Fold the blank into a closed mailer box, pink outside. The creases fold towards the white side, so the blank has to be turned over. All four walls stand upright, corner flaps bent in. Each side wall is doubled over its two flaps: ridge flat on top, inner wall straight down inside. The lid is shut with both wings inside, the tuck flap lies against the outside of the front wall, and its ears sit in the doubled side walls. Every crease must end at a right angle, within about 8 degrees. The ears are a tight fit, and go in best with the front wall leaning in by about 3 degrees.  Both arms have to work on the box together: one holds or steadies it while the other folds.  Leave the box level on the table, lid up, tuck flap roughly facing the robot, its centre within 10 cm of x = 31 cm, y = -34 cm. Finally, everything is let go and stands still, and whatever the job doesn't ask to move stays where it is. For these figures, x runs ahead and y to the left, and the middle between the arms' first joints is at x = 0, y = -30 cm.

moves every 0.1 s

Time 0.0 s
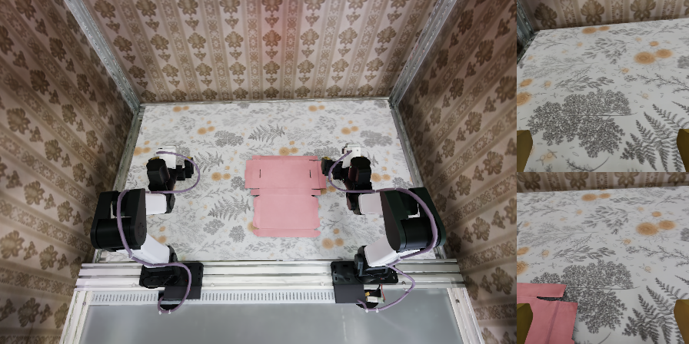C561 R566722385494542590600504505093 L415723386493539592599510503093

R487499492494500500477
R475499484487501499477
R477496485489501499488
R479490486488504499500
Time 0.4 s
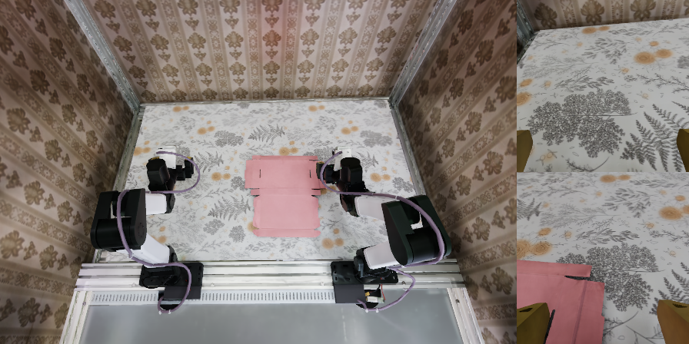C561 R557723381490551585599504510070 L415723386493539592599510503093

R479494483484506499500
R485495486486506498500
R481494483485506498500
R482497479482507497500
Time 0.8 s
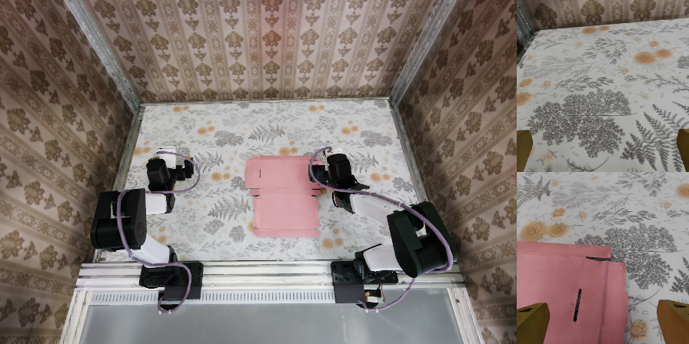C561 R550723377491561578600504509070 L415723386493539592599510503093

R487495483486507498500
R483493481486506498500
R483495477483507497500
R486493483487506497500
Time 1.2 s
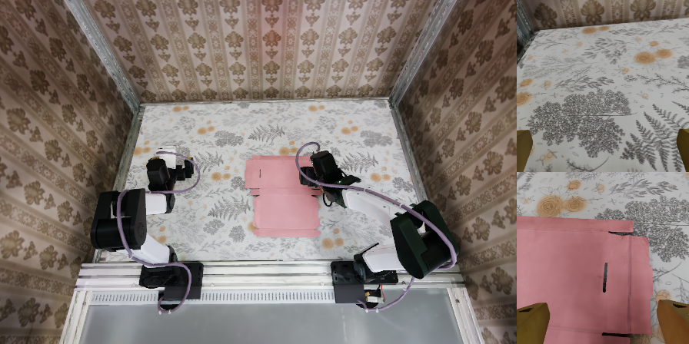C561 R540721371492574567600504507070 L415723386493539592599510503093

R482500481486506497500
R484513476482507495500
R488513479484506495500
R483510479484506496500
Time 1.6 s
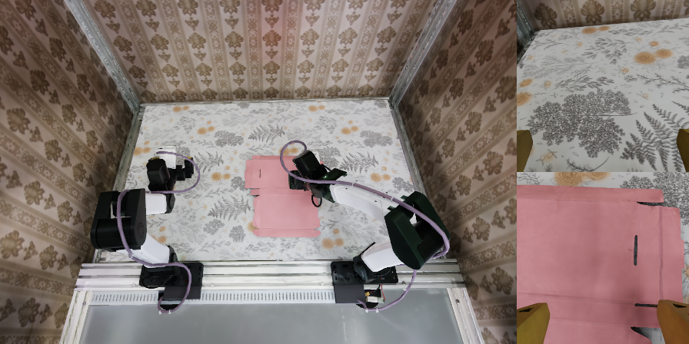C561 R532724365494583555600504506070 L415723386493539592599510503093

R482508478483506496500
R484506482486505496500
R482508479485504496500
R485508478485505496500
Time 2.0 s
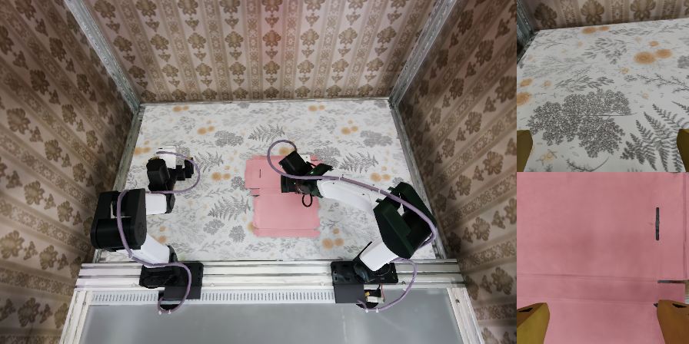C561 R526726361497589545600502503070 L415723386493539592599510503093

R482508478484504497500
R488506481488503498500
R492505483488503498500
R493504484489503497500
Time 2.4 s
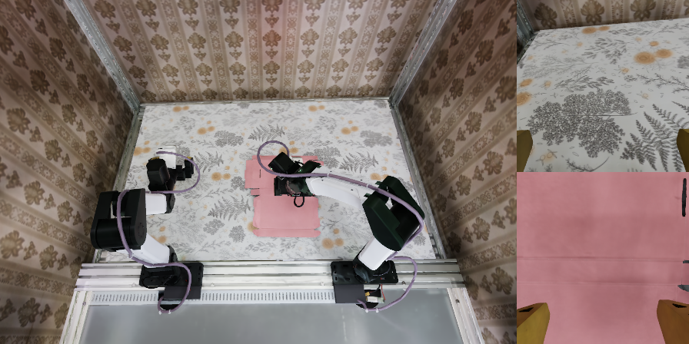C561 R520728357498593536600501500070 L415723386493539592599510503093

R491503485490502497500
R492503485491501498500
R495503486491501497500
R495503488491501497500
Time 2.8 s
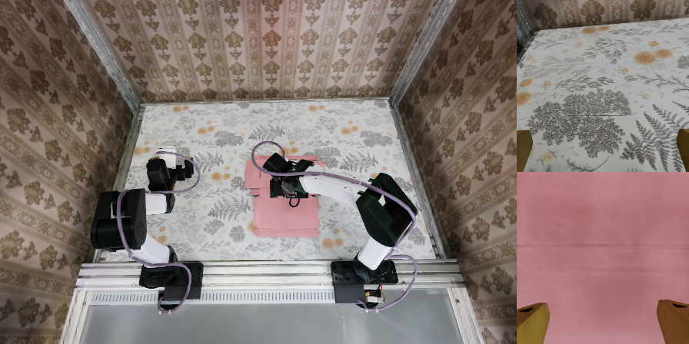C561 R517730355499595531600501500070 L415723386493539592599510503093

R494502488492501497500
R495502487492501497500
R497501488493501497500
R499501490494501497500
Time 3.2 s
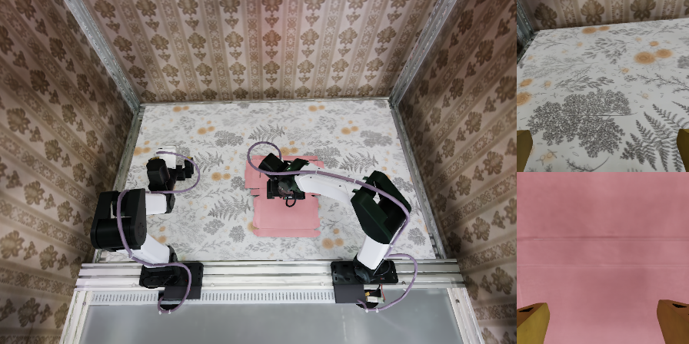C561 R515730354499596527600501500070 L415723386493539592599510503093

R501500492495501497500
R502500492495501497500
R502499493496501498500
R502500493496501498500
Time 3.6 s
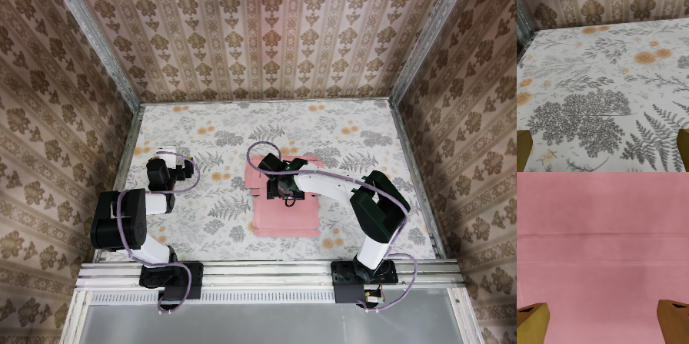C561 R515730353500597526600501499070 L415723386493539592599510503093

R502500494496500498500
R502500495497500498500
R502500497
R502500498
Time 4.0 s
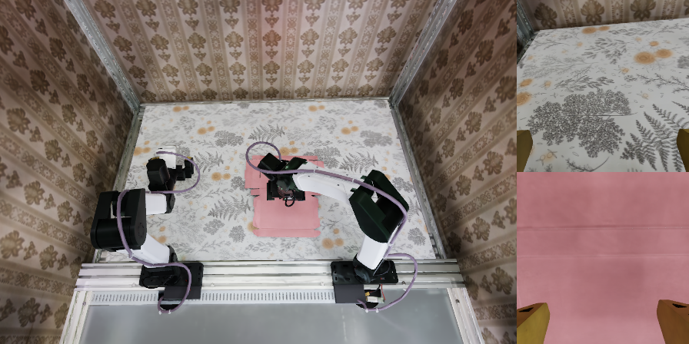C561 R515730352501597523600499499070 L415723386493539592599510503093

hold
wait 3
R500508502
R502516503
R503523503
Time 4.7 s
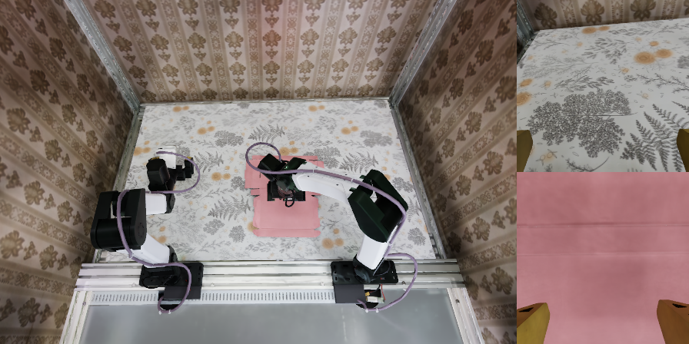C561 R515731351502598522600498499070 L415723386493539592599510503093

R505527503
R504524503
R501520504
R500517505
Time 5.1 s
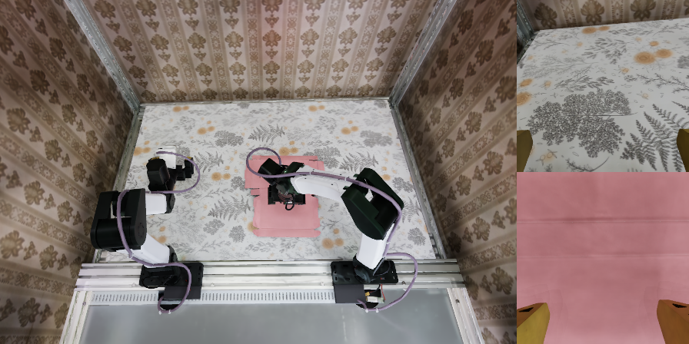C561 R516737351503598521600497499070 L415723386493539592599510503093

R501517505
R502517504
R503515503
R503514503
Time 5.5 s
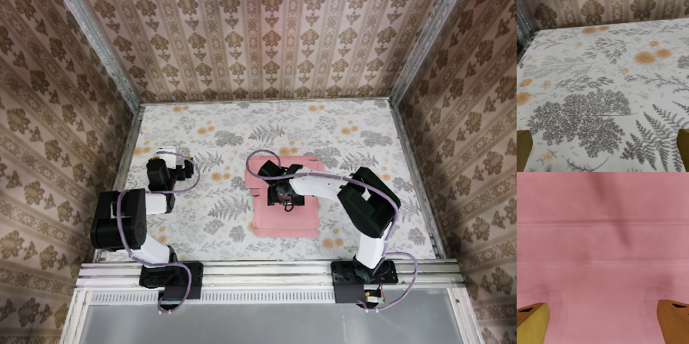C561 R516740351503598521600498499070 L415723386493539592599510503093

R503514503
R503514502
R504512502
R504509502
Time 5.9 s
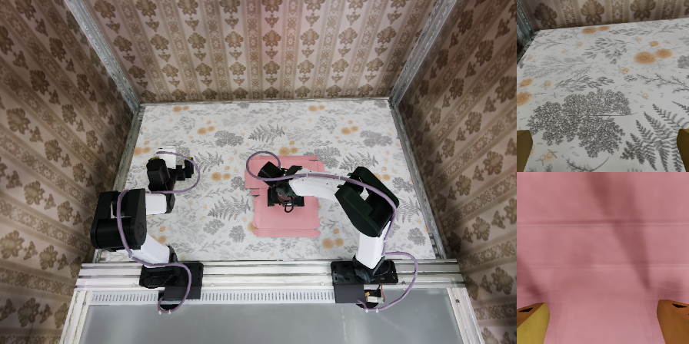C561 R515742351502598522600498499070 L415723386493539592599510503093

R504508502
R504508502
R504508502
R504506502
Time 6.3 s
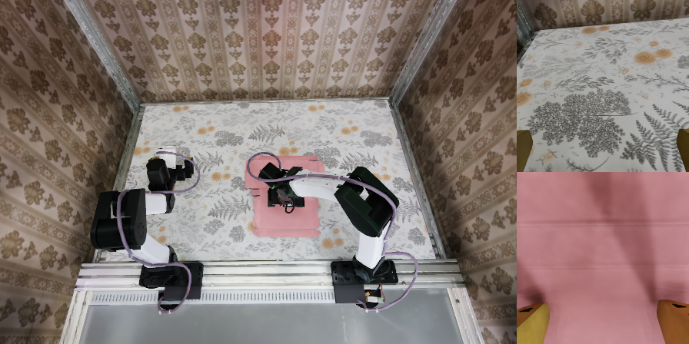C561 R516743351502598522600498499070 L415723386493539592599510503093

R502503502
R501502501
hold
R501502500
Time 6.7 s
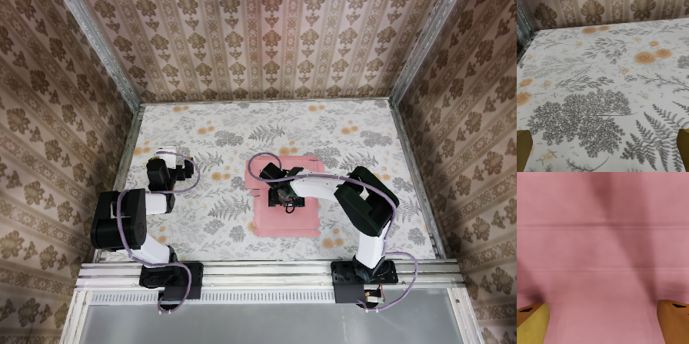C561 R516744352501597522600499499070 L415723386493539592599510503093

R501503500
R501502500
R501502500
hold
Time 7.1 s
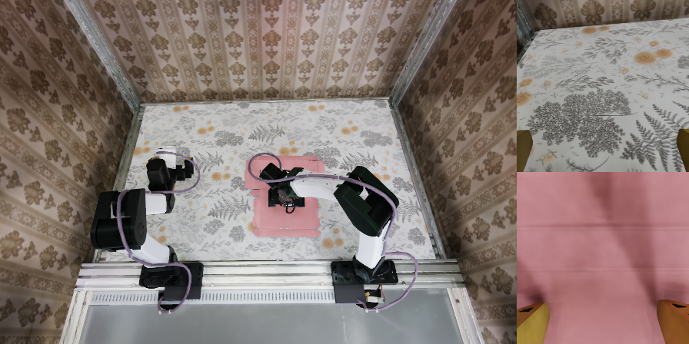C561 R516744352501597522600499500070 L415723386493539592599510503093

hold
R501502500
R501504500
R501504500
R501503500
R501503500
R501503500
R501503500
R501503500
R501503500
R501503500
R499503498500495499500 L511502498494504501460
R497503497500490499500 L521503496487507502460
R496503495500485499500 L530502495483511502477
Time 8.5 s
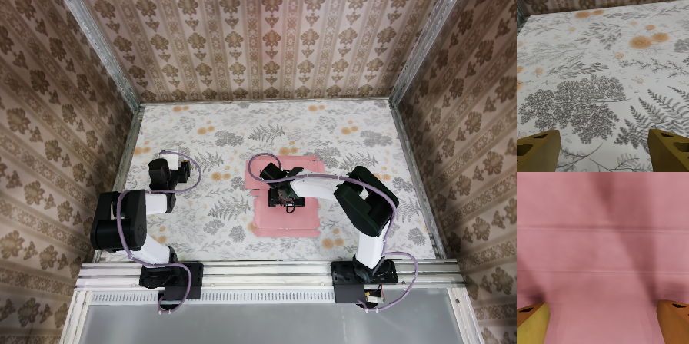C561 R516744352501597523600499502070 L416726384495546589600509501054

R494503493500481500500 L535494497483513503500
R493503491499479500500 L535496494481513504500
R493504489499477500500 L535503490478513504500
R492504487498477500500 L535506487477513504500
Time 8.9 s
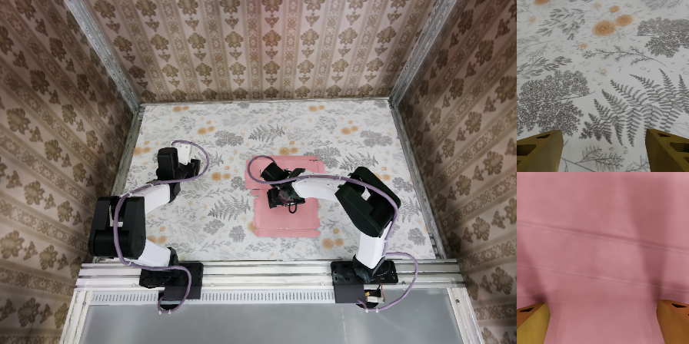C561 R515744353497596526598498519069 L428725384505562578598511485051

R492504484496476500500 L534505486477513504500
R491504481495475500500 L534505485477513504500
R491504478494475500500 L534508485476513504500
R491505476493474500500 L534513483474514504500
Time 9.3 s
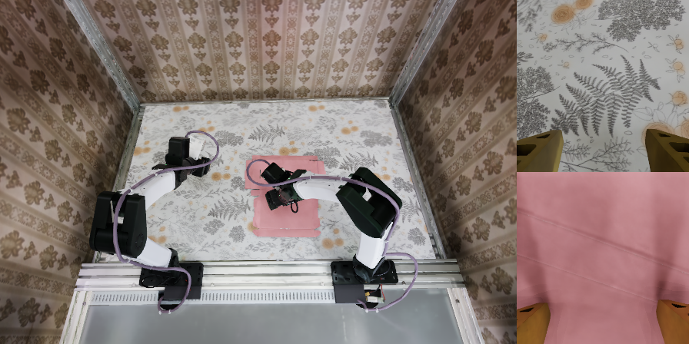C561 R513744354493596529593496536069 L438724383512576564595510471051

R490505474492474500500 L534514481473514504500
R491505472491474500500 L534512480473514503500
R491505470491474499500 L535510479474514503500
R492505470491474499500 L535510478474514503500
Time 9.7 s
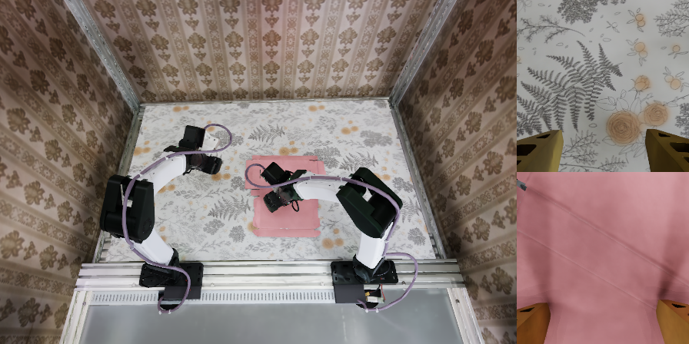C561 R511744354488595528586495552069 L447726382515587547591506460051

R493505469491473498500 L534510476473515503500
R494505468491473498500 L533509476473515503500
R495505468491473498500 L533508475472515503500
R497505469491479498500 L531507474473514503500
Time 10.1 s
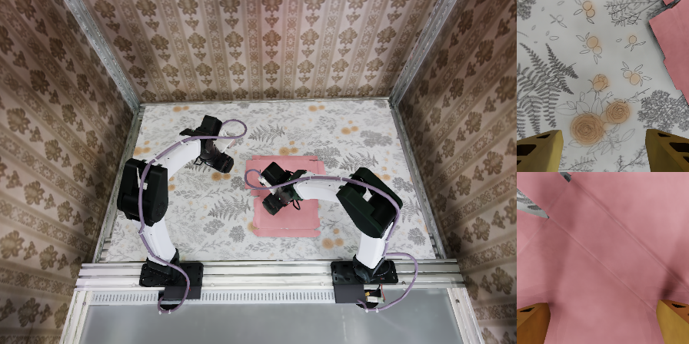C561 R508744353483595524572495569069 L459728381517596523585498447051

R499505470491485498500 L527506473475512502500
R501505472491490497500 L521505472478511502500
R502505473491492497500 L512503474482508502500
R503505473492493497500 L511502476484507502500
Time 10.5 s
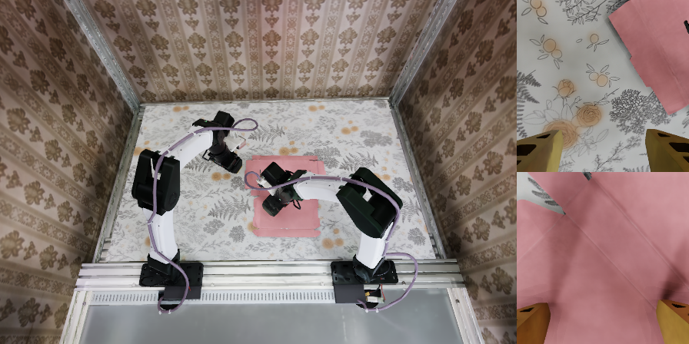C561 R507744352481596523568496573069 L465729379517598508580491441051

R503505474492494497500 L511501479485506501500
R504505475492495497500 L512502481486506501500
R505505476492495497500 L512502481486507501500
R505505477492495497500 L511502480486507501500
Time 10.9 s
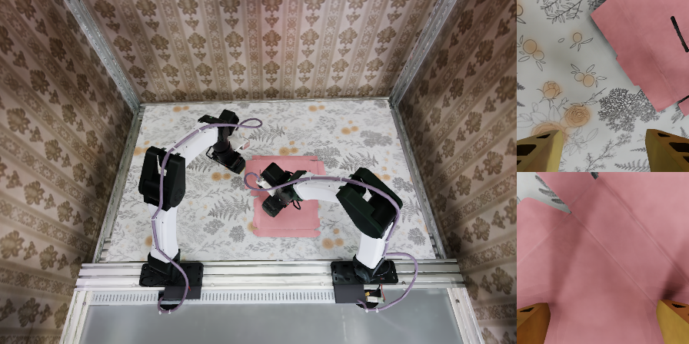C561 R507744351481596522567496574069 L468730378516599501578488438051

R505505477492496497500 L511501481487506501500
R505505477493496497500 L510501480487506501500
R506505478493496496500 L507500481489505501500
R506504478493496496500 L505500482490504500500
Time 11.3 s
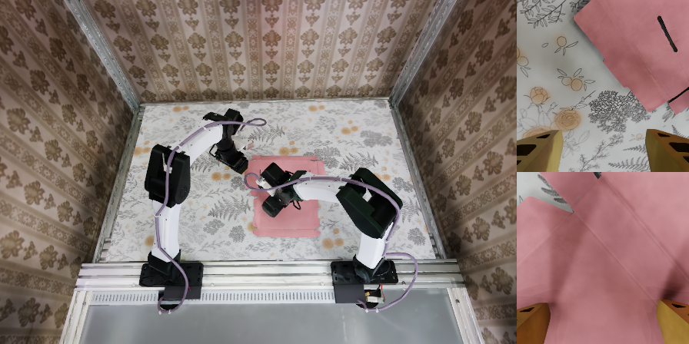C561 R507744351480596522566497575069 L470730377515599496576486437051

R506504478493496496500 L503500483491503500500
R506504478493496496500 L503500485492503500500
R506504478493496496500 L503500486493502500500
R506504478493497496500 L503500486493502500500
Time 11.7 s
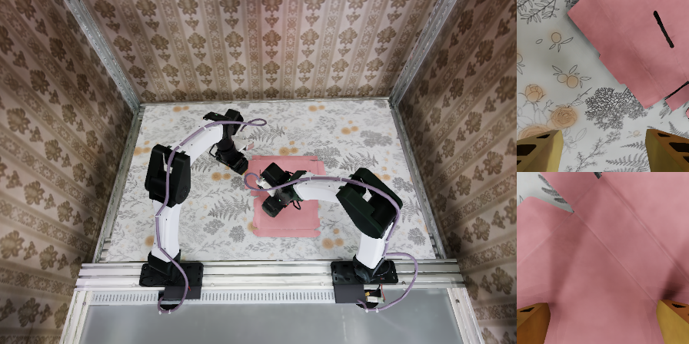C561 R507744351480596522566497575069 L470730376515599493576484437051

R506504478493497496500 L502500487494502501500
R506504478493497496500 L501500490495502501500
R506504478493497496500 L500500493497501501500
R506504478493497496500 L499500496
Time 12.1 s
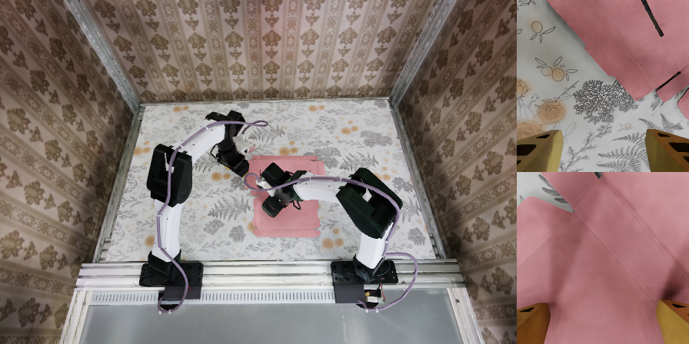C561 R507744351480596522566497575069 L471730373515598488575481436051

R506504478493497496500
R506504478493497496500
R506504478493497496500
R506504478493497496500
R504496486496498498460 L503501506501507497500
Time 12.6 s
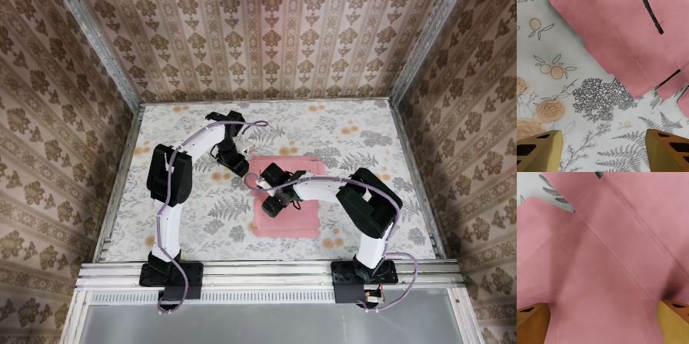C561 R506744350479596521566498575059 L471730373515598488574481436051

R502487494500500500460 L505502511503514494500
R514486501501505500460 L508503517504519492500
R524485507501509500470 L508504519504521491500
R530483510501512501481 L508503521505522490500
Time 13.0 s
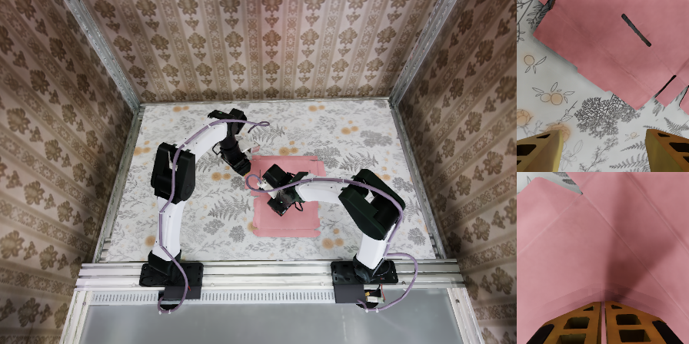C561 R508744348479596519566499575000 L474731376518598488562479425051

R532482513501514502500 L507503520504523490500
R521482510502510502500 L505503520504523490500
R510483508503507502500 L504503520504523490500
R500483506503504502500 L504503518503523490500
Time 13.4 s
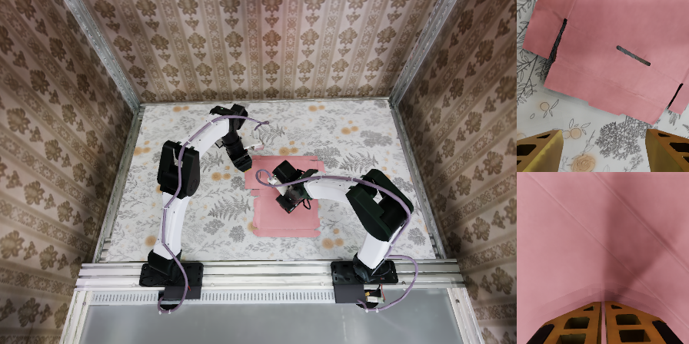C561 R516744350482597519572500569000 L477732383525596487538478410051

R499483506503504503500 L504503517503523490500
R499487506503504503500 L504503517503524490500
R499490506503504503500 L503503516503524490500
R499491506503503502500 L500502510501517493500
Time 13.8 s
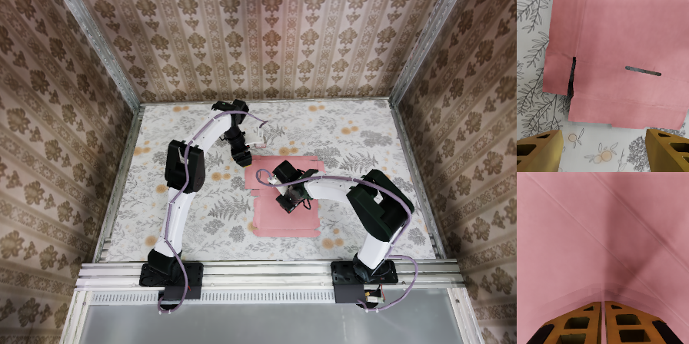C561 R516744350482597519573500569000 L480734389530594485514480403051

R500494505503503502500 L499502507500515494500
R499496506503502502500 L499502506500514494500
R499497506503502502500 L500502508500513494500
R498496507503502502500 L497503505499509495500
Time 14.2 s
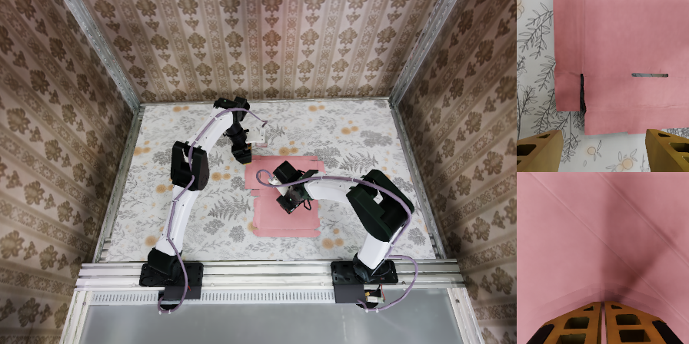C561 R516744350482597518573500569000 L482734392532593483498483402051

R498498507503502502500 L494505501498505497500
R498499507503502502500 L493507498498502498500
R498501507503502502500 L494509500
R498503507503502502500 L494512500
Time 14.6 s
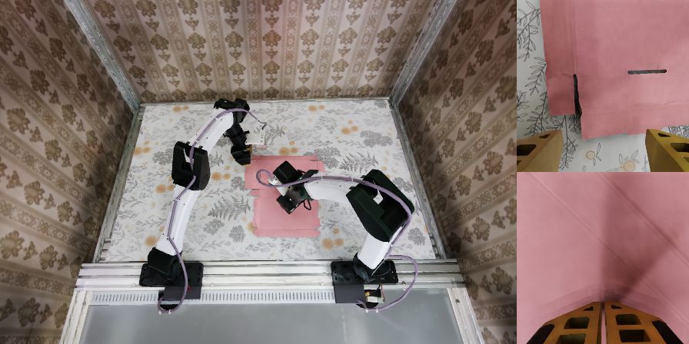C561 R516744350482597518573500569000 L481736391532593480494481402051

R498503507503502502500 L495508504
R498502507503502502500 L496505506
R498502507503502502500 L496502507501498498500
R498502507503502502500 L496501506
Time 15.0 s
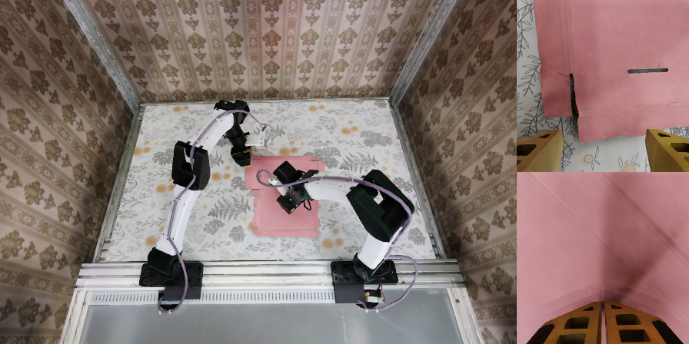C561 R516744350482597519573500569000 L481737391532592479494480402051

R498503507503502502500 L496501506
R498502507503502502500 L496501506
R498503507503502502500 L496501506
R498502507503502502500 L498501504
R498503507503502502500
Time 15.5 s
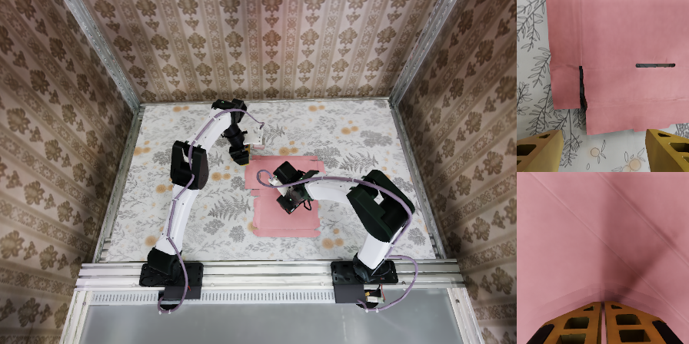C561 R516744350482597519573500569000 L480737393533592480495481402051

R498502507503502501500 L502501499
R498503507503502501500 L501501499
R498502507503502501500 L501502498
R498502507503502502500 L501501498
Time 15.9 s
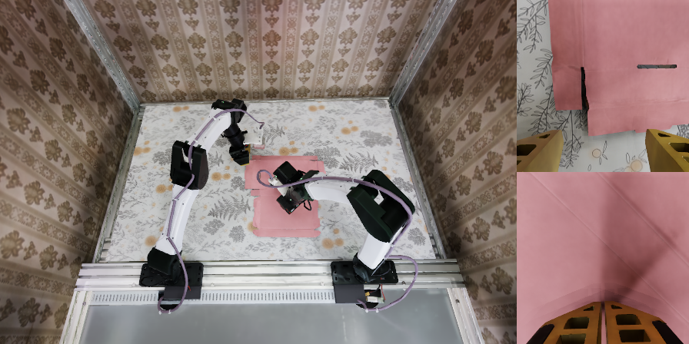C561 R516744350482596519573500569000 L480737393534592481495481402051

R498502507503502502500 L500501498
R498503507503502502500
R498503507503502501500
R499502506502502501500 L500502498502501505500
R499502505502502501500 L499504496503501510500
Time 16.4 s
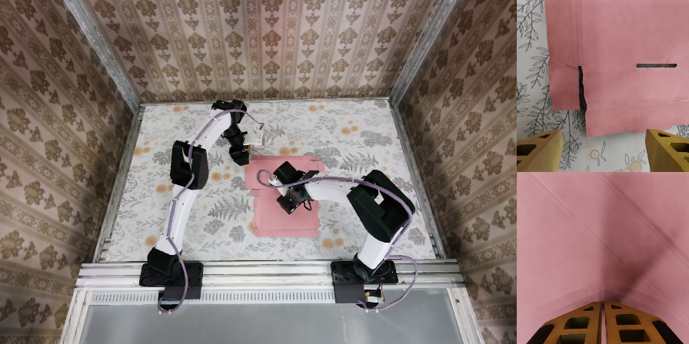C561 R516744350482596519573500569000 L480738392533592480496480402051

R499502504502502501500 L498506495505502514500
R499502503502502501500 L499504495507502517500
R500502502502502501500 L500503498507501514500
R500502501502502501500 L499500502507500509500
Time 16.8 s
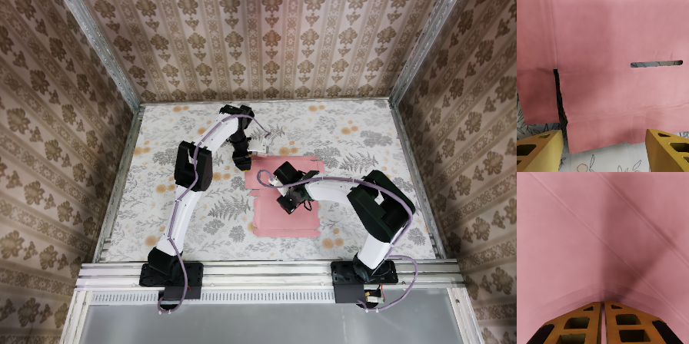C561 R516744350481596520573500569000 L480743389521596480494481402051

R500502501502502501500 L497498506506498506500
R500502502502502501500 L496498507505498504500
R500502502502503500500 L496501507505498504500
R500502502 L496504507505498504500
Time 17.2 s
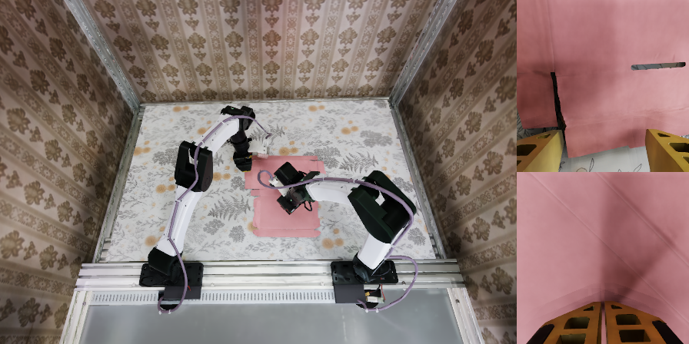C561 R516744350481596520573500568000 L480743389521596481494482402051

R500502502 L496503507505498504500
R501502502 L496503507505498504500
R501502502 L496503507504498504500
R501502502 L496503507504498504500
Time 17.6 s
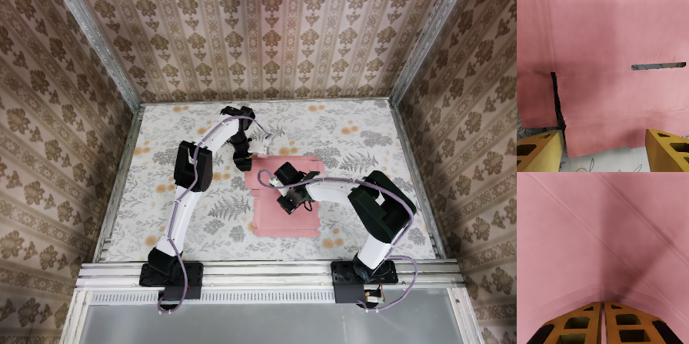C561 R516744350481596520573500568000 L480743389521596481494482402051

R501502502 L496503507504498504500
R501502502 L496503507504498504500
R501502502 L496503507504498504500
R501502502 L496503507504498504500
R501502502 L496503502504498504500
R501502502 L496503498504498504500
R501502502 L493503495504496504500
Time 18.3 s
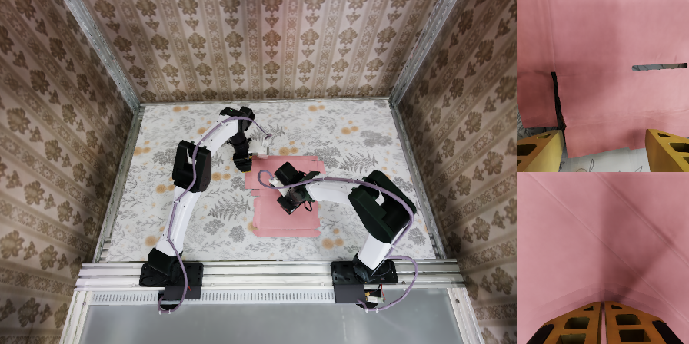C561 R516744350481596520573500568000 L480743389522596483494484401051

R501502502 L491502493502495505500
R501502502 L487502489501492505500
R501502502 L483502485499490506500
R501502502 L479501481498488506500
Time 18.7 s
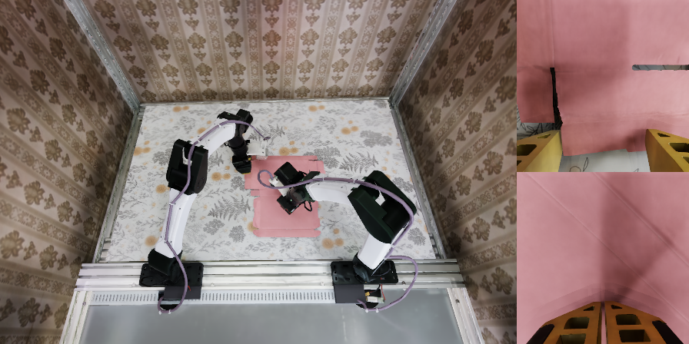C561 R516744350481596520573500568000 L480744388524597490500490401051

R501502502 L477501479496488507500
R501502502 L478501478494489507500
R501502502 L478500477493489507500
R502502502 L479500477493490506500
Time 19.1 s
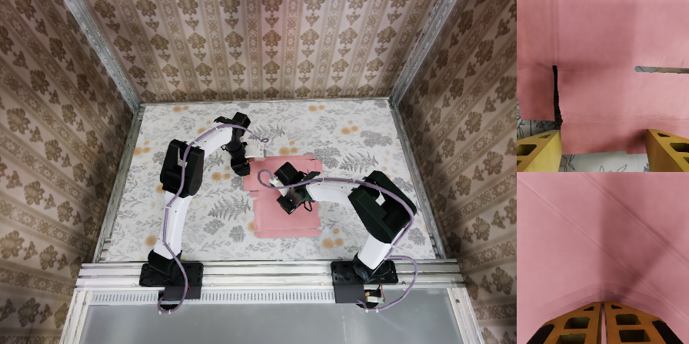C561 R516744350480596521574501567000 L478744386525597494507492401051

R502502502 L479500476493490506500
R502502502 L479500477492491506500
R502502502 L480500477492491506500
R502502502 L480499477492491506500
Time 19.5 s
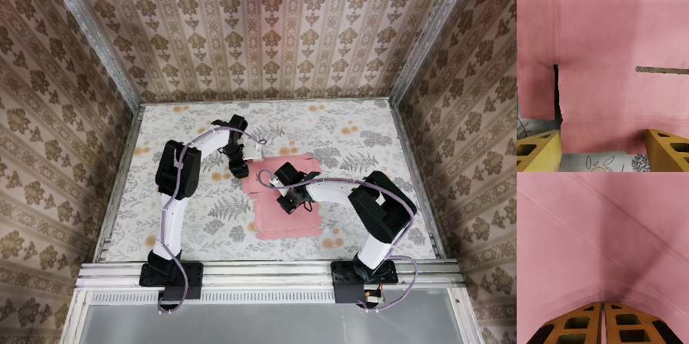C561 R516744350480596521574501567000 L476744384525597496513492401051

R502502502 L481499478492493506500
R502502502 L482499480492494506500
R502502502 L484500482492496506500
R502502501 L485499482492496506500
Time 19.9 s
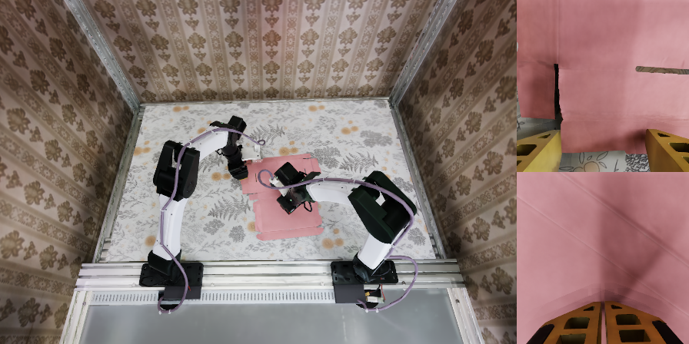C561 R516744350480596521574501567000 L475744383525597496516492402051

R502502501 L485499482492496506500
R502502501 L485500482492496506500
R502502501 L485499483493497506500
R502502501 L487500484493498505500
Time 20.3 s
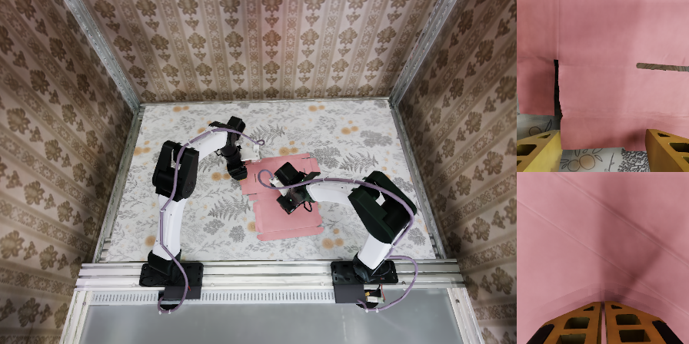C561 R516744350480596521575501567000 L474744382524597495519491402051

R502502501 L490500486494499504500
R502502501 L492500487494500504500
R502502501 L494500489495500503500
R503502501 L496500491496501502500
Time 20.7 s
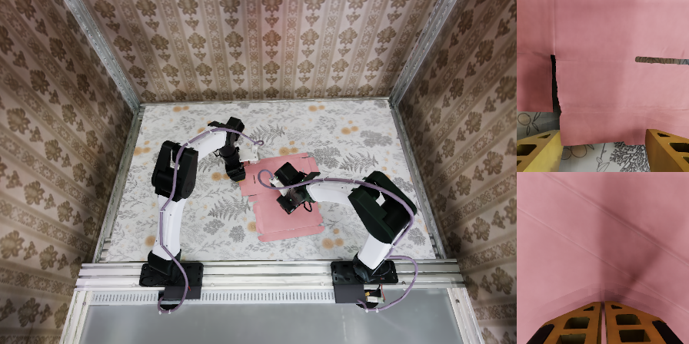C561 R516744350480596521575501567000 L472744380521597493520488403051

R503502501 L498500493497501501500
R502502501 L499500495
R502502500 L500500496
R502502500 L501500497
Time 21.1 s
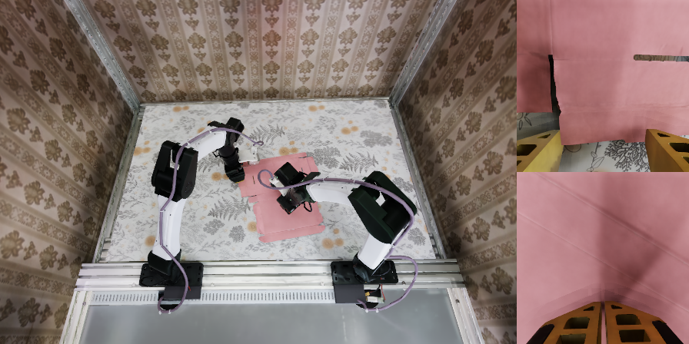C561 R516744350480596522575501567000 L471744379520598491520487403051

R502502500 L501500498
R502502500 L502500499
R502502500 L502500499
R502502500 L502500500
R502502501 L499500493500497499500
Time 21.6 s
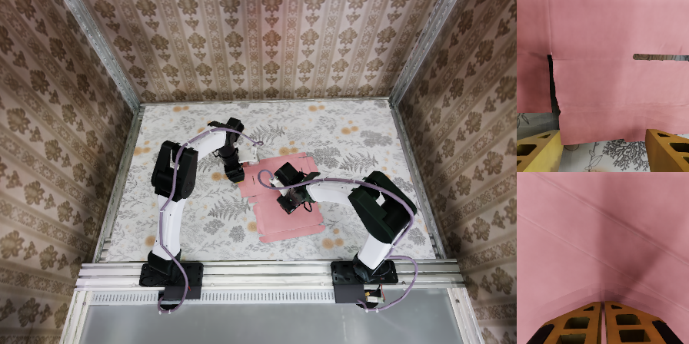C561 R516744350480596522575501567000 L471744378520598491521486403051

R502502500 L495500487500493499500
R502502500 L491500479500487499500
R502502500 L491500477501483498500
R502502500 L493500479503480498500
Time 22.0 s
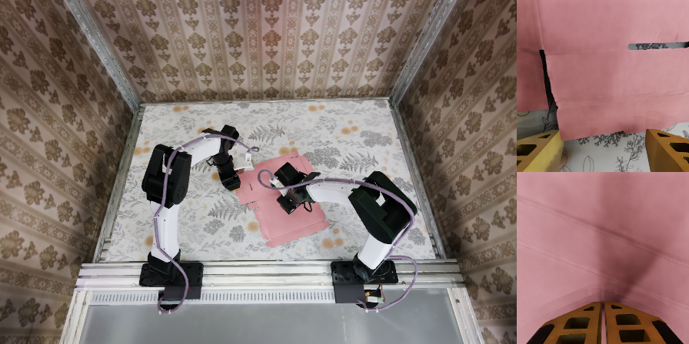C561 R516744350480595522575500566000 L466743370518598489529484406051

R501502500 L495500481504479497500
R501502500 L498500484506478497500
R501502500 L499500485506478497500
R501502500 L503499488508478496500
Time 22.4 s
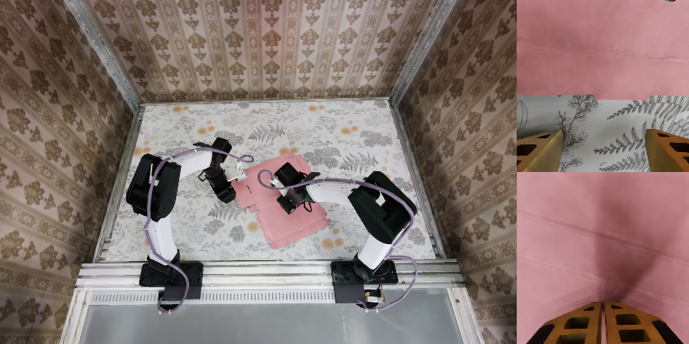C561 R516744350480595522575500566000 L461743357518598490548482414051

R501502500 L505499490509478496500
R501502500 L509499491510479497500
R501502500 L511499493510480497500
R501502500 L513498496510482497500
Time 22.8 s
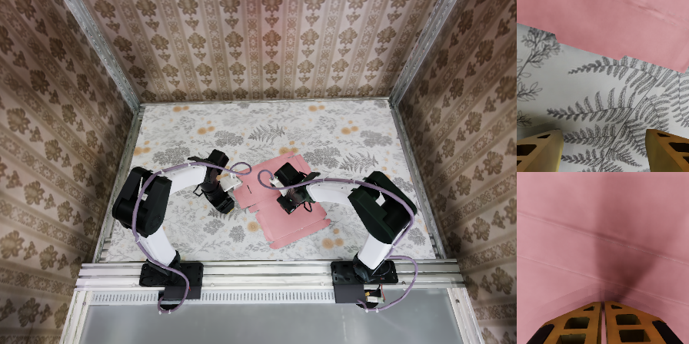C561 R516744350480595522575500566000 L459743345518598494566483427051

R501502500 L514498498510483496500
R501502500 L515497501509485496500
R501502500 L515497503509486495500
R501502500 L516497507509489495500
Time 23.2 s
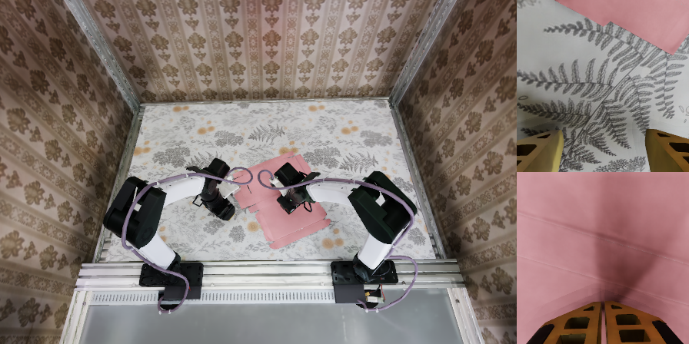C561 R516744350480595522575500566000 L459744339517598498576485437051

L516497510509492495500
R501502500 L513492516509495495500
R501502500 L511487520509497494500
R501502500 L512475529506499495500
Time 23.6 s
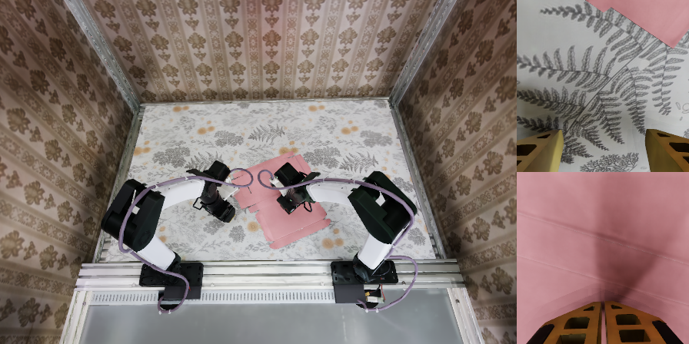C561 R516744350480595522575500566000 L458743337516599497579486441051

R501502500 L513462540504500496500
R501502500 L524462557505501495500
R501502500 L532472563505503494500
R501502500 L533486556503504495500
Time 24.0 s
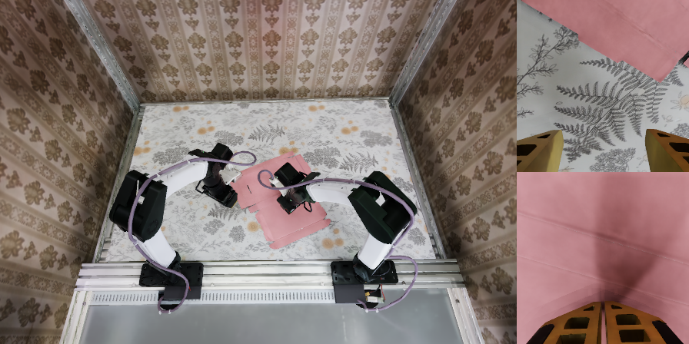C561 R516744350480595522575500566000 L462735348514599494581485443051

R501502500 L534490554502504496500
R501502500 L535488557503503495500
R501502500 L535487557505503494500
R501502500 L529490545506503494500
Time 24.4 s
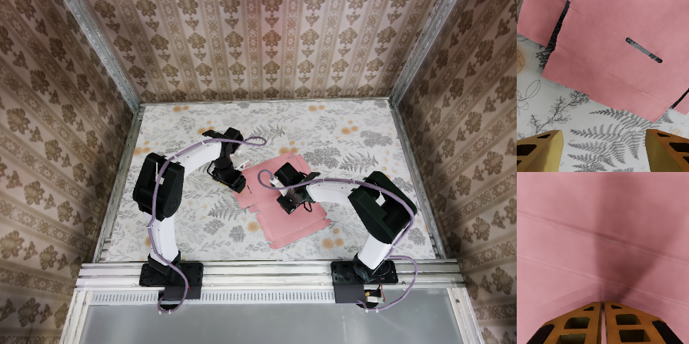C561 R516744350480595522575500566000 L468733360512599488581484443051

R501502500 L525491539505503494500
R501502500 L524492537505503494500
R501502500 L525493539506503493500
R501502500 L524494536506503493500
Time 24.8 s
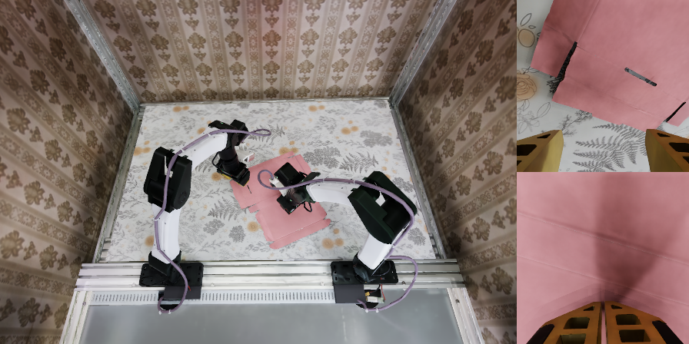C561 R516744350480595522575500566000 L471732365510598485581483443051

R501502500 L522495533506503493500
R501502500 L521495532507503493500
R501502500 L520496531507503493500
R501502500 L520496530508502493500
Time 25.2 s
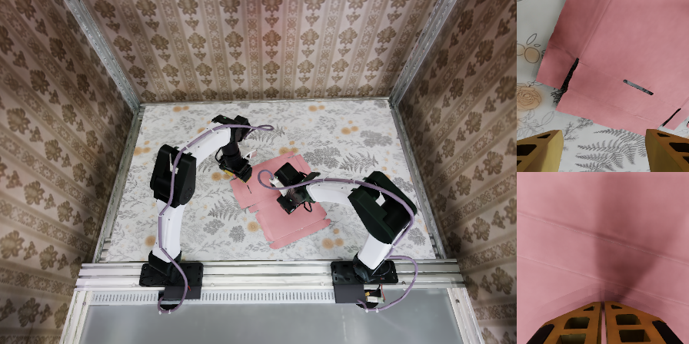C561 R516744350480595522575500566000 L473731368510598483580482443051

R501502500 L520496531508502493500
R501502500 L520497530508502493500
R501502500 L519497529508502493500
R501502500 L517498526508502493500
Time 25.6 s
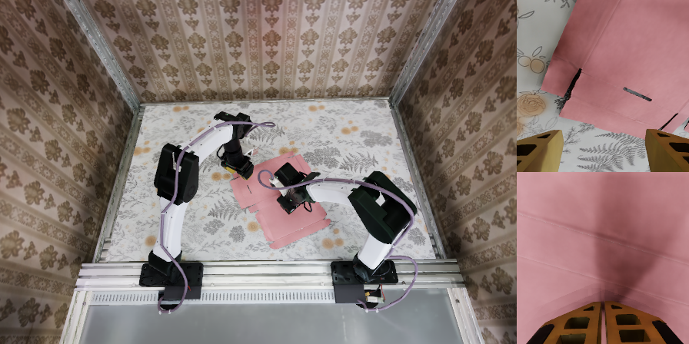C561 R516744350480595522575500566000 L474731370509598482580482443051

R501502500 L516498524508502493500
R501502500 L516499524509502492500
R501502500 L517499525510502492500
R501502500 L517499525510502492500
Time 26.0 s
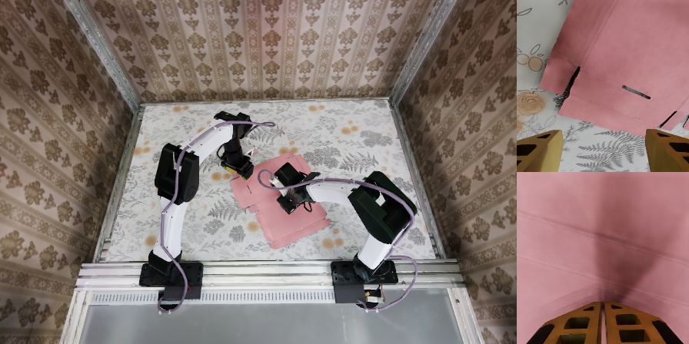C561 R516744350480595522575500566000 L474730370509598481580481443051

R501502500 L516499525510502492500
R501502500 L514500523509501493500
R501502500 L511501518507501495500
R501502500 L507501513505500497500
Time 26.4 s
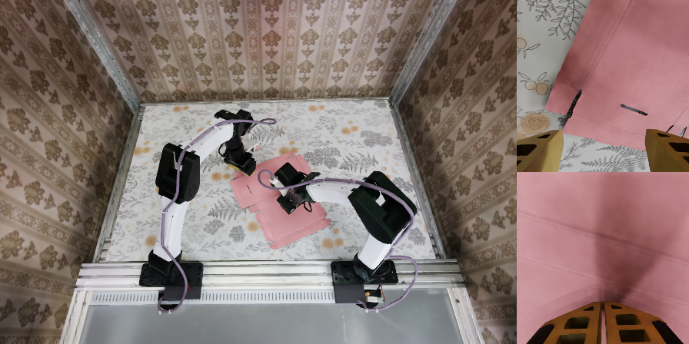C561 R516744350480595522575500566000 L477730375514598487578481441051

R501502500 L505501508504500498500
L502500504
R501502500
R501502500
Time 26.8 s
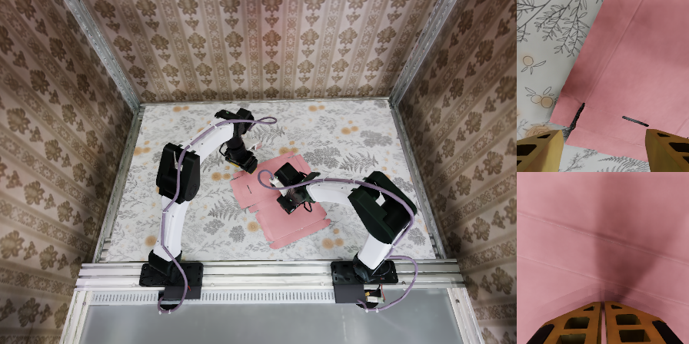C561 R516744350480595522575500566000 L478731377516598490578481440051

R501502500 L499500498
R501502500 L498500497
R501502500 L498500497
L498500497
R501502500 L499499498
L499498498
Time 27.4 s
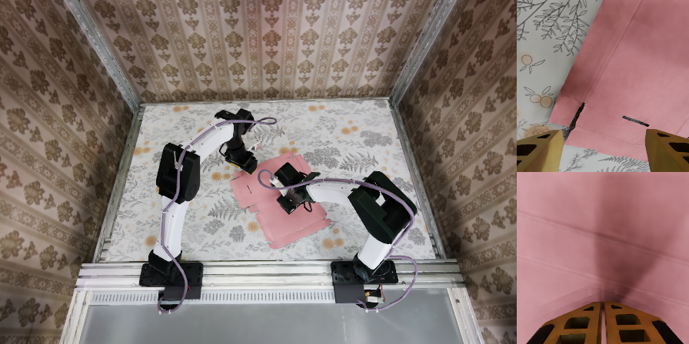C561 R516744350480595522575500566000 L478731376516598489578481440051

R501502500 L499498499
R501502500 L499498499
R501502500 L499498499
R501502500 L499498499
R501502500 L499498499
R501502500 L498501500501507500500
R501502500 L496503502502514499500
R501502500 L495506503503520498500
R501502500 L494508504503523498500
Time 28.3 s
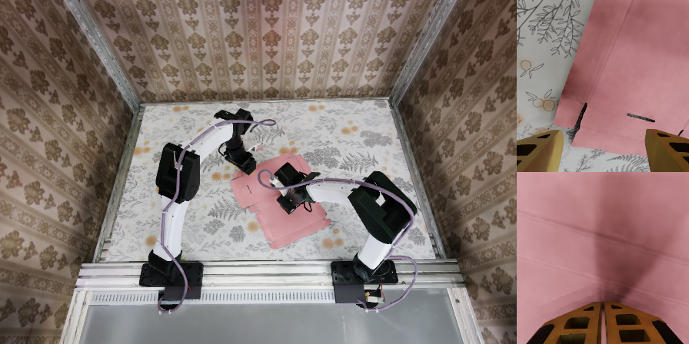C561 R516744350480595522575500566000 L477732377516598489570481431051

R501502500 L494510505503525497500
R501502500 L495511507504526497500
R501502500 L496514507504527497500
R501502500 L496516507503527497500
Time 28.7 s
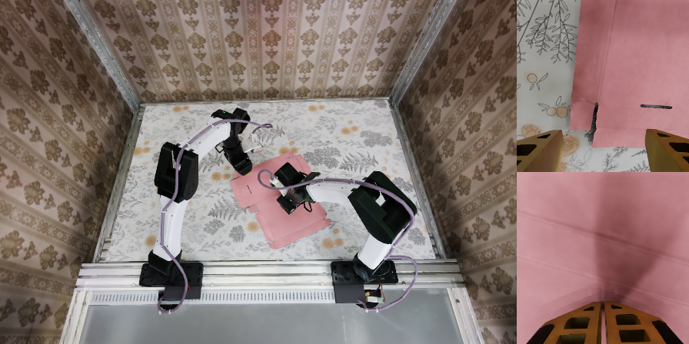C561 R516744350480595522575500566000 L475732378516598489551482416051

R501502500 L498518505501520501500
L499520503498514504500
R501502500 L501519502497508506500
R501502500 L500515502497506508500
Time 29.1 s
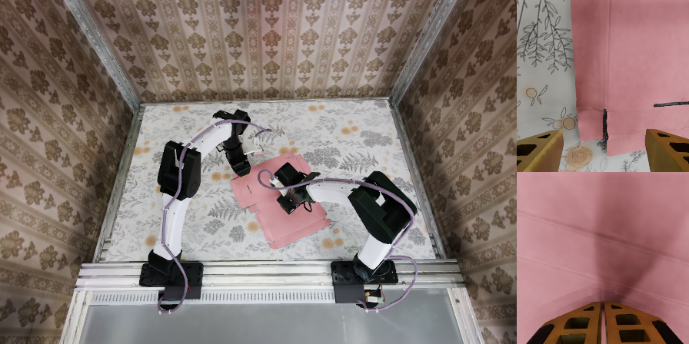C561 R516744350480595522575500566000 L474736379514598487541482411051

R501502500 L499512500497504507500
R501502500 L500513498497503506500
R501502500 L501515496497503505500
R501502500 L502517496498503504500
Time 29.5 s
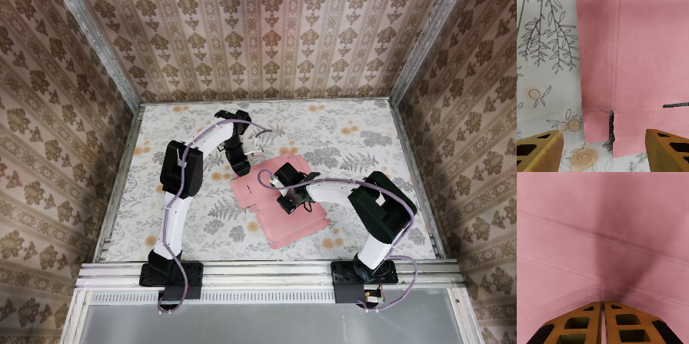C561 R516744350480595522575500566000 L473737380511598486541483410051

R501502500 L503517496498503504500
R501502500 L503519496498503503500
R501502500 L503522496498503503500
R501502500 L502524497498503503500
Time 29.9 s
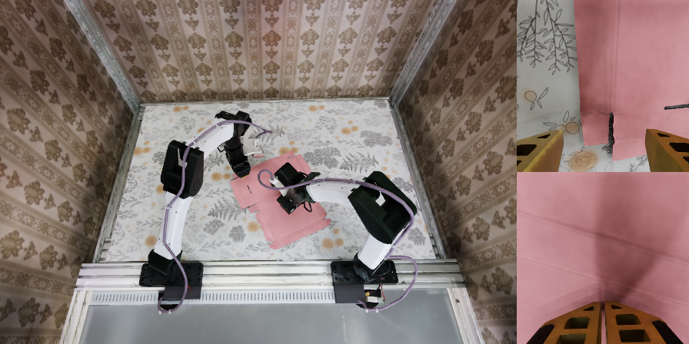C561 R516744350480595522575500566000 L473738379510598485541482410051

R501502500 L503522497499503503500
R501502500 L503519498499503503500
R501502500 L503516498499503503500
R501502500 L503514499499503503500
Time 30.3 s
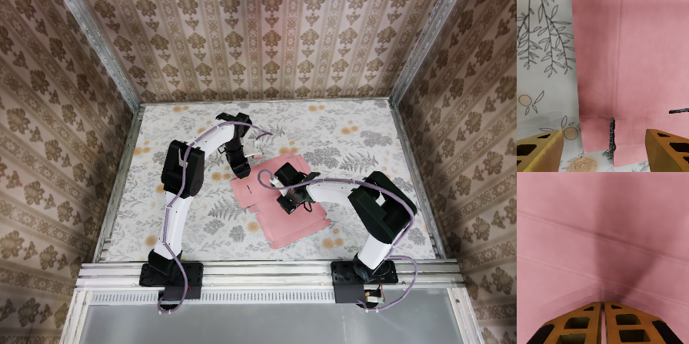C561 R516744350480595522575500566000 L473740379510598485541482410051

R501502500 L503514498499503503500
R501502500 L503514498499503502500
R501502500 L504511499
R501502500 L502505500
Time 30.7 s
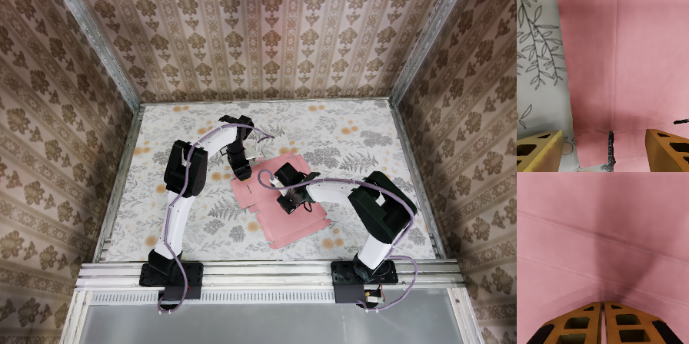C561 R516744350480595522575500566000 L474743379508598484539482410051

R501502500
R501502500 L502501497
R501502500 L504501493
L502501490500498500500
R501502500 L500501488500496500500
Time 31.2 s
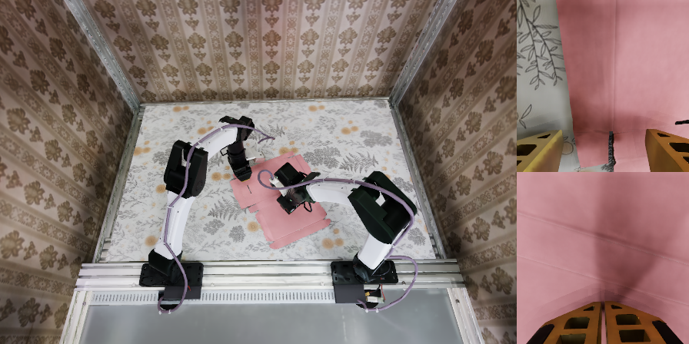C561 R516744350480595522575500566000 L474743378507599486539484409051

R501502500 L498501483499492500500
R501502500 L495501479498490500500
R501502500 L492500473496487500500
R501502500 L490500471495485501500
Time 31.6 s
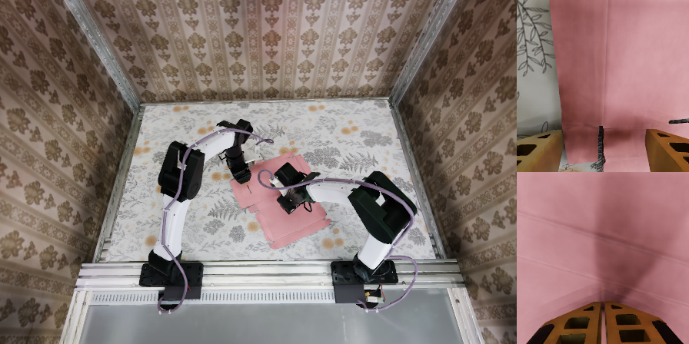C561 R516744350480595522575500566000 L473744376509599490544487411051

R501502500 L488500468495482500500
R501502500 L487500465494480500500
L485499457492479501500
R501502499 L486499455490478501500
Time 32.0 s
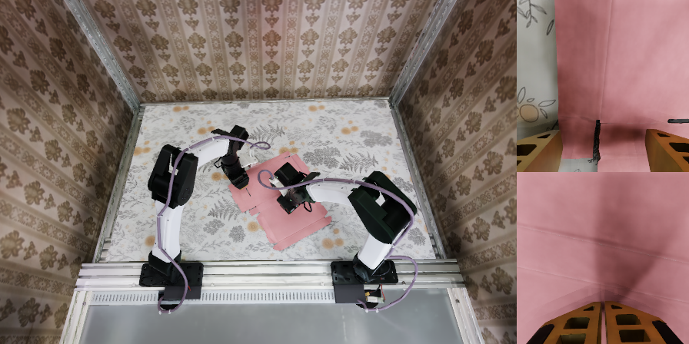C561 R516744351481595523575499566000 L470744370512599495556489418051

R501502499 L488499457490479501500
R501502499 L491499459491481500500
R501502499 L500500500500500500500
R501502499 L500500500500500500500
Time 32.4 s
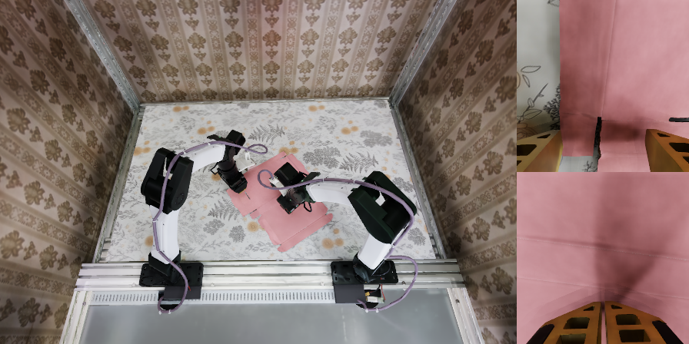C561 R516744351481595523575499566000 L469744367512599496562489422051

R501502499 L502500503
R501502499
R501502499
R501502499
R501502499 L501499501
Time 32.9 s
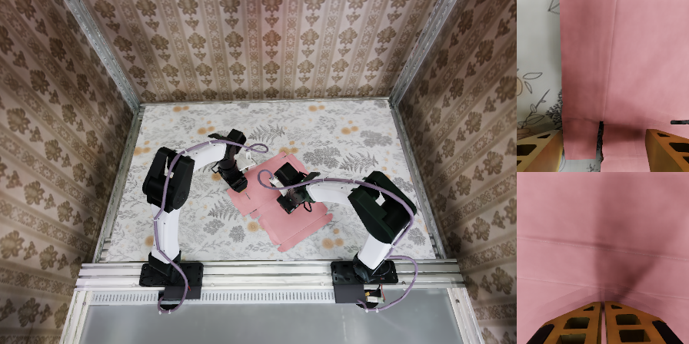C561 R516744351481595523575499566000 L469744367512599495561489422051

R501502499 L501498501
R501502499 L500498498500499500500
R501502499 L499498495500497500500
R501502499 L498498493500495500500
R501502499 L497498490500494500500
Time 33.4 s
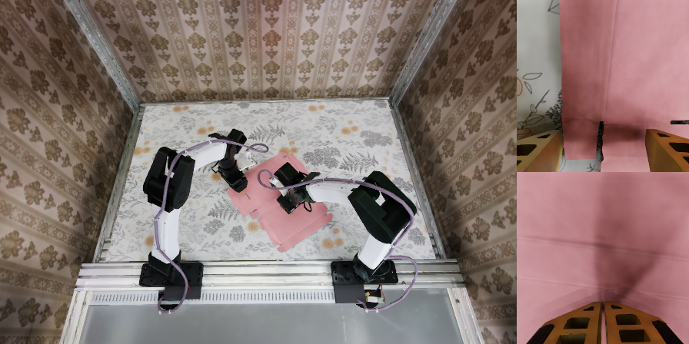C561 R516744351481595523575499566000 L469744367511599495561489422051

R501502499 L497498489500494500500
R501502499 L496498486499493500500
R501502499 L495498483498492500500
R501502499 L494498482498492500500
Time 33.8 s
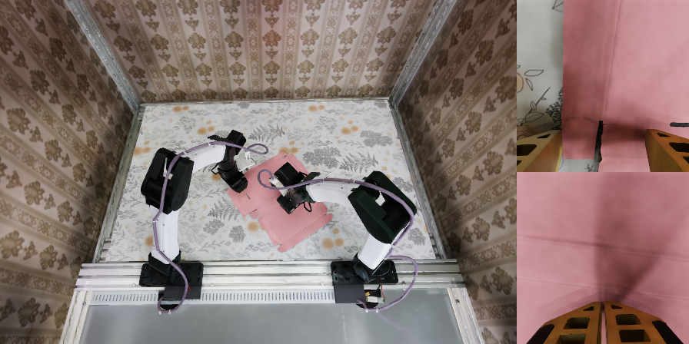C561 R516744351481595523575499566000 L469744367512599498564491424051

R501502499 L494498480497492500500
R501502499 L493498479497491501500
R501502499 L493497477496491501500
R501502499 L492497474495491501500
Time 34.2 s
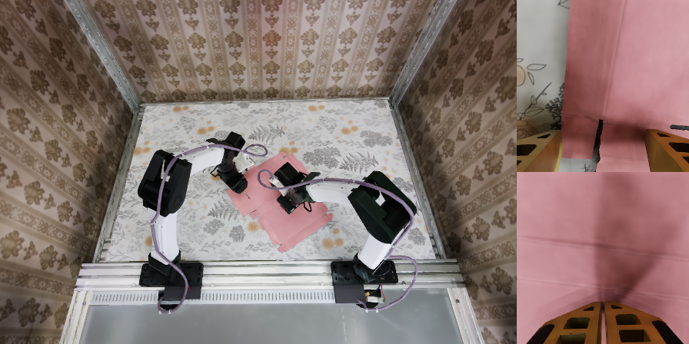C561 R516744351481595523575499566000 L469744367514599502567492426051

R501502499 L491497472493491501500
R501502499 L492497471493492502500
R501502498 L492497471493492502500
R501502498 L493497469493491501500
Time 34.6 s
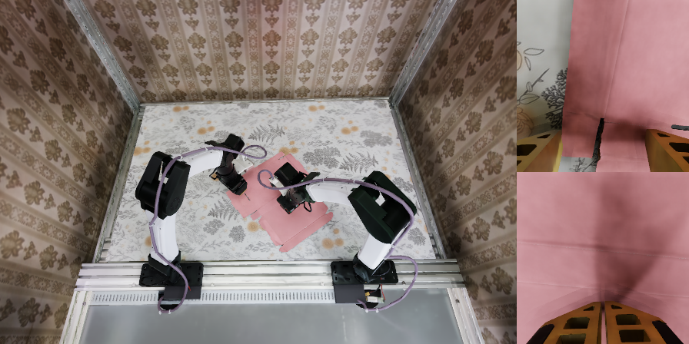C561 R516744351481595523575499566000 L468744365513599503571493430051

R501502498 L493497470493492501500
R501502498 L493497469493491501500
R501502498 L494497470493491500500
R501502498 L494497471493492500500
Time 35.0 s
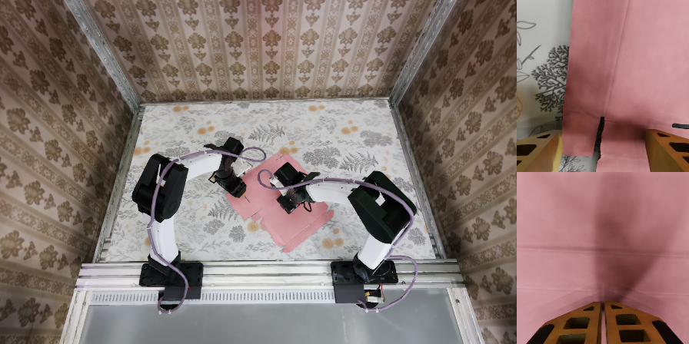C561 R516744351481595523575499566000 L468744362513599503574493433051

R501502498 L495497471493492500500
R501502498 L496497471493492500500
R501502498 L496496471493492500500
R501502498 L496496471493492500500
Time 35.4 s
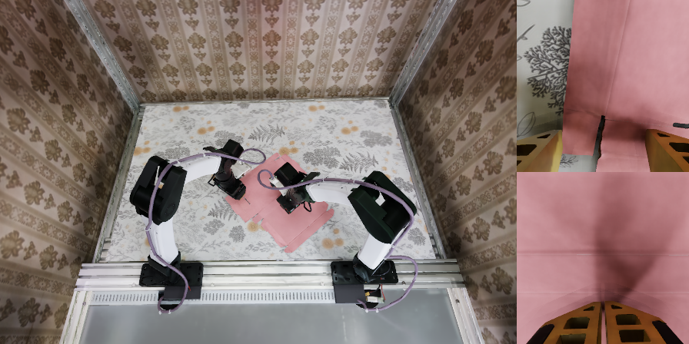C561 R516744351481595523575499566000 L467744360512599504577493437051

R501502498 L497496471494492499500
R501502498 L497496473494493499500
R501502498 L497496475494494499500
R501502498 L498496479494495499500
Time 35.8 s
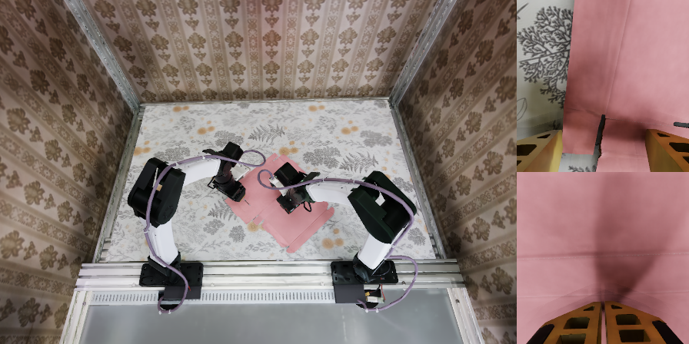C561 R516744351481595523575499566000 L467744358511599504579493440051

R501502498 L498496480494496499500
R501502498 L498496480494497499500
R501502498 L498496480494497499500
R501502498 L499496482494497499500
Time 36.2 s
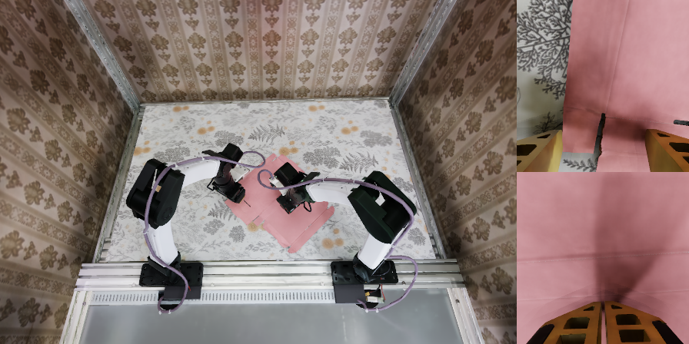C561 R516744351481595523575499566000 L466744355511599502581492441051

R502502498 L500496486495498499500
R502502498 L501496492497499498500
R502502498 L501497497
R501502497 L502497502
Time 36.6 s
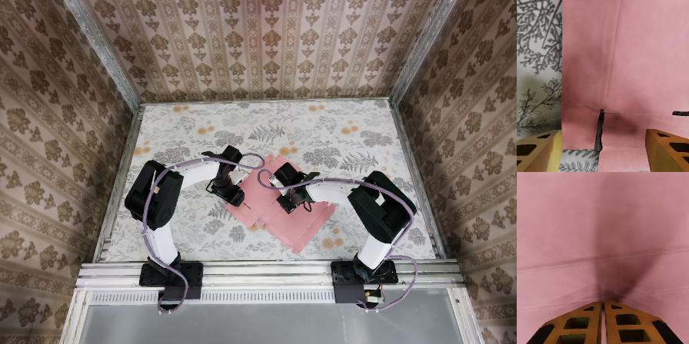C561 R516744351481595523575499566000 L466744351512599497581489443051

R501502497 L502498504
R501502497 L502498505
R501502498 L502498505
R501502498 L502498505
R501502498 L502498505
R501502498 L501498505
R501502498 L502499505
R501502498 L501499505
R501502498 L502499505
R501502498 L502499505
R501502498 L501499505
R501502498 L501499505
R501502498 L502499505
R501502498 L502499505
R501502498 L502495508499505499500
R501502498 L502492510497509499500
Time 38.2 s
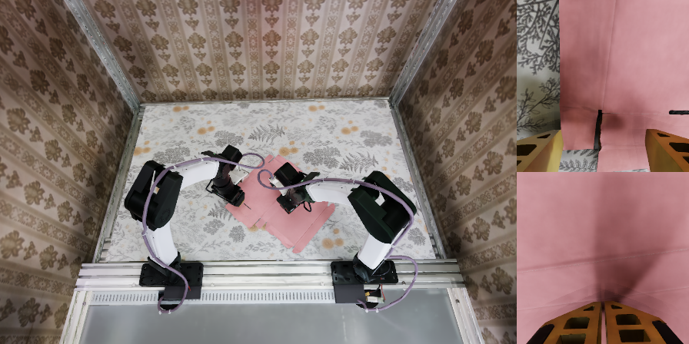C561 R516744351481595523575499566000 L467742352514599497580487441051

R501502498 L503489512494513499500
R501502498 L496494507491514502500
R501502498 L498498506489511505500
R501502498 L502497506489507507500
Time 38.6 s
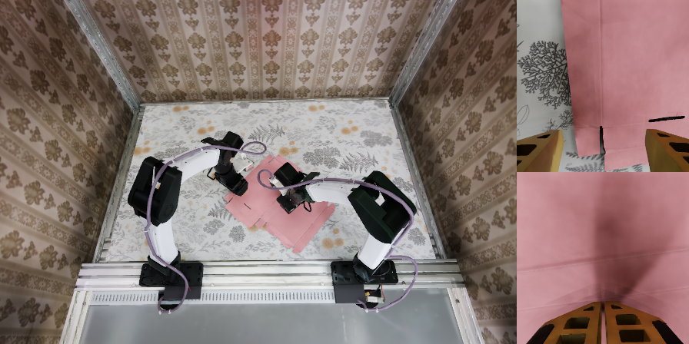C561 R516744351481595523575499566000 L471736359519598497573483433051

R501502498 L511499513491504507500
R501502498 L515504517492502507500
R501502498 L515511514491502507500
R501502498 L508516504490501507500
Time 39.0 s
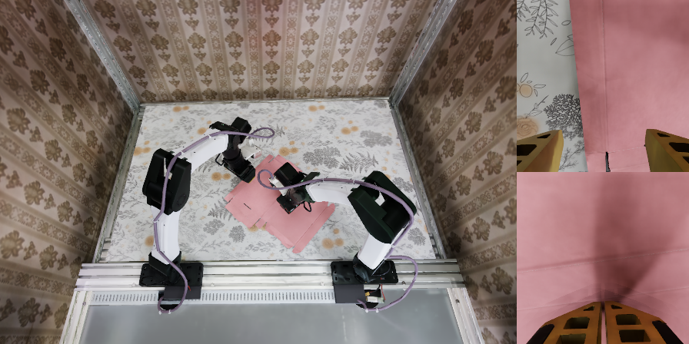C561 R516744351481595523575499566000 L478731370520598495571482431051

R501502498 L506516500490501507500
R501502498 L504515499491500508500
R501502498 L506515502493500507500
R501502498 L505517500493500507500
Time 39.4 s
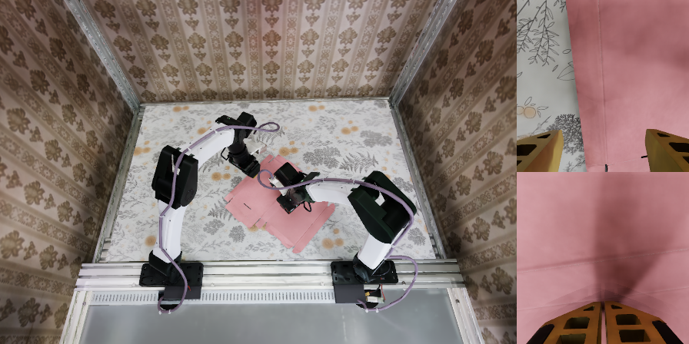C561 R516744351481595523575499566000 L482730374520598494570481431051

R501502498 L503518498492500507500
R501502498 L501518497492500507500
R501502498 L500518496493499507500
R501502498 L500518495493499508500
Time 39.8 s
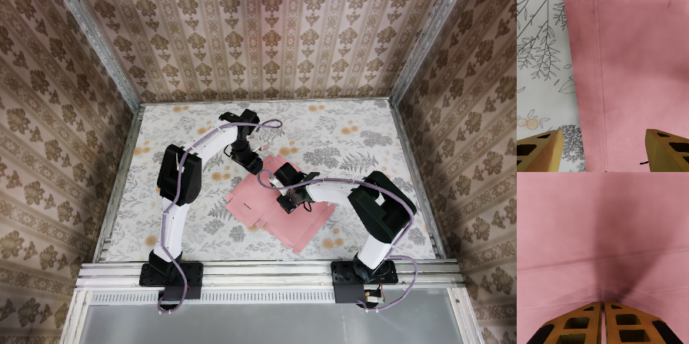C561 R516744351481595523575499566000 L484730376520598493570480431051

R501502498 L501518496493499508500
R501502498 L501519497493499507500
R501502498 L497520494493499508500
R501502498 L495521491493499508500
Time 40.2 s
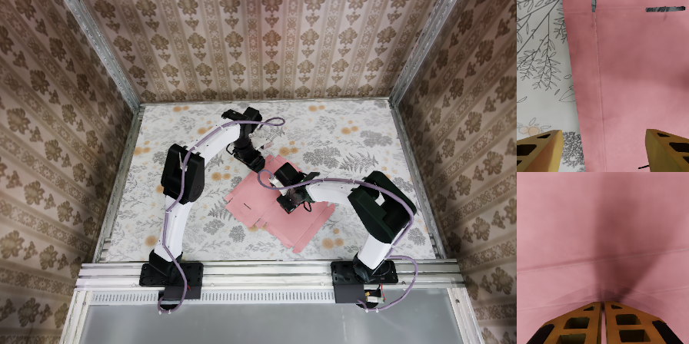C561 R516744351481595523575499566000 L486730378520598493569480431051

R501502498 L494520491493499508500
R501502498 L495520491493499507500
R501502498 L495520492494499507500
R501502498 L495520492494499507500
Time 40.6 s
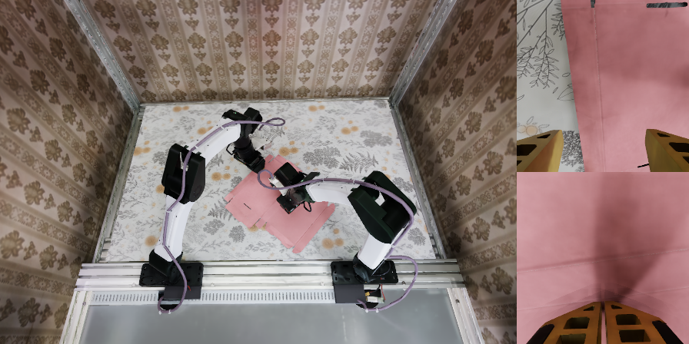C561 R516744351481595523575499566000 L486731377519598490570480431051

R501502498 L495518493495499507500
R501502498 L495511496497500505500
R501502498 L496503499499500503500
R501502498 L497499502
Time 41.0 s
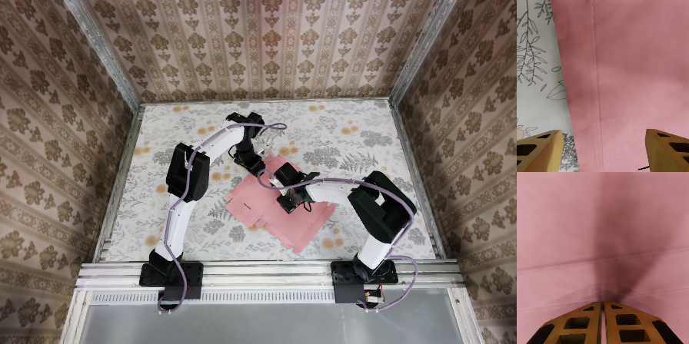C561 R516744351481595523575499566000 L485735375515598486571479432051

R501502498 L498499502
R501502498 L498500501
R501502498
R501502498
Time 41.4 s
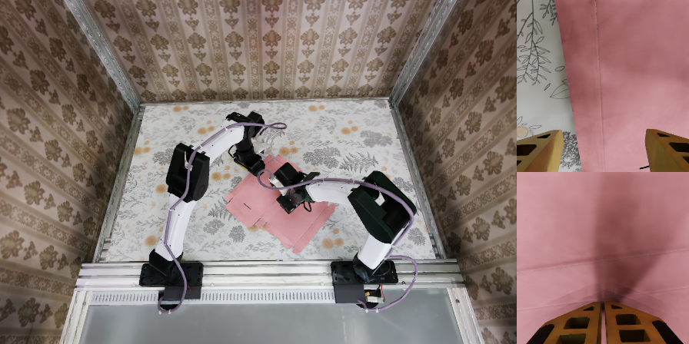C561 R516744351481595523575499566000 L485734375514598487571480432051

R501502498
R501502498 L499507501
R501502498 L498513501500499500500
R501502498 L498517501
R501502498 L498519501
R501502498 L499517502
R501502498 L499513504
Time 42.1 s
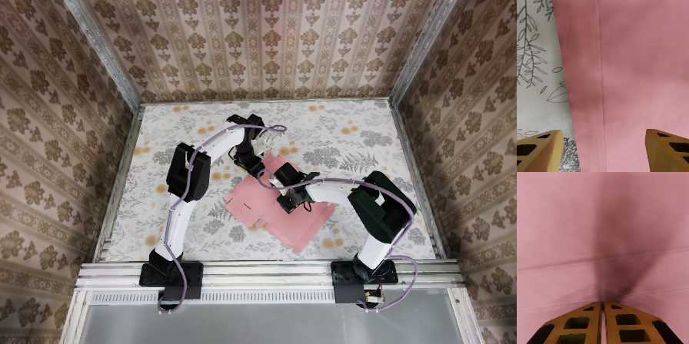C561 R516744351481595523575499566000 L485737375514598486571480432051

R501502498 L499511503
R501502498 L499510503
R501502498 L499513502
R501502498 L498515502
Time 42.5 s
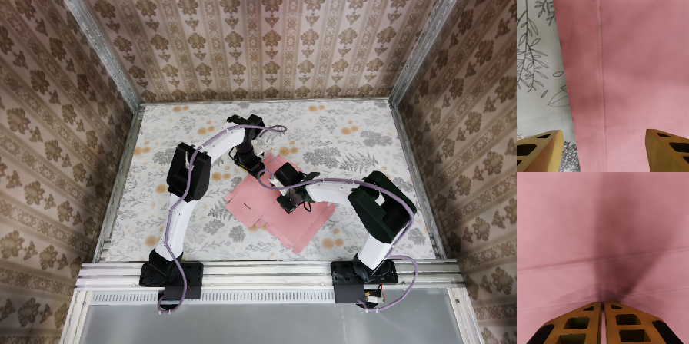C561 R516744351481595523575499566000 L485738375514598486571480432051

R501502498 L498515501
R501502498 L498516501
R501502498 L499516502
R501502498 L499515503
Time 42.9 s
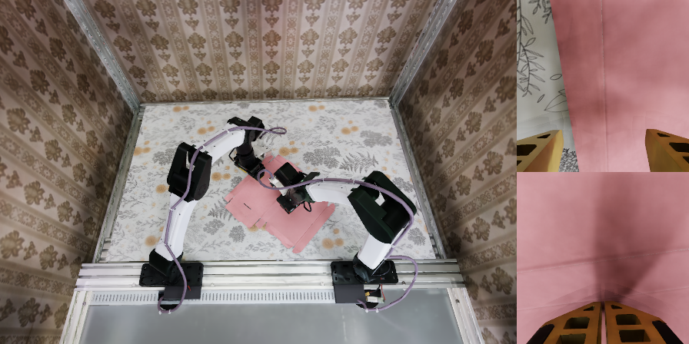C561 R516744351481595523575499566000 L485740375514598486571480432051

R501502498 L499513503
R501502498 L498510502
R501502498 L498509501
R501502498 L498508501
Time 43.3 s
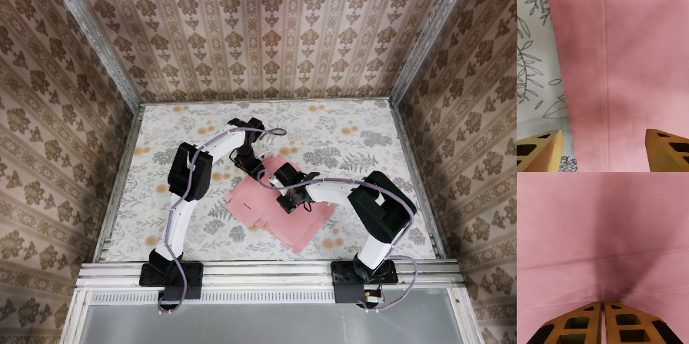C561 R516744351481595523575499566000 L485742375514598486571480432051

R501502498 L499506501
R501502498 L500503502
R501502498 L500502501
R501502498
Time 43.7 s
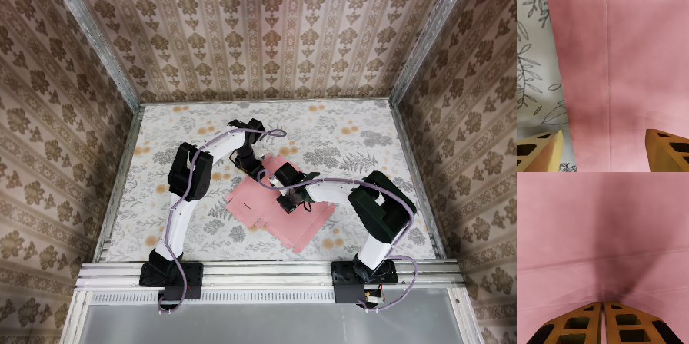C561 R516744351481595523575499566000 L485743375514598487571481432051

R501502498
R501502498 L499502500
R501502498 L499503500
R501502498 L499503500
R501502498 L499502500
R501502498 L499502500
R501502498 L499503500
R501502498 L499502500
R501502498 L499502500
R501502498 L500502500
R501502498 L500502500
R501502498 L500502499
R501502498 L500501499
R501502498 L504501496
R501502498 L506501493
R501502498 L507501492
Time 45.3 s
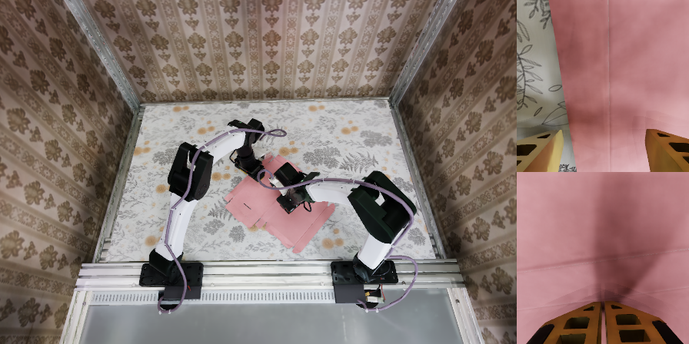C561 R516744351481595523575499566000 L485743376515598487572481433051

R501502498 L508501491
R501502498 L510501489
R501502498 L511501488
R501502498 L512501487
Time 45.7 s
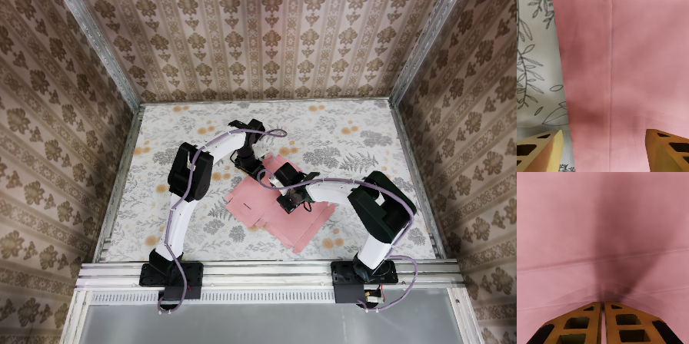C561 R516744351481595523575499566000 L485743376514598488573482434051

R501502498 L512500487
R501502498 L511500487499503499500
R501502498 L511500487498503498500
R501502498 L511499487498503498500
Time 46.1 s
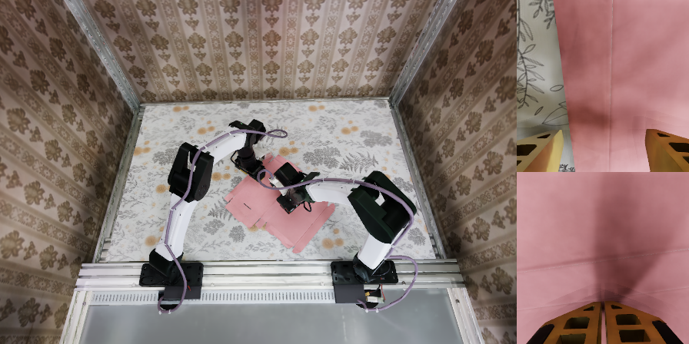C561 R516744351481595523575499566000 L485743376513599489574483434051

R501502498 L512499487498503498500
R501502498 L512499487498503498500
R501502498 L511498487498503498500
R501502498 L511498487498503498500
R501502498 L511498487498503498500
R501502498 L511497487498503498500
R501502498 L511497487498503498500
R501502498 L511497487498503498500
R501502498 L511497487498503498500
R501502498 L511497487498503498500
R501502498 L511498487498503498500
R501502498 L511497487498503498500
R501502498 L511498487498503498500
R501501498 L511497487498503498500
R501502498 L511497487498503498500
R501502498 L511496487498503498500
R501502498 L511495487498503498500
R501502498 L511494487498503498500
R501502498 L511491487498503498500
R501502498 L510488488498503498500
R501502498 L510485488498503498500
R501502498 L509482489498503498500
R501502498 L509482489498503498500
R501502498 L509482489498503498500
R501502498 L510482490499503498500
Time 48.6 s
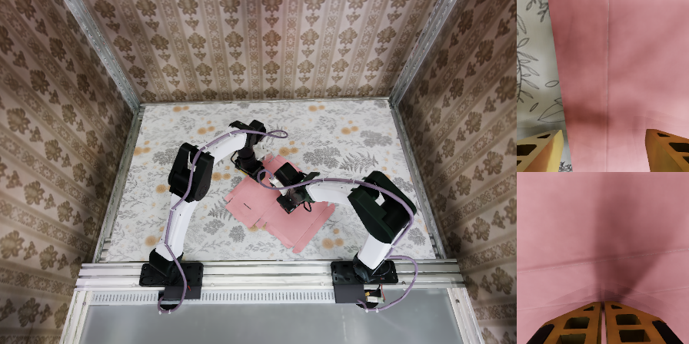C561 R516744351481595523575499566000 L485743375512599488574483435051

R501502498 L510482492499503497500
R501502498 L510483493500503497500
R501502498 L509484494500503497500
R501502498 L509487494500502497500
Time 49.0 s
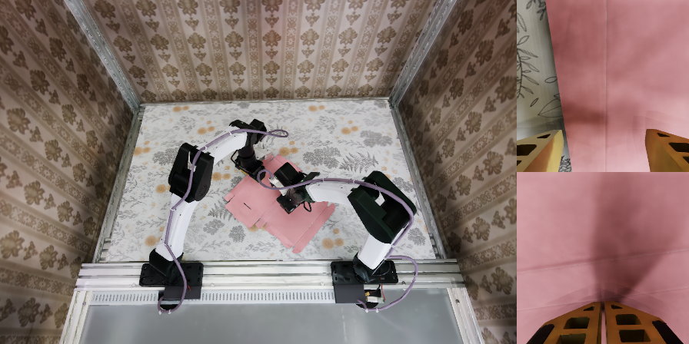C561 R516744351481595523575499566000 L485742374512599488574483434051

R501502498 L509488494500502497500
R501502498 L509489494500502497500
R501502498 L508493495499502497500
R501502498 L508497495499501497500
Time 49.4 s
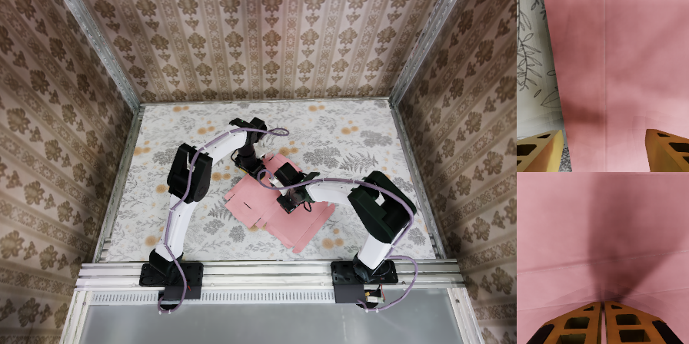C561 R516744351481595523575499566000 L486739374511599489573484434051

R501502498 L508499495498501497500
R501502498 L508499495499501497500
R501502498 L508499495499501497500
R501502498 L504499498495501493500
R501502498 L501499502493501490500
R501502498 L498500504490501487500
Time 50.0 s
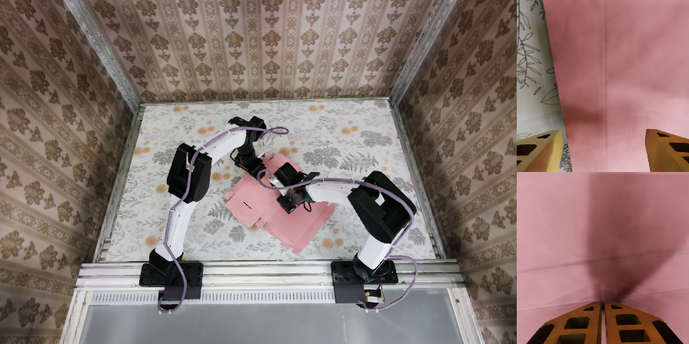C561 R516744351481595523575499566000 L486738374512598487573482433051

R501502498 L495503508488501485500
R501502498 L494509508488499482500
R501502497 L493516509489497480500
R501502498 L490523506489496480500
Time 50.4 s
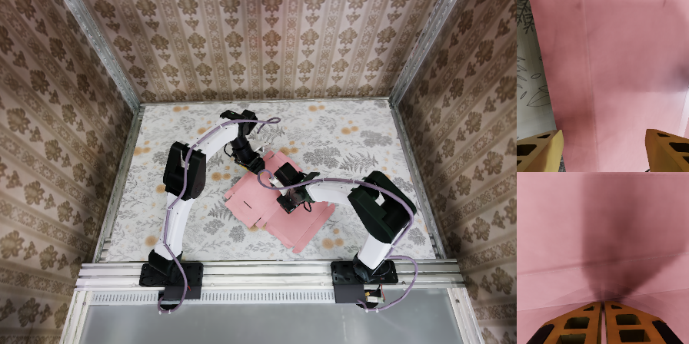C561 R516744351481595523575499566000 L487732374533591477566460436051

R501502498 L486526508490494480500
R501502498 L487526511492494479500
R501502498 L490524513494494478500
R501501498 L495522511498494482500
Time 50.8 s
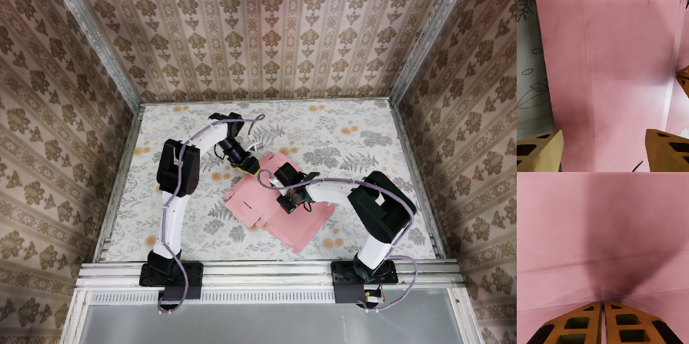C561 R516744351481595523575499566000 L486733374550581470560443444051

R501502498 L498523507501494487500
R501501498 L500522505503494491500
R501501498 L501514507506494493500
R501501498 L501500511506492490500
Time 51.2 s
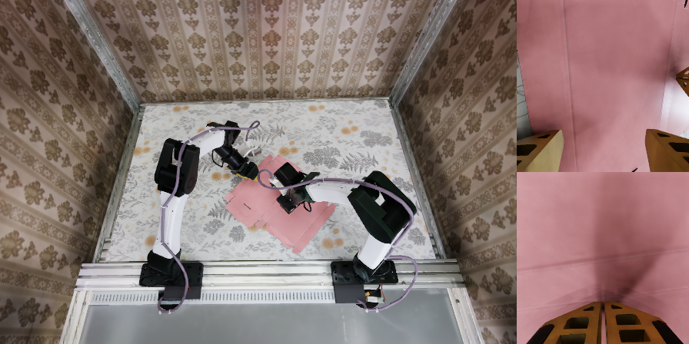C561 R516744351481595523575499566000 L486739371559574469556434449051

R501501498 L501492512504490487500
R501501498 L501489512501489484500
R501501498 L499487513499489482500
R501501498 L496492514500491487500
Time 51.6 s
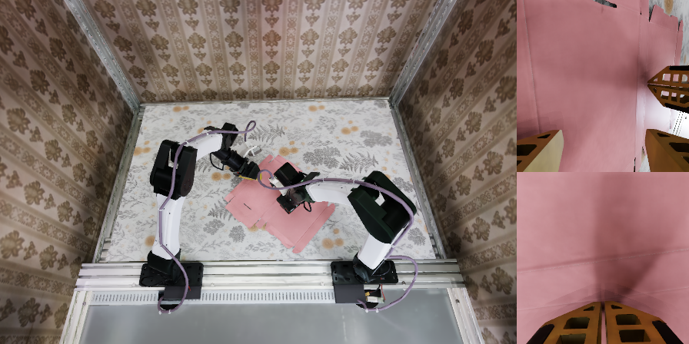C561 R516744351481595523575499566000 L490735369571564471548425454051

R501501498 L492497516502492491500
R500501498 L491500516504494495500
R501501498 L490502515504495497500
R501501498 L489503515504495499500
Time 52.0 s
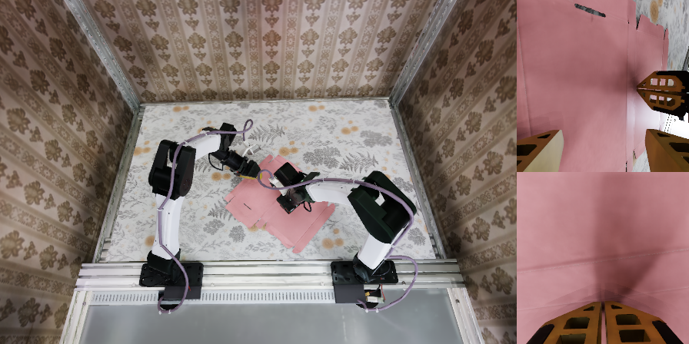C561 R516744351481595523575499566000 L490733369575560472546422456051

R501501498 L489504515504495499500
R501501498 L490504513504496500500
R501501498 L494503509503497500500
R501501498 L498501504
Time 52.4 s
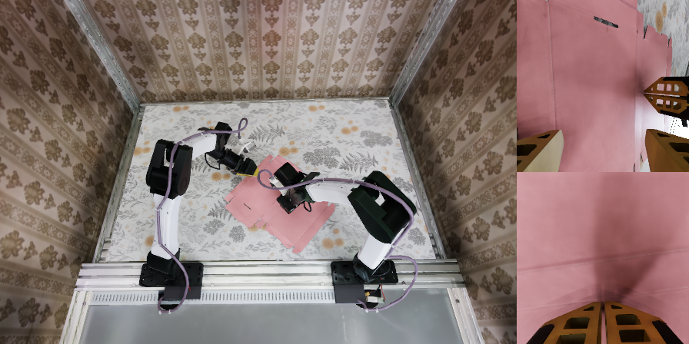C561 R516744351481595523575499566000 L488734372576560476547423456051

R501501498
R500501498 L498504502501500501460
R500501498 L496507503500500501460
R501501498 L496508503500500501470
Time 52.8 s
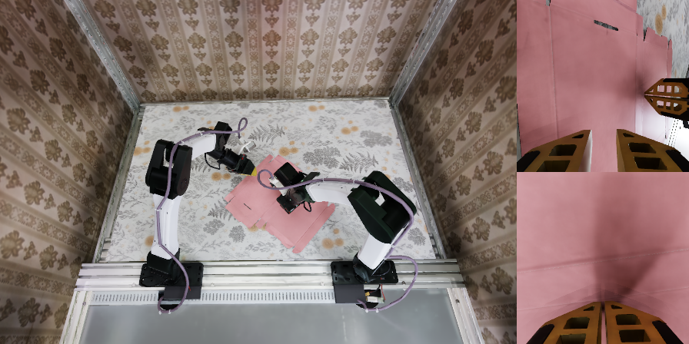C561 R516744351481595523575499566000 L488734373577560477547423456007

R501501498 L494510504500500501489
R501501498 L494512504
R501501498 L494513504
R501501498 L495516504
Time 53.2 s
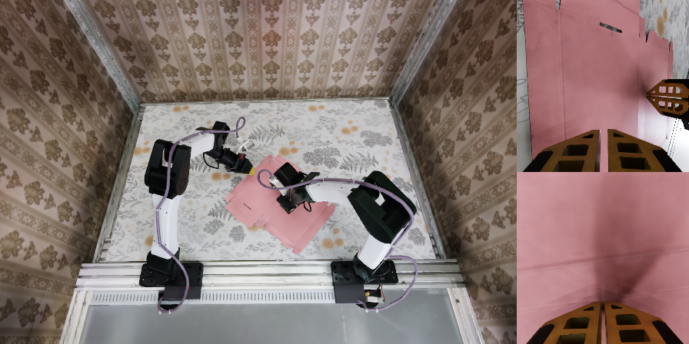C561 R516744351481595523575499566000 L486734374577560479547424456000

R501501498 L495518504
R501501498 L495519504
R501501498 L496519504
R501501498 L497519503
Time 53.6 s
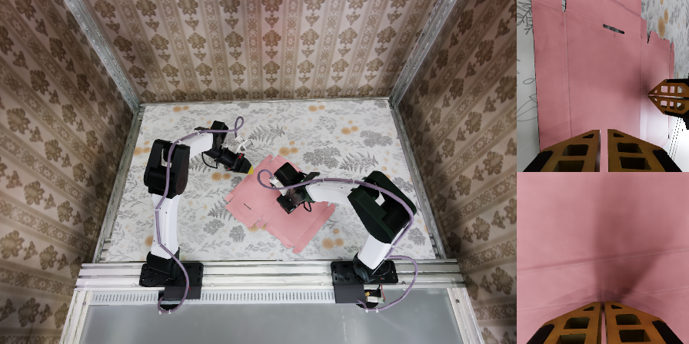C561 R516744351481595523575499566000 L485734375577560479547424455000

R501501498 L498519502498502501500
R501501498 L498518501498502501500
R501501498 L498518501498502501500
R501501498 L498517501498502502500
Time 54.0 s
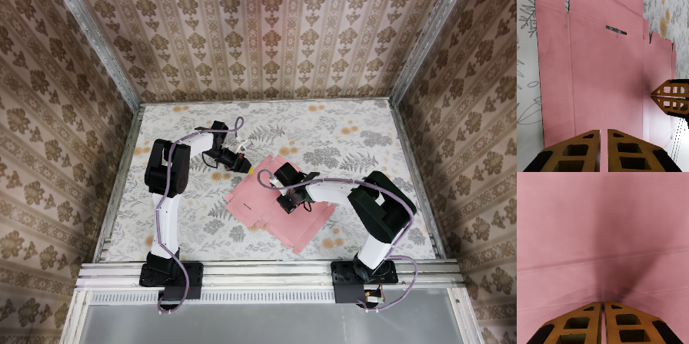C561 R516744351481595523575499566000 L485735376577560479546424454000

R500501498 L498516500497501502500
R500501498 L498510498497501502500
R501501498 L498504498
R501501498 L499501498
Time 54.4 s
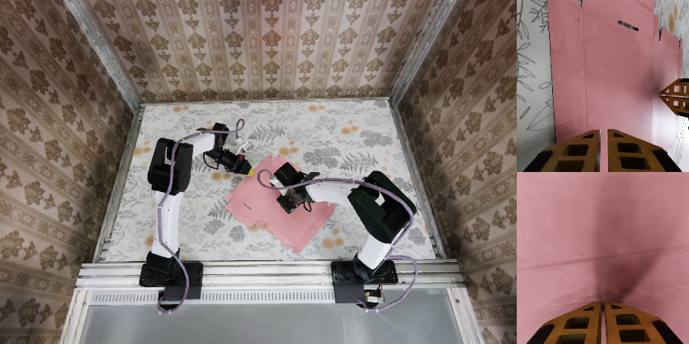C561 R516744351481595523575499566000 L485738376577560477546424455000

R501501498 L499501498
R501501498 L499501498
R501501498
R501501498
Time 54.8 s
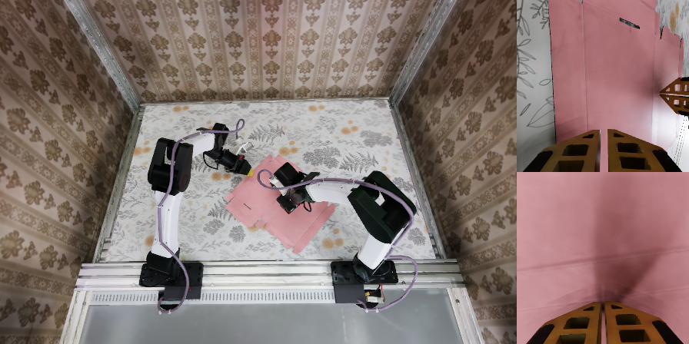C561 R516744351481595523575499566000 L485739375576561477547424456000

R501501498
R501501498
R501501498 L500498500503502506540
R501501498 L500496500505504513540
R501501498 L500493501508506518535
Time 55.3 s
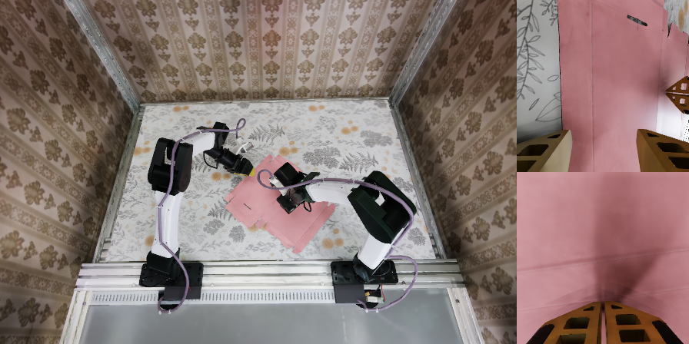C561 R516744351481595523575499566000 L484739376573564477550426455039

R501501498 L501491500510508521511
R500501498 L502488497510509523505
R500501498 L501486496510509523500
R501501498 L500489497510507523500
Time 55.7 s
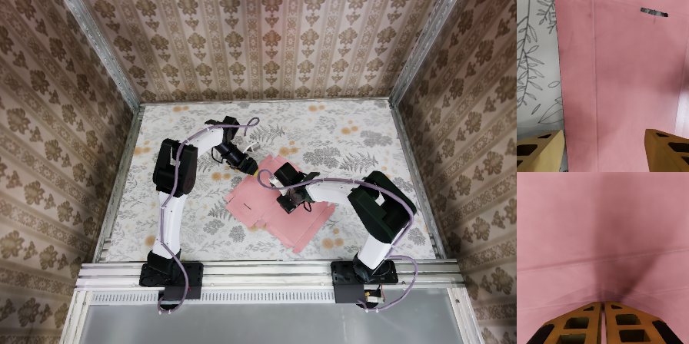C561 R516744351481595523575499566000 L485738376554581478561444444050

R501501498 L498494497509506524500
R501501498 L497497498509505524500
R501501498 L498498499509504525500
R501501498 L498503499508502525500
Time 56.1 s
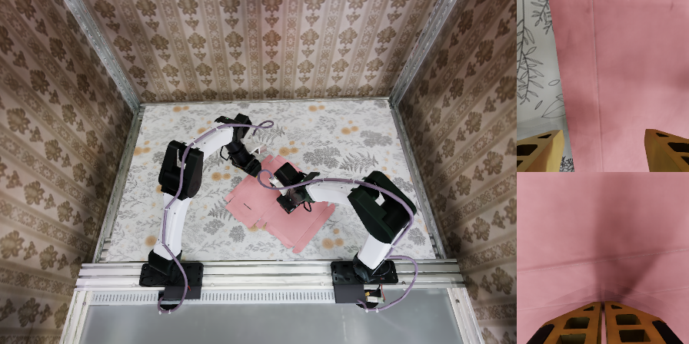C561 R516744351481595523575499566000 L485738376533593482566464435050

R501501498 L497507498507501526500
R501501498 L496509498504500520500
R501501498 L494509497502499514500
R501501498 L494506498501498508500
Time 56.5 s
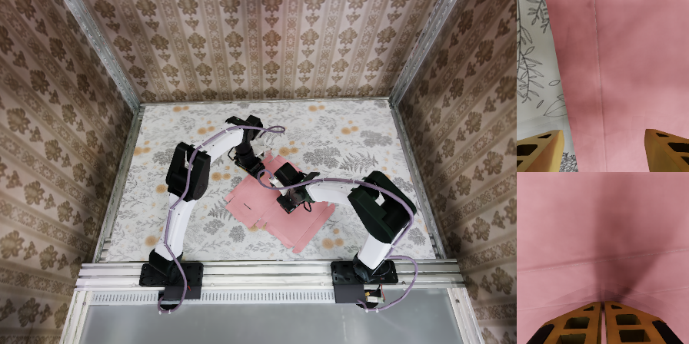C561 R516744351481595523575499566000 L485739376518597486569478431050

R501501498 L496504500501497505500
R501501498 L498503499501498504500
R500501498 L499503499500498503500
R501501498 L499503498500498503500
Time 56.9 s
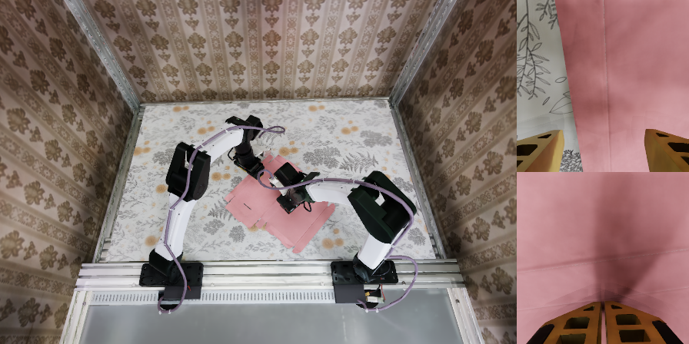C561 R516744351481595523575499566000 L485740376516598487570479432050

R501501498 L500503498500498502500
R501501498 L500502498
R501501498 L501502498
R501501498 L501502498
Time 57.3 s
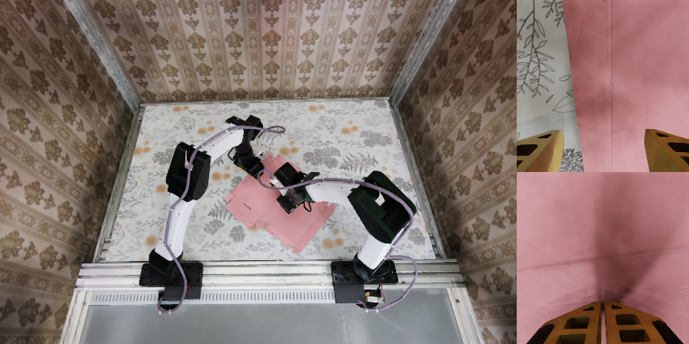C561 R516744351481595523575499566000 L484740376515598487572480433050

R501501498 L501502498
R501501498 L500502498
R501501498 L500502498
R500501498 L499502499
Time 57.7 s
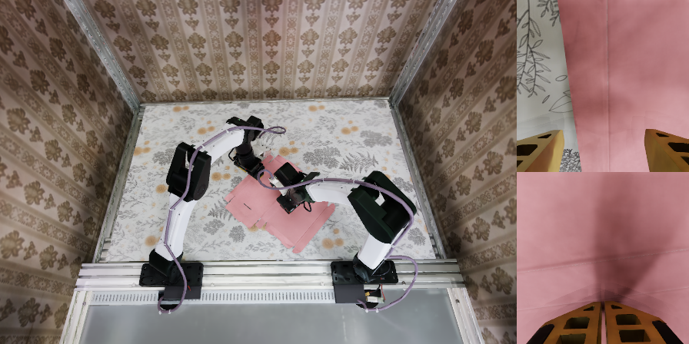C561 R516744351481595523575499566000 L485740376515598487572481433050

R500501498
R501501498
R501501498
R501501498 L501504501
R501501498 L501507501
R501501498 L501510501
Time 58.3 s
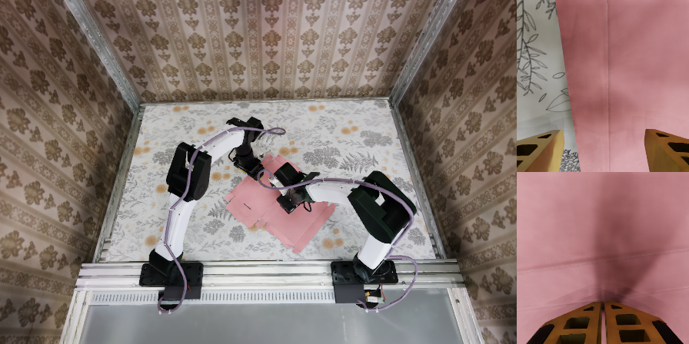C561 R516744351481595523575499566000 L484741375514598486572480433050

R501501498 L502511502
R501501498 L503508503
R501501498 L504504504
R501501498 L507501500
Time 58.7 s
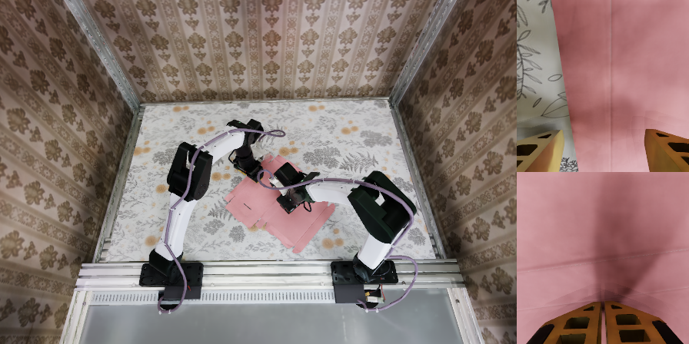C561 R516744351481595523575499566000 L484743375514598486572480433050

R501501498 L511501497
R501501498 L514501494
R501501498 L517500491
R501501498 L516500491501501497500
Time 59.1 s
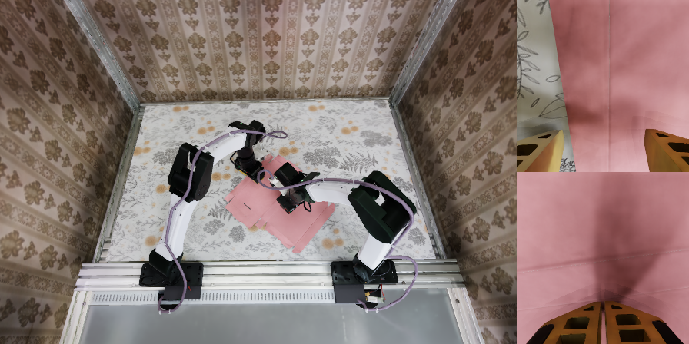C561 R516744351481595523575499566000 L484743374511599487573483434050

R500501498 L515499492500501496500
R500501498 L513499493499501495500
R501501498 L513498493498501495500
R501501498 L513497493498501495500
R501502498 L514495493498501495500
R501501498 L513494493499501495500
R501501498 L513491493498501495500
R501502498 L513488494498501495500
R501502498 L512485494498501495500
R501501498 L512481494499501495500
R501501498 L512481494499501495500
R501502498 L512482494498501495500
R501501498 L512482494498501495500
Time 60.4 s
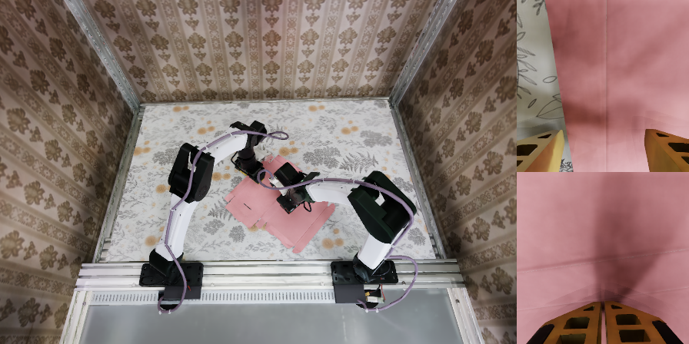C561 R516744351481595523575499566000 L485743374510599489573485434050

R501501498 L512482494499501495500
R501502498 L512483494499501495500
R500501498 L512483494499501495500
R500501498 L512483495499501495500
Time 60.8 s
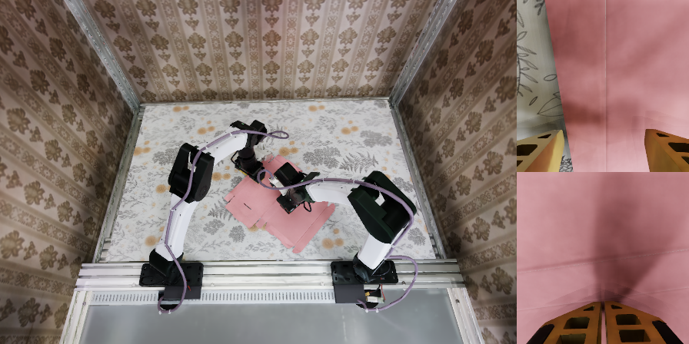C561 R516744351481595523575499566000 L485743374510599488573485434050

R501502498 L511485495499501495500
R501501498 L511487495499501495500
R501501498 L511490495499501495500
R501501498 L511491495499501495500
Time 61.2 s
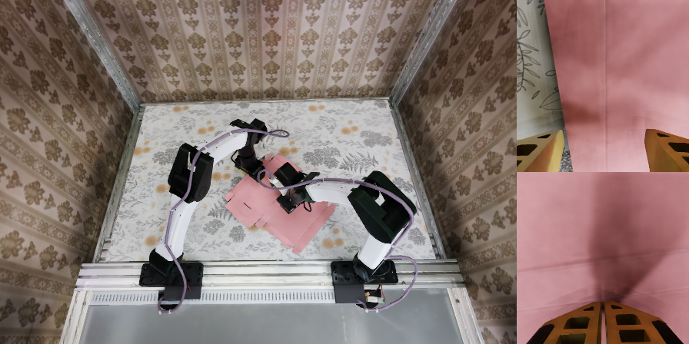C561 R516744351481595523575499566000 L485741374510599488573485434050

R501502498 L510493495499501495500
R501501498 L510493496498501491500
R501501498 L510492496496500488500
R501501498 L510492496494500484500
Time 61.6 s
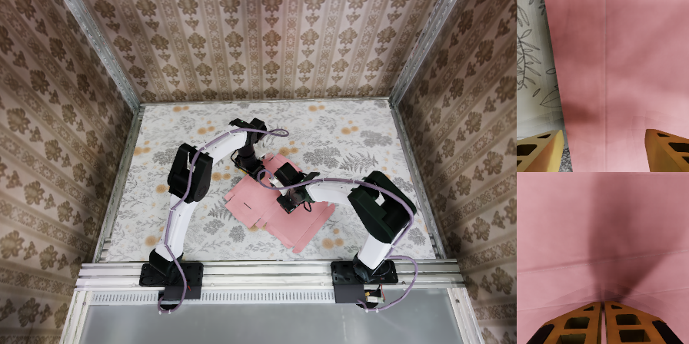C561 R516744351481595523575499566000 L485740374512599487573483434050

R501501498 L510493496493499481500
R500501498 L509495496493500480500
R500501498 L509497496494501480500
R501501498 L508498497494501480500
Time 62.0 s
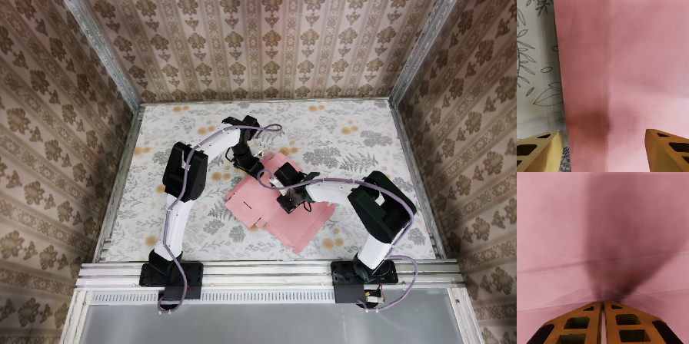C561 R516744351481595523575499566000 L486738374524596483573471438050

R501501498 L507499498494501481500
R501501498 L499499506497500484500
R501501498 L493500512499498485500
R501501498 L488503515501498490500
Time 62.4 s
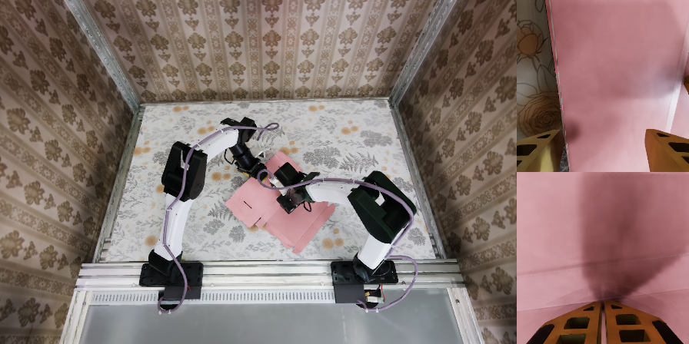C561 R516744351481595523575499566000 L491736369542586471564450442050

R501501498 L487505516504499494500
R501501498 L487506516506500498500
R501501498 L487507515506500500500
R500501498 L486508516506499500500
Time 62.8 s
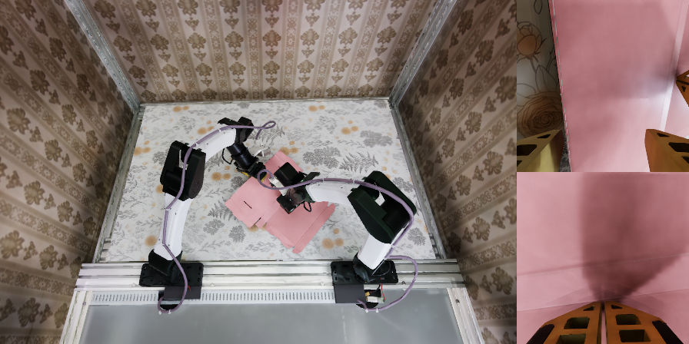C561 R516744351481595523575499566000 L491735369545584470563447443050

R500501498 L486508516506499500500
R501501498 L487507514506499501500
R501501498 L490505511505499502500
R501501498 L494502507504500502500
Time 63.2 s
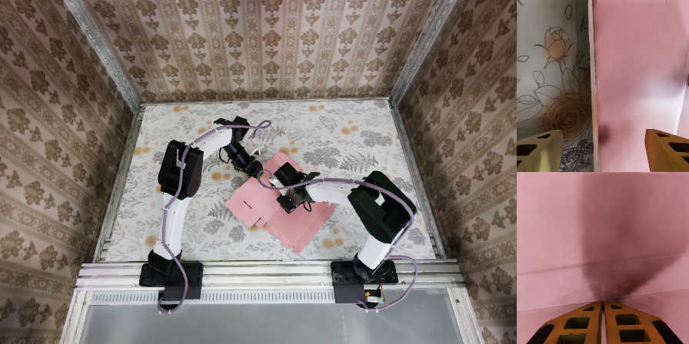C561 R516744351481595523575499566000 L488737372547585474562448442050

R501501498 L497501503503500502500
R501501498 L498500501
R501501498
R501501498
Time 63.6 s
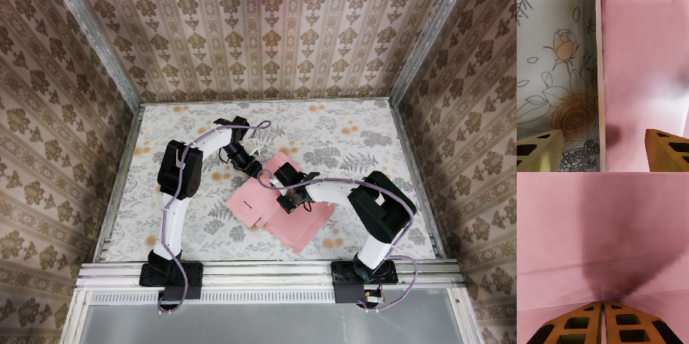C561 R516744351481595523575499566000 L488738373545586476563450440050

R501501498
R501501498
R501501498
R501501498 L501501498497499495477
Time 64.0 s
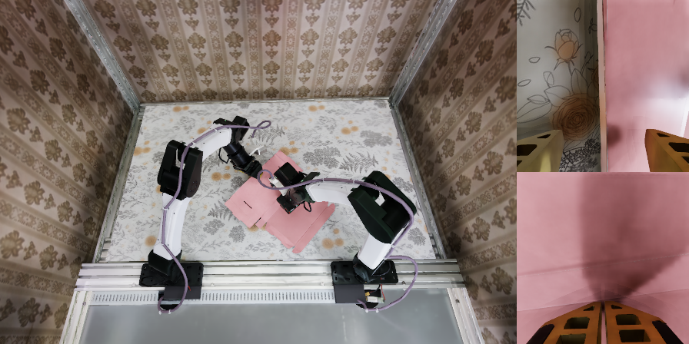C561 R516744351481595523575499566000 L487738373545586476563450440050

R500501498 L502502498495498491477
R500501498 L504503496493497486489
R501501498 L505502497492496483500
R501501498 L507503497492496482500
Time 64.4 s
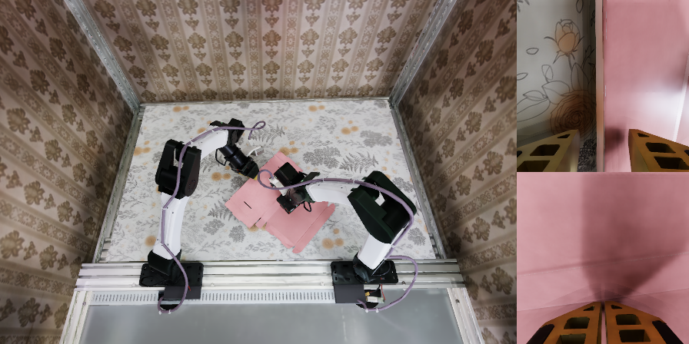C561 R516744351481595523575499566000 L487739372553580473561442446028

R501501498 L510502497493497482500
R501501498 L512503496494498483500
R501501498 L512504495494498483500
R501501498 L510504496495498487500
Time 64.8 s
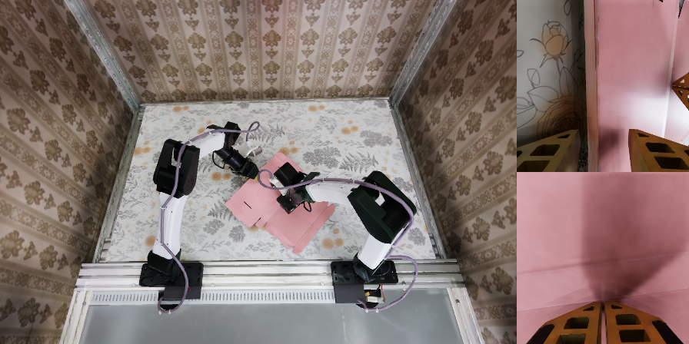C561 R516744351481595523575499566000 L488739371564572472554432450028

R500501498 L507503498496499491500
R500501498 L505502500497499493500
R501501498 L504502500497499495500
R501501498 L504502499497499495500
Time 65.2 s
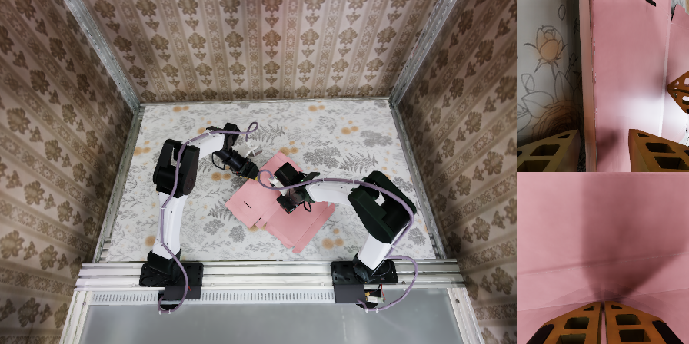C561 R516744351481595523575499566000 L489739371566569472552430451028

R501501498 L503503498496500496500
R501501498 L503503498496500497500
R501502498 L502504498497500498500
R501501498 L502505498497500499500
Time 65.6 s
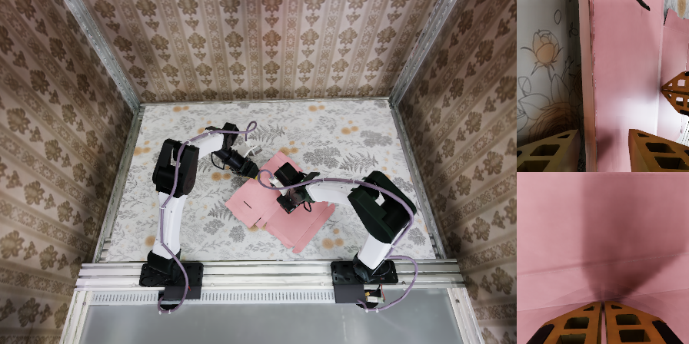C561 R516744351481595523575499566000 L489738371569567472550428452028

R501501498 L502506498
R501501498 L501506498
R501501498 L500505499
R501502498 L499502501
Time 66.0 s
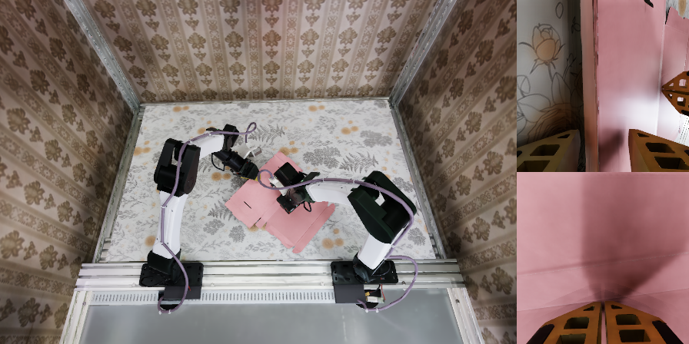C561 R516744351481595523575499566000 L490740371570565470550426454028

R500501498
R500501498
R501501498
R501501498
R501501498
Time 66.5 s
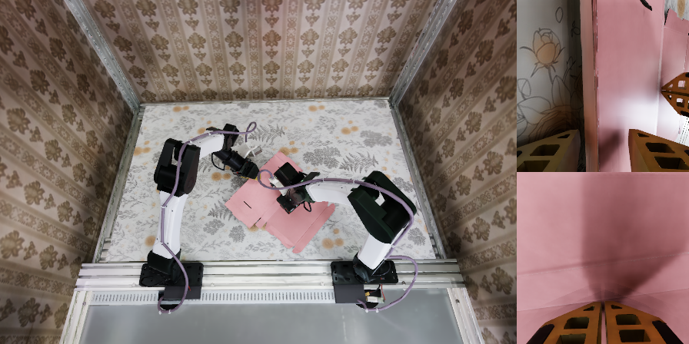C561 R516744351481595523575499566000 L490739371570565471549427453028

R500501498
R501501498 L499501499
R501501498 L500503498500500501493
R501501498 L501504497499500500493
R501501498 L502505497499500500494
R501501498 L502506496499500499495
R501501498 L502506496499500499495
R501501498 L502506496499500499505
R501501498 L502506496
R500501498 L502506496
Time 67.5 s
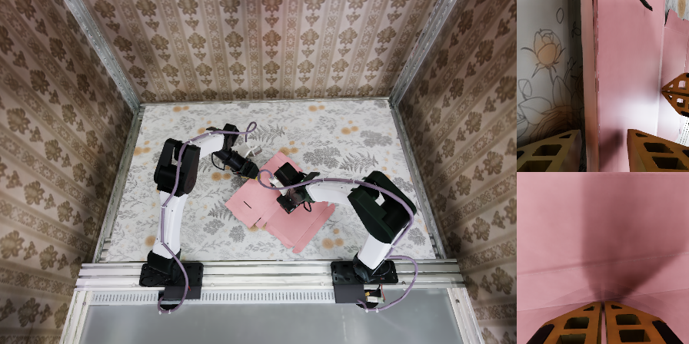C561 R516744351481595523575499566000 L490740371570566471549427453026

R500501498 L502506496
R500501498 L502505496
R501501498 L502505496
R501501498 L502504496
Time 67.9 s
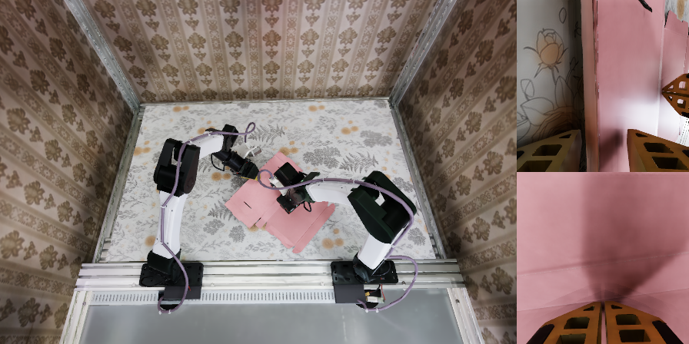C561 R516744351481595523575499566000 L490740371571564471549426454026

R501501498 L502504496
R501501498 L503501495498500499508
R501501498 L503499495497500497500
R501501498 L504497494496499496500
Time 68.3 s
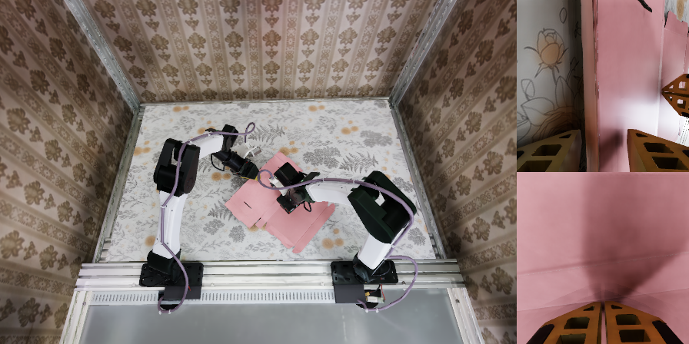C561 R516744351481595523575499566000 L490740371571564471548426454026

R501501498 L505495494496498494500
R501501498 L506490493495498492500
R501501498 L507487492494498491500
R500501498 L508484491494498492500
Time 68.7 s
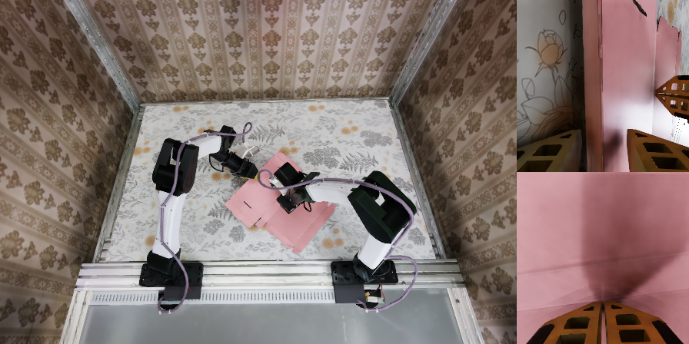C561 R516744351481595523575499566000 L490740371575559472545422457026

R500501498 L509481490493498491500
R501501498 L510477488493498490500
R501501498 L511473487493498490500
R501502498 L513469486493498490500
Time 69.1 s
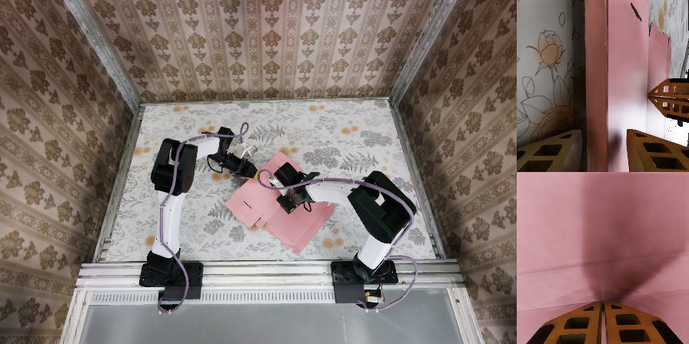C561 R516744351481595523575499566000 L490739372579555473543419460025

R500501498 L514466484493498490500
R501501498 L514466485493499491500
R501501498 L514467485494500491500
R501501498 L514467485494502492500
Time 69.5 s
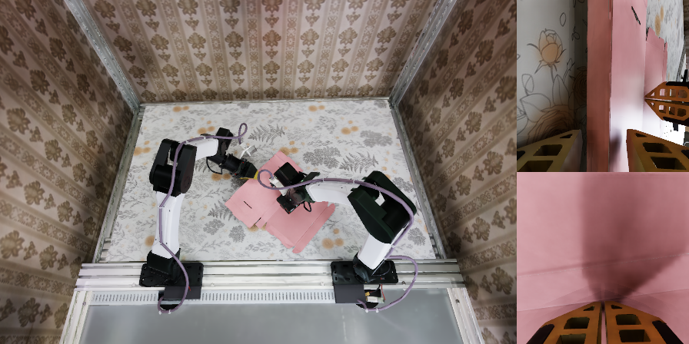C561 R516744351481595523575499566000 L490739371581553475543417463025

R500501498 L514467485495502492500
R500501498 L514467485495502492500
R500501498 L514467485495502492500
R501501498 L514468485495502492500
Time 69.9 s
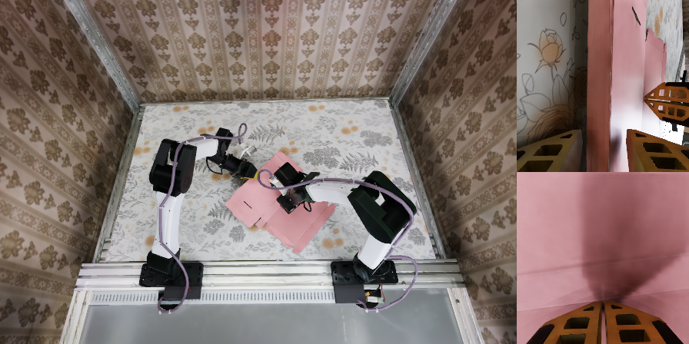C561 R516744351481595523575499566000 L490739371581553475542417464025

R501501498 L513467485495503492500
R501501498 L512471487496503493500
R501501498 L510475489497502494500
R501501498 L508479491497502495500
R501501498 L507483493497502496500
R500501498 L505486495498502496500
R500501498 L504488496498501497500
R501501498 L503490497499501498500
R501501498 L502492498
R501501498 L501495499
R500501498 L500497501499501499500
R501501498 L500497501
R501501498 L500497501
R501501498 L500497501
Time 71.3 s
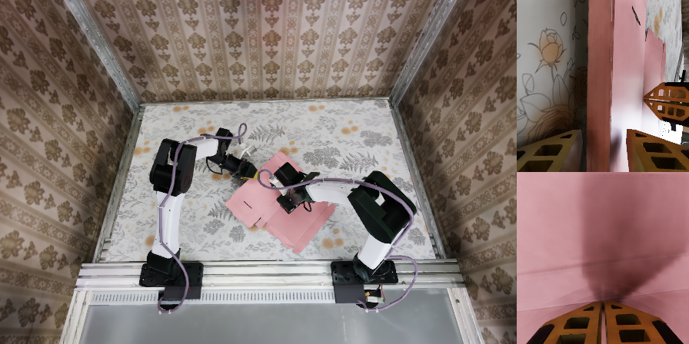C561 R516744351481595523575499566000 L490739371581552474542417464025

R500501498 L500497501
R500501498 L500497501
R501501498 L500497501
R501501498 L500497500
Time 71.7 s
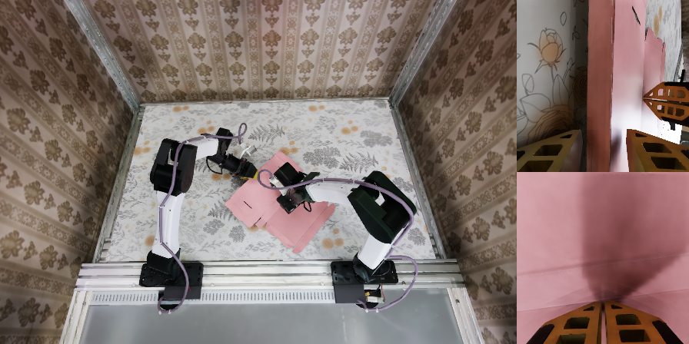C561 R516744351481595523575499566000 L490739371581552474542416464025

R501501498 L500497501
R501501498 L500497501
R501501498 L500497500
R501501498 L500497501
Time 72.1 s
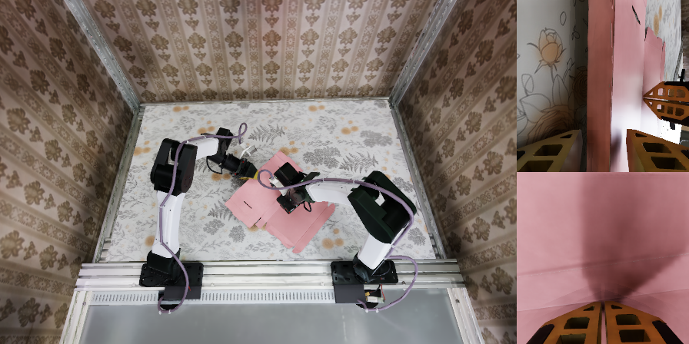C561 R516744351481595523575499566000 L490739371581552473542416464025

R500501498 L500498500
R500501498 L500498500
R500501498 L500498500
R501501498 L500498500
R501501498 L500498500
R501501498 L500498500
R501501498 L500498500
R501502498 L500498500
R501501498 L500498500
R501501498 L500498500
R501502498 L500498500
R501502498 L500498500
R500501498 L500498500
R501502497
R501502497
R501502498 L498496501501500500516
R501502498 L496493502501500500516
R501502497 L493493503501500502509
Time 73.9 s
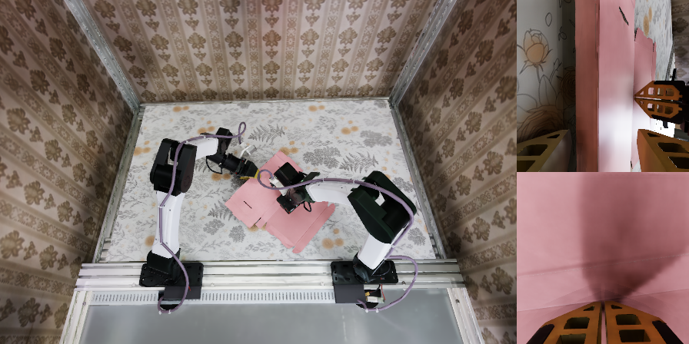C561 R516744351481595523575499566000 L490737371583548472538414465040

R501502497 L490496504502500504500
R501502497 L488493506502500504500
R501502498 L488491508503499504500
R501502498 L491492509504499504500
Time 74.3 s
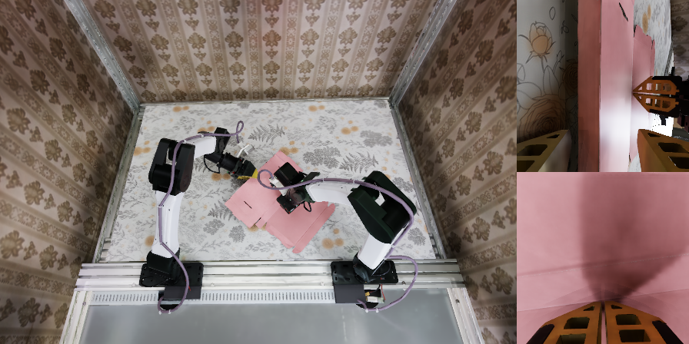C561 R516744351481595523575499566000 L488736371583548472539414466040

R501502498 L494495506503500504500
R501502498 L496495506504500504500
R501502498 L496495506504500503500
R501502497 L496496506504500504500
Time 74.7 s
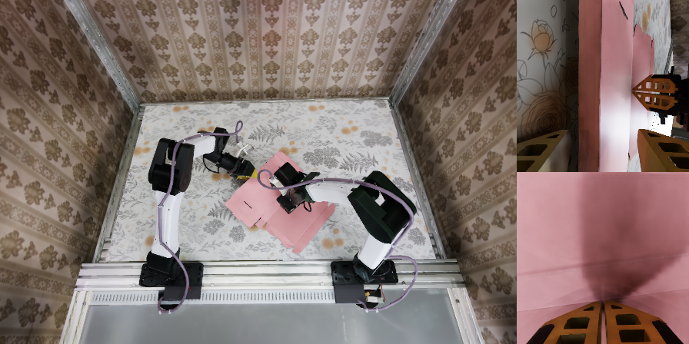C561 R516744351481595523575499566000 L488736371583548471539414467040

R501502497 L496496507504500504500
R501502497 L497496506504500503500
R501502498 L497496505503500502500
R501502498 L498497503
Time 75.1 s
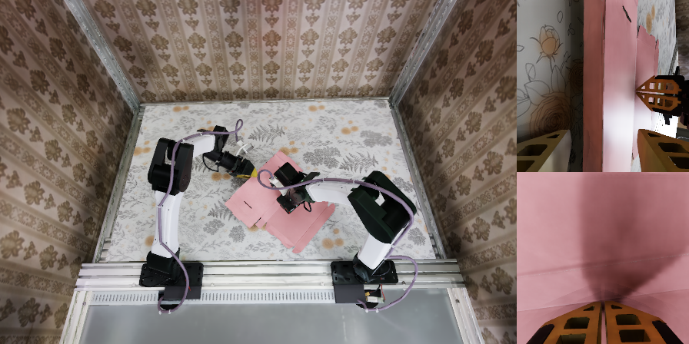C561 R516744351481595523575499566000 L487735372581551472541416465040

R501502498 L499496502
R501502498 L500497501
R501502498 L500498500
R501502497
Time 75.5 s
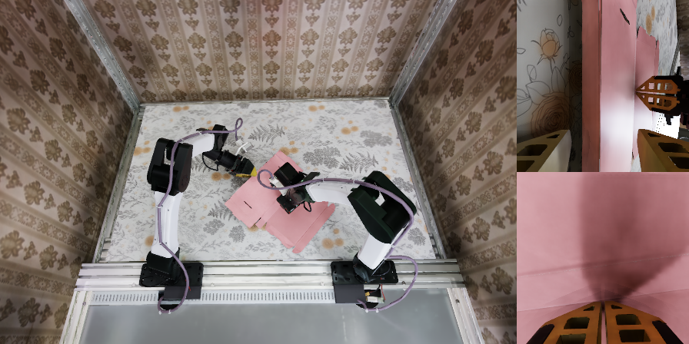C561 R516744351481595523575499566000 L487734372581552473541417464040

R501502497
R501502497
R501502498 L496496498505503501488
R501502498 L490492497510507501488
R501502498 L486488495515510502494
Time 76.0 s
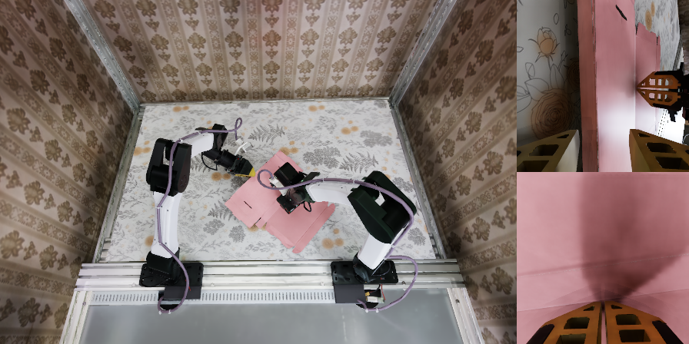C561 R516744351481595523575499566000 L486734372580553473541418460029

R501502498 L483486495517512502500
R501502498 L483487493518513503500
R501502497 L483489492518514503500
R501502497 L483490492518514503500
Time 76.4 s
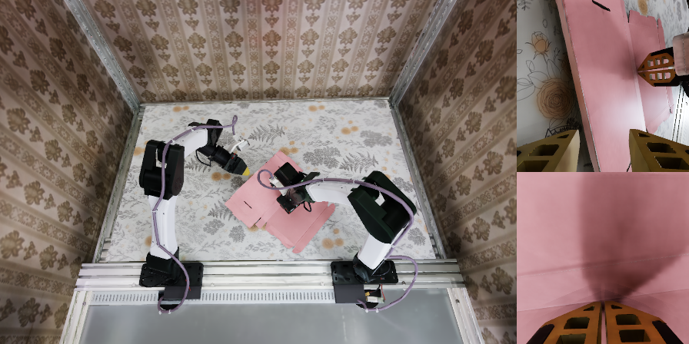C561 R516744351481595523575499566000 L480728371576560475535430438029

R501502498 L482491491517514504500
R501502498 L482492490516514504500
R501502498 L482493489516514504500
R501502497 L483498484517514504500
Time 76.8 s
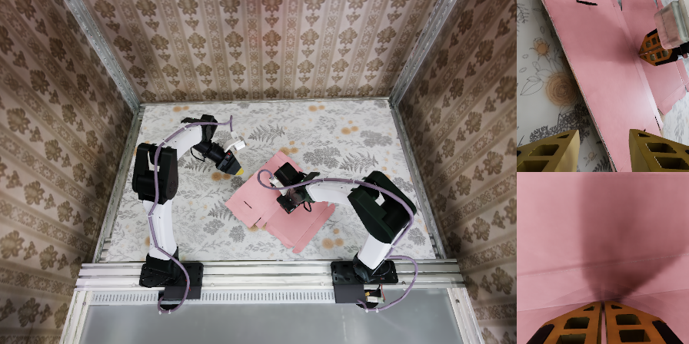C561 R516744351481595523575499566000 L475723371571567478528445421029

R501502498 L483503478517515504500
R501502498 L484508474517515505500
R501502498 L485510477519515505500
R501502497 L487511480521516504500
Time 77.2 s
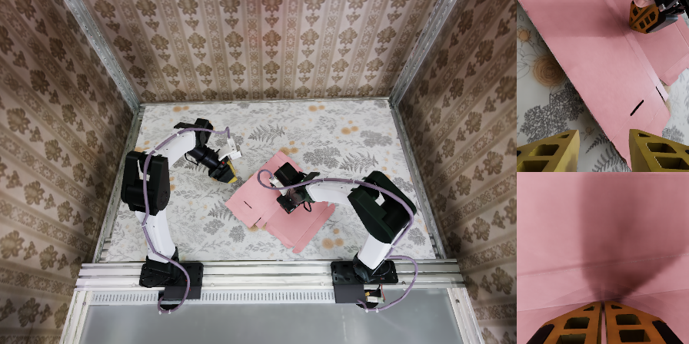C561 R516744351481595523575499566000 L470721362566573480517460410029

R501502497 L488510482522516504500
R501502498 L489510484523516504500
R501502498 L488510484523516504500
R501502497 L489510484523516503500
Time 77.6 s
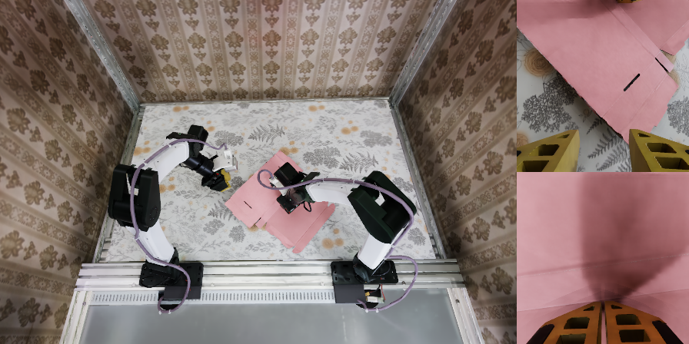C561 R516744351481595523575499566000 L465721356561578488504481402029

R501502497 L489511484522516503500
R501502498 L490511484522516504500
R501502498 L490510485522516504500
R501502498 L495514487523516504500
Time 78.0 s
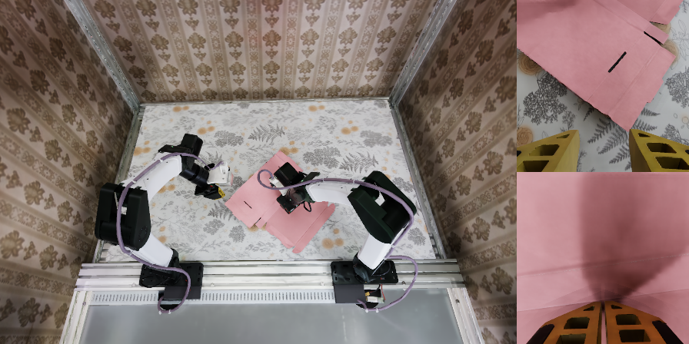C561 R516744351481595523575499566000 L462721351558581495492500400029

R501502498 L501518489522516504500
R501502498 L505521490522516504500
R501502498 L507521492522516504500
R501502497 L507520493523515504500
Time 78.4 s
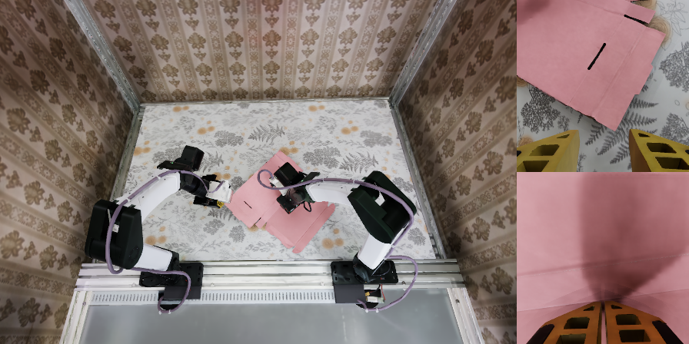C561 R516744351481595523575499566000 L461725345555583502476519405029

R501502497 L507519494523515503500
R501502497 L507518495524515503500
R501502498 L507518496524515503500
R501502498 L507517496524514503500
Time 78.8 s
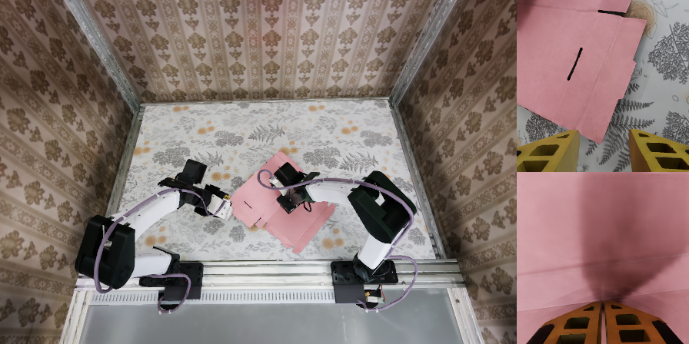C561 R516744351481595523575499566000 L462730340554584512459538417029

R501502498 L508516496524514503500
R501502497 L507515497523513502500
R501502497 L507513499521512502500
R501502498 L506511501518509502500
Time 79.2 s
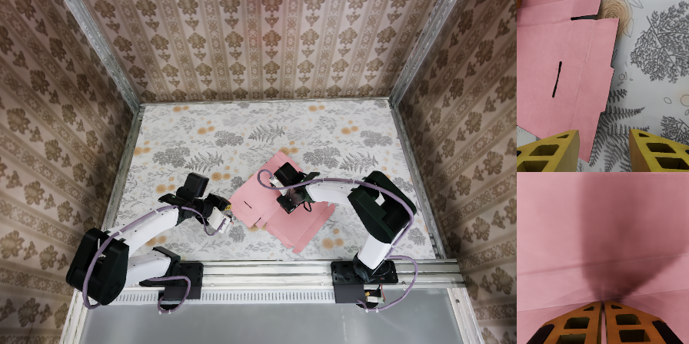C561 R516744351481595523575499566000 L463733336554582520448550431029

R501502498 L506507504514506501500
R501502498 L505507503512505501500
R501502497 L505508501512505501500
R501502497 L505510498512506501500
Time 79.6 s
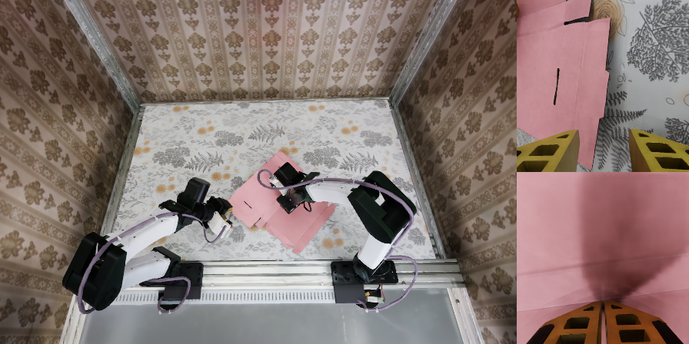C561 R516744351481595523575499566000 L464735336554580525442557442029

R501502497 L505510497513507501500
R501502498 L504507501510505500500
R501502498 L504504503508503500500
R501502498 L504502505506501499500
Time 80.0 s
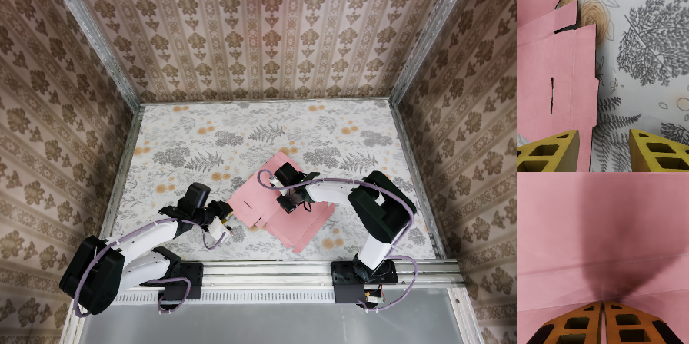C561 R516744351481595523575499566000 L464736334555579528439560449029

R501502497 L504503504504500499500
R501502497 L503504502503500499500
R501502498 L503505501
R501502498 L502505501
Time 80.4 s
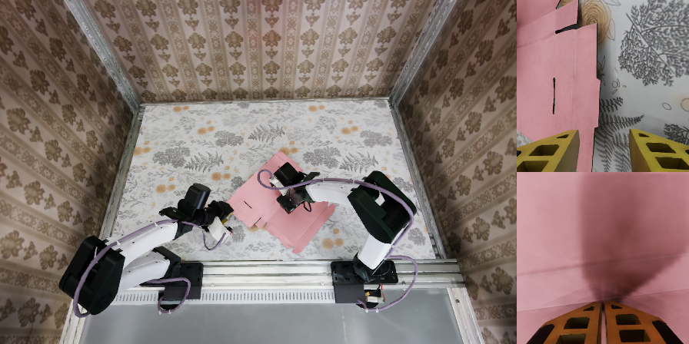C561 R516744351481595523575499566000 L465736335555578529439562451029

R501502498 L502502502
R501502498 L501501502
R501502498 L501502501
R501502497 L500503499
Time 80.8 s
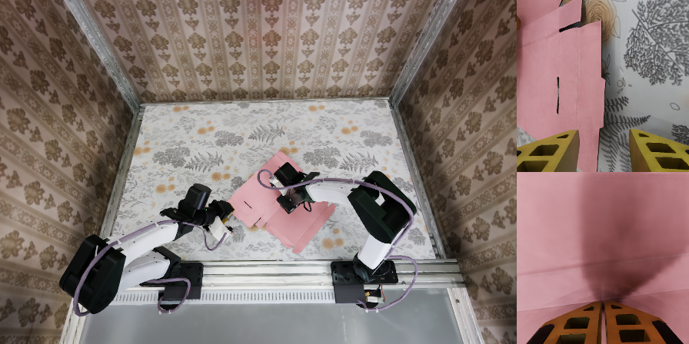C561 R516744351481595523575499566000 L465736336556577531439563452029

R501502497 L499503499
R501502497 L499501499
R501502498
R501502498
R501502498 L502504501500500500500
R501502497 L505509503502502500500
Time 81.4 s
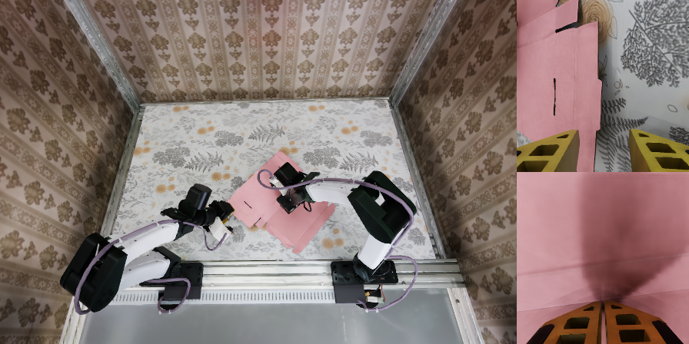C561 R516744351481595523575499566000 L465738336555577530439563452029

R501502497 L508512505503503500500
R501502498 L510511507506503500500
R501502498 L511503509507503499500
R501502498 L510498511508502497500
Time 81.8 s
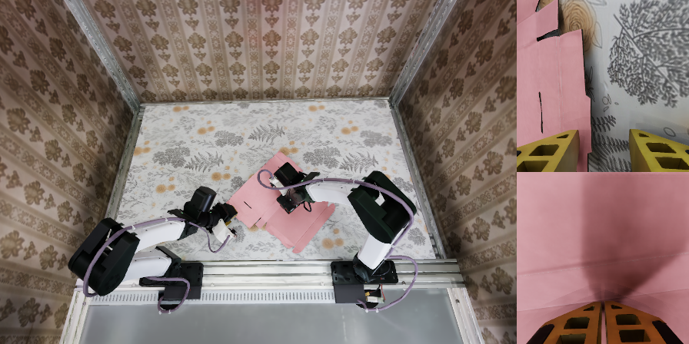C561 R516744351481595523575499566000 L468742336555578530437562454029

R501502497 L512494513509501495500
R501502497 L515494514510501494500
R501502498 L517494514511501492500
R501502498 L518493516511500491500
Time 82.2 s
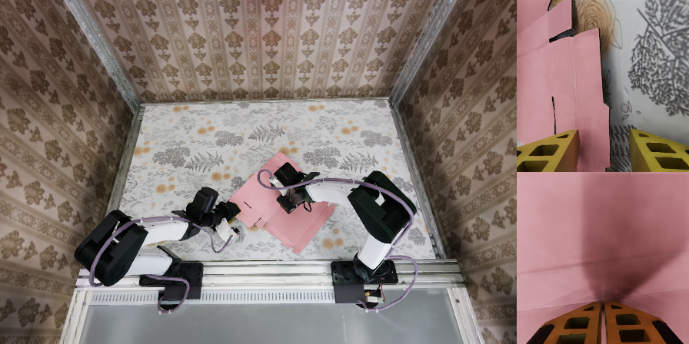C561 R516744351481595523575499566000 L471742339559573534439568459029

R501502497 L519490517512499490500
R501502497 L519489517512499490500
R501502498 L519489516512499490500
R501502498 L518489516511499490500
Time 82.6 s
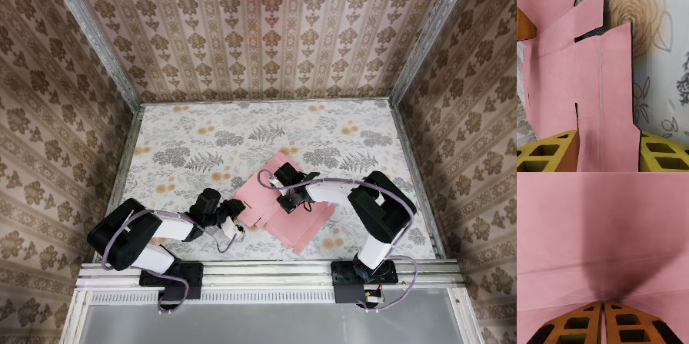C561 R516744351481595523575499566000 L476742342565565540445576466029

R501502497 L513490513509499493500
R501502497 L511490511508499494500
R501502497 L510491510507499494500
R501502498 L511490511507499494500
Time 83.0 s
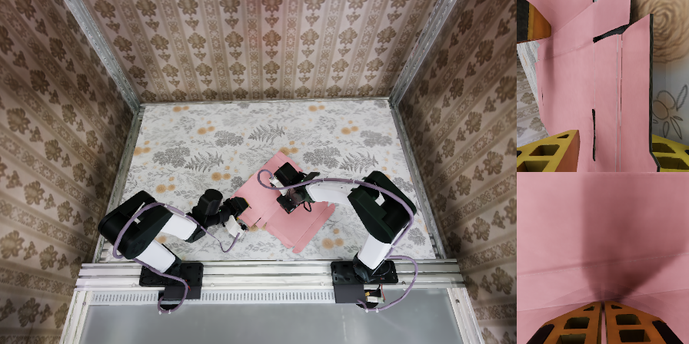C561 R516744351481595523575499566000 L479741345568559544449581471028

R501502498 L509491509506499495500
R501502498 L509491508506499495500
R501502497 L509491509506499495500
R501502497 L510491510507499494500
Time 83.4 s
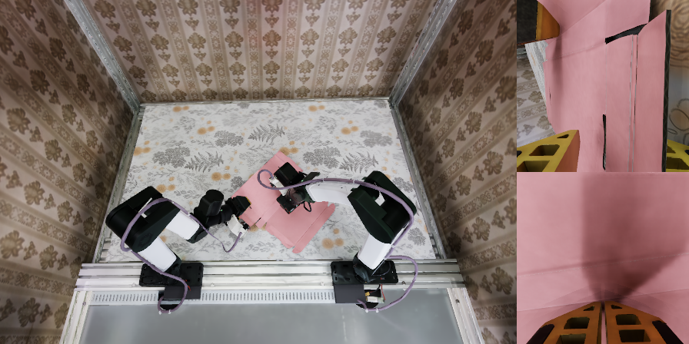C561 R516744351481595523575499566000 L481740346570555546451583473028

R501502498 L510490510506499494500
R501502498 L508491508505499496500
R501502497 L506492506504499497500
R501502497 L505492505504500497500
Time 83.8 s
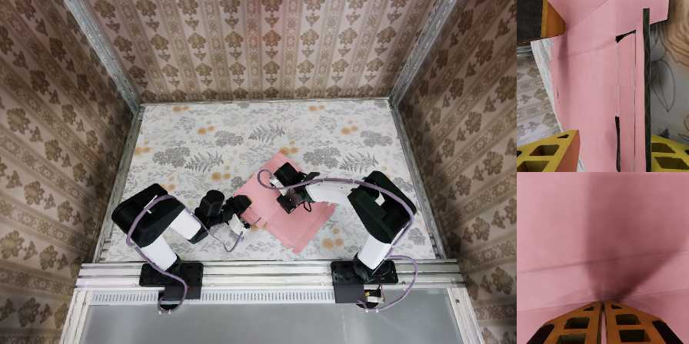C561 R516744351481595523575499566000 L482740347570553548454585475028

R501502497 L505492505503500497500
R501502498 L505492505503500497500
R501502498 L505492505503500497500
R501502497 L505492505503500498500
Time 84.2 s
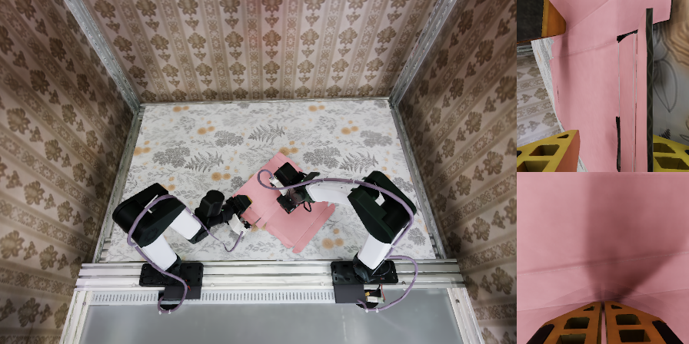C561 R516744351481595523575499566000 L482740347571552548454585475028

R501502497 L505493504503500498500
R501502497 L504493504503500498500
R501502497 L505489504506501497500
R501502497 L506486505508502497500
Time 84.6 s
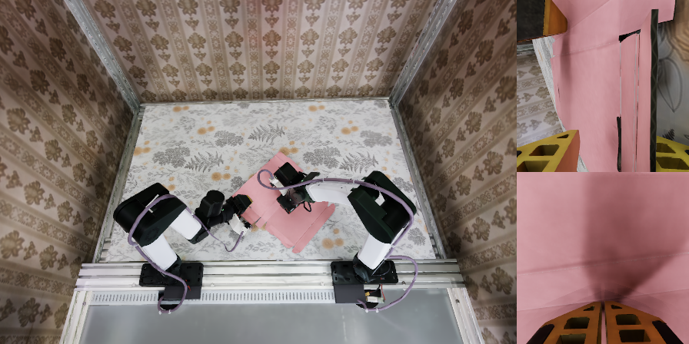C561 R516744351481595524575498566000 L483740348570552549454586475028

R501502497 L507483504510503496500
R500502497 L508482504512504496500
R500501496 L507484502510503497500
R499502496497499501500 L506487501508503497500
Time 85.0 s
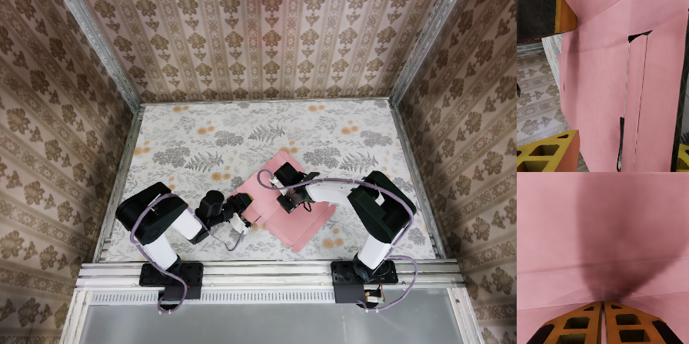C561 R517744352482595525575497566000 L483737349571547552456588481029

R499501496497498501500 L505488500506503498500
R499501496497498502500 L504490499505503498500
R498501495497498501500 L504491499505503498500
R497501495497498501500 L504491499505503498500
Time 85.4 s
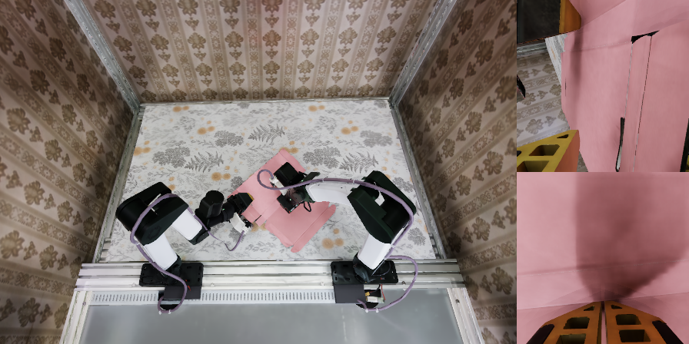C561 R517744352482595525575497566000 L484736349572546552456588484029

R497501495497498502500 L504492499504503498500
R498501495497498502500 L503494498502502498500
R498501495497498502500 L503495498
R497501494497498502500 L502497498
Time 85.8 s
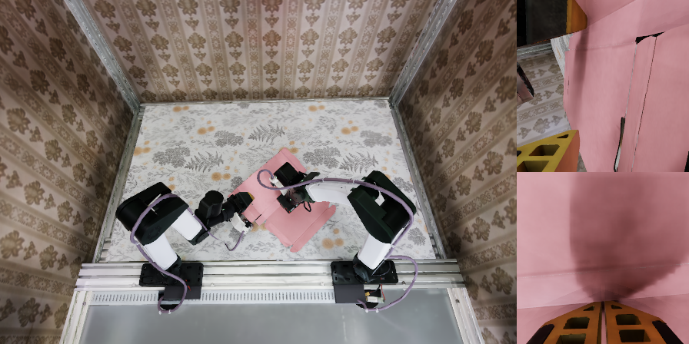C561 R517744352482595525576496565000 L484735350573544553457589486029

R497501494497498502500 L502498498
R497501494497498502500 L502498498
R498502494496498502500 L501499498
R498502494496498502500 L501499498
R497501493497498502500 L501499498
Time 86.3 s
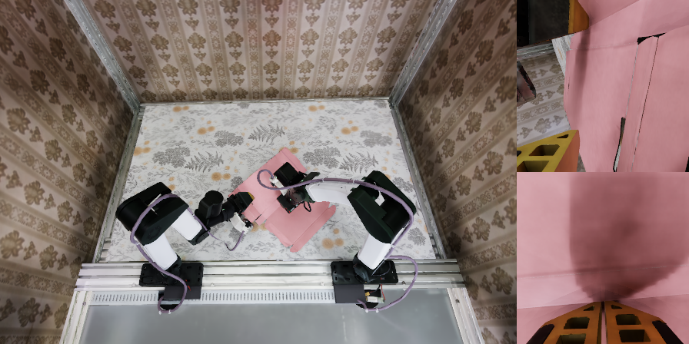C561 R517744352483595525576496565000 L484735350573543553457589487029

R497501494497498502500 L500500498501502501472
R497501494497498502500 L500501499504503503472
R498502493496498502500 L500501500506504503490
R498503493496498502500 L498501503507502504500
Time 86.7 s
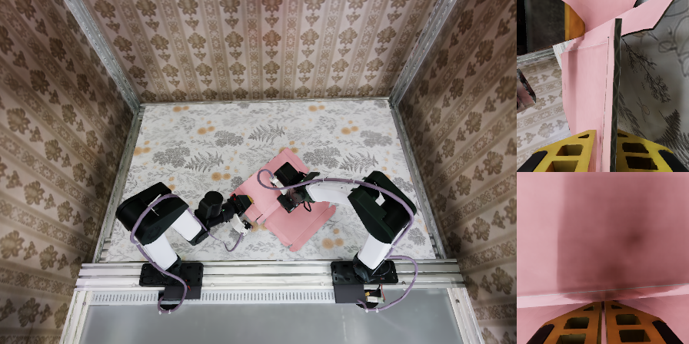C561 R517744352483595526576496565000 L485735349574543552455589490005

R497502493496498502500 L497503503508502504500
R497502492496497502500 L496505503508502505500
R497502492496497502500 L496506503505501504497
R497502493496498502500 L496506503503500504497
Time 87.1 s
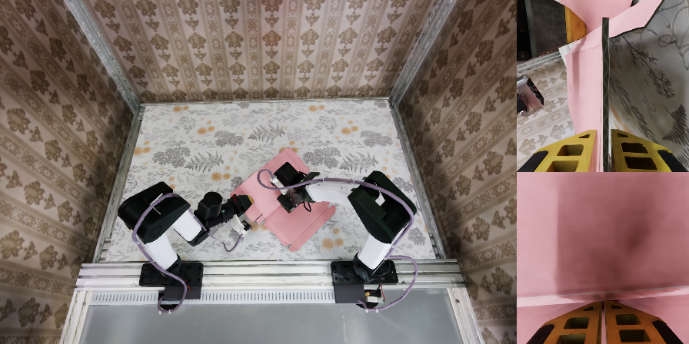C561 R517744352483595526576496565000 L485734349575541552452588499005

R497502493496498502500 L495508503501499503497
R497502493496498502500 L495508503
R497502493496498502500 L495508503499498503497
R497502493496498502500 L495509503499498503497
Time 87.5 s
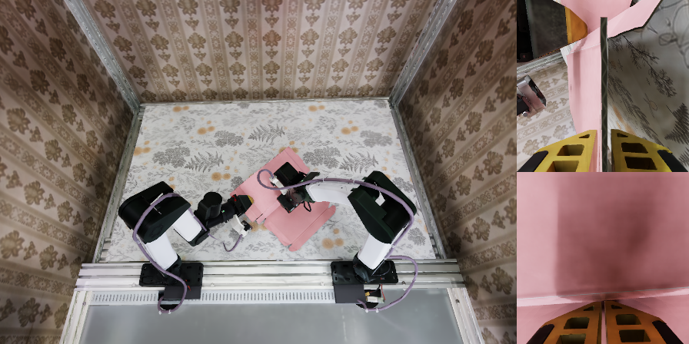C561 R517744352483595526576496565000 L485734349575541552452588501004

R497502493496498502500 L495509503499498502497
R497502493496498502500 L495508503499498502497
R496502493496498502500 L495508502498498503497
R496502493496498502500 L495507502498498503497
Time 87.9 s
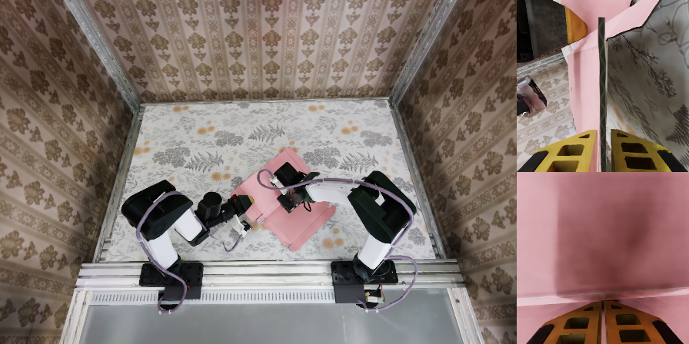C561 R517744352483595526576496565000 L485734349576540552453588502004

R496502493496498502500 L495507502498498503497
R497502494496498502500 L496507501498498503497
R497502494496498502500 L496507501498498503497
R497502494496498502500 L496507501498498503497
R496502493496498502500 L496507501498498503497
R496502493496498502500 L496507501498498503497
R496502493496498502500 L496507501498498503497
R497502494496498502500 L496506501498498503497
R497502494496498502500 L497506500498499502497
R496501493496498502500 L497506500498499502497
R496501493496497502500 L498505500
R496501493496498502500 L498504500
R497501494496498502500 L498503500
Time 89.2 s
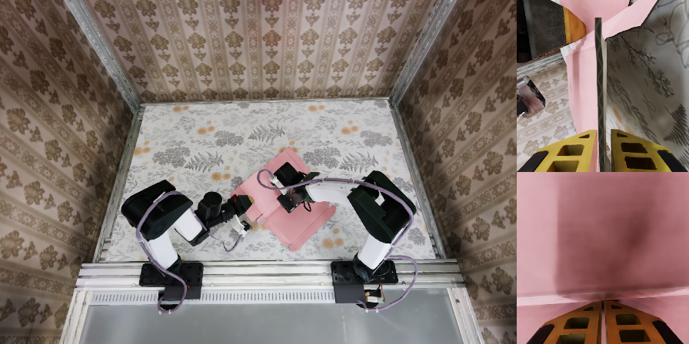C561 R517744352483595526576496565000 L485734349575540552452588502004

R500491492496498502500 L498503500
R503480490496498502500 L498503500
R506470488496498502500 L498503500
R509460488497498502500 L498503500
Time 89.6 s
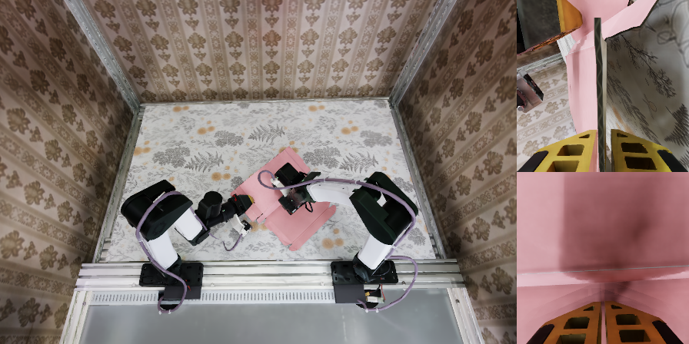C561 R518744350484596522575497566000 L485734349575540552452588501004

R518455498501498504500 L497503499
R526454506504499505500 L497503498
R532457509504499505500 L497503498
R535462505504497504500 L497503498
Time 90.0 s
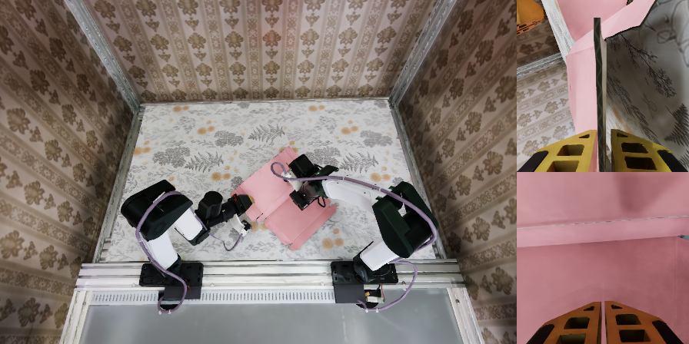C561 R529734350484596521577499564000 L485735350575541552452588501004

R536467500503496503500 L498503498
R537469498502495503500 L498503498
R537468498503495503500 L498494500497499497497
R536468498503495503500 L499485502495499494497
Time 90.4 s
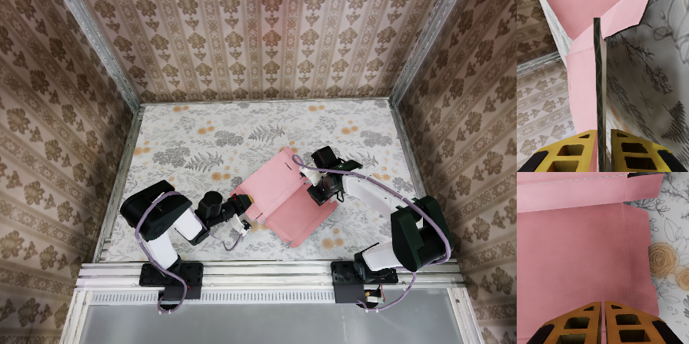C561 R542728350484597520578500563000 L484735350574542553451587499004

R535468498503494502500 L500478504493499490497
R535467499504494502500 L503473504493500488497
R534464501505494503500 L507468505493500485497
R533460505507494504500 L511463506495501484497
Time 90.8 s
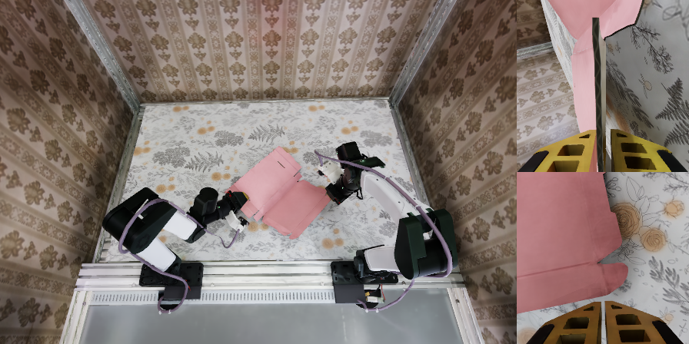C561 R556724349484597516578502562000 L480732351572544553455588487004

R533463507511500505500 L511456510494503480498
R534470505514505505500 L510450514494505476498
R535476503516510506500 L510444516494507473498
R536482502517513506500 L512441514494509471498
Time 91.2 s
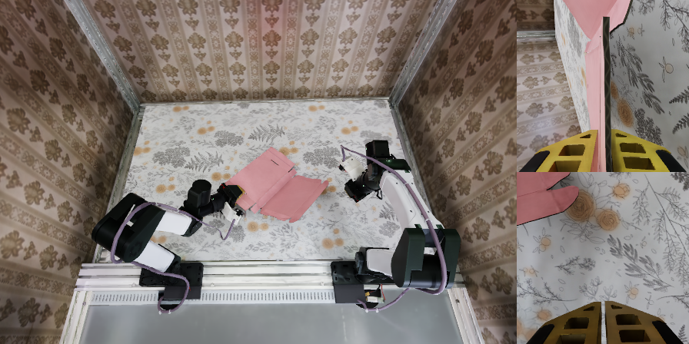C561 R570720349483595524585502553000 L477728355575542552468591473003

R536485504517514506500 L513438511495510471498
R536484509519514505500 L513437509495511471499
R535481515521513504500 L514445505499511476499
R531480516521511502500 L516453501503511482499
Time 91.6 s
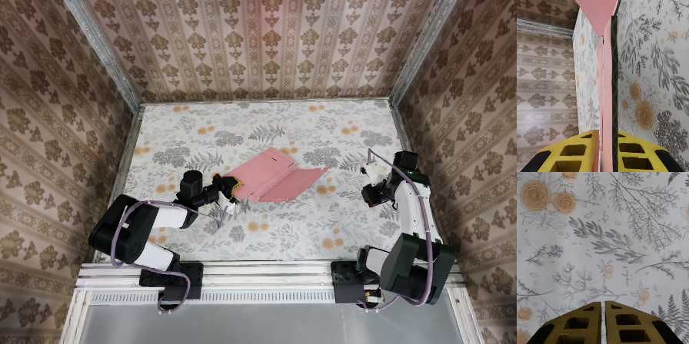C561 R583721346484593533594504533000 L476721359581534548484591462002

R525479517520508501500 L517460498507510486499
R515479517517503499500 L516462499509509488499
R514479516516502498500 L515463500509508489499
R513480515516502498500 L514464500510508490500
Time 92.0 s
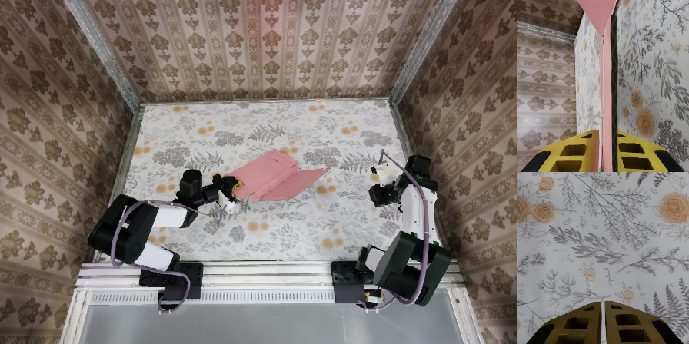C561 R588721347485590540597505526000 L477720358584532545487591460002

R516481514515503498500 L512465501511507491499
R514480514515503498500 L509469502511506493500
R513479515515502497500 L507475503510504494500
R512480514514502497500 L504482503508502496500
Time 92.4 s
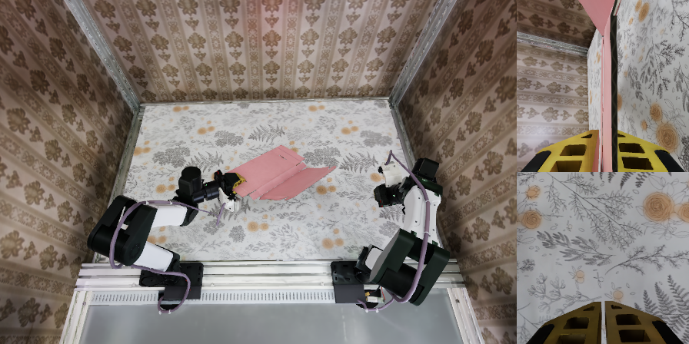C561 R592720347486589544598506520000 L480714358588524541491593465002

R512481513514502497500 L502489502506500498500
R512481513513502497500 L500495502504499499500
R509481513513501496500 L500498502
R507480513512499496500
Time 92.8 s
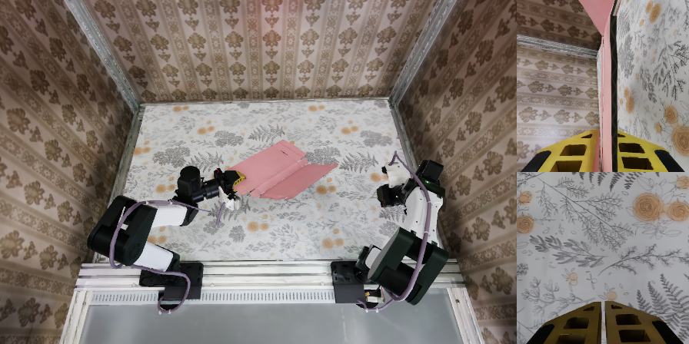C561 R594720347487588546598506517000 L480711359588520542493595470002

R505481513511499496500 L499503500
R505481512511499496500 L499504500
R505481512511499496500 L499504500
R505481512511499496500 L499504500
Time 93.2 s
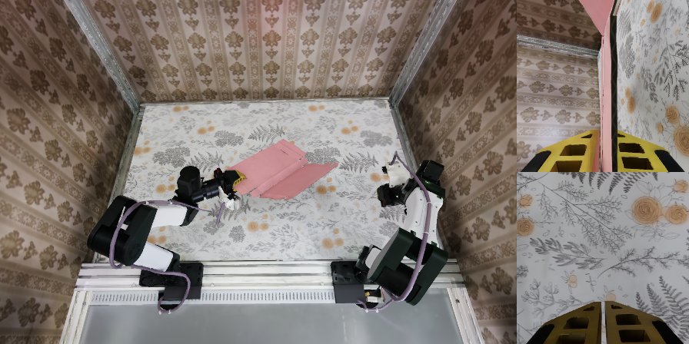C561 R594720348487587548598506517000 L480710359588520542493595470002

R504482511510499496500 L499504500
R503487508507499497500 L499504500
R502492505504499498500 L500504499
R502496503 L500504499
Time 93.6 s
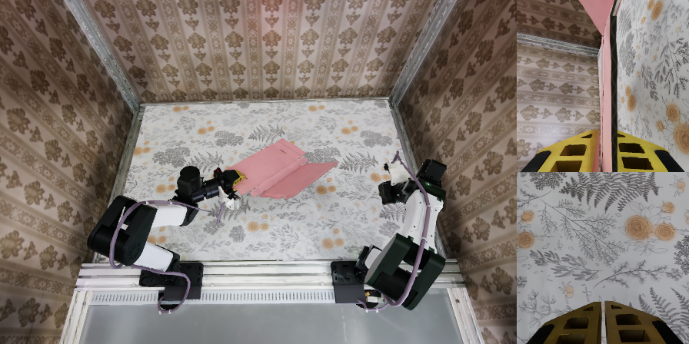C561 R595716350489583554598502518000 L480711359588520543493595470002

R502497502 L500504498
R501498501 L500503498
R501498501 L500503498
R501498501 L500503498
R501498501 L500503499
R501498501 L500503499
R501498501 L500503499
R501498501 L500503499
R501498501 L500502500
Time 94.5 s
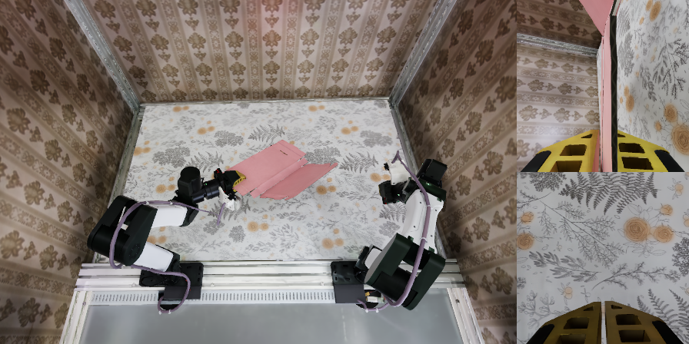C561 R595716350489583555598501518000 L480711359588521543493595470002

hold
hold
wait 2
L499499501493501497500
L498497501487502494500
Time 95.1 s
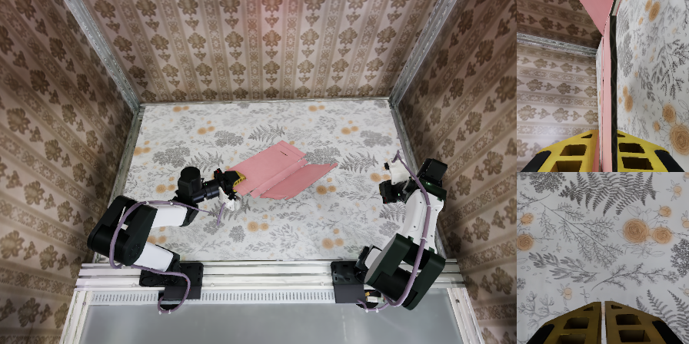C561 R595716351489583555598501518000 L480712358588521542493594467002

L497494501482503491500
L498490502480503488500
L498486504480504487500
L499486503479504486500
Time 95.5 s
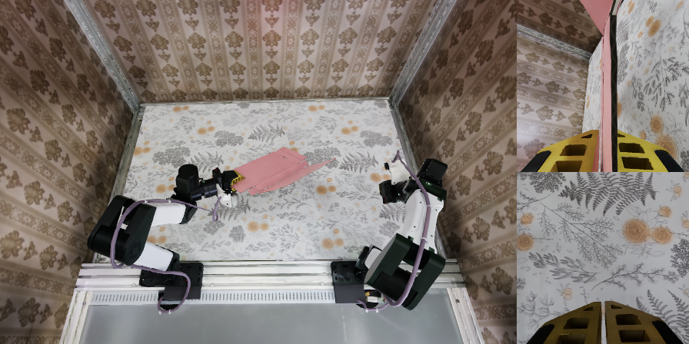C561 R595716351489583555598501518000 L480711358590520538501587451002

L499487502478504486500
L499488501477505486500
L498486502478505486500
L498484503479504486500
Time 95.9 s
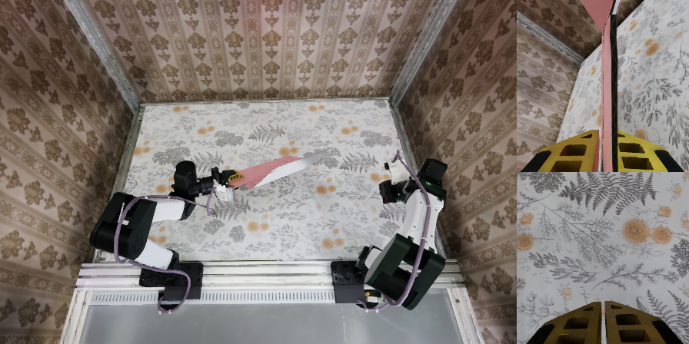C561 R595716351489583555598501518000 L479710358593518532509573432002

L498482503480504485500
L498482503480505485500
L498483503480503486500
L498484503480502487500
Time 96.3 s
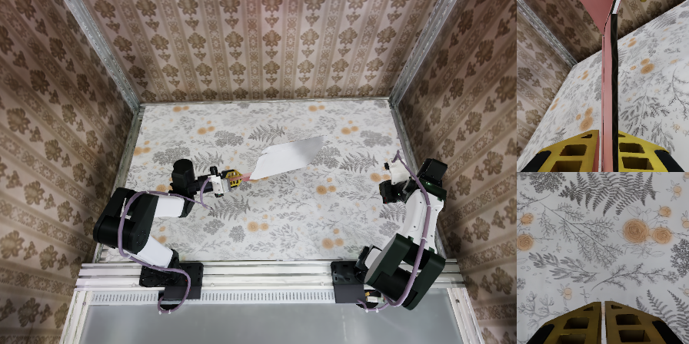C561 R595716351489583555598501518000 L479709358595513527516555418002

L498485502480501487500
L497488502479500488500
L497490502478499488500
L497490501478499489500
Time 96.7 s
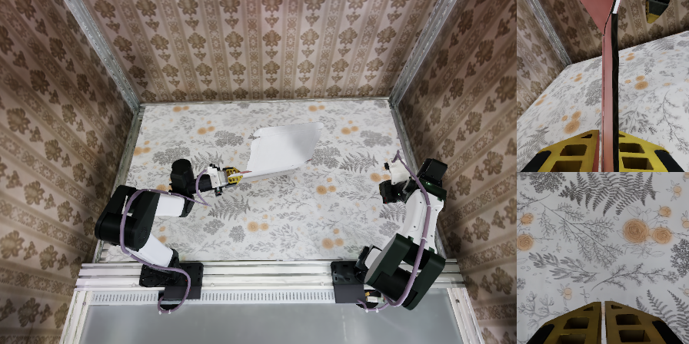C561 R595716351489583555598501518000 L479707358596509526521537409002

L496493500477499489500
L495495500476499489500
L495497499476499489500
L495498499476499490500
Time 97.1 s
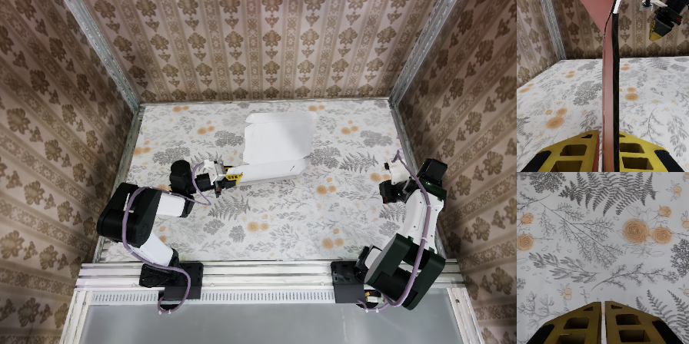C561 R595716351489583555598501518000 L479706357596506527526509404002

L495497498477499490500
L494496499477499490500
L494498499476498491500
L494499499476498492500
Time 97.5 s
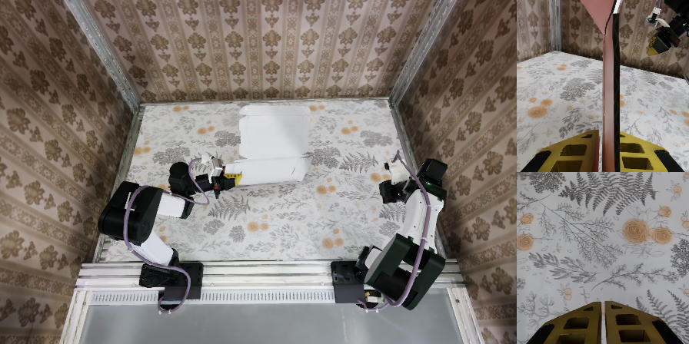C561 R595716351489583555598501518000 L478705357596504527528487405002

L495501498475498494500
L494501499475498494500
L494501499475498495500
L493500499475498495500
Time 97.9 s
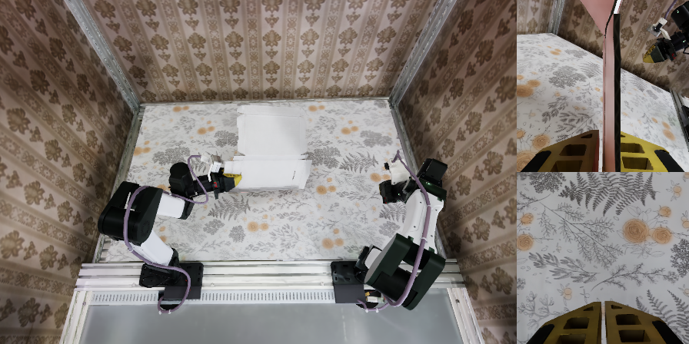C561 R595716351489583555598501518000 L478707356596506528528462412002

L494499498475498495500
L494499498475498495500
L494499498475498495500
L494499499475498495500
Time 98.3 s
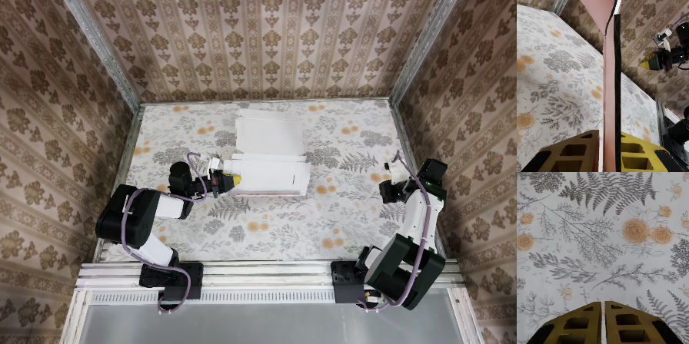C561 R595716351489583555598501518000 L477708356595509528528438427002

L494504498476499495500
L494509498477499496500
L495513497478499496500
L495518497478499497500
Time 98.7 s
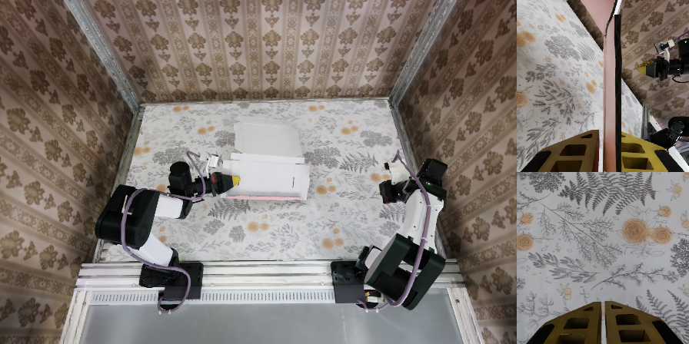C561 R595716351489583555598501518000 L477710355595512528527423443002

L495522496477499497500
L495523496477499497500
L495525496482500496500
L495528496487500495500
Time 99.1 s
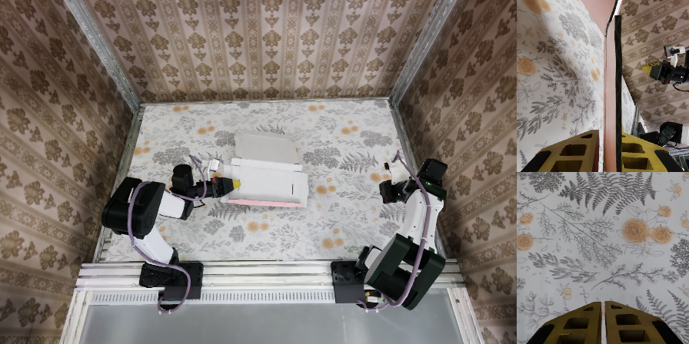C561 R595716351489583555598501518000 L476719354595517527527411463002

L495527496492500494500
L496519498497500493500
L497506500503500493500
L497502500505501496500
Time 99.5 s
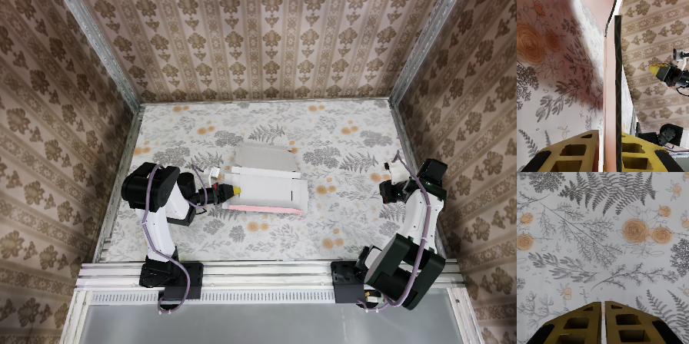C561 R595716351489583555598501518000 L476728354595516526524407473002

L497502500505501499500
L496504500505501501500
L496504500504501501500
L496507500504501502500
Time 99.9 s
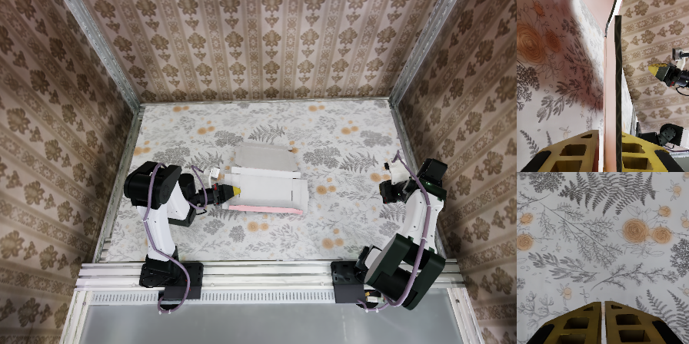C561 R595716351489583555598501518000 L476729354595515527523407472002

L496510500504501503500
L496513500504501504500
L496515499503501504500
L496516500502501504500
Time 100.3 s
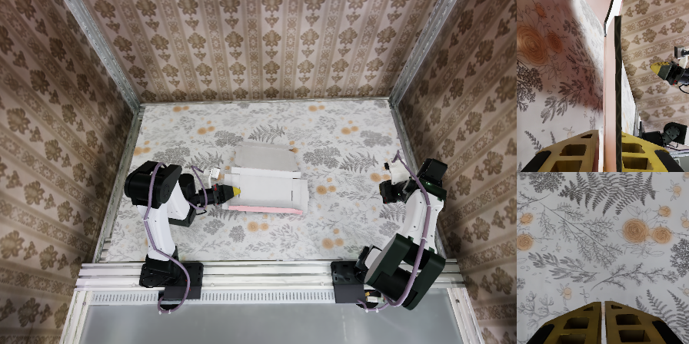C561 R595716351489583555598501518000 L475729354595516527524408470002

L496515499501500504500
L496513499501501504500
L497512499501501503500
L497512499500500503500
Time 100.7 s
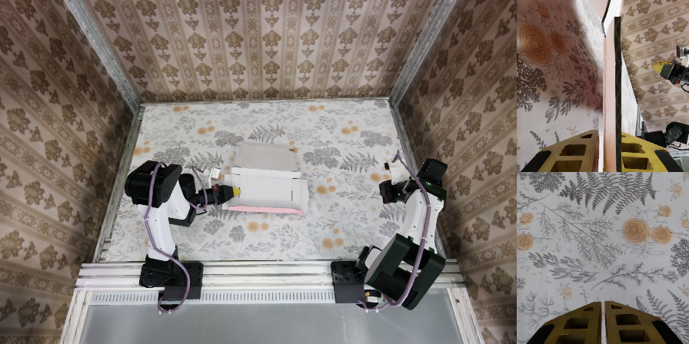C561 R595716351489583555598501518000 L475730354595516527524408469002

L497512499501500503500
L496511499501500503500
L497510499
L498507499
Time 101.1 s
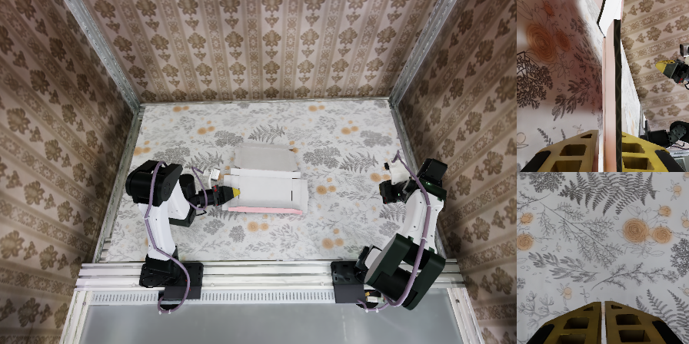C561 R595716351489583555598501518000 L475732354595517527526409468002

L498506499
L499504499
L499502499
hold
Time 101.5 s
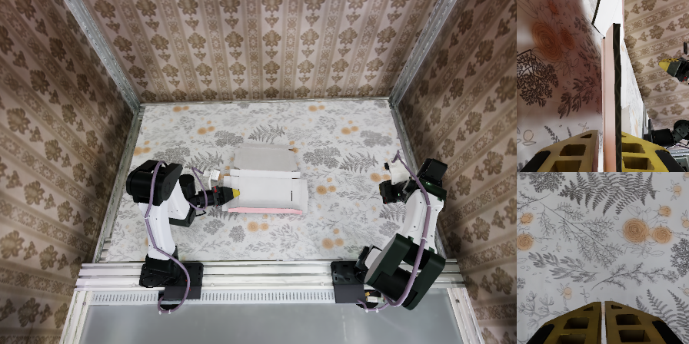C561 R595716351489583555598501518000 L474733354595518527527409468003

hold
hold
hold
hold
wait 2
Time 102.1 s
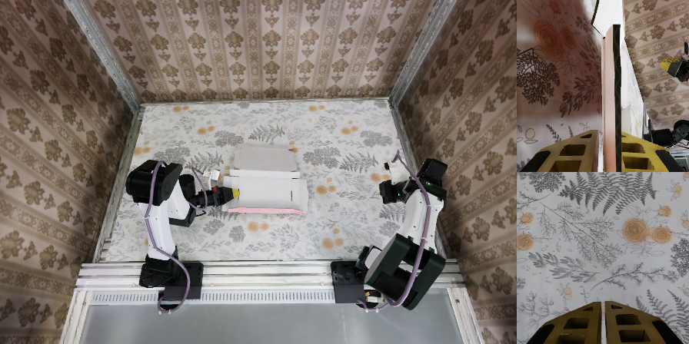C561 R595716351489583555598501518000 L474733354594519527527409468003

L501499499500500500529
L501499499500500500529
L501497501500500499519
L500495503
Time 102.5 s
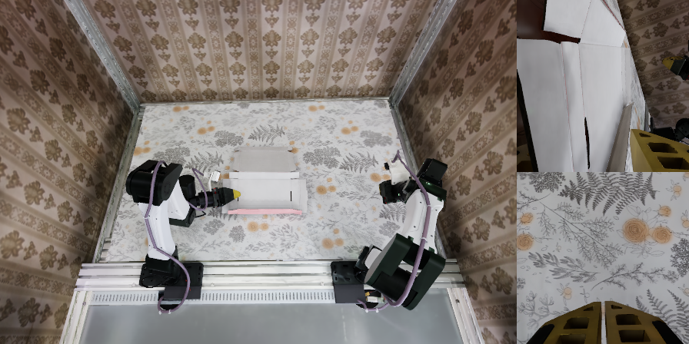C561 R595716351489583555598501518000 L474735353594520526528409469030

L500494503
L501494503
L496494501
L490494500
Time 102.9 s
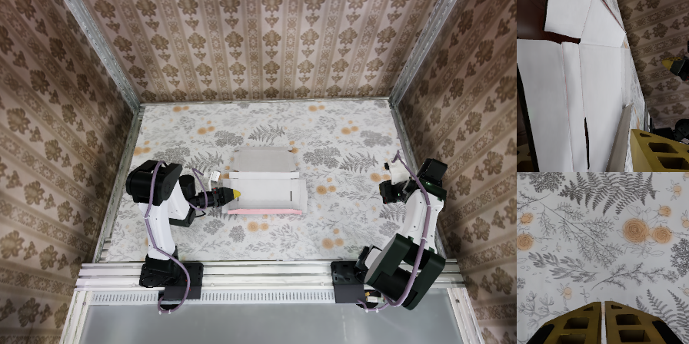C561 R595716351489583555598501518000 L474734353594520527528409470030

L486494498
L484494494
L478493489501503503500
L472491487500504507500
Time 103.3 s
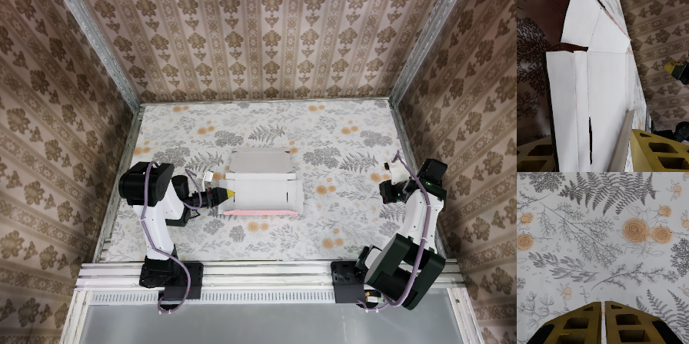C561 R595716351489583555598501518000 L467734354593522530531409471030

L467492484499504510500
L467498479495505511500
L480499476497511511500
L491494475502517511500
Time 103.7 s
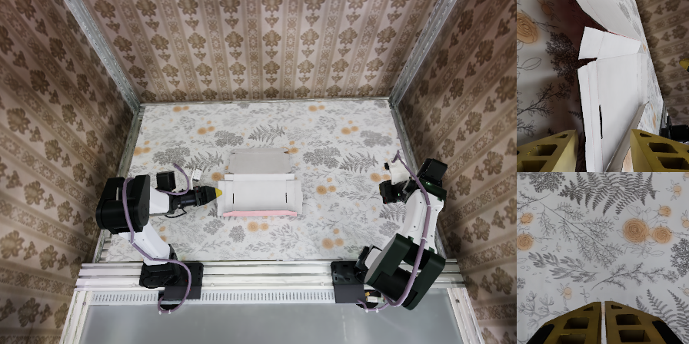C561 R595716351489583555598501518000 L457732354590531531541414469030

L499484476508521511500
L502480478511522510500
R486497506500492500500 L502480478511521510500
R473494513500484500500 L502479479511521511500
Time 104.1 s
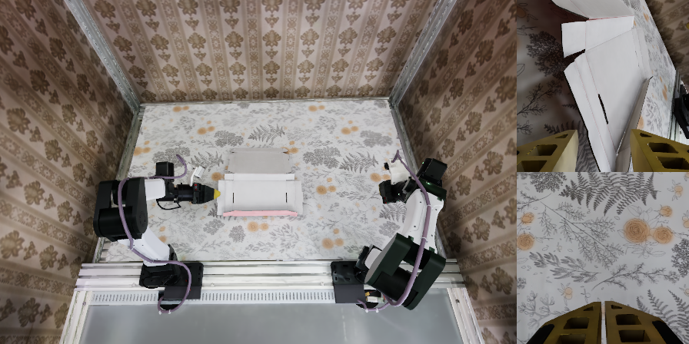C561 R594715351487583554598501521000 L456728351590541517544426449030

R475494512500485500500 L502482482508516508500
R471492513500483500500 L504480483509516507500
R467492513500481501500 L504479483510517508500
R471493511501483501500 L504480486508514506500
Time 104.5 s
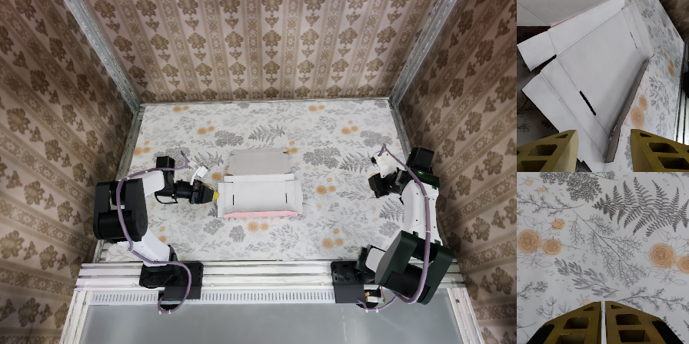C561 R585713356479584551592500538000 L456725350587548509542436436030

R468493512501482501500 L512482485509514508500
R464492513501480502500 L520487481509515511500
R468492512501482502500 L519488484507512509500
R466492512501481503500 L519489486508511510500
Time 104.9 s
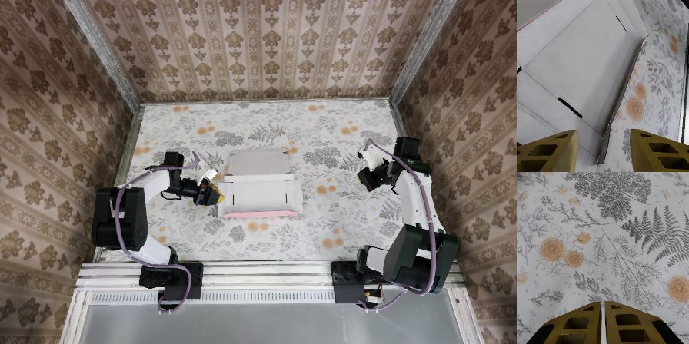C561 R576711360471584546584499554000 L461723346583556502538447424030

R463491512501479503500 L519490488508510512500
R468492510501482503500 L516490490507509510500
R465491511501480503500 L517489493509509510500
R462491511500479503500 L518489496510509512500
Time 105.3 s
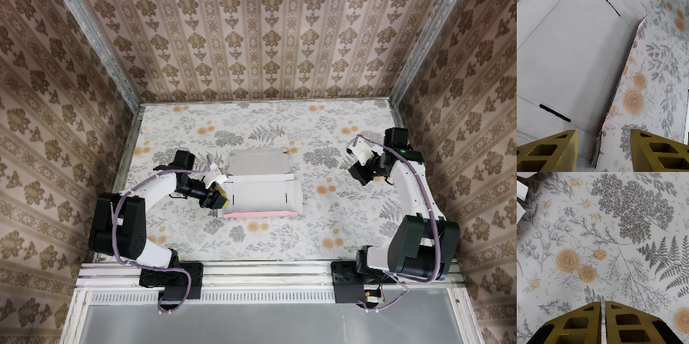C561 R569709364465584541575499566000 L465724343577564498535456417030

R467493509500482503500 L517488496509507509500
R463499506500484504500 L517486496510507509500
R461505503500486504500 L515487497510507510500
R461506504500487504500 L517487497510507510500
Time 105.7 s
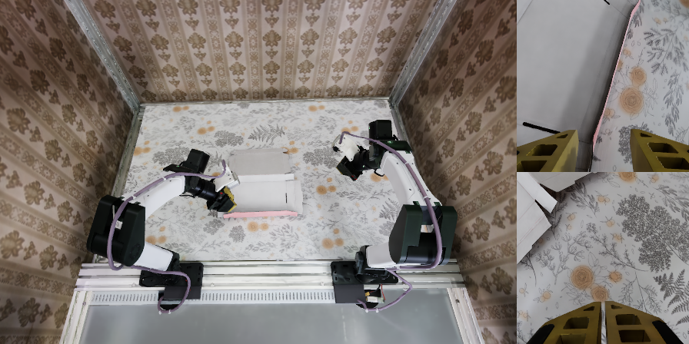C561 R559709367459584534563499577000 L471724340568573496530467411030

R457506507500487504500 L518486496511508510500
R458503513502488504500 L517487496511508511500
R461501515504490504500 L515486497510507510500
R460502516504490504500 L517490498510506509500
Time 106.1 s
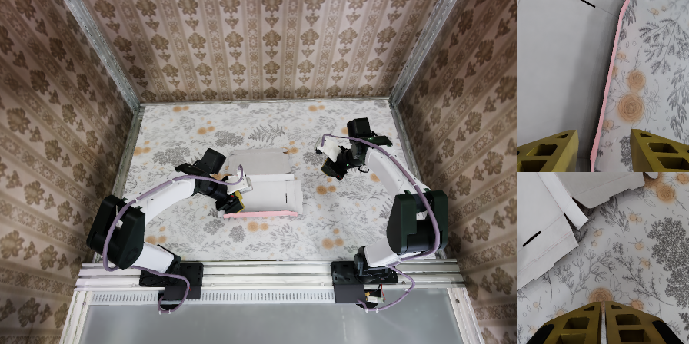C561 R545713368454585524550502587000 L478722339559581497521482404030

R458503516504490504500 L516497498509506510500
R461502516504491504500 L515500498506505509500
R460504516503490504500 L518502502507505509500
R459504516503490504500 L519505503508505510500
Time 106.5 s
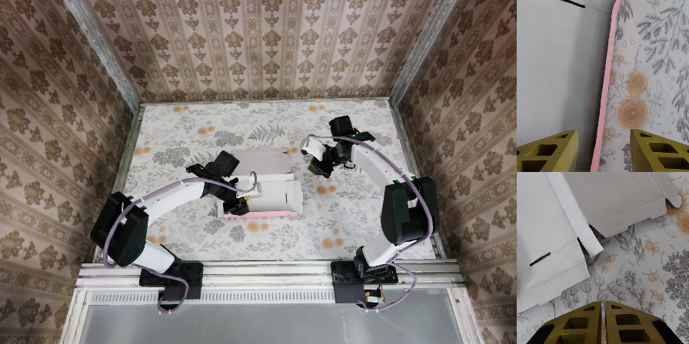C561 R534716370451585519540503592000 L483724337551586499514490401030

R461503516503491504500 L518504502507505509500
R459504514503490504500 L520503503508505508500
R461504513503490504500 L520502506509504508500
R461504513503490504500 L520502505509505507500
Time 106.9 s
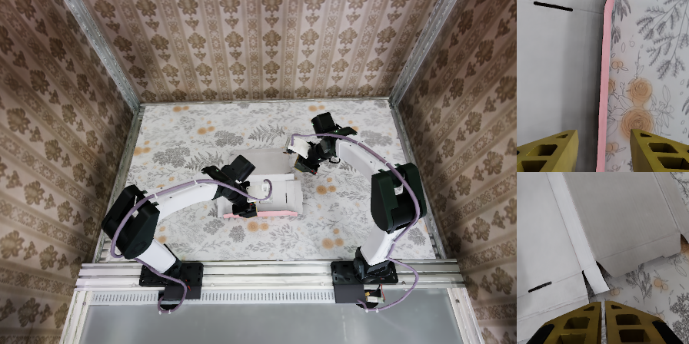C561 R523718374449585514530502595000 L489728337542591501506498400030

R471502509502493504500 L514499505506503505500
R475501508502494504500 L511498505505502504500
R478500507502494504500 L511497505505502504500
R476501507502494504500 L512498502505503504500
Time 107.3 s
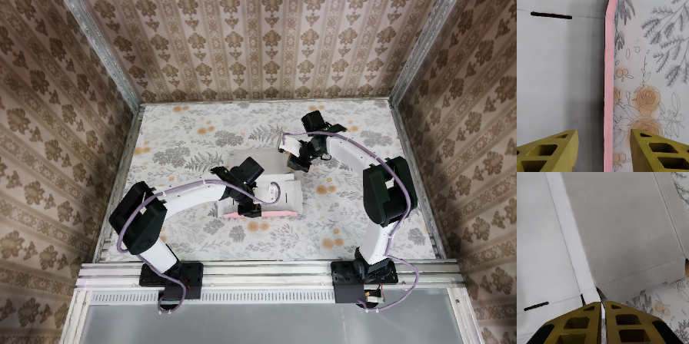C561 R517719376448585512526502597000 L492729338538592504503503400030

R477503505502494504500 L511499501504503503500
R480502504501494504500 L509498502504502503500
R482501504502494504500 L509497503504502502500
R482500504502494504500 L510496503504502502500
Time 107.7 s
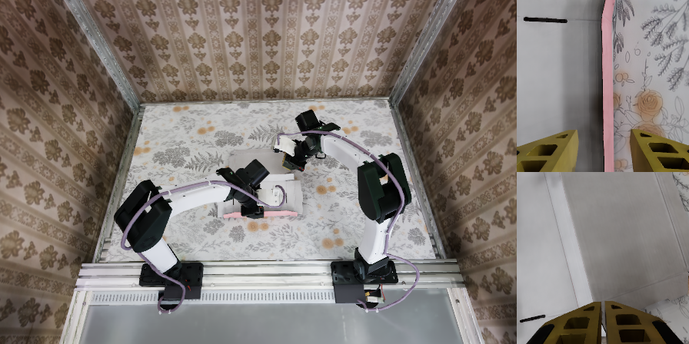C561 R513720377448585511522502597000 L493730337535594505501505400030

R482501502501494504500 L510496502503502502500
R482502502501494504500 L510496502503502502500
R485502501500495504500 L508496501502502501500
R488501500500496504500 L505495501
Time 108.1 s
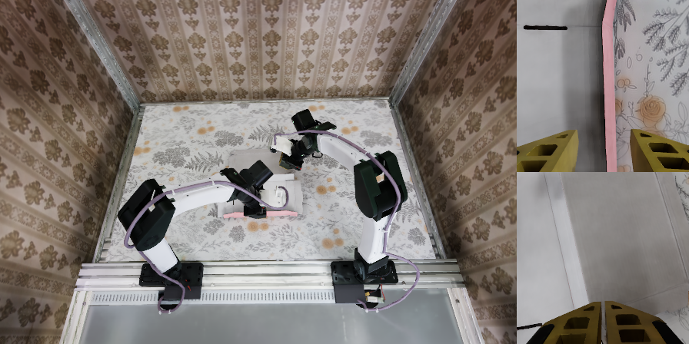C561 R511721378448585510520501598000 L495731338534594506499507400030

R490500499500497504500 L504495501
R490499499500497504500 L504495501
R490499499500497504500 L504495501
R490499499500497504500 L503496500
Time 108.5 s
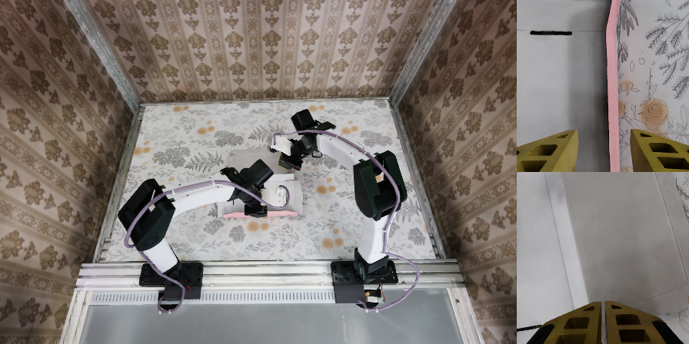C561 R510721377447584509519501598000 L496730338535594508499508400030

R492500499500497503500 L501498498
R494500500501498502500 L499501497
R497499502 L498501497
R498499502 L498501498
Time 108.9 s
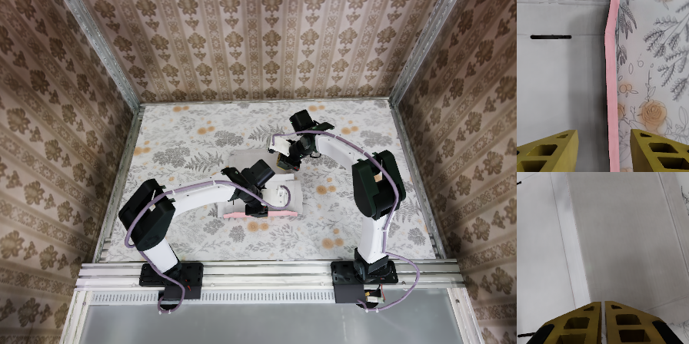C561 R509721377445583508517502599000 L496729338534594507498508400030

hold
hold
hold
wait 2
L495505502499500500500
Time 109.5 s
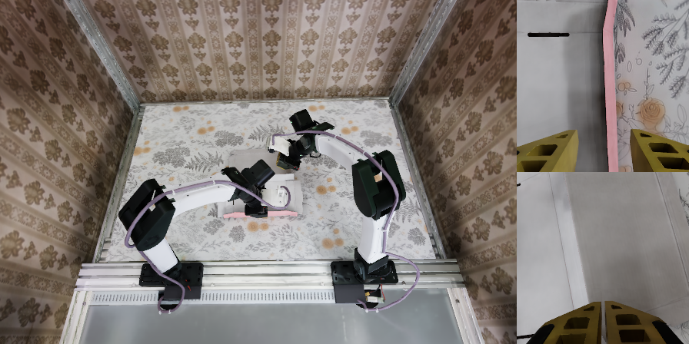C561 R508720377445583508517501599000 L496729338534594507498508400030

L489510504497500500500
L484515506496500500500
L481519505494499500500
L484519501494500499500
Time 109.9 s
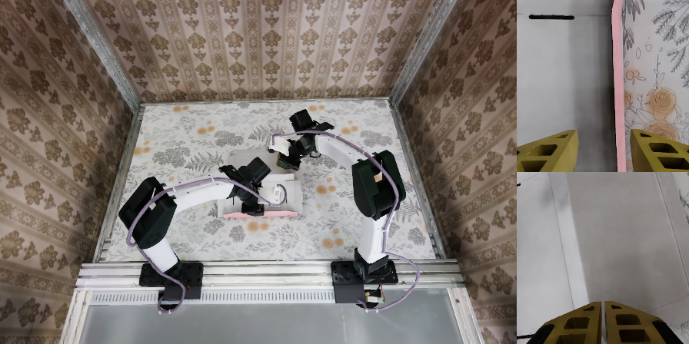C561 R508720377445583508517501599000 L492732340532595505498506400031

L492515497496500498500
L498511496497501497500
L500510497498500497500
L499514497498500498500
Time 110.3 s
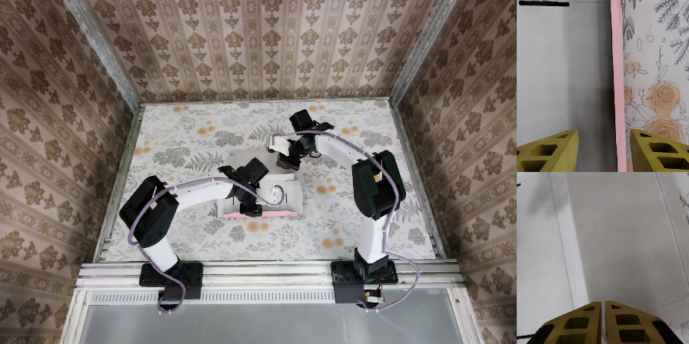C561 R508720377445583508517501599000 L491734340532595504498505400031

L498519496497500498500
L498520496497500498500
L499515496498500498500
L500512497498500497500
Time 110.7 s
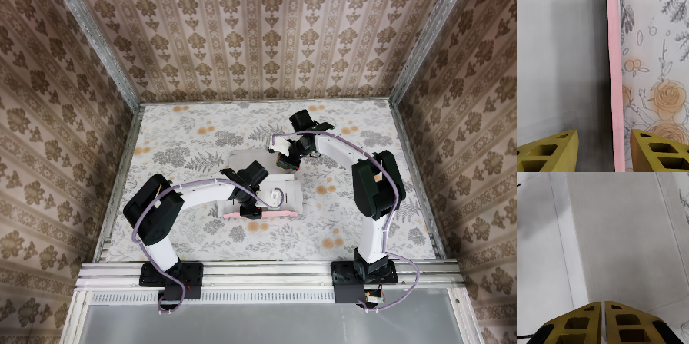C561 R508720377445583508517501599000 L491738340531595503497504400031

L500512498499499497500
L498515497498499497500
L498516496498499498500
L498515497498499498500
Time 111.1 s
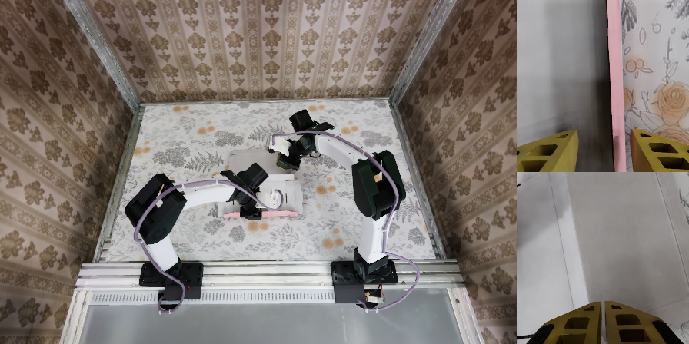C561 R508720377445583508517501599000 L491741340531595504497505400031

L499510498498499497500
L499508497498499497500
L498506497498499498500
L498506496498499498500
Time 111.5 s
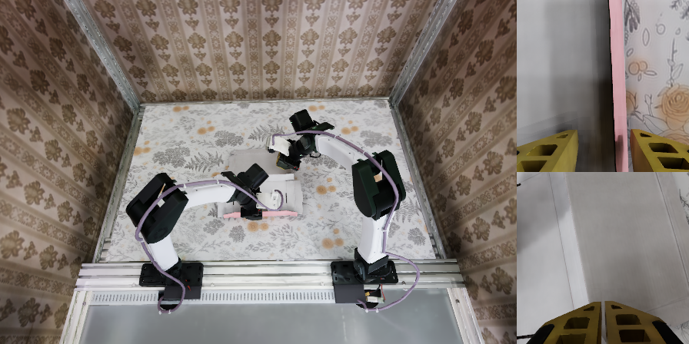C561 R508720377445583508517501599000 L491741340532595504497505400031

L497506496497499498500
L497506496497499498500
L498505497
L500502499
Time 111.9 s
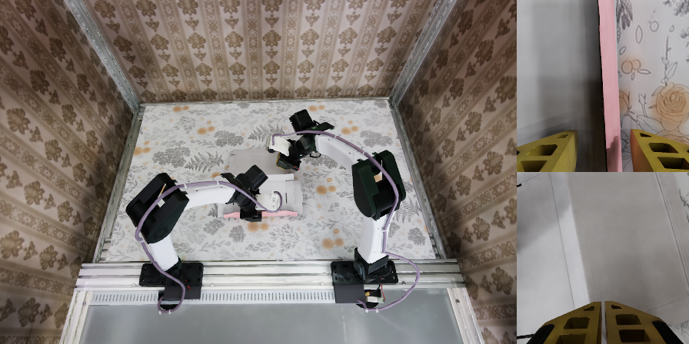C561 R508720377445583508517501599000 L491743339533594502497504400031

hold
hold
hold
hold
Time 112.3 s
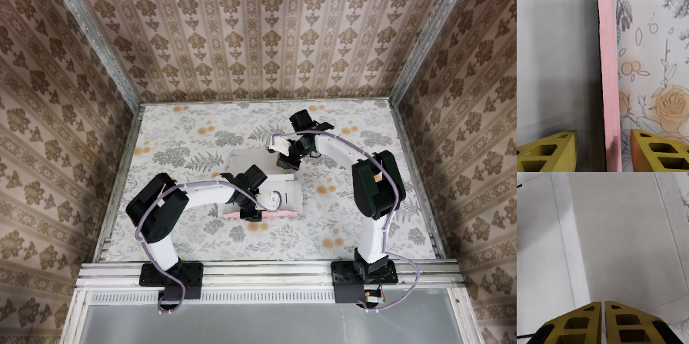C561 R508720377445583508517501599000 L491743339534594502497503400031

hold
hold
hold
hold
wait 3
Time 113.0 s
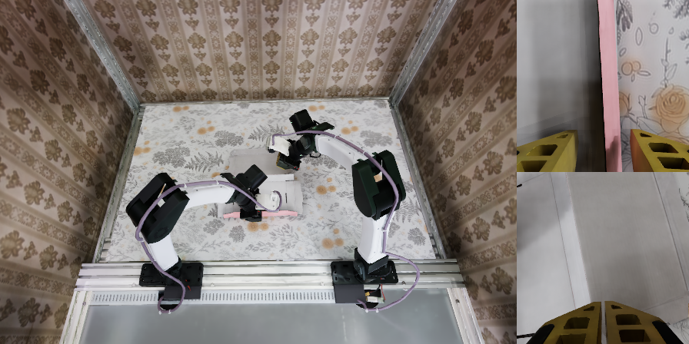C561 R508720378445583509517501599000 L491743339534594502497503400031

L499501499500500501470
L499501499500500501470
L499501499501500501489
L497499500
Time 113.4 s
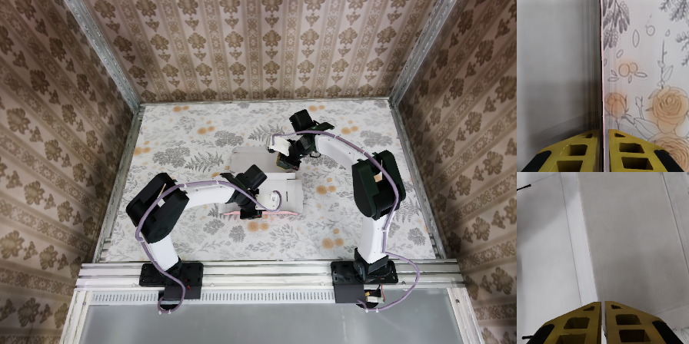C561 R508720378445583509517501599000 L491743338535594501498502400002

L497499500
L497499500
L497499500
L497499500
L497499500
L497498500
L497498500
L498498501
L498498501
L499498501
L499498501
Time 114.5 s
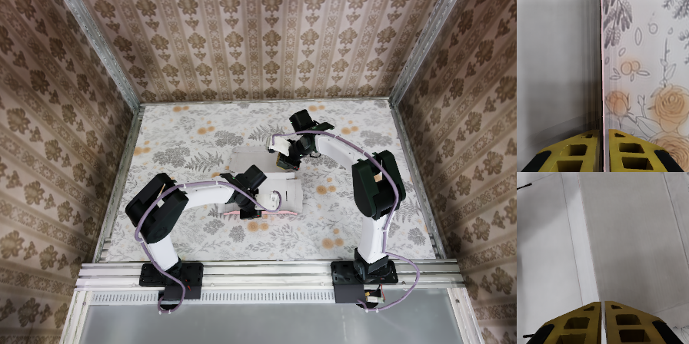C561 R508720378445583509517501599000 L491743339534594502498503400002

hold
hold
hold
hold
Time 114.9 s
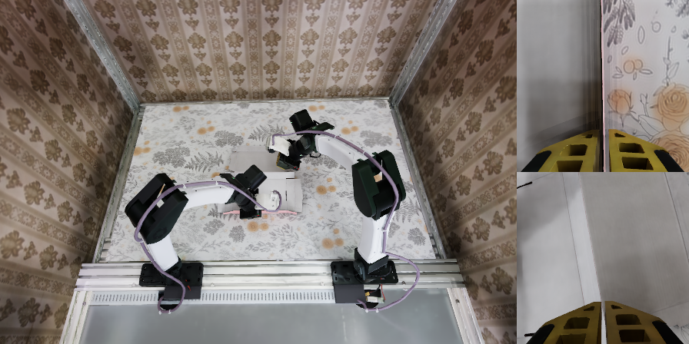C561 R508720378445583509517501599000 L491742339534594503498504400002

hold
R500507498 L506499498502500499500
R500514496 L511498498505500499500
R500521495 L516498498507500499500
R500524495 L519499498508500499500
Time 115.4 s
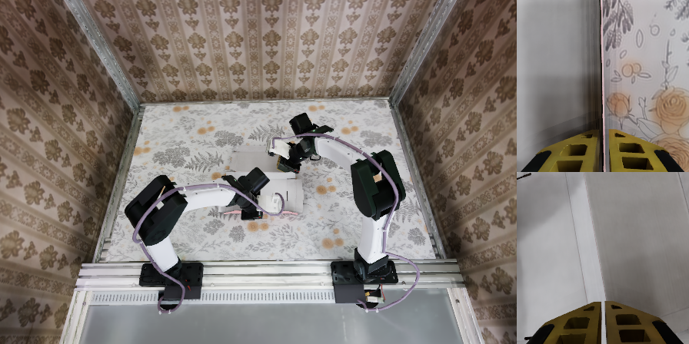C561 R509724376445584507517502599000 L492742338531595508497510400002

R499523497 L516501499512500498500
R498523499 L513502500515499497500
R498518501 L509502501512499496500
R498513502 L508501502507499496500
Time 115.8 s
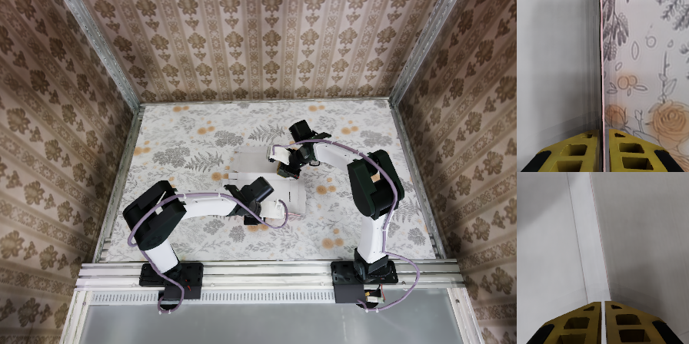C561 R509730374446584507516502599000 L494742337531593520497522402002

R498508503 L508501503503499496500
R499507503 L508500502501500497500
R499513502 L508500502501500497500
R500520501 L508500501500500497500
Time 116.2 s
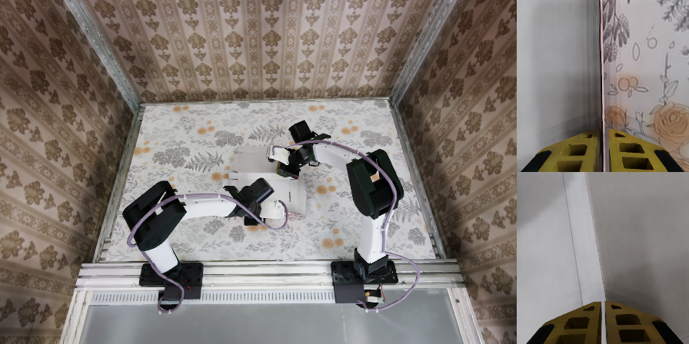C561 R509731375445583508516501599000 L494742337531593521497523403002

R500525500 L508500501500500497500
R500525500 L507500501500500497500
R499522502 L506500501
R499520502 L505501501
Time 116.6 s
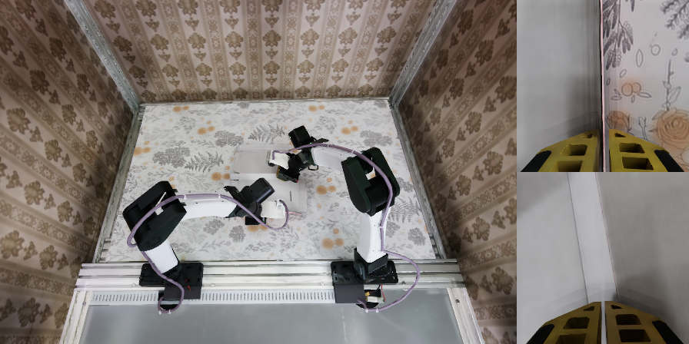C561 R509738374445583507516502599000 L495742338533592522498524403002

R499517502 L503502500
R500513501 L502502500
R500512502
R500512502
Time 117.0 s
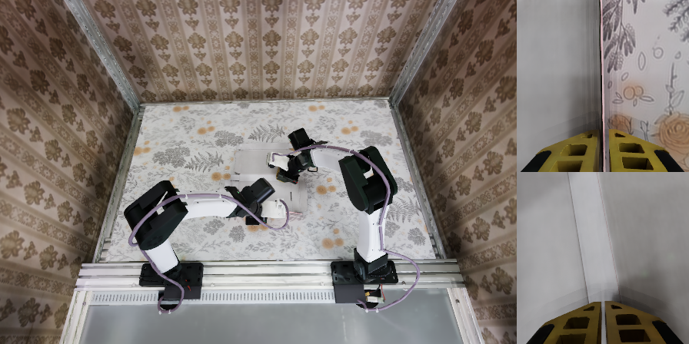C561 R509740375445583508516501599000 L495742338533592522498524403002

R500512501
R500513500
R501513500
R501512501
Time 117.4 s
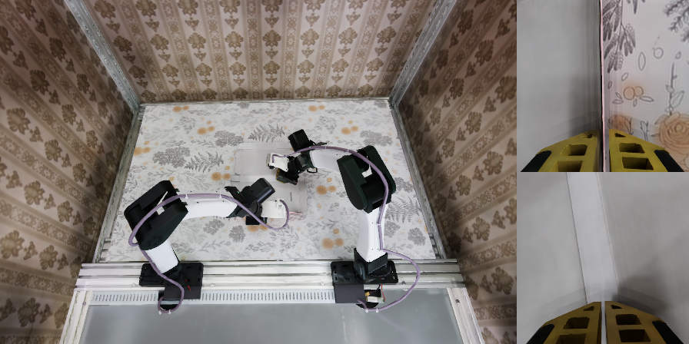C561 R508742375445583508516501599000 L495743338533592522498524403002

R501510500
R501510500
R501510500
R501510500
R501510500
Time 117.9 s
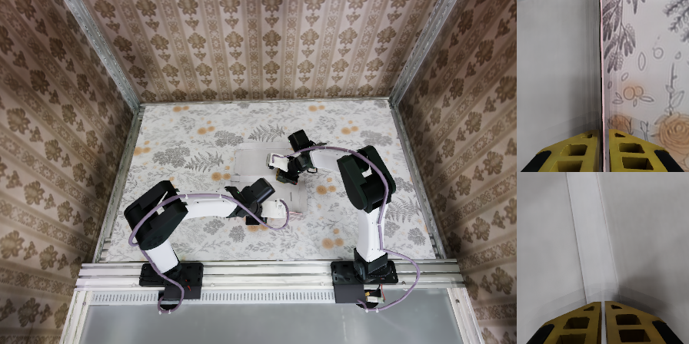C561 R508742375445583508516501599000 L495743338533592522498524403002

R501509500
R501508499
R501506499
R502504498
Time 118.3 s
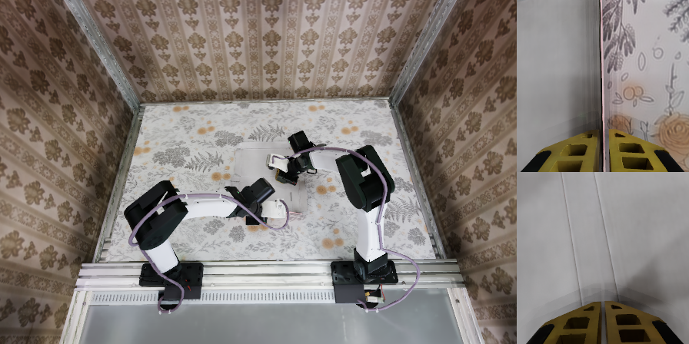C561 R508744376444582510516500599000 L495743338533592522498524403002

R502505498
R502506497
R502506497
R503506497
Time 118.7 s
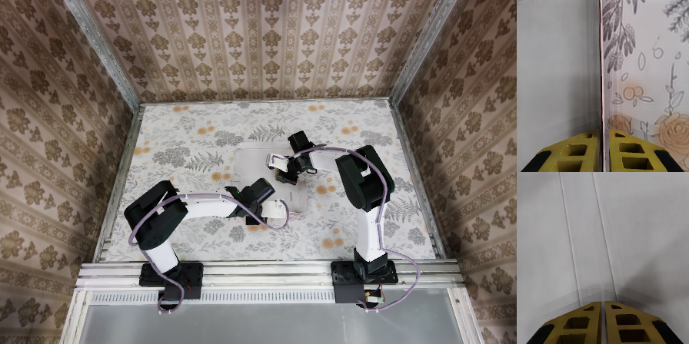C561 R508744376444582510516499599000 L495743338533592522498524403002

R503506497
R503506496
R503506496
R503506496
R503506496
R503506496
R503507496
R503509496
R503509496
R503509496497500499500
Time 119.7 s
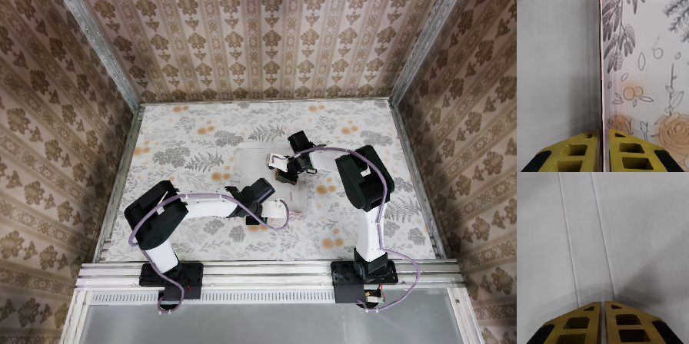C561 R508743376443582510516499599000 L495743338533592522498524403002

R504509495497500498500
R504509495497500498500
R504509495497501498500
R504509495497501498500
R504509495497501498500
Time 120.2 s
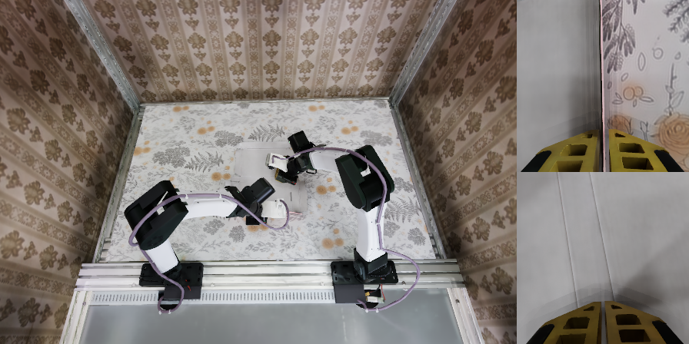C561 R507744376443581511517499599000 L495743338533592522498524403002

R505509495497500498500
R505509495497500498500 L500480502504500499500
R505509494497500498500 L500460505508500499500
R505509494497500498500 L500452511507500499500
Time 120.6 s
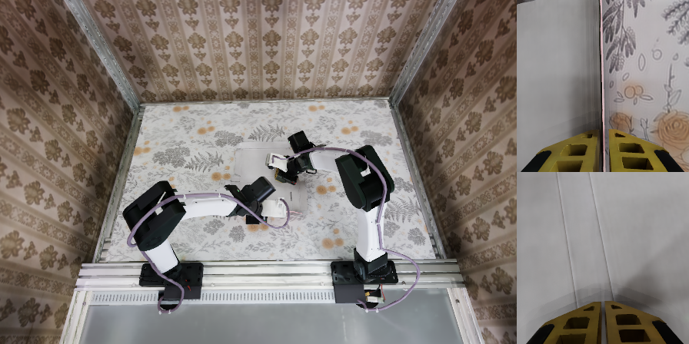C561 R507743377443581511517499599000 L495739338533592522498524403002

R505509494497500498500 L500448516507500499500
R505509494496500497500 L500453519505500500500
R505509494496500497500 L499457521505501499500
R506509494496500497500 L499466518506501499500
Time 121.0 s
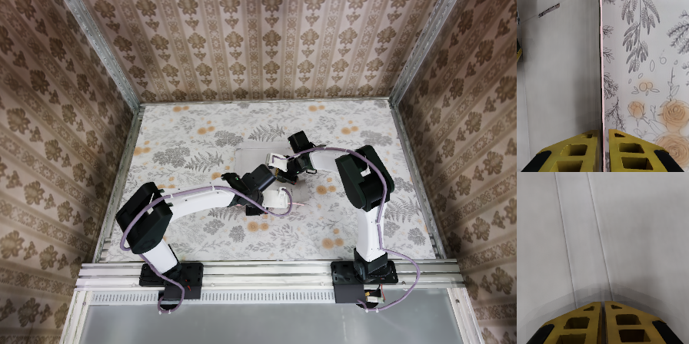C561 R507743377442581511516498599000 L496728341531593521499523403002

R506509494496500497500 L499476514507502498500
R506509494496500497500 L499482511507501498500
R506509494496500497500 L499485510507501498500
R506509494496500497500 L499485510507501498500
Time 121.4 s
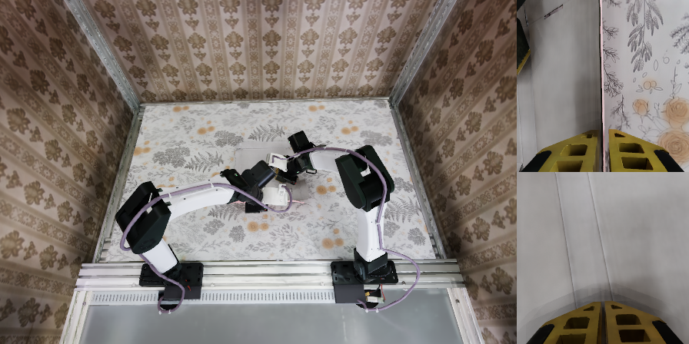C561 R507743377442581511516498599000 L496727342532593521498523403002

R506509494496500497500 L499485510507501498500
R506509494496500497500 L499486509507501498500
R506509493496500497500 L500489507506500499500
R506509493496500497500 L501494504504500499500
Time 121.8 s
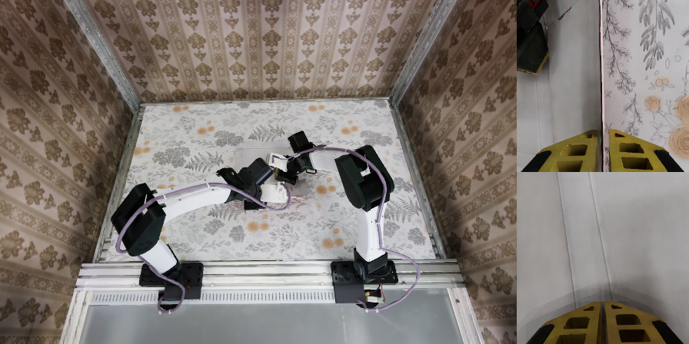C561 R507743377442581511516498599000 L495723345533591526498528404002

R506509493496500497500 L501498501
R506509493496500497500
R506509493496500497500
R506504494496500497500
R506499496496500497500
R506494497496500497500
R506489498496500497500
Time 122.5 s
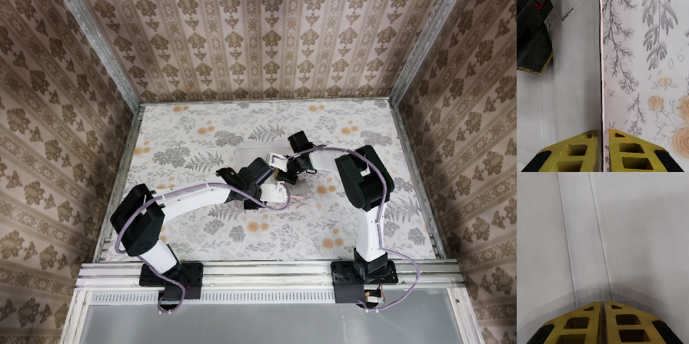C561 R507743377442581511516498599000 L495723345533591527498529404002

R505488514497500497500
R504488529497500498500
R503489531 L500502499
R507490530 L498503498
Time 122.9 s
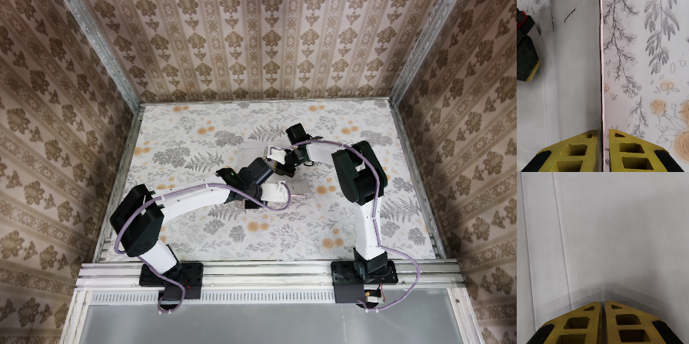C561 R506743385443582511517499598000 L496722346534590528498531405002

R508490524 L497504498
R506489523 L497504498
R506490520 L497504497
R506489511 L497504498
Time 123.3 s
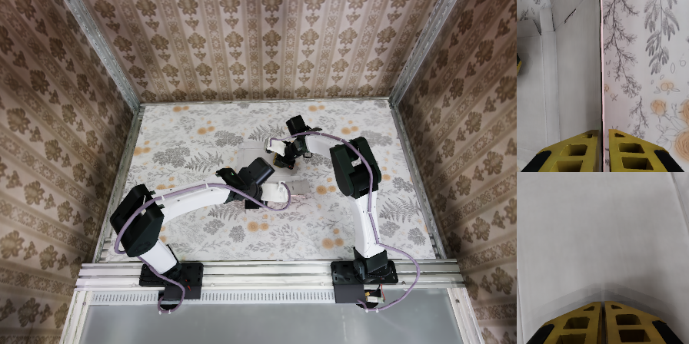C561 R506743393444582511518499598000 L496722346534590528497531405002

R505490504 L497504498
R505491500 L497504498
R505491501 L497504498
R505492502 L497504498
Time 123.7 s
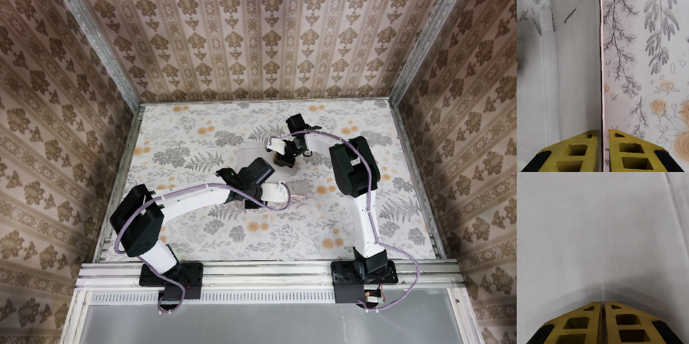C561 R506743394444582510517500599000 L496722345534590528497531405002

R505495502 L497504498
R505498501 L498503498
R506501501 L498502499
R506504501 L498502499
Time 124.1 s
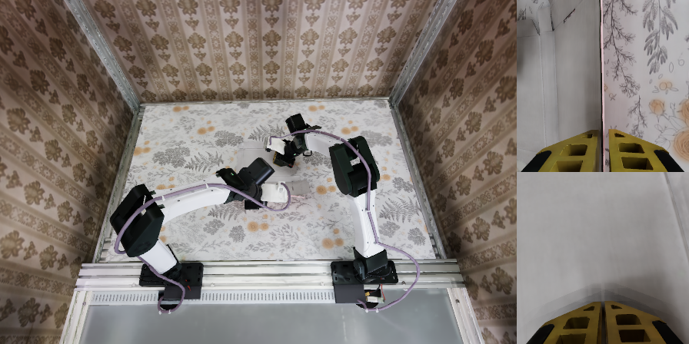C561 R506743394444582510517500599000 L496722345534590528497530405002

R506507500 L498502499
R506510500 L498502499
R507510500 L499502499
R507509500
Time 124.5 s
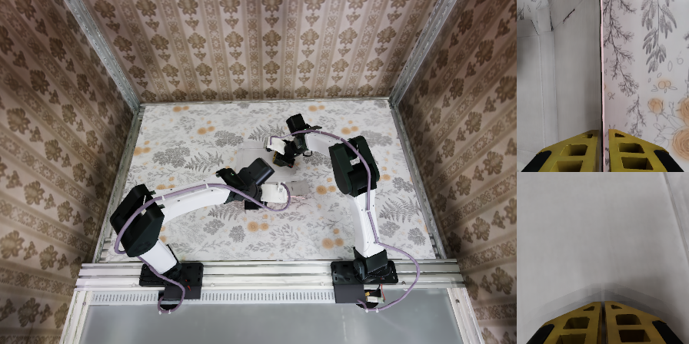C561 R506743394443581509517501599000 L496723345534590527497530405002

R507509500
R508509500499500497500
R508509500499500497500
R508509500499500497500
R508509500499500497500
R508509500498500497500
R508510500499500497500
R508511500499500497500
R508511500498500497500
R508511500498500497500
R508511500498500497500
R508511500498500497500
R508511499498500497500
R508511499498500497500
R508511500498500497500
R508511499498500497500
R509511499498500497500 L500487515495500501500
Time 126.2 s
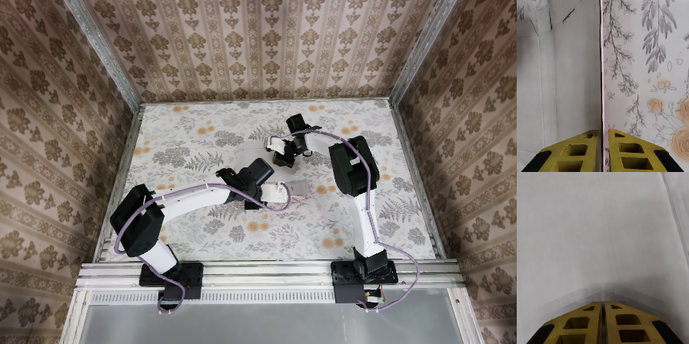C561 R506743394442581509516501599000 L496723345534590527498529404002

R509512499498500497500 L500473530490500501500
R508511499498500496500 L501467542489501500500
R509511499498500496500 L498470547493502500500
R509512497497500496500 L496480540494505501500
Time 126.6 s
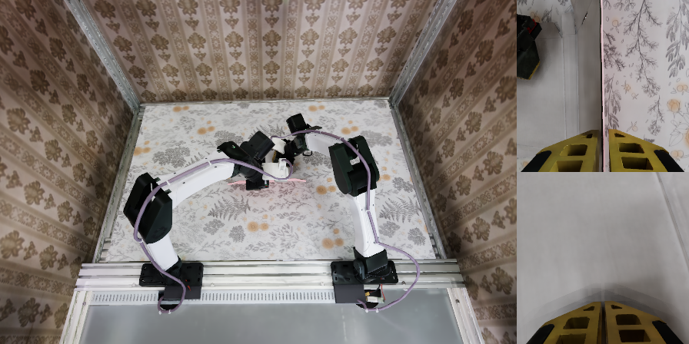C561 R506743395441580510517499599000 L497714355533592518502519402002

R509512496497500496500 L497489528496505501500
R509512496497500496500 L497495527498505501500
R509512496497500496500 L497499525498505501500
R509512496497500496500 L497500528499505501500
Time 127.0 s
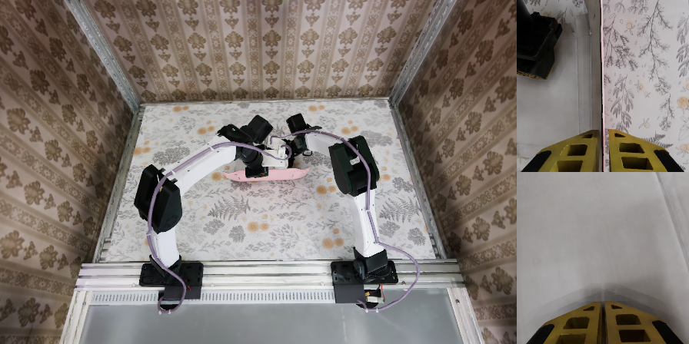C561 R506743395441580510516499599000 L497710363534593512502512401002

R509512495497500496500 L497501527500505501500
R509512495497500495500 L498504523500505501500
R509512495497500496500 L498506519500505501500
R509512495497500496500 L498507517500505501500
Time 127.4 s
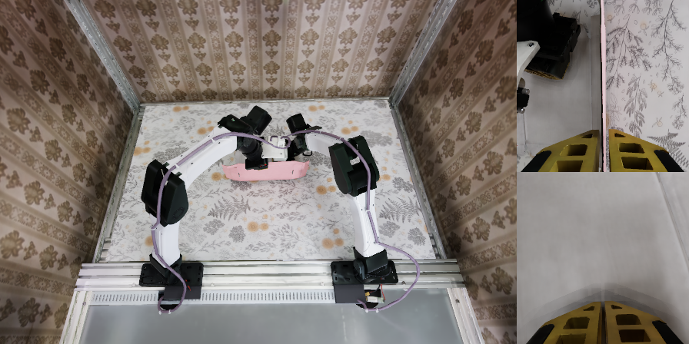C561 R506743395441580510517499599000 L497708369534594511502511401002

R509512495497500495500 L498508516500505501500
R509512495497500495500 L498509517500505501500
R509512495497500496500 L498510517499505501500
R509512495496500496500 L499510514499505501500
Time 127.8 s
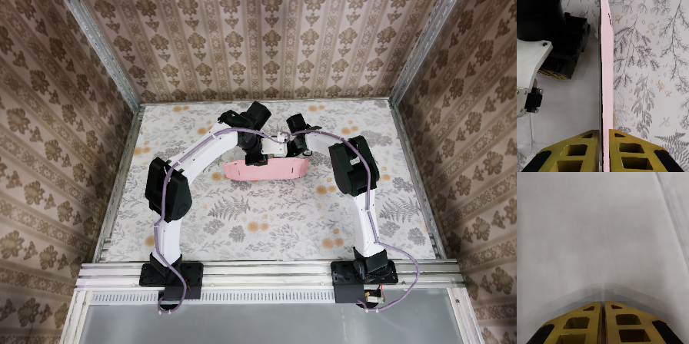C561 R506743395441580511517499599000 L497708372534594510502510401002

R509512495496500495500 L499510510499505501500
R509512495497500495500 L499511506499505501500
R509512495496500495500 L499511505499505500500
R509512495496500495500 L500510505500505500500
R509512495497500495500 L500510505500505500500
R509512495497500495500 L499510504499505500500
R509512495496500495500 L499511503499505501500
R509512495496500495500 L499511503499504501500
R509512495497500495500 L499511503499504501500
R509512495496500495500 L499511503499504501500
R509512495496500495500 L499513503499504501500
R509512495496500495500 L499515503499504501500
R509512495496500495500 L499517503499504501500
R509512495496500495500 L499519503499504501500
R509512495496500495500 L499521503499504501500
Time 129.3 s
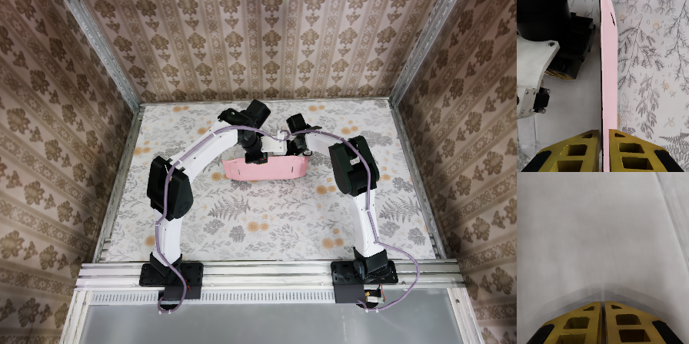C561 R505743395441580511517499599000 L497708374534593511502511401002

R509512495497500495500 L499523503499504501500
R509512495496500495500 L499523502499504501500
R509512495496500495500 L499522501499504501500
R510513495497500495500 L499520501499504501500
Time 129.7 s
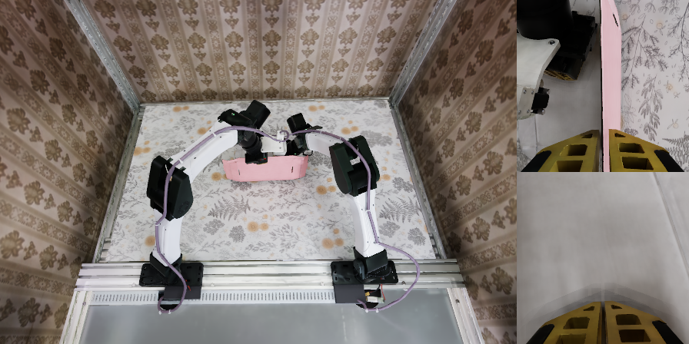C561 R505743395440579510516500599000 L497709374534593511502512401002

R510513495497500494500 L499519500498505501500
R510513495497500494500 L499519499498505501500
R510513495497500494500 L499519498498504502500
R510513495497500494500 L499519498498504502500
R510513495497500494500 L499519498498504502500
R510513495497500494530 L498509497498504502500
R510513495497500494530 L498499496498504502500
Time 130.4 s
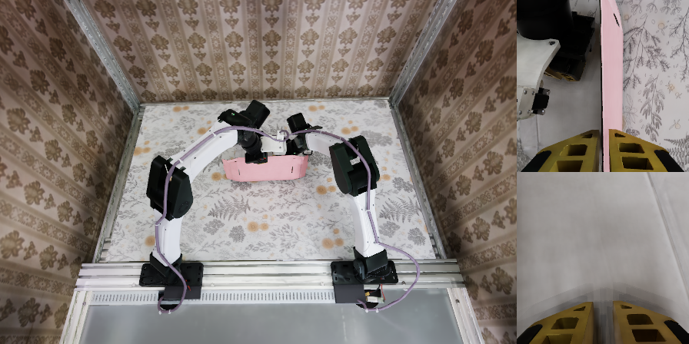C561 R505743397440579513517497599020 L497709375534593512502512401002

R513501495496500495519 L498499497498504502500
R516490493493500495500 L499499498498504501500
R516478494493499495500 L498499499500504501500
R517466497494500496500 L498499499500504501500
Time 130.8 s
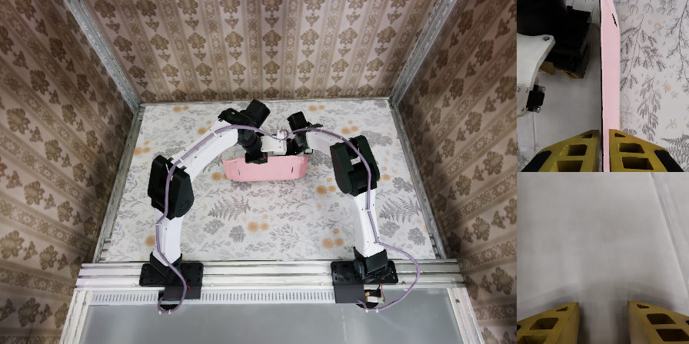C561 R507742396443582510517500599029 L497709374535593510502510400002

R527463499498500500500 L498499500501504501500
R537463498500500504500 L498499500501504501500
R543463495501499506500 L499499501501503501500
R543456492503498510500 L499500487
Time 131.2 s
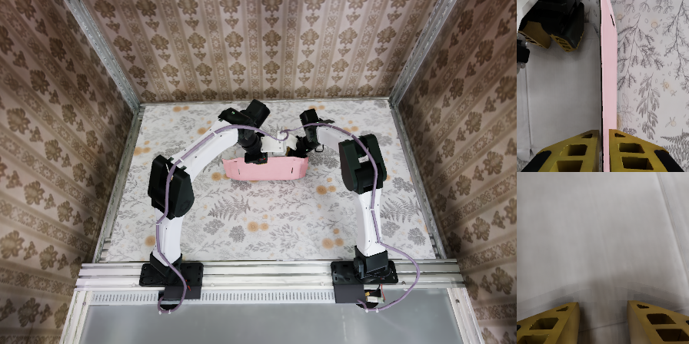C561 R520742397445583508520503598029 L497709374534593509499510400002

R537449492505497513500 L499502473499501501500
R531447491505496514500 L498503463
R531448491505495514500 L499508454
R532450489505495514500 L499513455
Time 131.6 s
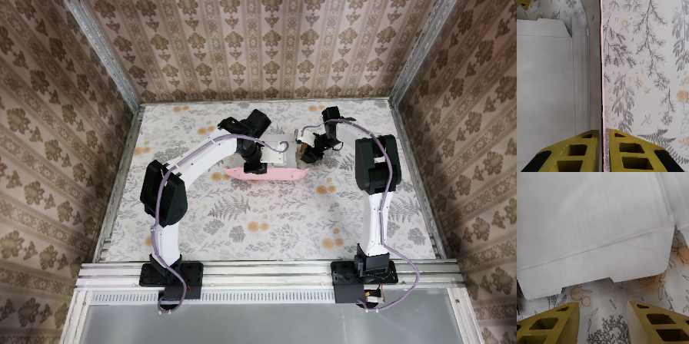C561 R534737397440579511520503598029 L496711362534594504494506400002

R531452486504495514500 L499514462502497500500
R520459477504493515500 L500516470504495499500
R507464469504491517500 L501514476507494497500
R497469462504490518500 L504513478508494496500
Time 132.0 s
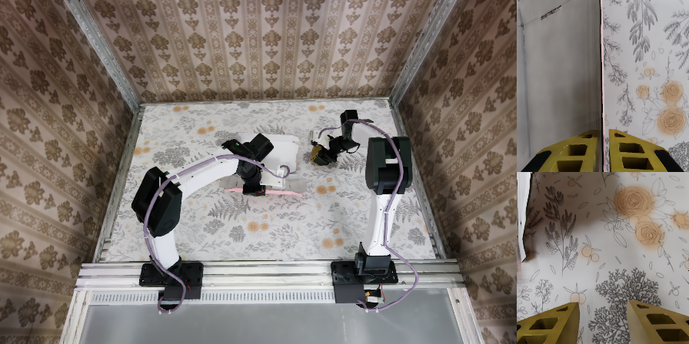C561 R542736392433573508517504598029 L494722347529596498493500400002

R493467473505492516500 L506502488509494495500
R495466476506492516500 L509505493509495493500
R497466477507493518500 L509511494509495493500
R498468472506493518500 L507518489508496493500
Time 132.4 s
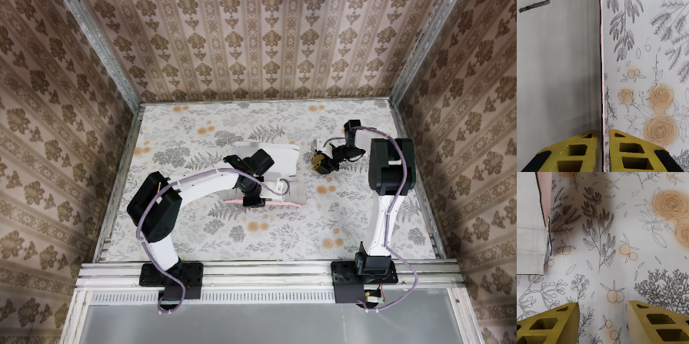C561 R543737383425566503509506599029 L493730341528596499494501400002

R498468478506494516500 L508510493508496494500
R497466480506494516500 L510506500508496493500
R497466480506494516500 L512502505509495492500
R498469476504495516500 L510505505508496493500
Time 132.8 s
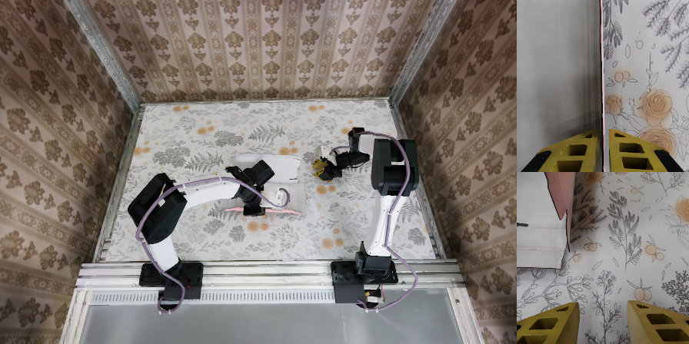C561 R543737378419559501503503600029 L493737338529596500495502400002

R498471477503496515500 L509506503507496494500
R497471481502496514500 L509504504507497494500
R497470487502498512500 L508501504506497495500
R496471491501499511500 L507502504504497496500
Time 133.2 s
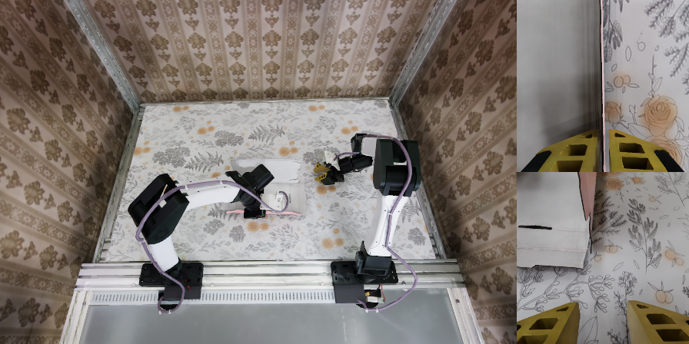C561 R544737374416554498498500600029 L494739337531595502495504400002

R497473493500501509500 L507503504503497496500
R497473494499501509500 L506505503502497496500
R497474494498502508500 L505508502500497497500
R497474495498502508500 L504509502499497497500
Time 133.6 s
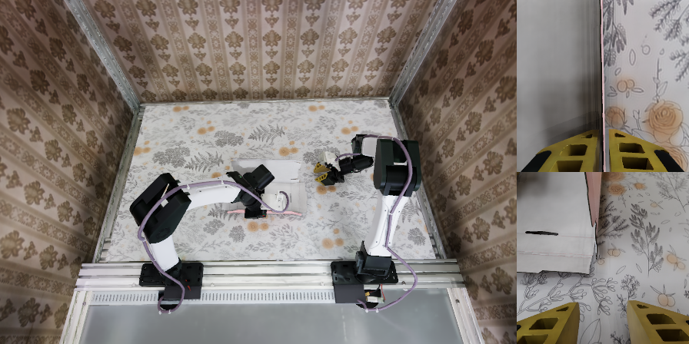C561 R544736373414552498498500600029 L495741338531595502495504400002

R497476496498502507500 L504508502499497497500
R498479497499501505500 L504504501499497496500
R498484498499500503500 L504502501500497497500
R499492499 L503502501500497497500
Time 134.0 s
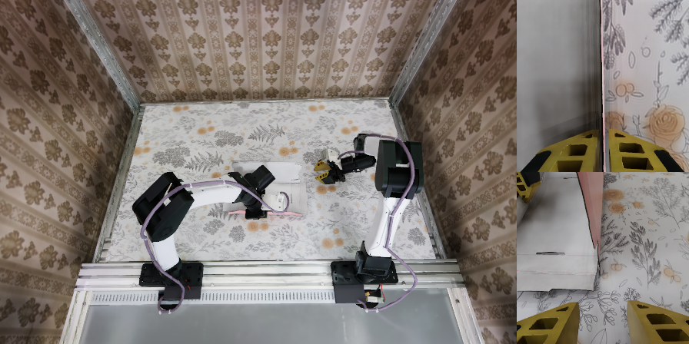C561 R543731372412547498499501600029 L495742338531595501495503400002

R500497500 L503502501500497497500
R501499503 L503502501500497497500
R501499504 L502501501500498498500
R501499504
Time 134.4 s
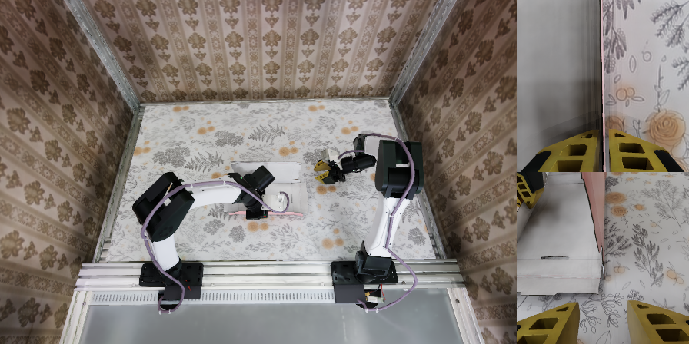C561 R543730371412547498499502600029 L496742338533594501496503400002

R501501503
R500502502
R500502501
R500502501
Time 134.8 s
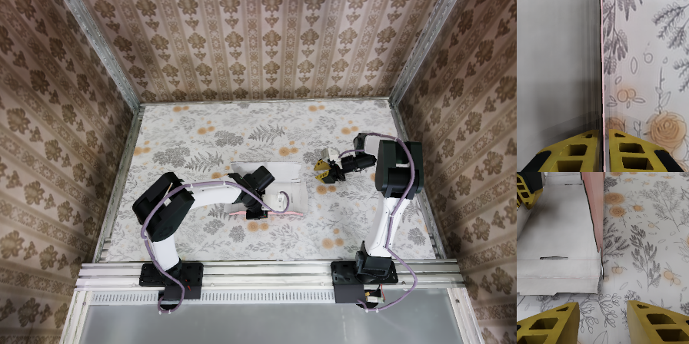C561 R543730372412547498499501600029 L496742338533594502497503400002

R500502501
R500502501
R500502501
hold
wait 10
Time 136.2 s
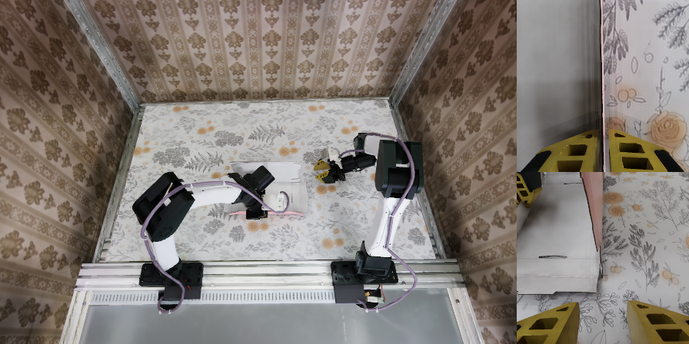C561 R543730372412547498499501600029 L496742338533594502497503400002

R492486497500501501500
R483471494500502503500
R477457492500503504500
R470450488500503506500
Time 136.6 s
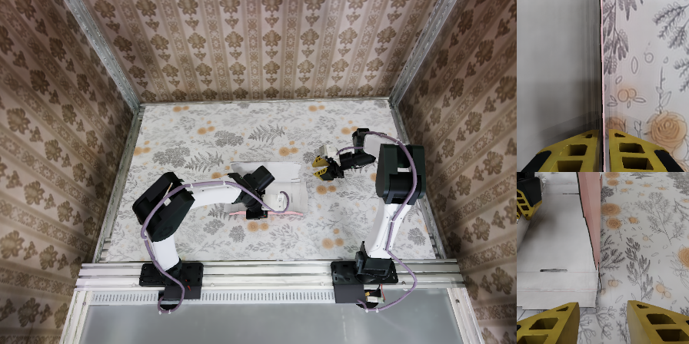C561 R539722372412548501500498600029 L496742338533594502497503400002

R475465489498503507500
R482482492496502507500
R487496494495502506500
R488500494495501505500
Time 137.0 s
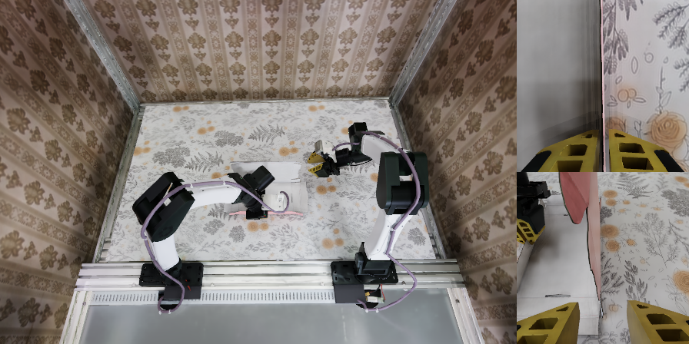C561 R535716371412547503502498600029 L496742338533594502497503400002

R477499494496500505500
R468497495498500505500
R461496495499500505500
R460493498500501505500
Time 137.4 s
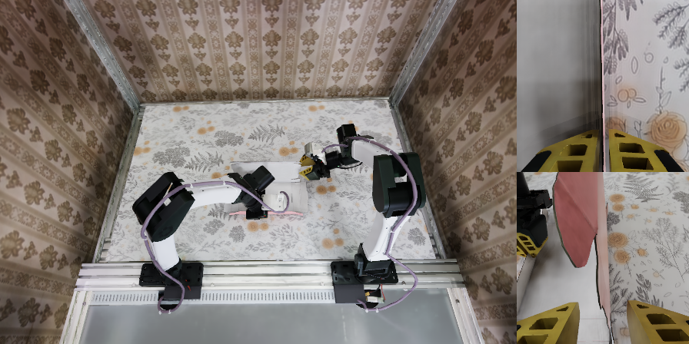C561 R527718370411546500501502600029 L496742338533594502497503400002

R474493508499502504500
R487495515497502503500
R496497520495502503500
R498500522494501502500
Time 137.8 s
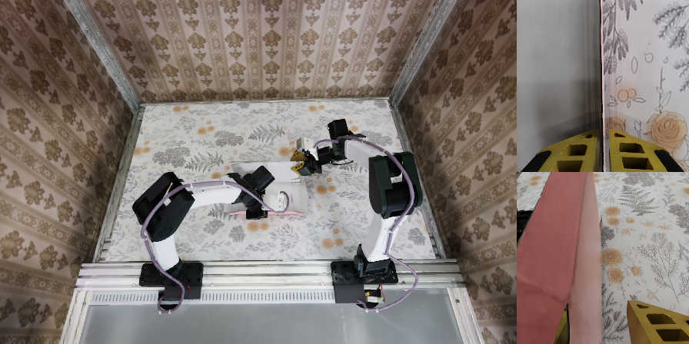C561 R520715374410544501501501600029 L496742338533594502497503400002

R500506518491501502500
R502508511489501502500
R503507507490501502500
R503506503491500502500
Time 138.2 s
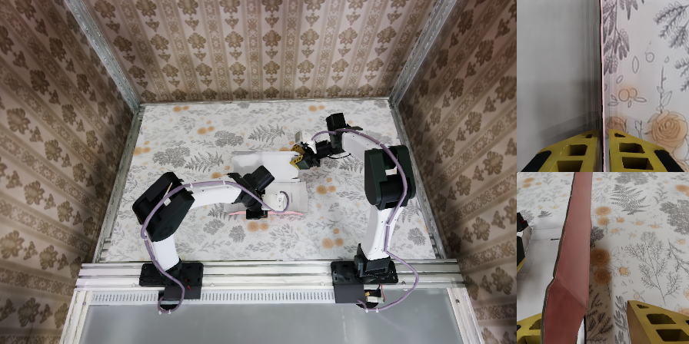C561 R520715379411545499502505600029 L496742338533594502498503400002

R502506502490500503500
R502507503490500503500
R502507501491500503500
R502507501490500503500
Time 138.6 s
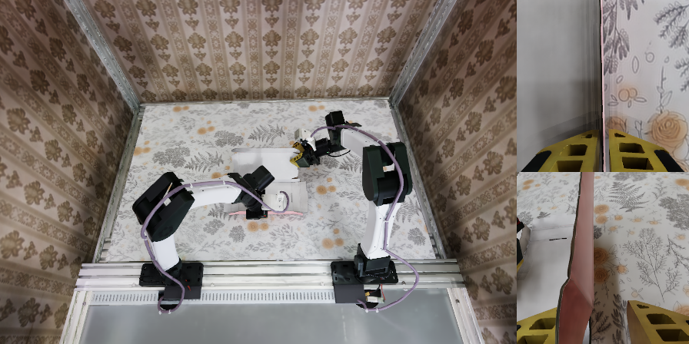C561 R520716381411545498502510599029 L496742338533594502498503400002

R502507502490500503500
R502506502491500503500
R502505499493500504500
R502504496494500504500
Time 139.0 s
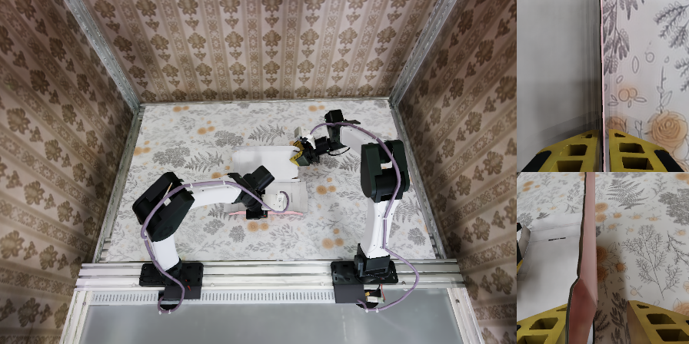C561 R520717383411546496503513599029 L496742338533594502498503400002

R501504496494500504500
R501504496494500504500
R501504496494500504500
R501504497495500503500
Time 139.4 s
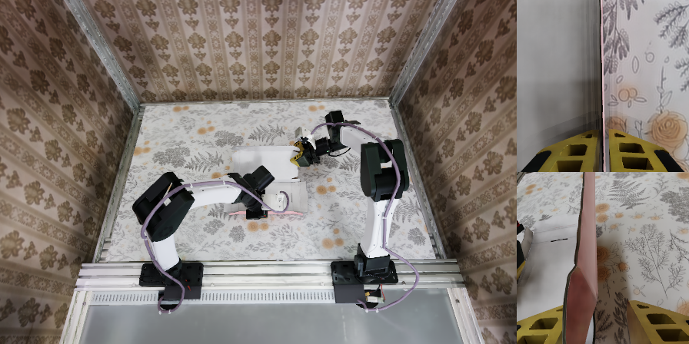C561 R520718382410544495503517599029 L496742338533594502498503400002

R500502498497499502500
hold
hold
hold
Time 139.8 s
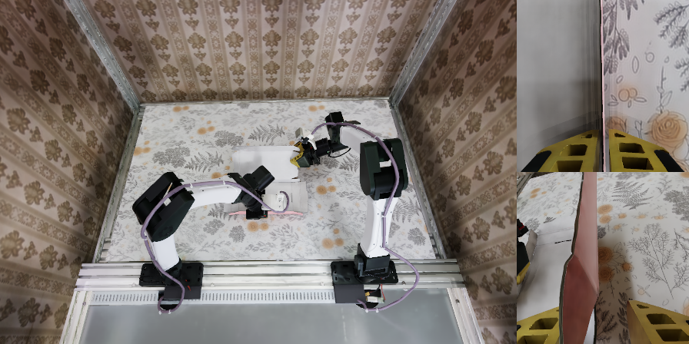C561 R520718382410542493502519598029 L496742338533594502498503400002

hold
hold
hold
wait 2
R500503503495500500500
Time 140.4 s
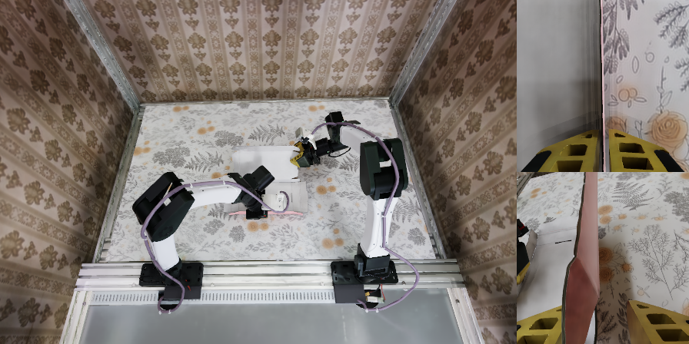C561 R520718382410542493501519598029 L496742338533594502498503400002

R501505506490500500500
R501507508486500500500
R502507506483501500500
R502504501487501500500
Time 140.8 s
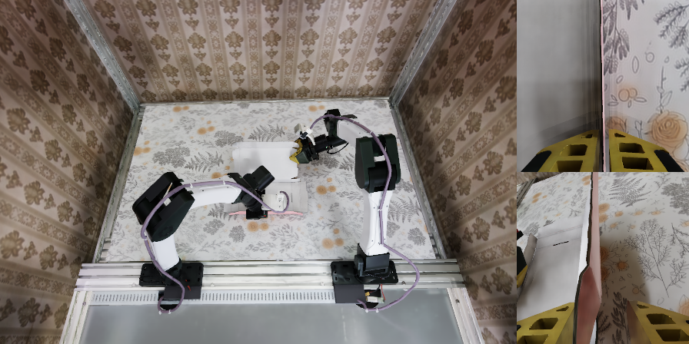C561 R520720386410541489502529596029 L496742338533594502498503400002

R502504499488500501500
R501504499488500501500
R501505501489500501500
R501506500488501500500
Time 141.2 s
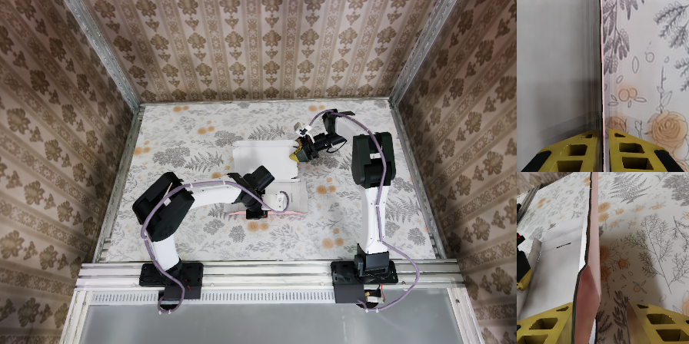C561 R520721388409540485501538593029 L496742338533594502498503400002

R502505500488501500500
R502505501489500500500
R502503499491500500500
R502502496493500500500
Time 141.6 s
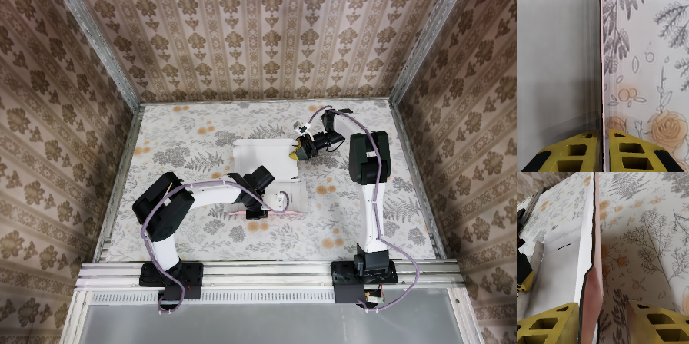C561 R520723389410539482501545589029 L496742338533594502498503400002

R501500494495500500500
R501500496497501500500
R501500497
R501500497
R501500497
R501500497
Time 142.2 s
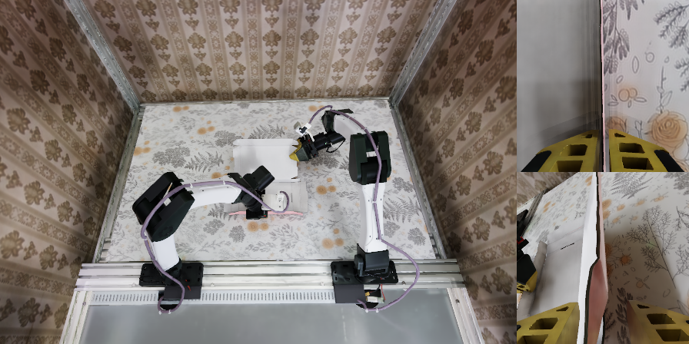C561 R520723389409538481501547588029 L496742338533594502498503400002

R501500498
hold
R500498500
R500497500
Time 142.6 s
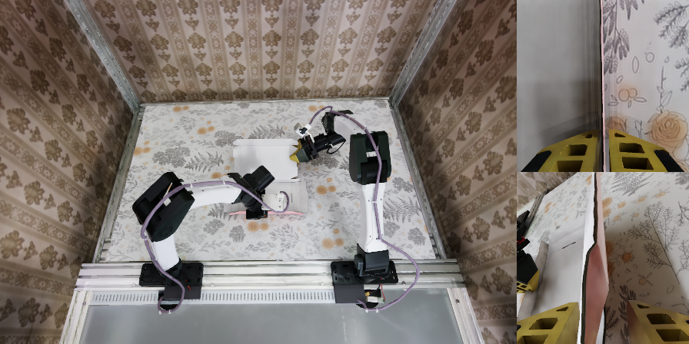C561 R520724388409538481502549587029 L496742338533594502498503400002

R500497501
R500496502
R499496502
R499496502
R500496502
R500496502
R500496502
R500496502
R500497502
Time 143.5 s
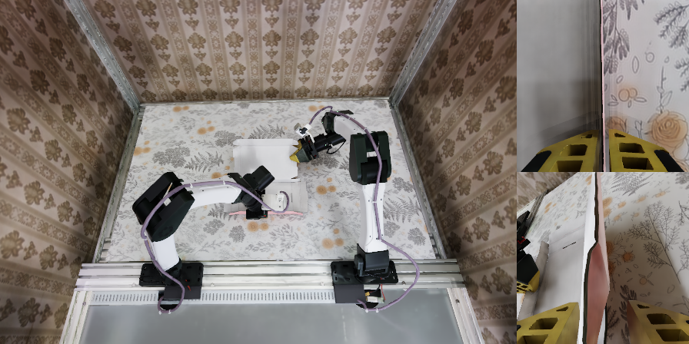C561 R520723388409538481502549587029 L496742338533594502498503400002

R500498501
hold
R502497498 L500500500500500500530
R504495495502500500500 L500500500500500500530
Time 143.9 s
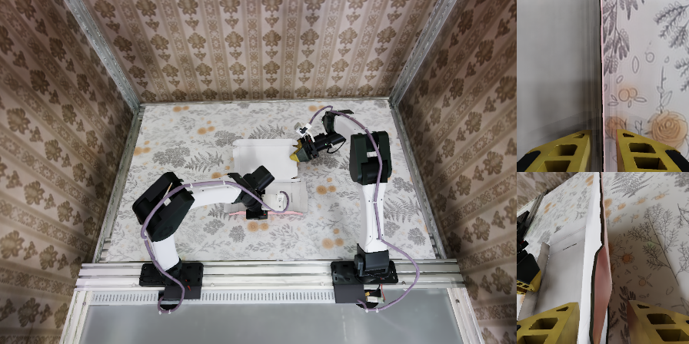C561 R521722388409538482502548588029 L496742338533594502498503400021

R505494492503500500500 L500488500500500500519
R506494489503499500500 L500476500
R517498491505499500500 L492467502
R527502493507499500500 L482464502
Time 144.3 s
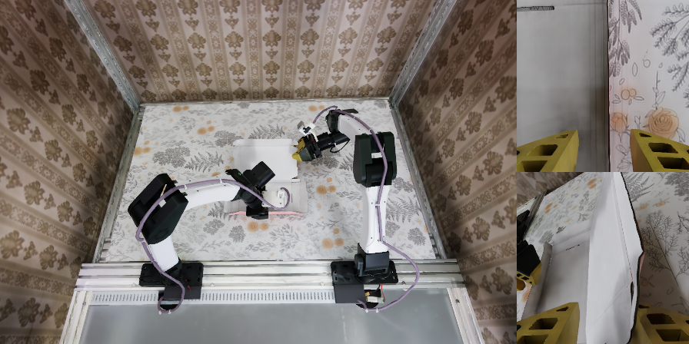C561 R524719387409538485502542591029 L496735339535594503498504400030

R537505492507499499500 L472467501
R540505488506498498500 L468471500
R530509480507497497500 L465481504498501498500
R520514472508496495500 L462490507497501494500
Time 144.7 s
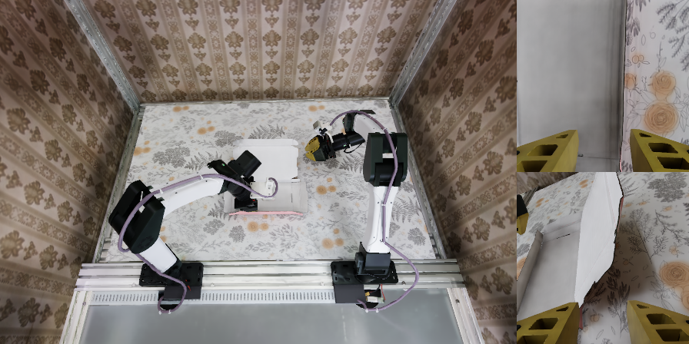C561 R536719387408538492505532595029 L486725343536593507502507400030

R512518469509495494500 L459497509496501492500
R508517480509495494500 L470504501495503494500
R510520485512496494500 L474505499495504492500
R513523485513497494500 L473504500496504490500
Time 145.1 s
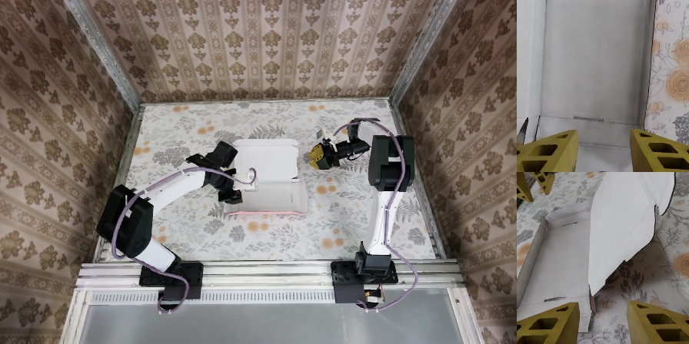C561 R538721380408540493503524597029 L474724349541591507506505400030

R515525480513497493500 L466502504496503488500
R512520487511497494500 L475501502497503490500
R512520488512497493500 L479501500497505489500
R512522486513497493500 L477502499496506488500
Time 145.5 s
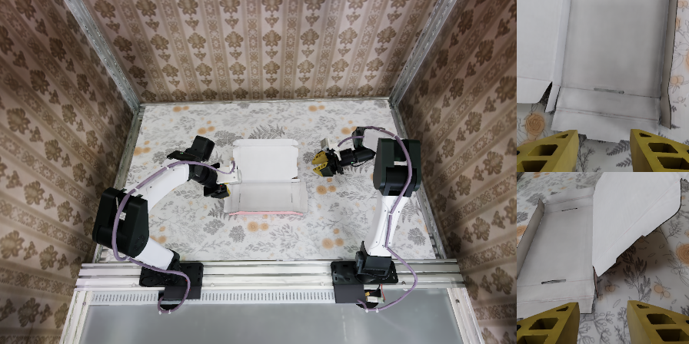C561 R541724376409542497503514599029 L465723354547588509509505401030

R514525480513498493500 L469502502495504487500
R512521486511498494500 L476503499495503489500
R508517493508498494500 L490508500495507485500
R504513498505497495500 L500512505496510480500
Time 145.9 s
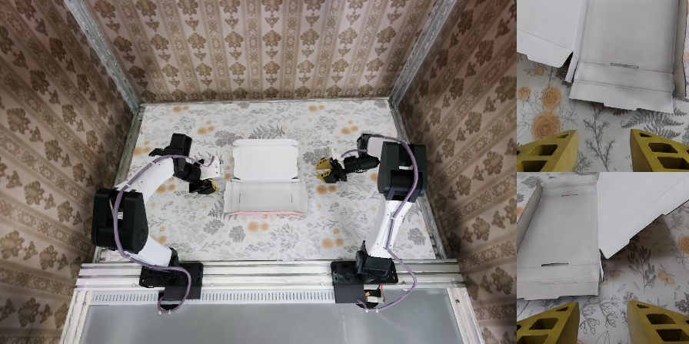C561 R544727372410544503504502600029 L454723358556583509511504401030

R502512497502497495500 L500514512496510476500
R502511495499498496500 L497512518498509474500
R502511494498498496500 L500507518501509473500
R502510495498499497500 L503504514501508475500
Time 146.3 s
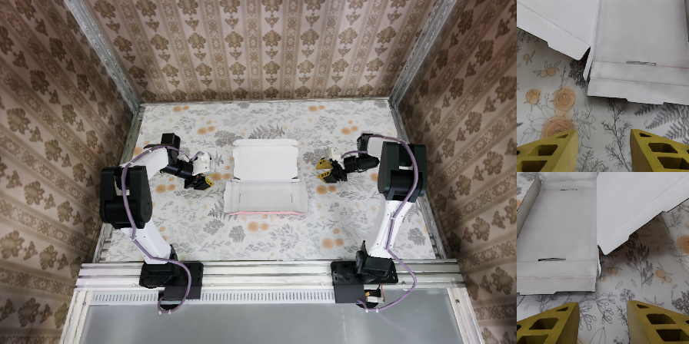C561 R544728372411546503502499600029 L449729365570571505506502400030

R501508495498499498500 L505503508500507477500
R500507496 L507501501499506482500
R500504498 L506501499497505484500
R500503498 L505502498496504485500
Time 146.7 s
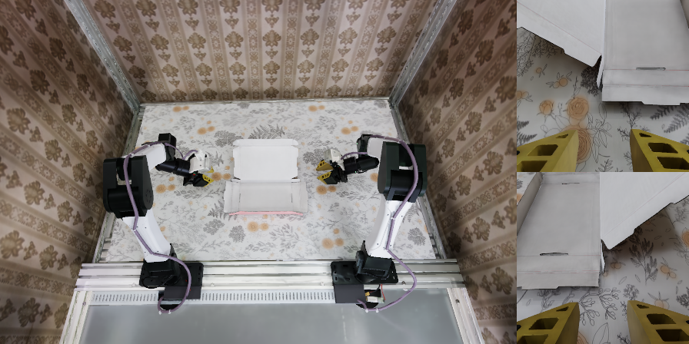C561 R545729371412547502502499600029 L449729369579562504501505400030

R499503499 L503503500495503485500
R499503499 L502505498494502486500
R499502499 L502504498494502486500
R499502499 L503504498494502486500
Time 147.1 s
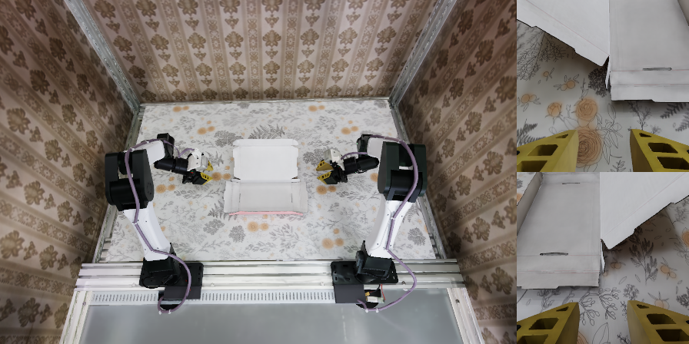C561 R545729371412547502502499600029 L448730372583556502499506400030

R499502499 L503503496494502487500
R499502499 L504503493494501489500
R499502499 L505502491493500491500
L505502491493500492500
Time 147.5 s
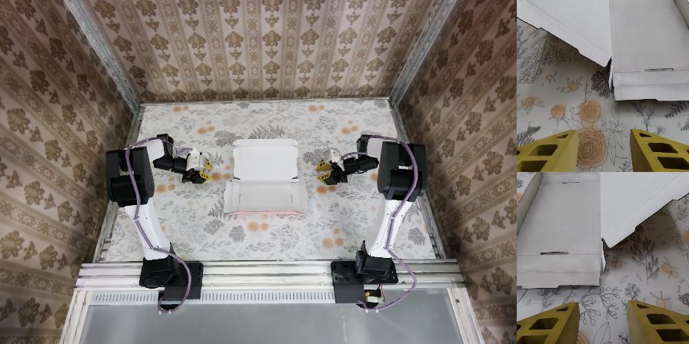C561 R545730371412547501502500600029 L448730373585552501497507400030

L505502492493499493500
L505503492493499493500
L504503493493499494500
L502502494495499496500
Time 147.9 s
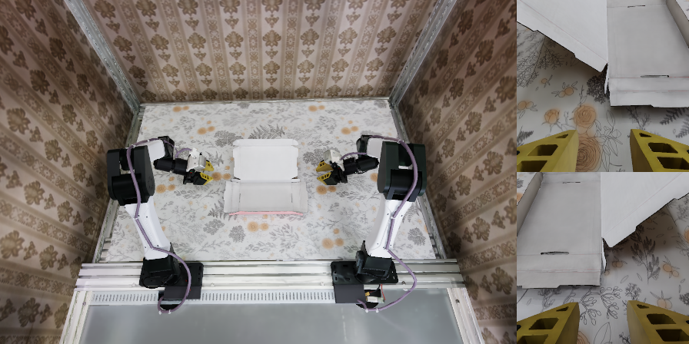C561 R545730371412547501502500600029 L449731371588548499498503400030

L501501496497500498500
L501500497
L501501498
L500501499
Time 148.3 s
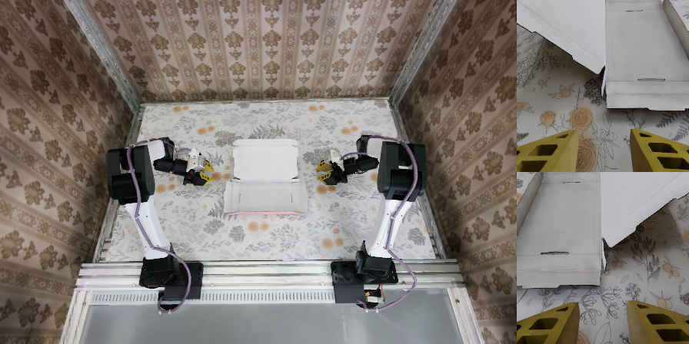C561 R545730371412547501502500600029 L449731371588547499498501400030

L500502499
L500502499
L500502499
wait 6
R488506500 L513508499
R475512500 L527514499500501500500
R476511502 L525512502
R474508507503500500500 L529509507
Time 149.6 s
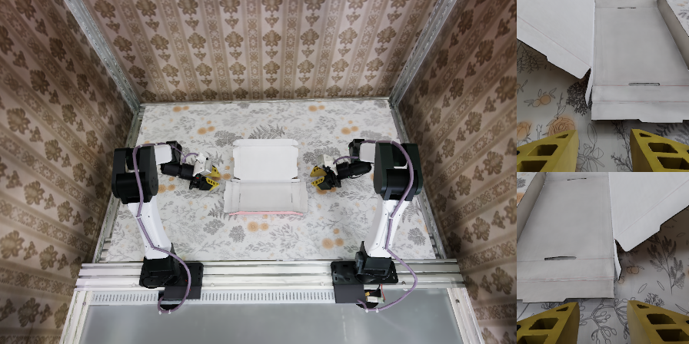C561 R540734368412548498501505600029 L454735368588547495496498400030

R477506512505501500500 L526508512504499500500
R477507510505501500500 L527509510503499499500
R482503510505501501500 L521504511503499499500
R487503511505501501500 L516504511503499499500
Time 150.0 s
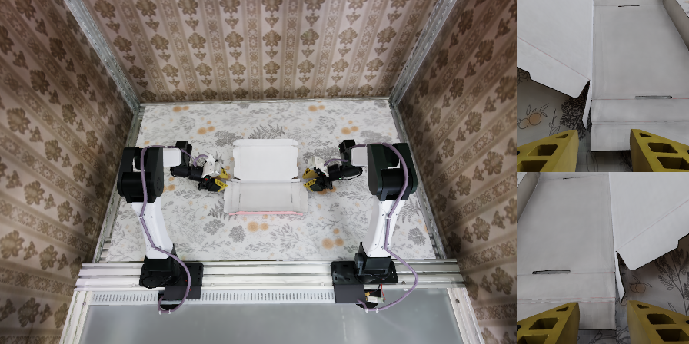C561 R533738369412548499501505600029 L461738368588548495495499400030

R490504511505501501500 L512506511503498499500
R490506509504501501500 L513507509503499499500
R489507506504500500500 L513507507503499499500
R490505506504500500500 L512505507503499499500
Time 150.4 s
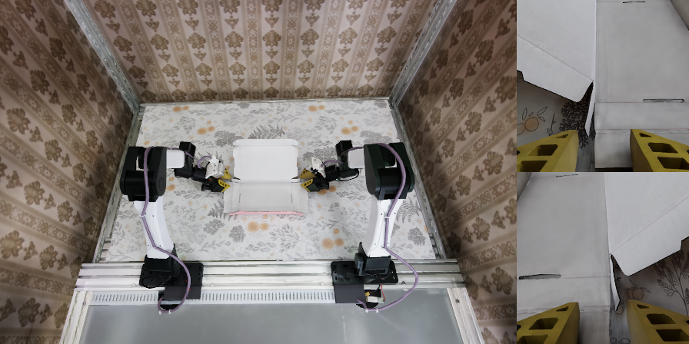C561 R530740369412548500502505600029 L464741369588548496496499400030

R493504507504500500500 L509505508503499499500
R496506507504500500500 L507505508503499499500
R498507506504500500500 L506506508503500499500
R498507505504500500500 L505505507503500499500
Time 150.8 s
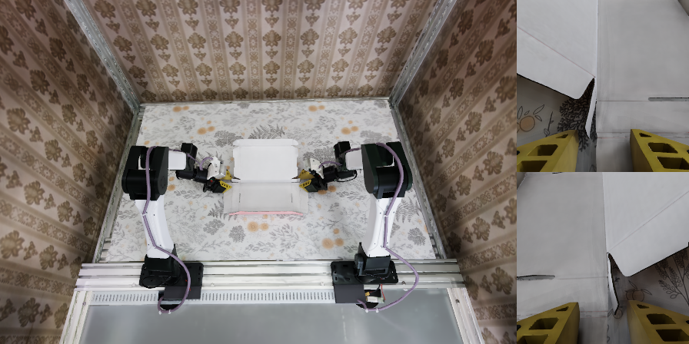C561 R529742370412548500503505600029 L465744369588548496497498400030

R498504505504499500500 L505502506503500499500
R498501506505499500500 L505499506504500499500
R498501506505499500500 L505499506504500499500
R499501506505499499500 L505499506503500499500
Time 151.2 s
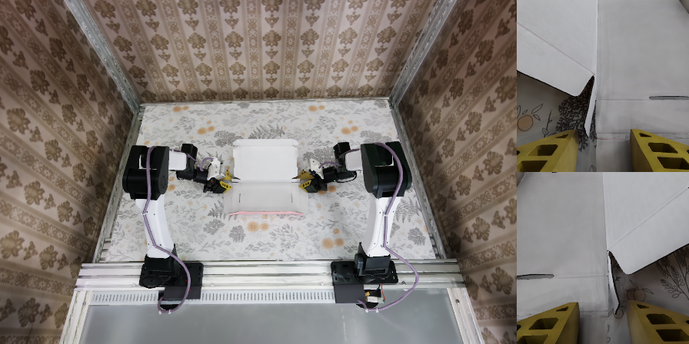C561 R529743370412547500503505600029 L465744369588547496497498400030

R499501506504499499500 L505499506503500499500
R499501506504499499500 L505499506503500499500
R499501505504500499500 L504500505
R499501505504500499500 L503500504
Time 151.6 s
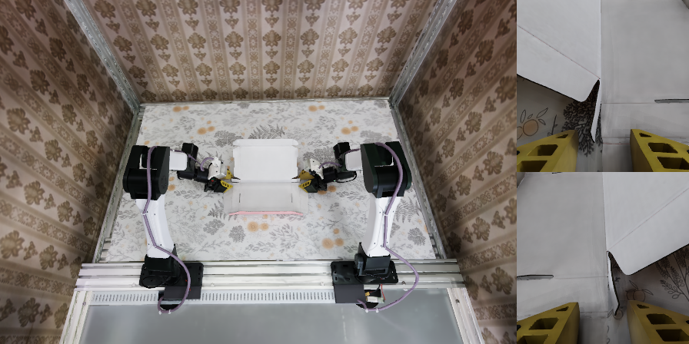C561 R529743370412547500503504600029 L465744370588547497497500400030

R499501504503500499500 L502500502
R500501502
R501501501
R502501500
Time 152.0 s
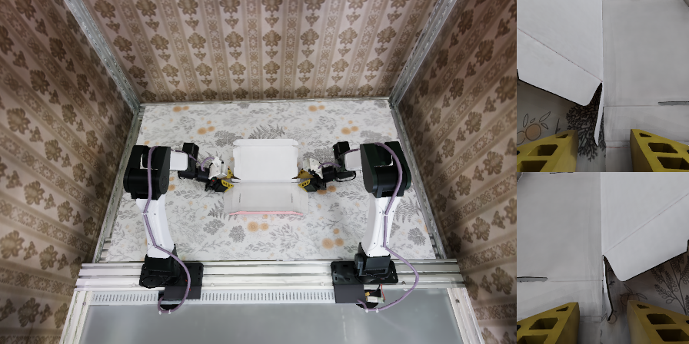C561 R529743371411546501502501600029 L466744371589546498496502400030

R502501500
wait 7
R501499501500500499470 L499498500500500501470
R500497501500500499470 L500496500500500501470
R500495501501500498490 L500494500500500501490
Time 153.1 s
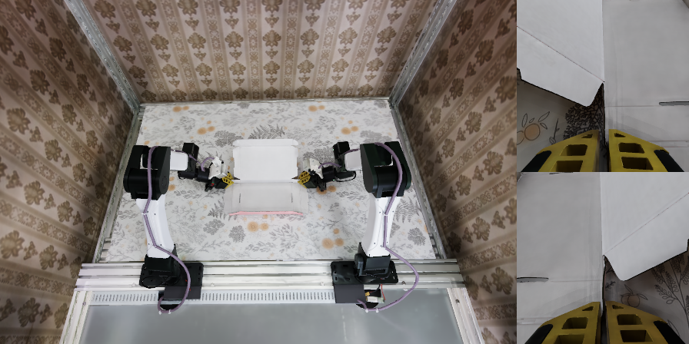C561 R529743371411546501502501600001 L466744370589546497497501400002

R500493501 L500492501
R500493501 L500492501
R500493501 L500492501
R500493501 L500492501
R500493501 L500492502
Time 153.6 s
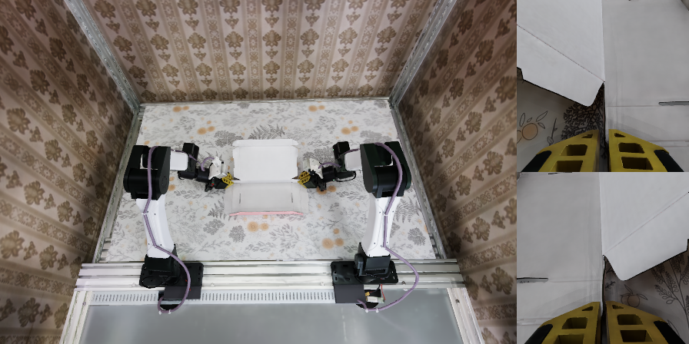C561 R528743371411546501502501600001 L466744370589546497497500400002

R500493501 L500492502
R500493501 L500492502
R500495500 L500492503
R500497500 L500494503
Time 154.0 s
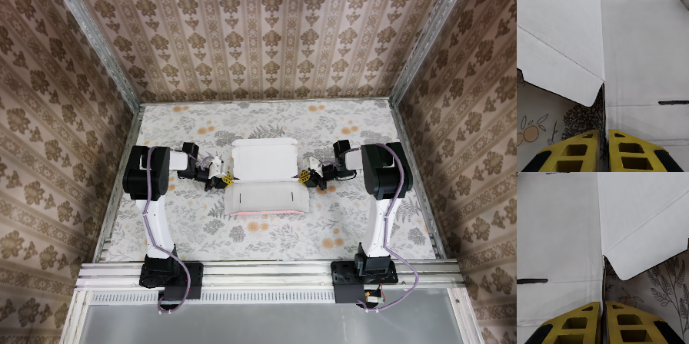C561 R529741371412547502502501600001 L466743370588547497497500400001

L500497503
L500498503
L500499503
L500499503
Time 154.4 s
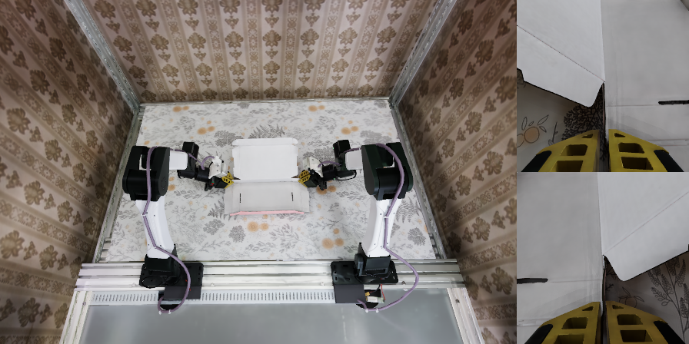C561 R529741371412548502502501600001 L466742370588547497496500400001

L500499503
L500499502
L500499502
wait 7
R500501500499500501514 L500499501501500499514
R500500500499499501509 L500499500500499499510
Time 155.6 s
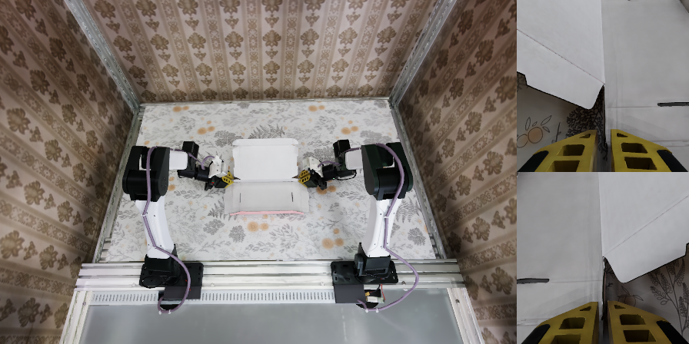C561 R529741371413549502502500600007 L466742371588548497496501400008

R500500500499499502505 L500499499500499499506
R499498500500498503500 L500500497
R496500499499498503500 L503502495
R493500498499499503500 L505503493497499499500
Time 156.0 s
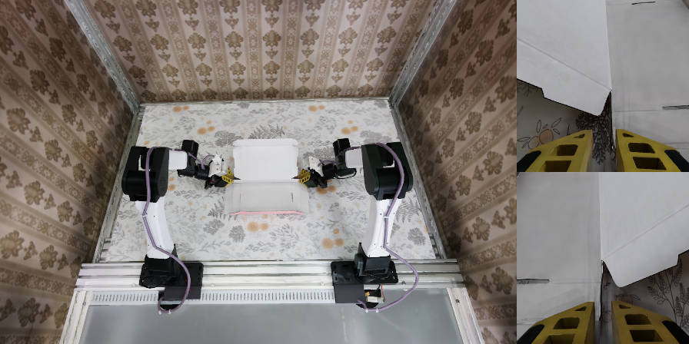C561 R529741372413550501501500600009 L466741372588547499497504400011

R491501498499499503500 L508504493496499499500
R489501498499499503500 L510503492496500500500
R490501498499500503500 L508503493497500500500
R492501500500500503500 L505503493497500500500
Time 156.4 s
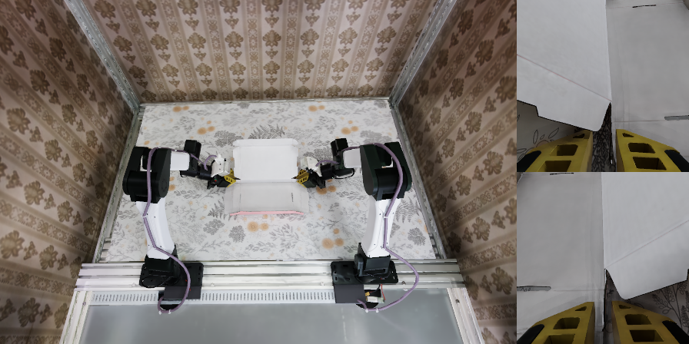C561 R527741371413550500500501600009 L469741372588547499497504400011

R495501500 L502504493497500500500
R496501500 L501504493496500500500
R496501499 L501504492496500500500
R496502499 L501504493496500500500
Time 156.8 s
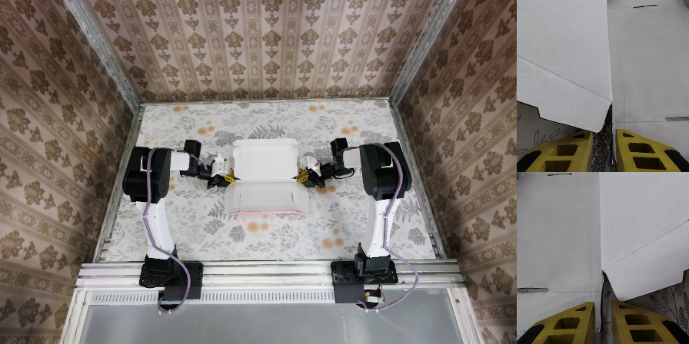C561 R527740372413550501501500600009 L469741372588547500498503400011

R496502498 L501504493497500500500
R497502497 L501503494
R498501497 L501502496
R499500498
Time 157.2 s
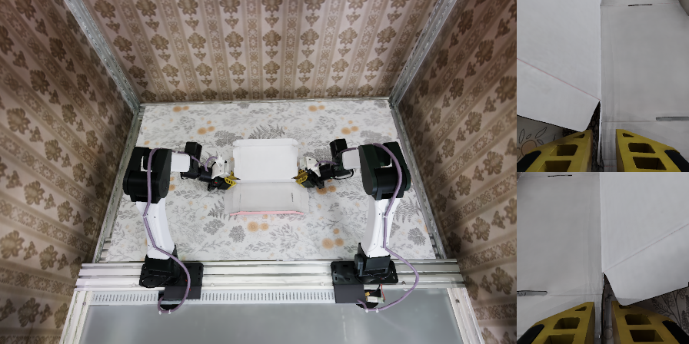C561 R526741371413548501501500600009 L469742370588548498498501400011

hold
hold
R500500499499500500491 L500500501500500499490
R500501499499500500491 L500500501500500499490
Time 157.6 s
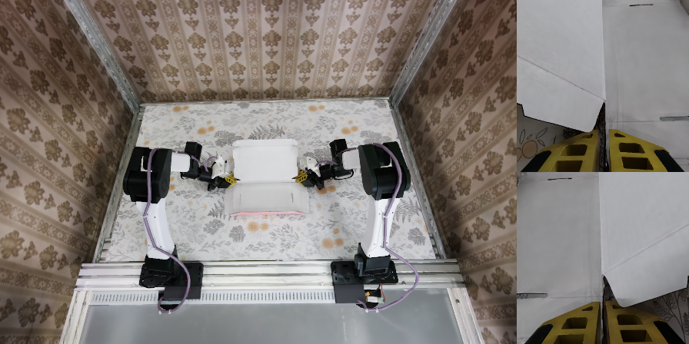C561 R526741371412548500501501600001 L469742370588548498498501400001

hold
hold
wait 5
R500500499500508500500 L500500499500492499500
R500500498500516500500 L501500498500484499500
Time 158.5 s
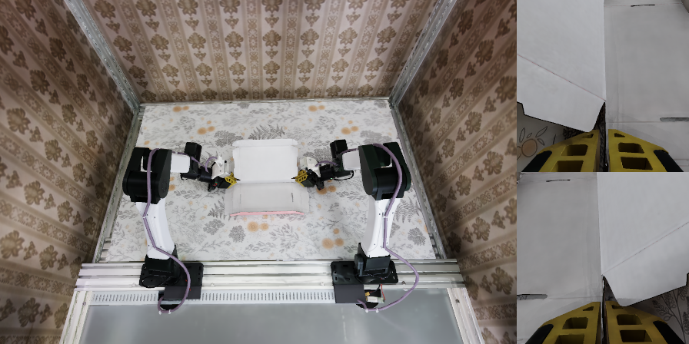C561 R526741371411546503504500600001 L469742369588547501501501400001

R500500496500523499500 L501499496500478500500
R500500499499526498500 L501499502500474501500
R500500504499529497500 L501499508500472501500
R500500508499531496500 L502499511501470502500
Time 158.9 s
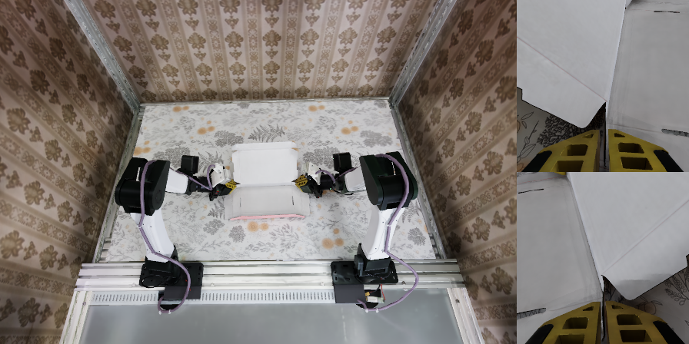C561 R526741367413545519522501598001 L469742365587546517519500402001

R500500508499532496500 L502499511500469502500
R500500507499532496500 L502499511501468502500
R499500507500532496500 L502499511501468502500
R499500507500533496500 L502498511502467502500
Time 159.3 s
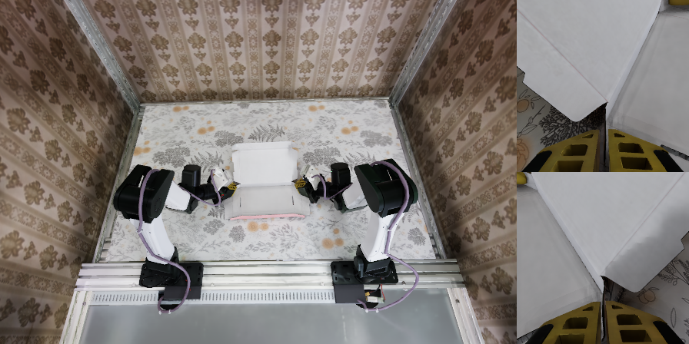C561 R526741367421546541547502588001 L470742364579547539544498410001

R499500507500533497500 L503499511502467502500
R499500507500533497500 L503499509502467501500
R499500505500532498500 L503499507502468501500
R499500504499531498500 L503499504502469500500
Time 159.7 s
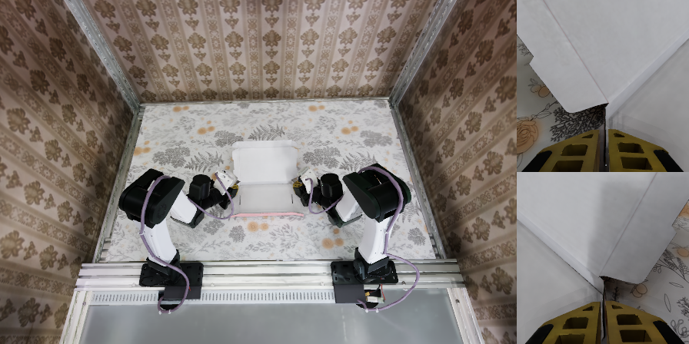C561 R525741368441547565574500567001 L471742365560548564573501431001

R500502501499530499500 L503499503501470500500
R500502500498530499500 L504499501501472500500
R500502499499529499500 L504499500501472500500
R500502499499529499500 L504499499501473500500
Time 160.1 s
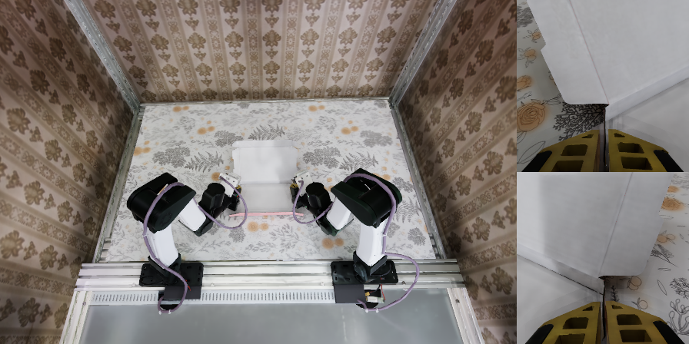C561 R524741367462547580590499543001 L472742365539548578589502455001

R500502500498528499500 L504499500501472500500
R499502501498529499500 L504499502501472500500
R499502501498521499500 L504499503501480500500
R499502502498513499500 L504499503501488500500
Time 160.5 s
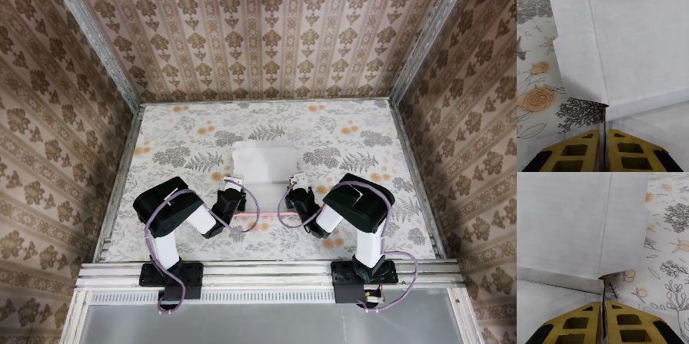C561 R523741367482547586598499520001 L473742365519548585597503476001

R499502502499506498500 L504499502502494500500
R499502502499503498500 L504499502502496500500
R499501502499503498500 L504499502502497500500
R499501502499502498500 L504499503
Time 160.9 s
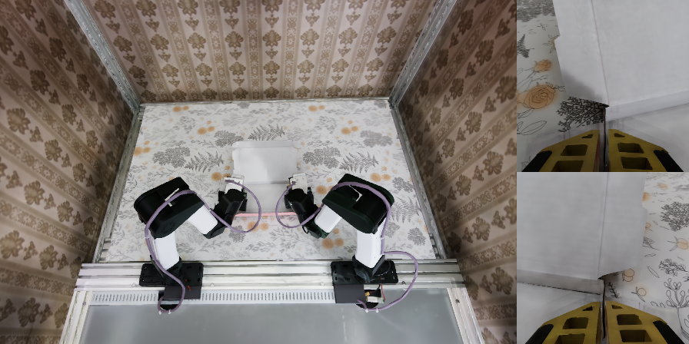C561 R523741367484547587598499518001 L473742364517548586598503479001

R499501502 L504499503
R499502502 L504499503
R499501502 L503499503
R499501502 L503498502
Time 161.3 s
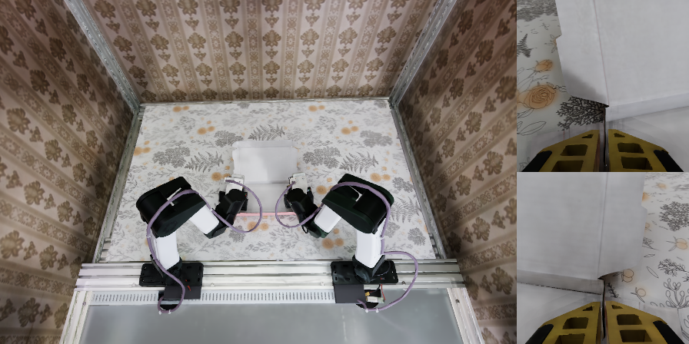C561 R523741367486548587599499517001 L474742365515548586598502481001

L503498501
L503498501
L503498501
L503498501
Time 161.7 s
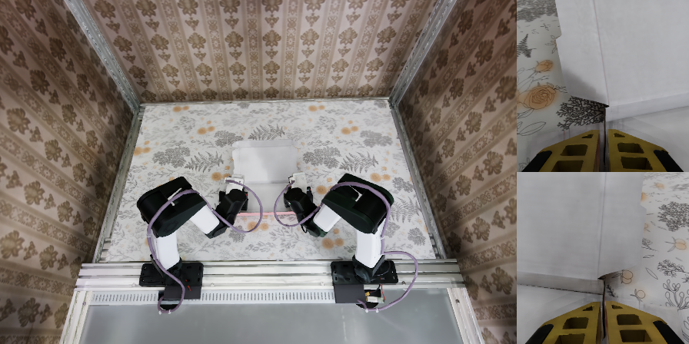C561 R523741368487548587599499516001 L474742365515548587598503482001

L502498501
L502498501
L502498501
R498500499500504500500 L503498500501497500500
R498500499500509500500 L503498500501492500500
R498500499500513499500 L503498500500487500500
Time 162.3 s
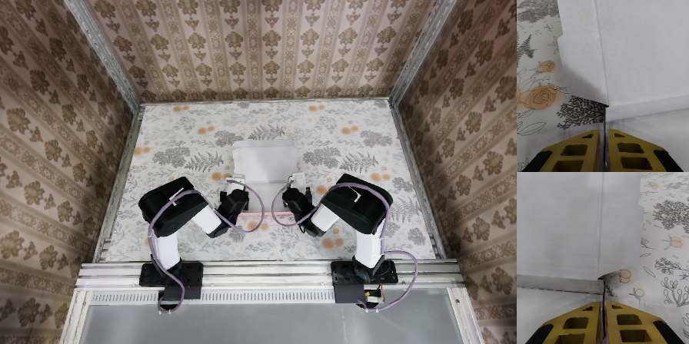C561 R523741368492548588600499509001 L474742365510547588599504486001

R498501498499515499500 L503499499500484499500
R498501498499510499500 L501499499500488499500
R498501498499505499500 L500500498500493499500
R497501497 L499499498500497499500
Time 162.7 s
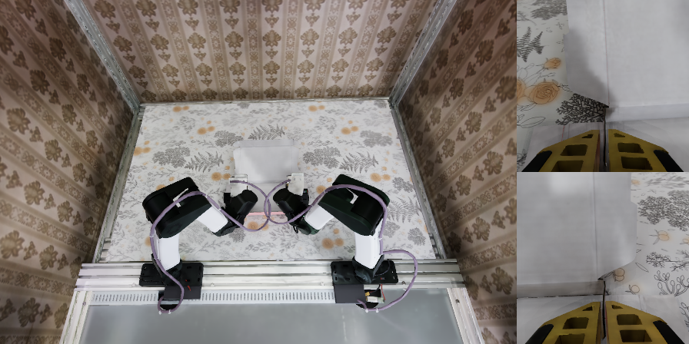C561 R523741368503548588600498498001 L475742365502547588600504496001

R497501497
R497500498
R496500498
R496500498
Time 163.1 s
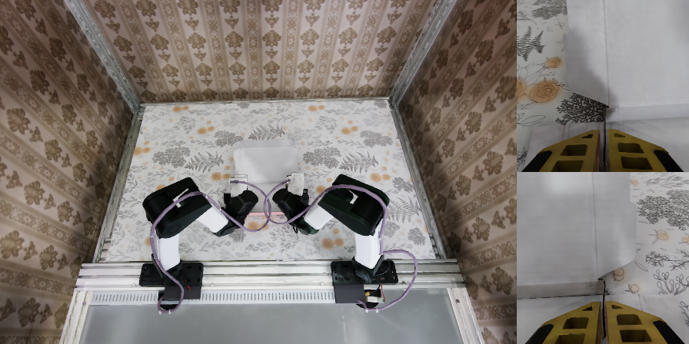C561 R523741368504548588600498497001 L475742365501547588600504496001

R496500499
R496500499
R497500499
R496500499
R497500499500497500536 L499499500500500499536
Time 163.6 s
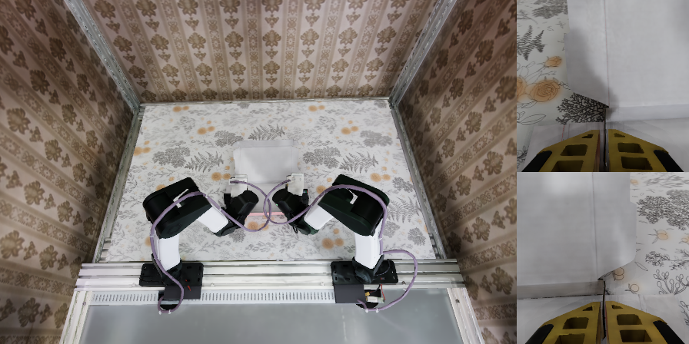C561 R523741367503549587600498498007 L476742365502547588600503496008

R497500499500497500536 L499499500500500499536
R500497500502499500522 L496499500500499500522
R506493504503502501500 L492498501
R506493504503501501500 L491498501501498501500
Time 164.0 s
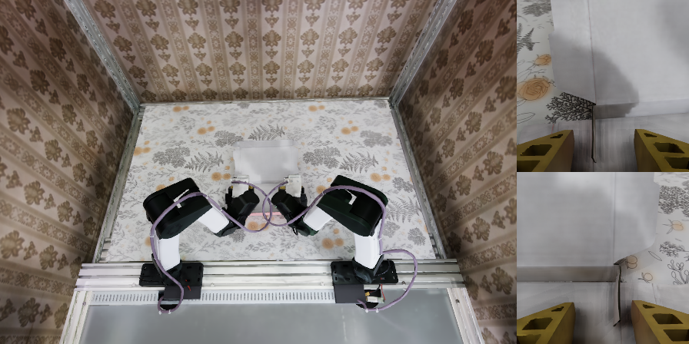C561 R521743366500551586600497502035 L477742364504548588600502494036

R507493504503501501500 L491498501
R507482501503498501500 L491487498501502501500
R507472497503496502500 L491477495501505500500
R507464492503493502500 L490471489500508501500
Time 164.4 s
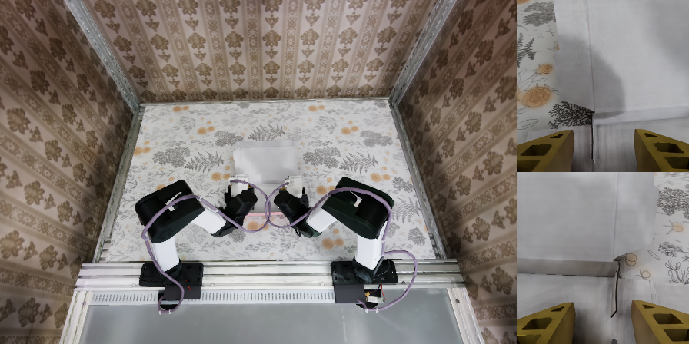C561 R521740364495551586600497508035 L478736364509545589600499491036

R507459490504491503500 L488474484499511503500
R513469486495494500500 L481489479489508507500
R518481483486498497500 L476501476480506510500
R522488482478501495500 L473508475474503511500
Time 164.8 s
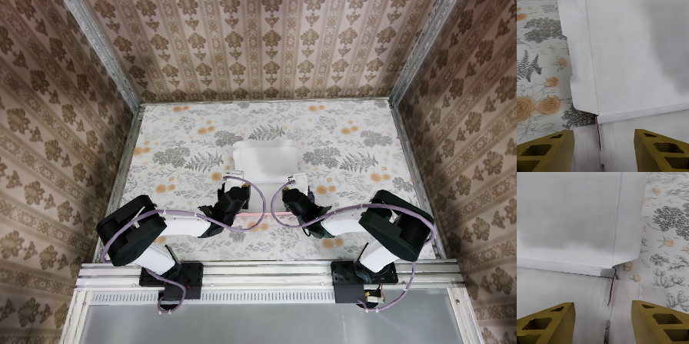C561 R522731360486553584599499517035 L476727360516548586599497483036

R523492481474503495500 L473510474470501511500
R524493479473504495500 L473511471468500511500
R526495475472504495500 L472511469467500510500
R522498478475510498500 L476514471470494507500
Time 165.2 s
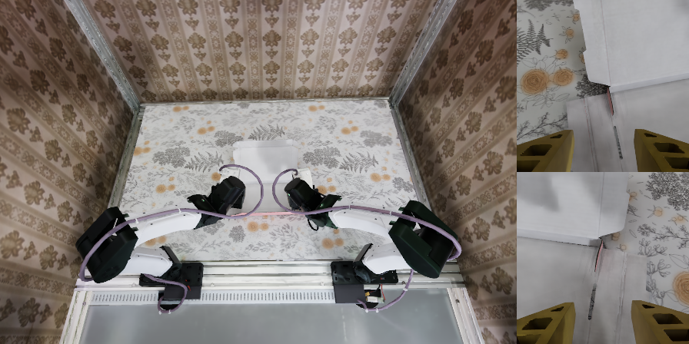C561 R527728354490575565598498517035 L471724354514570570598498482036

R516498482479516502500 L481515474474488503500
R511498486483521504500 L486516477477482500500
R509498490485525505500 L488516481478479499500
R508500491485526505500 L489516483479477499500
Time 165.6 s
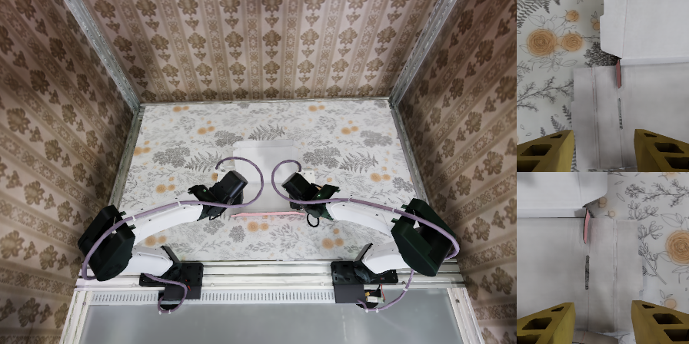C561 R529728350495585552600502505035 L469724350508581558600494495036

R507498491486527505500 L489515483480477499500
R507497492487527505500 L489513483481477499500
R507497492487527505500 L489513483481476499500
R507497492487527505500 L490512483481476499500
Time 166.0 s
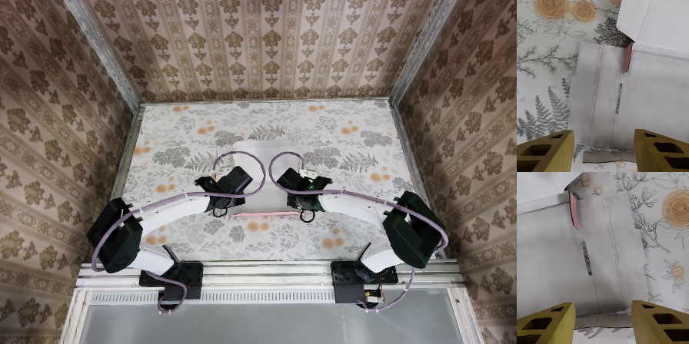C561 R528729347500592540598507483035 L470725347503589546598489516036

R508497492487528504500 L490512483480476499500
R508497492486528504500 L489512483480476499500
R508497492486527504500 L488512482480476499500
R508497491486527503500 L488512481480476499500
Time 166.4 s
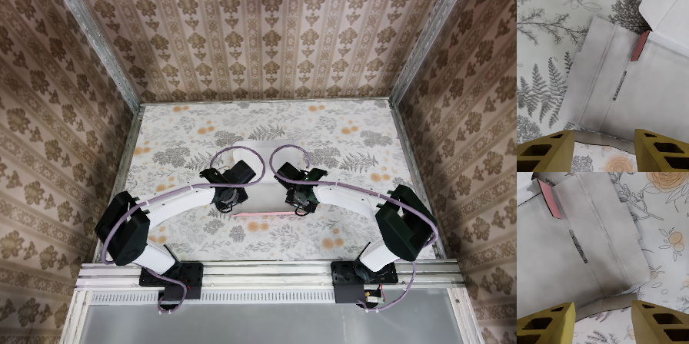C561 R528730345502597525590508458035 L471725345501595531591486540036

R508497490486527503500 L488511481480476499500
R507497490485527503500 L489511482479476500500
R508497490485527503500 L489510482479476500500
R508497490485527503500 L490510481479477500500
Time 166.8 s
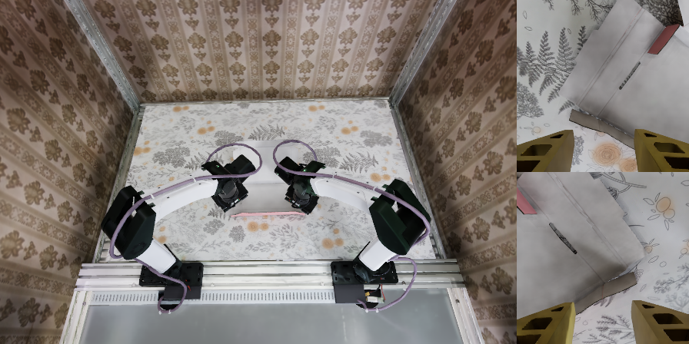C561 R527730342501599512580506441035 L472726343501598519581488558036

R507497489485526503500 L489510479479477500500
R507497491489520501500 L489509481482483501500
R507496494492513499500 L489508484486489503500
R507496496495509498500 L490507487490493504500
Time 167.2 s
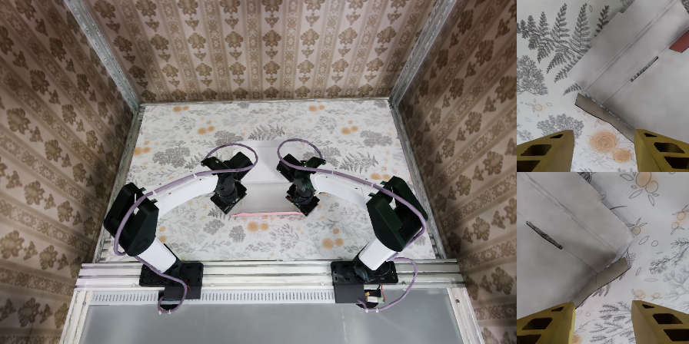C561 R527731340498600501569502427035 L472726341504600508569492571036

R507495499497507497500 L490507490492496505500
R508495500498506497500 L489508491492497505500
R509495501498505497500 L489508491492497505500
R508496501499504497500 L490506492494498505500
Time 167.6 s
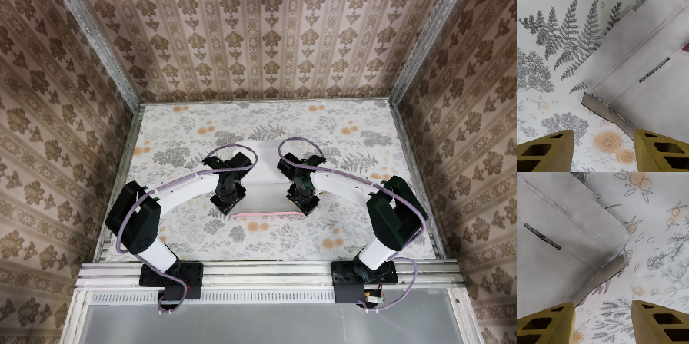C561 R528730340499600500566501425035 L471727340502600504568495573036

R506498500499503497500 L493503494496499503500
R503500499 L496501497
R502500500 L498501499
hold
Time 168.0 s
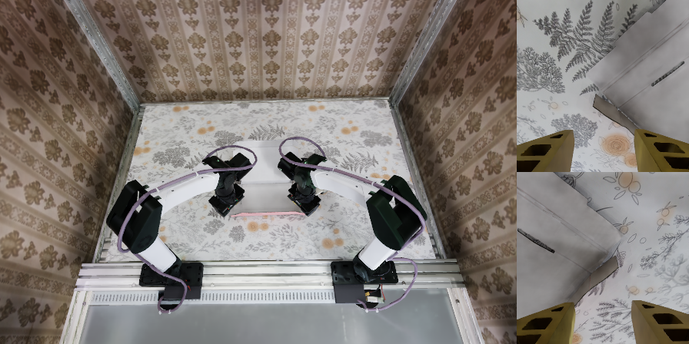C561 R529729339500600497564498423035 L469728339500600501567500574036

hold
hold
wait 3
R501506502501505500510 L503506500500493500511
R500512502501511500510 L506512499500486500511
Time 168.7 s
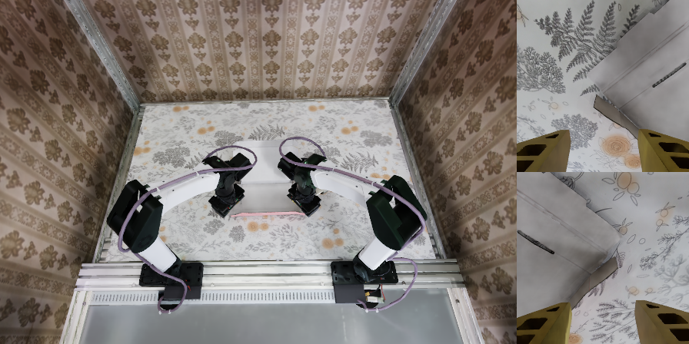C561 R529729339501600498564498423040 L469728338499600501566500575041

R500518502501516500505 L509517499501480500505
R500523502501519500500 L511520499501476499500
R501521502501515500500 L510518497501483499500
R500517502502509501500 L507515496501489499500
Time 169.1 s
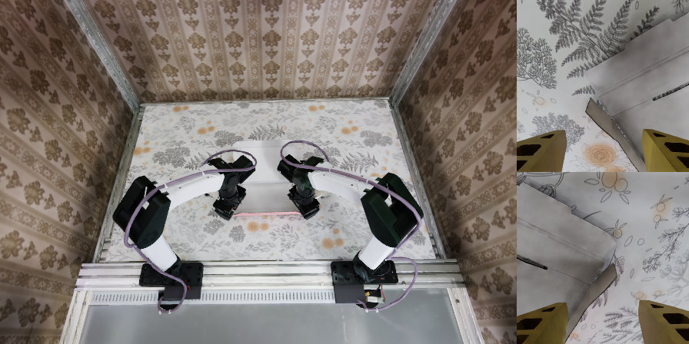C561 R530733339502600497551496414045 L471733339498600500549501587046

R499518503502505501500 L505516497501495499500
R500521502502503501500 L504519497501497499500
R500520501 L503517496
R501519501 L503517496
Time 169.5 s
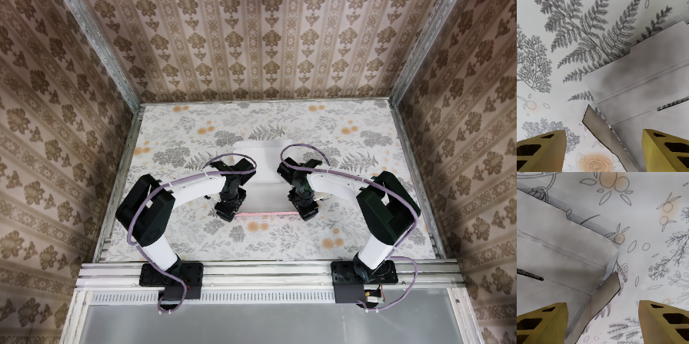C561 R530737339502600497548497412045 L471736339498600500546501589046

R500517502 L504514497
R500517501 L503515497
R500516501 L503515496
R501515501 L503514496
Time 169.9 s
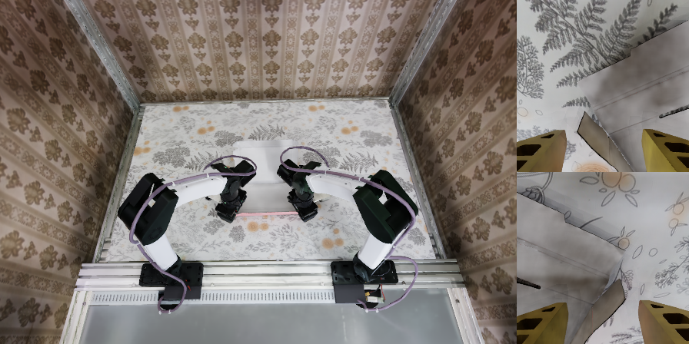C561 R529740340501600498548497412045 L471739340499600500546501589046

R501514501 L503513496
R501514500 L502512496
R501514500 L502512495
R502512500 L502510495
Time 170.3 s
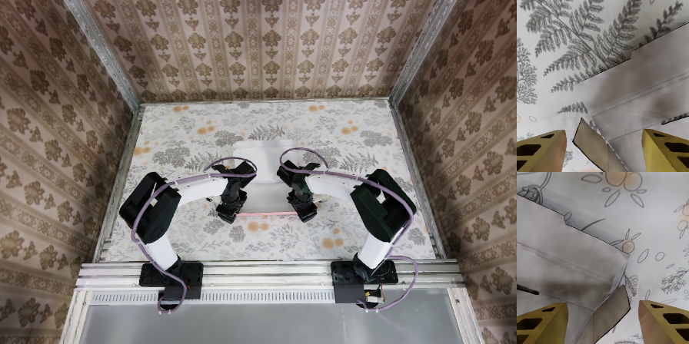C561 R529742340501600498548498412045 L471741340499600500546500589046

R502510499 L502508495
R502509499 L502506495
R502508499 L501506495
R502508499 L501506494
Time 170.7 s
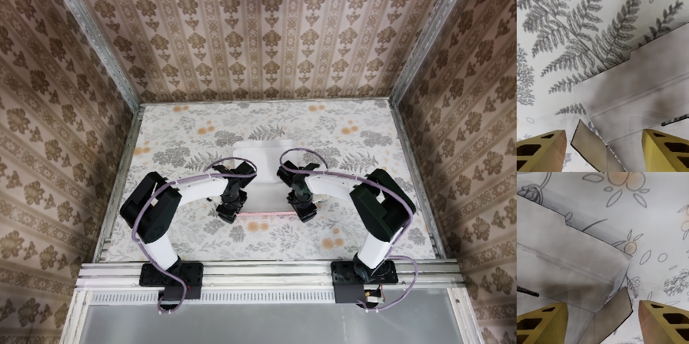C561 R529742340501600498548498412045 L471742340499600500546500589046

R502508499 L501506494
R502506499 L501505495
R500504501 L502502498
R500502501
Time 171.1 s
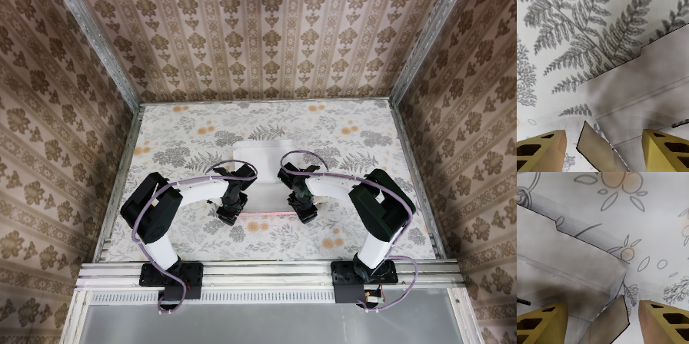C561 R530744339501600498548498412045 L472743338499600500546500589046

hold
hold
hold
R501500500500500500460 L499500500500501500460
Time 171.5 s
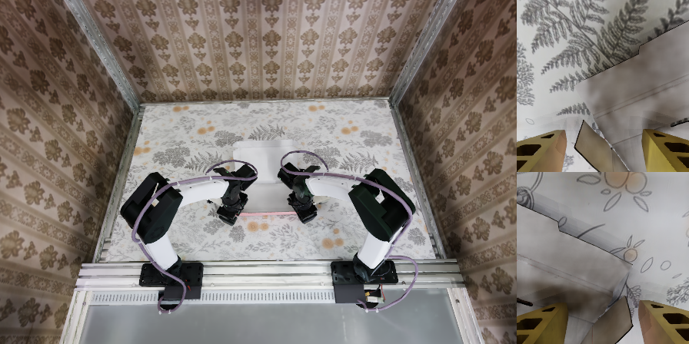C561 R529744340501600499548499412034 L472743339500600501546500589036

R500499501500500500460 L500500501500501500460
R499499502500500500477 L500500502500501500476
R499499503 L501499503
R498499503 L501499504
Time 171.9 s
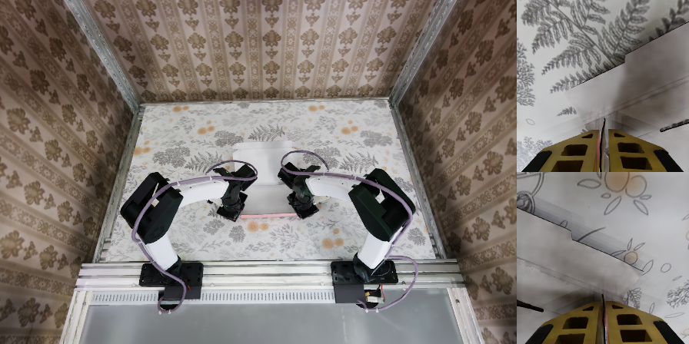C561 R530744340501600499547499412001 L472743338499600501546500589001

R498499504 L501499505
R498499504 L501499505
R498499503 L501499505
R498498503 L501499505
R498498503 L501499505
R498498503 L501499505
R497498502 L502499505
R497498501 L502499504
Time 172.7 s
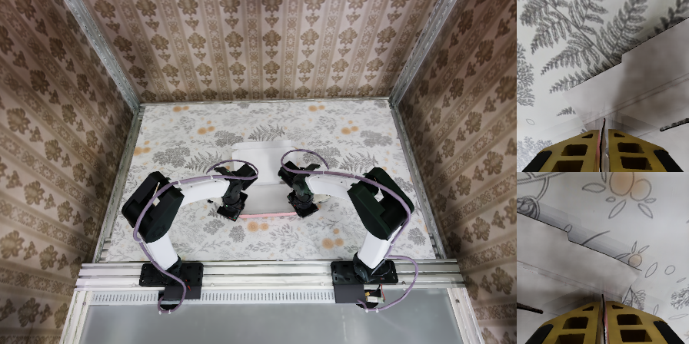C561 R530744341501600499546498411001 L472743339499600500547501588001

R498498501 L502499504
R498498501 L502499504
R498498500 L502499504
R498498500 L502499504
R498498501 L502499503
R498498501 L502499503
R499498501 L502499503
R499499501 L502499503
L502499503
L502499503
L502499503
L501499502
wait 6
R498499501500492501500 L501499502501508500500
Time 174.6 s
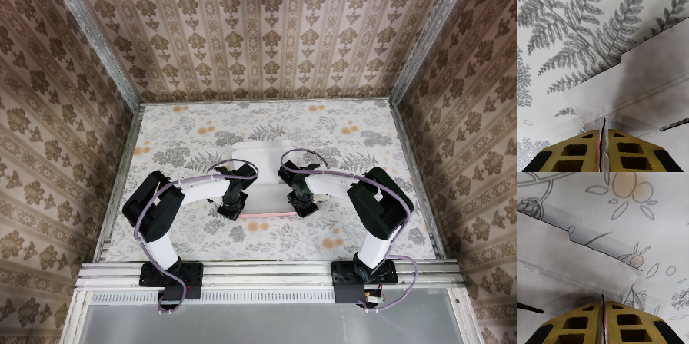C561 R530744341501600499547498412001 L472743339499600500547501588001

R497499502500484501500 L502499503501516500500
R496499503500477501500 L503499504500522500500
R496499503499474501500 L503499504500526500500
R495500503499472500500 L503500502499528500500
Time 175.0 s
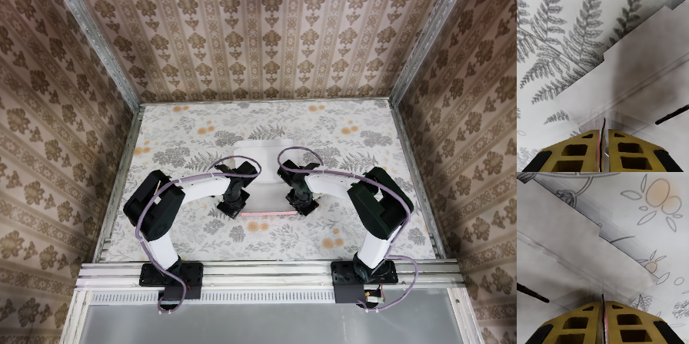C561 R529743343502600501564499423001 L473742341499600501562499578001

R495501502498472500500 L503500500499530500500
R494502500498472500500 L503501499499530501500
R495503500498472500500 L503502499498530501500
R495503499497471500500 L503501498498531501500
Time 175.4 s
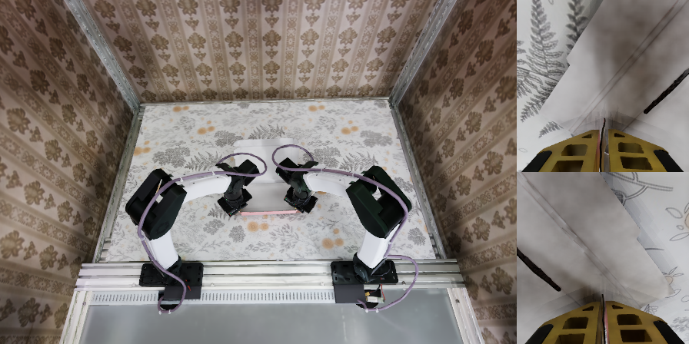C561 R528743344502600501582499443001 L474742342500600502581499559001

R495503498497471500500 L503502497498531501500
R494503498497471500500 L503501496498531501500
R495503496497471500500 L503502495498531501500
R495503495497472500500 L503502494498529501500
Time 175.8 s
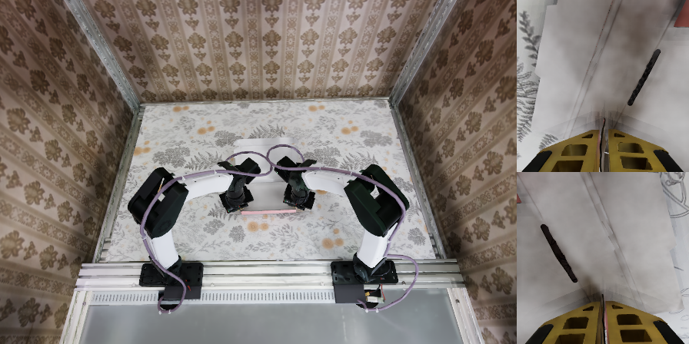C561 R526743346501600502594500467001 L475742343501600503594498535001

R495504494496474500500 L502502492497528501500
R496505493496476499500 L502503491497526502500
R496505493496477499500 L502503491497526502500
R498505491496483499500 L501503490497519502500
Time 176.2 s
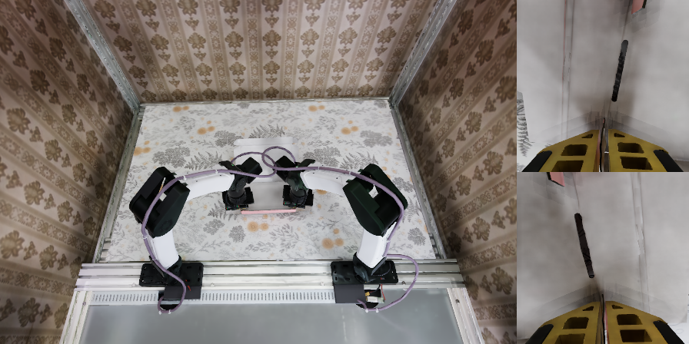C561 R525743347501600503599499489001 L476742344502600503599498514001

R499505491496489499500 L499503490497513502500
R499505491496494500500 L498503490497508502500
R500505492496496500500 L498503490496506502500
R500505492496497500500 L498503490496504502500
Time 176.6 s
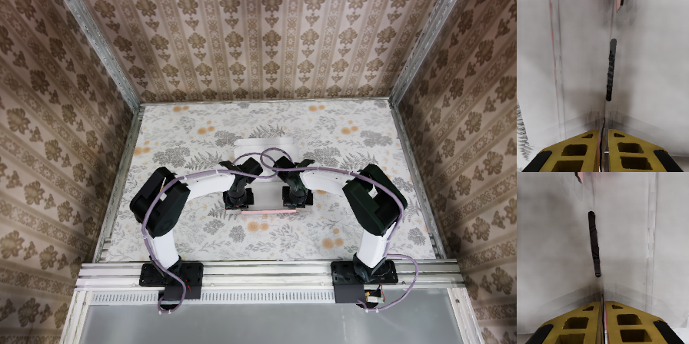C561 R525743346501600503600499495001 L476742344502600503600498507001

R500505492496498500500 L497503490496504502500
R500504493496499500500 L497502490497503502500
R501503493497500499500 L497501491497502502500
R501502494 L497501493
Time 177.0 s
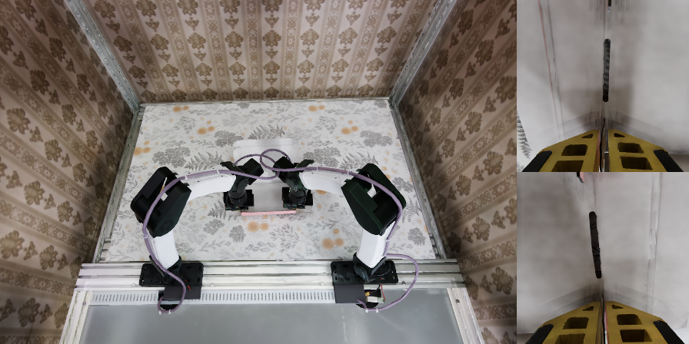C561 R524744346500600501600500497001 L476742342501600502600499505001

R502502495 L497501495
R502501497 L498501496
R503501498 L499501497
R503501498 L499501498
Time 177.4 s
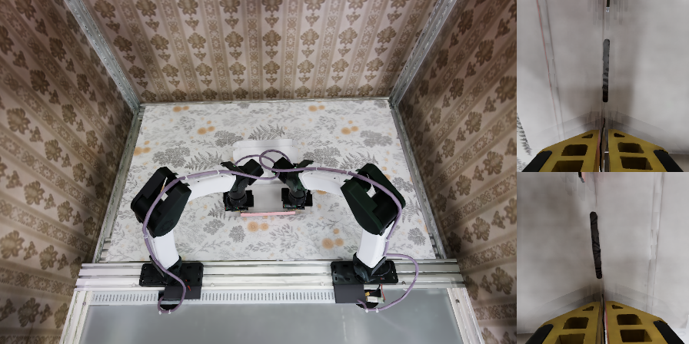C561 R524744345500600500600500497001 L476742342501600501600499504001

R503501499 L499501498
R503500499 L499501499
R503500499 L499501499
R503501499
R503501499
R503500500
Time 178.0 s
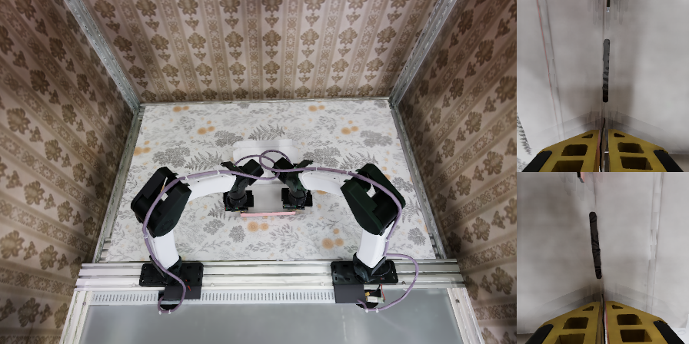C561 R524744345500600499600500497001 L476742341500600501600499504001

R502501499
hold
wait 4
R502499500500500500524 L499500500500500500524
R502498500500500500524 L499499500500500500524
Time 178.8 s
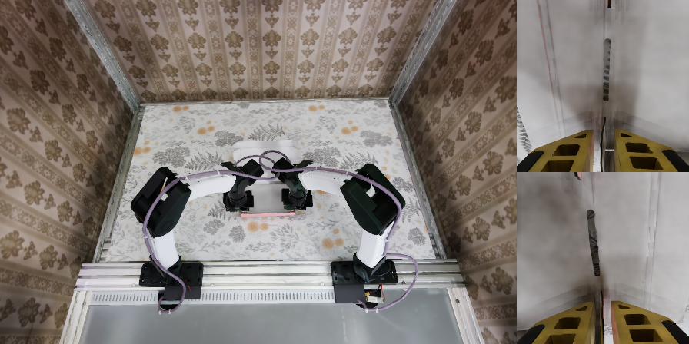C561 R525744344501600498600499497016 L476743341500600500600500504016

R501488502500500500515 L499488501500500500515
R499477504 L500477502
R497467508502500502500 L500467503
R493459512504500504500 L502457506
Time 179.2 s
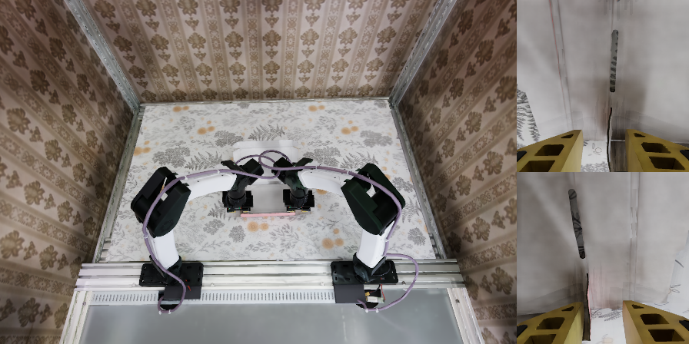C561 R526741342505600494600495497023 L475740340498600498600502504024

R493464512506500505500 L503463506503500498500
R494472510506500505500 L501471504503500498500
R495480508505500505500 L499480502
R494483510506500505500 L500483503502500498500
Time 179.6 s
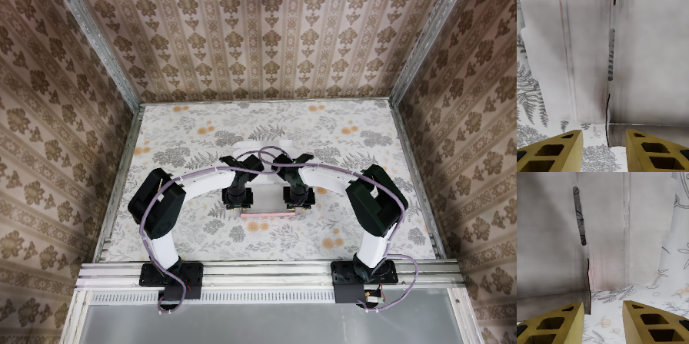C561 R526737342506600493600494497023 L475736340498600498600502504024

R492484512506500506500 L502483505503500497500
R491484513507500506500 L503485506503500497500
R492485512506500505500 L503489505503500498500
R494490509505499504500 L501496503
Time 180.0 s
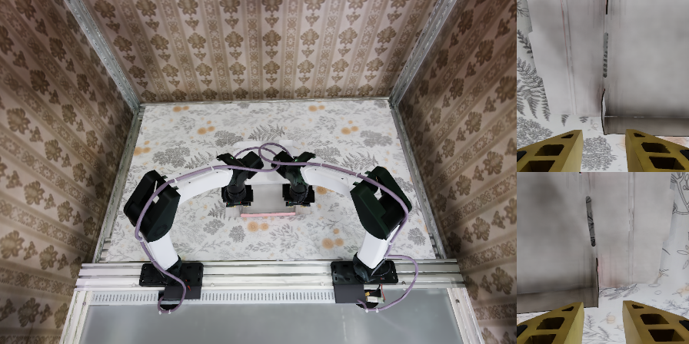C561 R525734344502600497600498497023 L476732341500600500600500504024

R496496506503499502500
R498500503
R499501503
R499501503
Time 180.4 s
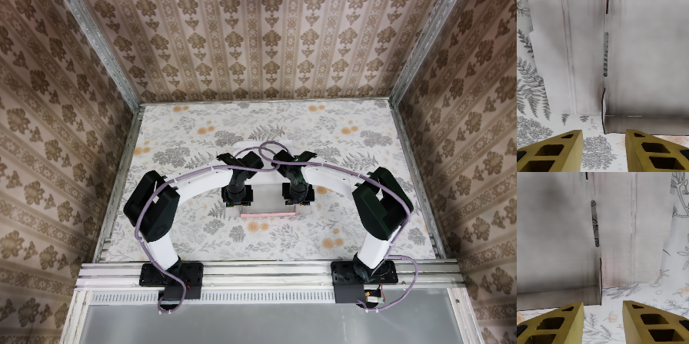C561 R524733344502600498600498497023 L476732341500600500600500504024

R499501503
R499501503
R499501502
R499501502
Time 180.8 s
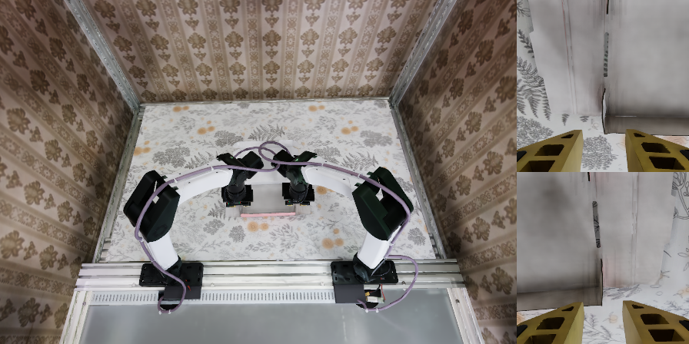C561 R524733344501600498600499497023 L476732341500600500600500504024

R499501502
hold
hold
hold
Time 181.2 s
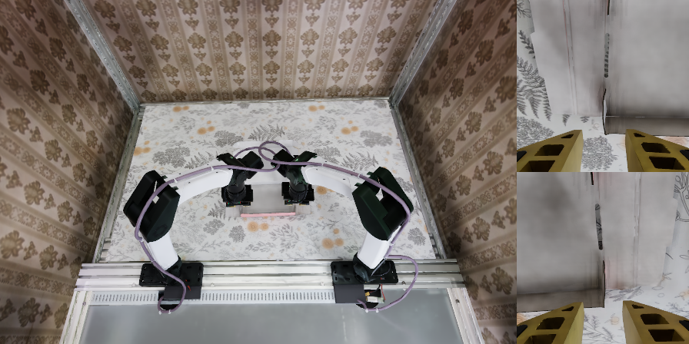C561 R524733345501600499600499497023 L476732341500600500600500504024

hold
R506501503504499505516 L502500500502507498500
R512501506509497510516 L503500499504514495500
R517501507513495515508 L505500498506521494500
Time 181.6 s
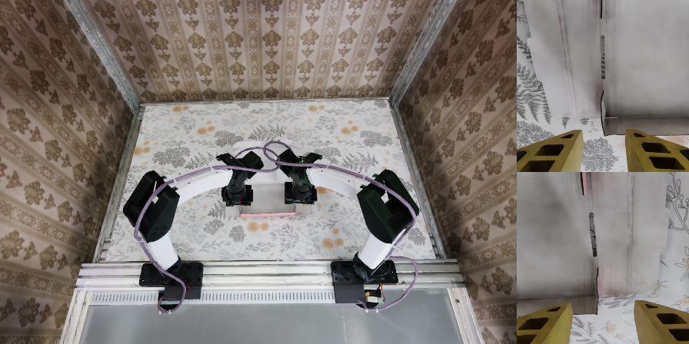C561 R526733346498600502600502498039 L476732342501600501600499500024

R515499508515493518500 L505500496506525492500
R509499511517491520500 L507500496507527492500
R505500512517490521500 L509501495507528491500
R503499512517489521500 L511501494507529491500
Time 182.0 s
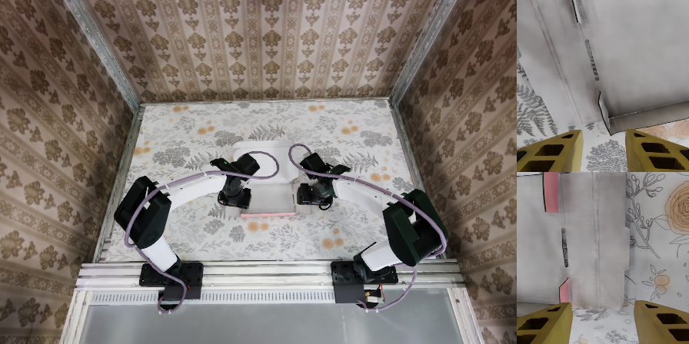C561 R535733347484597517599516502039 L476731341506600507597495478024

R502498513518488522500 L512501494507530490500
R500496513518487523500 L514501494506530490500
R500495513519487523500 L515500493506530489500
R499493513520486523500 L515500493506530489500
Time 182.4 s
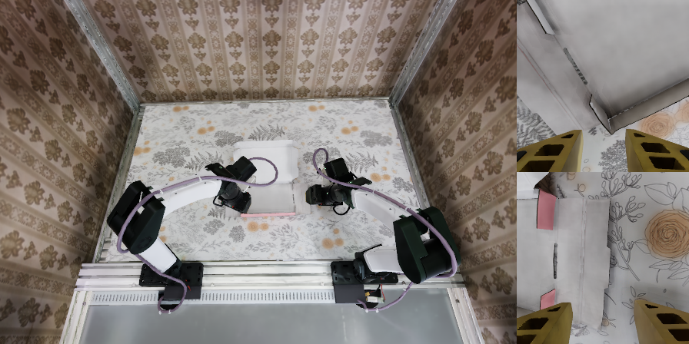C561 R542735351465588531594533511039 L476732340515598510587492451024

R498491512521485523500 L514500493506530489500
R492490509517487518500 L514499493507530488500
R487488506513488513500 L514499494507530488500
R483488504509490510500 L514499494507530488500
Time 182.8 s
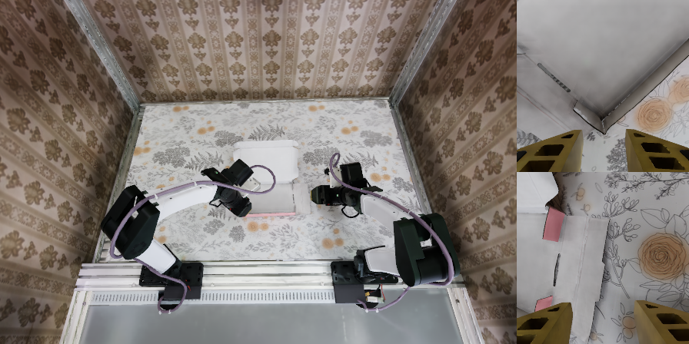C561 R543734353453579539588542521039 L478732338523597510570490429024

R486491501507492508500 L515498495507530488500
R488494499504494507500 L514498495506530488500
R490495498503495506500 L513498494506530488500
R492496498502496505500 L513498494506530487500
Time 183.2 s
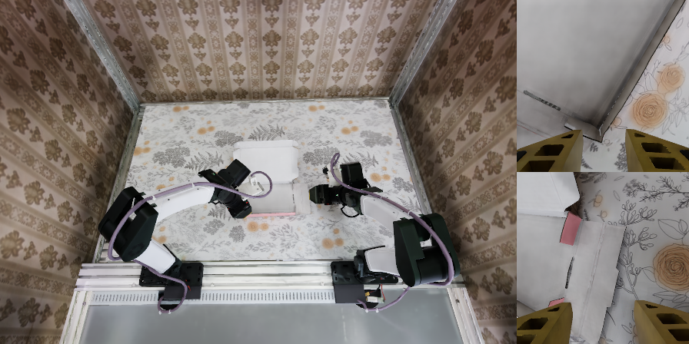C561 R541733354448576539586545526039 L479732338531595508551491414024

R495497498502497503500 L513498493507530487500
R497499499 L513497493507530487500
L514496493507530486500
L514496493507530486500
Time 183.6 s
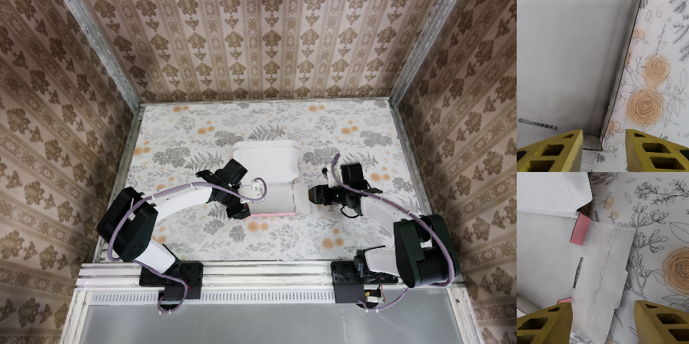C561 R540732354445573539583547529039 L480732337540592503523493403024

L513497492506530486500
L514499492504523489500
L515502492502515491500
L516505493500509493500
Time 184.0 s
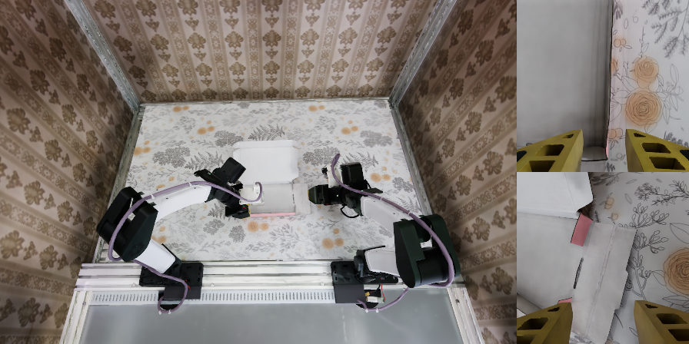C561 R540732354445573539583547529039 L482731337545589500505498400024

L517507494499506494500
L515508493498505495500
L513508492498505495500
L510506493498504495500
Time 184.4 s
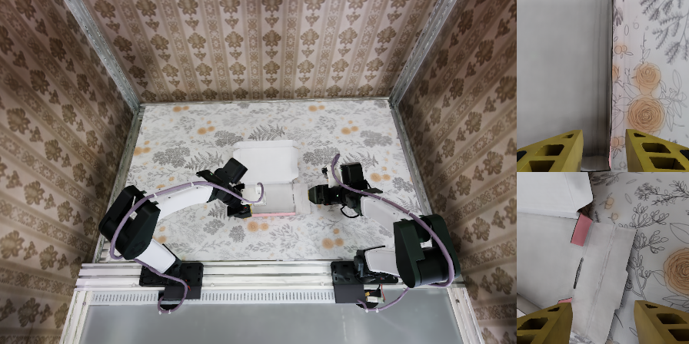C561 R540732354445573539583547529039 L484732337546589501504499400024

L509507492497504496500
L508514491497504496500
L508520491497504496500
L508523490497504496500
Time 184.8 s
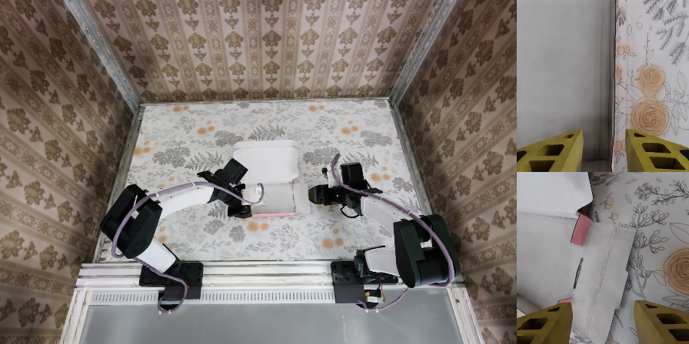C561 R540732354445573539583547529039 L484734338546589501504499400024

L507518490497504496500
L508515491497504496500
L509513492498504495500
L508516490497504496500
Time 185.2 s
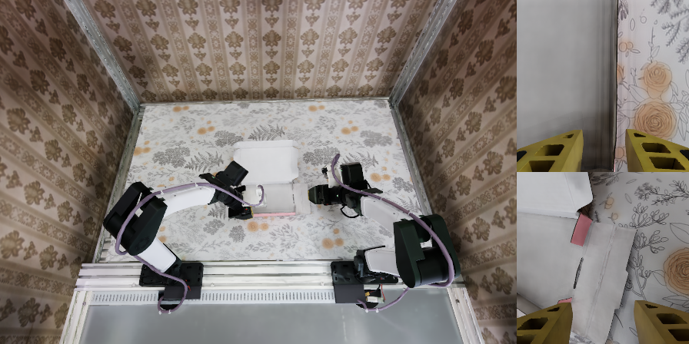C561 R540732354445573539583547529039 L484736338547588501504499400024

L507517489497504496500
L507517489497504496500
L507515490497504496500
L508512490497504496500
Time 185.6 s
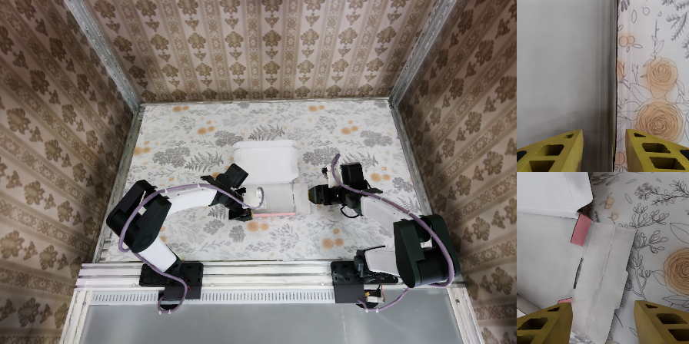C561 R540732354445573539583547529039 L484740338547588501504499400024

L508509490497504496500
L507508489497504496500
L506508489497504497500
L506508488496504497500
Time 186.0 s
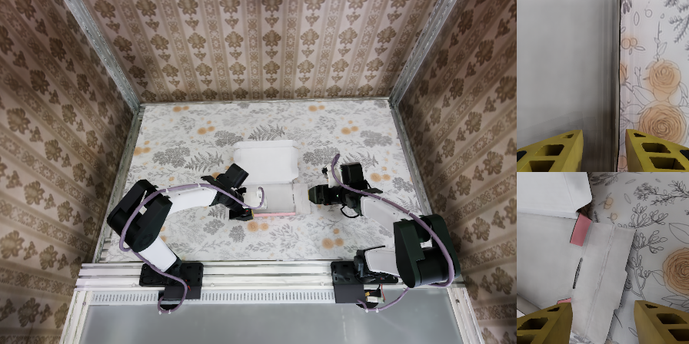C561 R540732354445574540583547529039 L485740338547588501503500400024

L506508488496504497500
L504507490497503497500
L503503494498502497500
L503500498
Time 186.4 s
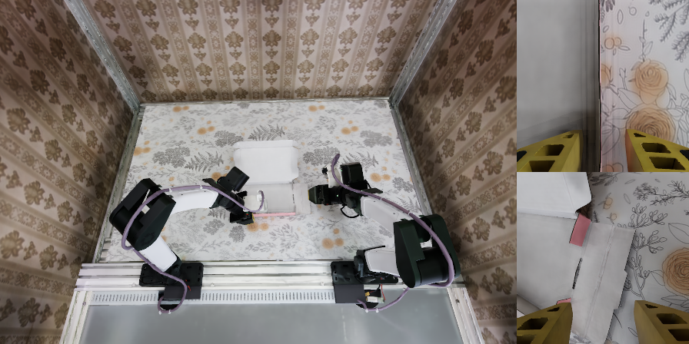C561 R540732354445574540584547529039 L486742335549587497501496400024

L503499500
hold
hold
L499500500498500501477
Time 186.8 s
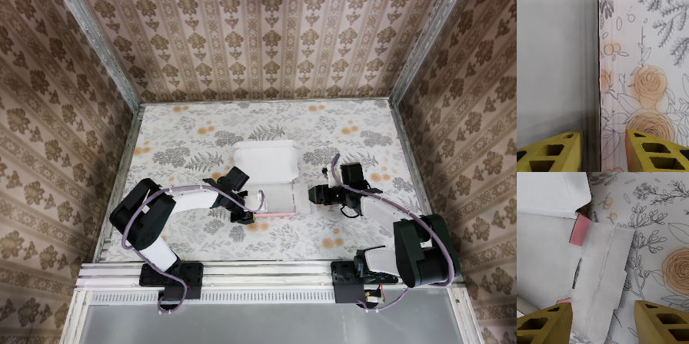C561 R540732354445574540584547529039 L486742335550586497500496400016

L499500500496500501477
L499500500496500501492
L499499501497500501500
L498499501
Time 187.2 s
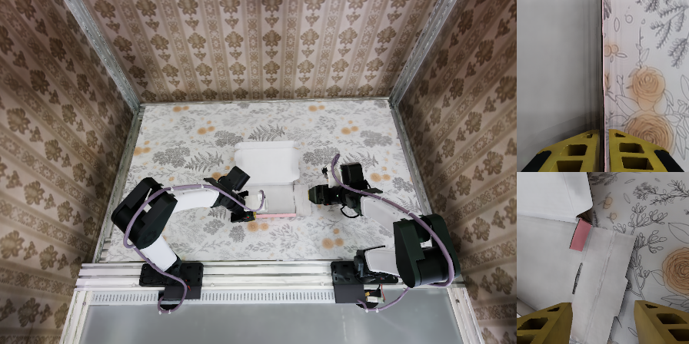C561 R540732354445574540584547529039 L487742335550586496500495400002

L498499501
L498499501
L498499501
L498499501
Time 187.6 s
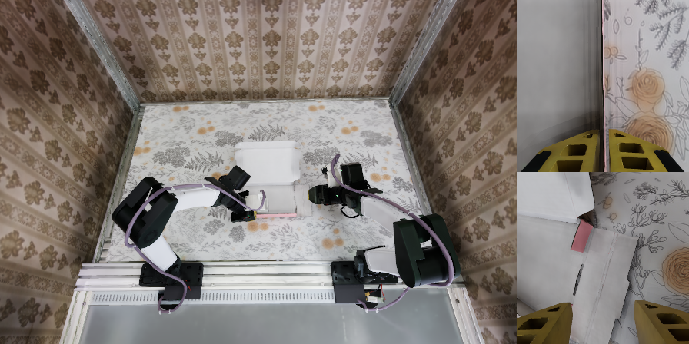C561 R540732354445574540584547529039 L487742335550586494499494400002

L498499501
L498499501
hold
hold
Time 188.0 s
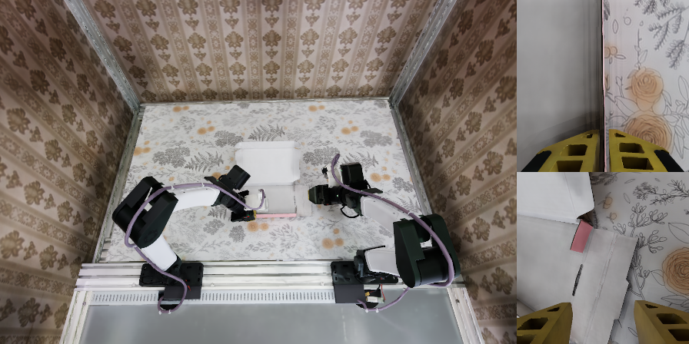C561 R540732354445574540584547529039 L487742335550586494499493400002

hold
R499506497499501500500 L499498501500499499500
R499511495499502500500 L498496501500499497500
R499514496 L499495500500499496500
R497508501503503501500 L499494500500499496500
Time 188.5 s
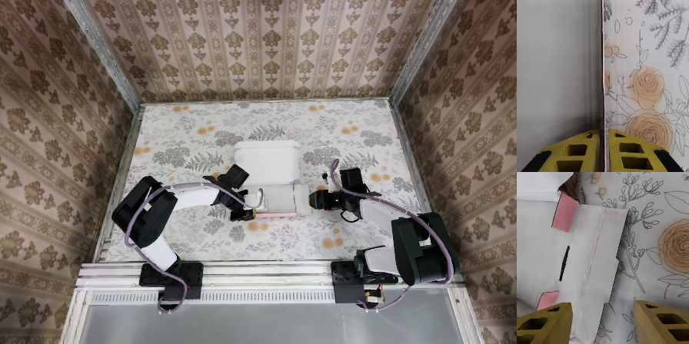C561 R541737350447577536585547525039 L486742335551586493499493400002

R495502508505502501500 L499492499501499495500
R494499511506502502500 L499490499501499493500
R494498512506501502500 L499489498501499493500
R494499510506501502500 L499491497501500494500
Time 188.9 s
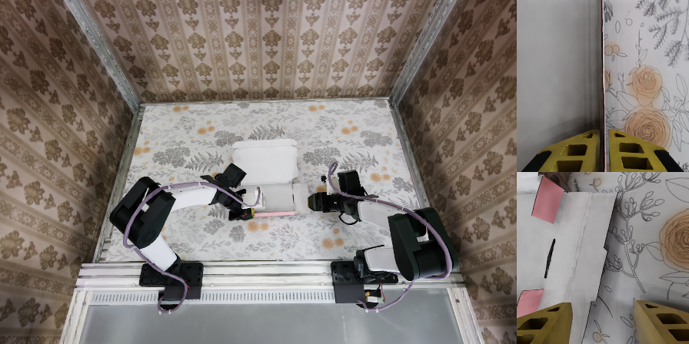C561 R540740349447577537585547524039 L486741336554584493500491400002

R494500510506501501500 L501492497502501495500
R494499510506501501500 L502493498502501496500
R495496511506501502500 L502493498502501496500
R496494510505501502500 L502493498503501496500
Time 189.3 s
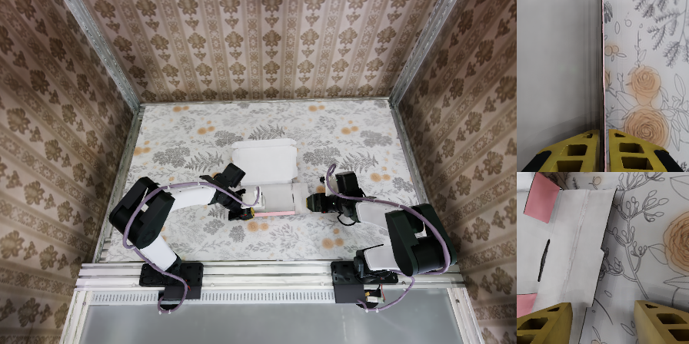C561 R540741350447576538585547525039 L485740335554584492500491400002

R497494508504500501500 L502493498503501496500
R497494508504500501500 L502494499503501497500
R497494508504500501500 L503495501503500497500
R497495507504500501500 L504497502502500498500
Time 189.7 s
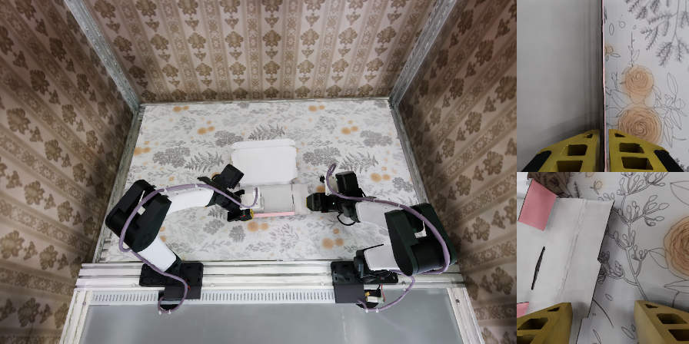C561 R539741351447575539585547525039 L485739334556583493500492400002

R498495506503500501500 L503498502
R498497504 L503498502
R499498503 L502499502
R499498502
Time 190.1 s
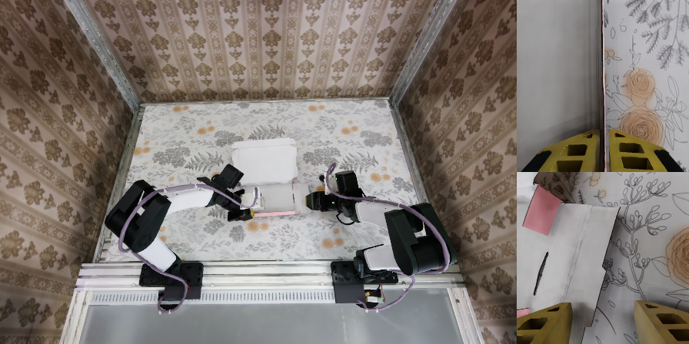C561 R539740351447574540585547526039 L486739335557582494500493400002

hold
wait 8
R488499501
R477498501
R478499501
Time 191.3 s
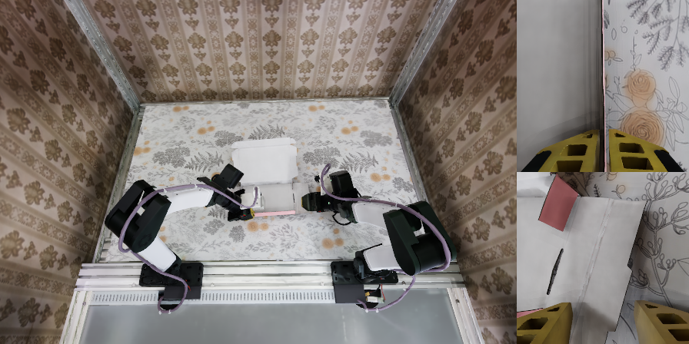C561 R534740350446575538584546528039 L486739335557582494500493400002

R482497505501503500500
R485496507501504501500
R482495506502502501500
R480493505502503498500 L502501500500501501500
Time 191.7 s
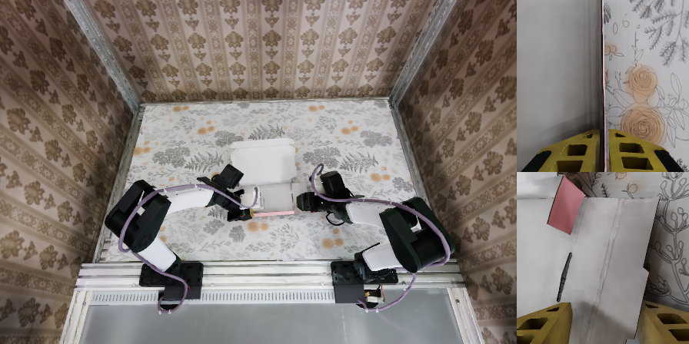C561 R530741351450577540587543525039 L485739335555583494501492400002

R480491505502504495500 L503503501501501501500
R484491505502506493500 L504504501501502502500
R497498504500507493500 L504504500500502502500
R500502501498508491500 L505507499500503504500
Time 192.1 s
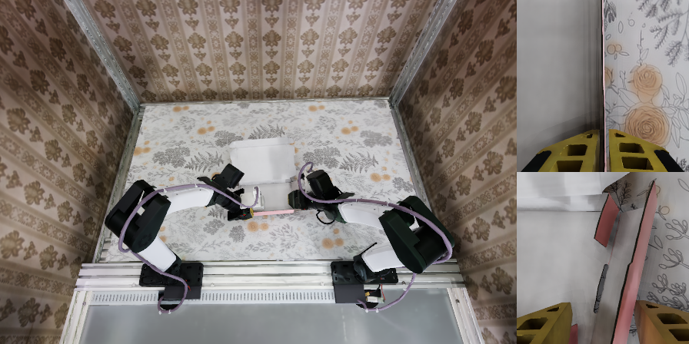C561 R525737353455577545590538524039 L485739336554584496502494400002

R501505499497509488500 L505510498499503506500
R502506498497508489500 L502512496499502506500
R504508498497509486500 L499512495498501506500
R508510499497512483500 L497511495498501505500
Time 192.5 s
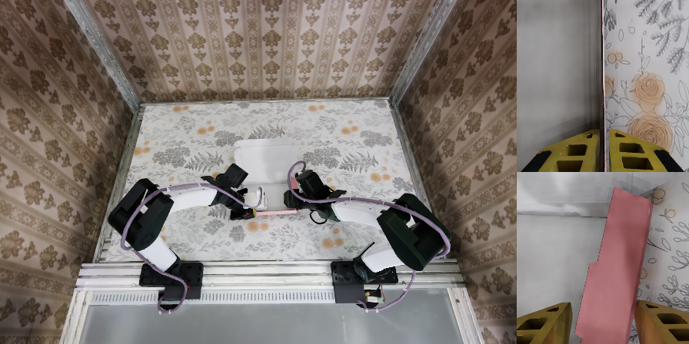C561 R522737353465581547594530519039 L487739336553585496500495400002

R509509499497510485500 L496511496498500505500
R511508498497507490500 L496510496497501504500
R514507497498505494500 L496510495497501504500
R513507497498504495500 L496509496497501504500
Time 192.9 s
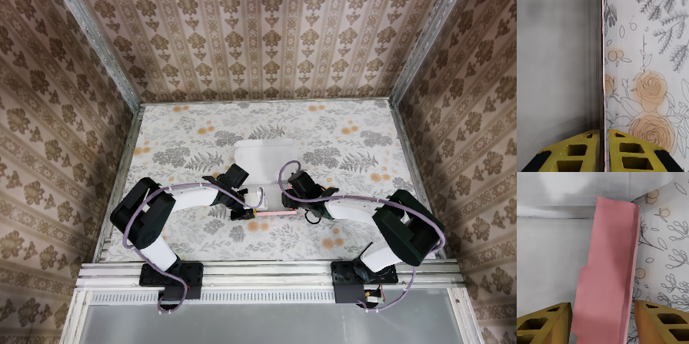C561 R521737354472583548596523515039 L487741336552585495500494400002

R511507497498503495500 L496506496498500503500
R511507497498503495500 L497504497
R509506497498502496500 L497503497
R508506497498502496500 L497502498
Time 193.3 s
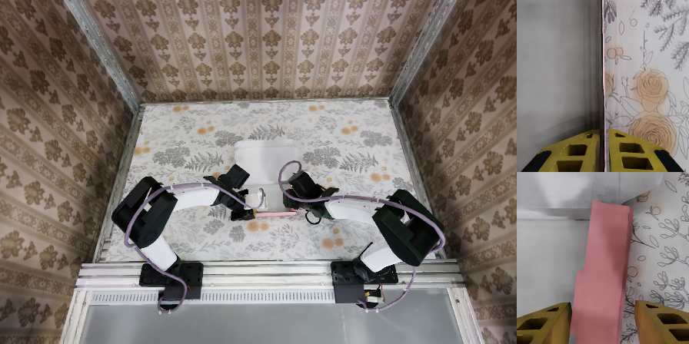C561 R523738353475584548597521513039 L487741336551586495500494400002

R506505498498501497500 L498502498
R504504498 L498501498
R502502499 L499501499
hold
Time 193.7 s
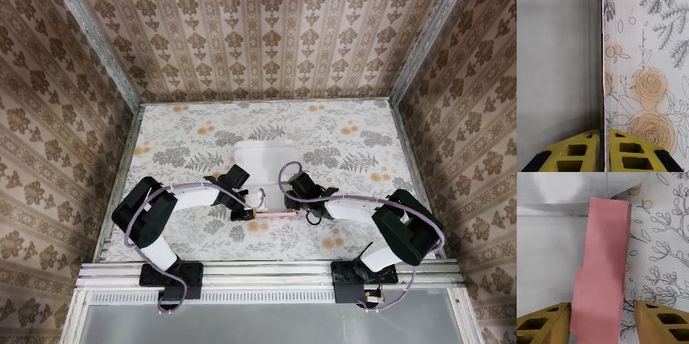C561 R524739353477585547597519512039 L487742336550586495500494400002

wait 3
R498499501
R498499501
R498499501
R498499500
R498499501
R499499501
R499499501
R498499500
R498499500
R498499501
R499495501501497505506
R500490501501494510506
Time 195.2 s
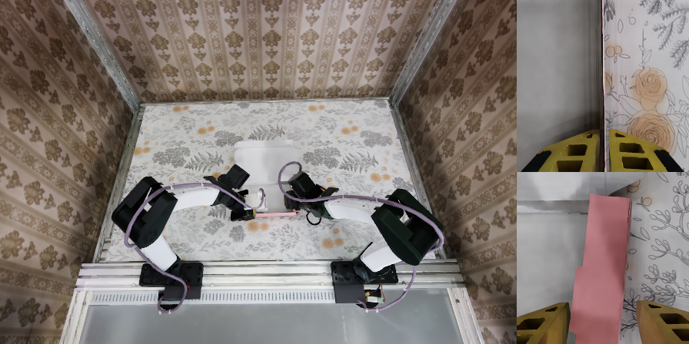C561 R524739353477586546597520512043 L487742336550586495500494400002

R500487500501491515500
R500484499502489519500
R497484496502486521500
R495484494502484522500
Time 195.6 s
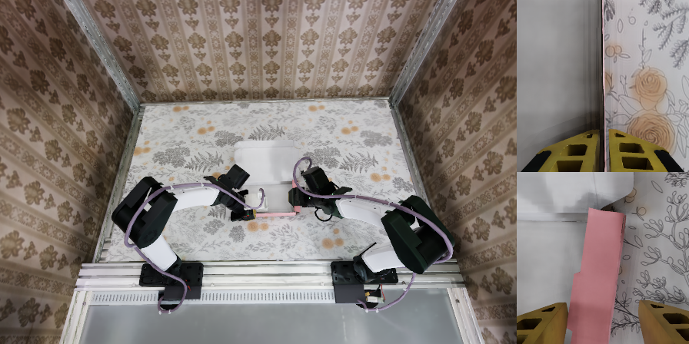C561 R527736354463582543593534516045 L486742336550586495500494400002

R492486494503486517500
R490489494504489512500
R489491494504491508500
R492493495504494506500
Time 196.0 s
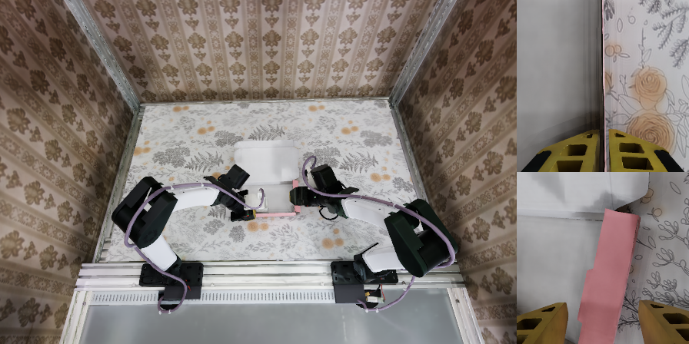C561 R526735353453579540588542522045 L486742336550586495500494400002

R494494496503496505500
R495494497503497505500
R496494498503497504500
R497496499502498503500
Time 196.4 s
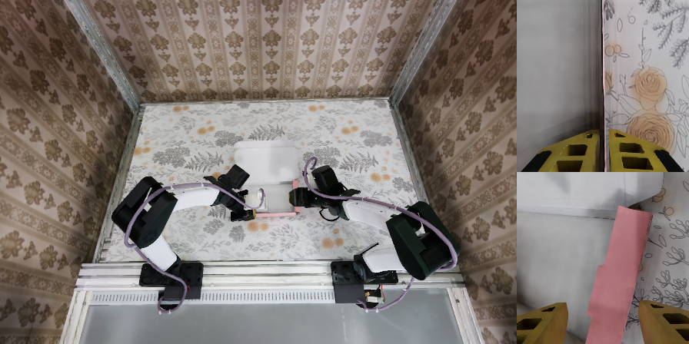C561 R525733352449576540586544526045 L486742336550586495500494400002

R499498500
hold
hold
hold
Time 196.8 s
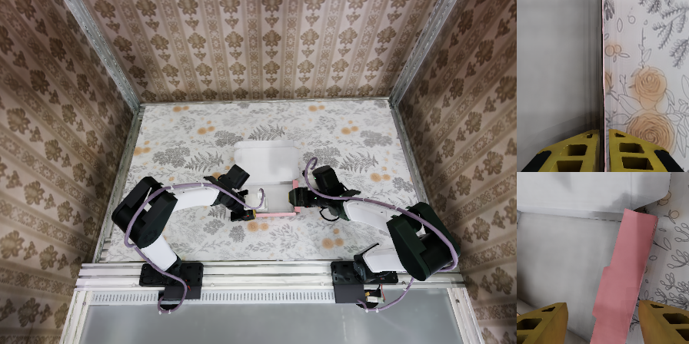C561 R524733352447575540585545527045 L486742336550586495500494400002

hold
R505503502500500501474
R508505503500499503474
R507506503500498503487
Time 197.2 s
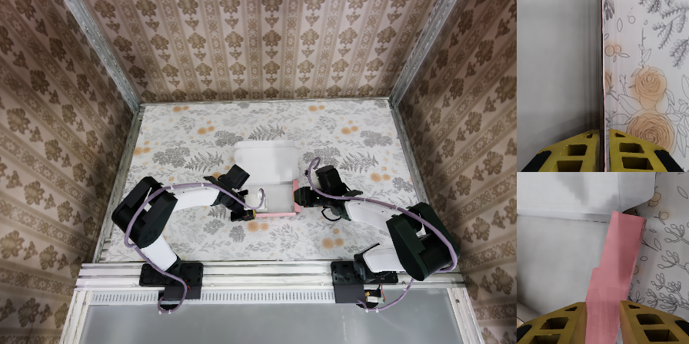C561 R526733353447574541585546526020 L486742336550586495500494400002

R501505501500497502500
R496507499500497501500
R496510498
R498514497
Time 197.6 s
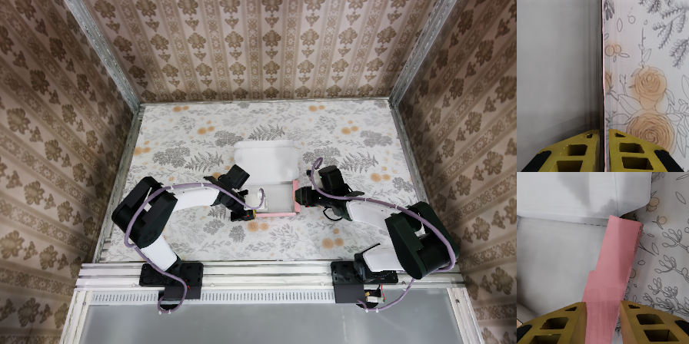C561 R527734354445572542583548528020 L486742336550586495500494400002

R497514498
R495511498
R492508498
R491507498
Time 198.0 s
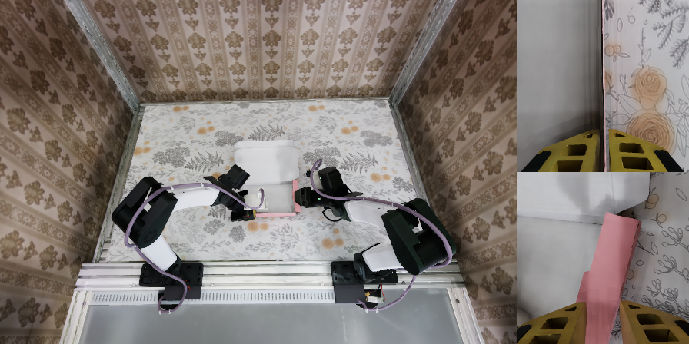C561 R527735354445572542583548528020 L486742336550586495500494400002

R490507498
R492507498497500499500
R495508499497501498500
R498508499496502498500
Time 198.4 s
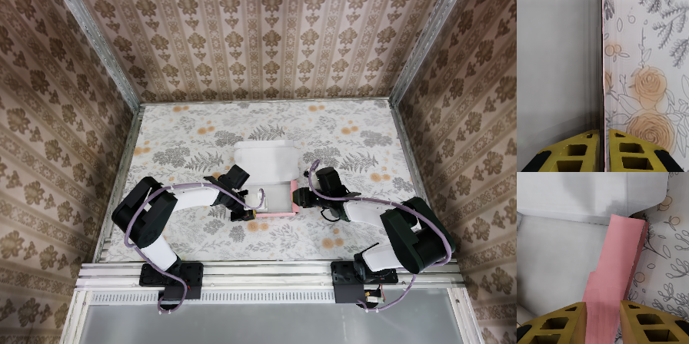C561 R525735354443571542582548530020 L486742336550586495500494400002

R498508499496502498500
R499509499496502498500
R499509498496502498500
R499506499497501498500
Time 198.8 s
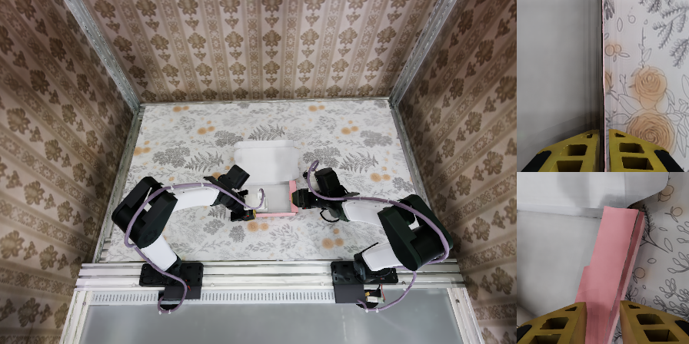C561 R524737353444572540583549529020 L486742336550586495500494400002

R500502501
R500499503
R500499502
R500499502
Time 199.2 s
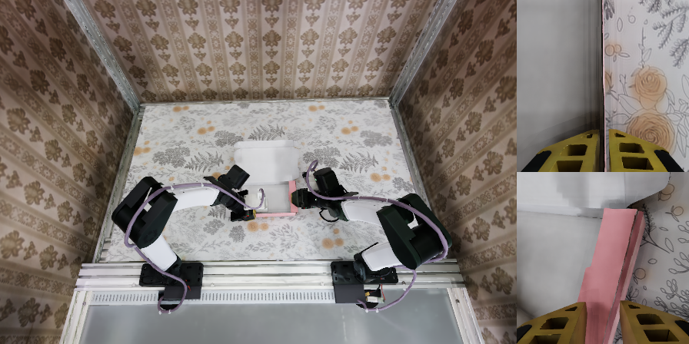C561 R524737353444573540583548528020 L486742336550586495500494400002

hold
hold
hold
hold
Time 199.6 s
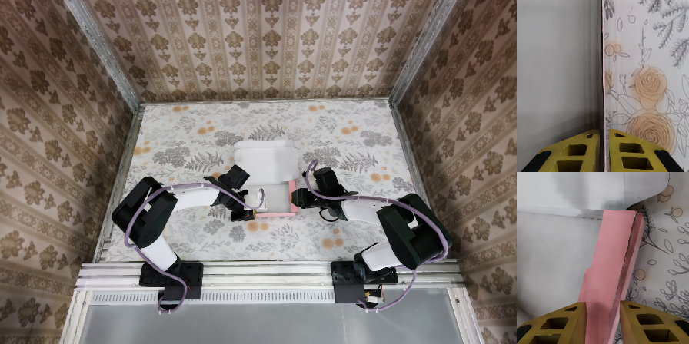C561 R524737353444573540583548528020 L486742336550586495500494400002

R500502500500504493500
R500503500500508486500
R500504501500510483500
R505505502500512483500
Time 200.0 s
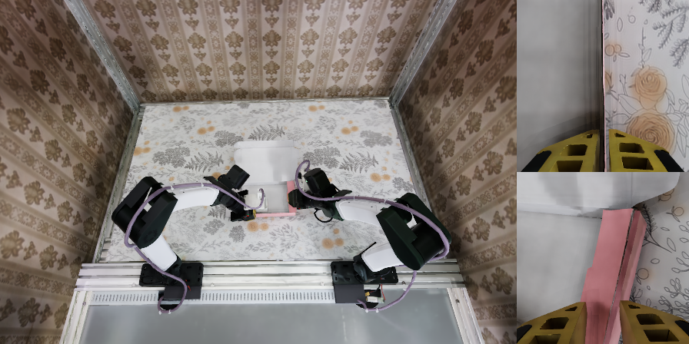C561 R522737353454578542589539525020 L486742336550586495500494400002

R507506503500512484500
R507507502500512485500
R507506502500509489500
R507504501500506493500
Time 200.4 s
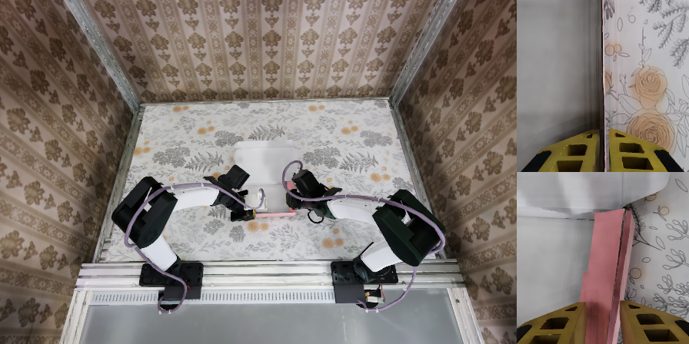C561 R522738353469583546595525518020 L486742336550586495500494400002

R507503500499504497500
R507503500499503497500
R506503500500503498500
R506503500500503498500
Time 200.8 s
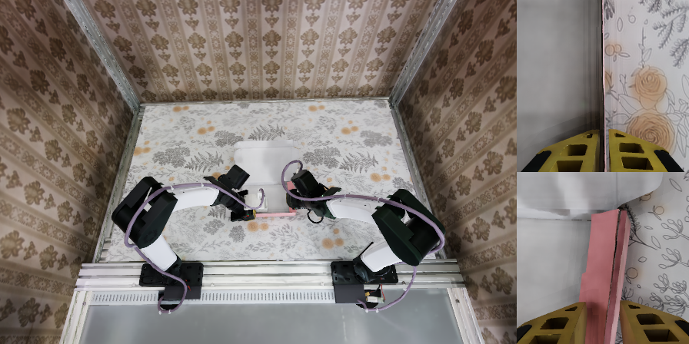C561 R523738354472584546596524516020 L486742336550586495500494400002

R505503500
R504503499
R503503499
R502502498
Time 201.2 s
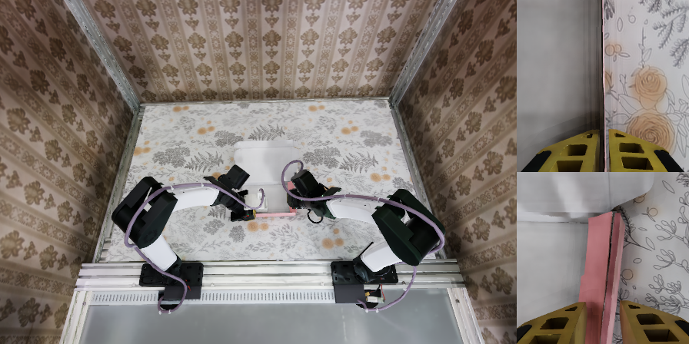C561 R524738354473584547596523514020 L486742336550586495500494400002

R502502498
R501502498
R501502498
R501502498
R501502498
R501502498
R501502498
R501502498
R501502498
R501502498
R501502498
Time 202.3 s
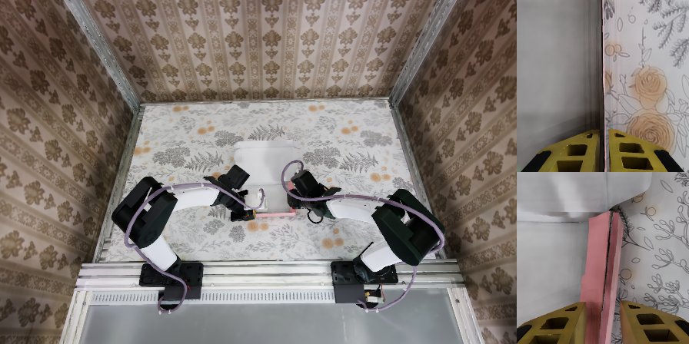C561 R524739354473584547596523514020 L486742336550586495500494400002

R501502499
hold
hold
hold
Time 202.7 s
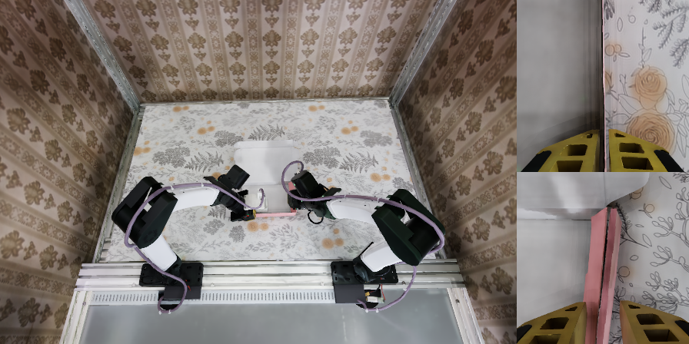C561 R524739354474584547596522514020 L486742336550586495500494400002

hold
R499501501500502496500
R499501501500504491500
R499502502500506488500
R501500504500508486500
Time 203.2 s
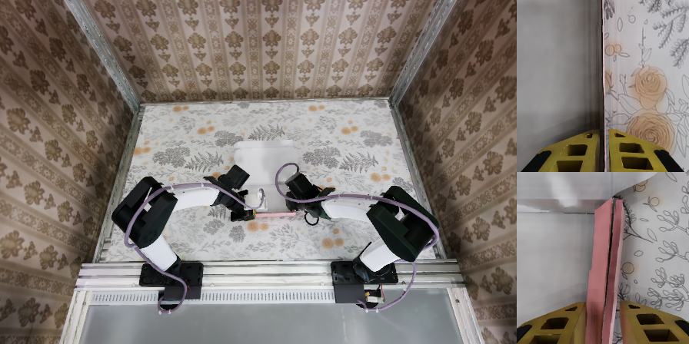C561 R523741353481586547598515512020 L486742336550586495500494400002

R504500505500510484500
R505501505501512483500
R506500505501510487500
R507498505501508492500
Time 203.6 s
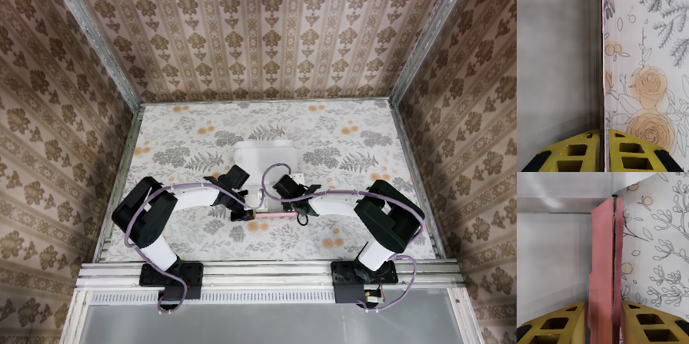C561 R522742353496588548600502506020 L486742336550586495500494400002

R507498504501505496500
R505497505501504497500
R505496505501503497500
R505496505501503497500
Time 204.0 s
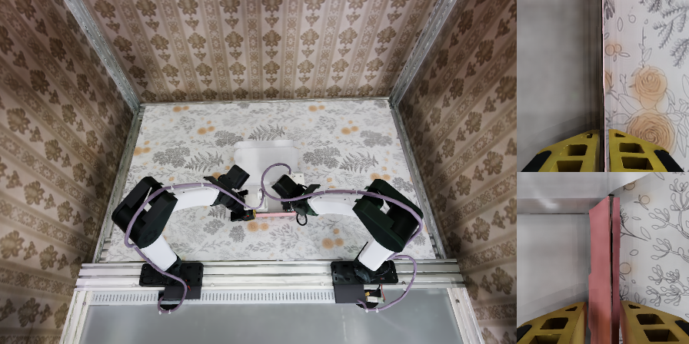C561 R523742353497588548600502504020 L486742336550586495500494400002

R504496504502502497500
R501496504
R498496504
R497497503
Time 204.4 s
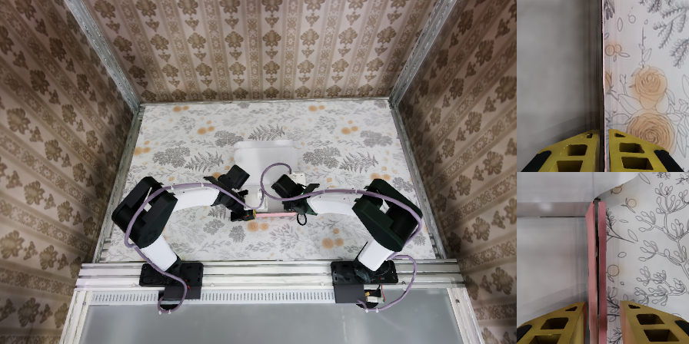C561 R524741354501587548600497502020 L486742336550586495500494400002

R496497502
R496498501
R497498501
R497499501
R497499500
R498499500
R498499500
R498499500
R498499500
R498499500
R498499500
R498499500
R498499500
R498499500
R498499500
R498500500499500501495
R499501500500500501495
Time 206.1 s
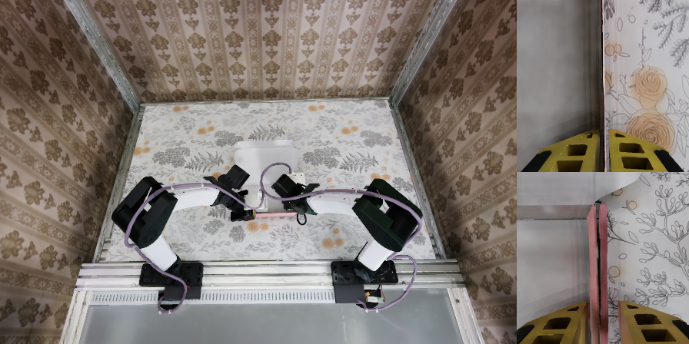C561 R524741354501587549600498502016 L486742336550586495500494400002

R500502500500500501495
R501504500500500500495
R502504500500500500495
R503504499
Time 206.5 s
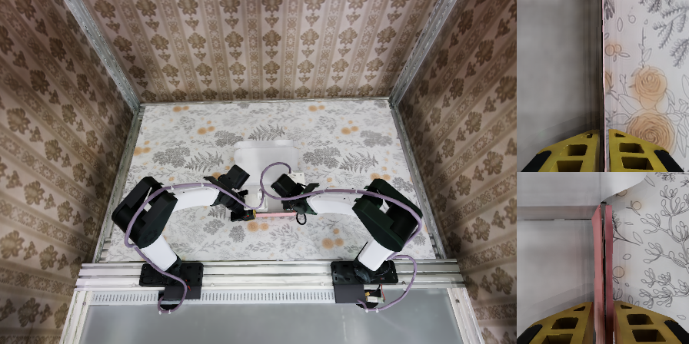C561 R524741354500588548600499503010 L486742336550586495500494400002

R503504499
R503504499
R503504499
R503504499
R503504499
R503504499
R503504499
R503503499
R502503499
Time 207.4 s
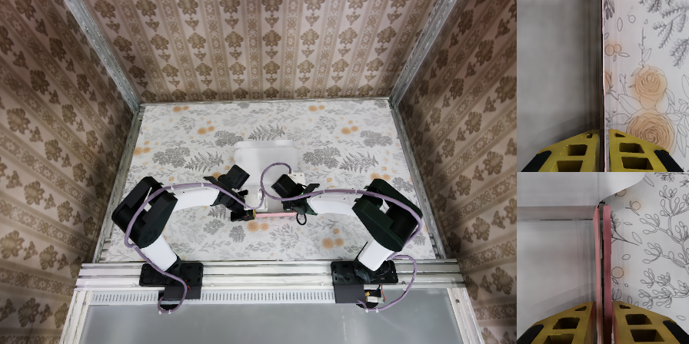C561 R524741354500587549600499502009 L486742336550586495500493400002

R502503499
R502503499
R502502499
R502502499
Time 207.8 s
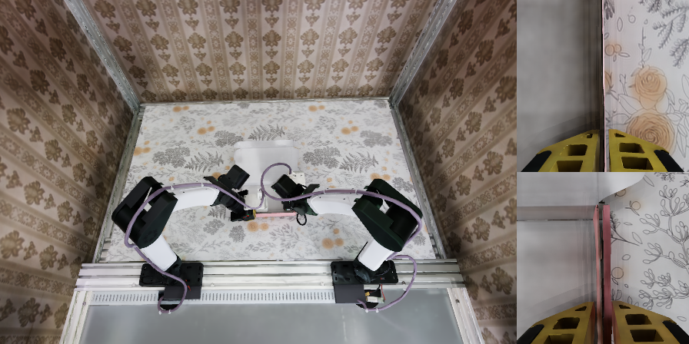C561 R524742354500587549600499502009 L486742336550586495500493400002

R502502499
R502501499499500499515
R502501499499500499515
R502500499499500499508
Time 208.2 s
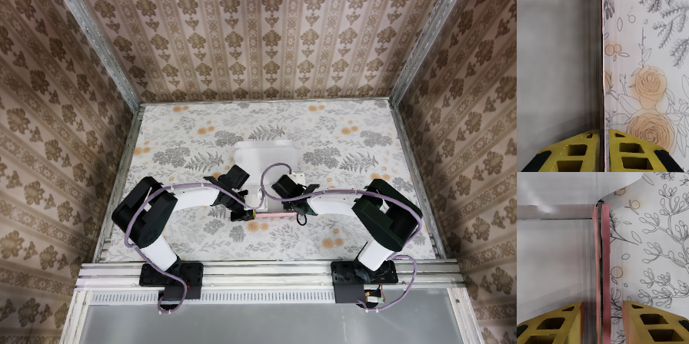C561 R524742354500587549600499502023 L486742336550586495500493400002

R502499499
hold
hold
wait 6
R499498501
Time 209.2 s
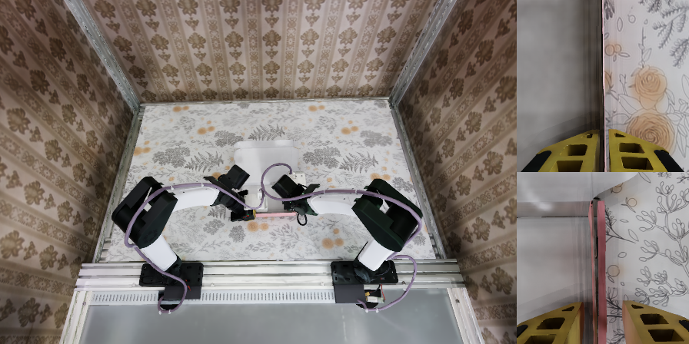C561 R525742354501588548600498502023 L486742336550586495500493400002

R498498502
R498498502
R497498502
R497498502
R497498502
R497498502
R498498502
R498498501
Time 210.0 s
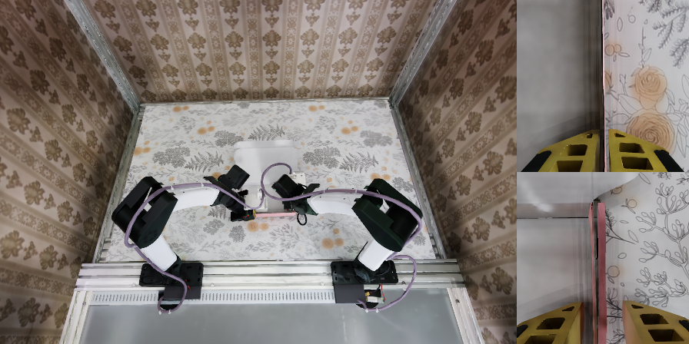C561 R524742354501587548600498502023 L486742336550586495500493400002

hold
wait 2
R501502500500504493500
R503505499500508487500
R506506499501508487500
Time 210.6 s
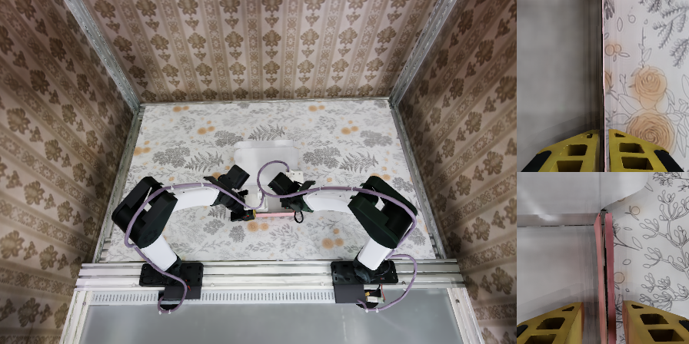C561 R523742355505588548600494500023 L486742336550586495500493400002

R512506496501506489500
R518504495501505492500
R516502498502504494500
R515502498502503495500
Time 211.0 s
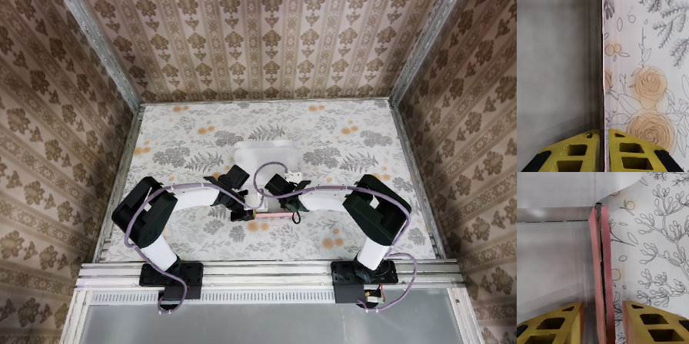C561 R524742355510588547599490498023 L486742336550586495500493400002

R515502498502503496500
R515502497502502496500
R515502497502502496500
R514502497502502496500
R513501498502502496500
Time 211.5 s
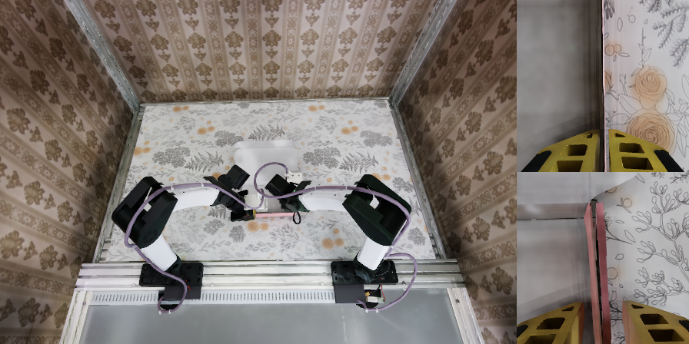C561 R524743354510588547599490498023 L486742336550586495500493400002

R512500499502502496500
R510499499502502497500
R508499500502502498500
R507499500502502498500
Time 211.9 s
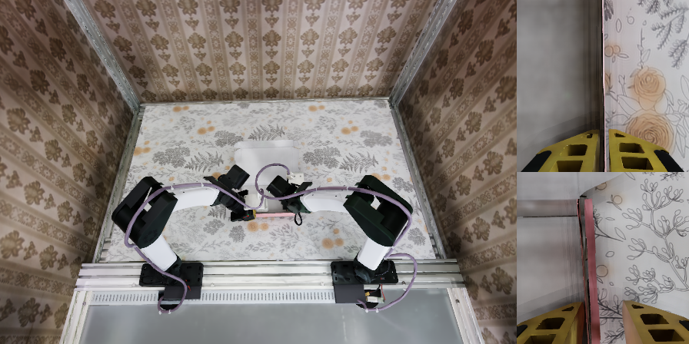C561 R526743354512587548599488497023 L487742335551586494500493400002

R505499501
R504500501
R503500501
R503500501
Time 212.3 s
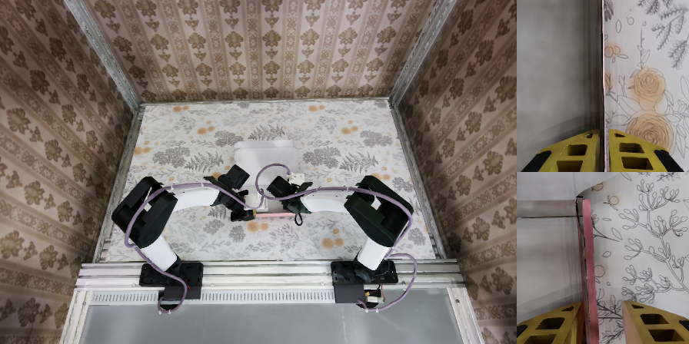C561 R527743354513587548599488496023 L487742335551586494500493400002

R503500501
R503500500
R502500500
R502500500
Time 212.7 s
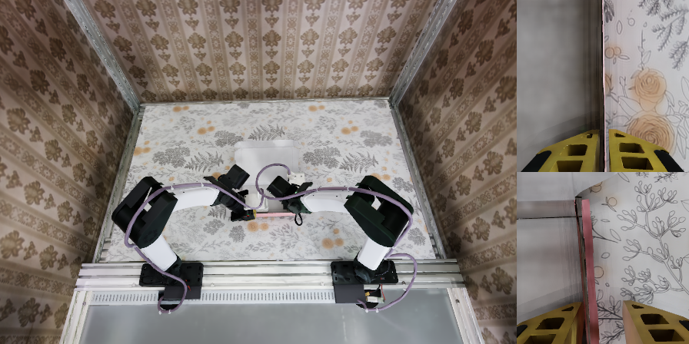C561 R527743354513587548599488496024 L487742336551586495500494400002

L498501500
R502501500 L498501500
L498501500
hold
hold
L498501499
L498501499
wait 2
R498500500500499500500
R494500500500498502500 L499501499
R491500500500498503500
R488500500500497504500
R487496500500494508500
R487493500500492513500
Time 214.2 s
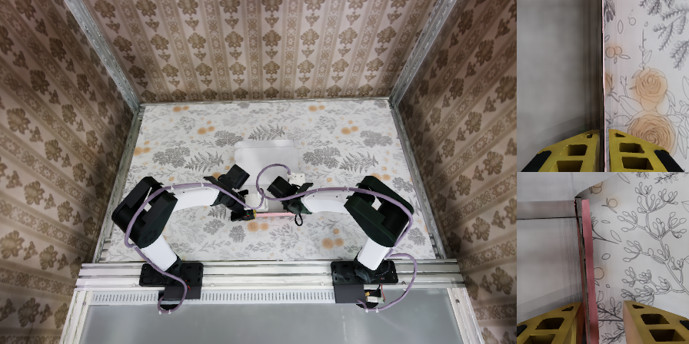C561 R527743354511586550599489496024 L487742336551586495500494400002

R487486500496493512500
R486480500492494510500
R485476501490495507500 L498502500
R484471500488495506500 L497502499
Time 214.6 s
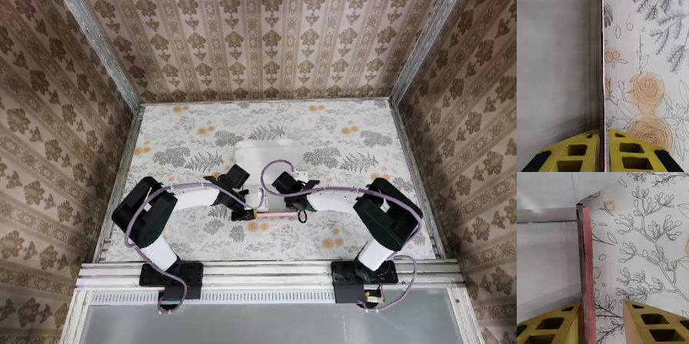C561 R528740355507589545600493498024 L487741336552585494500493400002

R484475499491495507500 L497502499
R485482497493495507500 L498502499
R485489494494495506500
R481492495495494507500
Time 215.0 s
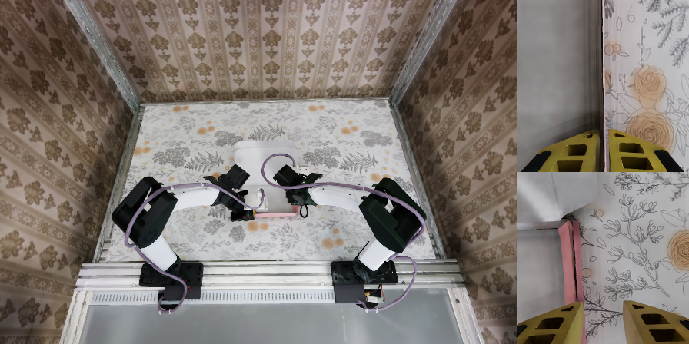C561 R529736355509590542600491497024 L486742335550586494500493400002

R477491498497494509500
R475490500498494510500
R475491500498495510500
R479493498497495509500
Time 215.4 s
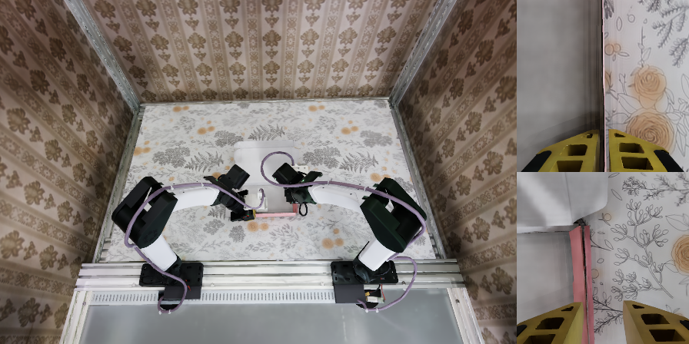C561 R527734356506591542600494499024 L486742335550586494500493400002

R485498496497496507500
R490501495497497505500
R494501497498499503500
R496501498
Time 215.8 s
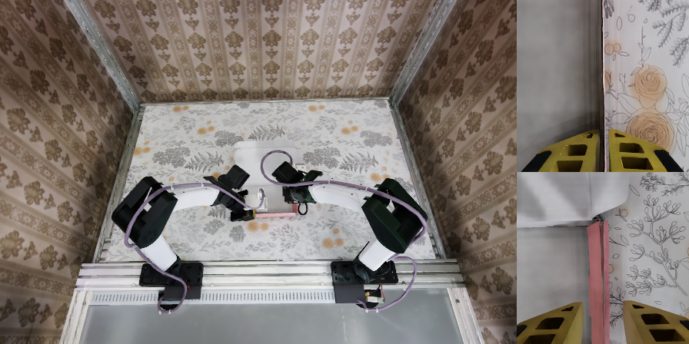C561 R525734355501592539600498501024 L486742335550586494500493400002

R498501499
hold
hold
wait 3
R501503500506500500508
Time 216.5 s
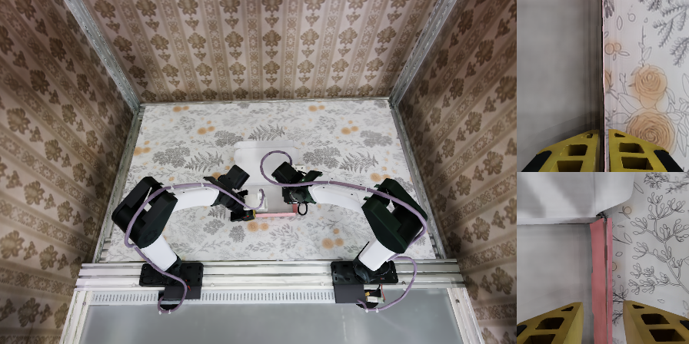C561 R524734354500592539600499502026 L486742335550586495500494400001

R502506500512500500508
R503512501512501500500
R505514505510502499500
R503512510508503500500
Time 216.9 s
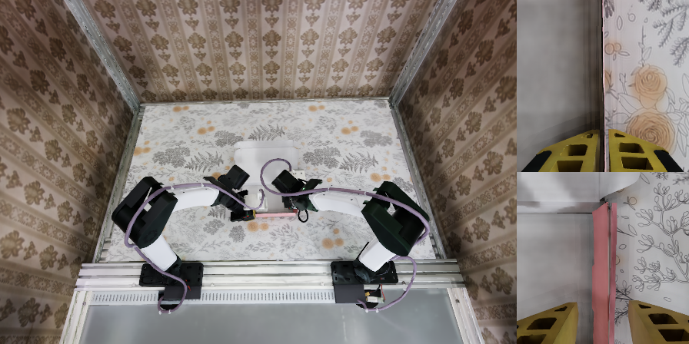C561 R524737352499590544600499505031 L486742335550586495500494400001

R503510509506503500500
R505514506504503499500
R507517503503503498500
R508520502502503497500
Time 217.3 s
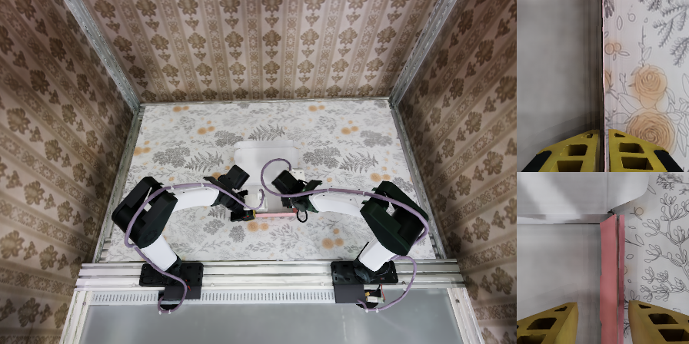C561 R523737354497588547600501504031 L486742335550586495500494400001

R509521502502503497500
R508521502502503497500
R508518502502502497500
R508514502502502497500
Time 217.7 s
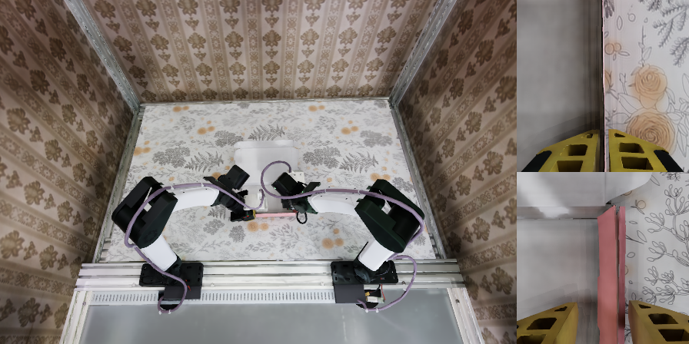C561 R523740354497588547600501504031 L486742335550586495500494400001

R508511502502502497500
R508511502502502497500
R509511501502502496500
R509511501502502496500
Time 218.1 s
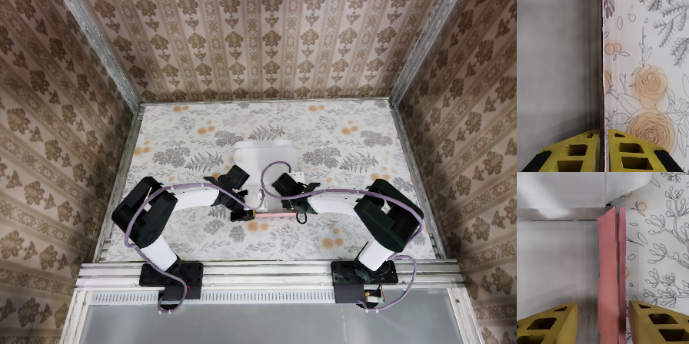C561 R523741354498588548600500503031 L486742335550586495500494400001

R508510500501502497500
R505505501
R502502502
hold
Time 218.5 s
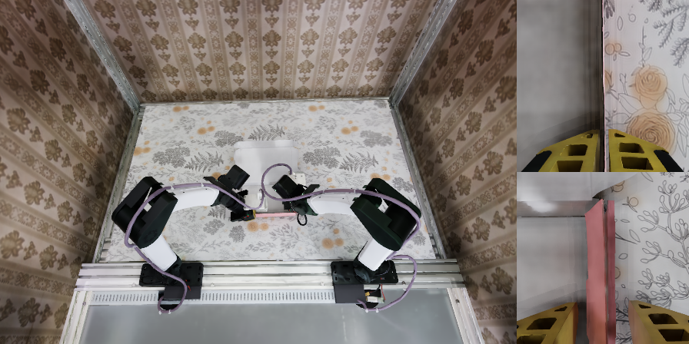C561 R524743354500587549600498502031 L486742336550586495500494400001

hold
R501501499
hold
hold
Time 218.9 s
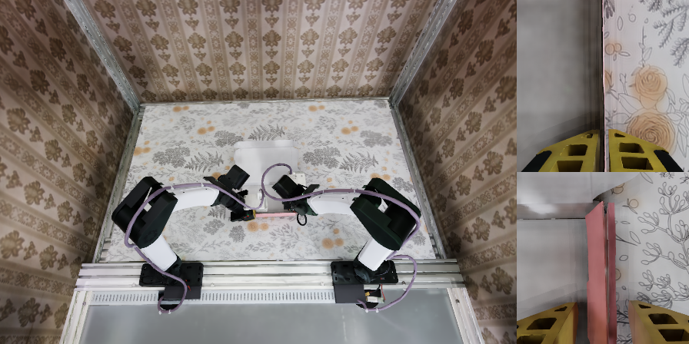C561 R524743354500587549600499502031 L486742336550586495500494400001

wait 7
R501501499499500499495
R501501499499500499495
R501500499499500499495
R501499499500500500495
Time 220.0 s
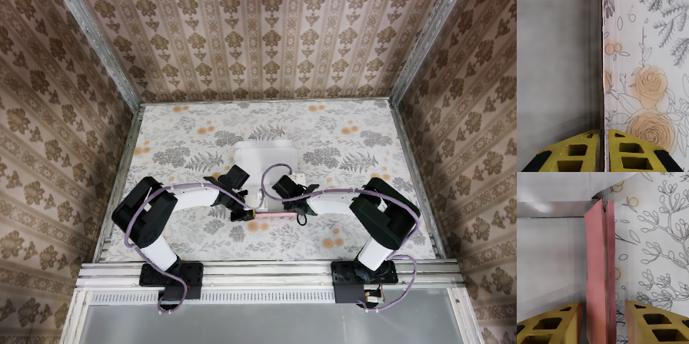C561 R524743354500587549600498502026 L486742336550586495500494400001

R500499500500500500495
R500499500500500500495
R500499500500500500495
R500499500500500500495
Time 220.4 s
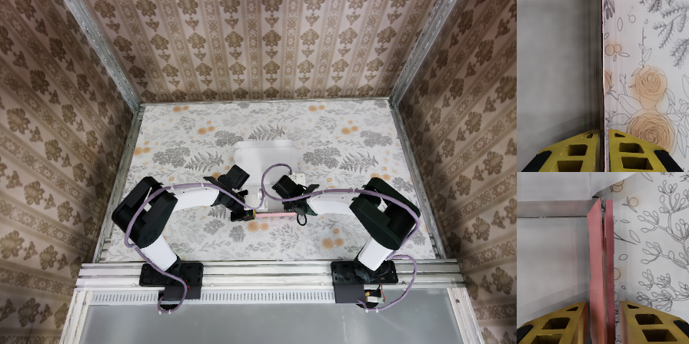C561 R524743354500587549600498502017 L486742336550586495501494400001

R500499500500500500495
R500499500500500500495
R500499501500500500495
R499499501500500500495
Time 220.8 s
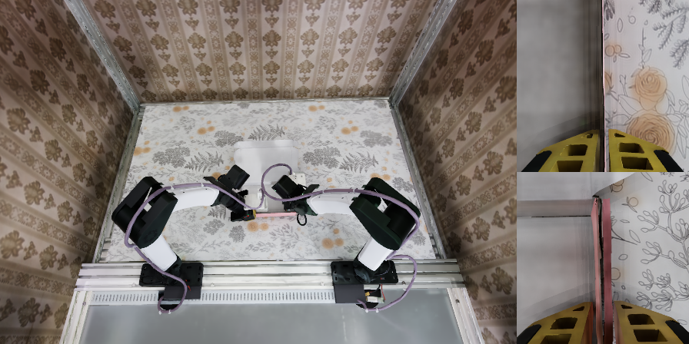C561 R524743354500587549600498502011 L486742336550586495501493400001

R499499500
hold
hold
hold
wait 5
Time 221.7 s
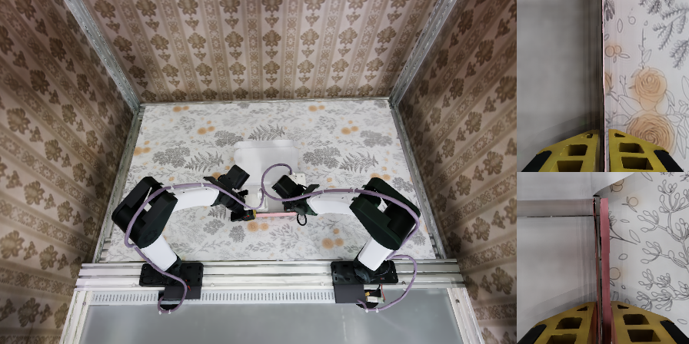C561 R524743354501587549600498502007 L487742336551586495501493400001

R500499501500500500519
R499499501500500500519
R498498502501500501510
R497498502
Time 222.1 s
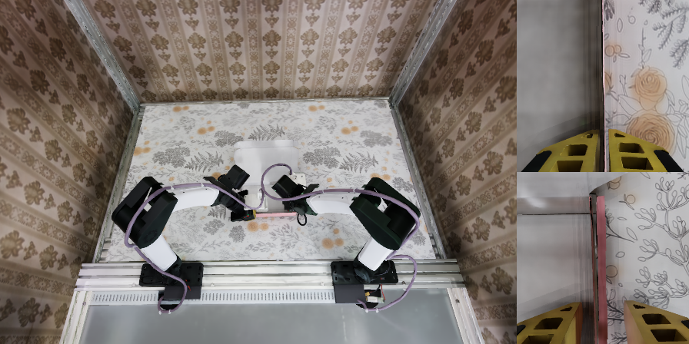C561 R525743354501588548600497502025 L486742335550586495500494400001

R498498502
R498499502
R499499501
R499499501
R499499501
R499499501
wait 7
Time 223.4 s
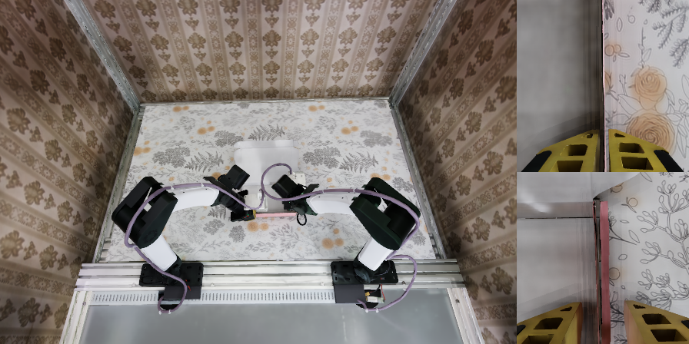C561 R524743354501587548600498502025 L486742335550586495500494400001

hold
hold
R501490499497500500500
R501480499494500500500
R500472498491499499500
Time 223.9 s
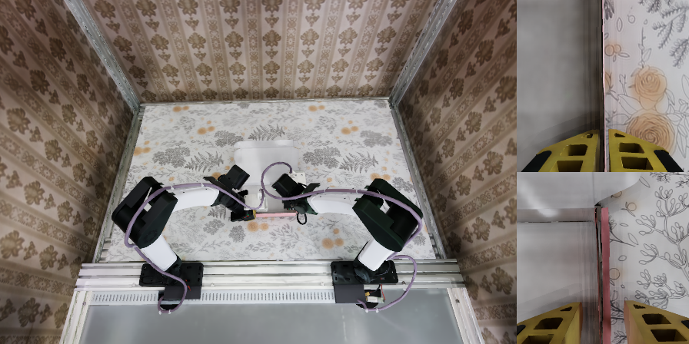C561 R524740355500588548600499502025 L486742335550586495500494400001

R499467498488499499500
R502479495489499499500
R505492490490498498500
R507502487490498497500
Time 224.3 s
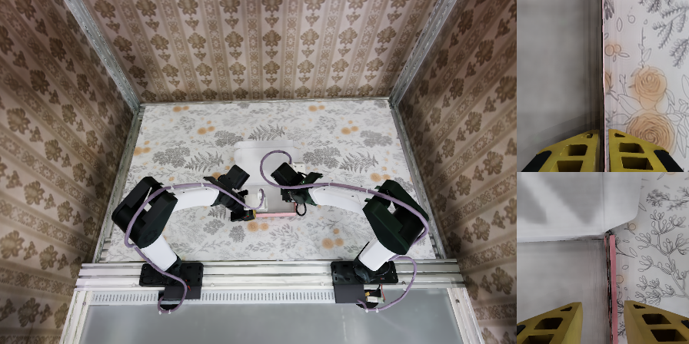C561 R523733356499589545600501500025 L486742335550586495500494400001

R504502490492498497500
R502501493494498498500
R501500495495498499500
R500499497496498499500
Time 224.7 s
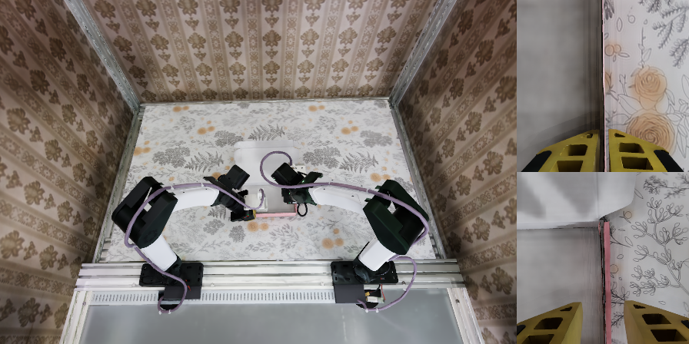C561 R524733354500591541600499502025 L486742335550586495500494400001

hold
hold
hold
R501502500
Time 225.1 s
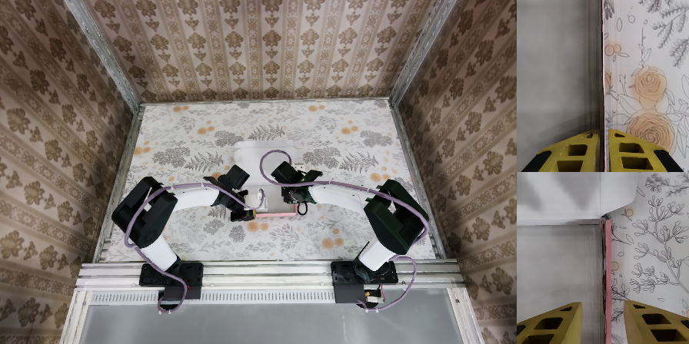C561 R524733354500592539600499503025 L486742335550586495500494400001

hold
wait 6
L500500500500500500540
L500500500500500500540
L501499502501500499524
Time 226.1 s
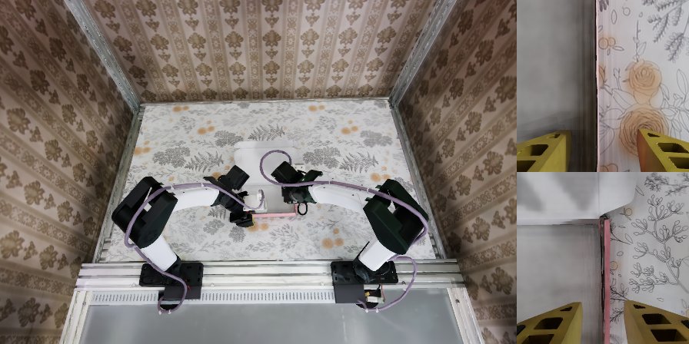C561 R524733354500592539600498503025 L485742334549587493501491400040

L504498505502500498500
L504497505503500498500
L504498505503500498500
L503486504
L503474504
L493463506
L484454508503500498500
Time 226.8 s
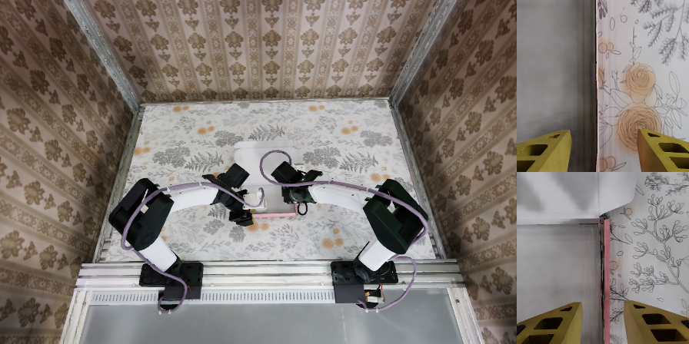C561 R524733354500592539600498503025 L485738335549587493501492400040

L475452508502501498500
L479466504
R499499497500493501500 L486480501499496498500
R497499495501486501500 L492489499498489497500
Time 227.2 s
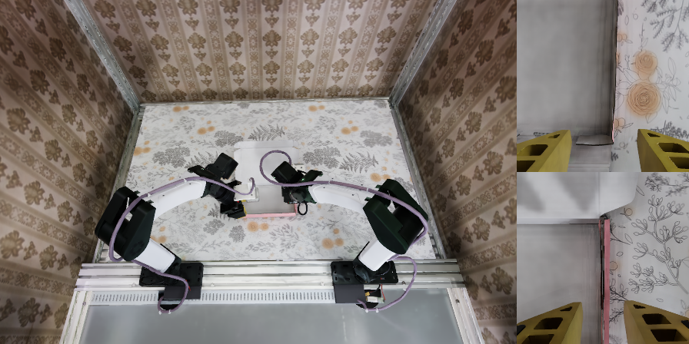C561 R524733354500592539600497505025 L479730338549587497506493400040

R496499492501479502500 L493491502497482495500
R495498490501475504500 L492492505497477494500
R493494490502473506500 L493493510498474494500
R490492492502472507500 L494492514500472493500
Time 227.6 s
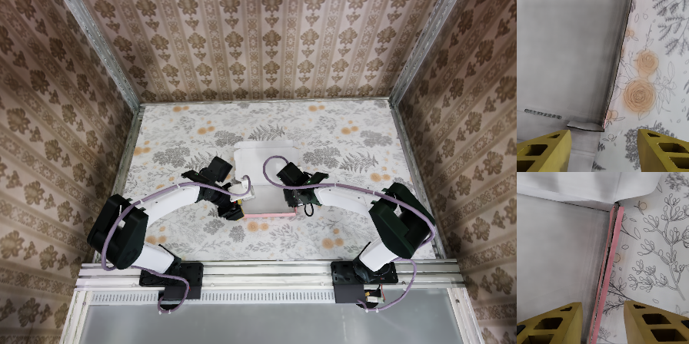C561 R525734352494593536597497523025 L476730337550586500523487403040

R488493491503472507500 L495492517501471494500
R488494490502471507500 L494492519501471494500
R489495489502471507500 L494491521501471494500
R488494490503471507500 L493492521501470494500
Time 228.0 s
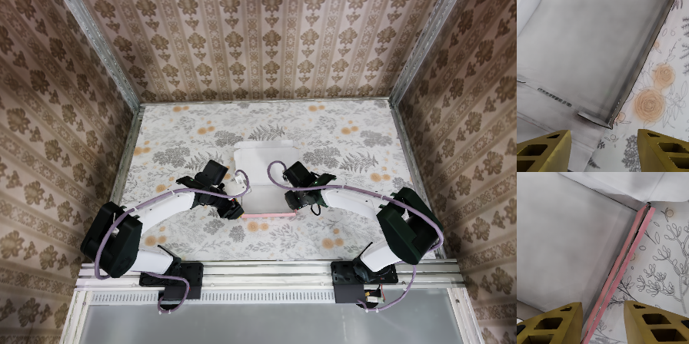C561 R523733350483593533589500546025 L474730338551585511547483413040

R488494489503471507500 L493492520502470494500
R487493489503470507500 L492491520502470494500
R488493488503470508500 L492491520503470494500
R488493488503470508500 L493490521503470494500
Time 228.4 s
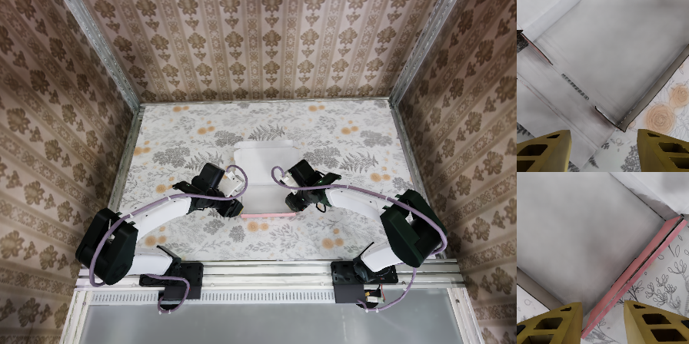C561 R522732347472593526572502569025 L472730341548585523571479432040

R488493486502470508500 L493490521503470494500
R488493486502470508500 L492490521503470494500
R488493485502470508500 L492490520503470494500
R489493484501469507500 L493490519503470494500
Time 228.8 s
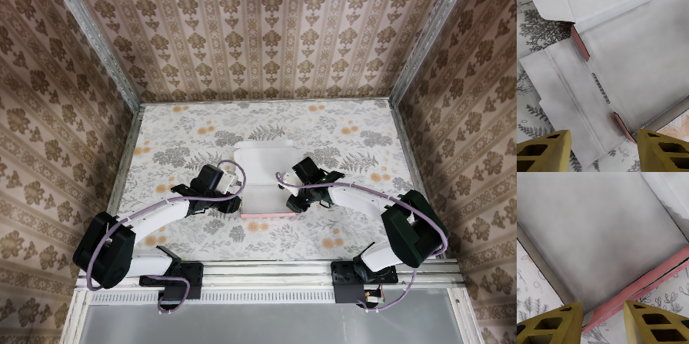C561 R520732346463591519552504585025 L469730345541585533586475456040

R490493482501469507500 L494490519503470494500
R490493482500469507500 L494490518504471494500
R489493483499470507500 L487493515504482490500
R488493484499470507500 L480497511505492485500
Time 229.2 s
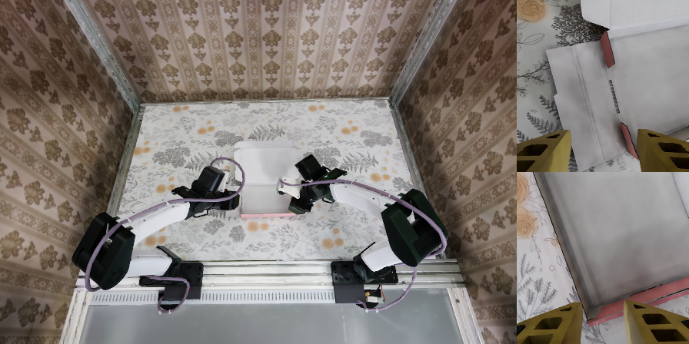C561 R519731343457590509527503596025 L466731347536584540593471477040

R489494482498471506500 L477498509505501482500
R491495482498473506500 L484495508507506481500
R493495483497477505500 L496491508509512482500
R491499485497484505500 L506487507510512487500
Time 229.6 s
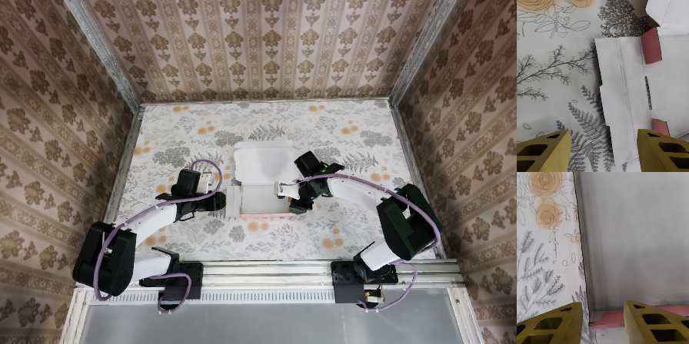C561 R517730341454589500505503600025 L457735347546580539589457483040

R488502487497490504500 L510485507511510491500
R487503488497494504500 L510486506510508495500
R486503489497496504500 L507489505508506496500
R484503490497496505500 L505490505508505497500
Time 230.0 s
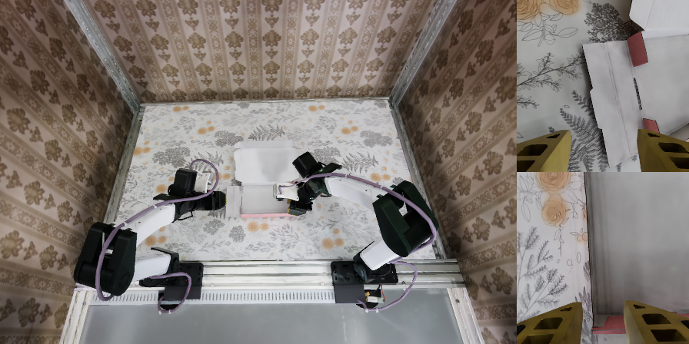C561 R517732340455589497501504600025 L458733348552576539586454477040

R484503491497497505500 L504490506508504498500
R483503493498498505500 L504491505507503498500
R484500494499498506500 L502493504505502499500
R486498494499498506500 L501496503
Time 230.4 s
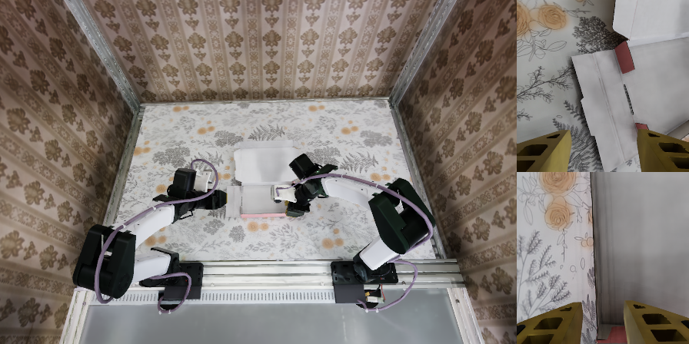C561 R515733339455589495500505600025 L459731349554573542584454472040

R489498495499499505500
R490498494498499505500
R490498494498499505500
R490498494498499505500
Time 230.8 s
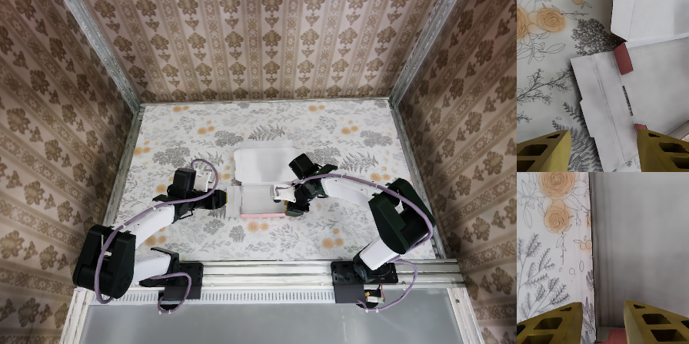C561 R514733339454589496500505600025 L459731349555573542584454471040

R491499494498499504500
R494500494498499503500
R498501495
R500502496
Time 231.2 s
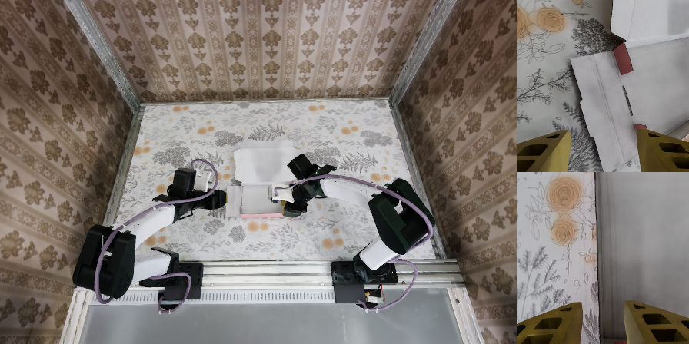C561 R512732338451587495499506600025 L459731349555573542584454471040

R502503497
R502503497
R502502499
hold
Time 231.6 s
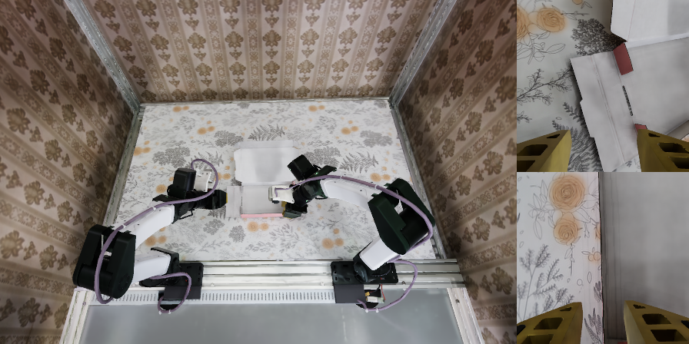C561 R512733338451587494499507600025 L459731349555573542584454471040

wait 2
R500508500
R500514499
R499518499
R498512500
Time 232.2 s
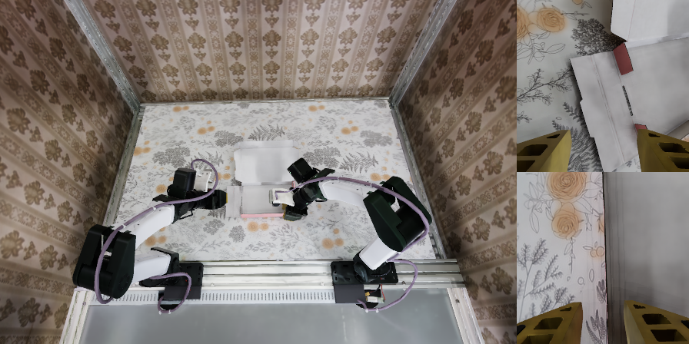C561 R513737337452588492499508600025 L459731349555573542584454471040

R496508503
R496506504
R497508503
R498509501
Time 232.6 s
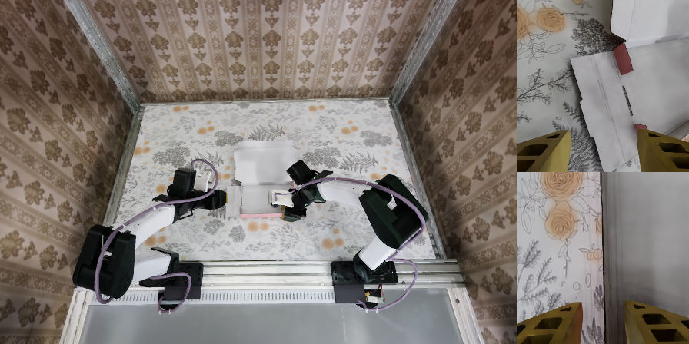C561 R512739337452587493498507600025 L459731349555573542584454471040

R498509501
R498509501
R498506502
R498503502
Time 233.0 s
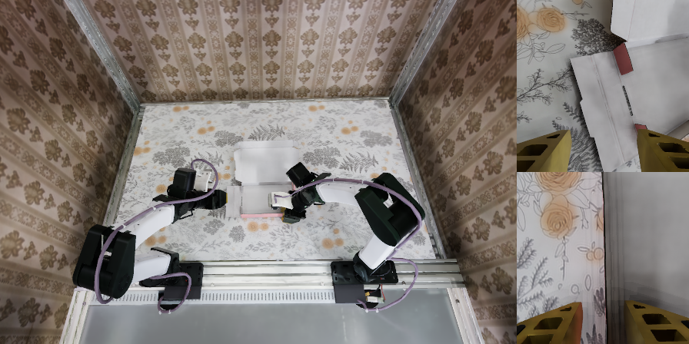C561 R512742337452587493498507600025 L459731349555573542584454471040

R499500503
R499500502
hold
R500501501500501500474
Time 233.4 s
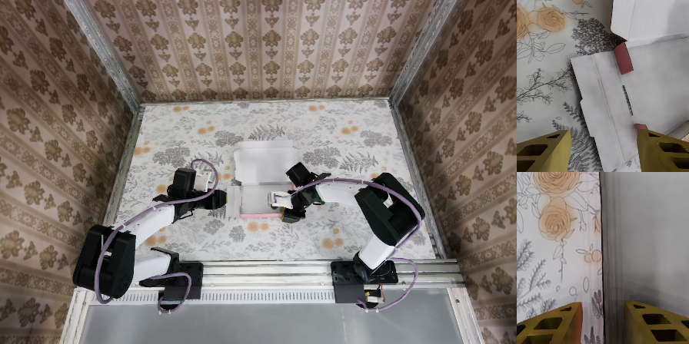C561 R511742337451587493498507600017 L459731349554573542584454471040

R500501501499501500474
R500501501499501500492
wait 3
R501497500499501502499 L501507500
R502494500499501504499 L502513500
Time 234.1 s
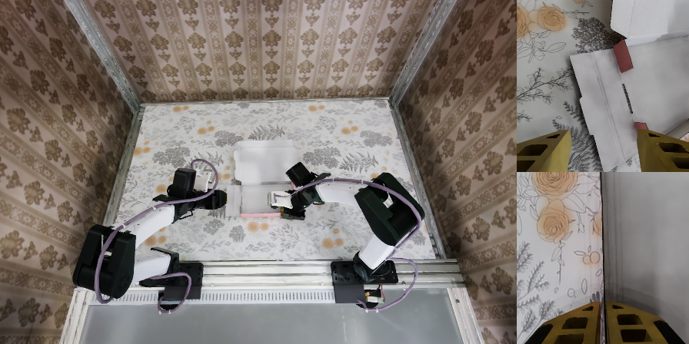C561 R511742337451587494499507600001 L459731349554573542584454471040

R501492499499500506499 L503517500
R501490498499500507499 L503517500
R501491498499500506499 L504514500
R501492497499499505499 L506511501
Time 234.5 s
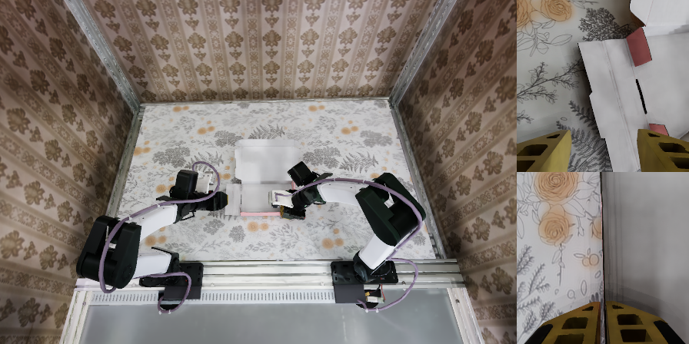C561 R511741337448585493499508600001 L459736349553574541585454473040

R501493497499499503499 L506509500
R502493497500499503499 L505510499
R502493497500499503499 L505510499
R502494497500499503499 L505511498
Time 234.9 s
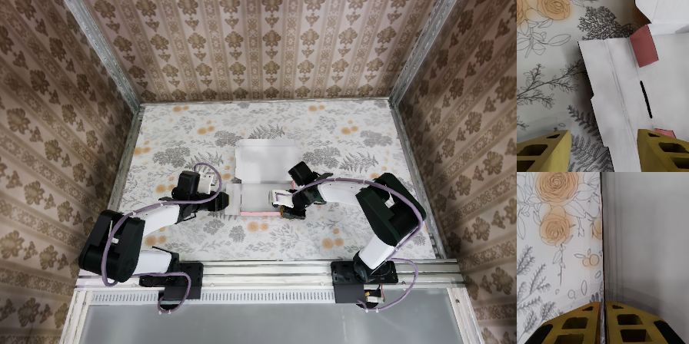C561 R511741337447584493499508600001 L460738350553573542584454472040

R501494497 L504509497
R501495498 L503506498
R500496499 L502504498
R500497501 L502504497
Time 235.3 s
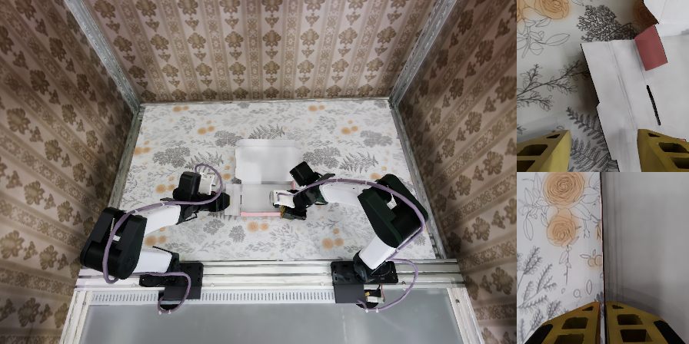C561 R511740337445583492499508600001 L461739350554573542584454472040

R500497502 L502505496
R500498501 L502505496
L502504497
L501502499
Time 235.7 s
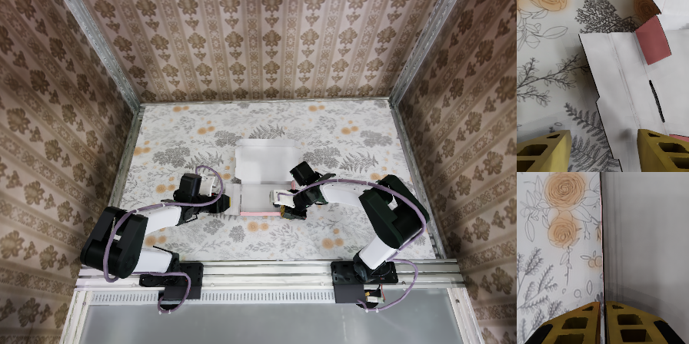C561 R511739337445583493498508600001 L461740349554573542584454472040

hold
hold
hold
hold
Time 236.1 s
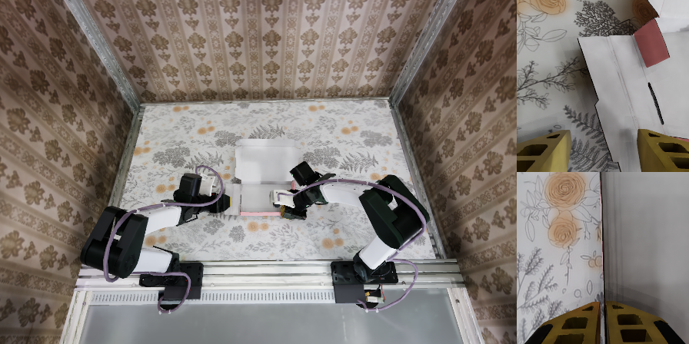C561 R511739337445583493498508600001 L461740349554573542584454471040

hold
L513500499
L523500499
L522499500
L519494506
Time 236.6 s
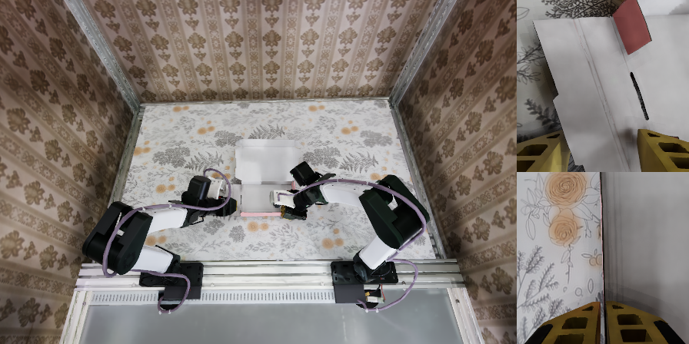C561 R511740336445583492498508600001 L467741346554574539584454470040

R499500502 L517490511502496499500
R499499502 L521489511502498498500
R497498502 L518489510502499498500
R495499502501499501499 L517488509502497501500
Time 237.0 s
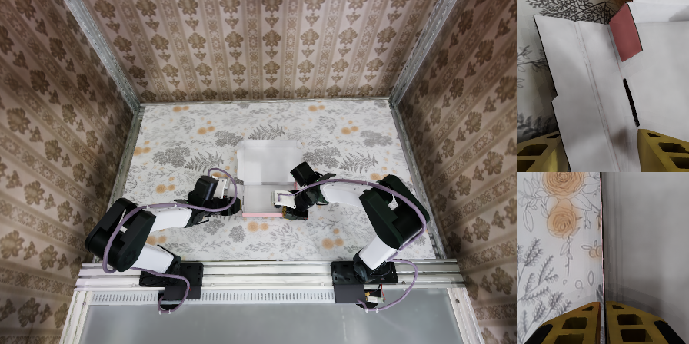C561 R513740336448585492500509600001 L470742347551575541586456473040

R494500502501499500499 L516487509503496505500
R495502503501500499499 L515487510502494508500
R495502503 L507491509501493507500
R495505504501500497499 L501496508500491511500
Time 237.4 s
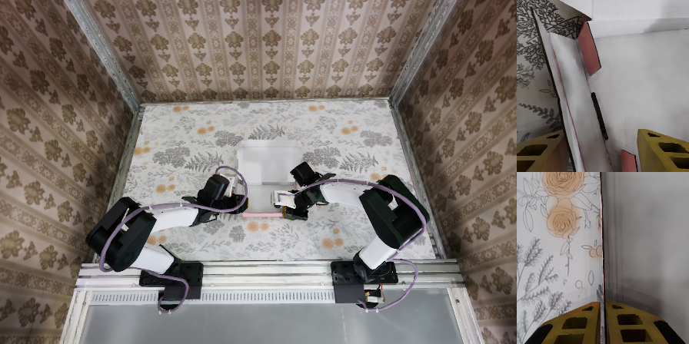C561 R513740336448585492500509600001 L476739348548576543587460473040

R495507504501500495499 L499499507499489514500
R496508504501500495499 L501498507500488517500
R497508504500500496499 L501497507500487518500
R499508503500501496499 L496498506500490514500
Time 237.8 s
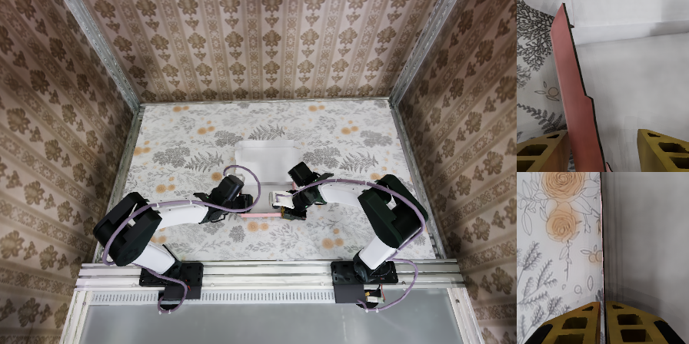C561 R512740336449586493498508600001 L479739349533582547594474480040

R499507503500501497499 L491499505500492510500
R499507503500501497499 L490498504500494506500
R499507503500501497499 L493498504500496504500
R500506503500501497499 L496497504500497503500
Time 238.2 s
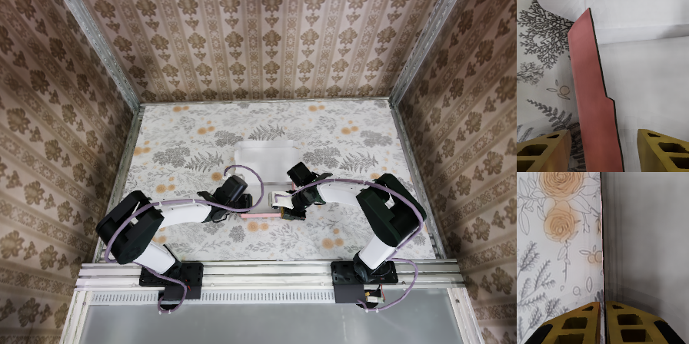C561 R512741336450586492498508600001 L477740349527584548596478484040

R500504503 L497496504500498503500
R501504501 L498496503
R501503500 L499498502
R501503500
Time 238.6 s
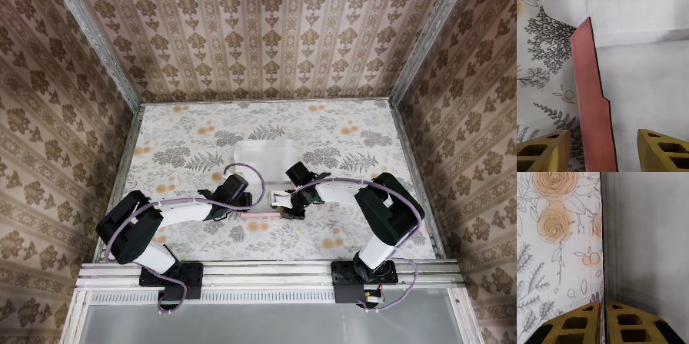C561 R511742337451587493499507600001 L477739350524584549597480486040

R502502499
R502502499
R502502498
R502502498
R502502498
R502502498
R502502498
R502502498
R502502498
R502502499
R502502499
R502501498
R501501498
R501501499
R501501499
hold
L499488501500501497500
L498477501500502496500
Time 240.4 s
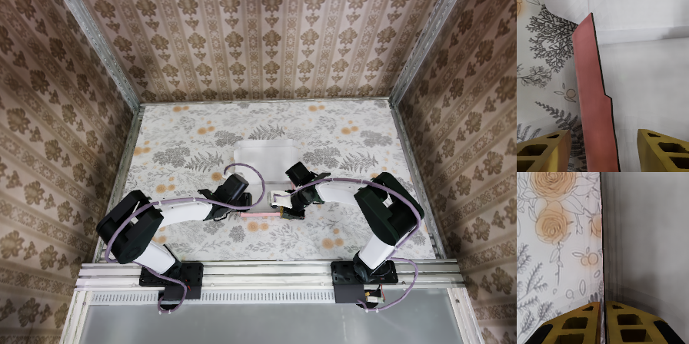C561 R511742337451587494499507600001 L477738350524584548597481486040

L495469500500506489500
L492464499500510483500
L488475497500511483500
L488494489498512487500
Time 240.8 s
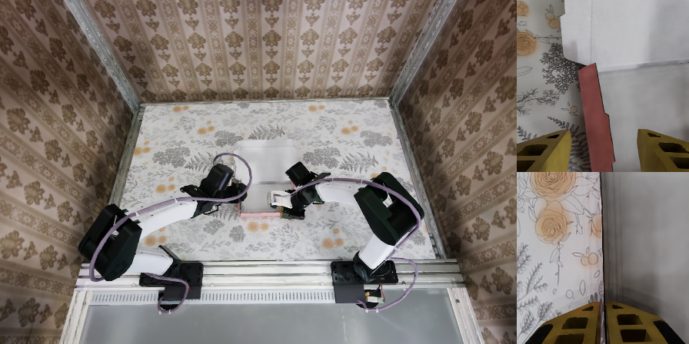C561 R511742338451587494499507600001 L474728353537579550593467483040

L492507485497513490500
L498504488499511493500
L500497493502510492500
L500493496504509490500
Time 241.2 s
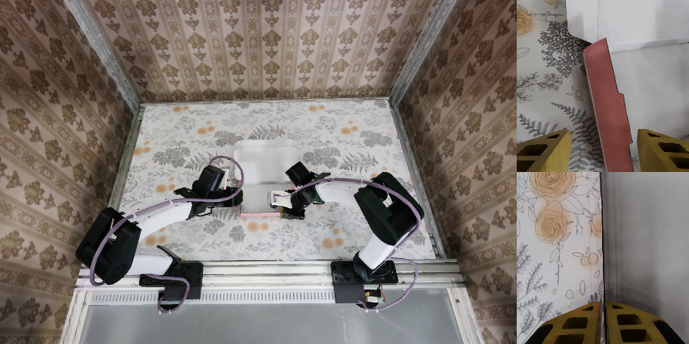C561 R511742338451587494499507600001 L471731350544579543590462479040

L495495497504508489500
L495497496503508490500
L499495495503508493500
L503494495504507494500
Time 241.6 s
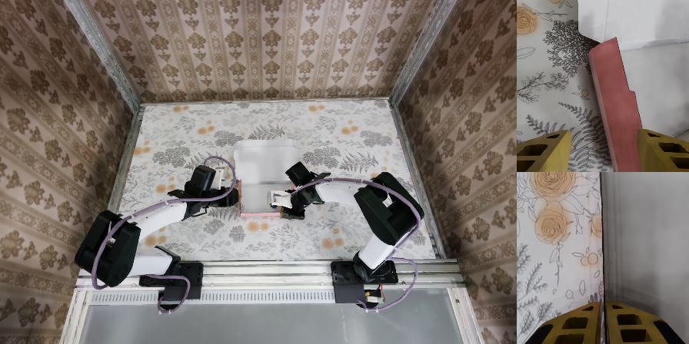C561 R511742338451587494499507600001 L469731350549576542587456477040

L504494496504506495500
L502494496504504496500
L501495496503504497500
L500496496503503497500
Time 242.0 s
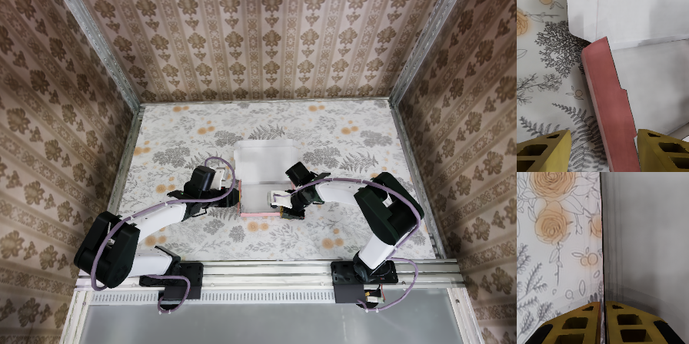C561 R511742338451587494499507600001 L470730350552575542585455474040

L500496497502503498500
L500498499
hold
hold
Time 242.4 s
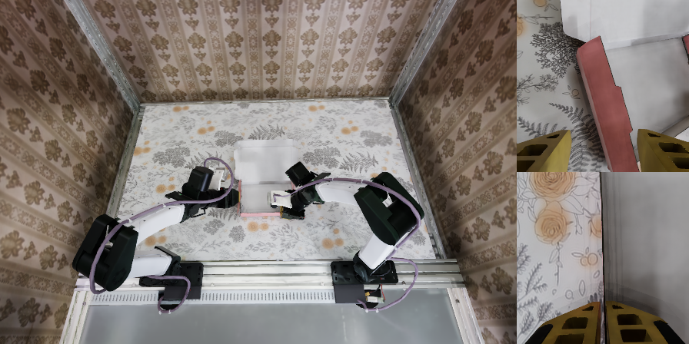C561 R511742338451587494499507600001 L470730349554573541584454471040

L503508501500500499481
L505515502500500498481
L504516502499500498489
L504513502
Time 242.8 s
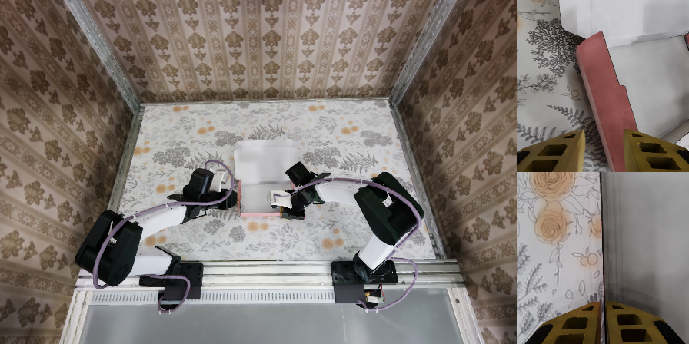C561 R511742338451587494499507600001 L470732349555572542583453470021

L504506502
L504504502
L504506500
L505507499
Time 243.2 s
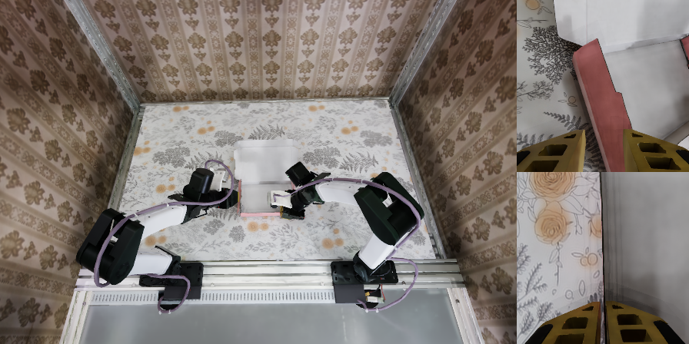C561 R511742338451587494499507600001 L471732350557570543582453469021

L507508499497499501500
L509508499497499501500
L511508499497499501500
L509508501497497501500
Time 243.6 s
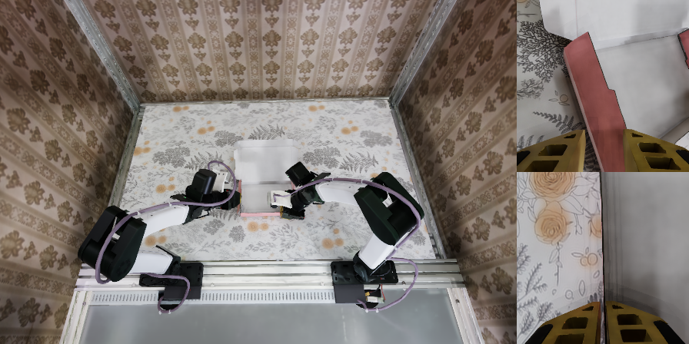C561 R511742338451587494499507600001 L473733349558571541582452468021

L507508503498497501500
L506508503498496502500
L506508503498497502500
L505508503498497502500
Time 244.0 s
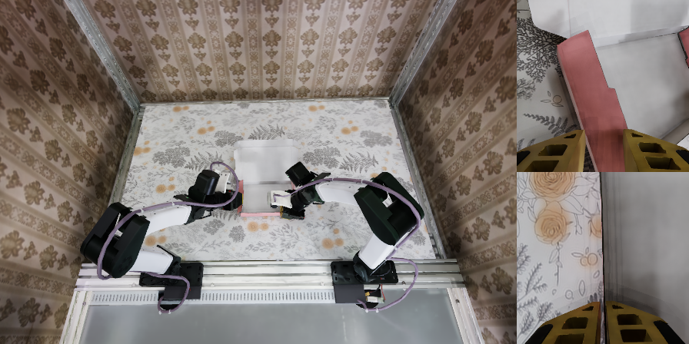C561 R511742338451587494499507600001 L475734349558571541582452468021

L504509503498497502500
L503509504499496501500
L503509503499497501500
L502509502498497502500
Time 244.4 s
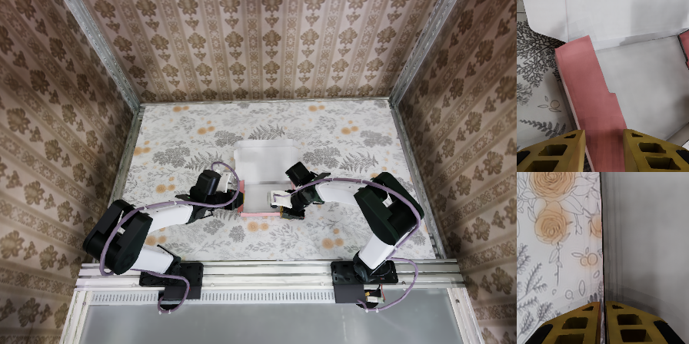C561 R511742338451587494499507600001 L476735350558570542582452468021

L501509500498497502500
L501509499497497502500
L501509499497497502500
L500510499497497502500
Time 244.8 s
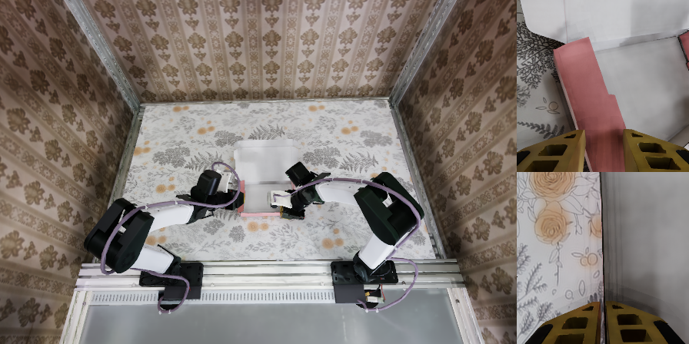C561 R511742338451587494499507600001 L476735350558570542582452468021

L499508499497497502500
L499505500498498502500
L499504499
L499503499
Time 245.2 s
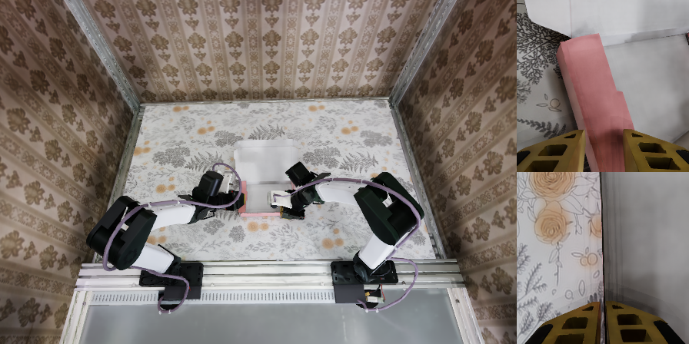C561 R511742338451587494499507600001 L476737350556572542583452470021

hold
hold
hold
L500501500500496507500
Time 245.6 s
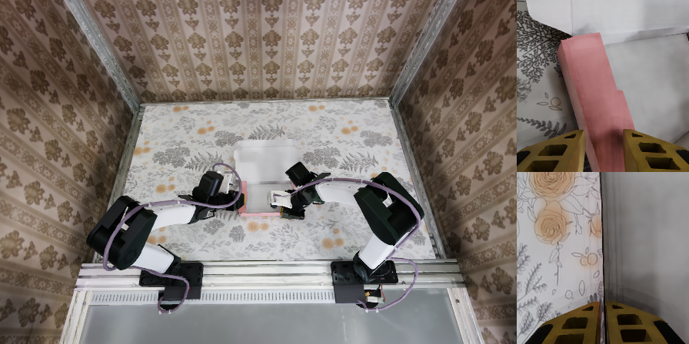C561 R511742338451587494499507600001 L476737350555572542583453471021

L501502501500492514500
L501502502500490517500
L497502505500488517500
L495503505500488516500
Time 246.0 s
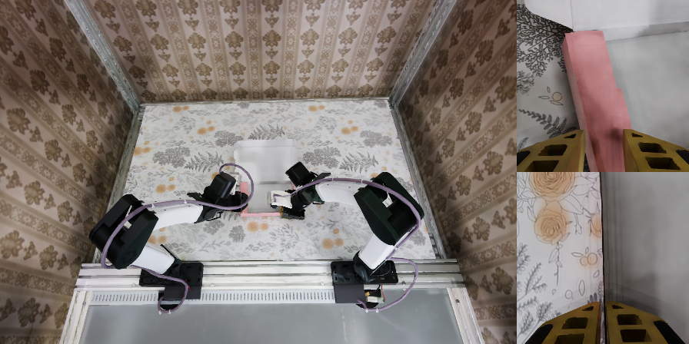C561 R511742338451587494499507600001 L477738349540580545592467477021

L495503505501488516500
L496502504501491512500
L495501504501494507500
L496500503500496503500
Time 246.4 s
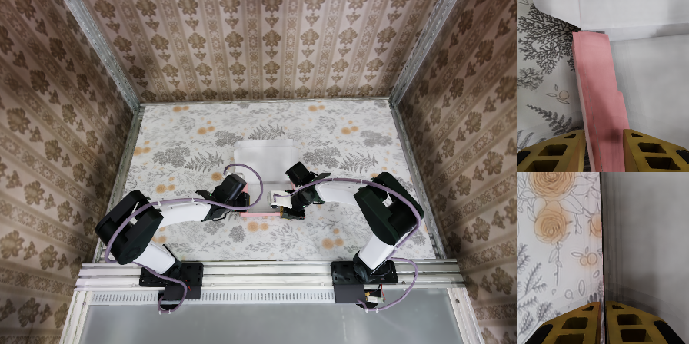C561 R511742338451587494499507600001 L477739350528583547596477483021

L496500503500497502500
L497499503
L498499503
L498499502
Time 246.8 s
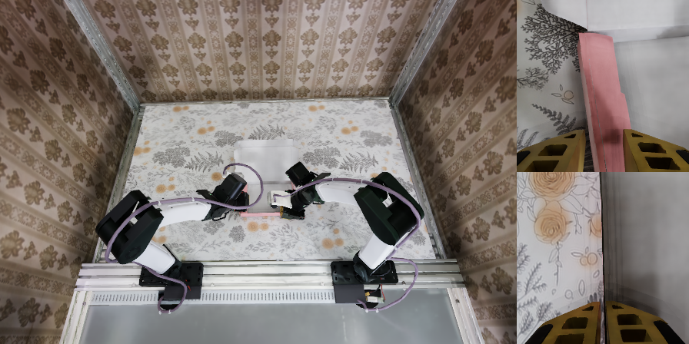C561 R511742338451587494499507600001 L477739350526584548596479485021

L499499502
hold
hold
hold
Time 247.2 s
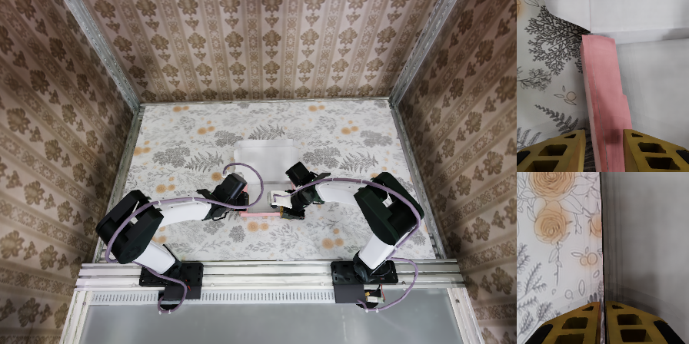C561 R511742338451587494499507600001 L476739350525584548597479485021

hold
L500501500500498503500
L499501501500496507500
L499502500500494511500
L498503499500493513500
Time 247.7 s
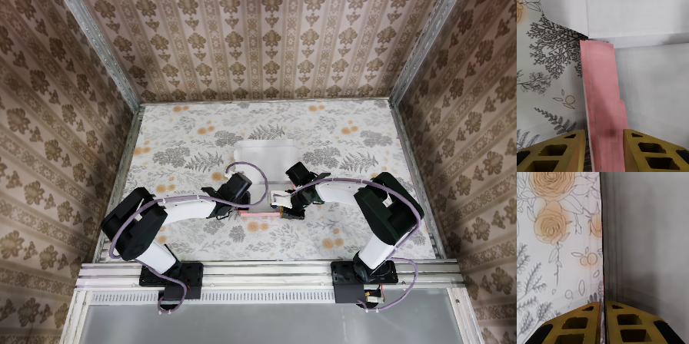C561 R511742338451587494499507600001 L477739351518585549598486488021

L495505498500493512500
L493506498500493511500
L493506498500493510500
L493506498500493510500
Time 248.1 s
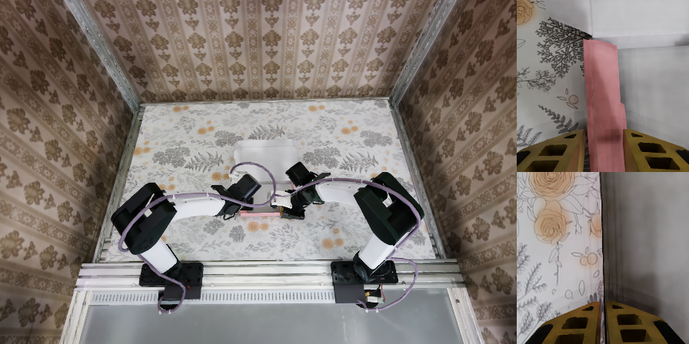C561 R511742338451587494499507600001 L478740352507586550600495494021

L493505497500495508500
L493504496499497506500
L493503496499498504500
L494503497499499503500
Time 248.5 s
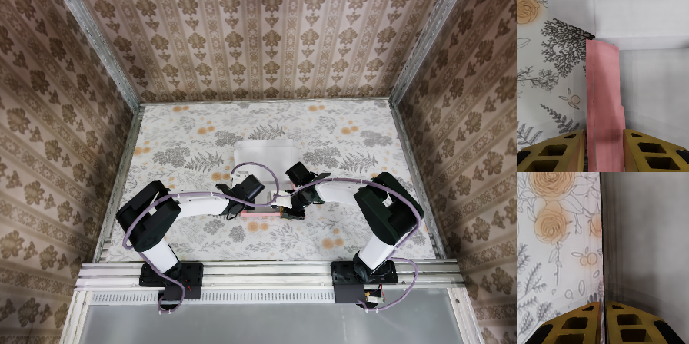C561 R511742338451587494499507600001 L478741352503586551600498497021

L494503497499499503500
L494503497500500503500
L495503497499500503500
L495503497499500503500
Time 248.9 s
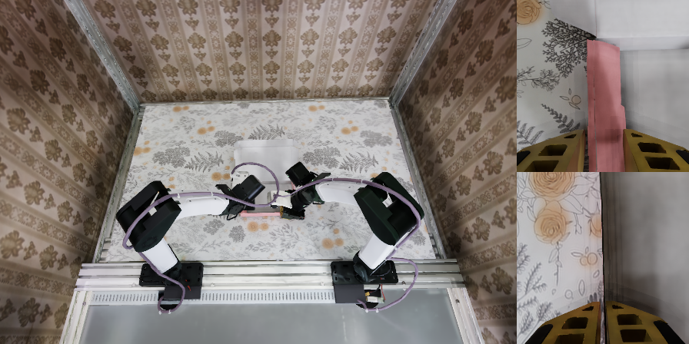C561 R511742338451587494499507600001 L478740352502586551600499498021

L495503497
L495503497
L495503497
L495503497
L495503497
L496503497
L496503497
L496503497
L496503497
L496503497
L496503498
L496503498
L496503498
L496502498
L497502498
L497502498
L497502498
L497502498
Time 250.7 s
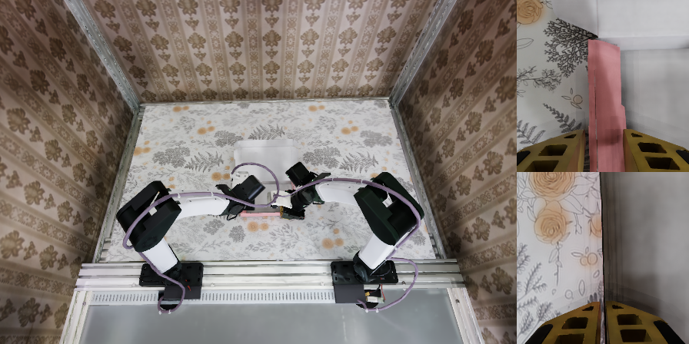C561 R511742338451587494499507600001 L477741352502586551600499498021

L497502498
L497502498
L498502498
L498502498
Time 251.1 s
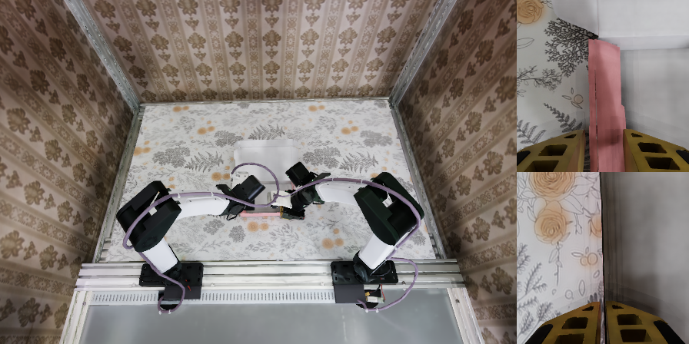C561 R511742338451587494499507600001 L477741352501586551600500498021

L498502498
L498502498
L498502498
L498502498
L499502498
L499502498
L499502498
L498502498
L498502498
L499502498
L499502498
L499502498
L499501499
L499501499
L499499498500502496500
L500496498500505492500
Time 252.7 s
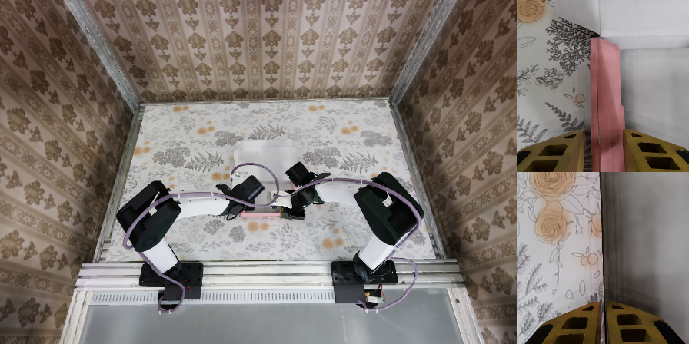C561 R511742338451587494499507600001 L477741352501586551600500498021

L501493497500508487500
L502490498499510484500
L503488500500511481500
R501500502 L506485503502513479500
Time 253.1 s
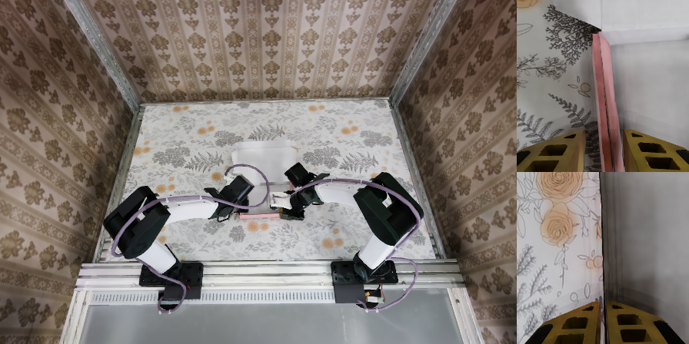C561 R510742336451587493497507600001 L474741349515587547599488492021

R502500502 L507481504503514477500
R502500503 L508479506505514476500
R503501504500503499500 L509477507506515475500
R503501505500503499500 L509476508508515475500
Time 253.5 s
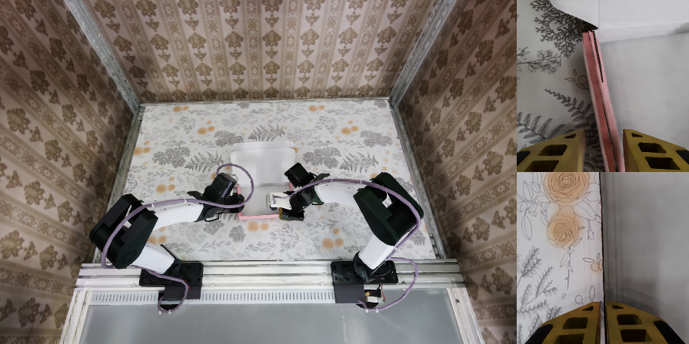C561 R510742336450586491495507600001 L473740348536584541593468484021

R504501505500503498500 L510476509508512481500
R504501505500504498500 L510477510509508487500
R504502506501504498500 L510478510510506491500
R504502505501504498500 L510479511510504492500
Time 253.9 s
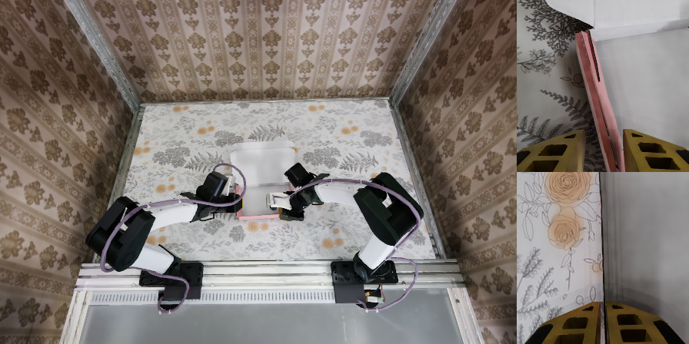C561 R510742336450586491495508600001 L473740347544581538590461479021

R504502505501503498500 L510479511510504492500
R503501505500503498500 L510479511510504492500
R503501505500503498500 L510479512509503493500
R503501505500503499500 L510482512508502494500
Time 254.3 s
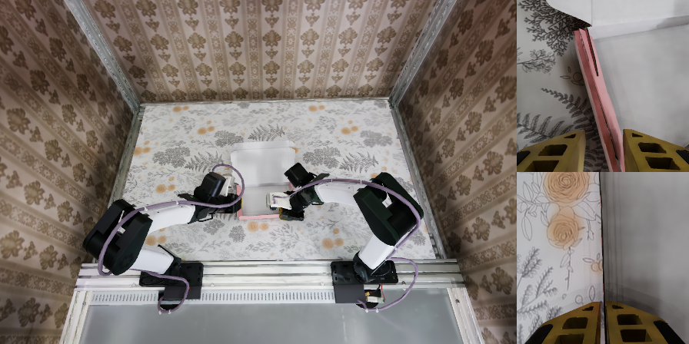C561 R510742336450586491496508600001 L472739347546580539589461477021

R503501504500503499500 L510484512507501494500
R502501504 L510485512507500495500
R502501503 L510486511506500495500
R501501503 L510487511506500495500
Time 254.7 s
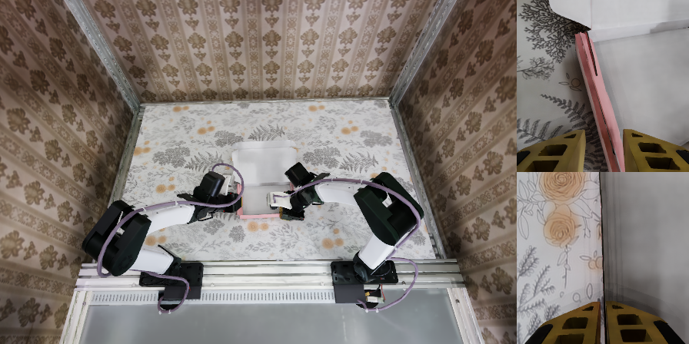C561 R510742336450586492497508600001 L473738348547578541588460475021

R501501503 L509489509505500496500
R501501503 L507491507503500497500
R501501502 L505494504502500498500
R501501502 L503495503
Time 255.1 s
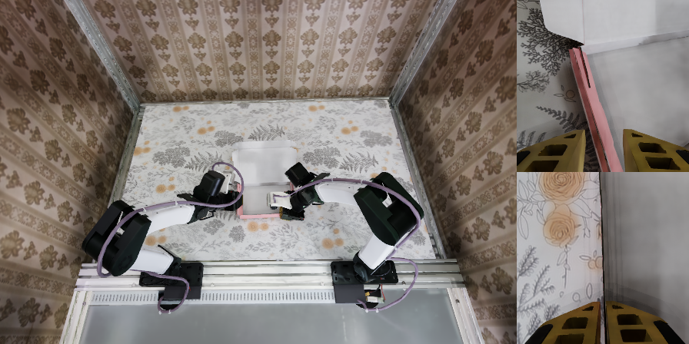C561 R510742336450586492497508600001 L474736349548576543587459474021

R501501503 L503496503
R501501502 L502497502
R501501502 L502498501
R501501502
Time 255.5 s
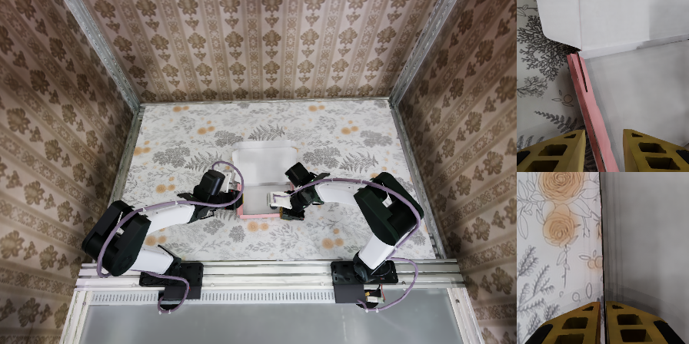C561 R510742336450586492498508600001 L474735350549575544587459474021

R501501502
R501501502501501499526
R501501502501501499526
R497499502502498501516
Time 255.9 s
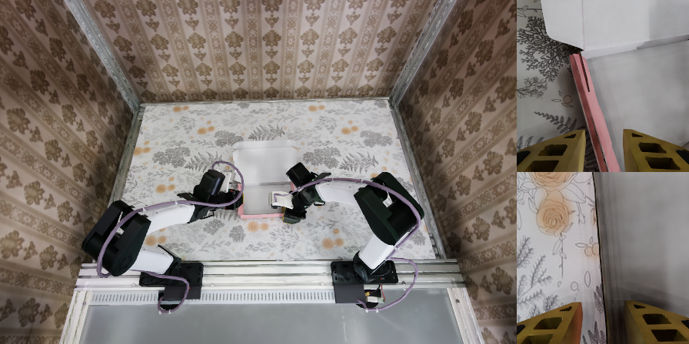C561 R513743336453588492503511599026 L474735350549575544587458474021

R492497503504496504500
R492497503504495504500
R492497503504495504500
R493490503504496504500
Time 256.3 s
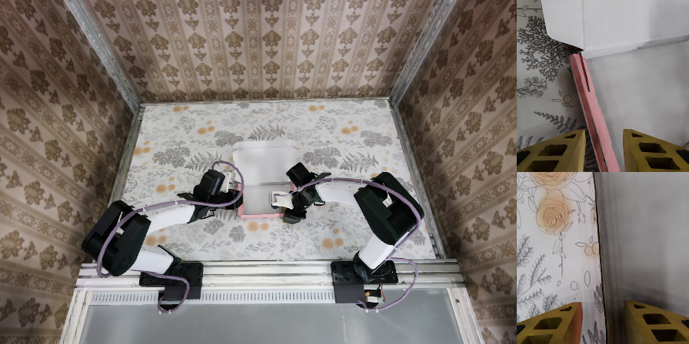C561 R513743336454588492502510599026 L474735350549575544587458474021

R494484502503497503500
R495478502502497503500
R495471503503498504500
R491471507504498511500
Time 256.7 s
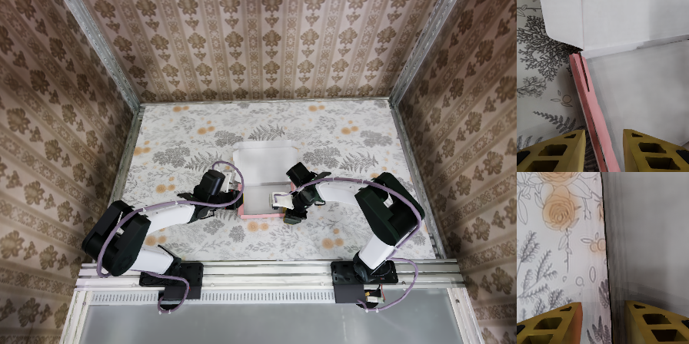C561 R513742336455589490501511599026 L474735350549575544587458474021

R487473511506498518500
R483478513506498524500
R481481511506497527500
R478480513507496530500
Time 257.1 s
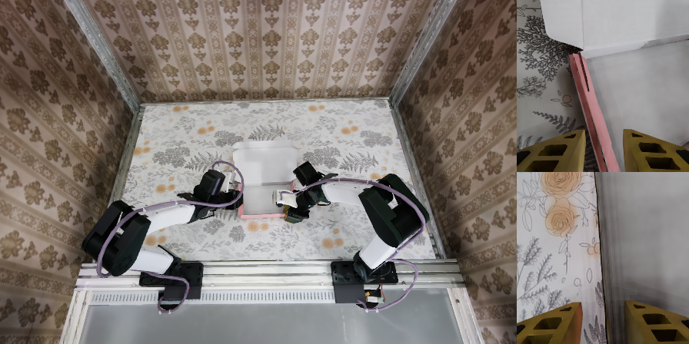C561 R513741337443582491501511599026 L474735350549575544587458474021

R475478515508496531500
R476479516509496531500
R476481514508496530500
R479481512507496525500
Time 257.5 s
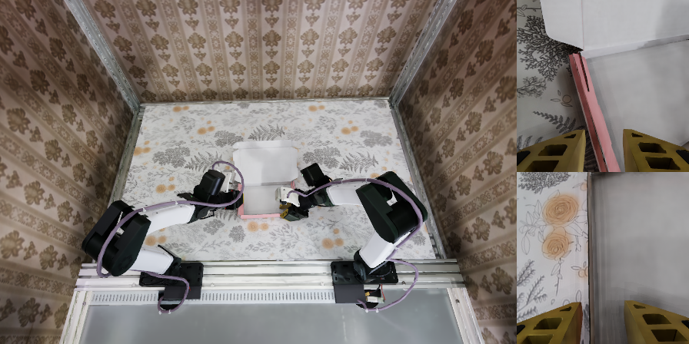C561 R510740339428569494499508600026 L474735350549575544587458474021

R480481513507497525500
R482481512507497526500
R485482511506498523500
R489484509505498516500
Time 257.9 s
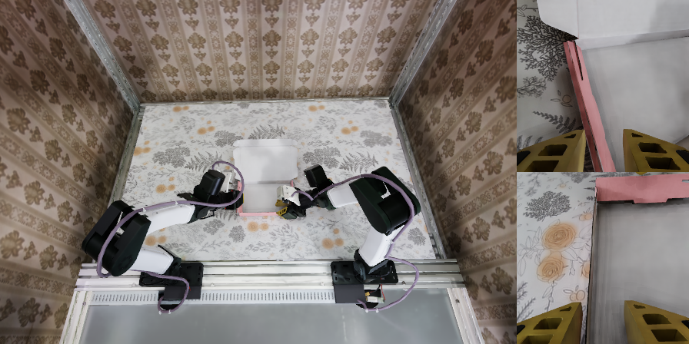C561 R507738341415553495497504600026 L474735350549575544587458474021

R492486507504499510500
R494488506503499507500
R494488504503499507500
R494488504503499507500
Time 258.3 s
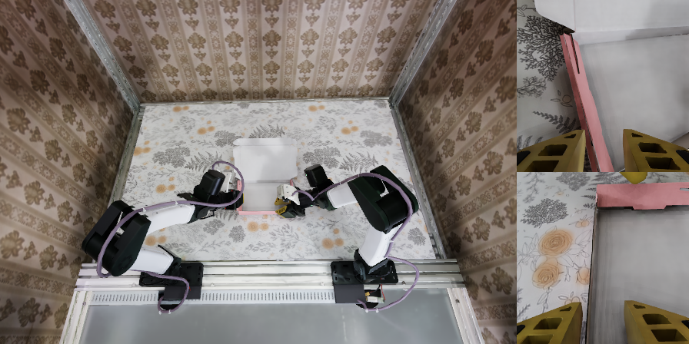C561 R506738342414551496497503600026 L474735350549575544587458474021

R495489503502499506500
R497492502502499504500
R498495501
R499498500
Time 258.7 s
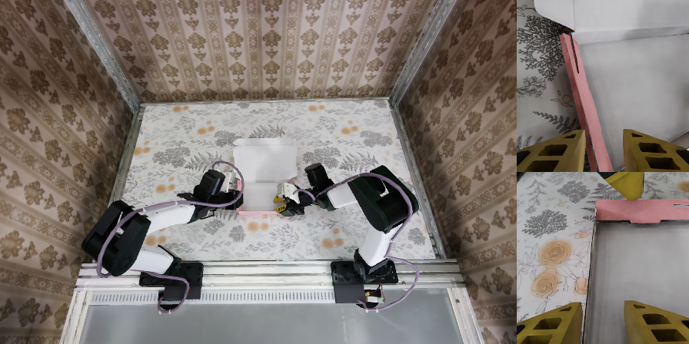C561 R505735343412547496496501600026 L474735350549575544587458474021

hold
hold
hold
hold
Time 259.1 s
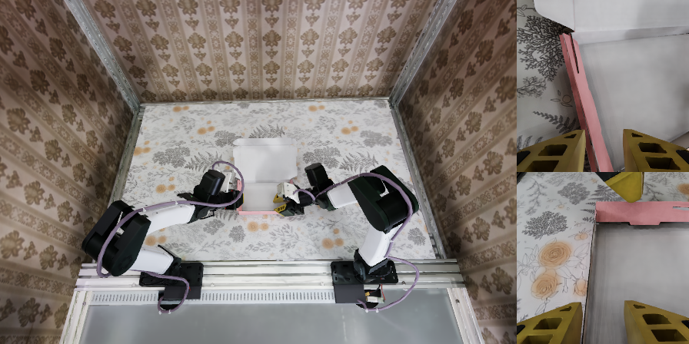C561 R505735343411546496496501600026 L474735350549575544587458474021

R502499498499500493500 L500499501499497506512
R504498497499500486500 L500498503499493513512
R506496497499501480500 L499498505499489519507
R506492501502501477500 L492503506498486523500
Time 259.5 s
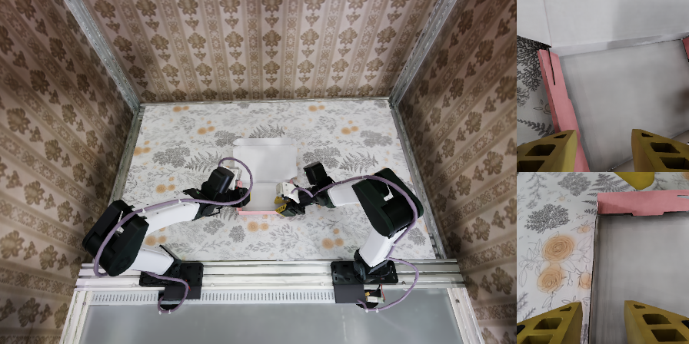C561 R505734342416554496497503600026 L479730351544577546590465474032

R508495498501501475500 L484512504496483527500
R511500495500501472500 L478516502495482529500
R513501494499501471500 L477515501495482530500
R514499494500501471500 L477512502496482530500
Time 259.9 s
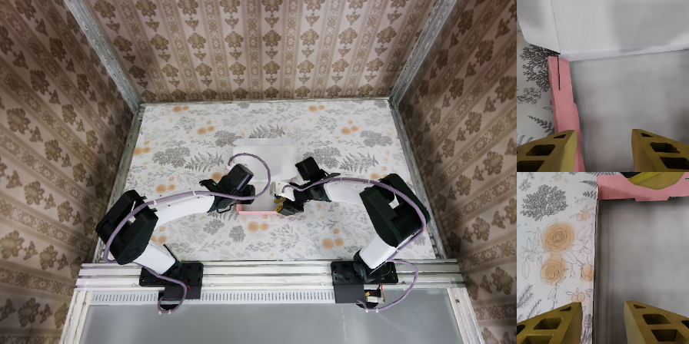C561 R506733342427568495498505600026 L481730353524585548597481484032

R516496495500501471500 L476512500497485524500
R517495494501501471500 L475513498498489518500
R516497496501501478500 L474513496498492513500
R515500496501501484500 L479512497498495510500
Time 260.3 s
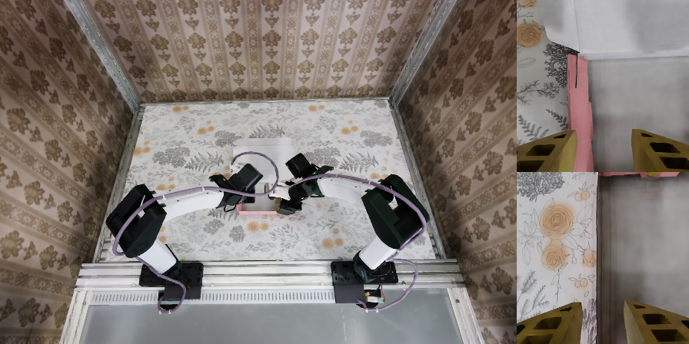C561 R507733341444583495499505600026 L479731353508587548600494494032

R514503497501501489500 L483511498498496509500
R510502499502500492500 L484510499499497508500
R508500500502500494500 L487509499499497507500
R507500499502499494500 L491506500499498504500
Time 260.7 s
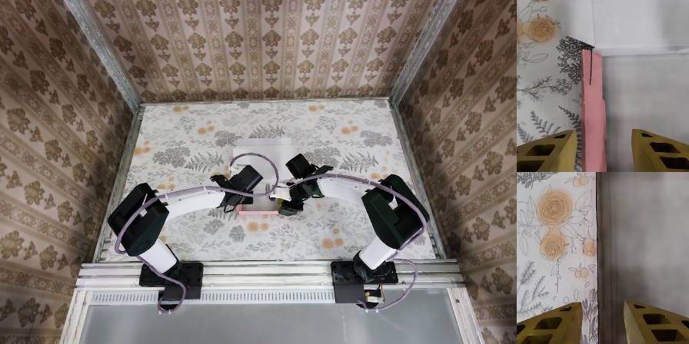C561 R509734341447585495500506600026 L476732353502588547600500496032

R507499499502499494500 L494504500
R506499499502500495500 L496503500
R506499499501500495500 L498502500
R506499498501499495500 L499502499
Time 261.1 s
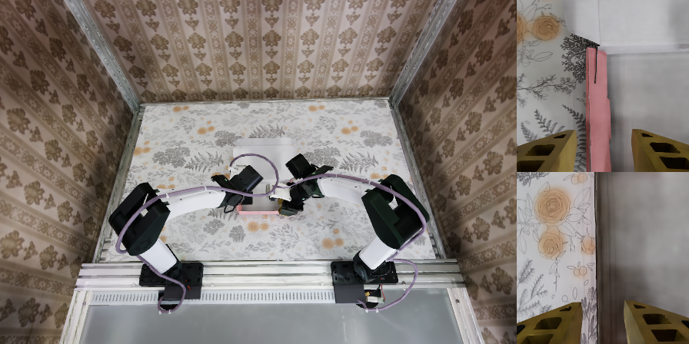C561 R509734341448585496500505600026 L476733353501588547600501497032

R505499498501499495500
R503497499502499497500
R500495501
R498494503
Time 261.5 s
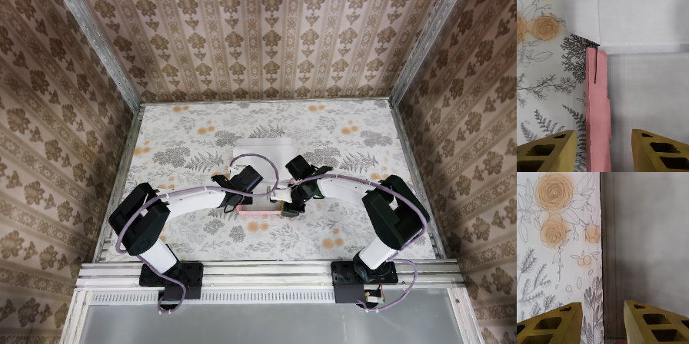C561 R511735340452588495500505600026 L476733353501588547600501497032

R497495503
R497497502
R498498501
R499499501
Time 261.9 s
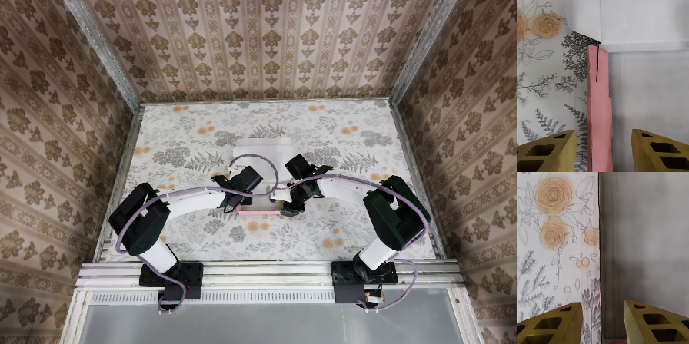C561 R511734340452587496500504600026 L475733353500588547600502497032

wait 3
R499508500 L500501500501500500500
R499516500 L498502500502500500500
R500525498 L498502501503500499500
R501533496 L498500503505500499500
R502532494 L501496505505500498500
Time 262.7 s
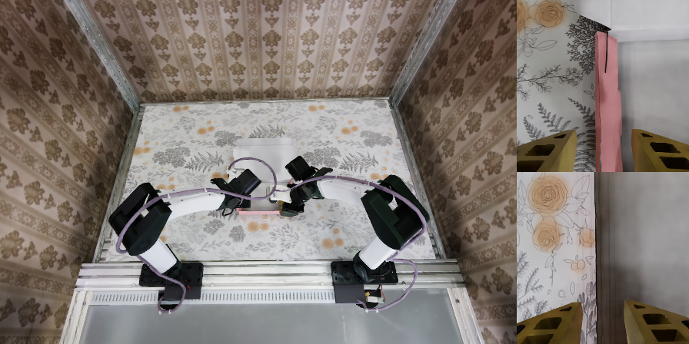C561 R510736341451587498499502600026 L474736351499589546600503497032

R502526495 L503499506505500498500
R501517497 L504502507505501498500
R502516497 L503506506504501499500
R503516495497500499500 L503504505503501499500
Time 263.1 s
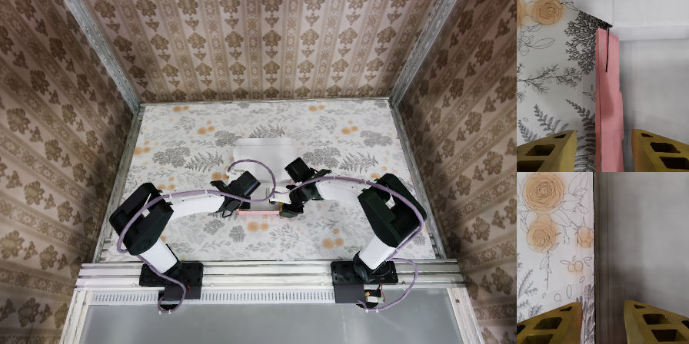C561 R510738341450587498499502600026 L473739351500588547600502497032

R504517495497501498500 L503503505503501499500
R503514494497501498500 L503503506504500499500
R502508496 L503505505503500499500
R500503499 L503506505
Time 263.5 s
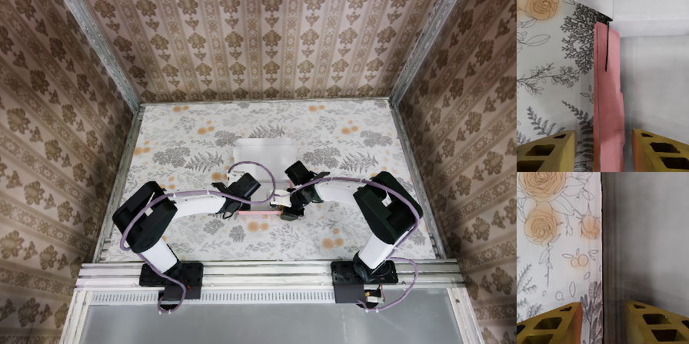C561 R511742339451587496499504600026 L473741351500588548600502497032

L503505505
L503503505503501499500
L503500505503501499500
L503498505
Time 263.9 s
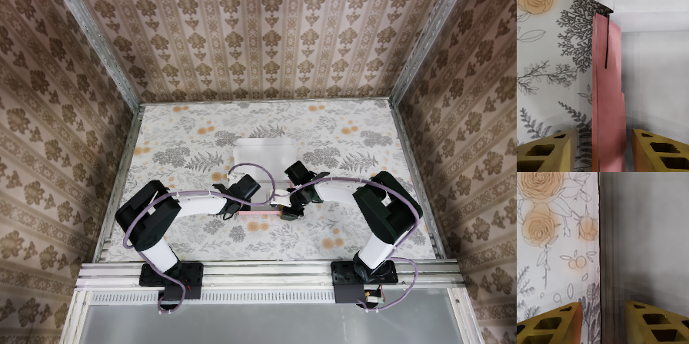C561 R510742340451587496499504600026 L473743351500588548600501497032

L503497505
L502497504
L502497504
L501498503
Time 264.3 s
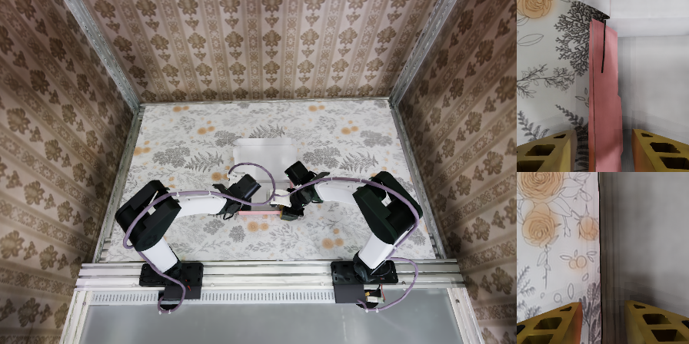C561 R510742340451587496500504600026 L474742352501587549600500497032

L501498502
L500499502
hold
R501500500499500500474
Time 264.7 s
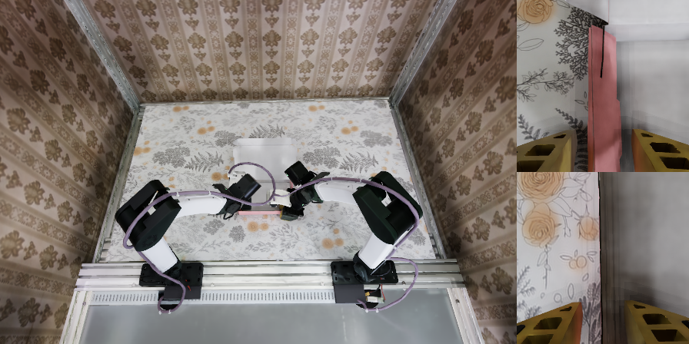C561 R510742340451587496500504600017 L474742353501587550600501497032

R501500500498500500474
R501500500499499500492
hold
hold
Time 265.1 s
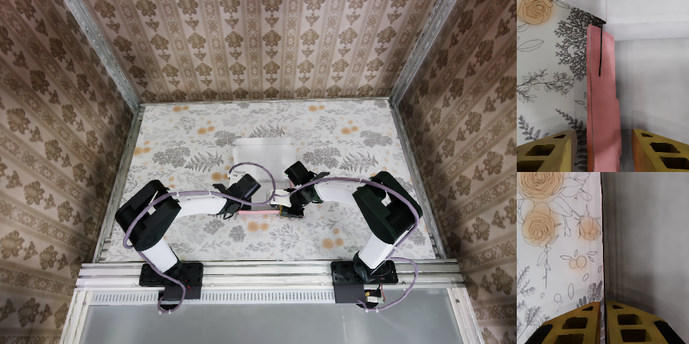C561 R510742339451587496500504600001 L474742353501587550600501497032

hold
hold
hold
hold
hold
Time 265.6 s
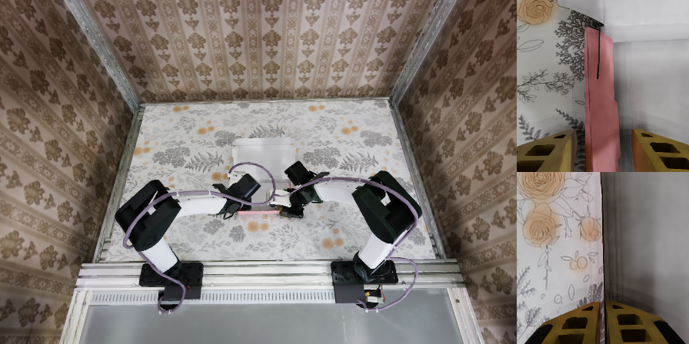C561 R510742339451587496499504600001 L474742353501587550600501497032

hold
hold
hold
L501500499500500500487
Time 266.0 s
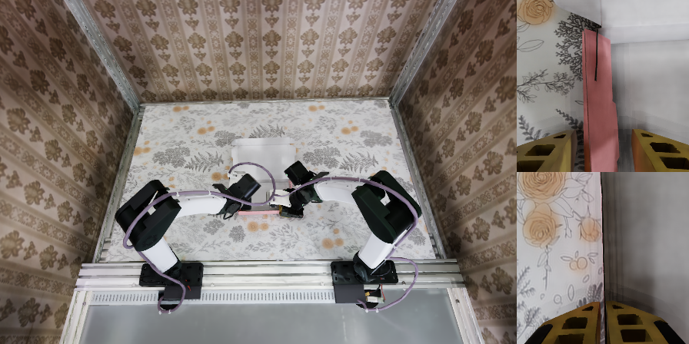C561 R510742339451587495498504600001 L474742353501587550600501497030

L502501499500500500487
L503501499500500500493
L504502499
L504502500
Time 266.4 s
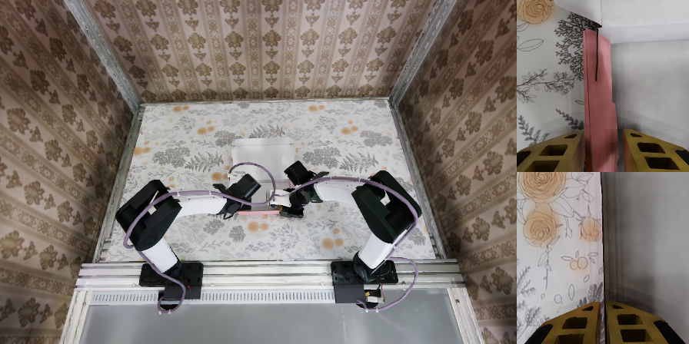C561 R510742339451587495498504600001 L474742353501587550600501497020

L505502500
L505500501
L505499501
L505498501
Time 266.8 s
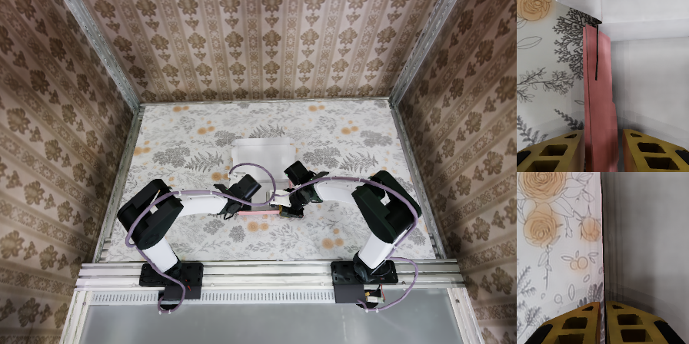C561 R510742339451587495498504600001 L474744353500587549600502497020

L505498501
L505498501
L505497501
L505497501
L505497501
L504497501
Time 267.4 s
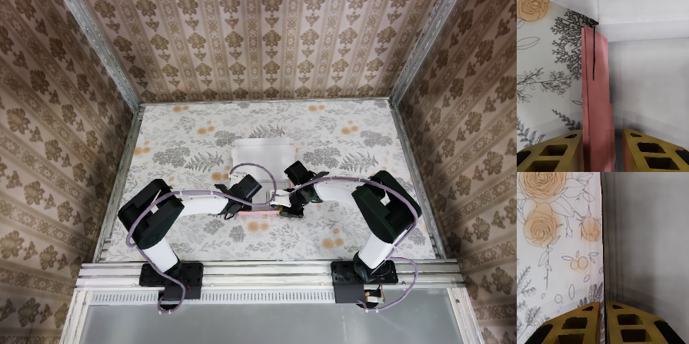C561 R510742339451587495498505600001 L475743353500587550600502497020

L502498501
L502498500
hold
hold
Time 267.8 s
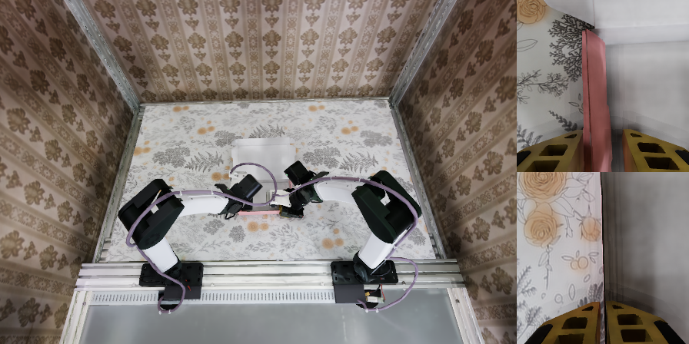C561 R510742339451587495498505600001 L475743353501587550600501497020

hold
hold
L497500500500500500495
L494500500500500500495
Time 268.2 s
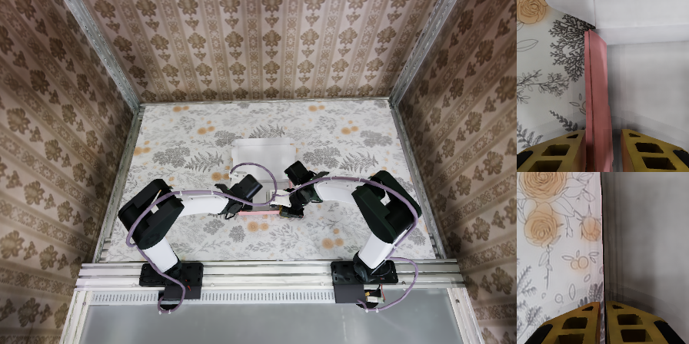C561 R510742339451587495498505600001 L475743353500586550600501497017

L495500500500500500495
L496500499499500500495
L496500499499500500495
L497500499
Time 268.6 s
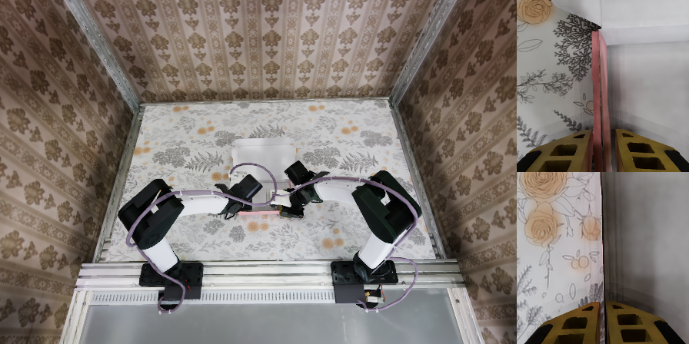C561 R510742339451587495498505600001 L474743353499586550600503498010

L498500499
hold
hold
hold
hold
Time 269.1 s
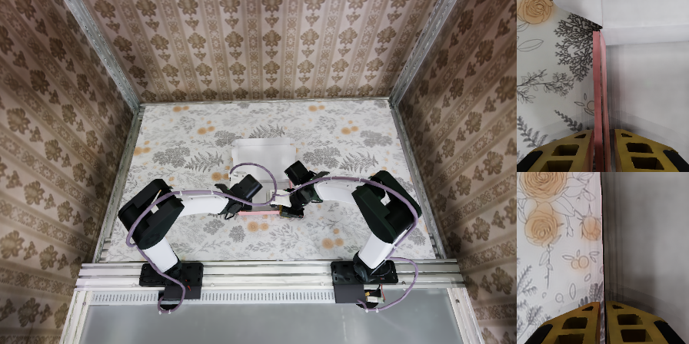C561 R510742339451587495498505600001 L474743353499586550600503498009

hold
L499500499
hold
hold
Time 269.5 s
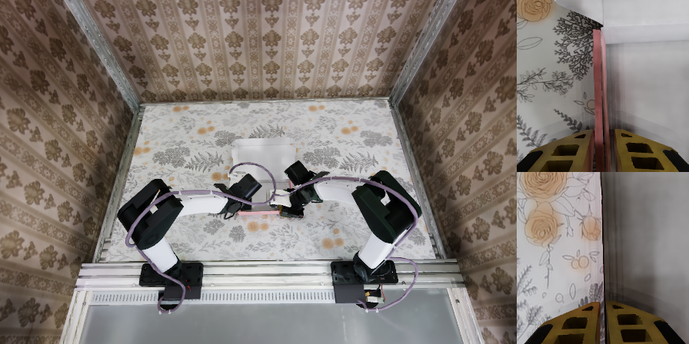C561 R510742339451587495498505600001 L474743353500587549600501498009

hold
hold
hold
hold
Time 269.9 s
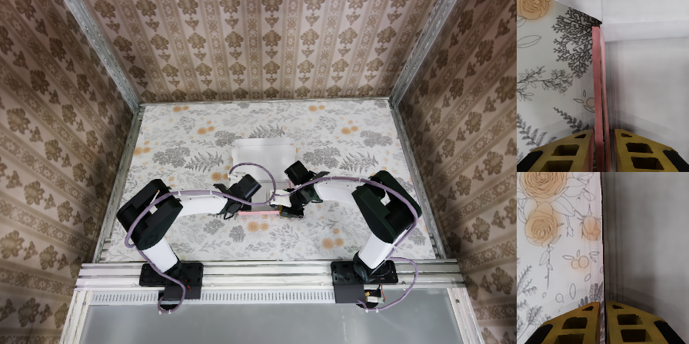C561 R510742339451587495498505600001 L474743352501587549600501497009

L499499501501500500495
L499499501501500500495
L501499501501500500495
hold
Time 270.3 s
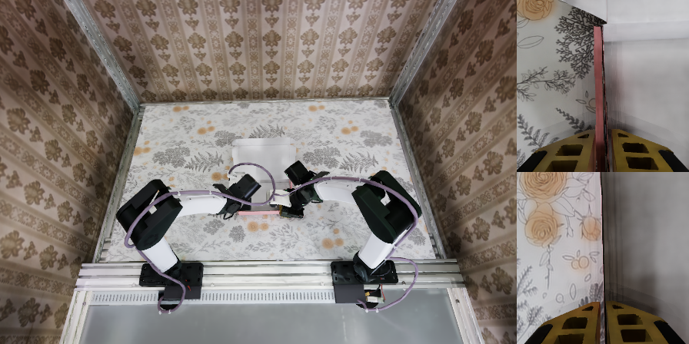C561 R510742339451587495499505600001 L474743353500587549600501497005

hold
L500499501501500500508
hold
hold
hold
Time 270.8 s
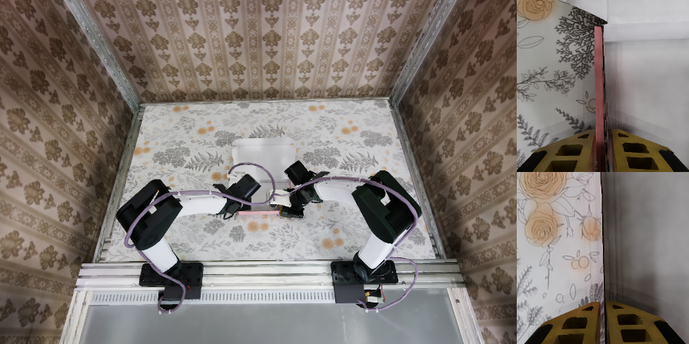C561 R510742339451587495499505600001 L474743353501587549600501498006

L500499501501500501521
L499499501501500501521
L499499500500500501512
hold
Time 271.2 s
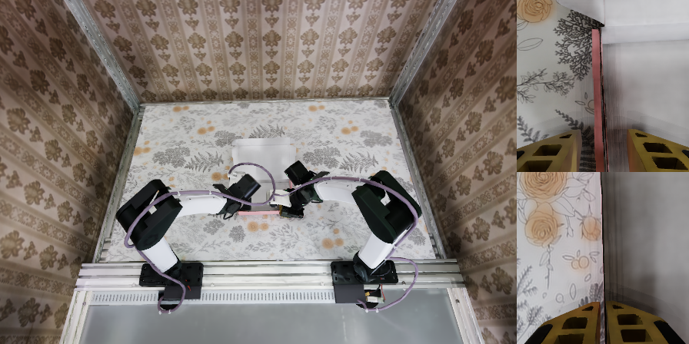C561 R510742339451587495499505600001 L474743353501587550600501497026

hold
hold
L499490500497499500500
L500480500494499500500
L501471500491499500500
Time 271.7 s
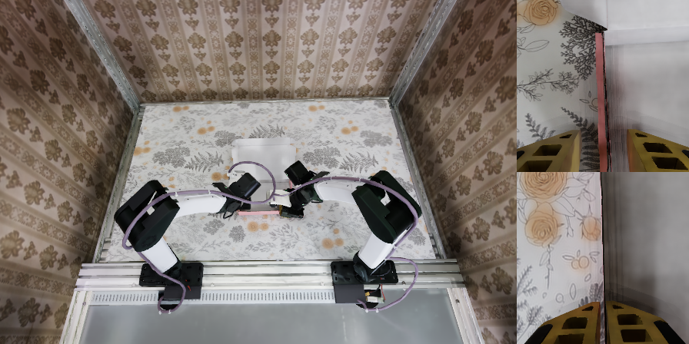C561 R510742339451587495499505600001 L474740353500587549600502497026

L502467500489500499500
L499480496489500500500
L495494491490501501500
L496503489492501502500
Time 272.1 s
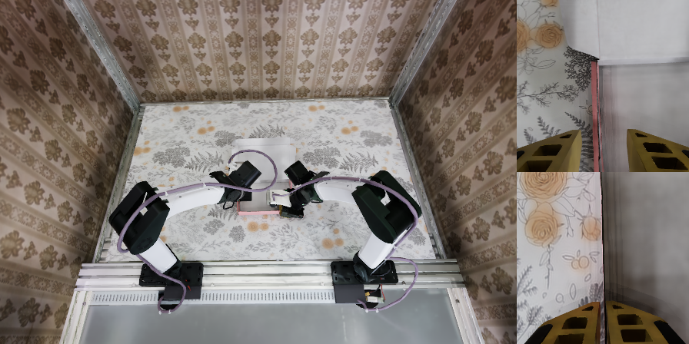C561 R510742339451587495499505600001 L475732355501589545600501498026

L497504491493501501500
L499502494495501500500
L500501495496501499500
L501500498497500499500
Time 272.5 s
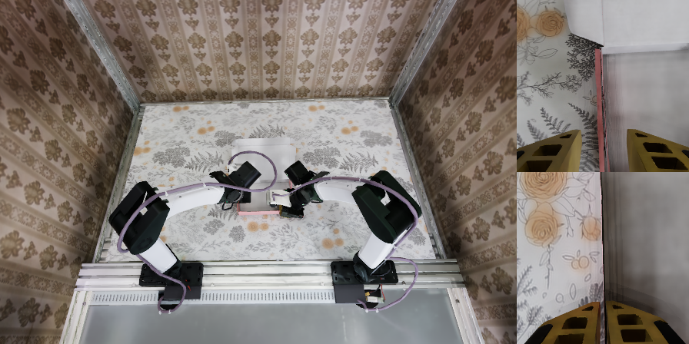C561 R510742339451587495499505600001 L474733353500591542600501497026

hold
L502499501
L502499501
hold
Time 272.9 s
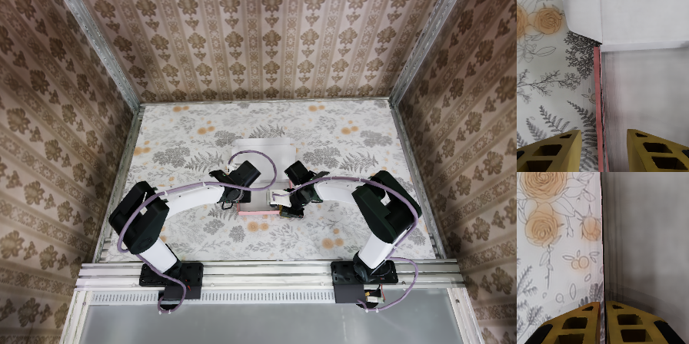C561 R510742339451587495499505600001 L474733353501591541600501497026

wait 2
R500500500500501500525 L500501501500500500505
R500500500500501500525 L500501501500500500505
R500500500499501500517
hold
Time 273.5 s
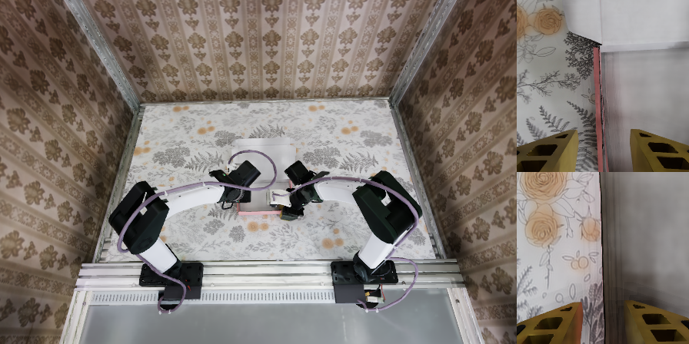C561 R510742339451587495499505600025 L474733353501591541600500497030

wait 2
R500491499
R500481499
R499468500 L495497502501504495500
R499460501 L491493505502509490500
R503472501499508499500 L487490507504512486500
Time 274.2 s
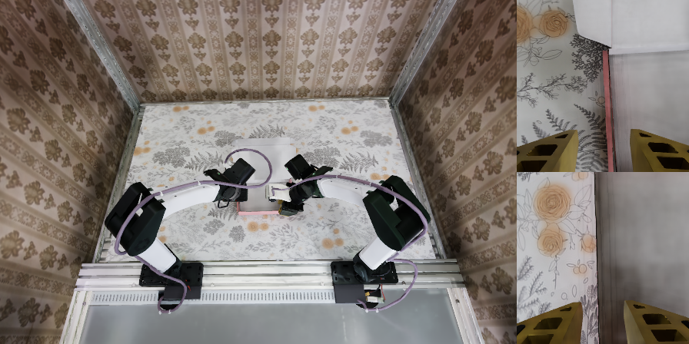C561 R509732341449586498499502600025 L471732354505592540600496495030

R507488500496515497500 L489486507505516482500
R511501501495521495500 L495485507506518481500
R512506503495525495500 L498486507506520480500
R512508504495526496500 L500486507507521480500
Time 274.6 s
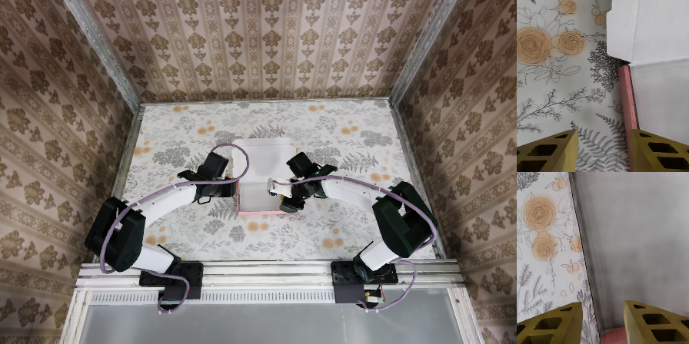C561 R511730343452588505518505598025 L464728357524588541597481485030

R511507505497527496500 L501486506508522479500
R508505508498527497500 L501484505508522479500
R506503510500527498500 L502482505509522479500
R506503512501528499500 L507483510509523478500
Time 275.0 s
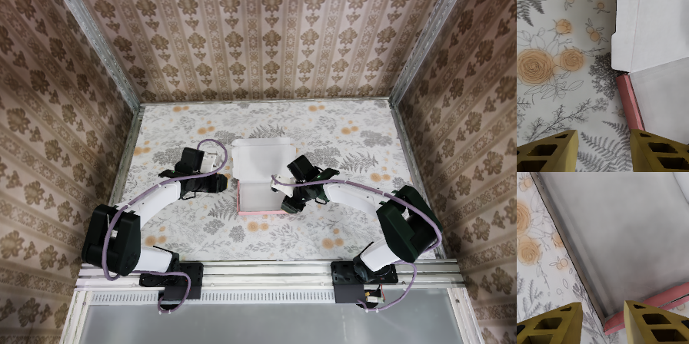C561 R514730344458590512539507592025 L459726360541582539591467474030

R506503513501528499500 L512485514510523478500
R506503513502528499500 L515488518509523478500
R506502514502528499500 L516488522509523477500
R506502514502528499500 L515482526511522477500
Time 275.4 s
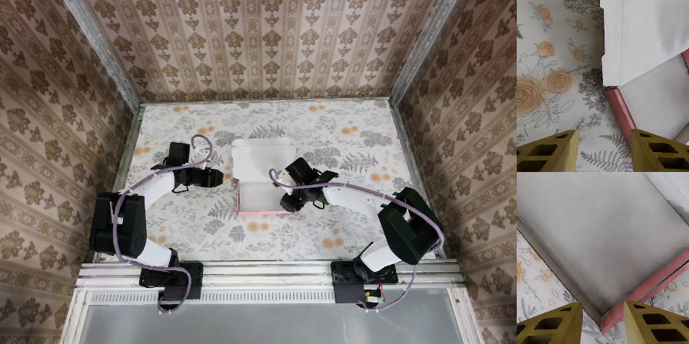C561 R516731346464591521561506579025 L458725365561572533578452460030

R507501514502529499500 L514480526512522476500
R507501515503529499500 L513481523512522476500
R507500515503529498500 L512483521511521476500
R507500516503529498500 L511484519510521477500
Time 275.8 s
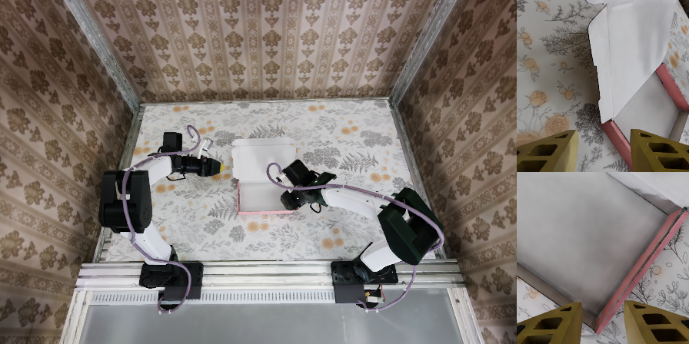C561 R518731348473592528580505560025 L458722375579556527560442445030

R506500516502528498500 L510484516508520477500
R504500514502521498500 L509487507505516482500
R505503512501519497500 L508490501503514483500
R507506509500517496500 L508492498502513484500
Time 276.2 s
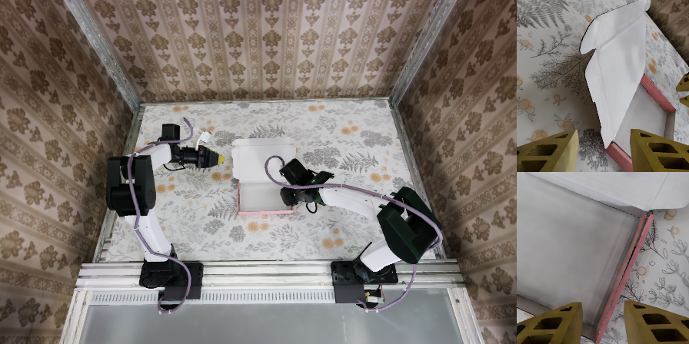C561 R519730352480591536592504540025 L459718383590540518541439432030

R507506508500516496500 L506494502501513484500
R506505507500514496500 L504496500500510486500
R506505508500517495500 L504497495499508489500
R507505509499521495500 L505497490498505491500
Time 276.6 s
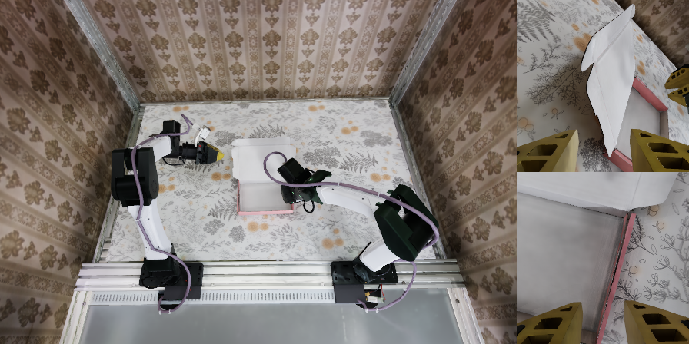C561 R520730354486592538596504527025 L459718385594533512531439427030

R507506508499518495500 L505498491497504492500
R510506507499519495500 L505499492497503493500
R511506507499521494500 L504500493497502494500
R509506506500518494500 L504500494497502494500
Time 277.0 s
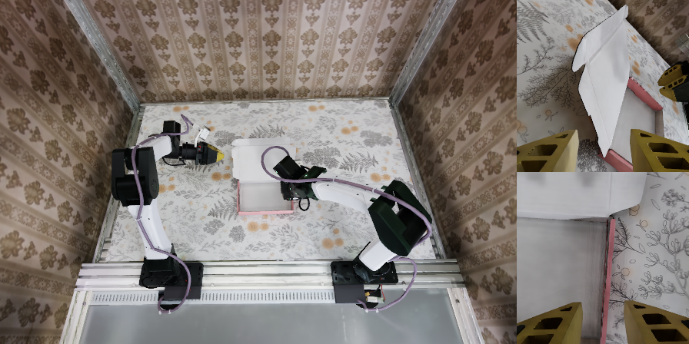C561 R521730356493592538599503511025 L460717384594531510529438427030

R507506504500512495500 L503501495497502495500
R507507502500507495500 L503502496497501497500
R506506502500504495500 L502501497
R505506502501503495500 L501498499
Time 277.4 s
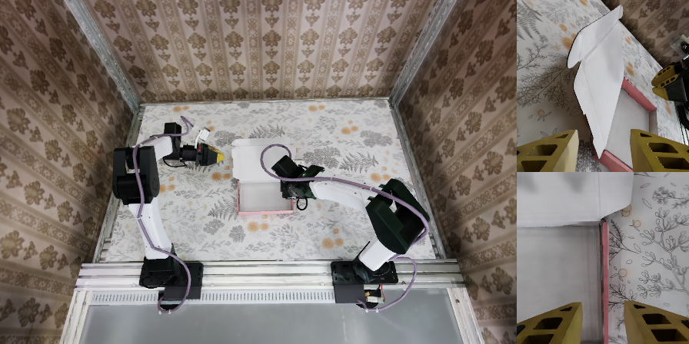C561 R522730357496592539600503503025 L460717383596528509525435428030

R505506502501502495500
R504505502500501496500
R502503501
hold
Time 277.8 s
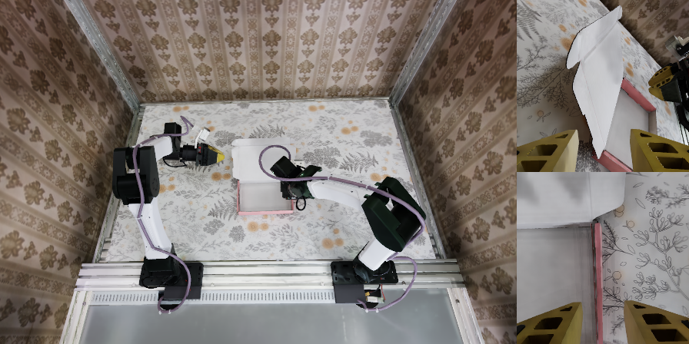C561 R523731357500592539600499501025 L460717383596527508525435428030

hold
hold
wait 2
R498509500
R497517500
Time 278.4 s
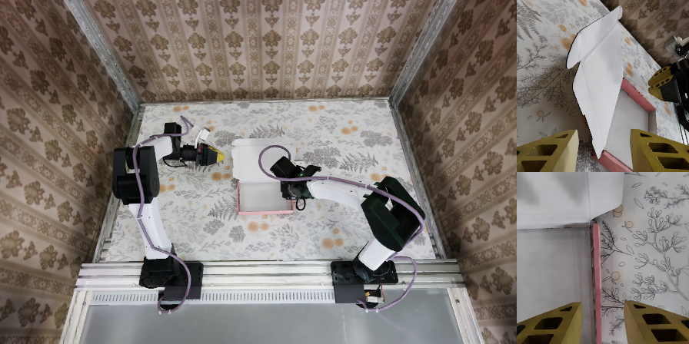C561 R523732357501592538600498501025 L460717383596527508525435428030

R497522500
R497517500
R498516500
R499515500
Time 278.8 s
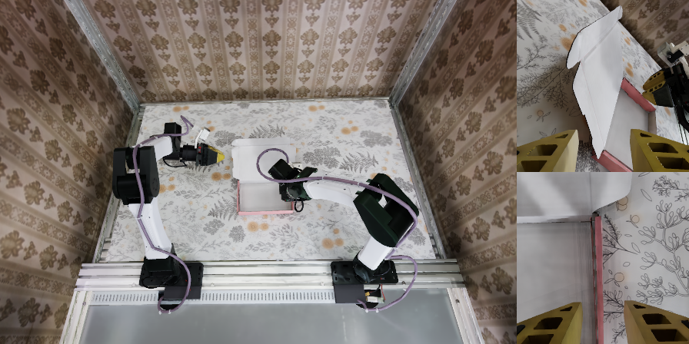C561 R522736357502593537600497502025 L460717383596527508525435429030

R500517500
R500514500
R500513500
R500513500
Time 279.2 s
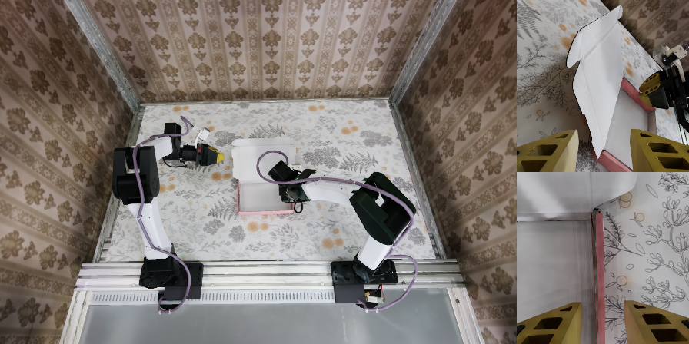C561 R522738357502593538600497502025 L460717383596527508525435429030

R501515499
R501516499
R501512499
R500509500
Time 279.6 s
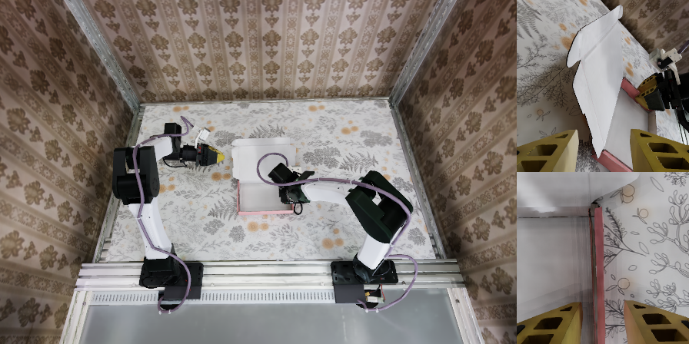C561 R522741357502593538600497502025 L460718383596528508525435429030

R501506500
R501506499
R501507499
R502507498
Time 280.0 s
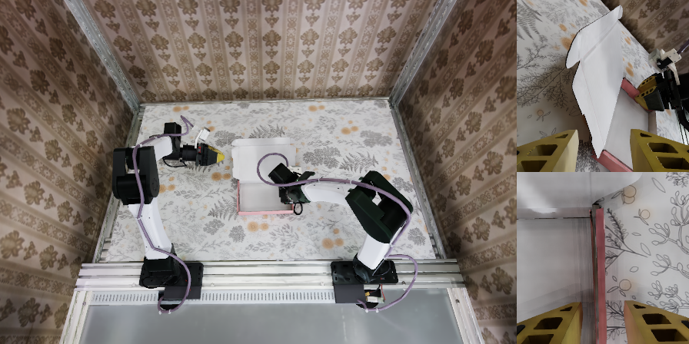C561 R522742357502592538600498502025 L460717383596528509525435428030

R501505499
R500503500
hold
hold
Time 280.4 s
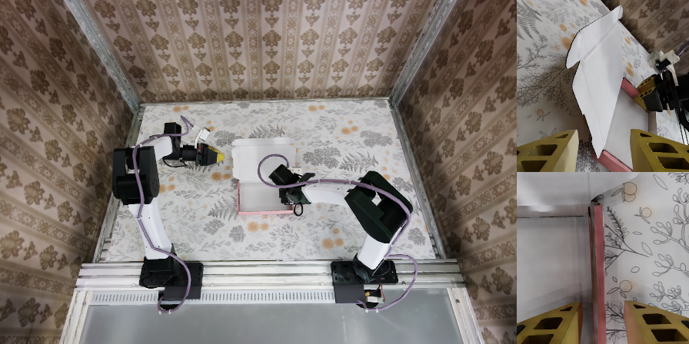C561 R522742357501592539600499501025 L460717383596528509525435428030

hold
R501501499
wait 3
R501500499500500499495
R501501499500500499495
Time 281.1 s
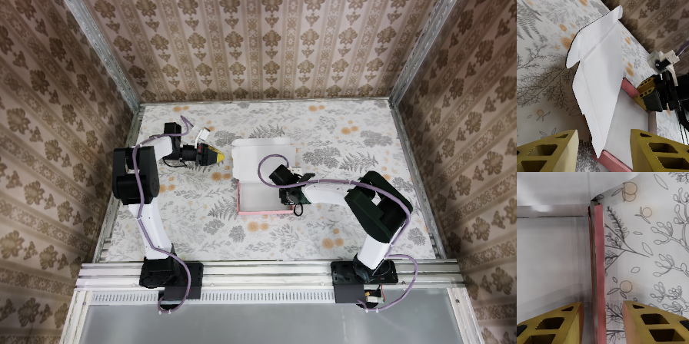C561 R522743357501592539600499501022 L460717383596528509525435428030

R501501499500500499495
R501501499500500499495
R501500500500500500495
R501500500500500500495
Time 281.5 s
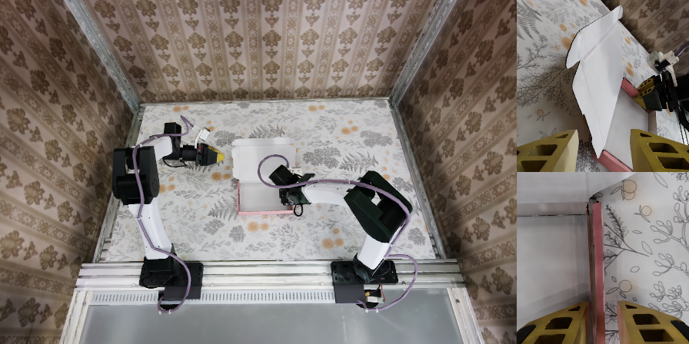C561 R522743357501592539600498501015 L460717383596528509525435428030

R501500500500500500495
R500499500500500500495
R500499500500500500495
R500499500500500500495
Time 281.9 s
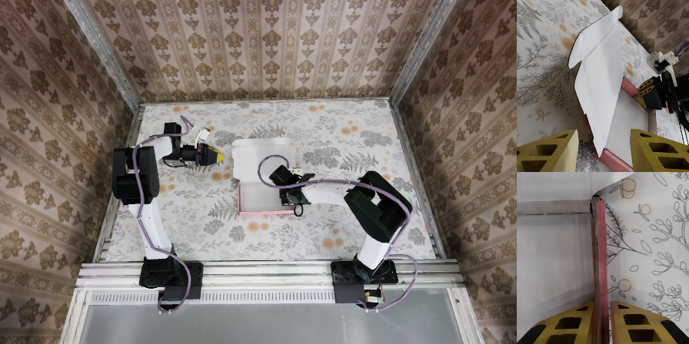C561 R523743357501592539600498501007 L460717383596528509525435428030

R500499500500500500495
R500499500500500500495
R500499500500500500495
hold
R500499500500500500522
R500499500500500500522
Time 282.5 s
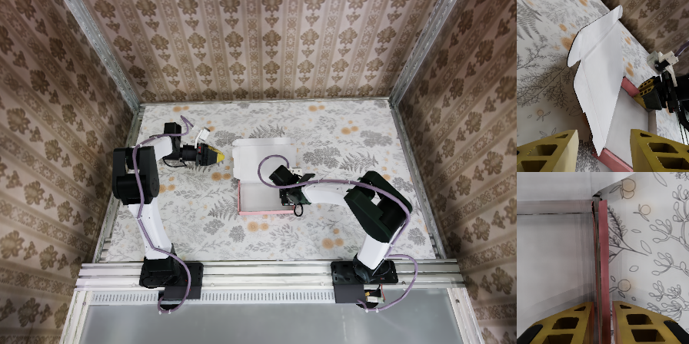C561 R523743357501592539600498501018 L460717383596528509525435428030

R500499500500500500515
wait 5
R500489500
R500479500
R499466501 L498501495505504504500
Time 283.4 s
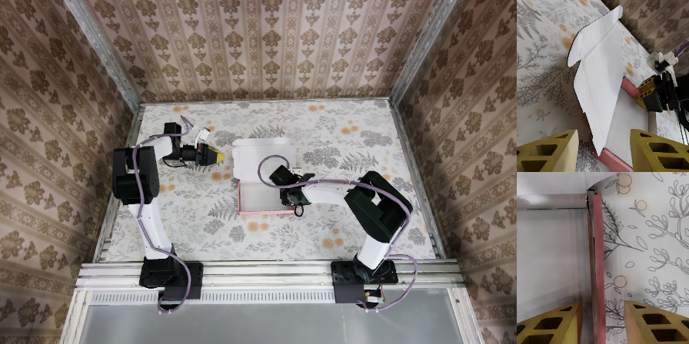C561 R523742356503593537600497501025 L460717383596528509525435428030

R496453504 L496501490509507509500
R497460503503493498500 L494500486512510513500
R501474498502486493500 L493498485514512515500
R506488493501481488500 L493497482516513515500
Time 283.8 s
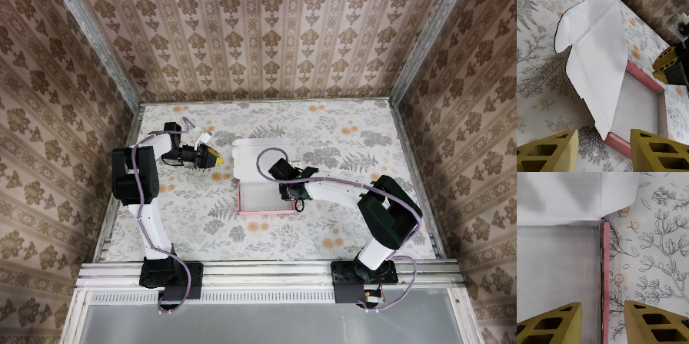C561 R522733357502592539600495507025 L459718380592538505526446420030

R506491493501477486500 L492497481516513516500
R506490495502476486500 L492498481516513516500
R506490495502475485500 L491499481515513517500
R507492494502475485500 L492500480514514517500
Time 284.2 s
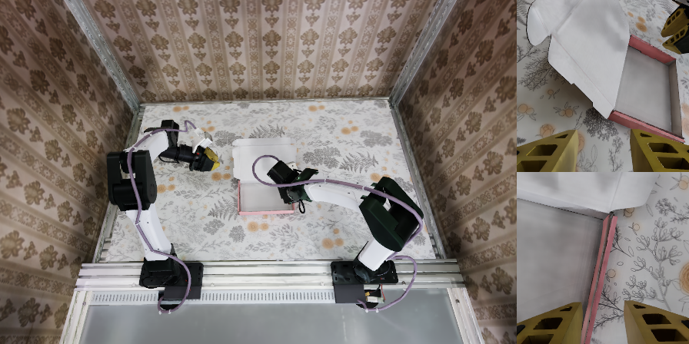C561 R523732355505591541594482528025 L455717377586551503524465409030

R508494493502475484500 L493502478513514517500
R509494493502475484500 L494504476512515517500
R509494493501475484500 L494505475512515517500
R509493494501475485500 L497508475511515517500
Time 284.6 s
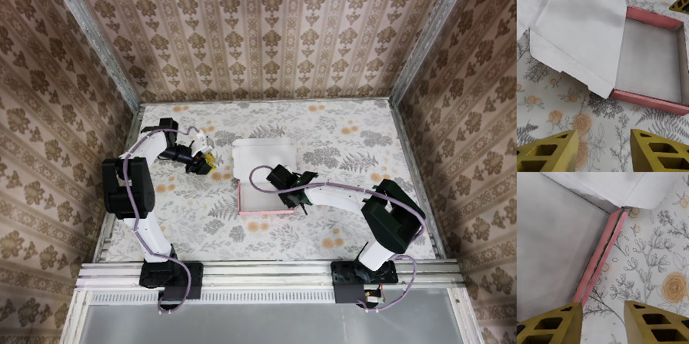C561 R524732354508590543584471546025 L453716373578563503519482403030

R509494494501474485500 L499510475511514517500
R509494493502474484500 L501511476511514517500
R507494493502474484500 L501511479513514517500
R506494494502475485500 L500510484515514517500
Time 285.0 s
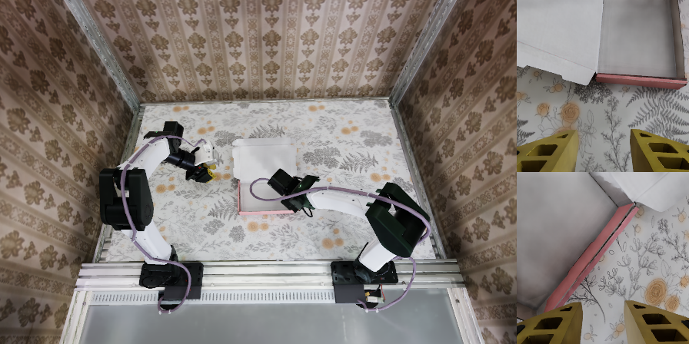C561 R526731351510588546563458565025 L453718365566575502507497400030

R507494495502475485500 L499510486515514518500
R507494495502475485500 L499510488515514518500
R506494495502475485500 L499511488516513518500
R505493496502475485500 L498511488516513518500
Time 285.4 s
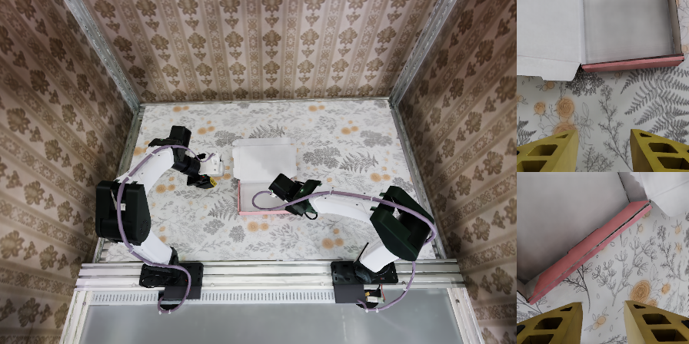C561 R528731349512586549540451577025 L454720360554584507493512401030

R505494496502475485500 L498510489516513518500
R505494496503475486500 L498509492516513518500
R505494496503474486500 L498509492516513518500
R503493497503474487500 L497509492516512518500
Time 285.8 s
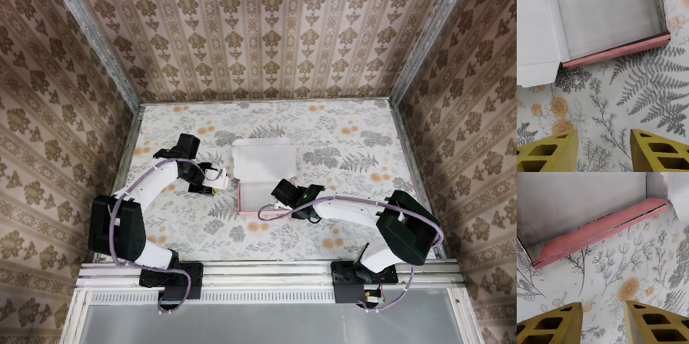C561 R531731346514585551512447584025 L455721355542590513478524405030

R500492499503475488500 L497509492517512518500
R499492500504475488500 L497508493517512518500
R499493500504475488500 L497507494517512518500
R499497499504475488500 L499509495517511518500
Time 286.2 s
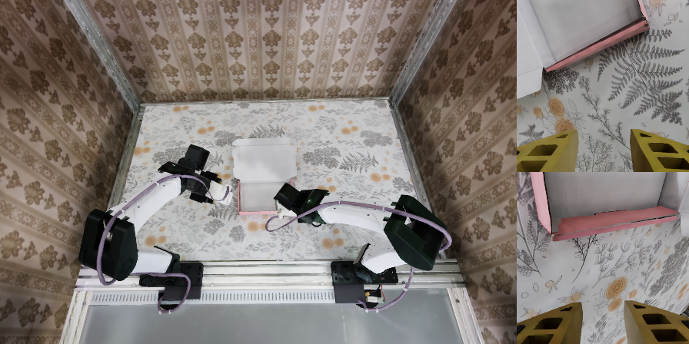C561 R532730345513583555485447584025 L455723350530593522462533413030

R497500500504476489500 L500512495518511519500
R496502500504476489500 L501514496518511519500
R495503500504476489500 L501513497518510519500
R494502500504476490500 L502511500519510518500
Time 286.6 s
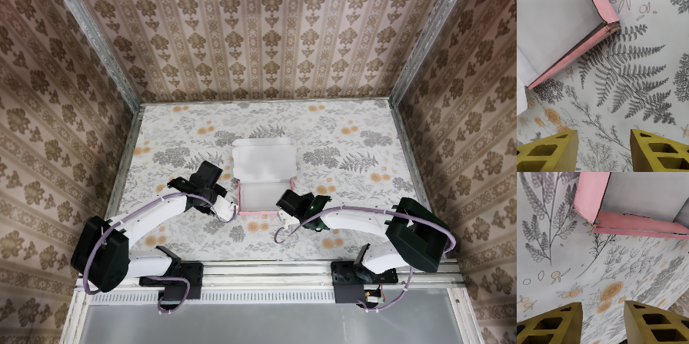C561 R534733343511581557459451577025 L457728344519593531446536424030

R493502501504476490500 L502510500520510518500
R493502501504477491500 L502509500520510517500
R493502501504477491500 L502508500521509517500
R493501501504478491500 L503506502520508516500
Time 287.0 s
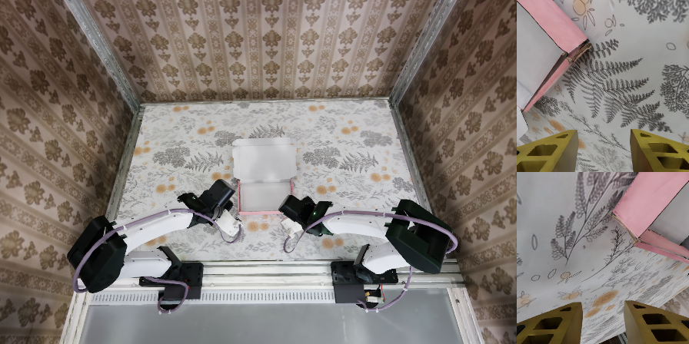C561 R534736341509580559441457568025 L459732340511591541432537436030

R492500501504480492500 L503504503519507514500
R492499502504482494500 L502502505517505512500
R493497502503487497500 L499501507513502509500
R494497503503489498500 L498502506511501509500
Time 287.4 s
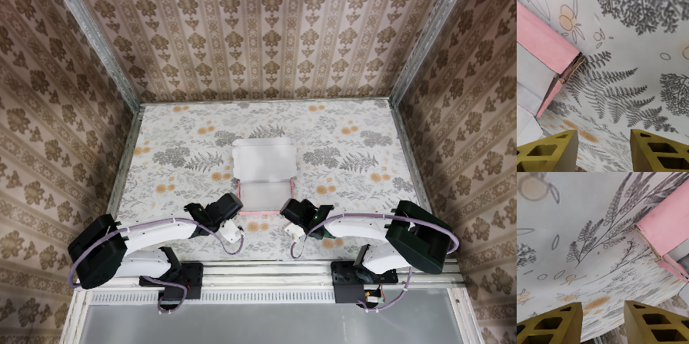C561 R534738340506579561426463556025 L461733339506585553424538448030

R493497502503490499500 L499504505510502510500
R494499501503489498500 L500507501510503511500
R494500500503489497500 L499508500510504511500
R494499501503490498500 L498506501509503510500
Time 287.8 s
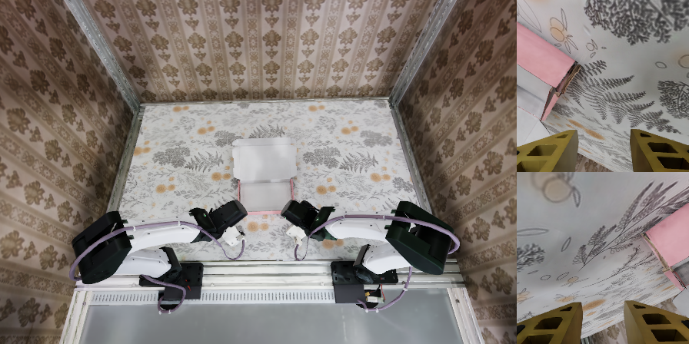C561 R534739340505579562419467549025 L462735337504581558419536455030

R494497502503492500500 L498503503508501507500
R494496503502495501500 L498501505506500506500
R494495503502497502500 L497501505505499505500
R494495503502498503500 L496502505504499505500
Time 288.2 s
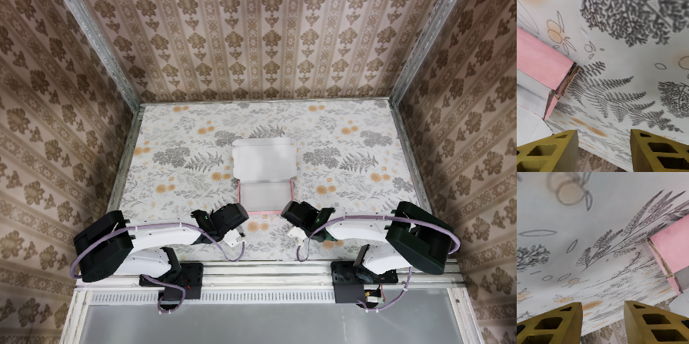C561 R534739340504578562417468545025 L462735337503580560418536456030

R494495503502498503500 L497503504504499505500
R495496503502498503500 L497503504503499505500
R496498501 L497502503503500504500
L498500502
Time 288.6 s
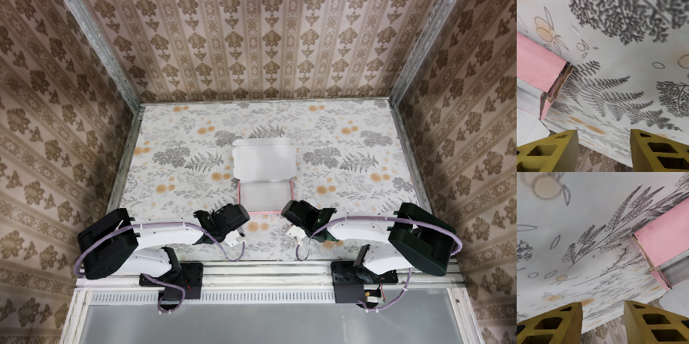C561 R533738341501577564417465543025 L461735338500578562417534457030

hold
hold
hold
hold
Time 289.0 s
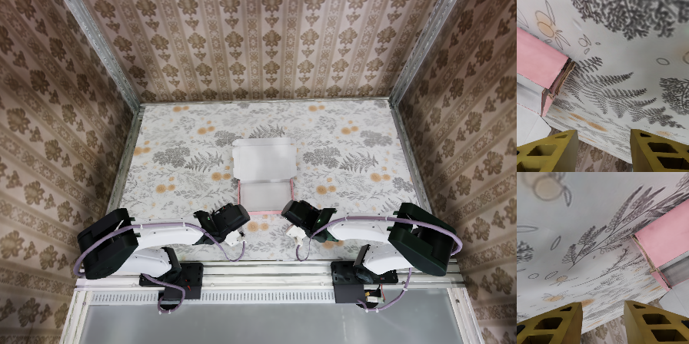C561 R533738341501577564417465543025 L461735338500577563417535457030

hold
R502497504495504505500 L498497504495496497500
R504493509490508509500 L496493509490492493500
R505489512486511513500 L495489513486489490500
R503486513484512515500 L498484515484488487500
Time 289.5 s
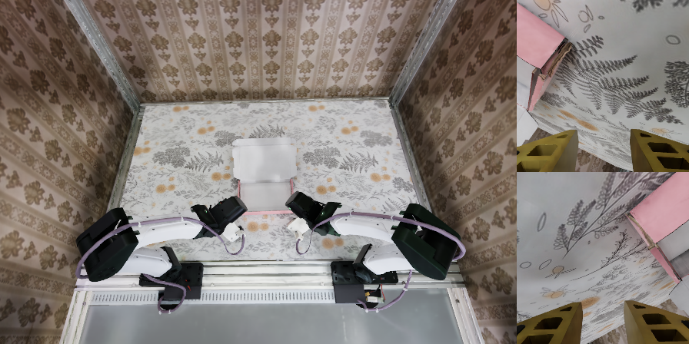C561 R535736344500581559424462552025 L459734342497581558422535447030

R501486510482511516500 L500483512482489486500
R501488508481511516500 L500484509481489486500
R502488507480511517500 L498485507480489486500
R501489505479511517500 L498488505479489486500
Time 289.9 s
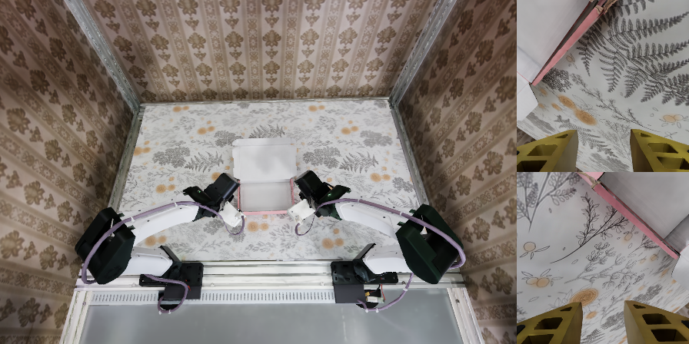C561 R537731350494587549438459566025 L457729349501588548435536434030

R501490505478511517500 L497490504479488486500
R500491504478511517500 L498490504479488485500
R501494502477511517500 L499488504479487485500
R501493501477511517500 L499487504479487484500
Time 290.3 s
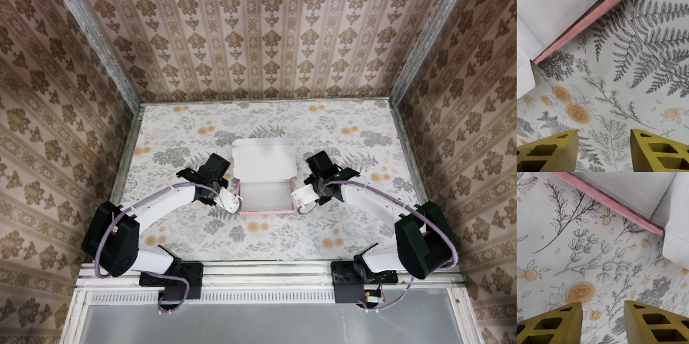C561 R538727355486591539452460578025 L455726353505593536446533422030

R498495502476511518500 L501489504478486483500
R496497503476511519500 L503491504477486483500
R495499502476512519500 L504493504476485482500
R494499501477512519500 L505492504476485482500
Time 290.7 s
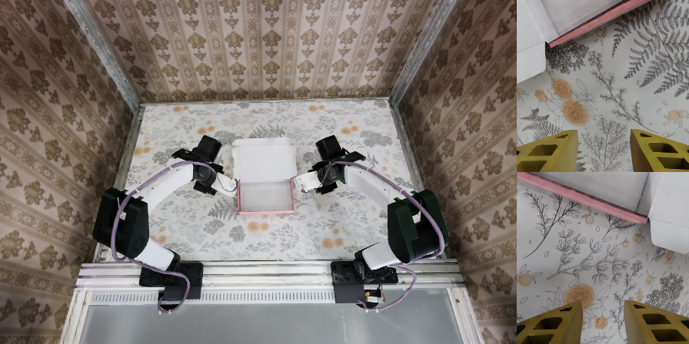C561 R539725360476593526467467588025 L453724358513597521462524411030

R494497502477513520500 L505491504476484481500
R493495504477513520500 L506490504477483481500
R494495504477513520500 L506489504476483481500
R493494504477513521500 L506489503476483481500
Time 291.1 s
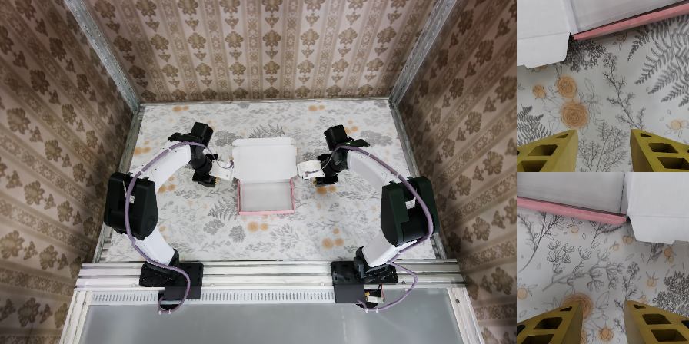C561 R540724365463592515485478596025 L453724365525597506480511403030

R493494503476513521500 L506488504476483480500
R493494503476514521500 L505487502475482480500
R493493503476514522500 L506486503475482480500
R494493503475514522500 L506485503475482480500
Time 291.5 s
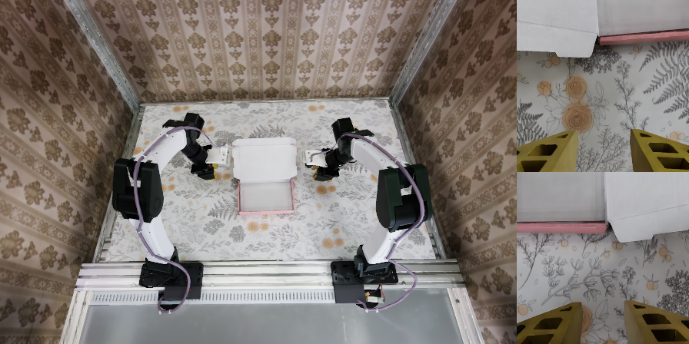C561 R540723369450587507500492600025 L452723370538592495496496400030

R494492504475514522500 L507485503474482480500
R494491505475514522500 L507484503474481479500
R493490504475514523500 L509485503474481480500
R493489504475515523500 L512486502475482480500
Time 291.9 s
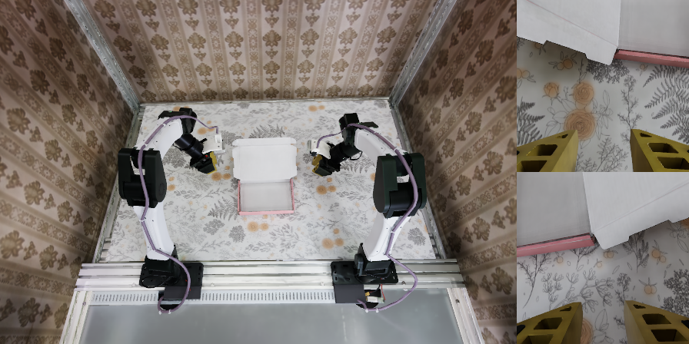C561 R540723374440580502511506599025 L452722375549586487508481402030

R491491505475515523500 L514486503475482480500
R489492506475515523500 L515486504476482480500
R487493507475515523500 L514485506476482481500
R487493508475516524500 L513485507476481481500
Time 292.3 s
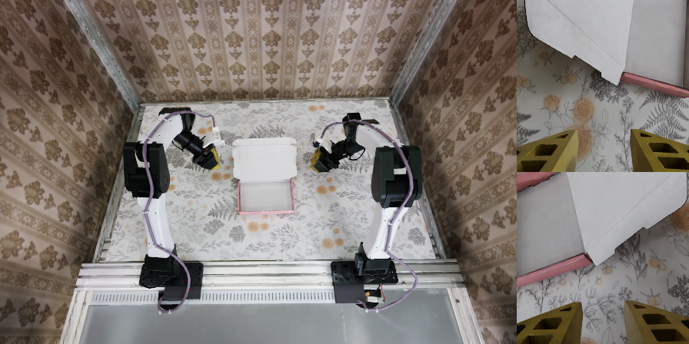C561 R538723378427568499523526594025 L455723379563576481518462409030

R488492510475516524500 L513484508475481481500
R489492513475516524500 L512484508475481480500
R489491517477516524500 L511484510475481480500
R489491519478516524500 L511484510475481480500
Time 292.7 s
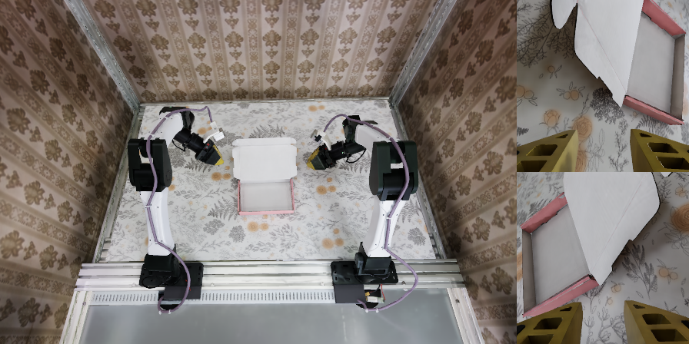C561 R536723380417556498529548583025 L458724383574564480525446419030

R492490516484513519500 L509483507480484484500
R493491516485512518500 L508482507481485484500
R495492516486511518500 L507482507482486485500
R495495514485511518500 L507484509482486484500
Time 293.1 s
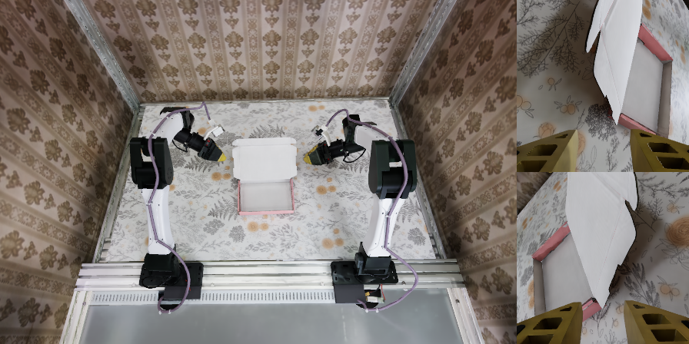C561 R534721385411546502532558575025 L460723385581556481527436428030

R497498510487508515500 L504486506484488487500
R498500508486508515500 L503485504487491489500
R498501508486508516500 L501484503490493491500
R497502508485508517500 L501485502491493491500
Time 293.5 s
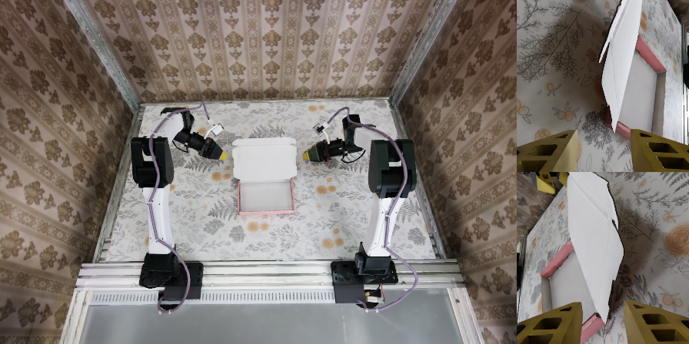C561 R532721387408540505532566568025 L461722386583552482528432432030

R498502508486508516500 L500487501491494492500
R499501506489505513500 L500487500491494492500
R500500504491503511500 L500489500492495493500
R501499503493501509500 L501491499494497494500
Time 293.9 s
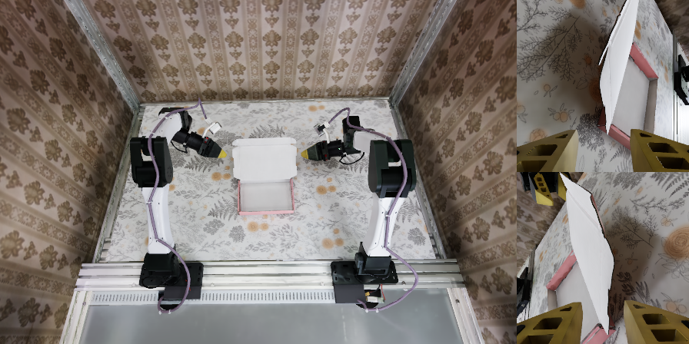C561 R532721389407535508532571562025 L461721387586547483528427438030

R502500501494501508500 L502493499496498496500
R502501500494501508500 L502496499498499498500
R502501500494500508500 L501498499
R501501499495500507500
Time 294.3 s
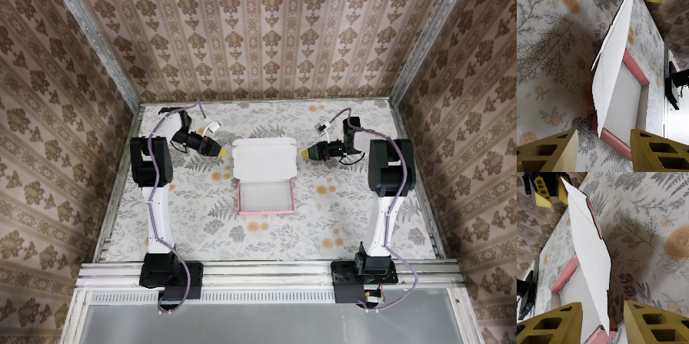C561 R532722389406532508530575559025 L461719386588544483527424441030

R501499499497500505500
R500495500499500503500
R499495500
R500497500
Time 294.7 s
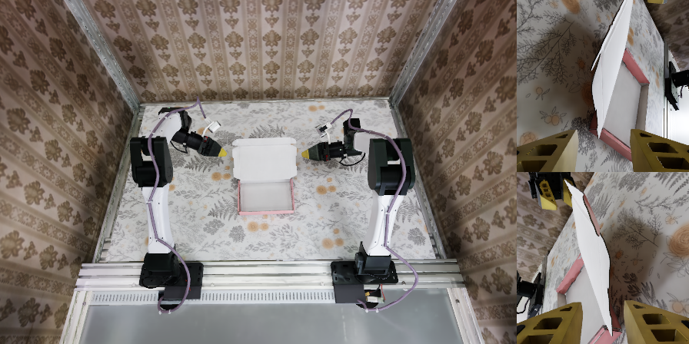C561 R532722389404528507527577557025 L461719386588544483527424441030

R500498501
R500498501
R500498501
R500498501
R500498501
R500498501
hold
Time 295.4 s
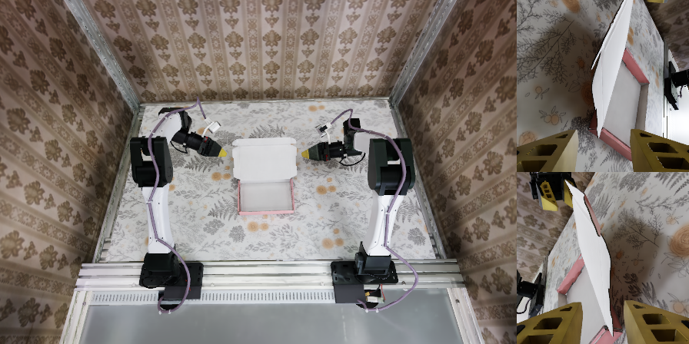C561 R532721389404528507527577557025 L461719386588544483527424441031

hold
R500498501
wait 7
R492501502 L508500502
R486502503 L514502503
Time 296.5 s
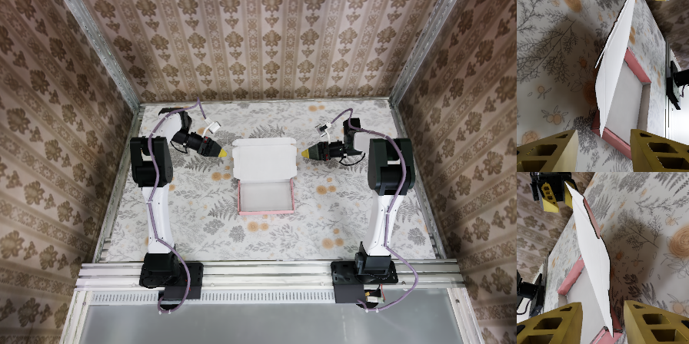C561 R532721389404528507527578557025 L461720386588545483527424441031

R483504503502500499500 L517502504502500499500
R483506500 L518501503
R484507498 L518499503
R487507498 L515496504
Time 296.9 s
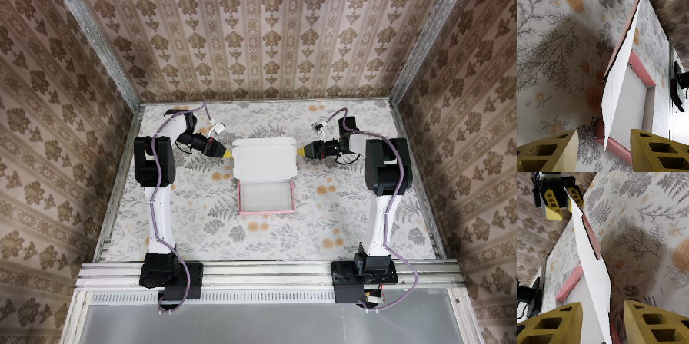C561 R528721391404528508527577558025 L465722387587546483528425440031

R488507498 L514495504
R488507497 L514495503
R488507497 L515495502
R488508497 L516495502
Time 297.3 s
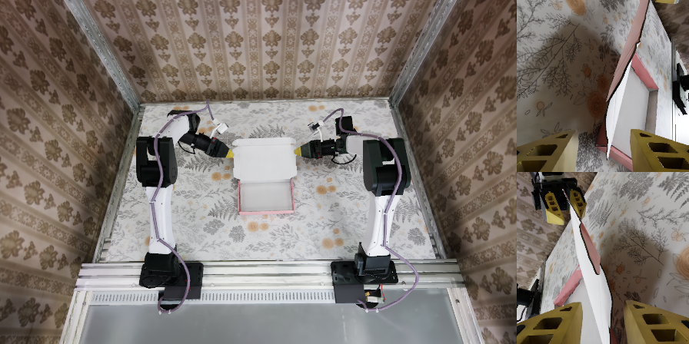C561 R526722392404528508527577558025 L467723388587546483528425440031

R490508496 L513493502
R493508496 L510492502
R495508495 L508491502
R496508495 L507491501
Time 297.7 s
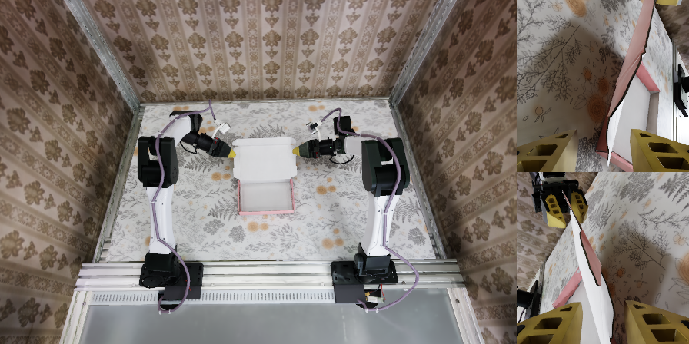C561 R524722392404528508527577558025 L469724388587547483529425441031

R496508494 L507491500501500497500
R496508494 L507491500501501497500
R497506495 L506491500
R498502498 L505492501
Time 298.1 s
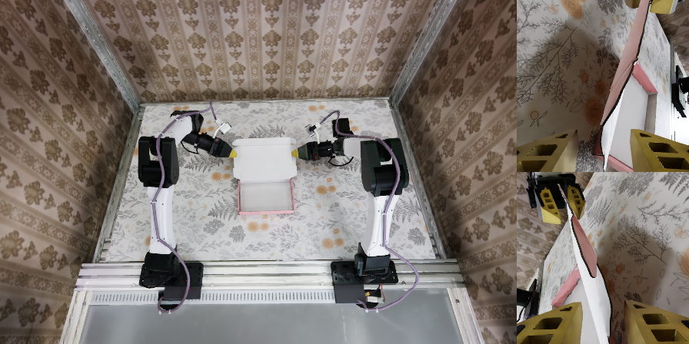C561 R523724391405529508528577558025 L470723388587545483528424441031

L502493501
L501494502
L500495502
L500496501
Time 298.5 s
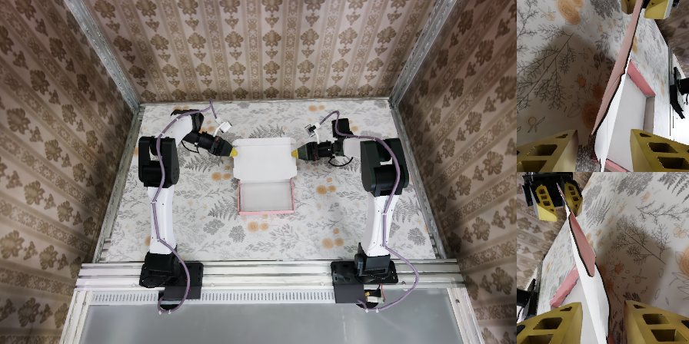C561 R523724391405529508528576558025 L471722389588544483527425440031

hold
hold
R500500499500500500474 L499500499500500501470
R499500499499500500474 L500500499501500501470
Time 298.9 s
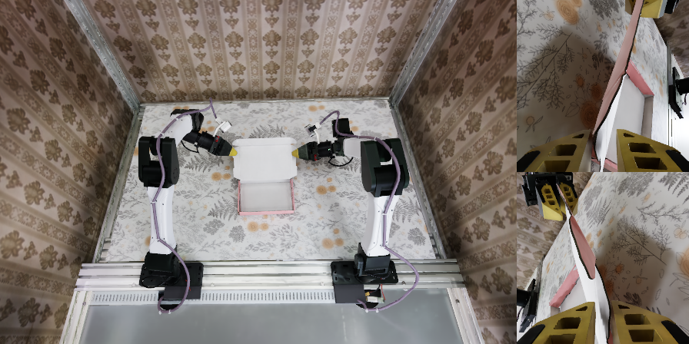C561 R523723391405529508528576558008 L471722388588544483527424440012

R499500499500500500492 L500500499501500500490
hold
R500502499 L500503499
R500502498 L500504499
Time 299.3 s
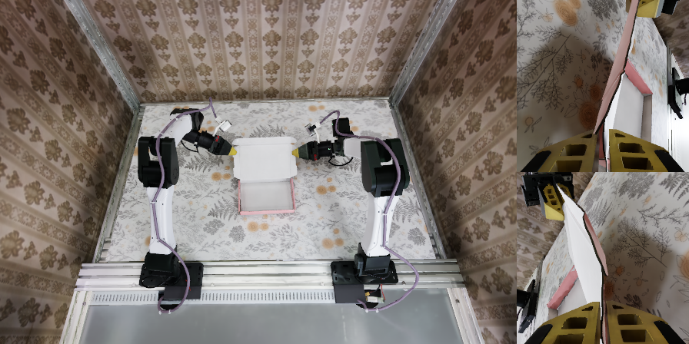C561 R523723391405529509528576559001 L471721388588544483527425440002

R500502498 L500504500
R500502498 L500504500
R500502499 L500504500
R500502499 L500503500
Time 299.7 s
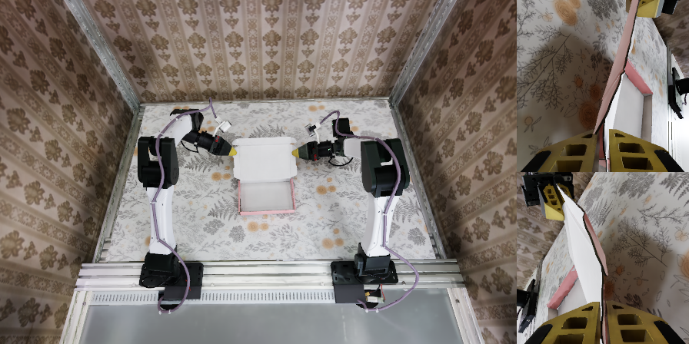C561 R523723391405529509528576559001 L471721388588544483527425440002

R500502499 L500503500
R500502499 L500503500
R500502499 L500503500
R500502499 L500502500
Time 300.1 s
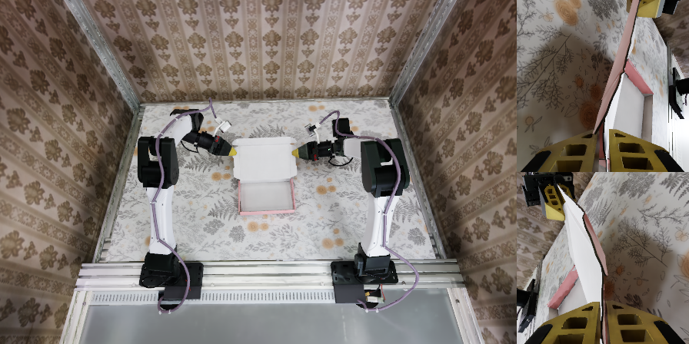C561 R523723391405529509528575559001 L471721388588544484527425440002

R500502499
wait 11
R500501499499505494499 L500501500500495507500
R499500499499510488499 L501500499500490513500
R499500500499514482499 L501497500500486519500
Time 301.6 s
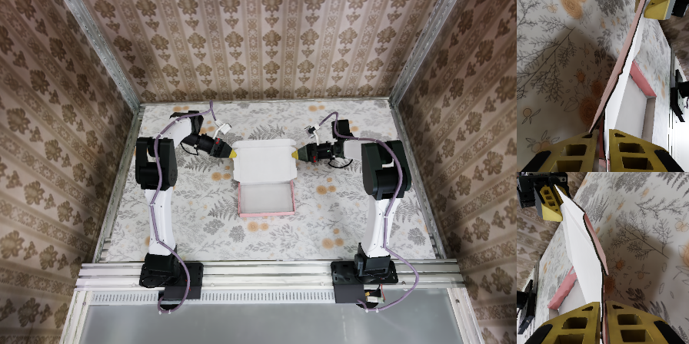C561 R523723389406532510532576557001 L470722387587546485531424443002

R500498505501517479499 L501494505503484523500
R500497508503518478499 L502495510505483524500
R499497508503518477499 L501497511505483525500
R500497508504518477499 L501499512505482525500
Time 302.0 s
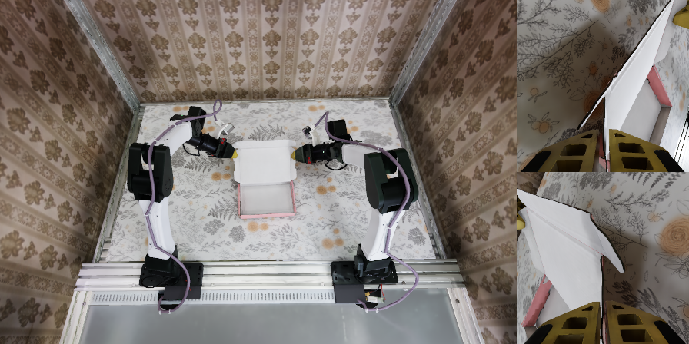C561 R523723388420554525559566547001 L471721385575566497557433452002

R500497508503518477499 L501499511505482525500
R500497507503518477499 L502498509505482524500
R501497506503518477499 L502496508505482524500
R501497506503518478499 L502495507505483523500
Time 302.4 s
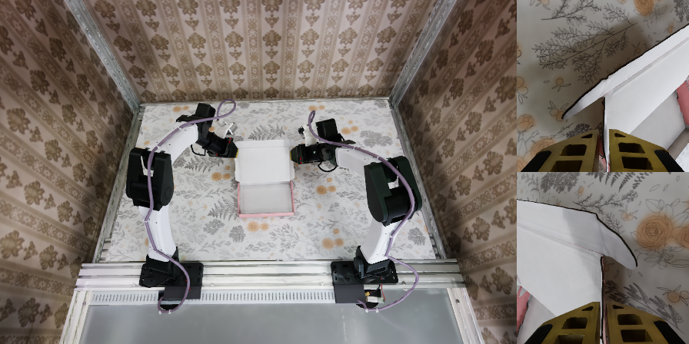C561 R522723388439570537579549537001 L472721386556582509579450463002

R502497506503518478499 L502494506505483523500
R501498507502518477499 L502495506505483523500
R501499507502518477499 L502495507504482523500
R502499507501518477499 L502496507504482523500
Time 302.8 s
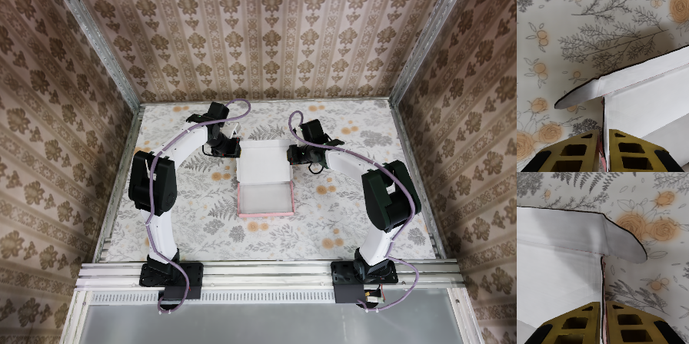C561 R521722388463581546593529523001 L473721385535592517592470477002

R502499507502518478499 L502495507504483524500
R501499508501518478499 L501496508504483523500
R500499508501518478499 L500499510504482524500
R500500507501514483499 L498503510503485520500
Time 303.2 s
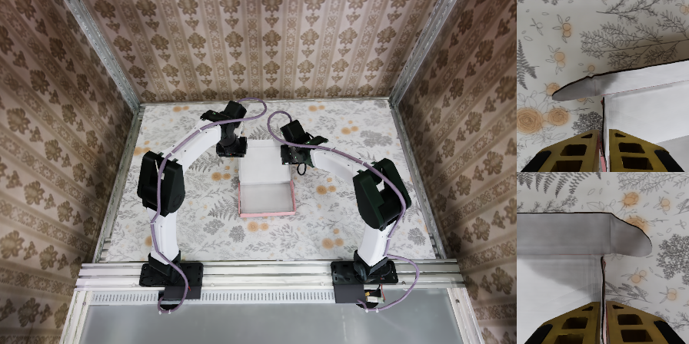C561 R521722388491586551600507507001 L475719385512597521599490491002

R500499506501510488499 L498504510503488516500
R500499506501507491499 L498502509503491512500
R499500506500506492499 L498502508503492510500
R499500507500505492499 L498502508503492510500
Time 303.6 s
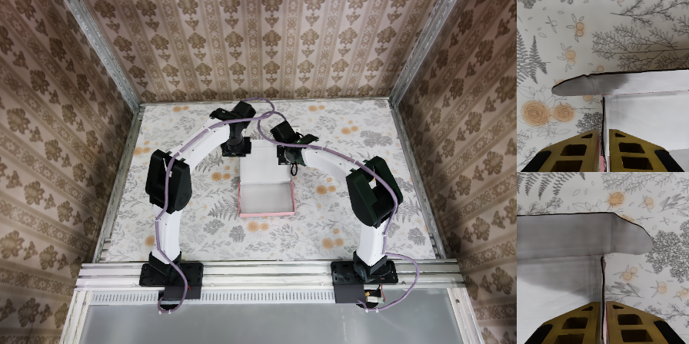C561 R521722388502586551600497500001 L475719385501598521600499497002

R499500507500505492499 L498503508503492510500
R499500506501504494499 L498503509503494509500
R500499506501503496499 L498503509504495507500
R499499506 L498502508503496505500
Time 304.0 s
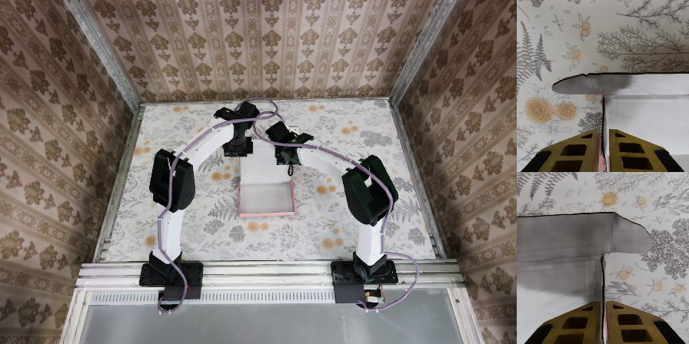C561 R521722388508586551600493496001 L476719385497598522600503500002

R499499508 L498502508503497505500
R498499508 L498502508503497504500
R498499508 L497502507503497504500
R498499507 L497501506503498503500
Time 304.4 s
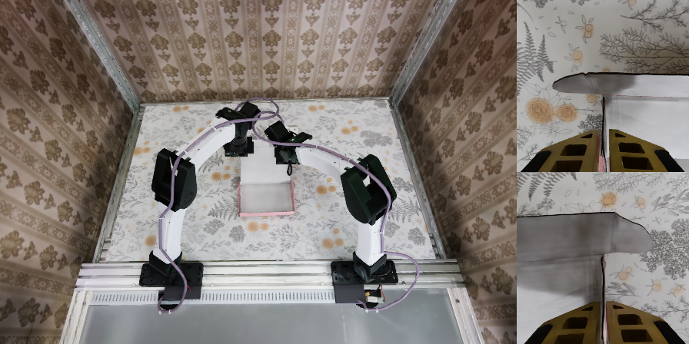C561 R521722389509586551600492496001 L475720386494597522600506503002

R500499505 L498500505502499502500
R500499504 L498499504
R501499503 L498500503
R501500502 L499499502
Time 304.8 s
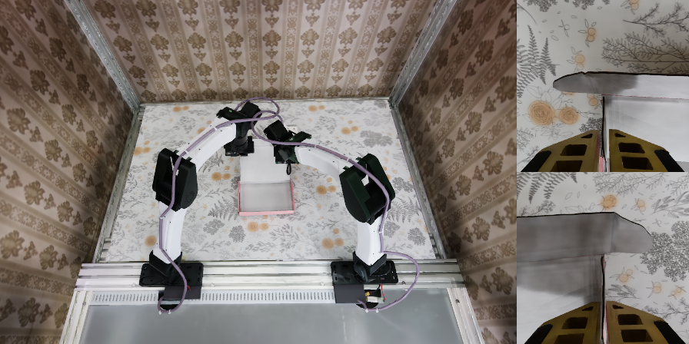C561 R521722389510585551600491495001 L475720387492597523600507504002

R501500502 L499499501
R501500502
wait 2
R500500501500499500523 L499500501501500500524
R500500501500499500523 L499500501500500500524
R499499501500499501516 L500500500500500499516
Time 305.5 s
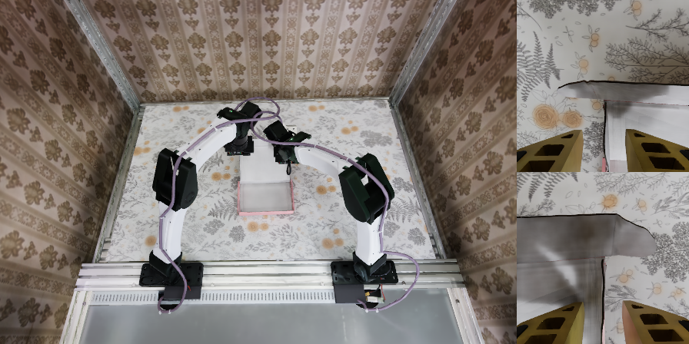C561 R521723389510586551599490497023 L475720388491596525600509503024

R499498500 L501501498
R499497500 L501501498
R499498500 L501501497
R499498500 L501501497
R499498500 L501501497
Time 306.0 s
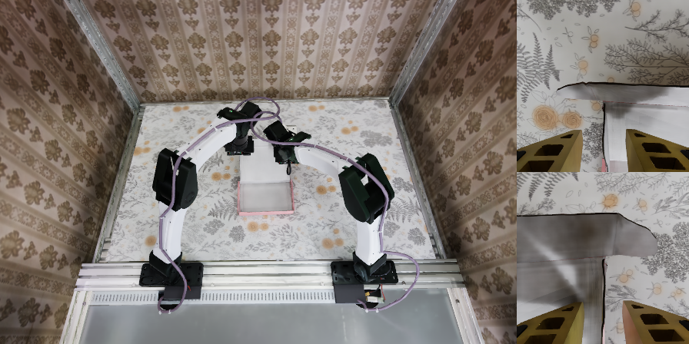C561 R520723389510586551599490497023 L475720388491596525600509503024

R499498500 L501501497
R499498501 L500501497
R500497501 L499501498
R500498501 L499500498
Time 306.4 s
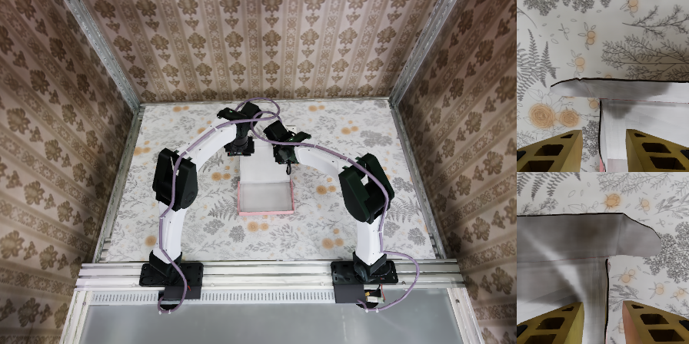C561 R520723389509586551600491498023 L475720387492597524600507502024

R500498500
R501498500 L499498500
R501498500 L498498500
R501498500 L499498500
R501498500 L499498500
R501498499 L500497500
R501498499 L500498500
R501498500 L500498500
R501498500 L500498500
R501498500 L499498500
L499498500
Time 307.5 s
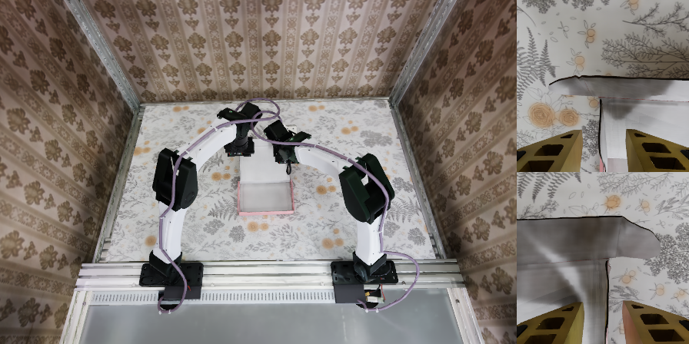C561 R520723389509586551600492497023 L475721387492597524600507502024

L500498500
L500497501
L500497501
L500497501
L500497501
L500497501
L500498501
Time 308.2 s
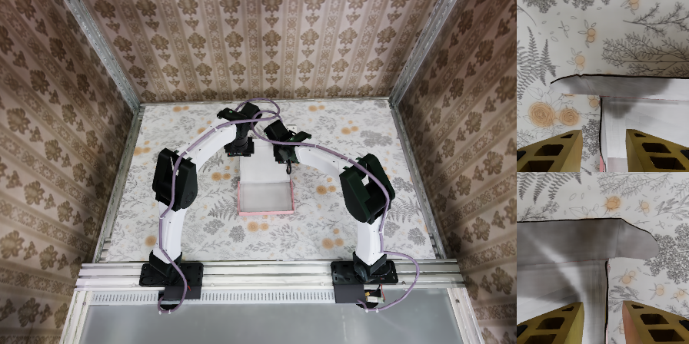C561 R520722389508585551600492497023 L475720387492597524600507503024

hold
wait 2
R502493492502498502500 L499491494502502497500
R503485486504495505500 L499483487504505494500
R503477482504491511500 L496477482503509489500
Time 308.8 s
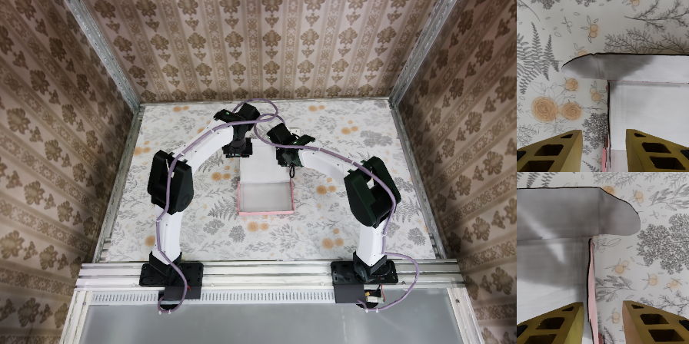C561 R522722386508586551600492497023 L474719385494597525600506503024

R500470486504487516500 L497475482502513485500
R499476497505484516500 L497484493506516484500
R497486505506482514500 L497496501510516486500
R494494510507480512500 L500503506513517487500
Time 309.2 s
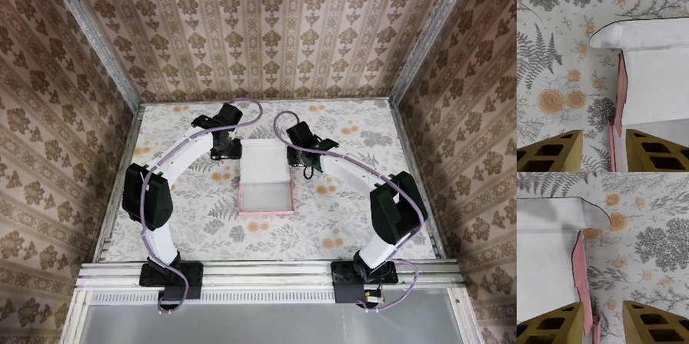C561 R526714382491584554600507506023 L470710379509595531600492494025

R492496511508479512500 L503502511516518486500
R492491512510479512500 L504497515519519485500
R491485513512478513500 L504493517521518484500
R490483514513478513500 L505491518522518484500
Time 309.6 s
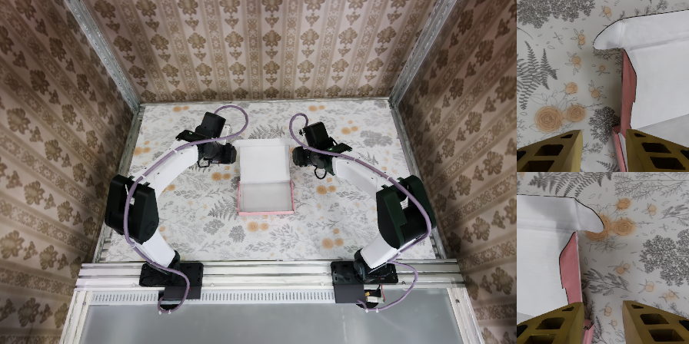C561 R529716384476580554597516519023 L466712379525588540596482480025

R490483514513478513500 L507490518522519484500
R491484513513478513500 L507490517523519485500
R491483511514477513500 L506488516523519485500
R491482511514477513500 L506487515524519485500
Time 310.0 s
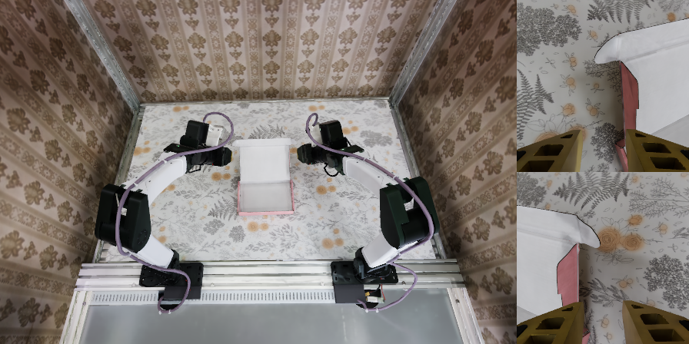C561 R532714387459573555591525534023 L464713381541577549590474466025

R491481510514477513500 L505484515524520484500
R489484511512475515500 L507487516520523484500
R489492511509472515500 L508489516515526483500
R488500512507470516500 L510494516511529483500
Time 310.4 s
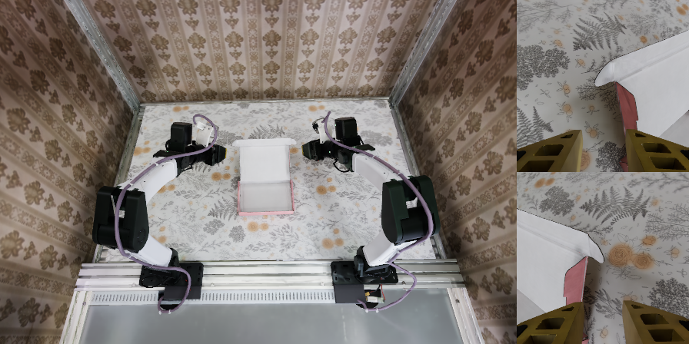C561 R534712389440562550578534552023 L461710385561560552578467447025

R487503513505468516500 L511504514507531484500
R485495511507475513500 L512502510506525488500
R485492508507476513500 L512499507506524488500
R486494503505477512500 L510499504505522489500
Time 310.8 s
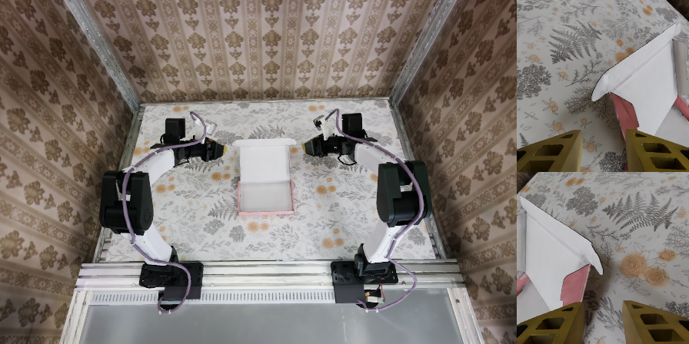C561 R533712393424552539562540567023 L462710389576551540562462432025

R490499505502478512500 L507504506503521489500
R494505503500478511500 L503510503500521489500
R494506501499478512500 L504512501499521489500
R493506500499478512500 L504512500499521488500
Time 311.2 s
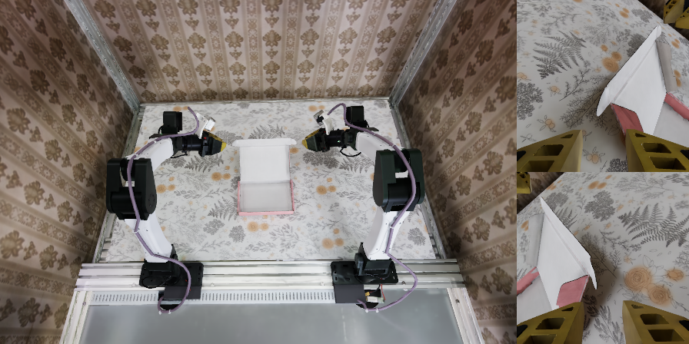C561 R533712397415545528548542577023 L461710393585544529548460422025

R493505496498482511500 L504511496498517490500
R493504492497487509500 L504510493498512492500
R493503490497491507500 L504508492497509493500
R493503493497494506500 L504508494497506494500
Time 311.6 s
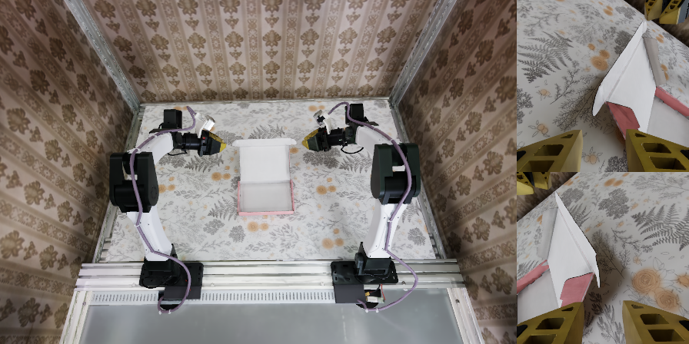C561 R533712396412542520539543581023 L462711392589541521539458418025

R494503497498495506500 L503508497498505495500
R494503498497495505500 L503509498497504495500
R495503498498496505500 L502509499497503496500
R497502498498497503500 L501505499498502497500
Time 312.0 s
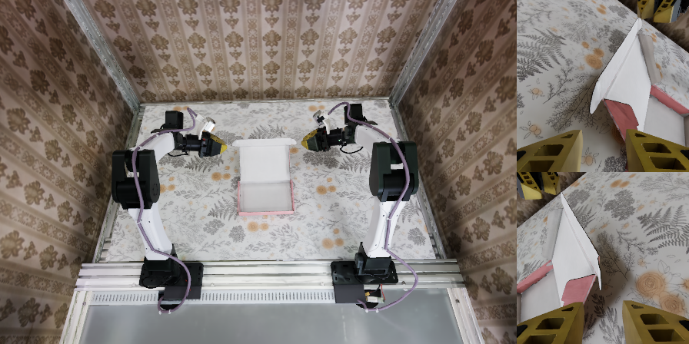C561 R532713396409539517535545582023 L462713391591538518535455418025

R498500497
L500498501
hold
hold
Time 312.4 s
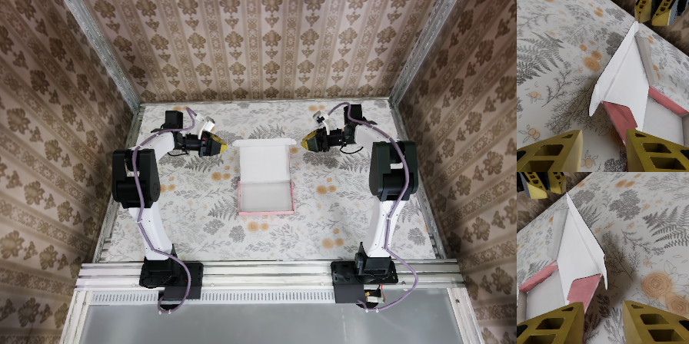C561 R532713396409538515533547582023 L462712392592537517533455417025

hold
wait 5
R494503503500501500508 L506504503500500501508
R489505505500501500508 L510506506500500501508
R486506506 L514507508
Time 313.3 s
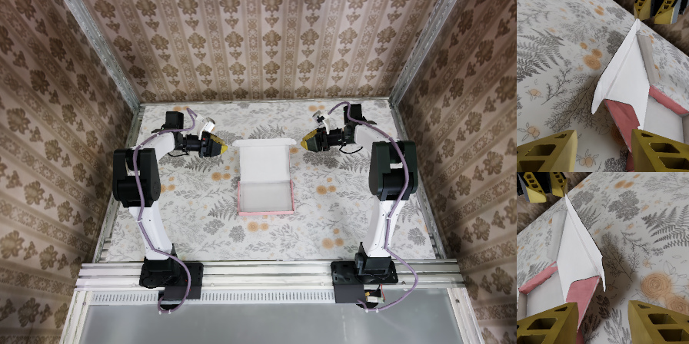C561 R531713396409537515533548581031 L463714392592537517533454418032

R488506506 L512504508
R488506505 L514501508
R490505505 L514499508
R490505505 L514499508503499501500
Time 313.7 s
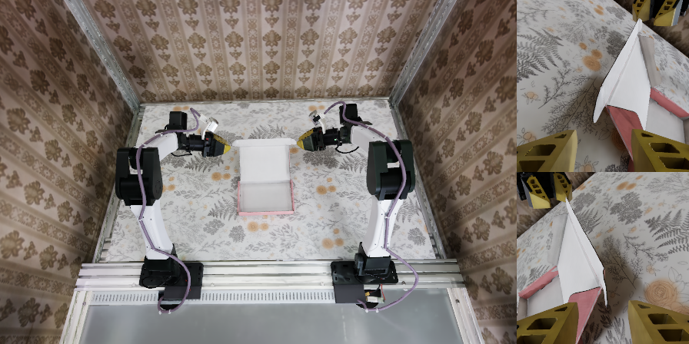C561 R528713397408537514532549581031 L465715393592536516533453418032

R489506505 L514500507
R489508504501501498500 L514501507
R489509505501502497500 L514503506
R492508504501502497500 L512504504
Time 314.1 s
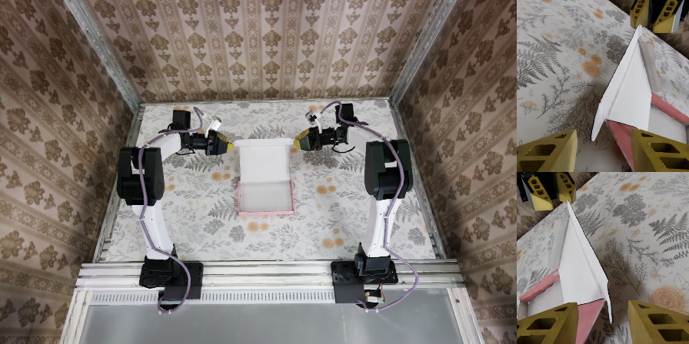C561 R525713397408536514531549581031 L468714394592536516533454417032

R495507504502502497500 L509504503
R498507504502502497500 L506503503
R499507504502502497500 L505504502
R499507504502502497500 L505504502
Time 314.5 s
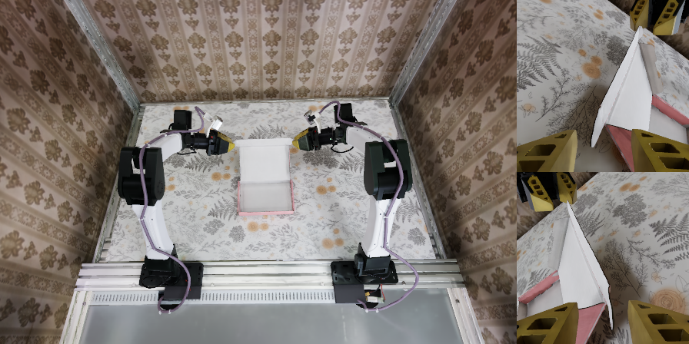C561 R524713398408536514531549582031 L469714394592536517533454417032

R499507504502502497500 L505504502
R498506502501502498500 L505504501
R498506500 L503503500
R499505499 L501503499
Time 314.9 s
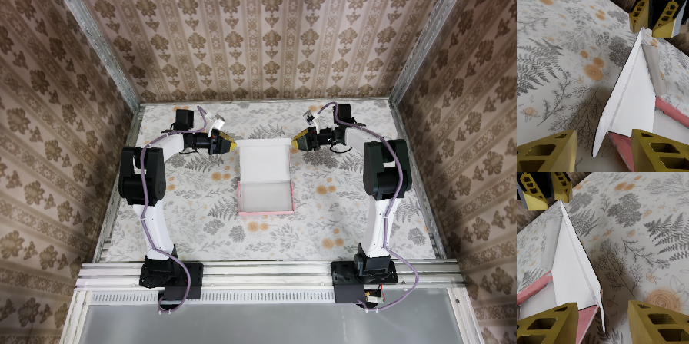C561 R524715399409538516534547582031 L470715395591537518534456417032

L500503498
L500503498
L500501498
hold
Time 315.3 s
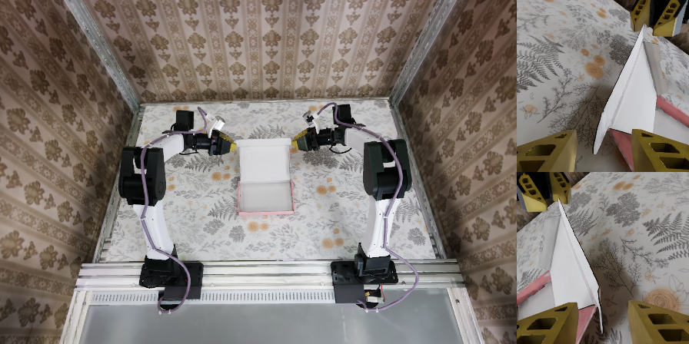C561 R524715399409538516534547582031 L470715395591537518534455417032

R500499498500500500469 L500499499500500500469
R500499498500500500469 L501499498500500500469
R500498499500500500489 L501499499500500500489
R500497499 L501498499
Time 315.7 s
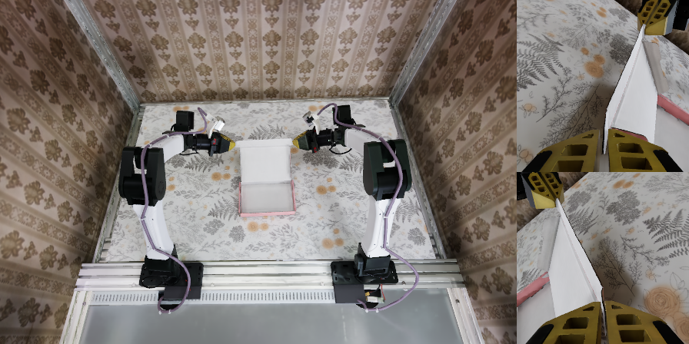C561 R524716398409538516534547581000 L470716395591537518534455418001

R499496500 L501497499
R500497500 L501497499
R500497500 L501497499
R499497499 L501497499
R500497500 L501497499
R500497500 L500497499
R500497499 L500497499
R500497500 L501497499
R500497500 L500497499
R500497500 L500498499
R500497499 L500498499
R500497499 L500498499
R499497499 L500498499
R499497499 L500498499
R500497499 L500498500
R500497500 L500498500
R499497499 L500498500
R500497499 L500498500
R500497500 L500498500
hold
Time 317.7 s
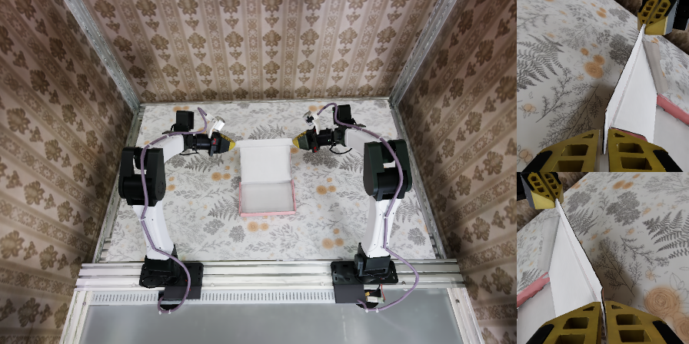C561 R524715398409539516535547581000 L470715395591537518535455418001

hold
hold
R500499500500499500514 L500500500500500500514
R500499500500499500514 L500500500500500500514
R499499500500499501511 L500499500500500500510
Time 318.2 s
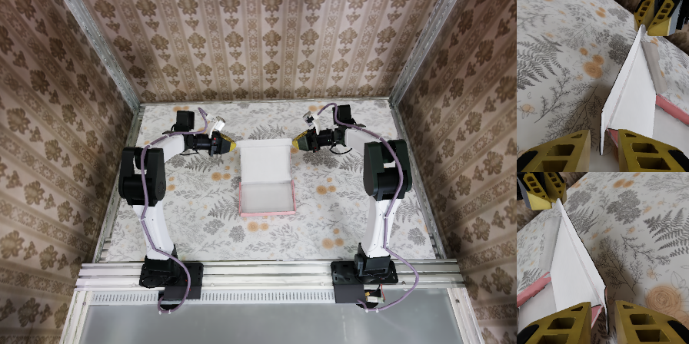C561 R524715398409539516535548581013 L470715394591537517534455418014

hold
R499498501
R499498501
R500498501 L500499501
R501498501 L501499501
R502499501 L502499501
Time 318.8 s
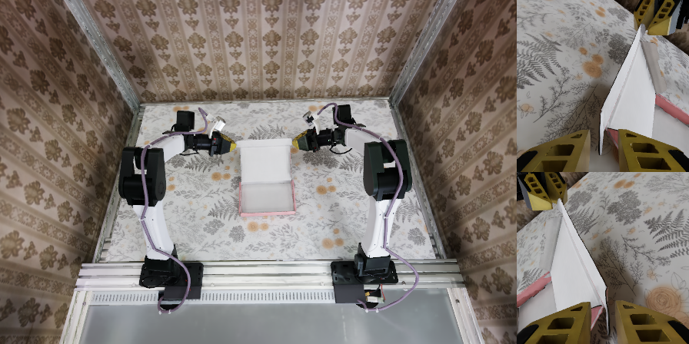C561 R524715398409539516534547581014 L471716394591537517534455418014

R503500501 L503499501
R503501501 L503499501
R503501501 L503499501
R503502500 L502499501
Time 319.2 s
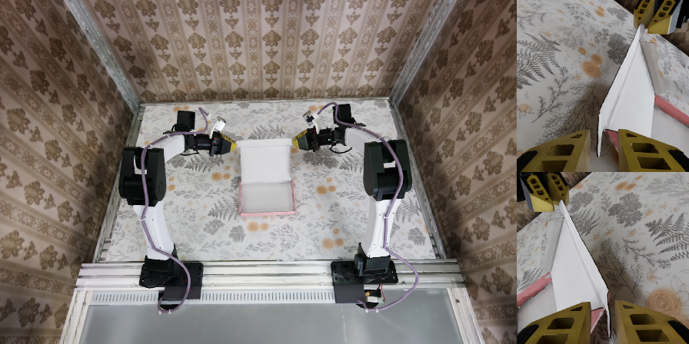C561 R524714398409538515533546582014 L471715394591537517534454418014

R503503500 L502499502
R503503500 L501499502
R502503500 L501499502
R501503500
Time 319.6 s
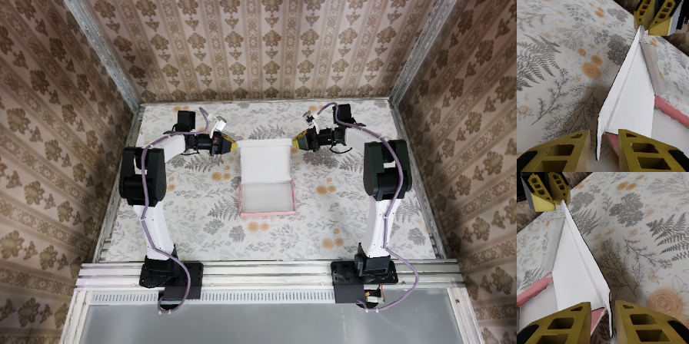C561 R523714398409538515533547582014 L471715394591537517534455418014

R501503500
R501503500
R501503500
R501503501
R501503501
R501503500
R501503500
R501503501
R501502500
R501502500
R501502500
R501502500
R500502500
R500502500
R500502500
R500502500
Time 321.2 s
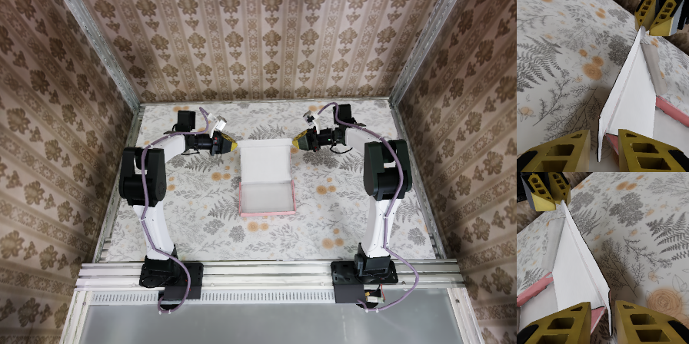C561 R524714398409538515533547582014 L471715395591537518534455418014

hold
hold
R500500500500500499486 L500500499499500500487
R500500500500501499486 L500500499500500500487
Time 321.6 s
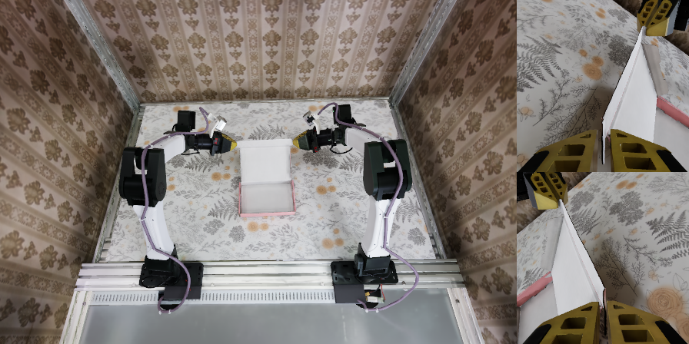C561 R524715398409538515533547582001 L471715395591537518534455418002

hold
hold
hold
hold
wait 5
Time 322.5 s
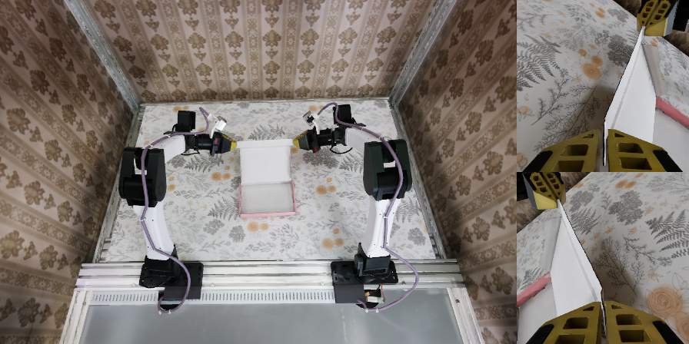C561 R524715398409538515533547581000 L472715394591537518535454418000

hold
hold
hold
hold
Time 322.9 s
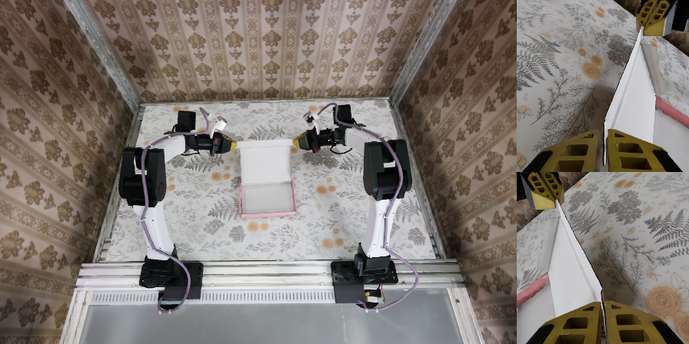C561 R524715398409539515534547581000 L472715394591537518535454418000

hold
hold
hold
R500498499501507496500 L500500501500493504500
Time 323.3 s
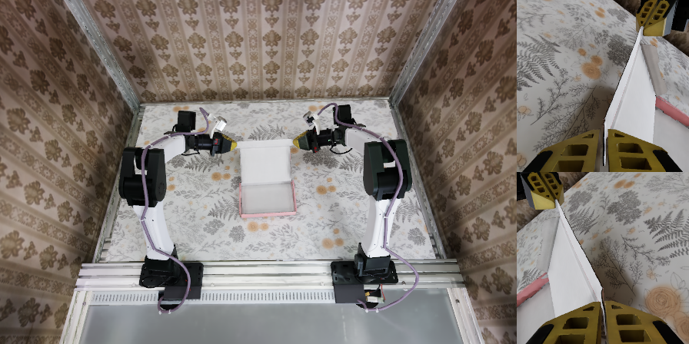C561 R524715398409539516534547581000 L472715394591537518535454418000

R499498499501513492500 L500500500500486508500
R500496501501520489500 L499498502500480511500
R500493507503523487500 L498495508503476513500
R500494510504524487500 L499497512503474515500
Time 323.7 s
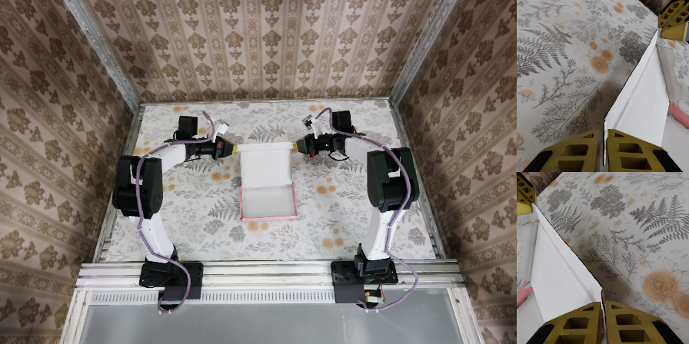C561 R524715395418548530552544573000 L472715391583546530551457426000

R500496511503525486500 L499499513503473515500
R500497511503525486500 L499500513503473515500
R500496510503525486500 L498499512503473515500
R500495508504525486500 L498498512504474515500
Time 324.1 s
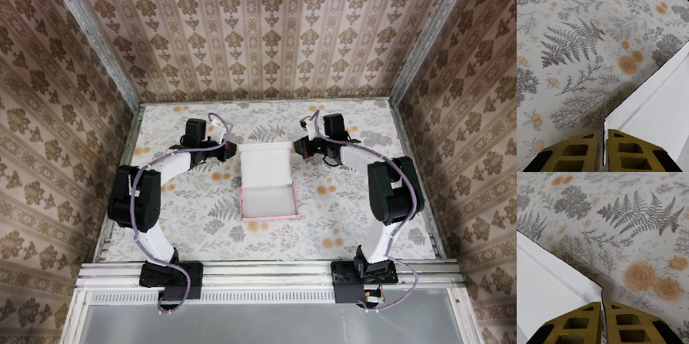C561 R524716395433558545571536560000 L473715391568557546571464439000

R500494508504525486500 L498497511504474515500
R499495507504525486500 L498498510504474515500
R499495506503525487500 L497498508503474515500
R500497503502524487500 L497499506502474514500
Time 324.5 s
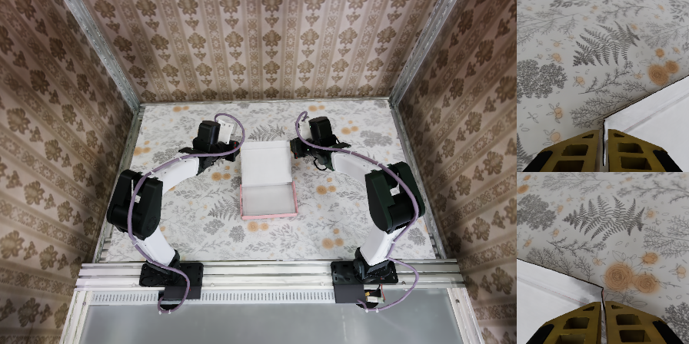C561 R523716397458566562590521538000 L474715392543565563589479460000

R500496502502524487500 L498498505502474514500
R500493502502524486500 L498495505502474515500
R500490504502525486500 L498493507503473515500
R500489506502518489500 L497493509503479511500
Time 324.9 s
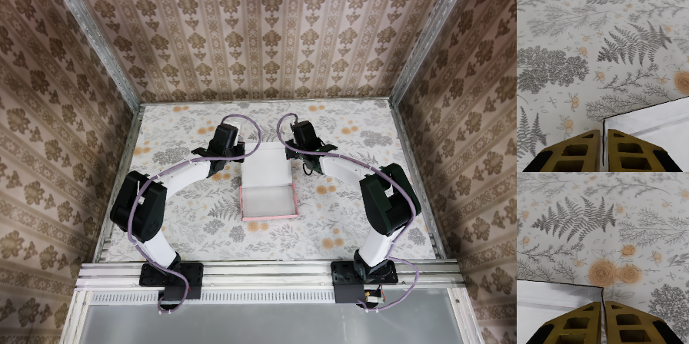C561 R523715396483569570598508516000 L474714391519568570598492481000

R501494506501512492500 L497499509502484508500
R501502504500507495500 L497506508500489506500
R500504504499505496500 L498508508499490505500
R499504505499505496500 L498507508500491505500
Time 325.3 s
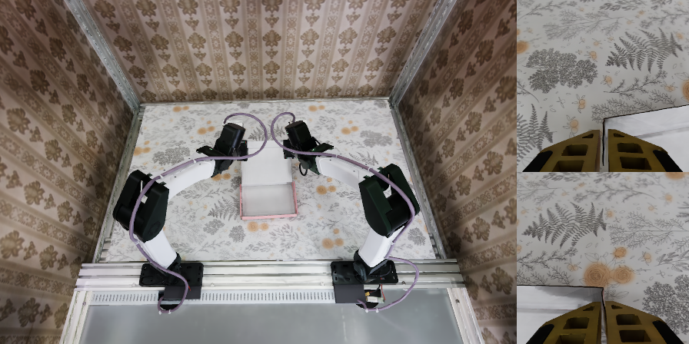C561 R523714396489569571599505511000 L475713391512568572599496487000

R499503506499505496500 L498507508500491505500
R499502505500504496500 L498506508500491505500
R500502502500503497500 L498506508500491505500
R500501501500503497500 L499506507500492505500
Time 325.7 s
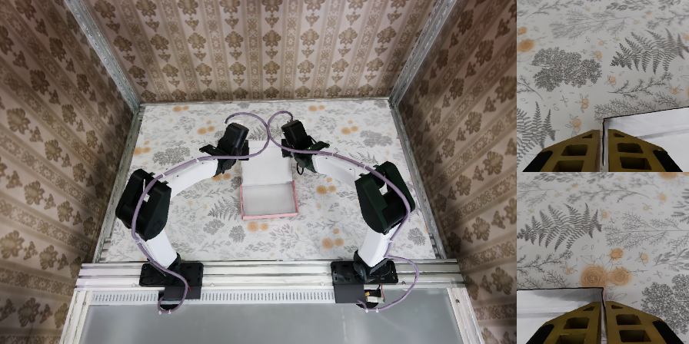C561 R523714397494570571600503506000 L475713392508568573600498491000

R500501501500503497500 L498506507500492504500
R500501502500503497500 L497507507500491504500
R500501501500502497500 L498507507500491505500
R500500501500502497500 L498506507500492504500
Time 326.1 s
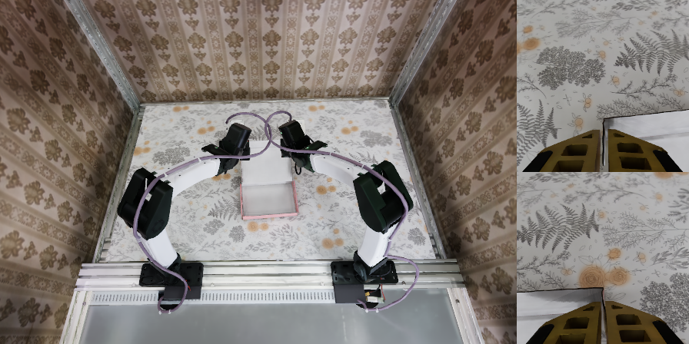C561 R523714397497570572600501503000 L475713392504568573600500495000

L498506507500494504500
L498506506500495503500
L498506506500495503500
L498506506500495503500
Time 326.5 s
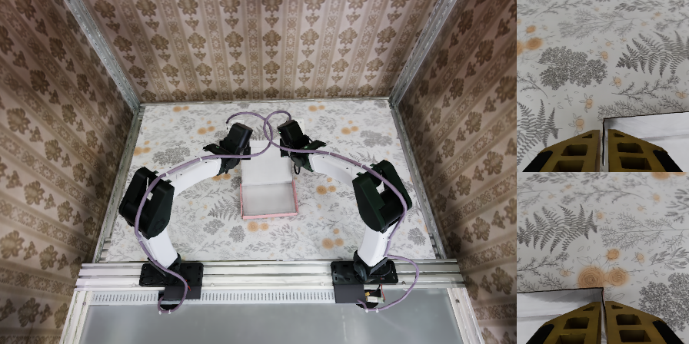C561 R523714397498570572600500502000 L475713392502568573600500497000

L498506505500496503500
L498504503500497502500
L498502501
hold
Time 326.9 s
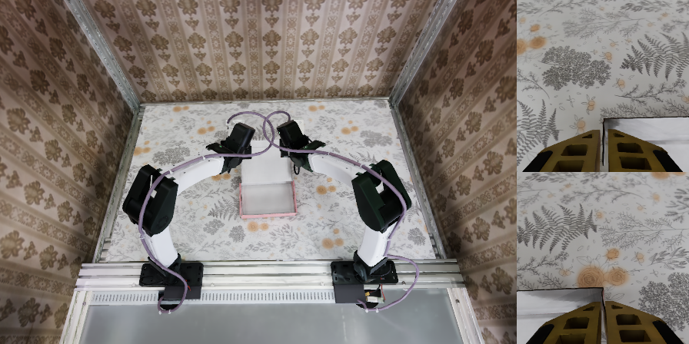C561 R523714397499570572600499502000 L475714393498568573600502501000

hold
hold
R501500501500499500520 L499501500499500501520
R501500500500499500520 L499501500499500501520
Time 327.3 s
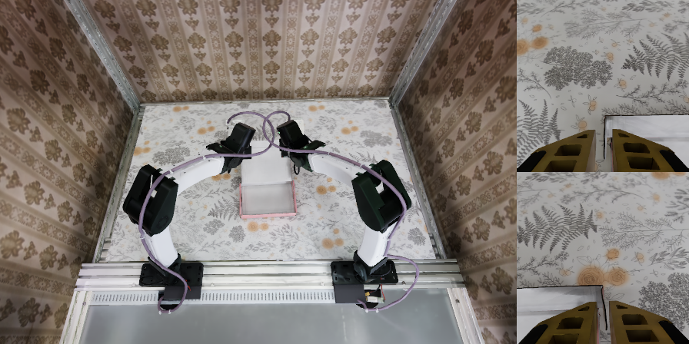C561 R523714397499570572600499503012 L474714393497568573600503501013

R501501501500500500514 L500501500499501500514
hold
L502499500
L502499500
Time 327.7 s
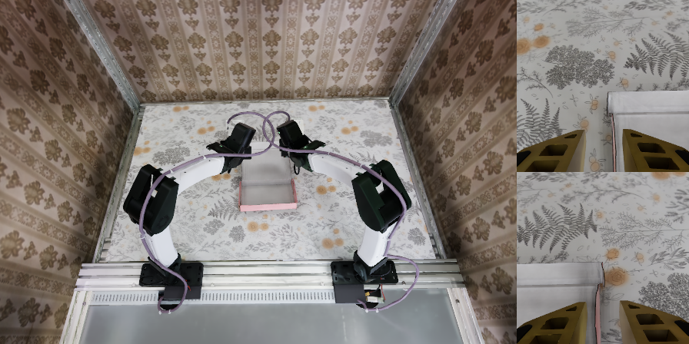C561 R523714397499570572600499503019 L474715393496569573600504502020

L502499500
hold
hold
hold
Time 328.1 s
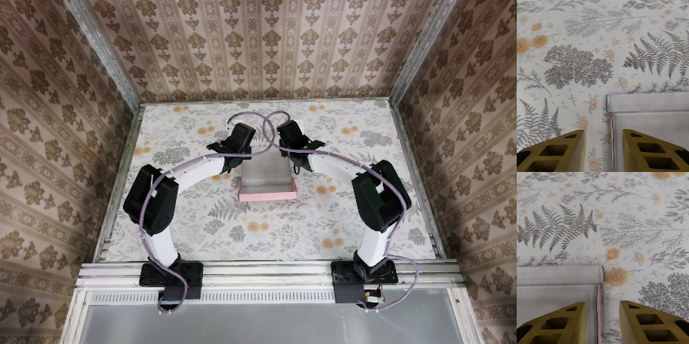C561 R523714397499570572600499503019 L474715393497569572600503501020

hold
hold
hold
hold
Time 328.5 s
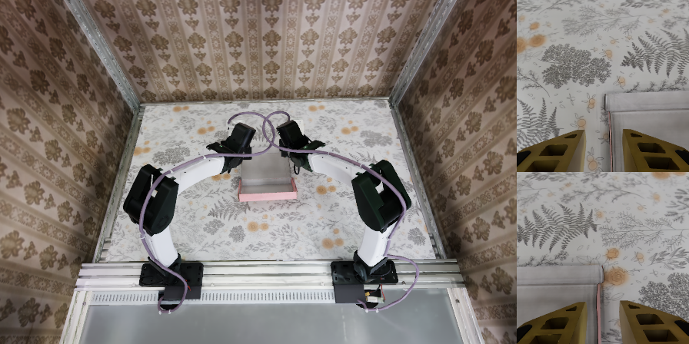C561 R523715397499570571600498503019 L475715393498569572600503500020

L499498501
R499506501493500500506 L500505502494499500506
R499513502485500499506 L501512502486499501506
R498519501479500499500 L501519502480499501500
R502524497474500499500 L497531497474498502500
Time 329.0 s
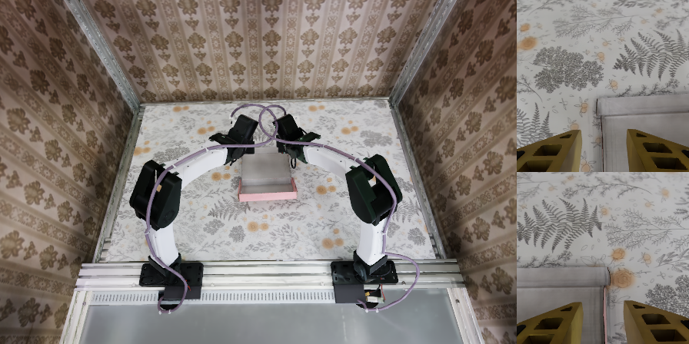C561 R520716401499576565600498504025 L477714397500575566600502498026

R505528491471501498500 L493538491471498503500
R505530488470501498500 L493538488469498503500
R505530485469501498500 L494537486469498502500
R506530483468500497500 L494535485469497502500
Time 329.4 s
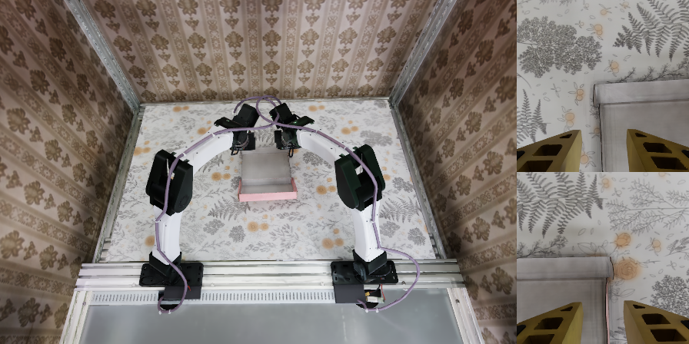C561 R519723403501589546600497504025 L478721399499588547600503497026

R507528482469501497500 L493534483470497503500
R508525480471501497500 L492532482471497503500
R509521477474501497500 L491529480474497503500
R509515477479501498500 L490523479480497503500
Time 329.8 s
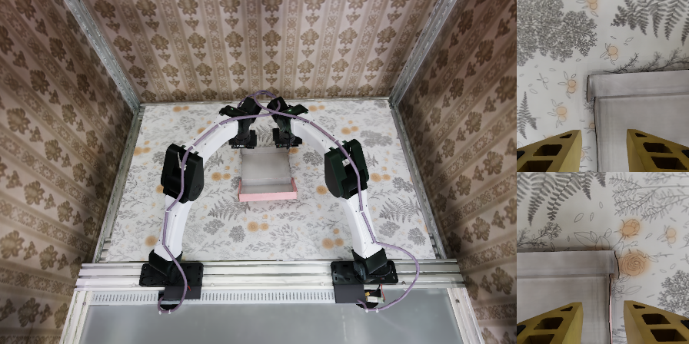C561 R519729405503596528600496504025 L479726400499596529600502497026

R508512478481501498500 L491520480482497503500
R508512481481501498500 L492519482482497503500
R507513484481501498500 L494520487482497503500
R509515483480501498500 L491523486481497503500
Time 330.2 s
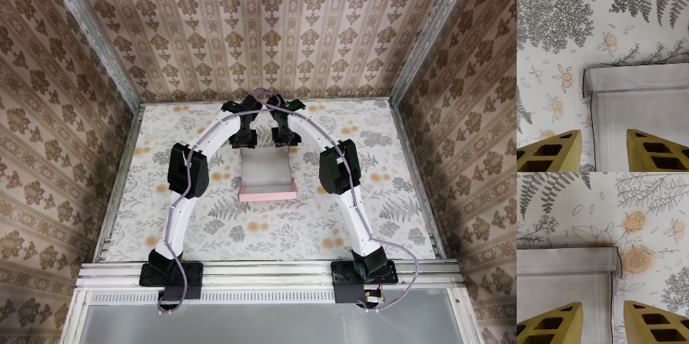C561 R518731405504598519600495504025 L479728400499598520600502497026

R510514479481501498500 L490522483482497504500
R510509478484501498500 L489518481485498504500
R509505478487500498500 L490514481488498504500
R508503481490500499500 L492511483490498503500
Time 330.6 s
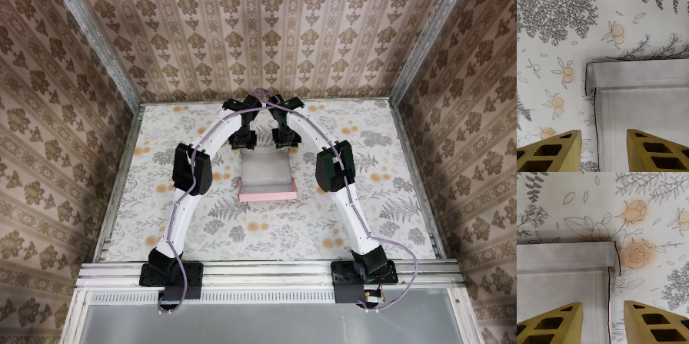C561 R519733404505599511600494504025 L478730399497599513600503498026

R507503483491500499500 L493511486492498503500
R506504484492500499500 L493511488492498503500
R506504486493500499500 L494511490493498503500
R505503490494500499500 L495509493495499502500
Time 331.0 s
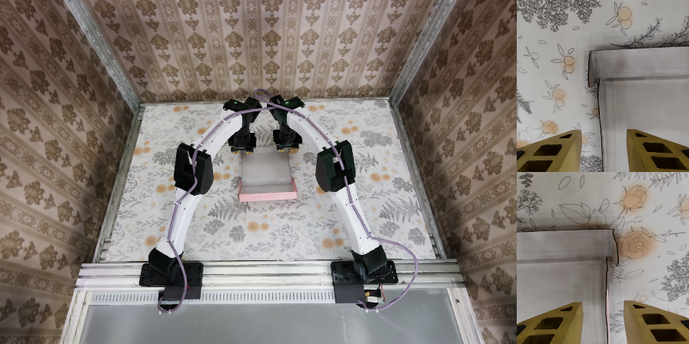C561 R520734401505600507600495504025 L477733396495600507600505498026

R504503492496500499500 L496504495
R503503495 L498499498
R501502498
hold
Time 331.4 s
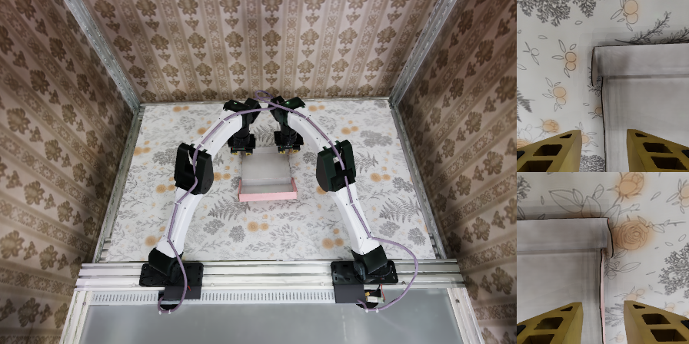C561 R521734400506600504600494504025 L476733396494600505600506498026

hold
hold
L500497500
R499498502 L501496501
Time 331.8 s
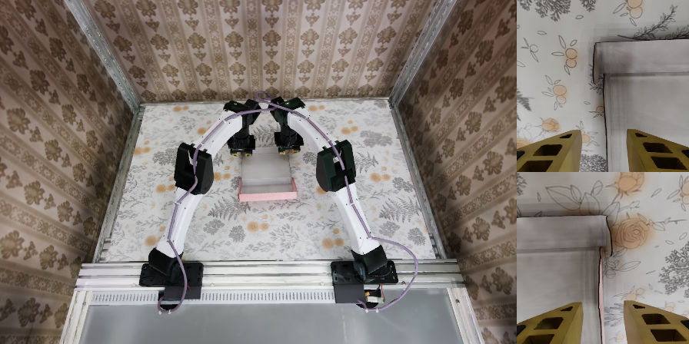C561 R521735399506600503600494504025 L476734395494600504600506499026

R499498502 L501496501
R499498502 L501496501
R499498502 L501496501
R499498502 L501495502
R499498502 L501495502
R499498502 L501495502
R499498502 L501495502
R499498502 L501495502
R499498502 L501496502
R499498502 L501496502
R499504501 L501501501
R499508500 L501506500
R500508500 L501508500
R499504502 L501511501
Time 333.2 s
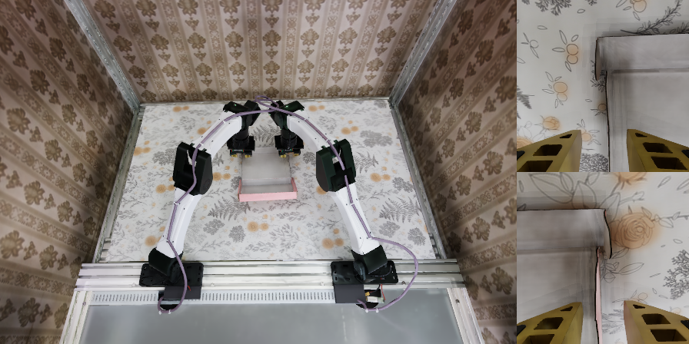C561 R522739398508600501600492505025 L476734394494600504600506499026

R498500504504500501500 L502512502
R498500503503500501500 L502512502
R498497503503500501500 L502510502
R497496504504500501500 L502509502
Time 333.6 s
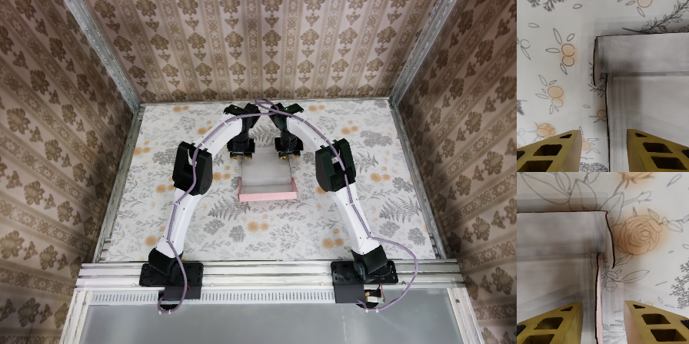C561 R522742398508600501600492505025 L475738394494600504600507498026

R498499503504500501500 L502509502
R498498502503500501500 L502508502
R498495503503500501500 L503506503
R498495503503500501500 L502504502
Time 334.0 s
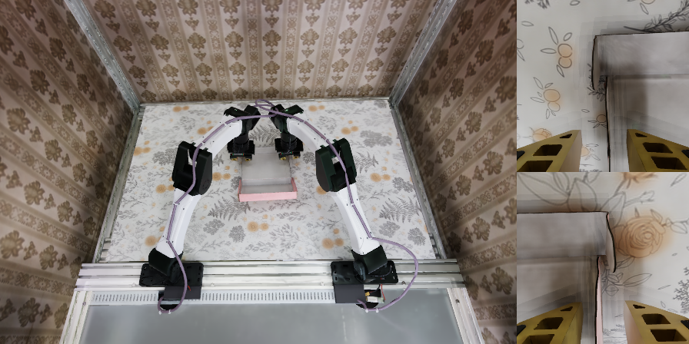C561 R522743398507600501600493505025 L475740394494600504600506499026

R498495502503500501500 L502502503
R498495502 L502502502
R498495503 L502502501
R498495502 L502502502
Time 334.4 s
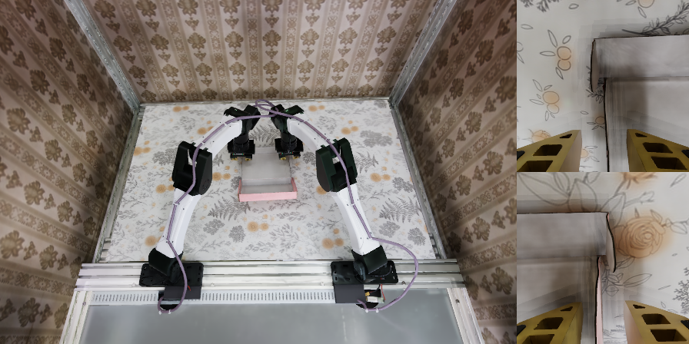C561 R522743398507600502600493504025 L476740394494600505600506499026

R498495502 L502502501
R499495501 L501502501
R500495501
R500495501
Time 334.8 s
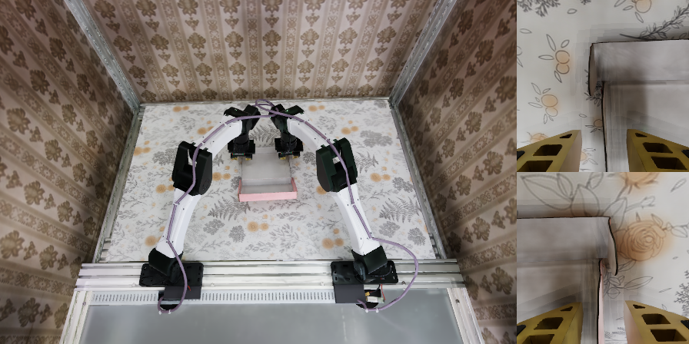C561 R522743398506600503600494504025 L476740394495600506600506499026

R500495500 L500502499
R501497500
R501498500
hold
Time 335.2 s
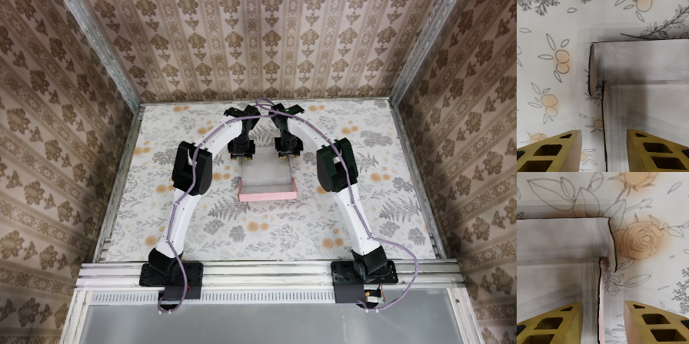C561 R522742399506600504600494504025 L476740394494600505600506499026

hold
R501500500500500499475 L499501499500500501475
R501500500500500499475 L499501500500500501475
R501500500500500499492 L500500500500500501491
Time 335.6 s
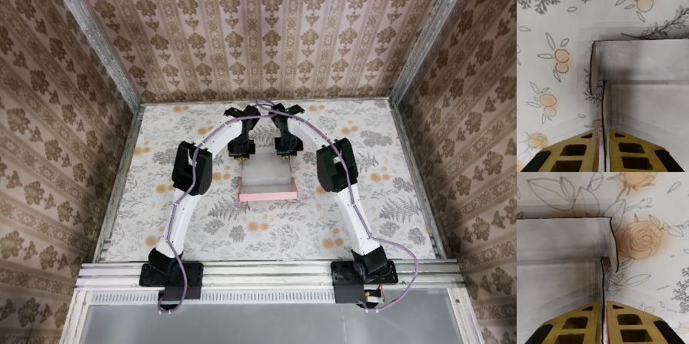C561 R522742399506600504600494504001 L476740394495600505600505500002

hold
hold
hold
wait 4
R501492499508500500499 L499492498507501501500
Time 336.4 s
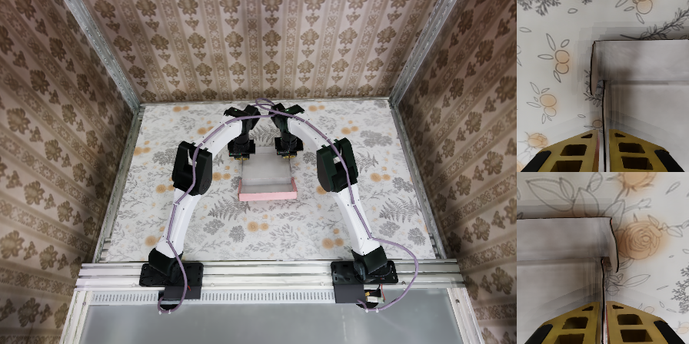C561 R522742399506600504600494504001 L476740394495600506600505500002

R501484497515500500499 L499485496515501501500
R502478495523500500499 L498478493523501502500
R500474500529499500499 L497473497528500503500
R501476507532499499499 L498471504532499502500
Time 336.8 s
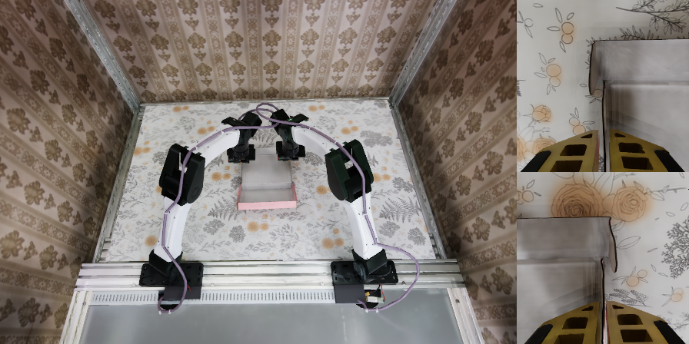C561 R522736392505598517600495502001 L476736389495598518600505499002

R500478510533499499499 L498473507533499502500
R500482509531499498499 L497478506530498502500
R501485507528499498499 L498481504528498503500
R501485506527499498499 L498481503527498502500
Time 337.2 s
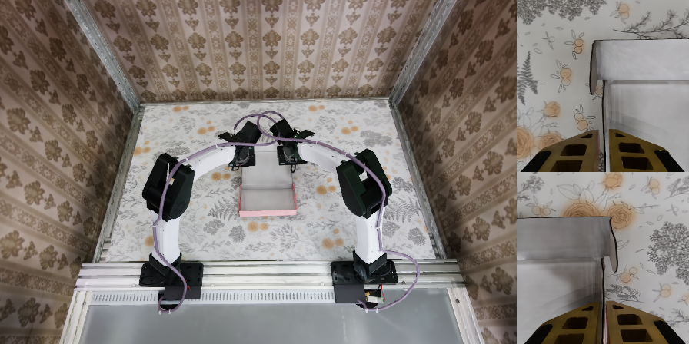C561 R522729390505590544600495500001 L477729386495589546600505501002

R501484504526499498499 L497481502527498502500
R501483502527499498499 L497480499527498502500
R501482500528499498499 L497479498528498502500
R501482499530500498499 L497479496529498502500
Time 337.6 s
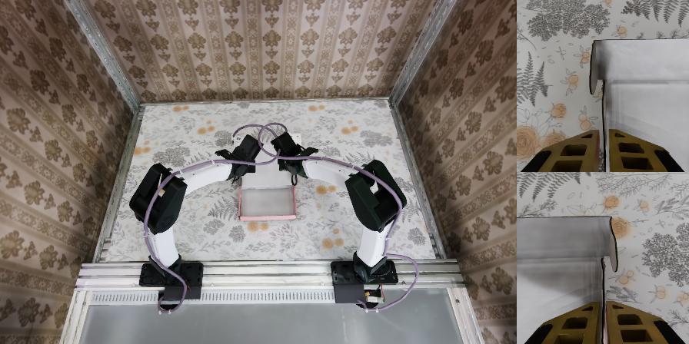C561 R522725386504578563600496499001 L477725383495576564600506502002

R501483498531500498499 L497480495531498502500
R501484498532500498499 L497480495532498502500
R501484497532500498499 L497481494532498502500
R502487495531500498499 L497483492531498502500
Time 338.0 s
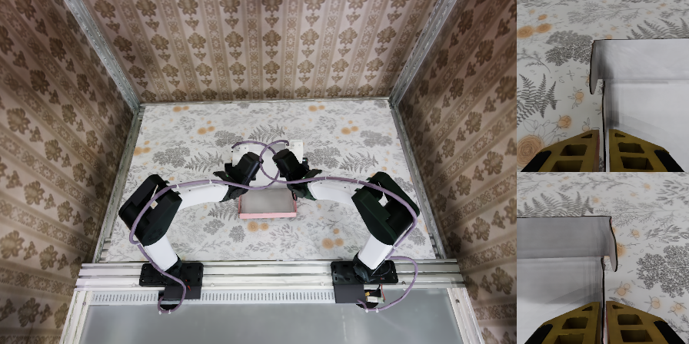C561 R522720383503556583600497498001 L477721379494555583600505504002

R502489492529500498499 L497485489529498502500
R502493494522500498499 L497488491522498502500
R502494494519501498499 L497489491519499502500
R502495494517501498499 L497490492517499502500
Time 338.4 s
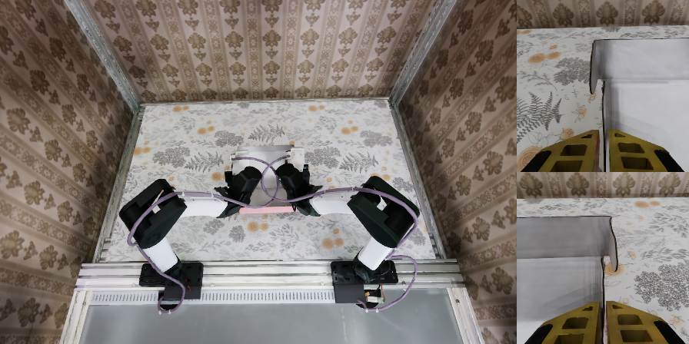C561 R522717380503539592600497498001 L477719377493538592600505505002

R501496493517501498499 L497492491517499501500
R502498493516500497499 L497494492516499501500
R502499493515500497499 L497496492515498501500
R502499492515500497499 L497496492515498501500
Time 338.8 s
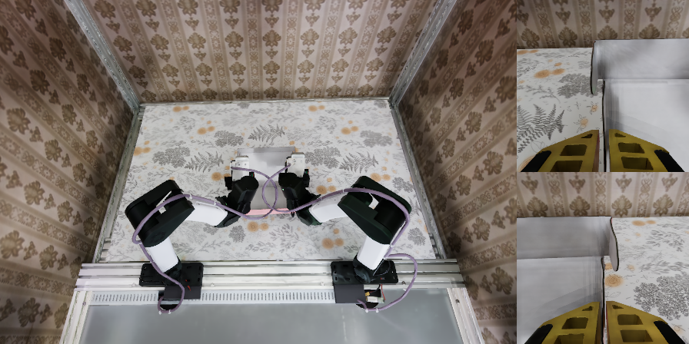C561 R522715378503524597600498497001 L477716374493522597600505506002

R502500491514500497499 L497497491514499501500
R502501493510500497499 L497498493510499500500
R502502495506499497499 L498498495506500500500
R502503496504499497499 L498499496504500500500
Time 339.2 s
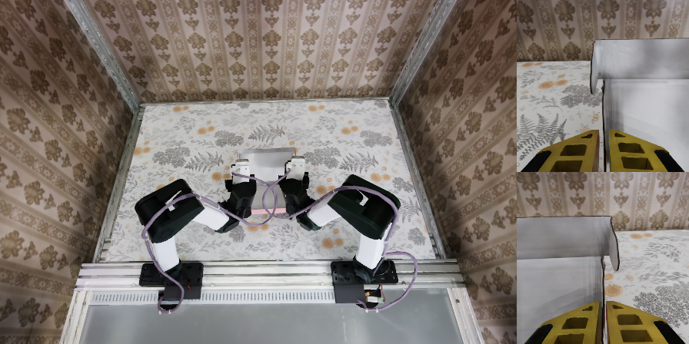C561 R522714377504515599600499496001 L477715374492514599600505507002

R502505495502499497499 L498502496
R502507495501499497499 L498505496
R502509495501499497499 L497506496
R502508496500499497499 L497505497
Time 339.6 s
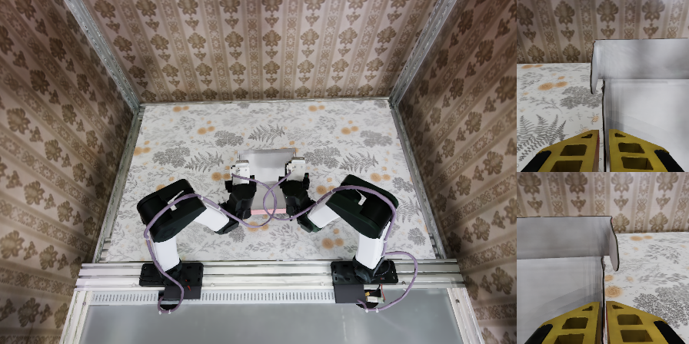C561 R522714377504514599600499496001 L477715373493512599600505506002

R501505498500499497499 L497503498
R502503499500499497499 L498501500
R501504499499500497499 L498501500
R501504500 L498501500
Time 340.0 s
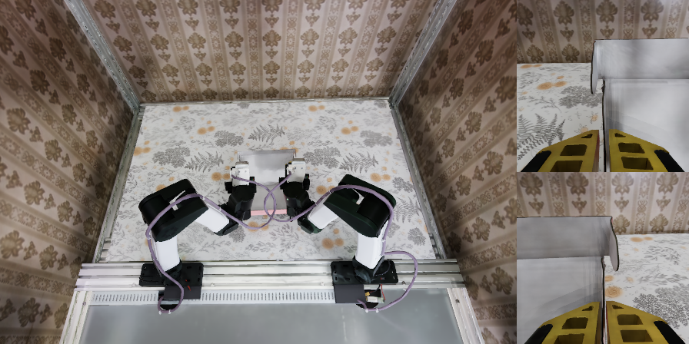C561 R523714376503512599600498497001 L477716372493512599600504506002

R501504500498500497499 L497500500
R501504500 L497500500
R501504500 L498501500
R501504500
R501504500
R501504500
R500504499
R500503499
R500503500
R501503500
R500503500
R500502499
R500502500
R500502500
R500502500499500499525 L499500500500499501526
R500502500500500499525 L499499500500499501526
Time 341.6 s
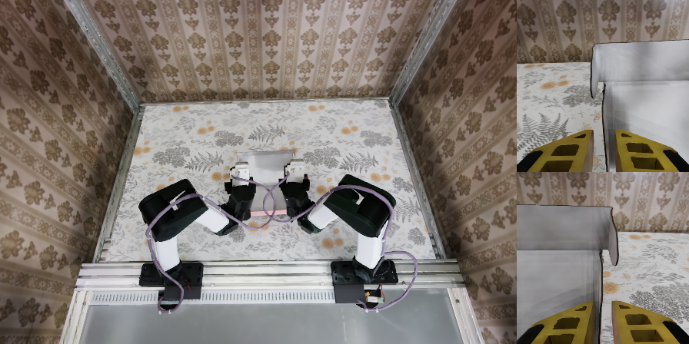C561 R523717376504516599599490498017 L476716372491512599599507508018

R500498500501500503516 L501499501500500499517
R497487502505500511500 L504498501500502497500
R496485503506500513500 L506498501501503496500
R496485503506500512500 L506497501501503496500
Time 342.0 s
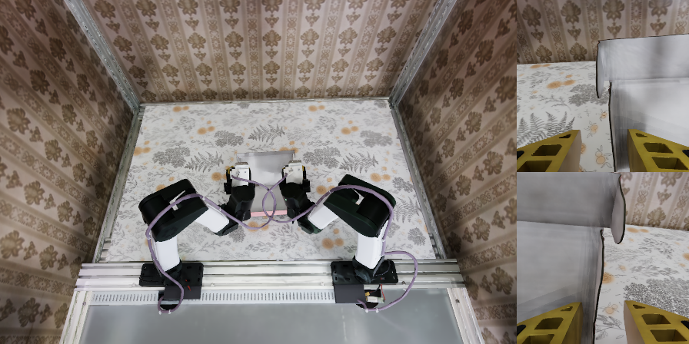C561 R523719375505519598599486498025 L475717372489512599599509509026

R496485502506500512500 L506497501501503496500
R496485502506500510500 L506497501501503496500
R496484494506499509500 L506494493501503496500
R497483486505498507500 L504491485501503496500
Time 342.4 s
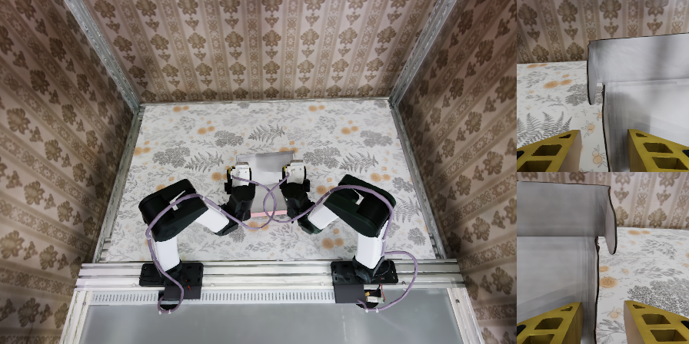C561 R523718375504517599600492498025 L476717372492513599599508507026

R498483478503498505500 L503488477501503496500
R498478475503498505500 L503484473501503496500
R499475483501493502500 L502488477498506499500
R500480491496489497500 L499497482494510504500
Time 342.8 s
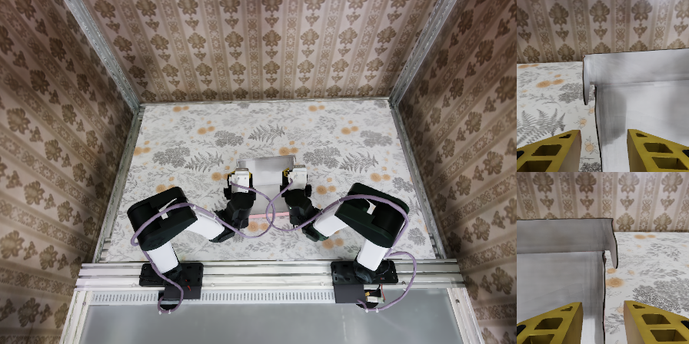C561 R522711368498514599600498502025 L477713365499513599600505501026

R498484496493483493500 L499504485491514508500
R494488498490479491500 L504508485489519509500
R493494497488476488500 L506510485488521510500
R490499495487474486500 L506512485488522512500
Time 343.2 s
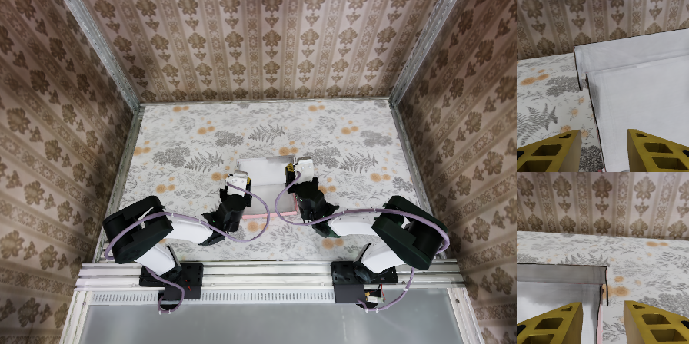C561 R523703369485519597599497516025 L478714360515522596598509483026

R488499494487472486500 L505513485487522513500
R485495495488471487500 L505514485487522514500
R483488495489471489500 L505514483487523514500
R482483494490471491500 L505516482487524514500
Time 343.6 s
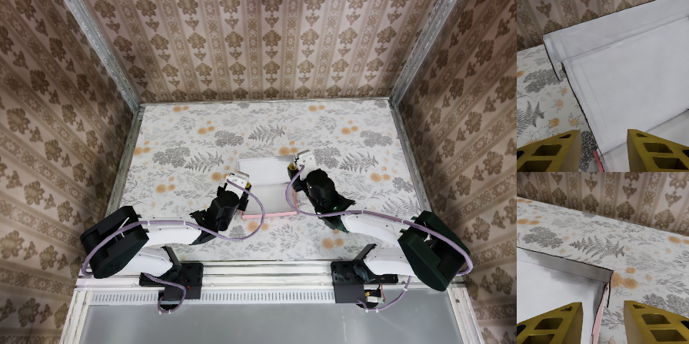C561 R523702369467532589592491537025 L479715356531535589592515463026

R481485495490470491500 L504516481487524514500
R480488497490470492500 L505516481488524514500
R479491498490470492500 L506513480488524513500
R478491498491470492500 L507510481489525512500
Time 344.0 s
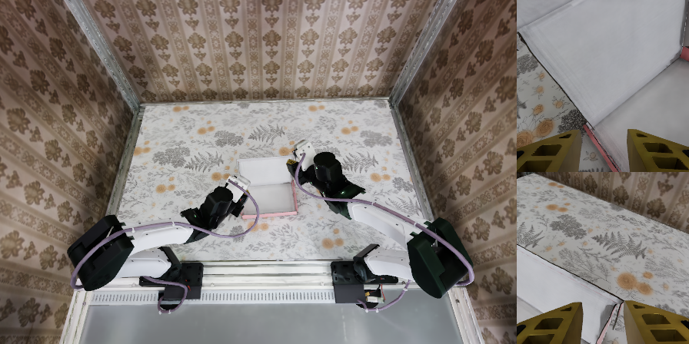C561 R520698371452542577582490557025 L478721351542551575580519443026

R478494498490470492500 L510505483489525510500
R480494498490470493500 L513501485490525508500
R481493497490470493500 L514500486491525508500
R482492496491470494500 L513501485491525508500
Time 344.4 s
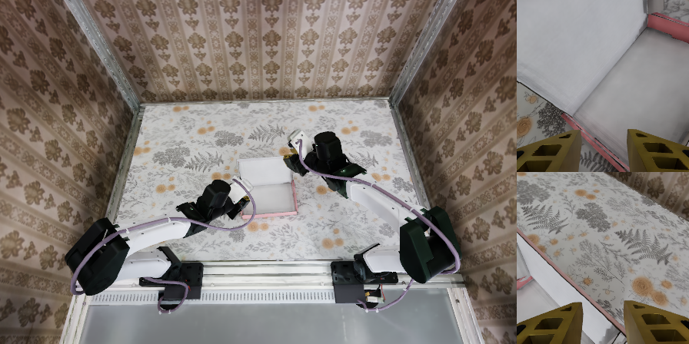C561 R516697374440553560566492574025 L479724348551563559564518426026

R483492494491470494500 L512503485490525508500
R484492493490470495500 L512507484489526509500
R486495495490470495500 L511509483489526510500
R488499496489470495500 L510509482489526509500
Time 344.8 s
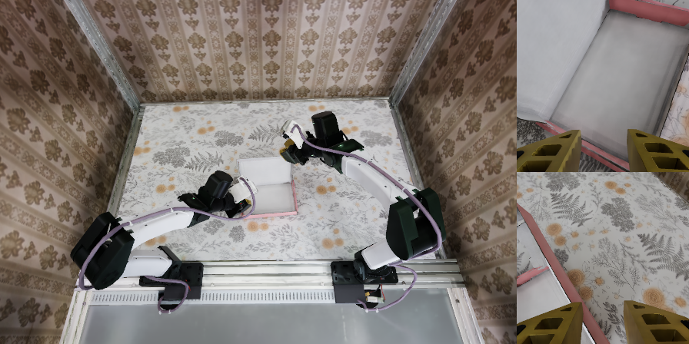C561 R512695378432561540548495588025 L482726345556573540545513412026

R490503496489470495500 L510507482489525509500
R492504494488470495500 L509507482488525509500
R493503492488471496500 L508507483489524508500
R494501489488473497500 L505506484490522507500
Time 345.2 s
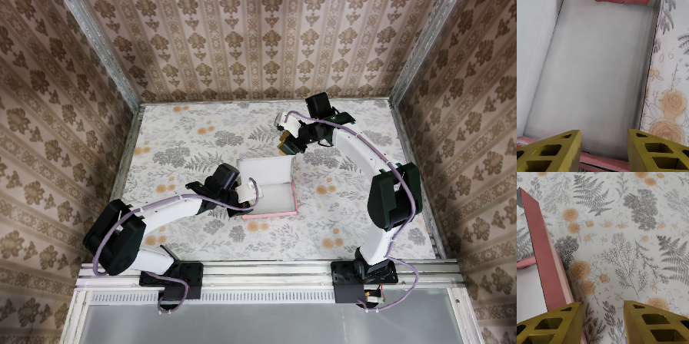C561 R509696383430569519526500597025 L484729342555581520525507403026

R496500486489476498500 L503506484491519506500
R497500485489479499500 L503504485491517505500
R498500485488480500500 L503503486491516505500
R498499488488481500500 L503503487491516505500
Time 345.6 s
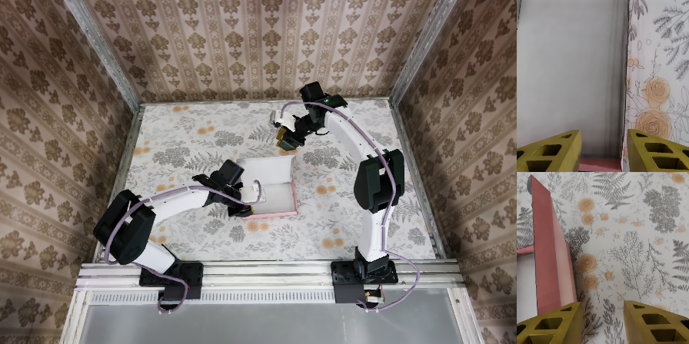C561 R508697385432573504509504600025 L485731339552585506511501401026

R499499487489484501500 L502502488492514504500
R500498483490488502500 L500501489494510503500
R501497479490492503500 L499499491495507501500
R500494482492494504500 L500497493496505500500
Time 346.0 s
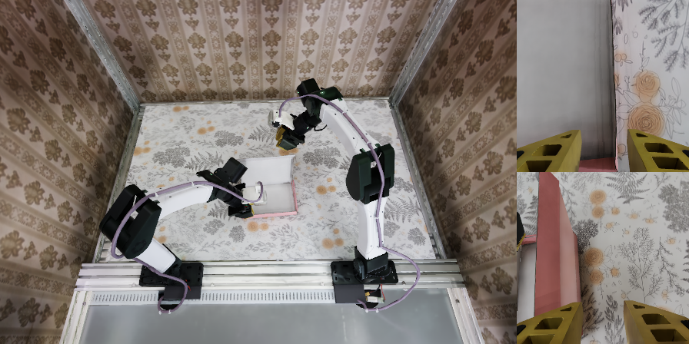C561 R508698385434575495501507600025 L485732338550587500504497400026

R499493486493496505500 L501497495497504500500
R498493489494496505500 L501497496497503500500
R498494491494497504500 L501498497498502500500
R499497492495498503500 L500499497
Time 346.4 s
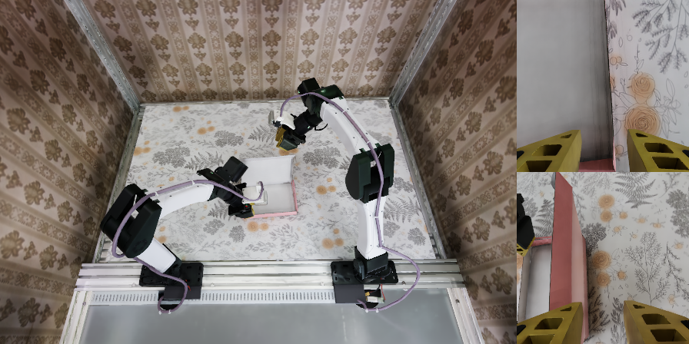C561 R508697383432573490497510599025 L486731337550587497501496400026

R499499494496499502500
R500500496
R500501498
hold
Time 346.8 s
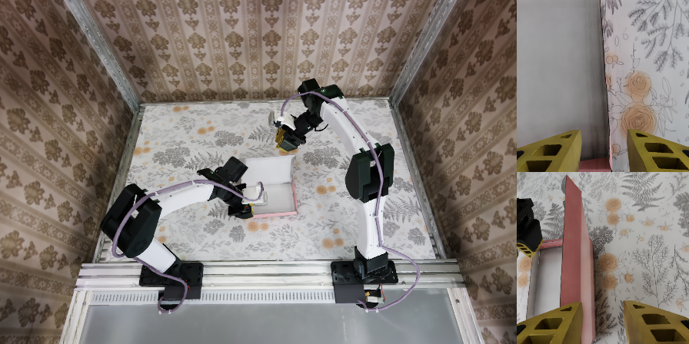C561 R507696381431572488496513599025 L486731336550587496500495400026

R501502500
R501502500
R501502500
R501502500
R501502500
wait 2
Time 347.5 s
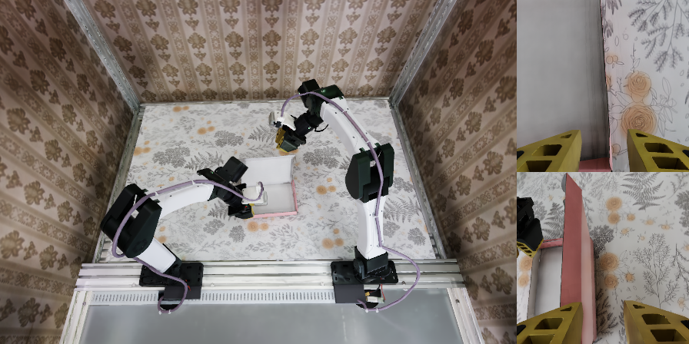C561 R508697381431572488496514599025 L486731336550587496500495400026

hold
hold
hold
R500499502501500500517 L498497503502493499500
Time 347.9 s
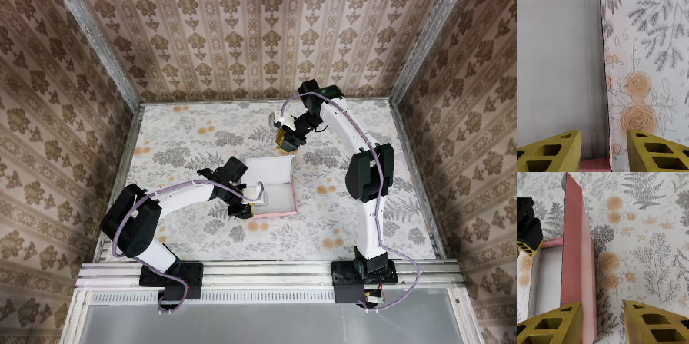C561 R508697381431572487496514599029 L486731336550587496500495400026

R500499502501500500517 L496494505504486497500
R500499502501500500508 L494491508506481496500
L493487510509477495500
R498498495504499494500 L495484513510475494500
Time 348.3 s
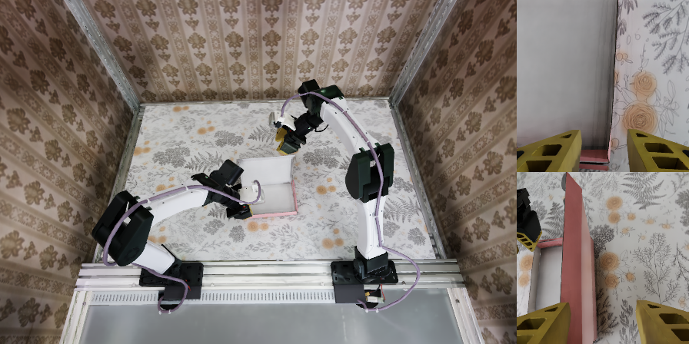C561 R508697381432572487497514599042 L483729337551586506516497401026

R497497490508499487500 L495485515511474494500
R496496484511498482500 L496486514511474494500
R495492479513497479500 L496486514511474494500
R495487479515497478500 L496485515511474493500
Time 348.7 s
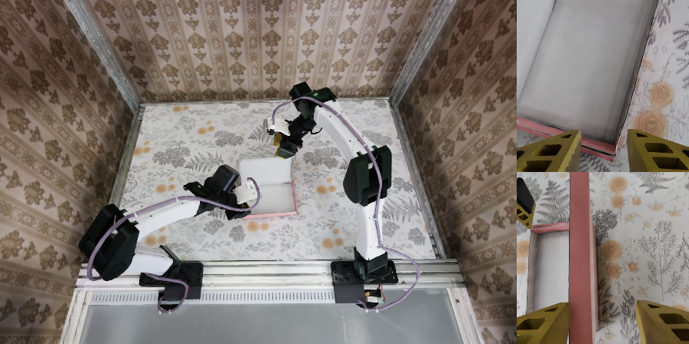C561 R506699377443582490494508600042 L482727339551583523538503407026

R499486481515498478500 L496484516512473493500
R501496488509500483500 L495483516512473492500
R502504494503501488500 L495483516512473492500
R501510498499502492500 L494482517513472492500
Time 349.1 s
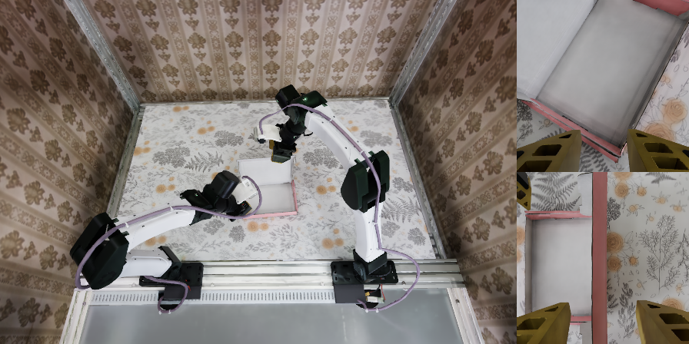C561 R503698373454589495492501600042 L481725340548580537554506416026

R498514498497502494500 L493481517513472492500
R496519499495502495500 L493482518513472492500
R494522500494501495500 L493483519514471491500
R491523500494500496500 L494484520514471491500
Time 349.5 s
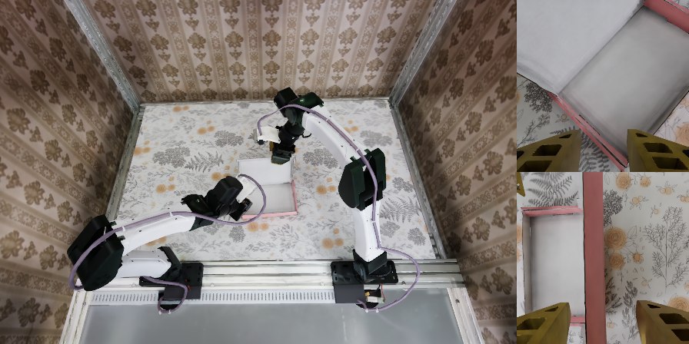C561 R503704374457590492494506600042 L480722344539575554574511433026

R490521500494500497500 L494485519514471491500
R488516499495500498500 L493485520514471491500
R486513499495500499500 L493488520513470491500
R488507498496499500500 L492488519513470492500
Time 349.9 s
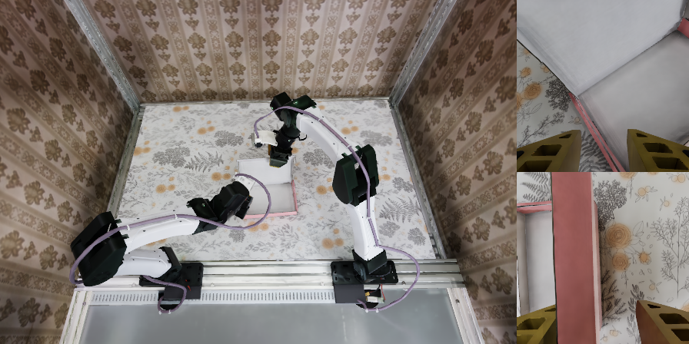C561 R502710375459591487495511599042 L479721347527569567587512453026

R490503497 L493485519514470491500
R492499495 L495480520515471490500
R493497495 L497476521516471489500
R493497494 L496476520516472489500
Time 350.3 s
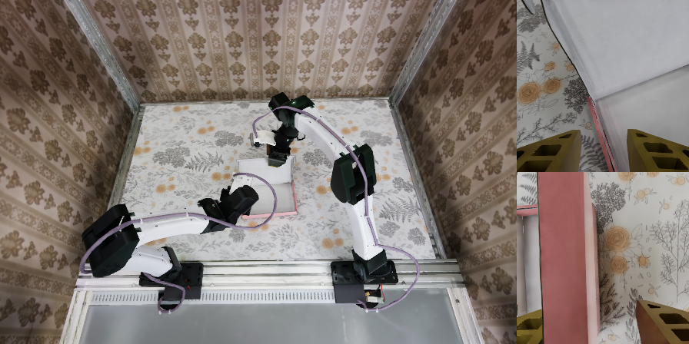C561 R501710375459590487494512599042 L479720351512563577596512475026

R494499494 L495478517516472490500
R497501495 L494482513514477492500
R499502497 L493484511513478494500
L490485510512477495500
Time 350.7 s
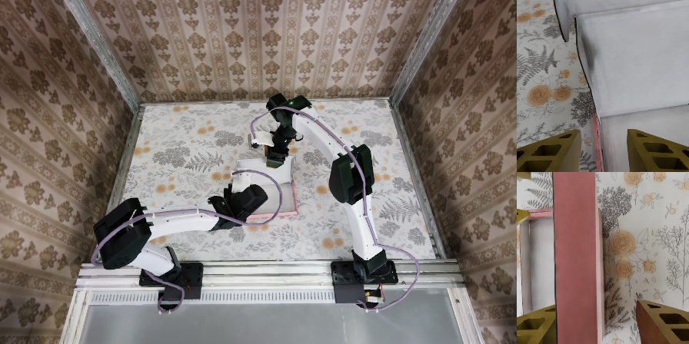C561 R499710374459590485493514599042 L479718355500556583600506495026

L491486508511481496500
L491488505509486497500
L491490502508491499500
L494491501507494500500
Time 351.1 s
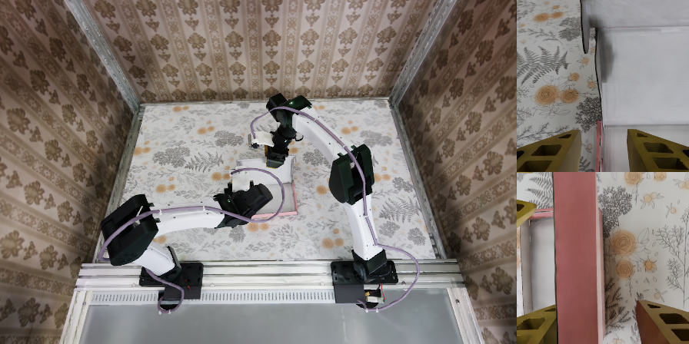C561 R499711374459590485494514599042 L478717356493554584600503506026

L496491501507495501500
L496491501506496501500
L497492501505496501500
L496494501504497501500
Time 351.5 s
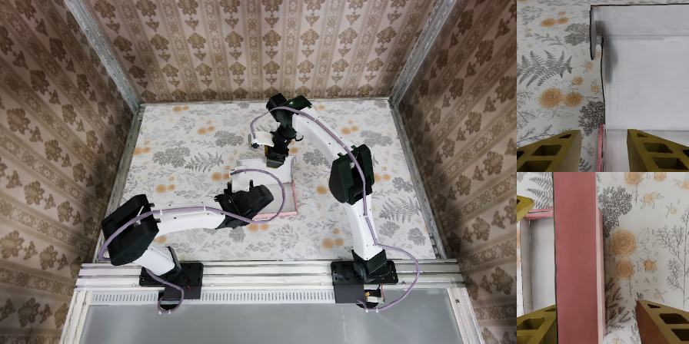C561 R499711374459590485494514599042 L478715356490550586600503509026

L498496501503498501500
L498499500
hold
hold
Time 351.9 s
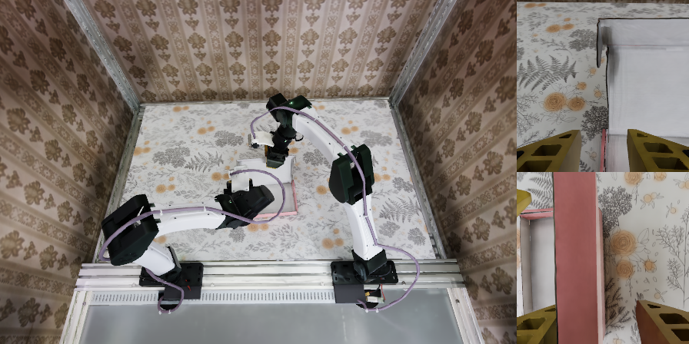C561 R499711374459590485494514599042 L477714357489548587599504511026

hold
hold
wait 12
R500500500500500499460 L498503496498505505500
R500500499500500499460 L495504492497510511500
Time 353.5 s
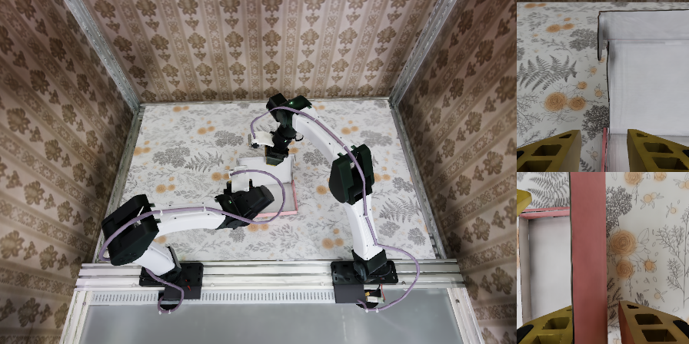C561 R499710374459590484494514599010 L477715356488549587599507510026

R500500499500500500482 L493504489497514515500
L494498488497516516500
L496492489499517515500
L497491490499518515500
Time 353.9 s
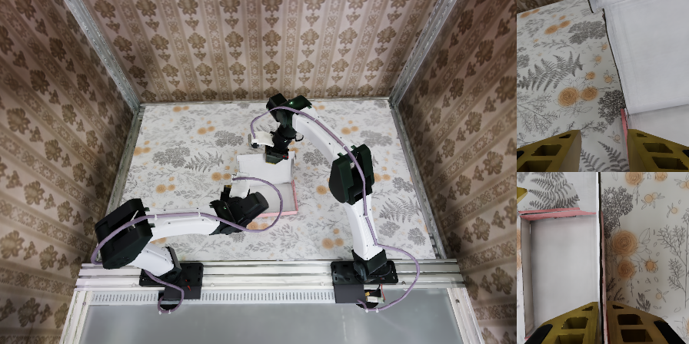C561 R499710374459590484494515599001 L473718352491551586597525495026

L496494489498518516500
L496495489498518516500
L496495489498518516500
L495496488497518517500
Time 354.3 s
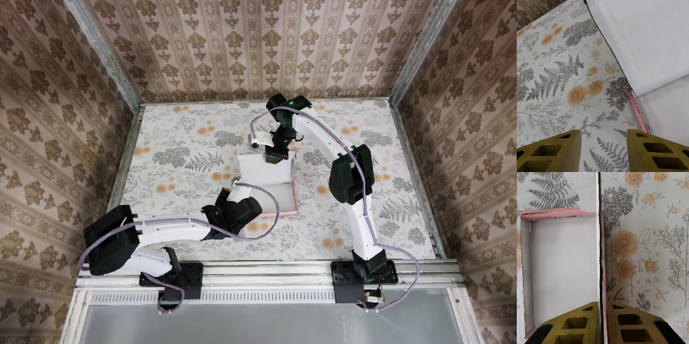C561 R499710374459590484494515599001 L470719348496553585588541478026

L495497488497518517500
L494498487497518518500
L492500486497518519500
L491500486496519520500
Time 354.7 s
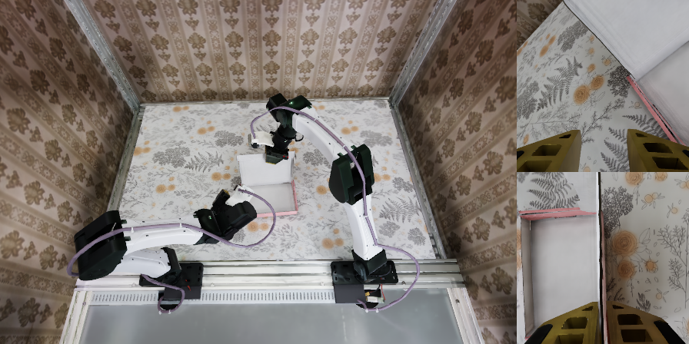C561 R499710374459590484494515599001 L468719344501555584575555463026

L493501488496518520500
L494503490496518520500
L496505491496518520500
L495505491496519519500
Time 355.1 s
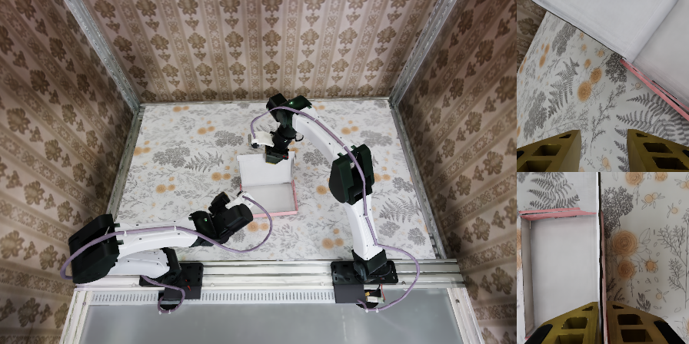C561 R499710374459590484494515599001 L466720342503558581556566450026

L496503492496519519500
L497503492496519518500
L497503492496518519500
L495505492496518519500
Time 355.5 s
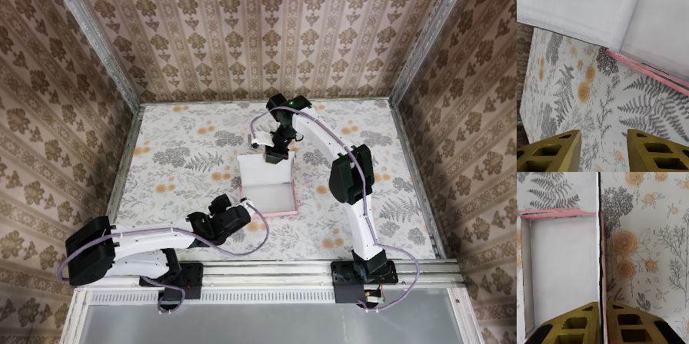C561 R499710374459590484494515599001 L465722340505562578536572441026

L495504492496518519500
L495504491496518519500
L496504492496518518500
L496504491496519519500
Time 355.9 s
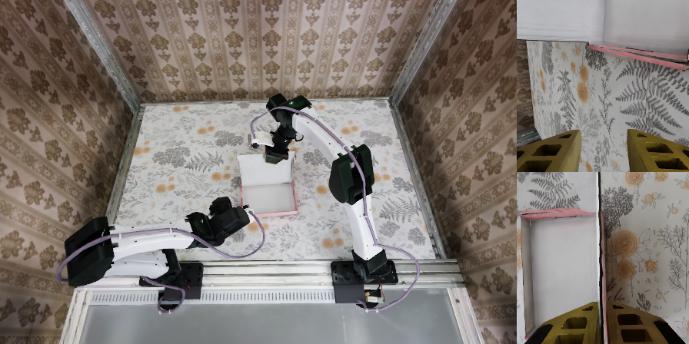C561 R499710374459590484494515599001 L464724338504566575511575434026

L496504491496519518500
L496504491496519519500
L497506491496519519500
L499508490496519519500
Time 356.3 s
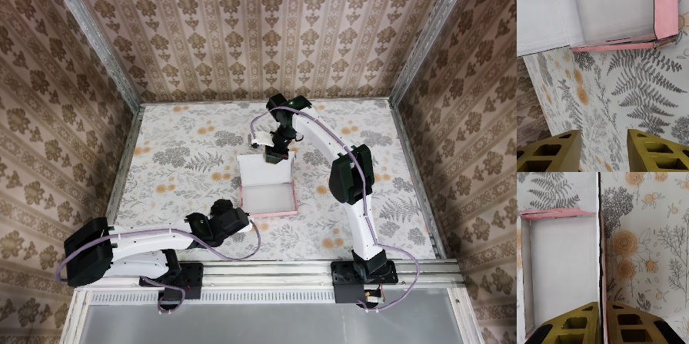C561 R499710374459590484494515599001 L463725337504569572483572432026

L500510490495518519500
L500512490495518520500
L500514491495518521500
L501512491495518520500
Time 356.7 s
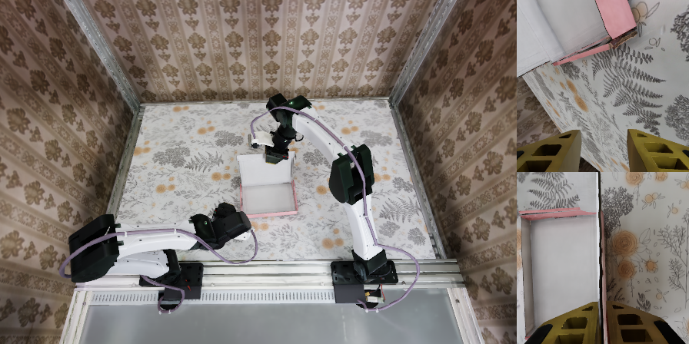C561 R499710374459590484494515599001 L463728334502572569459564435026

L502511491495518519500
L502510491495518519500
L502508492495517518500
L503507493495516517500
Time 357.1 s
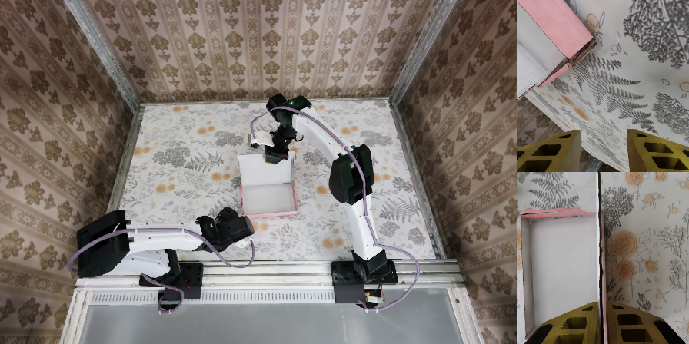C561 R499710374459590484494515599001 L463732333499575566438552441026

L504504495496513514500
L505503495496513513500
L506502495496513512500
L505502495497512512500
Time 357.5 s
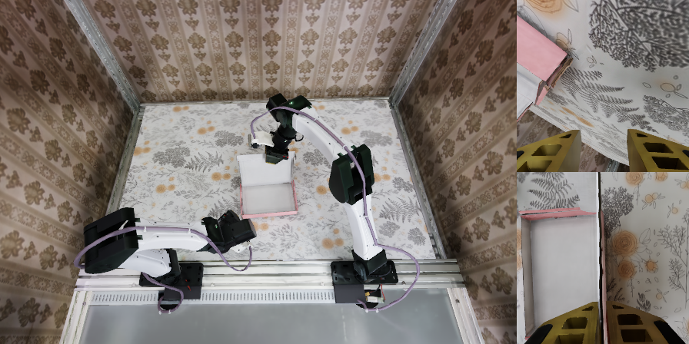C561 R499710374459590484494515599001 L463734331497576565427542447026

L504500496497509508500
L504498498498506505500
L503496500498503502500
L503496500498502501500
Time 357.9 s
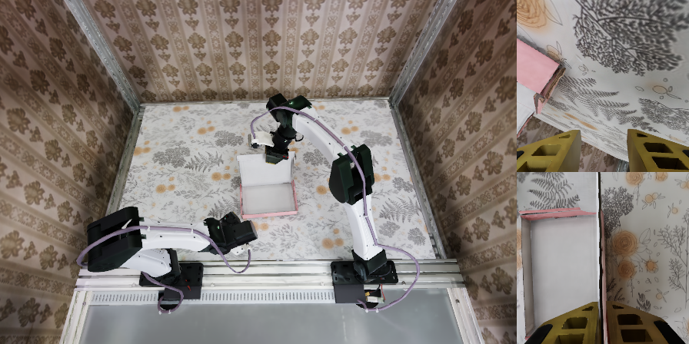C561 R499710374459590484494515599001 L463735331496577564421536451026

L503496500
L503496500
L502497500
hold
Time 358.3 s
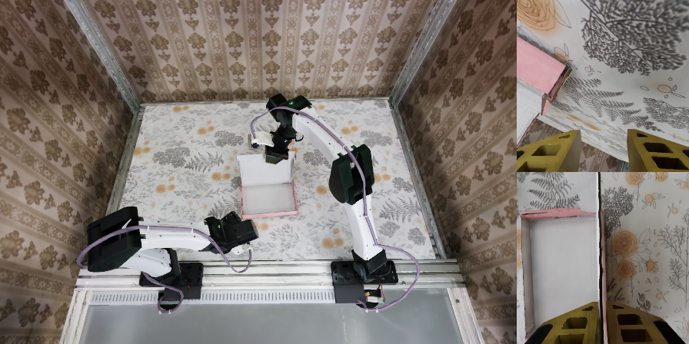C561 R499710374459590484494515599001 L464734331496577563420536452026

hold
hold
hold
L501498500
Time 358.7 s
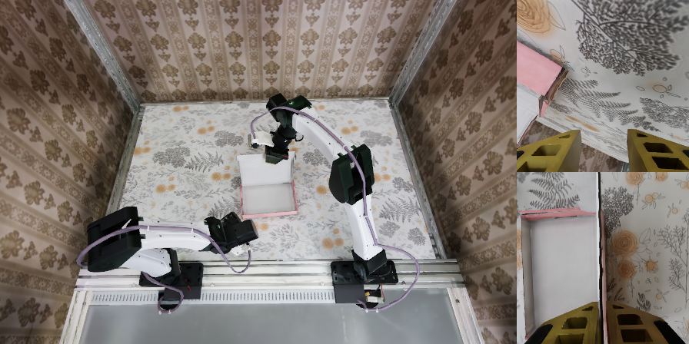C561 R499710374459590484494515599001 L464735330496578563419534452026

L501498501
R501499493508500500499
R501498486516500500499
R501499483521500500499
R500500487522502500499
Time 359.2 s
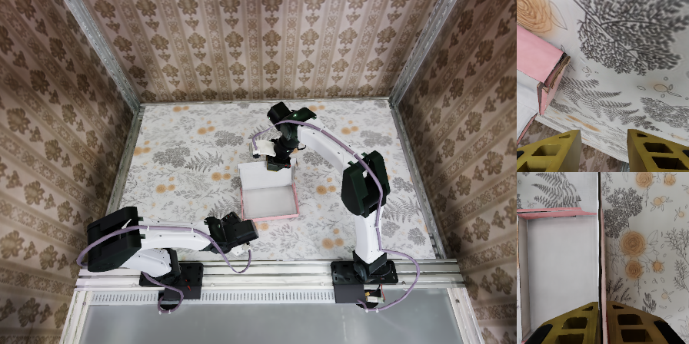C561 R500710366458590494491502600001 L464734330496578563419534452026

R500501494523503500499
R500501496522504500499
R500503496522504500499
R500504496522504500499
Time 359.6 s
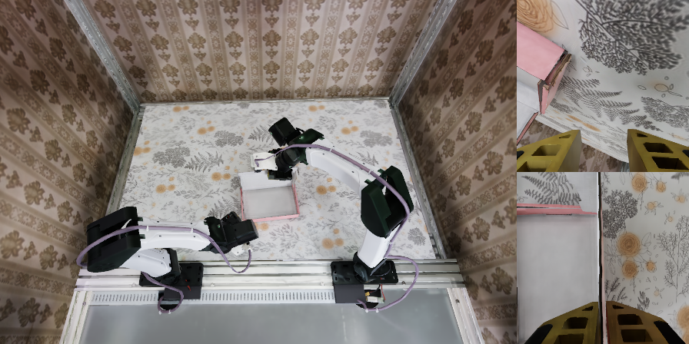C561 R500711360456589513491482598001 L464734330496578563419535452026

R500505496523504500499
R499506496523504500499
R500508495523504500499
R500509496522504500499
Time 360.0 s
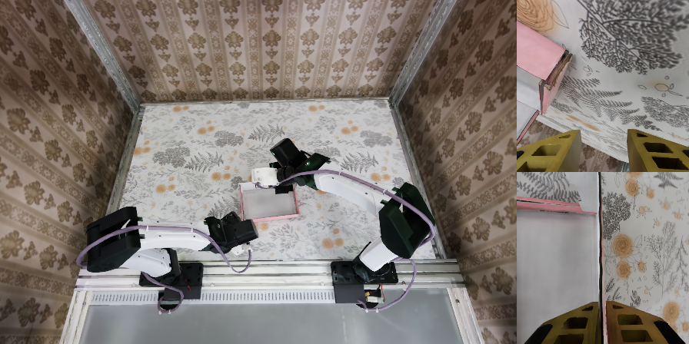C561 R501712355455584529491463593001 L464734330496578563419535452026

R501510496522504500499
R502511496521505500499
R503512497521505500499
R503513497521505500499
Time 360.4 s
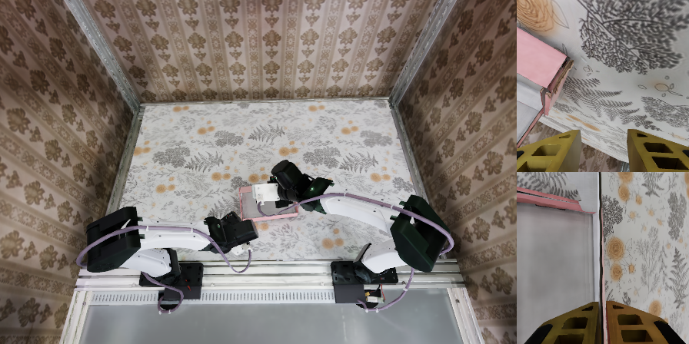C561 R500715350453574548491442581001 L464734330496578563419535452026

R504514497521505500499
R505514496521505500499
R505513496519505500499
R504511497517504500499
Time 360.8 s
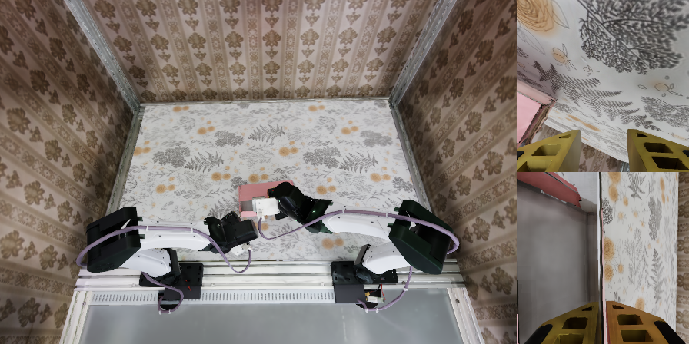C561 R500720347452561563494426567001 L464734330496578563419535452026

R505509499514504499499
R505507502510504499499
R504507503509504499499
R504508502509504499499
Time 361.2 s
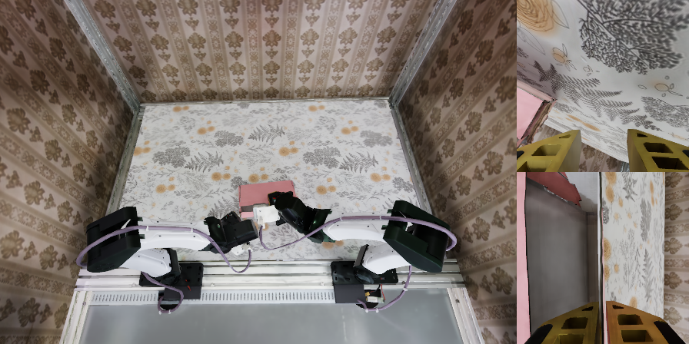C561 R500721345451555568494420560001 L464734330496578563419535452026

R504508501510504499499
R505508501511503499499
R505507502509503498499
R505504503506503498499
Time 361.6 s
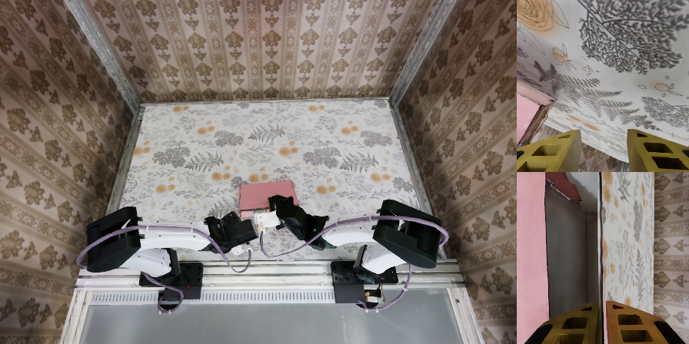C561 R500724344451548573495415553001 L464734330496578563419535452026

R504502504503503498499
R504502505502503498499
R504502505502504498499
R504502505502503498499
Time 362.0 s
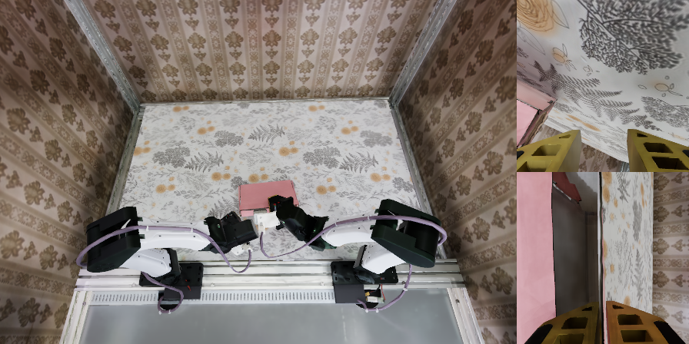C561 R500724344451547573495415552001 L464734330496578563419535452026

R504501504502503498499
R505501504502503498499
R504501503501503498499
R504501502
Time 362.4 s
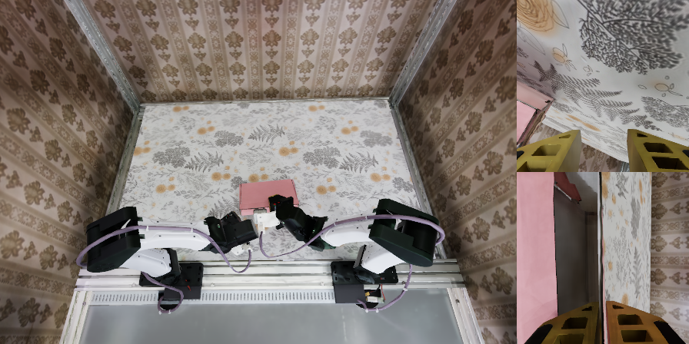C561 R501724345453547575495414551001 L464734330496578563419535452026

R503501501
hold
hold
hold
R501506496506500500499
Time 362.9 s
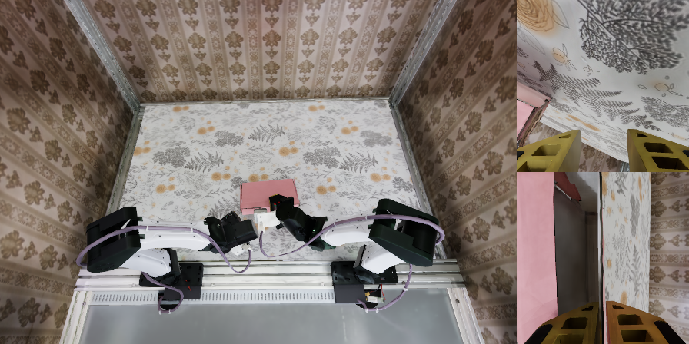C561 R501724345454547576495414550001 L464734330496578563419535452026

R501510492511500500499
R501511491513500501499
R500509493512499501499
R500507494511498501499
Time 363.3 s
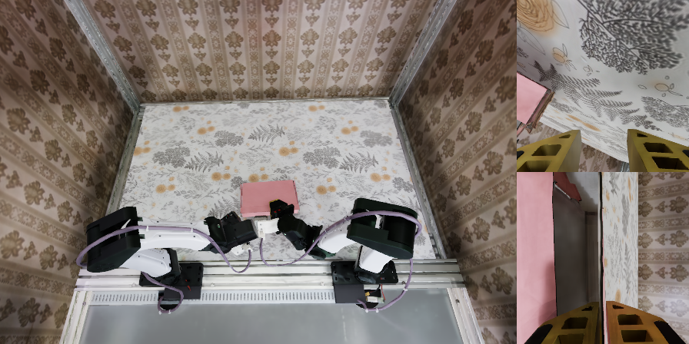C561 R501727343454536581497408539001 L464734330496578563419535452026

R500507495510498500499
R500506495510498500499
R500503496507498500499
R500504496507498499499
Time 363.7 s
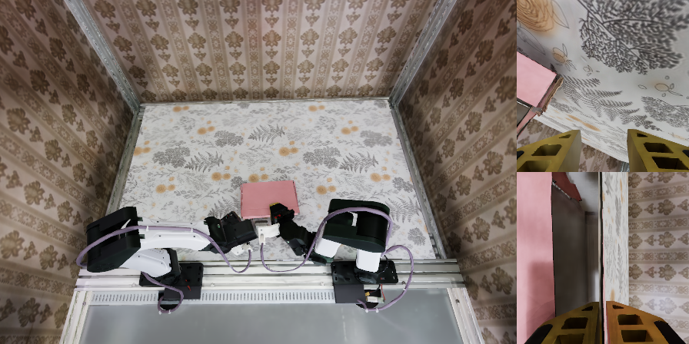C561 R502729342454529584497405531001 L464734330496578563419535452026

R500505495508498499499
R500505495507499499499
R500503497504498499499
R500499498502498500499
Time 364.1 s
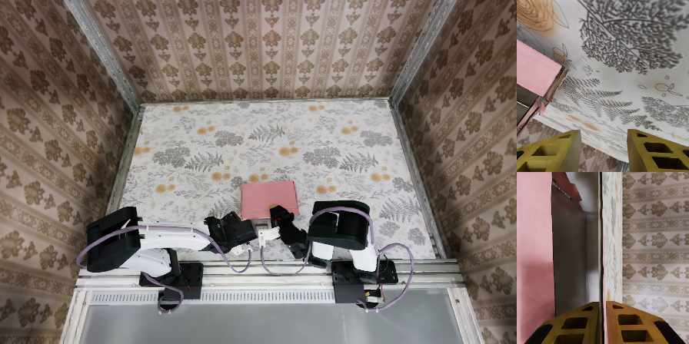C561 R501731341454524586497403525001 L464734330496578563419535452026

hold
hold
hold
hold
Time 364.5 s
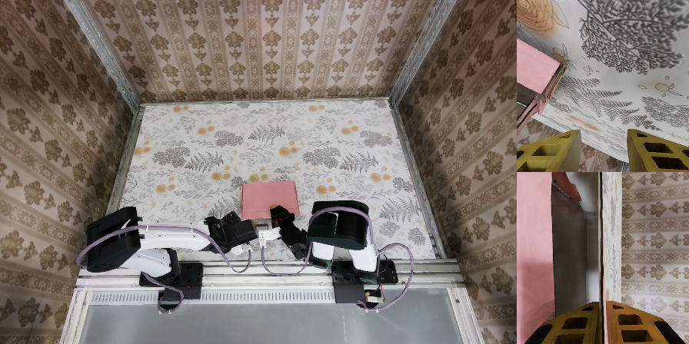C561 R502731341454523586497403525001 L464734330496578563419535452026

R499500499500498500514
R498500499500499500514
R497499499500499501511
R495496499500499503500
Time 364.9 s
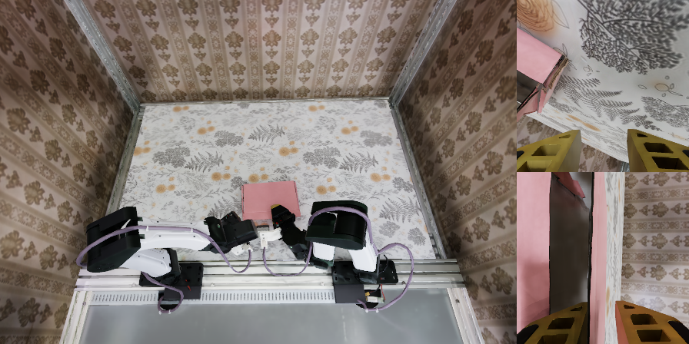C561 R503732340454524586494403524014 L464734330496578563419535452026

R495496500500499503500
R496497500500499503500
R495497500500499503500
R496497500500499503500
R496497500
R496497500
R496497500
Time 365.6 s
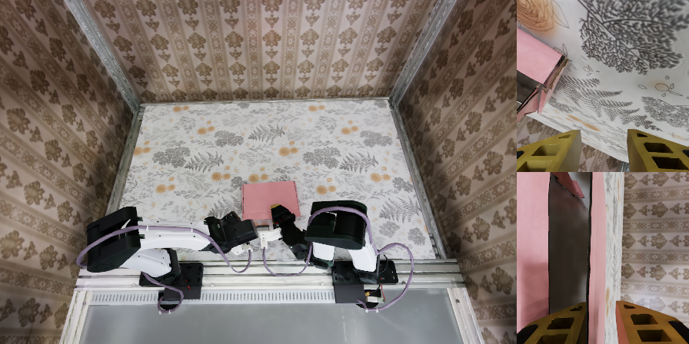C561 R503732340454524586494403524014 L464734330496578563419535452026

R497497500
R497497500
R497497500
R497497500
R498498500
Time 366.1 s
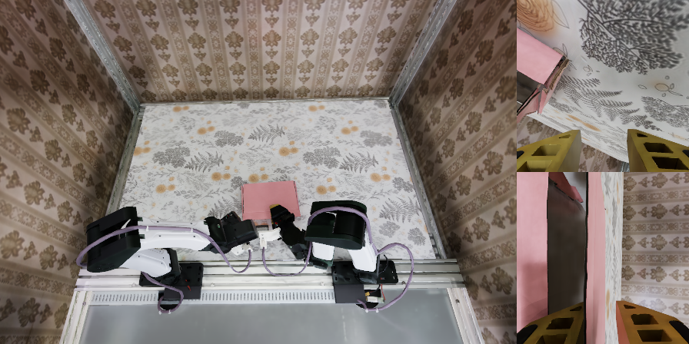C561 R502732340453524585495403524014 L464734330496578563419535452026

R500498501
R501498501
R501498501
R501498501
R501498501
R501498500
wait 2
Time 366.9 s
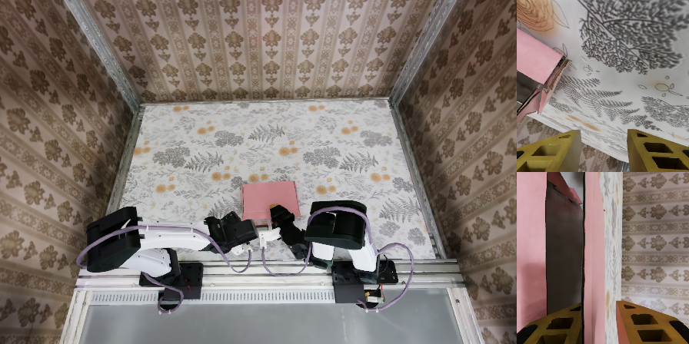C561 R502731340453524585496403524014 L464734330496578563419535452026

hold
R501498494
R501496488
R502495482
R506493481
R512491475500504498500
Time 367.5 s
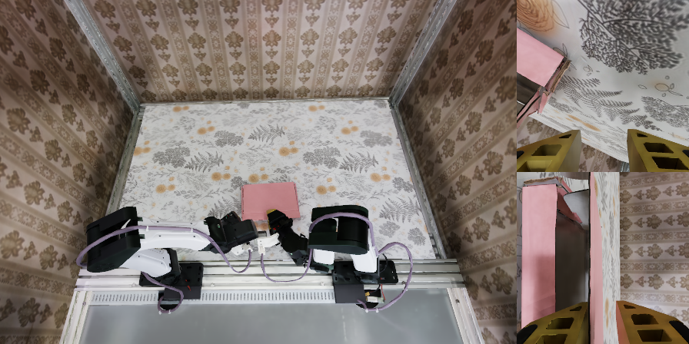C561 R499729334448522583498403524014 L464734330496578563419535452026

R515491468500505497500
R516496476500506496500
R519499492492507496500
R522500506485509495500
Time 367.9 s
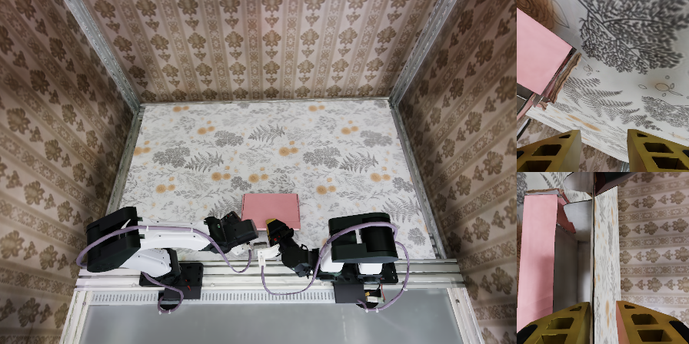C561 R498725325446522581500403526015 L464734331496578563419535452026

R521495509480508498500
R516499507476506498500
R514509503474503494500
R514509501472502495500 L499501499
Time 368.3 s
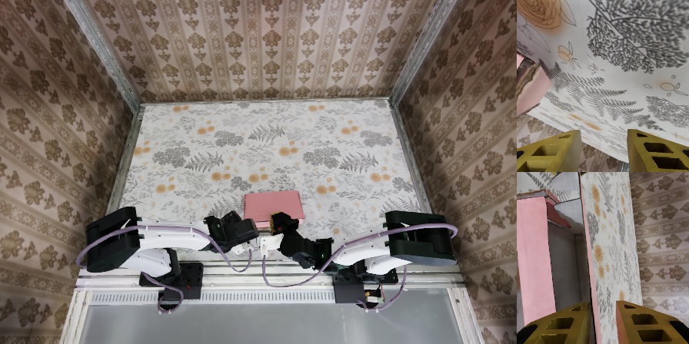C561 R502720327449538577505412547015 L465734331497577563420536452026

R512507505473503498500 L498502498
R510504509474504502500 L497502498
R507503511475505505500 L497503497
R507508507474502503500 L498503497
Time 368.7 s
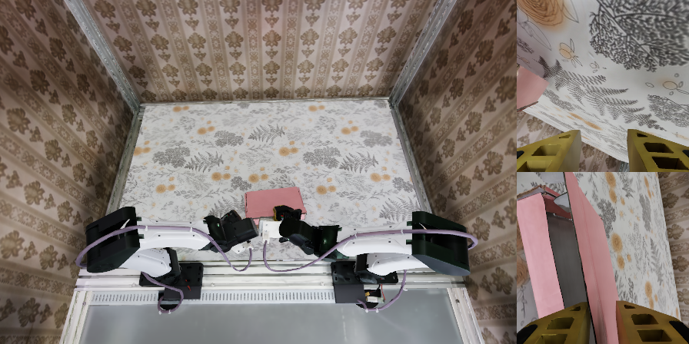C561 R504720332452554569512426566015 L465734331497577563421537451026

R507510504474500502500 L497503497
R506508503474499503500 L497503498
R505507502475498504500 L497503498
R504506501475498504500 L498502498
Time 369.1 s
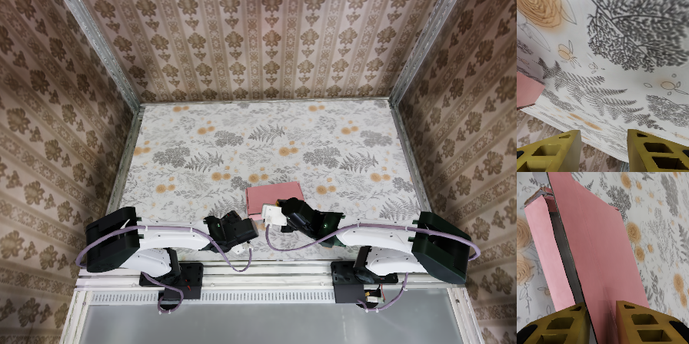C561 R506722336451564559517441579015 L465734331497577563420536452026

R503508500475498504500 L498502499
R503511499474498504500 L498502499
R504516497473498503500 L498502500
R505517497473498503500 L498502500
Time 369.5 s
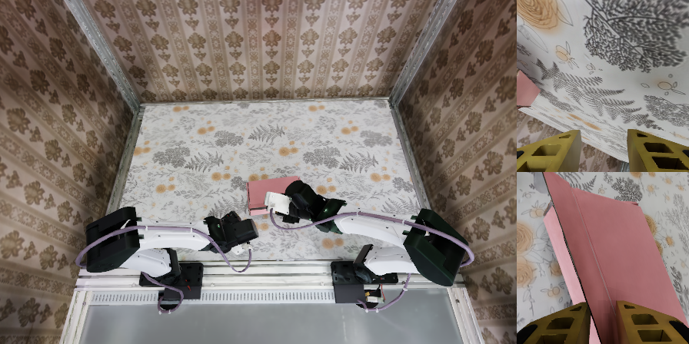C561 R507724341447573543523463590015 L464734331497578563420535452026

R503514496473498503500
R502513496473498504500
R502512496473498505500
R503512495473498505500
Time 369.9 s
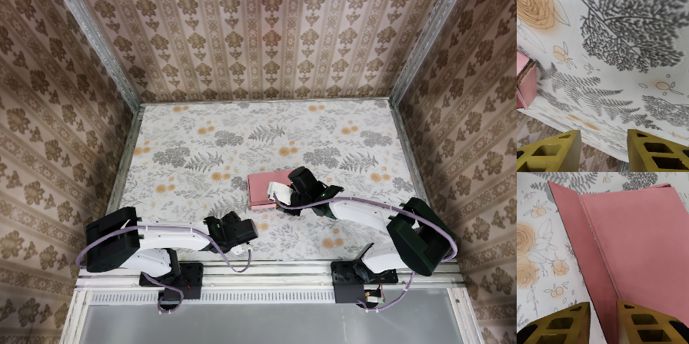C561 R508727344444578530525482595015 L464734331496578563420535452026

R503513492479497503500
R502514488485497502500
R502511485490497500500
R502511487492497500500
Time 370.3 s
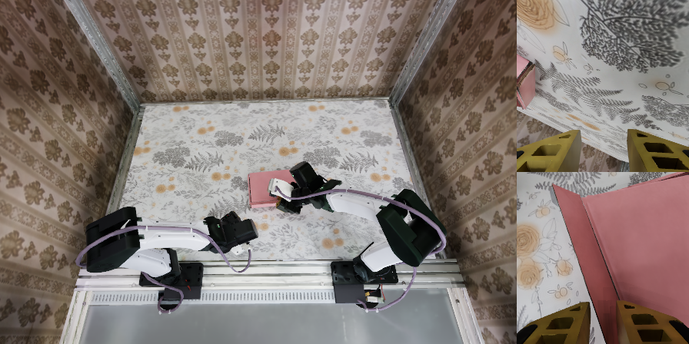C561 R508730345441579519525495597015 L464734331496578563420535452026

R503513488493498499500
R503515489493498499500
R504515490494498499500
R504516490495499499500
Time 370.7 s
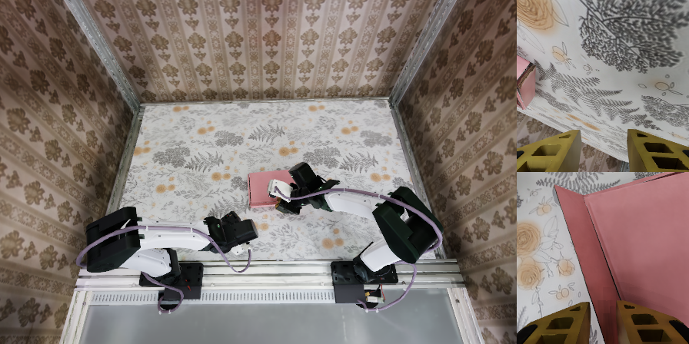C561 R507732344441579518525497597015 L464734331496578563420535452026

R505516490495499499500
R505514490495499499500
R505511490495499499500
R505509490495499499500
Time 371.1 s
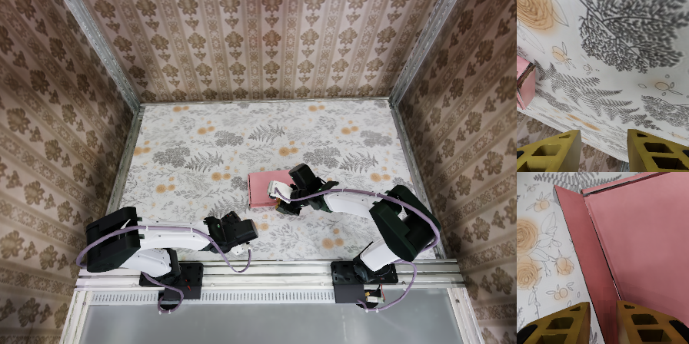C561 R507734344441579518525497597015 L464734331496578563420535452026

R505508490495499499500
R505508490495499499500
R505509490495499499500
R505508491496499499500
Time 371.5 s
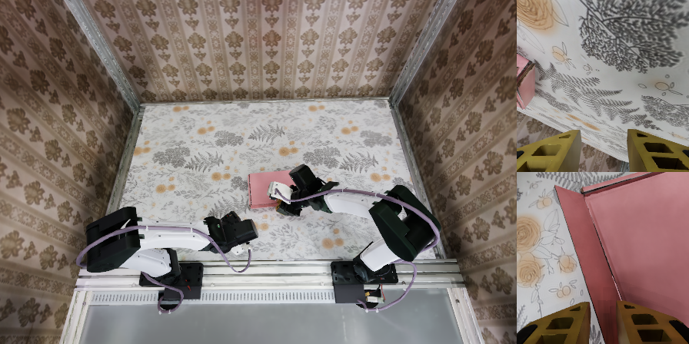C561 R508735343441579517524498597015 L464734331496578563420535452026

R504506493496499499500
R504505494497499499500
R504505494497499498500
R503505494497499498500
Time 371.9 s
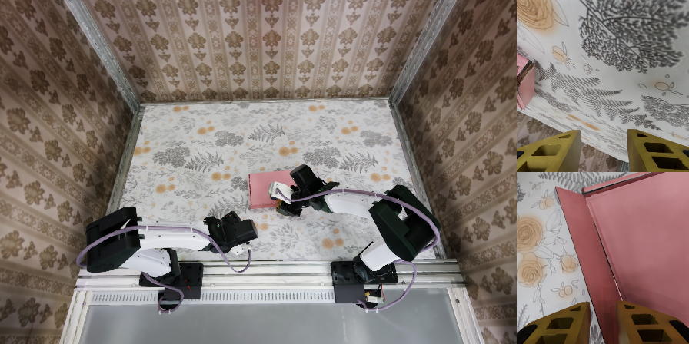C561 R508735343440579516524499597015 L464734331496578563420535452026

R503505495498500498500
R503505495
R503505495
R503505496
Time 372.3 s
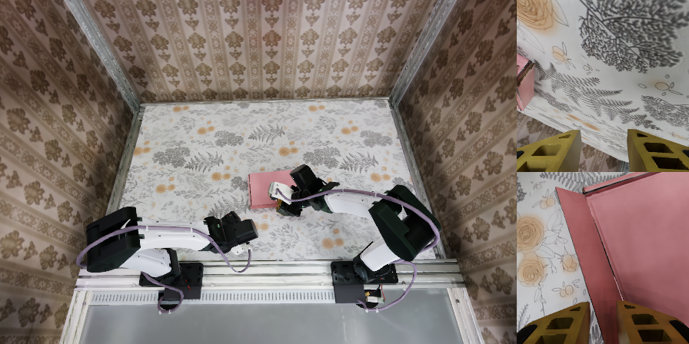C561 R508735343440579515524499597015 L464734331496578563420535452026

R503504496
R503504497
R503503498
R503503499
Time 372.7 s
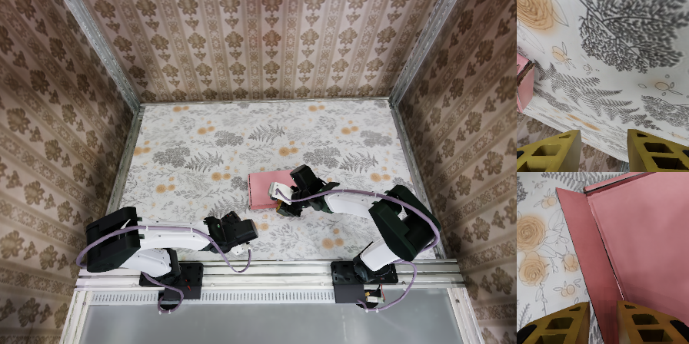C561 R508735342440579515524500597015 L464734331496578563420535452026

R503503499
R503503499
R503503499
R503503500
R503503500
R503497497 L501497500500494496474
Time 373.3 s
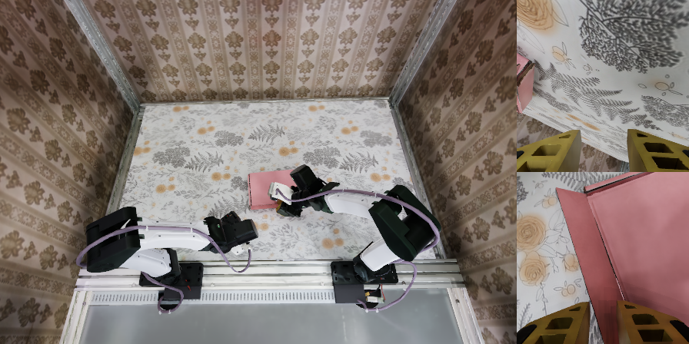C561 R508735342440579515524500597015 L464734331496578563420535452018

R503491493 L502494501499488491474
R503483494 L503491501499482486491
R503475496 L505488502498479484500
R502475503500507501500 L506485503498477482500
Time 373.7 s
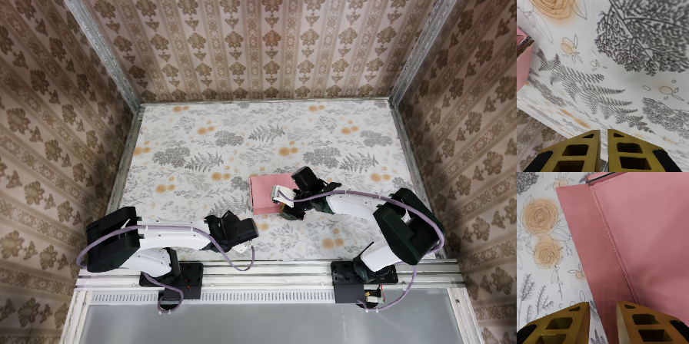C561 R510735339443582510524504597015 L464734330495578562429541443000

R498474512501514505500 L506485503498477481500
R495473519502520508500 L504486501498476482500
R495474522502523510500 L504486501497476481500
R495475522502524510500 L505484501497476481500
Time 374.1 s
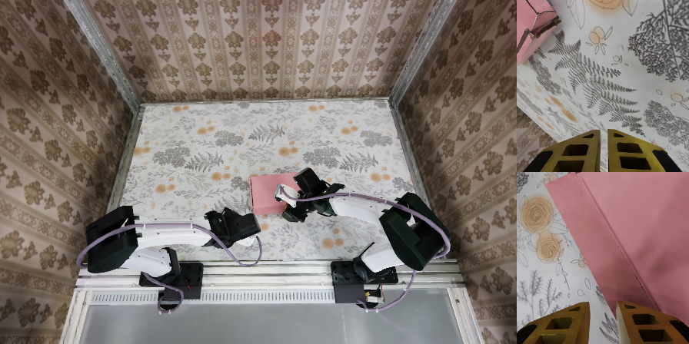C561 R514735337447584511540514591015 L465731331495580560452550428000

R494474525503525511500 L505484501498476480500
R492471529505526512500 L505484501498476480500
R491470530506526513500 L505483501498476480500
R491470531506526513500 L506481502498476479500
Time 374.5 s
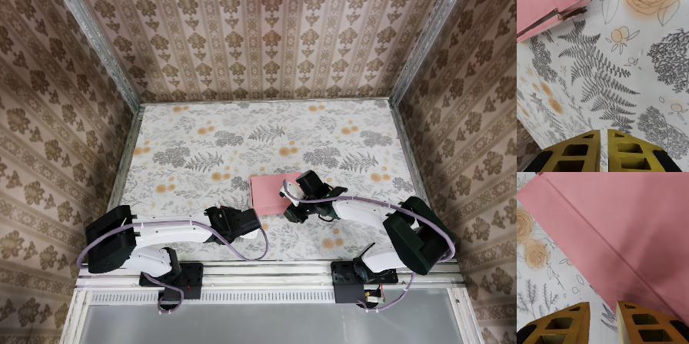C561 R516736338449584517560521577015 L466729331494582557476554420000

R491469531507526513500 L507480502498476479500
R491469531507526513500 L507480502499476479500
R491468530507526513500 L507479502499475479500
R491468531507526513500 L509482503499475478500
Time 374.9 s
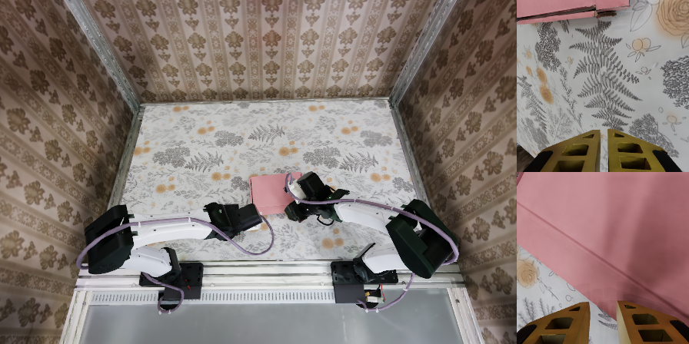C561 R518736340452584523576527560015 L467727331495583555503555417000

R491468531507526513500 L510485504499475478500
R491468531507526513500 L511488504499475478500
R491468530507526513500 L513490504499476478500
R491467530508527513500 L515490505499475478500
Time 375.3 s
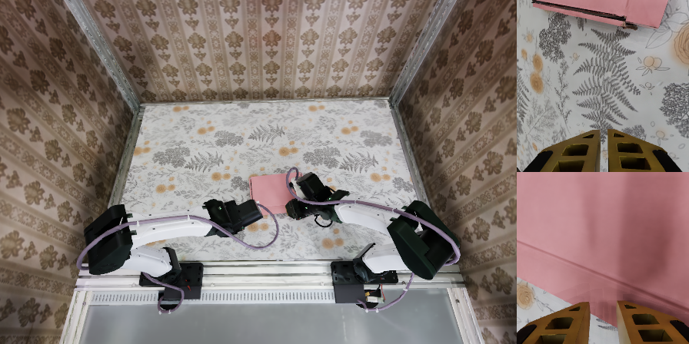C561 R520736342457585529587531539015 L468726332497585553530552420000

R492467530508527513500 L516491506499475478500
R493469530508527513500 L517492507499475478500
R494472530507527513500 L516493507498475478500
R493474530507527513500 L518493508499475477500
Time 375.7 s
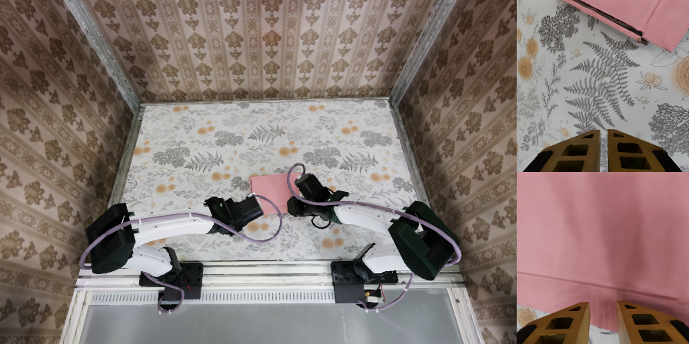C561 R522736344462586535593535515015 L470726332497586551554544428000

R493475529507527513500 L520492509500475477500
R493477529507527513500 L521492509500475477500
R494479529506527512500 L522491509500475476500
R494481529506527512500 L521491510500475476500
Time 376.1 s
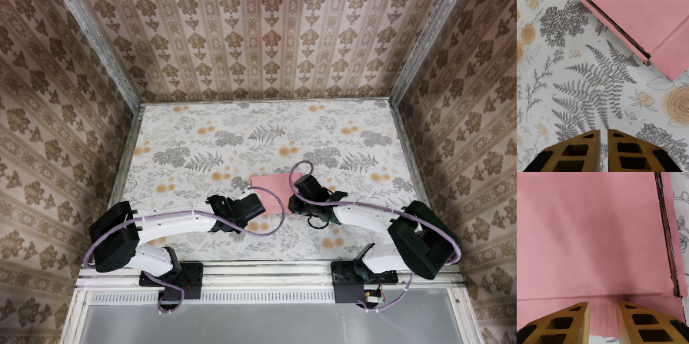C561 R524737345468586539592539491015 L473727333500587550575533442000

R494482529505527511500 L521490510500475476500
R494482530505527511500 L522490510500475476500
R496484530504528509500 L522490510500475476500
R499486530504528508500 L522491511500475476500
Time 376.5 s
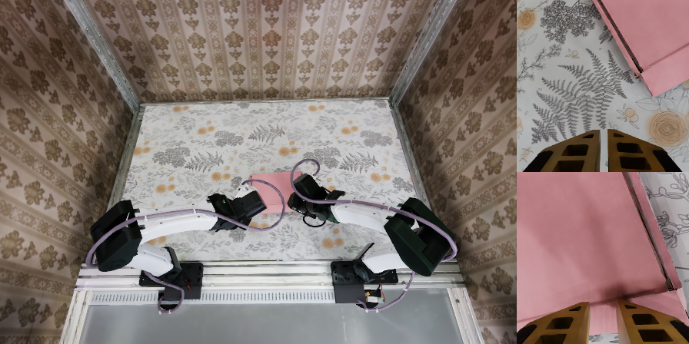C561 R524737347471586542586543472015 L476727334503587550588521458000

R501489527503529507500 L522491511501475477500
R501489524504522505500 L523492512501476477500
R501489521505515503500 L524492512501476477500
R501489518506510501500 L524493513501476477500
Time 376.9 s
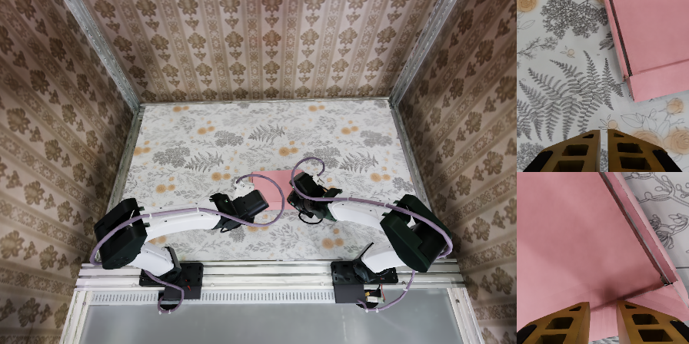C561 R524737350474586544576546455015 L479728336505586550598505481000

R500489517507507500500 L524493513501476477500
R500489517507506500500 L524493514501476477500
R500489517507505499500 L524492514501477477500
R500489517507505499500 L525492514501477477500
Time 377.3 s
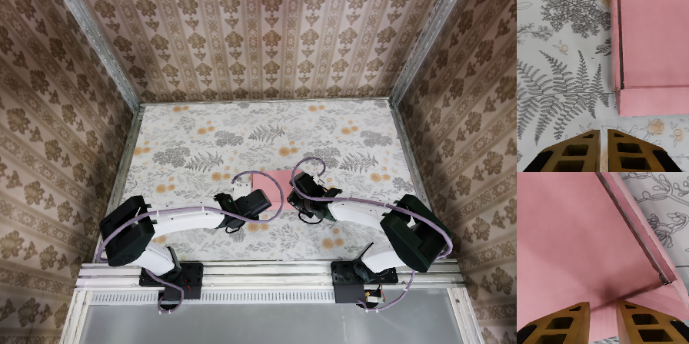C561 R524737350474586544575547453015 L483730338507586551599490502000

R500489517507505499500 L525492514501477477500
R500489517507505499500 L524492514501478477500
R500489517507505499500 L523492513501479479500
R500489517507505499500 L521492512501482481500
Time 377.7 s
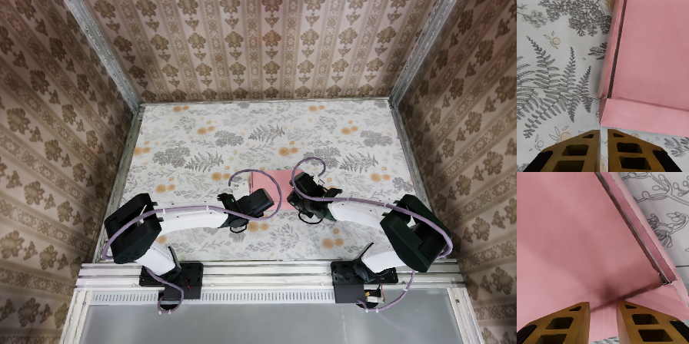C561 R524737350474586544575547453015 L486731340510585552595476521000

R500489517507505499500 L520492512501483482500
R500489517507504499500 L520491512501483482500
R500489517507504499500 L520491512501484483500
R500489516507504499500 L517491511502488486500
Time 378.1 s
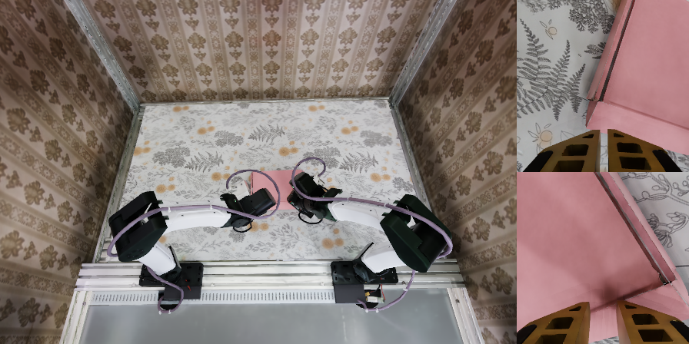C561 R524737350474586544575547453015 L488732341511584553588467534000

R499489516507504499500 L515489509502492489500
R499489516507504499500 L513489508502495492500
R499489516507504499500 L512489508502497494500
R500489516507504499500 L512489508502498494500
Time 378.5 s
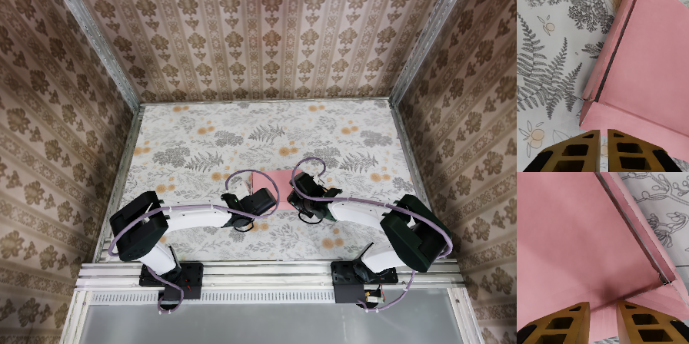C561 R524737350474586544575547453015 L489732342512584554585463538000

R500489517507504499500 L511489507502498494500
R500489516507504499500 L509492506502498495500
R499489516507504499500 L505495504501499497500
R499489516507504499500 L503497503
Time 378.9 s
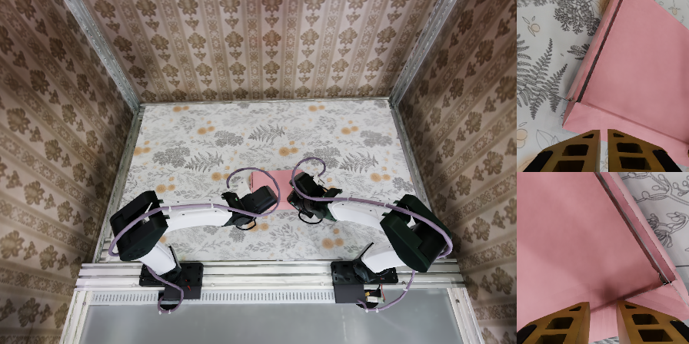C561 R524737350474586544575547453015 L492730343515582555583459538000

R499489516507504499500 L501498501
R500489517507504499500
R500489517507504499500
R500489516507504499500
R499481516507504499500
R499473516507504499500
R501473522509503498500 L503508498500504500500
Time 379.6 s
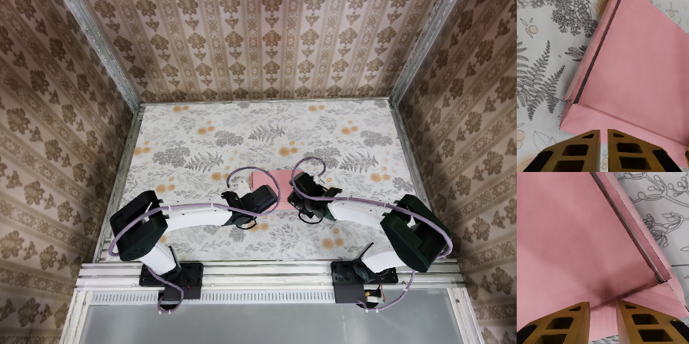C561 R525737349476587543576544452015 L492729344515582555582459539000

R501474526511502499500 L506513497500508500500
R499473530514501500500 L507518496500510501500
R498472533515501501500 L504521493499511503500
R496473532515501501500 L501518493499509503500
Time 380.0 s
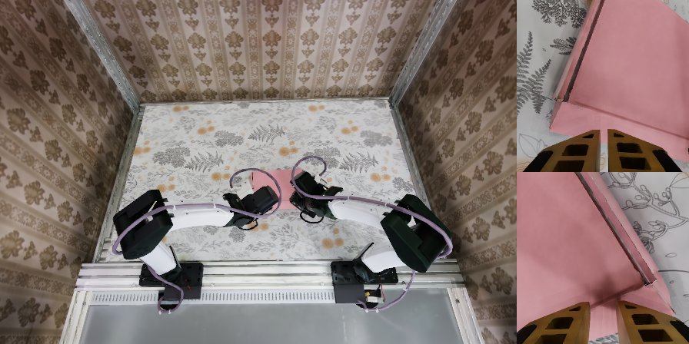C561 R527737350479588543578542453015 L495732344520581555584457534000

R496473534515501502500 L499513494500507503500
R497473535516501502500 L498510496500505502500
R497474537516501502500 L496509496499504503500
R497475536516501501500 L495510495499504503500
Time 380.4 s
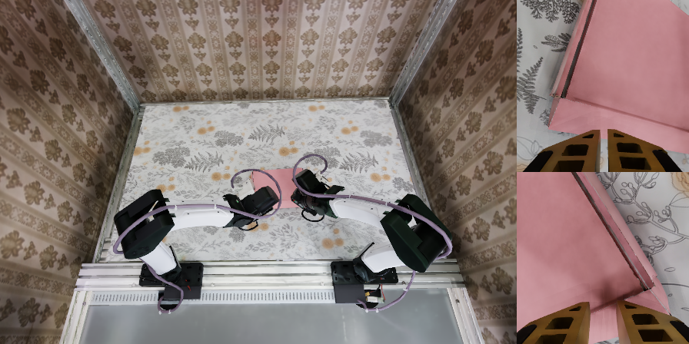C561 R528737351479587544579542454015 L496732344522581555584456531000

R496475536516501501500 L494510495499503504500
R496476534516501502500 L494510495499503504500
R495476532515502502500 L495508496499502503500
R495476530514502502500 L497505497
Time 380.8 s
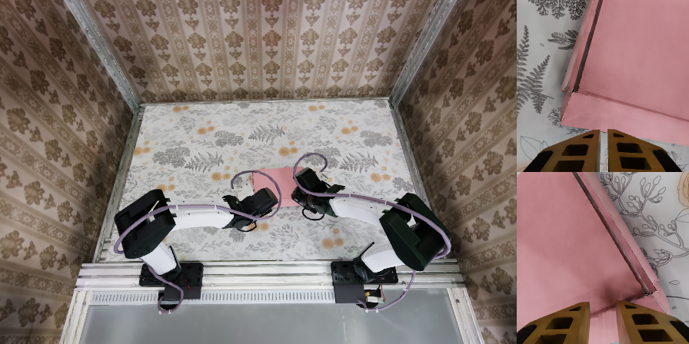C561 R528736354479586546580542457015 L495734343521582553586458530000

R495477527513502502500 L499502498
R495477527513502502500
R495477527513503502500
R494478525512502503500
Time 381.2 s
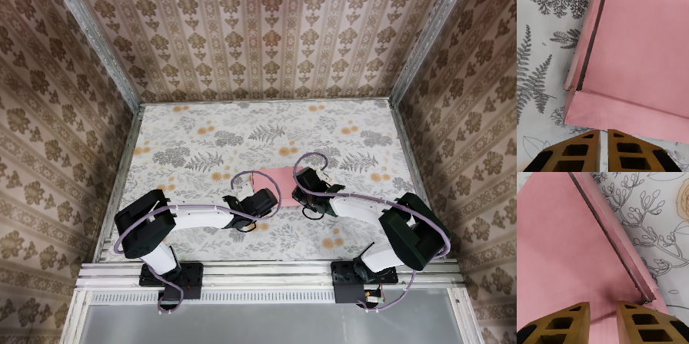C561 R529736356481585550580543458015 L494734342521582553586459530000

R491479521510501504500
R491482516508501504500
R493488509505500503500
R497495503
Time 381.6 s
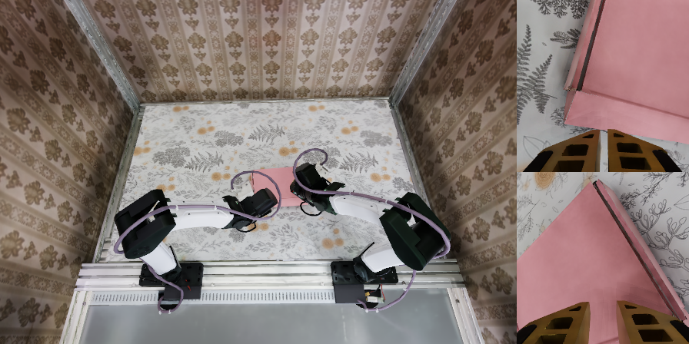C561 R527731361480580556578548460015 L494734342521582553586459530000

R498498499
R499499498
R499499498
R499499498
R499499498
R499500498
R499500498
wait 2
R500502497497496501485
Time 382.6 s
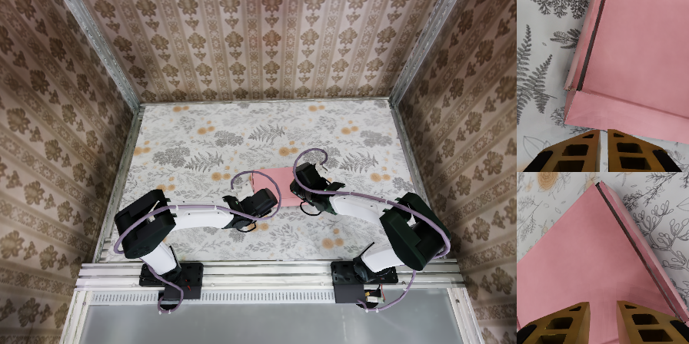C561 R527731361479580557578549461009 L494734342521582553586459530000

R501505495495493501485
R501506495495492501500
R501508493493490501500
R501510491492488501500
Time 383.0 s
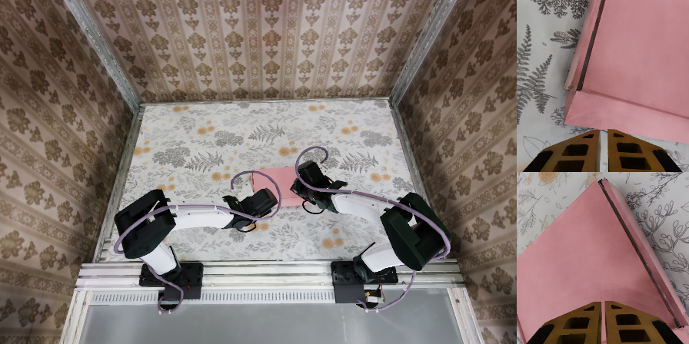C561 R527731361475581554580549464000 L494734342521582553586459530000

R500510490492489500500
R500510490493492500500
R499509490494494499500
R500508491495496499500
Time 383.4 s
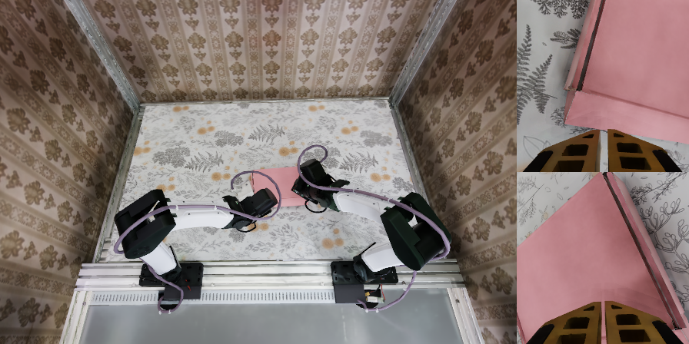C561 R527732361471581551581549468000 L494734342521582553586459530000

R501508492495498499500
R502508492495498499500
R502508493495499499500
R502506495496499499500
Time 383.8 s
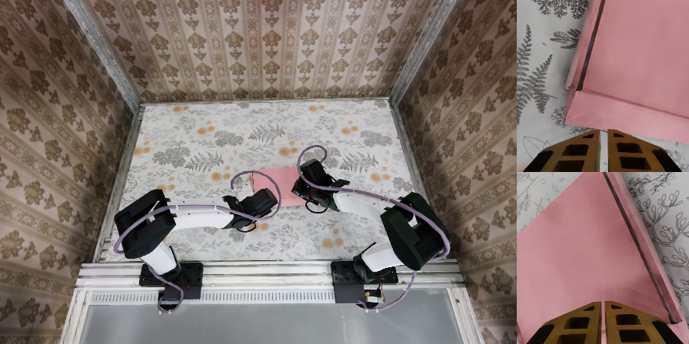C561 R527732359471583548582548468000 L494734342521582553586459530000

R502505497
R501504499
R500502500
R500502501
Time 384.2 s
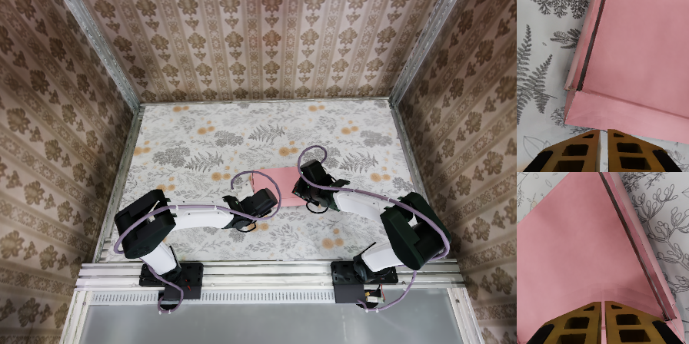C561 R528733359471584546582547468000 L494734342521582553586459530000

hold
hold
R499499502
R499498502
R499498502
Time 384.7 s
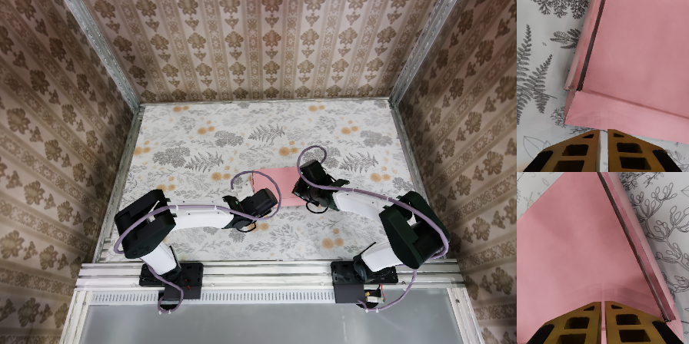C561 R528734359471584546583546468000 L494734342521582553586459530000

hold
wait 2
R500503500
R500506500
R500506500
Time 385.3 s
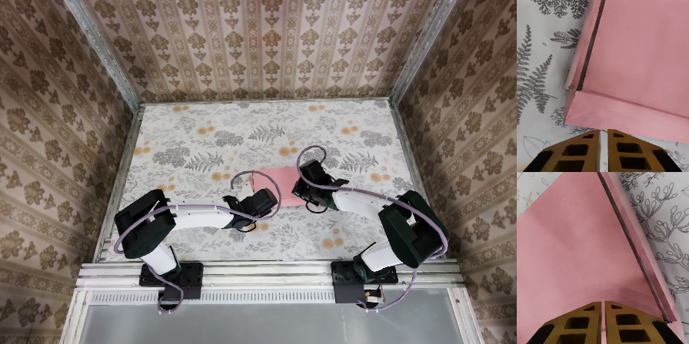C561 R528734359471585545583545467000 L494734342521582553586459530000

R500507500
R500508501
R500507501
R500508500
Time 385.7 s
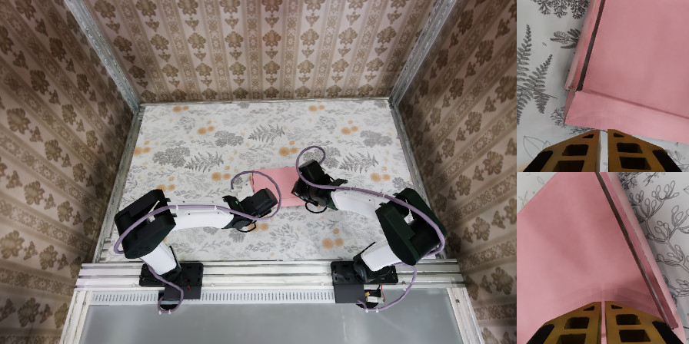C561 R527735359471585545583545467000 L494734342521582553586459530000

R501509499
R501509498
R502508497
R502506497
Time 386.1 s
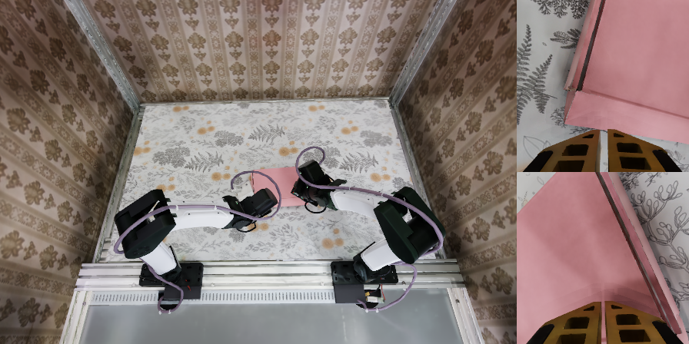C561 R527736359471584545583546467000 L494734342521582553586459530000

R502506497
R502506497
R502506497
R502505498
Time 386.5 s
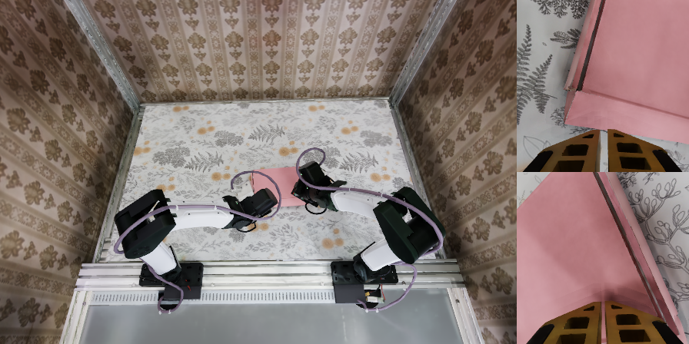C561 R527737359471584546583546468000 L494734342521582553586459530000

R501503499
R501503498
R502503497
R502503497
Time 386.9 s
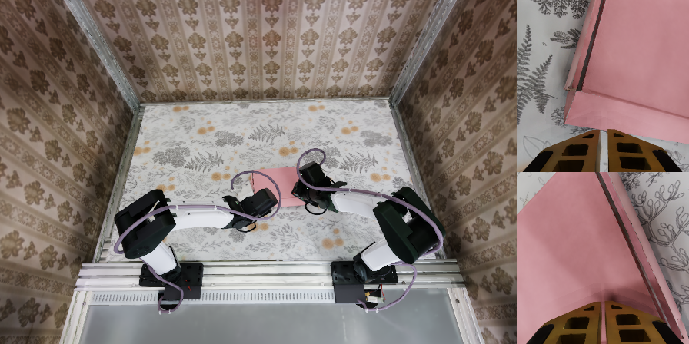C561 R527737360470583547582548468000 L494734342521582553586459530000

R502503497
R502503497
R502503497
R502503497
R502503497
R502503497
R502503497
R502503497
R502503497
R502503497
R502502497
R502502497
R502502497
R501502498
R501501498 L504503503
R501502498 L508505505500498500500
R501501498 L511507507
R501501498 L513501508501497499500
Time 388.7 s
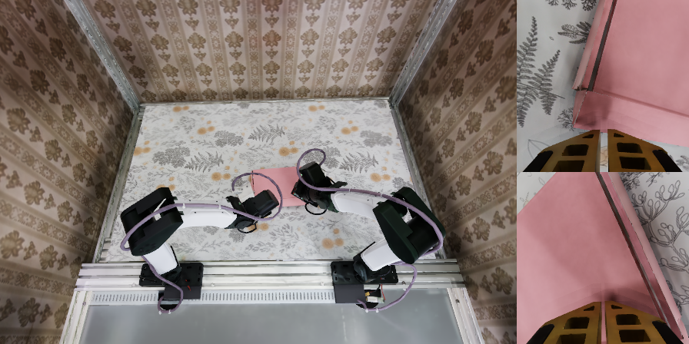C561 R527737360470583547582548469000 L494738342518584552587462531000

R501501498 L514495509503498497500
R501501498 L513493509503498496500
R501501498 L510496508503499496500
R501501498 L509497507503499497500
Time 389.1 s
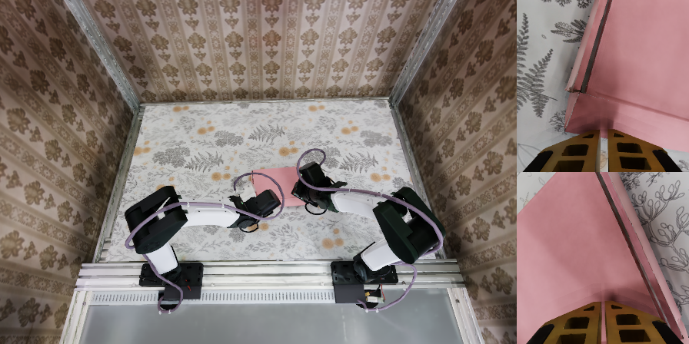C561 R527737360470583547582548469000 L495739343518584552587462532000

R501501498 L509498507503499497500
R501501498 L508499506503499498500
R501501498 L507501506502499498500
R501501498 L506503506502499498500
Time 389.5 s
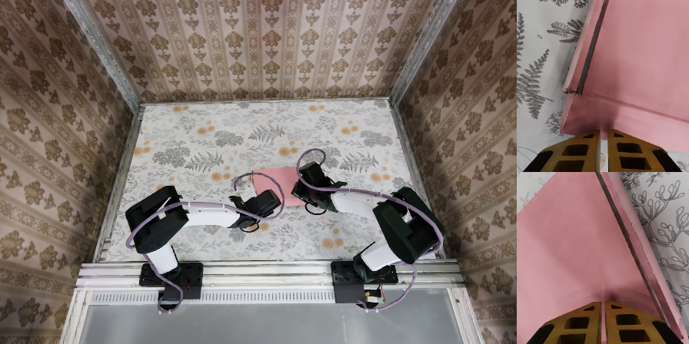C561 R527737360470583547582548469000 L496739343518583552587461532000

R501501498 L506502506502499498500
R501501498 L506502506502499498500
R501501499 L507501506502499498500
R501501499 L507501505502499498500
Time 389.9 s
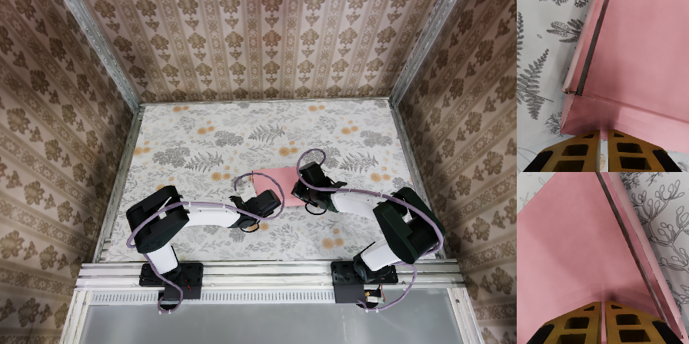C561 R527737359470583547582548469000 L496740343518583552587461532000

L507501505502499497500
L507501505502499498500
R501501499 L506501506502499498500
L506501505502499498500
L506498505502499498500
L507495504502499498500
L506492504502499498500
R501501499 L506489505502499498500
R501496499 L506478501502499498500
R501491499 L507467497502499498500
R503479499 L503468498503505502500
R505468499 L501470498504512506500
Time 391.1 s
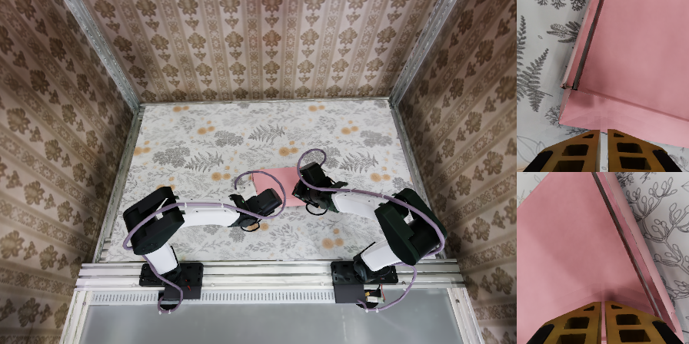C561 R529737358472585545583545467000 L496736342518584552587462531000

R505467501503494496500 L496478500505517510500
R501466508509488494500 L494483500505521514500
R497467513514482492500 L494483501505523514500
R496467516516479491500 L494482502505524514500
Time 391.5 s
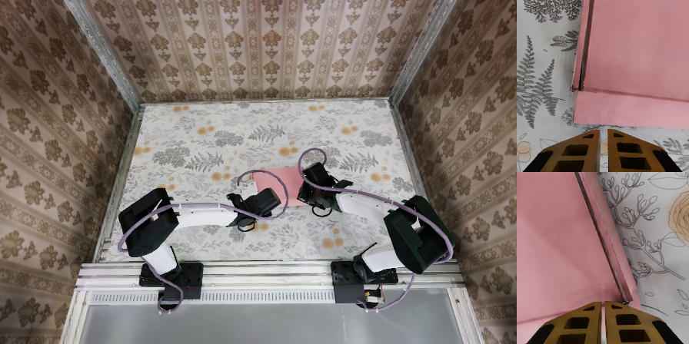C561 R533736353476589539590535476000 L493735341515585550596474514000

R496465518517478490500 L494482502504524514500
R497464520518478490500 L493483503504524514500
R498464521519478489500 L493483502504524514500
R499464522520478489500 L495483502503524514500
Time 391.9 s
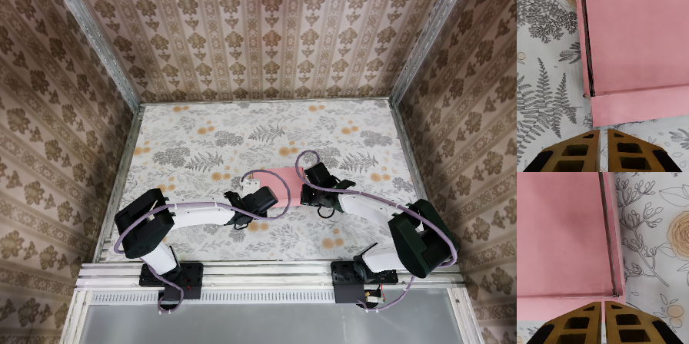C561 R534734352478590539597525499000 L490734341512586549599490493000

R499464522521478488500 L495483501503524514500
R500464522521478488500 L495483502503524514500
R501465521520478488500 L495482502503524513500
R502466520520478488500 L495481503504524513500
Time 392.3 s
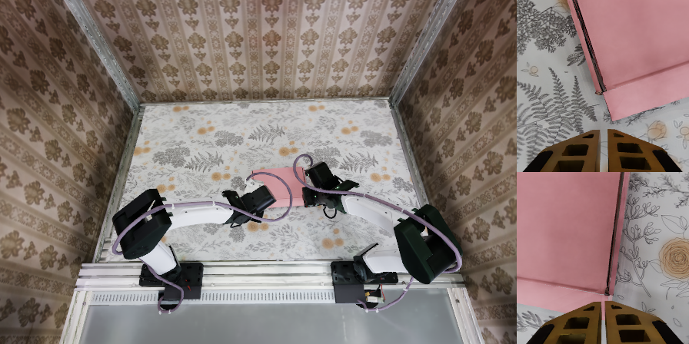C561 R536732352479589541596511524000 L486734340509587548596506472000

R503467520519479487500 L496480503504524513500
R503468519519479487500 L495481503504524513500
R504473517518479487500 L495482505504523513500
R506476517518479487500 L496483507504523513500
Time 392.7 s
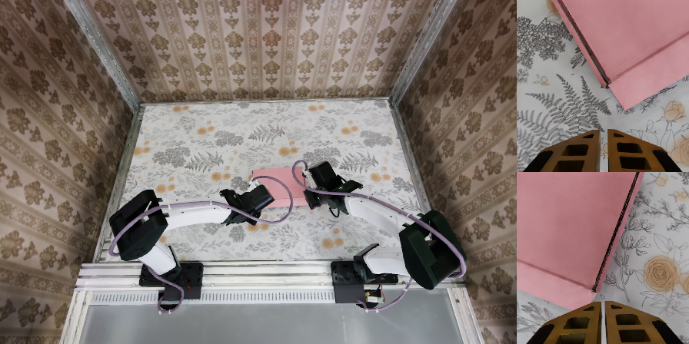C561 R538730353481588544589496545000 L483734340507588546586519452000

R508480515517479486500 L497484507505523513500
R509483514516479485500 L498484508505522513500
R509482514516479486500 L498484508505522513500
R508482515516479486500 L498485509505522513500
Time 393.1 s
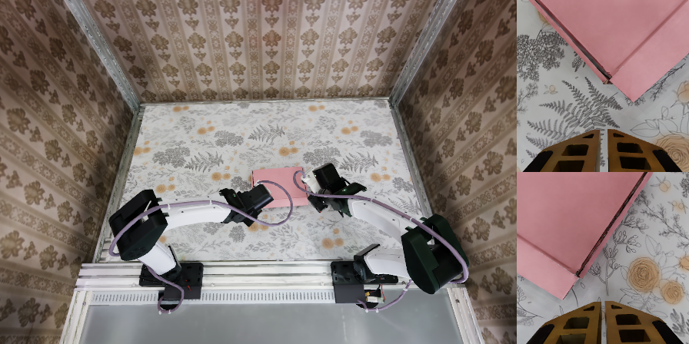C561 R542731351484588545575481563000 L481734340504588546570530436000

R508482515517479486500 L498486509505522514500
R508482515517479486500 L498486509505522514500
R508482516517479486500 L497487509505522514500
R507480519518479487500 L497488509505522514500
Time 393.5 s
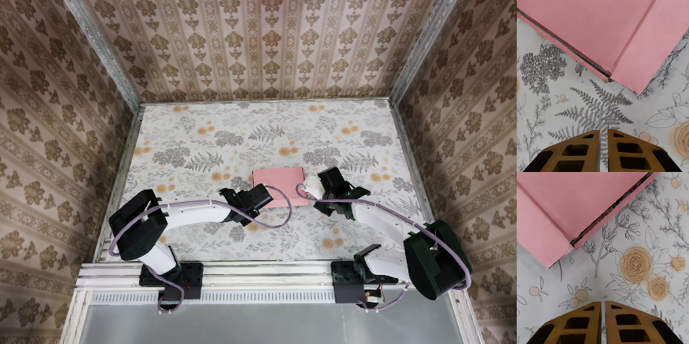C561 R546733349487588545558470575000 L480733341503588548554539425000

R506480520518479487500 L496488509505521514500
R505480521519479487500 L496489508505521514500
R504479522520478487500 L495490508504521515500
R504478523520478488500 L494491507504522515500
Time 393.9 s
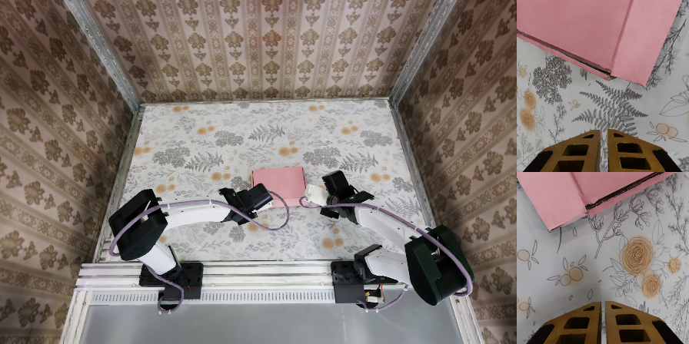C561 R550736347490588546532459586000 L478732343500587550529548417000

R505477524520478488500 L493492507504522516500
R505477524520478488500 L492493506504522516500
R499478524519479488500 L491494505504521516500
R493480524518479487500 L491495505504521516500
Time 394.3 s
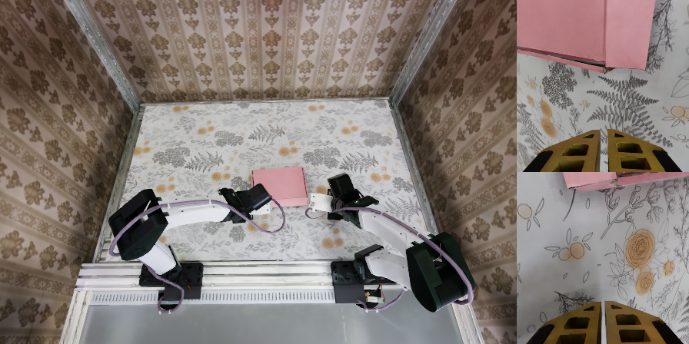C561 R554737347492587548510453588000 L476732344498586551507551414000

R490481526518480487500 L494496506504521515500
R490482526518481487500 L498497507504521514500
R489485524517481487500 L500497508505521514500
R488486523516481486500 L501499508505521514500
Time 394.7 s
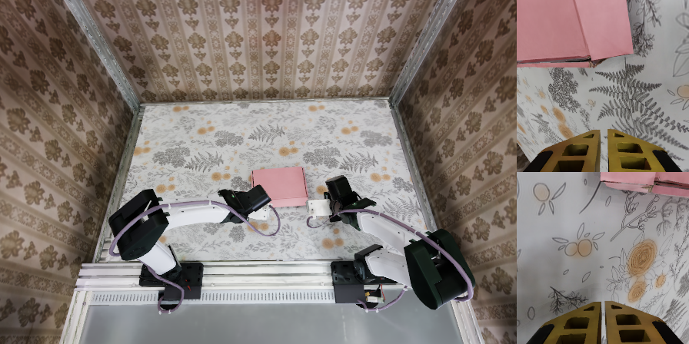C561 R554739347494586551482449584000 L475733345496584554480552417000

R488485524516481486500 L501501508504521514500
R488485524516481487500 L502503507504521515500
R488485524516482487500 L502505507504521515500
R488485523516482487500 L502506506504521516500
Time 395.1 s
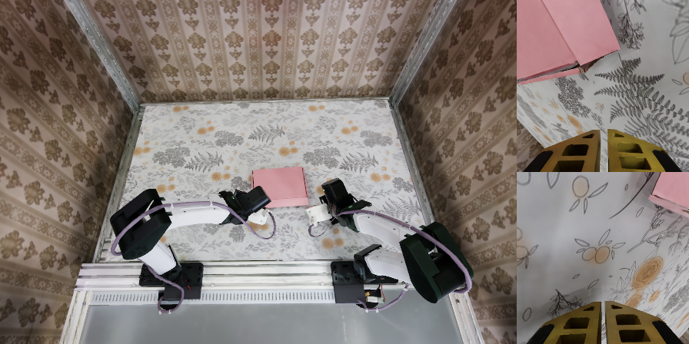C561 R553742347497585552458451577000 L474734347495582557458550424000

R487485524516481487500 L502506506503521516500
R487485524516482487500 L503505507503521515500
R487485524516482487500 L503505507503521515500
R486485523516481487500 L502505506504521515500
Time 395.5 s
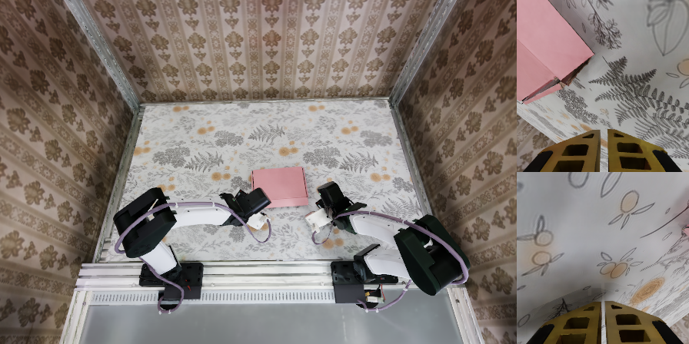C561 R553744347499584554439456566000 L474736348495581559440544434000

R488483523515487492500 L502505506504521516500
R488480523514492497500 L502505506504521516500
R489479522513497501500 L503503505503516511500
R489480521512498502500 L503501504502511507500
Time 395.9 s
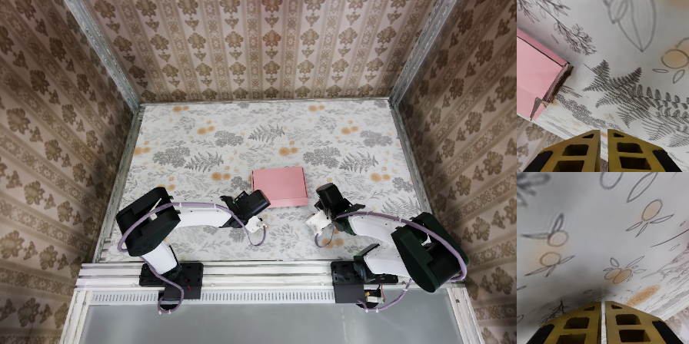C561 R553744348500582557428460557000 L474737349495579561423536448000

R489480520511499503500 L503499503502506504500
R489480520511500503500 L502499503502504502500
R490482518510500503500 L501499502501502502500
R491484516509500503500 L501500502
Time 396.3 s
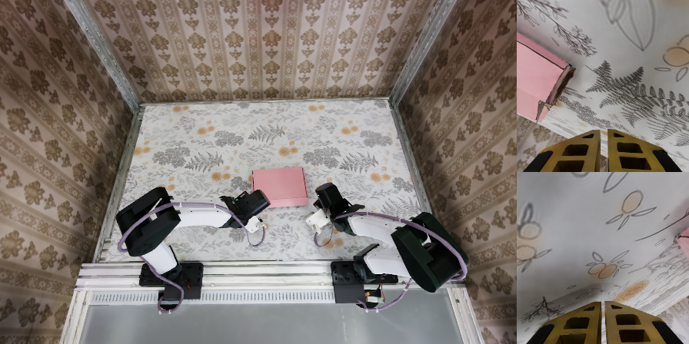C561 R551743350499579561428457555000 L475737350496578562420535451000

R493486513507501503500
R494489510504501503500
R496492507502500502500 L501498501
R498495504 L502498501
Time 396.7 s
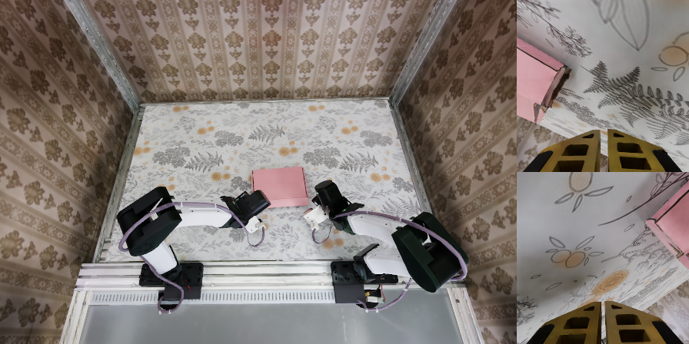C561 R550740353498576565429453552000 L474738350495578562419534451000

L502498501
L502498501
L502498501
L502498501
R499501498 L502498501
R499501498 L502498501
hold
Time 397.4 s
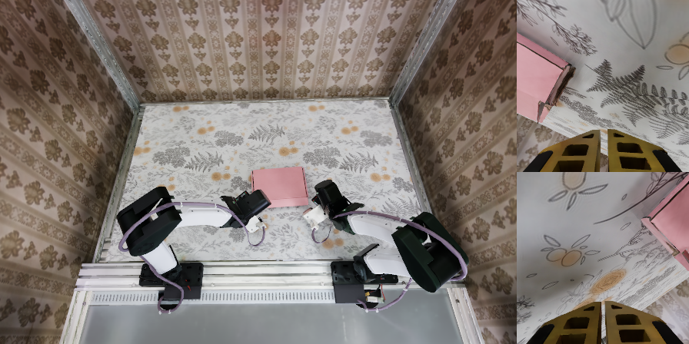C561 R550740353498576565429453552000 L475737350496578562419534452000

hold
R500501498
R500502498
R500502498
R500502498
R500502498
R500502498
R501502498
R502499499498505505500 L499498498499495496500
R503496499498510510500 L499496497499489491500
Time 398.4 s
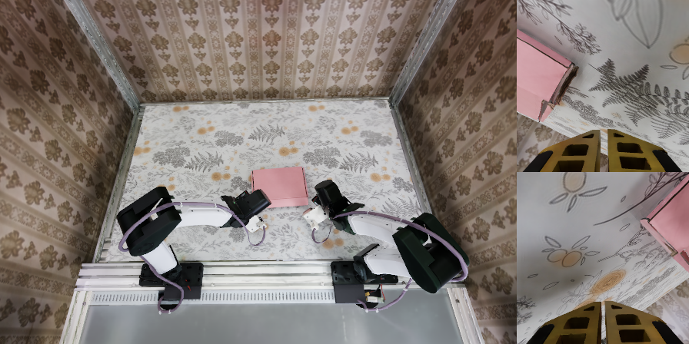C561 R550740353497577564430452553000 L475737350496578563421535450000

R503493499497515514500 L500493496498484487500
R503491501497518517500 L499491495497481485500
R503491501496519518500 L500490494497479483500
R504492500496520519500 L500489493497478482500
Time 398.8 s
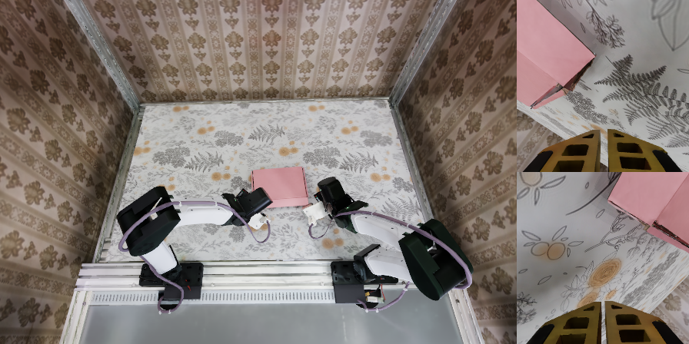C561 R550737353495577563446445563000 L475736350494579561435543438000

R504493499495520519500 L499489493496478481500
R504493499495520519500 L500487492496478480500
R504492499495520519500 L501486492497478480500
R503492499495520519500 L501486492497478480500
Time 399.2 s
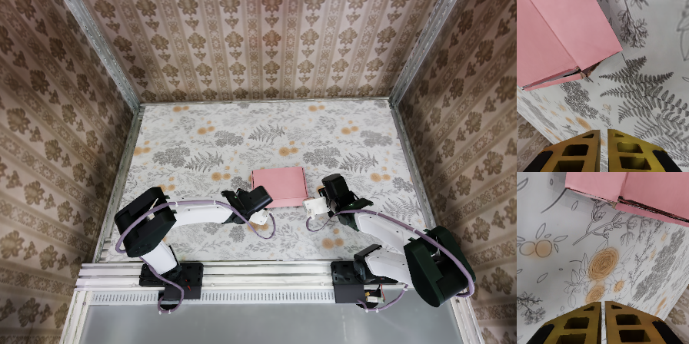C561 R551734353494579561465441572000 L475734348493581558452549427000

R503491499496520519500 L500487493497478480500
R502492499496520519500 L500487493496478480500
R503492499496520520500 L501486493496478480500
R502491500496520520500 L501485493497478479500
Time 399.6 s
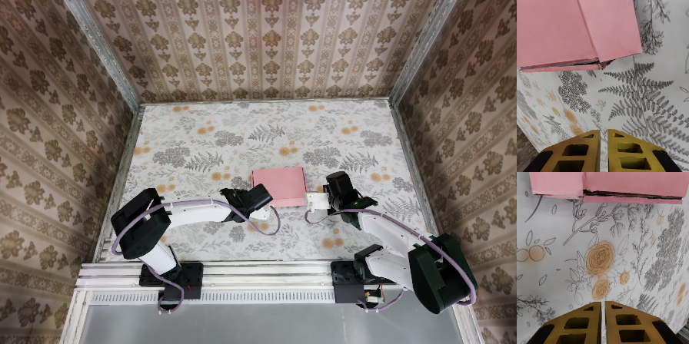C561 R552732353491580560492439579000 L475731346495583555478553418000

R498491502495521520500 L502488494497478479500
R492492504495521519500 L503491494497477480500
R489494505495522519500 L505493495496477480500
R488497505494522518500 L506493495496477480500
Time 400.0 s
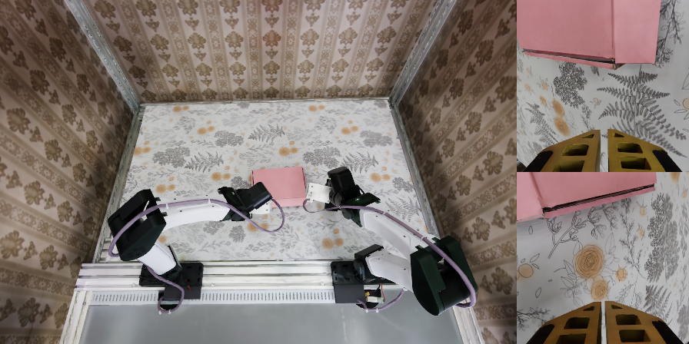C561 R551728355489580560518443580000 L476730345497585553503553415000

R488500504493522518500 L507494495496477480500
R488499504493523518500 L506495495496477480500
R488498505494523518500 L507495495497478480500
R487498505494523518500 L507496495497478480500
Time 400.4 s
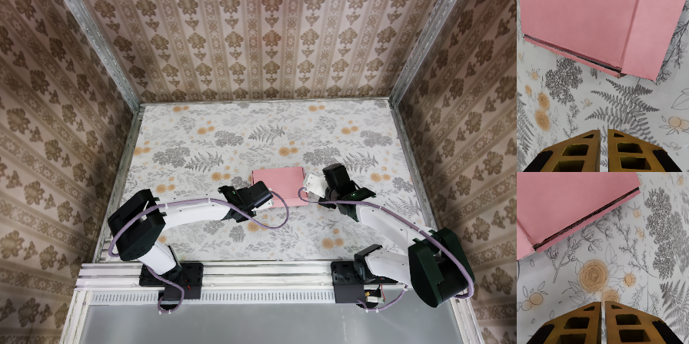C561 R547727356488581558542452577000 L478730344499586551527549417000

R487499505494523517500 L508495495497478480500
R488499505494523517500 L508494495497478480500
R488499505494523517500 L508494495497478480500
R489498505494523517500 L509493495497477479500
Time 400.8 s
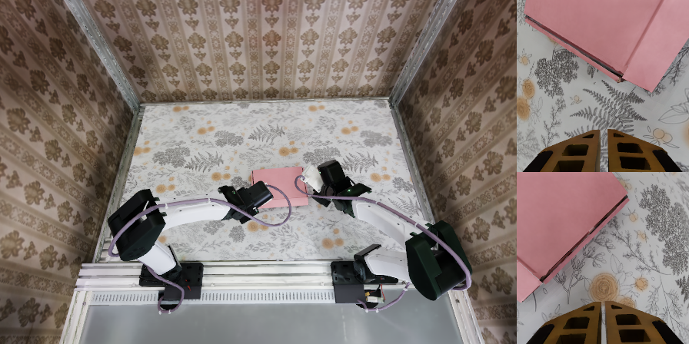C561 R544726357486582556564464568000 L479731343501587549550542424000

R488498506494523517500 L510492495497477479500
R488498506494523517500 L510492496497478479500
R487499506494523517500 L511491496497478478500
R487499505494523517500 L512490496498478478500
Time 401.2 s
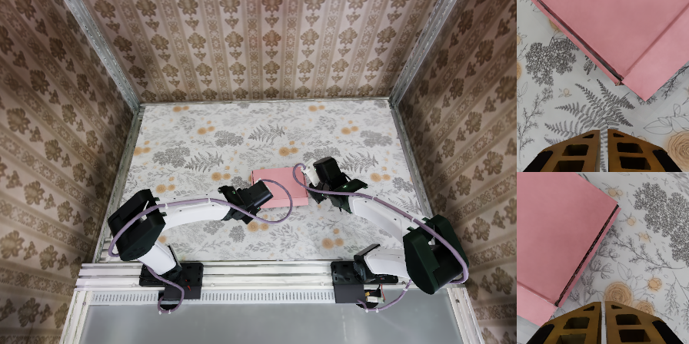C561 R541724359485582555581478554000 L480731342502588547570533436000

R487499505494523517500 L513490496498478477500
R487499506494523517500 L514490496499478477500
R489501505493523516500 L516491497499478477500
R489504505493523516500 L518494497499478477500
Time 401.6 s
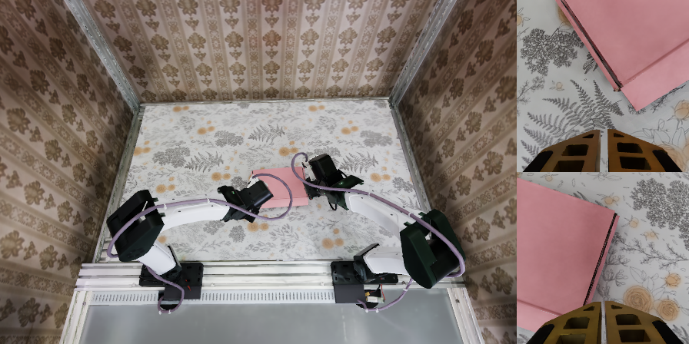C561 R537723361484582555593494537000 L482731342505588547586520452000

R490507504493523516500 L519496497498478476500
R490508503493523517500 L520498497498478476500
R489507504493523517500 L519500497498477477500
R488505506494523517500 L518502496498478478500
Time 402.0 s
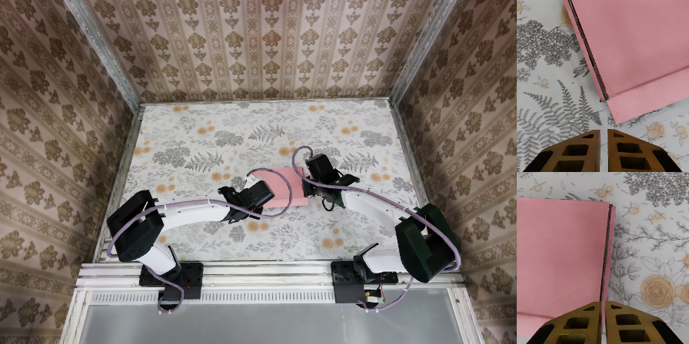C561 R536725361484584552598509516000 L487729342511586549596504472000

R487504508495523517500 L517505496497478478500
R487504508495523518500 L516507496496478479500
R486503509496523518500 L515510495496477480500
R485502510496523518500 L515511495495478480500
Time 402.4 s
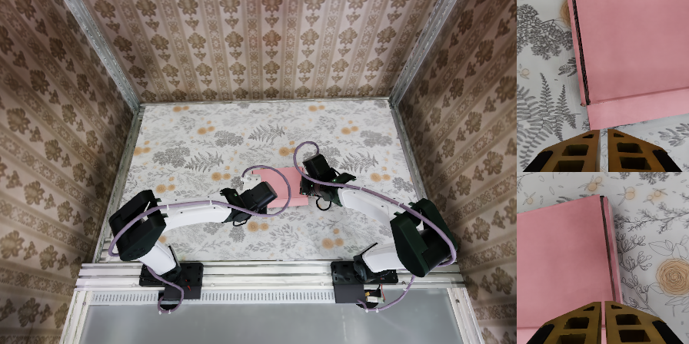C561 R535728361483586549597523493000 L491729343515585551599486493000

R484501512497523518500 L514511495496478480500
R484501512497523518500 L513510496496477480500
R485502512497523518500 L514510495496477480500
R485502511497523518500 L514510496497477481500
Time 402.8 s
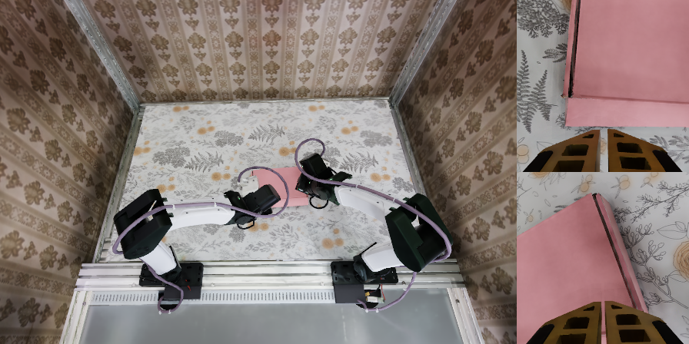C561 R532729361481586548589535471000 L495731342519583552594470515000

R485502512497523518500 L509512498498483486500
R484502511498523518500 L504514501499489491500
R486505511499517514500 L500515503500494494500
R489507510501511510500 L499515503500496496500
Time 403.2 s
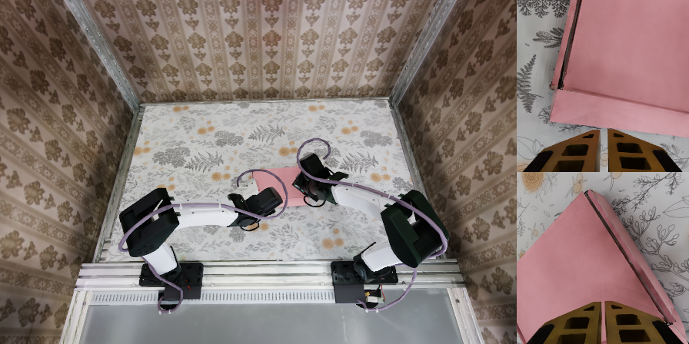C561 R530730362479585548577545454000 L497734342520583552589463524000

R492510509501507506500 L499513504501497497500
R494509506502504504500 L499510502500498498500
R496511504501503502500 L498507502
R497514502 L497506501
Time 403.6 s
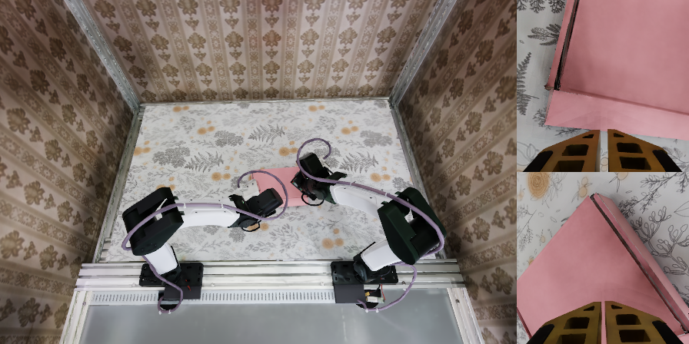C561 R529730364478584550573548452000 L498735343521582553589462524000

R498518501 L497506501
R499519499 L497506501
R500516499 L497506501
R500513499 L497505500
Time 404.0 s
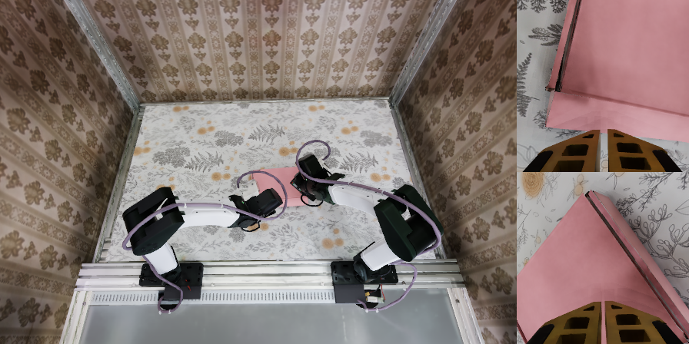C561 R528732365478584550573548452000 L498736343521582553589461525000

R499511499 L498503500
R500512499
R500512498
R500512498
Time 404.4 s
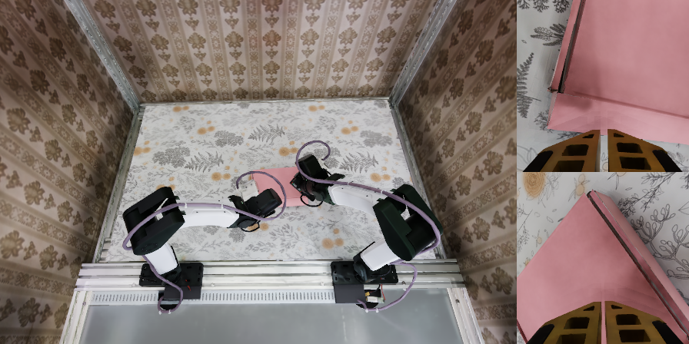C561 R528733365477584550573549452000 L497736343521582553588461526000

R501510498
R501505500
R501500502
R501499502
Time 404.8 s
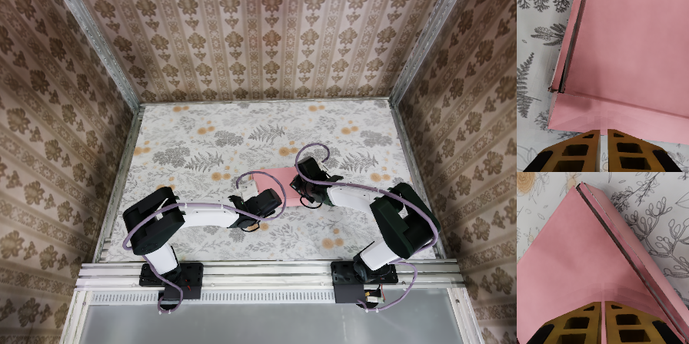C561 R528735364477584550572549451000 L497737343521582553588461526000

hold
hold
hold
hold
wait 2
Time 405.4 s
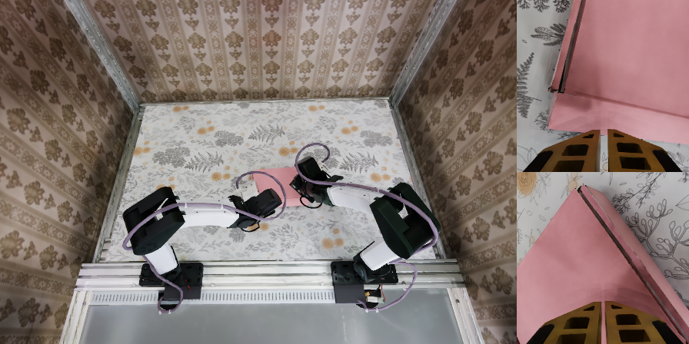C561 R528735364478584550572549451000 L497737343521582553588461526000

hold
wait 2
R500505500
R500509500
R500509500
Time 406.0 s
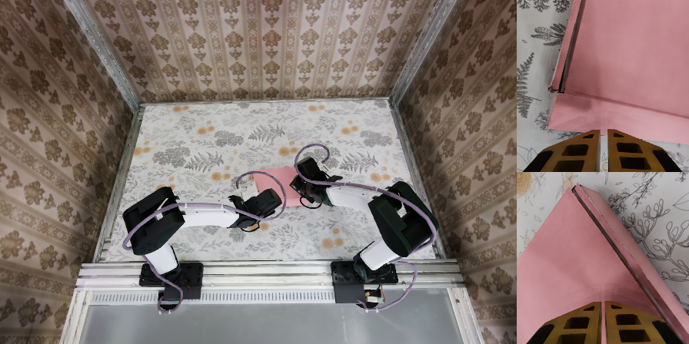C561 R528736364478584550573548451000 L497737343521582553588461526000

R500506500
R499504501 L499504501
R500505500 L499507502
R500505499 L500507502
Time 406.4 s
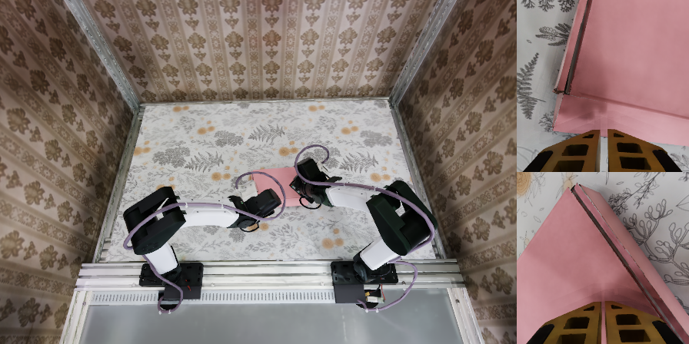C561 R528737365478583551572549451000 L496738343520583553588462527000

R500505498 L502505502
R501505498 L504502502
R501505498 L504501503502501498500
R501505497 L504502503
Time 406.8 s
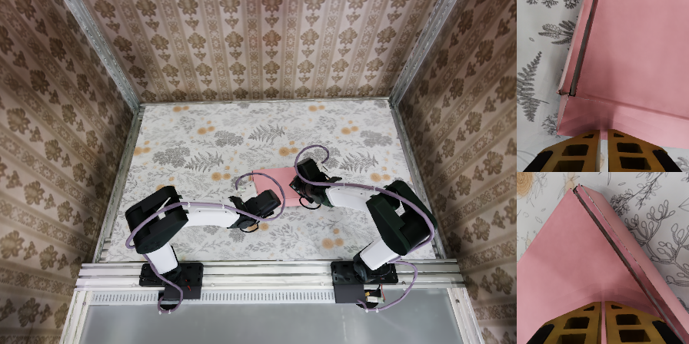C561 R528737365478583551572549451000 L496739343520583552588462527000

R501505497 L504503503
R501505497 L504503503
R502505497 L504504503
R502505497 L504505503
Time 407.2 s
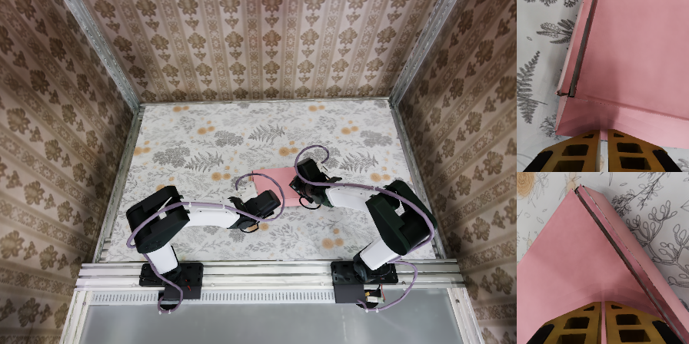C561 R528737365477583552572550452000 L496740343520583553588461527000

R502505496 L503504502
R502504496 L503501502
R502505496 L504499502
R502505496 L504498502
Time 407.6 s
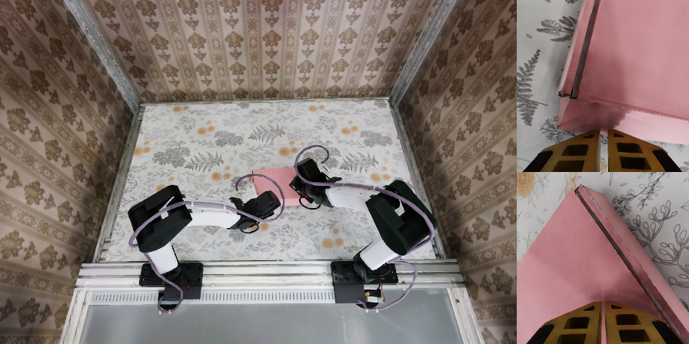C561 R528737365477582552572550452000 L496741343520583553588461527000

R502505496 L504498502
R502504496 L503499502
R502505496 L503499502
R502505496 L502499501
R502505496
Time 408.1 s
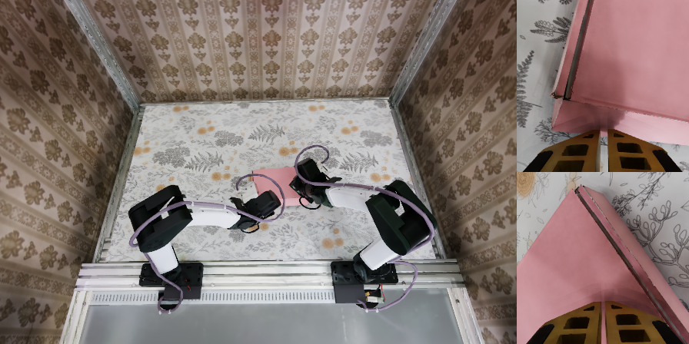C561 R528737365477582552572550452000 L497741344521582553588460526000

R502505496
R502505496
R502504496
R502499496
R502493496
R492493504497498500500
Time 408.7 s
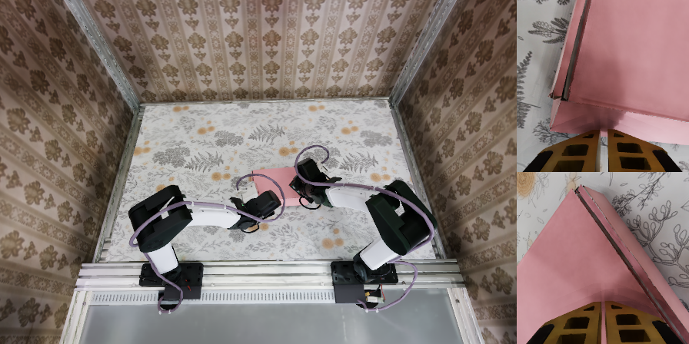C561 R528737365477582552572550452000 L497741344521582553588460526000

R482493511497497502500
R473493519496496503500
R466493521496495505500
R465493520496494506500
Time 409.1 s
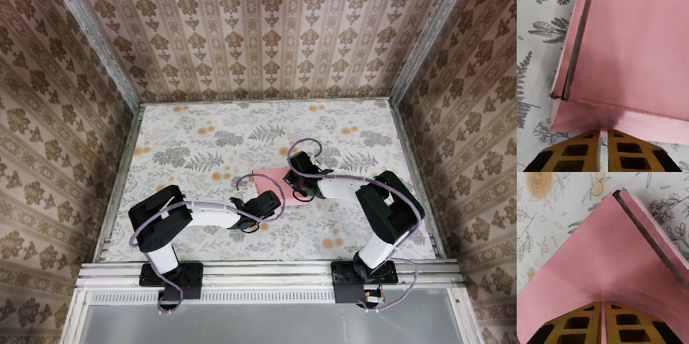C561 R521737372476583550572550452000 L497741344521582553588460526000

R467493516496494506500
R473493511496495506500
R481494505496496505500
R488494500496497504500
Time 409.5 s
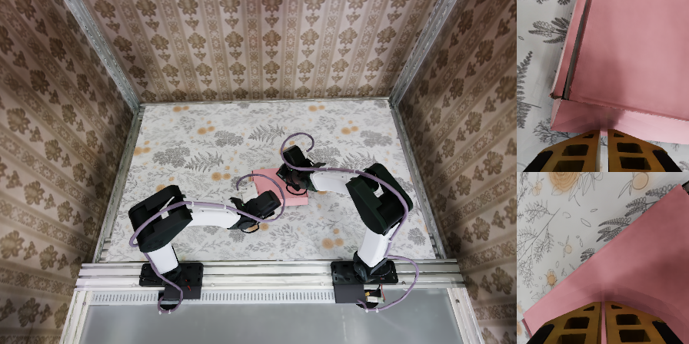C561 R516737376473583549572551454000 L497741344521582553588460526000

R491497498496497503500
R491499498496497503500
R491502498496497503500
R491504498496497503500
R492506498496497503500 L502501501
R492509498497497503500 L505501502
R492509497496497503500 L504502503
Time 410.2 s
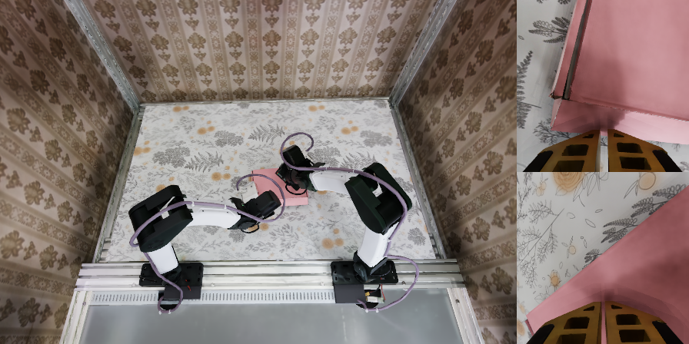C561 R515737377472582550572553454000 L497741344521582553588461526000

R494509495496497502500 L504502504
R495509494495497501500 L503503505
R496509493494497501500 L503504505
R496509493494498501500 L502504506
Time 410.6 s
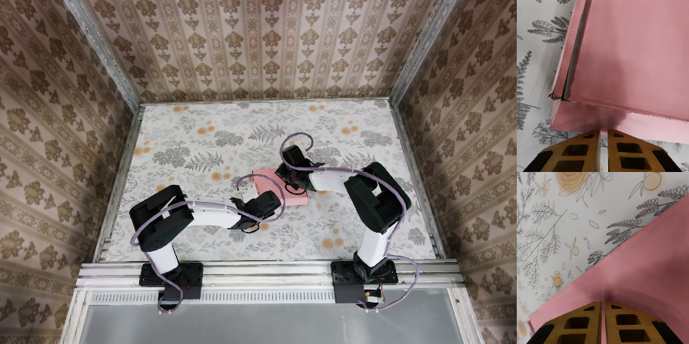C561 R515737378471581550571553455000 L497742344521582553588461526000

R496509493494498501500 L501503507
R496509493494497501500 L501503508
R496509493494497501500 L500503508
R496509492494497501500 L500503509
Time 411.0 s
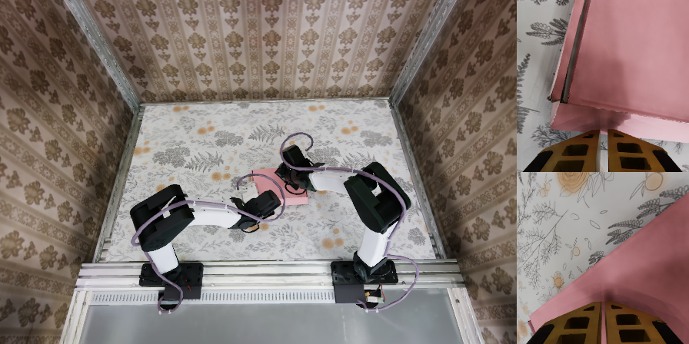C561 R514737378471581551571554455000 L497742344521582553588461525000

R496509492494497501500 L500503509
R497509492494497501500 L500503509
R497509492494497501500 L500503510
R497509491494497501500 L500503509
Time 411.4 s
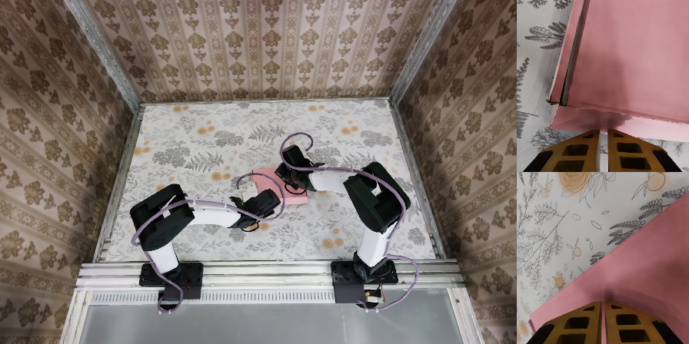C561 R514737378471581551571554455000 L497742345521582553589461525000

R497509491494497500500 L500503508
R497509491494497500500 L500503508
R498509491494498500500 L500502508
R497509491493498500500 L500502507
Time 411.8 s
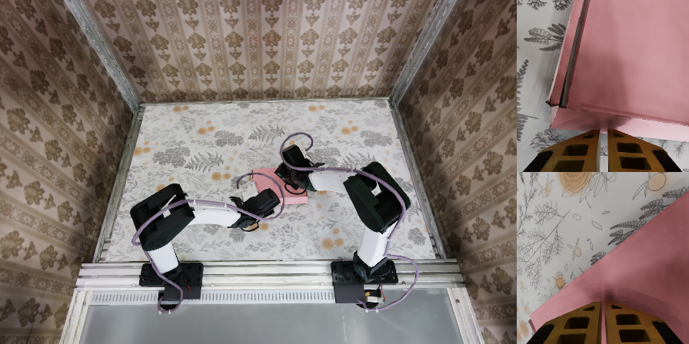C561 R514737378471581551571554455000 L497742345522582553589461525000

R497509491494497500500 L500502507
R498509491494497500500 L500502507
R497509491494497500500 L500502507
R497509491494497500500 L500502506
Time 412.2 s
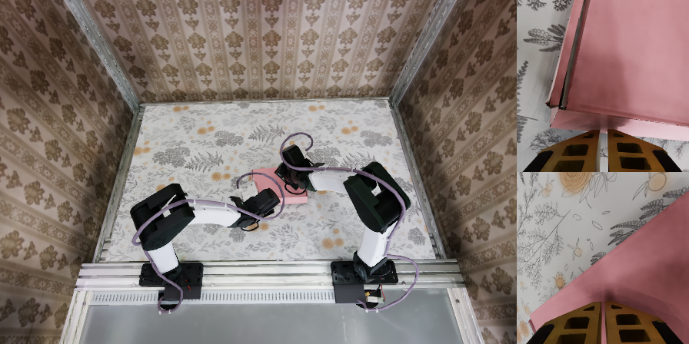C561 R514737378471581551571554455000 L497742346522582553589461525000

R498509491493498500500 L500502506
R498509491493498500500 L500502506
R498509491494497500500 L500501506
R498509491494497500500 L500501506
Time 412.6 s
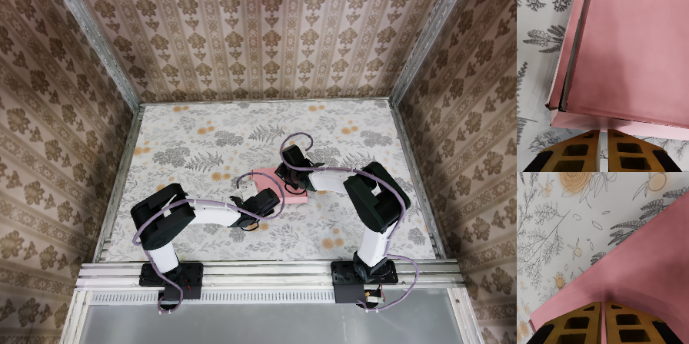C561 R514737378471581551571554455000 L497742346522582553588461525000

R498509491494497500500 L500501505
R498509490493498500500 L500501505
R498509491493498500500 L500501505
R498509491494497500500 L500501505
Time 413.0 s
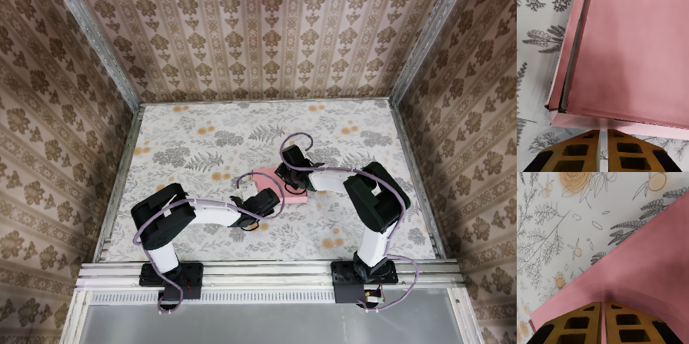C561 R514737378471581551571554455000 L497742346522582553588460525000

R498509491494497500500 L500501505
R498509490494497500500 L500500505
R498509490493498500500 L500499505
R498509490493498500500 L500499504
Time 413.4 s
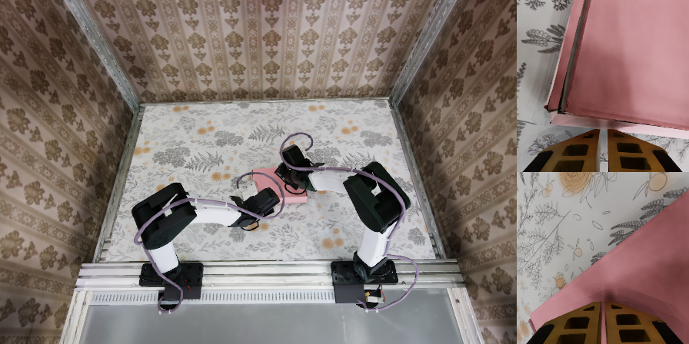C561 R514737378471581551571554455000 L497743346522582553588461525000

R497508491494497501500 L500499504
R497508492494497500500 L500498504
R497508491494497500500 L500498504
R498508491494498500500 L500497503
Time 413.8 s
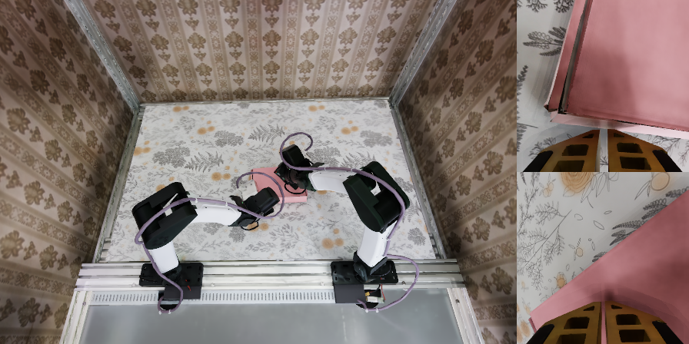C561 R514737378470581551571555455000 L497743346521582553588461526000

R498508491494498500500 L501497502
R498508491494498500500 L501497502
R498508491494498500500 L501497502
R499503492494498500500 L501495497
R500499493494498500500 L501494493
R500494494494497500500 L500492489
R501490495495498500500 L500490485
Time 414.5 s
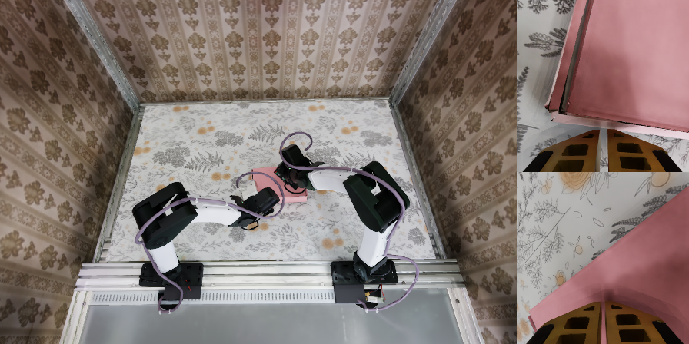C561 R513737378470582549571554455000 L496743347520582553589461526000

R499491498493493496500 L502491486506502504500
R497491500491489491500 L508490487511506507500
R495492503490484488500 L511490490516509510500
R496493504490482486500 L511492494518510512500
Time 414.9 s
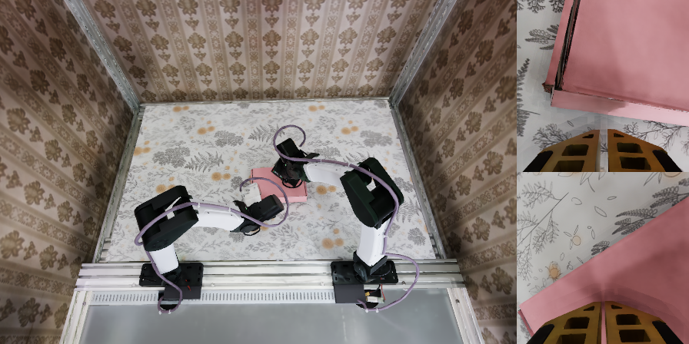C561 R511737378473588538580543457000 L497742344516578560593467518000

R498493503490482486500 L512494498519510513500
R499493502490482485500 L515494499520511513500
R500493501490481485500 L517491500521512512500
R501493501489481485500 L518490499522512512500
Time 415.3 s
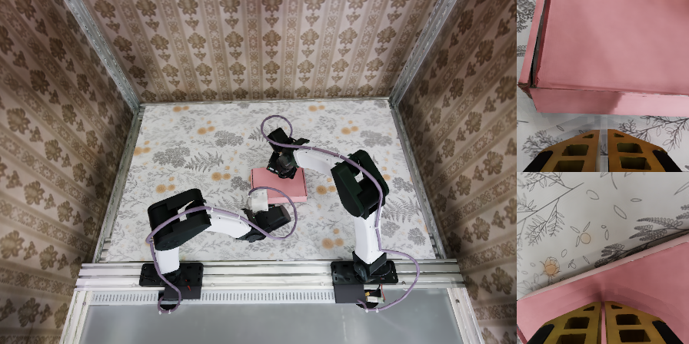C561 R509737380481595525591527468000 L499744344511569571598480504000

R501493500489481484500 L518490499522512512500
R501493500489481484500 L518490499522512513500
R503493499489481484500 L518490499522512513500
R503493498489481483500 L518489499522512512500
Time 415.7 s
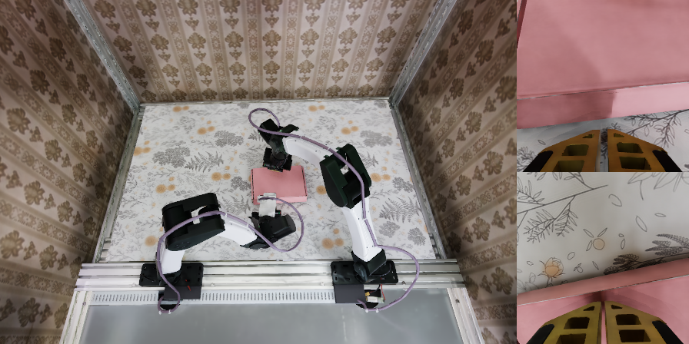C561 R507738383490599512598512481000 L502744345510556582599496490000

R505494496493485487500 L515489497516509507500
R507494495496490491500 L510489496511506503500
R509495494498494494500 L506491494506503501500
R508496495499497495500 L504494493504503500500
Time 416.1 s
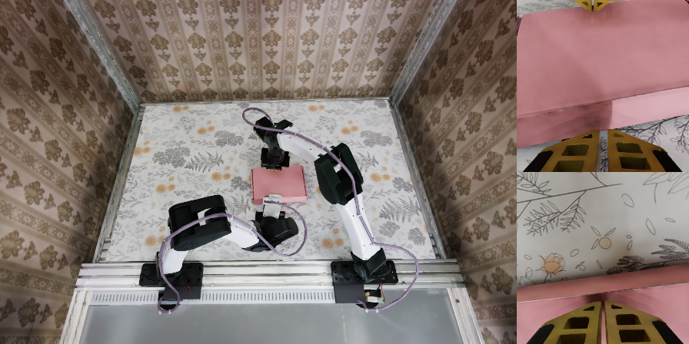C561 R506738383495600507599506490000 L505742346511548587599503486000

R508499496499498495500 L503497491502503500500
R508502496499498495500 L504498491501503499500
R509505494499499495500 L502500492
R510507492499500495500 L499500495
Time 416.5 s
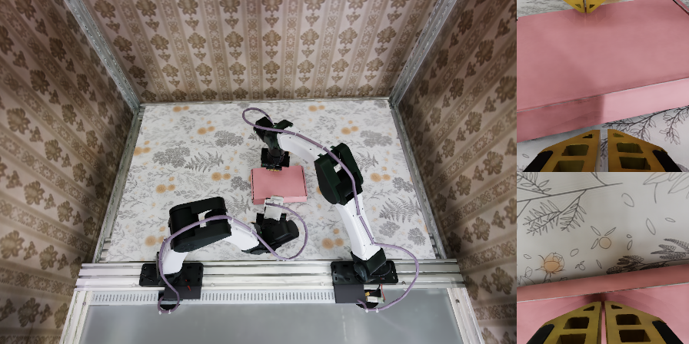C561 R506738383495600507599506490000 L506742345514547587599503483000

R511510490499500495500 L498500501
R512513488499501495500 L499500505
R512516486498502495500 L501500508
R513519484497502494500 L500501510
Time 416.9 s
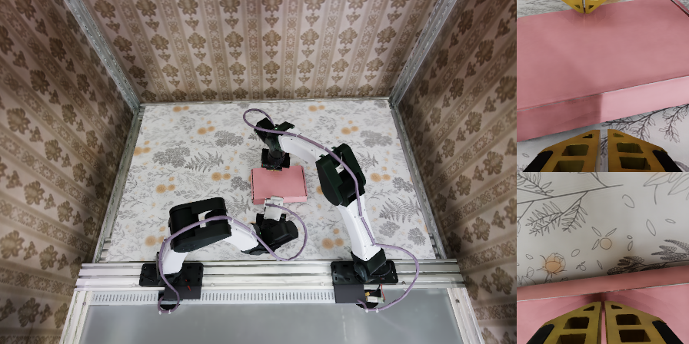C561 R506738383493599511599508490000 L506742345515546588598503482000

R514522482496503493500 L500502510
R515524480494503493500 L499504511
R515525480493503493500 L499505509
R515525480492502493500 L499506508
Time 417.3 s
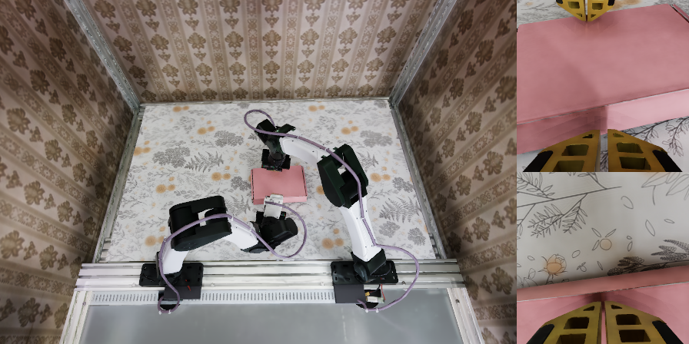C561 R506738383492599513599509489000 L506741347514545588599502483000

R515525480492502492500 L500507508
R515524480492502492500 L500507509
R515524480492502492500 L500506509
R515524480492501492500 L500505509
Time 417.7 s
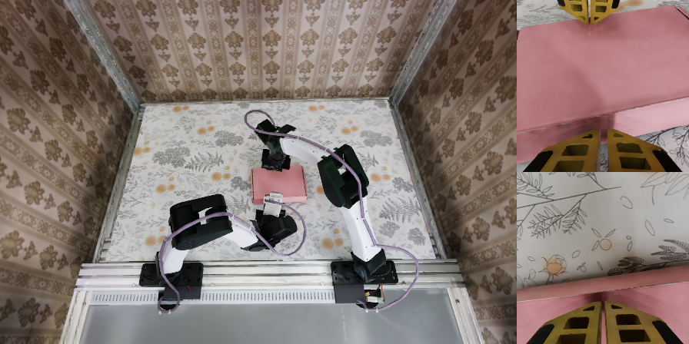C561 R506738383492599514599510488000 L505742349513545589599503484000

R515524480491501492500 L501505509
R515525480491501492500 L501505507
R515525480491501492500 L501505507
R515525480491501492500 L501505506
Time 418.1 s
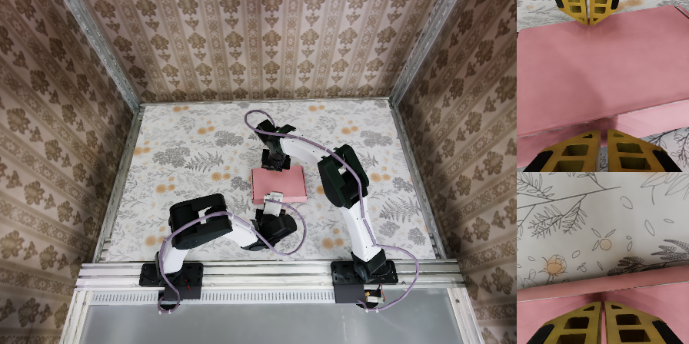C561 R506738383492599514599510488000 L505742349514545588598504483000

R515525480491501492500 L501505506
R515525480491501492500 L501505506497500499500
R515525480491501492500 L501505506497500498500
R515525480491501492500 L501505506
R515525480491501492500 L501505506
R515525480491501492500 L501505506
R515525480491501492500 L501505506
R515524480491501492500 L501505506
R515525480491501492500 L501505506
R515525479491501492500 L501505501
R515526478491501492500 L502504495
R516526478491501492500 L502504490
R515526478491501492500 L502504485
R515526478491501492500 L501508486
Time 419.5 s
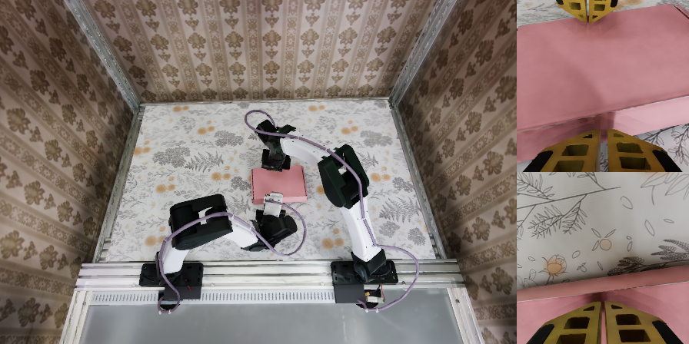C561 R506738383492599515599510488000 L506742348514545588598503483000

R515527477491501492500 L500511488
R515527477491501492500 L498510493
R516528476491501492500 L496509495
R516528476491501492500 L497506498
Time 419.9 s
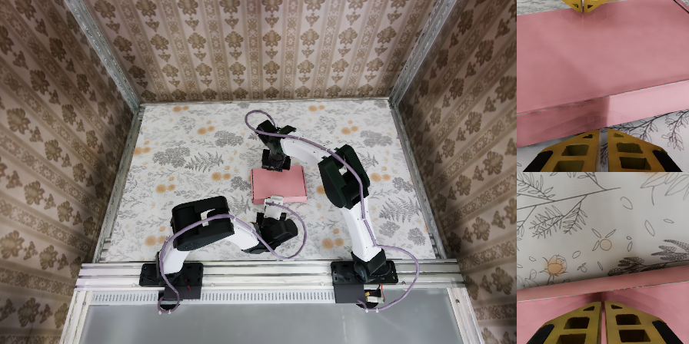C561 R506738383491598515599511488000 L506743346515546588598502482000

R516529475490501491500 L497505500
R516529475490501491500 L497505502
R516529475489501491500 L497505503
R516529475489501491500 L497504505
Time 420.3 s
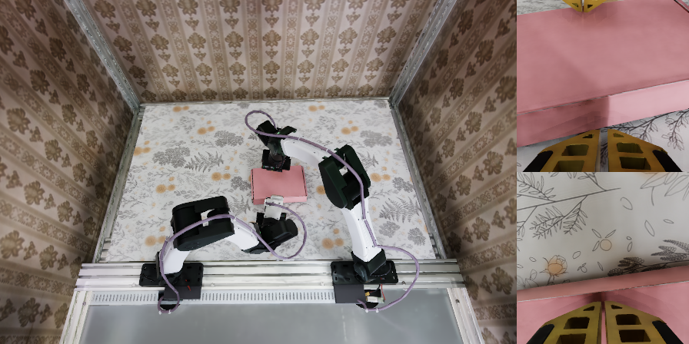C561 R506738383491598516599511488000 L506743346515546588598502482000

R516529475489501491500 L498503505
R516529475489501491500 L498503507
R516529475489500491500 L498503506
R516529475489500491500 L499503506
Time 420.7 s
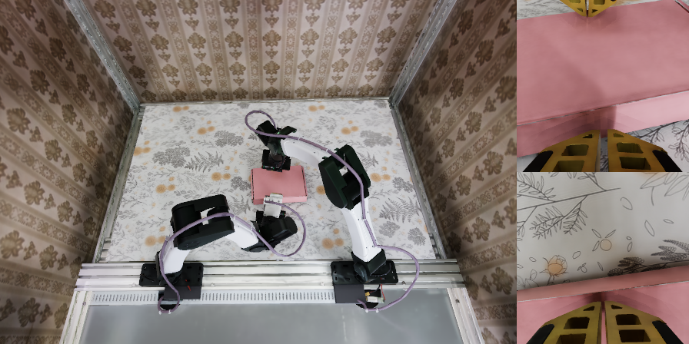C561 R506738383491598516599511488000 L506743348514545588599502484000

R516529475489500491500 L499503506
R516529475489500491500 L500504506
R516529475489500491500 L500503507
R516529475489500491500 L499503509
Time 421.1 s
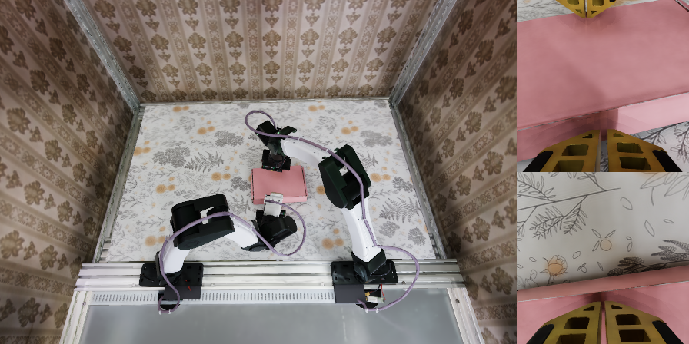C561 R506738383491598516599511488000 L506743348514546588598503483000

R516529475489500491500 L499502510
R516529475489500491500 L499502510
R516529475489501491500 L499502510
R516529475489500491500 L499502510
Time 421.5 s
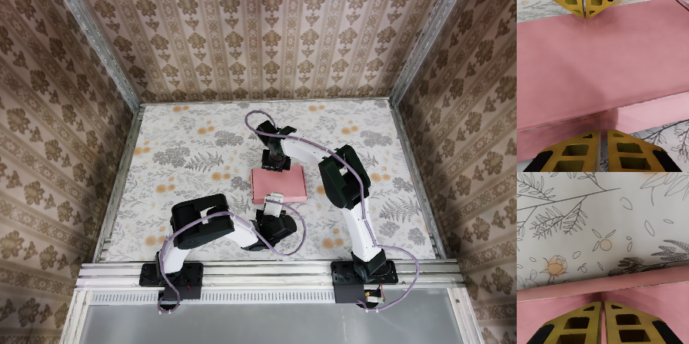C561 R506738383491598516599511488000 L506743348514546588598504482000

R516529475489500491500 L499502509
R516529475489500491500 L499502509
R516529475489500491500 L499502509
R516529475489500491500 L499502509
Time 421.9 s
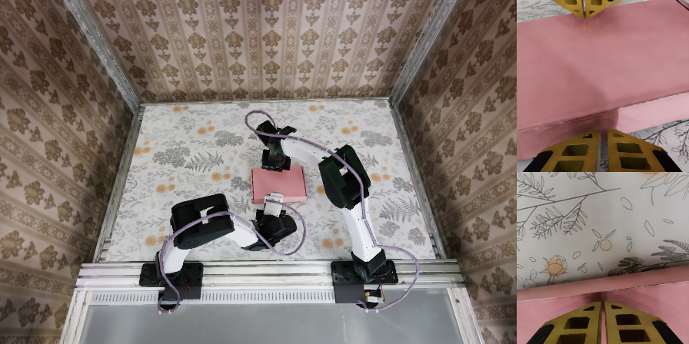C561 R506738383491598516599511488000 L506743349514546588598505482000

R516529475489500491500 L499502509
R516529475489500491500 L499502509
R516529475489500491500 L499502509
R516529475489500491500 L499502509
R516529475489500491500 L499502509
R516529475489500491500 L500502499
R516529475489500491500 L501502490
R516529475489500491500 L501505489
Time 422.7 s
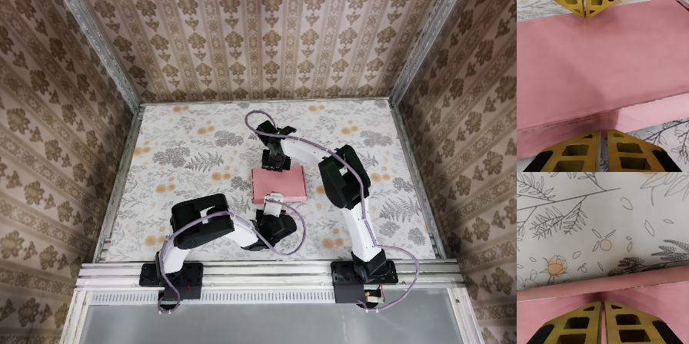C561 R506738383491598516599511488000 L506743348515546588598503482000

R516529475489500491500 L499508491
R516530475489500491500 L498507493
R516529475489500491500 L496507495
R516529475489500491500 L496505498
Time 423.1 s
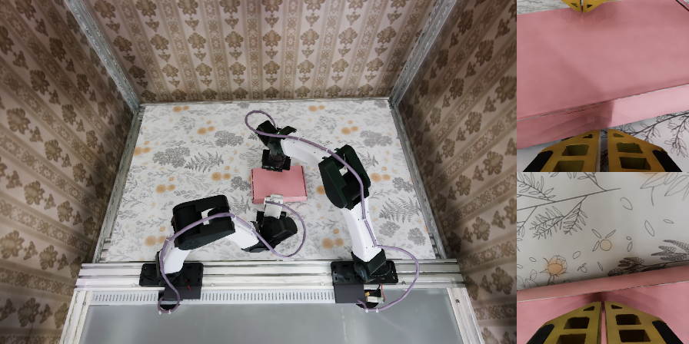C561 R506738383491598516599511488000 L506744347515546587598501482000

R516529475489500491500 L496505501
R516529475489500491500 L496505503
R516529475489500491500 L496505505
R516530472488500491500 L497504506
R517531469486500491500 L498503507
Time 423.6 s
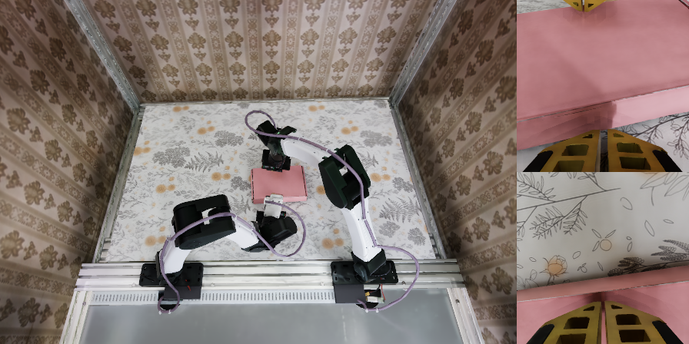C561 R506738383491598516599511488000 L506744348515546587598502482000

R516531466485500491500 L498503507
R516531463484499491500 L499503506
R517531461483499490500 L499502507
R517532458482499490500 L499502509
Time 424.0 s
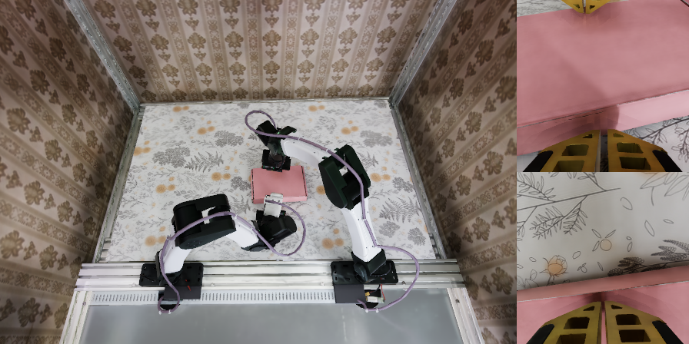C561 R506738383491598516599511488000 L506744348515546588598503482000

R517532458482499490500 L499502509
R517532455481499490500 L499502510
R517533452480498490500 L499501512
R517533452480498490500 L499501512
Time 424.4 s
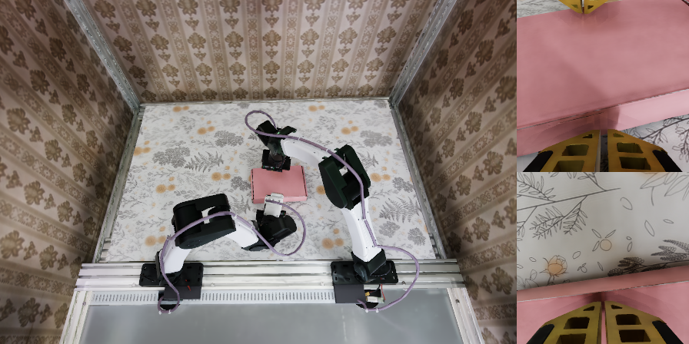C561 R506738383491598516599511488000 L506744349515546587598504481000

R517533452480498490500 L499501513
R517533452480498490500 L499500515
R517533452480498490500 L499500515499498498500
R517533452480498489500 L499500514499498497500
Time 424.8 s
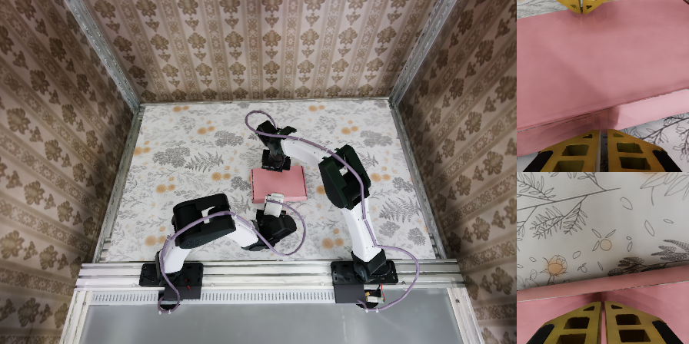C561 R506738383491598517599511488000 L506744349515547587598505480000

R517533452480498489500 L499500514499497497500
R517533452480498490500 L499500514499497497500
R517533452479498490500 L499500514499497497500
R517533452479498490500 L499500514499497497500
R517533452479498490500 L499500514499497497500
R517533452479498490500 L499500514499497497500
R517533452479498490500 L499500514499497497500
R517533452479498490500 L499500514499497497500
R517533452479498490500 L499500514499497497500
R517533453479499490500 L499500514499497497500
R518535452479499489500 L499500514499497497500
R520537452479499489500 L499500514499497497500
R521539452479499488500 L497499516500496497500
R522541452478499488500 L495497518501495497500
R522541452478499488500 L493496520502494497500
R522541451478499488500 L492495522503493497500
R522541452478499488500 L490493523503492497500
R522541451478499488500 L488492525504491497500
R522541451478499488500 L486491527505490497500
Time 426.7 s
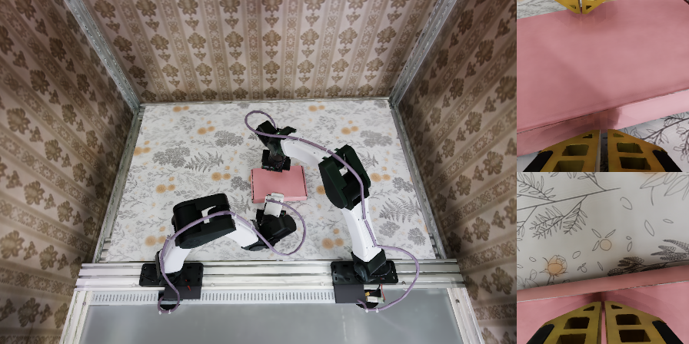C561 R506738383491598517599511488000 L506744349515547587598505480000

R522541451478499488500 L484489529506488497500
R522541451478499488500 L484490528506488497500
R522541450478499488500 L485490527506489497500
R522541450477499488500 L485490526506489497500
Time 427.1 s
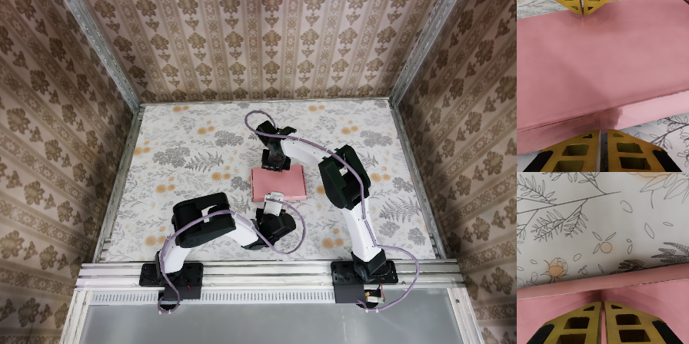C561 R506738383491598518599511488000 L506744350515546587598505481000

R522541450477499488500 L485490525505489497500
R522541449477499488500 L485490525505489497500
R522541449477499488500 L486490524505489497500
R522541449477498488500 L486490524505489497500
R522541449477498488500 L486490524505489497500
R522541449477499488500 L486490524505489497500
R522541449477499488500 L486490524505489497500
R522541449477498488500 L486490524505489497500
R522541449477498488500 L486490524505489497500
R518533457481499490500 L488491519504491498500
R515526466484499492500 L490493515504493498500
R511519474488499494500 L492494510503495499500
R508513481491500496500 L494496505502496499500
R505507489495500497500 L497497501501498500500
R502500497498500499500 L499499496500500500500
R502496497 L490490488500501499500
R502493496 L481482480499502498500
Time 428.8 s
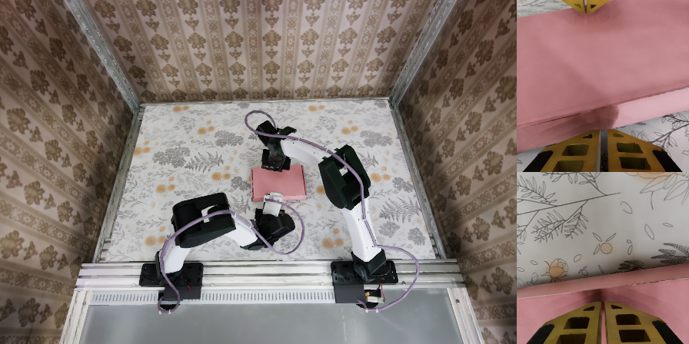C561 R506738383491598518599511487000 L503744349515547587598506480000

R502491496 L480477477499503497500
R502487496 L480477485500510495500
R502482497 L478482494500516495500
R500482499 L474488500500522496500
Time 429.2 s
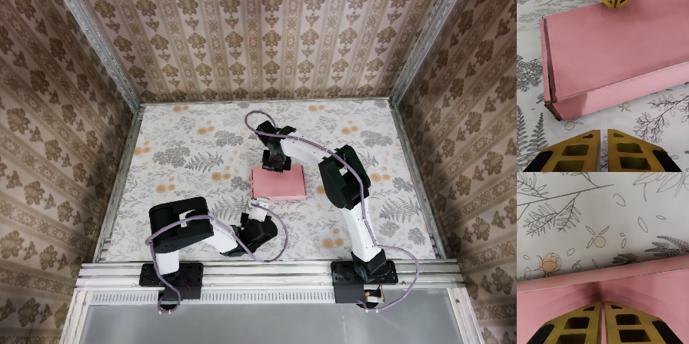C561 R507737382493599516599509487000 L494741343520547586596507473000

R498482501 L480484505501526494500
R498484502 L490478505503529490500
R497485503 L495475503504532489500
R497485504502500502500 L498477506505534489500
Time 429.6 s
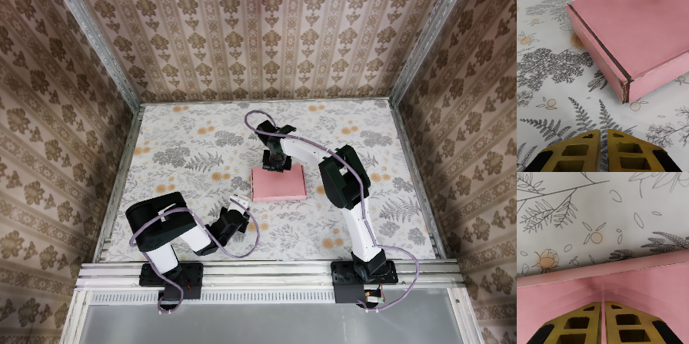C561 R507737381494599514599508487000 L477743346537551578589506454000

R496485504502500502500 L499479510505535489500
R497487504502500502500 L500481511506536489500
R498489503 L500483509507537490500
R499492501 L501488503506538492500
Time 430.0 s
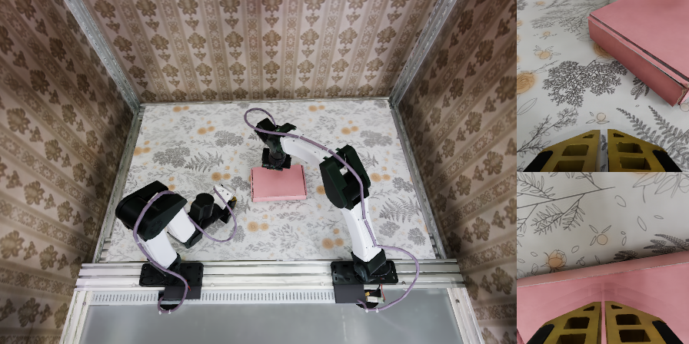C561 R507735382493599515599509487000 L468742354554549569578502438000

R499493501 L504490499505536493500
R499494501 L508489497506533493500
R499494502 L513490495504527494500
R499494502 L511495493502523495500
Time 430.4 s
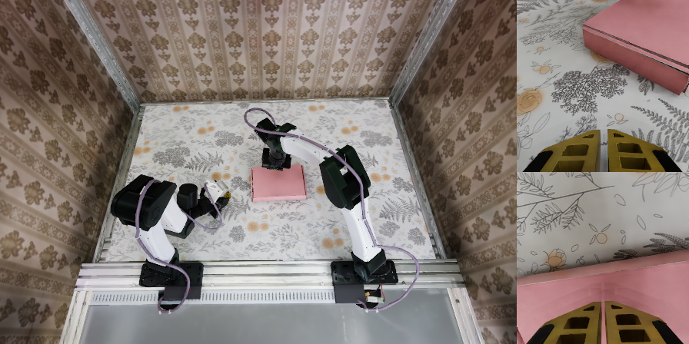C561 R507735382494599515599508487000 L464741356567544559565502424000

R499494502 L507497494501520496500
R499495501 L503498497500517496500
R500495501 L502498498500515496500
R500495501 L502498496499514496500
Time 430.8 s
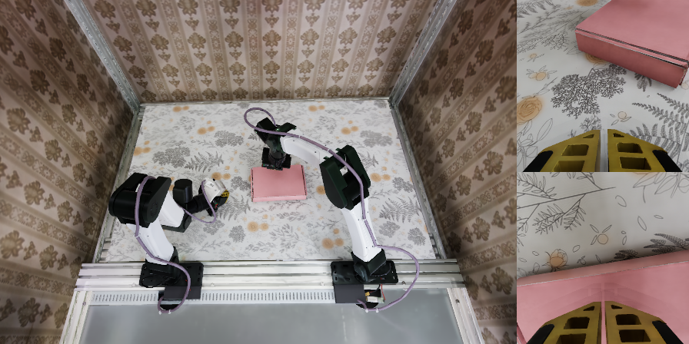C561 R507734382493599515599509487000 L463741357575543551555504417000

R500496501 L502499496498514496500
R500497501 L501499496498513496500
L503499496498511496500
L505499493498510496500
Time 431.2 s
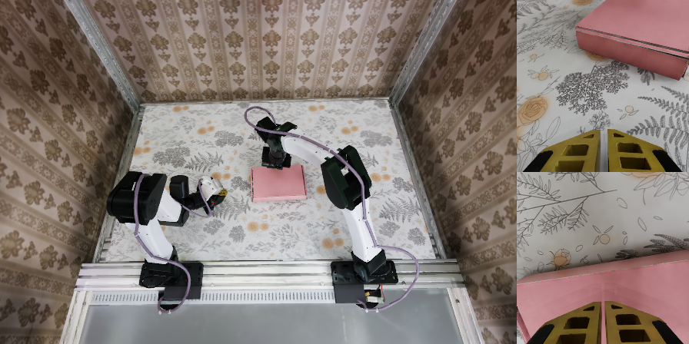C561 R506733382493598516599510487000 L461741358578542547550504414000

L507498492498508496500
L506496494498507496500
L506496496498506496500
L505495496498505496500
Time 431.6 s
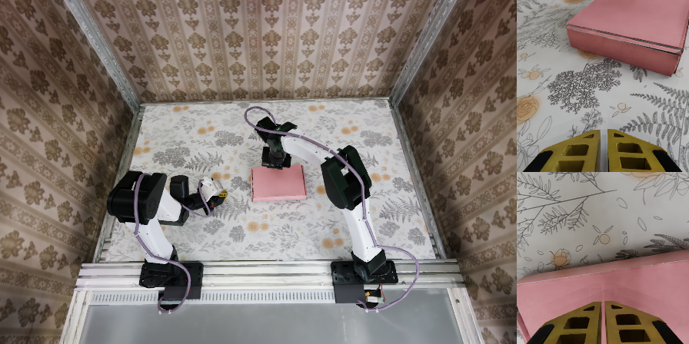C561 R506733382493598516599510487000 L462742357579542544547503412000

L504495497499504496500
L503497497499503497500
L502497498
L502498500
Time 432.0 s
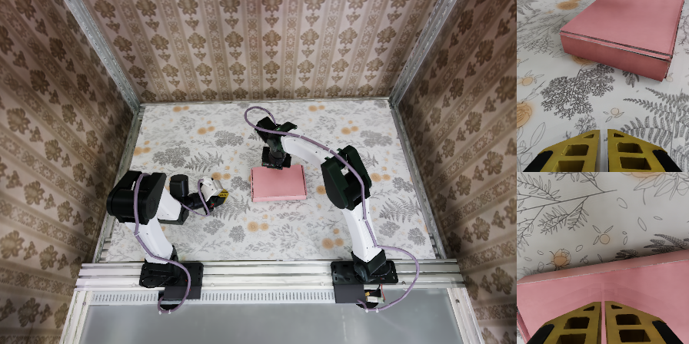C561 R506733382493598516599510487000 L463741357582541541544501410000

hold
hold
hold
R508498497504495502540 L500500501500499500540
R516495495508490504540 L500500501500499500540
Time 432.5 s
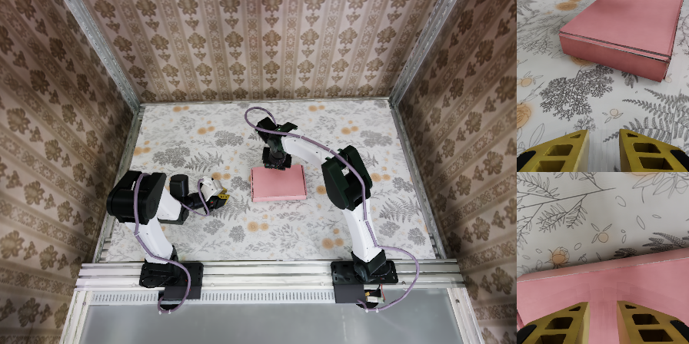C561 R508733380492598516599509489027 L463741357582540540544501410028

R522493492512486506540 L500500501500499500540
R521490499516484508521 L500500501500500501521
R519491505518482509512 L499500501500499500513
R517493506518481508500
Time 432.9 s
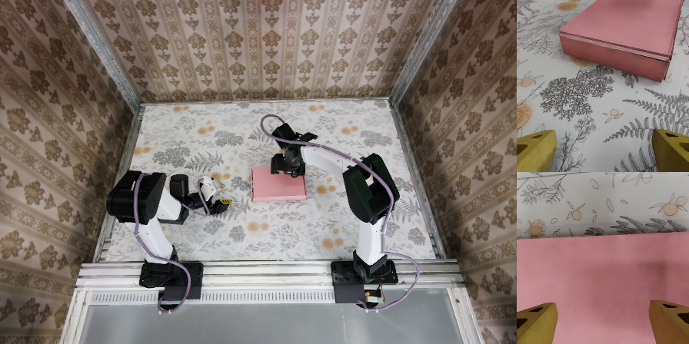C561 R517730375484596524599515504059 L463741357582540540544500410060

R516493505518480508500
R515492505519480508500
R516494504519479509500
R517496503520479509500
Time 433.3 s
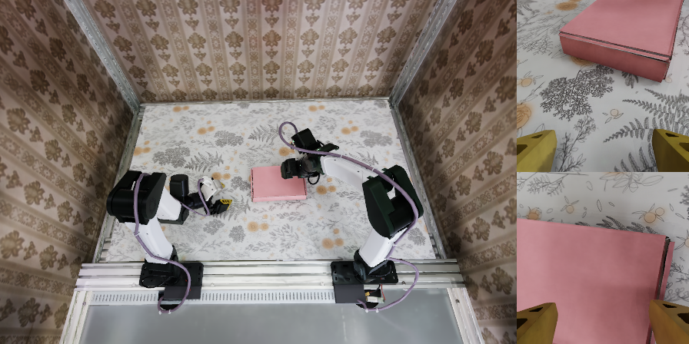C561 R525728373473591533595520522059 L463741357582540540544500410060

R518499503520478509500
R517498502520478509500
R516497502521477510500
R515495501522476510500
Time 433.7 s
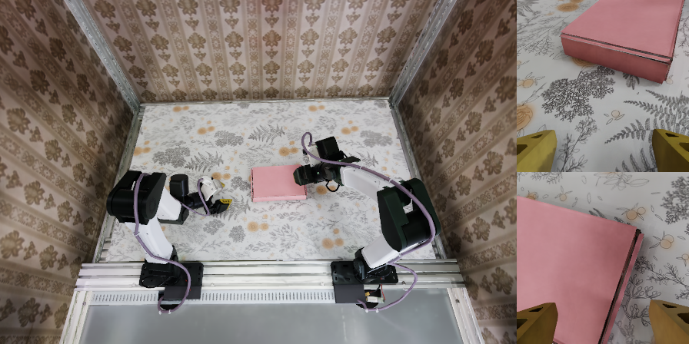C561 R534729371461584538589523540059 L463740357582540541544501410060

R515495500522476510500
R515494499523475510500
R515494498523475509500
R515494496523475509500
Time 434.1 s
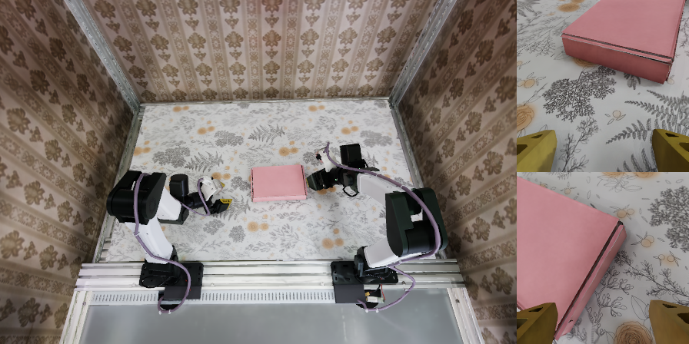C561 R543729369447574542578523558059 L463740357582540541545501411060

R513500494523475509500
R511506492523475509500
R510513490522475509500
R510519489520475509500
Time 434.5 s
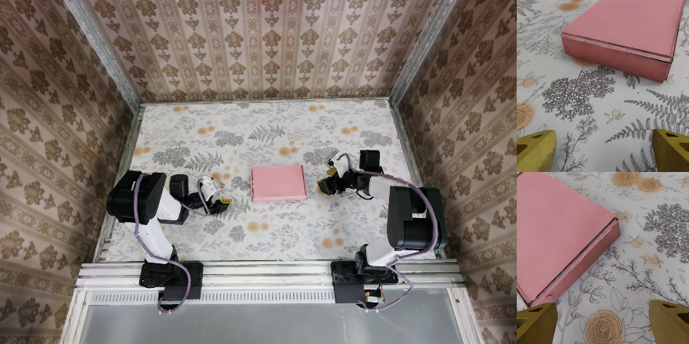C561 R550731368434562543565517574059 L463740357582540541545501411060

R510520488518476509500
R507517487518478508500
R504512488516481508500
R499506491512486506500
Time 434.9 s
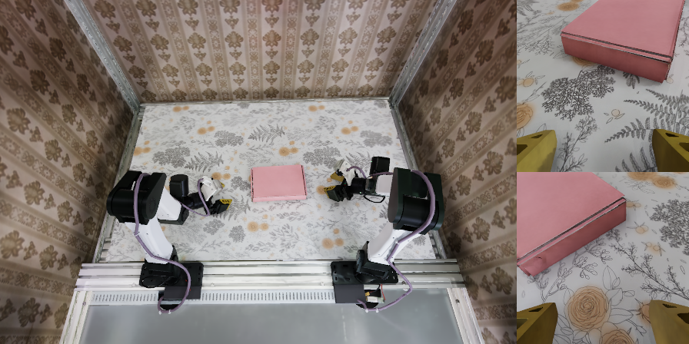C561 R554736366426554540553510585059 L463740357582540541545501411060

R499504493510488506500
R500505493507490507500
R502508492505491507500
R502509489503492507500
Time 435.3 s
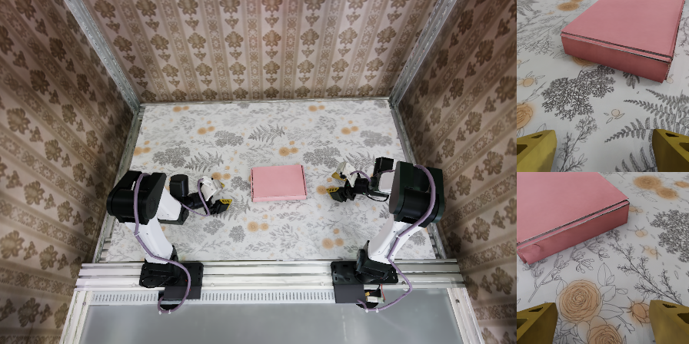C561 R557737366422549538544501590059 L463740357582540541545501411060

R500508488503492507500
R500508488502492508500
R499508489501493508500
R497506489499495507500
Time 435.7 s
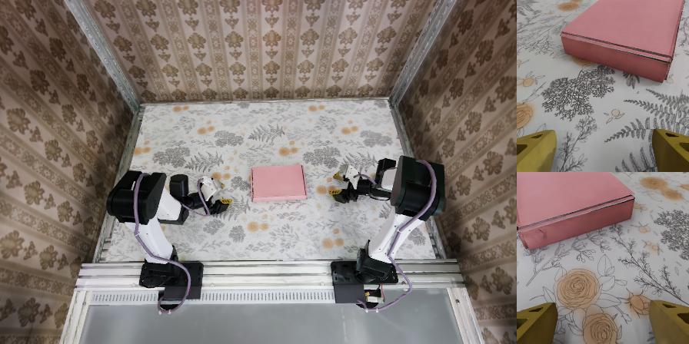C561 R558739365419547536539497592059 L463740357582540541545501411060

R495503489498497507500
R495502490497498507500
R495502491497499507500
R496503492497499507500
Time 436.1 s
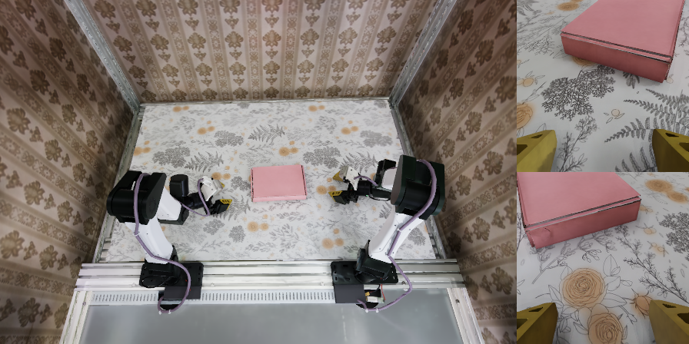C561 R558739364417545534537497593059 L463741357582540541545501411060

R496503493497500506500
R497502495497500504500
R498500497
R499501497
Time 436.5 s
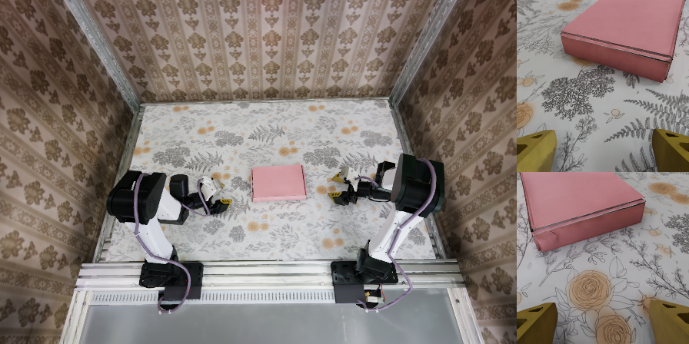C561 R557739363416542533536500593059 L463741357582540541545501411060

R499502498
R500502498
R500502498
R500502499
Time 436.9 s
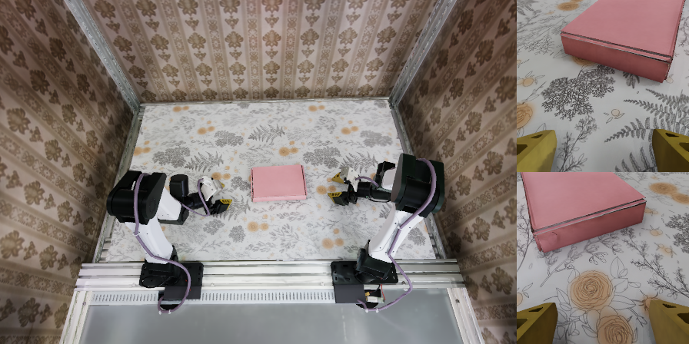C561 R557739363415542533536500593059 L463741357582540541545501411060

R500502499
R500502499
hold
hold
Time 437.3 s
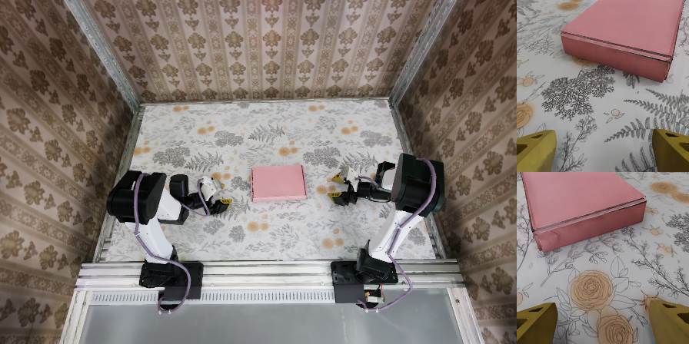C561 R557739363415542533536501593059 L463741357582540541545501411060

hold
hold
hold
hold
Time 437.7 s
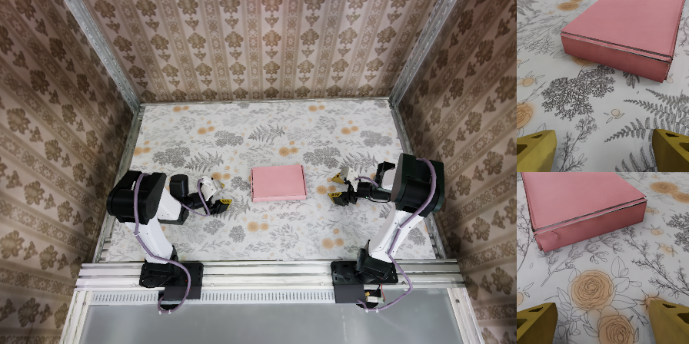C561 R557739363415542533536501593059 L463741357582540541545501411060

done
